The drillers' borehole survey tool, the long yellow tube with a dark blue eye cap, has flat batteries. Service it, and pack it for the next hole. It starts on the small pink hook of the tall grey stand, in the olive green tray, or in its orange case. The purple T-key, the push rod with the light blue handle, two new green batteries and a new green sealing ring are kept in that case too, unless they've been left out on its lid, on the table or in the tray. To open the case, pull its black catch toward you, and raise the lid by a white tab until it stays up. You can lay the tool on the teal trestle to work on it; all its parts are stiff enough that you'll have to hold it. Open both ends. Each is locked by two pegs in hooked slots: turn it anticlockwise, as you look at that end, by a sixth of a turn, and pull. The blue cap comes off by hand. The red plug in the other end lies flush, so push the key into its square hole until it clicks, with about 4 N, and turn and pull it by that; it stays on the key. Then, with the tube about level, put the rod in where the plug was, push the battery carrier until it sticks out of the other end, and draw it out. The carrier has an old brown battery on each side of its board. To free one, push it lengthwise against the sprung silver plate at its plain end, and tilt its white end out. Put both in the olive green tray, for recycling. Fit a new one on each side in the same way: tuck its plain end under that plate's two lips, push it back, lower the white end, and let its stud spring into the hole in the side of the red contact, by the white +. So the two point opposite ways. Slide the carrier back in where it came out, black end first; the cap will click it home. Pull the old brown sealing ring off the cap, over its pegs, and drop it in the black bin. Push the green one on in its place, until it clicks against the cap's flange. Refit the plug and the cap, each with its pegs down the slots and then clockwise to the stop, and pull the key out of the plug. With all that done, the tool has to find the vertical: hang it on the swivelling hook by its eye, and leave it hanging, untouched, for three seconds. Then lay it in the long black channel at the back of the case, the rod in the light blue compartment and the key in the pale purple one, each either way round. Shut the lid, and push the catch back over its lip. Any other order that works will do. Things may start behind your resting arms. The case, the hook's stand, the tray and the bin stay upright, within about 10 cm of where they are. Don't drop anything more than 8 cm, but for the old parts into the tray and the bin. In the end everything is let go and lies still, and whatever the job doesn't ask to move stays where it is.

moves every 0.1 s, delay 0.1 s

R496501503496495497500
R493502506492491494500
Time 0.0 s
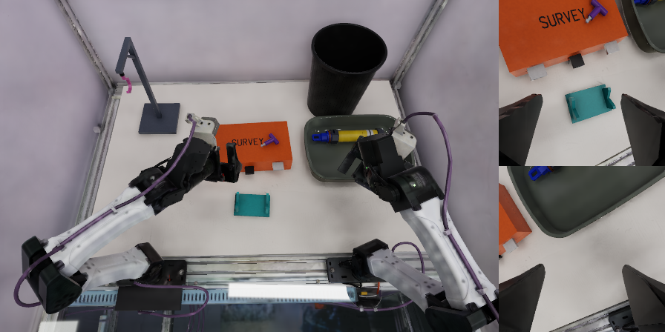C561 R572683347522571567586518453089 L479685357542553574591472469090

R485504513485481488500
R479500518481473485500
R472496523479463482500
R468495524478457482500
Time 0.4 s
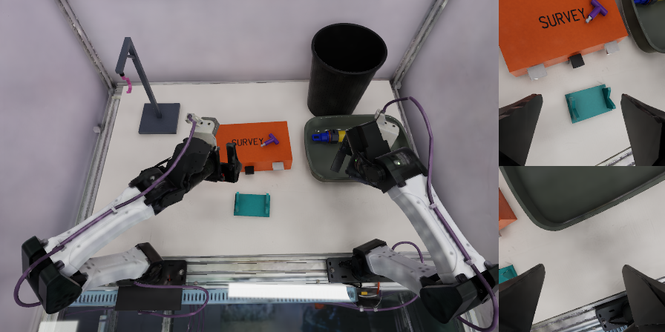C561 R567687352521581554594497467089 L479685357542553574591472469090

R467496523478452481491
R467495523479449482491
R466496524480447483482
R465498524480445484488
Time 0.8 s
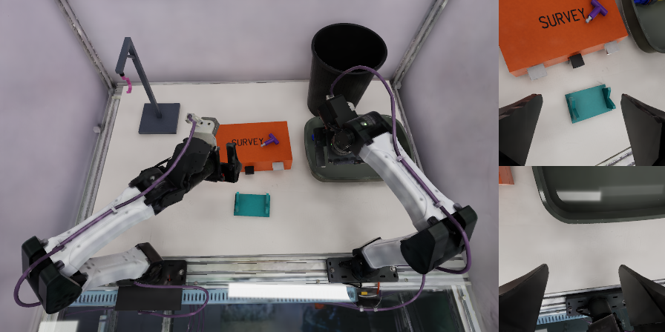C561 R557689361515590541597478513078 L479685357542553574591472469090

R464499524482444486481
R463499524483443487488
R462501524484442488480
R460501525485441489488
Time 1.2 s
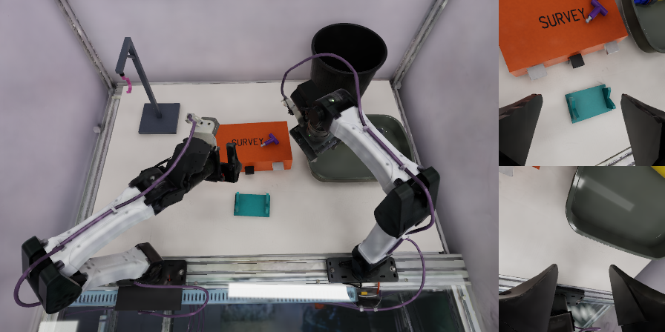C561 R546691370509595530574474562056 L479685357542553574591472469090

R459504525486440491480
R459506525487440492488
R458509525488439493482
R457512524488439494490
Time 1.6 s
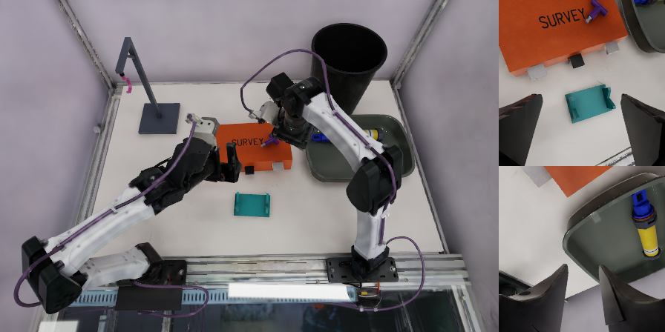C561 R533695380504598520530479593034 L479685357542553574591472469090

R458516523488439495493
R459520522488439496500
R465521518489444497500
R469522515490450498500
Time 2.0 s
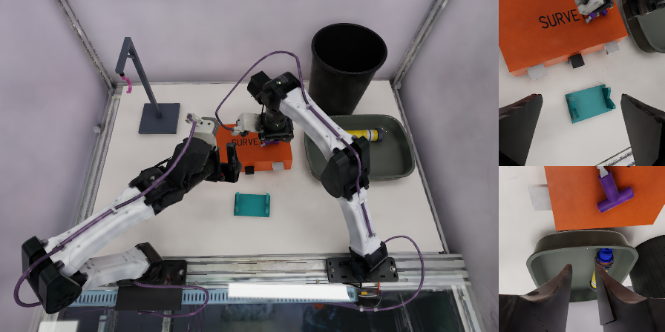C561 R521703390501599511477490597027 L479685357542553574591472469090

R475522510492462499500
R479521507494472500500
R484518503496482501500
R486513503497489502500
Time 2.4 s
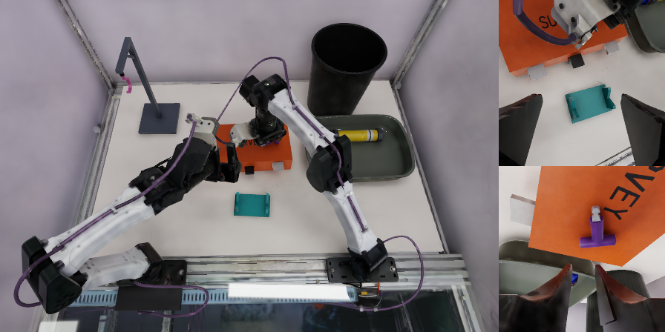C561 R517711394501600505452496588027 L479685357542553574591472469090

R488505501499493503500
R489501500499495503500
R491498498499496502500
R492497497499496502500
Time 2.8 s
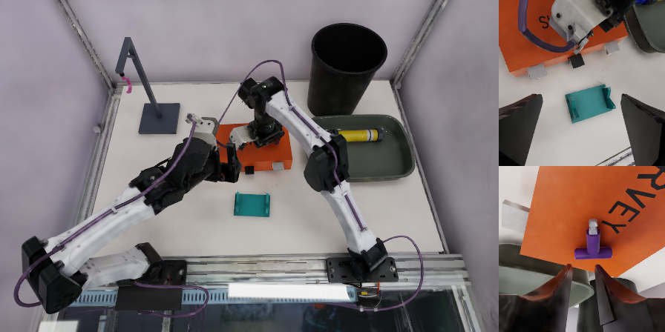C561 R515714396500600504448497585027 L479685357542553574591472469090

R492497497499496502500
R493497495499496502500
R494497495499497502500
R495497496
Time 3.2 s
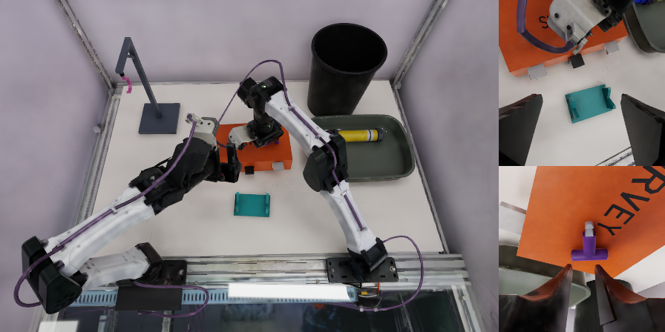C561 R514714396499600504446497584027 L479685357542553574591472469090

R498497498
R500497499
R501497500
R501498501
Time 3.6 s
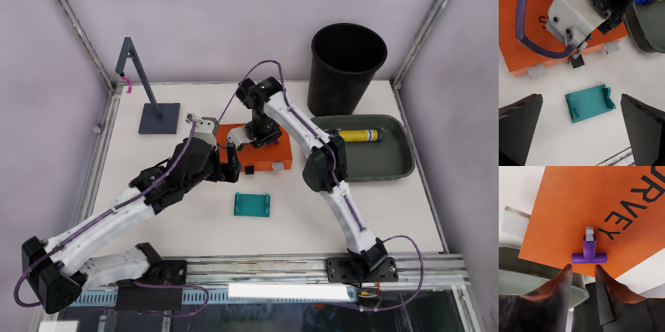C561 R513714395498600503445497583027 L479685357542553574591472469090

R501498501
R501498501
R501498501
hold
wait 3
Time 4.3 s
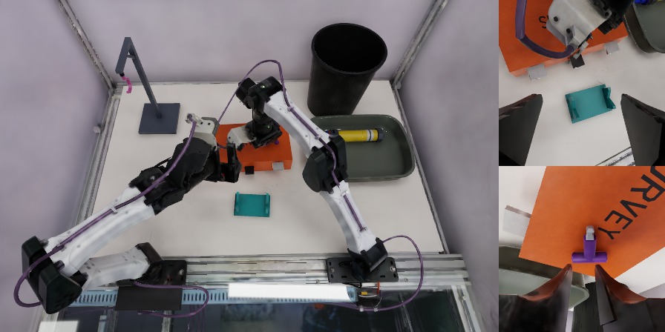C561 R513713395498600503445497583027 L479685357542553574591472469090

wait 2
R498505502
R495509502502500501500
R494513503
R494516503
R494510504503500502500
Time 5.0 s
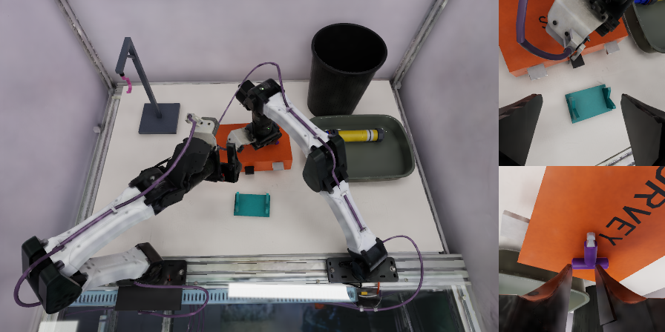C561 R513717395499600502445498583027 L479685357542553574591472469090

R494507504504500502500
R496509502
R496504502503500502500
R497500504504500502500
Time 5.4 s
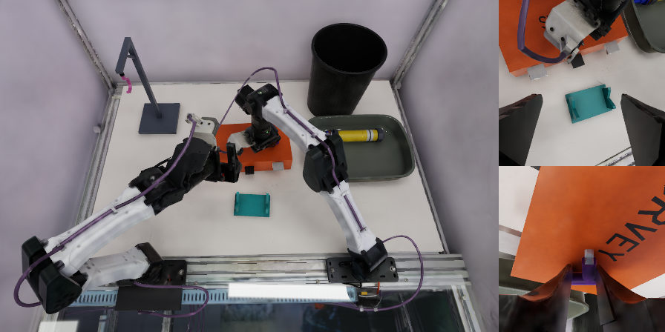C561 R512721395499600502445498583027 L479685357542553574591472469090

R499502504503500502500
R499501504503500501500
R499502504503500501500
R499502504
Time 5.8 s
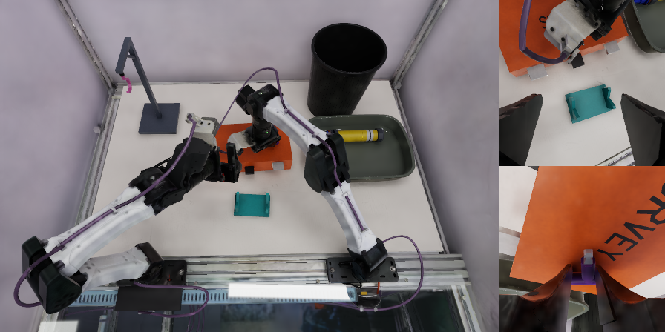C561 R512721395498600503445497583027 L479685357542553574591472469090

R499502504
R499501504
R499502504
R499501504
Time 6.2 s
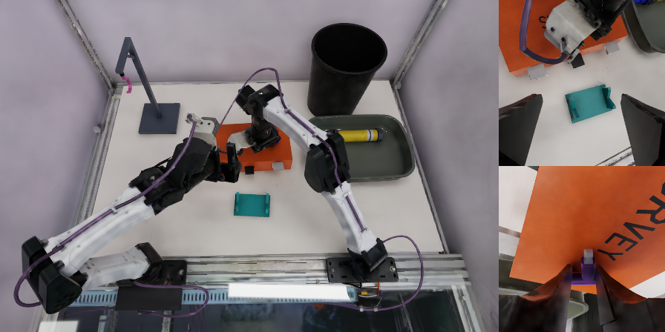C561 R512721395498600503445496583027 L479685357542553574591472469090

R499502504
R499502504
R499502503
R499502502
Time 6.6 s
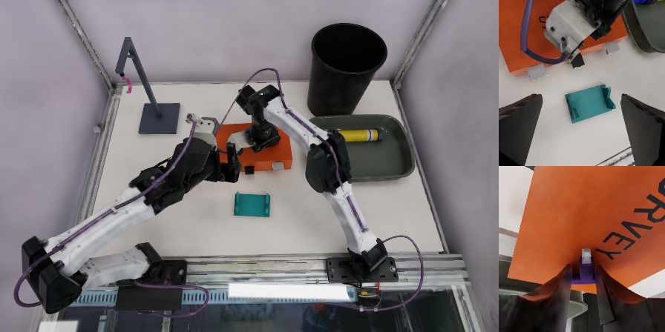C561 R512721396497600505445494583027 L479685357542553574591472469090

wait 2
R501502499
R501502499
R501502499
R501502499
R501502499
R501502499
R501502499499500500473
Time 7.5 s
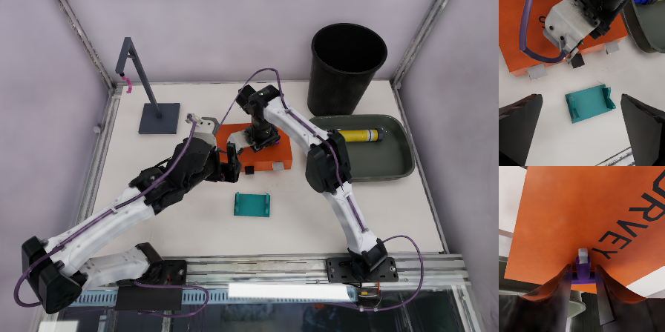C561 R512721397497600506445494583027 L479685357542553574591472469090

R501502499499500500473
R500501499499499500482
R500501498499499500487
R499501498499499500487
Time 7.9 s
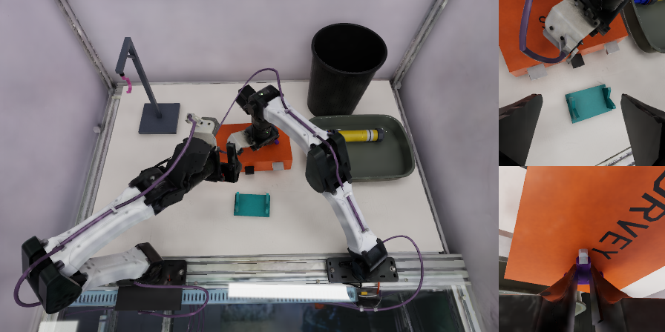C561 R512721397497600506445494583013 L479685357542553574591472469090

R500501498499499500487
hold
hold
R500501498
R500501498
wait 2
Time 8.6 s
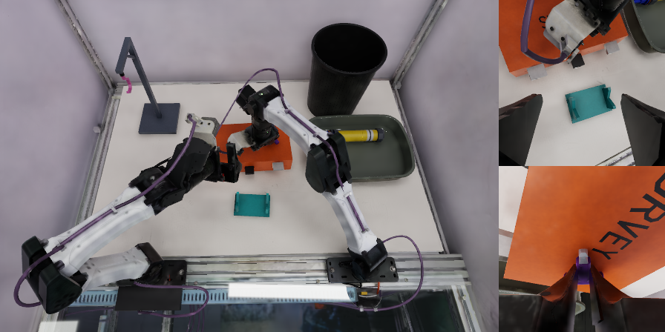C561 R512721397497600506444494583013 L479685357542553574591472469090

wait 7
R500493498
R501484498
R502476497
R503469498501502500490
R512470496502506496490
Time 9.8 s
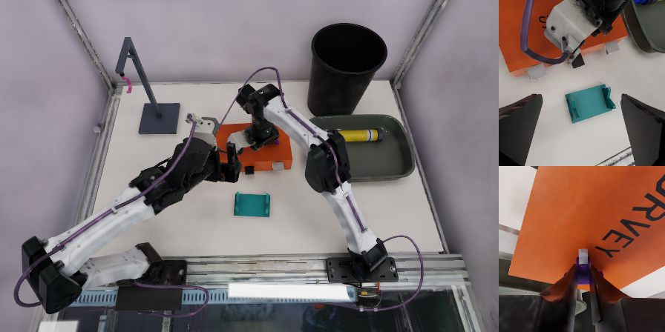C561 R512718396497600504444495583013 L479685357542553574591472469090

R521475493502510493490
R537482480501516487490
R549483470502521483490
R557483451500523479490
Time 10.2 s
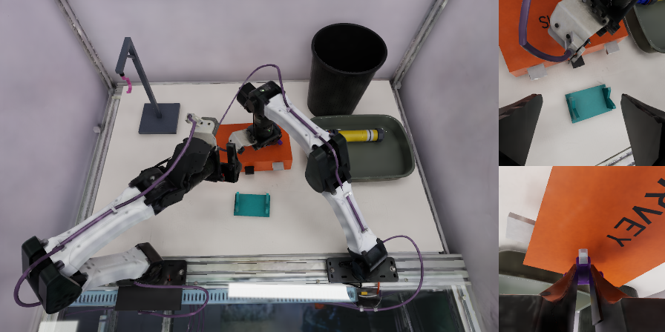C561 R519719389507600497451506587013 L479685357542553574591472469090

R556475445503524480490
R550475438504522481490
R543481431503519481490
R536488427502516481490
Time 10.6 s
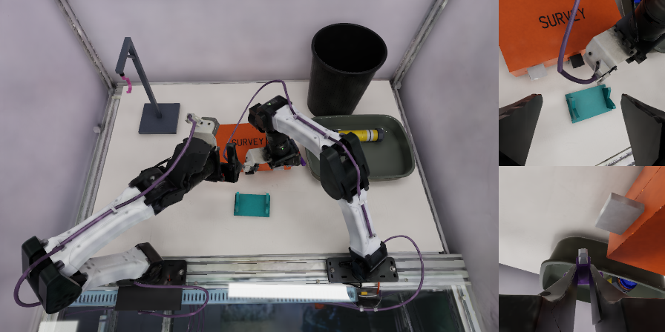C561 R534718371524596487470520593013 L479685357542553574591472469090

R531492425502514482490
R524496429504512485490
R518498432506510488490
R503502444510507495490
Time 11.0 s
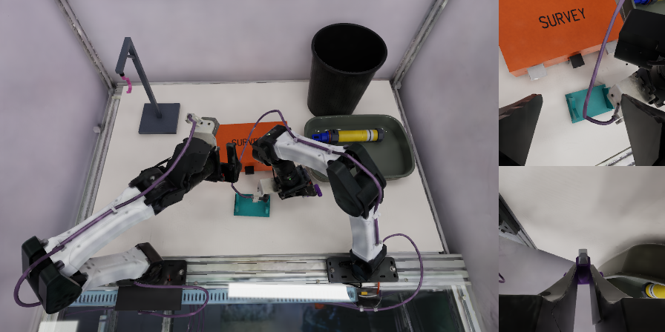C561 R546720342542588478485531594013 L479685357542553574591472469090

R492506453513505500490
R472511465515503509490
R458515472517502515490
R438515480517500523490
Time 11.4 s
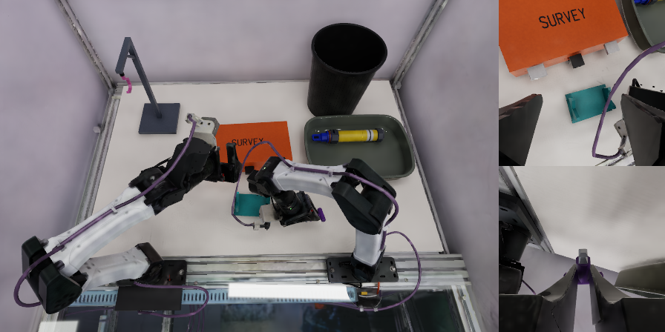C561 R542725327541590486483523596013 L479685357542553574591472469090

R423514485518499528490
R419508490516499530490
R420502493514499530490
R431496497511500526490
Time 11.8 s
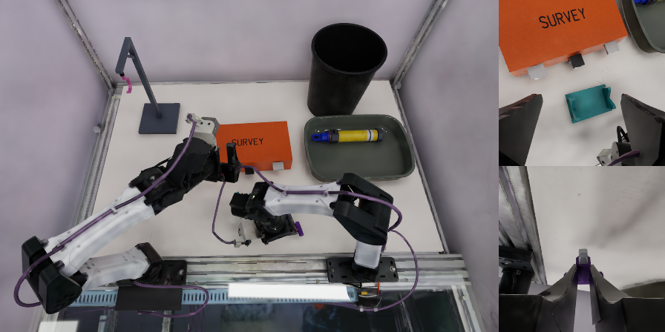C561 R524731320521598498473508596013 L479685357542553574591472469090

R438492500509501523490
R451495504507502518490
R463500505506502514490
R473506506505502510490
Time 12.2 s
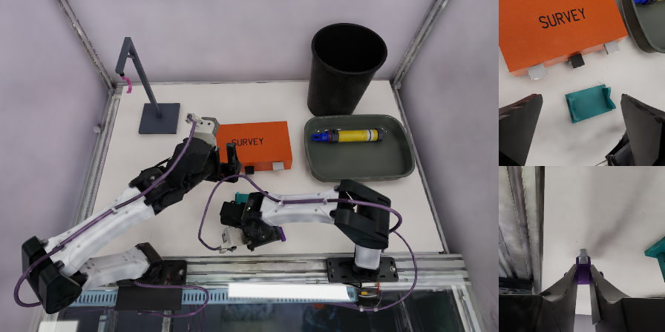C561 R514733318508600502471500596013 L479685357542553574591472469090

R480512505504502507490
R486514504504502504490
R490513503503502503490
R490506503503502503490
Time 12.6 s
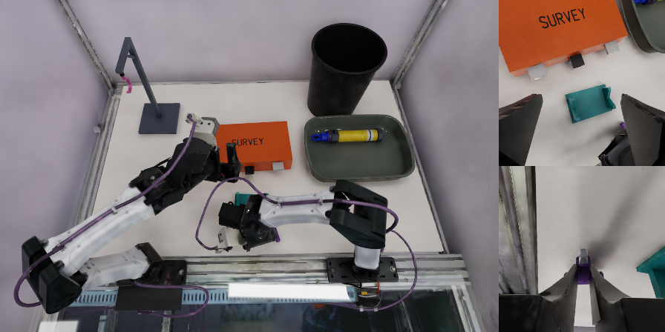C561 R511737319503600503472498596013 L479685357542553574591472469090

R489500504504502503490
R489499504504502503490
R489499504504502503490
R489499504503501503490
R489499504503501503490
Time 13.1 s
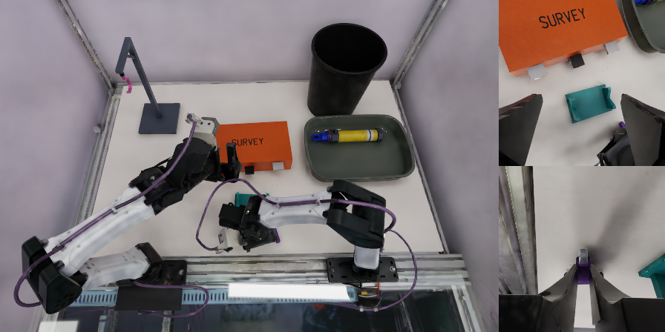C561 R511738319503600503472498596013 L479685357542553574591472469090

R490499504503501503490
R490499504503501503490
R490499504503501503490
R490499504502500503490
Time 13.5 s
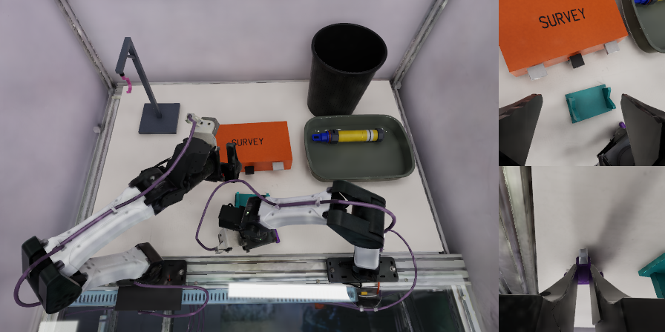C561 R511738319503600505473496596013 L479685357542553574591472469090

R491499503501500503490
R494499502
R497499501
hold
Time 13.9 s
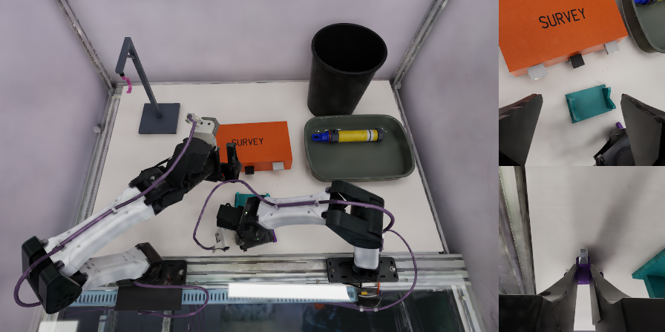C561 R508738319501600506473494596013 L479685357542553574591472469090

hold
hold
hold
R502499500500500500514
R502499500500500500514
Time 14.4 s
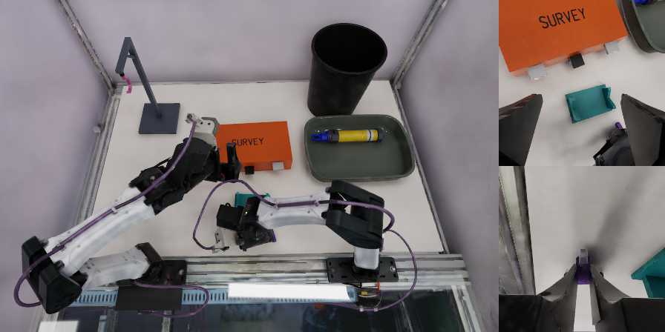C561 R508738320500600506473494596013 L479685357542553574591472469090

R502499500500500500513
R504500498
R504500497
R504500497
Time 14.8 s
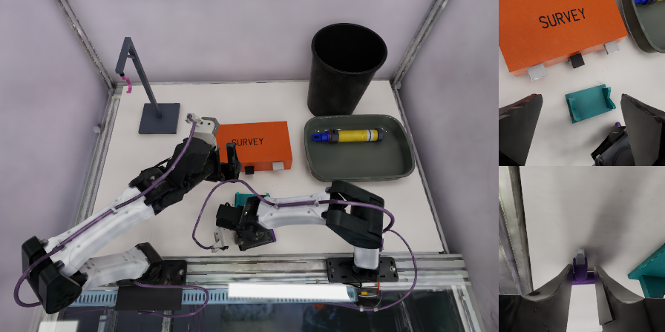C561 R507738320499600507473493596026 L479685357542553574591472469090

R504500498
R504500498
R504500498
R504491496
R504483496
R506473496
R506463499500500499500
R515459502501499498500
R525462503502498496500
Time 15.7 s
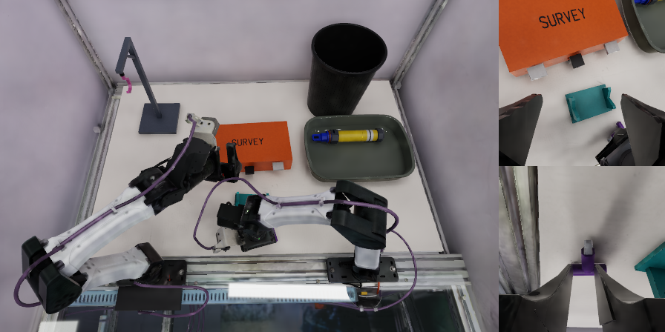C561 R509732318500600504473496596026 L479685357542553574591472469090

R548465506501498491500
R565466510500496487500
R578467520499498485500
R584467527498498485500
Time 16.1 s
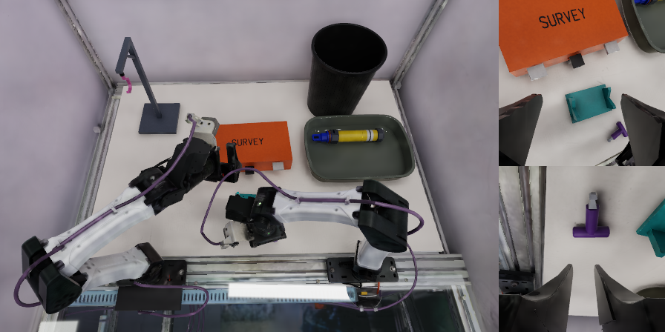C561 R521723320504600503473499596026 L479685357542553574591472469090

R576468538499499489509
R568470545499499492509
R558473557501500496514
R550475567503501499508
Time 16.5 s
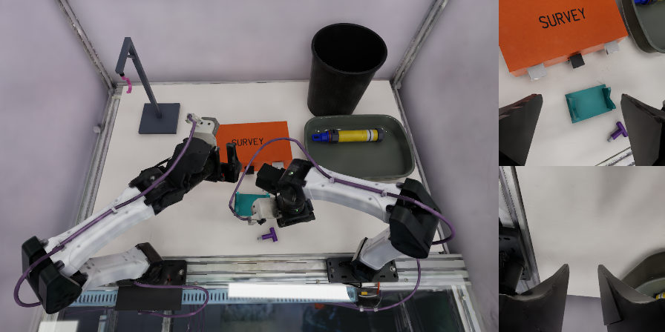C561 R538715331507600499480502598035 L479685357542553574591472469090

R542475576507501502511 L504505503496498502500
R537476582510500504506 L508511507492497504500
R539484580510499502510 L515519512485494508491
R541489580511499500506 L520522516481492509491
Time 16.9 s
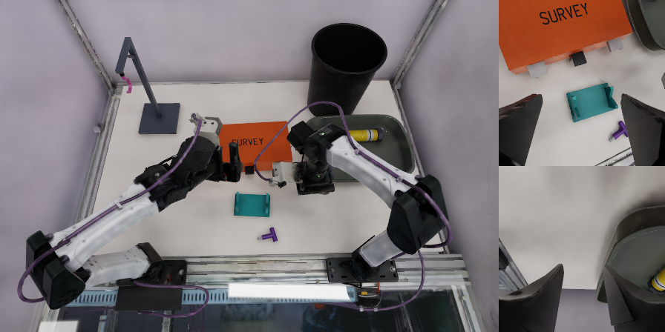C561 R553709355501600504491496600048 L481689359538560571593475472088

R544493580512499499509 L523523516479490510477
R545494580513499499505 L522526513479489510483
R549498579513499498500 L520530510480488511473
R553501577513499498500 L517532509481487512484
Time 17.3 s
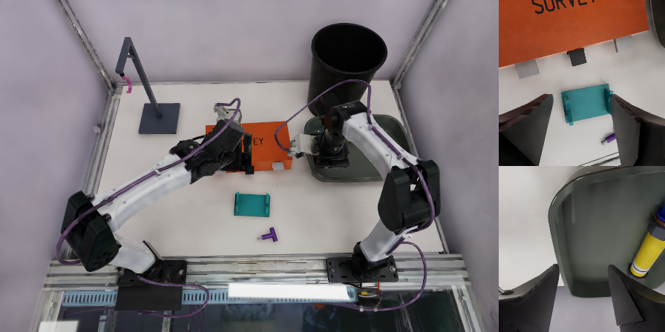C561 R567709377500599513497487599057 L490697365525577559597480484062

R554507573512498497500 L515537510481485514484
R554511569511498496500 L513541511482483516494
R548514560510497496500 L506541508486485515500
R542516554509496496500 L499539505490487513500
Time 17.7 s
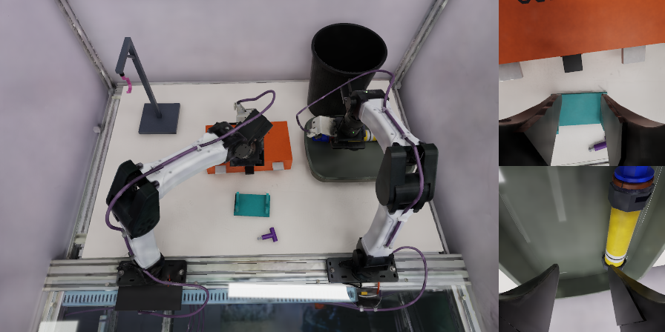C561 R582713393501598519500481598057 L497708370510587548599490497046

R530517542508496496500 L492528501494491508500
R521518535507496497500 L493516502498494504500
R512516527505496497500 L496505503500496502500
R507514521504497498500 L497501502501497501500
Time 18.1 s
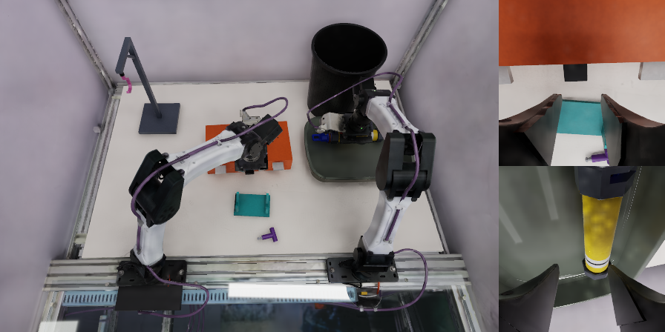C561 R590721403502597523498477597057 L497718371500591541600498504046

R506508515503498498500 L497501502501497501500
R506502511503499498500 L497501502501497501500
R506499508502499498500 L497501502
R507499506 L497501501
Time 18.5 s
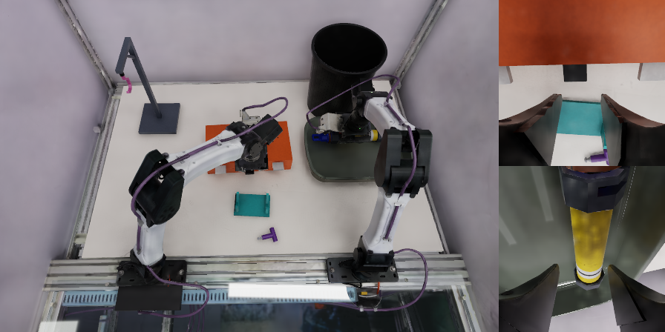C561 R590724407502597526497474597057 L497718371500591542600498505046

R507499505 L497501501
R507499505 L498501500
R506499504 L498501500
R504498504 L498502499
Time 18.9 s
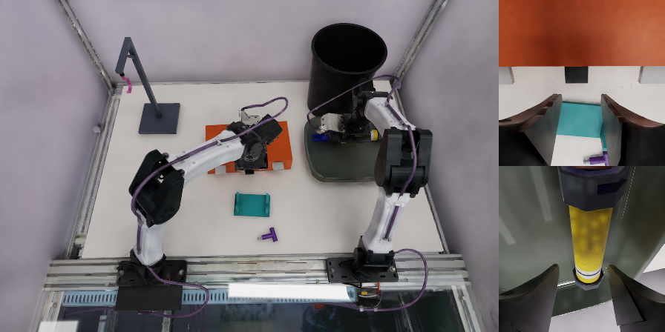C561 R591725407502597525496475597057 L496718371499590543600498507046

R503497504 L498502499
R502497503 L499501499
R502498502 L499501499
L499501499
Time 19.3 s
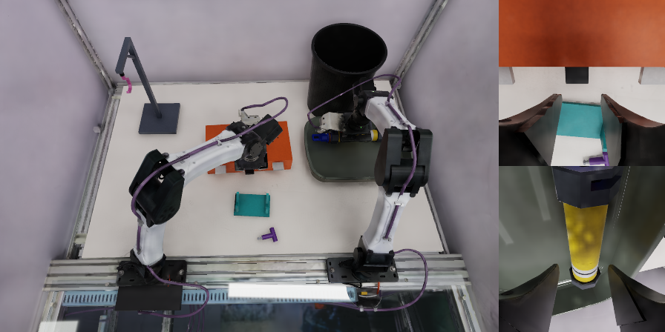C561 R591724408502596527495474596057 L496718371499590543600498507046

hold
hold
hold
hold
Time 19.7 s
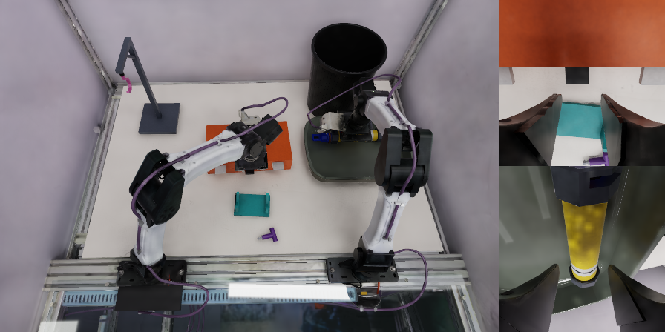C561 R592724408503596527495474596057 L496718371499590543600498507046

L499507500
L498513501499501501500
L497520503
L498523506499500501500
L500520509
L501516511
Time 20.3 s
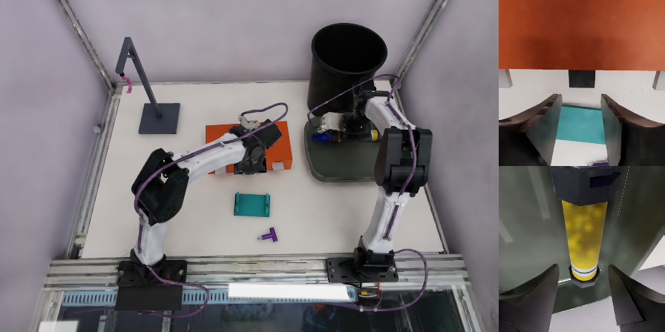C561 R592724408503596527495474596057 L495725371495592540600502507046

L502512510
L502510509
L502506508
L502503507
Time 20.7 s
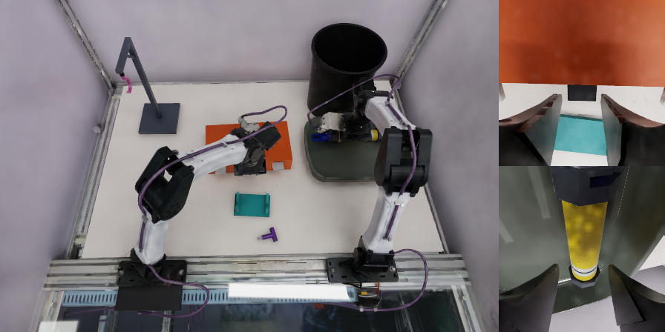C561 R592724408503596527495474596057 L495728372495591540600501508046

L501501506
L501500505
L501500505500502498473
L501500504500502499473
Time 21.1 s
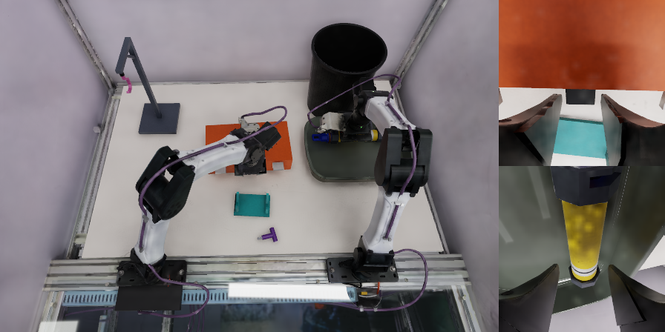C561 R592724408503596527495474596057 L495729372496591541600501508039

L501500503500501499481
L500500503500501499490
L500500502500501499490
L500500502500501499490
L500501502
L500501502
L500501502
L500501502
L500500502
L500500502
L500501502
L500501502
L500501502
L500501502
L500500502
L500501502
L500501502
L500501501507501500490
L501502499513501500490
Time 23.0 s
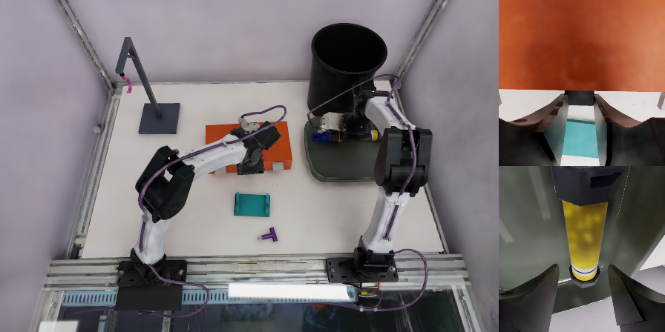C561 R592724408503596526495474596057 L495729373497591541600500507030

L501503497523500501490
L501503496529499502490
L500504496532498503490
L499504498533497503490
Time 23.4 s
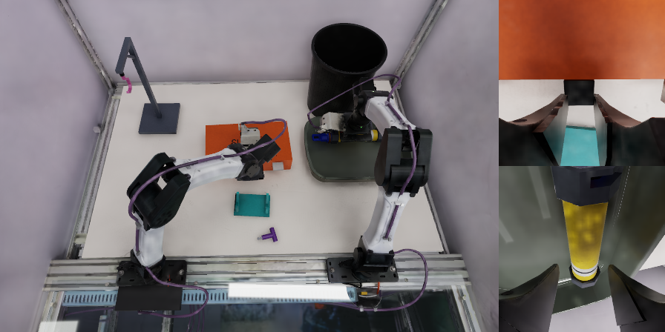C561 R592724408503596526495474596057 L495730371498582558600499506030

L499503499528497502490
L498502500523497502490
L499500501514498501490
L500498501508499500490
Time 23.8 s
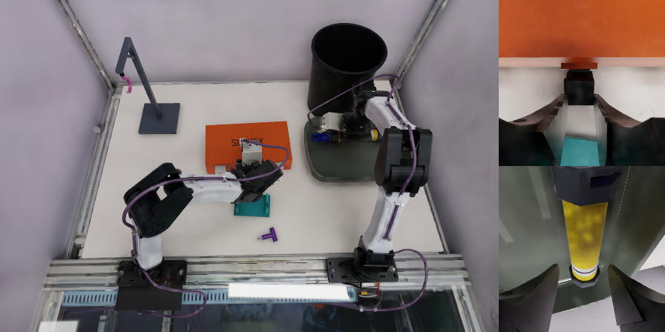C561 R592724408503596526495474596057 L495732370496563577600500506030

L500498502504499500490
L500498502
L500498501
L500497501
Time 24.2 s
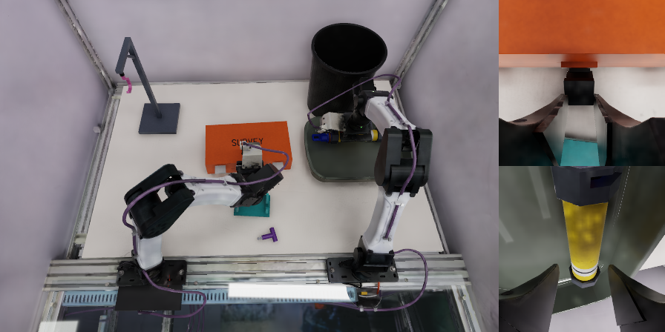C561 R592724408503596526495474596057 L495732370496561579600500506030

L500498502
L500498502
L500498502
L500498501
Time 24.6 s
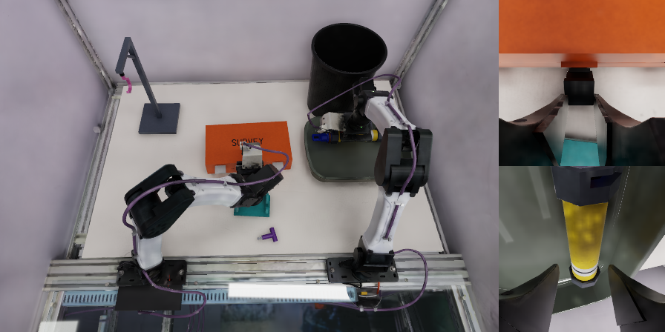C561 R592724408503596526495474596057 L495732369496560580600500506030

L500498501
L500498502
L500498502
L501498501501499500516
L500498501501499500516
L500498501501499500515
L502499499
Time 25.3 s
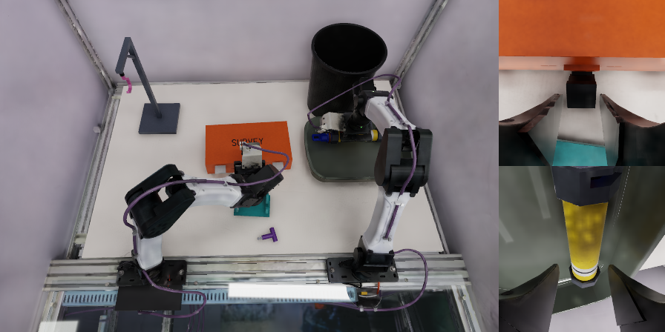C561 R592724408503596526495474596057 L494731371493558581600501508045

L504500498
L504501497498502499500
L503501497498502499500
L503501498
L503501498
L503493495
L503485493
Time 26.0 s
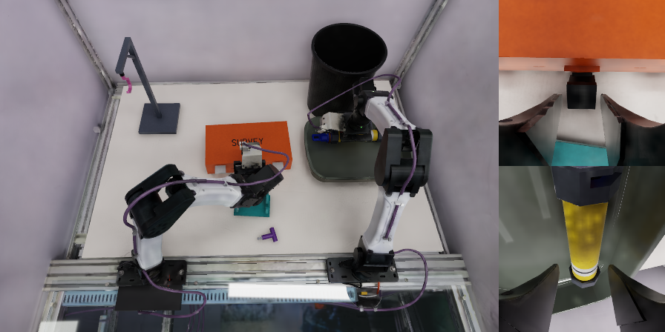C561 R592724408503596526495474596057 L495731370494558581600500507045

L502474491
L501463491
L498457490503501497500
L493458490505502496500
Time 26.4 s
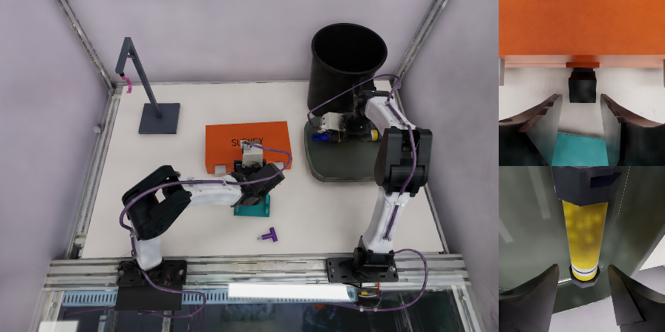C561 R592724408503596526495474596057 L495725369495559580600501506045

L476464490508503498500
L461471490511503502500
L447480491513501505506
L444480496516499506506
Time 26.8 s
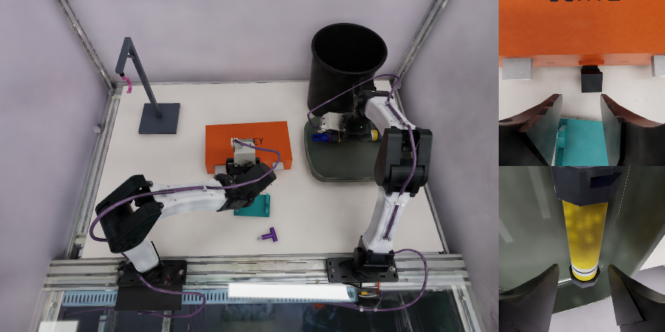C561 R592724408503596526495474596057 L487717364499554584600499502047

L452484500516497504507
L457489504515494502500
L471496511513494500500
L480504515510495499500
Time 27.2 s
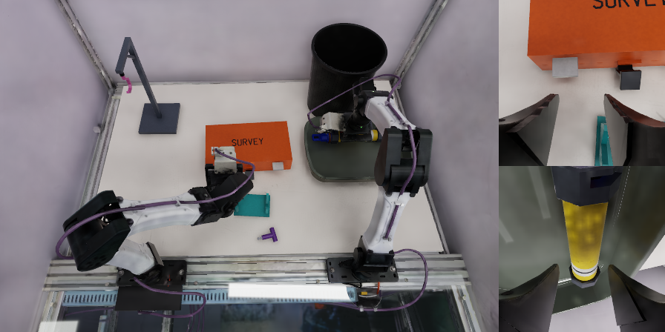C561 R592724408503596526495474596057 L475716363496545589600501503053

L488506517508497499500
L493507517506498499500
L496505511504499499500
L497502507503499499500
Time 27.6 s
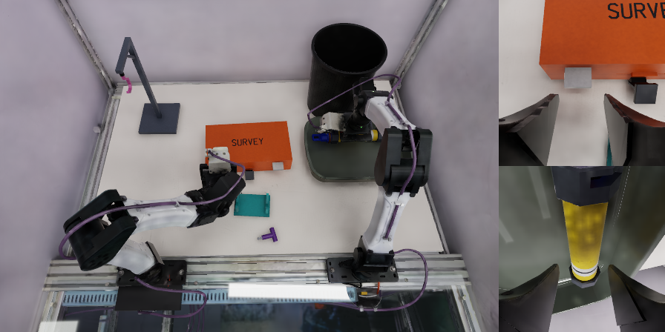C561 R592724408503596526495474596057 L472718366494540591600500506053

L498500503
L497501502
L496503501
L496503500
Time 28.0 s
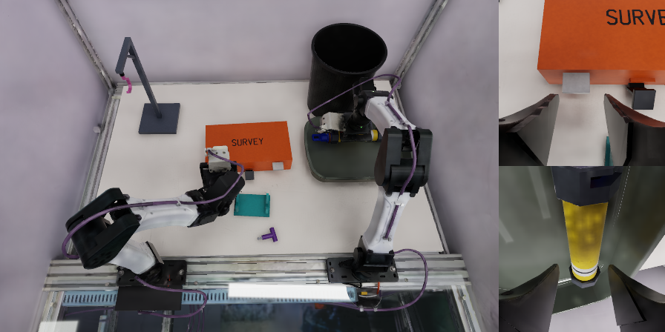C561 R592724408503596526495474596057 L473717368495539592600499506053

L496503500
L497502500
L498502500
hold
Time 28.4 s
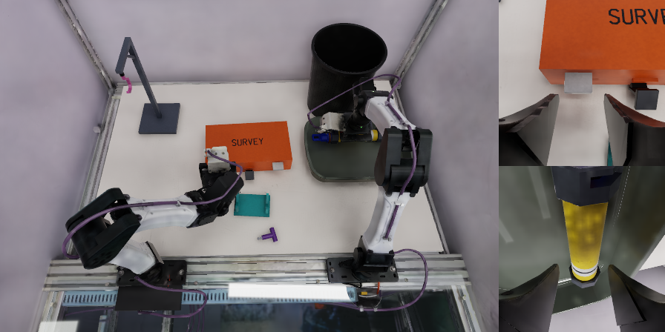C561 R592724408503596526495474596057 L472718368495538592600499506053

hold
hold
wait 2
L499506506
L498512512
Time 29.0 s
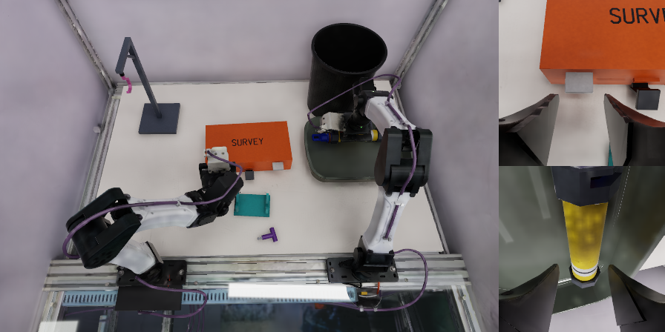C561 R592724408503596526495474596057 L472718368494538592600499506053

L497517516
L499517518
L504512516501503498500
L506508514502503498500
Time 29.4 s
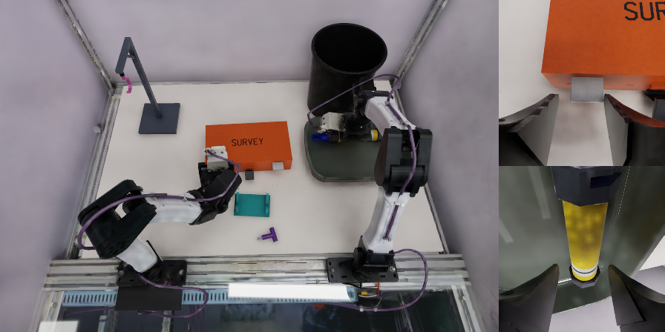C561 R592724408503596526495474596057 L469725372491539591600502509053

L506503509502503498500
L506499505501503498500
L506496503501502497500
L506496502501502498500
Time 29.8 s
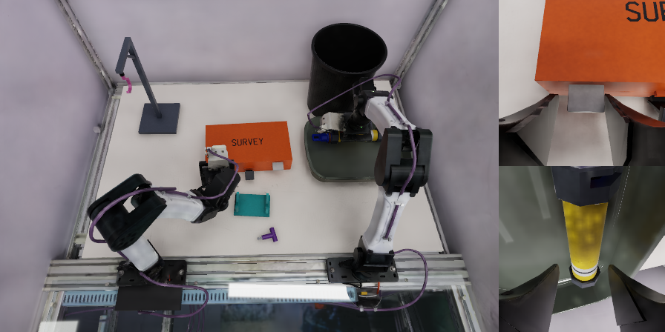C561 R592724408503596526495474596057 L469726374492539592600502508053

L505497501501502498473
L505497501501502498473
L504498501500502498480
L501499500500500500491
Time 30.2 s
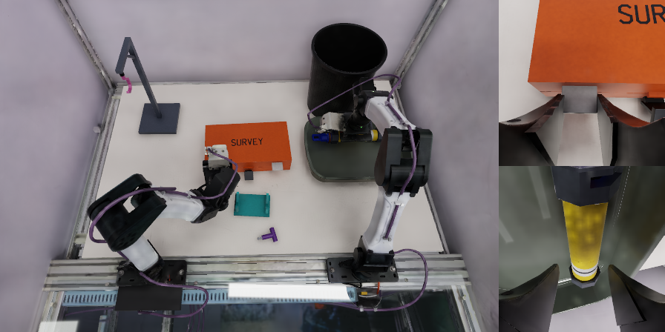C561 R592724408503596526495474596057 L470726375494538592600500507036

L501499500500500500491
L501499500500500500491
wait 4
L501490502
L500482503498500500490
L500468507497500500490
L500456510496500500490
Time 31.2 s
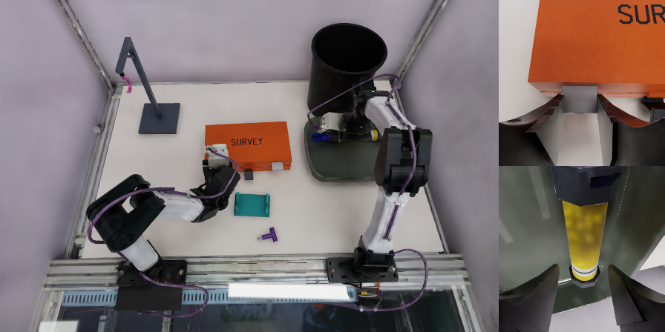C561 R592724408503596526495474596057 L470724375494540591600501506036

L499449516496500499490
L499444520497499498490
L498444526498498498504
L498442530499498497500
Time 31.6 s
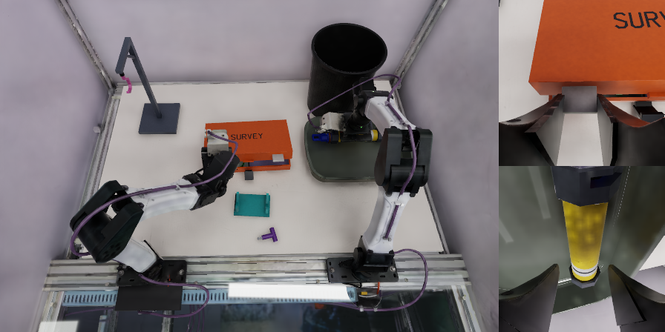C561 R592724408503596526495474596057 L470713378495548587600503504036

L497444535500498497500
L496447537500497497500
L496454540499497497500
L496462540498498499500
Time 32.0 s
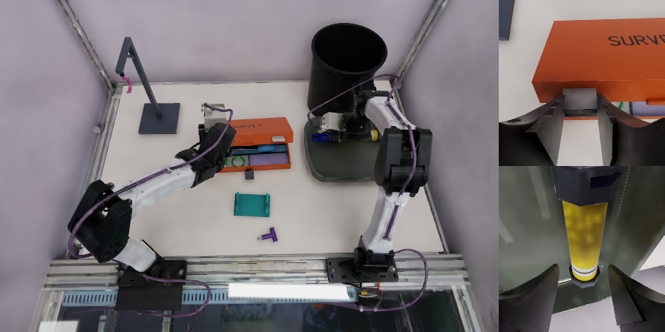C561 R592724408503596526495474596057 L470700387496550586600501505036

L496468543497499499500
L496471545497499499500
L496475547497499499500
L495479548497499500500
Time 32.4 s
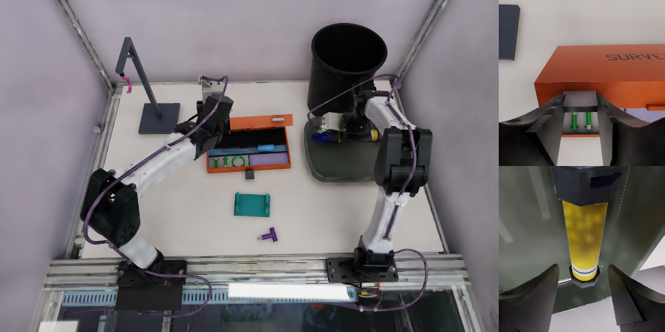C561 R592724408503596526495474596057 L469691401496555583600500505036

L495484549497499500500
L495487550497499500500
L495493550497499500500
L495498550497499500500
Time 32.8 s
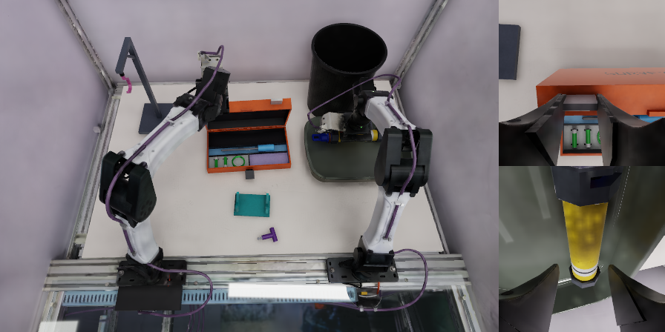C561 R592724408503596526495474596057 L468687416496559580600499506036

L495503546497499501500
L495507543497500501500
L495508533497500501500
L496508526
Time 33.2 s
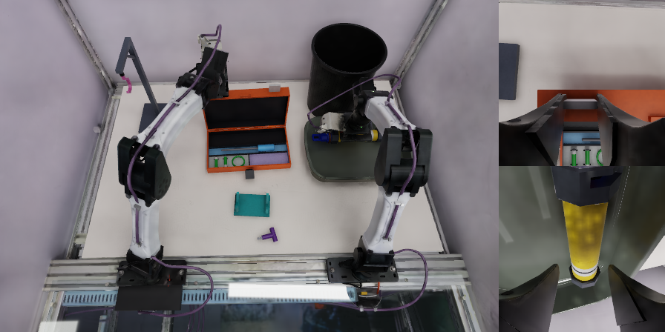C561 R592724408503596526495474596057 L468687428496562579600499506036

L496506515
L497505509
L497504505
L497503505
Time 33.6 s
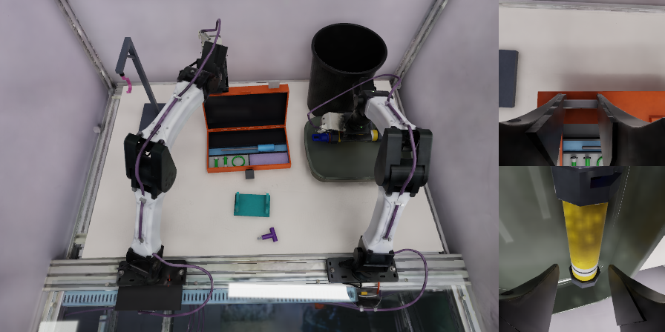C561 R592724408503596526495474596057 L467688432496563578600499506036

L497503505499499501518
L497503505499499501518
L497503503499499501515
L497503499
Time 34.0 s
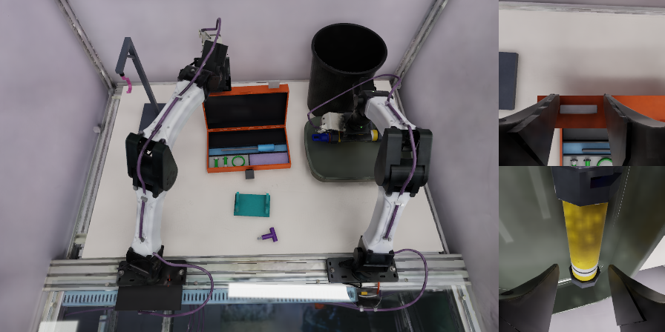C561 R592724408503596526495474596057 L467689433495563578600500506053

L498501498
hold
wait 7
R500505501500500504500 L500492494
R499510503500499507500 L501484490
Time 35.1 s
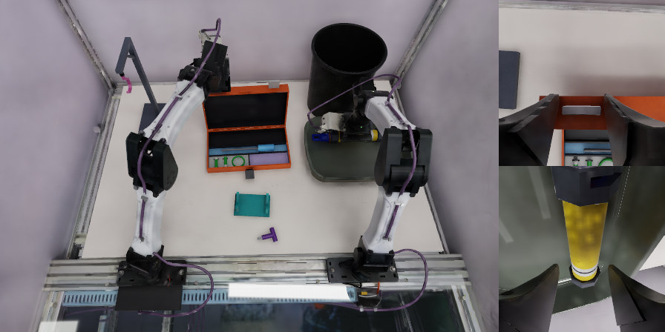C561 R592724408503596526495474596057 L467689433495563577600500506053

R499518505500499507500 L501475483
R501526508500500506500 L502466477
R500526509500499503500 L502462470
R499524508 L504459466503500498500
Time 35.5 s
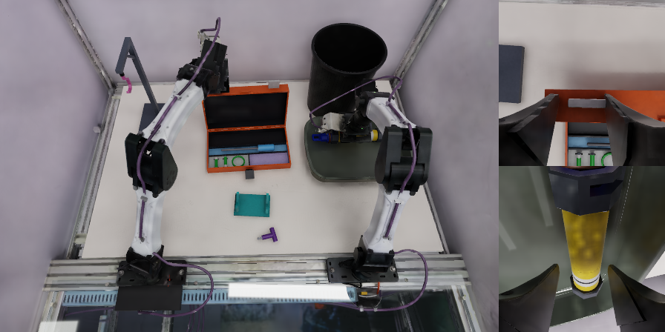C561 R591729409497597525497475597057 L465688430493566575600503507053

R500519507 L504460467504500497500
R500516506 L504468470504500497500
R500513503 L504480481503500497500
R500511501 L504492489
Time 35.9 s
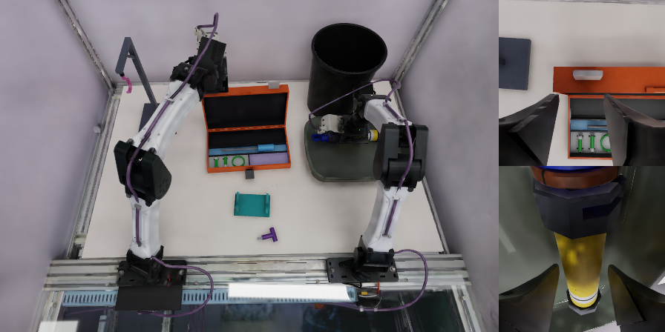C561 R591733411497596526497474596057 L465678421493564577600502507053

R500509499 L505497494
R500508498 L505496496
R500508497 L505494496
R500508497 L505492497502501498500
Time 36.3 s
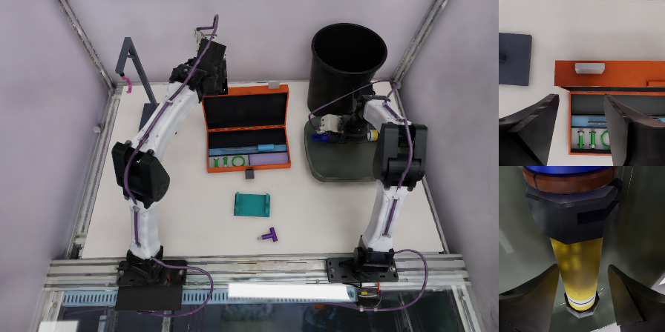C561 R591733412497596527497473596057 L465679421493565576600502508053

R500505498 L504492498
R501503500 L503492499
R501500500 L502495500
L501498501
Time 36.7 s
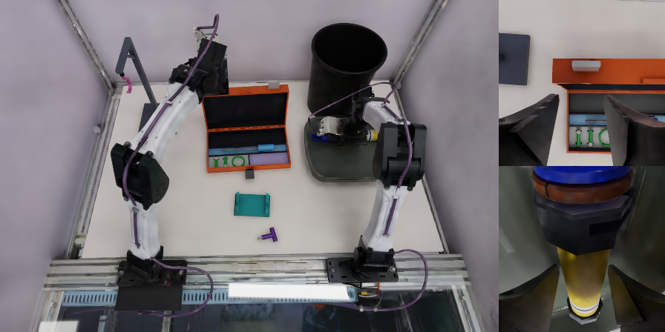C561 R591735411496597526496474596057 L466677420494564577600501507053

L501500502
L501500502
L501500502
L501500502
L501500501
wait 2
R500499500500500500460
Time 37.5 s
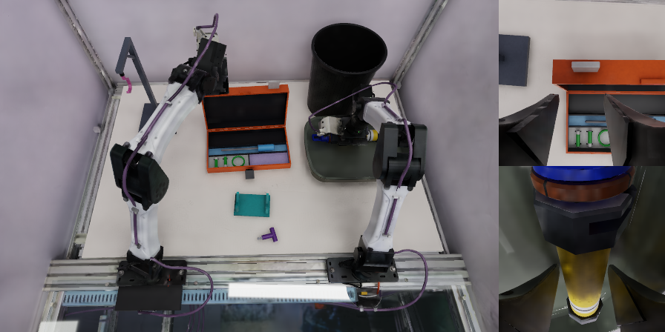C561 R591735411496597526496474596057 L466677420494563577600500507053

R500499500500500500460
R500499500500500500460
R500499500500501500461
R500499500500501500461
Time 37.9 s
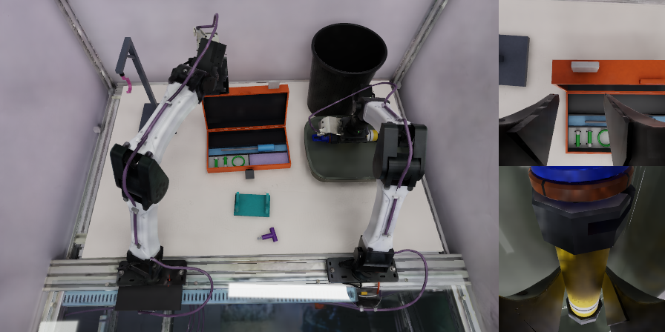C561 R591735411496596526496474596040 L467677420495563577600500507053

R500499500500500500461
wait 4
R500492497
R500484495
R500476493
R500467491
R500459490
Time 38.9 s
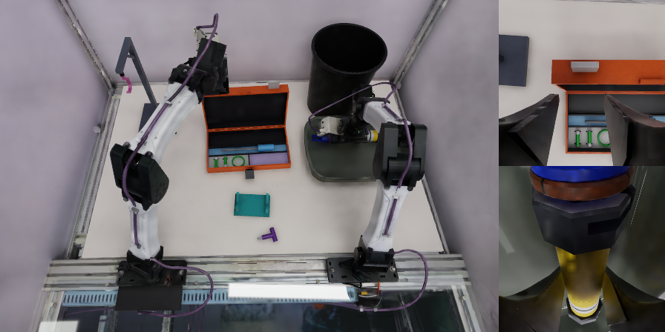C561 R591735410496597524496476597040 L467677420495563577600500507053

R501451494503501500490
R498444498506503500490
R496440500508505501490
R482438495507509503490
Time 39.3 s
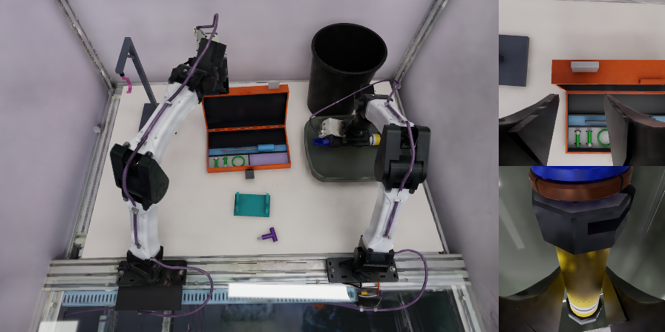C561 R591729404496598518497482598040 L467677420495563577600500507053

R469438489506512505490
R450442483503513507490
R433445480501511509490
R424451478499509510490
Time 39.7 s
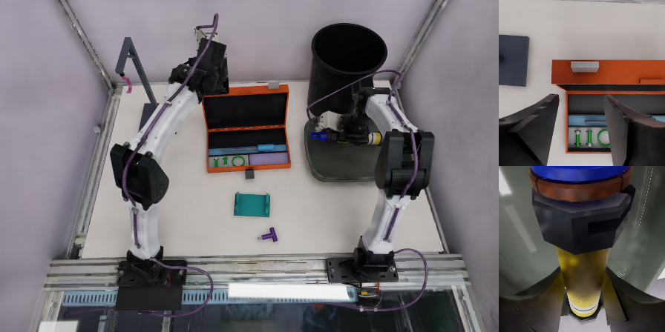C561 R584720399495598517506484598040 L467677420495563577600500507053

R423457476497508511490
R426462472496507510490
R427465470495506510490
R427468466494505510490
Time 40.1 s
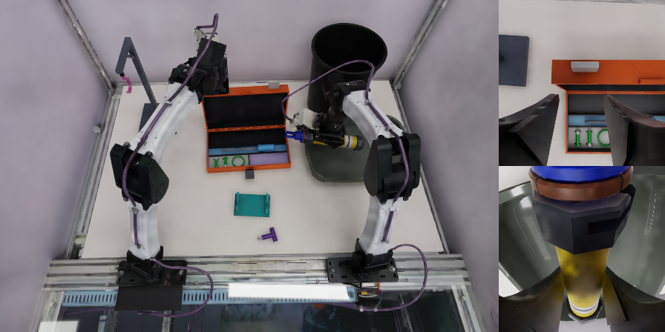C561 R559713390487599508511493599040 L467677420495563577600500507053

R426470465493504509490
R427473462492502508490
R429477459490501507490
R431485455487500506490
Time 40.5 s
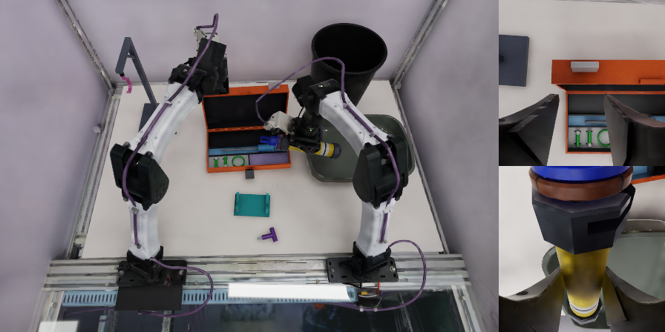C561 R540708381482598501510501600040 L467677420495563577600500507053

R433492452485500504490
R435497448484500502490
R437497445484499500490
R439499443484499498490
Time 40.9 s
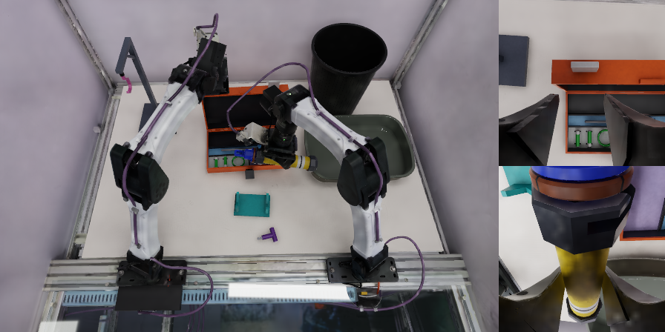C561 R518709366481597486505515599040 L467677420495563577600500507053

R442501442484499496490
R451508447486500493490
R459513452487500491490
R473517466491501492490
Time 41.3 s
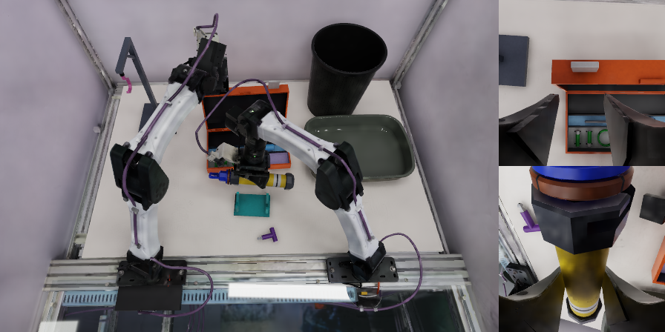C561 R501714351489596473501528596040 L467677420495563577600500507053

R483518478494502493490
R492515487496503496490
R494512493498503499490
R496507495
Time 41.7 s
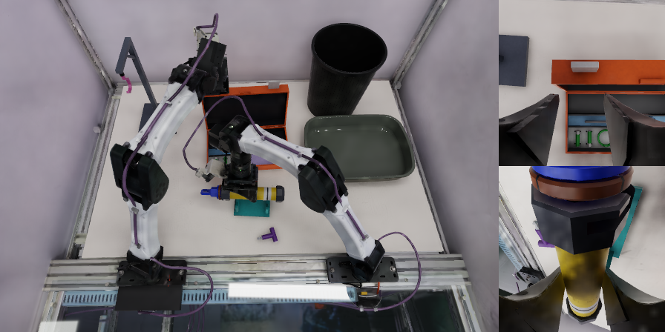C561 R497720346495595469503532595040 L467677420495563577600500507053

R498504495
R498500495
R498497495
R498497494
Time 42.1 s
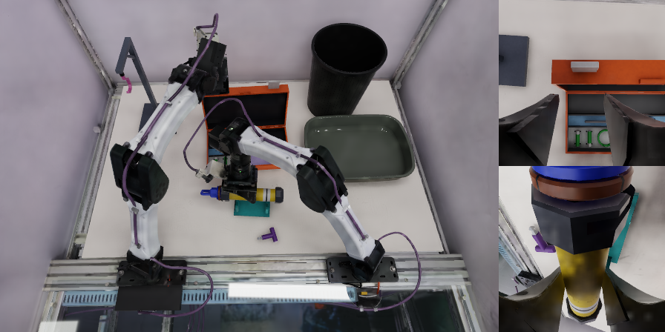C561 R497722347494595469504531595040 L467677420495563577600500507053

R499497494
R499497495
R500497495
R500497496
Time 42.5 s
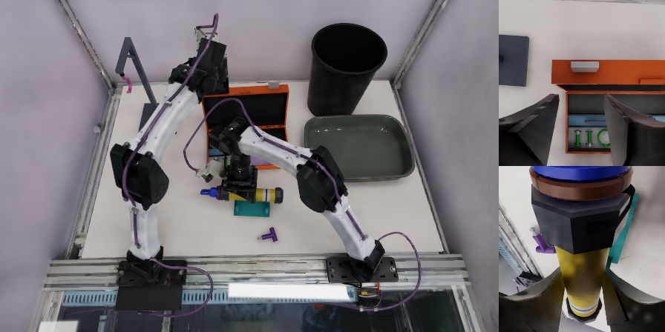C561 R497722346494595468505532595040 L467677420495563577600500507053

R500497497
R501497497
R501498498
R500498498
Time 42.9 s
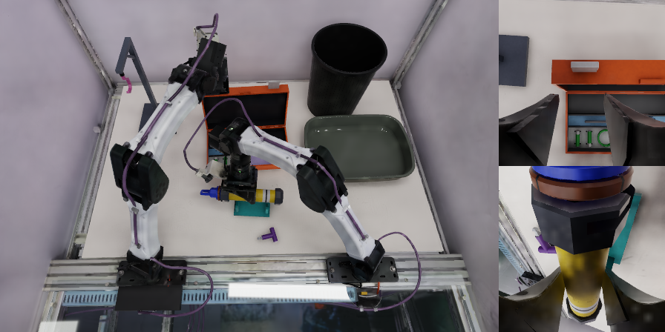C561 R497722346494594467506533594040 L467677420495563577600500507053

R500498499
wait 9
R499505500
R500511500501499500490
R500516500
R499519501
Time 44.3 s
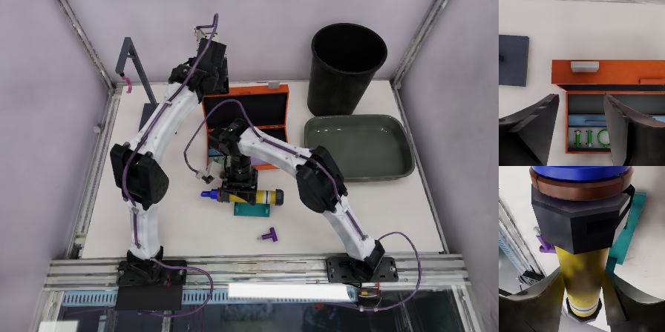C561 R498724344496594466506534594040 L467677420495563577600500507053

R497516503
R496515505503500502490
R496510505503500501490
R496507504503500501490
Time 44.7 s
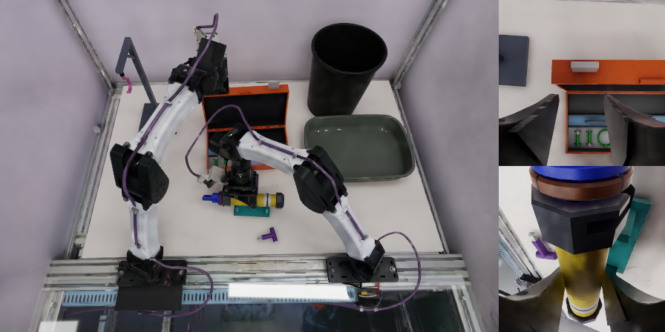C561 R498727344496594466506534594040 L467677420495563577600500507053

R497504504
R498504504
R499504504
R500504504
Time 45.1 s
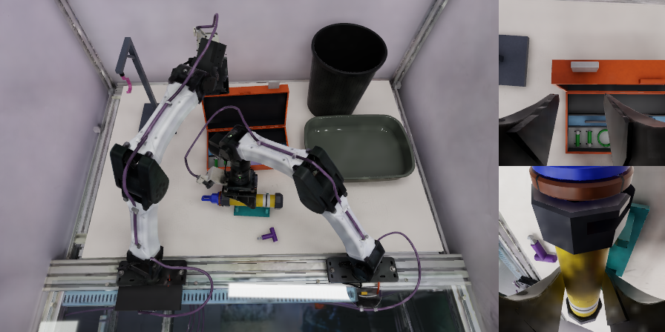C561 R497728344495594467505533594040 L467677420495563577600500507053

R500504504
R501503503
R501502502
R501501502
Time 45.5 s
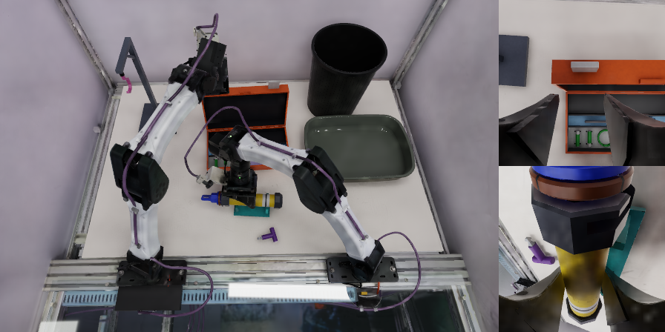C561 R497728345495595468505532595040 L467677420495563577600500507053

hold
hold
hold
R501500500500500500523
R501500500500500500523
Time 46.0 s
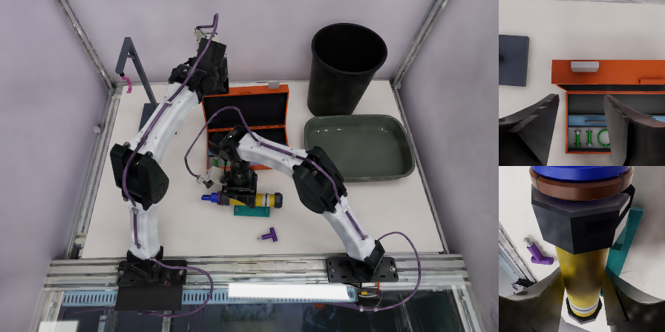C561 R497729345495595468505532595040 L467677420495563577600500507053

R501500500500500500522
hold
hold
hold
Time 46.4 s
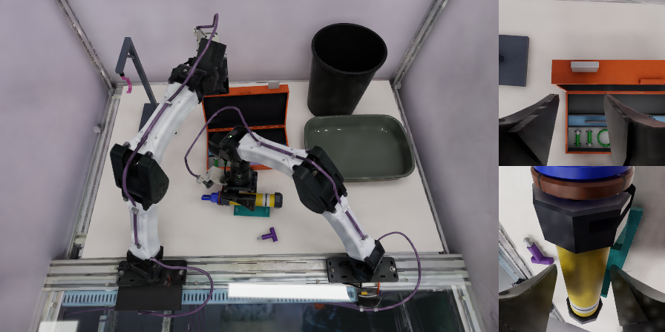C561 R497729345495595468505532595062 L467677420495563577600500507053

hold
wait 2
R500491503
R500483506
R500472509
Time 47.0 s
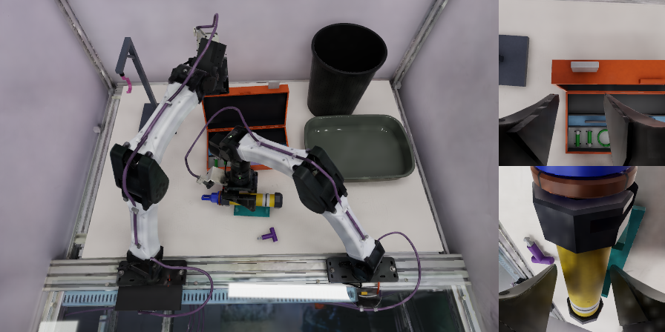C561 R498728344496595468505532594062 L467677420495563577600500507053

R499462513
R502463513502502506500
R508470510502503508500
R515477504504508519500 L499503494498505501500
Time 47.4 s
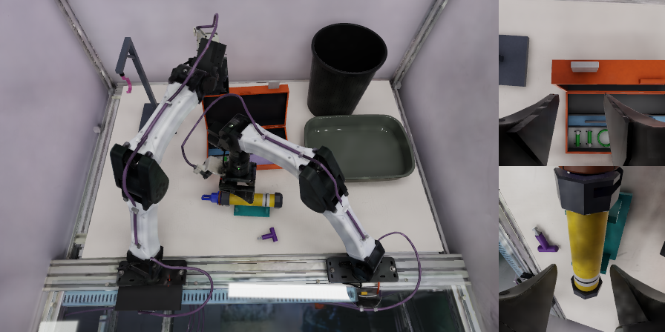C561 R496718348491595471506529595062 L467677420495563577600500507053

R515475502508511531500 L498505489496511503500
R512479502513512544500 L494512476491522506500
R501480509519513553500 L491512464489531507500
R487490515520508553500 L483515450486540507500
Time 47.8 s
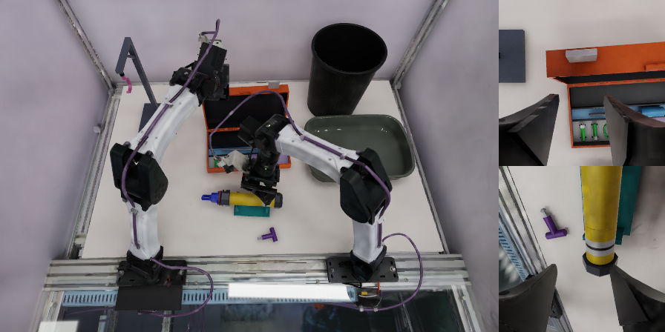C561 R511711343463591480512525596062 L467684415502571571600505492053

R477496518519504549500 L478519441484546507500
R468502520516499538500 L478529431483551505500
R467507518513497529500 L480539424481553503500
R468506517509497520500 L483546418481554499500
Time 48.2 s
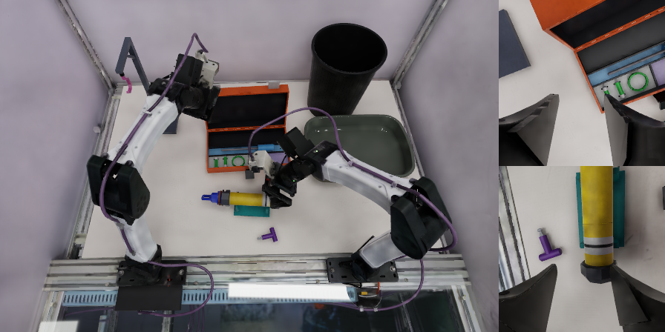C561 R511714343434575494509516598062 L457692398522582553589506454053

R472506514507498515500 L486544416482553495500
R478501512505498511500 L490541414487553488500
R482501510503498508500 L494538412490552482500
R486500508501498506500 L501533414497551476495
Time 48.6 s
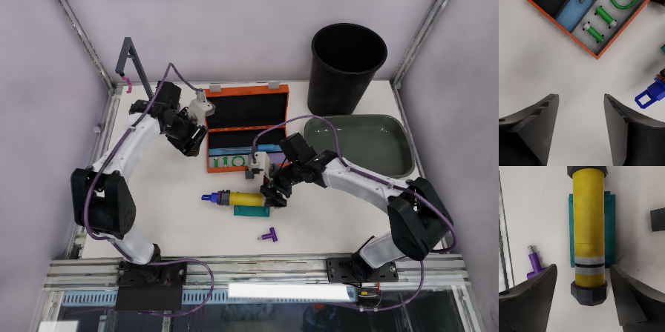C561 R507715345427569498508511599062 L449707375542588522561491421053

R488501506500499504500 L507528417503549470495
R490503505500499504500 L515521430514546467495
R490503505500499503500 L520515442522542464500
R491503504500499503500 L524507461530536466500
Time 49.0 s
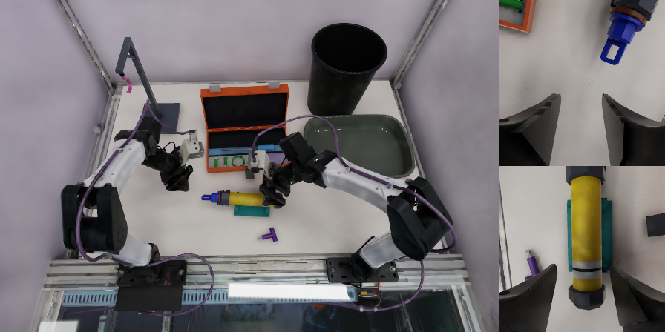C561 R505715346425567498507510599062 L448718353566575503521485403048

R494503502 L526501476535531468500
R496500501 L529498489530522475500
R498499500 L532498496524515480500
L531498500515509485500
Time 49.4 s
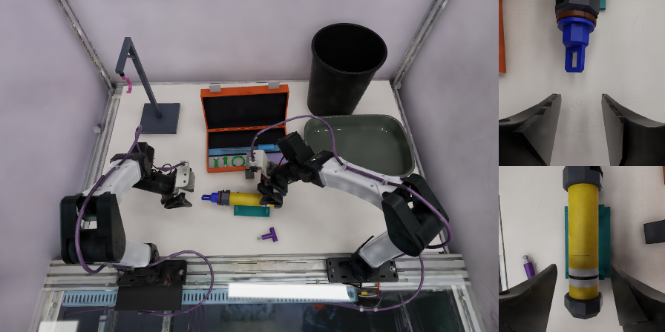C561 R504716347424565498507511599062 L453722348580560503497509400048

L530499500509505488500
L522497499504502490500
L515495497500500492500
L510493496498500492500
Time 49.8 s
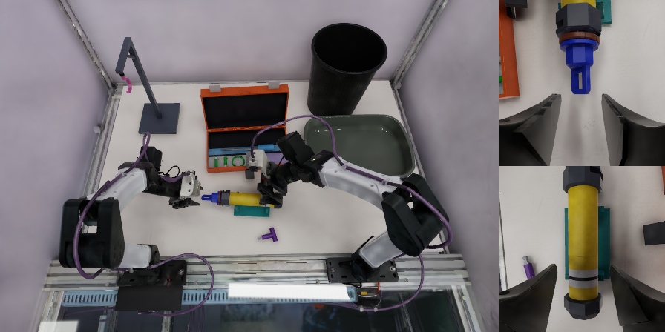C561 R504716347424565498507511599062 L458723349582557506493521402048

L509494493496500493500
L508495490495501493500
L508495489495501493500
L507496490495501494500
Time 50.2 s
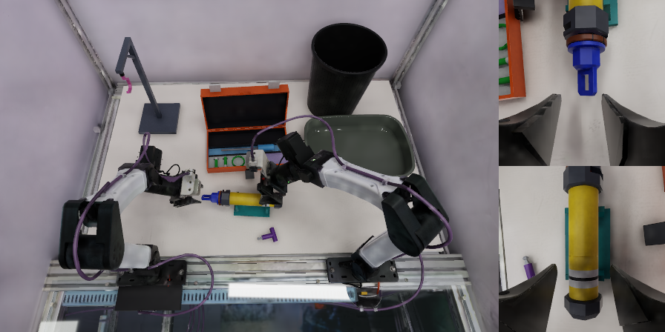C561 R504716347424565498506511599062 L459723350583555506493522403048

L506497490495501495500
L504499492496501497500
L502500494497500498500
L500501496
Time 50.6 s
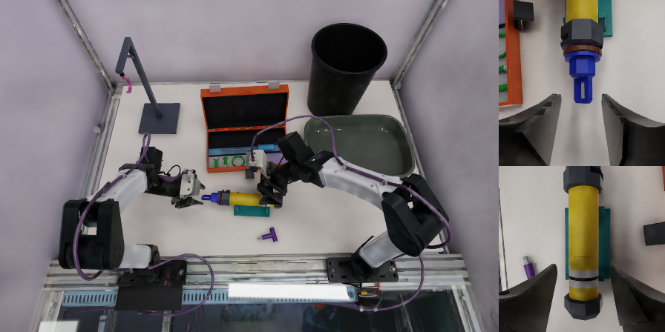C561 R504716347424565498506511599062 L461722348586551504494519402048

L499501498
hold
L499500502
L499500502
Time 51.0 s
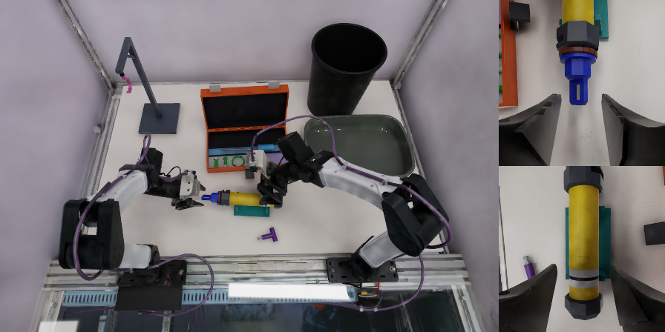C561 R504716347424565497506511599062 L461722348586551504494518402048

L499500502
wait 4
R498508500
R496515499
R493524499
R492529499500500500500
R491526503
R491520505502501502500
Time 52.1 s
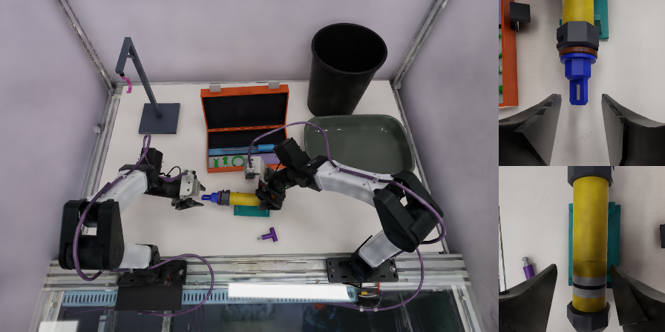C561 R503724344426567494505514599062 L461722348586551504494518402048

R492510507503501502500
R495504507503501502500
R496501506503501502500
R498500506503501501500
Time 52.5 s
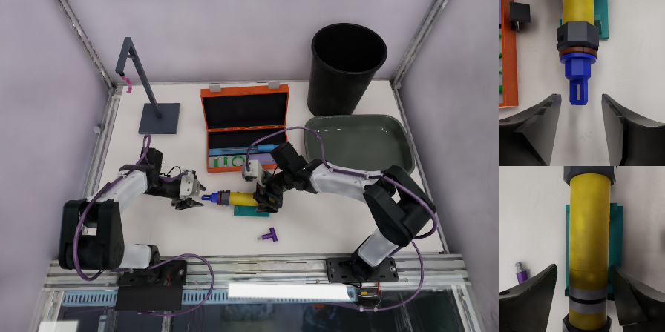C561 R501726344425566494504514599062 L461722348586551504494518402048

R498501505502502501500
R499502504
R499502504
R500502502
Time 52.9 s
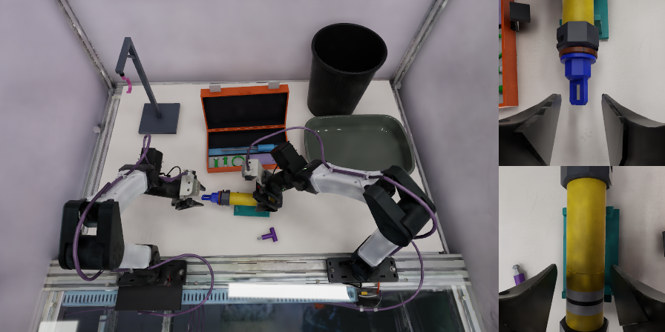C561 R501726345424565496505512599062 L461722348586551504494518402048

hold
hold
hold
hold
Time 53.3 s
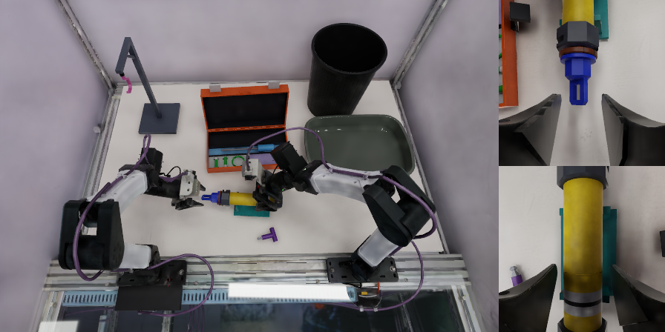C561 R501727346424565497506512599062 L461722348586551504494518402048

hold
R500500499500499500460
R500500500500499500460
R500500500500499500460
R500500500500499500461
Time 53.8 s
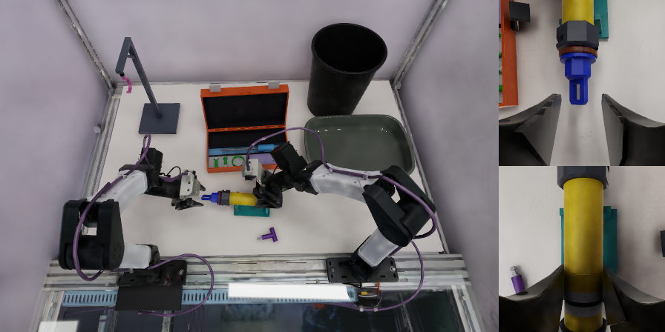C561 R501727346424565497506512599040 L461722348586551504494518402048

R500500500500500500461
R501500500500500500461
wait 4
L505503501
L511506501499500500500
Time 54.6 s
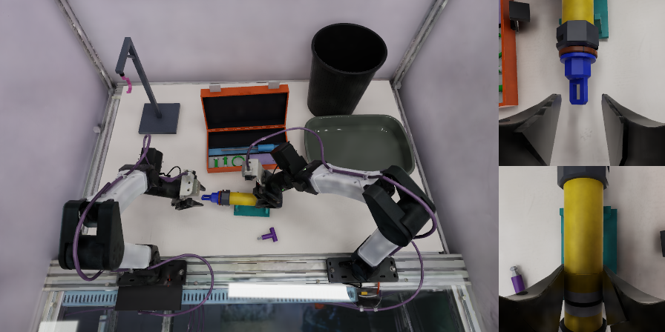C561 R501727346424565497506512599040 L461722348586551504494518402048

L516510502498500499500
L520511504497500499500
L518511507
L516510507
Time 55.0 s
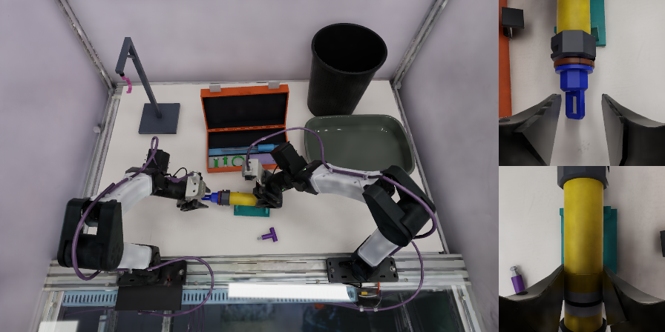C561 R501727346424565497506512599040 L466725347586551501492515401048

L512509506
L511508506
L507506506
L505505505
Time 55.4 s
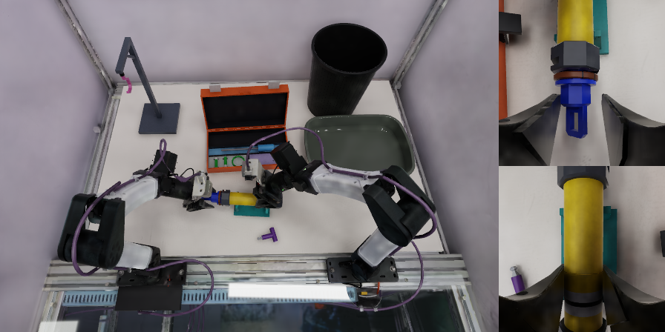C561 R501727346424565497506512599040 L469727348586550501493514401048

L502503504
L501503503
L501503501
L501503501
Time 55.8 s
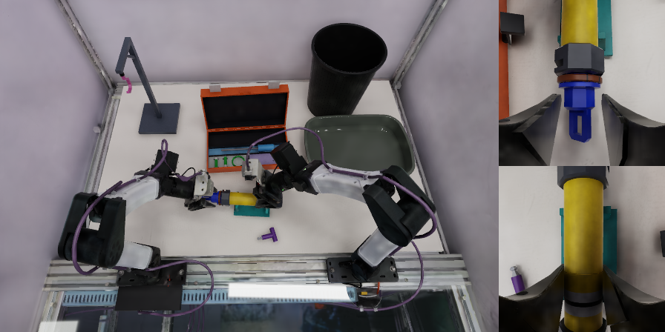C561 R501727346424565497506512599040 L469727349586550503494515401048

L501503501
L501502500
hold
hold
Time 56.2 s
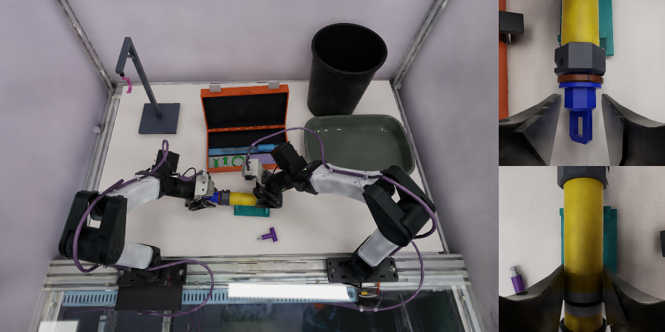C561 R501727346424565497506512599040 L470727349586551502494515401048

hold
hold
L500500500500500499460
L500500500500500499460
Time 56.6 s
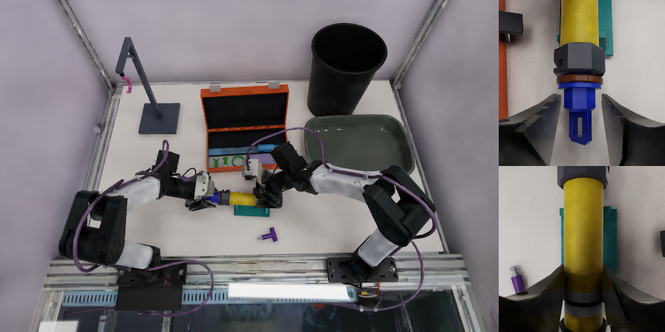C561 R501727346424565497506512599040 L470727349586550502494515401043

L500500500500500499463
L500500500500500499471
L500499500500500499471
L500499500500500499470
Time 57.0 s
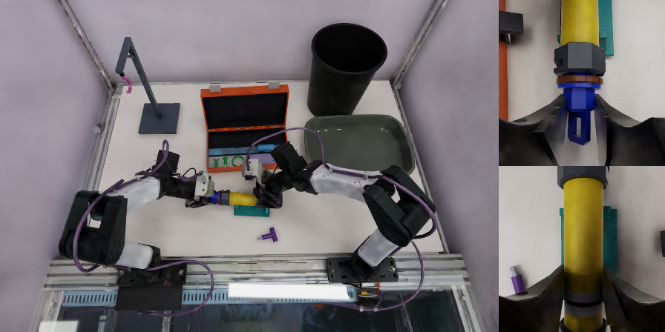C561 R501727346424565497506512599040 L470727349586550503494515401030

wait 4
R500500500506500499490 L501500499492501500490
R500500500511500499490 L501499498484501501490
R500500501514500499490 L501499498473501502490
R499501502515500498490 L499499496465500503490
R497501502512499498490 L498499495461500503490
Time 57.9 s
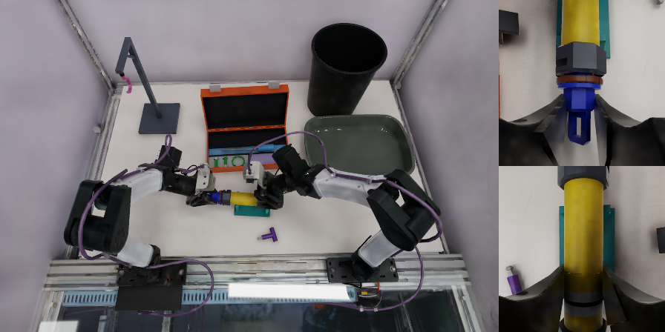C561 R502726346424565504507503600040 L471728349586550492493495400030

R496501502509499498490 L497498494460500504490
R496501502506498499490 L497498494460500504490
R496501501505498499490 L496497494460500504490
R496501501504498499490 L496497495462501504490
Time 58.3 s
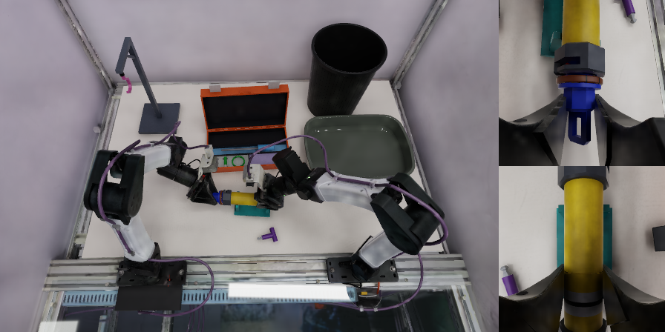C561 R502726346425565506507499600040 L471728348585545472494455411030

R496501501504499499490 L496496495463501504490
R496501501503499499490 L497496496470501503490
R496501501 L497496496477502503490
R497501501 L494497497492502501490
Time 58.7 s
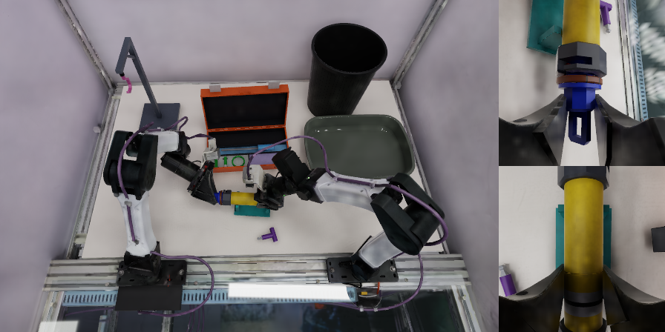C561 R502726346425566507506497600040 L471728347585535460496430429030

R496501501 L492498499503502501490
R496501501 L488498499504501501490
R497501501 L483498499504501502490
R497501501 L480498500504501502490
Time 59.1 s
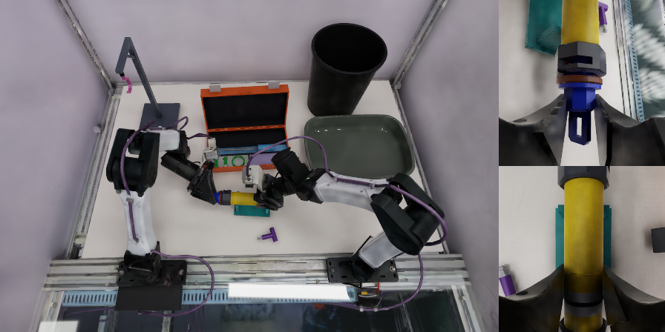C561 R501726346425566507506496600040 L470728347585533459494429430030

L476498500503501503490
L471498500502502504490
R502501499 L465498500502502504490
R505501498497501499490 L464498500501502504490
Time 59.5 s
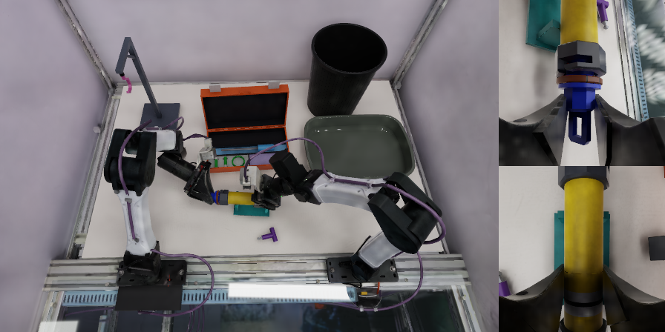C561 R498726347423564508505492600040 L467728347586533461493432427030

R508502498496502498490 L462499500499502505490
R511504496495502496490 L467500499498502506490
R514507494493502495490 L471501498497503507490
R516508494493502494490 L474501497497503508490
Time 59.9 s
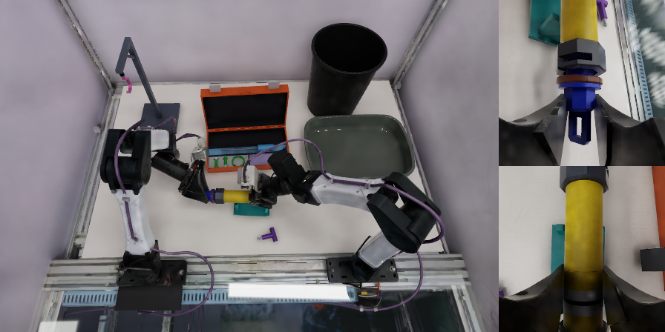C561 R497725347422562509504490599040 L463728348587532463493434425030

R511503497494502497490 L484496497497503505490
R510503497495503497490 L493493495497504504490
R508503497496503497490 L496492495497504503490
R505502498497502498490 L497492495496503502490
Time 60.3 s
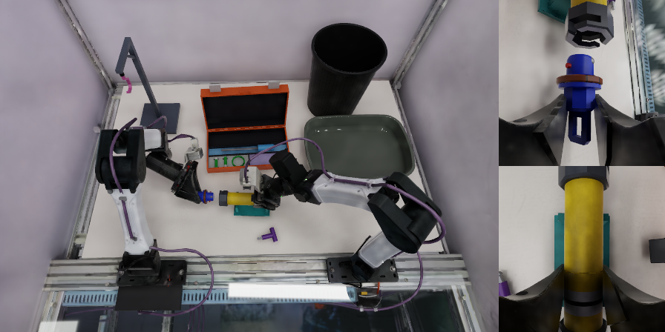C561 R499726346424564507504493600040 L458729349585537463496434425030

R503501499498502499490 L498492494496502501490
R502501500 L500494495497501500490
L500496496
L501498499
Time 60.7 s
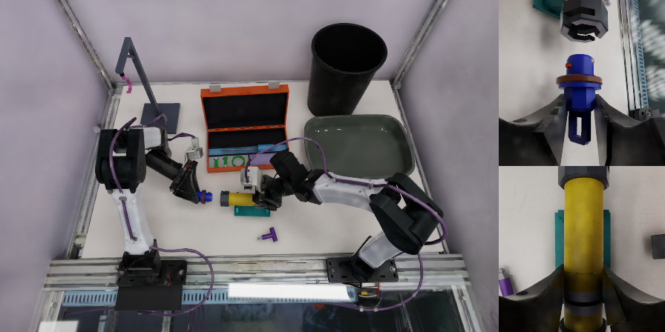C561 R500726346424565507504494600040 L457728348584537460496431427030

hold
hold
hold
hold
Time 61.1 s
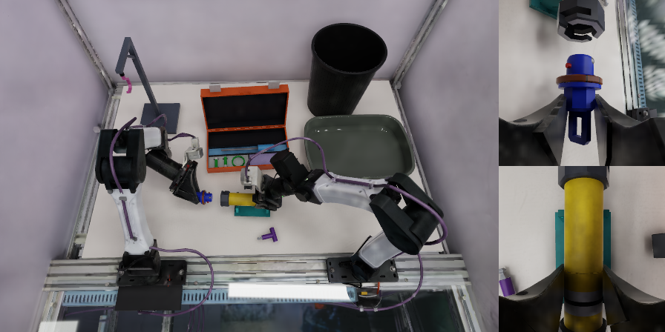C561 R500726346424565507505495600040 L457727348584537460496431428030

R500501500500500499523 L498495499502496499490
R500501501500500499523 L496490497503492498490
R500501501500500499522 L495481494504483495490
R495496505503499503500 L496472494507476492490
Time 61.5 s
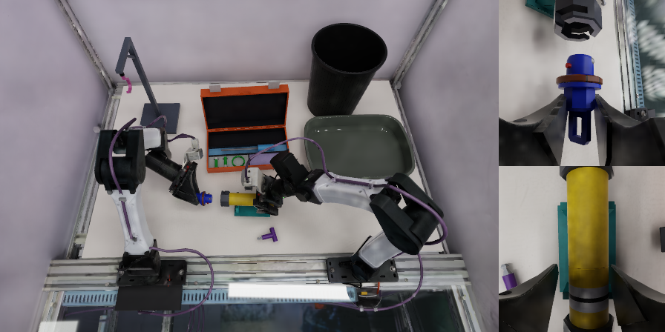C561 R503728344428569505506499600062 L456726345585536461497431428030

R494484507505499505500 L498469498507472490490
R496476507505499505500 L501470502506471488490
R500464505505499505500 L504478506503476489490
R503453504505499505500 L504484507501480490490
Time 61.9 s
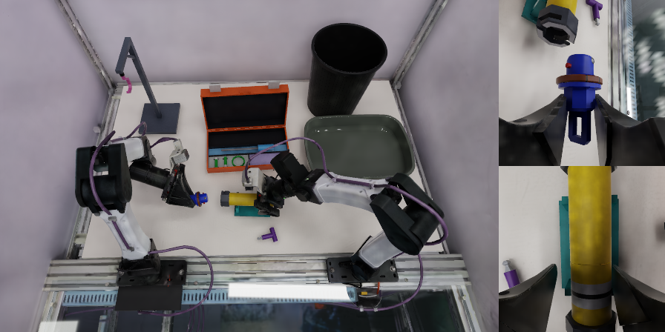C561 R503728344428569505506499600062 L455718341593533482508435424030

R495449505504498508500 L503490509501486492490
R487450506503496512500 L502494509501490494490
R471454508500493520500 L501496509501492496490
R459455508497491527500 L501498508501494496490
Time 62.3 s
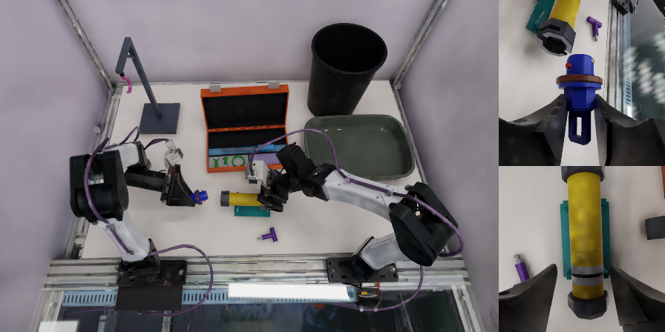C561 R505718345426567506508499600062 L455715342595528491512434426030

R445454514497487538505 L501498507501494497490
R434454521498484546505 L501498506501495497490
R433460521502477550509 L501498505501495497490
R436462516507472551506 L500498504501497498490
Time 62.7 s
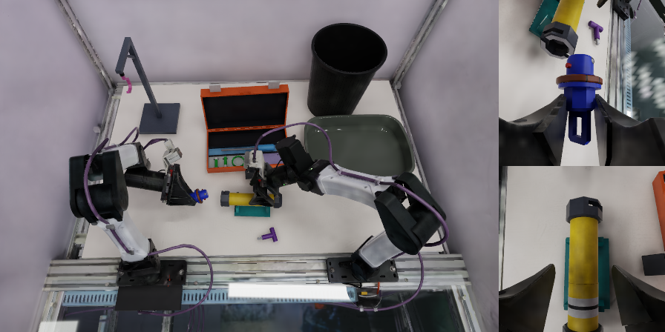C561 R491715349410542495500512599067 L456715343596526494514434426030

R443463505513470546500 L500499503
R448462497517469541500
R451462493518474533500
R454462490518480526500
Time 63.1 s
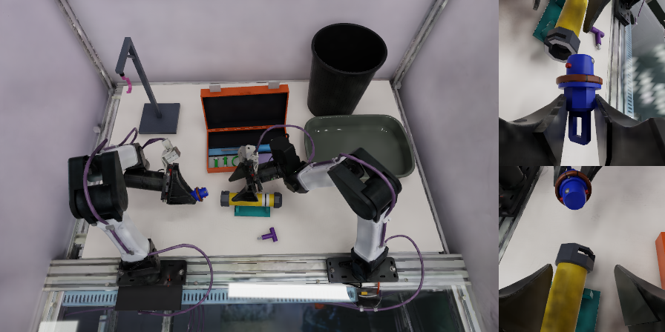C561 R480717352403516480481511598071 L456715343597525497514434426030

R462464485515486519500
R468469485512491514500
R479478492509494510500
R487483496507496507500
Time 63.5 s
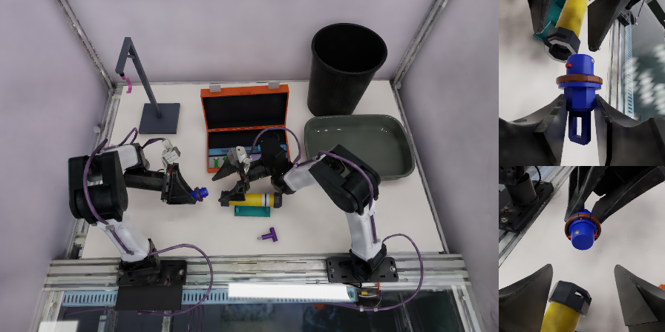C561 R469712348405505469469499595071 L456715343597525497515434426030

R490485500507498506500
R491485500506498506500
R491485500506498506500
R491485500506498506500
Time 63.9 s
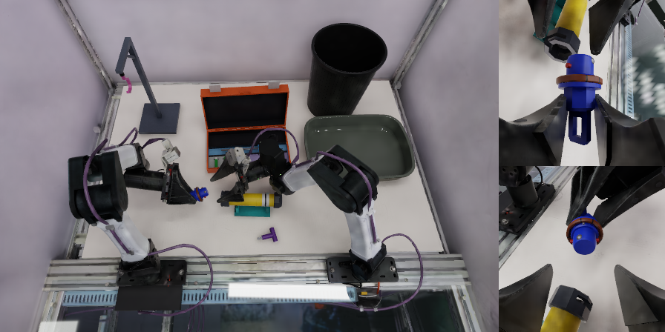C561 R469712349405504469468498595071 L456715343597525497515434426030

R492487500506498505500
R495492498504498504500
R498497498502499502500
hold
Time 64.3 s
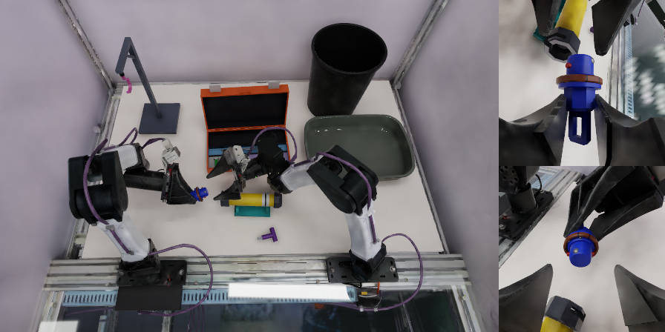C561 R467708349405501468468492594071 L456715343597525497515434426030

hold
R501502499
R501502499
R501502499
R501502500
R501502500
R501502500
R501502500
R501502500
R496503498
R491505496
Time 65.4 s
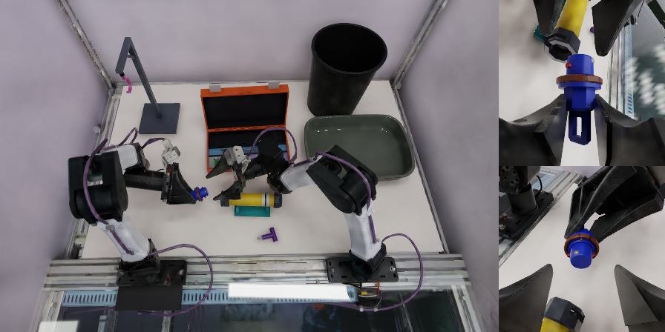C561 R467708349406500467467491594071 L456715344597525497514434426030

R486506494
R482504493
R482500497
R484497501501503501500
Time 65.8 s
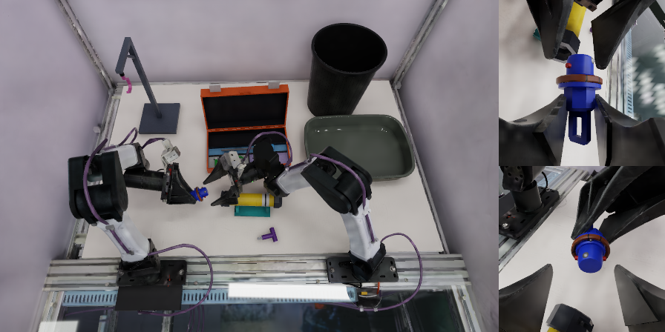C561 R463711344407502464464493593071 L456715344597525497514434426030

R486496504501503501500
R487497504501503501500
R488497504501503501500
R488498503500503501500
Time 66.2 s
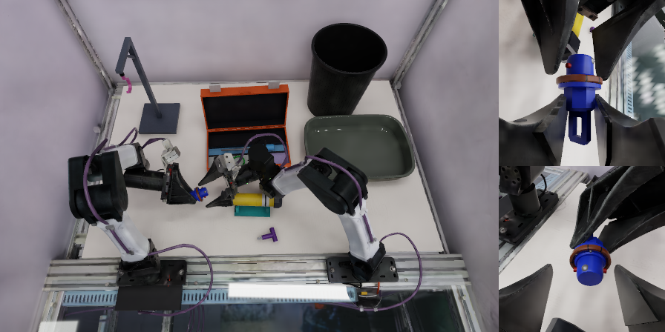C561 R460711344407501464464492593071 L456715343597525496514434426030

R491497503500503501500
R493496505500503501500
R495495505501503501500
R495494506501503501500
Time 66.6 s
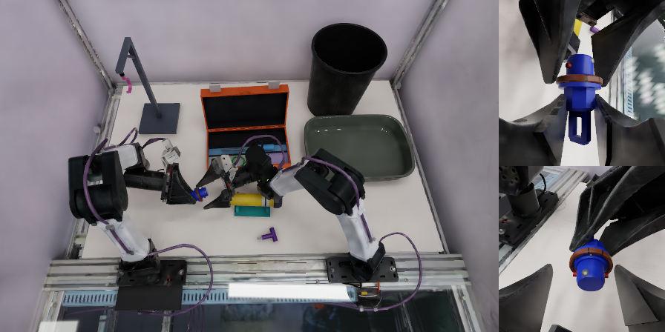C561 R459712343407502464464493593071 L456715343597525496514434426030

R495494506501503501500
R495494505501503501500
R496495504
R498497502
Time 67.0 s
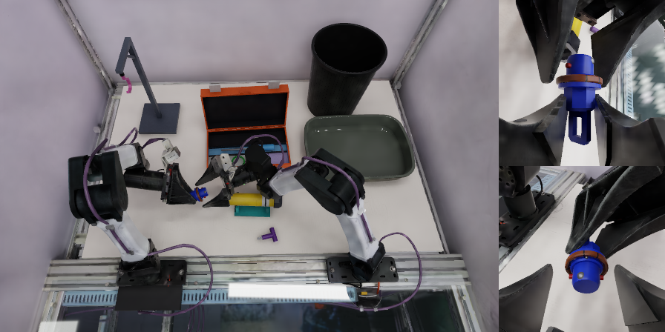C561 R458711344406501466466492594071 L456715343597525496514434426030

R499498501
R500498501
R500497500
R500497500
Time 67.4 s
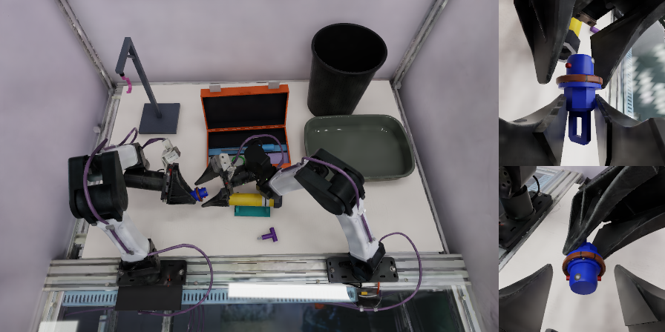C561 R458712345406501467467493594071 L456715343597525496514434426030

R500498500
R500497500
R500497500
R501498500
R501498500
R501498500
R501498500501499501460
R500498500501499501460
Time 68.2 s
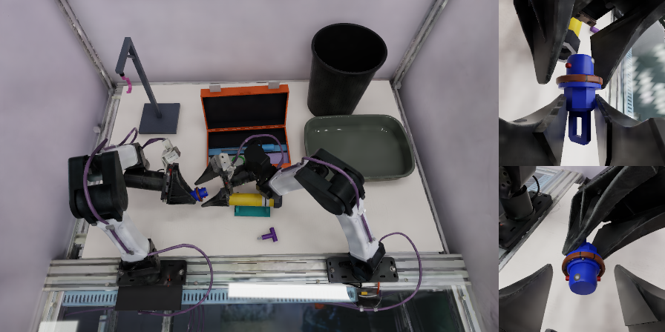C561 R458711345406502467467493594067 L456715343597525496514434426030

R500498500501499501460
R500498500501500501460
R500498500500500501460
R501499500500500501460
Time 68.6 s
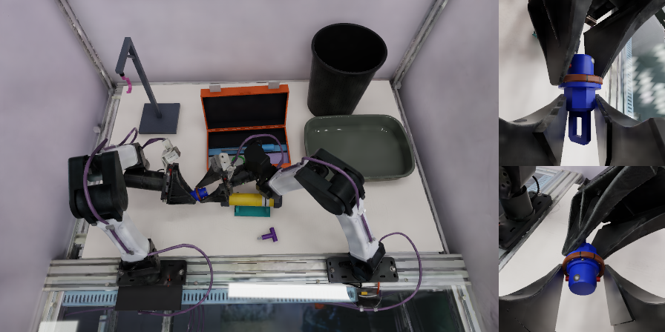C561 R458711345406501467467493594046 L456715343597525496514434426030

hold
hold
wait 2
R502500501
R503500501
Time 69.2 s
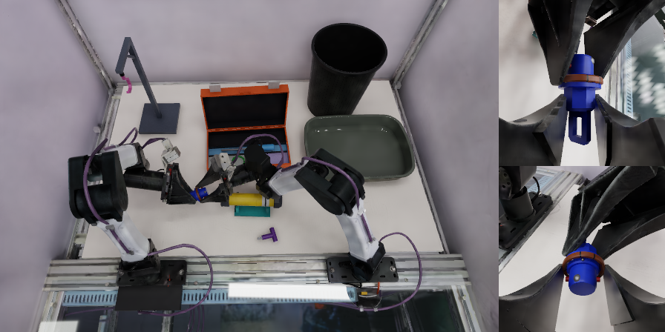C561 R458711345406501467467493594046 L456715343597525496514434426030

R504500501
R505500500
R506500501
R507500502
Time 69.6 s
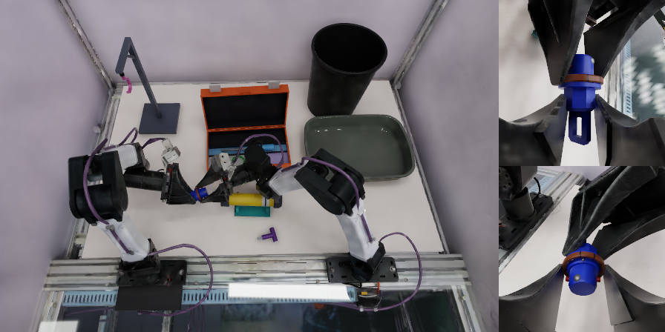C561 R458711345406501467467493594046 L456714343597525496514434427030

R508500502500500499490
R509500502
R510500502
R510500502
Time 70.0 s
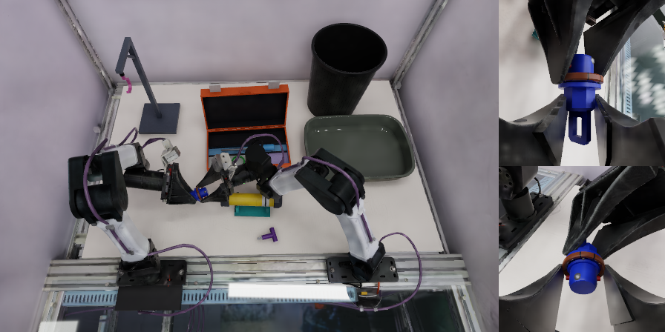C561 R458711345406500466466492594046 L456714343597525496514434426030

R511500502
R511499502
R510499501
R510499500
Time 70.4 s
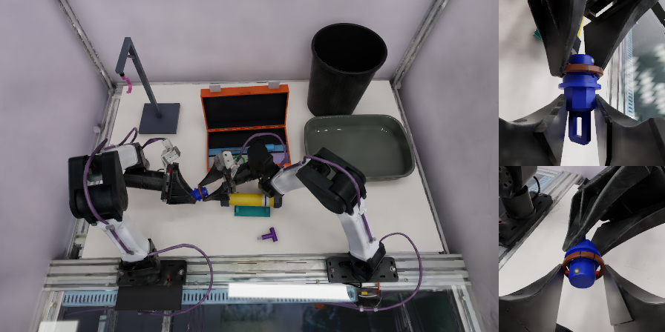C561 R460710346406500467467492594046 L456715344597525497515435426030

R510501500
R511502501
R511501502
R512501502
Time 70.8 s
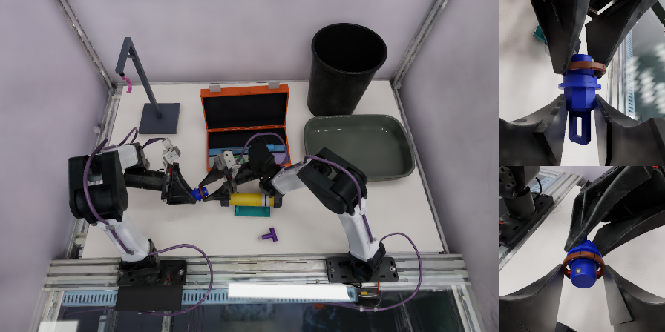C561 R460710346406500466466492594046 L456715344597525496514435426030

R512501502
R512501503
R511502503
R511502503
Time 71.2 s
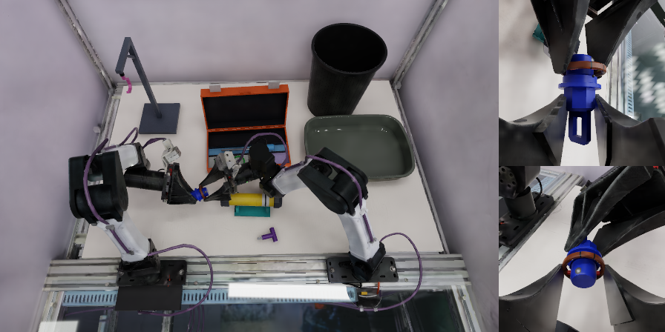C561 R461710345406500466466492594046 L456715344597525496514435426030

R511502503
R511502503
R510502503
R510504502 L498502500
R509503502 L498502500
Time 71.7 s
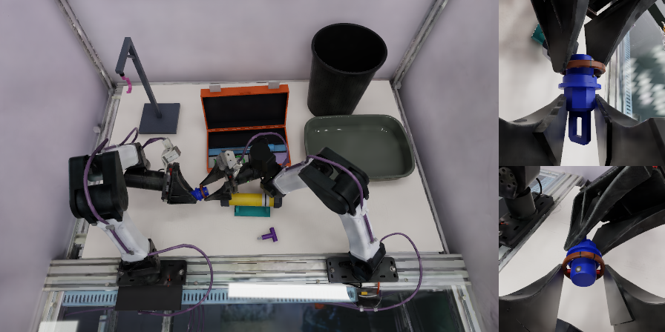C561 R462709346406500467467492594046 L456714343597525496514434426030

R503503500
R498504495
R497506495
R497505496
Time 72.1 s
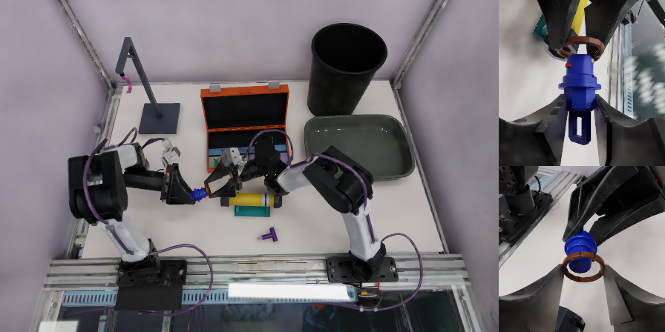C561 R464709348405501467468492594046 L455715343597526496515434426030

R497503496
R497502497
R498502498
hold
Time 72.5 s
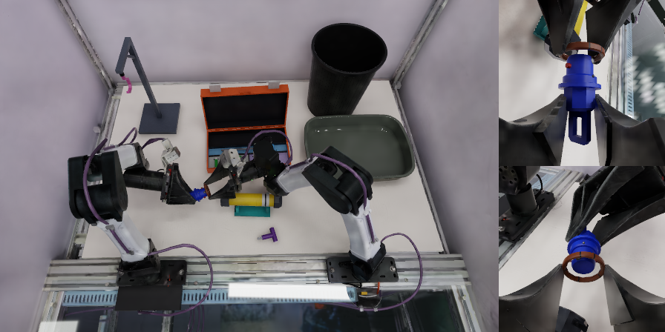C561 R464710347406501466466493594046 L455715343596526496515434426030

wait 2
R505500503
R510499505
R516495509499501499490
R519490512497501499490
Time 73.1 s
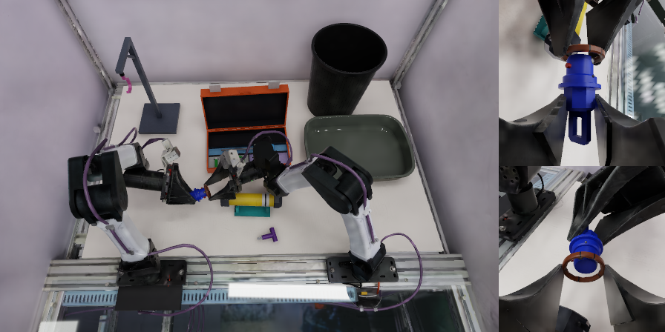C561 R465711346406502466466494594046 L455715343596526496515434426030

R526477523495504498490
R530467530492505498490
R536458540489509496490
R539453548486513496490
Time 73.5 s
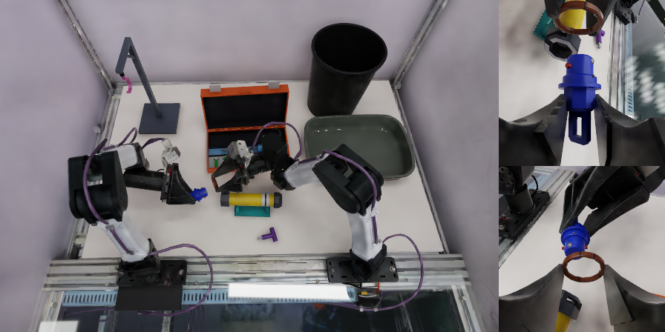C561 R472704355404502473473498596046 L455715343596526496515434426030

R539450556487517496490
R537446562488521498490
R537448565490524498490
R537451567491528499490
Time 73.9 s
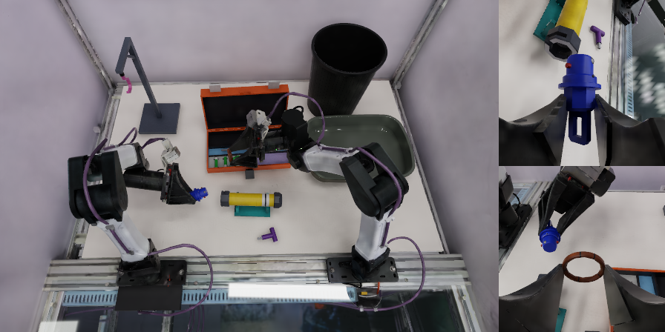C561 R484690372400502491491506599046 L455715344597526496515434426030

R540453570493531499490
R542454572495533500490
R546454572497535500490
R549453573498536500490
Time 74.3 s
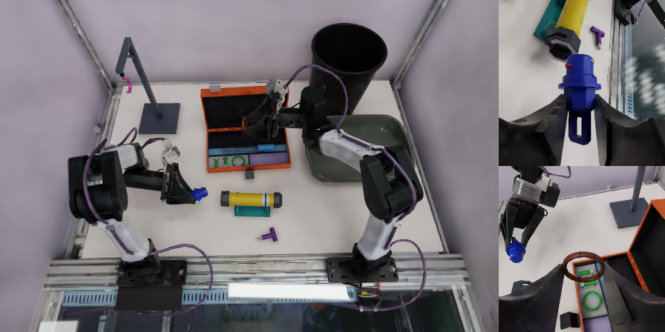C561 R496678392402504520520509597046 L456715344597525497515434426030

R553454571499537500490
R557454570500538501490
R563456567500539501490
R567457564501540500490
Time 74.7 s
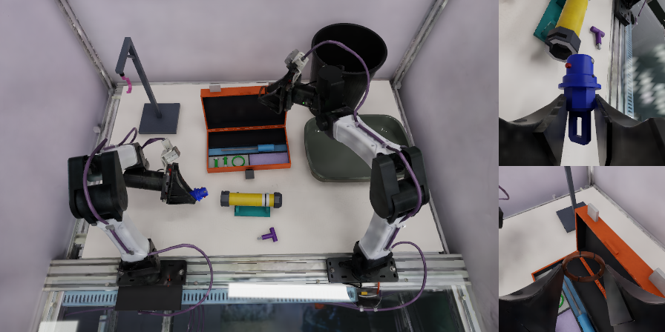C561 R510669411415505552552508585046 L456715344597525497515434426030

R573458562501541500490
R577460559501542499490
R582468556499543498490
R586475554497545498490
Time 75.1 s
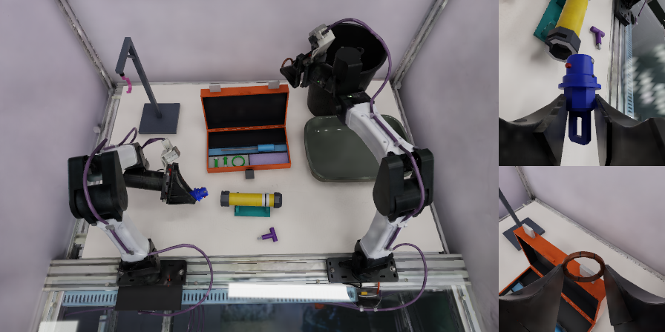C561 R530657427439506579580506560046 L456715344597525497515434426030

R589490551494545497490
R591504549490546496490
R586519541487543495490
R581525533485540495490
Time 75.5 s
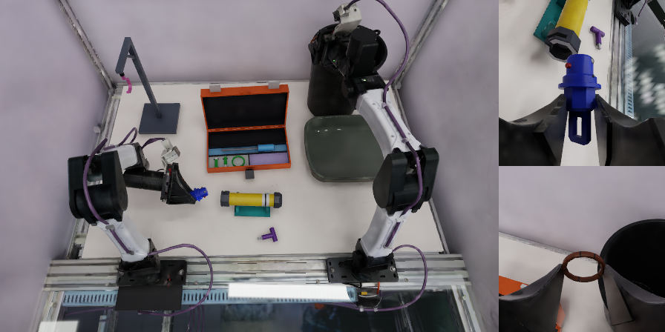C561 R552653441476512596597504524046 L456715344597525497515434426030

R567529522485534495490
R556529516486529496490
R542524511489522497490
R532519508492517499490
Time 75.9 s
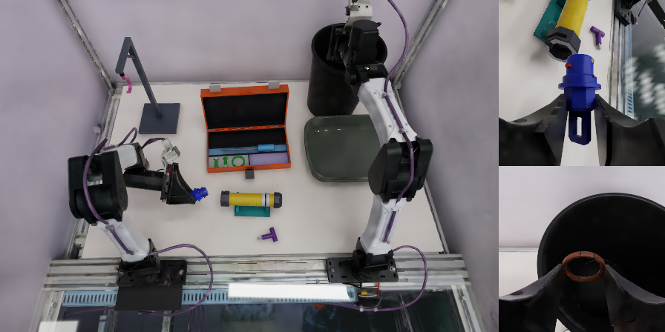C561 R567662446503527596600499497046 L456715344597525497515434426030

R523510506496511500490
R518502506499508501490
R514496506502506502490
R512492507503505502490
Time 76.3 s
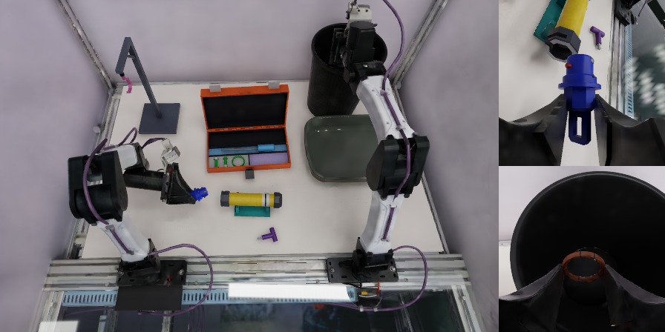C561 R570666445509533594600496491046 L456715344597525497515434426030

R511493508503505502490
R510493508503504502490
R509494507503504502490
R506497504502503502490
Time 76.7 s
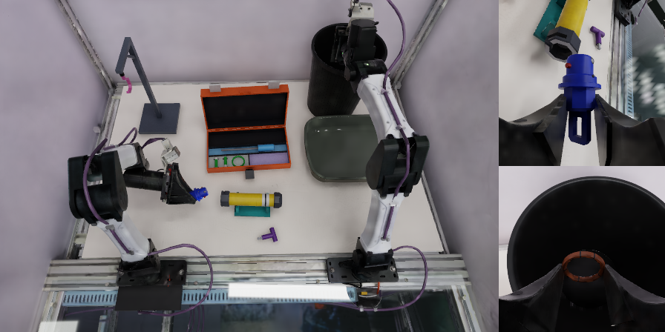C561 R572665447512532594599497488046 L456715344597525497515434426030

R502499502
R499498502
R498497502
R498497501
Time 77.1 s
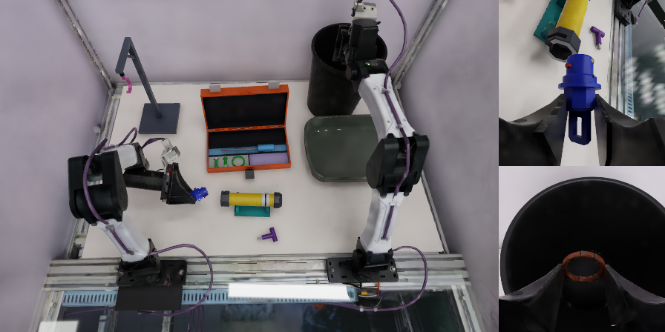C561 R573665447513532594599498486046 L455715344597525497515434426030

R498497501
R498497501
R498498500
hold
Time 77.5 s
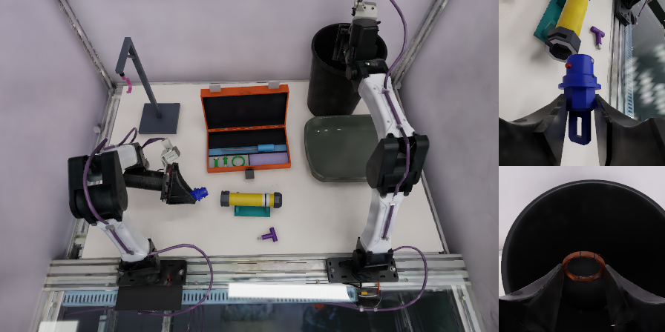C561 R573665447513531594599499486046 L455715344597525497515434426030

hold
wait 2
R500500500500499499519
R500500500500499499519
R500500500500499500518
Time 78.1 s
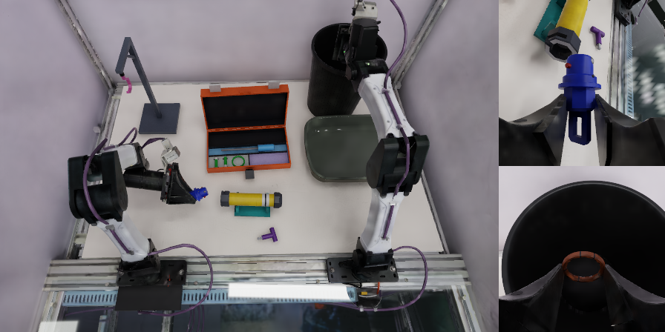C561 R573664447513530594599499486061 L455715344597525497515434426030

hold
hold
hold
hold
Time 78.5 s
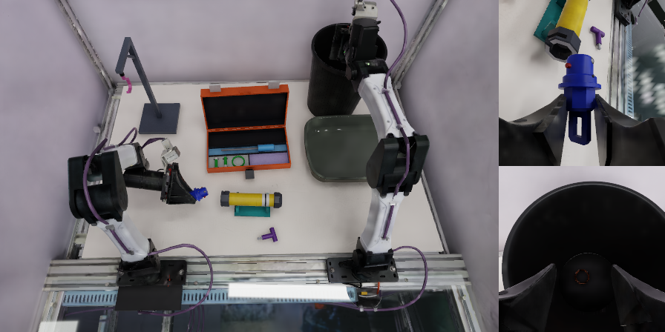C561 R573664447513530594599499486064 L455715344597525497515434426030

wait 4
R493495497
R486490495500500502500
R471483490499500505500
R457477485499499507500
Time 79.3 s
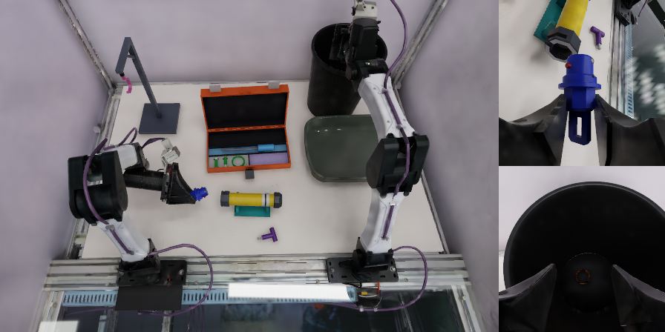C561 R571663447512530595599500487064 L455715344597525497515434426030

R438481477496498510500
R428492470492498512500
R426509464486498512500
R428521462483498512500
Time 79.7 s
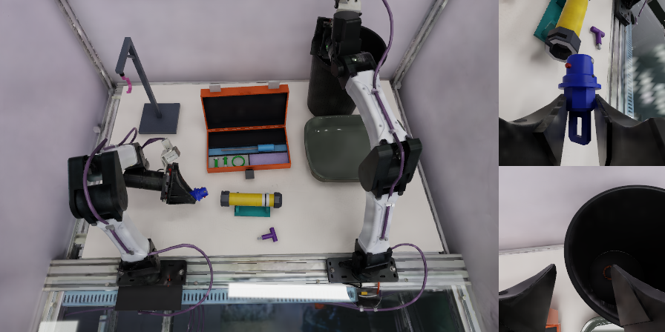C561 R549655441502532595599509495064 L455715344597525497515434426030

R433536461479498509500
R436550462476499507500
R439561461474499504495
R441566458473499503495
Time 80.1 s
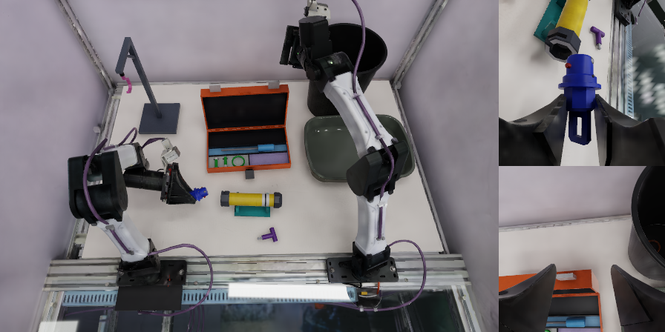C561 R526662430492546588598518500063 L455715344597525497515434426030

R446568455473499501495
R450565454474499499500
R454565452474500497500
R457567450473500496500
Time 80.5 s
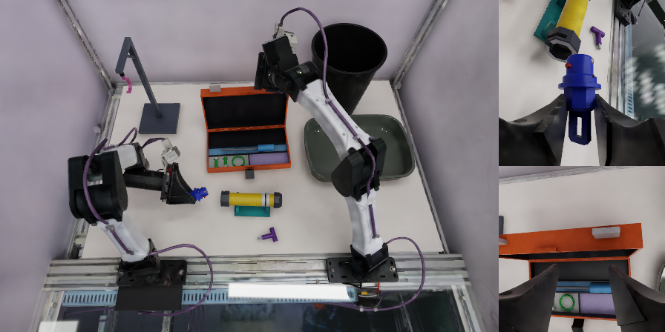C561 R507680418487565575598519501058 L455715344597525497515434426030

R461570447473500494500
R465572444472500492500
R470573443472501490500
R474572443473501489500
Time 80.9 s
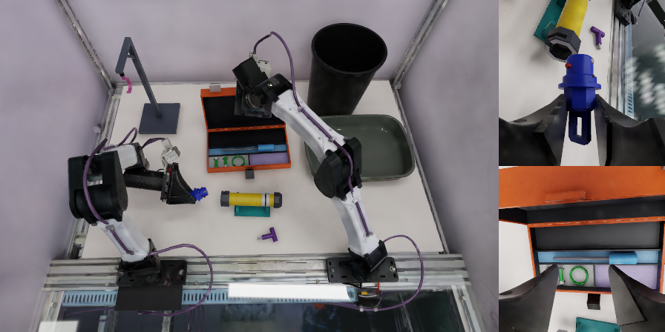C561 R495697406487579560599515501058 L455715344597525497515434426030

R482568446475502488500
R489562449477502488500
R496552461482503490500
R501544471486503491500
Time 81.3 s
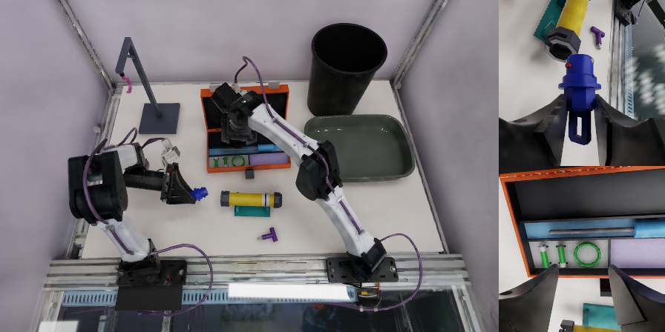C561 R486718392495591540600506500058 L455715344597525497515434426030

R505534481491503493500
R508531487493503494500
R509525488494502494500
R507519489495502495500
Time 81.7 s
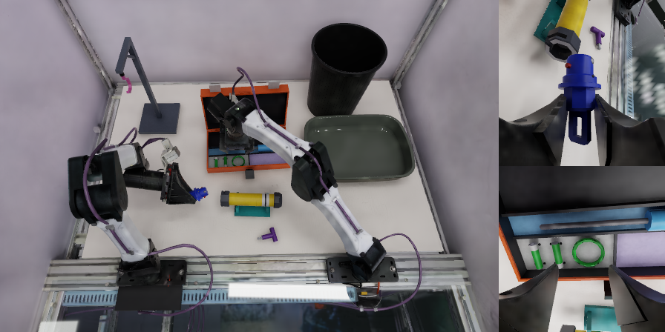C561 R486725390498593536600503499058 L455715344597525497515434426030

R506512491497502496500
R506512491497502496500
R507512490496502495500
R507509490496501495500
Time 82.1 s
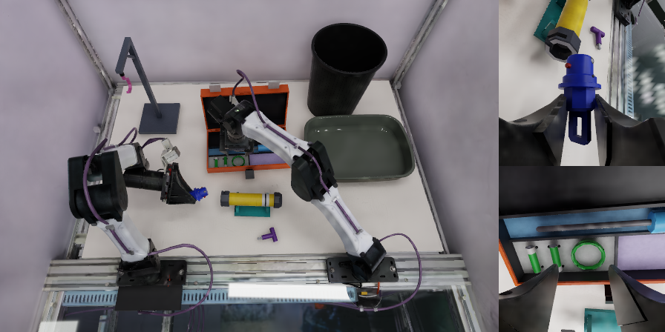C561 R486726390497593536600503498058 L455715344597525497515434426030

R507507491497501496500
R506507492497501496500
R505506493498500496500
R504502496
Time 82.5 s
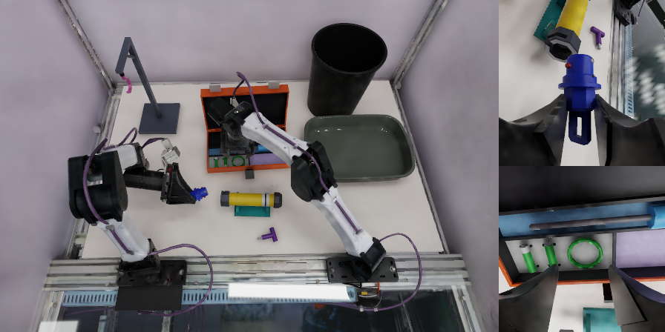C561 R486727388500594533600501497058 L455715344597525497515434426030

R503501499
R503501501
R503501502
R502501502
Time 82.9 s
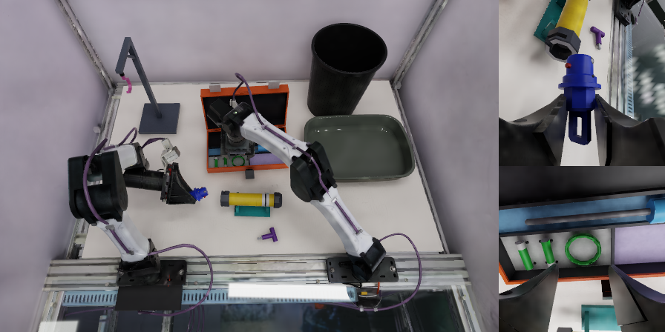C561 R487727387501595533600500497058 L455715344597525497515434426030

R501501502
hold
hold
R499507502
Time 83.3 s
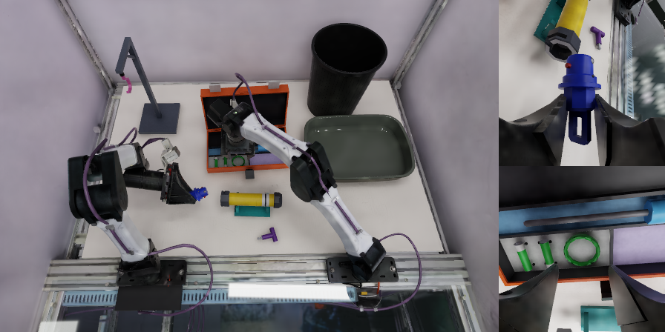C561 R487728387502594533600499497058 L455715344597525497515434426030

R498513502
R497515502
R496516503
R495513505
R495511505
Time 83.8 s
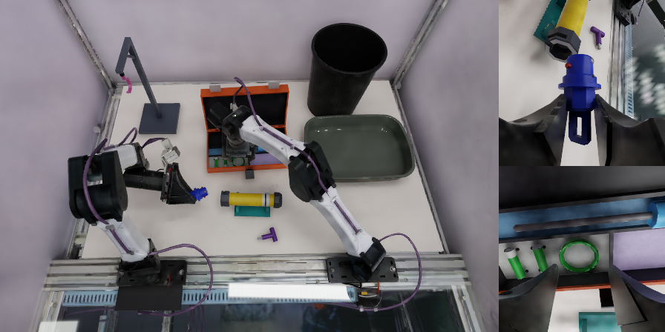C561 R488733387503595532600498497058 L455715344597525497515434426030

R495510505502500503500
R496510505
R496506505
R497502504
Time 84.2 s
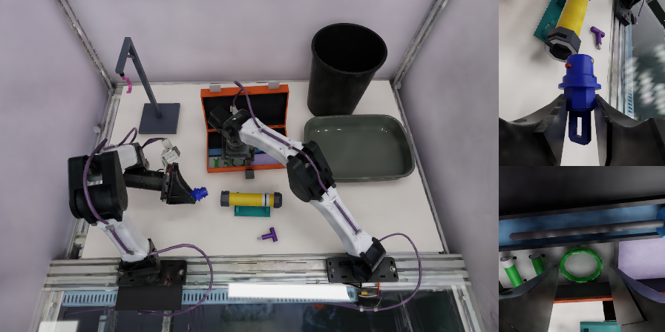C561 R487735387502595532600498497058 L455715344597525497515434426030

R497502504
R497502504
R498502504
R498502504
R497502504
R497502503
R497502503
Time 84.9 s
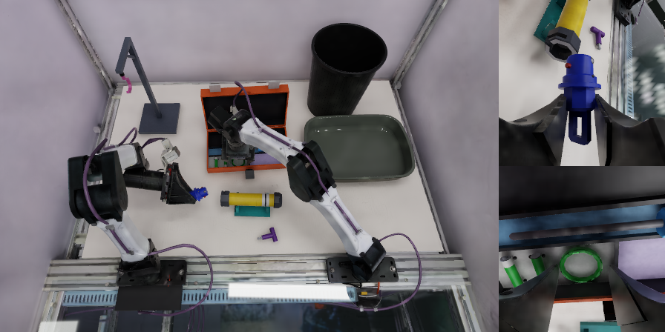C561 R487735387502595532600499497058 L455715344597525497515434426030

R497502504
R498502504
R497502504
R497502504
R497501503501500501460
R497502503501500501460
R499501502500500501460
R499502502500500500460
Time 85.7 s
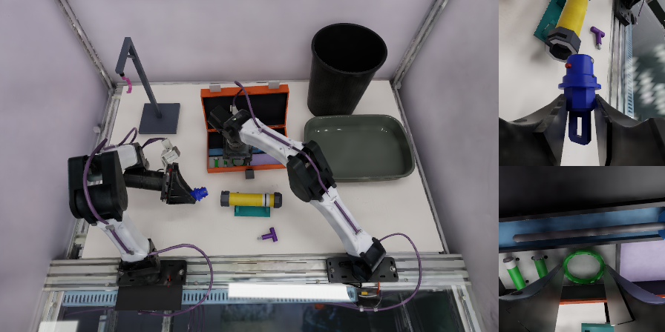C561 R487735388502594533600499497046 L456715344597525497515434426030

R499502501500500500460
R498501500500500500460
R499501501
R499501501
R499501501
hold
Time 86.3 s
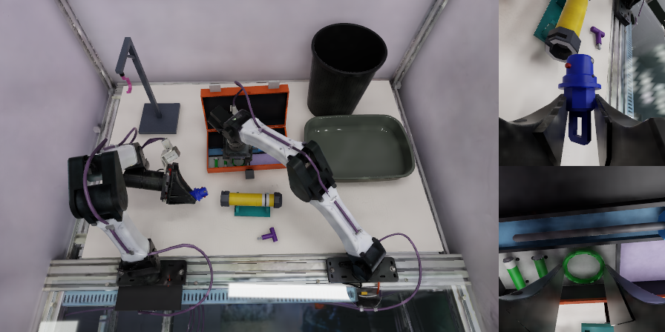C561 R487735388502594533600499497046 L456715344597525497515434426030

hold
hold
hold
R500493500 L501501507504498501490
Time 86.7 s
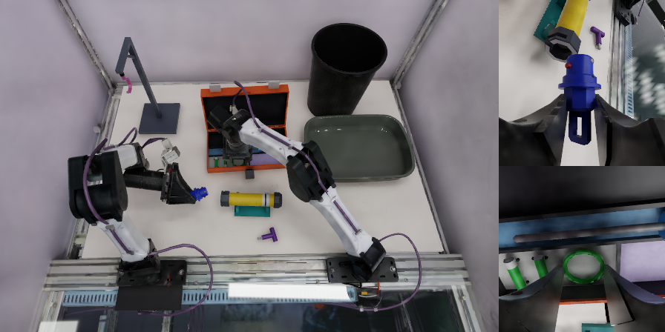C561 R486735388502594533600499497046 L456715344597525497515434426030

R500485500 L503502514509496501490
R501476499 L507501529519491502490
R503467498 L511497539527487502490
R505458494499500501490 L513494543528481501490
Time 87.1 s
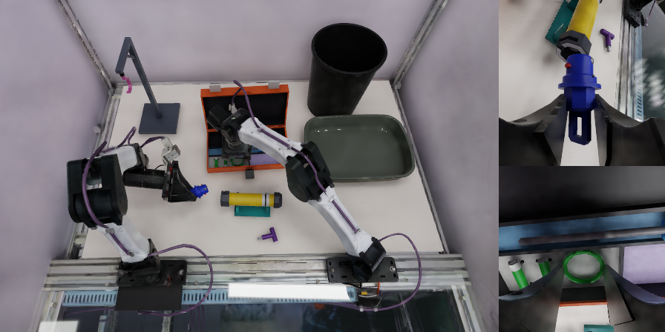C561 R486735389501594533600499497046 L456716347596529503520440422030

R505452493 L512491548528477499490
R502452489496502506490 L508491544522475496490
R499452484493503511490 L507491538520475495490
R495452475485507522490 L505487532518479496490
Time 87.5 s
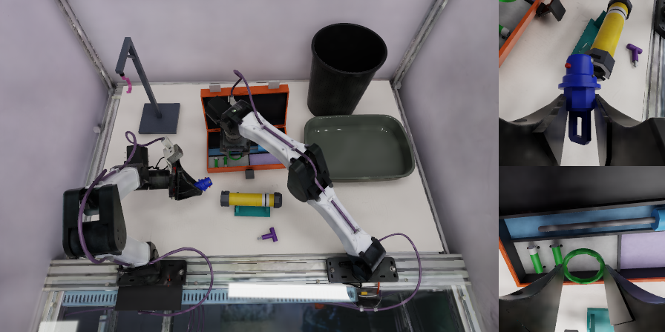C561 R484724389497594534600504497046 L459718354593528522533453418030

R492448469478510531490 L503484529517483497490
R491441466470513538490 L501482526515487498490
R485431468467515545490 L499483523513490499490
R481437469463515546490 L498487519511494501490
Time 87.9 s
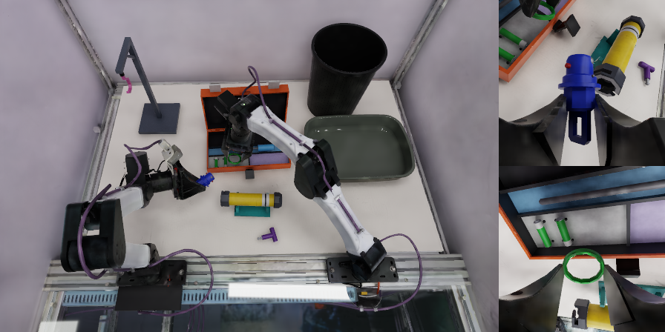C561 R483719383477597512595525481046 L460716358591523534541458419030

R481448465458514544490 L498493512508495502490
R479456467455513542490 L498496509507496502490
R479459469453513540490 L499497507507497502490
R480456474459511534490 L499497506507498502490
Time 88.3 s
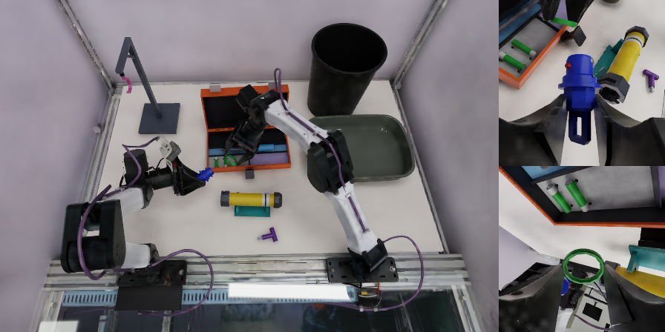C561 R481718377451586485581538455046 L460715359590522537543459419030

R482456479465509529490 L499497505506498502490
R480459480476506522490 L499497504504499501490
R479468479483503517490 L499499503
R480474479489501512490 L500500501
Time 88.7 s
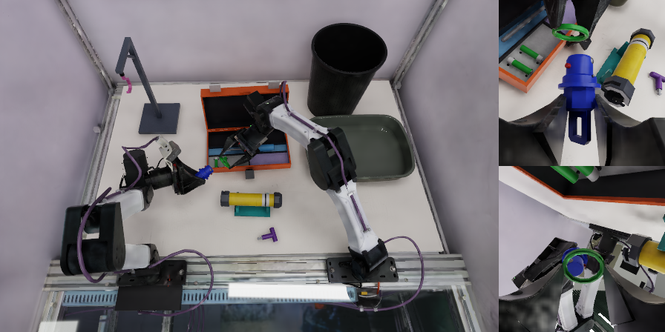C561 R477715373432566469566537434046 L459714361589522540545465418030

R480473481494500510490
R484470482496499509490
R489471482496498508490 L500502499
R495469486496498507490
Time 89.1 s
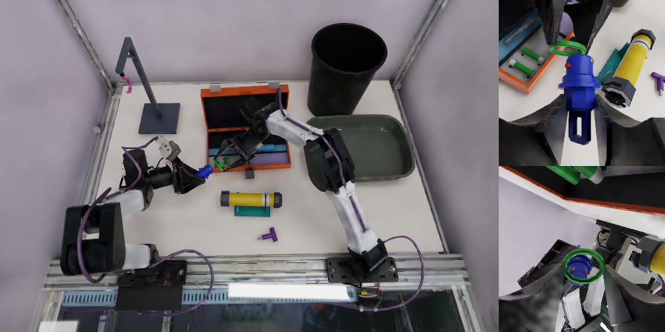C561 R472717371430563468564536432046 L459713361589522540545465418030

R498468489497499507490
R499468489497499507490
R499468489497499507490
R500469490498498506490
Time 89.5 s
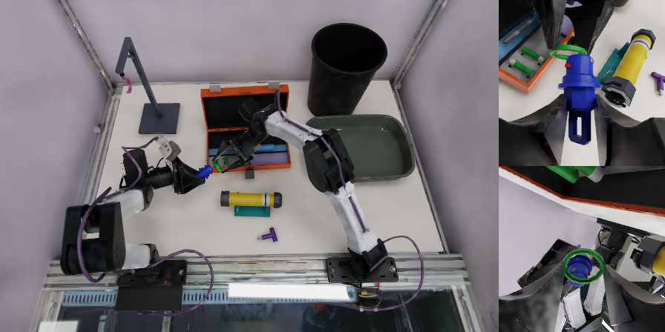C561 R472716370429562467563536431046 L459714361589522540545465418030

R499470492500498506490
R499478494500499504490
R500489496
R500500497
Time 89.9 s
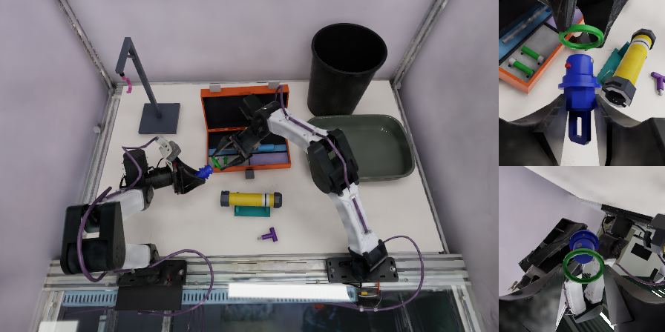C561 R471708369425557466561540432046 L459714361589522540545465418030

R501508498
R501509499
R501508500
R500508501
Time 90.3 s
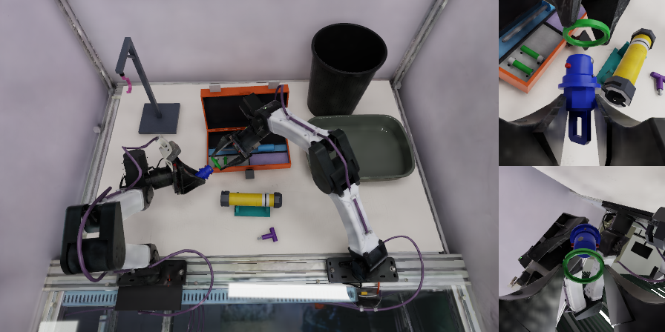C561 R471707368425557466562540432046 L459714361589522539545464418030

R500507501
R500507501
R500507501
R500506501
R500507501
R498507500
R496509500499500500490
R494509499498499501490
R492509499
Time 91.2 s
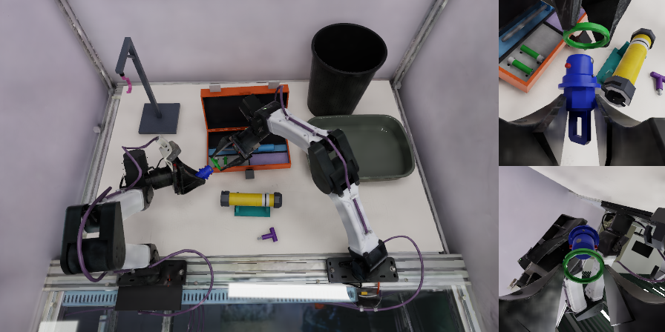C561 R471708368426557465562538431046 L459714361589522539545464418030

R492507499498499502490
R491502500499499504490
R493498501500500504490
R495496502500500504490
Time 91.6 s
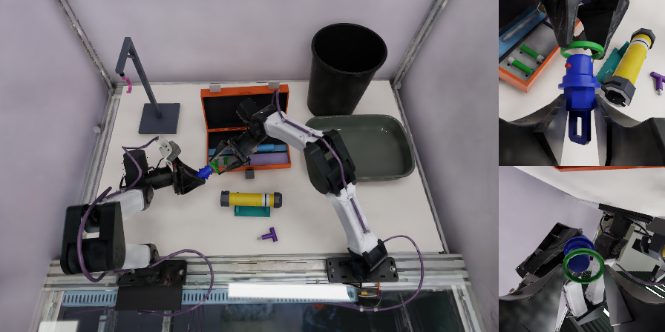C561 R469712367427557463563536431046 L459714361589522539545464418030

R496496502500500504490
R497495501500499504490
R497496501500499504490
R498497501
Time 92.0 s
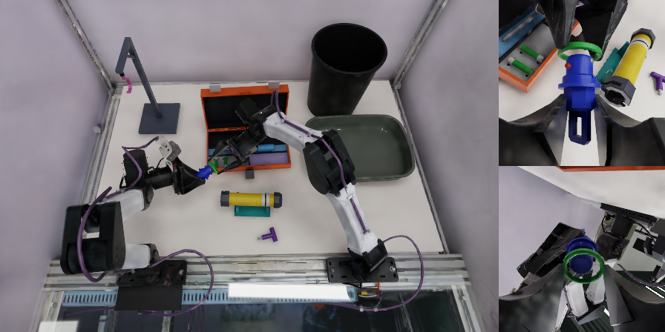C561 R469711367426556463562537431046 L459714361589522539545464418030

R499498501
hold
hold
hold
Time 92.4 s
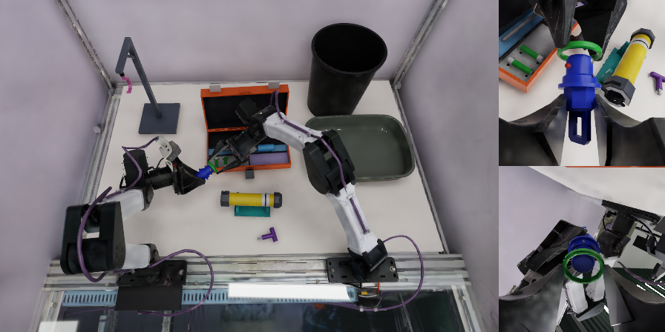C561 R468711367425554463562538431046 L459714361589522539545464418030

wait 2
R499500500
R498500499
R497501499501501499490
R496501497
R495502496
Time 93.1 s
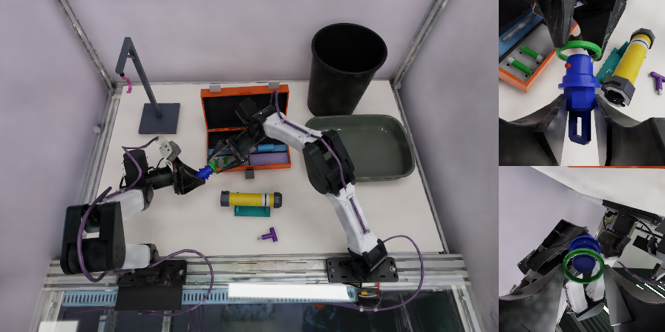C561 R468710367424554463561539431046 L459714361589522539545464418030

R495503495
R497502496
R499501498
hold
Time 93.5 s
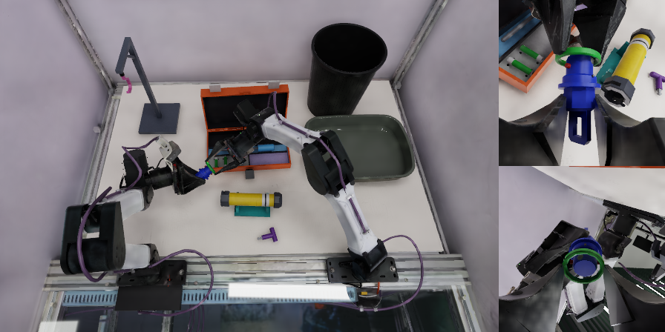C561 R467711366424553463561539431046 L459714361589522539545464418030

hold
hold
hold
hold
hold
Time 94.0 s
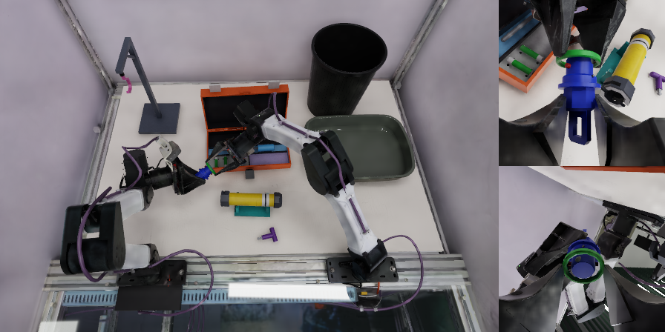C561 R467712366425554462561537430046 L459714361589522539545464418030

R500497500
R500497500
R500497500
R500497501
R500497501
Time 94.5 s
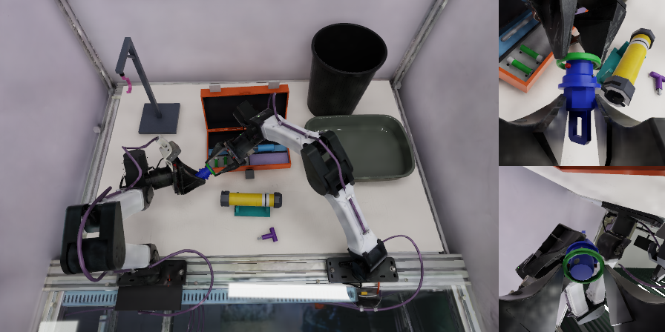C561 R467712366425555462562537431046 L459714361589522539545464418030

R500497501
R500497501
R500497501
R500497501
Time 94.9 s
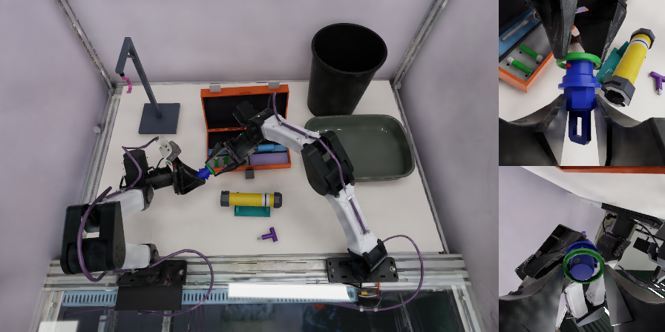C561 R467712366425555463562537431046 L459714361589522539545464418030

R500497501
R500497500
R500497501500499500490
R501497501
R501497501
R500497501
R500497501
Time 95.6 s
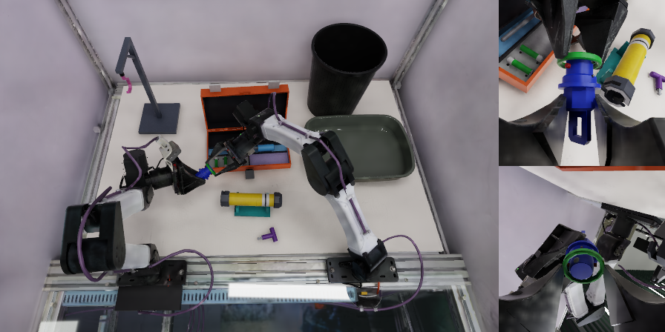C561 R467711366426556463562537431046 L459714361589522539545464418030

hold
hold
hold
R500502500
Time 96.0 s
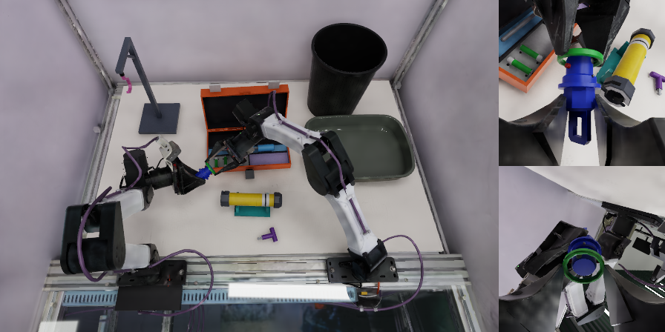C561 R467710366426556463562538431046 L459714361589522539545464418030

R500502500
R500503500
R500503500
R500503500
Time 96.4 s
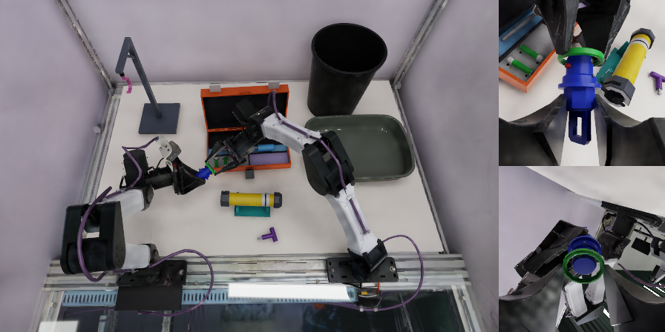C561 R467710366426556463562538432046 L459714361589522539545464418030

R500503500
R500503500
R498504499
R496504498
R495505497
R494505497
R493506497
R492507495
R493507495
R495507496
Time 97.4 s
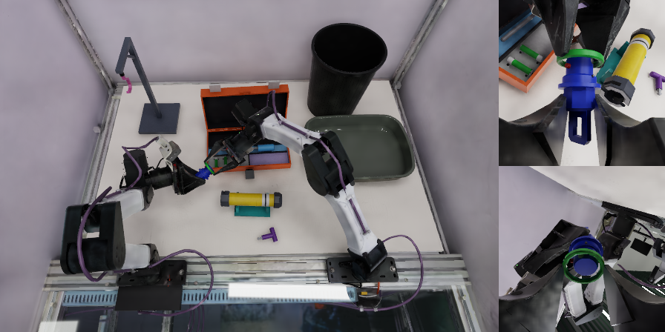C561 R466710366425555463562539432046 L459714361589522539545464418030

R496507497
R495507497
R496507497
R496507497
R496507497
R496507497
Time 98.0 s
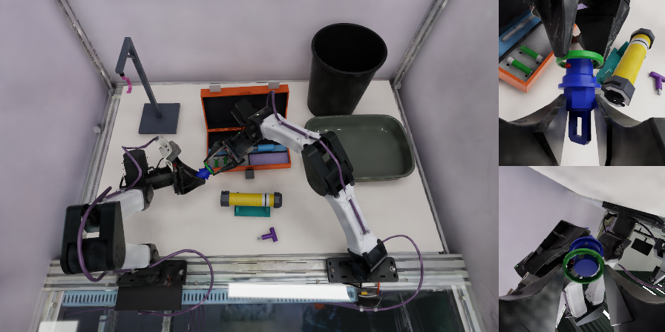C561 R466710366425555464562539432046 L459714361589522539545464418030

R496507496
R497506496
R498506495
R498505495
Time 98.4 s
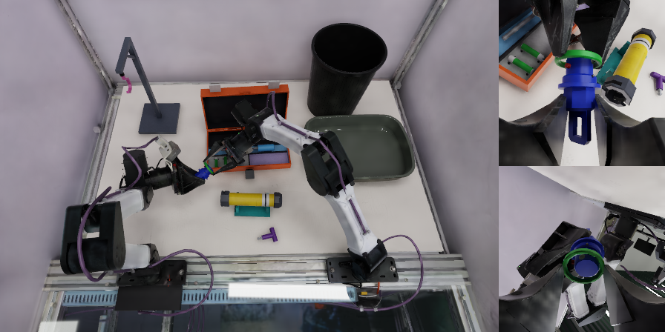C561 R465711366425555464561538431046 L459714361589522540546463419030

R498504495
R498503495 L501498500
R499503496 L501498501
R499503496 L501498501
R499503496 L501498501
R499503496 L501498501
R499503496 L501498501
R499503496 L501498501
R499503496 L501498501
R499503496 L501498500
R499503496 L501498501
R501503498 L501498501
R503503499499498499490 L501498501
R505502501 L501498500
R507502502498497499490 L501498501
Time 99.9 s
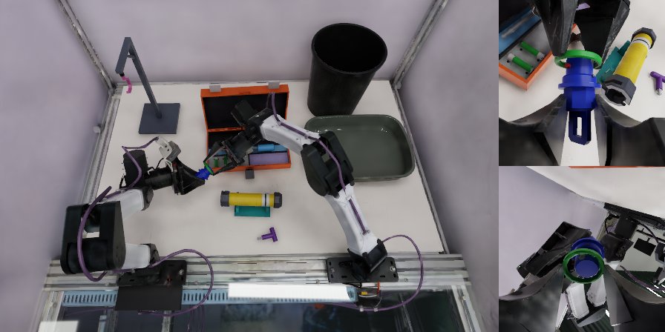C561 R465711366425555464561538431046 L459715361589523540546463419030

R507501502 L501497501
R507501501 L501497501
R507500501 L501497500
R506499501 L500497501
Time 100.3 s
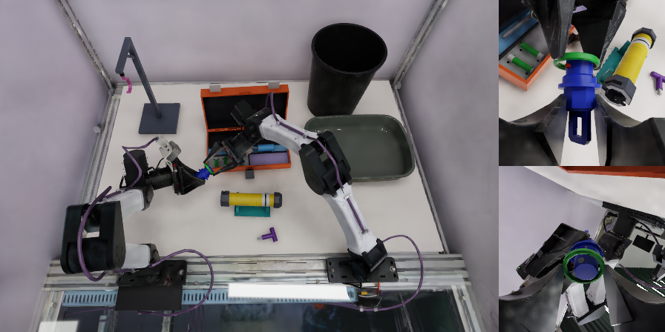C561 R465712366425554461562537431046 L459714361589522539545464418030

R507497504 L499501499
R510497508 L497502499
R509497508 L497502500498498500490
R508498508 L497503500498498501490
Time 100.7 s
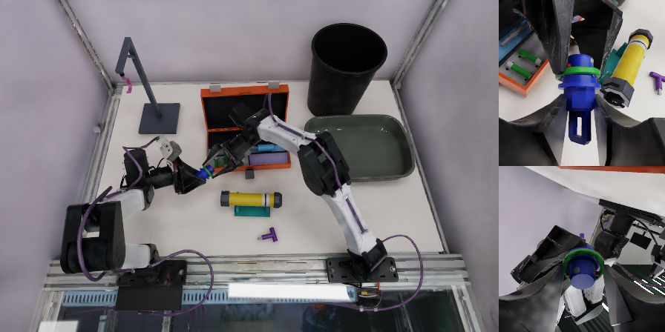C561 R465712364426554459564537433046 L460713361590521538543466416030

R506498507 L498503500498498501490
R505498507 L498503500498498501490
R504499507 L498503500497498501490
R504499507 L498504500497498501490
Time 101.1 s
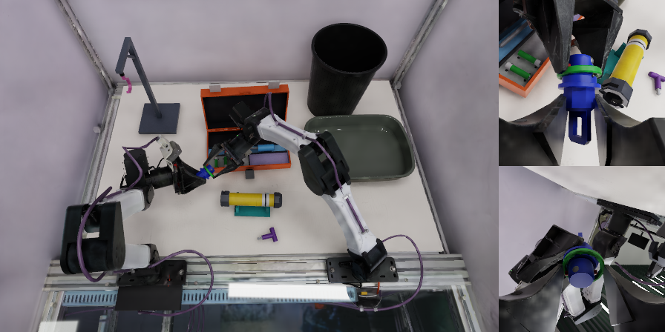C561 R465712364427555459565537433046 L460713361590520538543466416030

R504500507 L498504500497498501490
R503500507 L498504501
R503500506 L498504501
R502500505 L498503501
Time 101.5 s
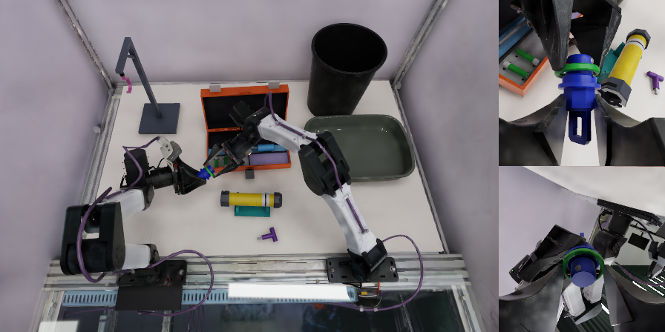C561 R466712364427555459565537433046 L460713360590521537543465417030

R502500504 L498504501
R502500504 L498503501
R501499502501502499490 L498503501
R499498499501503499490 L498503501
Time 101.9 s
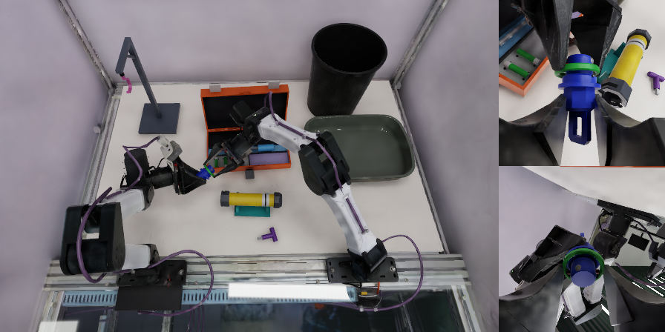C561 R466712364427555460565537433046 L460713361590521538543465417030

R498497497502503499490 L498503500
R497496494502503499490 L499502499
R498494493502503499490
R498493493502502499490
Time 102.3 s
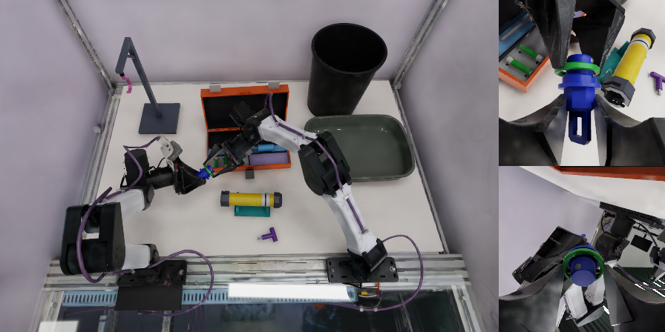C561 R465713365426555462563537431046 L460714361589523539545464419030

R498493493
R498493493
R498493493
R498493492 L501499499
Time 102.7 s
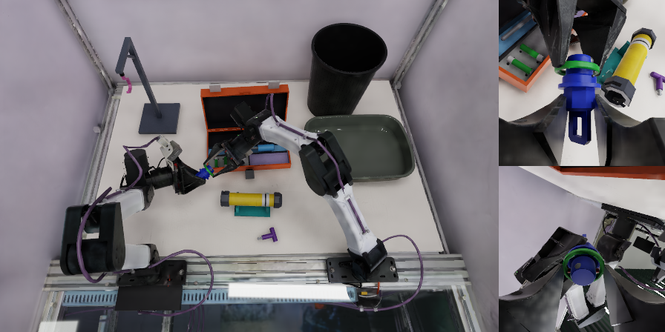C561 R465713365426555463562537431046 L460714361589523540546464419030

R498493492
R497494492 L501499499
R496495492
R495496492499497502490
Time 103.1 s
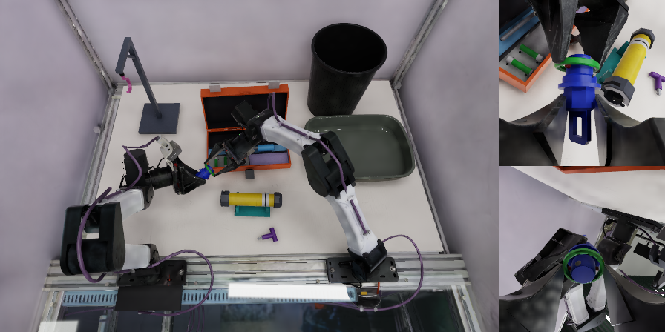C561 R466712366426558466562537431046 L460714361589523539545464419030

R495496492499497502490 L502500499
R496496493499498502490 L502500499
R497496494499498502490
R497496494499498502490
R497496495499498502490
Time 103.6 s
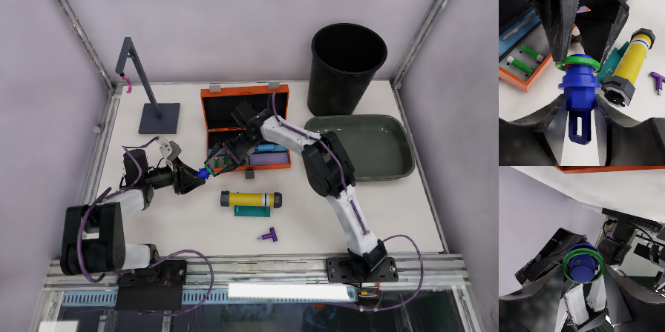C561 R466712366426558466562537431046 L459714361589522540545464418030

R497496495
R497497495
R498497496
R498498496
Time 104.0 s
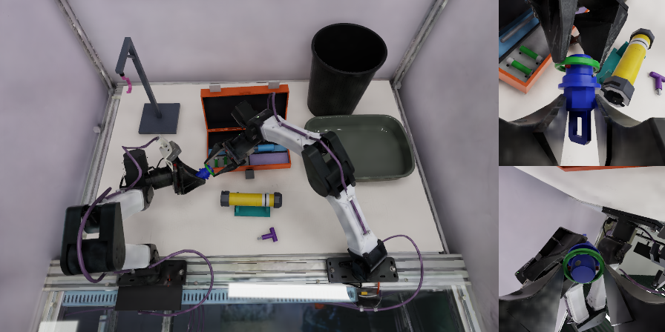C561 R466712365426557465562537431046 L460714361590522539544464418030

R499498498
L499502502
R501500502 L499502502
R501500502 L499502502
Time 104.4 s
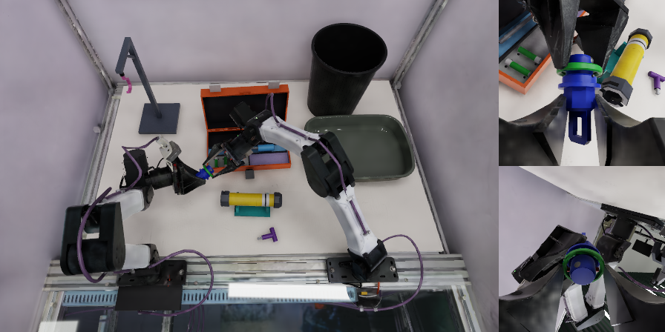C561 R465711364426557464562537431046 L460714361590521538544464417030

R501500502 L499501502
R501500502 L499501501
R501500502 L499501501
R501500502 L499501501
R501500502 L499501501
R501500502
hold
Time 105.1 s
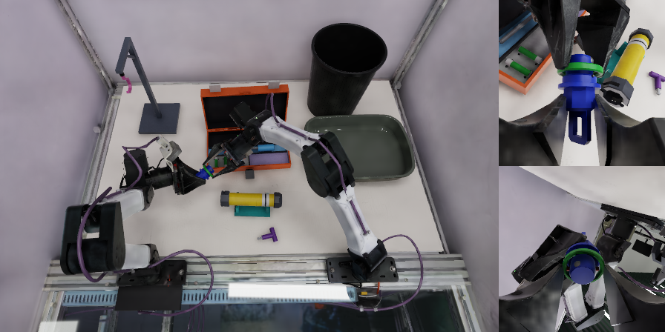C561 R465711364426557464562538431046 L460714361590522539544464418030

hold
hold
hold
R499500500
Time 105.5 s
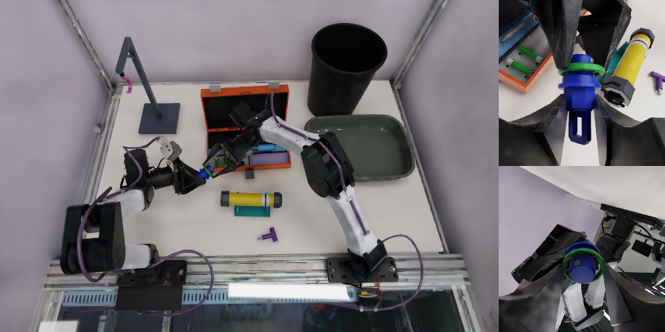C561 R465711364426557464562538432046 L460714361589522539545465418030

R498501499499500501490
R497502499
R496503500
R495503499499499501490
R494504499
R493504498
R491505497
R490506496
R489506495
R490506497
R490507497
R490507497
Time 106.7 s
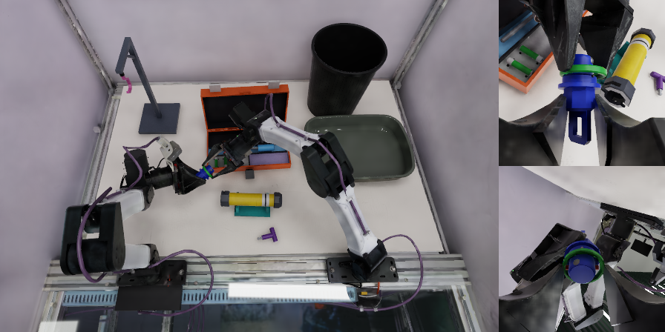C561 R465711363426556464563538432046 L460714361589522539545464418030

R490507497
R490507497
R491507497
R491507497
R492507497
R493506497
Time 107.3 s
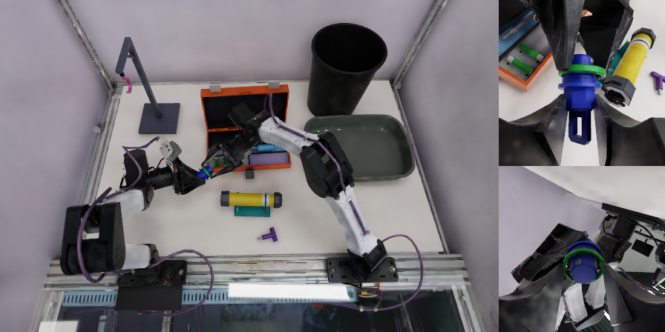C561 R463712363425556464562538432046 L459715361589523540546463419030

R496504497 L501498501
R497502497 L502496501503502499490
R497501497 L503495501503503499490
R498501497 L503495501503503499490
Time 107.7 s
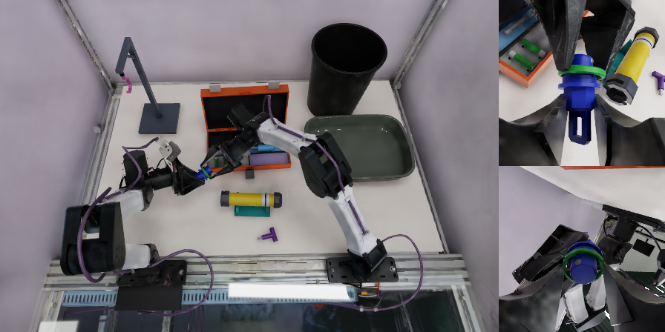C561 R463713364425556464562538431046 L459715361588524541547462420030

R498501497 L503495501503503499490
R498501497 L503495500503503499490
R498500496 L503495500503503499490
R498500497 L503495500503502499490
R498500496 L502494501503502499490
R498500496 L502494501503502499490
R499500496 L502495501503502499490
R499500496 L502495500503502499490
R500500498500498500490 L503495500503502499490
R502500499499497500490 L503495500503503499490
R503500501499497500490 L502495500503502499490
R505500501499496500490 L503495500503503499490
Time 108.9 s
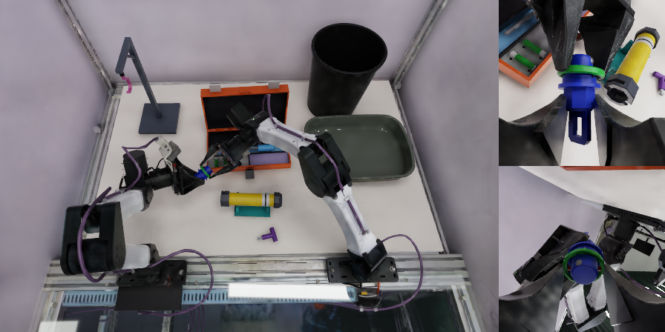C561 R463712364426556463562537431046 L458715361588524541548463420030

R507500502499496499490 L503495500503503499490
R508500503499496499490 L503496499502503499490
R509500502499497499490 L503496499502503499490
R509501501 L503496499502503499490
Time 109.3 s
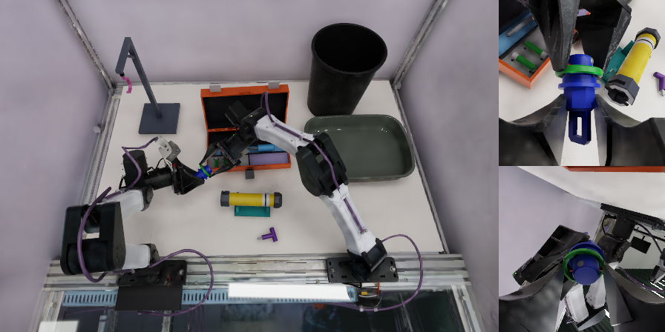C561 R462712365427556461565536433046 L458715361588523541547464420030

R509500501 L503498498
R509500503 L502499499
R509501506
R509501506
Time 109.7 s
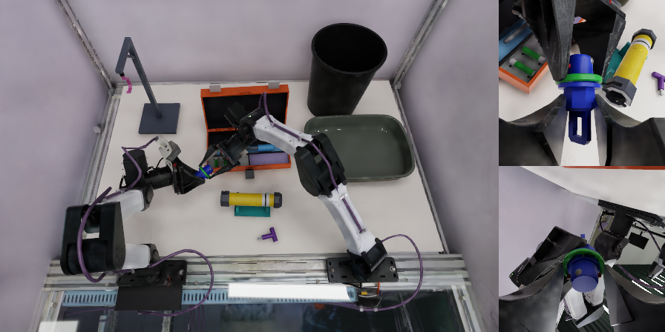C561 R462712363428555458566536434046 L459714361589522540545465418030

R509501506
R508501506
R507501506
R506501506 L498501501
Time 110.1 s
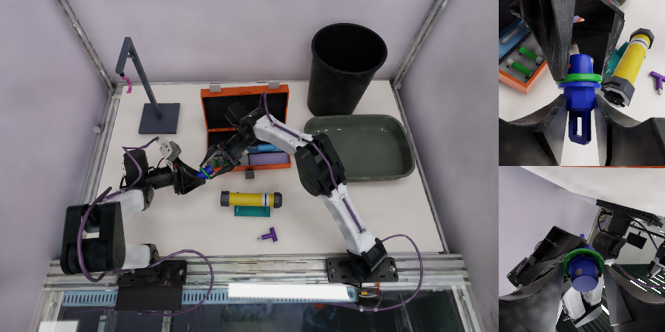C561 R463712363428555457566536435046 L460714361590522539544465417030

R504501504 L498501501
R504500504 L498501501
R504501504 L498501501
R504500504 L498501501
R503501504 L498501501
R503501504 L498501501
R503501504
R503501504
R503501504
R503501503
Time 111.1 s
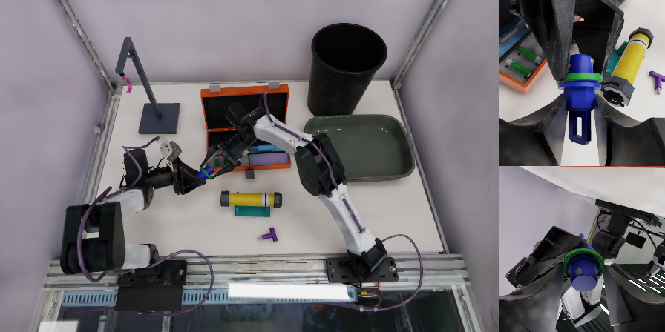C561 R463712363428555457566536434046 L460714361590522538544465417030

R502500502
hold
R497499496
R497499496
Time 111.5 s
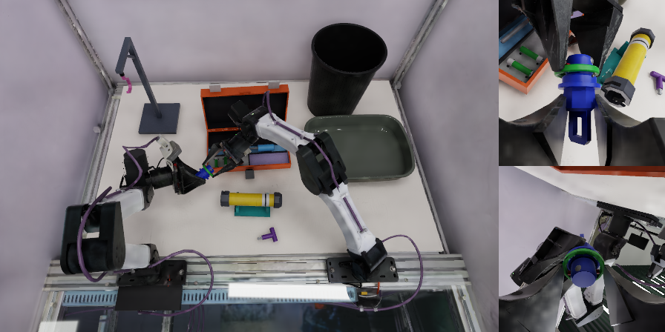C561 R465713365428556458566535433046 L460714361589522539544465418030

R497499496
R497499496
R497499496
R497498497
R497498498
R498498499
R498498499
R498498499
R498498499
R498498499
hold
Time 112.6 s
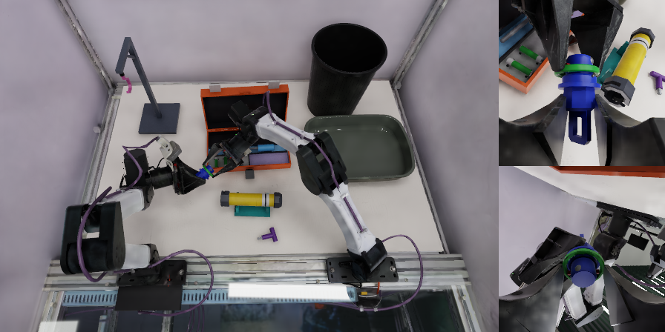C561 R465713365428556459566535433046 L460714361589522539544465418030

hold
hold
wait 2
R501498501500502502490
R502497500501504504490
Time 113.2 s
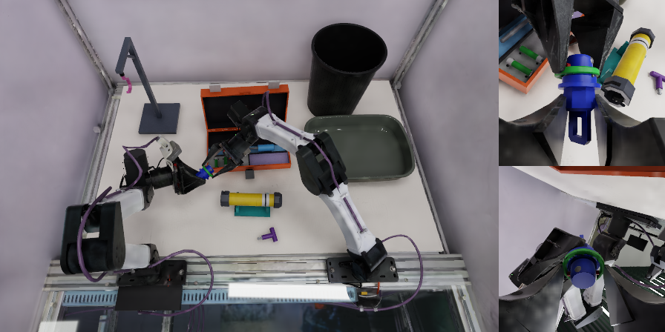C561 R464713364428556459566536434046 L460714361589522539544465418030

R502497500501504504490
R501497501500503503490
R500498503
R501498501
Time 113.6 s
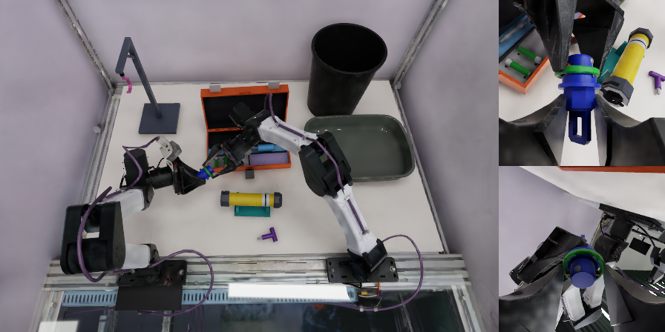C561 R465713364426556463563539433046 L460714361590522538544464417030

R501499501
hold
hold
hold
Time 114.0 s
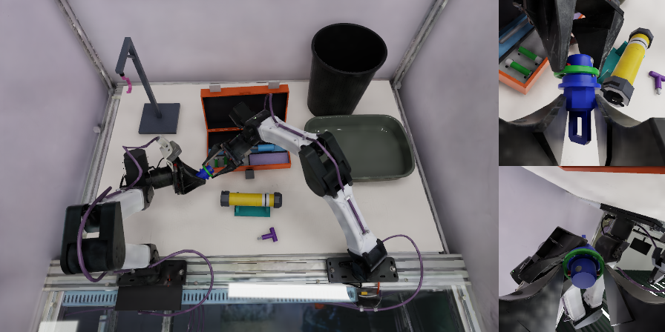C561 R464712364426555463563539432046 L460714361590522538544465417030

hold
R501499499
R501499498
R500499498
hold
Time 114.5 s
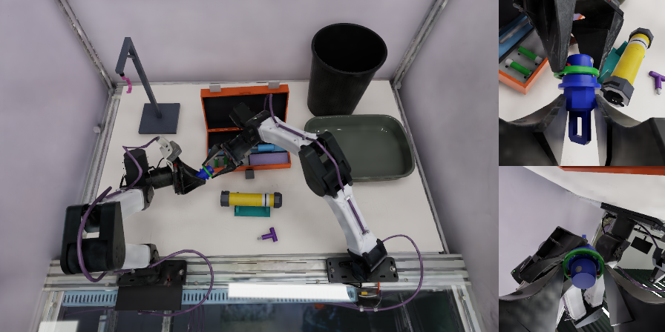C561 R464713364425555462562538432046 L460714361590522538544464417030

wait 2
R502498500
R504497500
R503497500
R503497500
R503497500
R503497500
R503497500
R503497501
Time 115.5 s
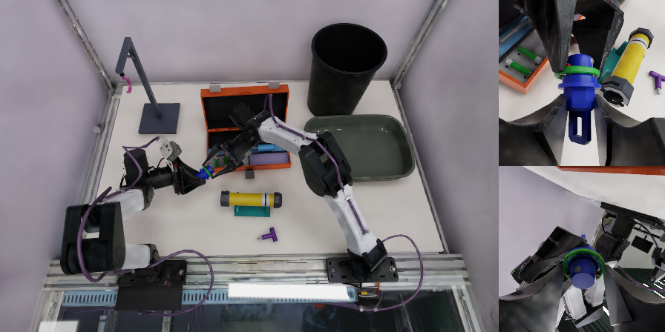C561 R465713364425555462563538432046 L460714361590522538544465417030

R502497501
R502497501
R501497501
R501497501
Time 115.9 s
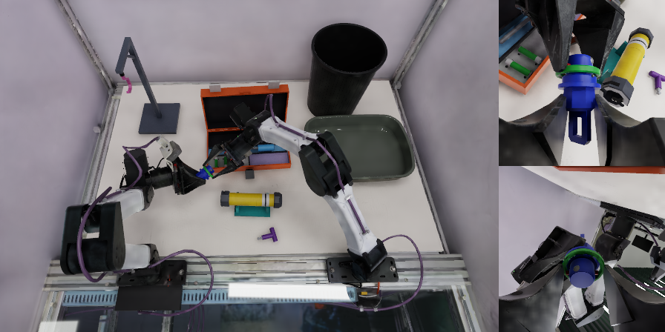C561 R465713364426555462563537431046 L460714361590522538544465417030

R501497501
R501497501
R500497501
R500497501
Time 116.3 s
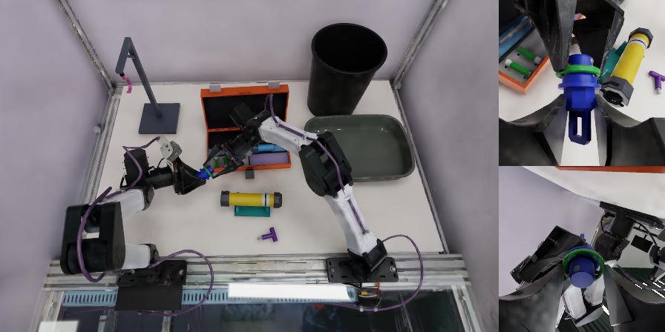C561 R465712364426555462563538432046 L460714361590522538544465417030

R500498501
R500498501
R500498501
R500498501
R500497501500501501490
R501497501
R501498501
R500501500
R498506497
R496507495 L501501498
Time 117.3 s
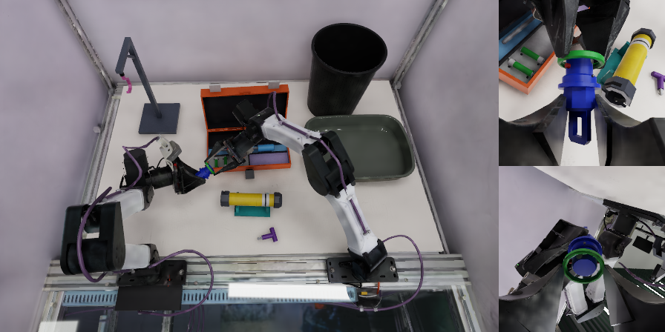C561 R466710366424554463561539431046 L460714361589522539545465418030

R496506495 L501500498
R497505497 L501500498
R497503498
R497502498
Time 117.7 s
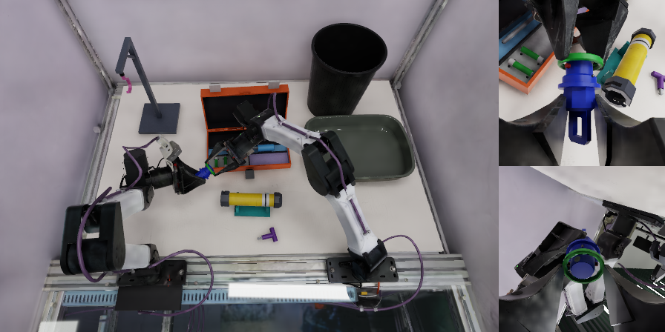C561 R466711365424554463561539431046 L460714361589522539545465418030

R497501498
R498501498
R499501499
hold
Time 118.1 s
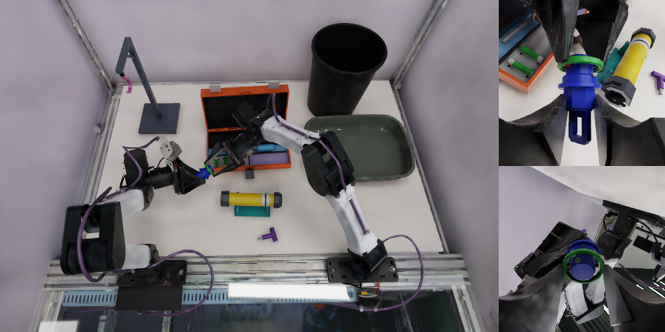C561 R466711365424554463561539431046 L460714361589522539545465418030

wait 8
R499503500
R498504500500499499490
R498503500
R498503500
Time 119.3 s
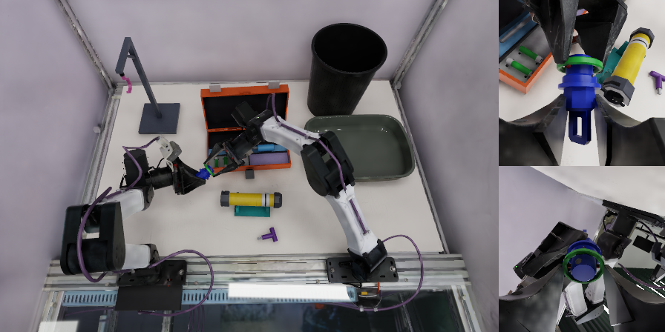C561 R466711365424554462562538431046 L460714361590522539544465418030

R498504500
R497505500
R497505501
R498505501
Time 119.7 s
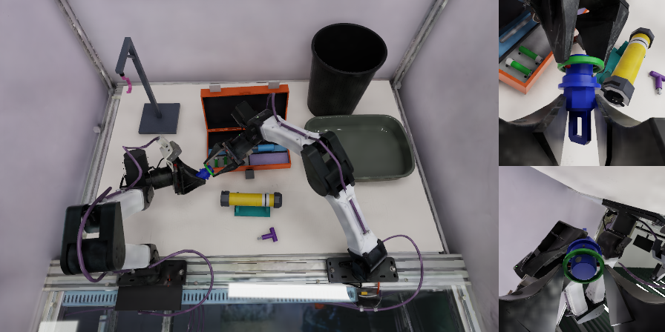C561 R466711364425554462562538431046 L460714361590522539544465418030

R498505501
R499505502
R500504502
R500503501
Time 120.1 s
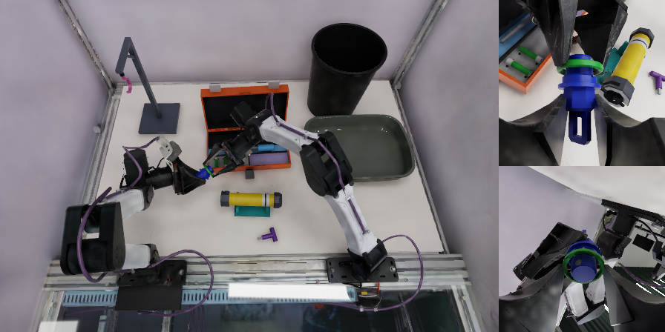C561 R465711364425554462562537431046 L460714361590522539544465418030

R500502501
hold
hold
R499501500
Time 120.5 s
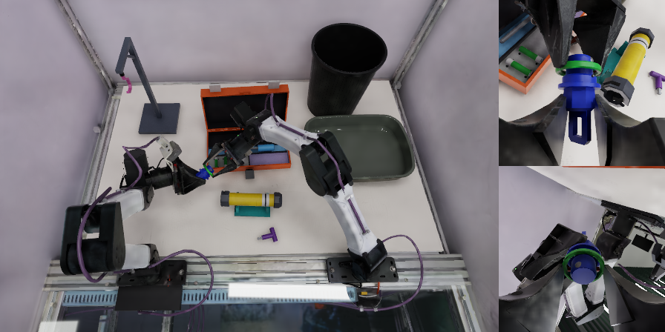C561 R465712364425554462562538432046 L460714361590522539544465418030

R498502498
R497502497
R497502497
R496502496
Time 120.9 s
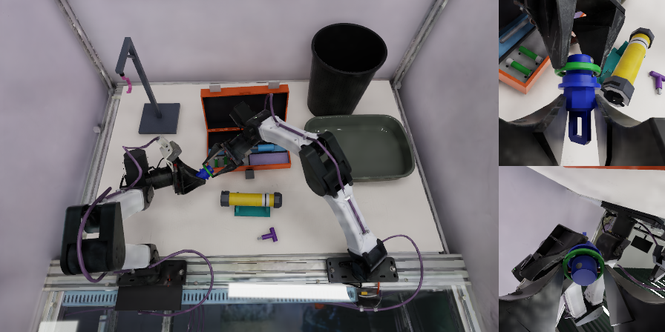C561 R464712364425554462562539433046 L460714361590522539544465418030

R497503496
R497504495
R496505494498502498490
R495505493498502498490
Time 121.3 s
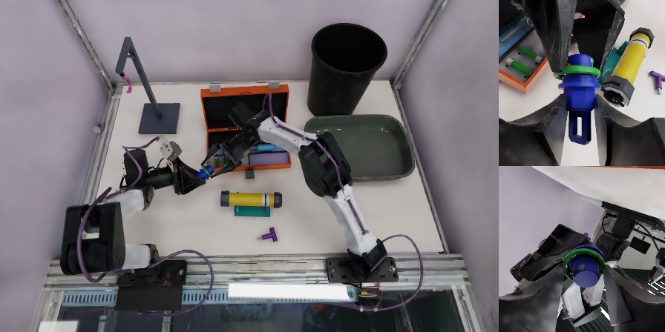C561 R464712364425554463562541433046 L460714361590522539544465418030

R494505492498502498490
R494503493498501498490
R495503493
R496503493
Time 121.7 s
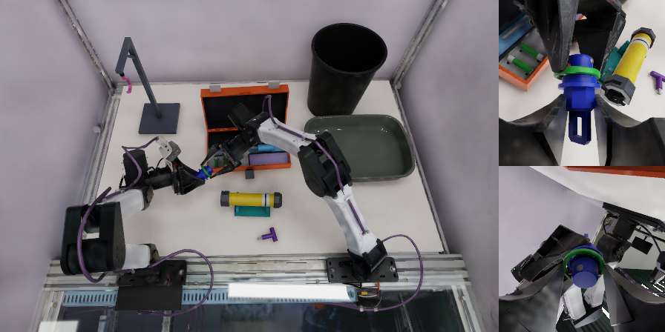C561 R463713364424554463562540432046 L459714361589523539545464419030

R496502493
R496503493
R496503492
R496503493
R496502493
R497501494 L501498500
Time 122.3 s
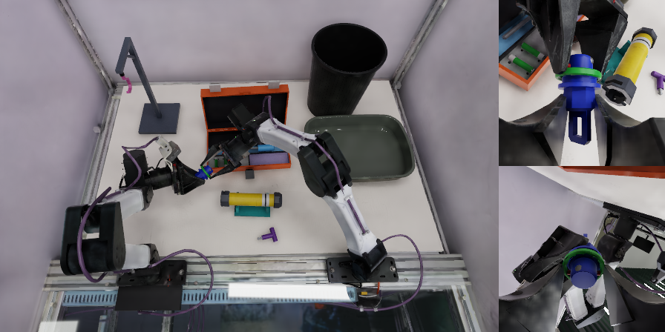C561 R463713364424554462562539431046 L459714361589523540546464419030

R499501497 L501498500
L502497501
L501497501
L501497501
L501497501
L501497501
L501498501
L501497501
L501497501
R501499499 L501497501
R501499499 L501497501
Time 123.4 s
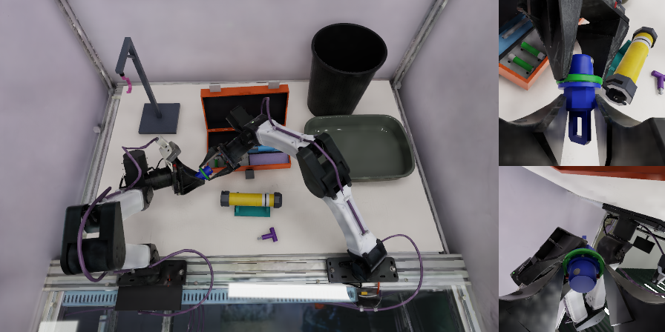C561 R462713363425554463562538431046 L459715361589523540546464419030

L501498501
L501498501
hold
hold
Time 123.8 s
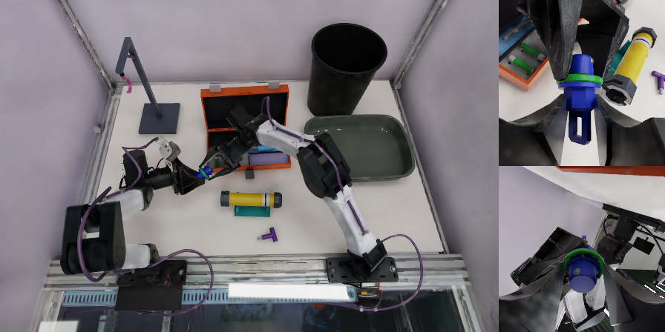C561 R462713363425555463562538431046 L459715361589523540546464418030

R501500499500500500515
R501500499500500500515
R500500499500500500514
R502496503 L497504501497497501490
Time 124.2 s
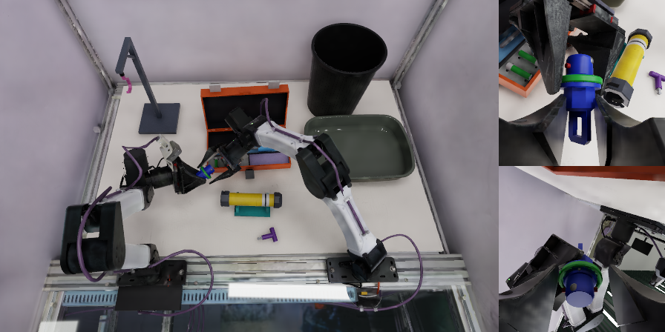C561 R461714361426556463563538432059 L460713361590520538542466416030

R502494505 L496506500496496501490
R502494505 L496506501497496501490
R502495505 L496506500497497501490
R502495504 L496506500497497501490
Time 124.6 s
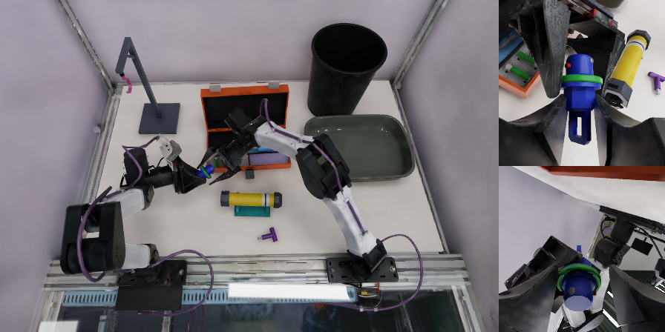C561 R461715361426556463563537432059 L460712361591520537542466416030

R502495504 L497506500497497501490
R509493509 L498506500497498501490
R516490514 L498506500497498501490
R525487519 L498505499497498501490
R533483524 L498505499497498501490
R532482523507497503500 L498505499
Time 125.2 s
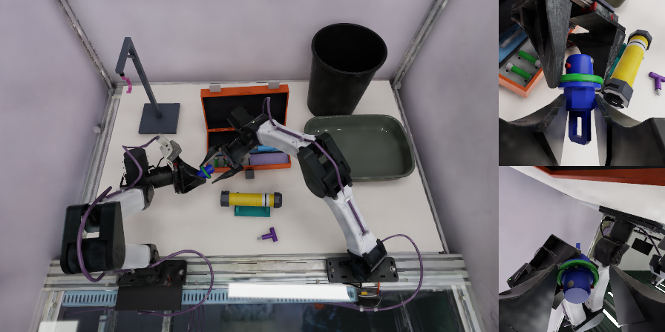C561 R466714365426556463562537431059 L460713361590521538543465417030

R529484517513495504500 L499503498
R524486503526488506500 L495506503498496503490
R522485496537484507500 L492510508497493506490
R522482485547478508500 L482516518495487513490
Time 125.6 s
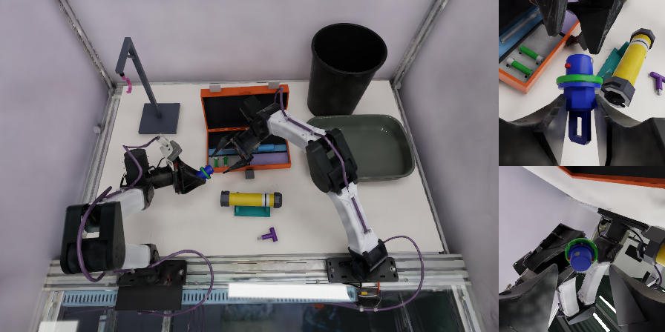C561 R473711369426559468564549441059 L459715361588524540547463420030

R521483480552475509500 L475519527494483519490
R519488472554470509495 L463519537494481529490
R517495466554467508495 L454520541494480537490
R518500461553465508493 L453521534492485542490
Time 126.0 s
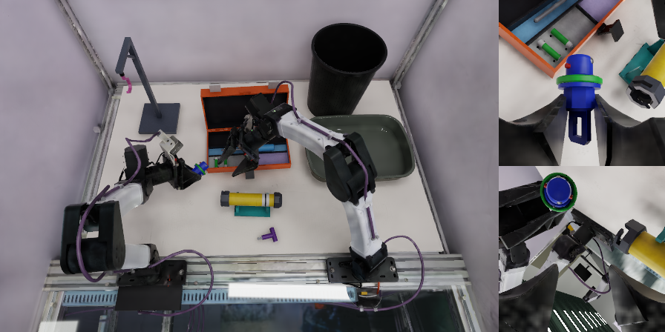C561 R480704359427564477568572486055 L451718370573543552567471431030

R521503460552464508500 L456523523489491545490
R524506460551462508494 L467523510487498540490
R525507461551461509500 L477521502488503535490
R527512462550460509494 L484524496491504524490
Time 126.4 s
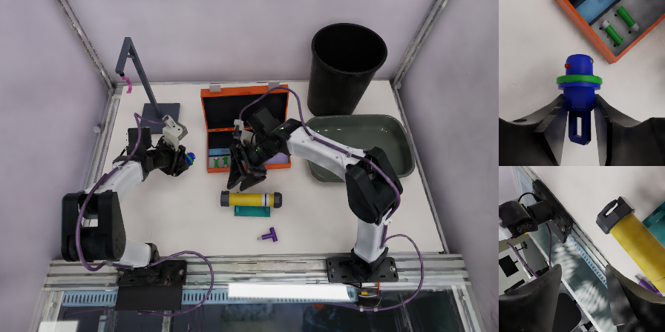C561 R486704345429567480560573534050 L441722377550569553578490439030

R529517463549459509500 L490527495494504516490
R530521467548458510495 L493525498497503509490
R531524470548458511500 L497523501499503506490
R531528474546458511500 L500520501501503503490
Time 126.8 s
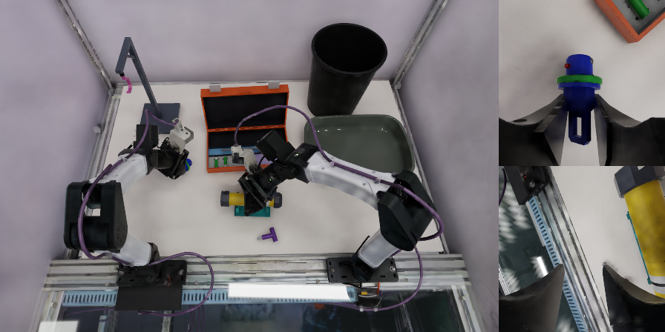C561 R498709328431569480526550583044 L438729375539580545578497438030

R531530478545459512500 L502516503502503502490
R525528486540464511500 L503510505503502501490
R521528491536468510500 L503504507504502501490
R510526499528476508500 L503502507504502501490
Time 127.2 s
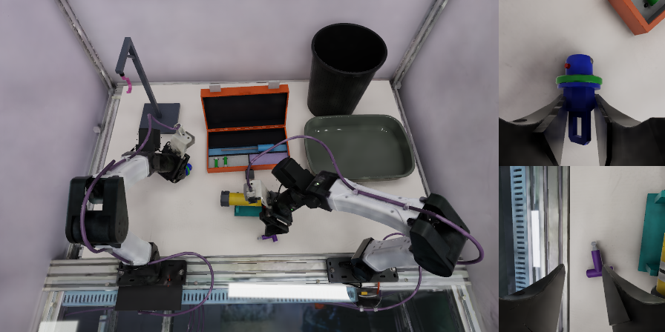C561 R508717319431569479490519598043 L437733375538581544578497438030

R503528502521482506500 L503502505503502501490
R497525506514489504500 L504502504503502501490
R494523506509494503500 L504503503503503501490
R493516507506496502500 L503502503502502500490
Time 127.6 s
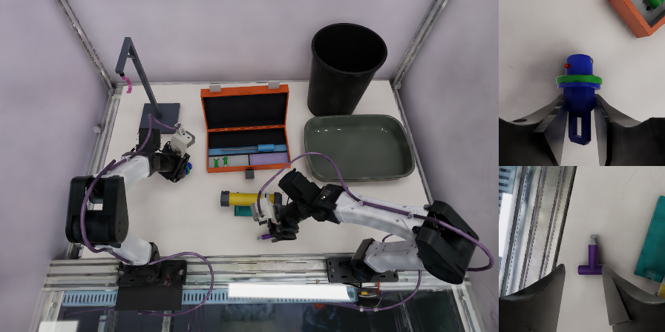C561 R510723317430569480476504597043 L437733376538581545578498437030

R495512506504498501500 L501502502
R496508505503498500500 L500501502
R498507504
R500508503
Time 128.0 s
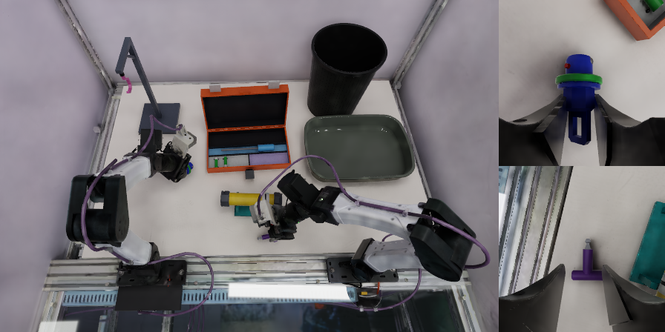C561 R509724319429568481474501597043 L438733376538580546577500436030

R500508502
R500507502
R500504502
R500502501
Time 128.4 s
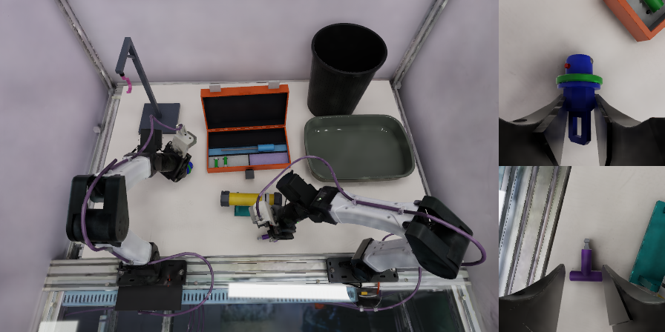C561 R509726319430569480473501596043 L438733376538580546577500436030

hold
hold
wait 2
R500507499 L501500499500501500518
R499514500 L501500499500501500518
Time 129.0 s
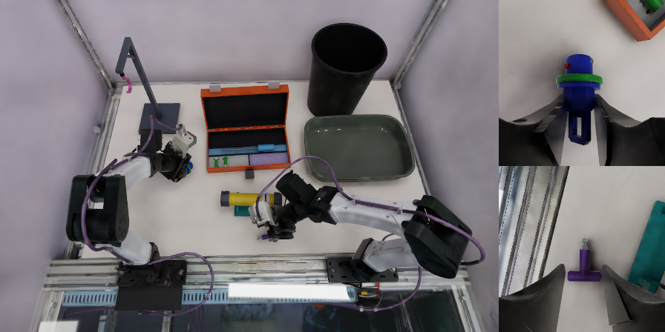C561 R508726319430569481473500596043 L438733376538580546577500436030

R498520500500501500500 L501500499500500500518
R496521501
R494514502 L500493498
R492509503 L499486498
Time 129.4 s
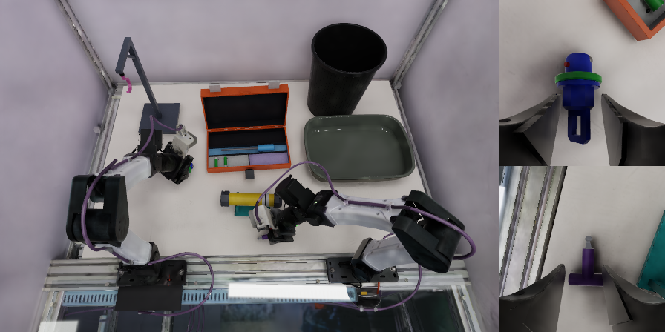C561 R509733318432570480473501596043 L438733376538580546577500436047

R493506503501501502500 L497477496
R494506502 L496468496
R496504501 L497465499
R497501501 L497467502
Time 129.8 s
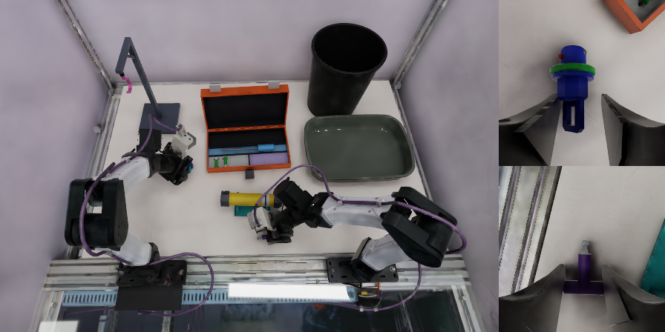C561 R508736319431569481472499596043 L438731374539581544577499436047

L497478501
R500501499 L497486499
R501501498 L497489500
R501501498 L498488503
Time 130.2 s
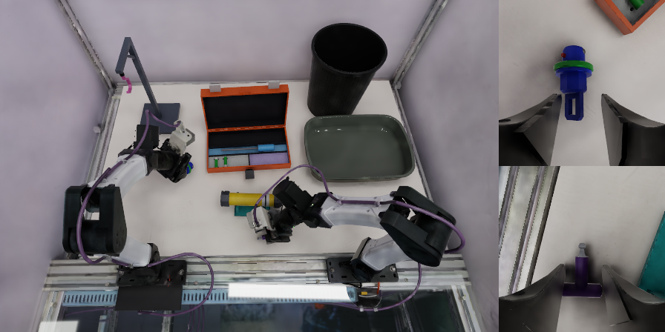C561 R507736320430569481472498596043 L438727373539581544576498435047

R501501498 L498487504
R501502498 L498487505
R501501499 L498488505
L498491504
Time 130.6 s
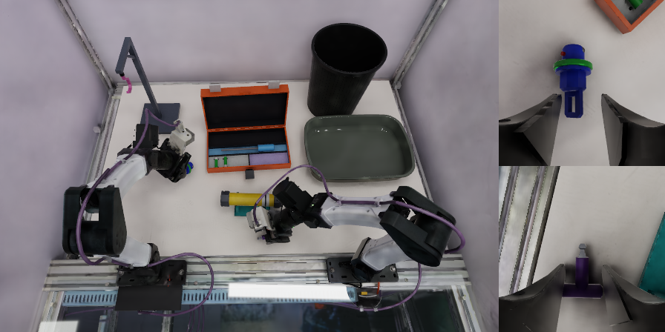C561 R507736319430569481473499596043 L438725374539580545576499436047

L499496501
hold
hold
hold
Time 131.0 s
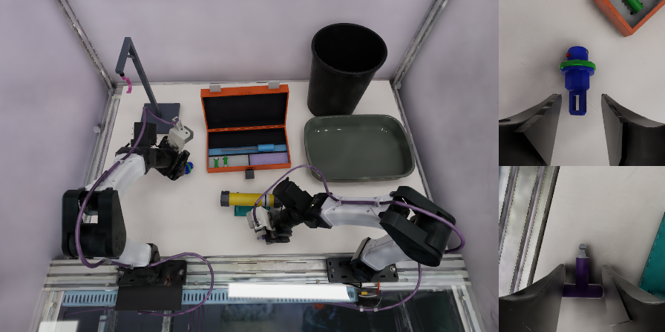C561 R507736319430569481473499596043 L437723374539580546577500436047

hold
hold
R501501499500501500460
R501501499500501500460
R501501499499500500469
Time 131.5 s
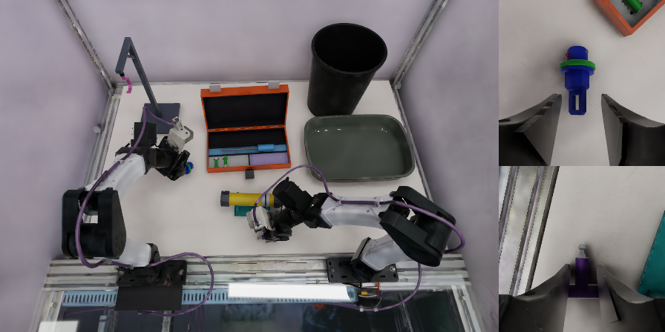C561 R507736320430569482474499597013 L437723374539580546577500436047

R502501499500500500487
R502501499500500500488
R502501499500500500487
R502501499
R502501499
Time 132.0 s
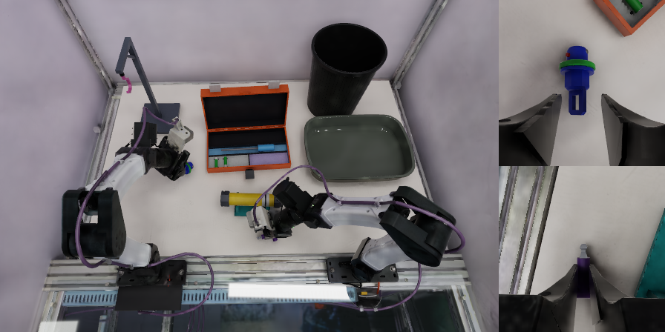C561 R507736320430569482474499597013 L437723374539580546577500436047

R502501499
R501501499
R501501499
R501501499
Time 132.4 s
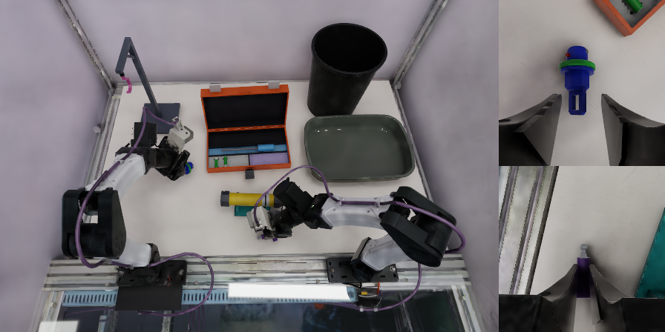C561 R507736319429568482474499597013 L437723374539580546577500436047

R501501499
R502501499
R501501499
R501501499
R501501499
hold
R501501499
R501493499 L505495502502503500500
R501486499 L510490504504506500500
R502477499 L522480505507512500500
R499468502499500500490 L531470505511517500500
R499462507497501502490 L549462498513524498500
R497456514495501505490 L559459489513528496500
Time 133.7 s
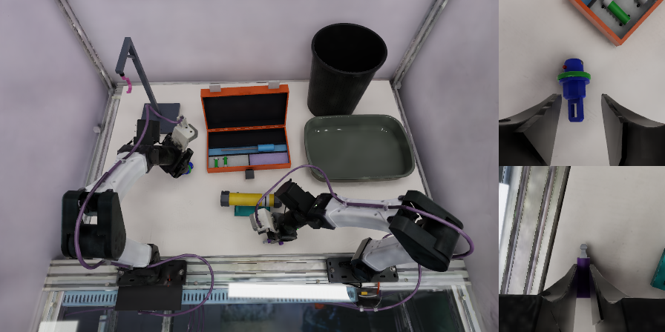C561 R512734316435573478474506596014 L444717377545576547568506427047

R510461520490505504490 L566464475509530494507
R523466523486507501490 L569469465506532493507
R537474526482510499490 L568480453501532492510
R545479527480511497490 L566486446498533492506
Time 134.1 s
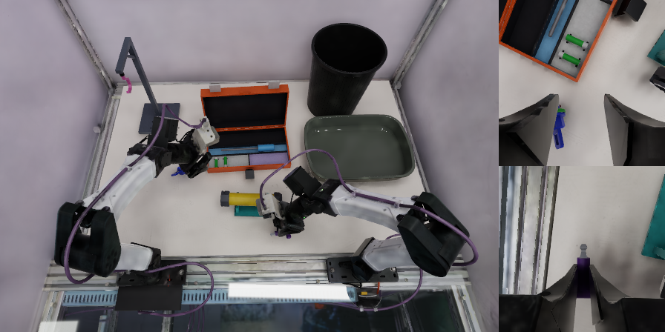C561 R520728322436573476488520597014 L465707370563568537542511410055

R542484529480511499490 L559495444494531494509
R537486530481509502490 L553501443492530496505
R523485536487506508490 L542509451492526499500
R512484543492505513490 L534516458492523501500
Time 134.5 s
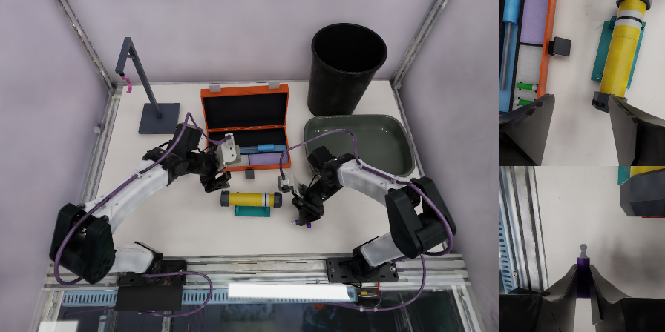C561 R536728331437572470507544590014 L483706354575565513512506401063

R500484543499503516490 L524525471492516503500
R492485540503502516490 L518530480494512504500
R481485531505501514490 L512527488496507503500
R474484526506500512490 L510524493498504501500
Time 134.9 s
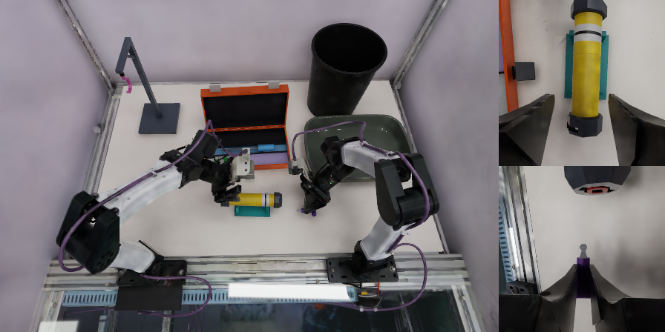C561 R538728339432566468508550586014 L489712348574567500499501400063

R471485522506500510490 L506518495
R470486521507501509490 L503514495
R475487521506501509490 L501511495
R481487521506502508490 L501510494497501501500
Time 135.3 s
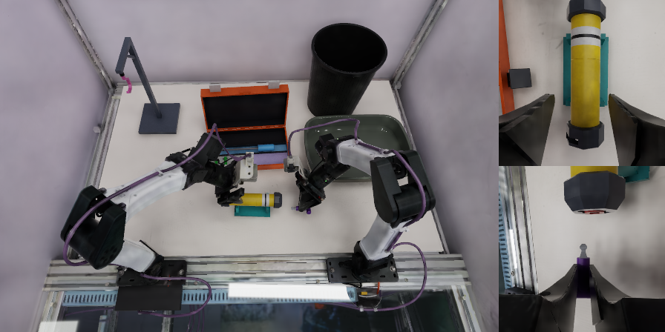C561 R534728340430564468505549587014 L491714348574567499497502400063

R486487520506502508490 L500511493497501502500
R487486520506502508490 L500511493497501502500
R487486519506501508490 L499510493497501502500
R487486518506501508490 L499507496
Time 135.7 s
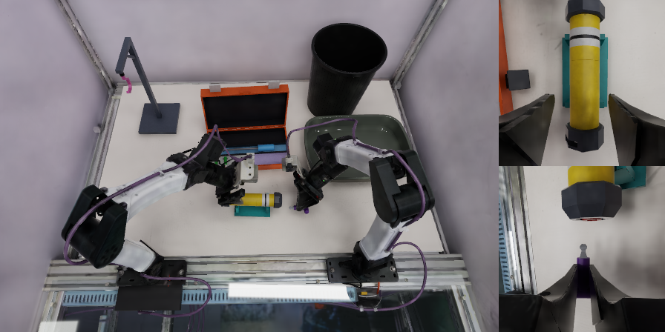C561 R532728341429564469506549587014 L492716348574567498496501400063

R489488516505501507490 L499503498
R493492510503501505490
R496496505
R499499502
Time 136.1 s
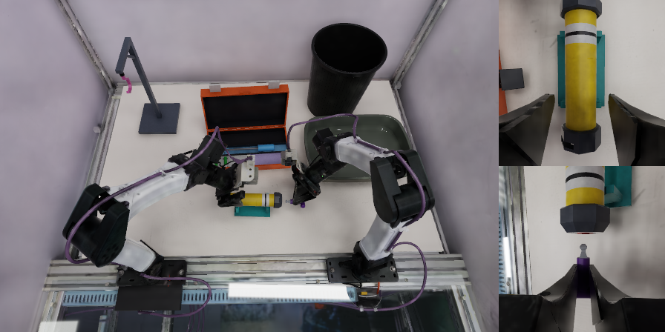C561 R529725345425560472504546589014 L491717347573568497496500400063

hold
hold
hold
L503507499
L507514499
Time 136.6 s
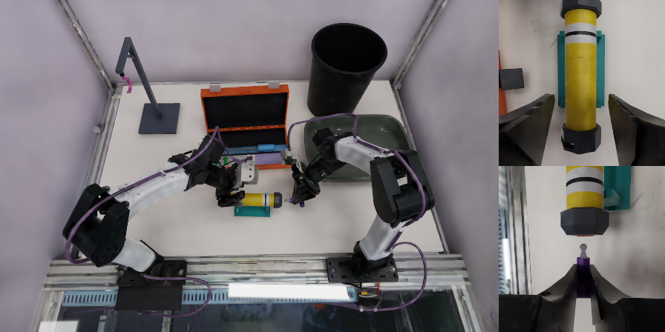C561 R529725345425560472503546589014 L491717347573568497496500400063

L510522499
L511526502
L510522505
L509517507
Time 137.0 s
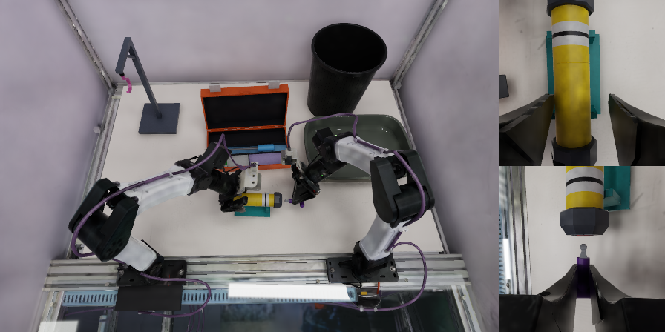C561 R529725345425560472503546589014 L494725344572569493494497400063

L507508509502498499500
L505502509503498499500
L503500508502497500500
L502498507502497500500
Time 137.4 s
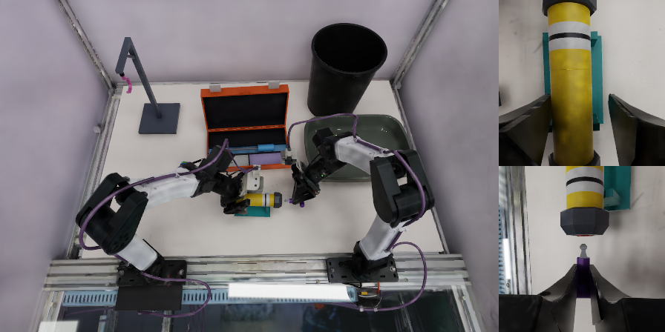C561 R529725345425560472503546589014 L495728345573568494493498400063

L501498506502497500500
L500499506
L500499505
L499500504
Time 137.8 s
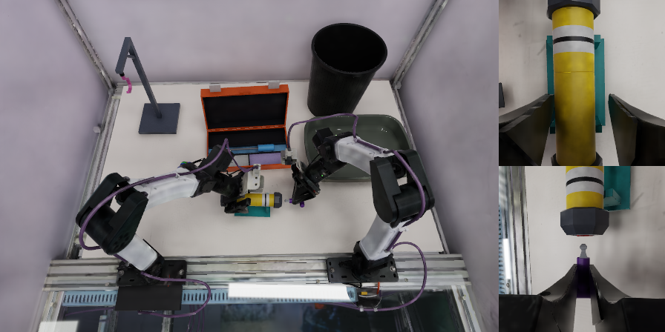C561 R529725345425560472503546589014 L496727346574567495495498400063

L499500503
L499500502
hold
hold
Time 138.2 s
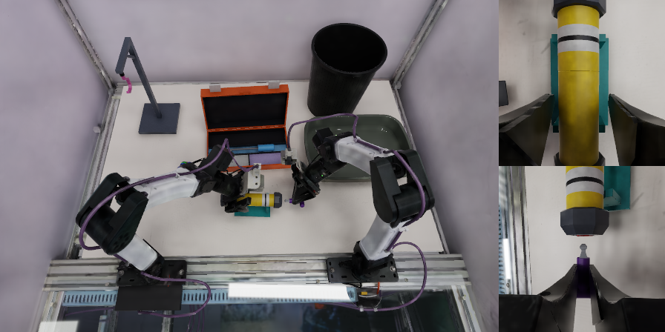C561 R529725345425560472503546589014 L495727346573568497496499400063

hold
hold
L500499500500501500460
L500499499500501500460
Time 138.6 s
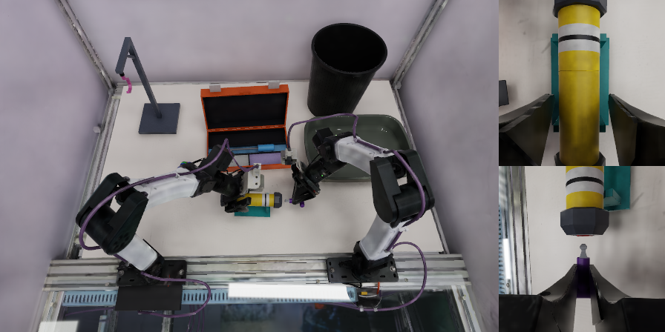C561 R529725345425560472503546589014 L495727347573568497496499400053

L500499500500501500460
L500499500500501500461
L500499500500501500460
L500499499500500500460
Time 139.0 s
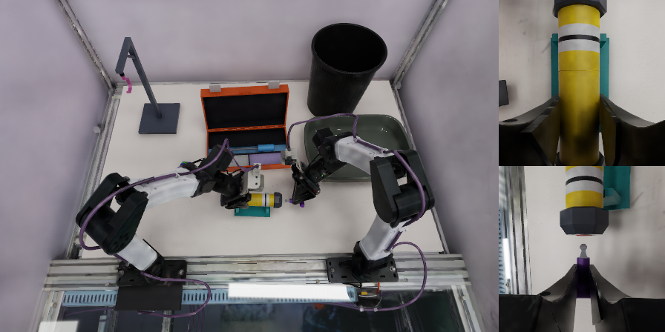C561 R529725345425560472504546589014 L495727346573568497496499400040

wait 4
R497500500
R493500501
R494500501
R495500501
R496500501
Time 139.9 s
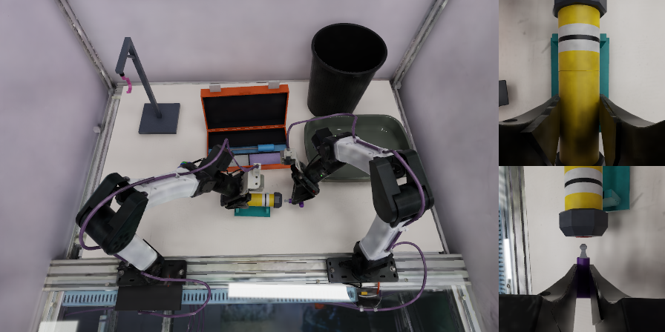C561 R528725345425560472504547588014 L495727346573568497496499400040

R497500501
R497500501
R497500501
R498499501
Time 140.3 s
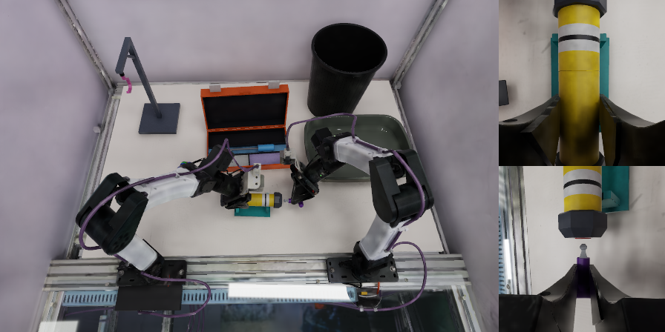C561 R528725345425560472504546588014 L495727346573568497496499400040

hold
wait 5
R498500500
R496500500501499501490
R495499500
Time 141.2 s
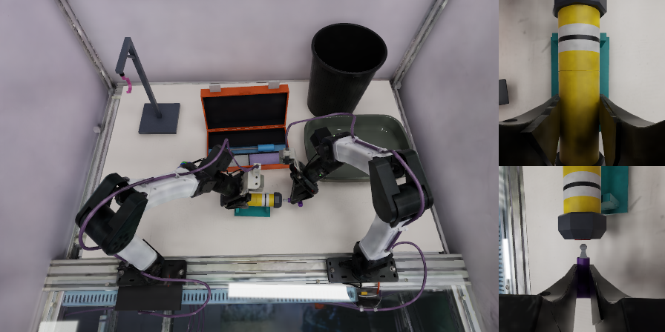C561 R528725345425560472504546589014 L495727346573568497496500400040

R495499500
R495499501
R495499501
R494499501
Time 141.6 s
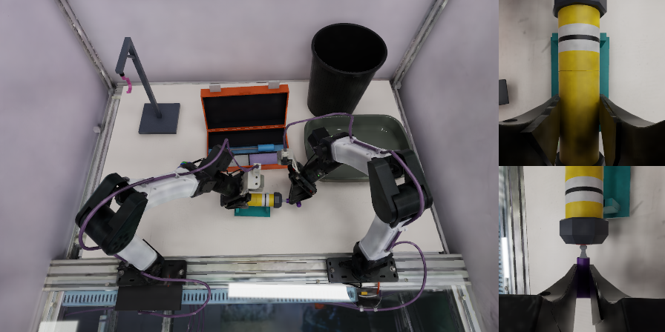C561 R526725345425560472503545589014 L495727346573568497496500400040

R494499501
R493499501
R492499501
R494499501
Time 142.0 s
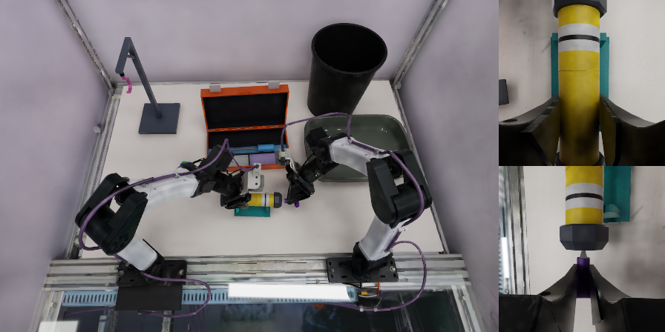C561 R525725345425560472503545589014 L495727346573568497496500400040

R496499501
R498500501
R498500501
R498500501
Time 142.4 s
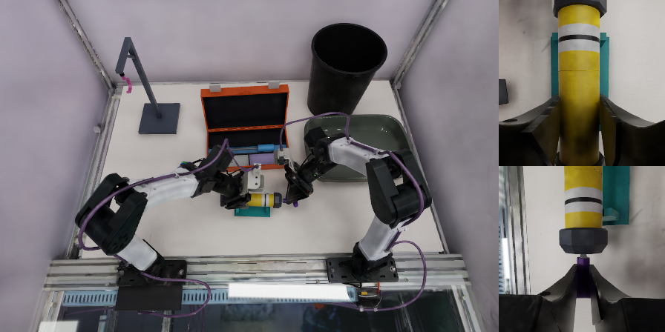C561 R524725345425560472503546589014 L495727346573568497496499400040

R498500501
R498500501
R498500501
hold
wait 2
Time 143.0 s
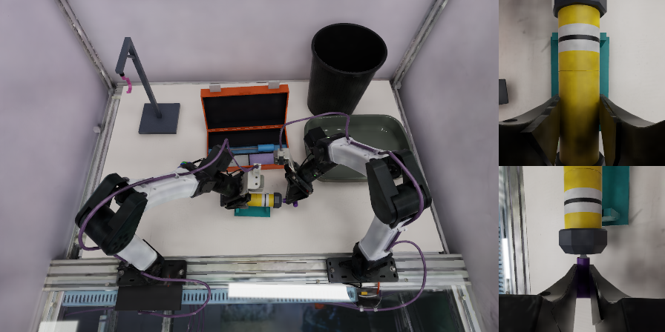C561 R524725345425560472504546589014 L495727346573568497496499400040

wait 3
R497500500
R494500500
R493500500
R492499500
R496499500
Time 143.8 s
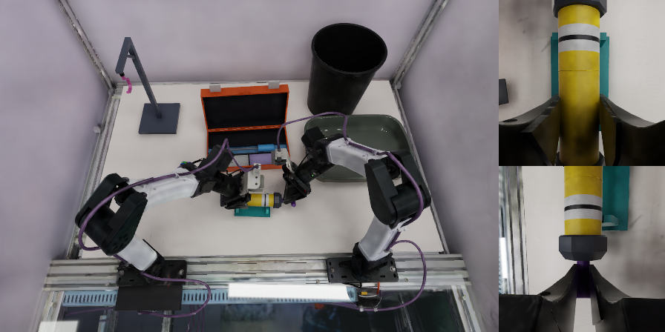C561 R522725345425560472503545589014 L495727346573569497496499400040

R496499500
R498499500509500501490 L501500500495501500490
R500499500518499501490 L501500500490501500490
R501499500529499500490 L501500500487501500490
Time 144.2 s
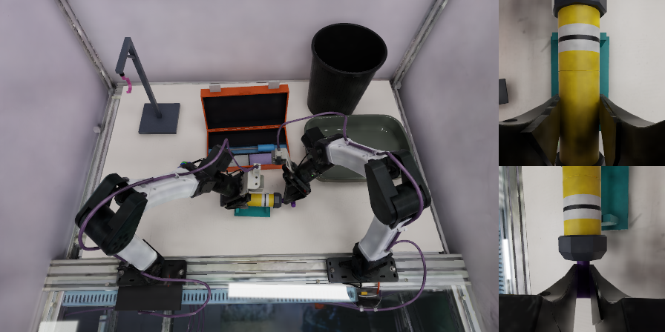C561 R522725345425561475504543590014 L495727346573569496497498400040

R502499500537499499490 L502500499485501500490
R502500501541501498490 L503500498488501500490
R502501501543502497490 L502500499492500500490
R501501503543503497490 L502500501495500500490
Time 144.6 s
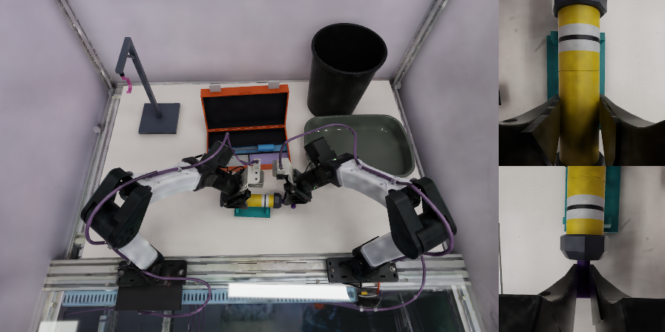C561 R522725344425566498501504600014 L495727345573568489495488401040

R501501505544504497490 L502500503496500500490
R502501507544504498490 L502500504
R502500508544504499490 L502500505
R502500508537504499490 L503500504
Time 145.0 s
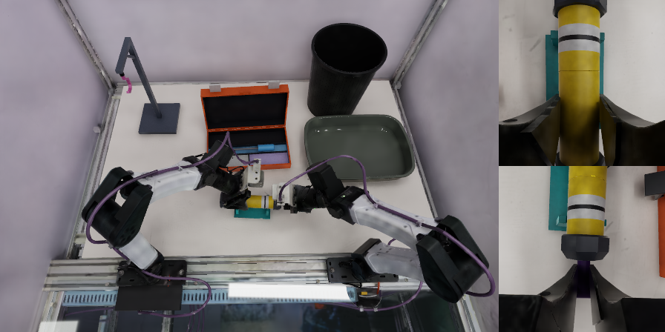C561 R522725343426562527501461592014 L495727345572568486495485401040

R502500509531504499490 L503500504
R505500509514503499490 L502500505
R508500509500502499490 L502500505
R512500507494501499490 L503500504
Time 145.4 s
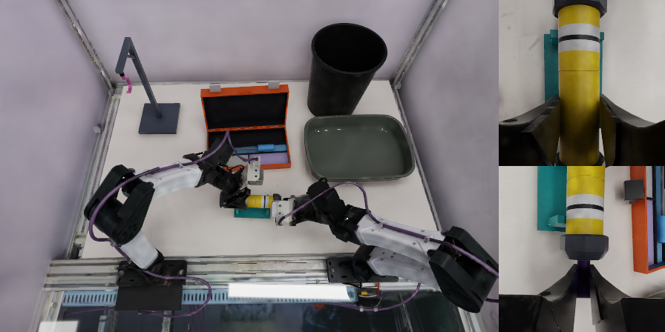C561 R522725343427555539502445583013 L495727345572567485496483402040

R515500505493501499490 L503500504
R518501504495501498490 L502500504
R520501503497502497490 L500500503
R524501503498502496490 L499500502
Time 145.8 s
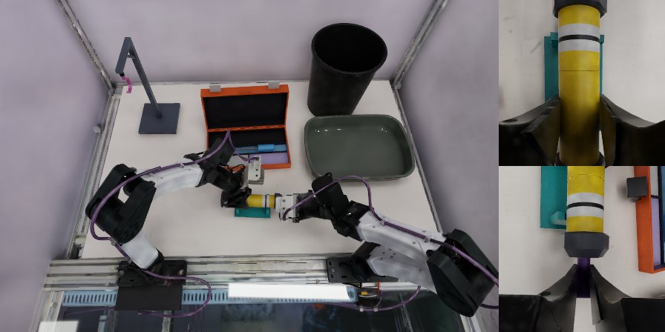C561 R524725343425556534502450587014 L496727345573567485495483402040

R527502503498503496490 L498500502
R529502503498503496490 L497500501
R527502501498501496490 L497500501
R520502500499500496490 L497500501
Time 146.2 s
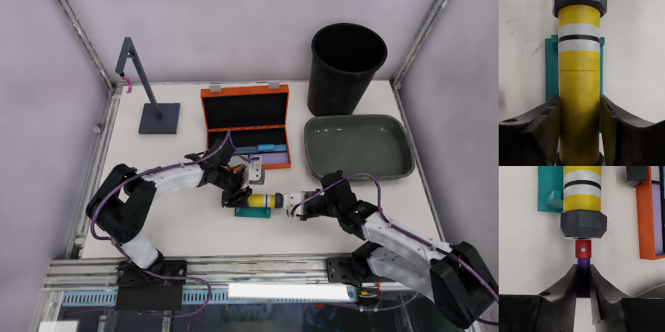C561 R531724344426558534504453588014 L496727346573566485495484401040

R513502499500500497490 L497500501
R507500500 L498500501
R506498502 L498500500
R507499503
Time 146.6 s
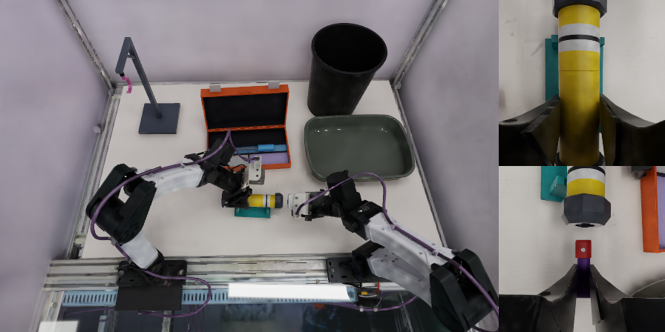C561 R532725343426559532503454589014 L496727346573566485495484401040

R507500503501502498490 L498500500
R506499503 L498500500
R504499503
R503499502
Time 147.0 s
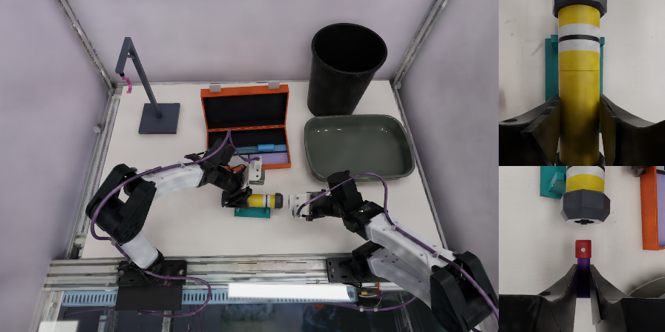C561 R533725343426559533502454589014 L496727346573567485494484401040

R502499503
R501498503
R501498503
R500499503
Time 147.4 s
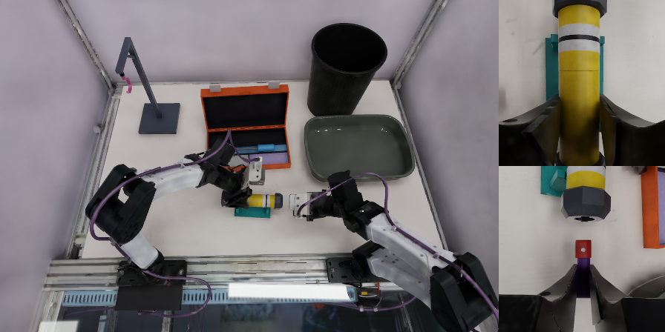C561 R534725343427559533503454589014 L496727346573567486494485401040

R500499502
R501500501
hold
hold
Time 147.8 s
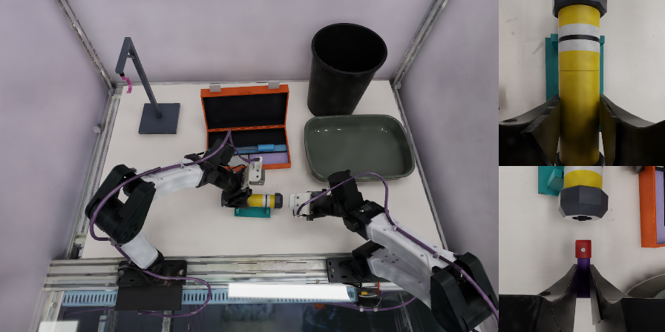C561 R534725344427560534503453588014 L496727346573567486495485401040

hold
R504501502496505499490
R508502503491511499490
R518503504484523499490
R527507504477533498490
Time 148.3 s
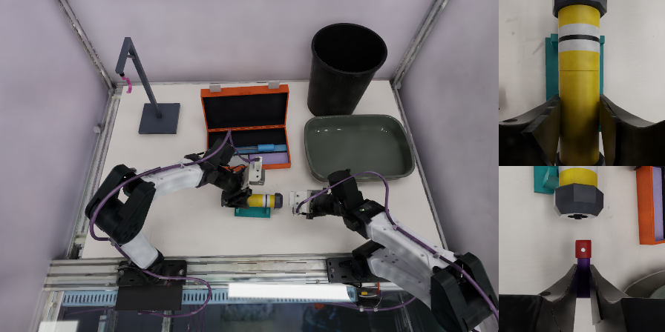C561 R535724345429560536506455589014 L496727346573567486495485401040

R536510501473543498490
R542511499472550499490
R546512495475555500490
R549511493478558500490
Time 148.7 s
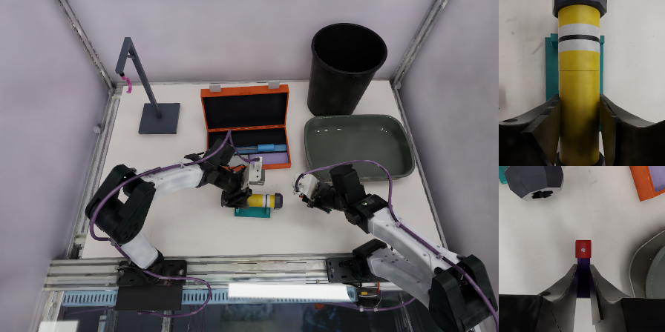C561 R545725347448571548544474586013 L496727346572567486495485401040

R550508494484560501490
R550505496489562502490
R551503497494563503490
R551501498499564503490
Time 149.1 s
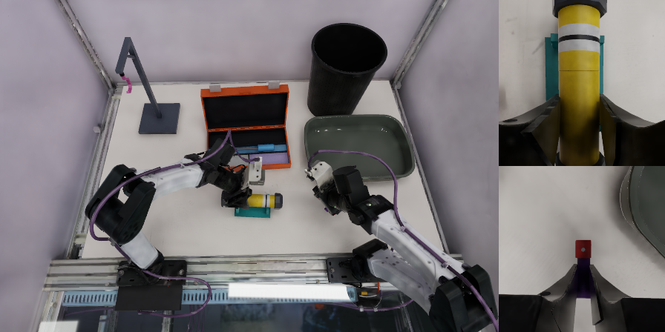C561 R557726346477577559582483554014 L496727346572567486495485401040

R550499501504564504490
R550499503508564504490
R549498506513563505490
R548497508516562505490
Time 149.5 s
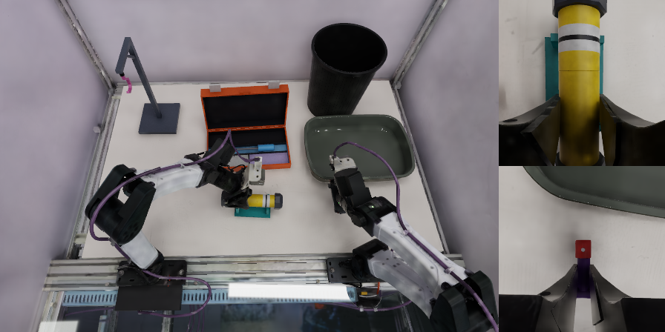C561 R569724347509574567599486501014 L496727346572567486495485401040

R545500511518559504490
R542502515519557503490
R533505517518548502490
R527505518516539502490
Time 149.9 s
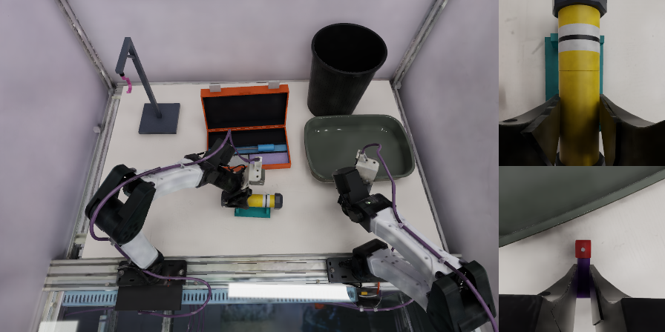C561 R579726350541567562587491452014 L496727346572567486495485401040

R518506515515527501490
R513507514514518501490
R509511509511512499490
R508517503507508498490
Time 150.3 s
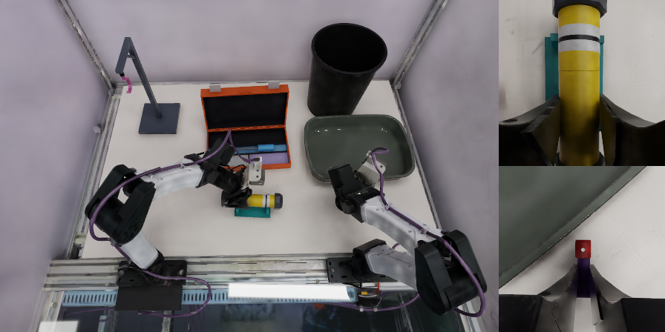C561 R581729355550562560577500436014 L496727346572567486495485401040

R510520497503506497490
R509519494502505497490
R509513495501504497490
R509510494501504496490
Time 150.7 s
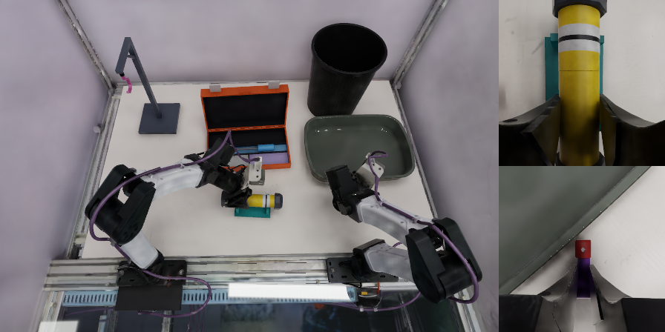C561 R581733356551561560575502434014 L496727346572567486495485401040

R510508492500504496490
R511508491500504496490
R511508489499504496490
R511508489499504495490
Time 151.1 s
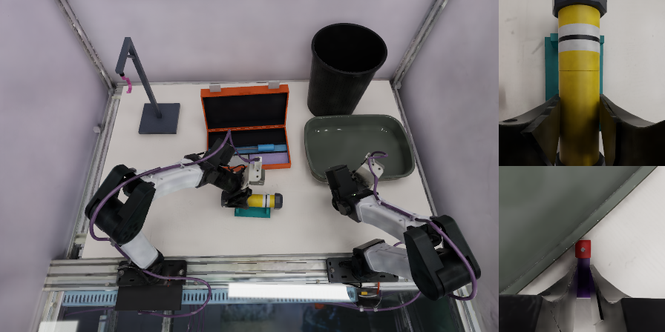C561 R581733356551561561575503434014 L496727346573567486495485401040

R510506490498503496490
R507503494499502497490
R503501497
R502501498
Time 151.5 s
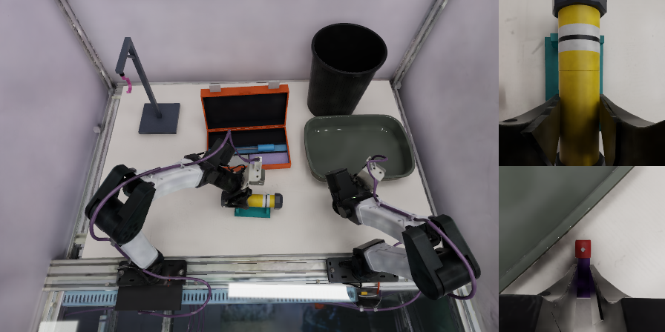C561 R583734354555559559574500432014 L496727346573567486495485401040

hold
hold
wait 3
R499500501500500500514
R499500500500500500514
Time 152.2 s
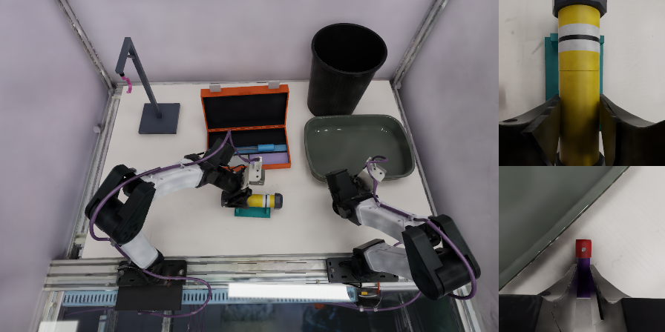C561 R583735354555559559573499432014 L496727346573567486495485401040

R499500500500500500513
hold
hold
hold
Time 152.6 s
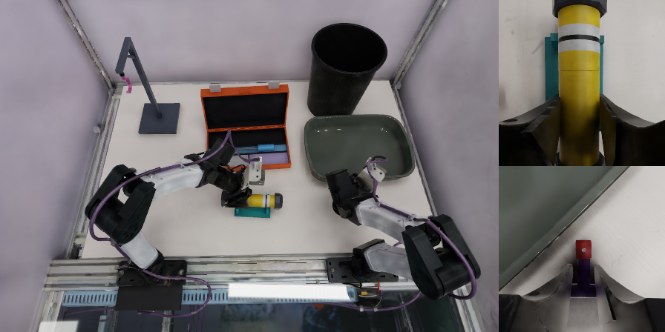C561 R583735354555559559573500432026 L496727346573567486495485401040

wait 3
R498491498
R496482496
R494472494498498500500
R490463496498497500500
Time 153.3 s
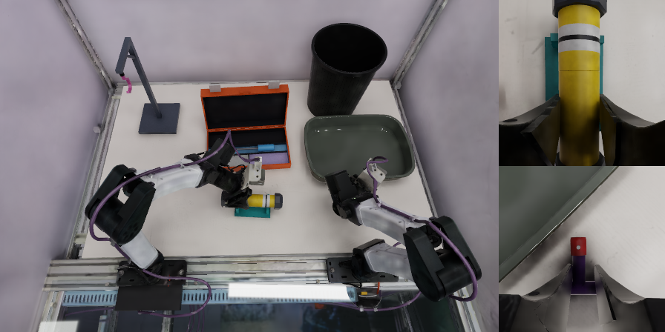C561 R583733352556560558573498432026 L496727346573567486495485401040

R488465493489489498500
R486473488480481496500
R478477488471468495500
R467478491466457497500
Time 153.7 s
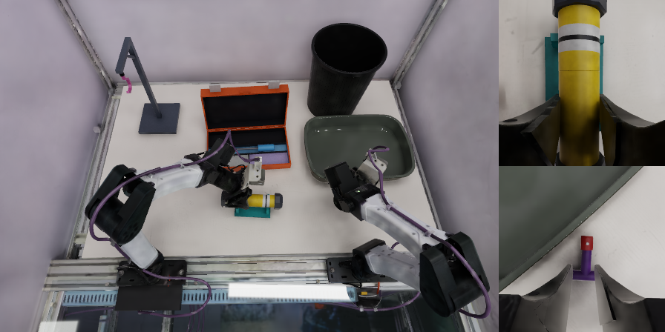C561 R580722352551563558579491440026 L496727346573567486495485401040

R453476500467447499500
R444476506469441501500
R436479513474437503500
R430479518479434505500
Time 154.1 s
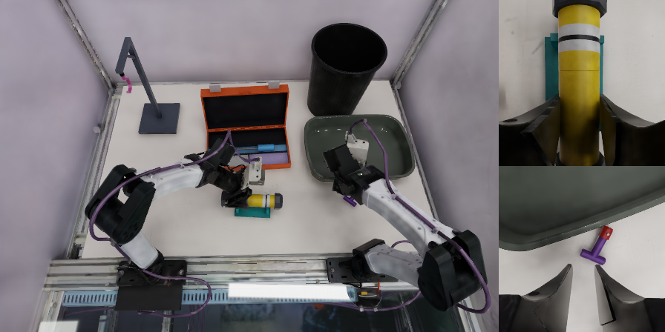C561 R570715355530577556595480477026 L496727346573567486495485401040

R424479526485432506500
R420478532490430507500
R417481538496430508505
R416482541501430510505
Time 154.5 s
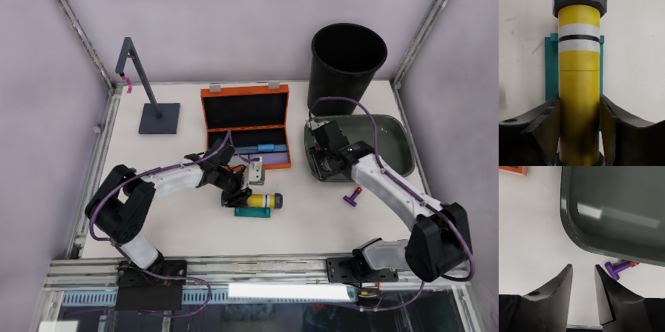C561 R550710365494587548590484541027 L496727346573567486495485401040

R416487545506430511500
R414489550510430513500
R417495552514431514500
R421500552516433514500
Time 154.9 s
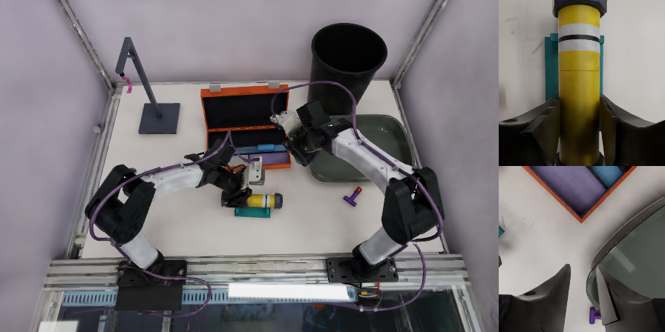C561 R531712380465587535554489583031 L496727346573567486495485401040

R433505546517440515500
R443506542517446515500
R455508531515458514500
R464508526513468513500
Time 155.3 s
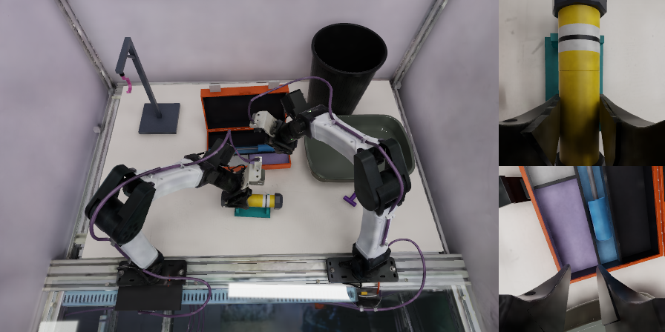C561 R517721392446582519511484598031 L496727346573567486495485401040

R472504518510478512500
R475500514508484512500
R479492511507489511500
R482486509506491511500
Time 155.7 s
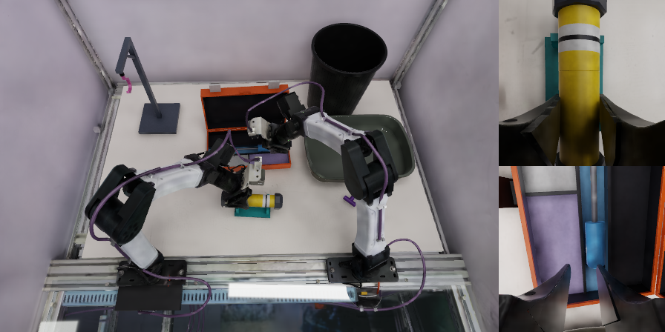C561 R513727395442580516498480598031 L496727346573567486495485401040

R484485507504493510500
R485486504503493509500
R486486504502494509500
R486486504502494509500
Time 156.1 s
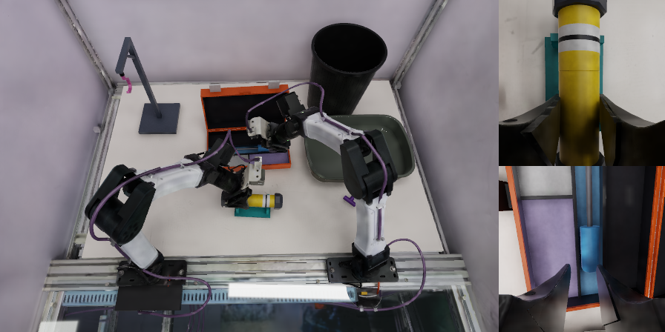C561 R513726396441579516497478597031 L496727346573567486495485401040

R487487503502494509500
R490490502501495507500
R493495499500497505500
R495497498500498503500
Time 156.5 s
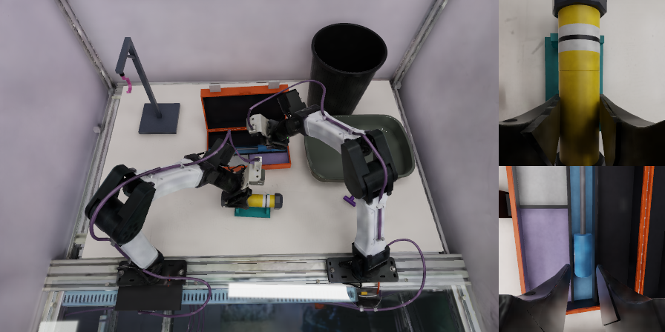C561 R510723398435574515494475597031 L496727346573567486495485401040

R497499498
R500501498
R501501498
R501502498
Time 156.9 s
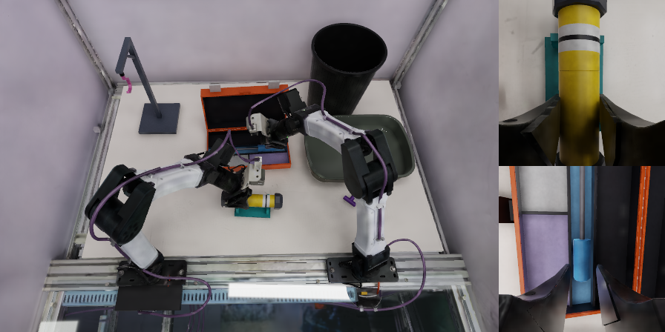C561 R509723398433573515494475597031 L496727346573567486495485401040

R501502498
R501502498
R502502498
R502502498
R501502498
R501502498
R501507499
R500513501
R499517503
R498520505
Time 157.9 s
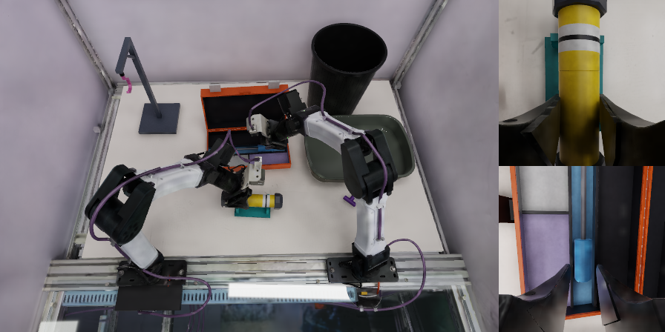C561 R509724398433573515494474597031 L496727346573567486495485401040

R499521505
R499520504
R499517503
R499515503
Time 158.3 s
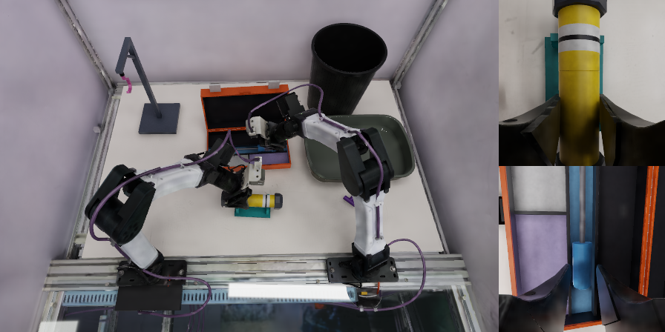C561 R509728399433573515494475597031 L496727346573567486495485401040

R500516503
R500516503
R500514502
R501511501
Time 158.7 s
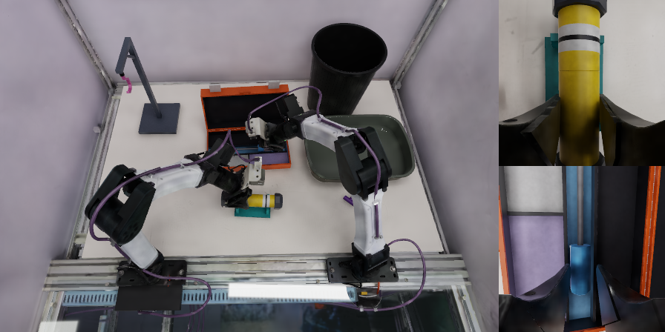C561 R508731400433573515494474596031 L496727346573567486495485401040

R501508500
R501507500
R501507500
R501507500
R501507500
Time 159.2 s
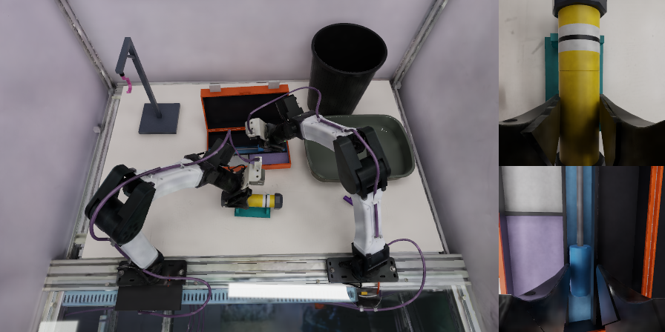C561 R508731400433573515494474596031 L496727346573567486495485401040

R501506499
R501504499
R501504499
R501504499
R501504499
R501504499
R501504499
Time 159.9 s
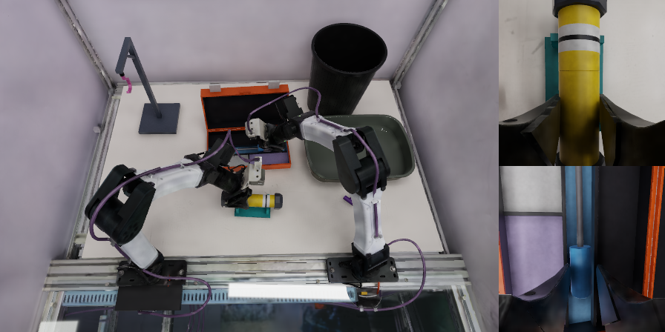C561 R508732400433573515494474596031 L496727346573567486495485401040

R501504499
R501504499
R501504499
R501504499
R501504499499500498469
R501504499499500498469
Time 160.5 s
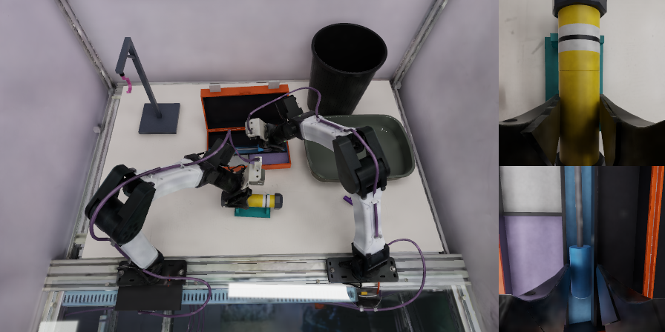C561 R508732400434573516495475597024 L496727346573567486495485401040

R501502499499499499476
R501502499499499499476
R500501499499499499476
hold
R501502499
hold
R501502499
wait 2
R501502499
R501502499
hold
R501502499
R501502499
hold
R501502499
R501493499
R500485498
R500475498
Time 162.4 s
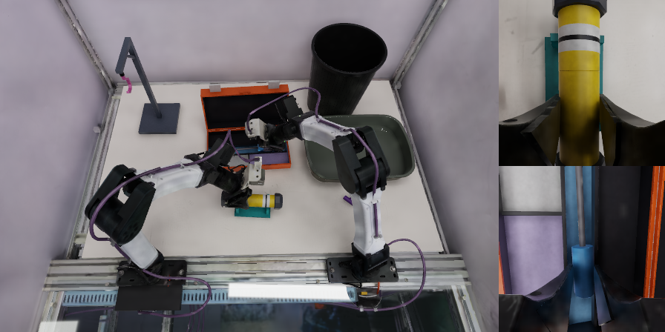C561 R508732400434573515495475597024 L496727346573567486495485401040

R501465498
R500456498
R498447499501498503490
R502433497502497508490
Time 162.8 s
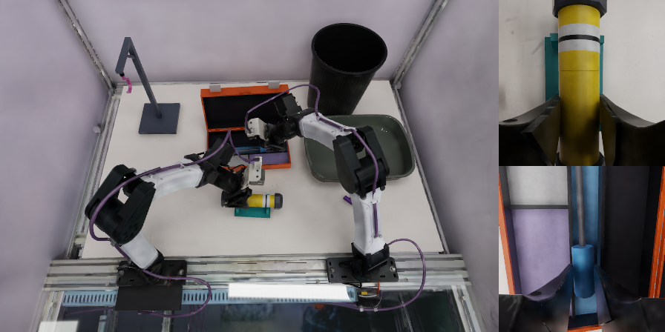C561 R510731398438578512495481598024 L496727346573567486495485401040

R507423492502496511490
R523415485501497512490
R535406482501499514490
R552410476500503512490
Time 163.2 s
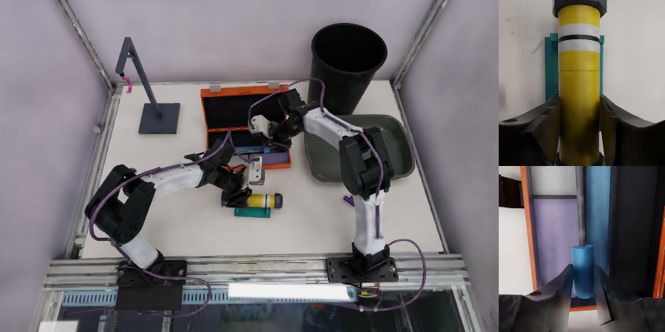C561 R517723394438578507495487599024 L496727346573567486495485401040

R563422468498505509490
R569444455494506504490
R571464445489507500490
R567480437486507498490
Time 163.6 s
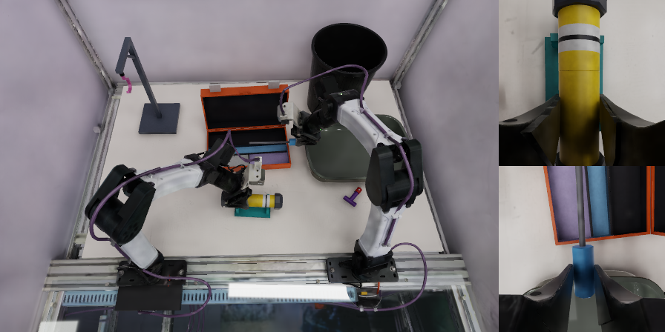C561 R539709387440579510507493599024 L496727346573567486495485401040

R565487434485507497490
R561493430484507495490
R558497428483506495490
R549502426481504496490
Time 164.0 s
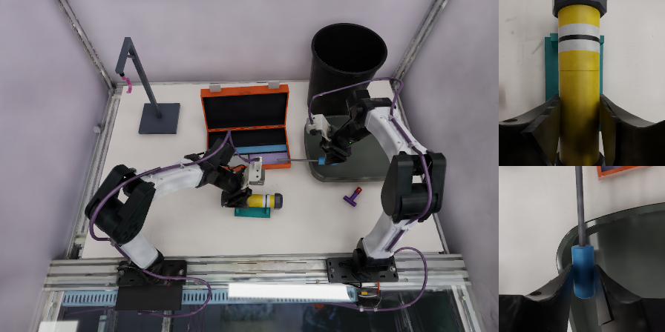C561 R560713369446584500518512598024 L496727346573567486495485401040

R541507426479501499490
R526510433479498503490
R514511442480495508490
R499511458484494512490
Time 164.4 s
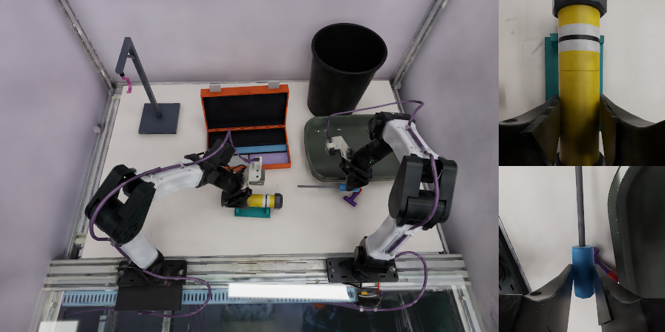C561 R573720350448584481521533592024 L496727346573567486495485401040

R489513470486493515490
R480506482492495514490
R473497491496498513490
R469488497500500511490
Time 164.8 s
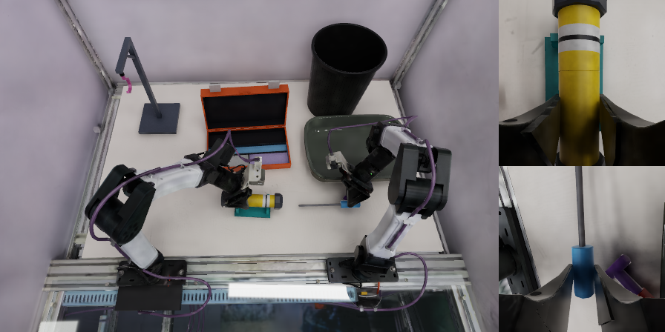C561 R572727343445577467513547587024 L496727346573567486495485401040

R466485501502501510490
R473485500501503509490
R480485499500505508490
R486484499500506507490
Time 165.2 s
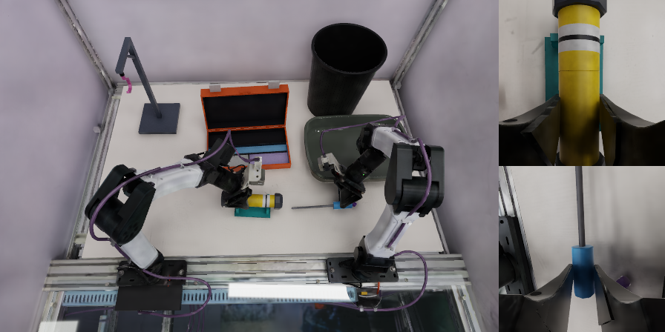C561 R566728343444575465508547588024 L496727346573567486495485401040

R488484499500506506490
R488483498500505506490
R489483498500505507490
R489484498500504506490
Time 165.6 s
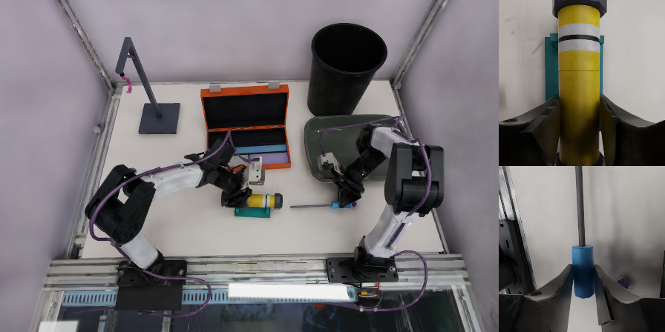C561 R566728344443575466509547588024 L496727346573567486495485401040

R491485498500503505490
R495489498500502503490
R497494499
R499498500
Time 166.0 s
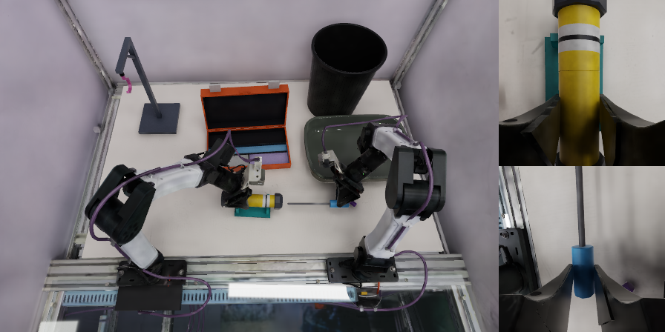C561 R563724343438572468510548587024 L496727346573567486495485401040

hold
R501501502
R502501502
R502501502
R502501502
R501501502
R501501502
R501501502
R501501502
R498501502501500501490
R495501503501501502490
R493502503502501503490
R490502503502501504490
R491502503502501504490
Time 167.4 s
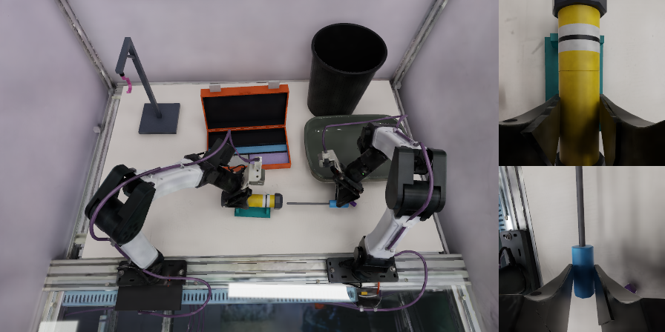C561 R562724343437571468509548587024 L496727346573567486495485401040

R492502501501502504490
R494501500500502503490
R495501499
R496502499
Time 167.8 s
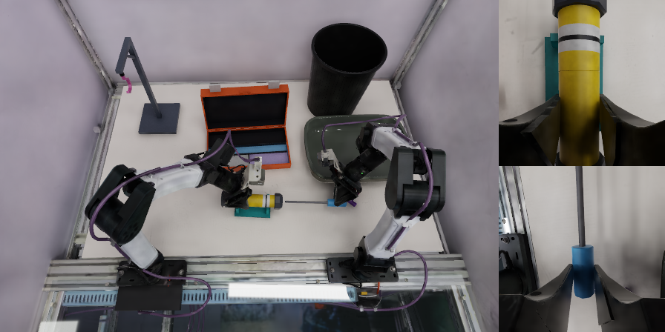C561 R561724344436571469509547588024 L496727346573567486495485401040

R496502499
R497502498
R498502497
R499501497
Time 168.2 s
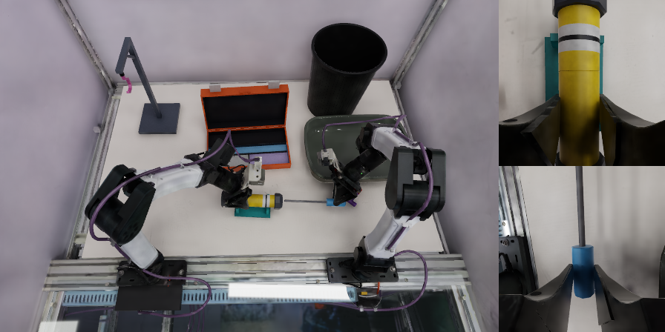C561 R561725344435570470509547588024 L496727346573567486495485401040

hold
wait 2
R499500500
R497500500
R496500500
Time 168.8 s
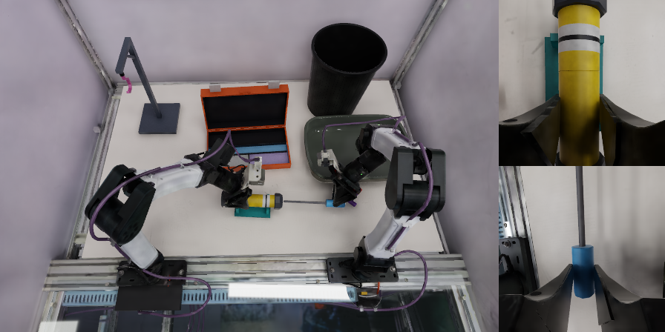C561 R560725344435569470510547588024 L496727346573567486495485401040

R495500500
R495499500
R495499501
R493499501
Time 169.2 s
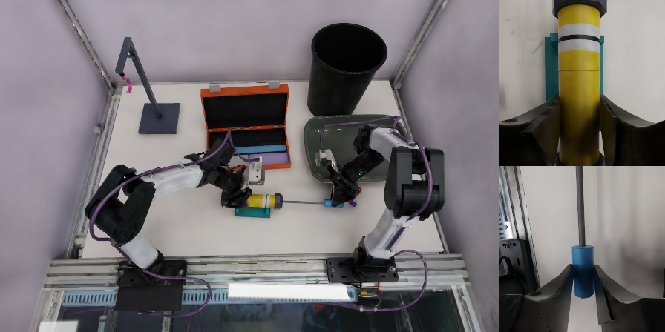C561 R559725343435569469509548587024 L496727346573567486495485401040

R492499501
R489499501
R488499501
R487499501
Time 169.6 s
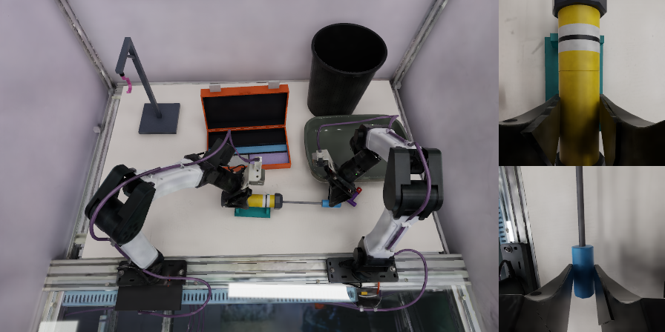C561 R557725343435569468509548587024 L496727346573567486495485401040

R486499502
R481498503
R476498504
R471498504
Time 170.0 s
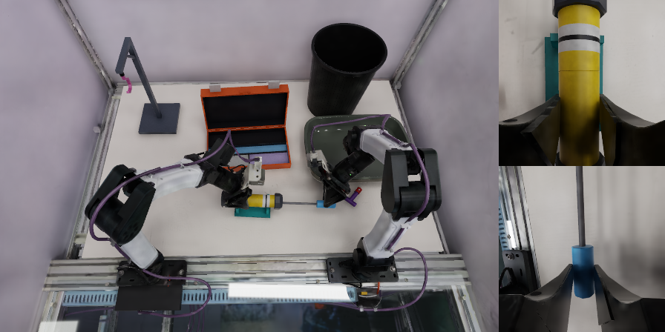C561 R552725343436569468509549587024 L496727346573567486495485401040

R469498505
R472498505501502501490
R475498506
R478498507502502501490
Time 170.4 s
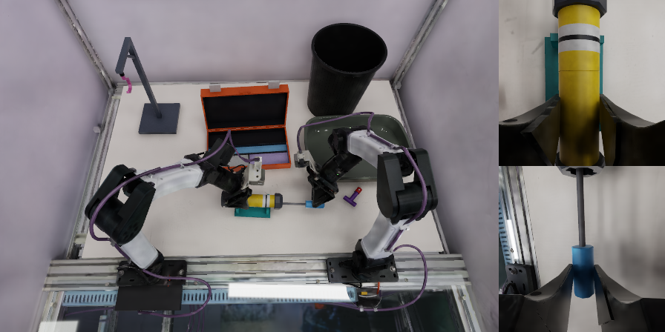C561 R543725343436569467508549587024 L496727346573567486495485401040

R479498507502502501490
R479498508503502501490
R479498508503502501490
R478498509503501502490
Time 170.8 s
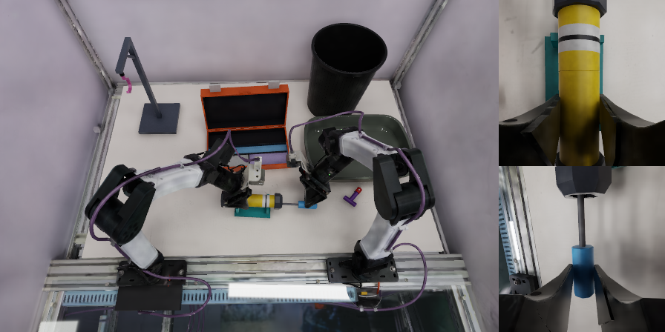C561 R538725343436569467509550586024 L496727346572567486495484401040

R477497509504501502490
R477497510503501502490
R477496510503501502490
R478496510503501502490
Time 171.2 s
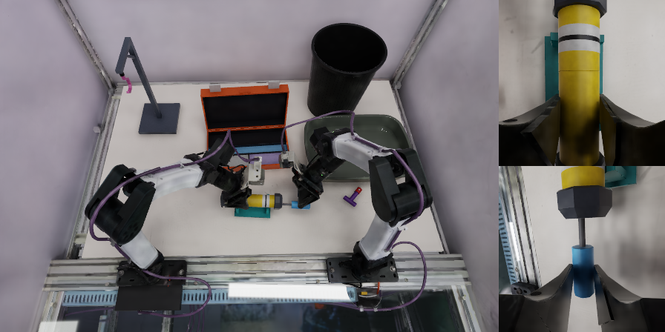C561 R532725342436569467509550586024 L496727345573567486495484401040

R478496511503501502490
R483496511503501502490
R487496511503501502490
R491496511503501502490
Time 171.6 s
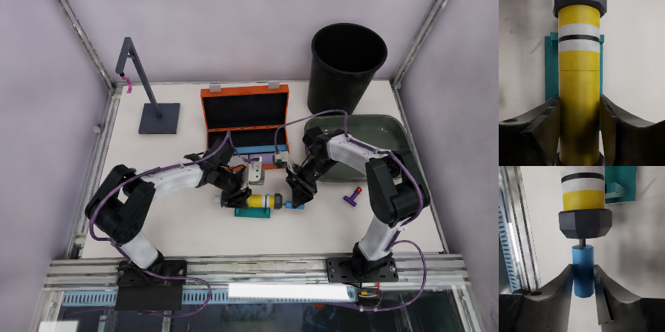C561 R529725343436570467510549586024 L496727345573567485495484401040

R493496511503500503490
R493496511503500503490
R493496511504500503490
R493497510503500502490
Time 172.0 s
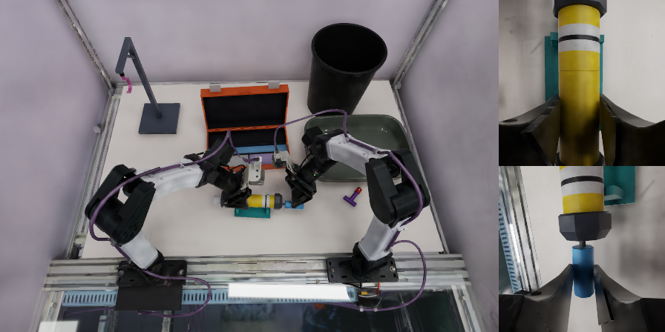C561 R528725343435569468510549587024 L496727345573567485495484401040

R495498507
R497500504
R499501502
hold
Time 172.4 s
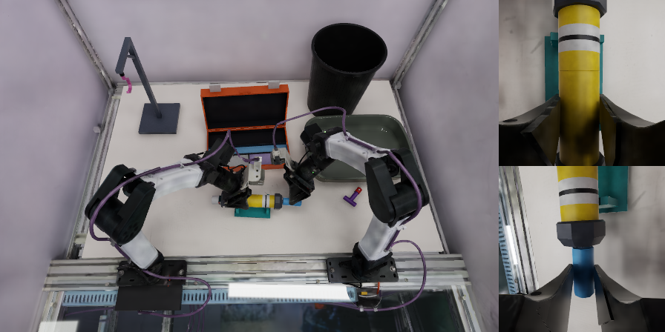C561 R527724345435569469509548587024 L496727345573567485495484401040

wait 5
R511501499
R520501498
R536501497
R549501495
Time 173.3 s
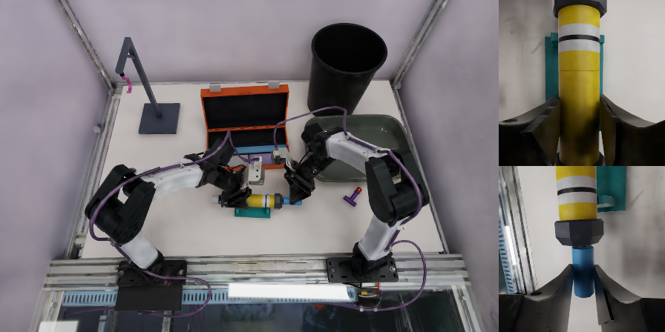C561 R529724346434569469509548587024 L496727346573567486495485401040

R557502493
R559503491 L498502498
R560503490502496498490 L497502498
R561504489502495497490 L497502498
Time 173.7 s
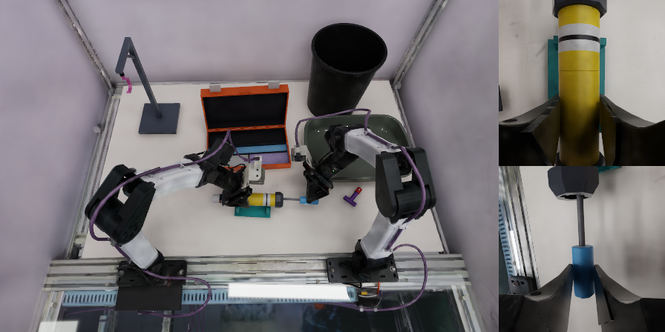C561 R542723346431567471511549586024 L496727346573567487495486401040

R560506488502494496490 L497502497
R558507487501494495490 L498502497
R553507487500493495490 L498502497
R550506487500493494490 L498501498
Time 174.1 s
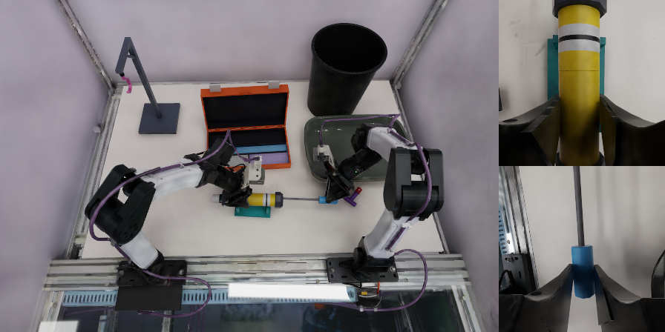C561 R558724346430566474512547587024 L496727346573567486495486401040

R544498489499494493490 L499501498
R538490489498496492490
R529478494497498489490
R522470498497500487490
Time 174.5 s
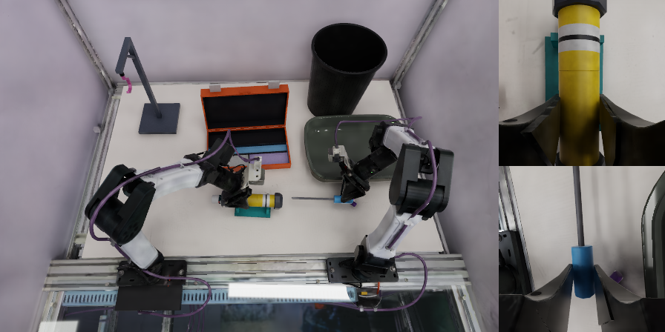C561 R569723347433571476515544589024 L496727346573567486495485401040

R510463511501500485490
R501459521505500484490
R482460533509498486490
R468463541512497489490
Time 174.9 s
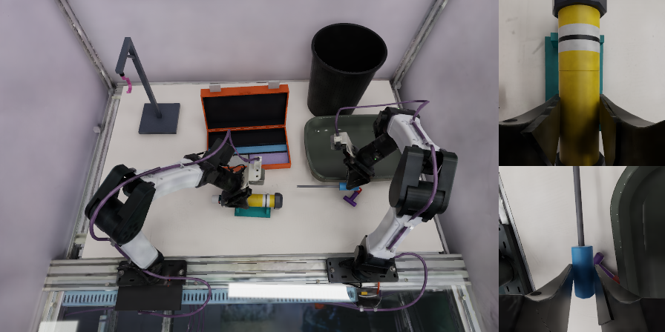C561 R569713358441579483519533592024 L496727346573567486495485401040

R456470546513497493490
R450476551514497496490
R444486552513496499490
R438493553512496501490
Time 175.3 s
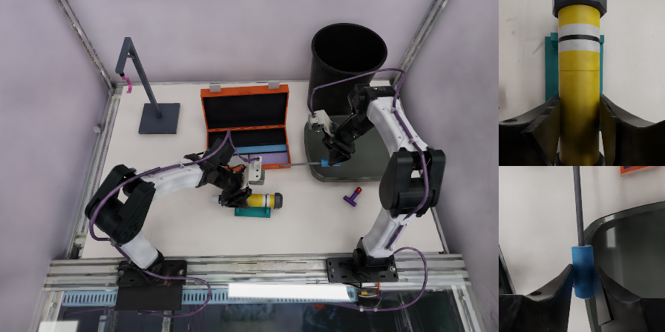C561 R554704371445583491513519597024 L496727346573567486495485401040

R433498551511496504490
R430501550512495506490
R430507548511496507490
R430513547510496507490
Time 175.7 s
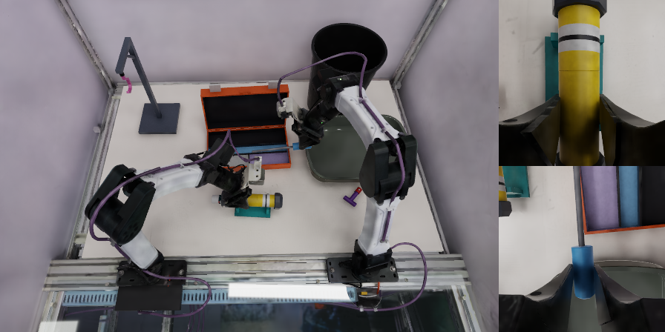C561 R532705385442582495504509599024 L496727346573567486495485401040

R439518543509497506490
R447522540508497505490
R465524530506499504490
R477523525505500503490
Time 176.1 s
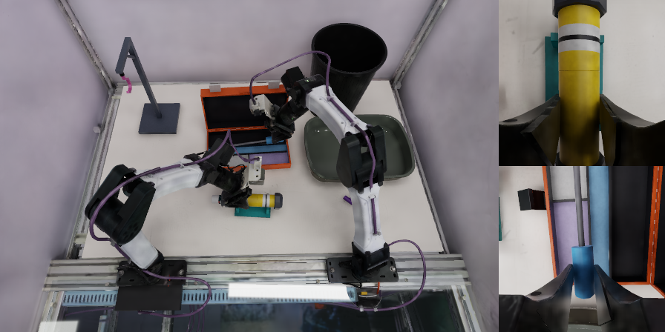C561 R511714397439579495497504600024 L496727346573567486495485401040

R489519517505501503490
R494515513505501502490
R497508509505501502490
R499506505503500501490
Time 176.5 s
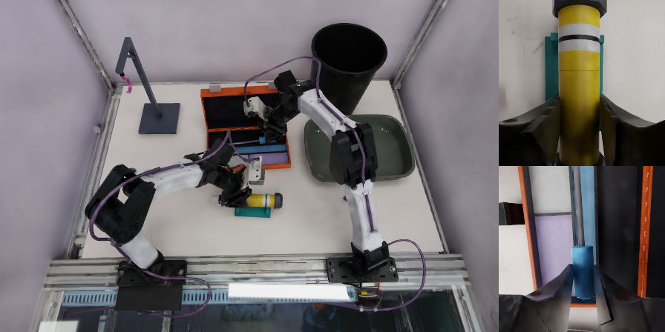C561 R509720400437578497498502600024 L496727346573567486495485401040

R500503503
R500501502
R500501502
R501501502
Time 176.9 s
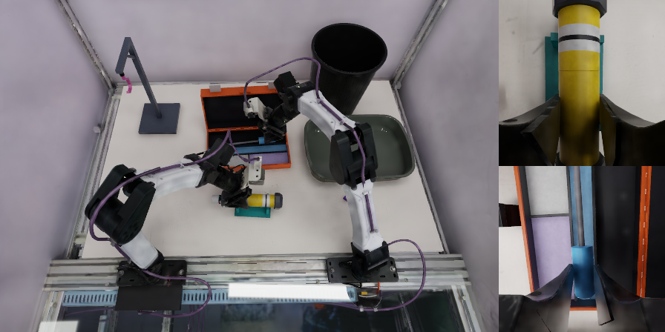C561 R509720401436577498498501600024 L496727346573567486495485401040

R501502501
R501502501
R501500501
R501497501
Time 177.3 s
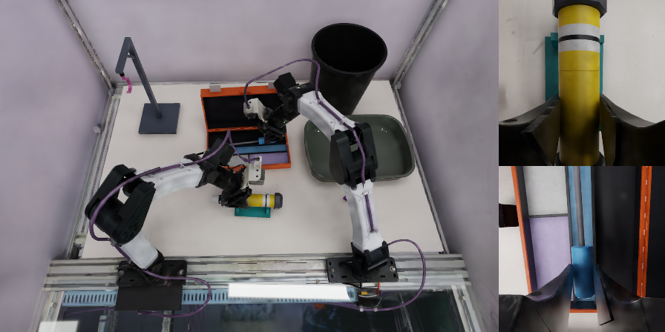C561 R508721401436577498498501600024 L496727346573567486495485401040

R501498501
R501498500
R501498500
R501506500500501501490
R500514500500502502490
R500519501500502503490
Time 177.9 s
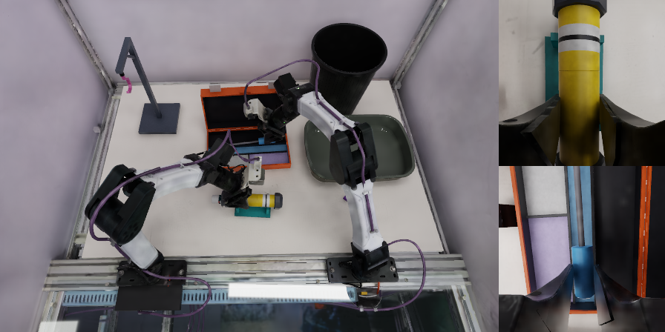C561 R509724400437577498498501600024 L496727346573567486495485401040

R498517503501502504490
R497510507503502505490
R496507507503502505490
R497502506502502504490
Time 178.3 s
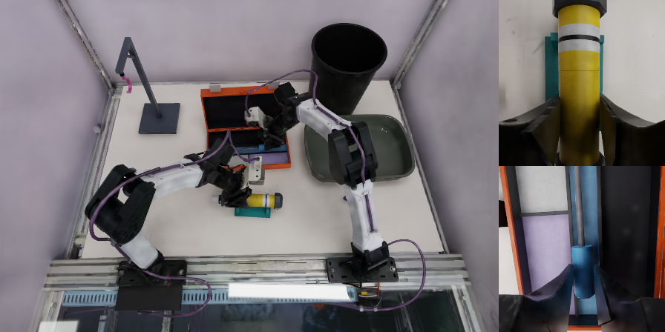C561 R509731399436577498499502600024 L496727346573567486495485401040

R497497505502501503490
R498495504
R499496503
R499495503
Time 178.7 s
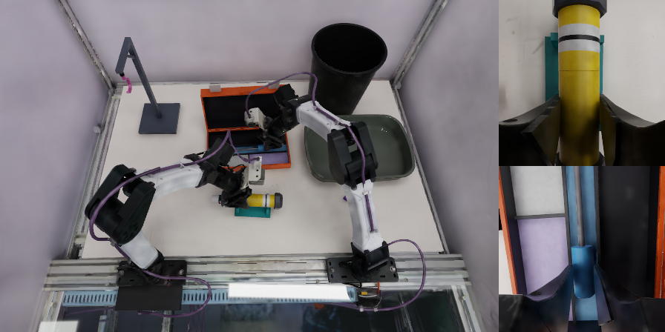C561 R508732400435576499499501600024 L496727346573567486495485401040

R500495503
R499496503
R499496503
R499496502
R499496502
R500497501
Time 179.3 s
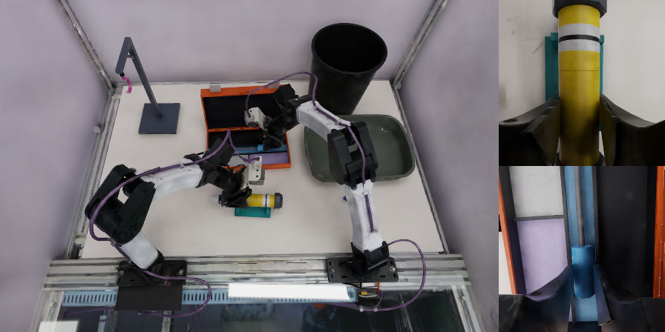C561 R508731401434575500499500600024 L496727346573567486495485401040

R501497499
R501498499
R501498498
R501498499
R501498499
R501498499
R501498499
R501498499
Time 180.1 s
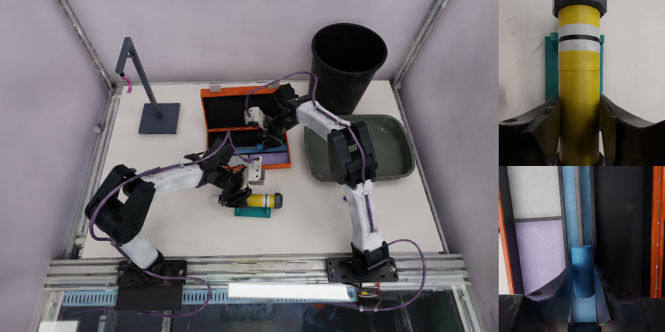C561 R508731401434575500499500600024 L496727346573567486495485401040

R501498499
hold
hold
hold
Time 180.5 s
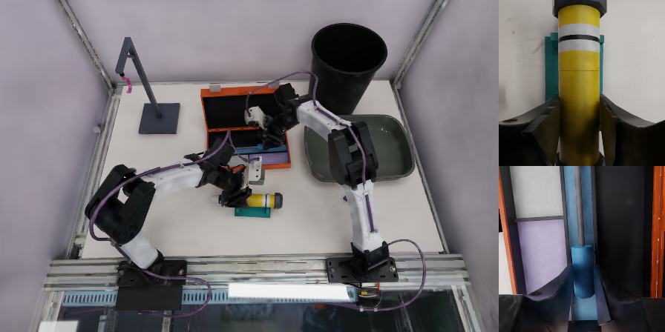C561 R508730401434575500499500600024 L496727346573567486495485401040

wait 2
R500501500500500500514
R500501500499500500508
R500501500500500500507
hold
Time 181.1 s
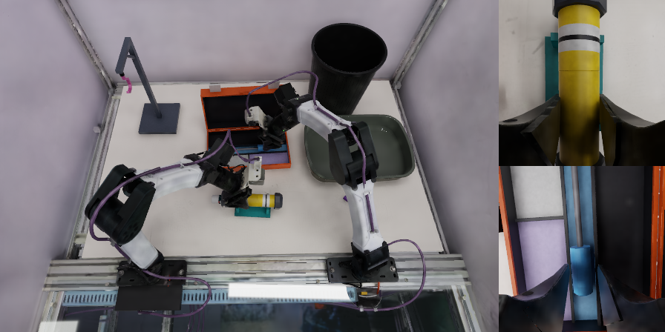C561 R508730400433575499499500600032 L496727346573567486495485401040

hold
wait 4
R502492501
R503482501
R506470500
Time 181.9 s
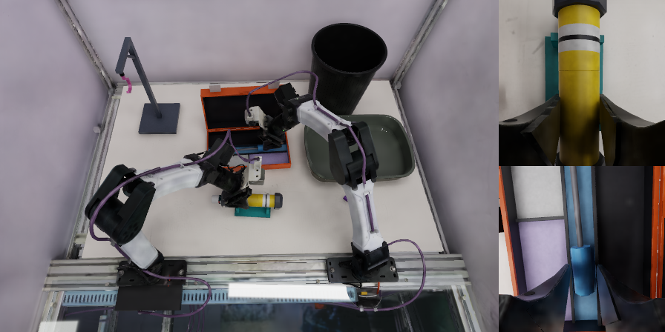C561 R508730400434575499499501600032 L496727346573567486495485401040

R507457501501501500500
R512454497500507497500
R515458490499513494500
R528466478496526488500
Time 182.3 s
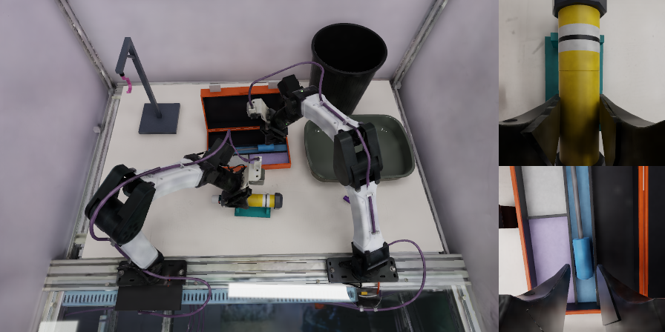C561 R510717400433575503504500600032 L496727346573567486495485401040

R540474469494536483500
R556485460492547479500
R564490461494554478500
R570498460496558477500
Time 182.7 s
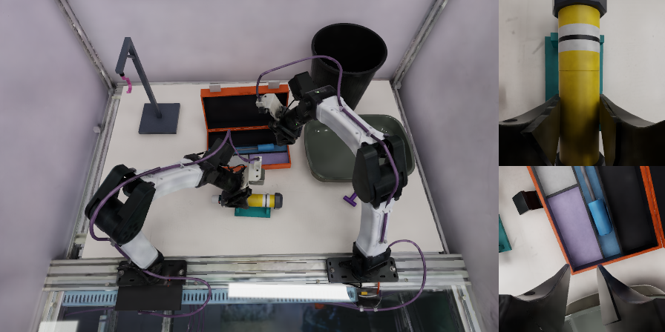C561 R525707387449584519539503592032 L496727346573567486495485401040

R574503460498561477500
R577508461502562477506
R579511461505563477506
R579513461509563478507
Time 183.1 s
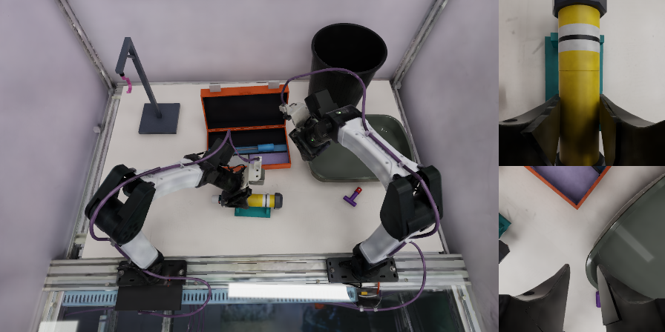C561 R546706371482592536581494558037 L496727346573567486495485401040

R578513462513563479500
R574515465518562482505
R571516468523561484500
R562518476530559489500
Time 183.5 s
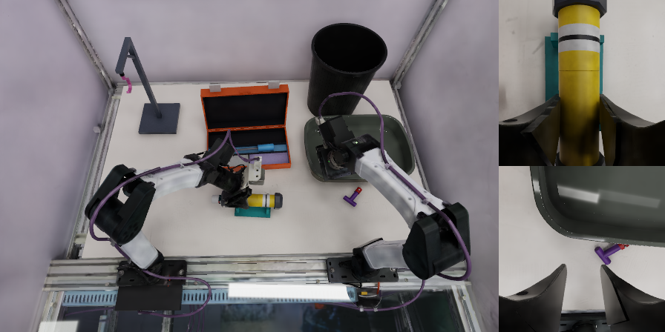C561 R563709358514588545597479512041 L496727346573567486495485401040

R555518484535557492500
R542516495539551497500
R532514503542546501500
R523515510536536502500
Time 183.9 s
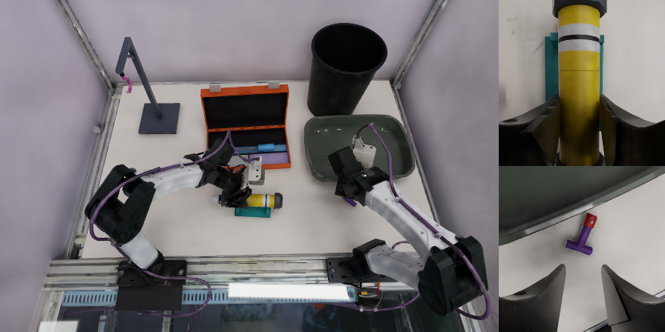C561 R577717349541575552589480458042 L496727346573567486495485401040

R518515514530527502500
R514514516520518499500
R512513515514511497500
R510507513509507495500
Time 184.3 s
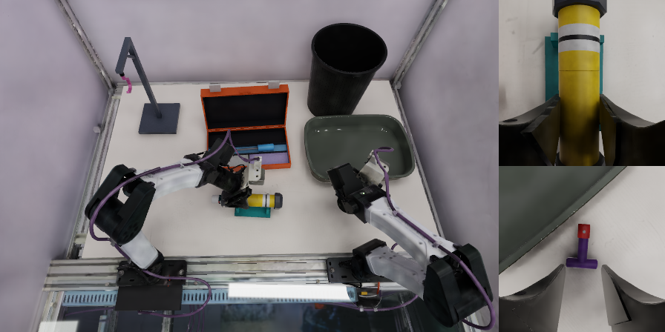C561 R580724350549565558577500436042 L496727346573567486495485401040

R511503509505506493500
R511500506503505492500
R512500503502505492500
R512500502501505492500
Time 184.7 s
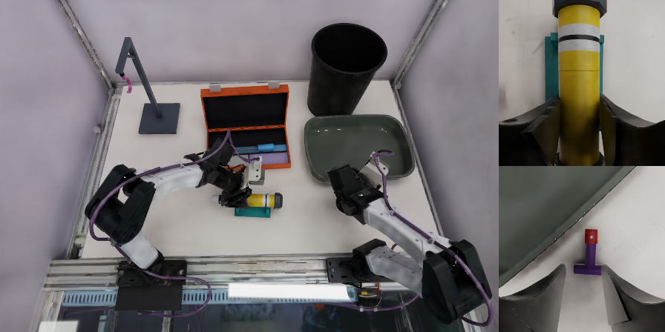C561 R579725352548563560576504435042 L496727346573567486495485401040

R512500501501504492500
R512500500500504492500
R510499500501503494500
R507499499501502495500
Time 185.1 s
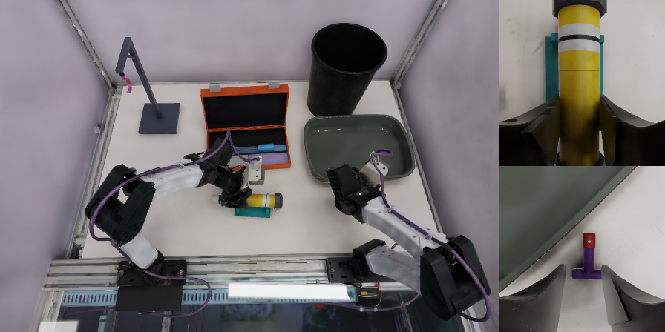C561 R581725352553561559574501433042 L496727346573567486495485401040

R505499499500501497500
R502499499
hold
hold
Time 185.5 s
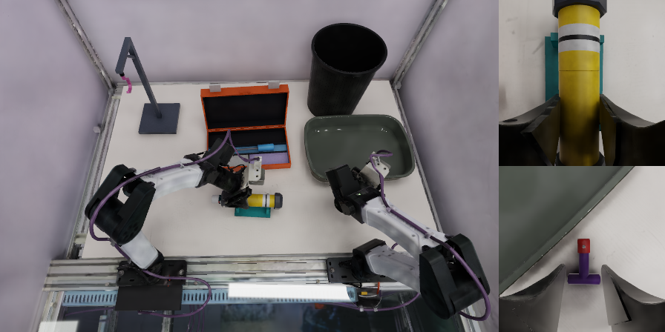C561 R582725352555559559573500432042 L496727346573567486495485401040

hold
R500507500500500500500
R500514501
R501520502501500499500
R502523504
R501517506503500500500
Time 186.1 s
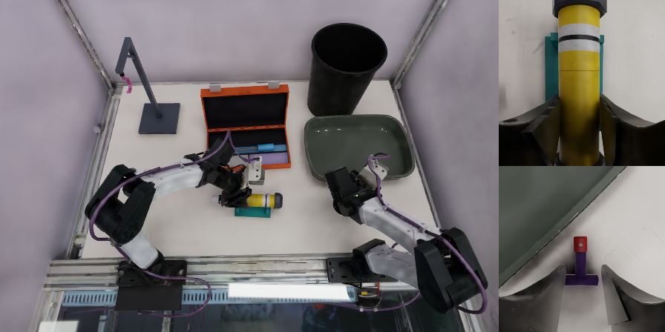C561 R583731351557559557573497432042 L496727346573567486495485401040

R500511509504499500500
R499507509504499501500
R500507508503499501500
R500505505
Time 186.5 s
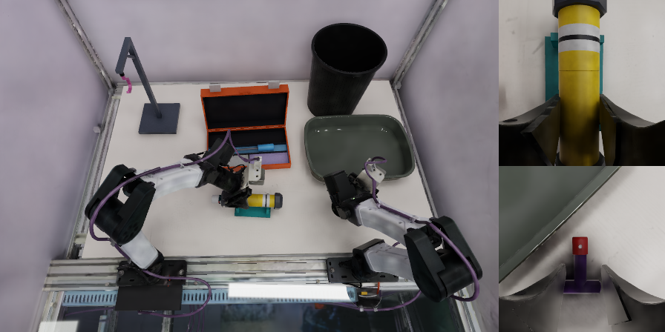C561 R583734352557558558573498431042 L496727346573567486495485401040

R499502504
R498500503
R498500502
R498501501
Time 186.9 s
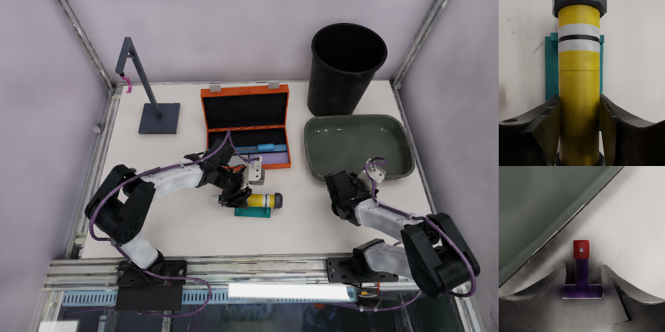C561 R584735353557558559572499431042 L496727346573567486495485401040

hold
hold
hold
hold
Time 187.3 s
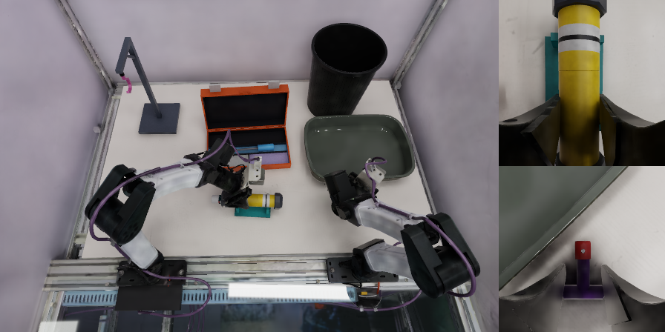C561 R584735354557557559573499431042 L496727346573567486495485401040

hold
R499501500500499500460
R499501500500499500460
R499501500500499500470
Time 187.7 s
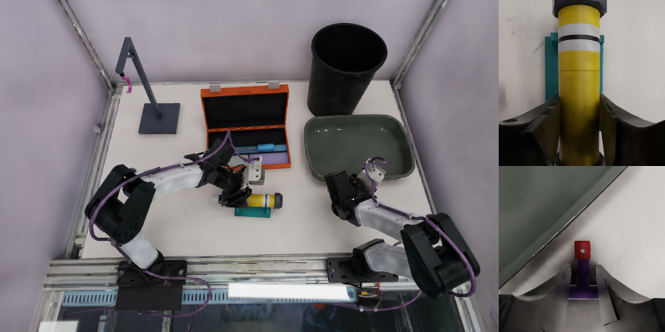C561 R584735354557557559573499432022 L496727346573567486495485401040

R499500500500500501488
R499500500500500501488
R499500500500500501487
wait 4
R499492500
R499484500
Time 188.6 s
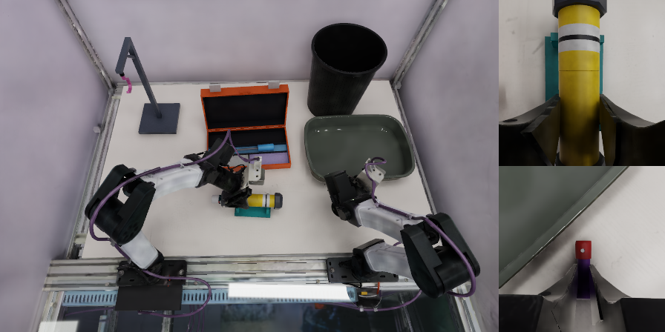C561 R584735354556557560573499432013 L496727346573567486495485401040

R499476499499499500490
R499468501
R497469499495493498490
R497473493490486497490
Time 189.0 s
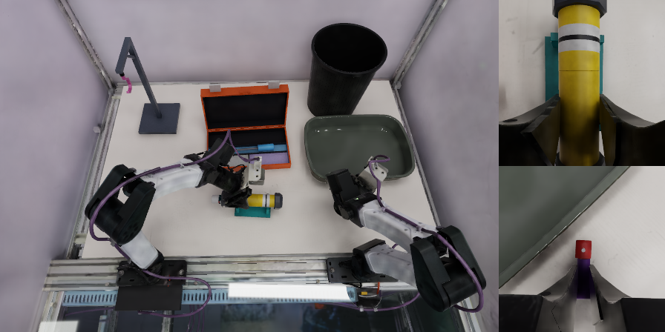C561 R583729353554558561574500433013 L496727346573567486495485401040

R489483486482472496490
R481488484477461495490
R471494486476451495490
R464498488477445496490
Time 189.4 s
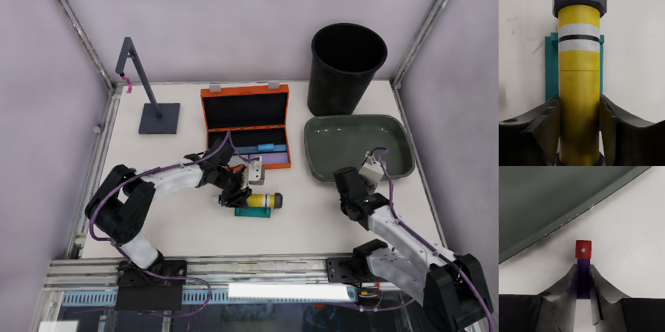C561 R579725349537568563590490458013 L496727346573567486495485401040

R458500492482441496490
R454499495486438498490
R450496499493436499490
R448494500497435500490
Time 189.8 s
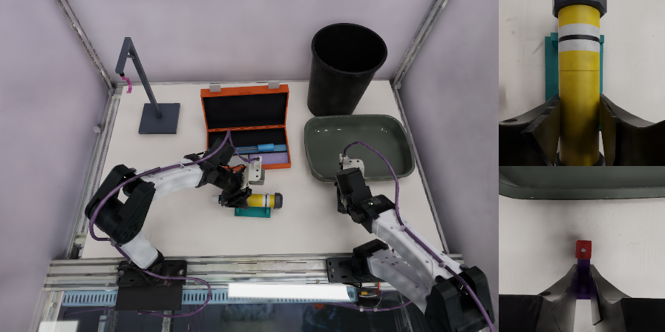C561 R570728345509579561599485505013 L496727346573567486495485401040

R446491502503435501490
R445490503508435502490
R445488504514435503490
R444488503517435504490
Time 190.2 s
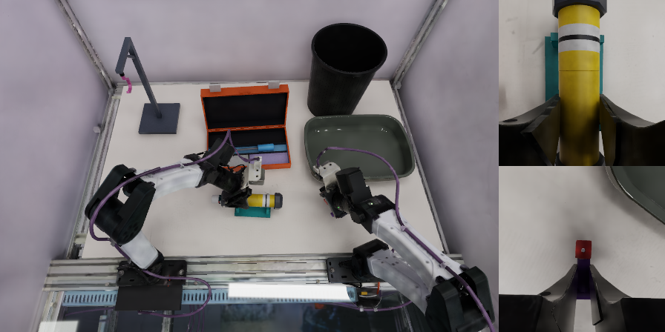C561 R557728343471580552576486563013 L496727346573567486495485401040

R447489501521437504490
R450490499524438504490
R455489499525446504490
R460487500525453504490
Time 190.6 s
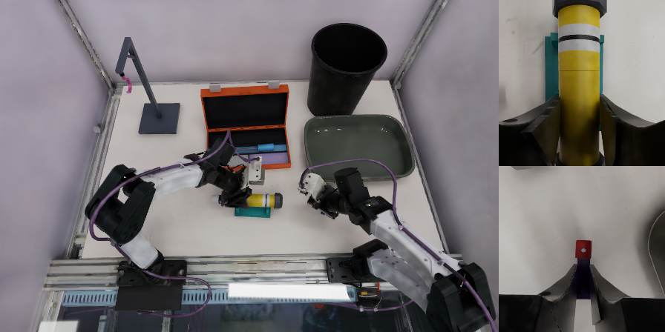C561 R546728343444573540534476591014 L496727346573567486495485401040

R462487501520465504490
R463489502515475504490
R465491503510484504490
R468492504507491504490
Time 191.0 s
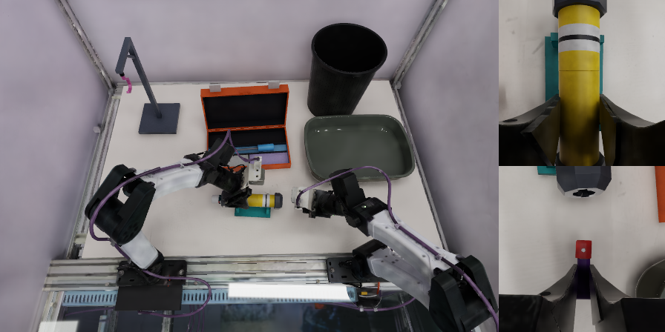C561 R538727342434568533510465593013 L496727346573567486495485401040

R478491506506496504490
R486491508505499504490
R493491509504501503490
R494492507503501503490
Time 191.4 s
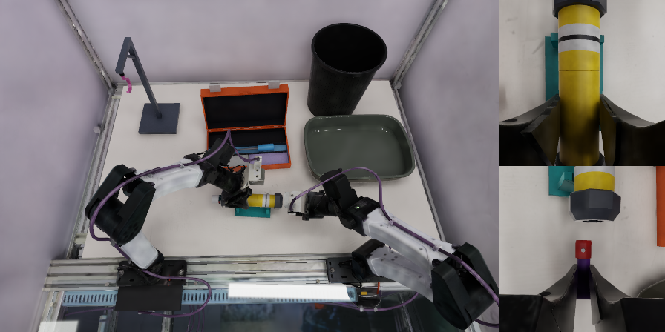C561 R533726342431566530504462592013 L496727346573567486495485401040

R495493506502501503490
R495493506502501503490
R495494505502500502490
R496495504
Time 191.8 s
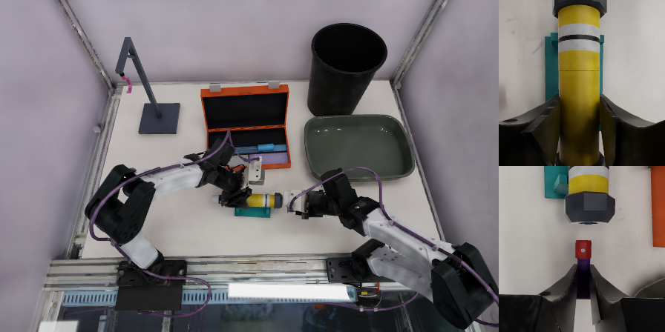C561 R532725343431565532505461592013 L496727346573567486495485401040

R497496503
R498496502
R498496501
R498496501
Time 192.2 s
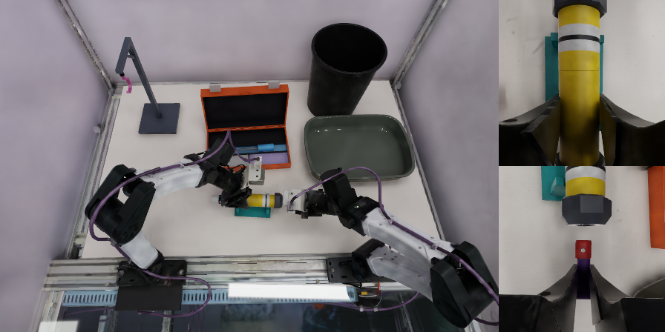C561 R532725343430564532505460592014 L496727346573567486495485401040

R498496501
R498496501
R499497501
hold
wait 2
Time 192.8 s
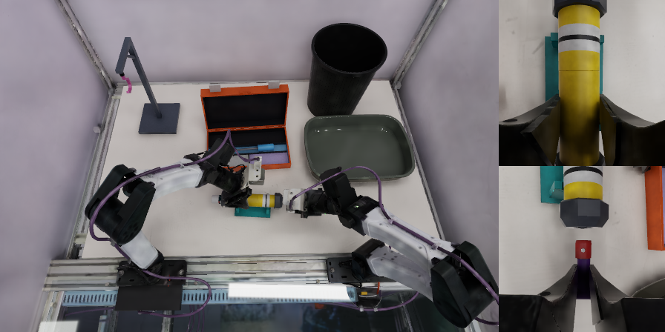C561 R531724344430564532505460591014 L496727346573567486495485401040

hold
R498501500
R495501500501500501490
R492501501
R491501502502499501490
R495503502
R498502503
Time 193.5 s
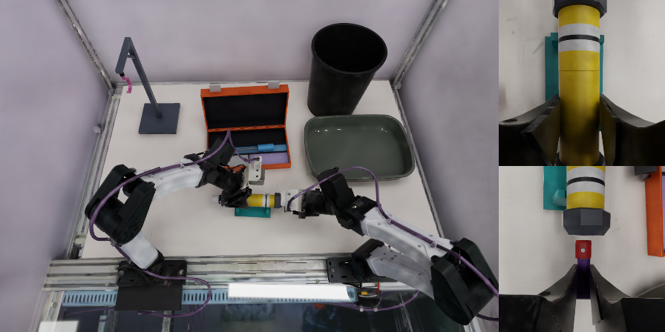C561 R529724343429563531504459591014 L496727346573567486495485401040

R500501503
R500502502
R501503501
R501503501
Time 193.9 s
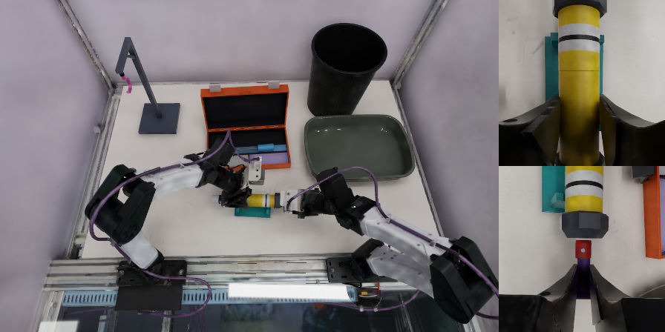C561 R528724344428562532504458591014 L496727346573567486495485401040

R501503501
R501503500
R501504499
R501504498
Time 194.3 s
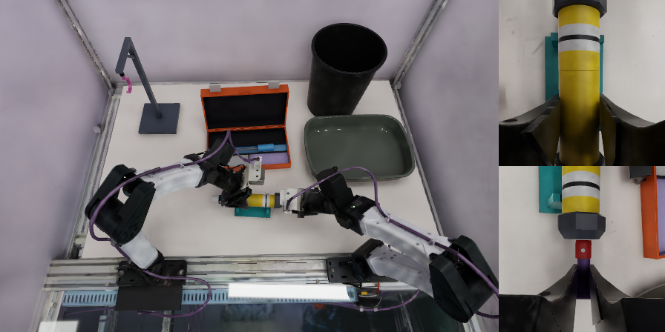C561 R528724344429562533504457590014 L496727346573567486495485401040

R501503498
R502504497
R502504497
R501504497
R501503497
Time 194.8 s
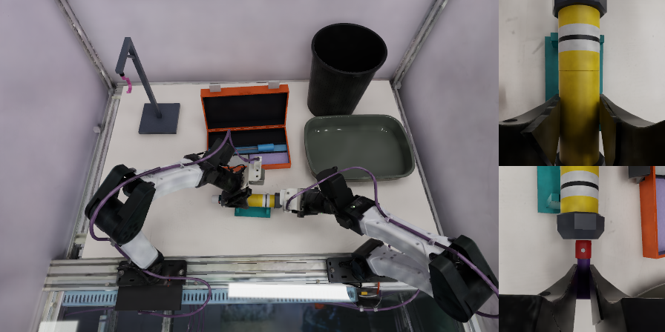C561 R528724344429562533505458590014 L496727346573567486495485401040

R501503498
R501501499
hold
hold
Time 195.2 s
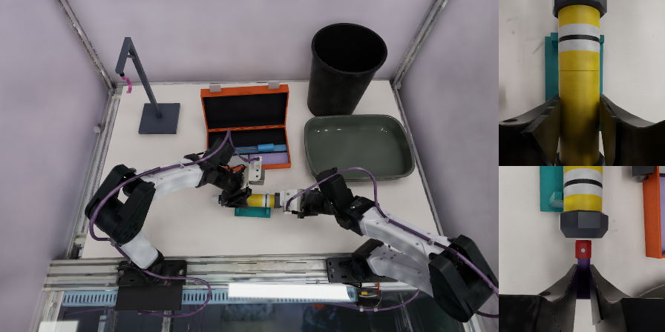C561 R529725344429562532504458591014 L496727346573567486495485401040

hold
R499500499
R498500499
R497500499
R496500500
R495500501
R495500501
R494498502
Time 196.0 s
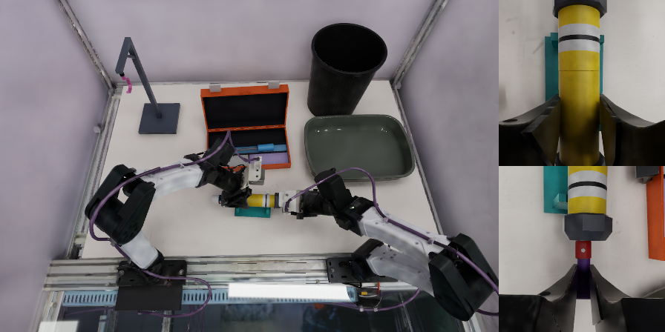C561 R528726343429563531503459591014 L496727346573567486495485401040

R493497503
R491496504
R489496504
R489494504502500503490
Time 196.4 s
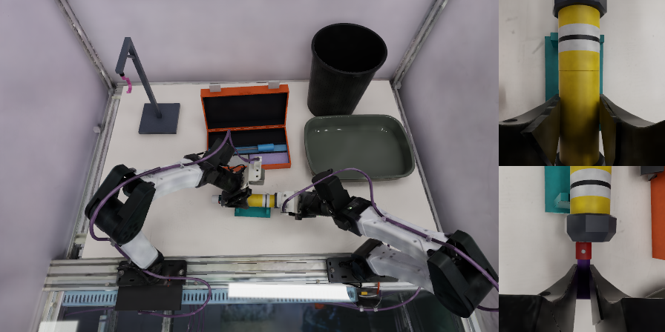C561 R528727343431565532504460591014 L496727346573567486495485401040

R489491504502499503490
R489490504503499504490
R489489504503498504490
R489489504503498504490
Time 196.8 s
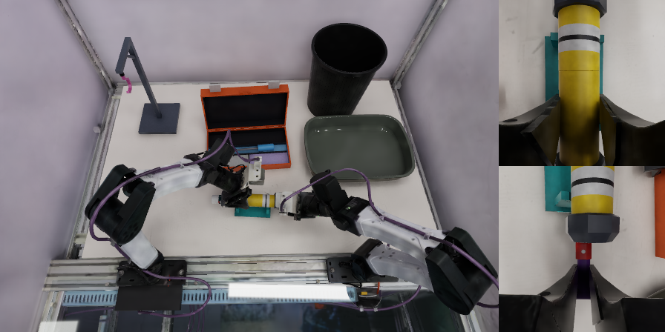C561 R528728343432566532504460592014 L496727346573567486495485401040

R490489504503498505490
R490489504503498505490
R490489504503498505490
R490489504503498504490
R490489504503498504490
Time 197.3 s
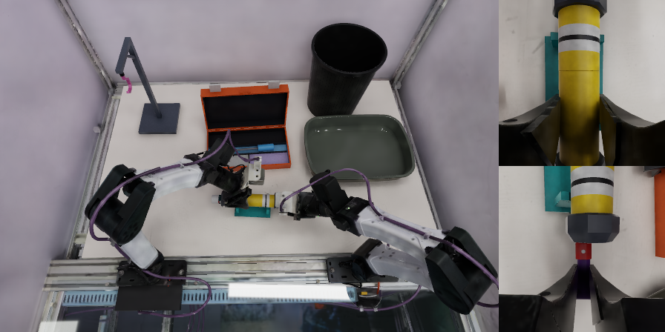C561 R528728343432566532505460592014 L495727346573567486495484401040

R491490504503498504490
R492490504502498504490
R492490504502498504490
R492490503502498504490
R492490503502498504490
R492490503502498504490
R492490503502498504490
R492490503502498504490
R492490503502498504490
R492490503502498504490
R496490503502498504490
R499490503502498504490
R503490503502498504490
R506491502502498504490
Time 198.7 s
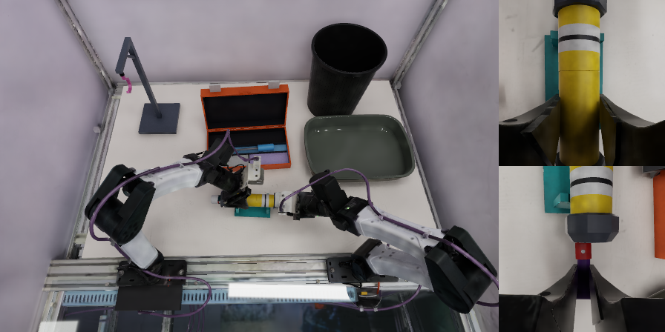C561 R527727343432565532505460592014 L495727346573567486496484401040

R509492501503498503490
R511496499502497501490
R511501497
R513507497499499496490
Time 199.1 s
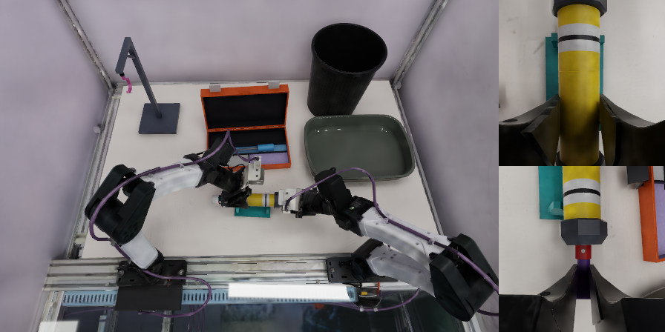C561 R527723344427560533506458590014 L496727346573567486495485401040

R512508497499500496490 L498501500
R512508497499501496490 L498501500
R512508497498501496490 L498501500
R512508497498501496490 L498501500
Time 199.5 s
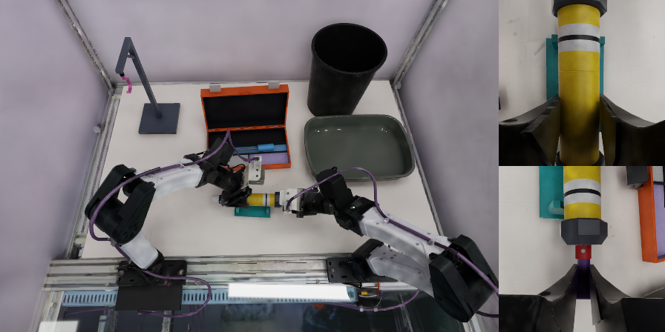C561 R527723344427560532505457590014 L496727346573567486495485401040

R511508496498501496490 L498501500
R510508496498501496490 L498501500
R508509496498501496490 L498501500
R507511496497501496490
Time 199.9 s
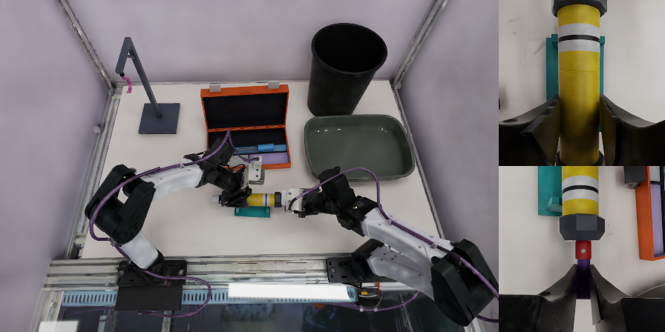C561 R528722345426559533504455589014 L496727346573567486495485401040

R507512495496502496490
R506511496496502497490
R505510497497502497490
R504508498498502498490
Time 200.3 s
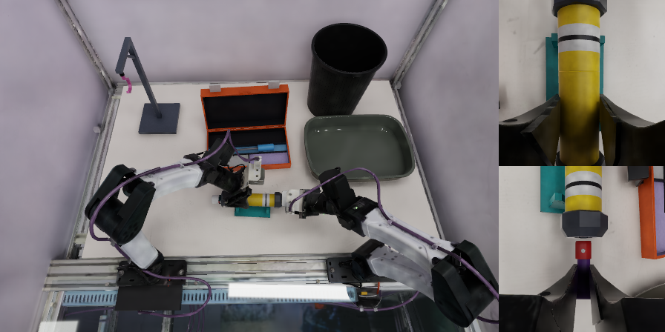C561 R529724343427561532503457590014 L496727346573567486495485401040

R503505500
R501501501
hold
R499499501
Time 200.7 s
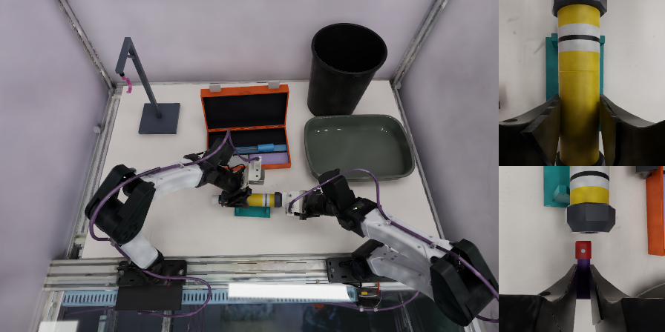C561 R530725343429563532504458591014 L496727346573567486495485401040

R499498501
R499498501
R499498501
R498498500
R498498500
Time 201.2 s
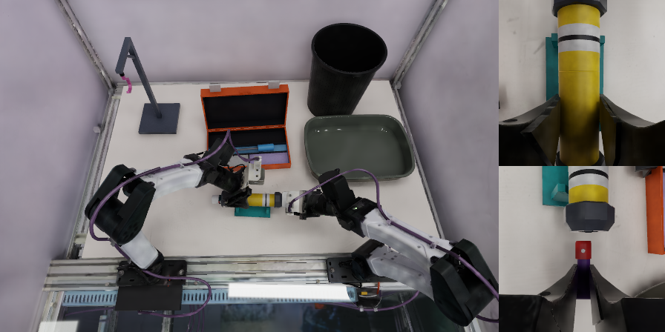C561 R530725343429563532504458591014 L496727346573567486495485401040

R498498500
R499498501
R497496502
R494494503501501499490
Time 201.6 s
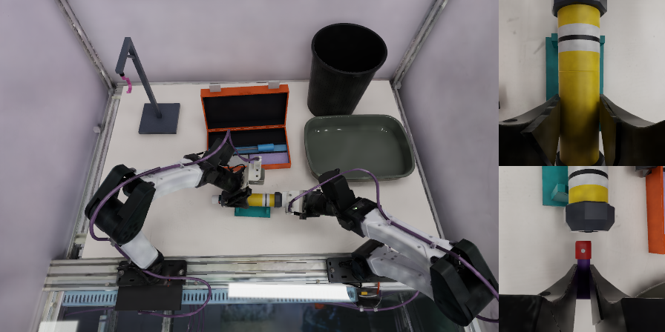C561 R530725343429563532505458591014 L496727346573567486495485401040

R494495503
R494494504
R495491506
R495489507503500501490
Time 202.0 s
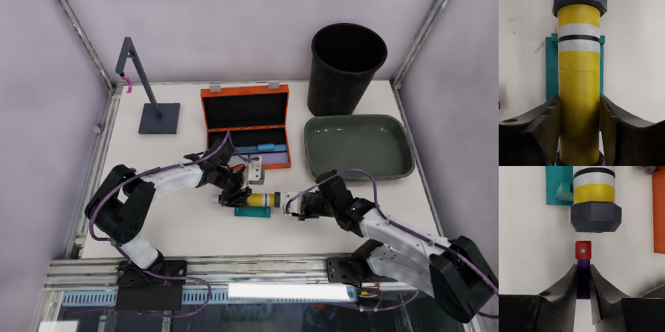C561 R530727342431565532504460591014 L496727346573567486495485401040

R495489506503500502490
R494488506503499502490
R495490505503499502490
R496493504
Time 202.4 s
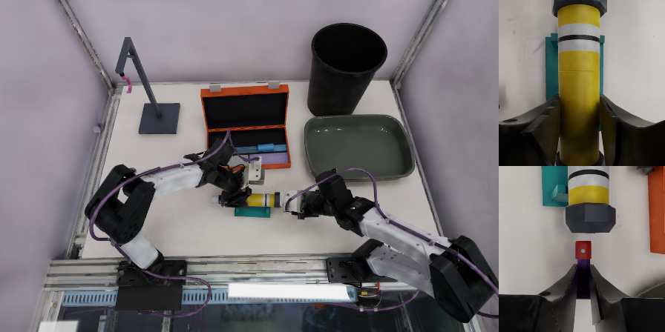C561 R529725344430564533505458591014 L496727346573567486495485401040

R498497501
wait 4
R498499500
R496499499
R495499499
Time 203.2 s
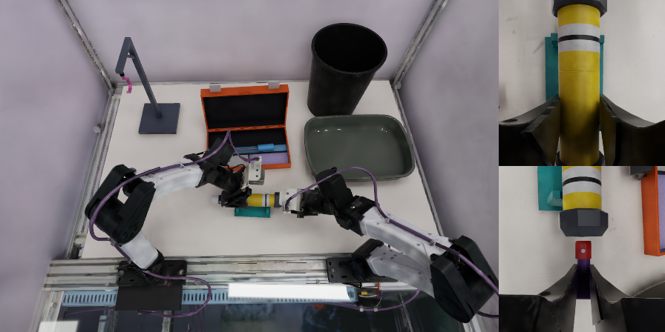C561 R529724344430563533505458590014 L496727346573567486495485401040

R495499500
R497499501
R497500502
R497500502498503500490
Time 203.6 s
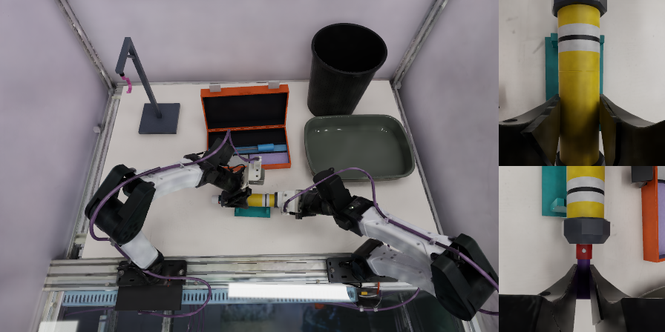C561 R527724343429563533503456590014 L496727346573567486495485401040

R495500502
R494500502
R494502502
R496502502
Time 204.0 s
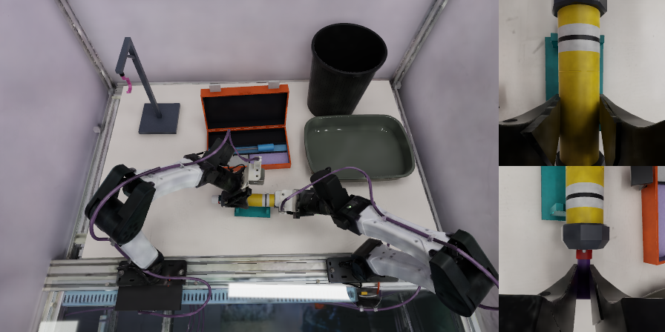C561 R525724344429563532503457590014 L496727346573567486495485401040

R498501502
hold
R501501501
R501501502
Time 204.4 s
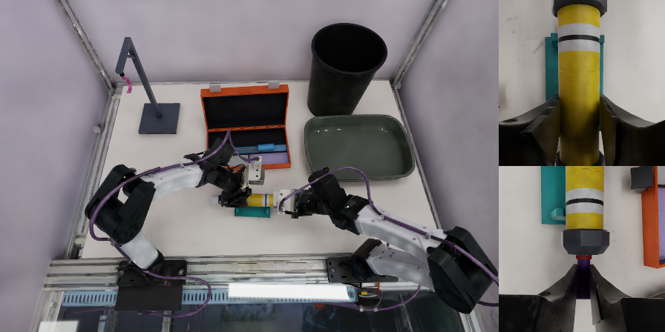C561 R524724344429563532504457590014 L496727346573567486495485401040

R501501502
R501501501
hold
hold
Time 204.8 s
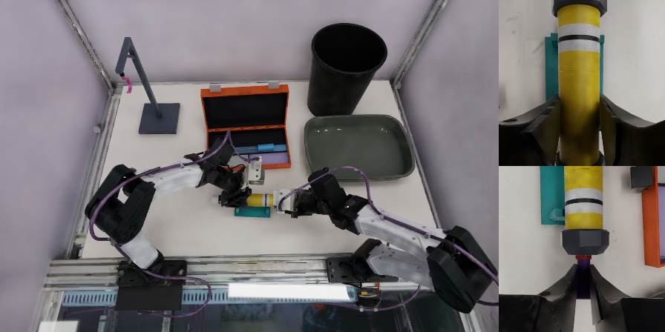C561 R524724344429563533505458591014 L496727346573567486495485401040

hold
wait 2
R498500501
R494501501
R491500501
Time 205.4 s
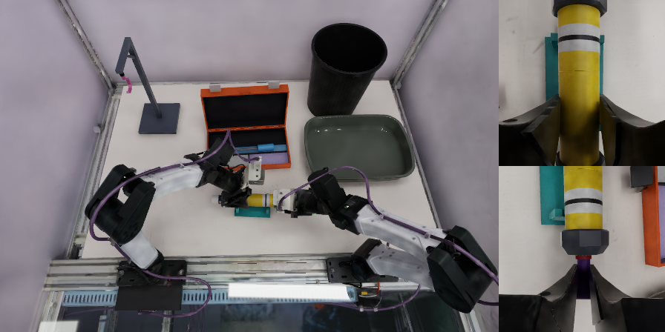C561 R524724344430563533505458591014 L496727346573567486495485401040

R490500501
R492499501
R496499501
R496498501493499502490 L500499501506499499490
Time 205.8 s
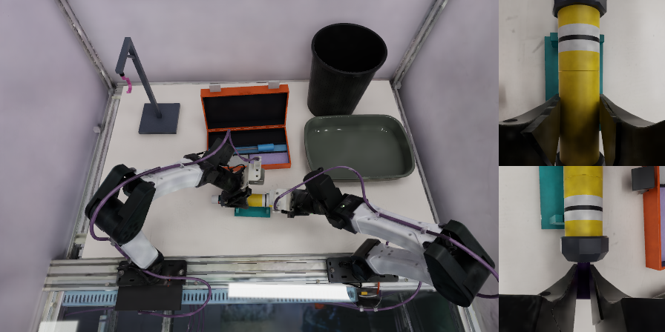C561 R523725344431564533505458591014 L495727346573567486495484401040

R497498501485499502490 L500499501511499499490
R497499501474499503490 L500500502514499499490
R497499498466498504490 L501499502515500499490
R499499496461498505490 L503499501512501499490
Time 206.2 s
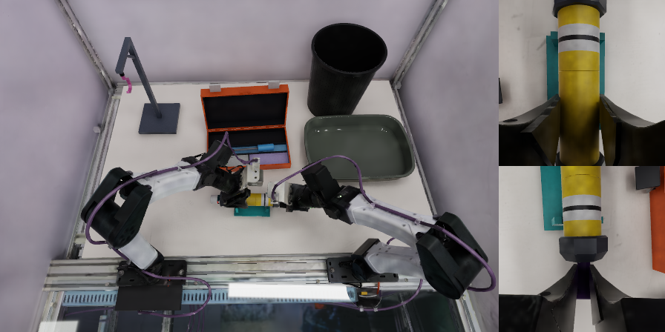C561 R522724346431569521506476597013 L494727347573568492497491400040

R500499494460498505490 L503499499509501499490
R500500493459498505490 L504499499507502499490
R500499492459498505490 L504499498506502499490
R500499492459499505490 L504499498505502499490
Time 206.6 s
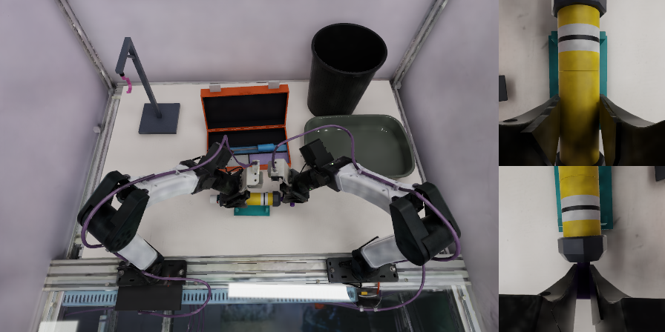C561 R522725346430571493508518598014 L494727347573568495498495400040

R500498492460498505490 L504499498505502499490
R500498492462498506490 L504499498504502499490
R500498492463498506490 L503499498503502499490
R500498492470498507490 L503499498
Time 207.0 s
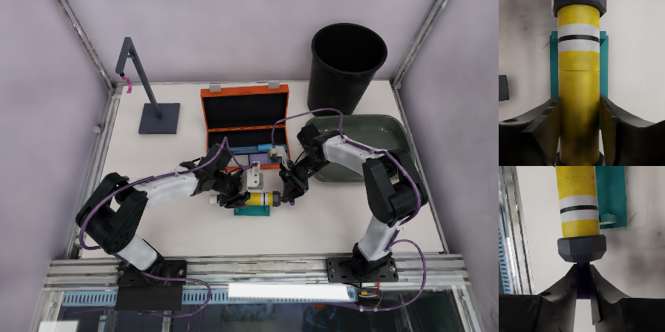C561 R522725346429562467510556582013 L494727347572569497498498400040

R500498492476498506490 L503499499
R500498492486498506490 L503500498
R500497492491499505490 L503499498
R501497492501500505490 L503500498
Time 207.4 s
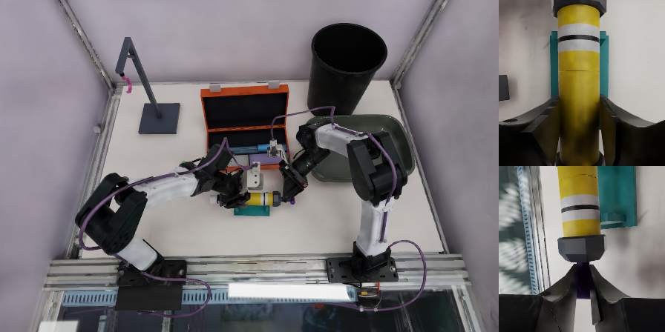C561 R522725346429554456507568573014 L494727347572569498498498400040

R503497492509501504490 L503499499
R505497492512501503490 L503499498
R508497492514501503490 L503499498
R511497494509501502490
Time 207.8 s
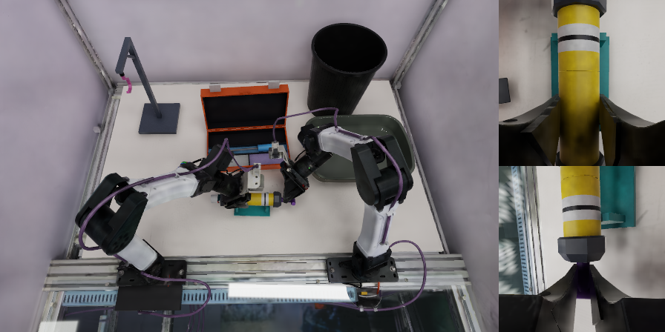C561 R522725346428557461506562578013 L495727347573569498497500400040

R513498495505501502490
R515498494
R518499494
R523498493501500501490
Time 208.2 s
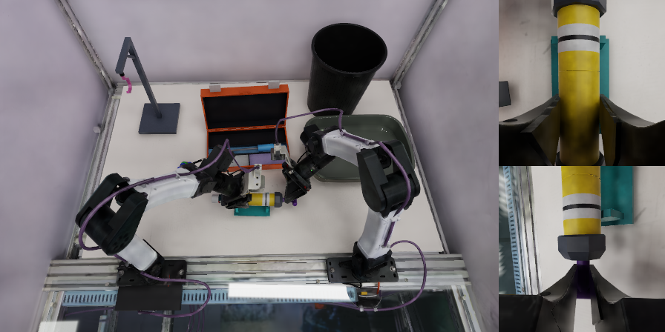C561 R524725346427558464506557582013 L496727347573568498496501400040

R528499492 L498500499
R533500491 L497501498497500500490
R536501490 L496502496496500501490
R529501490 L497502495497500501490
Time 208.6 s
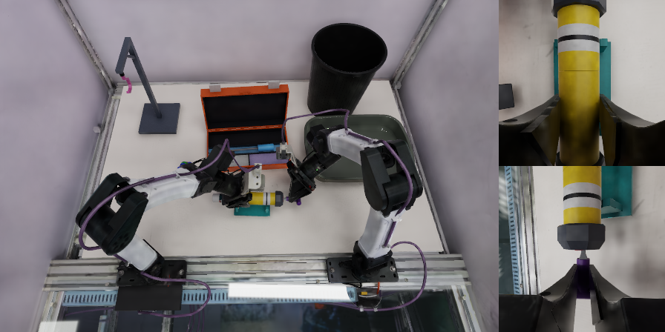C561 R530725348426559468507554584013 L496727346574568496495500400040

R516497484
R507494479495498501490 L499501502
R505493477494498501490 L499501502
R504493477493498501490 L499501502
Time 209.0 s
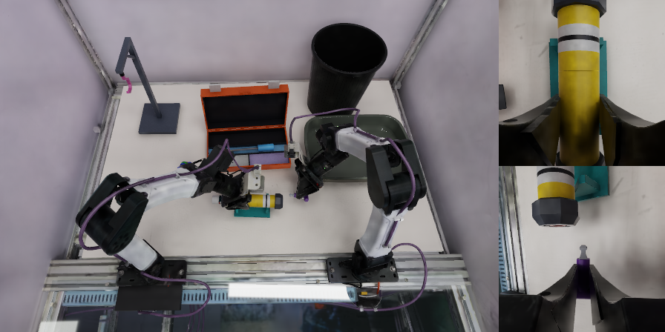C561 R533726350427561470508551586014 L496727346574567495494499400040

R503493479493499501490 L499501502
R502493485494500501490 L499501502
R501495490496500501490 L499501503
R499496495497501502490 L499501503
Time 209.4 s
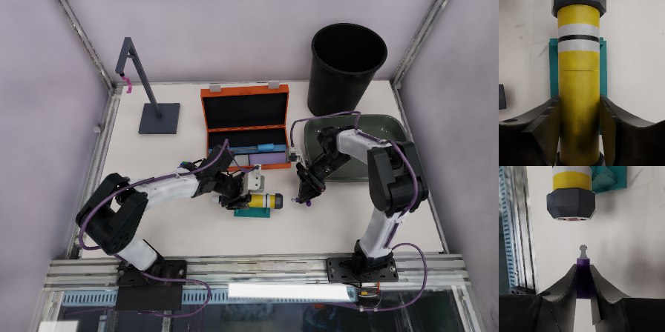C561 R534725345428560466506555584014 L496727346574567495494499400040

R498497498 L499501503
R497498500 L499501502
R497499501 L499501502
R498500501 L499500502
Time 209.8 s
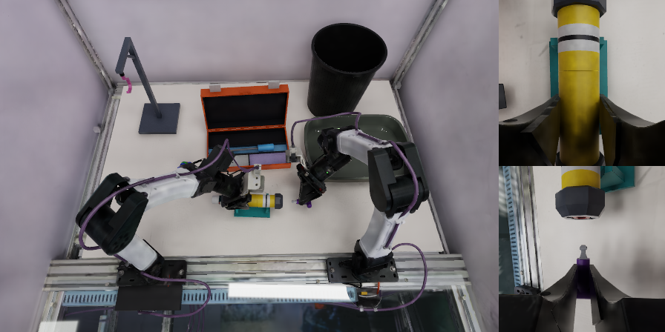C561 R534724344427559465506556583014 L496727346574568496495499400040

hold
hold
R500501502
R500501502
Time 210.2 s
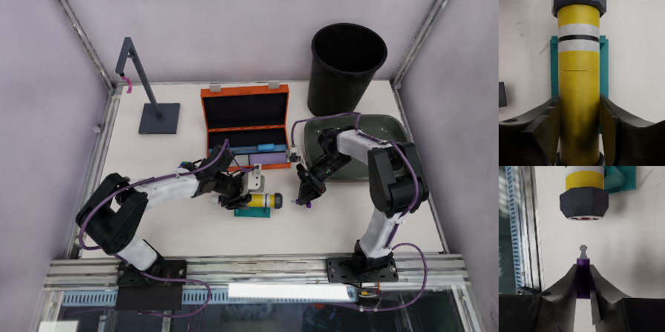C561 R534724344426558465505556583014 L496727346573568496495499400040

R500501502
R500501502
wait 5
R504494505499503497490
R507488509499505494490
R506481521503507492490
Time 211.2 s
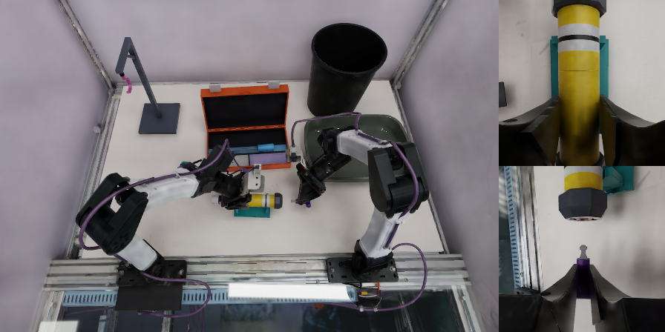C561 R534724344426558466507557582014 L496727346573568496495499400040

R505475532507507491490
R495472548517503494490
R487474557523499497490
R473479565529493500490
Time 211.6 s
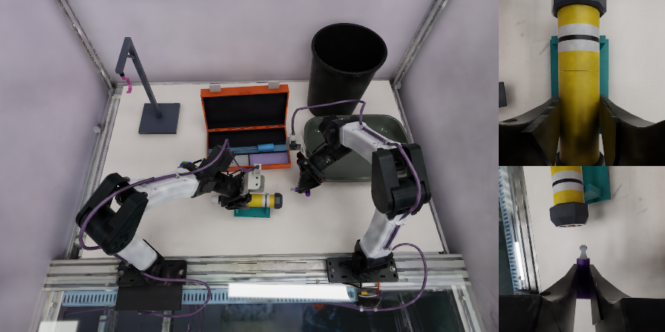C561 R533716356426563476512547587013 L496727346573568496495499400040

R462484572534488502490
R454494571534486502490
R453502568532486502490
R461510560527489499490
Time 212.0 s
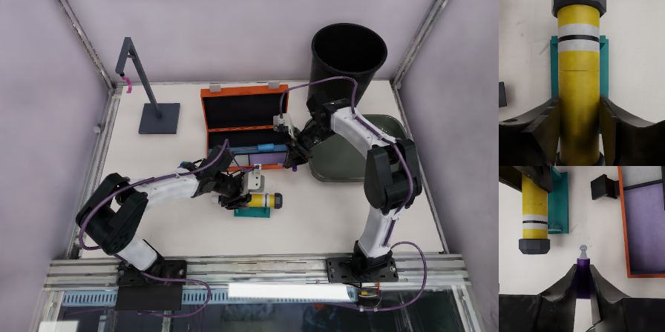C561 R520712374425565486500521598013 L496727346573568496495499400040

R467514556524492497490
R479522544518495495490
R487527535514497494490
R494527525510499495490
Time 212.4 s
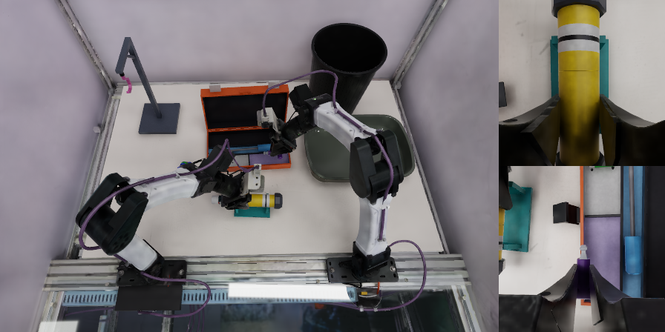C561 R512717384426567490494508599014 L496727346573568496495499400040

R496524521509499496490
R496515517508499498490
R497511512507499498490
R498510509505499497490
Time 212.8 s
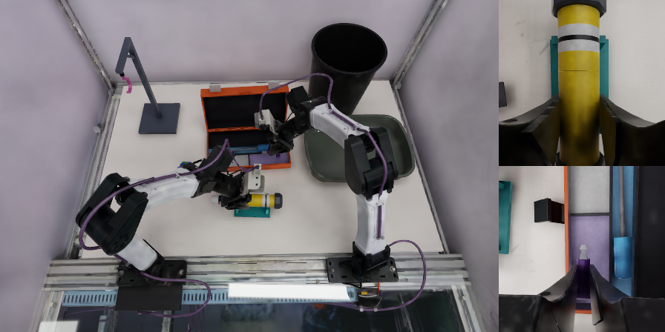C561 R512721387427568492494505600013 L496727346573568496495499400040

R499511507505499497490
R499511506504499497490
R499511505504499497490
R499510504503499497490
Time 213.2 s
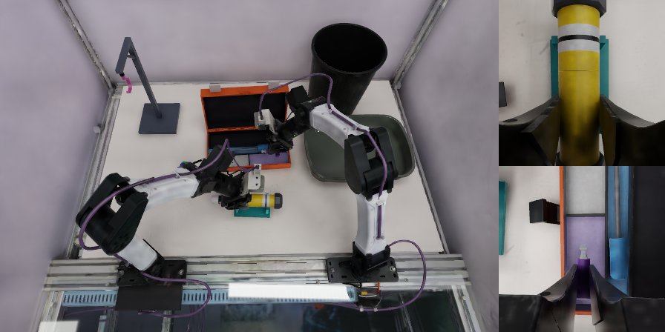C561 R511721389427568494494502600013 L496727346573568496495499400040

R500508502502499497490
R500504501
hold
hold
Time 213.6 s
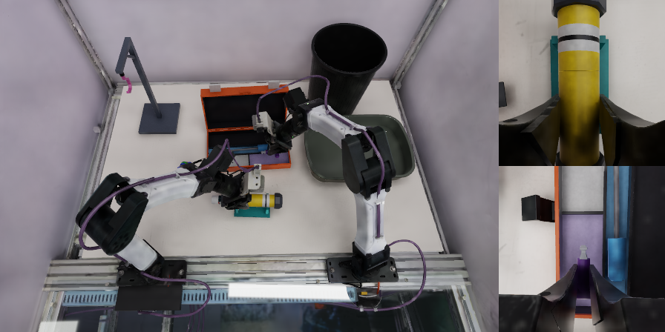C561 R511724389429570495493500600013 L496727346573568496495499400040

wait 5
R499507499
R499515499
R498522499
R498526500
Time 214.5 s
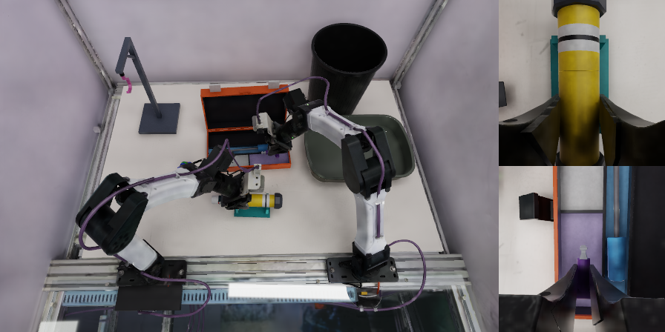C561 R511726389429570495493500600013 L496727346573568496495499400040

R497524501
R498519502
R498512502
R498506502
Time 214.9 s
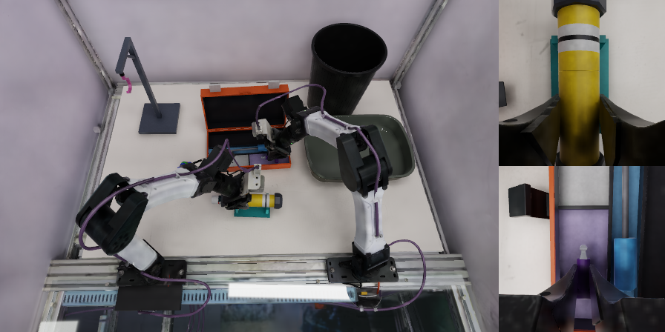C561 R511732389429570494493501600013 L496727346573568496495499400040

R498503501
R499503500
R499503499
R500503499
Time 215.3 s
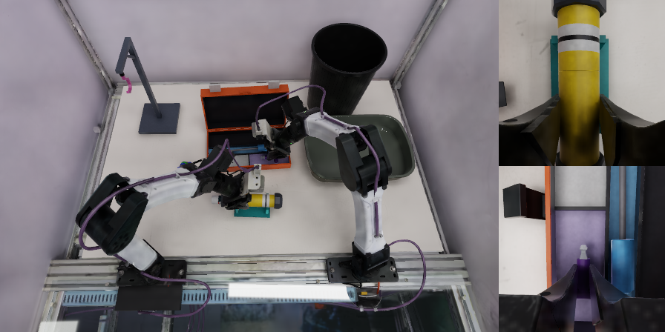C561 R511732389429570495493499600013 L496727346573568496495499400040

R500502499
hold
hold
hold
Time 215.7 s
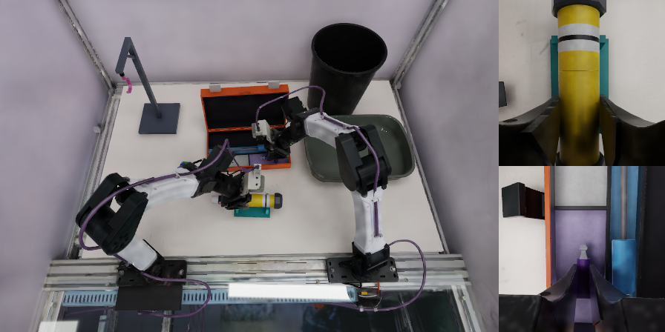C561 R511733389429570495493500600013 L496727346573568496495499400040

hold
R500500499499500501514 L500500500500500500522
R500500499499500501508 L500500500500500500522
R500500499499500501507 L500500500500500500522
hold
L500504500
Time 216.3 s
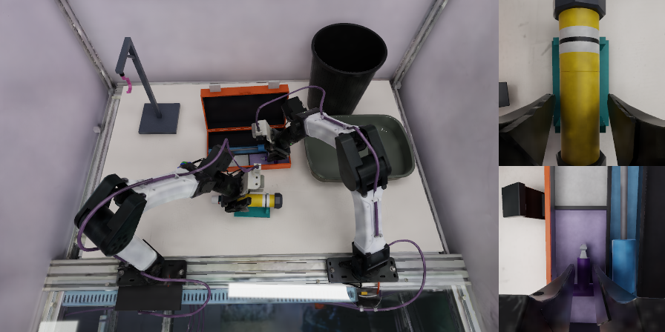C561 R511733389429570495493500600021 L496726346574568497495500400061

L500504499
L500504500
L500504500
L499504500
R502491501 L497495500
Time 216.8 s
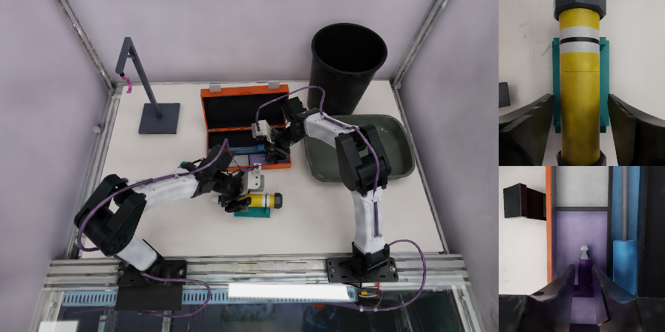C561 R510733389428570494493500600021 L496726346574568497495500400061

R504482501 L494486500
R506469500 L490473499
R506456501 L487460500499501499500
R505444497504502500500 L484454501501505493500
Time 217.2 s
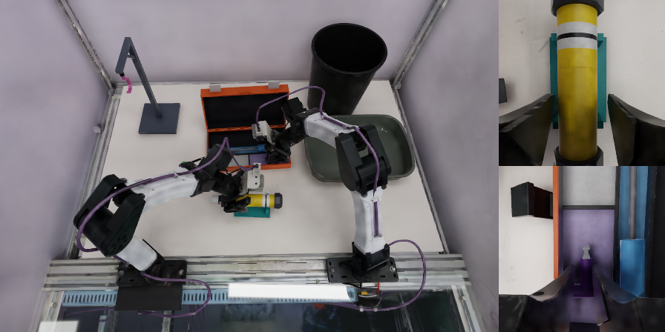C561 R511732387430570491493505600021 L494723346573569497497499400061

R505437492506505500500 L481456498500509488500
R501432472508507500506 L470467493498511484500
R498435454507508499506 L462474490498512482500
R493449437505507499520 L453482489498508480492
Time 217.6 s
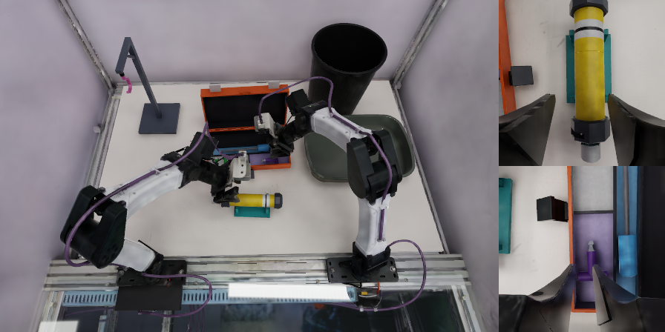C561 R513717380428569496497503600026 L485713350580561497494502400061

R487458433505505500516 L448490485498505480492
R487473436504505501527 L453503481496503482492
R489483441504505502517 L463510479495502483500
R491494455504506503518 L479510480495503485500
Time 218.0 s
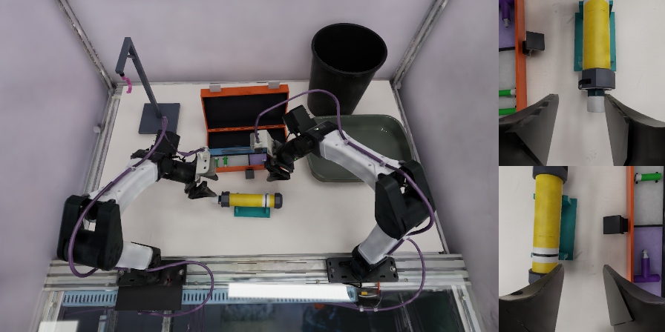C561 R508708355427569495496504600057 L468713352587549500498504400053

R491501466505507503507 L489511482494503486500
R490509485506508503505 L497504484495503489500
R488515497507509502500 L502498486496503491500
R488513508508508502500 L504494487496502493500
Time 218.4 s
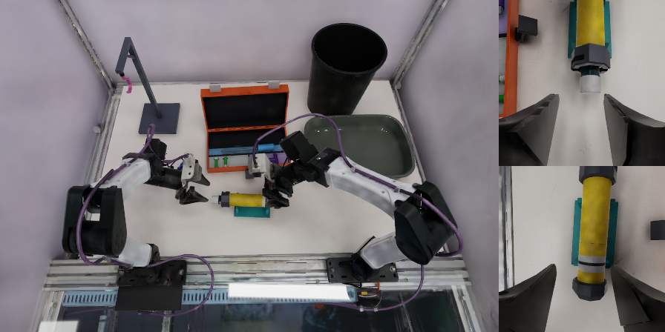C561 R507714342427568494499507600064 L464718350590544498496503400053

R488509514508507502500 L504494488495502493500
R490501517509505503500 L503495489494501494500
R493498516508504502500 L503495489494501494500
R496497513507503501500 L502495491495500495500
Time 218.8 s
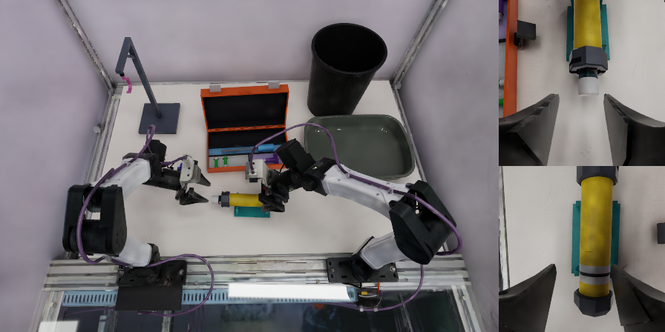C561 R505717342426567498502505600064 L465717349591541496495503400053

R497496511506503500500 L502496494496500497500
R498496510506503500500 L501498496497500498500
R498497510506503500500 L500500498
R498497508505502500500
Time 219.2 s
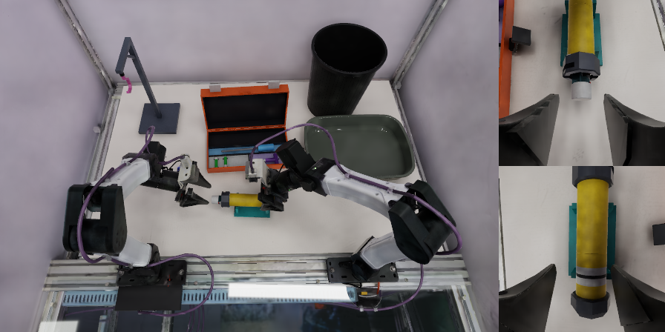C561 R504717344426567501503502600064 L466716347593538495495499400053

R498497506504501500500
R499498503
R500498501
R500498500
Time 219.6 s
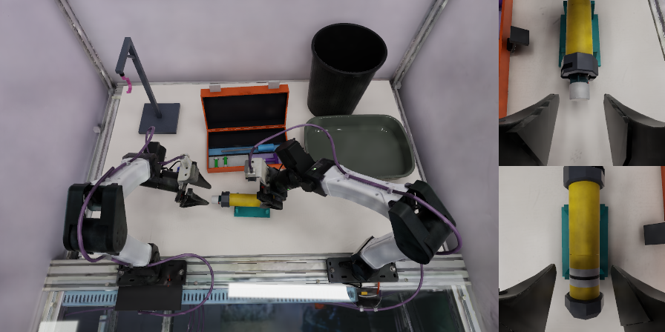C561 R504717345426567504505499600064 L466716347593537495495499400053

R500498500
R499498500
R499498500
R499498500
R500498500
R500498500
R500498499
R500498499
R497505500 L501503501498500506500
R495513500500499501500 L503507502494500511500
R492521500 L504509502492500514500
R491531499 L504509504493500516500
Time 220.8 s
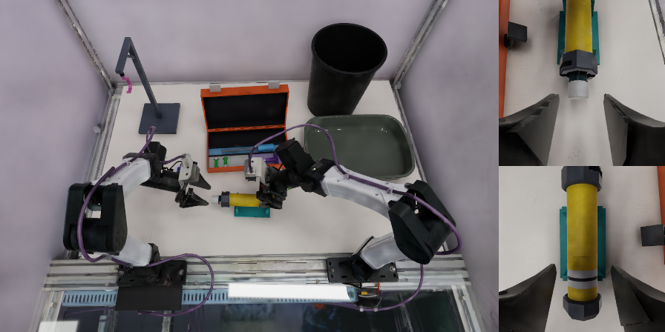C561 R503717346425566505504498600064 L466717347591540494495495400053

R492533498 L501507505495499513500
R493529499 L499505504497498509500
R494517501 L498503504498498506500
R496511502 L499502504499499504500
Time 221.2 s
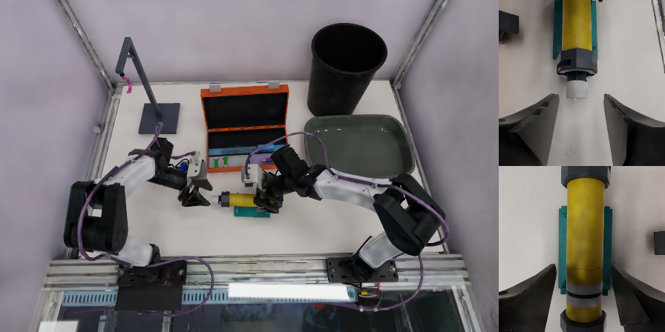C561 R501725345426567503502499600064 L466718347587548491495490401053

R498508501 L499501504500499504500
R500508500 L500501504501500503500
R502510498 L500500504
R502510498497501498500 L501499502
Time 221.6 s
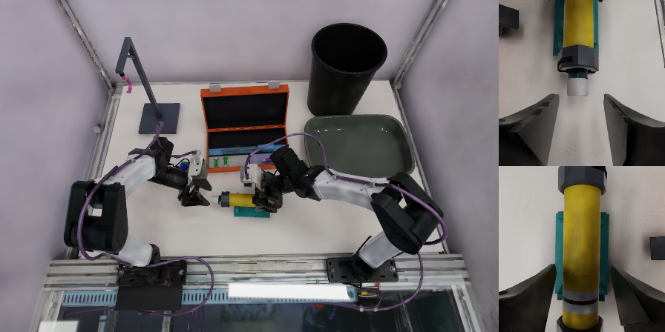C561 R500724346424565504502497600064 L466719347586550491496489401053

R502510498498501498500 L500499502
R502507498
R501503499
hold
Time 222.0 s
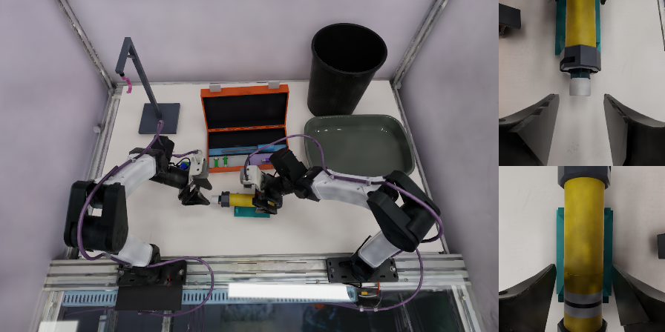C561 R500727345425567503503499600064 L466719348586551491496489401053

hold
hold
R500499501500500501460
R500499501500500501460
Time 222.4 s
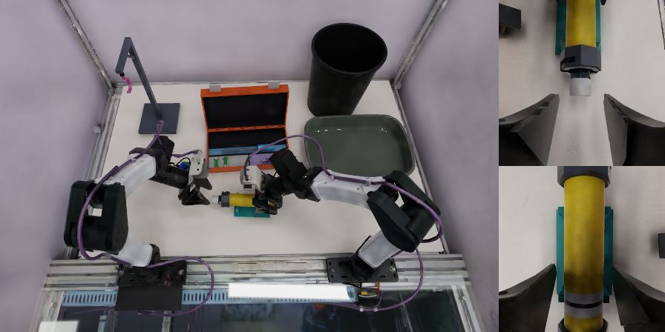C561 R500727345426567503503499600059 L466719348586551491496489401053

R500499500500500501460
R500499500500500500461
R500499500500500500461
R500499500500500500461
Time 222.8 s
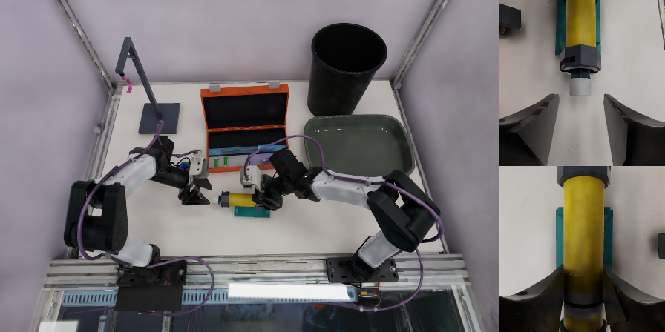C561 R500727345425567503503499600040 L466719348586551491496489401053

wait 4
L504505498
L507510498
L509514498
L509518495
L508518495497499500500
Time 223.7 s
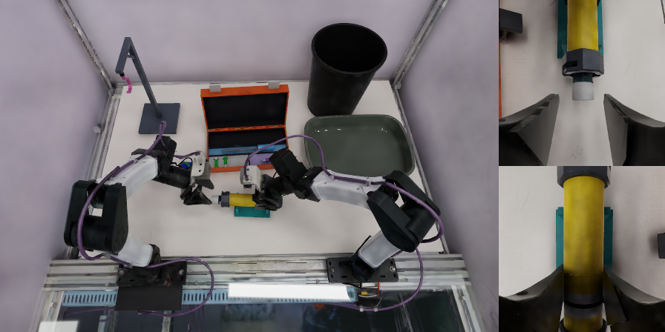C561 R500727345425567503503499600040 L468720348586551492495492400053

L507517496497499500500
L507515497497498500500
L506515496497498500500
L504512496497498500500
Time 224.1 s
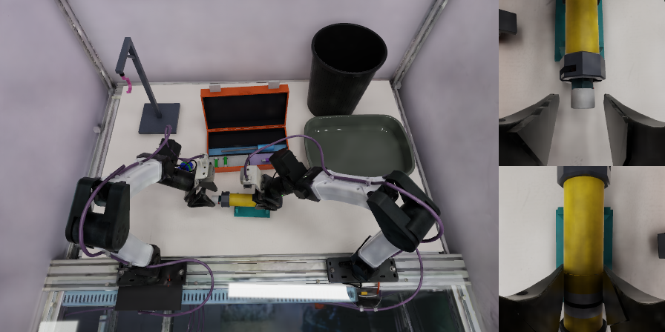C561 R500727345425567503503499600040 L470724348586550491495491401053

L502509497
L501507497
L500507495
L500507494
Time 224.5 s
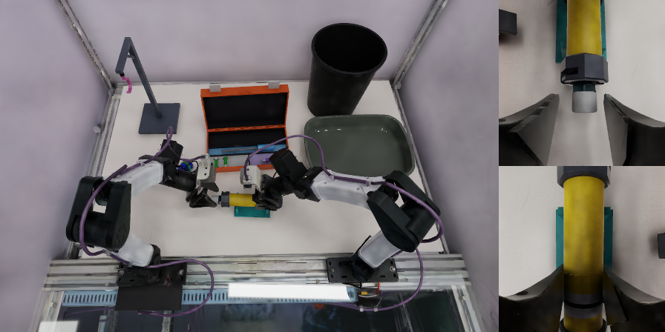C561 R500727345425567503503499600040 L471724348586550492495492400053

L500507494
L500506495
L500504497
L500502499
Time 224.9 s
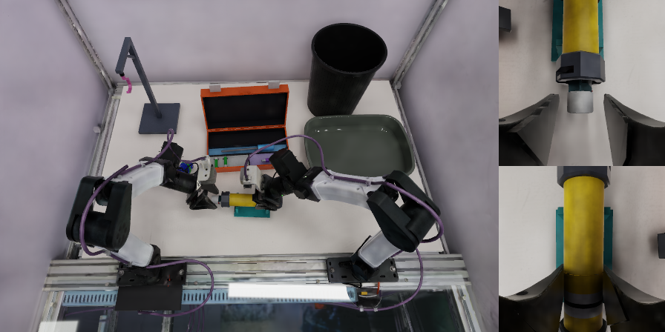C561 R500727345425567503503499600040 L471726347586550491496489401053

hold
hold
hold
L500500500501500500460
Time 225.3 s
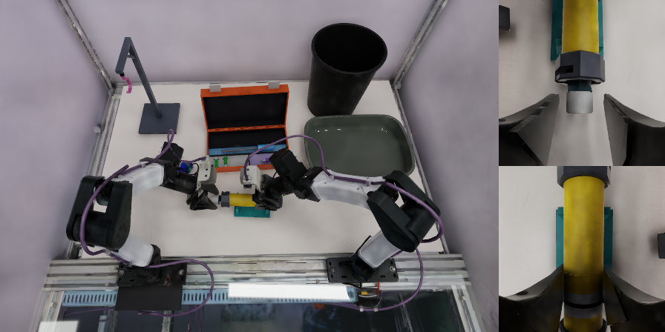C561 R500727345425567503503499600040 L471726347586550491497489401053

L500500500501500500460
L500500500500500500460
L500499500500501500474
L500499500500501500474
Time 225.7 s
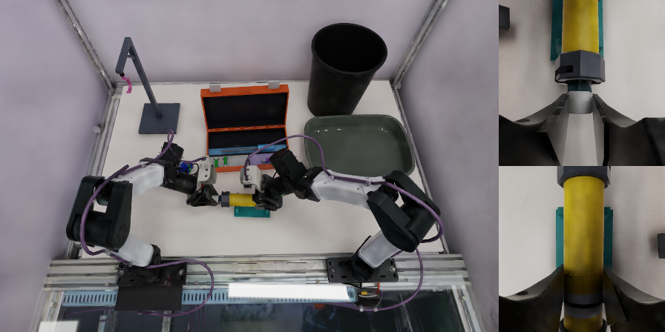C561 R500727345425567503503499600040 L471726347586550491497489401027

L500499500500501500474
hold
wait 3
L496499500
L491500500
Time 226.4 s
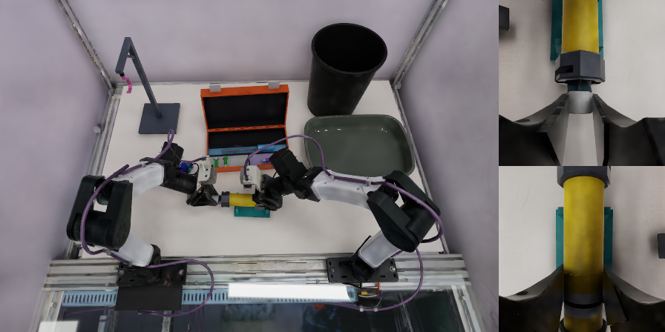C561 R500727345425567503503499600040 L471726347586550491496489401027

L487499500
L483499499
L482499498
L483499498
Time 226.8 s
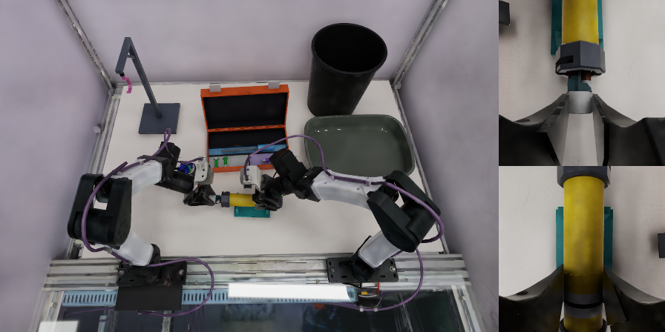C561 R500727345426567503503499600040 L468726347586550490495490401027

L485498498
L487498498
L488498498
L488499499
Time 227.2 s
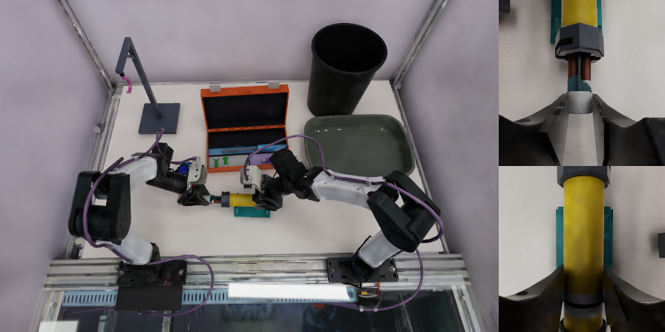C561 R501727345426567503503499600040 L464726347586550490495490401027

L488498498
L488498498
L488498498
L488498499
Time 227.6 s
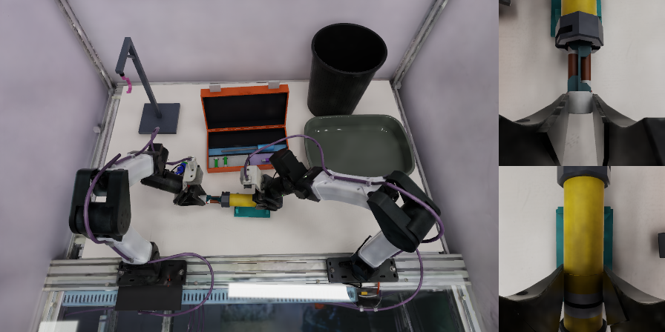C561 R501727345426567503503499600040 L461726347586550490494490401027

L484499499499499501490
L481499499
L479499499
L479499500
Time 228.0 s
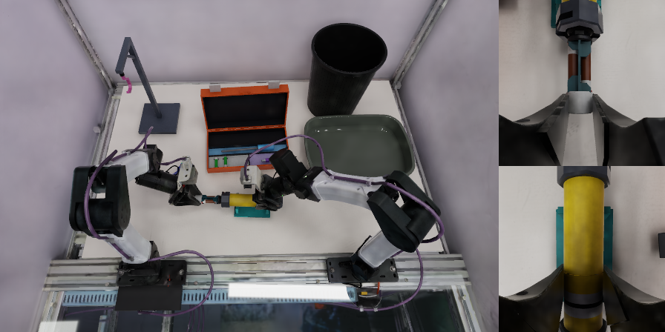C561 R501727345426567503503499600040 L457727347586550490495489401027

L486499499
L491498498
L496498497
L497498498
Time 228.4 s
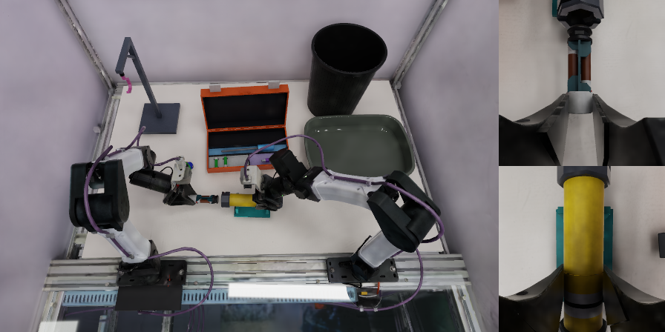C561 R501727345426567503503499600040 L453727347586550490494490401027

L497498499
L497498499
L497498500
L498498500
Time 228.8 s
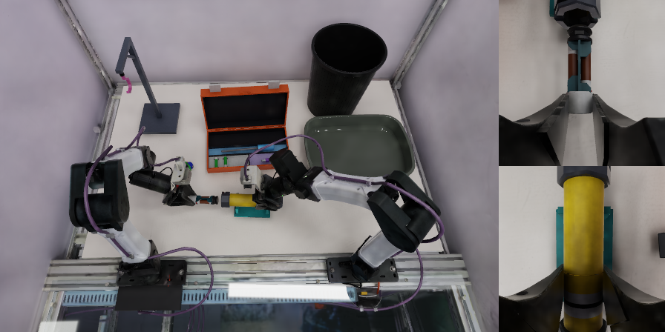C561 R501727345426567503503499600040 L453727347586550490494489401027

L499499500
L500499500
hold
R500500501500500501523 L492499501
R500500501500500501523 L483499501500499500490
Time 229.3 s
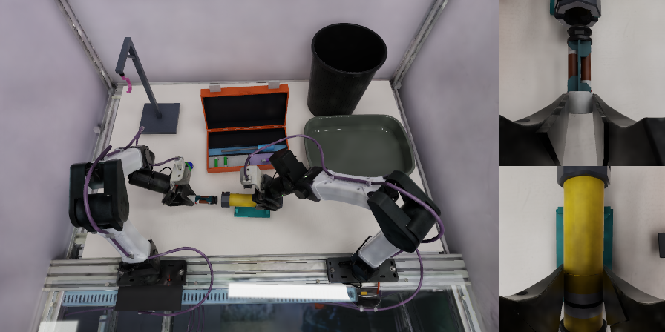C561 R501727345426567503503499600040 L452726347586550490495489401027

R500500501500500501522 L479499503496497501490
L481501502492495501490
R502491500 L491497502484490500490
R505483500 L497492504478484499490
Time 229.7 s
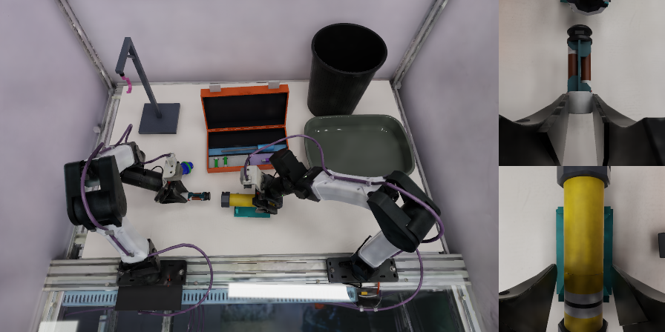C561 R501727345426567503503499600062 L446726350586551494501486401027

R508470499 L510483510470479494490
R510461499 L520475516465475489490
R506462500502498499500 L529475517463476485490
R501468499504496498500 L534478516463479482490
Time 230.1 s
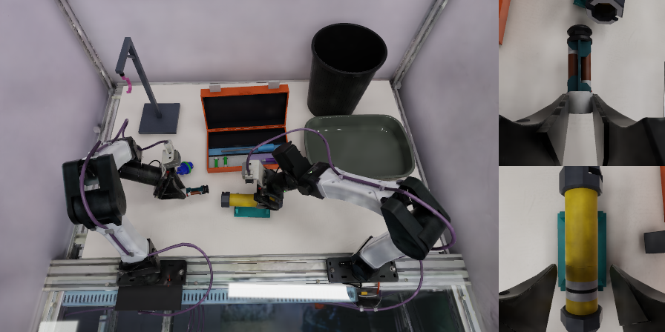C561 R501715346424564506505497600062 L447721353588548498519462410027

R485473499511493495496 L532486512469484483490
R473475500517491493500 L526491510474488486490
R452476499528487491481 L517493509484491489490
R439480501535486489484 L512494508491494492490
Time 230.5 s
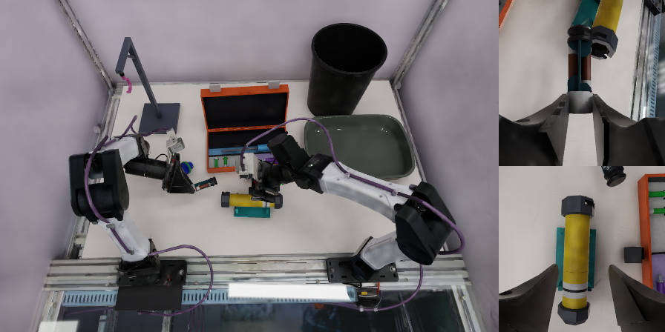C561 R495705346423564507498486599056 L453719354592539498524439425027

R436496502540489484474 L509495508497496493490
R438505504544493482485 L508495507499498494490
R450513510545499481484 L508496506500499494490
R460516517545504481494 L508496506501499495490
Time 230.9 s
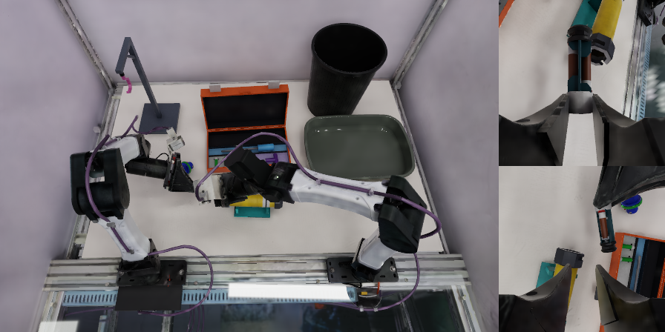C561 R470702340429568519476451584027 L454718354593537499525434429027

R475517525542509482500 L507497505501499495490
R485516529539512483500 L504498504501499497490
R493514532530511487500 L502499502
R497512533523510491500
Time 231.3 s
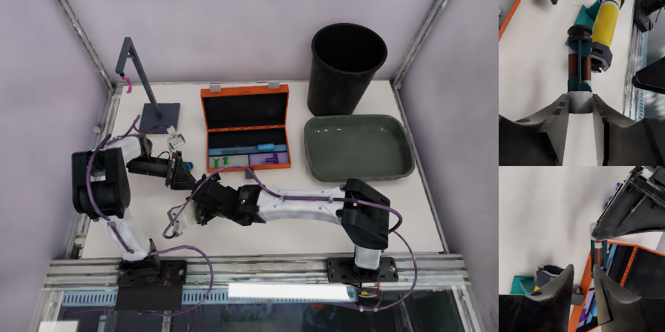C561 R463709343442569544468431565024 L456717356594533500523433429027

R497509531516507496500
R496507527511505499500 L500502499
R496504520508503500500 L500502498
R499502517506503500500 L500502498
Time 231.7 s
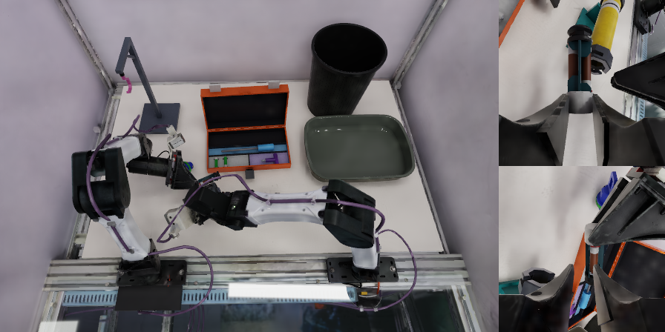C561 R462712348445566552467427559024 L456717356594533501523434429027

R500501513505503500500 L500502498
R500501511504503499500 L500501498
R501502510504503499500 L500501498
R501503510504503499500 L499501498
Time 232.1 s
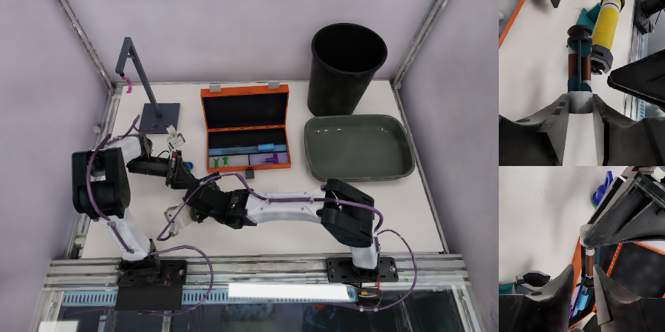C561 R461711349445565553468426558024 L456717356594533501523434429027

R502504509503503499500 L499501498
R502503506502502499500 L499501498
R501501503 L499501498
L499501498
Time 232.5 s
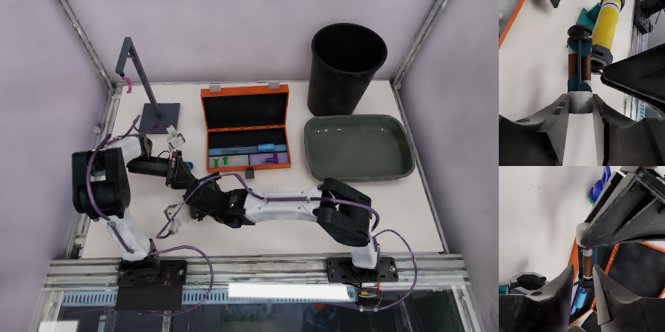C561 R461712351447564555468424557024 L456717356594533500523434429027

L500501498
L500501498
L499501498
hold
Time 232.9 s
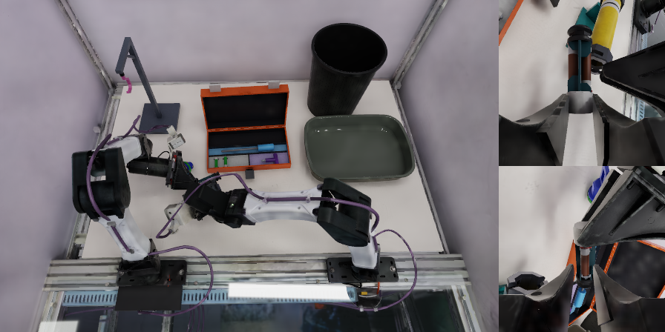C561 R462712351447564556469424557024 L456717356595533500523433429027

hold
hold
hold
hold
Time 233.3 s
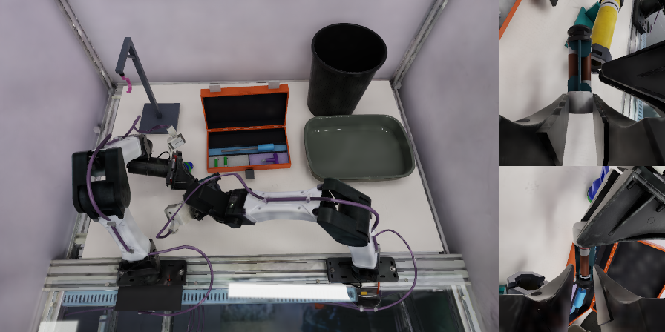C561 R462712351447564556468424557024 L456717356595533500523433430027

R499502503
R498504506
R498504506
R498504505
R498503504
R497503504
R496504505
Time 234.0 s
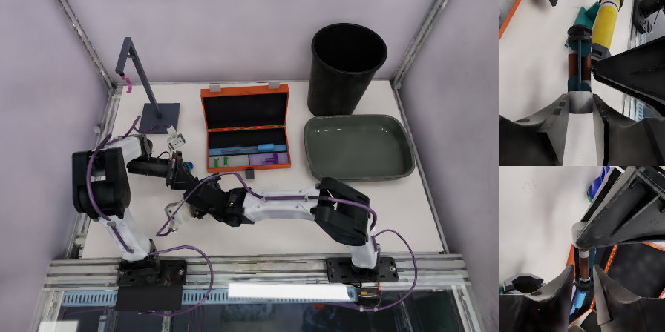C561 R461713353448564556469424557024 L456717356595533500523433429027

R497505505
R497505505
R497504504
R497502503
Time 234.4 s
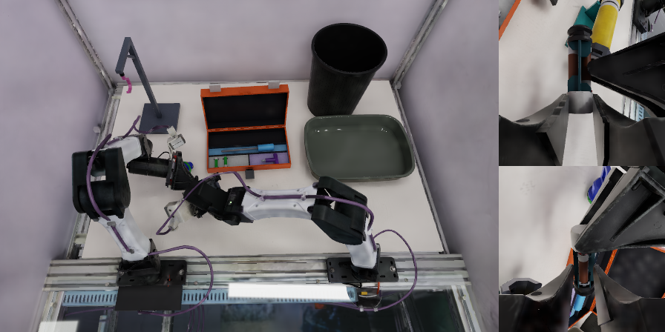C561 R461714354448564556468424557024 L456717356594533500523433429027

R498501502
hold
hold
hold
R499501501499498500476
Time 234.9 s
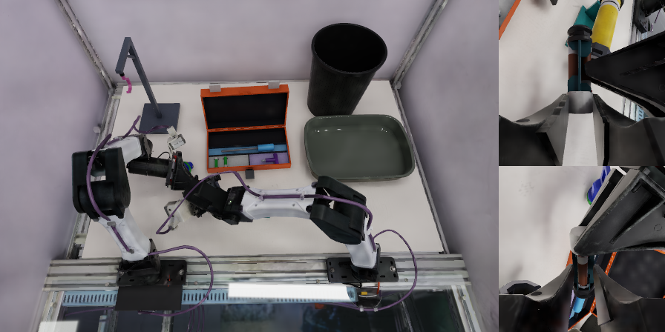C561 R460714354447564556468424557024 L456717356594533500523433429027

R499501501499499500476
R500500500500499500485
R500500500500499500491
R500500500500500500491
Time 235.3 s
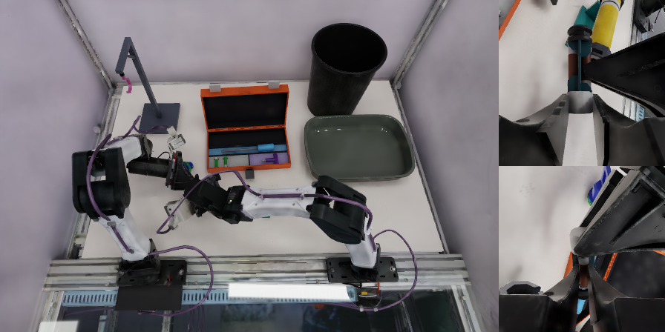C561 R460715355447564555468425557010 L456718356594533500523433429027

R500500500500500500491
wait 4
R503500501
R506499502
R508499503
R510499504
R510499503
R510499503
R511497502499497503491 L501498499
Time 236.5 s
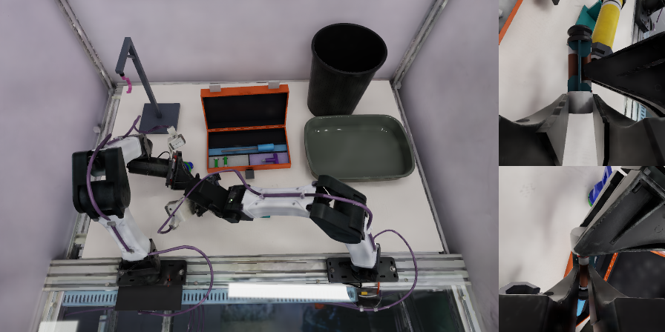C561 R460715355446565554467425557010 L456718356594534500524434429027

R511496500498494506491 L501498499
R511494500496490508491 L501498499
R511493499495489509491 L501498500
R512493498495488509491 L501498500
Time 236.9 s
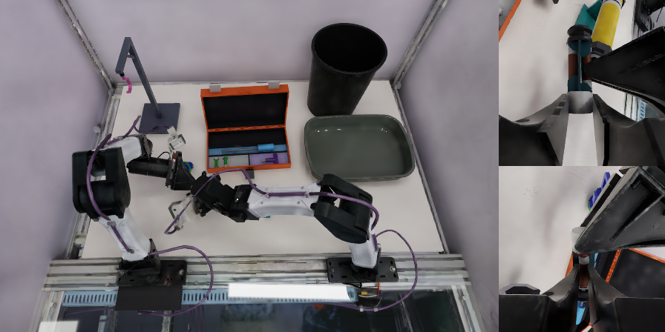C561 R460715354437562547467424557010 L456718356594534500524433429027

R512492498495488510491 L501498500
R511493497495488510491
R510493496495488509491
R505493495496491507491
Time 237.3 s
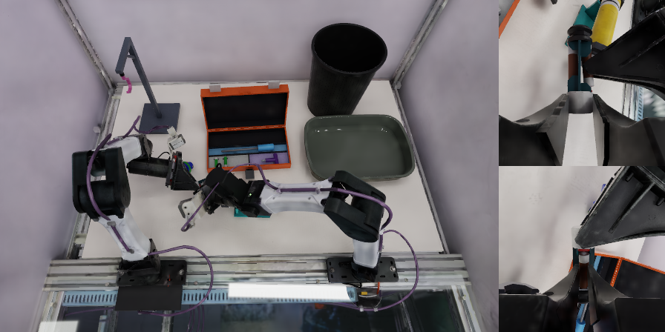C561 R462714354426558535468425557010 L456718355594533500524433430027

R502494493498494505491
R499494492499496504491
R498494491499497503491
R497491488499498503491
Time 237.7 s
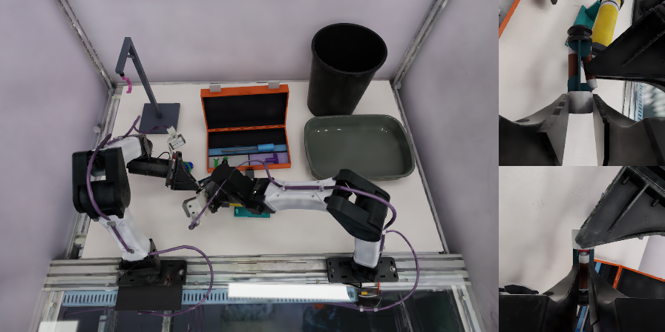C561 R461714354423557530467425557010 L456718355594533500523433430027

R496489484499498503491
R496489485499498503490
R498489487500498503490
R498490487500498503490
R498490487500498503490
R498490487500498503490
R498489487500498503490
R498490488499498503490
R498490490499499503490
R497492492499499503490 L500501502
R497494494 L499503504
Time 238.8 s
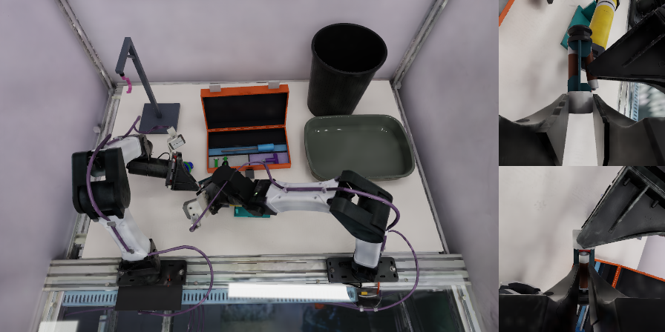C561 R462712352423556531468424557010 L456716354595532499523431432027

R496495495 L499504504
R495496495 L499504504
R495495495 L499504504
R495496496 L499504504
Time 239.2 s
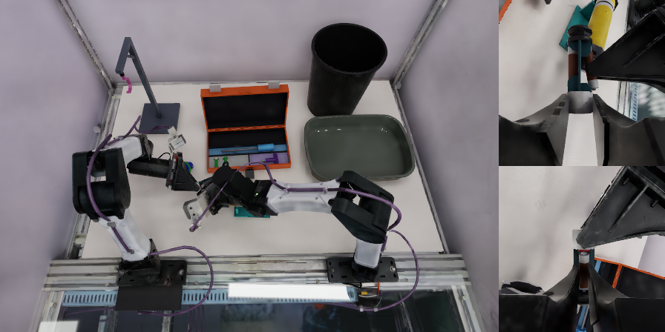C561 R462712352423556531468425558010 L457716354595532498522431432027

R495496496 L499504504
R495496496 L499503504
R495495496 L499503504
R495495497 L499503504
R495496497 L499503504
R496496497 L499503504
R496496497 L499503504
R496496497 L499503504
R496496497 L499503504
R496496497 L499503504
R496496497500498502514 L499502502501500500490
R496496497500498502514 L500500500500500500490
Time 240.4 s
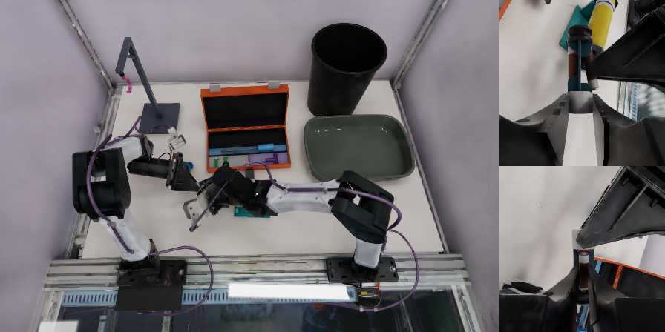C561 R462712352423556531468425558010 L457716354595532498523430432027

R497496498502504497512
R509507513504516488500 L501498494495500500490
R523523532506529478500 L501496490492500499490
R533536540507537470500 L501495488491500499490
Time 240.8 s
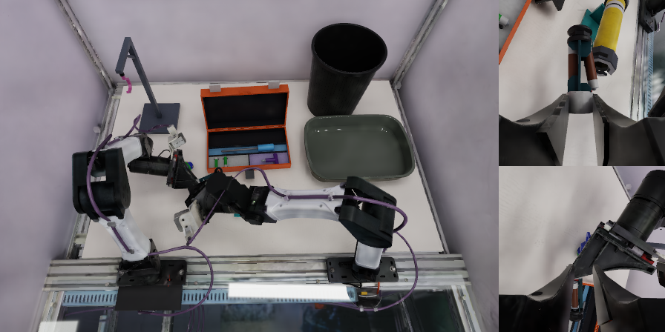C561 R452699341415546525472420553023 L456718358594533502523438425027

R538548539506538467500 L501495487490500499490
R543558539505536465500 L501495486490500499490
R548559540504531468500 L501495487490500499490
R548553541503526473500 L501495487490500499490
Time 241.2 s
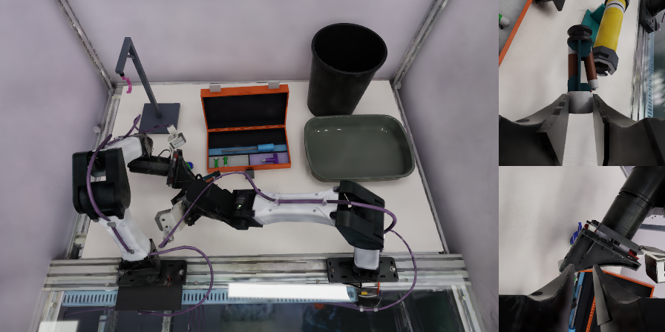C561 R450699341424553539473421555023 L456718357594533501523437426027

R544546539503521477500 L501496489491500499490
R539542536503518480500 L501497491493500499490
R536540535504517481500 L501498494495500500490
R535539535504516481500 L500499497
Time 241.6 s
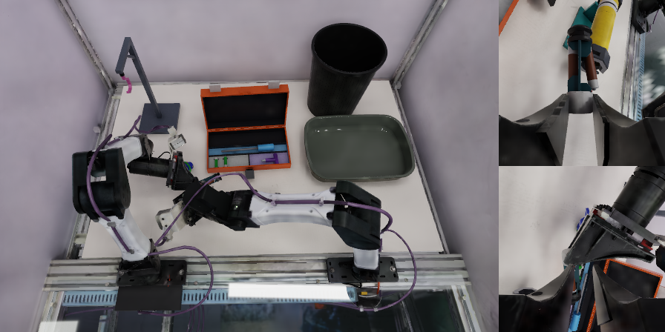C561 R453702343431557544472423557023 L457717355595532499523432431027

R533537531503515482500
R530529527503513485500
R524516518503510489500
R514503509503506494500
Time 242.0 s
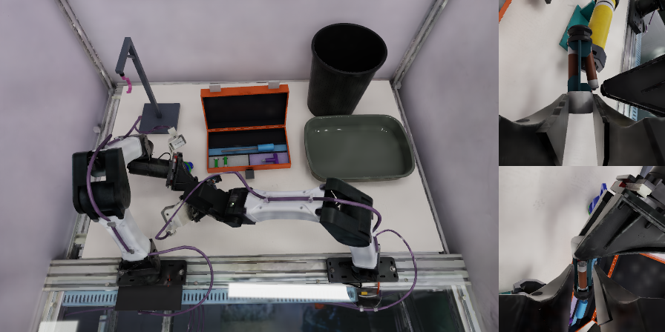C561 R460712350444566551468426560023 L457717354595532499523430432027

R506498502503502497500
R502497500
R500498499
R499498499
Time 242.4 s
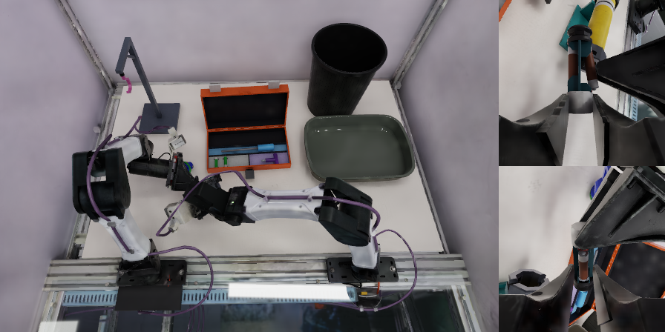C561 R462711351448566554468426559023 L457717354595532499523431432027

R499499499
R499499499
hold
hold
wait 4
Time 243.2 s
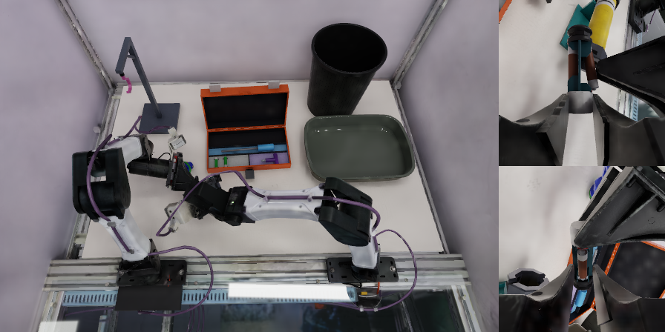C561 R462711351448566554467426559023 L457717354595533499523431431027

hold
hold
hold
hold
hold
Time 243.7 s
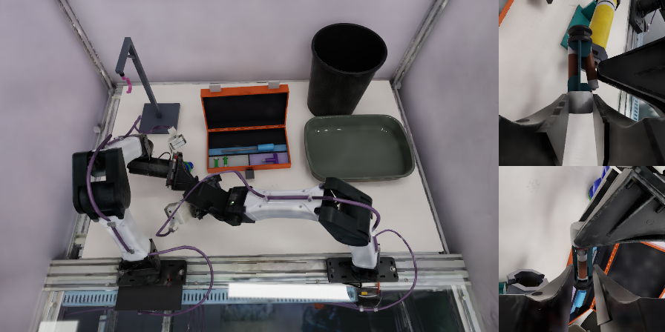C561 R462711351447565554468426558023 L457717354594533499523431431027

hold
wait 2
R500502501
R499504503499501501500
R499504503
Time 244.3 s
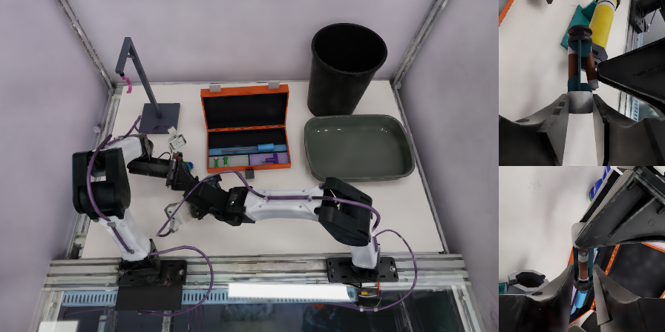C561 R462711351447566554468426559023 L457717354594533499523431431027

R499504502
R499505503
R499507504
R499508505
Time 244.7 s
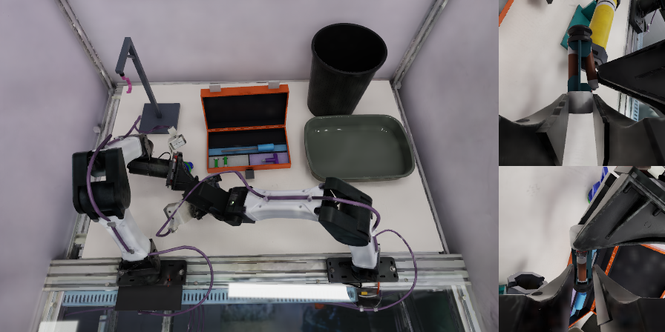C561 R461711351446565553468425559023 L457717354594533499523431431027

R499510507
R499511508
R499512508
R500513506
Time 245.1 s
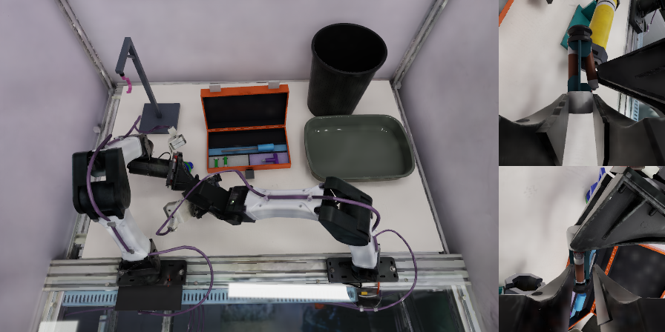C561 R461711352445564554470425559023 L457717354594533499523431431027

R500513505
R500514504
R500514504
R500514504
R500513504
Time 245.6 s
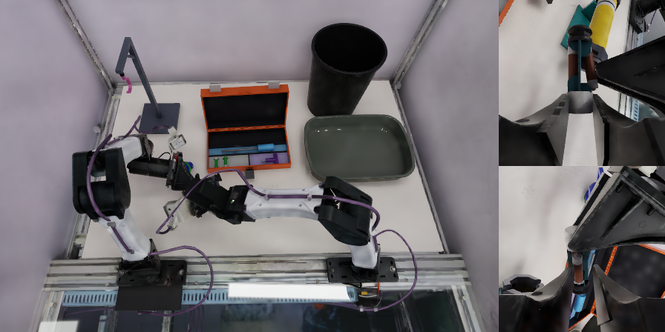C561 R461711352445564554470425559023 L457717354594533499523431431027

R500510503
R500504501
R499498500
R499496500
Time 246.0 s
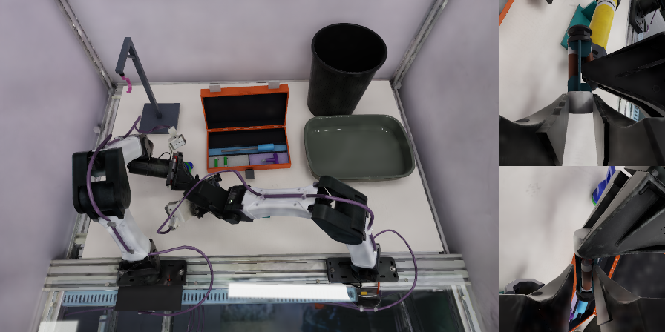C561 R461715353447566553468426560023 L457717354594533499523431431027

R499496500
R499496500
R499496499
R499497499
R499497499
R499497500
R499497500
R499497500500499500477
R499497500500499500477
R499497500500500500486
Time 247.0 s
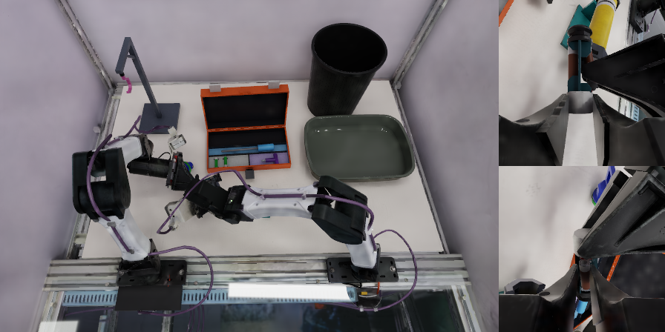C561 R461715354447566554468426559010 L457717354594533498523431431027

R500498499500500500491
R500498499500500500491
R500498499500500500491
hold
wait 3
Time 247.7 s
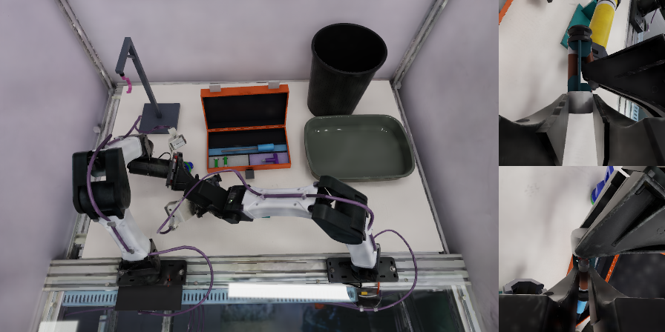C561 R461715354447566554468426559010 L457717354594533498523431432027

R502498501
R504498502
R506498502
R508498503
R510498503
R512498504
R512498504
R511500504
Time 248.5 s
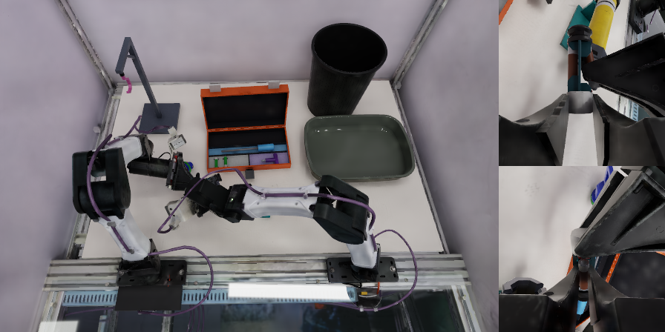C561 R461714354446566552468426560010 L457716354595532499523431432027

R511500502500497503491
R511499501498494506491
R512498500497490508491
R509497499496488509491
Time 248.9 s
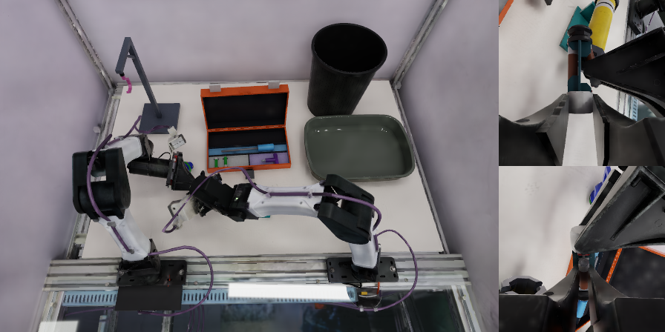C561 R462713354442565549468426559010 L457716354595532499522431432027

R507498497496487510491
R507498497496486510491
R506498497496487510491
R505498496496488510491
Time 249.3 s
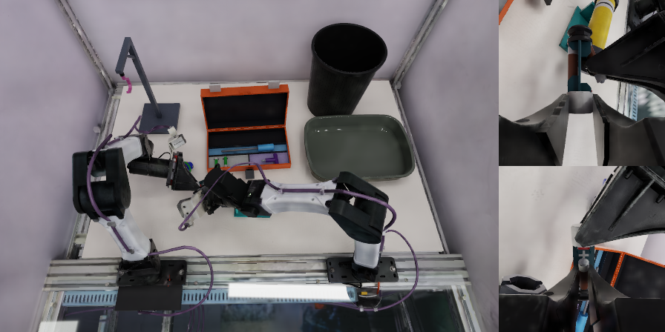C561 R463712353428560536468426560010 L457716354595532499522430432027

R501499495497491507491
R498499494499494506491
R495499493499496504491
R494498493500497503491
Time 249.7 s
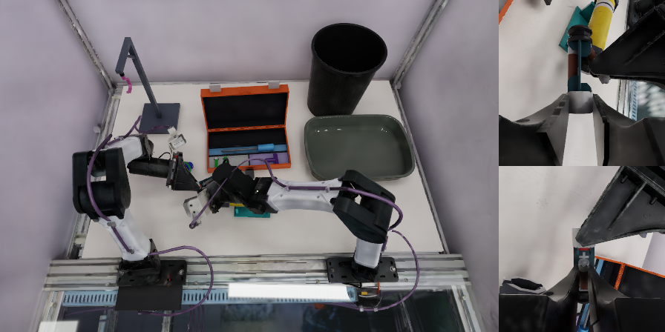C561 R463712352423557529468427560010 L457716354595532499522430432027

R494496491500498503491
R494494489501498503491
R495494490501499503491
R495494491501499503491
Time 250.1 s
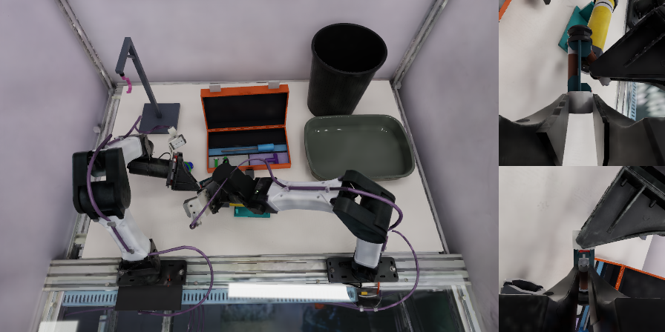C561 R462712351423557528468427560010 L457716354595532498522429433027

R496495492 L499502501
R496495493 L499502502
R496495493 L499502502
R496495493 L499502502
R496495493 L499502502
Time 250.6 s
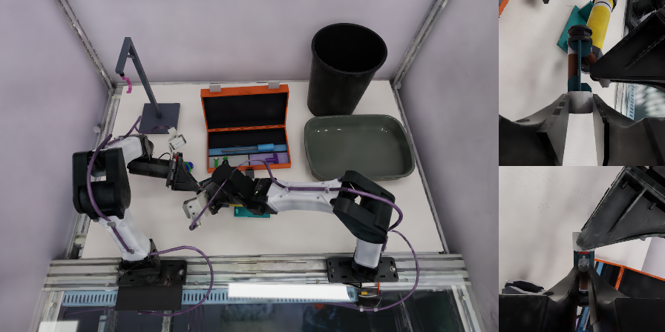C561 R462712351423557529467427560010 L457716354595532498522429433027

R497495494 L499502502
R497495494 L499502502
R497495495499498502491 L499502503
R497495495 L499502503
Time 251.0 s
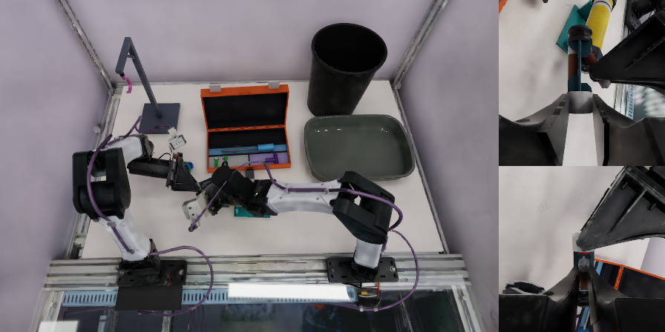C561 R462712351423556530469426559010 L457716353595532498522429433027

R497495495 L499501503
R497495495 L500501503
R498495495 L500501503
R498495495 L499501503
R498496496 L499502503
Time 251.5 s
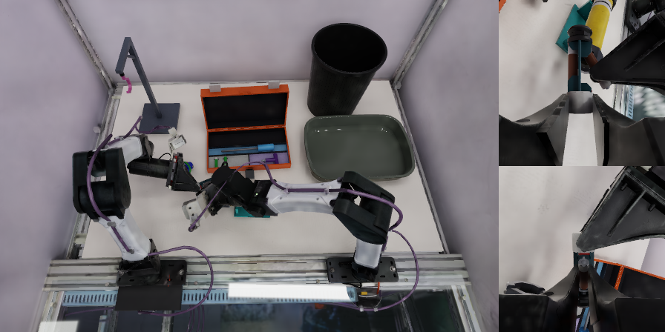C561 R461711349422556528469426559010 L457717354594533498523430432027

hold
R506513513500504497491 L504493494496500496490
R508521517500506495491 L505491492495500495490
R508520516500505495491 L505491492495500495490
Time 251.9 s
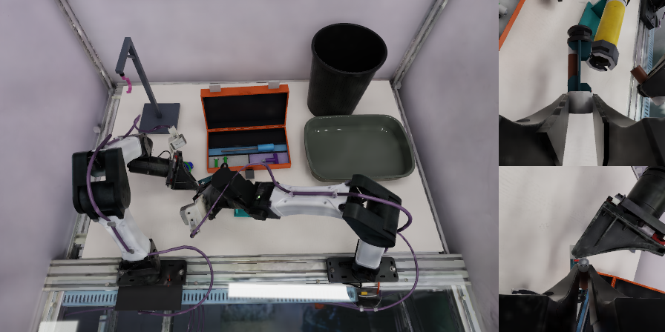C561 R459705345418552523469424558010 L455719356593536500525435428027

R507519514500505495491 L505492493495500495490
R505514509501503496491 L505492495496499496490
R503507504501502498491 L504494497497499496490
R501502500 L503495499498499497490
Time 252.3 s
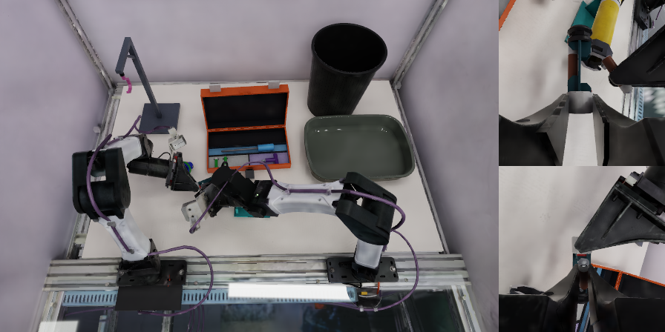C561 R460710348421555526468426559010 L456718355594534499524432430027

L502497499
L501499499
L501500500
hold
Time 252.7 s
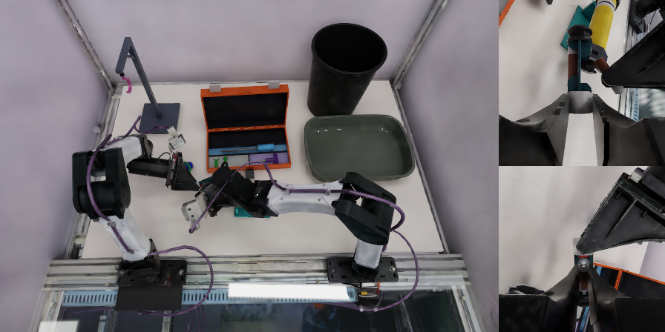C561 R461710349421555527469426559010 L457717354595532499523431431027

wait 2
R499496493
R498492487
R500486483499499499491
R501480479
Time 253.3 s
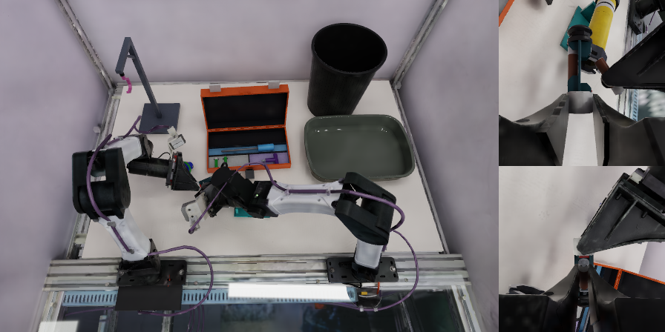C561 R460710348421555528469425559010 L457716354595532499523431432027

R511475486497500497491
R519468495496501497491
R532468511495505495491
R542471524494508494491
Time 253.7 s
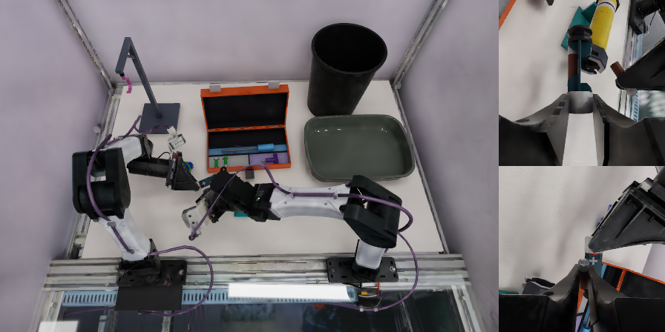C561 R464708344424560525464429560010 L457717355595532499523431431027

R556480539493514491491
R566487545491516489491
R572493544489518488491
R574496541488518488491
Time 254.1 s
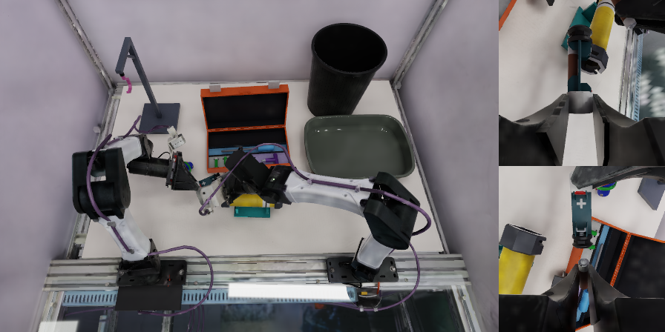C561 R483706359436569535469436570010 L457717355595532499523431431027

R576497536487519489491
R576498533487519490491
R577499528486520491491
R578499526485521492491
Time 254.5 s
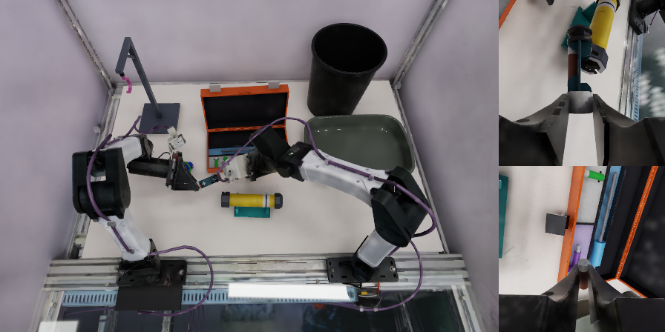C561 R507709374455580539479448583010 L457717355595532499523431431027

R580500522484522493491
R580501519483522494491
R580506515481523495491
R580512511480524495491
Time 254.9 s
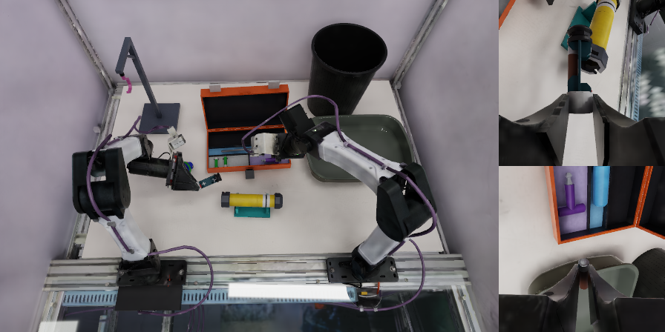C561 R533709384471587540499458591010 L457717355595532499523431431027

R580517508478525496491
R579519506477526497491
R577519506477527500491
R575520506477527502491
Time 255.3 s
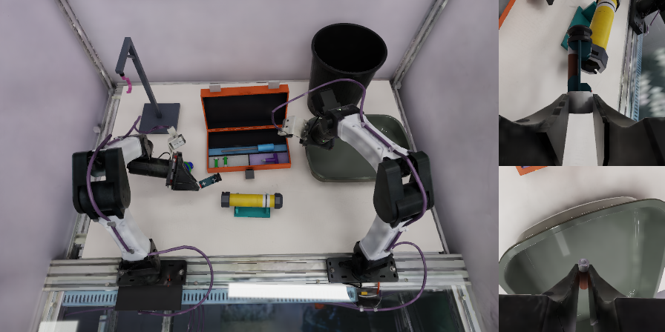C561 R560716391486594530524474593010 L457717355595532499523431431027

R566521503479525504491
R557522502480523505491
R541521499483518505491
R529518498486514506491
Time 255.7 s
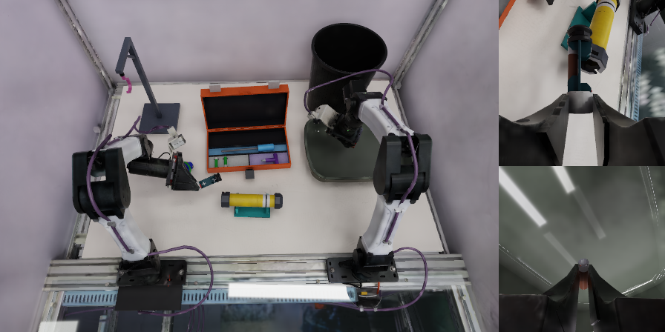C561 R580723396491598520546486588010 L457717355595532499523431431027

R514519495490509505491
R505520493492505505491
R498519493494503504491
R496519494496502504491
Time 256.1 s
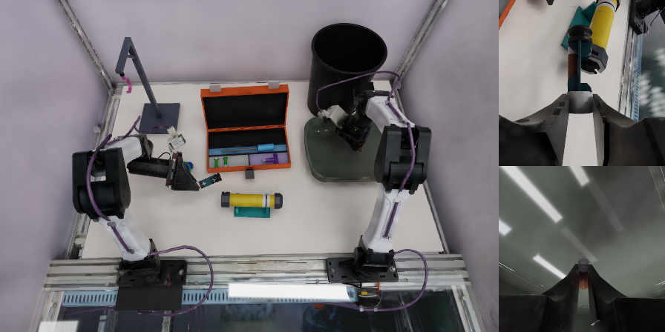C561 R587730397492599513554493584010 L457717355595532499523431431027

R496514493496502504491
R495510491496501504491
R496506491495501504491
R496505490495501504491
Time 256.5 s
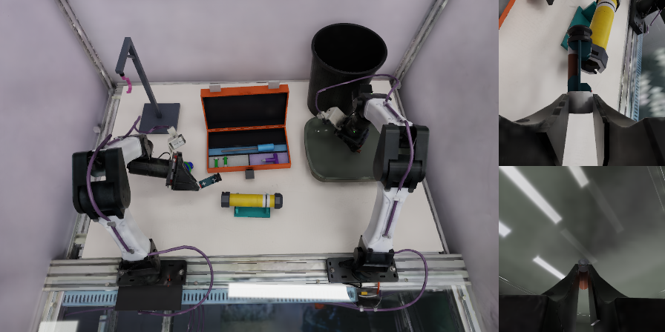C561 R587733398491599514554492584010 L457717355595532499523431431027

R496504489495501504491
R496504489495501504491
R496504489495501503491
R497504490495501502491
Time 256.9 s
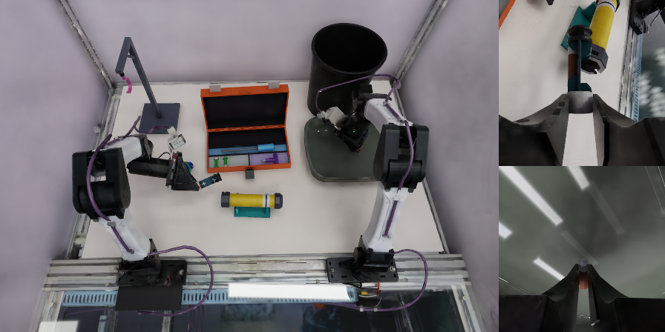C561 R586733397489598514555494583010 L457717355595532499523431431027

R498503491496501501491
R499502494497500501491
R500500497
hold
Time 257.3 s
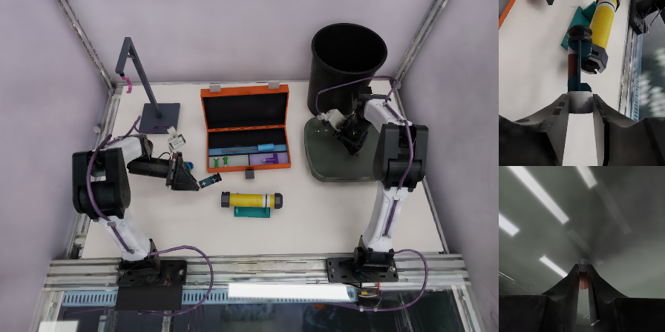C561 R585734395488599510555499583010 L457717355595532499523431431027

hold
R501499502
R500499502
R501499502
R501499502
R500499502
R500499502
R500499502
R500499502501500500515 L494502500499499503490
R500499502501500500515 L488505499498497507490
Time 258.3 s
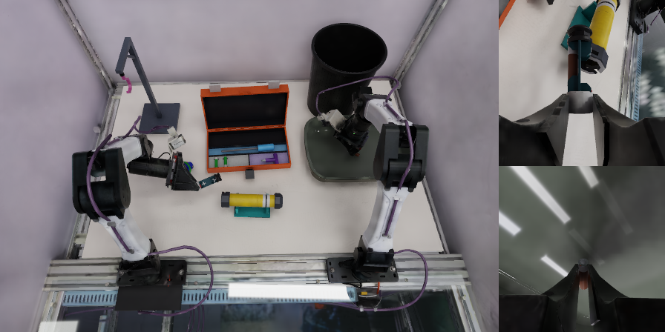C561 R586734395488599509556499583010 L456717355595533499523431431027

R500499502501500500513 L477510497494494513490
R500499502 L469514495490491517490
R500490502 L466517496488490519490
R500481501 L467519495487490519490
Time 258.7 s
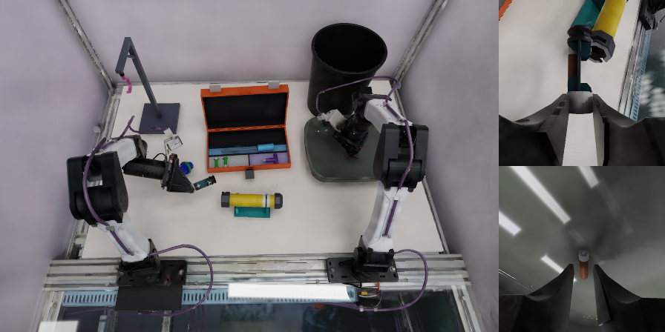C561 R586734395488599509556499583024 L450719353590544503536430438027

R498473498500503499500 L474517496489492515490
R496465496500506498500 L479514497492494512490
R486460490501514496500 L486510500496496508490
R477456483501521494500 L491507501498498505490
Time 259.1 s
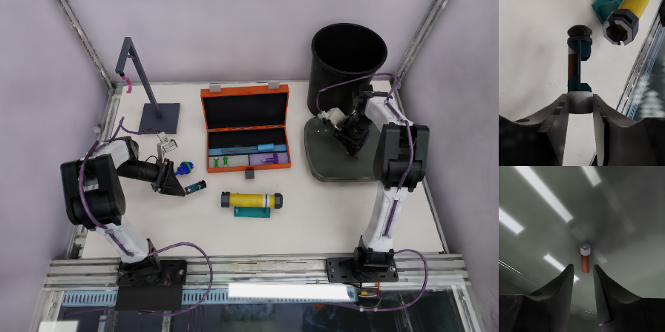C561 R585732394488599507558501582024 L444722351584555503548430447027

R458451485504527493500 L495504502499499503490
R443452488506530493500 L496503502
R431458495508530495500 L497502503
R426461502510530496500 L497502503
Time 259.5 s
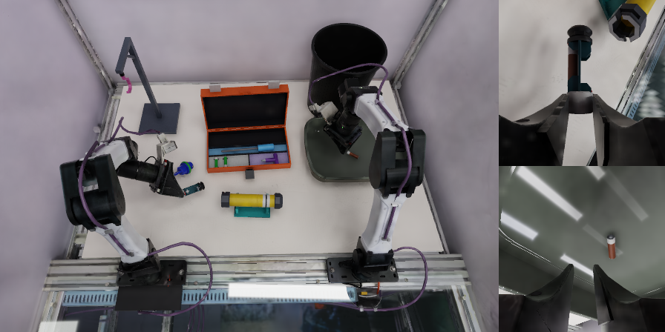C561 R570721390496599511574496567024 L443723351582557503550430448027

R423464508513528499500 L498501503
R422467510514526501500 L498501503
R421477509512524503500 L499501503
R421485508511522504500 L499500502
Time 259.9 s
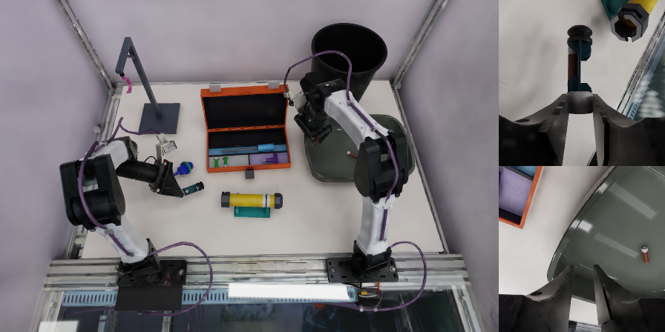C561 R543711392496597524585490552024 L442723351582558503551431449027

R420492505510520506500
R420493501510519507500
R418493500510518508500
R416493501512518510500
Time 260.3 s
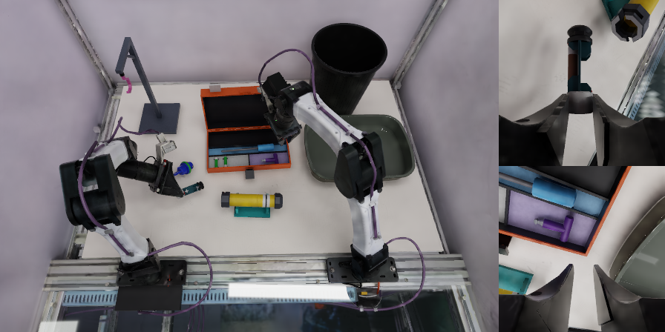C561 R518711391493595531591493540024 L442723351582558503551431449027

R416497498511518511500
R417501495510519511500
R419504496511520512500
R421507497511520513500
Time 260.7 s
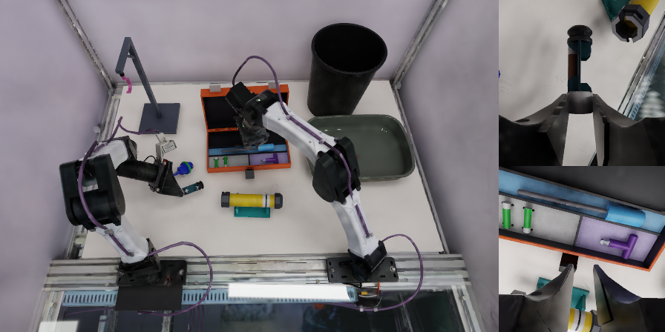C561 R495712388489592537595499531024 L442723352582558504551431448027

R434511498510521512500
R442512502510521512500
R458514508509518510500
R470515512509515508500
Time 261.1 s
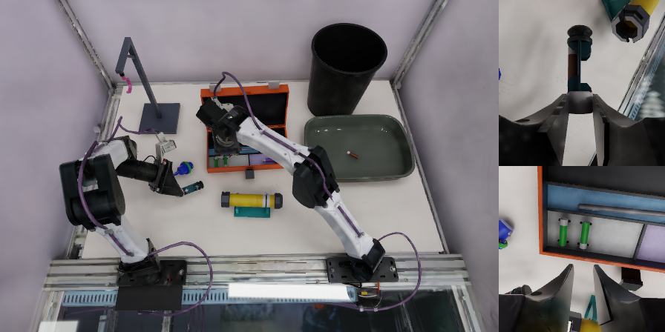C561 R474720383486590542598508516024 L442723352582558504551431448027

R481512514508511506500
R486509515508508504500
R490506511507506502500
R494505508506504500500
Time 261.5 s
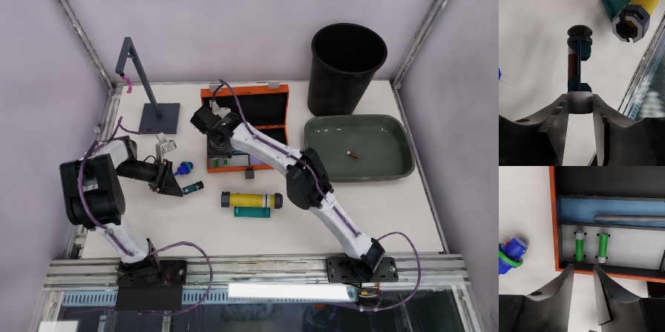C561 R470724385485588545599512509024 L442723352582558504551431448027

R496503506505504500500
R496500505505503500500
R496499505505503500500
R497500504505503499500
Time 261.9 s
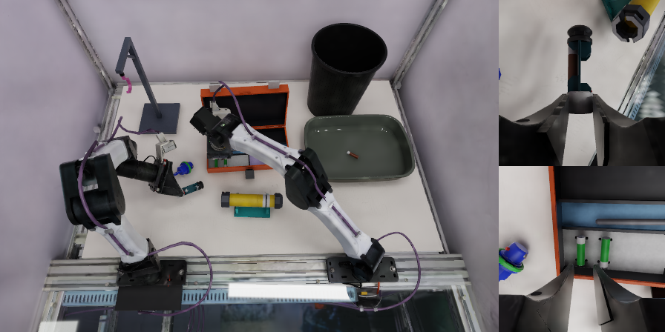C561 R469725386485587546599512508024 L442723352582558504551431448027

R497500503505502499500
R498501502503501499500
R499501501
R501502501
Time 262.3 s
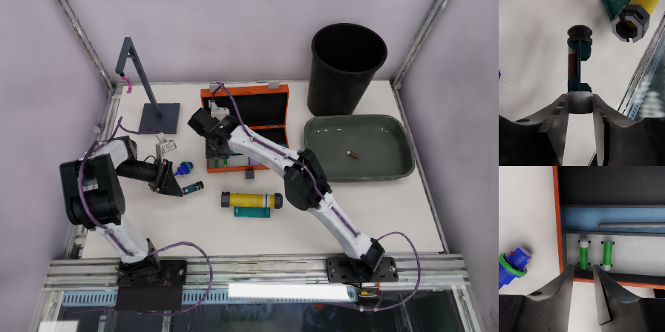C561 R468724387486585550599512507024 L442723352582558503551431449027

R502502501
hold
R501498500
R501498500
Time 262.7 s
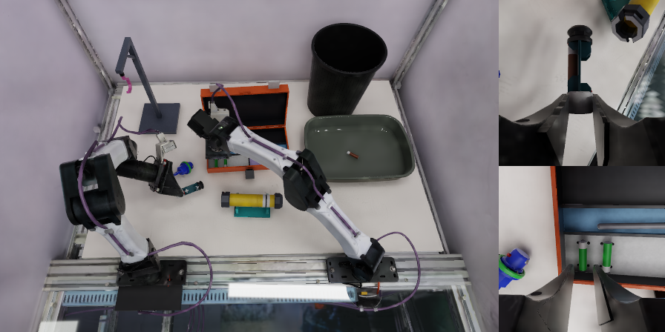C561 R468725387487586550599511507024 L442723352582558503551431449027

R501498500
R501498500
R501498500
R499503500
R498509500500500501500
R497514501
R496518501
R495514502
R494513503
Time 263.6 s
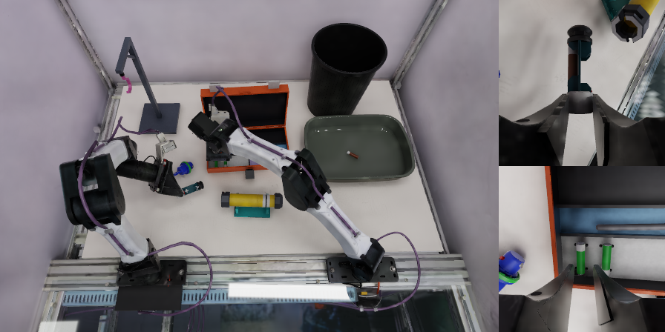C561 R468728387487586550599511507024 L442723352582558503551431449027

R496516503
R497518502
R498518501
R498517501
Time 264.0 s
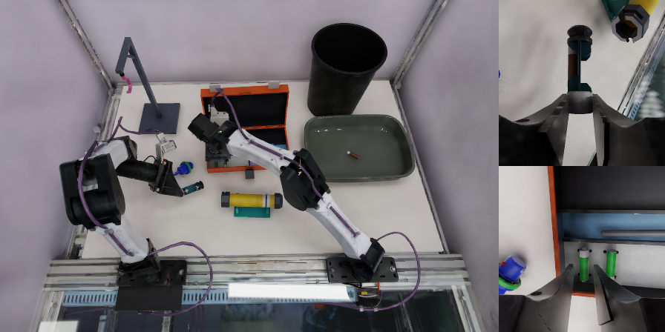C561 R467731388487585550599512507024 L442723352582558503551431449027

R498513500
R498510500
R499508499
R499507500
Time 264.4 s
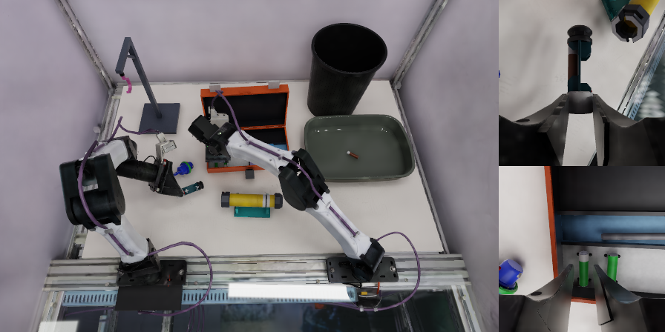C561 R467732388486585551599512507024 L442723352582558503551431449027

R500507500
R500507499
R500507499
R499505499
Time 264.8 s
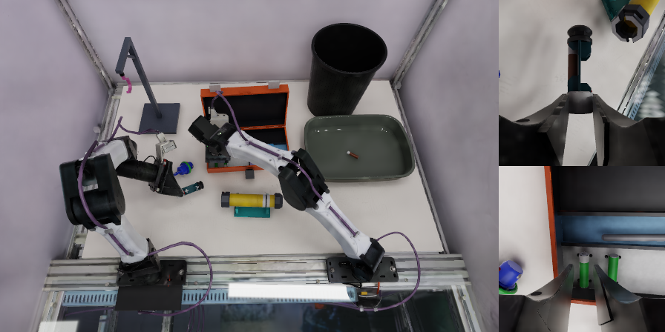C561 R467733388487585550599512507024 L442723352582558503551431449027

R499503500
hold
hold
hold
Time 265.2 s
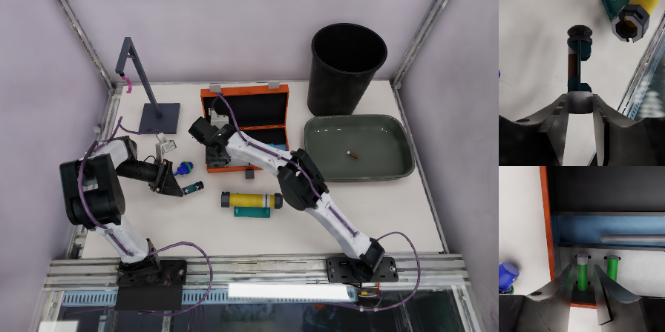C561 R467734388487586550599511507024 L442723352582558503551431449027

hold
R499499500501500501476
R499499500501500500476
R499499500500500500485
R500499499500500500491
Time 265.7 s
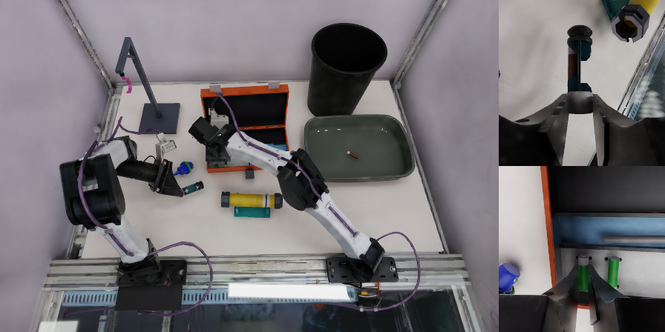C561 R467735388487585551599512507010 L442723352582558503551431449027

R500499499500500500491
R500499499500500500491
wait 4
R501491499 L506498501497497498490
R501483499 L511495503493495497490
R501474499 L521488506486491493490
R501464499 L529482510481487490490
R499459501 L539473518473483486490
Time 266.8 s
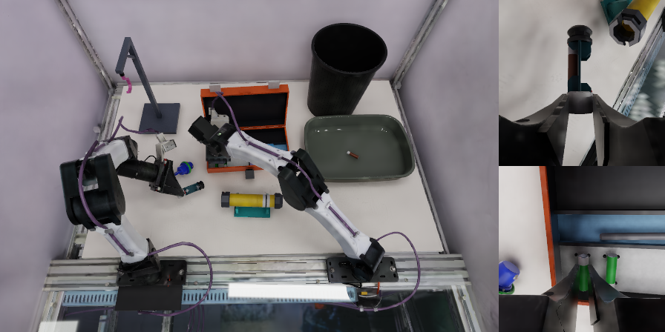C561 R467731388487585550599511506010 L445722352582557502553425460027

R500461500 L544467524467480483490
R501470504500494502491 L543469530464479482490
R503479508499490502491 L542473532464480483490
R503477513500478505491 L536481531468484486490
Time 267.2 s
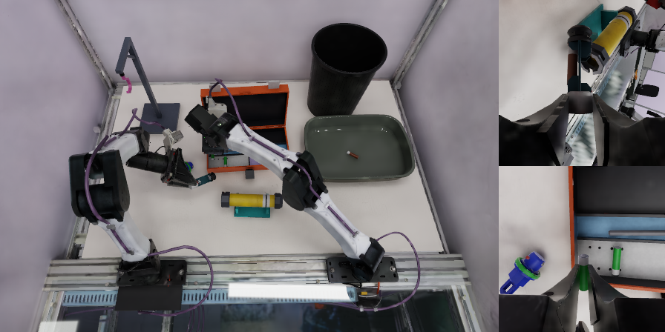C561 R465721389483584552599515508010 L454716357587549501548413490027

R501465520502468508491 L532487530474487488490
R502452519505456510491 L526491525482491491490
R501438513509447512491 L520494520488493493490
R498429499513440513491 L514493514494496494490
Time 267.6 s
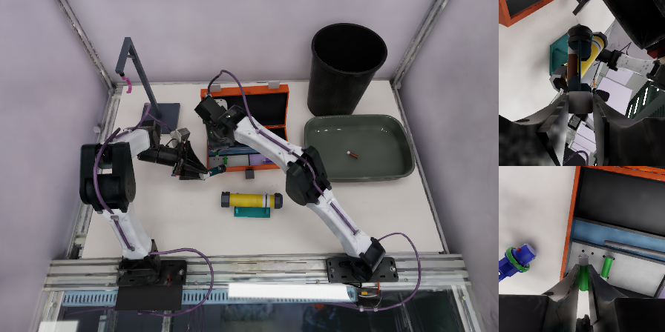C561 R468721393470586541594518530010 L462715363590543500542411520027

R496424486516436514491 L510492510498498495490
R497429474517434514491 L507492507501499495490
R499439468517434514491 L507493505502500495490
R502453460516434515491 L507493504503500495490
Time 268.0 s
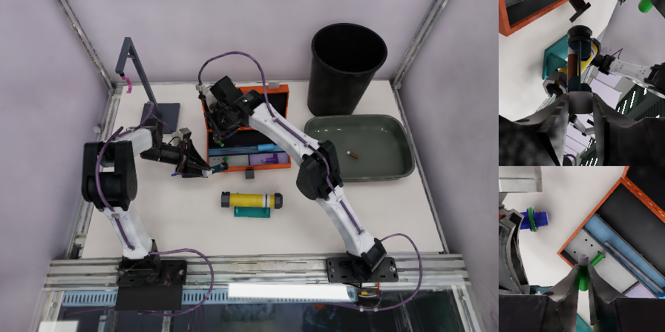C561 R469707392444579525563521574010 L464715365591542501540412527027

R507461457515436516491 L506493504503501496490
R509467453513437520491 L505494503503501496490
R507466453513438526491 L504496501502501497490
R504469452512441533491 L502498501
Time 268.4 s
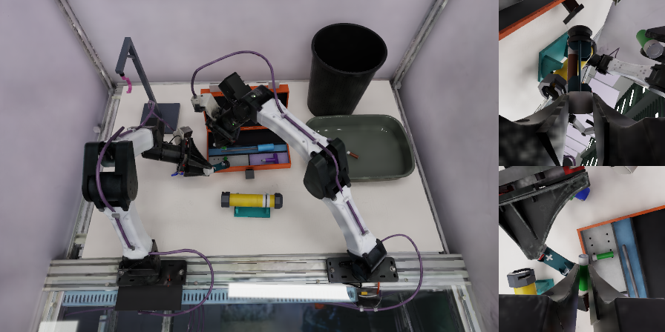C561 R471703381429570491505517598010 L465713366592539501537411525027

R502473453509443538491
R500478461507452542491
R497481469504460545491
R495494480500472538491
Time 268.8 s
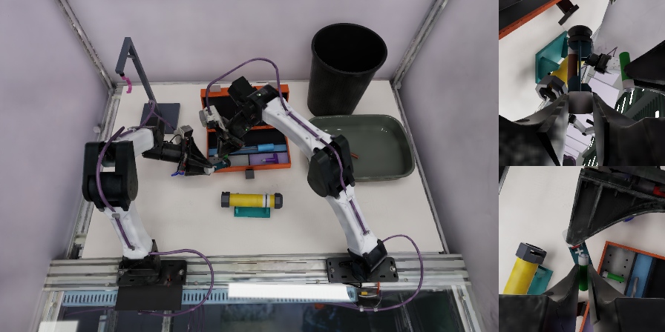C561 R471701372423553464461507592010 L465713367593537502536410524027

R496507485497480530491
R496511489496488520491
R497507491496492515491
R498498493497496511491
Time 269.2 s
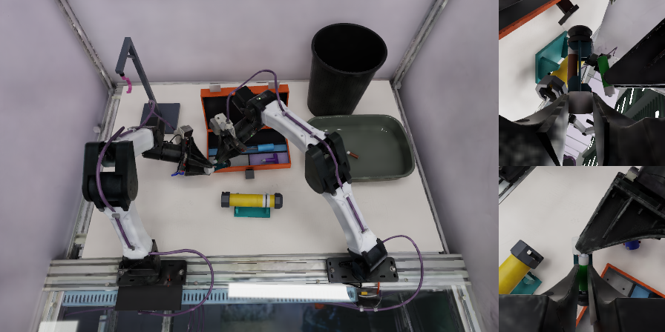C561 R470707369422536449444496583010 L465713367593537502536410524027

R497492495497497510491
R498491496496498508491
R499487496497498508491
R499486496497498508491
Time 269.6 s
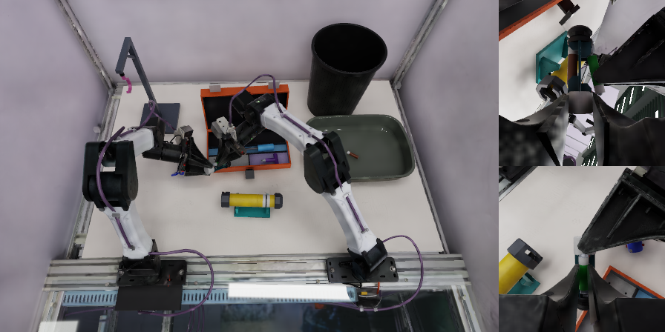C561 R470708369422535448443495582010 L465713367593538501536410524027

R499486496497498508491
R499487496496499507491
R500490497496499505491
R501493498497500503491
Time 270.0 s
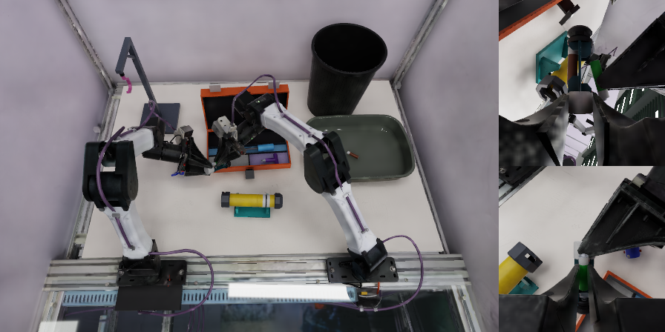C561 R469706368421529446442492581010 L465713367593538501536410524027

R501495499
R501497500
hold
hold
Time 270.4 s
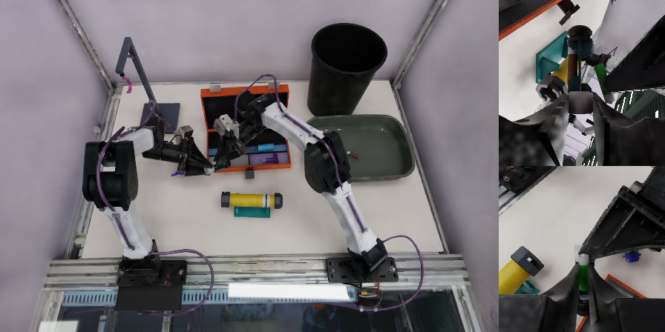C561 R470705368420527446442493581010 L465713367593538501536410524027

hold
R500503501
R500506501
R500508502500500498491
R500511503
R500510503
R499509504
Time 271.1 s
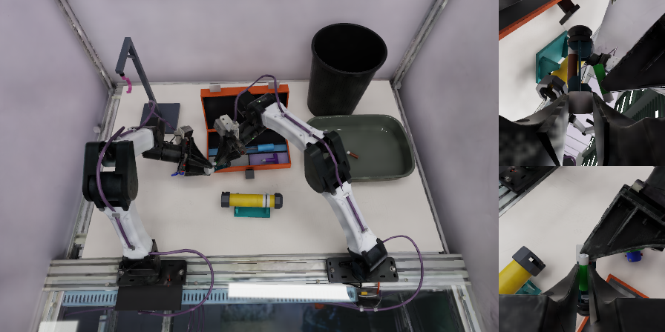C561 R470705368421527446442494581010 L465713367593538501536410524027

R499509504
R499509504
R499509504
R499508504
R499507504
R499504503
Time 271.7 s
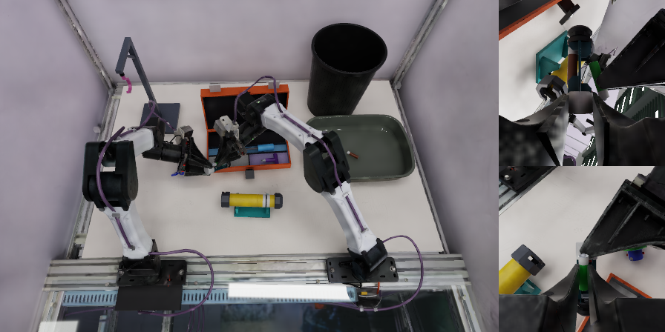C561 R470707368421527445442495581010 L465713366593538501536410524027

R499500502
hold
hold
hold
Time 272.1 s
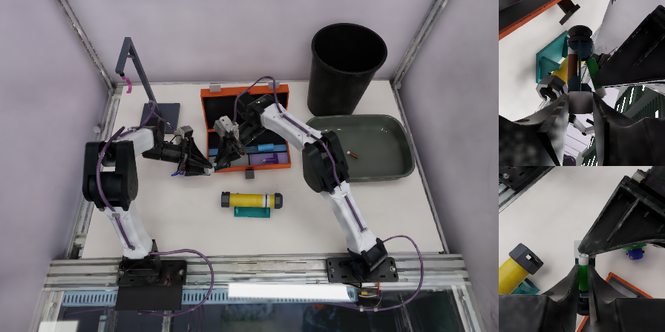C561 R470707369421527445442495581010 L465713366593538501536410524027

hold
hold
hold
hold
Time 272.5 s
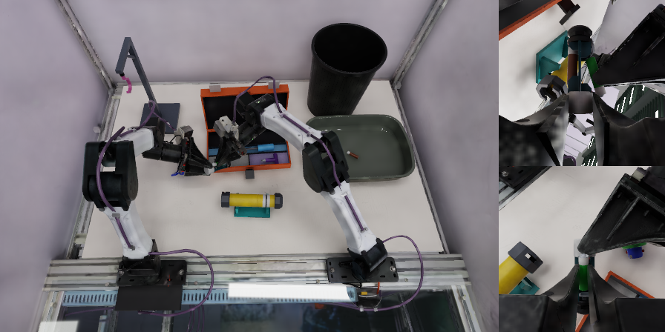C561 R470708369421528446442495581010 L465713366593538501536410524027

hold
R499500500
R499501500
R499503500
R500504500500500501491
R500505499
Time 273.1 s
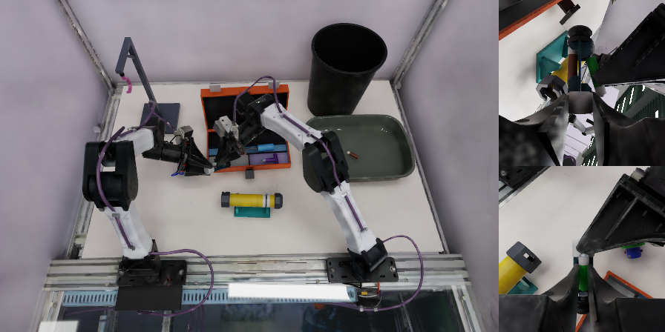C561 R470708369421528446442493581010 L465713366593538501536410524027

R500506498
R501507497
R502506496497500500491
R504507497497500499491
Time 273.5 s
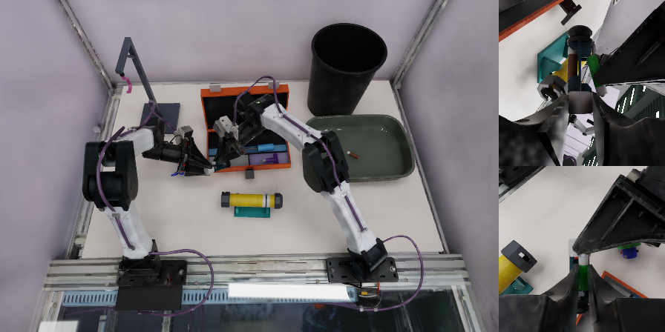C561 R469708370420528447442491581010 L465713367592538501537410524027

R505508498497500498491
R507508499497500498491
R508509500498500497491
R509510501498500497491
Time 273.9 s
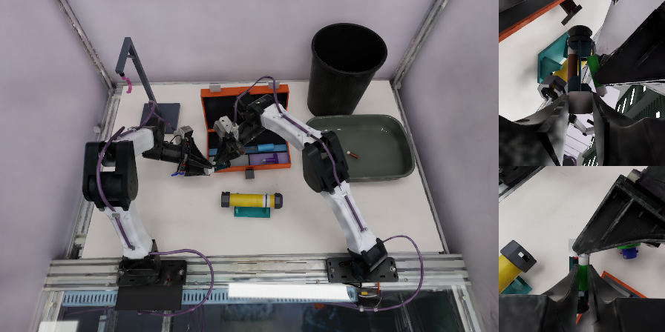C561 R469708370420528446442490581010 L465713367592539501537410524027

R510511503498501496491
R509512503500501494491
R507514503502501491491
R505515502506502487491
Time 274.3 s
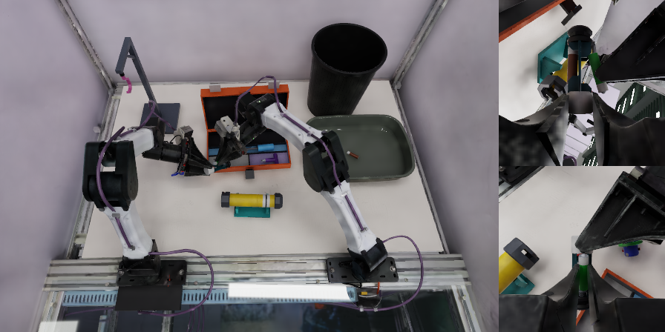C561 R470708370421530446442492581010 L465713367592539501537410524027

R503515502508502484491
R502516500510502482491
R501512500512502481491
R501509500511503483491
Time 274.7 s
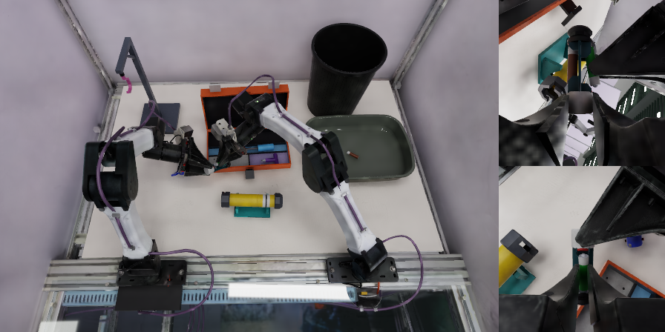C561 R470711370424540449442493581010 L465714367592539501537410524027

R502504501509503485491 L501498499
R501502500507503489491 L501497500
R500500499505503491491 L501497500
R501500499504502494491 L500498500
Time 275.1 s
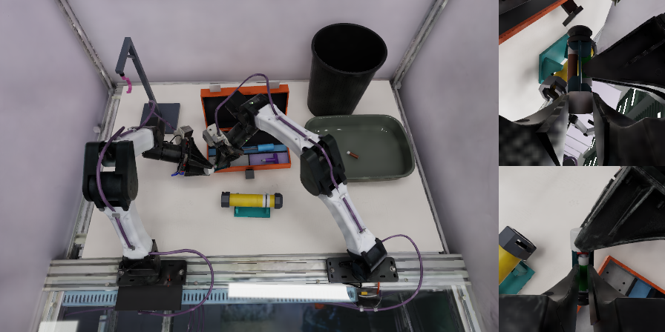C561 R469712370429552453442493581010 L465714367592539501538411524027

R501500499503502495491 L500498500
R502499500502501496491 L500498500
R502499500502501497491 L501498500
R502499500502501497491 L501498500
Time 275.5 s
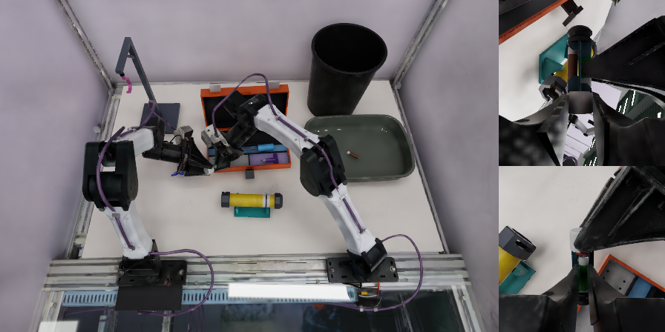C561 R469712370430554454442493581010 L465713367592538501537410524027

R501500500502501497491
R501501500502501497491
R501500500502501498491
hold
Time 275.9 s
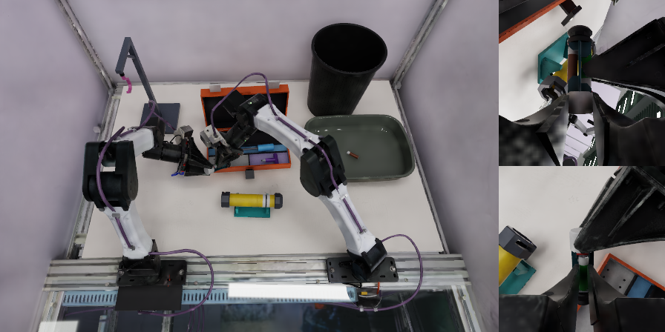C561 R469712370430556455443494582010 L465713367592538501537410524027

hold
R501502500
R501503500
R501503500
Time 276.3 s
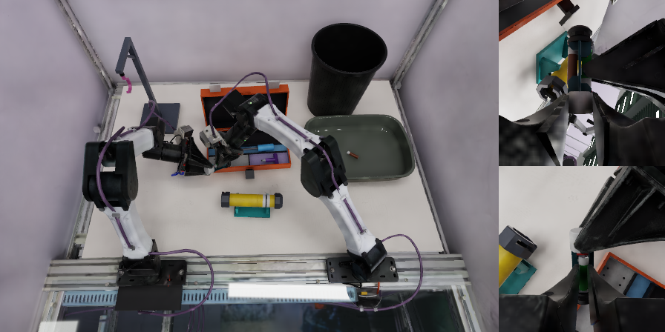C561 R470712370430557456443493582010 L465713367593537501536410524027

R501502500
R500502500
R500502500
R501502500499500500514
R501502500499500500514
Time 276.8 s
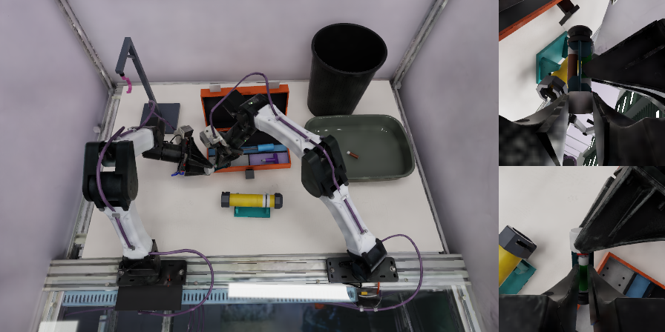C561 R470712370430557456443493582010 L465713367593537501536410524027

R500502500499499500512
R500501497
R500501497
R500501497
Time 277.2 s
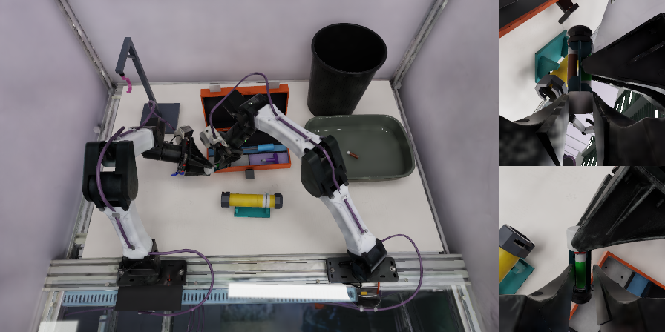C561 R470712370430557457443492582023 L466713366593537501536410524027

R500501497
R499501498
hold
R502494500
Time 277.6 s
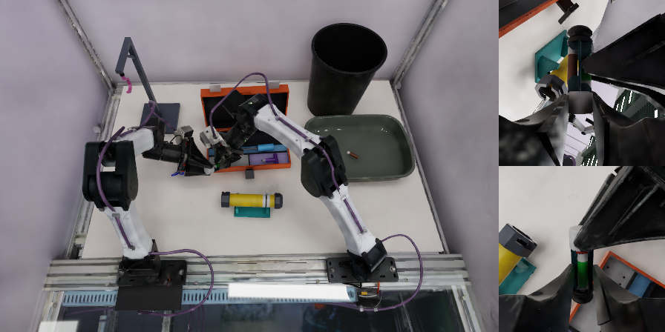C561 R470712370431557456442493581023 L466713366593537501536410525027

R504486501
R506481502
R506477502
R506482502
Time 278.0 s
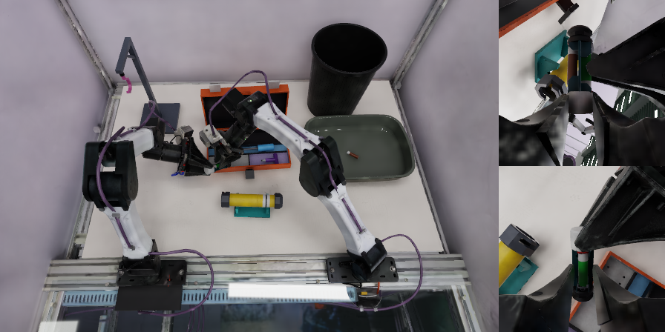C561 R470709370432558455441493581023 L466713366593537501536410525027

R505490501
R503496499
R501497500
R500497500
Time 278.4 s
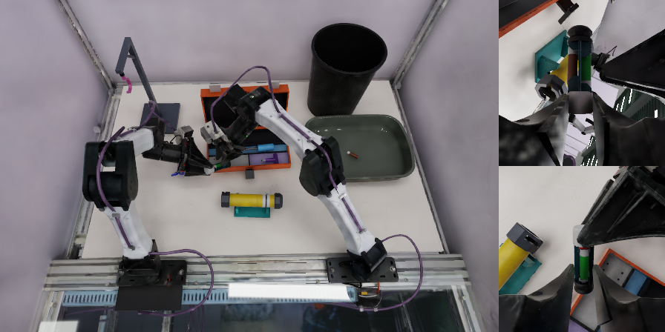C561 R472707370432558455441494581023 L466713366593537501536410525027

R500496501
R500496501
R500496501
R500496501
R499497500
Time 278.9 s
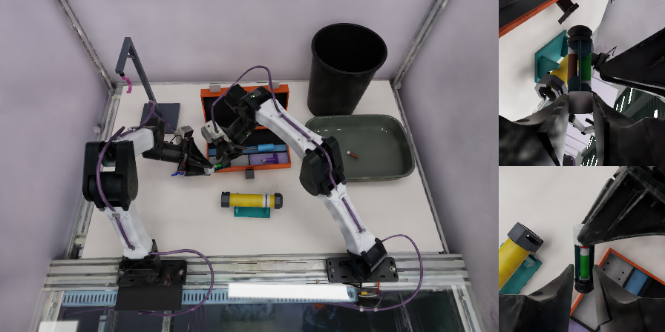C561 R472707370431557455442494581023 L466713366593537501536410525027

R499497499
R499498499
hold
hold
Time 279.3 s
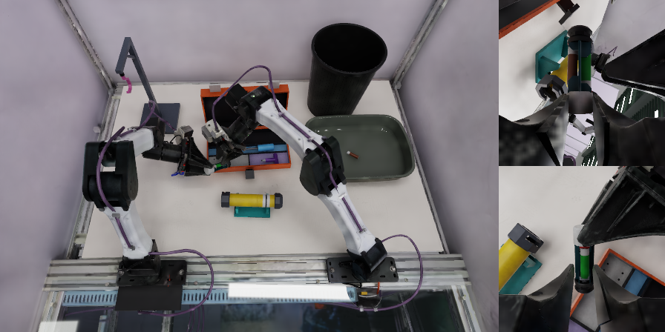C561 R472707370431556455442494581023 L465713366593537501536410524027

hold
R500498499
R500497499
R500496499
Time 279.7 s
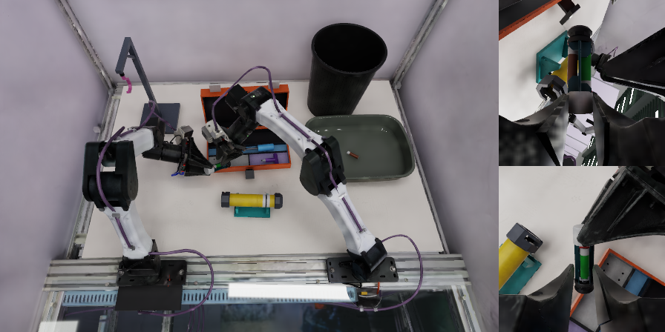C561 R472707370431556455442494581023 L465713366593538501536410524027

R500496499
R500496499
R498493506503501503500 L491499500502498502490
R495489512505501507500 L482499500505496503490
R496481523507502512500 L465499497511492506490
R498475533509502516500 L450498493516490509490
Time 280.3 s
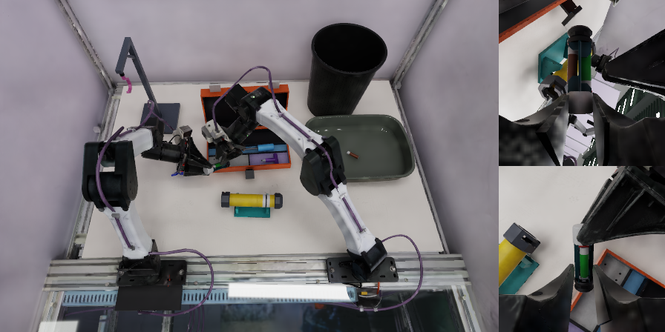C561 R471706372429555456442490581023 L462713368592539505537410523027

R508471537509503516500 L437501481523489515490
R516468537509504515500 L432503472528490520490
R527468528506504512500 L440508462532496525490
R534467519503504509500 L450511458534501528490
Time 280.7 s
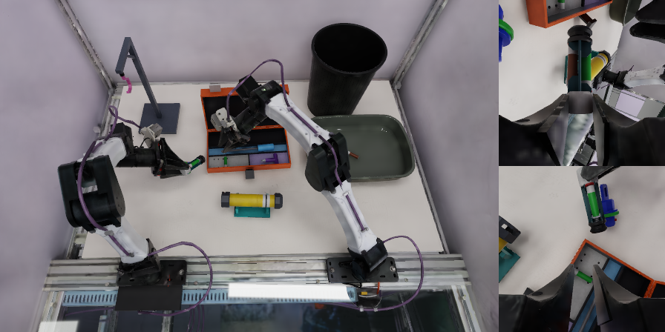C561 R475701382421548463448479583023 L441711363582549531549413506027

R543476505496504504500 L469515459537510531490
R549488496489505500500 L481517462537517532490
R548506486480505497500 L496517469538524532490
R544516481474505495500 L503515478540529532490
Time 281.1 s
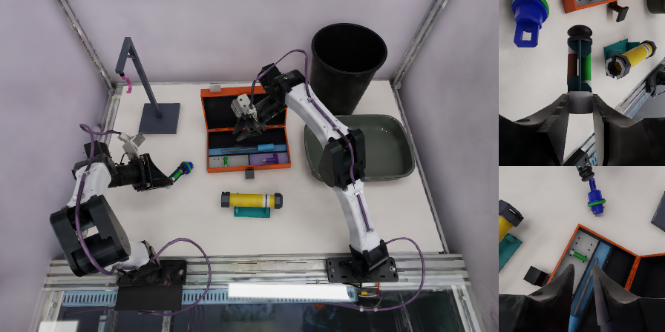C561 R489695385417544466454482587023 L434712353569557544571436471027

R531522481474504496500 L514514485540533530490
R520524481474504498500 L521511491541536529490
R507525483480502499500 L529507497542538526490
R498526486484501500500 L532503500542539524490
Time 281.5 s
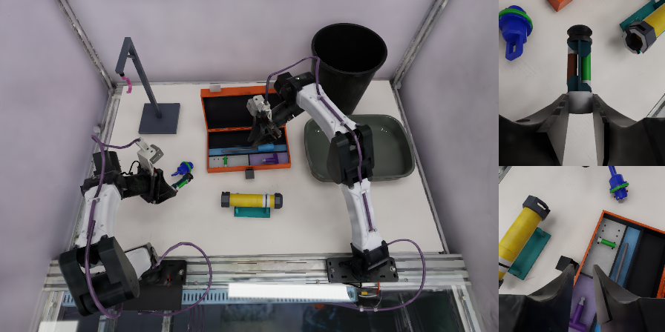C561 R497701380417539461458502591023 L440712349568558544567475430027

R493522490490501500500 L538499502542540520490
R491521492493501500500 L543496502542540518490
R492516495495501499500 L549493499542540515490
R492506497 L553490497543540513490
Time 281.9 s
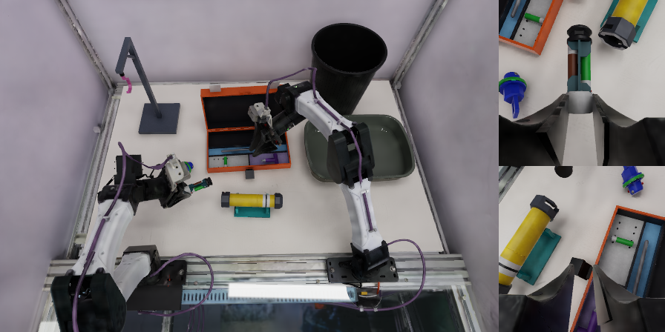C561 R497708378416536459459509591023 L455709347576554535531517407027

R493499499 L558485493544539509490
R496498498 L561482491545538507490
R497498497 L563480488545535505490
R497498497 L565478487545533503490
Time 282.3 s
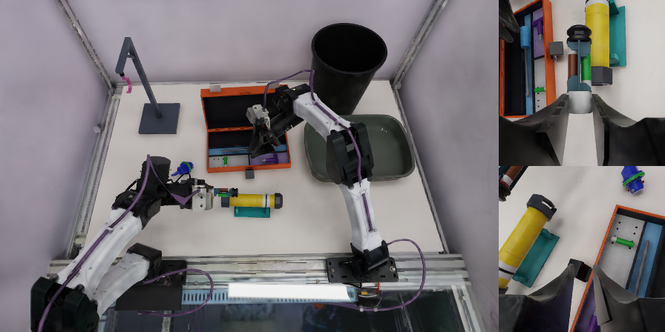C561 R496709378416536459459509591023 L475703341586548519488554417027

R498498498 L560480493543525503490
R498498499 L555483499540518503490
R500499500 L546488513536507504490
L539489525534499505490
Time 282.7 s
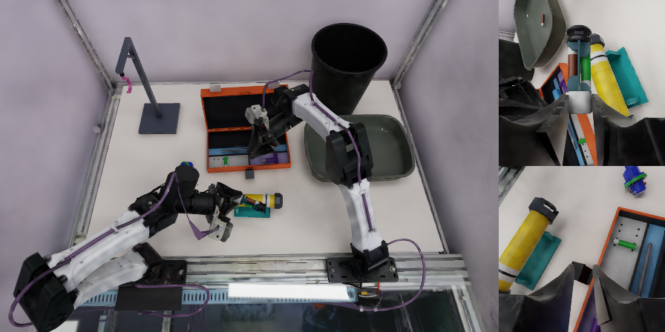C561 R495708377416536458459510591023 L493700334588547508464577447027

L529490542532490507490
L521489552532484508490
L507497567530476512490
L494505577528470516490
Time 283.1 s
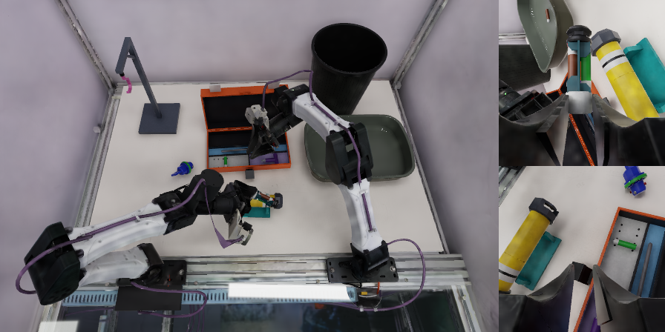C561 R495708377416535458459510591023 L501702343580554526457582462027

L479510579525468518490
L470509576523467519490
L466504565520471516490
L466499557518474514490
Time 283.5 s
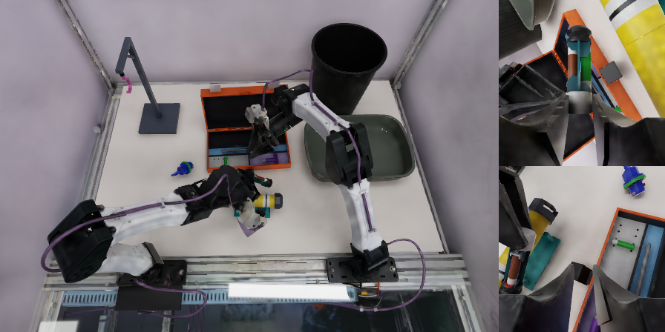C561 R495708378416535459459510591023 L494710361557563553449578463027

L472495544514480510490
L479493534512484507490
L487492524510490504490
L493492517508493502490
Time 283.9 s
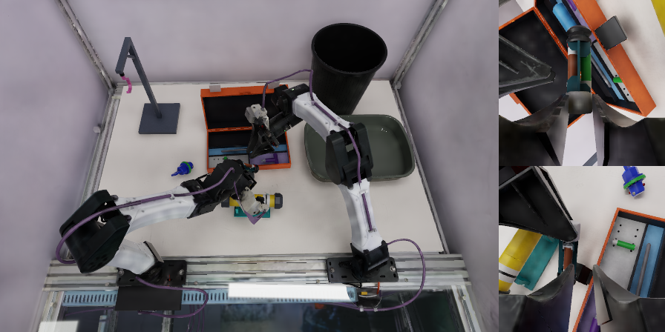C561 R495708378416535458459510591023 L488711370542563565447575461027

L496492513507495500490
L498492511506496499490
L498492511506497499490
L498493510505497499490
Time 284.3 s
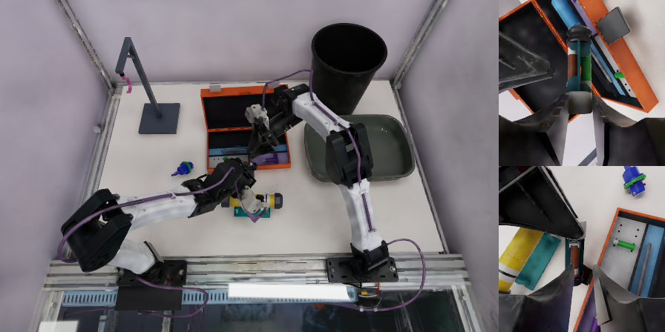C561 R495708378416535458459510591023 L487711370541562567447576462027

L498494509504497500490
L499496506503498500490
L500497503
L501497502
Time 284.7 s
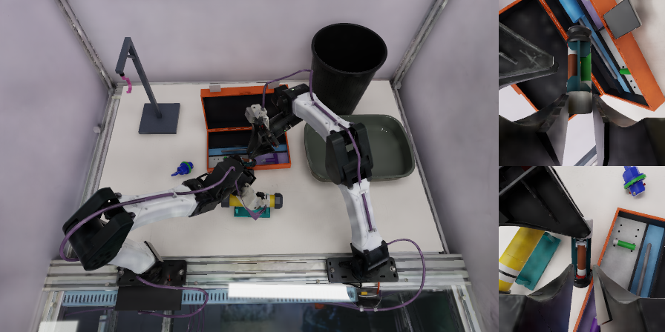C561 R495708378416535458459510591023 L487710373539560570448577463027

hold
hold
hold
hold
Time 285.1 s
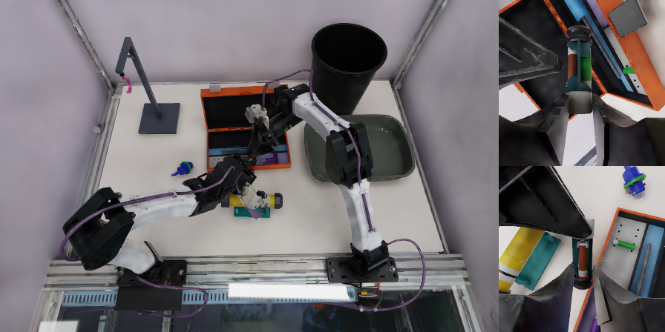C561 R495708378416535458459510591023 L487709373539559570448578464027

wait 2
L500502499
hold
L500502499
hold
R498502498
R497504497499499499500
R498504497
R498504497
R497505497
R496507496
R495508496
R494510495
R494511494
R495512494
R497511493497500498500
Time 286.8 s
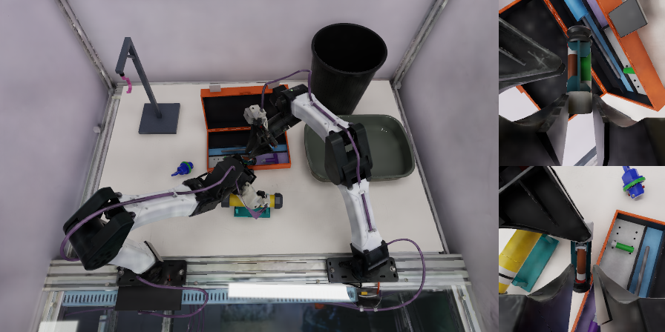C561 R494709377416536458458508590023 L487709373539559570448577464027

R498509494497500498500
R499508495497500498500
R499507494497500498500
R499507494497500498500
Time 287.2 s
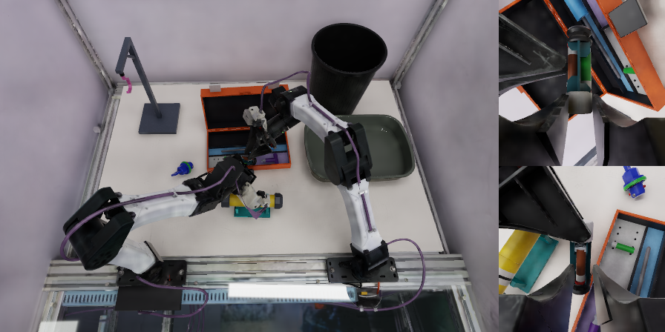C561 R493709377416536458458508590023 L487709373539559570448577464027

R499507495497500498500
R499504497
R500501499
hold
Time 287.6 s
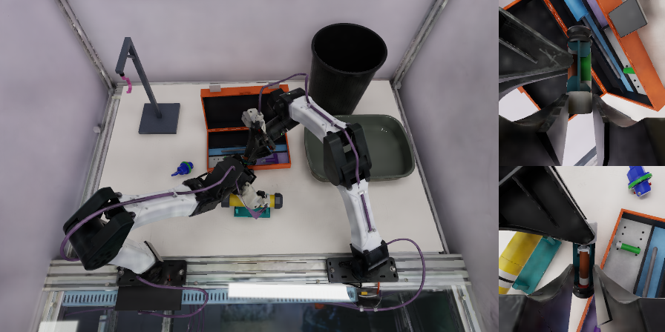C561 R493711376417536457458511590023 L487709373539559570448577464027

hold
hold
hold
hold
R501500500501500500477
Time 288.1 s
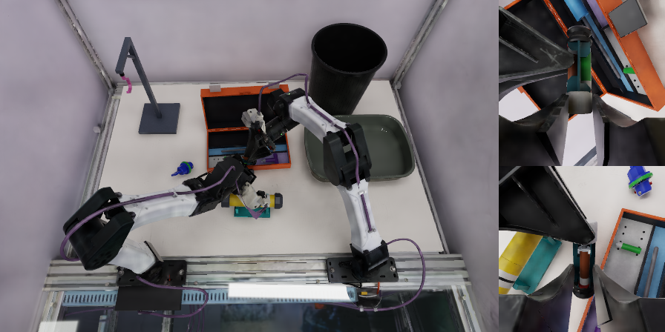C561 R493711376417536457458512590023 L487709373539559570448577464027

R501500501501500500477
R501500501501500500486
R500498501501500500491
R500498501501500500491
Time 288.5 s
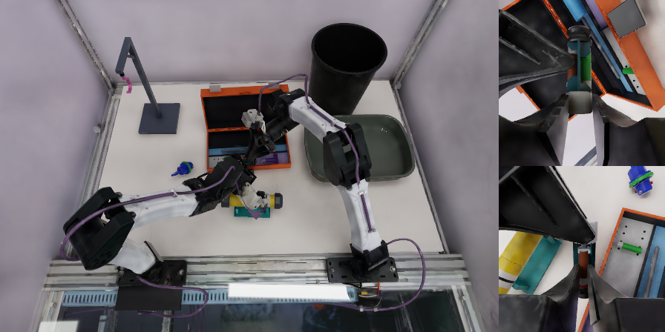C561 R493711376417536457458512590010 L487709373539560570448577463027

R500498501501500500491
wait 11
R498497500
R496495499
R494493499
R492492498
R493493497
R493493497
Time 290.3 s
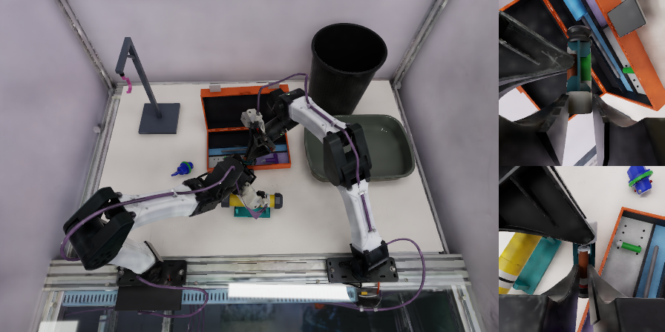C561 R493711376417537458459512590010 L487709373539559571448577463027

R494492497502499497491
R495492497504498493491
R495491498506498489491
R496492497507498486491
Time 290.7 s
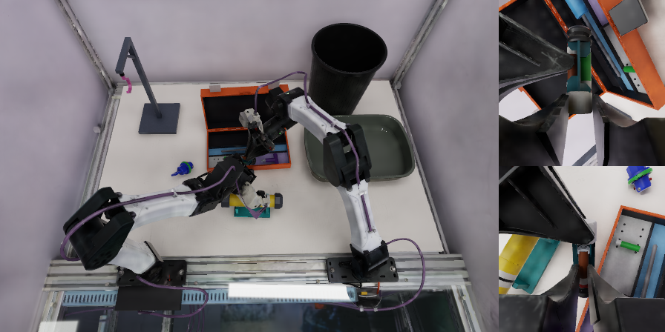C561 R492710376420543458459511591010 L487708373538559571449578464027

R497494497507498484491 L500502498
R499495496506498483491 L500502498
R499495497505498485491 L500501498
R501499497503499487491 L500502498
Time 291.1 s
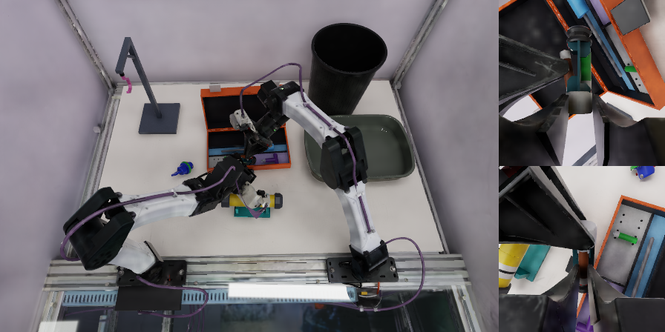C561 R492708376430560462458508590010 L487708374539558572449578465027

R503505498499500492491 L499505497
R505511498497500495491 L499508497497501502490
R505513499496500497491 L498509497497501502490
R505513500496500498491 L498508497497500502490
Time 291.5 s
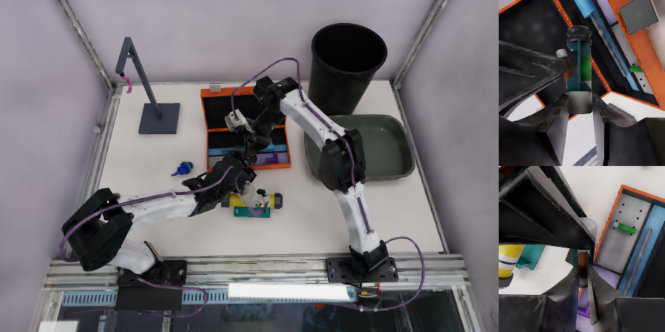C561 R493707377434567464458507591010 L487707374540557572450579465027

R507513501496500498491 L497508498498500502490
R508513502496500498491 L496507498498499503490
R510510503497499498491 L496507499498499502490
R512507505497499498491 L496507499498499502490
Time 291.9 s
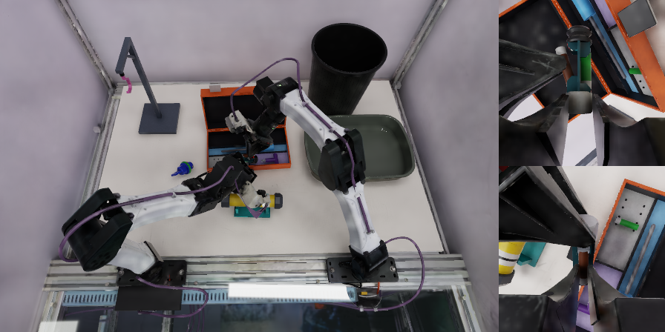C561 R494708377436568464458508590010 L488707373541557571450579465027

R511506506497500498491 L496506499499499502490
R510505506497501498491 L495505500499498503490
R510506506498501499491 L495505500499498503490
R509506506 L495505500499498503490
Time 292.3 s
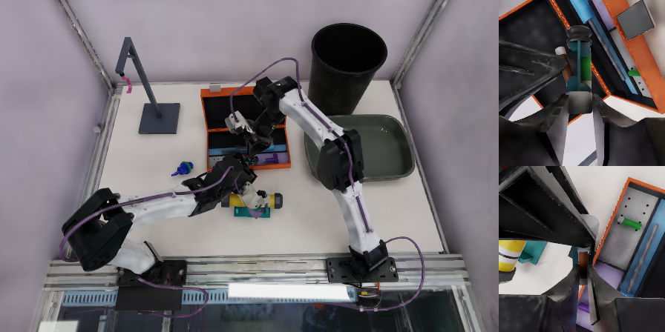C561 R495708376437568463457509590010 L488707373542558570450579465027

R509506506 L496504500
R509506506497502499491 L496504500
R508505506497502499491 L496503500
R507504505 L496502500
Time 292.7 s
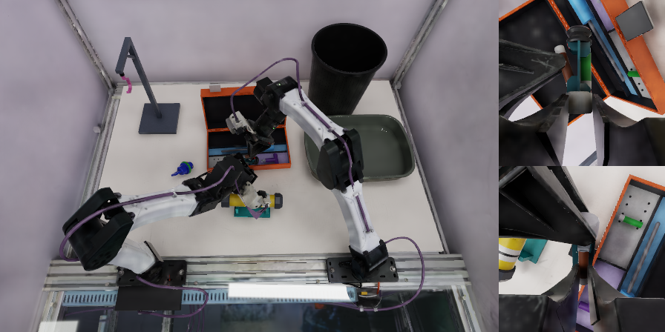C561 R497708378437569463458510590010 L486712372537563568445574461027

R500506500 L504488504504500495490
R493510492498497499491 L511478507507501491490
R490509491498497500491 L512478507507501490490
R491507491498497500491 L512478507506501490490
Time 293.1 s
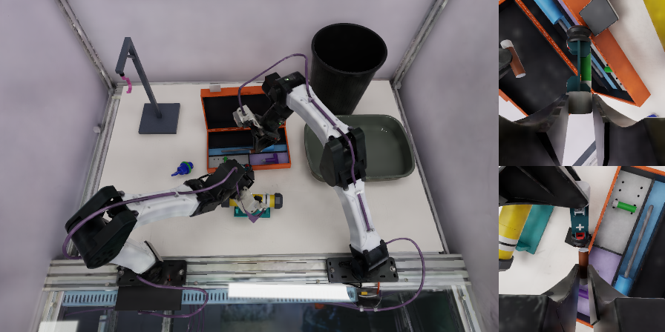C561 R499708380437569464460510591010 L484714371534566567442571459027

R495504494 L511479507506501491490
R499503498 L509481506505501492490
R501502500 L508485505505501494490
R501502501 L506490504503501496490
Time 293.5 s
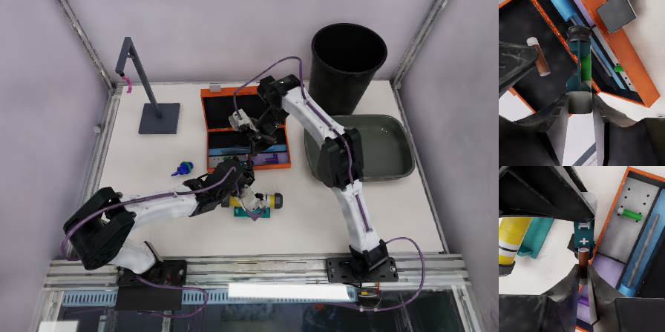C561 R497709378437569463458511590010 L485711372537562569446575462027

L504496502
hold
hold
hold
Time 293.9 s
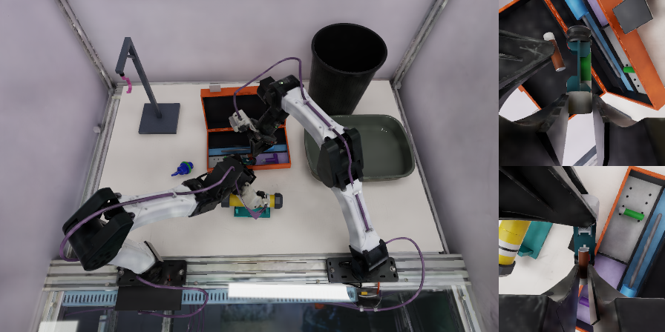C561 R498710378438569462458511590010 L487709373539559571448578464027

hold
hold
R505494503 L498499493501497499490
R510490506 L497497486502495497490
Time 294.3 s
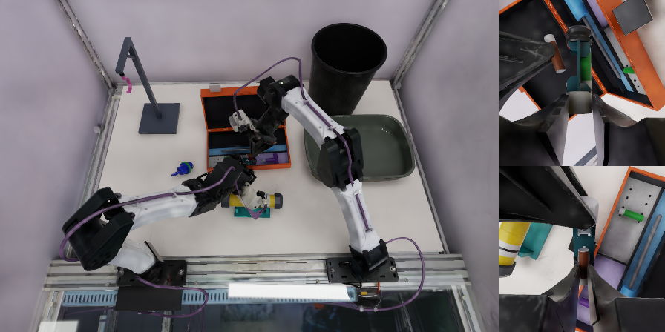C561 R497710378437568462458511590010 L487709373539559571448578464027

R517485510504500499491 L495495471502493495490
R522479514508500498491 L494493459503491492490
R536478516513500494491 L492495457503492493490
R547477520518500490491 L487500460502491495490
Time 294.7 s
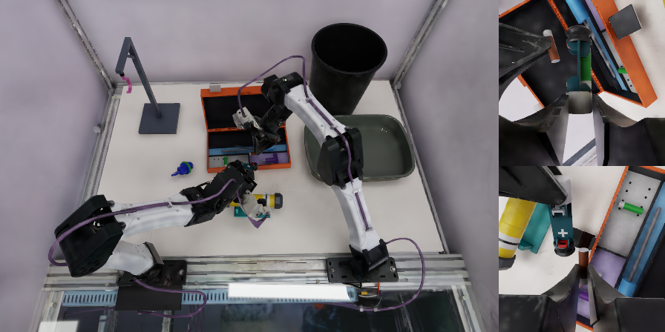C561 R501709380437568462458512590010 L488707364542555572454581465027

R568482522520502485491 L483507471501491498490
R584483522519505482491 L481511479500491501490
R594491518515507481491 L484511489500493503490
R596499518512509481491 L486509495500494504490
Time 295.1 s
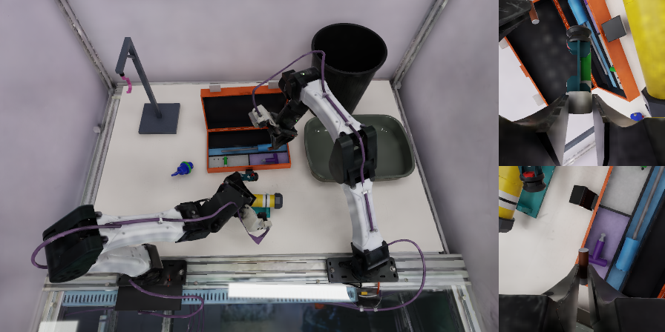C561 R521707385445579472463507593010 L486706355542551575460584465027

R595510510507509482491 L489507498500495504490
R593516504503509483491 L490506498500496503490
R586520497501508486491 L491507497499497504490
R581521493501507488491 L492507497499497504490
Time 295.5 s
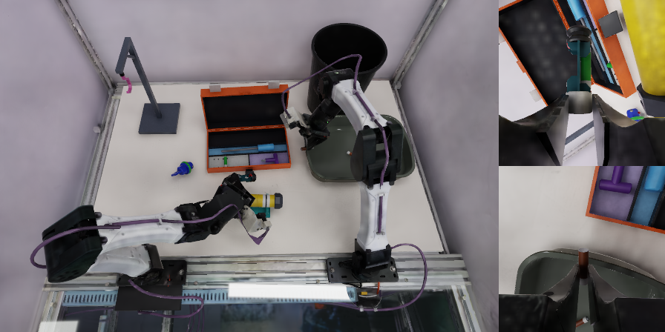C561 R548715386452584475476515596010 L485707355540551576461584464027

R566522491502504491491 L493506497499498503490
R554521493504501493491 L495504498
R535521499507498494491 L497503499
R523521503508497495491
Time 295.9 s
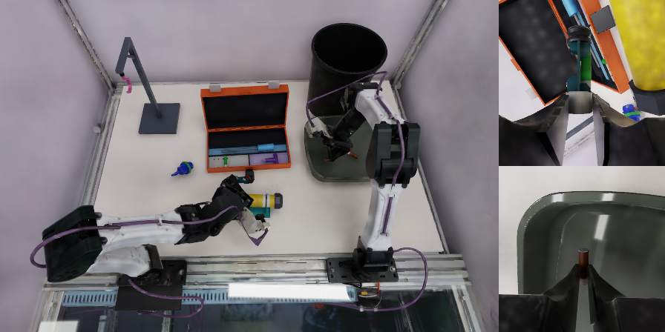C561 R565726381453584473484522596010 L483708354537553576459583462027

R514516506508496495491
R511512508508497495491
R509504508507497495491
R509500506505498495491
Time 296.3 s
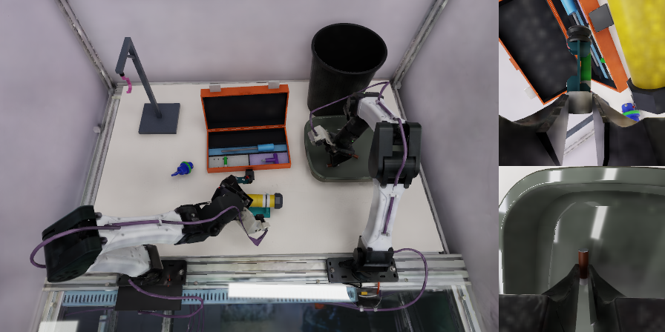C561 R566733381454585475482518597010 L483708354537553576459583462027

R509496505504498494491
R509495503503499494491
R509495502503499494491
R509495501502499495491
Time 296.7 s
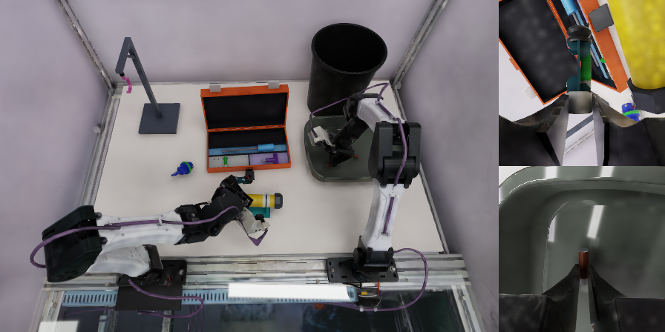C561 R566733382454586477481516597010 L483708354537553576459583462027

R508495501502499495491
R505494500502499497491
R503493500
R501494500
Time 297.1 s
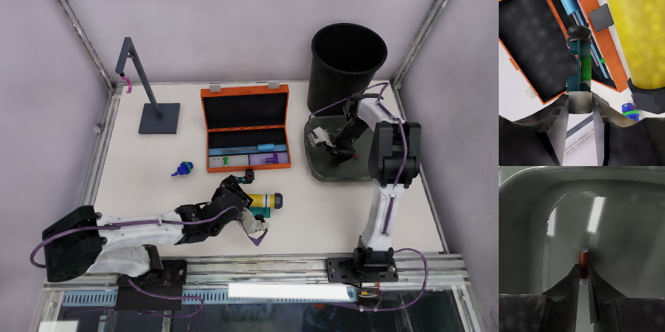C561 R568733382458588477481516597010 L483708354537553576459583462027

R500496500
hold
R499502498
R499502498
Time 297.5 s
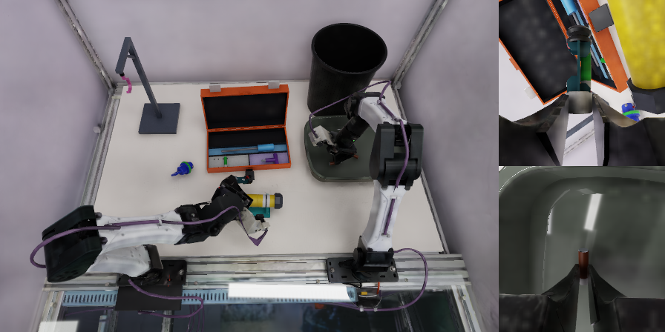C561 R568731383458588479481514597010 L483708354537553576459583462027

R499502498
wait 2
R499501500499500500515
R499501500499501500515
R499501499499501500514
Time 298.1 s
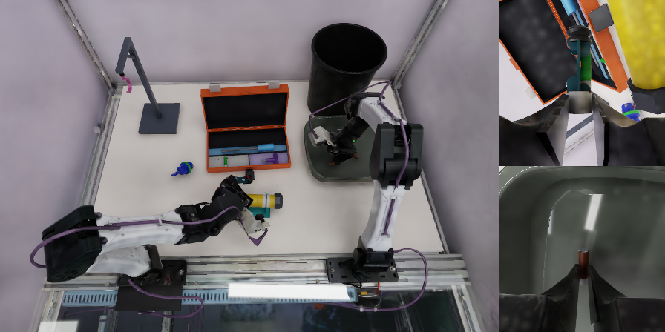C561 R568732382458588478481514597016 L483708354537553576459583462027

hold
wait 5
R500492500
R500483500
R500476500498503497500
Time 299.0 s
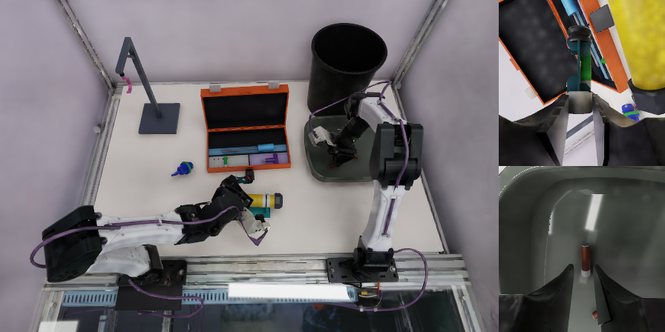C561 R568731381458588477481516597024 L484708354537553576459583462027

R499470503499506495500
R494469506498515486500
R490470506496523478500
R475467511498532472500
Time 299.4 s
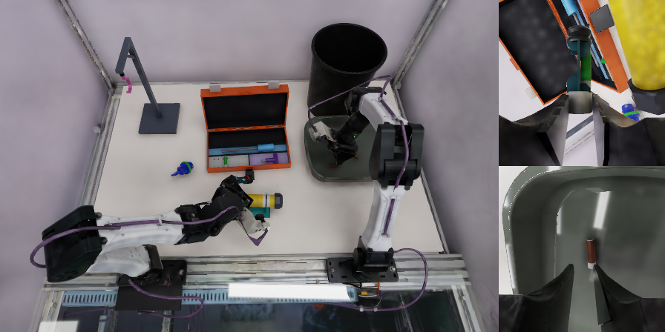C561 R567726382463590477492522597024 L484708354537553576459583462027

R464465516502538470500
R449467520508544473500
R440470521512548476500
R431476521515548483500
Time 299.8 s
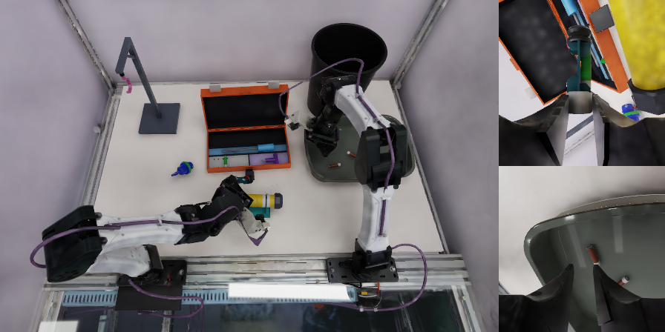C561 R552716385482598488528517595024 L484708354537553576459583462027

R426481523517547489500
R423488520518545495500
R421491519519543499500
R418494516519541503500
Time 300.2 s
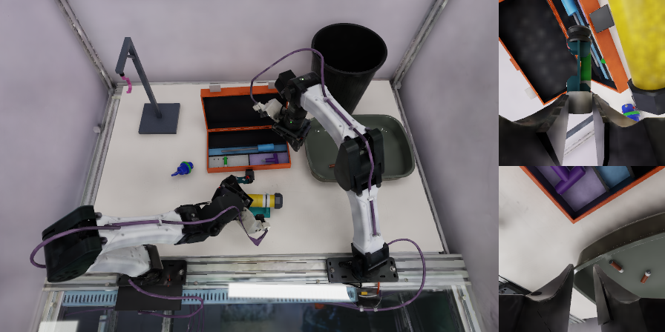C561 R528711386491599505561502579024 L484708354537553576459583462027

R414493515520540507500
R413497513520540510500
R412500510520541511500
R417505510520541512500
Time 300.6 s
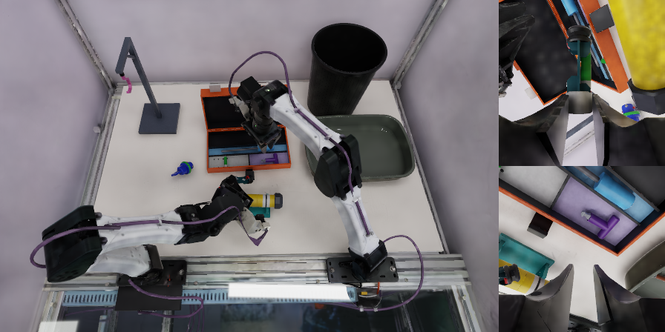C561 R503711383491597520583496556024 L484708354537553576459583462027

R420509510520541512500
R435514512520539511500
R446515516520537510500
R463518520517530508500
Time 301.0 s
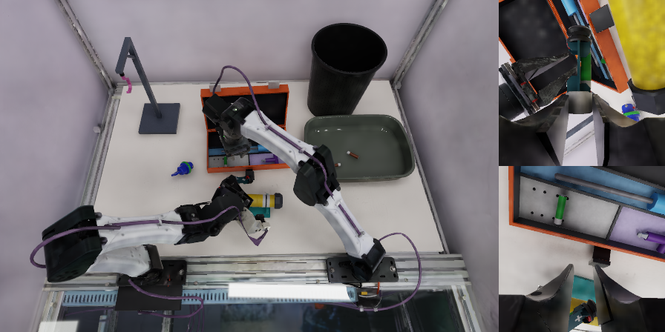C561 R482717379494594533596496528024 L484708354537553576459583462027

R473518525516524507500
R482515526514516506500
R486513525513511505500
R490509521511507504500
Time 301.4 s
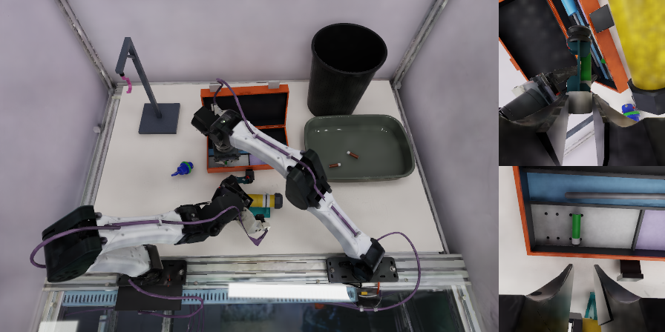C561 R478724381498592540599498510024 L484708354537553576459583462027

R491504518510504503500
R491498517509503503500
R492494517509503502500
R493494516509502502500
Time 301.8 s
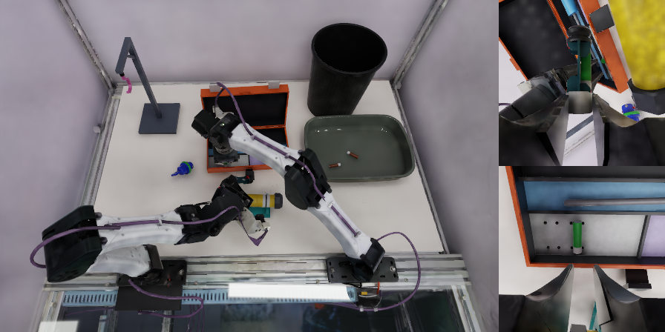C561 R477726382498591540600499508024 L484708354537553576459583462027

R493494516509502502500
R493494514508502502500
R494496511506501501500
R496497506504501501500
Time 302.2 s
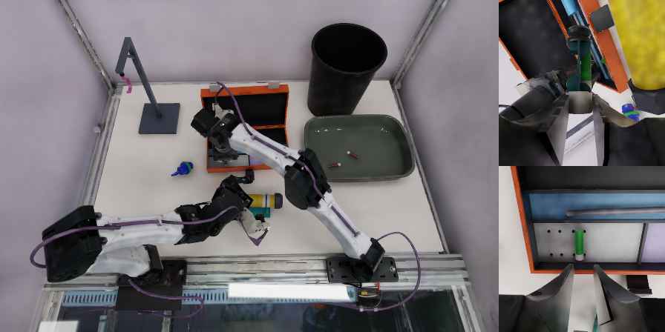C561 R476725385498589546600499507024 L484708354537553576459583462027

R496498503
hold
R499501497
R500501497
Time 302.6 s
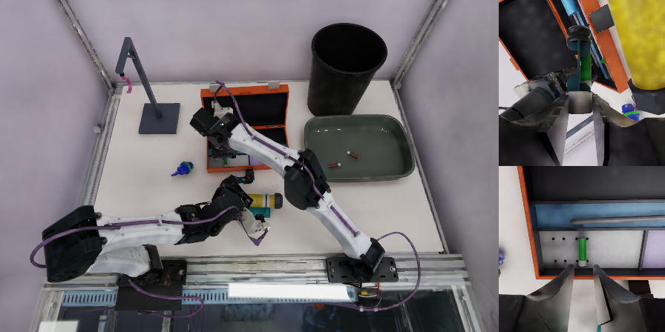C561 R475724386497587548600500506024 L484708354537553576459583462027

R500501498
R501501498
R501501499
R501501499
R501501499
R501501499
R501501499
R500507499
R500513499498500500500
R499518499497500500500
R499522499497500500500
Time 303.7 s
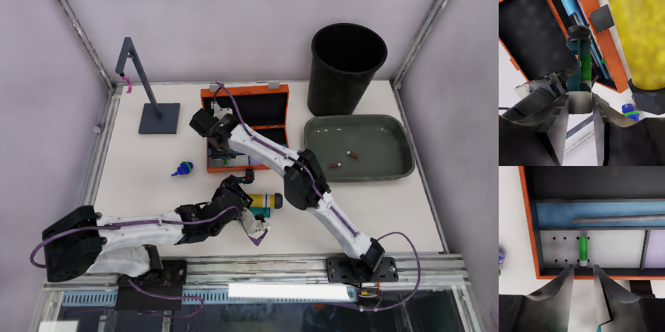C561 R475726386498588548600499506024 L484708354537553576459583462027

R499522500497500500500
R499522500
R499520501
R500518501
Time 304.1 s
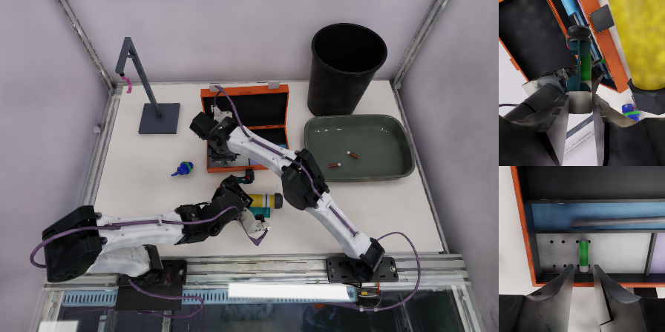C561 R475729386498588547600499506024 L484708354537553576459583462027

R500517501
R501517501
R500513501
R501511500
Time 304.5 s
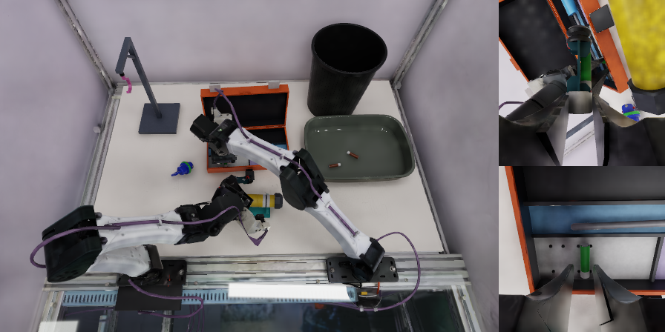C561 R475733386498588547600499506024 L484708354537553576459583462027

R501508500
R501508500
R502508499
R502508499
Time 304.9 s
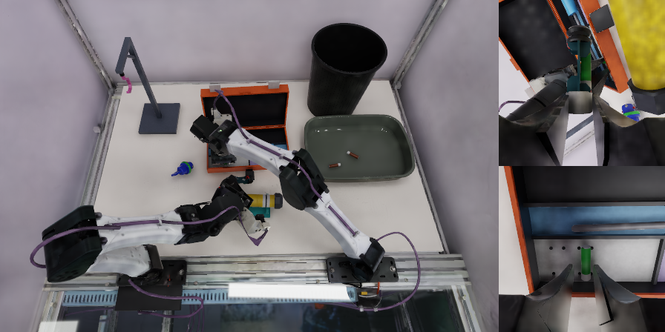C561 R474733386498588547600499506024 L484708354537553576459583462027

R502507499
R500504499
hold
hold
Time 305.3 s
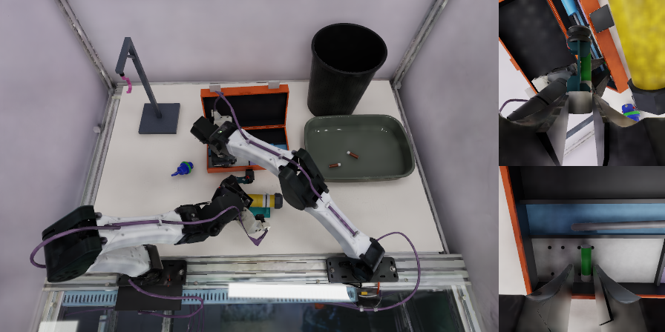C561 R474734385497589546600500507024 L484708354537553576459583462027

hold
hold
hold
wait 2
R501500501500500500476
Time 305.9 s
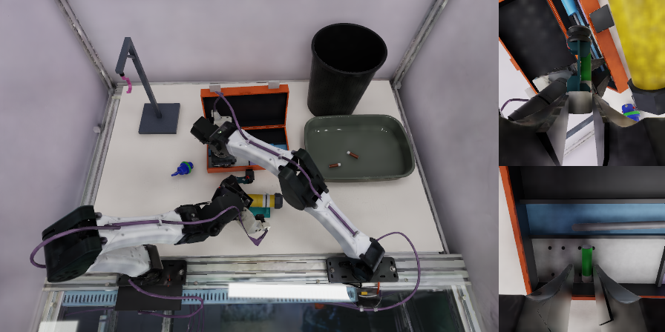C561 R474735385497589546600500507024 L484708354537553576459583462027

R501500501500500500476
R501500501500500500484
R500500500500500500491
R500500500500500500491
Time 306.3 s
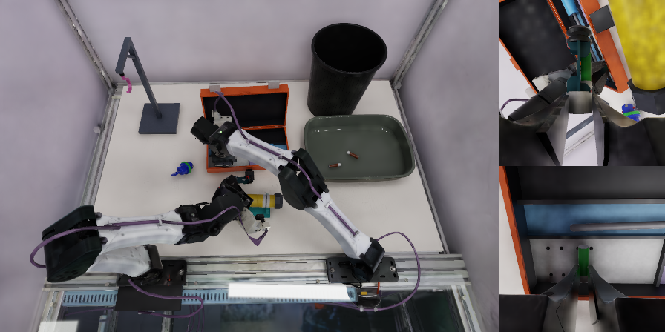C561 R474735386498589546600499507010 L484708354537553576459583462027

R500500500500500500491
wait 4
R501492500
R501484499
R502474498
R503465498
R503459498500499501491
R504459497
R508462493498492499491
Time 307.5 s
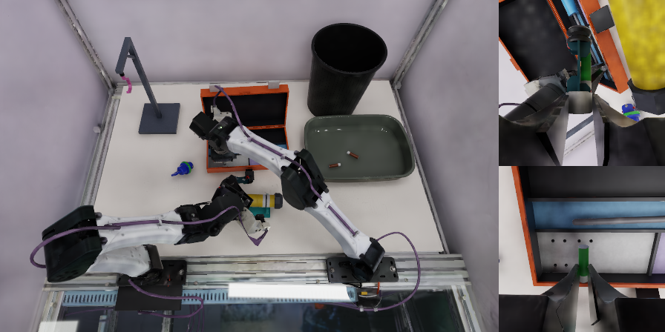C561 R475728385497589546600500507010 L484708354537553576459583462027

R509463491496485499491
R515461485493470498491
R518451482492459499491
R524442478492449501491
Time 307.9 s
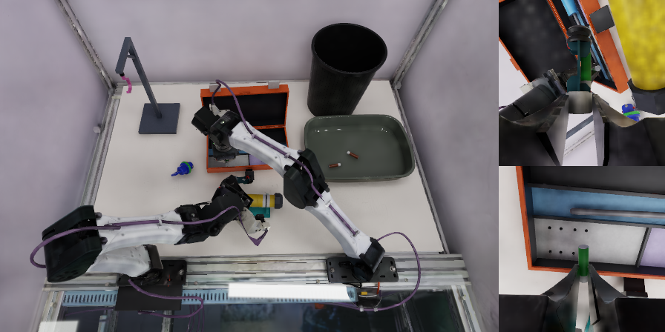C561 R478725383493593536597498524010 L484708354537553576459583462027

R526436475492443504491
R528442471493438506491
R528451469493436507491
R529462466493435510491
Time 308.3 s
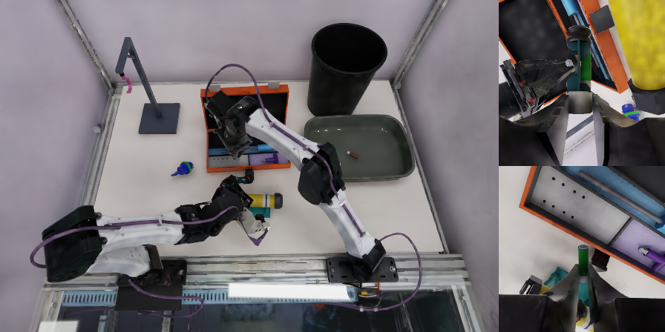C561 R487712379476595519574505567010 L484708354537553576459583462027

R527467465493435513491
R524471465494436518491
R520471465495436523491
R513473465497438529491
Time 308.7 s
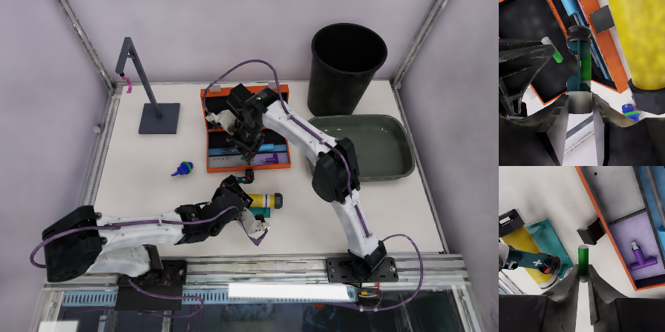C561 R495710373465594496534517592010 L484708354537553576459583462027

R507475465498440534491
R500478467499447536491
R494478469500454538491
R488480472501465532491
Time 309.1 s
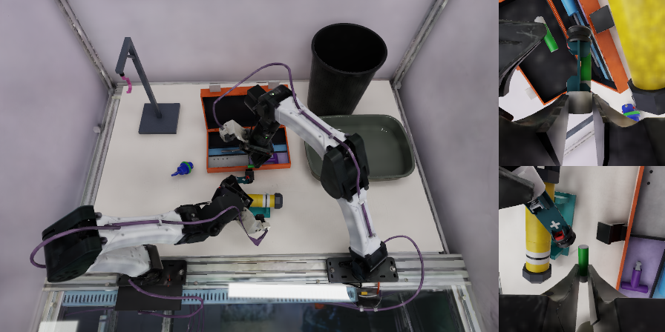C561 R500711367451581467475524594010 L484708354537553576459583462027

R485481474501475527491
R482482476501484520491
R481483478501490515491
R484479484501494511491
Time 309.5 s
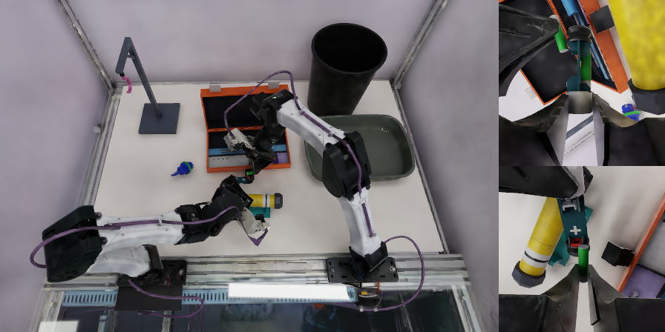C561 R498713364446572457456519588010 L483708354537554576458583462027

R485477485501496510491 L500498501
R486477485500496509491 L501498501
R487477485500496508491 L501498501
R489477485499496507491 L501498501
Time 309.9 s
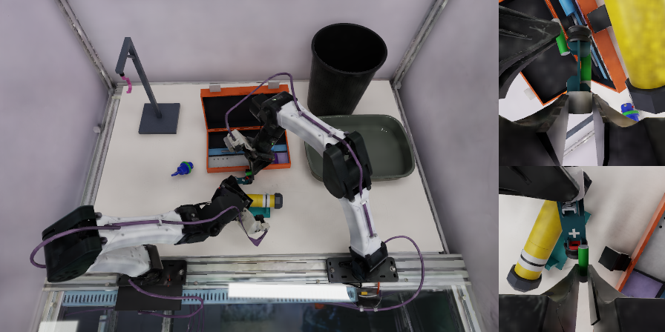C561 R497713364444572458455517588010 L483709354537554576458582462027

R491477485499496507491 L501498501
R492478487499497506491
R496482490500498505491
R499489496
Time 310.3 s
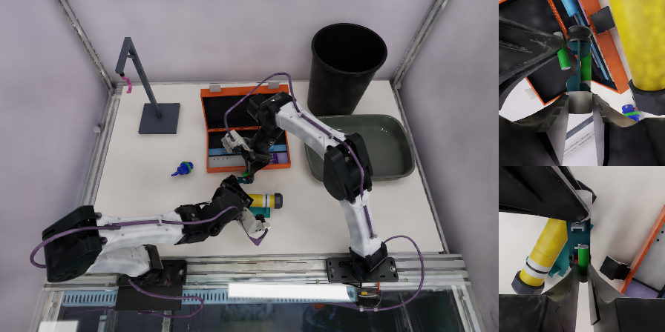C561 R494709360442568456451514586010 L484708354538552576460584463027

R501496500 L498501500
R502503502 L498501500
R502505502 L498501500
R502505503
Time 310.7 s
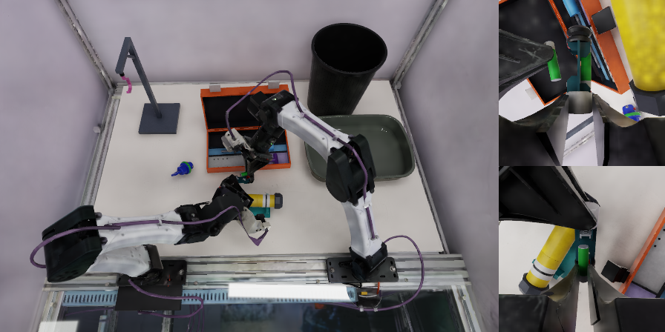C561 R494706359441567456451513586010 L484708354538552576460583463027

R502505503
R501505502
R501505502
R501505501
R501505501
R501505501
R499506500499501497491
R498508499499501495491
R497509498499501494491
R496510499500502493491
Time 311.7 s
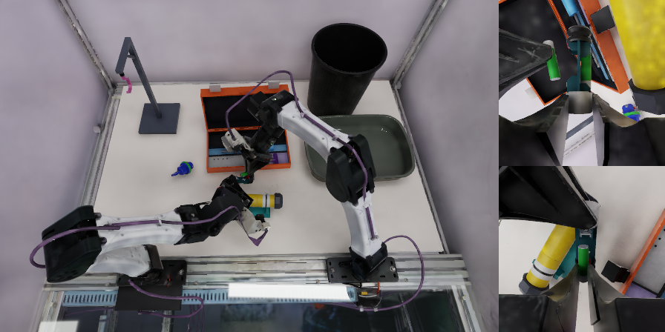C561 R494707360441568455451514586010 L484708354538553576459583462027

R496507499500501494491
R496504500501501496491
R497503502501501497491
R498501504
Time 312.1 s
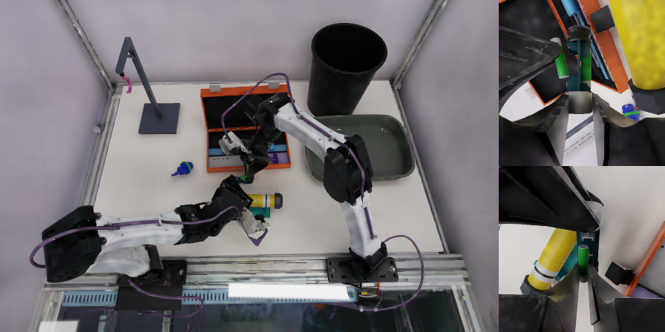C561 R493709358444569455451517586010 L484708354538553576459583462027

R498501504
R498501504
R498501503
R498500501
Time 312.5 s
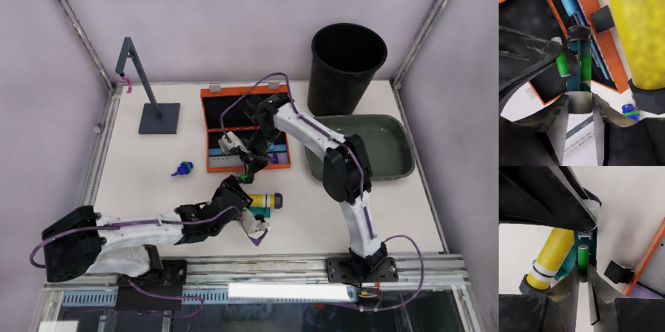C561 R493709359444570456452517586010 L484708354538553576459583462027

hold
hold
hold
hold
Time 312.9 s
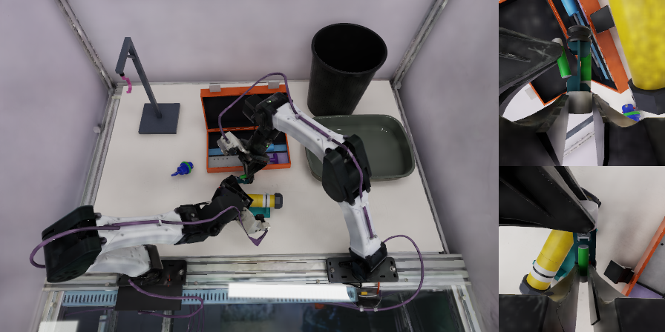C561 R493709359445571456453517586010 L484708354538553576459583462027

hold
R499500500
R497501499
R496502499
R496503498501499500491
R496504497
R497505497
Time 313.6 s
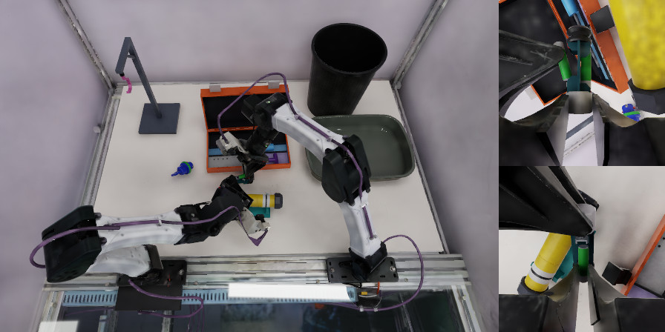C561 R492709359445571456452516586010 L484708354538553576459583462027

R498504497
R499504498
R498503498
R497502497
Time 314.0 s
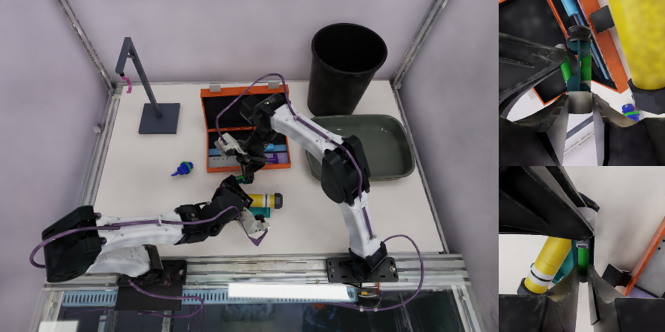C561 R491709359445571456452516586010 L484708354537553576459583462027

R495501496
R494499496
R492498495
R491496496500500502491
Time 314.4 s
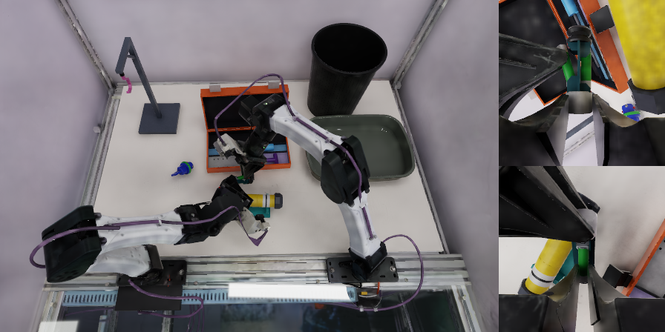C561 R490709358446572457452516586010 L484708354537553576459583462027

R492497497498500505491
R492496496496501508491
R491497496494501513491
R492498495491501517491
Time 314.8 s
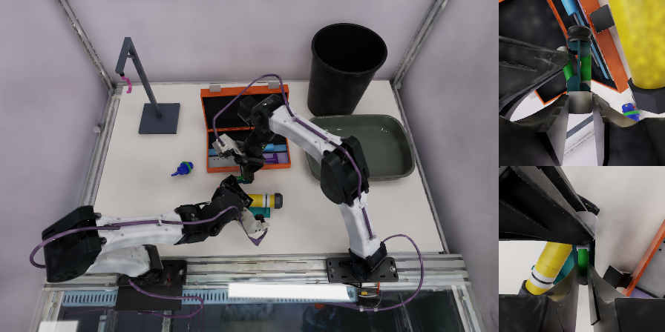C561 R490710358445571457453516587010 L483708354536553576458583462027

R493498495489502520491 L502499500
R494495494489502522491 L504496501
R495493496492501521491 L505494502502500497490
R497492497495500519491 L504493503503499497490
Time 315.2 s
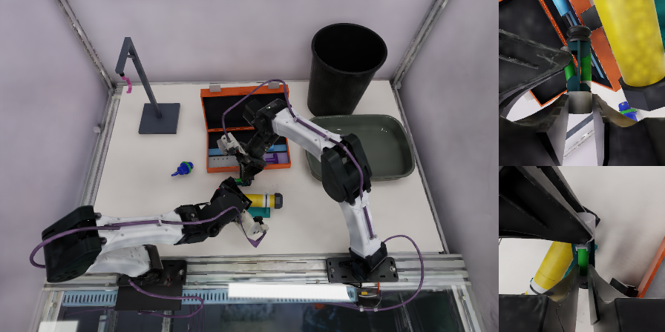C561 R489712357434558451454521586010 L483710353536556575456581461027

R499493499498500515491 L504493503503499497490
R502494500499499512491 L503493503502499497490
R502494500501499509491 L503494503502499497490
R501495499502499507491 L502495502502499497490
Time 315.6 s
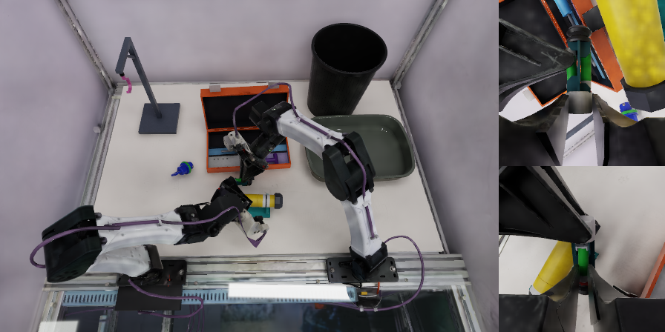C561 R489712357430550450453520586010 L483709353536555575457582462027

R501497498502499505491 L503497501
R502498498502499504491 L502498501
R502498499502499504491 L502498500
R502498499502499504491 L502499500
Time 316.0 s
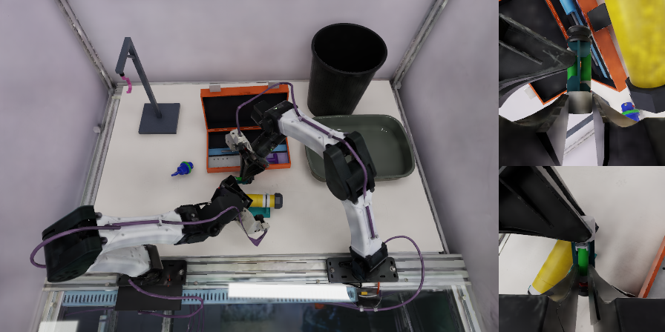C561 R489711357428549450453519586010 L483709354536553576458583462027

R501498499502499503491
R501499498
R500499498
R500499498
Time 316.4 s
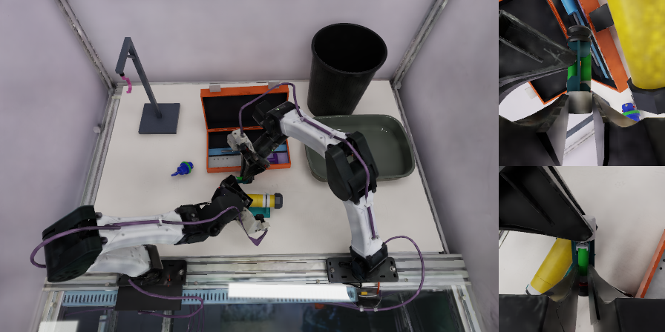C561 R490711358427548451452515586010 L483708354537553577459583463027

R500499498
R500499498
R500499498
R500499498
R500499498499500500514
R500499498499500500514
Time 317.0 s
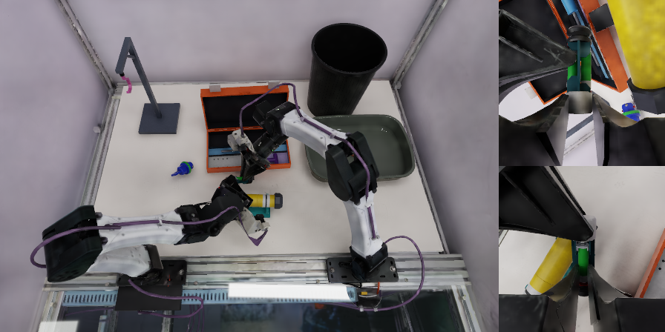C561 R490711358427548451452515586010 L483708354537553577459583463027

R500499498499500500512
hold
hold
hold
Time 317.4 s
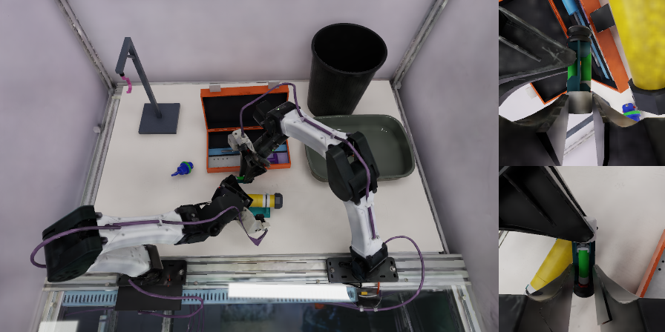C561 R490710357427548451452515586022 L483708354537552577459583463027

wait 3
R503494502
R506488505
R508483507
R508479510 L498500500
R506485510 L496504499499499503490
R505491509 L493507498498499505490
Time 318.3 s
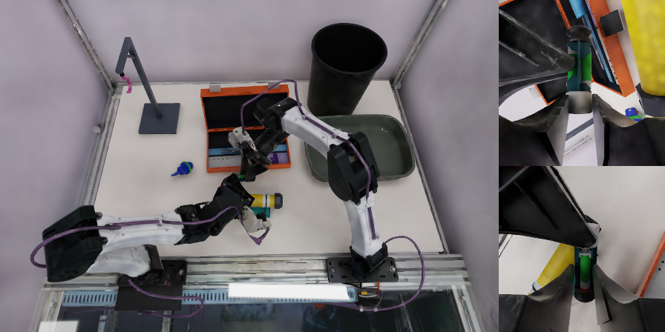C561 R490707357428548450450515585022 L485706354540549577463586464027

R504497510 L492508498498499506490
R503498510 L492508498498499506490
R502498511 L493507498498499506490
R501498512 L494505499499499504490
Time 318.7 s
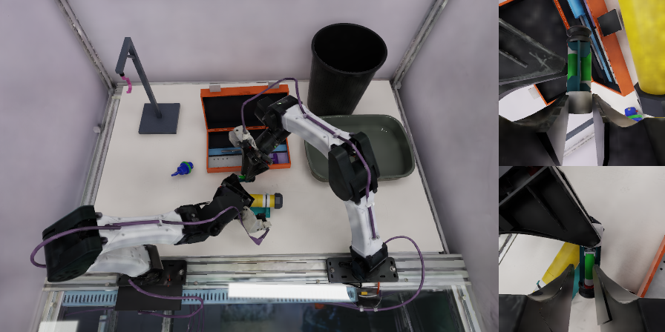C561 R491705357428548449450516585022 L484707354539551577460584463027

R501499511 L496503500
R501501507
R500502502
hold
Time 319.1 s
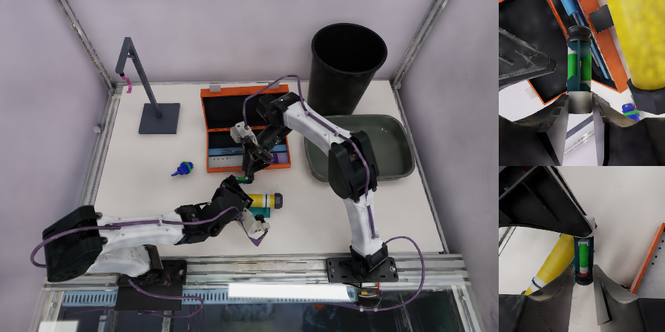C561 R492705360427548450451515586022 L483708354537553577459583463027

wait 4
L495501506497500501490
L490503512494499502490
L478505522487499503490
L469506528482499504490
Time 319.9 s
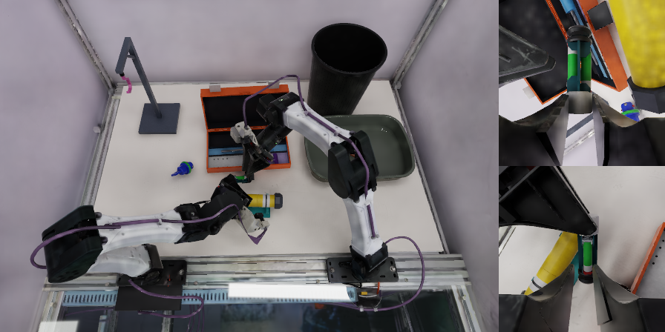C561 R492705360427548450451515586022 L481709357534556576459581459027

R506503495500503497500 L457510526474502503490
R511507489501506493500 L452514519468506502490
R521511479502511487512 L452522503462510498490
R528508474506516483512 L456527488458513494490
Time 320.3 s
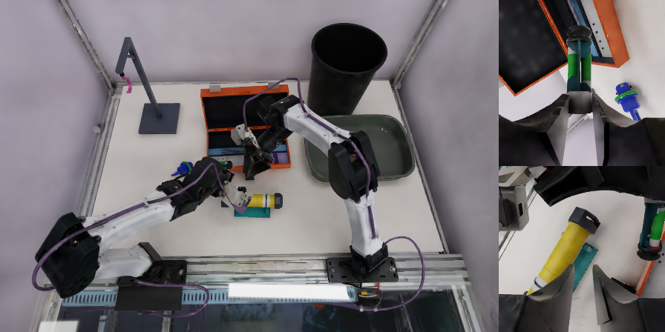C561 R494709356428549451455521587025 L462708370527571565464570438027

R527502478511520484526 L467534468454515485490
R523500483513523486517 L475538454450515477490
R518504492513529490525 L488540444448512468490
R515509497512533492513 L497537438449509461490
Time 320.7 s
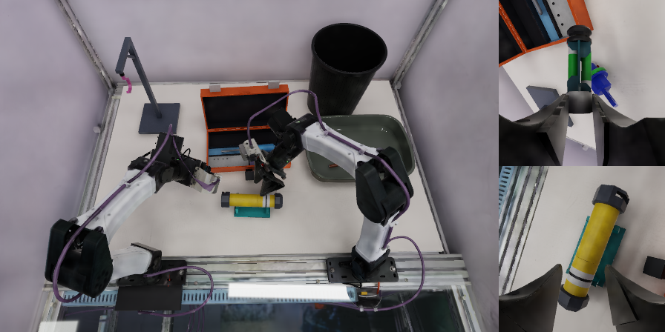C561 R503708346428561467473520594053 L446716367538586534471546416027

R507514504510531495510 L509527438453503455490
R498515510509527499500 L516516441457497452490
R491517515508520500500 L522505451464494455490
R491520514506514500500 L525496460470492459490
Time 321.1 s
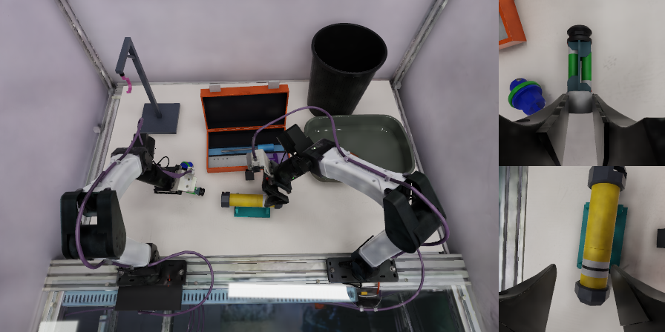C561 R506712343426566484493516598063 L442726356561579506485519403027

R493512513506509501500 L531490470478493468490
R495507511506507501500 L534487477484494474490
R498506509505505500500 L535486481489496480490
R500506506504505499500 L534489481489496484490
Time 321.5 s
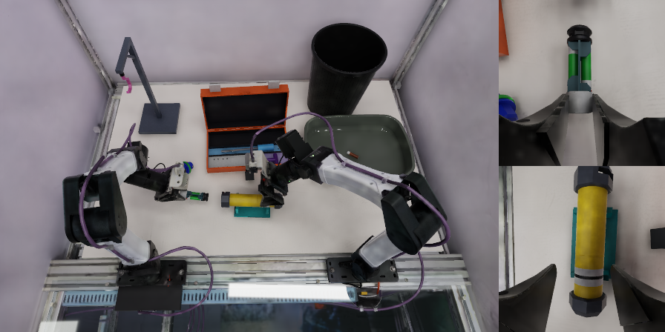C561 R504714345424565491500513599063 L446727351577564499493506400027

R501506505503504499500 L528491483491497487490
R501506504503504498500 L521490486492496488490
R502505503503503498500 L515491488493496489490
R501502503502502499500 L513492487492497489490
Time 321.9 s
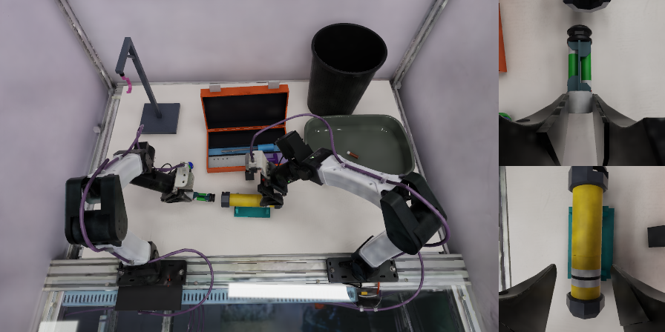C561 R504716346425566494503512599063 L450727351578562499494505400027

R500499503 L512492485492497489490
R500498502 L512492485492498489490
R500498501 L512492486493498490490
R500498500 L510492489494498492490
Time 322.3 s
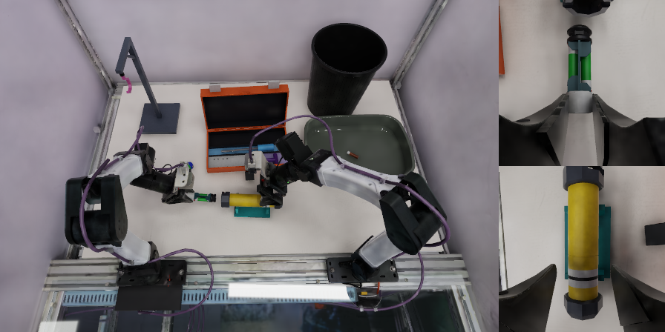C561 R504717346426567495504511599063 L451727349580560498495503400027

R500498499 L507493493496499494490
R500498499 L504495497498499496490
R500498499 L502497499
hold
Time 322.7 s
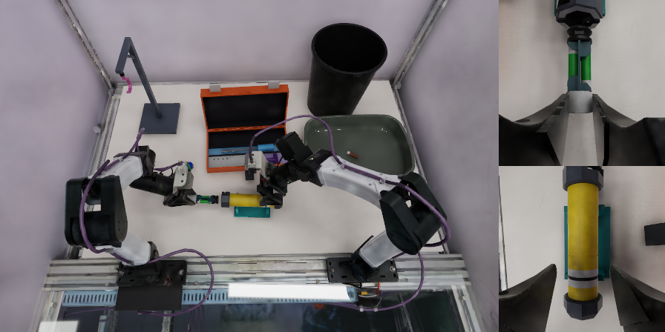C561 R504717346425567496504511599063 L453725347584554496497499400027

hold
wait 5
R498508499
R495515497
R492524496
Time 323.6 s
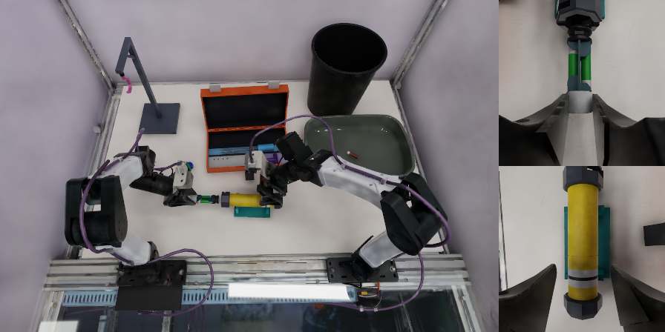C561 R504717346425566496504511599063 L454725347584554496497499400027

R489530496
R489530499
R490528502
R493519504
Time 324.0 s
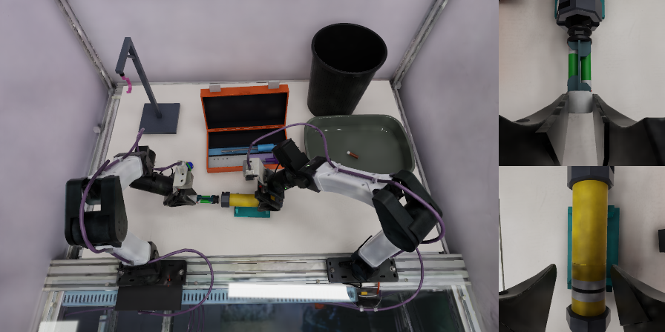C561 R502724344425566494502512599063 L454725347584554496497499400027

R495512505
R497509504
R498509503
R499510502
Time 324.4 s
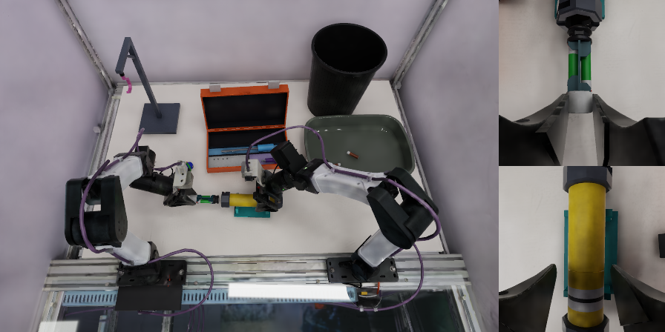C561 R500724345424565495503511599063 L454725347584554496497499400027

R499510501
R500509501
R500507500
R500503500
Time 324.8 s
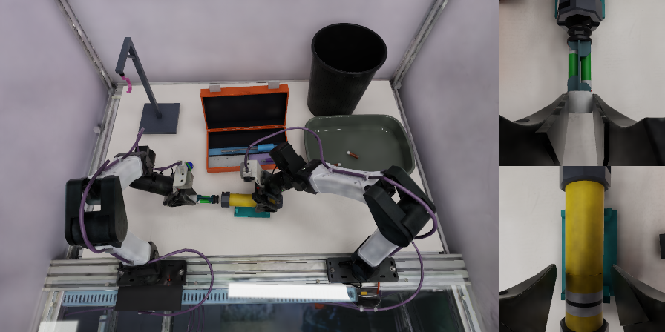C561 R500726345425566495503511599063 L454725347584554497497499400027

hold
hold
hold
hold
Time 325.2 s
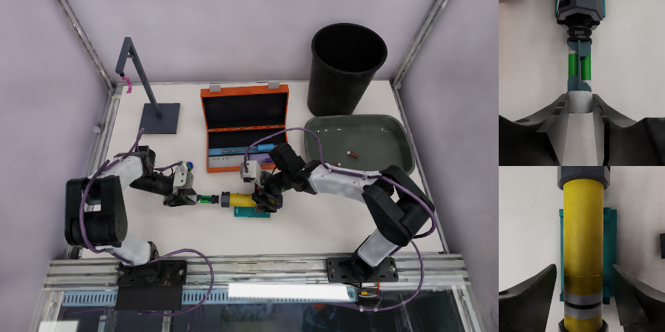C561 R500727345425566496504511599063 L454725347584554497497499400027

R500499500500500501460
R500499500500500501460
R500499500500500501460
R500499500500500501461
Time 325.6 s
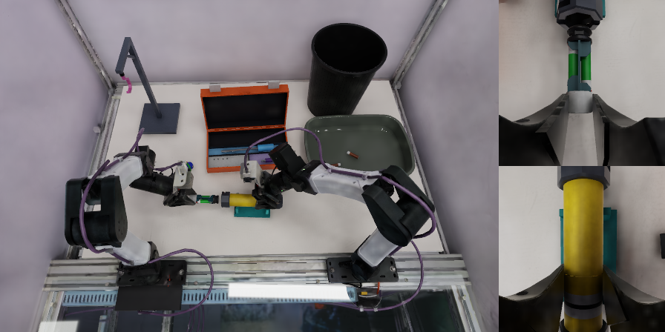C561 R500727345425566496504511599040 L454725347584554497497499400027

R500499500500500501461
R500499500500500501461
hold
hold
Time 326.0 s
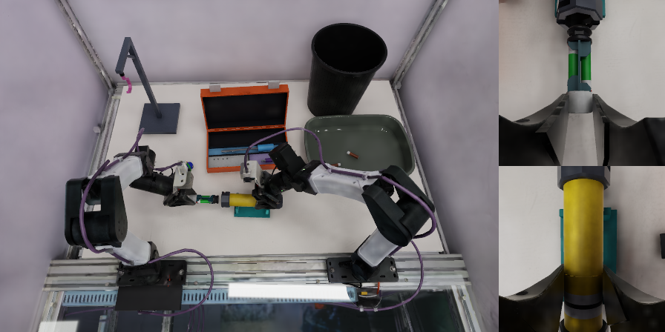C561 R500727345425566496504511599040 L454725347584554497497499400027

hold
hold
L504500501
L507500501499501501490
L506500501
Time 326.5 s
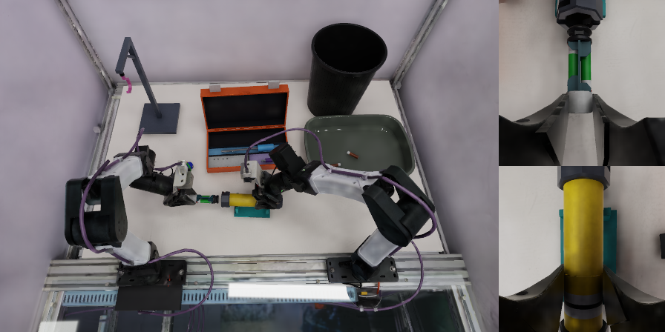C561 R500727345425566496504511599040 L454725348584554497496500400027

L505500500
hold
hold
hold
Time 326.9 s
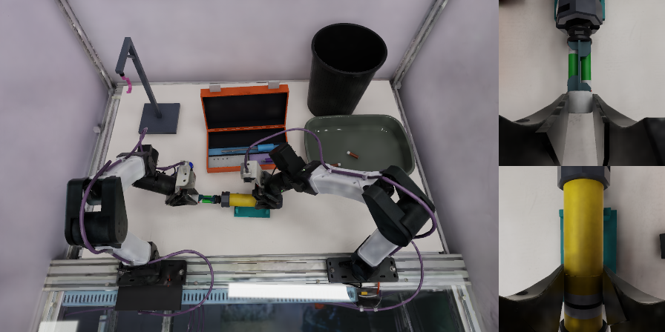C561 R500727345425566496504511599040 L455725347584555496496499400027

hold
L502500501
L503499501
L504499501
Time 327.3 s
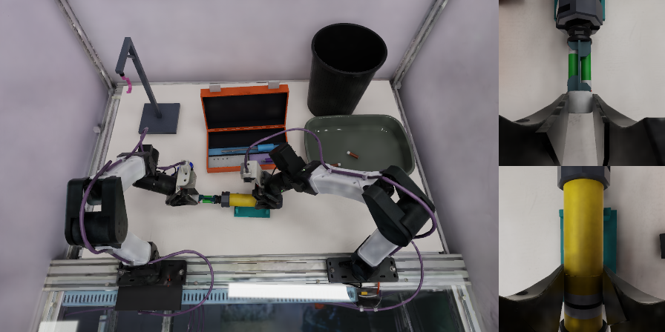C561 R500727345425566496504511599040 L455725347584555495496498400027

L504499501
L504499501
L504500500
L504500499
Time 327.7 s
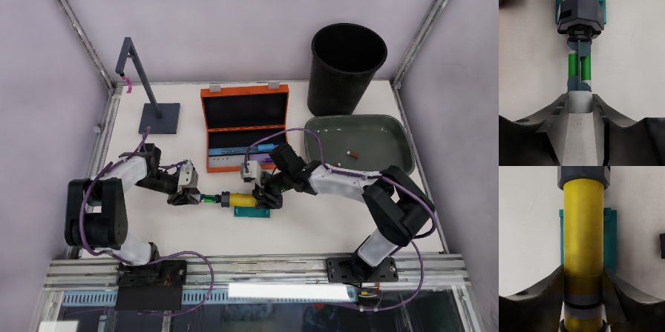C561 R500727345425566496504511599040 L457725348583555496496499400027

L504501499
L505501498
L507501498
L508501498
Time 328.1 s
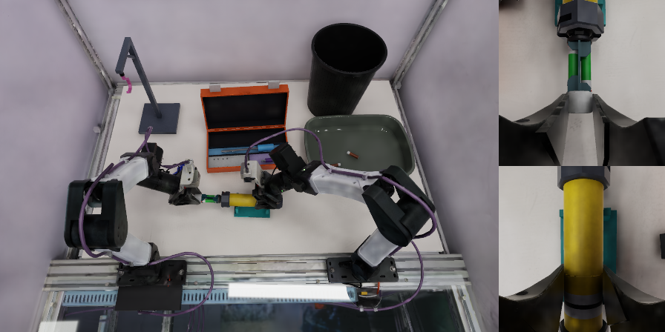C561 R500727345425566496504511599040 L458725347583556495496498400027

L508501499
L508501499
L508501499
L508501499
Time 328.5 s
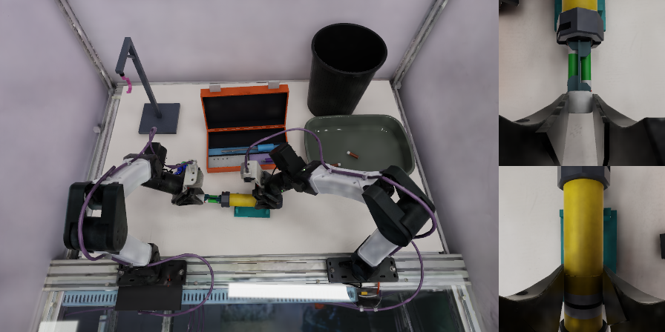C561 R500727345425566496504511599040 L460725347583556495495498400027

L508501499
L509501499
L510501499
L511501499
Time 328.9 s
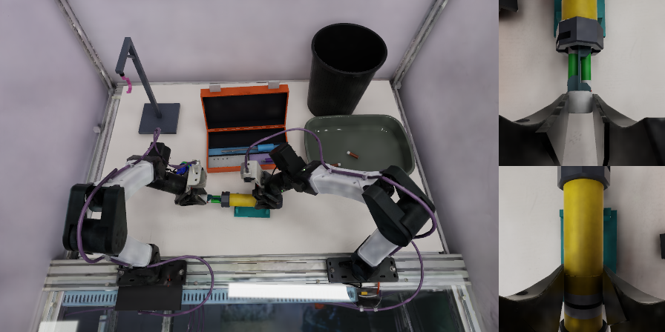C561 R500727345425566496504511599040 L463725347583556495495498400027

L512501500
L512501500
L512501500
L512501501
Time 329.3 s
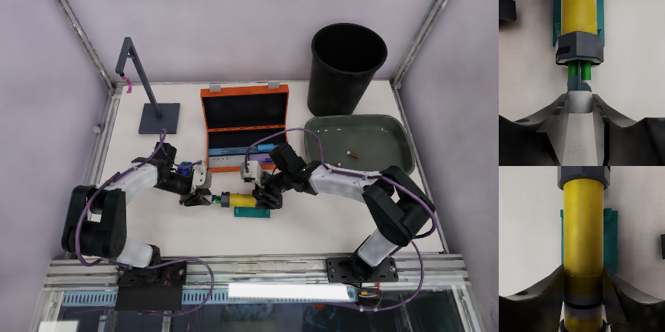C561 R500727345425565495503511599040 L467725347583556495495498400027

L512501501
L512502501
L511502501
L508501501
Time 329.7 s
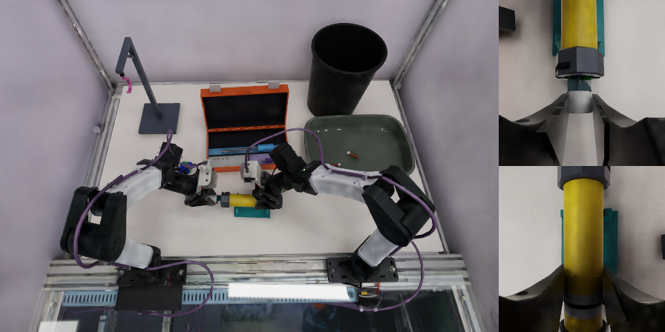C561 R500727345425565495503511599040 L470725346583556495495497400027

L504501502
L501501502
L500502502
L500502501
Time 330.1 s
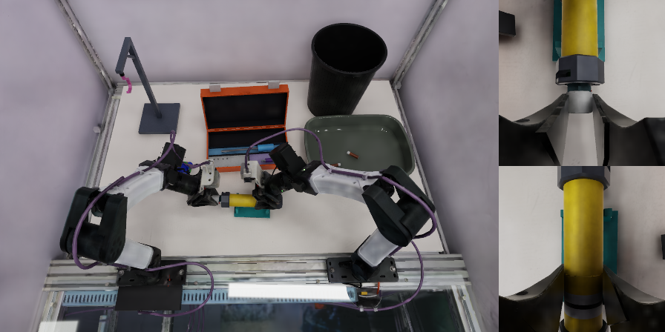C561 R500727345425565495503511599040 L471725346583555495496496400027

L500502501
hold
hold
hold
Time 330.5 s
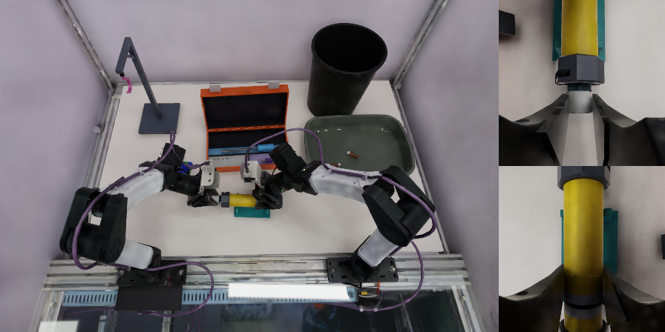C561 R500727345425565495503511599040 L471725346583555495496497400027

hold
L500500501500500499515
L500500501500500500515
L500500501500500500515
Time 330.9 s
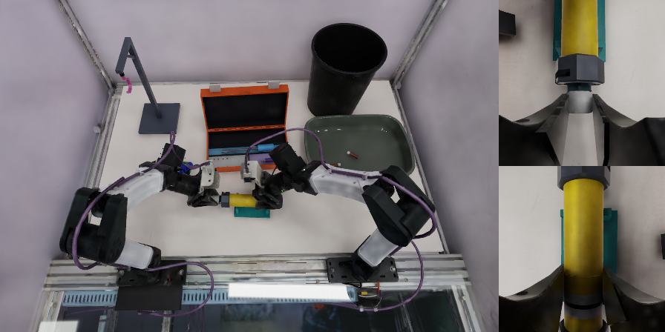C561 R500727345425566495504511599040 L471725347583555496496498400039

hold
hold
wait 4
L494494499
L489487499
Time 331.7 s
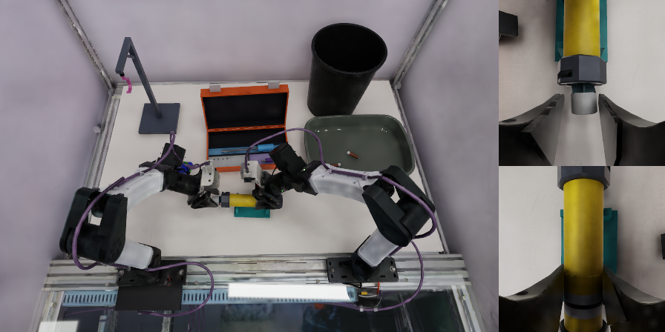C561 R500727345425566495504511599040 L471725347583555496496498400041

L483479501
L479471504500499500500
L477472507497493503500
L476476508493487505500
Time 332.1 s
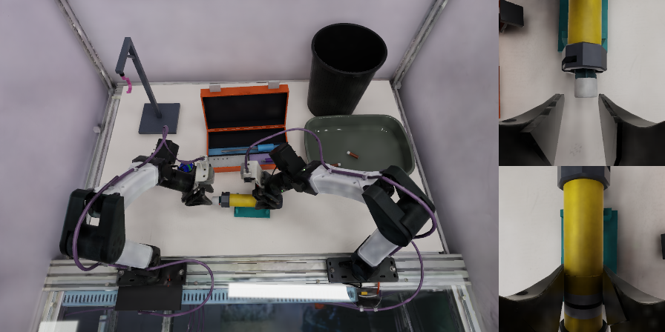C561 R500727345425566495504511599040 L466721348582557497499496400041

L469480519493478511506
L461484533494470516506
L452484547498463520511
L446485556500459521507
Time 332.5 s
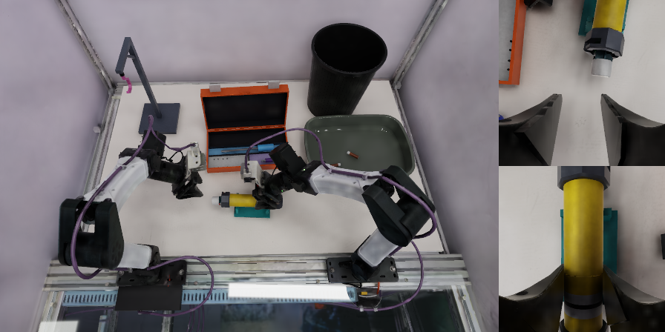C561 R500727345425566495504511599040 L458715354577563509518492402047

L447489556500458520509
L449491555501457518505
L458499546498461514500
L464507538495463511500
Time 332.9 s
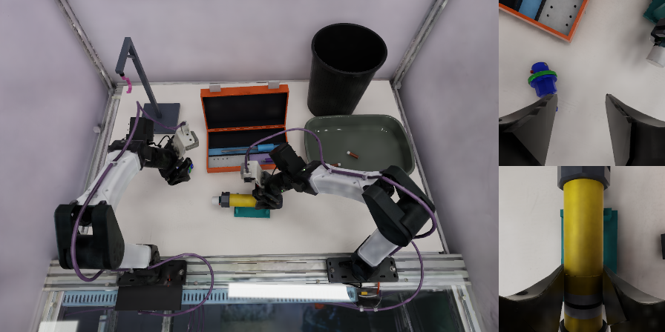C561 R500727345425566495504511599040 L444712368554577534556498417057

L474516530495470507500
L481520524497477505500
L488518520501484503500
L492517516503490503500
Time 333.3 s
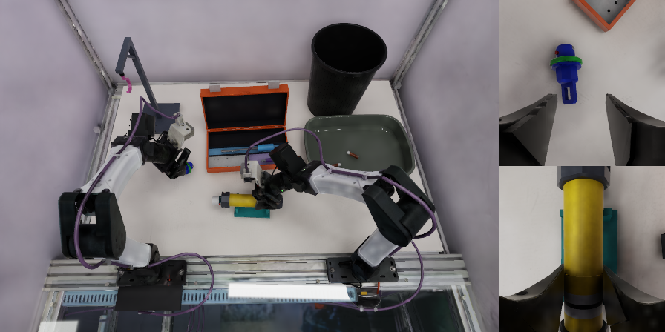C561 R500727345425566495504511599040 L439718373542582539573495432057

L494513511503493502500
L496507511503496502500
L496502510503497502500
L496501509503497502500
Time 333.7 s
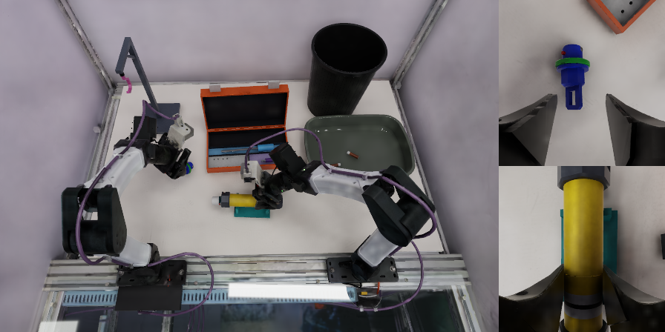C561 R500727345425566495504511599040 L438721374540582540575495435057

L496501508503497502500
L496501508503497502500
L497501506502498502500
L498502503
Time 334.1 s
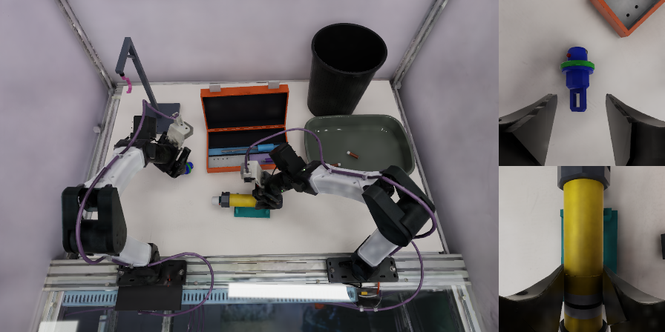C561 R500727345425566495504511599040 L437721376538582543577498436057

L498502501
hold
hold
hold
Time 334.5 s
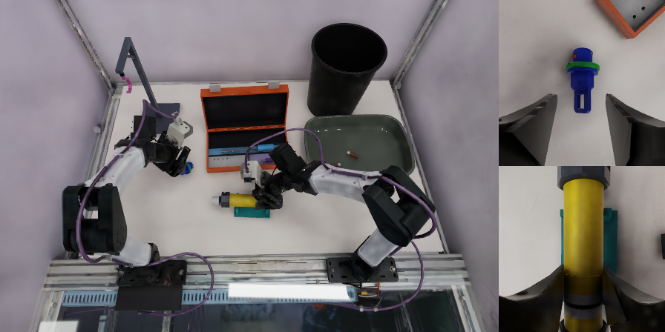C561 R500727345425566495504511599040 L437721376537582544577499437057

hold
L502508500
L503516500
L504524501
L505527503500500499500
L505521506
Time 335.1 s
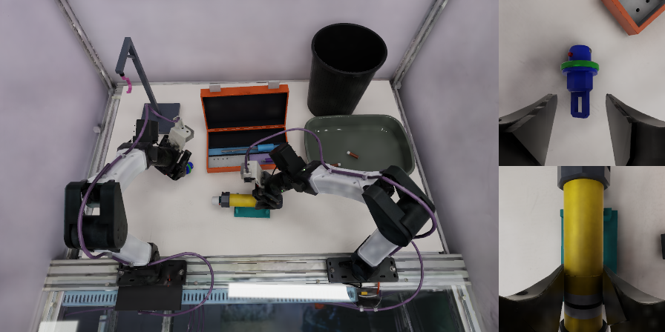C561 R500727345425566495504511599040 L437728375537583541577497437057

L504515508503500499500
L504509509504501499500
L504507508504501499500
L504504506503501499500
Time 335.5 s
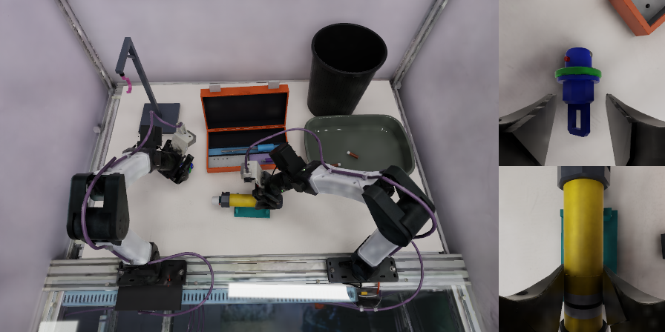C561 R500727345425566495504511599040 L437733376537583542578497437057

L503501504
L503498504
L503498503
L503498502
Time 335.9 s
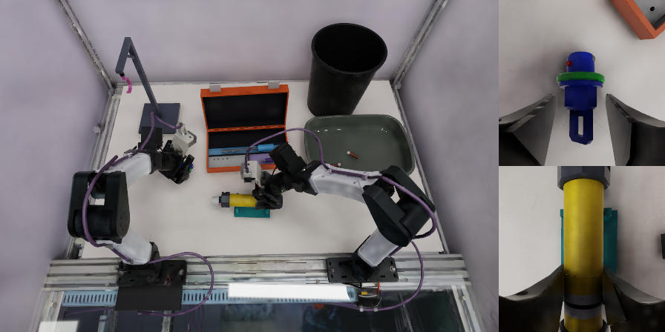C561 R500727345425566495504511599040 L437734376537582543578498437057

L503498502
L503499501
L502499501
L502499501
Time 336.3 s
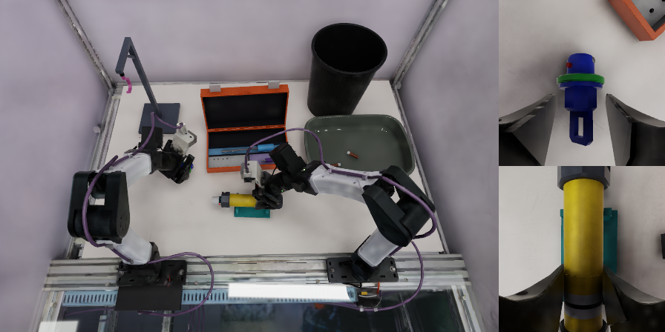C561 R500727345425566495504511599040 L438734377537582543577498437057

hold
hold
hold
L501499501
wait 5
L500499501500500500460
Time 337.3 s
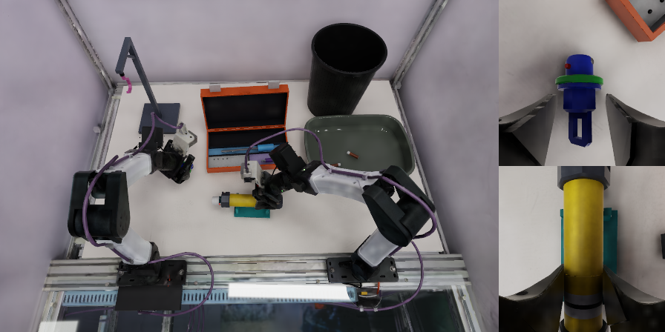C561 R500727345425566495504511599040 L438734377538582543577498436057

L500499501500500500460
L500499501500500500460
L500499501500500500471
L500499501500500500471
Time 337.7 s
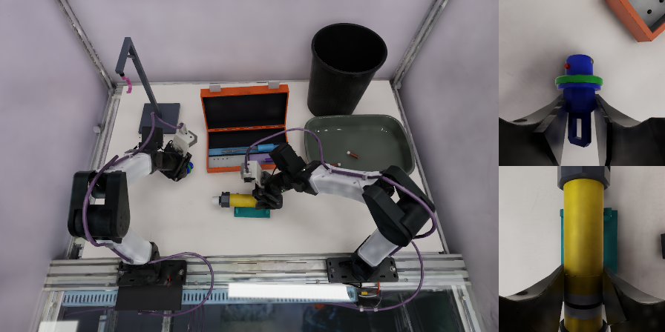C561 R500727345425566495504511599040 L438734377538582543577497436030

L500499501500500500471
hold
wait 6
L500491499
L500483499
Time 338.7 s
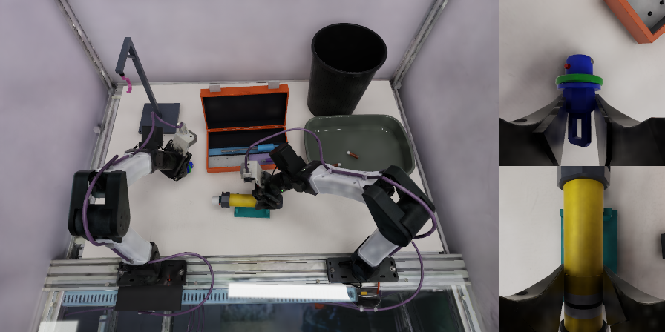C561 R500727345425566495504511599040 L438734377538582543577497436030

L500475499
L500469498501502500490
L501470493500510500490
L502474488499518500490
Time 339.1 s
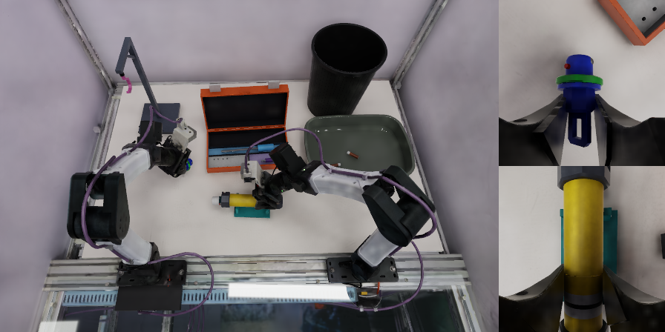C561 R500727345425566495504511599040 L438727378539582542577497436030

L504485473493528497490
L506495459487535494490
L510506440477538487490
L515515424469540480490
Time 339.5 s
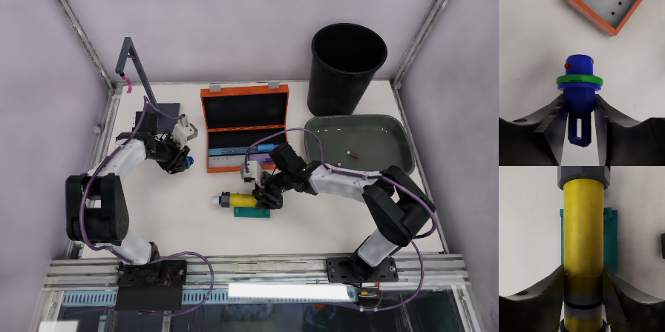C561 R500727345425566495504511599040 L440722374550583525557490418030

L520514417464537472490
L524507416463532465490
L525497431466523461490
L525490446470515460490
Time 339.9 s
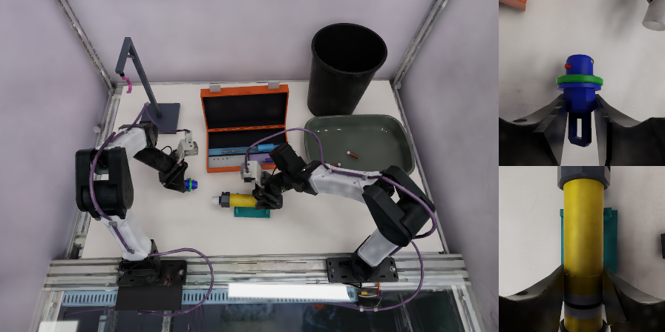C561 R500727345425566495504511599040 L445731355570568479522451416030

L525485463478508466490
L525482475484503472490
L525480483490500481490
L525480487493499487490
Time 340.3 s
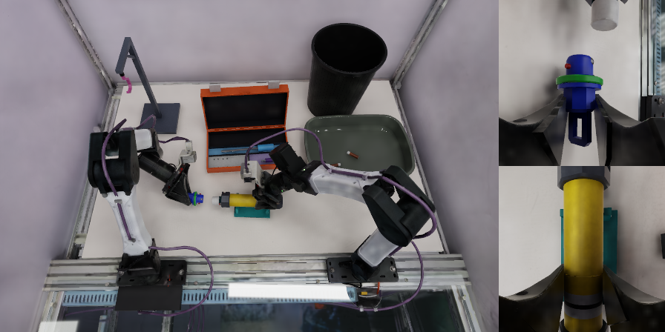C561 R500727345425566495504511599040 L450731348582544464502435424030

L519483489494499492490
L513485488494499495490
L507487489493499496490
L504488489493498497490
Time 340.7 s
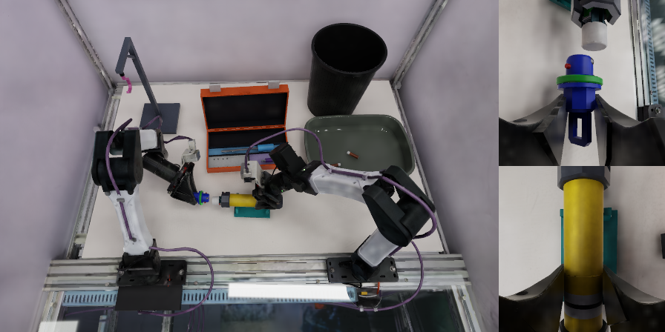C561 R500727345425566495504511599040 L454730348584541464498435424030

L503488489493498497490
L503488489493498497490
L502489489494499498490
L502491489495500498490
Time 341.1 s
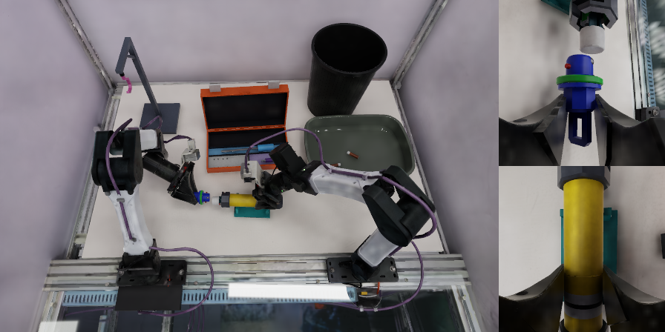C561 R500727345425566495504511599040 L455729348585539464498434425030

L501494492497500499490
L500496496
L499498499
hold
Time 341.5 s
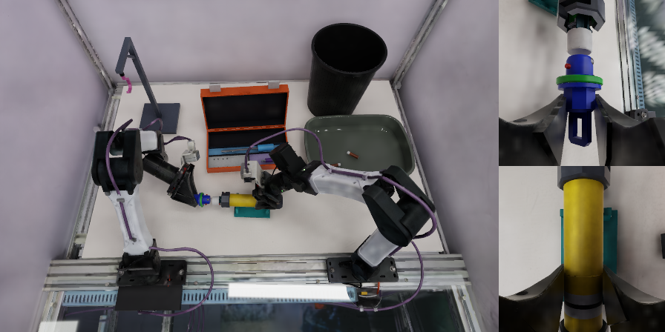C561 R500727345425566495504511599040 L455727345586535463497430428030

hold
hold
hold
hold
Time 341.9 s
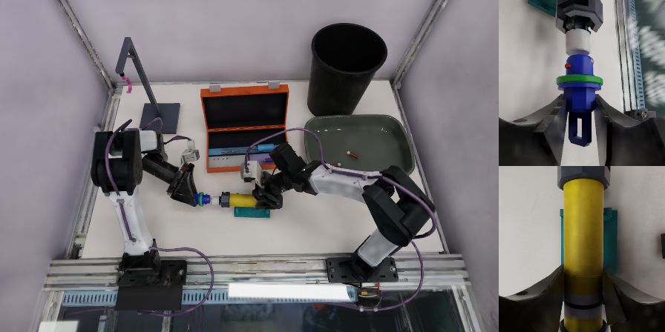C561 R500727345425566495504511599040 L455727345586536463497431428030

L504501500500501501490
L508501500500502502490
L512501500
L515501501
L516501503
L516502504
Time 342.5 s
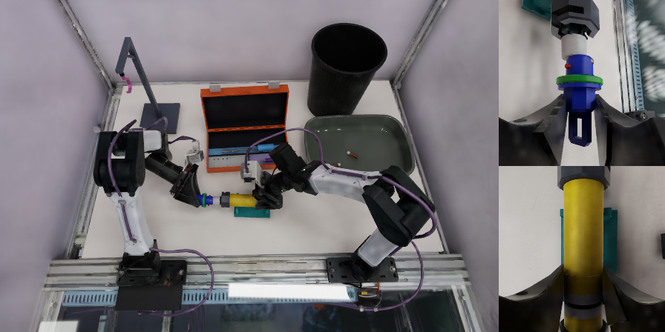C561 R500727345425566495504511599040 L459727344584537460496431428030

L516502504
L517502504
L513502505501497500490
L508502506501497500490
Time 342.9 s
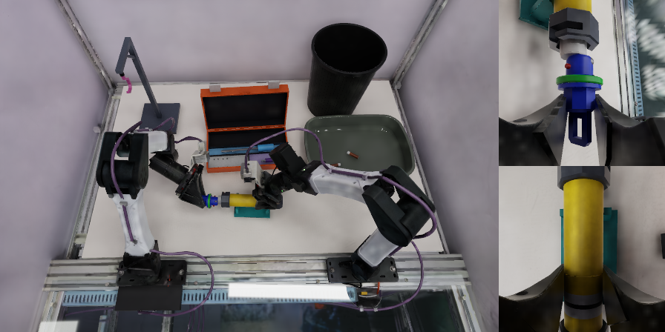C561 R500727345425566495504511599040 L463727344583537460496431428030

L504502507501497500490
L503502507
L503502506
L503502506
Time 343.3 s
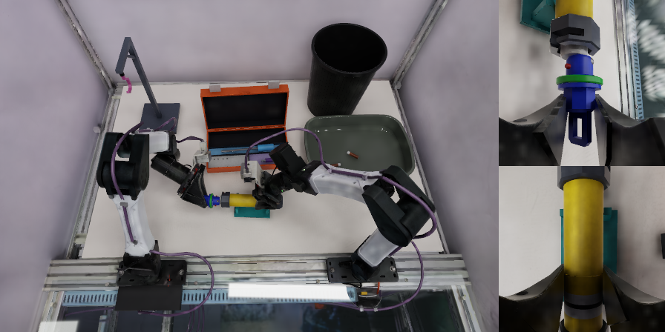C561 R500727345425566495504511599040 L463727344584538460497431428030

L503501505
L502501504
L501500502
hold
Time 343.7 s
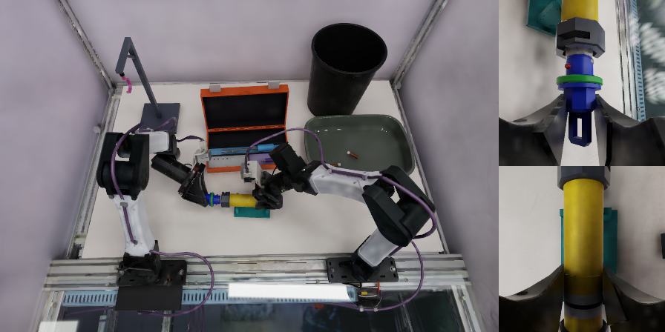C561 R500727345425566495504511599040 L464727345585538462498431428030

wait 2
L502500500
L503500500
L505500500
L505500500
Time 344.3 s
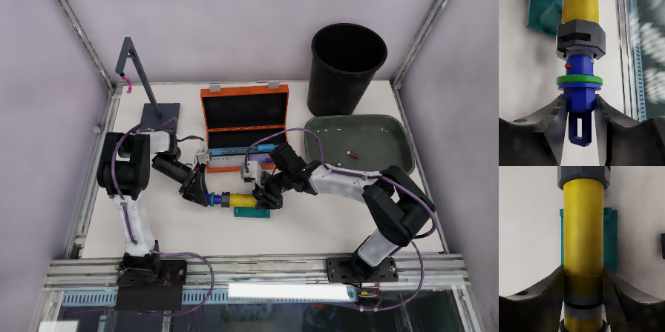C561 R500727345425566495504511599040 L465727345584538462498431427030

L505499500
L504499500
L504499500
L504500500
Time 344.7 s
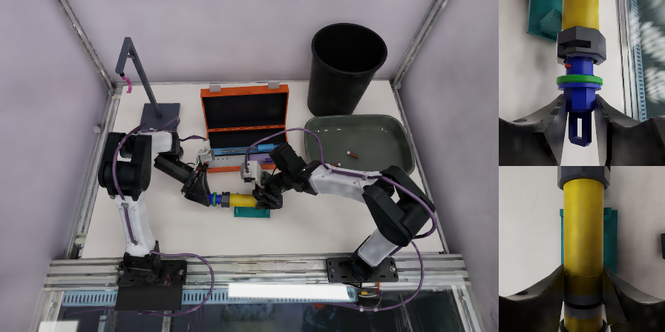C561 R500727345425566495504511599040 L466727346584538462498431427030

L505500499
L505500499
L506500499
L508500499
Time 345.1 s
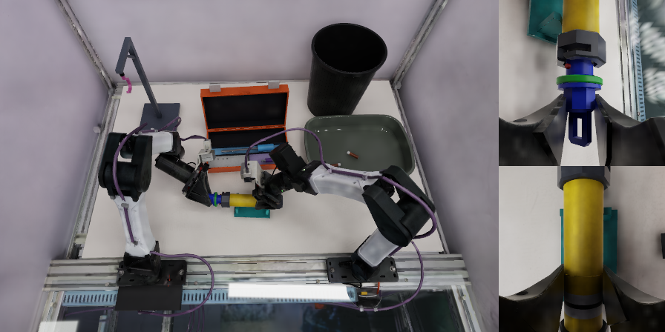C561 R500727345425566495504511599040 L467727346584538462499431428030

L510500499
L511500499
L512500499
L512500499
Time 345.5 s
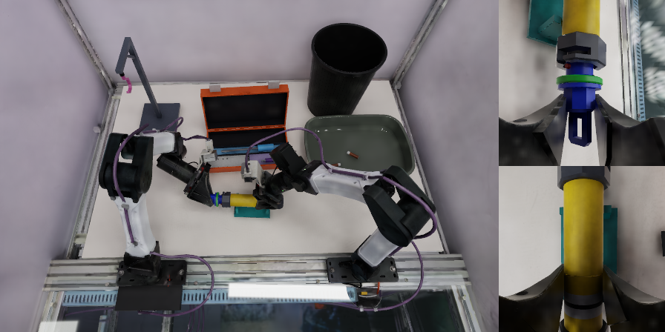C561 R501727345425566495504512599040 L469727345583539461499431427030

L510500499
L510500499
L508500500
L506500500
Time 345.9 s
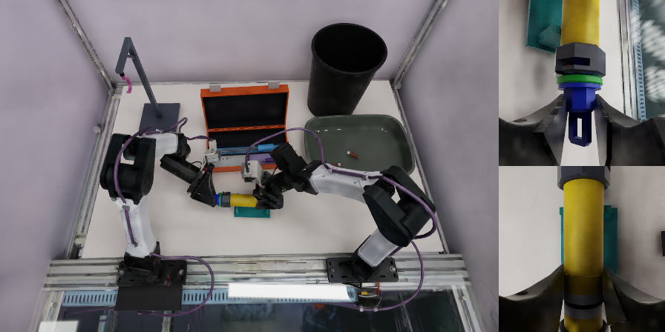C561 R501727345425566495504512599040 L470727345584539462499431427030

L505500500
L505500500
L505500500
L505500500
L505500500
L505500500
L505500500
L505500500
L505500500
L505500500
L505500500
L505500500
L505500500
L504500501508500497490
L504500501516500496490
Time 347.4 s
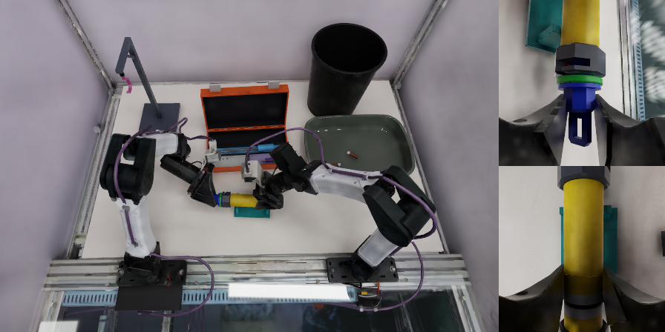C561 R501727345425566495504512599040 L470727345584540462500431427030

L503501502528500496490
L503501502535501496490
L503501503538501497490
L504502505539501497490
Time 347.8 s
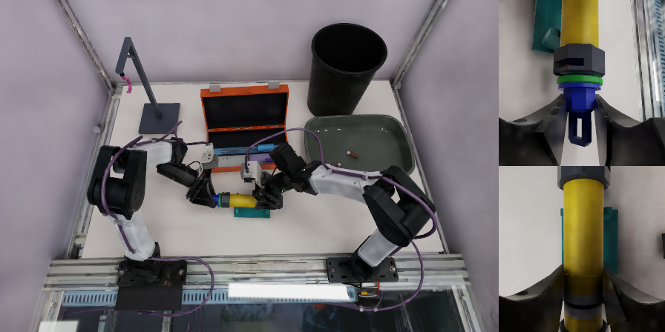C561 R500726344425565495503511599040 L470727345585547476498457410030

R502501502 L506503507539501497490
R502501503 L506503508540501497490
R502502503 L506502509541501497490
R502502503 L506502509541501497490
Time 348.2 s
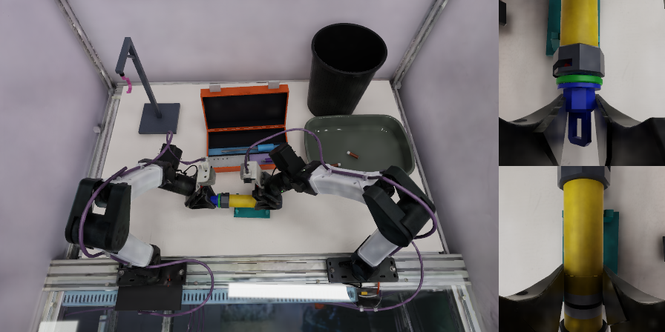C561 R500726344424565494502511599040 L469727345585552496498496400030

R502502502 L506502509540501497490
R502501502 L506501508539501498490
R502501502 L506501508532501498490
R501501501 L506500507526501499490
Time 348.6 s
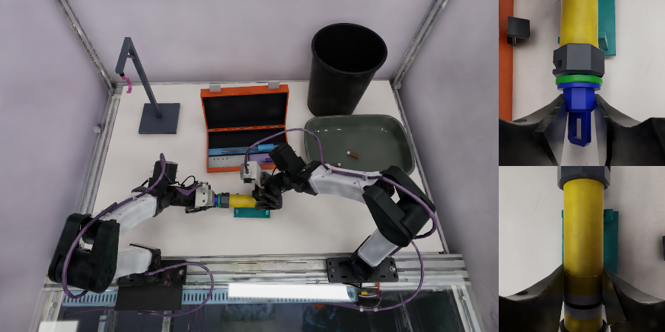C561 R500727344425566495502511599040 L470727346586549516498534406030

L503500505512502499490
L500499505505503500490
L498499505500503500490
L496499505497504500490
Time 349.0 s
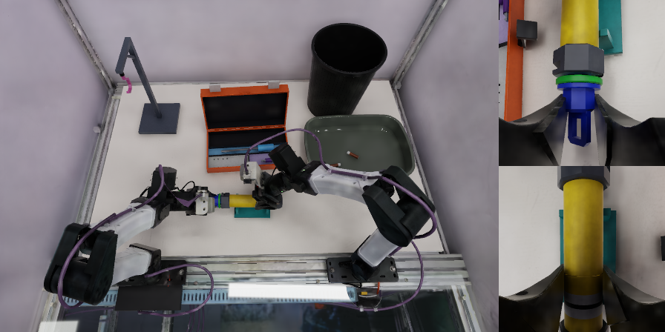C561 R500727345425566495502509600040 L469727346586548519500538407030

L497499504498504500490
R502500499 L499499502499503499490
R503501498
R503502498
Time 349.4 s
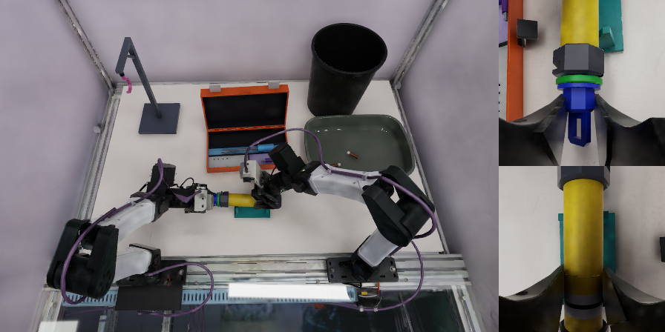C561 R499726345424565496504511599040 L469727347586548517498536407030

R503502498
R503502498
R503502498
R503502499
R503501499
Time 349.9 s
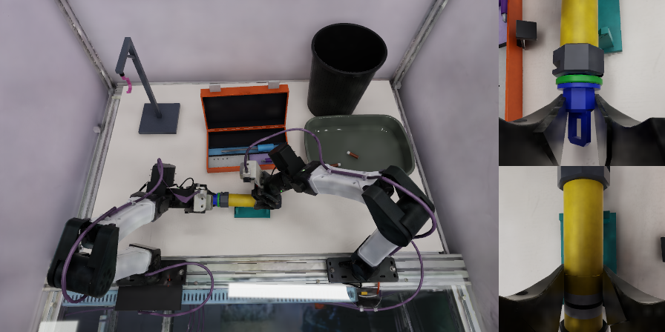C561 R499726345424565495503511599040 L469727347587547515497536407030

R503501499
R502501500
R502501500
R502501499
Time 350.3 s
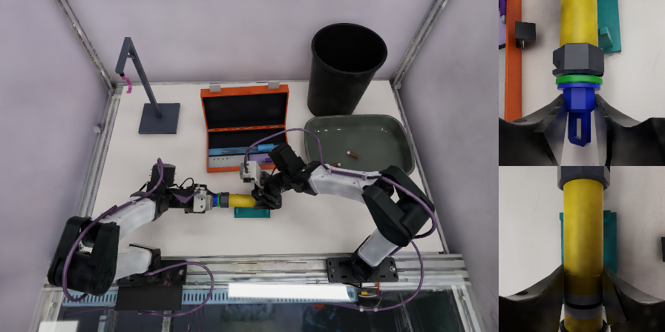C561 R499726345424565495503511599040 L469727347587547515496536407030

R502501499
R502501499
R502501499
R502501499
R502501499
hold
R502501499 L499500502500500501517
L499500502500500501517
L499500502500500501516
hold
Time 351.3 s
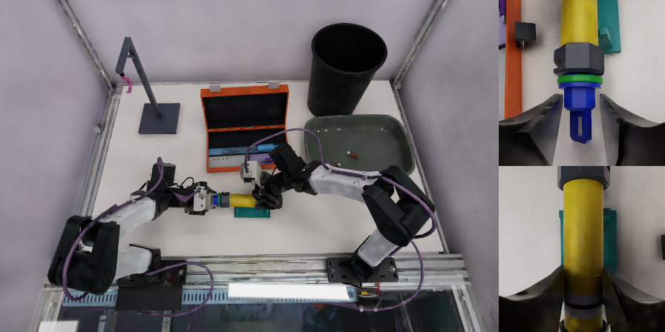C561 R500727345425566495503511599040 L469727347587548514496535407044

hold
hold
hold
hold
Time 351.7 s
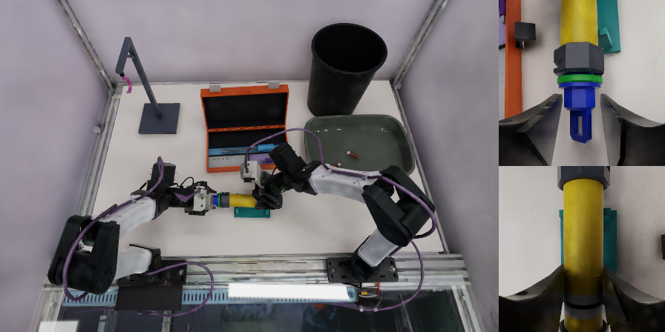C561 R500727345425566495503511599040 L469727347587548514496535407045

hold
L491496499
L483492498
L472485495499499500500
L467479491
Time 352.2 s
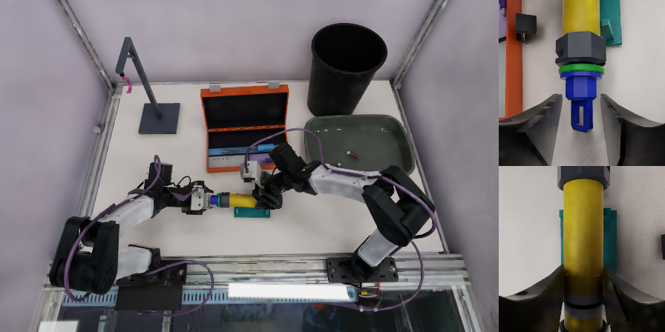C561 R500727345425566495503511599040 L464726348586549517498535406045

L466478486498502498500
L467479480496503498500
L476481482495501496500
L485482484493499495500
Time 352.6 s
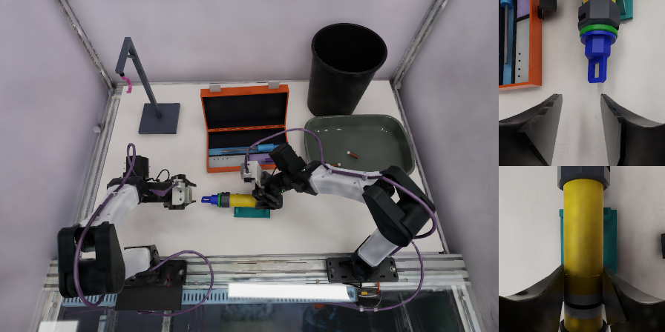C561 R500727345425566496504511599040 L451718350584549521502537407045

R499492499 L497488484493500494500
R500483499 L503492487494501495500
R500474500 L505496489496501496500
R498465502500500502490 L504498492497501497500
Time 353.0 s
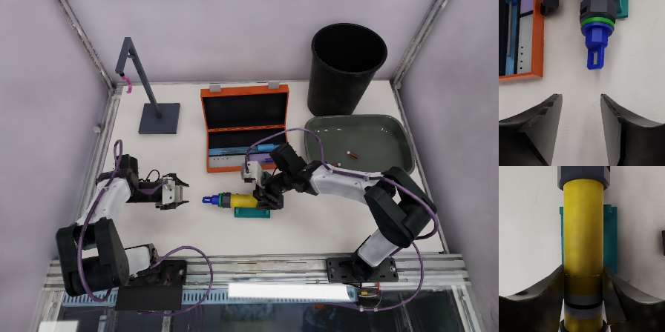C561 R501726344426567496505511599040 L449716348585548520503534406045

R497454510501504507490 L504498494497501497500
R497445519503508512490 L504498495498501497500
R500432529505515520490 L503498496498500497500
R502421535506519525490 L502498498
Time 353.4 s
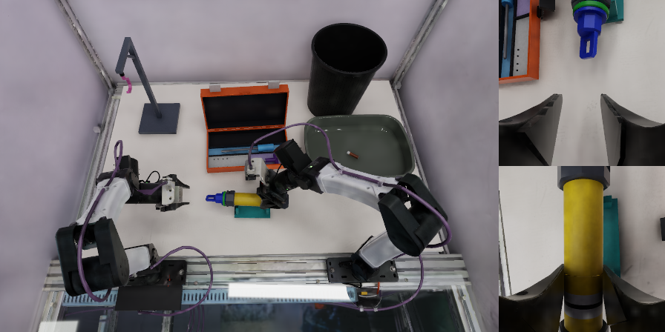C561 R506718345425566500511512599040 L450715346586547519503532405045

R503413534507520531490
R502412530508519534490
R497413523508516539490 L501487511496492495500
R492412519509513542490 L503474522492485491500
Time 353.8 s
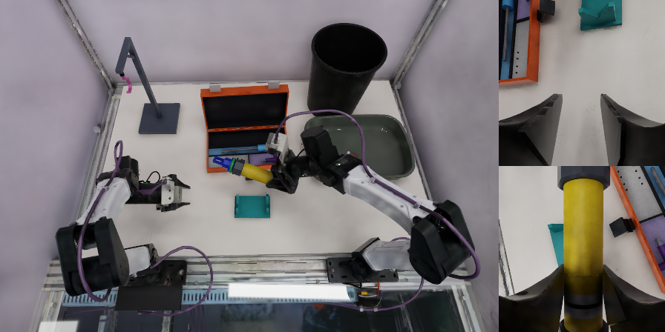C561 R510700353416550522531511595040 L451715346587546518504531405045

R480410514512508547490 L510453534487479482505
R472405510515504551490 L518435542485477476505
R471401504516500553490 L528421541481482470512
R474396499517498555490 L536413538478488466509
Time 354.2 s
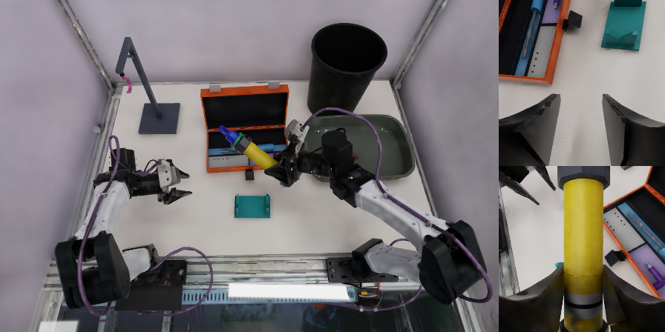C561 R508685357408516536539521590040 L453703354589535531526517405052

R483397496517498552490 L542402532477494463514
R493401495516499548490 L547391527477498462509
R502412495514500541490 L550380519479502461512
R508421496514501534490 L551371512480505460506
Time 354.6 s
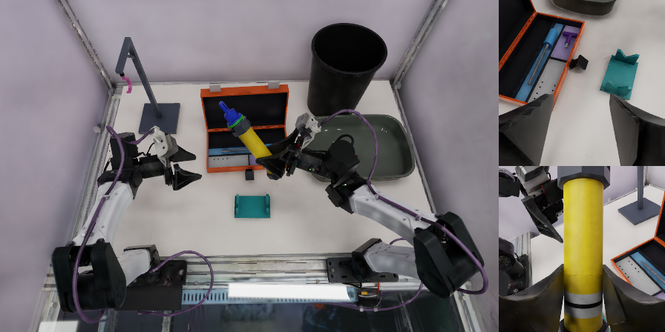C561 R503671356408487536531528591040 L460690359593520532533495406066

R507438497512501524490 L548369505482507460500
R506456499510502517490 L544368498484509459500
R504469501507502512490 L537375491488509461500
R504475503506503510490 L530381486491509463500
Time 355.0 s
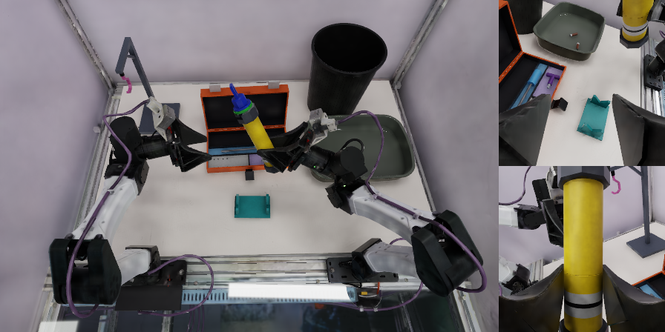C561 R504660355411469533525527593040 L470670363596502526526474407071

R504477504506503509490 L522397484495506467500
R503479504506503508490 L514414485498504472500
R503480504506503507490 L513436491500500479500
R503481502506502506490 L514455499502497485500
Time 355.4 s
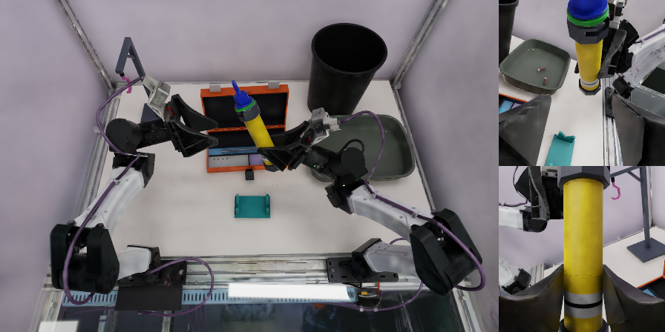C561 R504658356413466534526528593040 L477647358597482516508462408071

R503482500505501505490 L520466506502495488500
R502485499505501504490 L524471511502494490500
R500489498504500503490 L526474517501492491500
R500492499 L526477521501491492500
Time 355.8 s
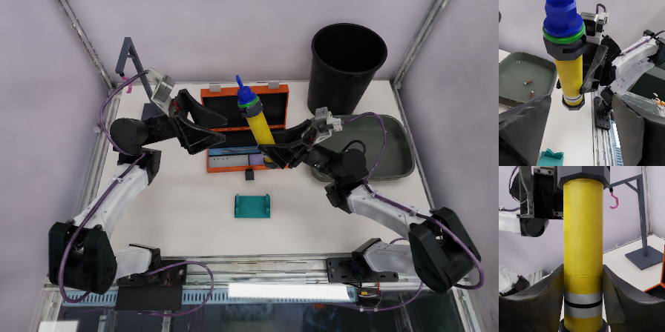C561 R505655356415461534526525593040 L485641356597478511502462407071

R500495500 L521480521501490493500
R499498501 L516483520501489493500
L509485518501489494500
L504486516502490494500
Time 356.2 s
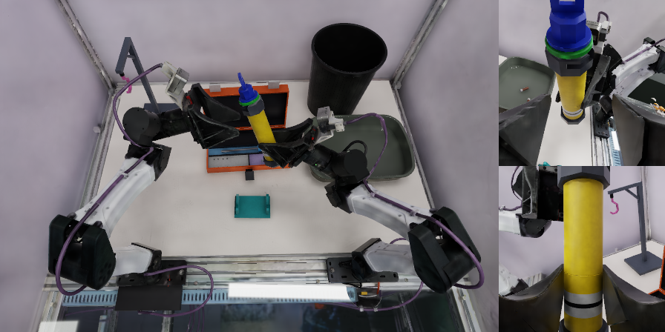C561 R505654356415459534526524594040 L491639358597477512503461408071

L501486515502491494500
L501486513503491494500
L500486512503492494500
L500485511503492494500
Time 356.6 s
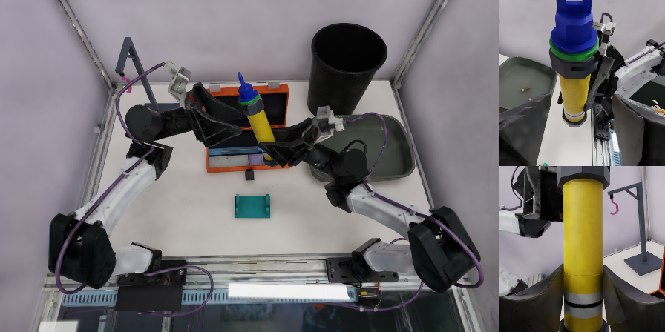C561 R505653356415459534526524594040 L491639359596477514504460408071

L500486510503493494500
L500488508503494495500
L499491506503495496500
L499494504502496497500
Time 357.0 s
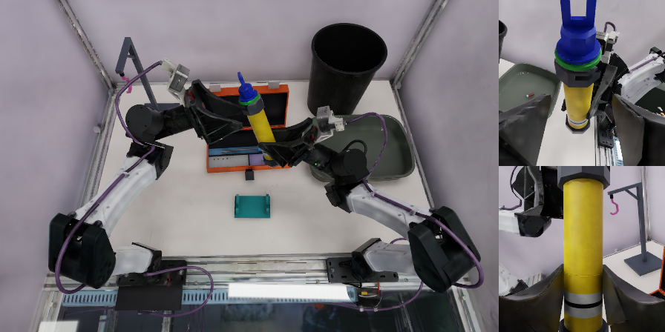C561 R505653356415459534526524594040 L491637361595474518507462408071

L499496502502498498500
L500498500
hold
L500501498
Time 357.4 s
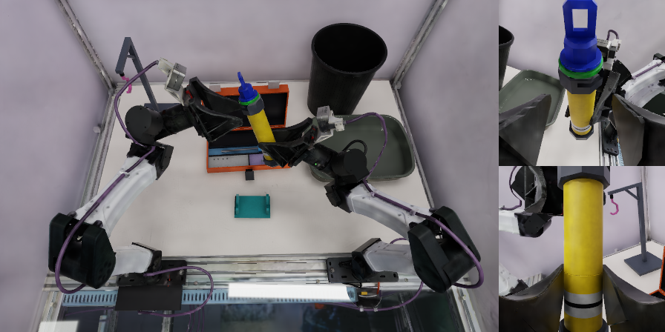C561 R505653356415459534526524594040 L491635362594471520509463407071

L500502499
L500502499
L500502499
L500502499
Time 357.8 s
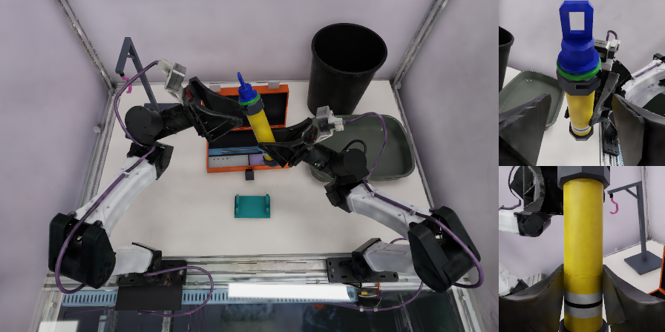C561 R505654356415459534526525594040 L491635362594471520509464407071

L500502499
L500502499
L500502499
L506500500
L512498502
L519495504
L523493508499500501500
L520493510
L517495512498497501500
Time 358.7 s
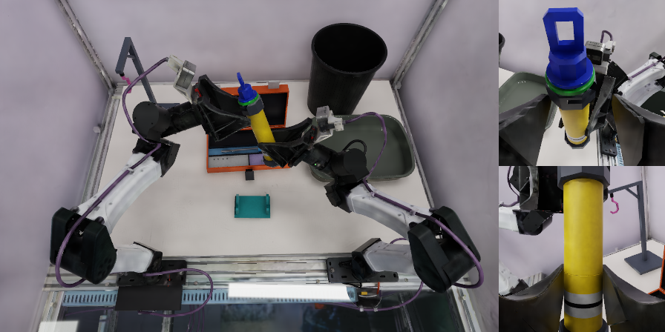C561 R505654356415460534525524594040 L497634361595472516505465407071

L513498511498496501500
L512498510498496501500
L508499508498497501500
L504500507498497500500
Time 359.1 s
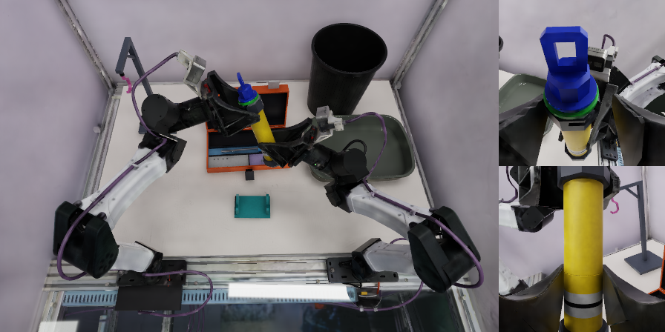C561 R505654356415460534525524594040 L502632362595473516505464407071

L501500507499497500500
L500500506499497500500
L500500506499497500500
L500500505
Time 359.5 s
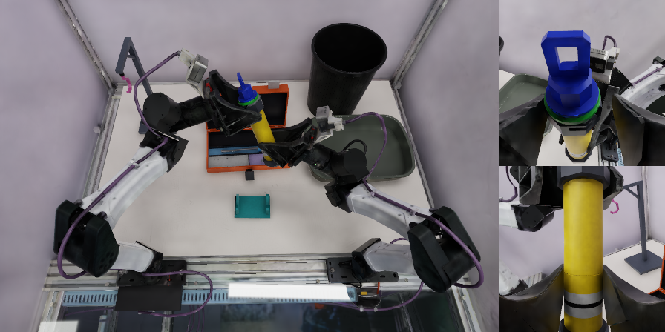C561 R505654356415460534525524594040 L502632363595473517506464407071

L501500505
L501500503
hold
hold
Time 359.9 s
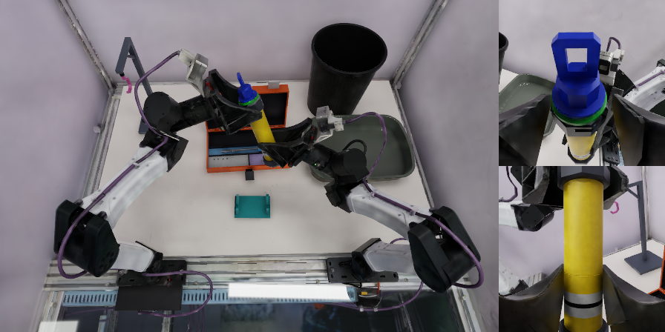C561 R505654356415460534525524594040 L502633364594473519508463407071

hold
hold
hold
L500499499500501500460
L499499499500501500460
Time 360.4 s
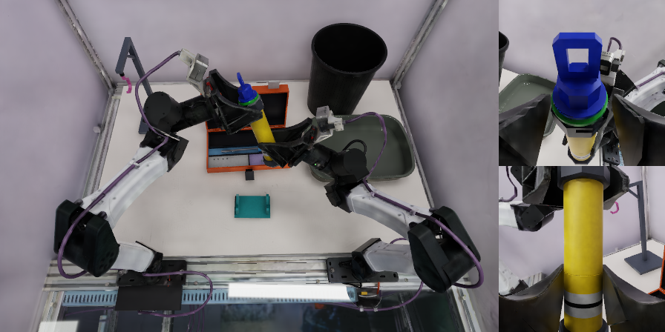C561 R505654356415460534525524594040 L502633364594473519508463407061

L500499499500501500460
L500500500500500500460
L499500500500500500460
L499500500500500500460
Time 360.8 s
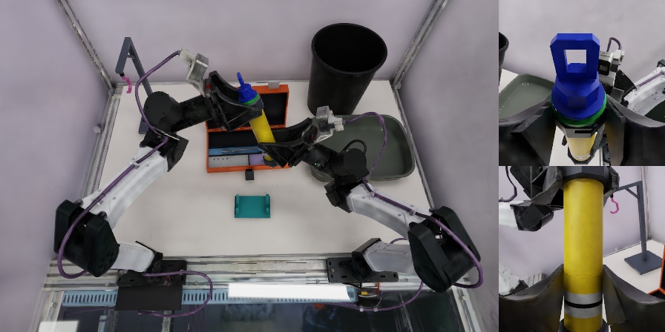C561 R505654356415460534525525594040 L502632364594473519508463407049

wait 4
R500500500500500500531
R500500500500500500531
R500500500500500500529
R499507501497500498500 L500497498
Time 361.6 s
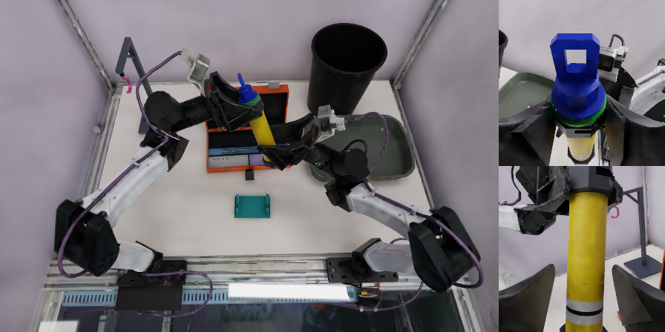C561 R505650355416456532525521595070 L502634364595475519508461408049

R499513502495500497500 L499494497
R499514502495500496500 L498493497503500498490
R499513502495500497500 L498493498503500498490
R499512501496500497500 L498494498503500498490
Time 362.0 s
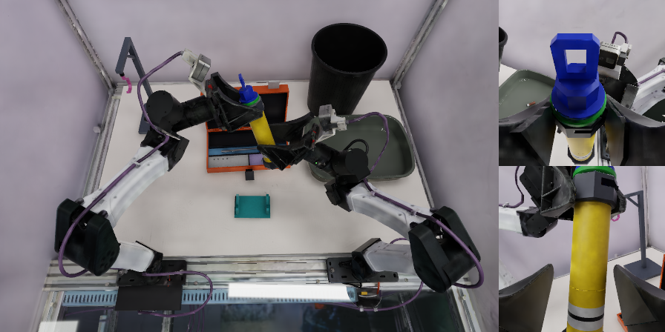C561 R505651356416457533525522594070 L502634364595475519508461408049

R499509500497500498500 L499494498503500498490
R508511497 L499495498
R516514493 L499497498
R525517489 L499498499
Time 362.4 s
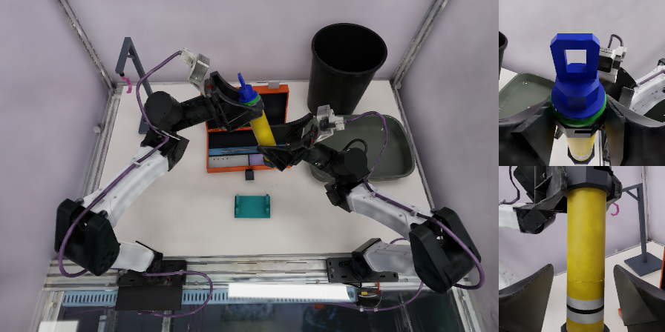C561 R506654355415460534526525593070 L502633364595473518508464407049

R530515487
R527509486
R521506486503497501500
R511501488503496501500
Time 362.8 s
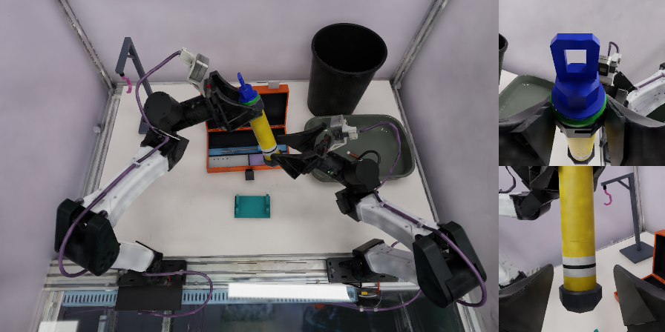C561 R515659353416461537528526592070 L502633364594473518507464407049

R505500491503496501500
R501498493502497501500
R501499495
R501500497
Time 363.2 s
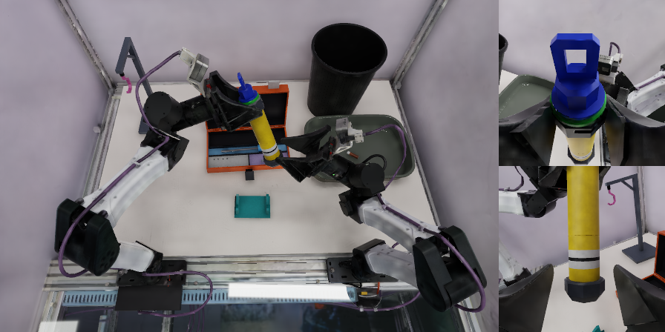C561 R516659352415460535526525593070 L502633364594473518507464407049

R501500497
R501500498
hold
hold
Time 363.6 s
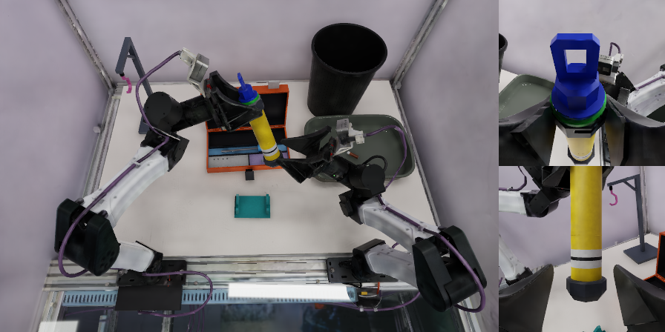C561 R516659351415459533525525594070 L502633364594473518507464407049

hold
hold
R500502501
R500502502
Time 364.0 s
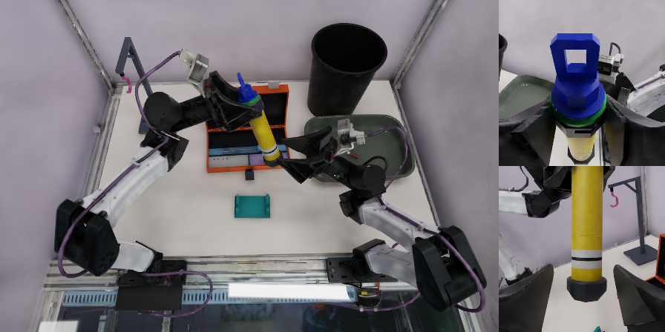C561 R516659351415459533525524594070 L502633364594473518507464407049

R500502502
R500502501
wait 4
L493505503499498502490
L486509506499495503490
L473517511500490504490
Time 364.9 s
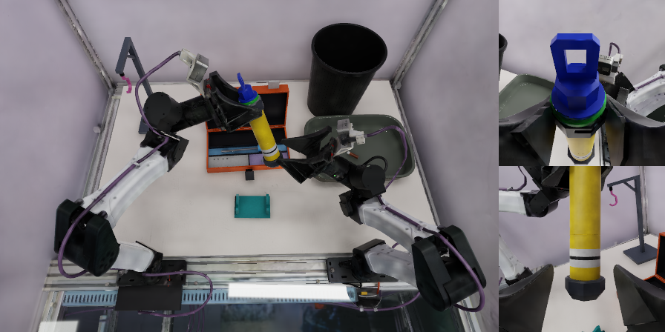C561 R516659351415459533525524594070 L501633364595474519508463408049

L461522516502486505490
L452529522504480506490
L449532526505477507490
L449535528506474508490
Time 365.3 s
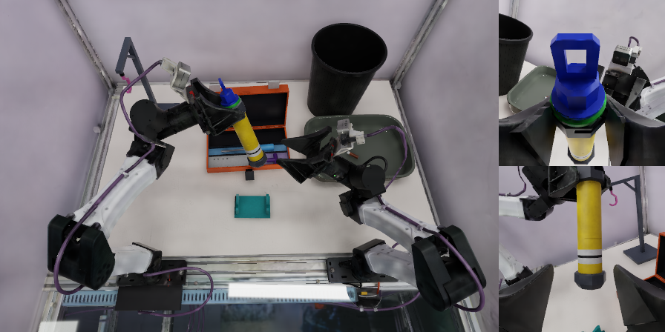C561 R516659351415459533525524594070 L488641368591478535525463411049

L448535531506472508490
L447535534507470509490
L446535535507469509490
R491501505498498499500 L445535534507468510490
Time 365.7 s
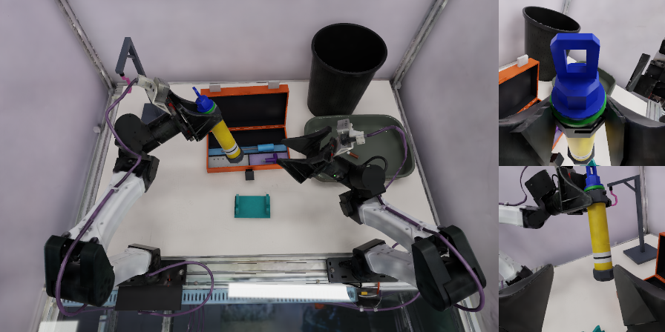C561 R516659351415459533525524594070 L472652376579483558551468420049

R483502509496497498500 L443534533507468511490
R466504518493494497500 L441531530507469512490
R451499524493493496500 L439528529507469513490
R435496531495493496500 L438527526506470514490
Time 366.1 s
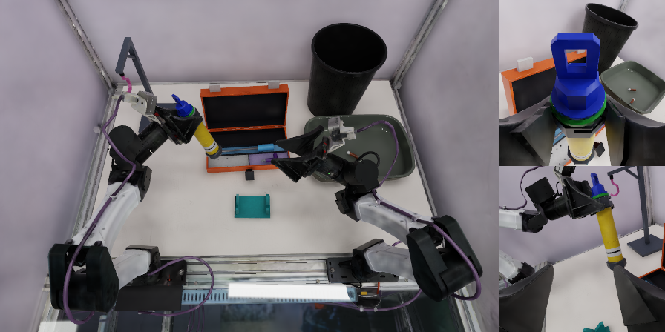C561 R509663354411466531520531593070 L454665384559489580576474440049

R427498537496495496500 L438525523505470514490
R421500540499498495500 L437524519504471515490
R420502540502501496500 L436522517504472515490
R423501537506503497500 L435521515503473515490
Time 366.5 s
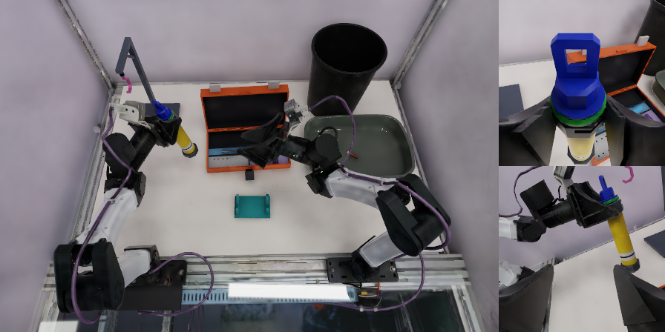C561 R485666364407473525514537592070 L436675389534496594592482466049

R426500534508504498500 L434521513502474515490
R438500529509505498500 L440518512501478514490
R447498524510506499500 L446514510501481514490
R462496517509505500500 L460505510503486512490
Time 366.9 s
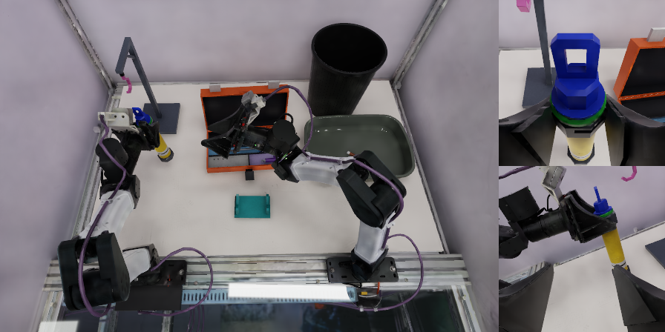C561 R464670372406476524515533593070 L417684391509504600599491491049

R471494514509505501500 L472499511504491510490
R482492510507504501500 L484494519505496508490
R490489507506504502500 L491490526506498507490
R494486504506503502500 L495484529507500506490
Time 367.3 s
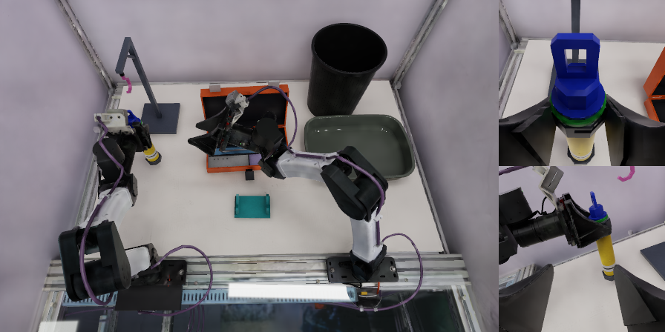C561 R458673375406477526518530594070 L411690393500509600600494500049

R494485502506502503500 L497474531509501506490
R494485501506502503500 L498466524512502506490
R494485501505501503500 L501465518512502507490
R495487501505501502500 L502470513511503506490
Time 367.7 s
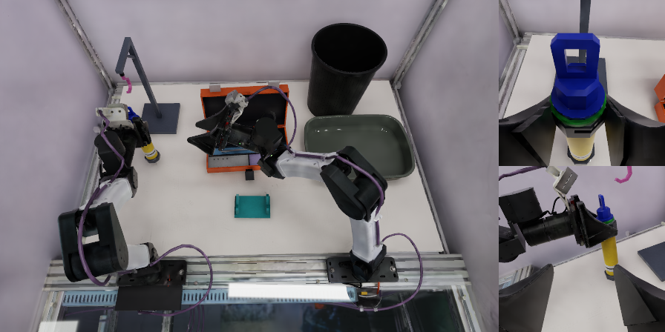C561 R457671375407475526519529594070 L408691397498510599600495503049

R497492501503501502500 L503473511510503506490
R499498501 L502473511510503506490
L502474511510503506490
L503475510509503505490
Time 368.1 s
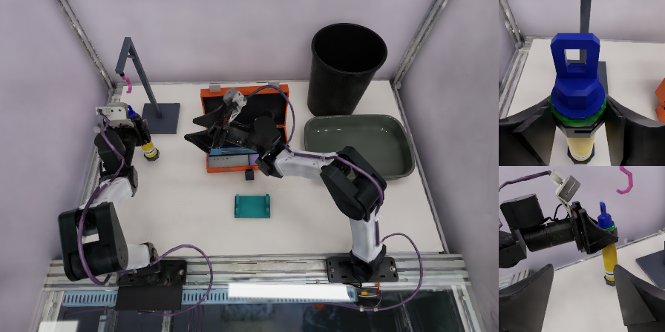C561 R456669376407474526519526594070 L408689398497508600600497503049

L503480507507503504490
R501498499 L504488504505502502490
L503496501
L502502500
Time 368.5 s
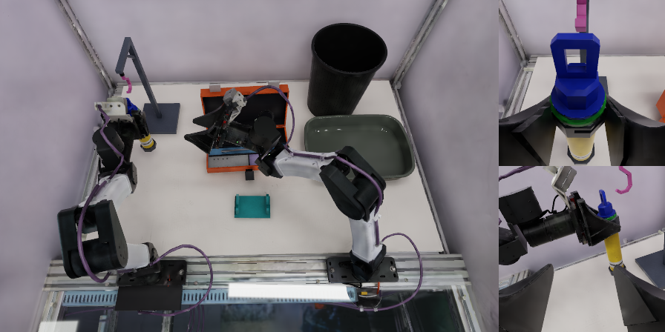C561 R456669376407473526519526595070 L409683401499500600600501501049

L501504499
L500505499
L500505499
L500505499
L500505499
L500505499
L500505499
L500505499
L500504502
L500504506
L500503510
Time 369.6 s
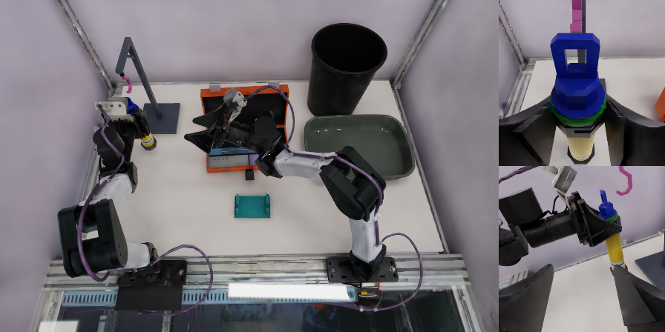C561 R457669376408473526519526595070 L409684401500500600600501500049

L499499513
L498492514
L497486515
L497485511
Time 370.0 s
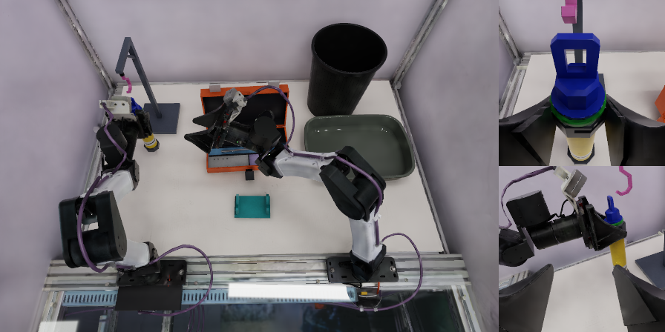C561 R457669376408473526519526595070 L410686404501503600600500499049

L497488507
L496489504
L496489503
L496489503
L496489503
L496490503
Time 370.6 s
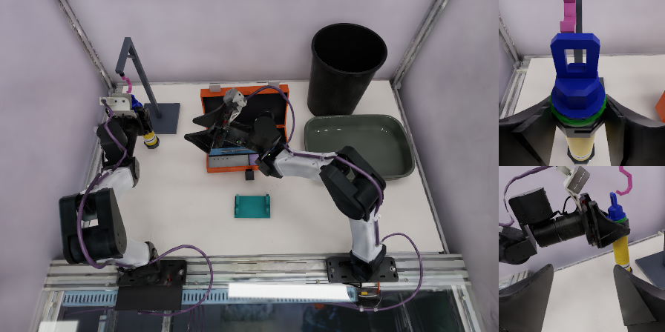C561 R457669375407473526519526595070 L410685405501503600600500499049

L497494502
L498498500
hold
hold
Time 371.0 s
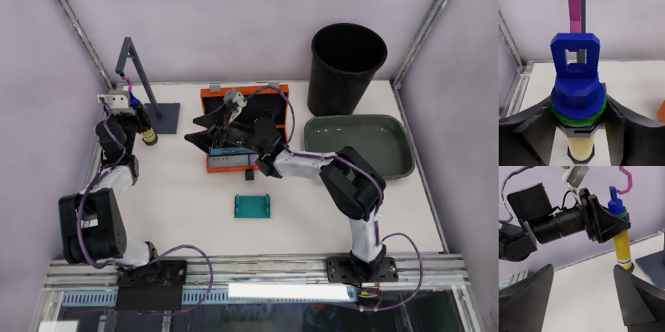C561 R457669375407473526519526595070 L409683406500501600600501500049

hold
L500501500
L499500501
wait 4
L501500502
L501500503
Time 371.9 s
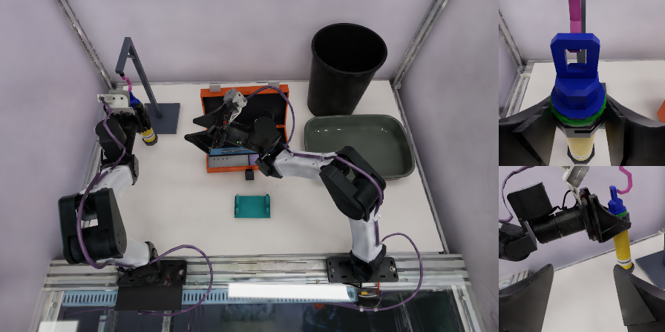C561 R457669375407473526519526595070 L409683406500501600600501500049

L501501504
L501502504
L500502504
L500502504
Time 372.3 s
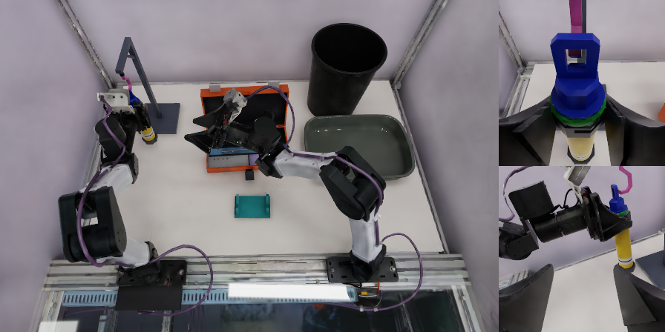C561 R457669375407473526519526595070 L409683407500501600600501500049

L500501505
L500501507
L500501508
L500501509
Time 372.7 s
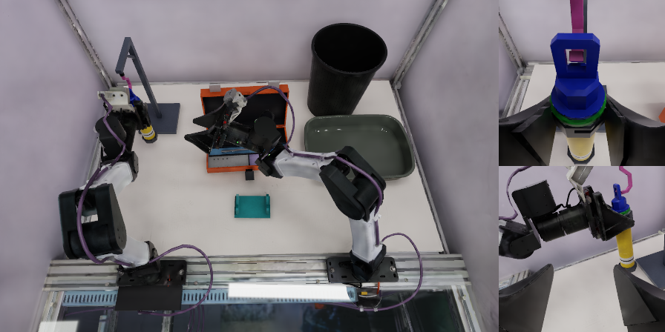C561 R457669375407473526519526595070 L409683409500501600600501500049

L501501509
L501501509
L502500509
L502500509
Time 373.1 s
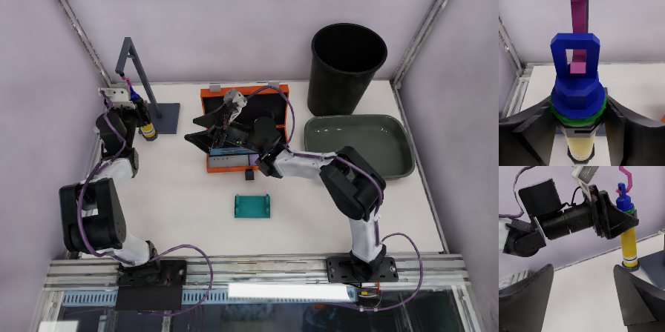C561 R457669375407473526519526595070 L408683412500502600600500500049

L501500508
L501500508
L501500506
L501499504
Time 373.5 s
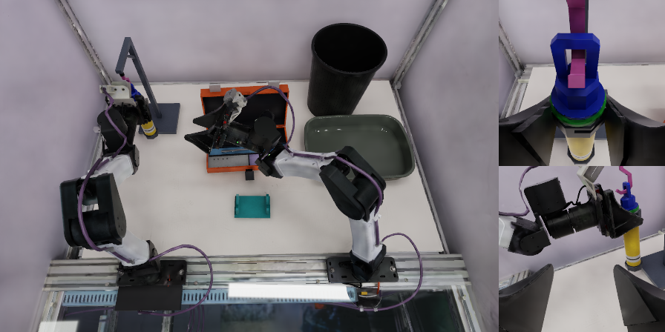C561 R457669375407473526519526595070 L408684414500502600600500500049

L502498502
L501498501
L501498501
L501498500
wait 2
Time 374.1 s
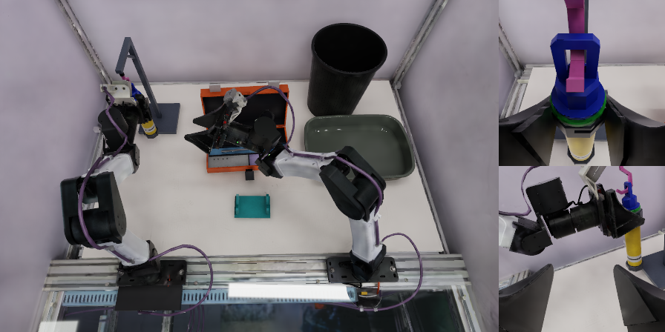C561 R457669375407473526519526595070 L409684415499502600600500501049

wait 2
L500501498
L501502497
L501504495
L501507494
L501510492
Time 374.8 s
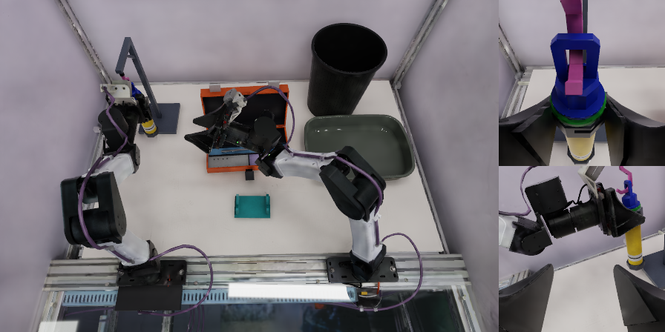C561 R457669375407473526519526595070 L409683415499500600600501501049

L501514490
L501513491
L501511492
L501508494
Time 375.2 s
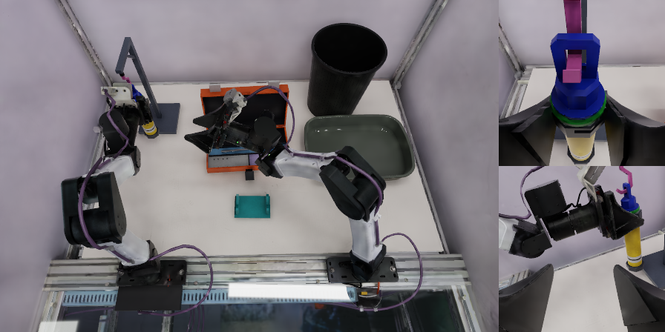C561 R457669375407473526519526595070 L409684414499500600600501501049

L501507494
L501508494498500499525
L501507494498500499525
L501503496499500499524
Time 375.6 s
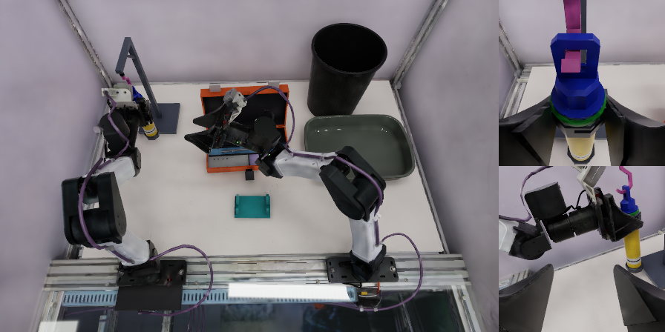C561 R457669375407473526519526595070 L409684413499499600600501501070

L501508496497500499500
L500516497494500499500
L500520498492500499500
L500517499493500499500
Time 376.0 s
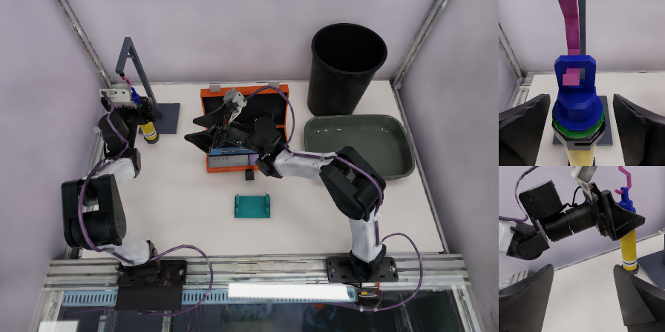C561 R457669375407473526519526595070 L409682413499496600600501501073

L500514499494500499500
L500511500496500499500
L500507500
L500504500
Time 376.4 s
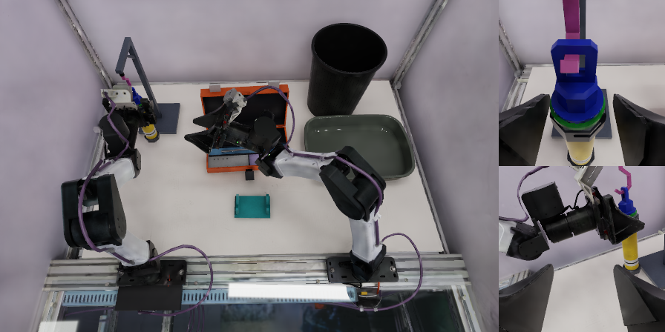C561 R457669375407473526519526595070 L409685412499500600600500501073

L500503492
L500502484
L499501473
L499493468
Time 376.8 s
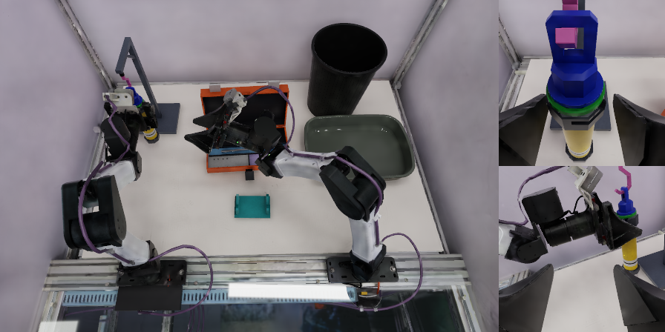C561 R457669375407473526519526595070 L410689408499505600600499501073

L500494473504501501500
L499500480504501501500
L498514488504502500494
L499522492505502500494
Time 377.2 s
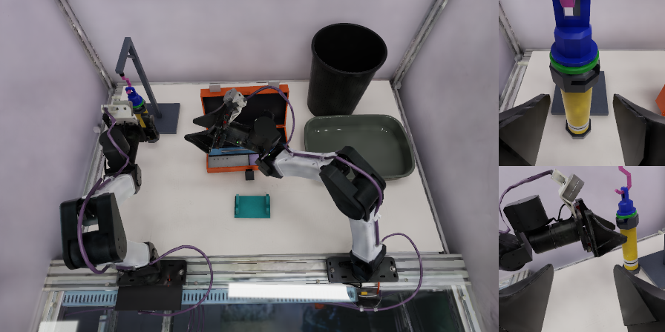C561 R457669375407473526519526595070 L410691400499505600600499501072

L498522495508502501492
L499522496509502501500
L499511498510502502495
L499500499512502502500
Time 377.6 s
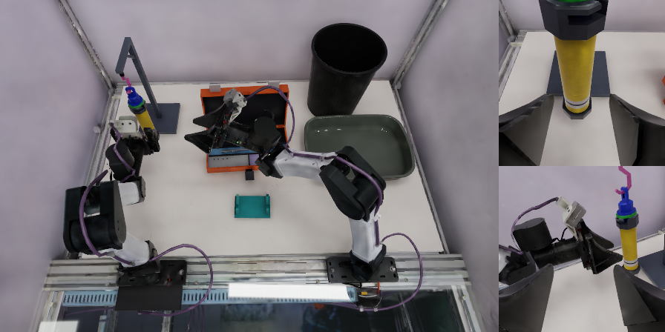C561 R457669375407473526519526595070 L410705397499507600600498501064

L499487502512501502500
L498483502511501502500
L499483502509501502500
L499486502507501501500
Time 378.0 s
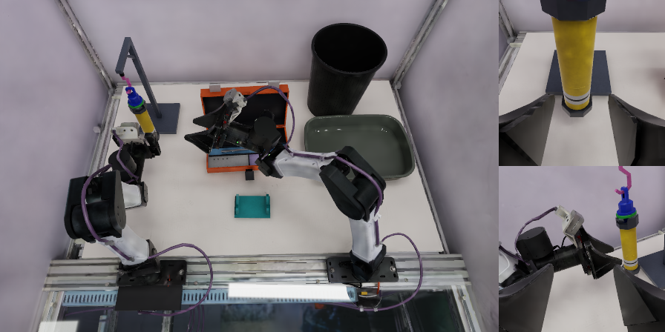C561 R457669375407473526519526595070 L410705397500501600600499500063

L499491501505501501500
L499493501504501501500
L499495501503501501500
L499498501
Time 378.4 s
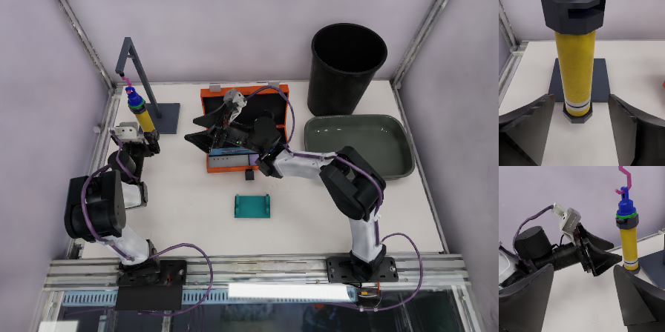C561 R457669375407473526519526595070 L410702398500497600600499500063

hold
hold
hold
hold
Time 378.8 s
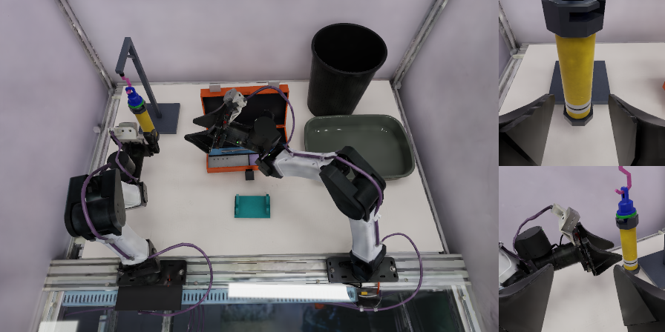C561 R457669375407473526519526595070 L410702398501496600600500499063

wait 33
L499499507
L499499514499500500500
L498500520498500500500
L498502523497499500500
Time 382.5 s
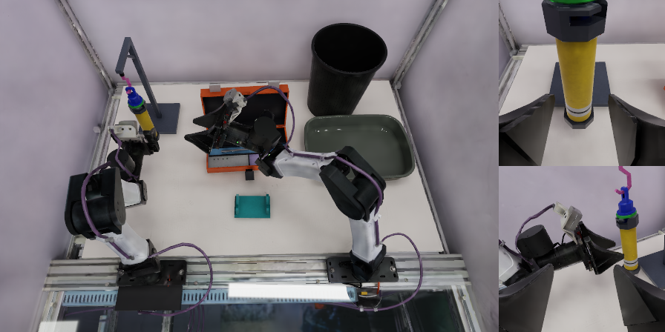C561 R457669375407473526519526595070 L410702400501496600600500499062

L500504520496500500500
L502506516496500500500
L502506512
L503505511
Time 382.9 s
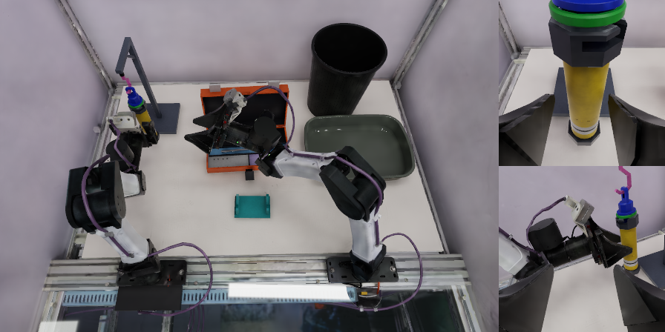C561 R457669375407473526519526595070 L407701406499498600600499501062

L504504508
L505502505
L506501502
L506501502
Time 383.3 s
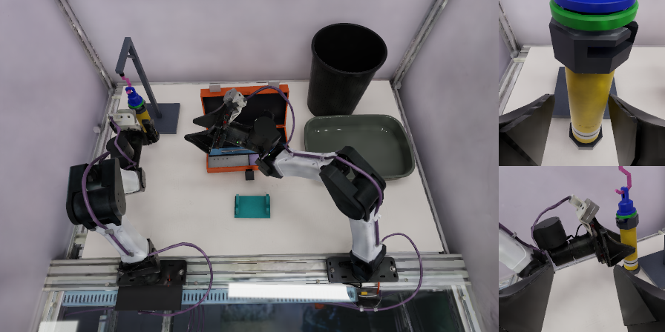C561 R457669375407473526519526595070 L407702408499499600600499501062

L506500502
L506500501
L505500501
L502500501
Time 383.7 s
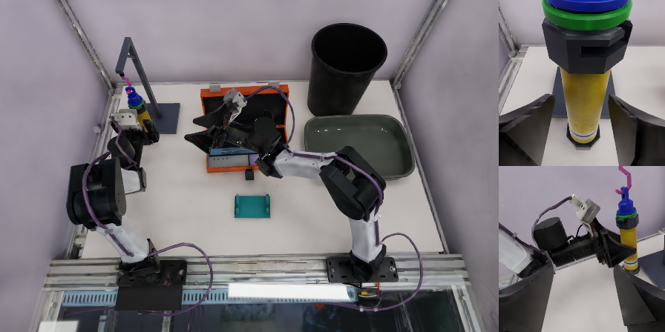C561 R457669375407473526519526595070 L408702408500500600600499500062

hold
hold
hold
hold
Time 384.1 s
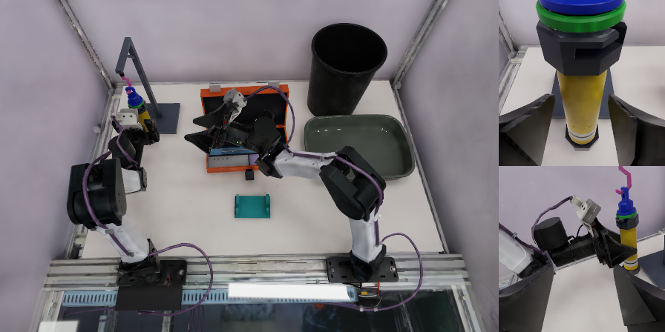C561 R457669375407473526519526595070 L408702408500500600600500500062

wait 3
L500500500501500500460
L500500500501500500460
L500499500501500500460
L500499499501500500461
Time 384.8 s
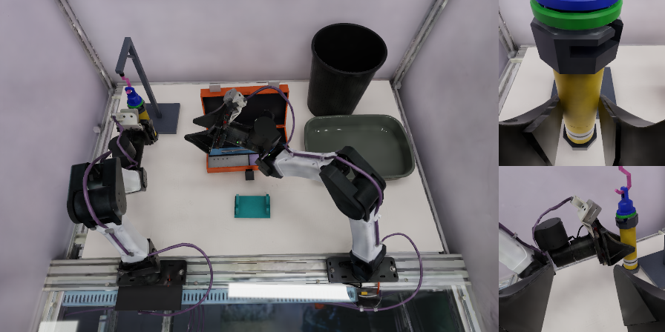C561 R457669375407473526519526595070 L408703408500500600600500500040

L500499499500500500461
L500499499500500500461
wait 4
L500497495497500500490
L500495491495500500490
L500494486491500500490
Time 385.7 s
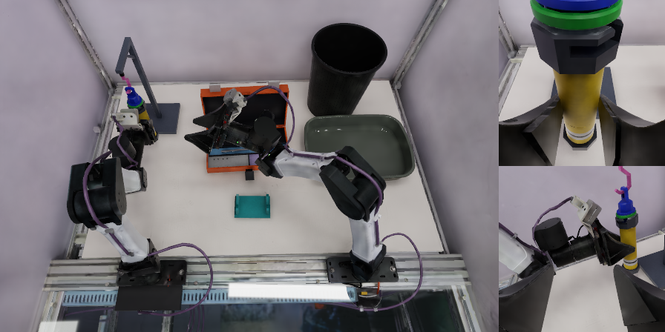C561 R457669375407473526519526595070 L408703408500501600600500500040

L501493482490500500490
L501491477486500501490
L501490473484501501490
L500489469481501501490
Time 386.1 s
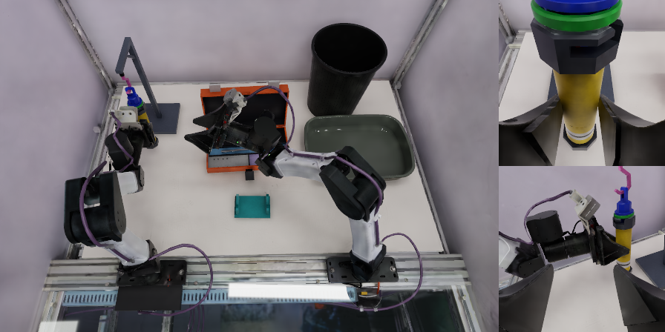C561 R457669375407473526519526595070 L409702402500516599600499500040

L499487469481501501490
L498487472481501501490
L499487474481501501490
L500487477485501501490
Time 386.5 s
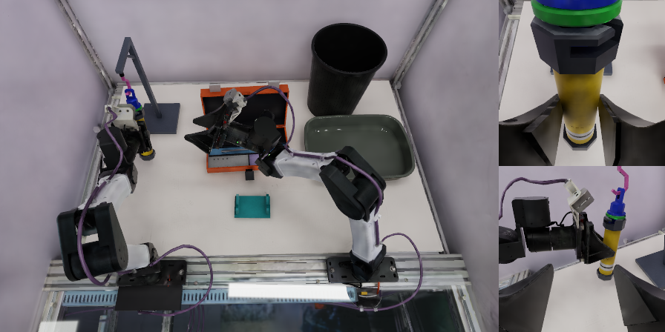C561 R457669375407473526519526595070 L409700393499535594600499501040

L500486478488501501490
L499485480491501501490
L498484481492501501490
L498483482493501501490
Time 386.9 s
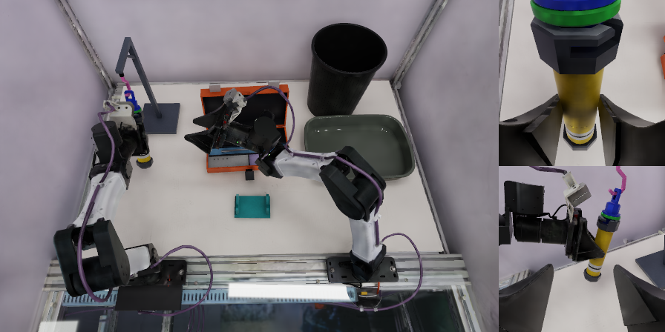C561 R457669375407473526519526595070 L410698388500546589600500500040

L498482483495501501490
L499481484496501500490
L499480485497501500490
L500479487
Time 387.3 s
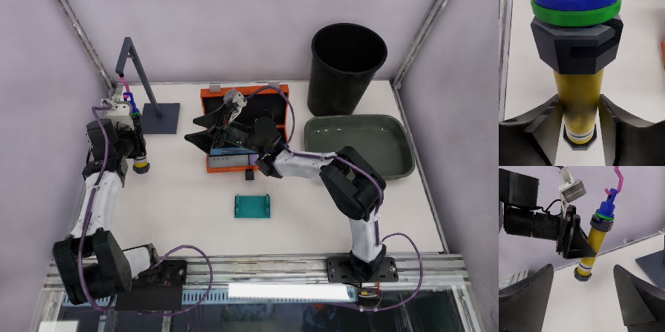C561 R457669375407473526519526595070 L409696382499554584600500501040

L500479488499501500490
L501481492
L500482496
L500484499503501501490
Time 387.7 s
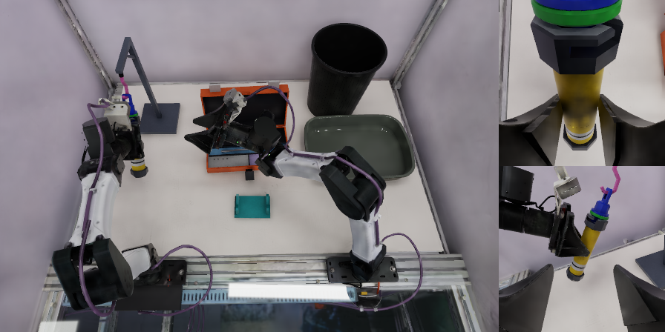C561 R457669375407473526519526595070 L409694379499557582600500501040

L500485501504501501490
L500485501504501501490
L500485501504501501490
L500485502504501500490
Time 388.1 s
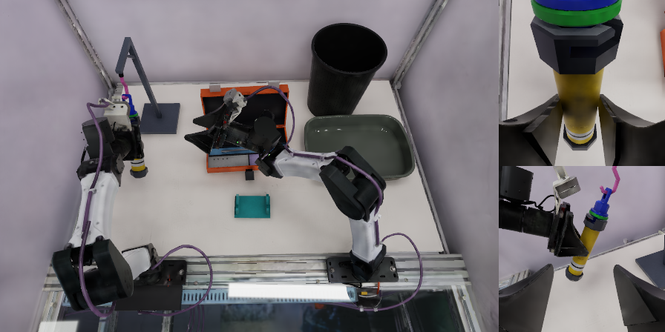C561 R457669375407473526519526595070 L409694378499557582600500501040

L500487503504501500490
L500489504504501500490
L500491505504501500490
L501493504504501500490
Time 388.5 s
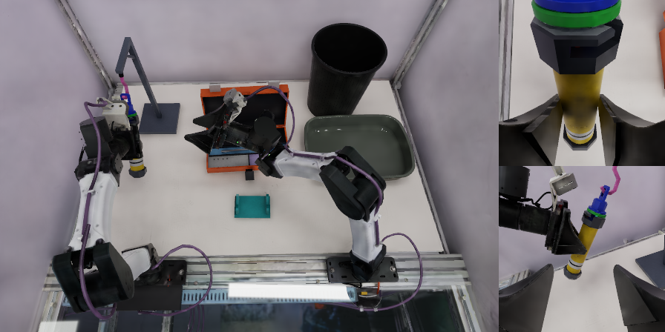C561 R457669375407473526519526595070 L409692378500557582600500501040

L500494504503501500490
L500495504
L499496504
L499497504
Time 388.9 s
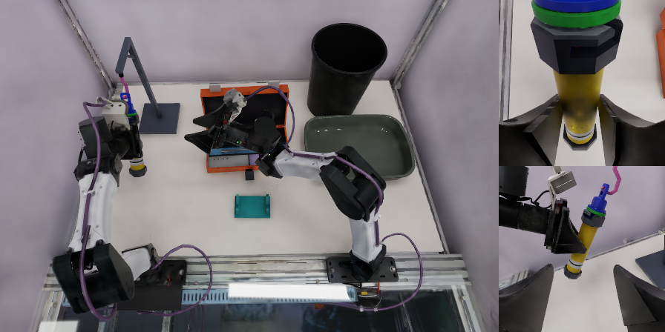C561 R457669375407473526519526595070 L409691378500556583600499500040

L499498503
L499499502
hold
hold
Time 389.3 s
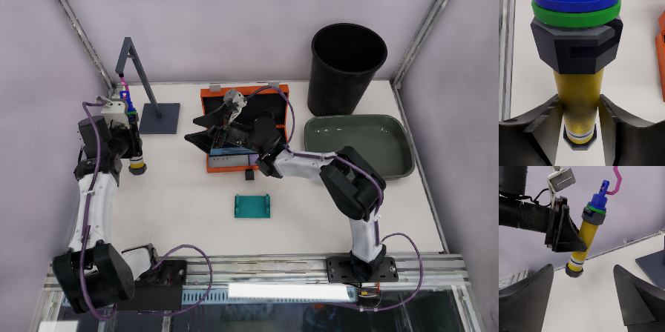C561 R457669375407473526519526595070 L409690379500554584600500500040

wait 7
R507501501500500496500 L500499493
R514502503501500493500 L500497487500500501490
R530505504501501488500 L503494482498504505490
R543507507502502484500 L507492477496508510490
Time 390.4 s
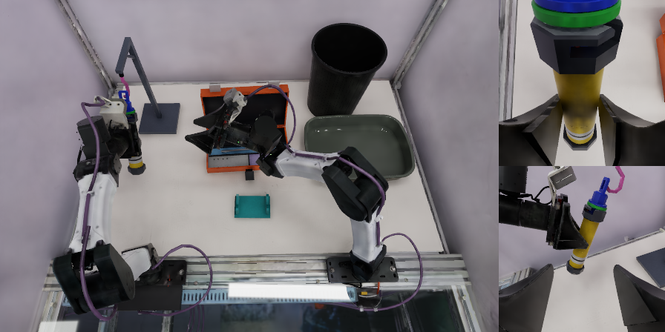C561 R459668374406476525519526595070 L408689378499553585600501500040

R560513510501503479500 L519493482492515514490
R569517510500504476500 L528494489488520517490
R575523506498504475500 L543497501485526519490
R577529502496504474500 L552503510483529521490
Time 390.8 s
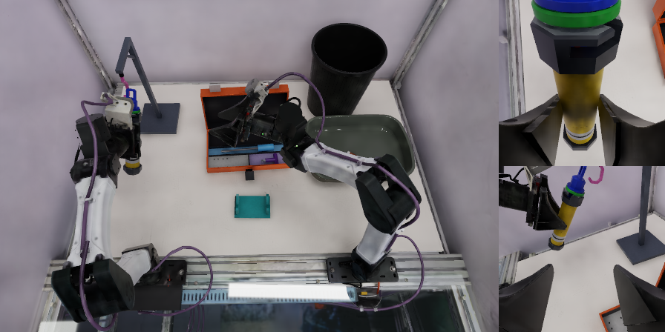C561 R480665378406490531529519594070 L415682377507555583597515482040

R578533498494504475500 L555513515481527521490
R578536495493505476500 L555519515481525521490
R579537491492507478500 L552522514482522521490
R579536488491508480500 L551521513485521521490
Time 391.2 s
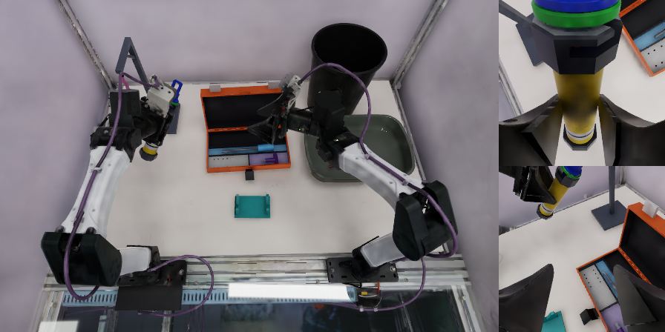C561 R506667379409508540541514590070 L436682387521567571583526451040

R578534484491509481500 L550523512487519521490
R578533483491510482500 L550525510488519521490
R577533480491511483500 L549529507488518522490
R576534477491512483500 L549531506489517522490
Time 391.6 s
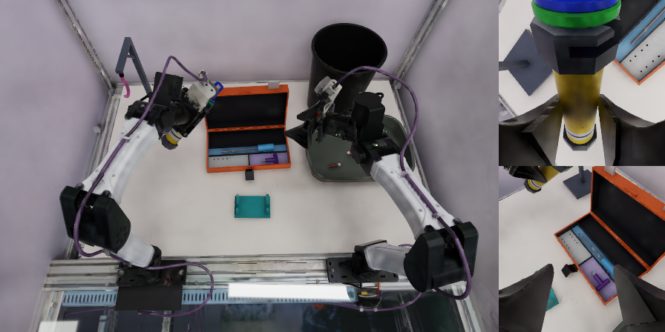C561 R532669376419521554556508582070 L455686395525576560565534431040

R569535476492512485500 L547535504490517524490
R561534475492512486500 L546537502491516525490
R548532477492509488500 L542541500491516527490
R540528481492508489500 L539544499492516528490
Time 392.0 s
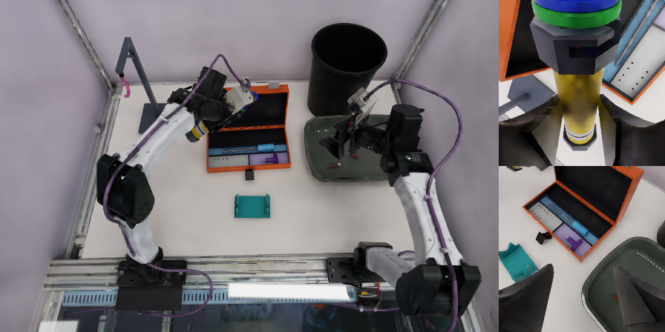C561 R554672370433532567571501570070 L475695401522583552543539419040

R528525486493505492500 L530546499493516530490
R521522490494503494500 L522547499494516531490
R512519494494501496500 L508543499494512529490
R506517496495500497500 L498537500495510527490
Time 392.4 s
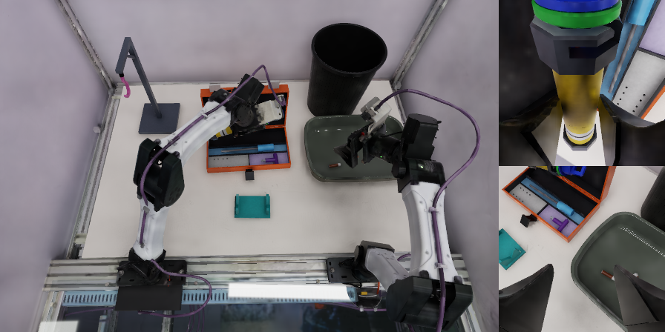C561 R561675367439537570575498566070 L489706404516587546523542412040

R502515498495499499500 L489533500496505522490
R501513499495499499500 L485529500497503517490
R502513500495499499500 L483526498497501514490
R502512501495500500500 L484523499498500511490
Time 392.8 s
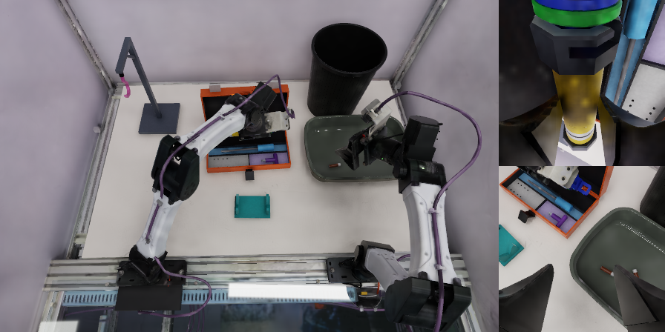C561 R561676366440539570575497566070 L492716407508590543510543410040

R502511501496500500500 L485518497498499510490
R501508502497500500500 L485515494497498509490
R501505501 L483513492497498510490
R501502501 L482512491496498510490
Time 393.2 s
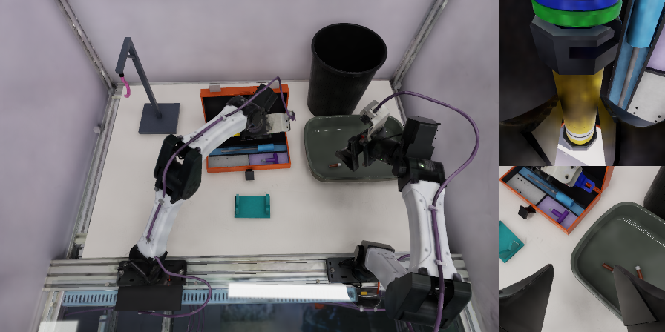C561 R562678366440541568575499567070 L493718409509589544509544410040

R500501500 L482511491497498510490
L482511491496498509490
L483511490496498509490
L486511490496499508490
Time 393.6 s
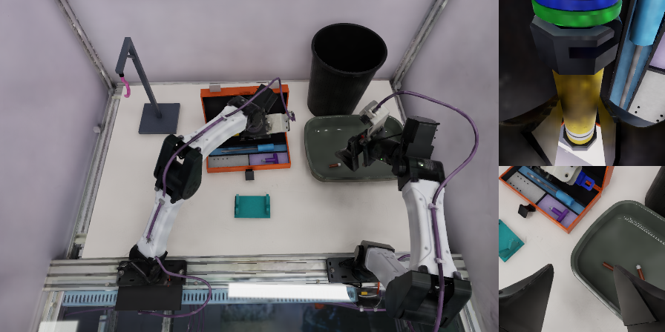C561 R562679366440542568575500567070 L491718409505589545508544411040

L489509491496499506490
L493506493497500504490
L498502496
hold
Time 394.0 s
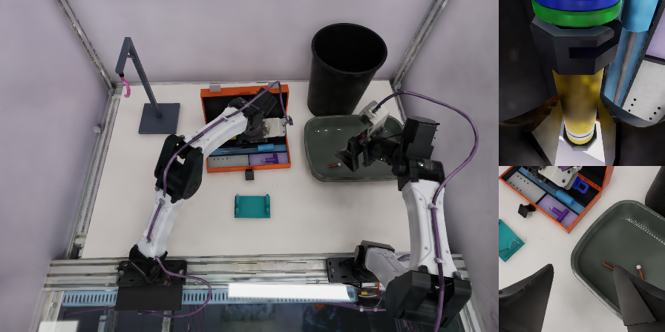C561 R562679366440542568575500567070 L488721407500591542507542409040

L501498500
L502498500
L502498500
L502498500
L502498500
L502498500
L502498500
L502498500
L502498501
L501504504
L502509507
L502515510
L502521513
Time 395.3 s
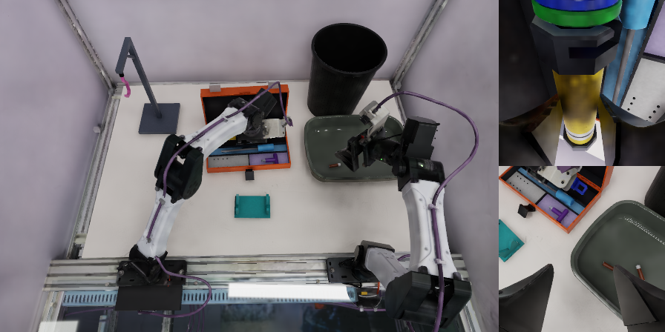C561 R562679366440542568575499567070 L488722407499591541506541409040

L502522514
L501519514
L501513513
L502510512502500497490
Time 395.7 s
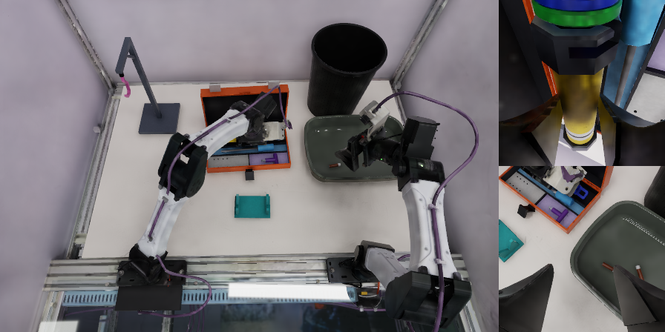C561 R562679366440541568575499567070 L488728408498592540505540409040

L503509512502500497490
L503511511
L502511509
L502510507
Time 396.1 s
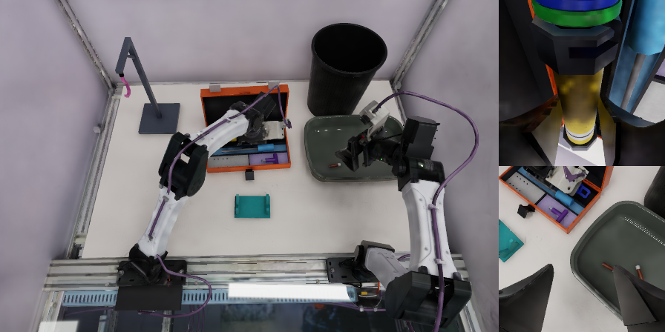C561 R562679366440541568575499567070 L488729410499591542506542409040

L502506506
L502504506
L502503506
L502503505
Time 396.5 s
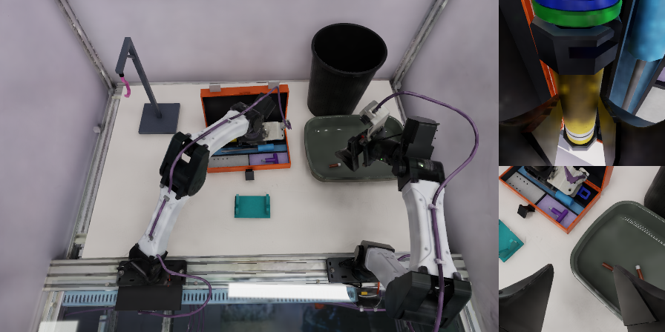C561 R562679366440541568575499567070 L488730411500591542506542409040

L501502504
L501500502
L502499501
L502498501
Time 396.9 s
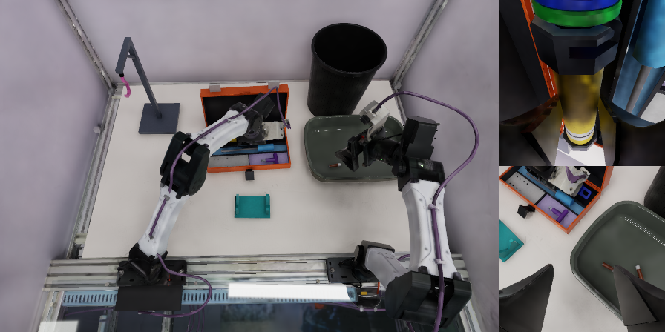C561 R562679366440541568575499567070 L488731412501591542506542409040

L501498501
L501498501
L501498501
L501498501
L501498501
L501498501
L501498500
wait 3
L500499500500500500514
L500499500500500500509
L500499500500500500508
L499501498
L497504496
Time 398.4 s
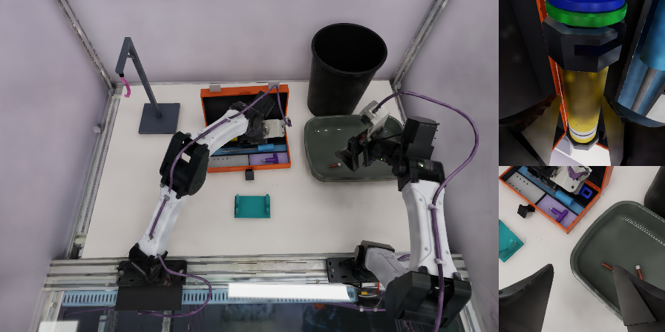C561 R562679366440541568575499567070 L489730413502590543507543410049

L497504496
L497504496
L497504496
L497496492
L497487488
L497475482
L497464477
L496454476499498500500
L497451474499497499500
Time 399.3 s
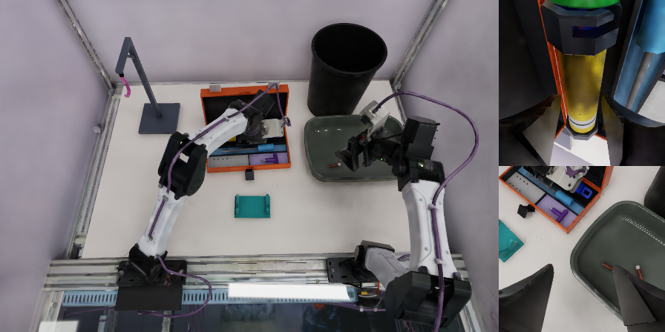C561 R562679366440541568575499567070 L488724410501590543506543410048

L496451478501489494500
L493451485503481489500
L487440497508471480500
L483430507512463474500
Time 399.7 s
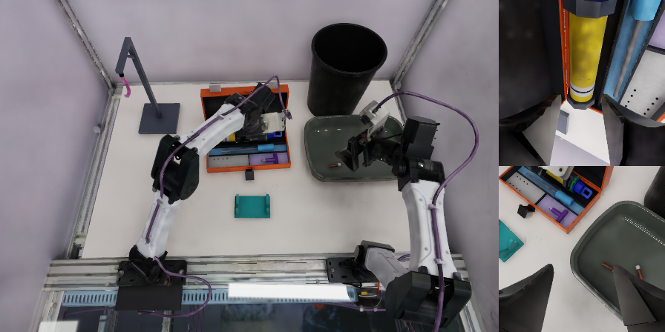C561 R562679366440541568575499567070 L487714406501590544515543411048

L477421516515458468500
L471417524517454465500
L467423525517453463504
L467429524516453462500
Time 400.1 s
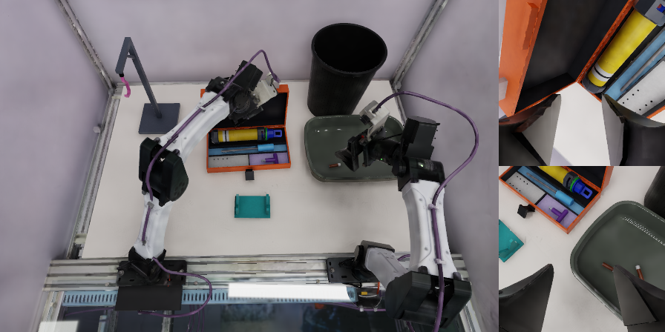C561 R562679366440541568575499567070 L480691413506579561563544436048

L471442522515454461505
L474448523515454460500
L479463522513457462500
L485471523512460463500
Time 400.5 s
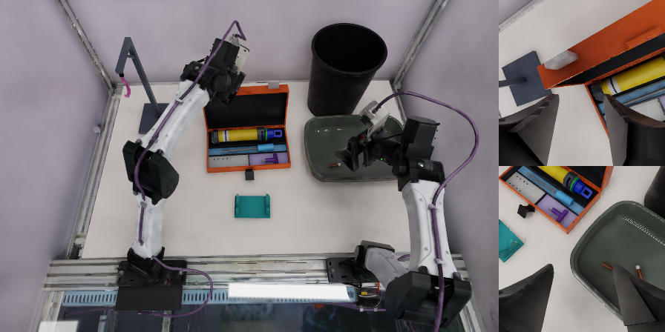C561 R562679366440541568575499567070 L470679419501570571593525474053

L492485522510469471500
L497496522509476477500
L501503521507485485500
L502511519505490490500
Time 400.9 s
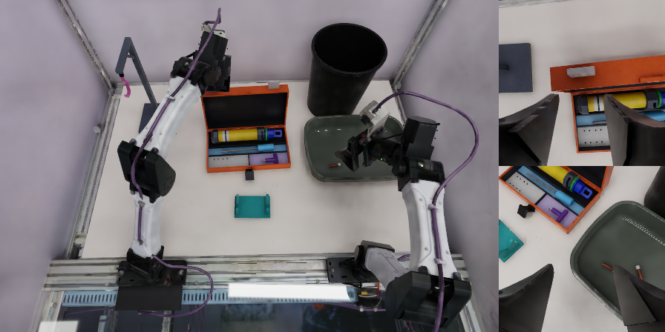C561 R562679366440541568575499567070 L468677424497565576600504500053

L501512515503494494500
L500512512501496497500
L500509509501497498500
L500508508501497498500
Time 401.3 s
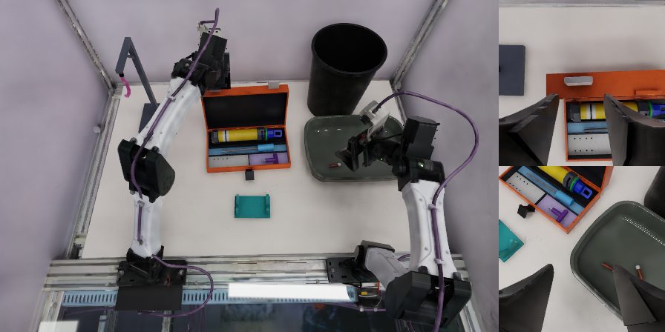C561 R562679366440541568575499567070 L468678425497564577600501503053

L500508508501497498500
L500508507501497498500
L500509506
L499509504
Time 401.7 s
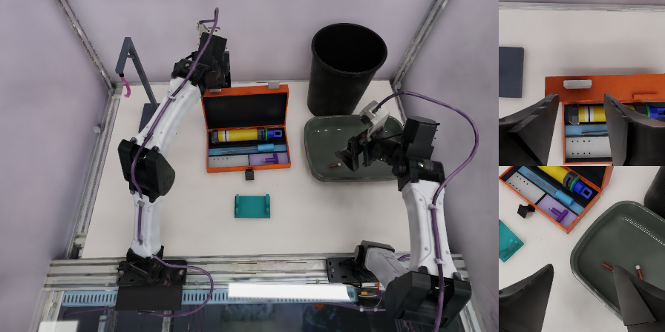C561 R562679366440541568575499567070 L468678426497563578600499504053

L500506503
L500502501
hold
L500496499
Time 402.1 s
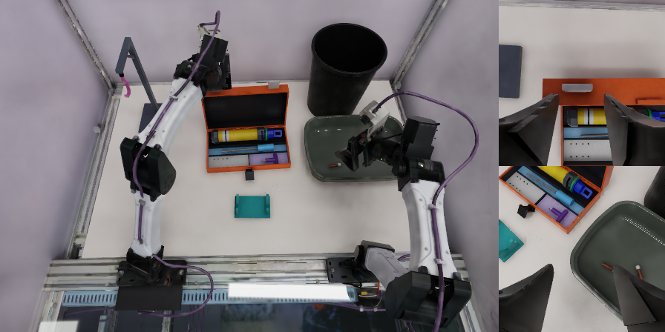C561 R562679366440541568575499567070 L468680427496563577600499506053

L500497499
L500497499
L500497499
L500497499
L500497499
L500497499
L500497499
L499504503499500500500
L499512507
L499517510
L499523513
L500526513
L501527511
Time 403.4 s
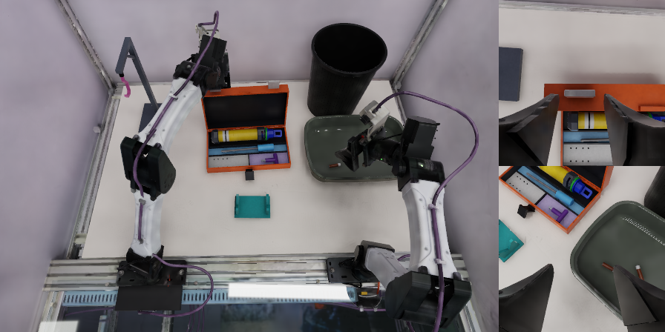C561 R562679366440541568575499567070 L467683430495563578600498507053

L503520508
L504514506
L504510504
L503509503
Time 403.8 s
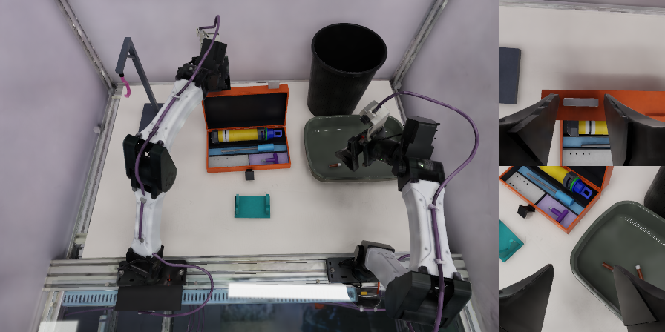C561 R562679366440541568575499567070 L467686431495563578600498508053

L503509502
L503510502498502501500
L503510502498502501500
L502509501498502501500
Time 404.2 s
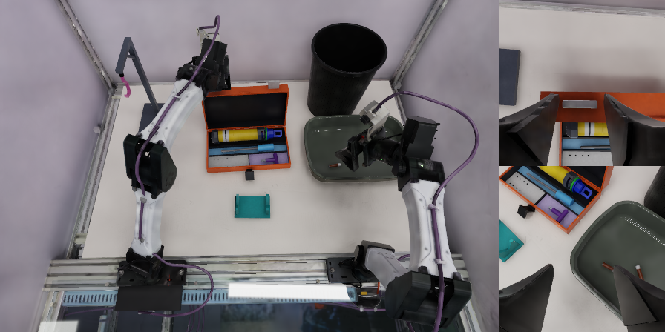C561 R562679366440541568575499567070 L467687432495563577600499508053

L501504500
L500498499
L500496499
L499496499
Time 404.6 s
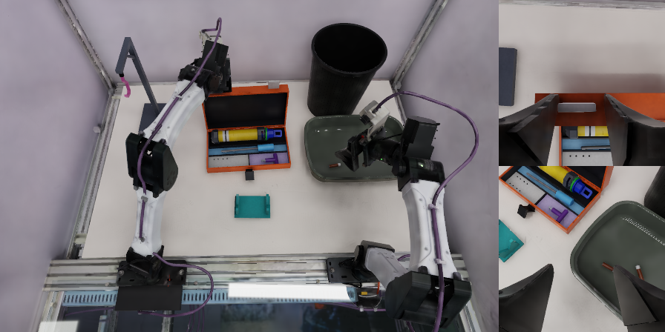C561 R562679366440541568575499567070 L468689432496564576600499506053

L499497499
L499497499
L499497499
L499496499
L499496499
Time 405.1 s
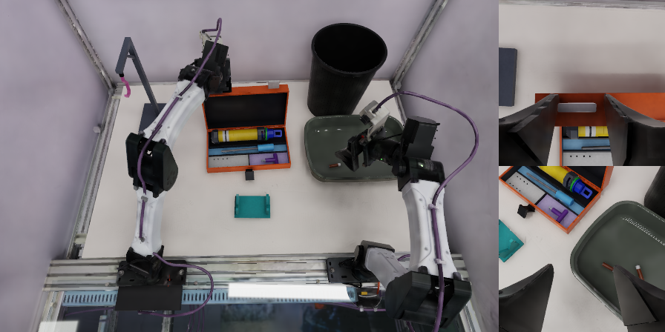C561 R562679366440541568575499566070 L468689432496564576600500506053

L499496499
L500496499500500500477
L500496499500500500477
L500496499500500500483
L501497499500500499495
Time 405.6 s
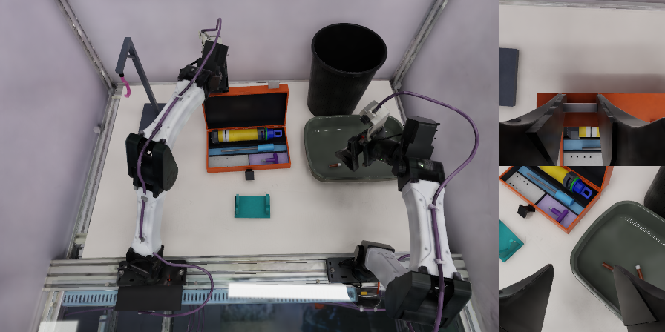C561 R562679366440541568575499566070 L467689432495564577600500506036

L501497499500500499494
L501497499500500499494
L501497499500500500504
L501497499
L501497499
L501497499
L500497500
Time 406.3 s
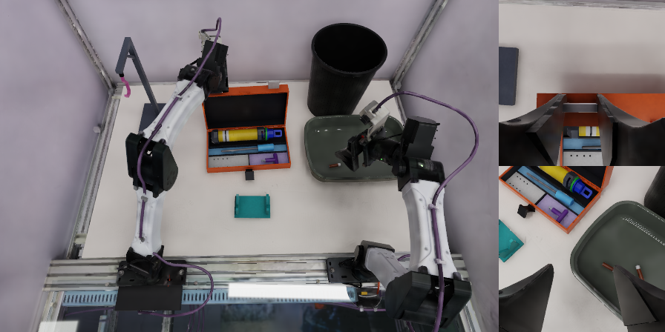C561 R562679366440541568575499566070 L467689432495565576600499507036

L500498501
L501498501
L501498501
L501498501
L501498501
L501498501
L501498501
L501498501
L501496492502501500500
L501495483503500500500
L501494468505500500500
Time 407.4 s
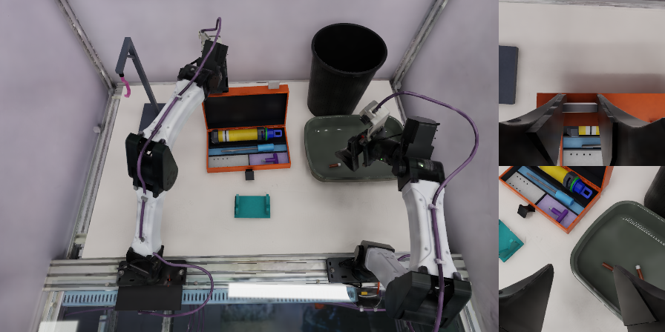C561 R562679366440541568575499566070 L467689431496565576600499506036

L500492456505500500500
L501496448505499500500
L501499448506498500500
L501504451508497500500
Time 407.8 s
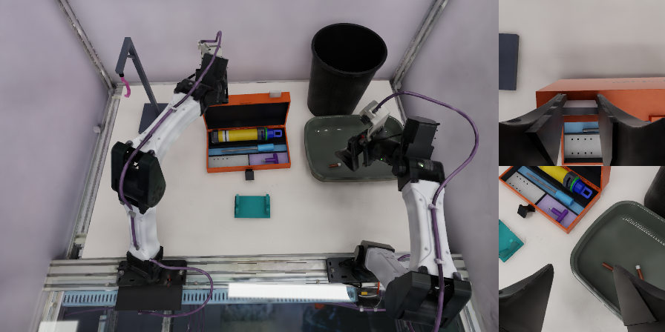C561 R562679366440541568575499566070 L468688416497561579600500504036

L500507452508497499500
L500512453508497499500
L501516455508497499500
L501521457509496498500
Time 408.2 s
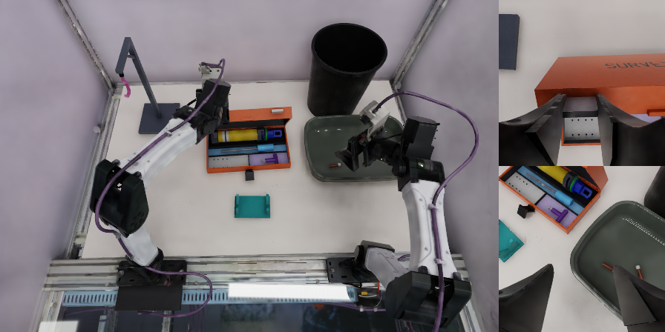C561 R562679366440541568575499566070 L469690403497557582600501503036

L501526458508496498500
L501531461508496497500
L501535463508496496500
L501541466507496495500
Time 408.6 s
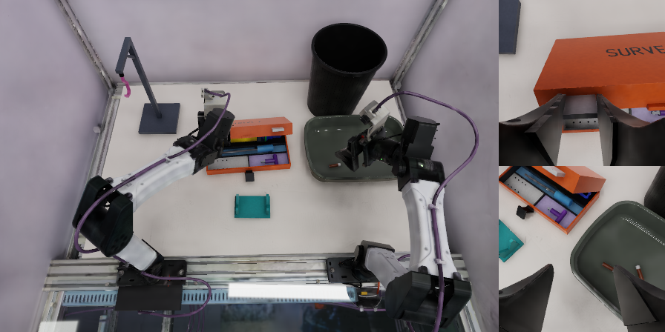C561 R562679366440541568575499566070 L470698389496549587600504503037

L501546468506496495500
L501551472506496495500
L501555475505496495500
L500559480505496495500
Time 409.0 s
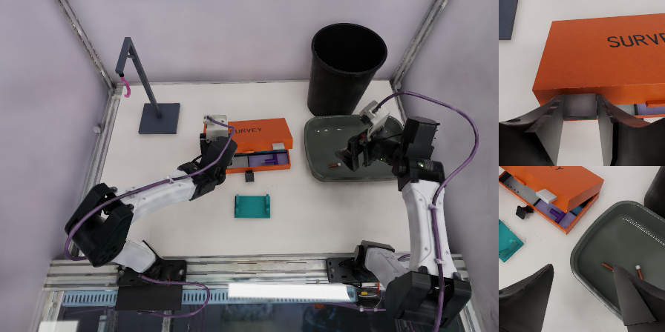C561 R562679366440541568575499566070 L470707381495542590600504504037

L500561484504497495500
L500556489502497496500
L500545493502498495500
L501527496502498494500
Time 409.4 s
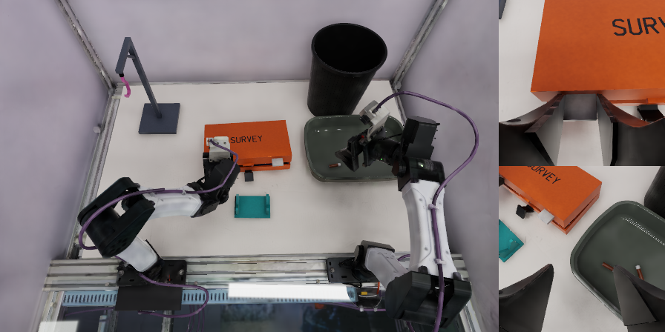C561 R562679366440541568575499566070 L470722377493538592600505505036

L501517497501499494500
L501513497500499494500
L500512497500499494500
L500512497500499494518
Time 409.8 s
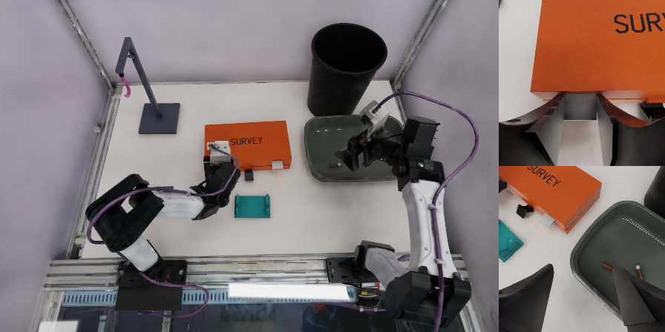C561 R562679366440541568575499566070 L470723377493537593600505506036

L500512497500499494518
L500511498500499495515
L497510497
L496509496
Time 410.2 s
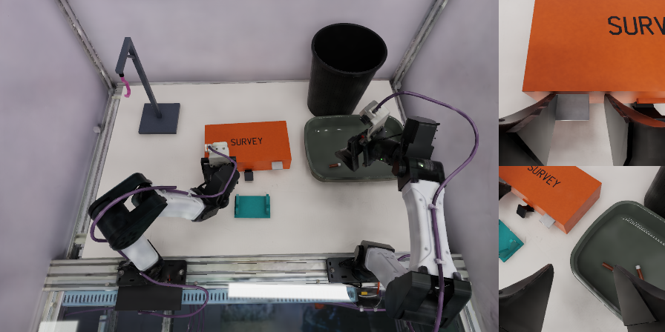C561 R562679366440541568575499566070 L472724377496536593600497505053

L496506496498500503500
L496504497498500504500
L496503498498500503500
L496503499498500503500
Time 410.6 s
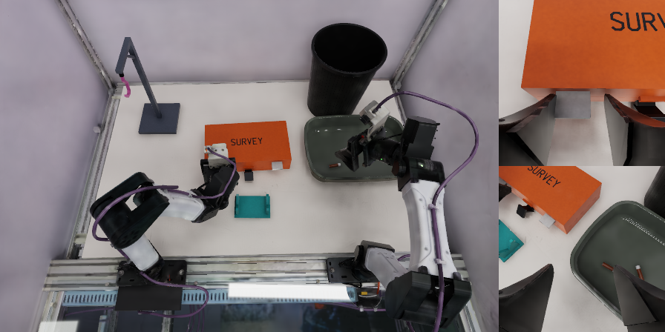C561 R562679366440541568575499566070 L472725376496536593600496506053

L496503498498500503500
L498502498498500503500
L498501499
hold
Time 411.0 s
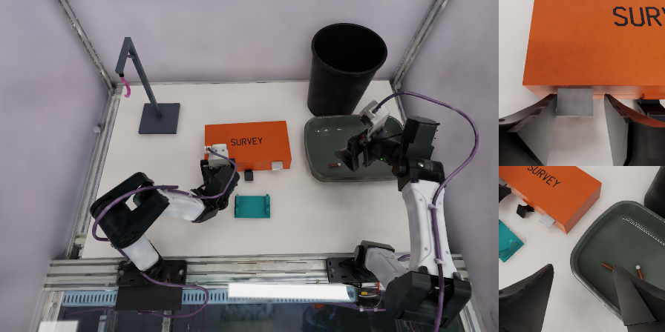C561 R562679366440541568575499566070 L471727375495538592600499506053

L500497501
L502496501
L502496502
L502495502
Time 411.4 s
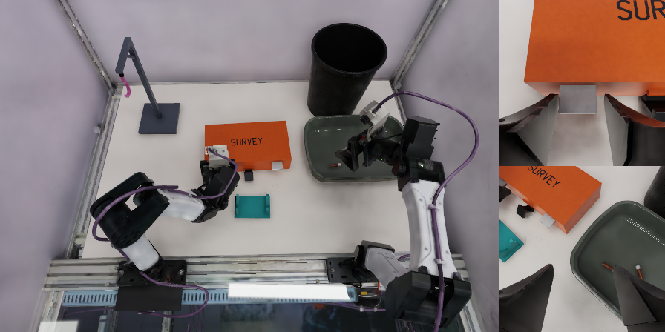C561 R562679366440541568575499566070 L470727375495539592600500506053

L502495502
L502495502
L502495502
L501496502
L502496502
L502497502
L501497502
L500498501
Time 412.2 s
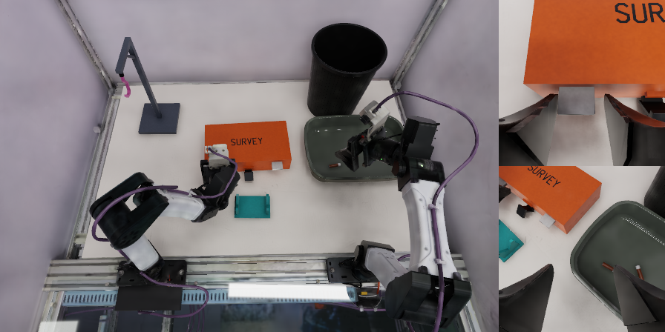C561 R562679366440541568575499566070 L471727375495539592600499506053

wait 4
L500494494
L500488488
L500481481
L498479476
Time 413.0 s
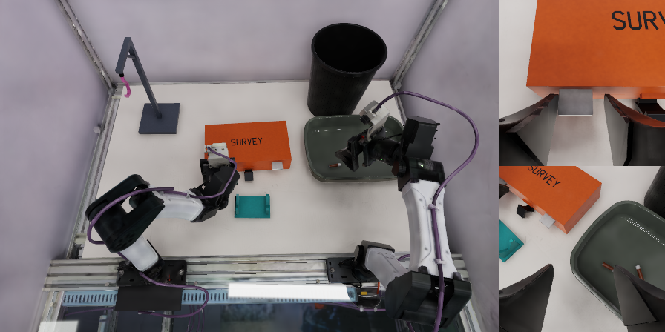C561 R562679366440541568575499566070 L472721374496536593600497505053

L500482476496499505500
L501486479494498509500
L509485484493499507485
L513486486492499504485
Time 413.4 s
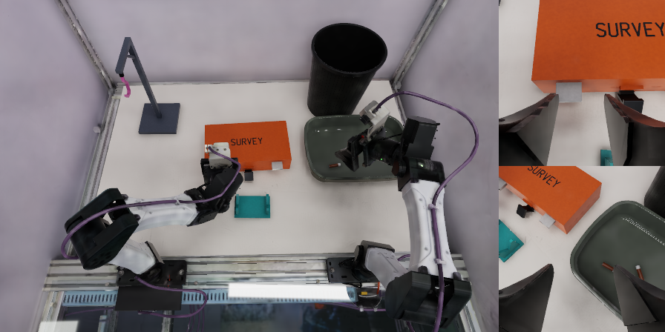C561 R562679366440541568575499566070 L476712369498536593600498503050

L516489486492499499473
L518490487492499496483
L521499487490499495474
L523507487489499494484
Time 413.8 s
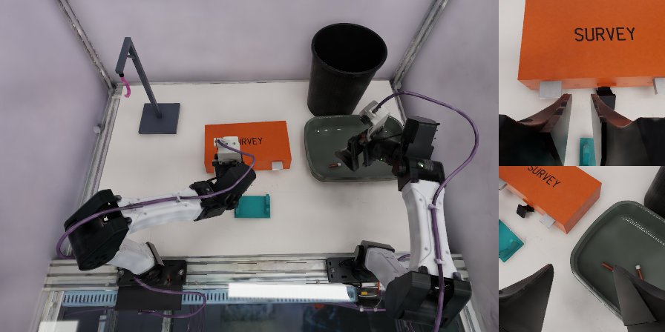C561 R562679366440541568575499566070 L484704367501539592600493502020

L525524488486499497480
L526542487483499500491
L521560486480499506500
L517569485480498509500
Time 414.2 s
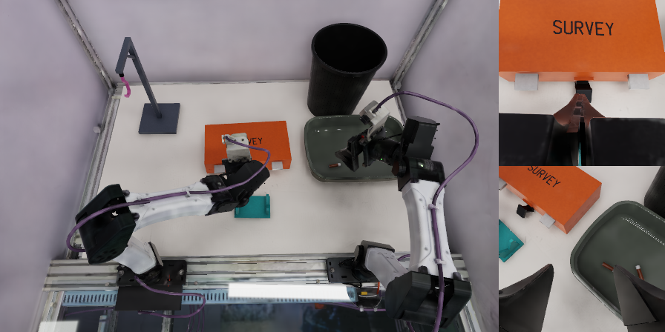C561 R562679366440541568575499566070 L492708366502548588599490503000

L509566487483498509500
L503560490486498508500
L499547493490498505500
L498535497494499503500
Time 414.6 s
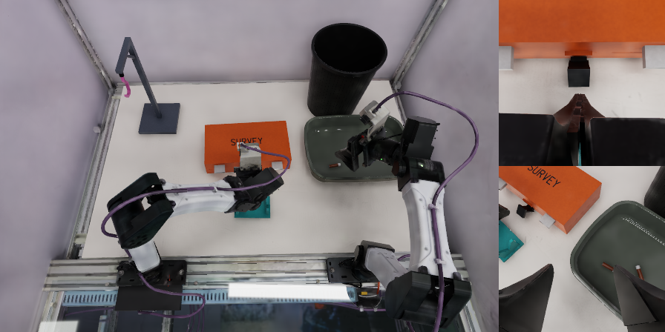C561 R562679366440541568575499566070 L495724364497559581600498505000

L499524498496499501500
L499518498497499500500
L498516496497499501500
L496517496496499502500
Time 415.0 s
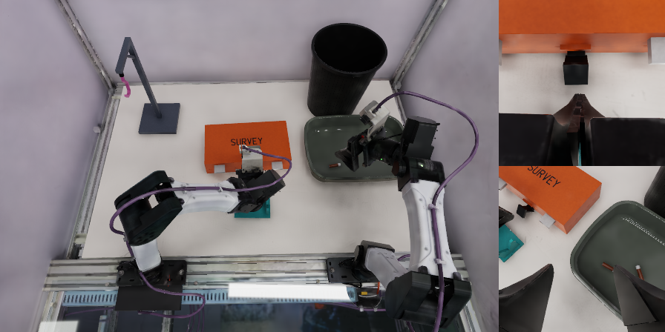C561 R562679366440541568575499566070 L496726364498559581600498505000

L496517495496499502500
L496517495496499502500
L496515496497499502500
L496510496
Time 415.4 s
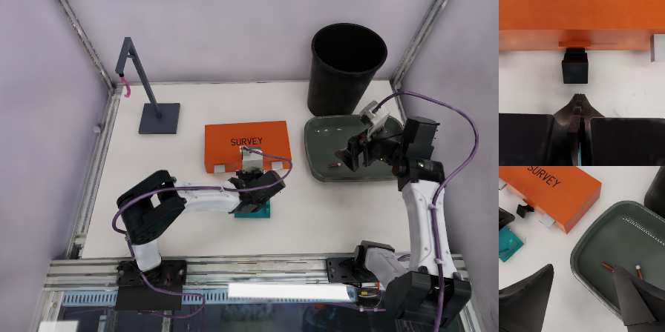C561 R562679366440541568575499566070 L496729363497561579600498505000

L496506497
L496503498
L497502499
L498501499
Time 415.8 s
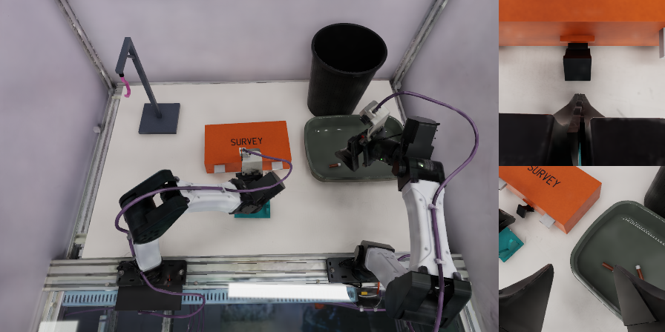C561 R562679366440541568575499566070 L495730363496561579600499506000

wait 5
L499504502
L499510504
L500514505
L501516508
L502510512
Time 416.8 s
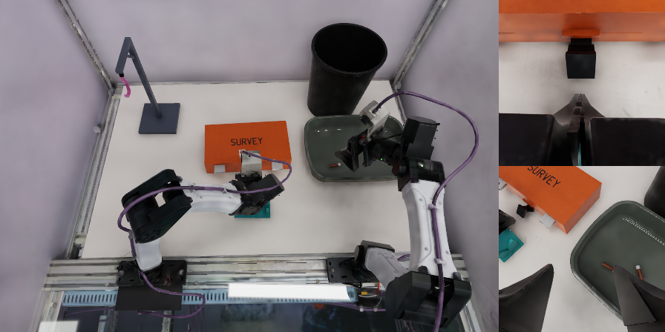C561 R562679366440541568575499566070 L494734362495562578600501506000

L503503515
L503496514503501498500
L504492513505501498500
L504490511506501499500
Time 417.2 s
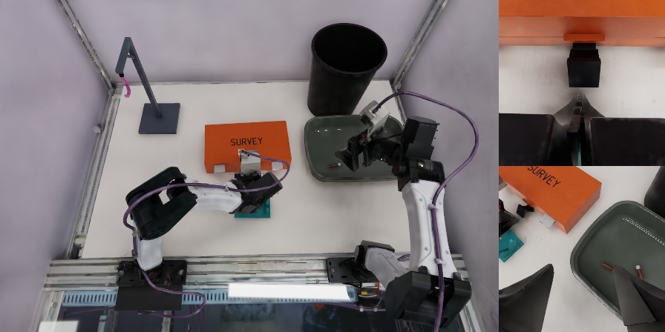C561 R562679366440541568575499566070 L494735365495562579600500507000

L503488511507501499500
L502486512509501500500
L500484513510500500500
L500481514511499500500
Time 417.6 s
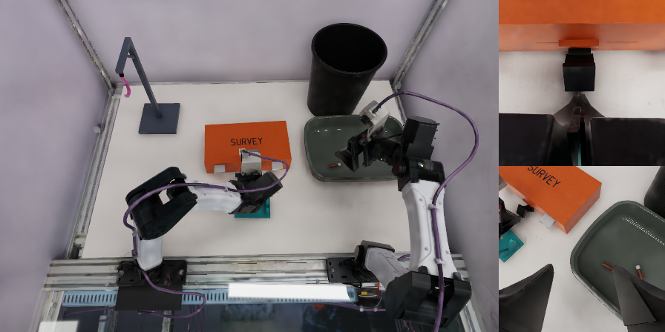C561 R562679366440541568575499566070 L495735366496560580600500505000

L501479516512499500500
L501480516511499499500
L501479519511498499500
L501479518510497498500
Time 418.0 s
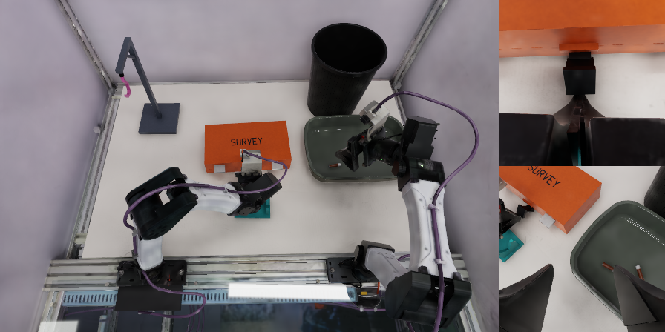C561 R562679366440541568575499566070 L494735367497557582600502502000

L501478518510497497500
L501479518510496497500
L501479518510496496500
L501479517509496496500
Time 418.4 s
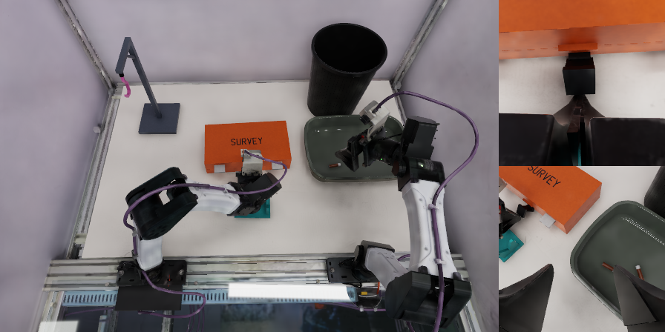C561 R562679366440541568575499566070 L494735367497557582600503501000

L501479517509495496500
L501480516509495496500
L501483514507496496500
L503487508504499497500
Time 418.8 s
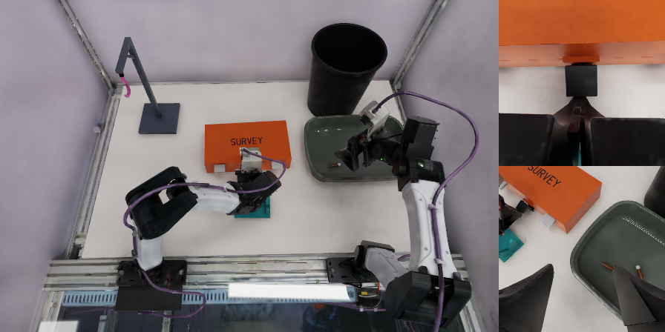C561 R562679366440541568575499566070 L493732371494551586600501506000

L505492501
L506494499
L506494499
L506494499
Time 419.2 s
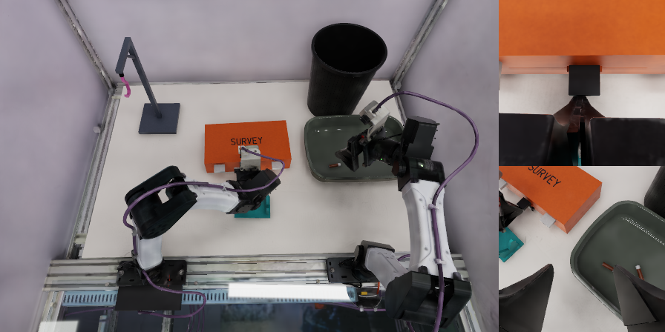C561 R562679366440541568575499566070 L493731371494550586600501506000

L505495499
L505497500
L505498500
L504499500
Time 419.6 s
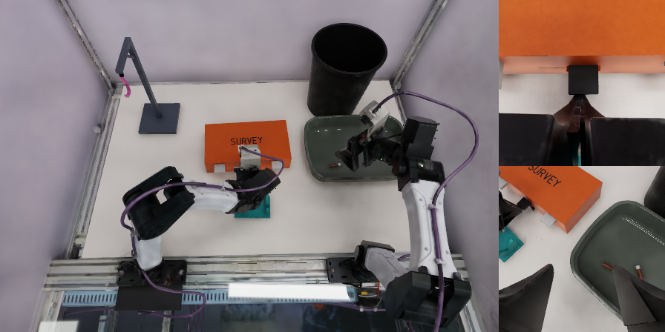C561 R562679366440541568575499566070 L493730371495550586600500506000

L504500500
L503500500
L502501500
hold
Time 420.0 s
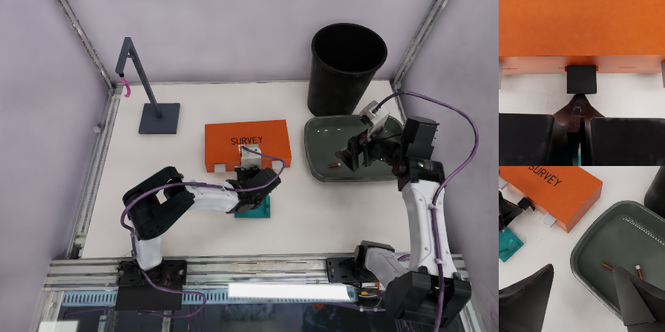C561 R562679366440541568575499566070 L494729371496550586600499505000

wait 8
L501501493500500500514
L501501487500500500505
L500496485499500500507
L497492483
L492484482498498503518
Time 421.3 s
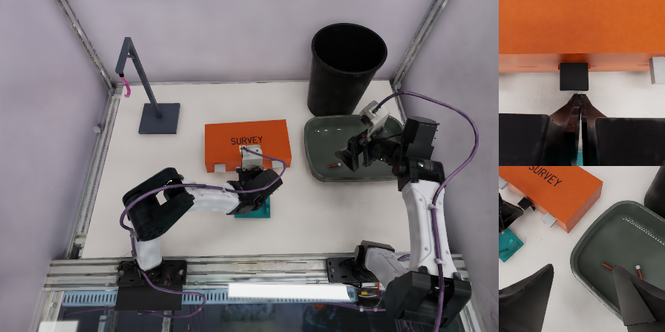C561 R562679366440541568575499566070 L497727370499549587600494504005

L487480481497498506516
L484481480497498508525
L481483479496498510514
L479492481495498511516
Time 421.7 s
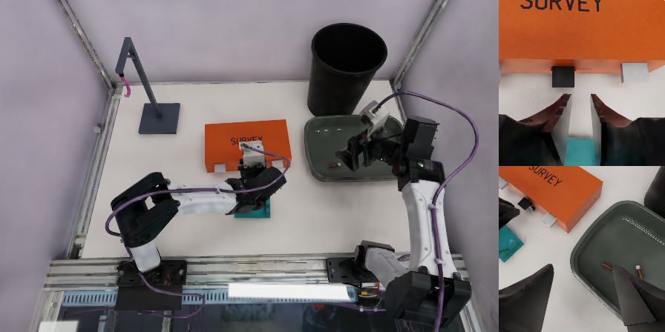C561 R562679366440541568575499566070 L500715368501546589599489504033

L478499482495498512507
L478507485495498512505
L479513487495498512500
L481514489495499511500
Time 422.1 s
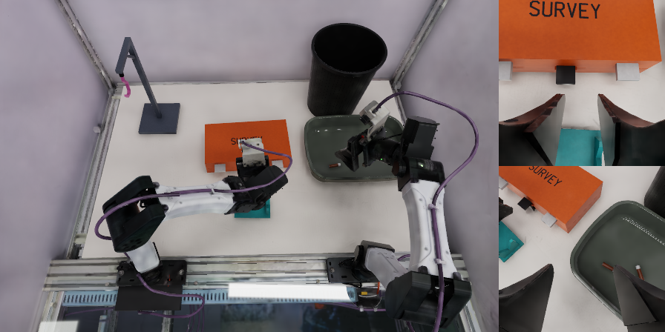C561 R562679366440541568575499566070 L499712365500547588599491505039

L482513491496499510500
L483513492496499509500
L484513492496499509500
L485512492496499509500
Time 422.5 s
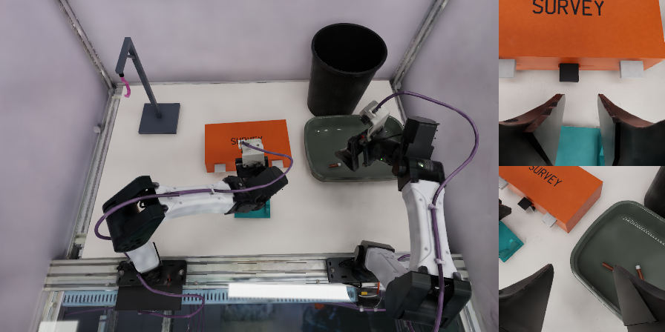C561 R562679366440541568575499566070 L498712365499548588600493505039

L487511493497499508500
L490509495498500506500
L493507497499500504500
L495505498
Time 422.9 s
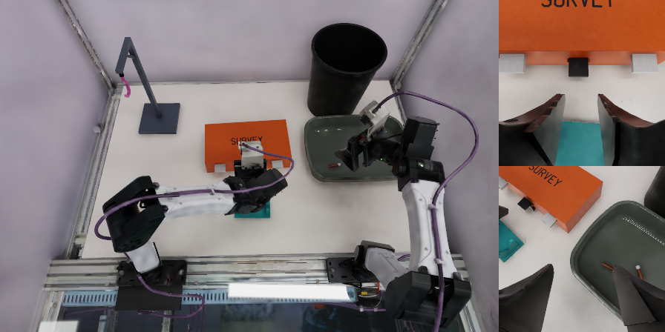C561 R562679366440541568575499566070 L496714363496550587600498506039

L496504499
L498503499
hold
hold
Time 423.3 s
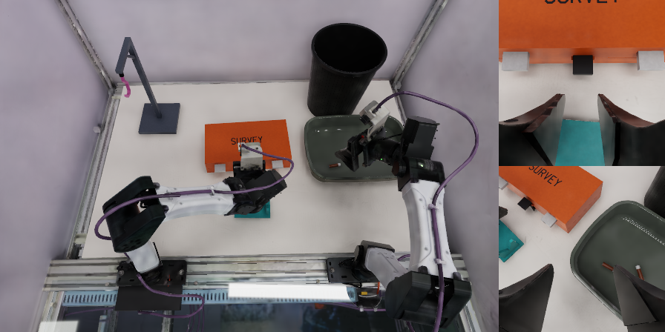C561 R562679366440541568575499566070 L494715363495550586600500506039

hold
L502499501
L502499501
hold
L502499501
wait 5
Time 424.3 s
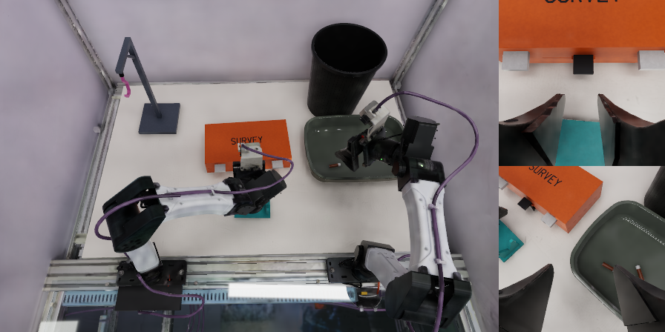C561 R562679366440541568575499566070 L494715363495550586600500506039

hold
hold
hold
hold
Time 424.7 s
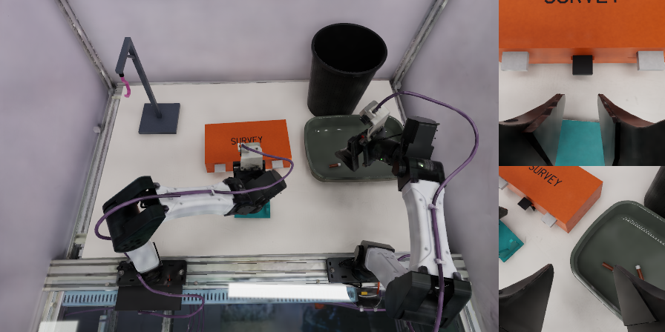C561 R562679366440541568575499566070 L495715363495550586600499506039

hold
hold
hold
hold
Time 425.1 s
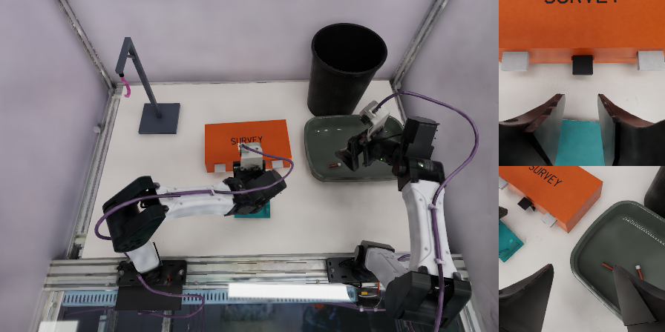C561 R562679366440541568575499566070 L495715363495550586600499506039

done
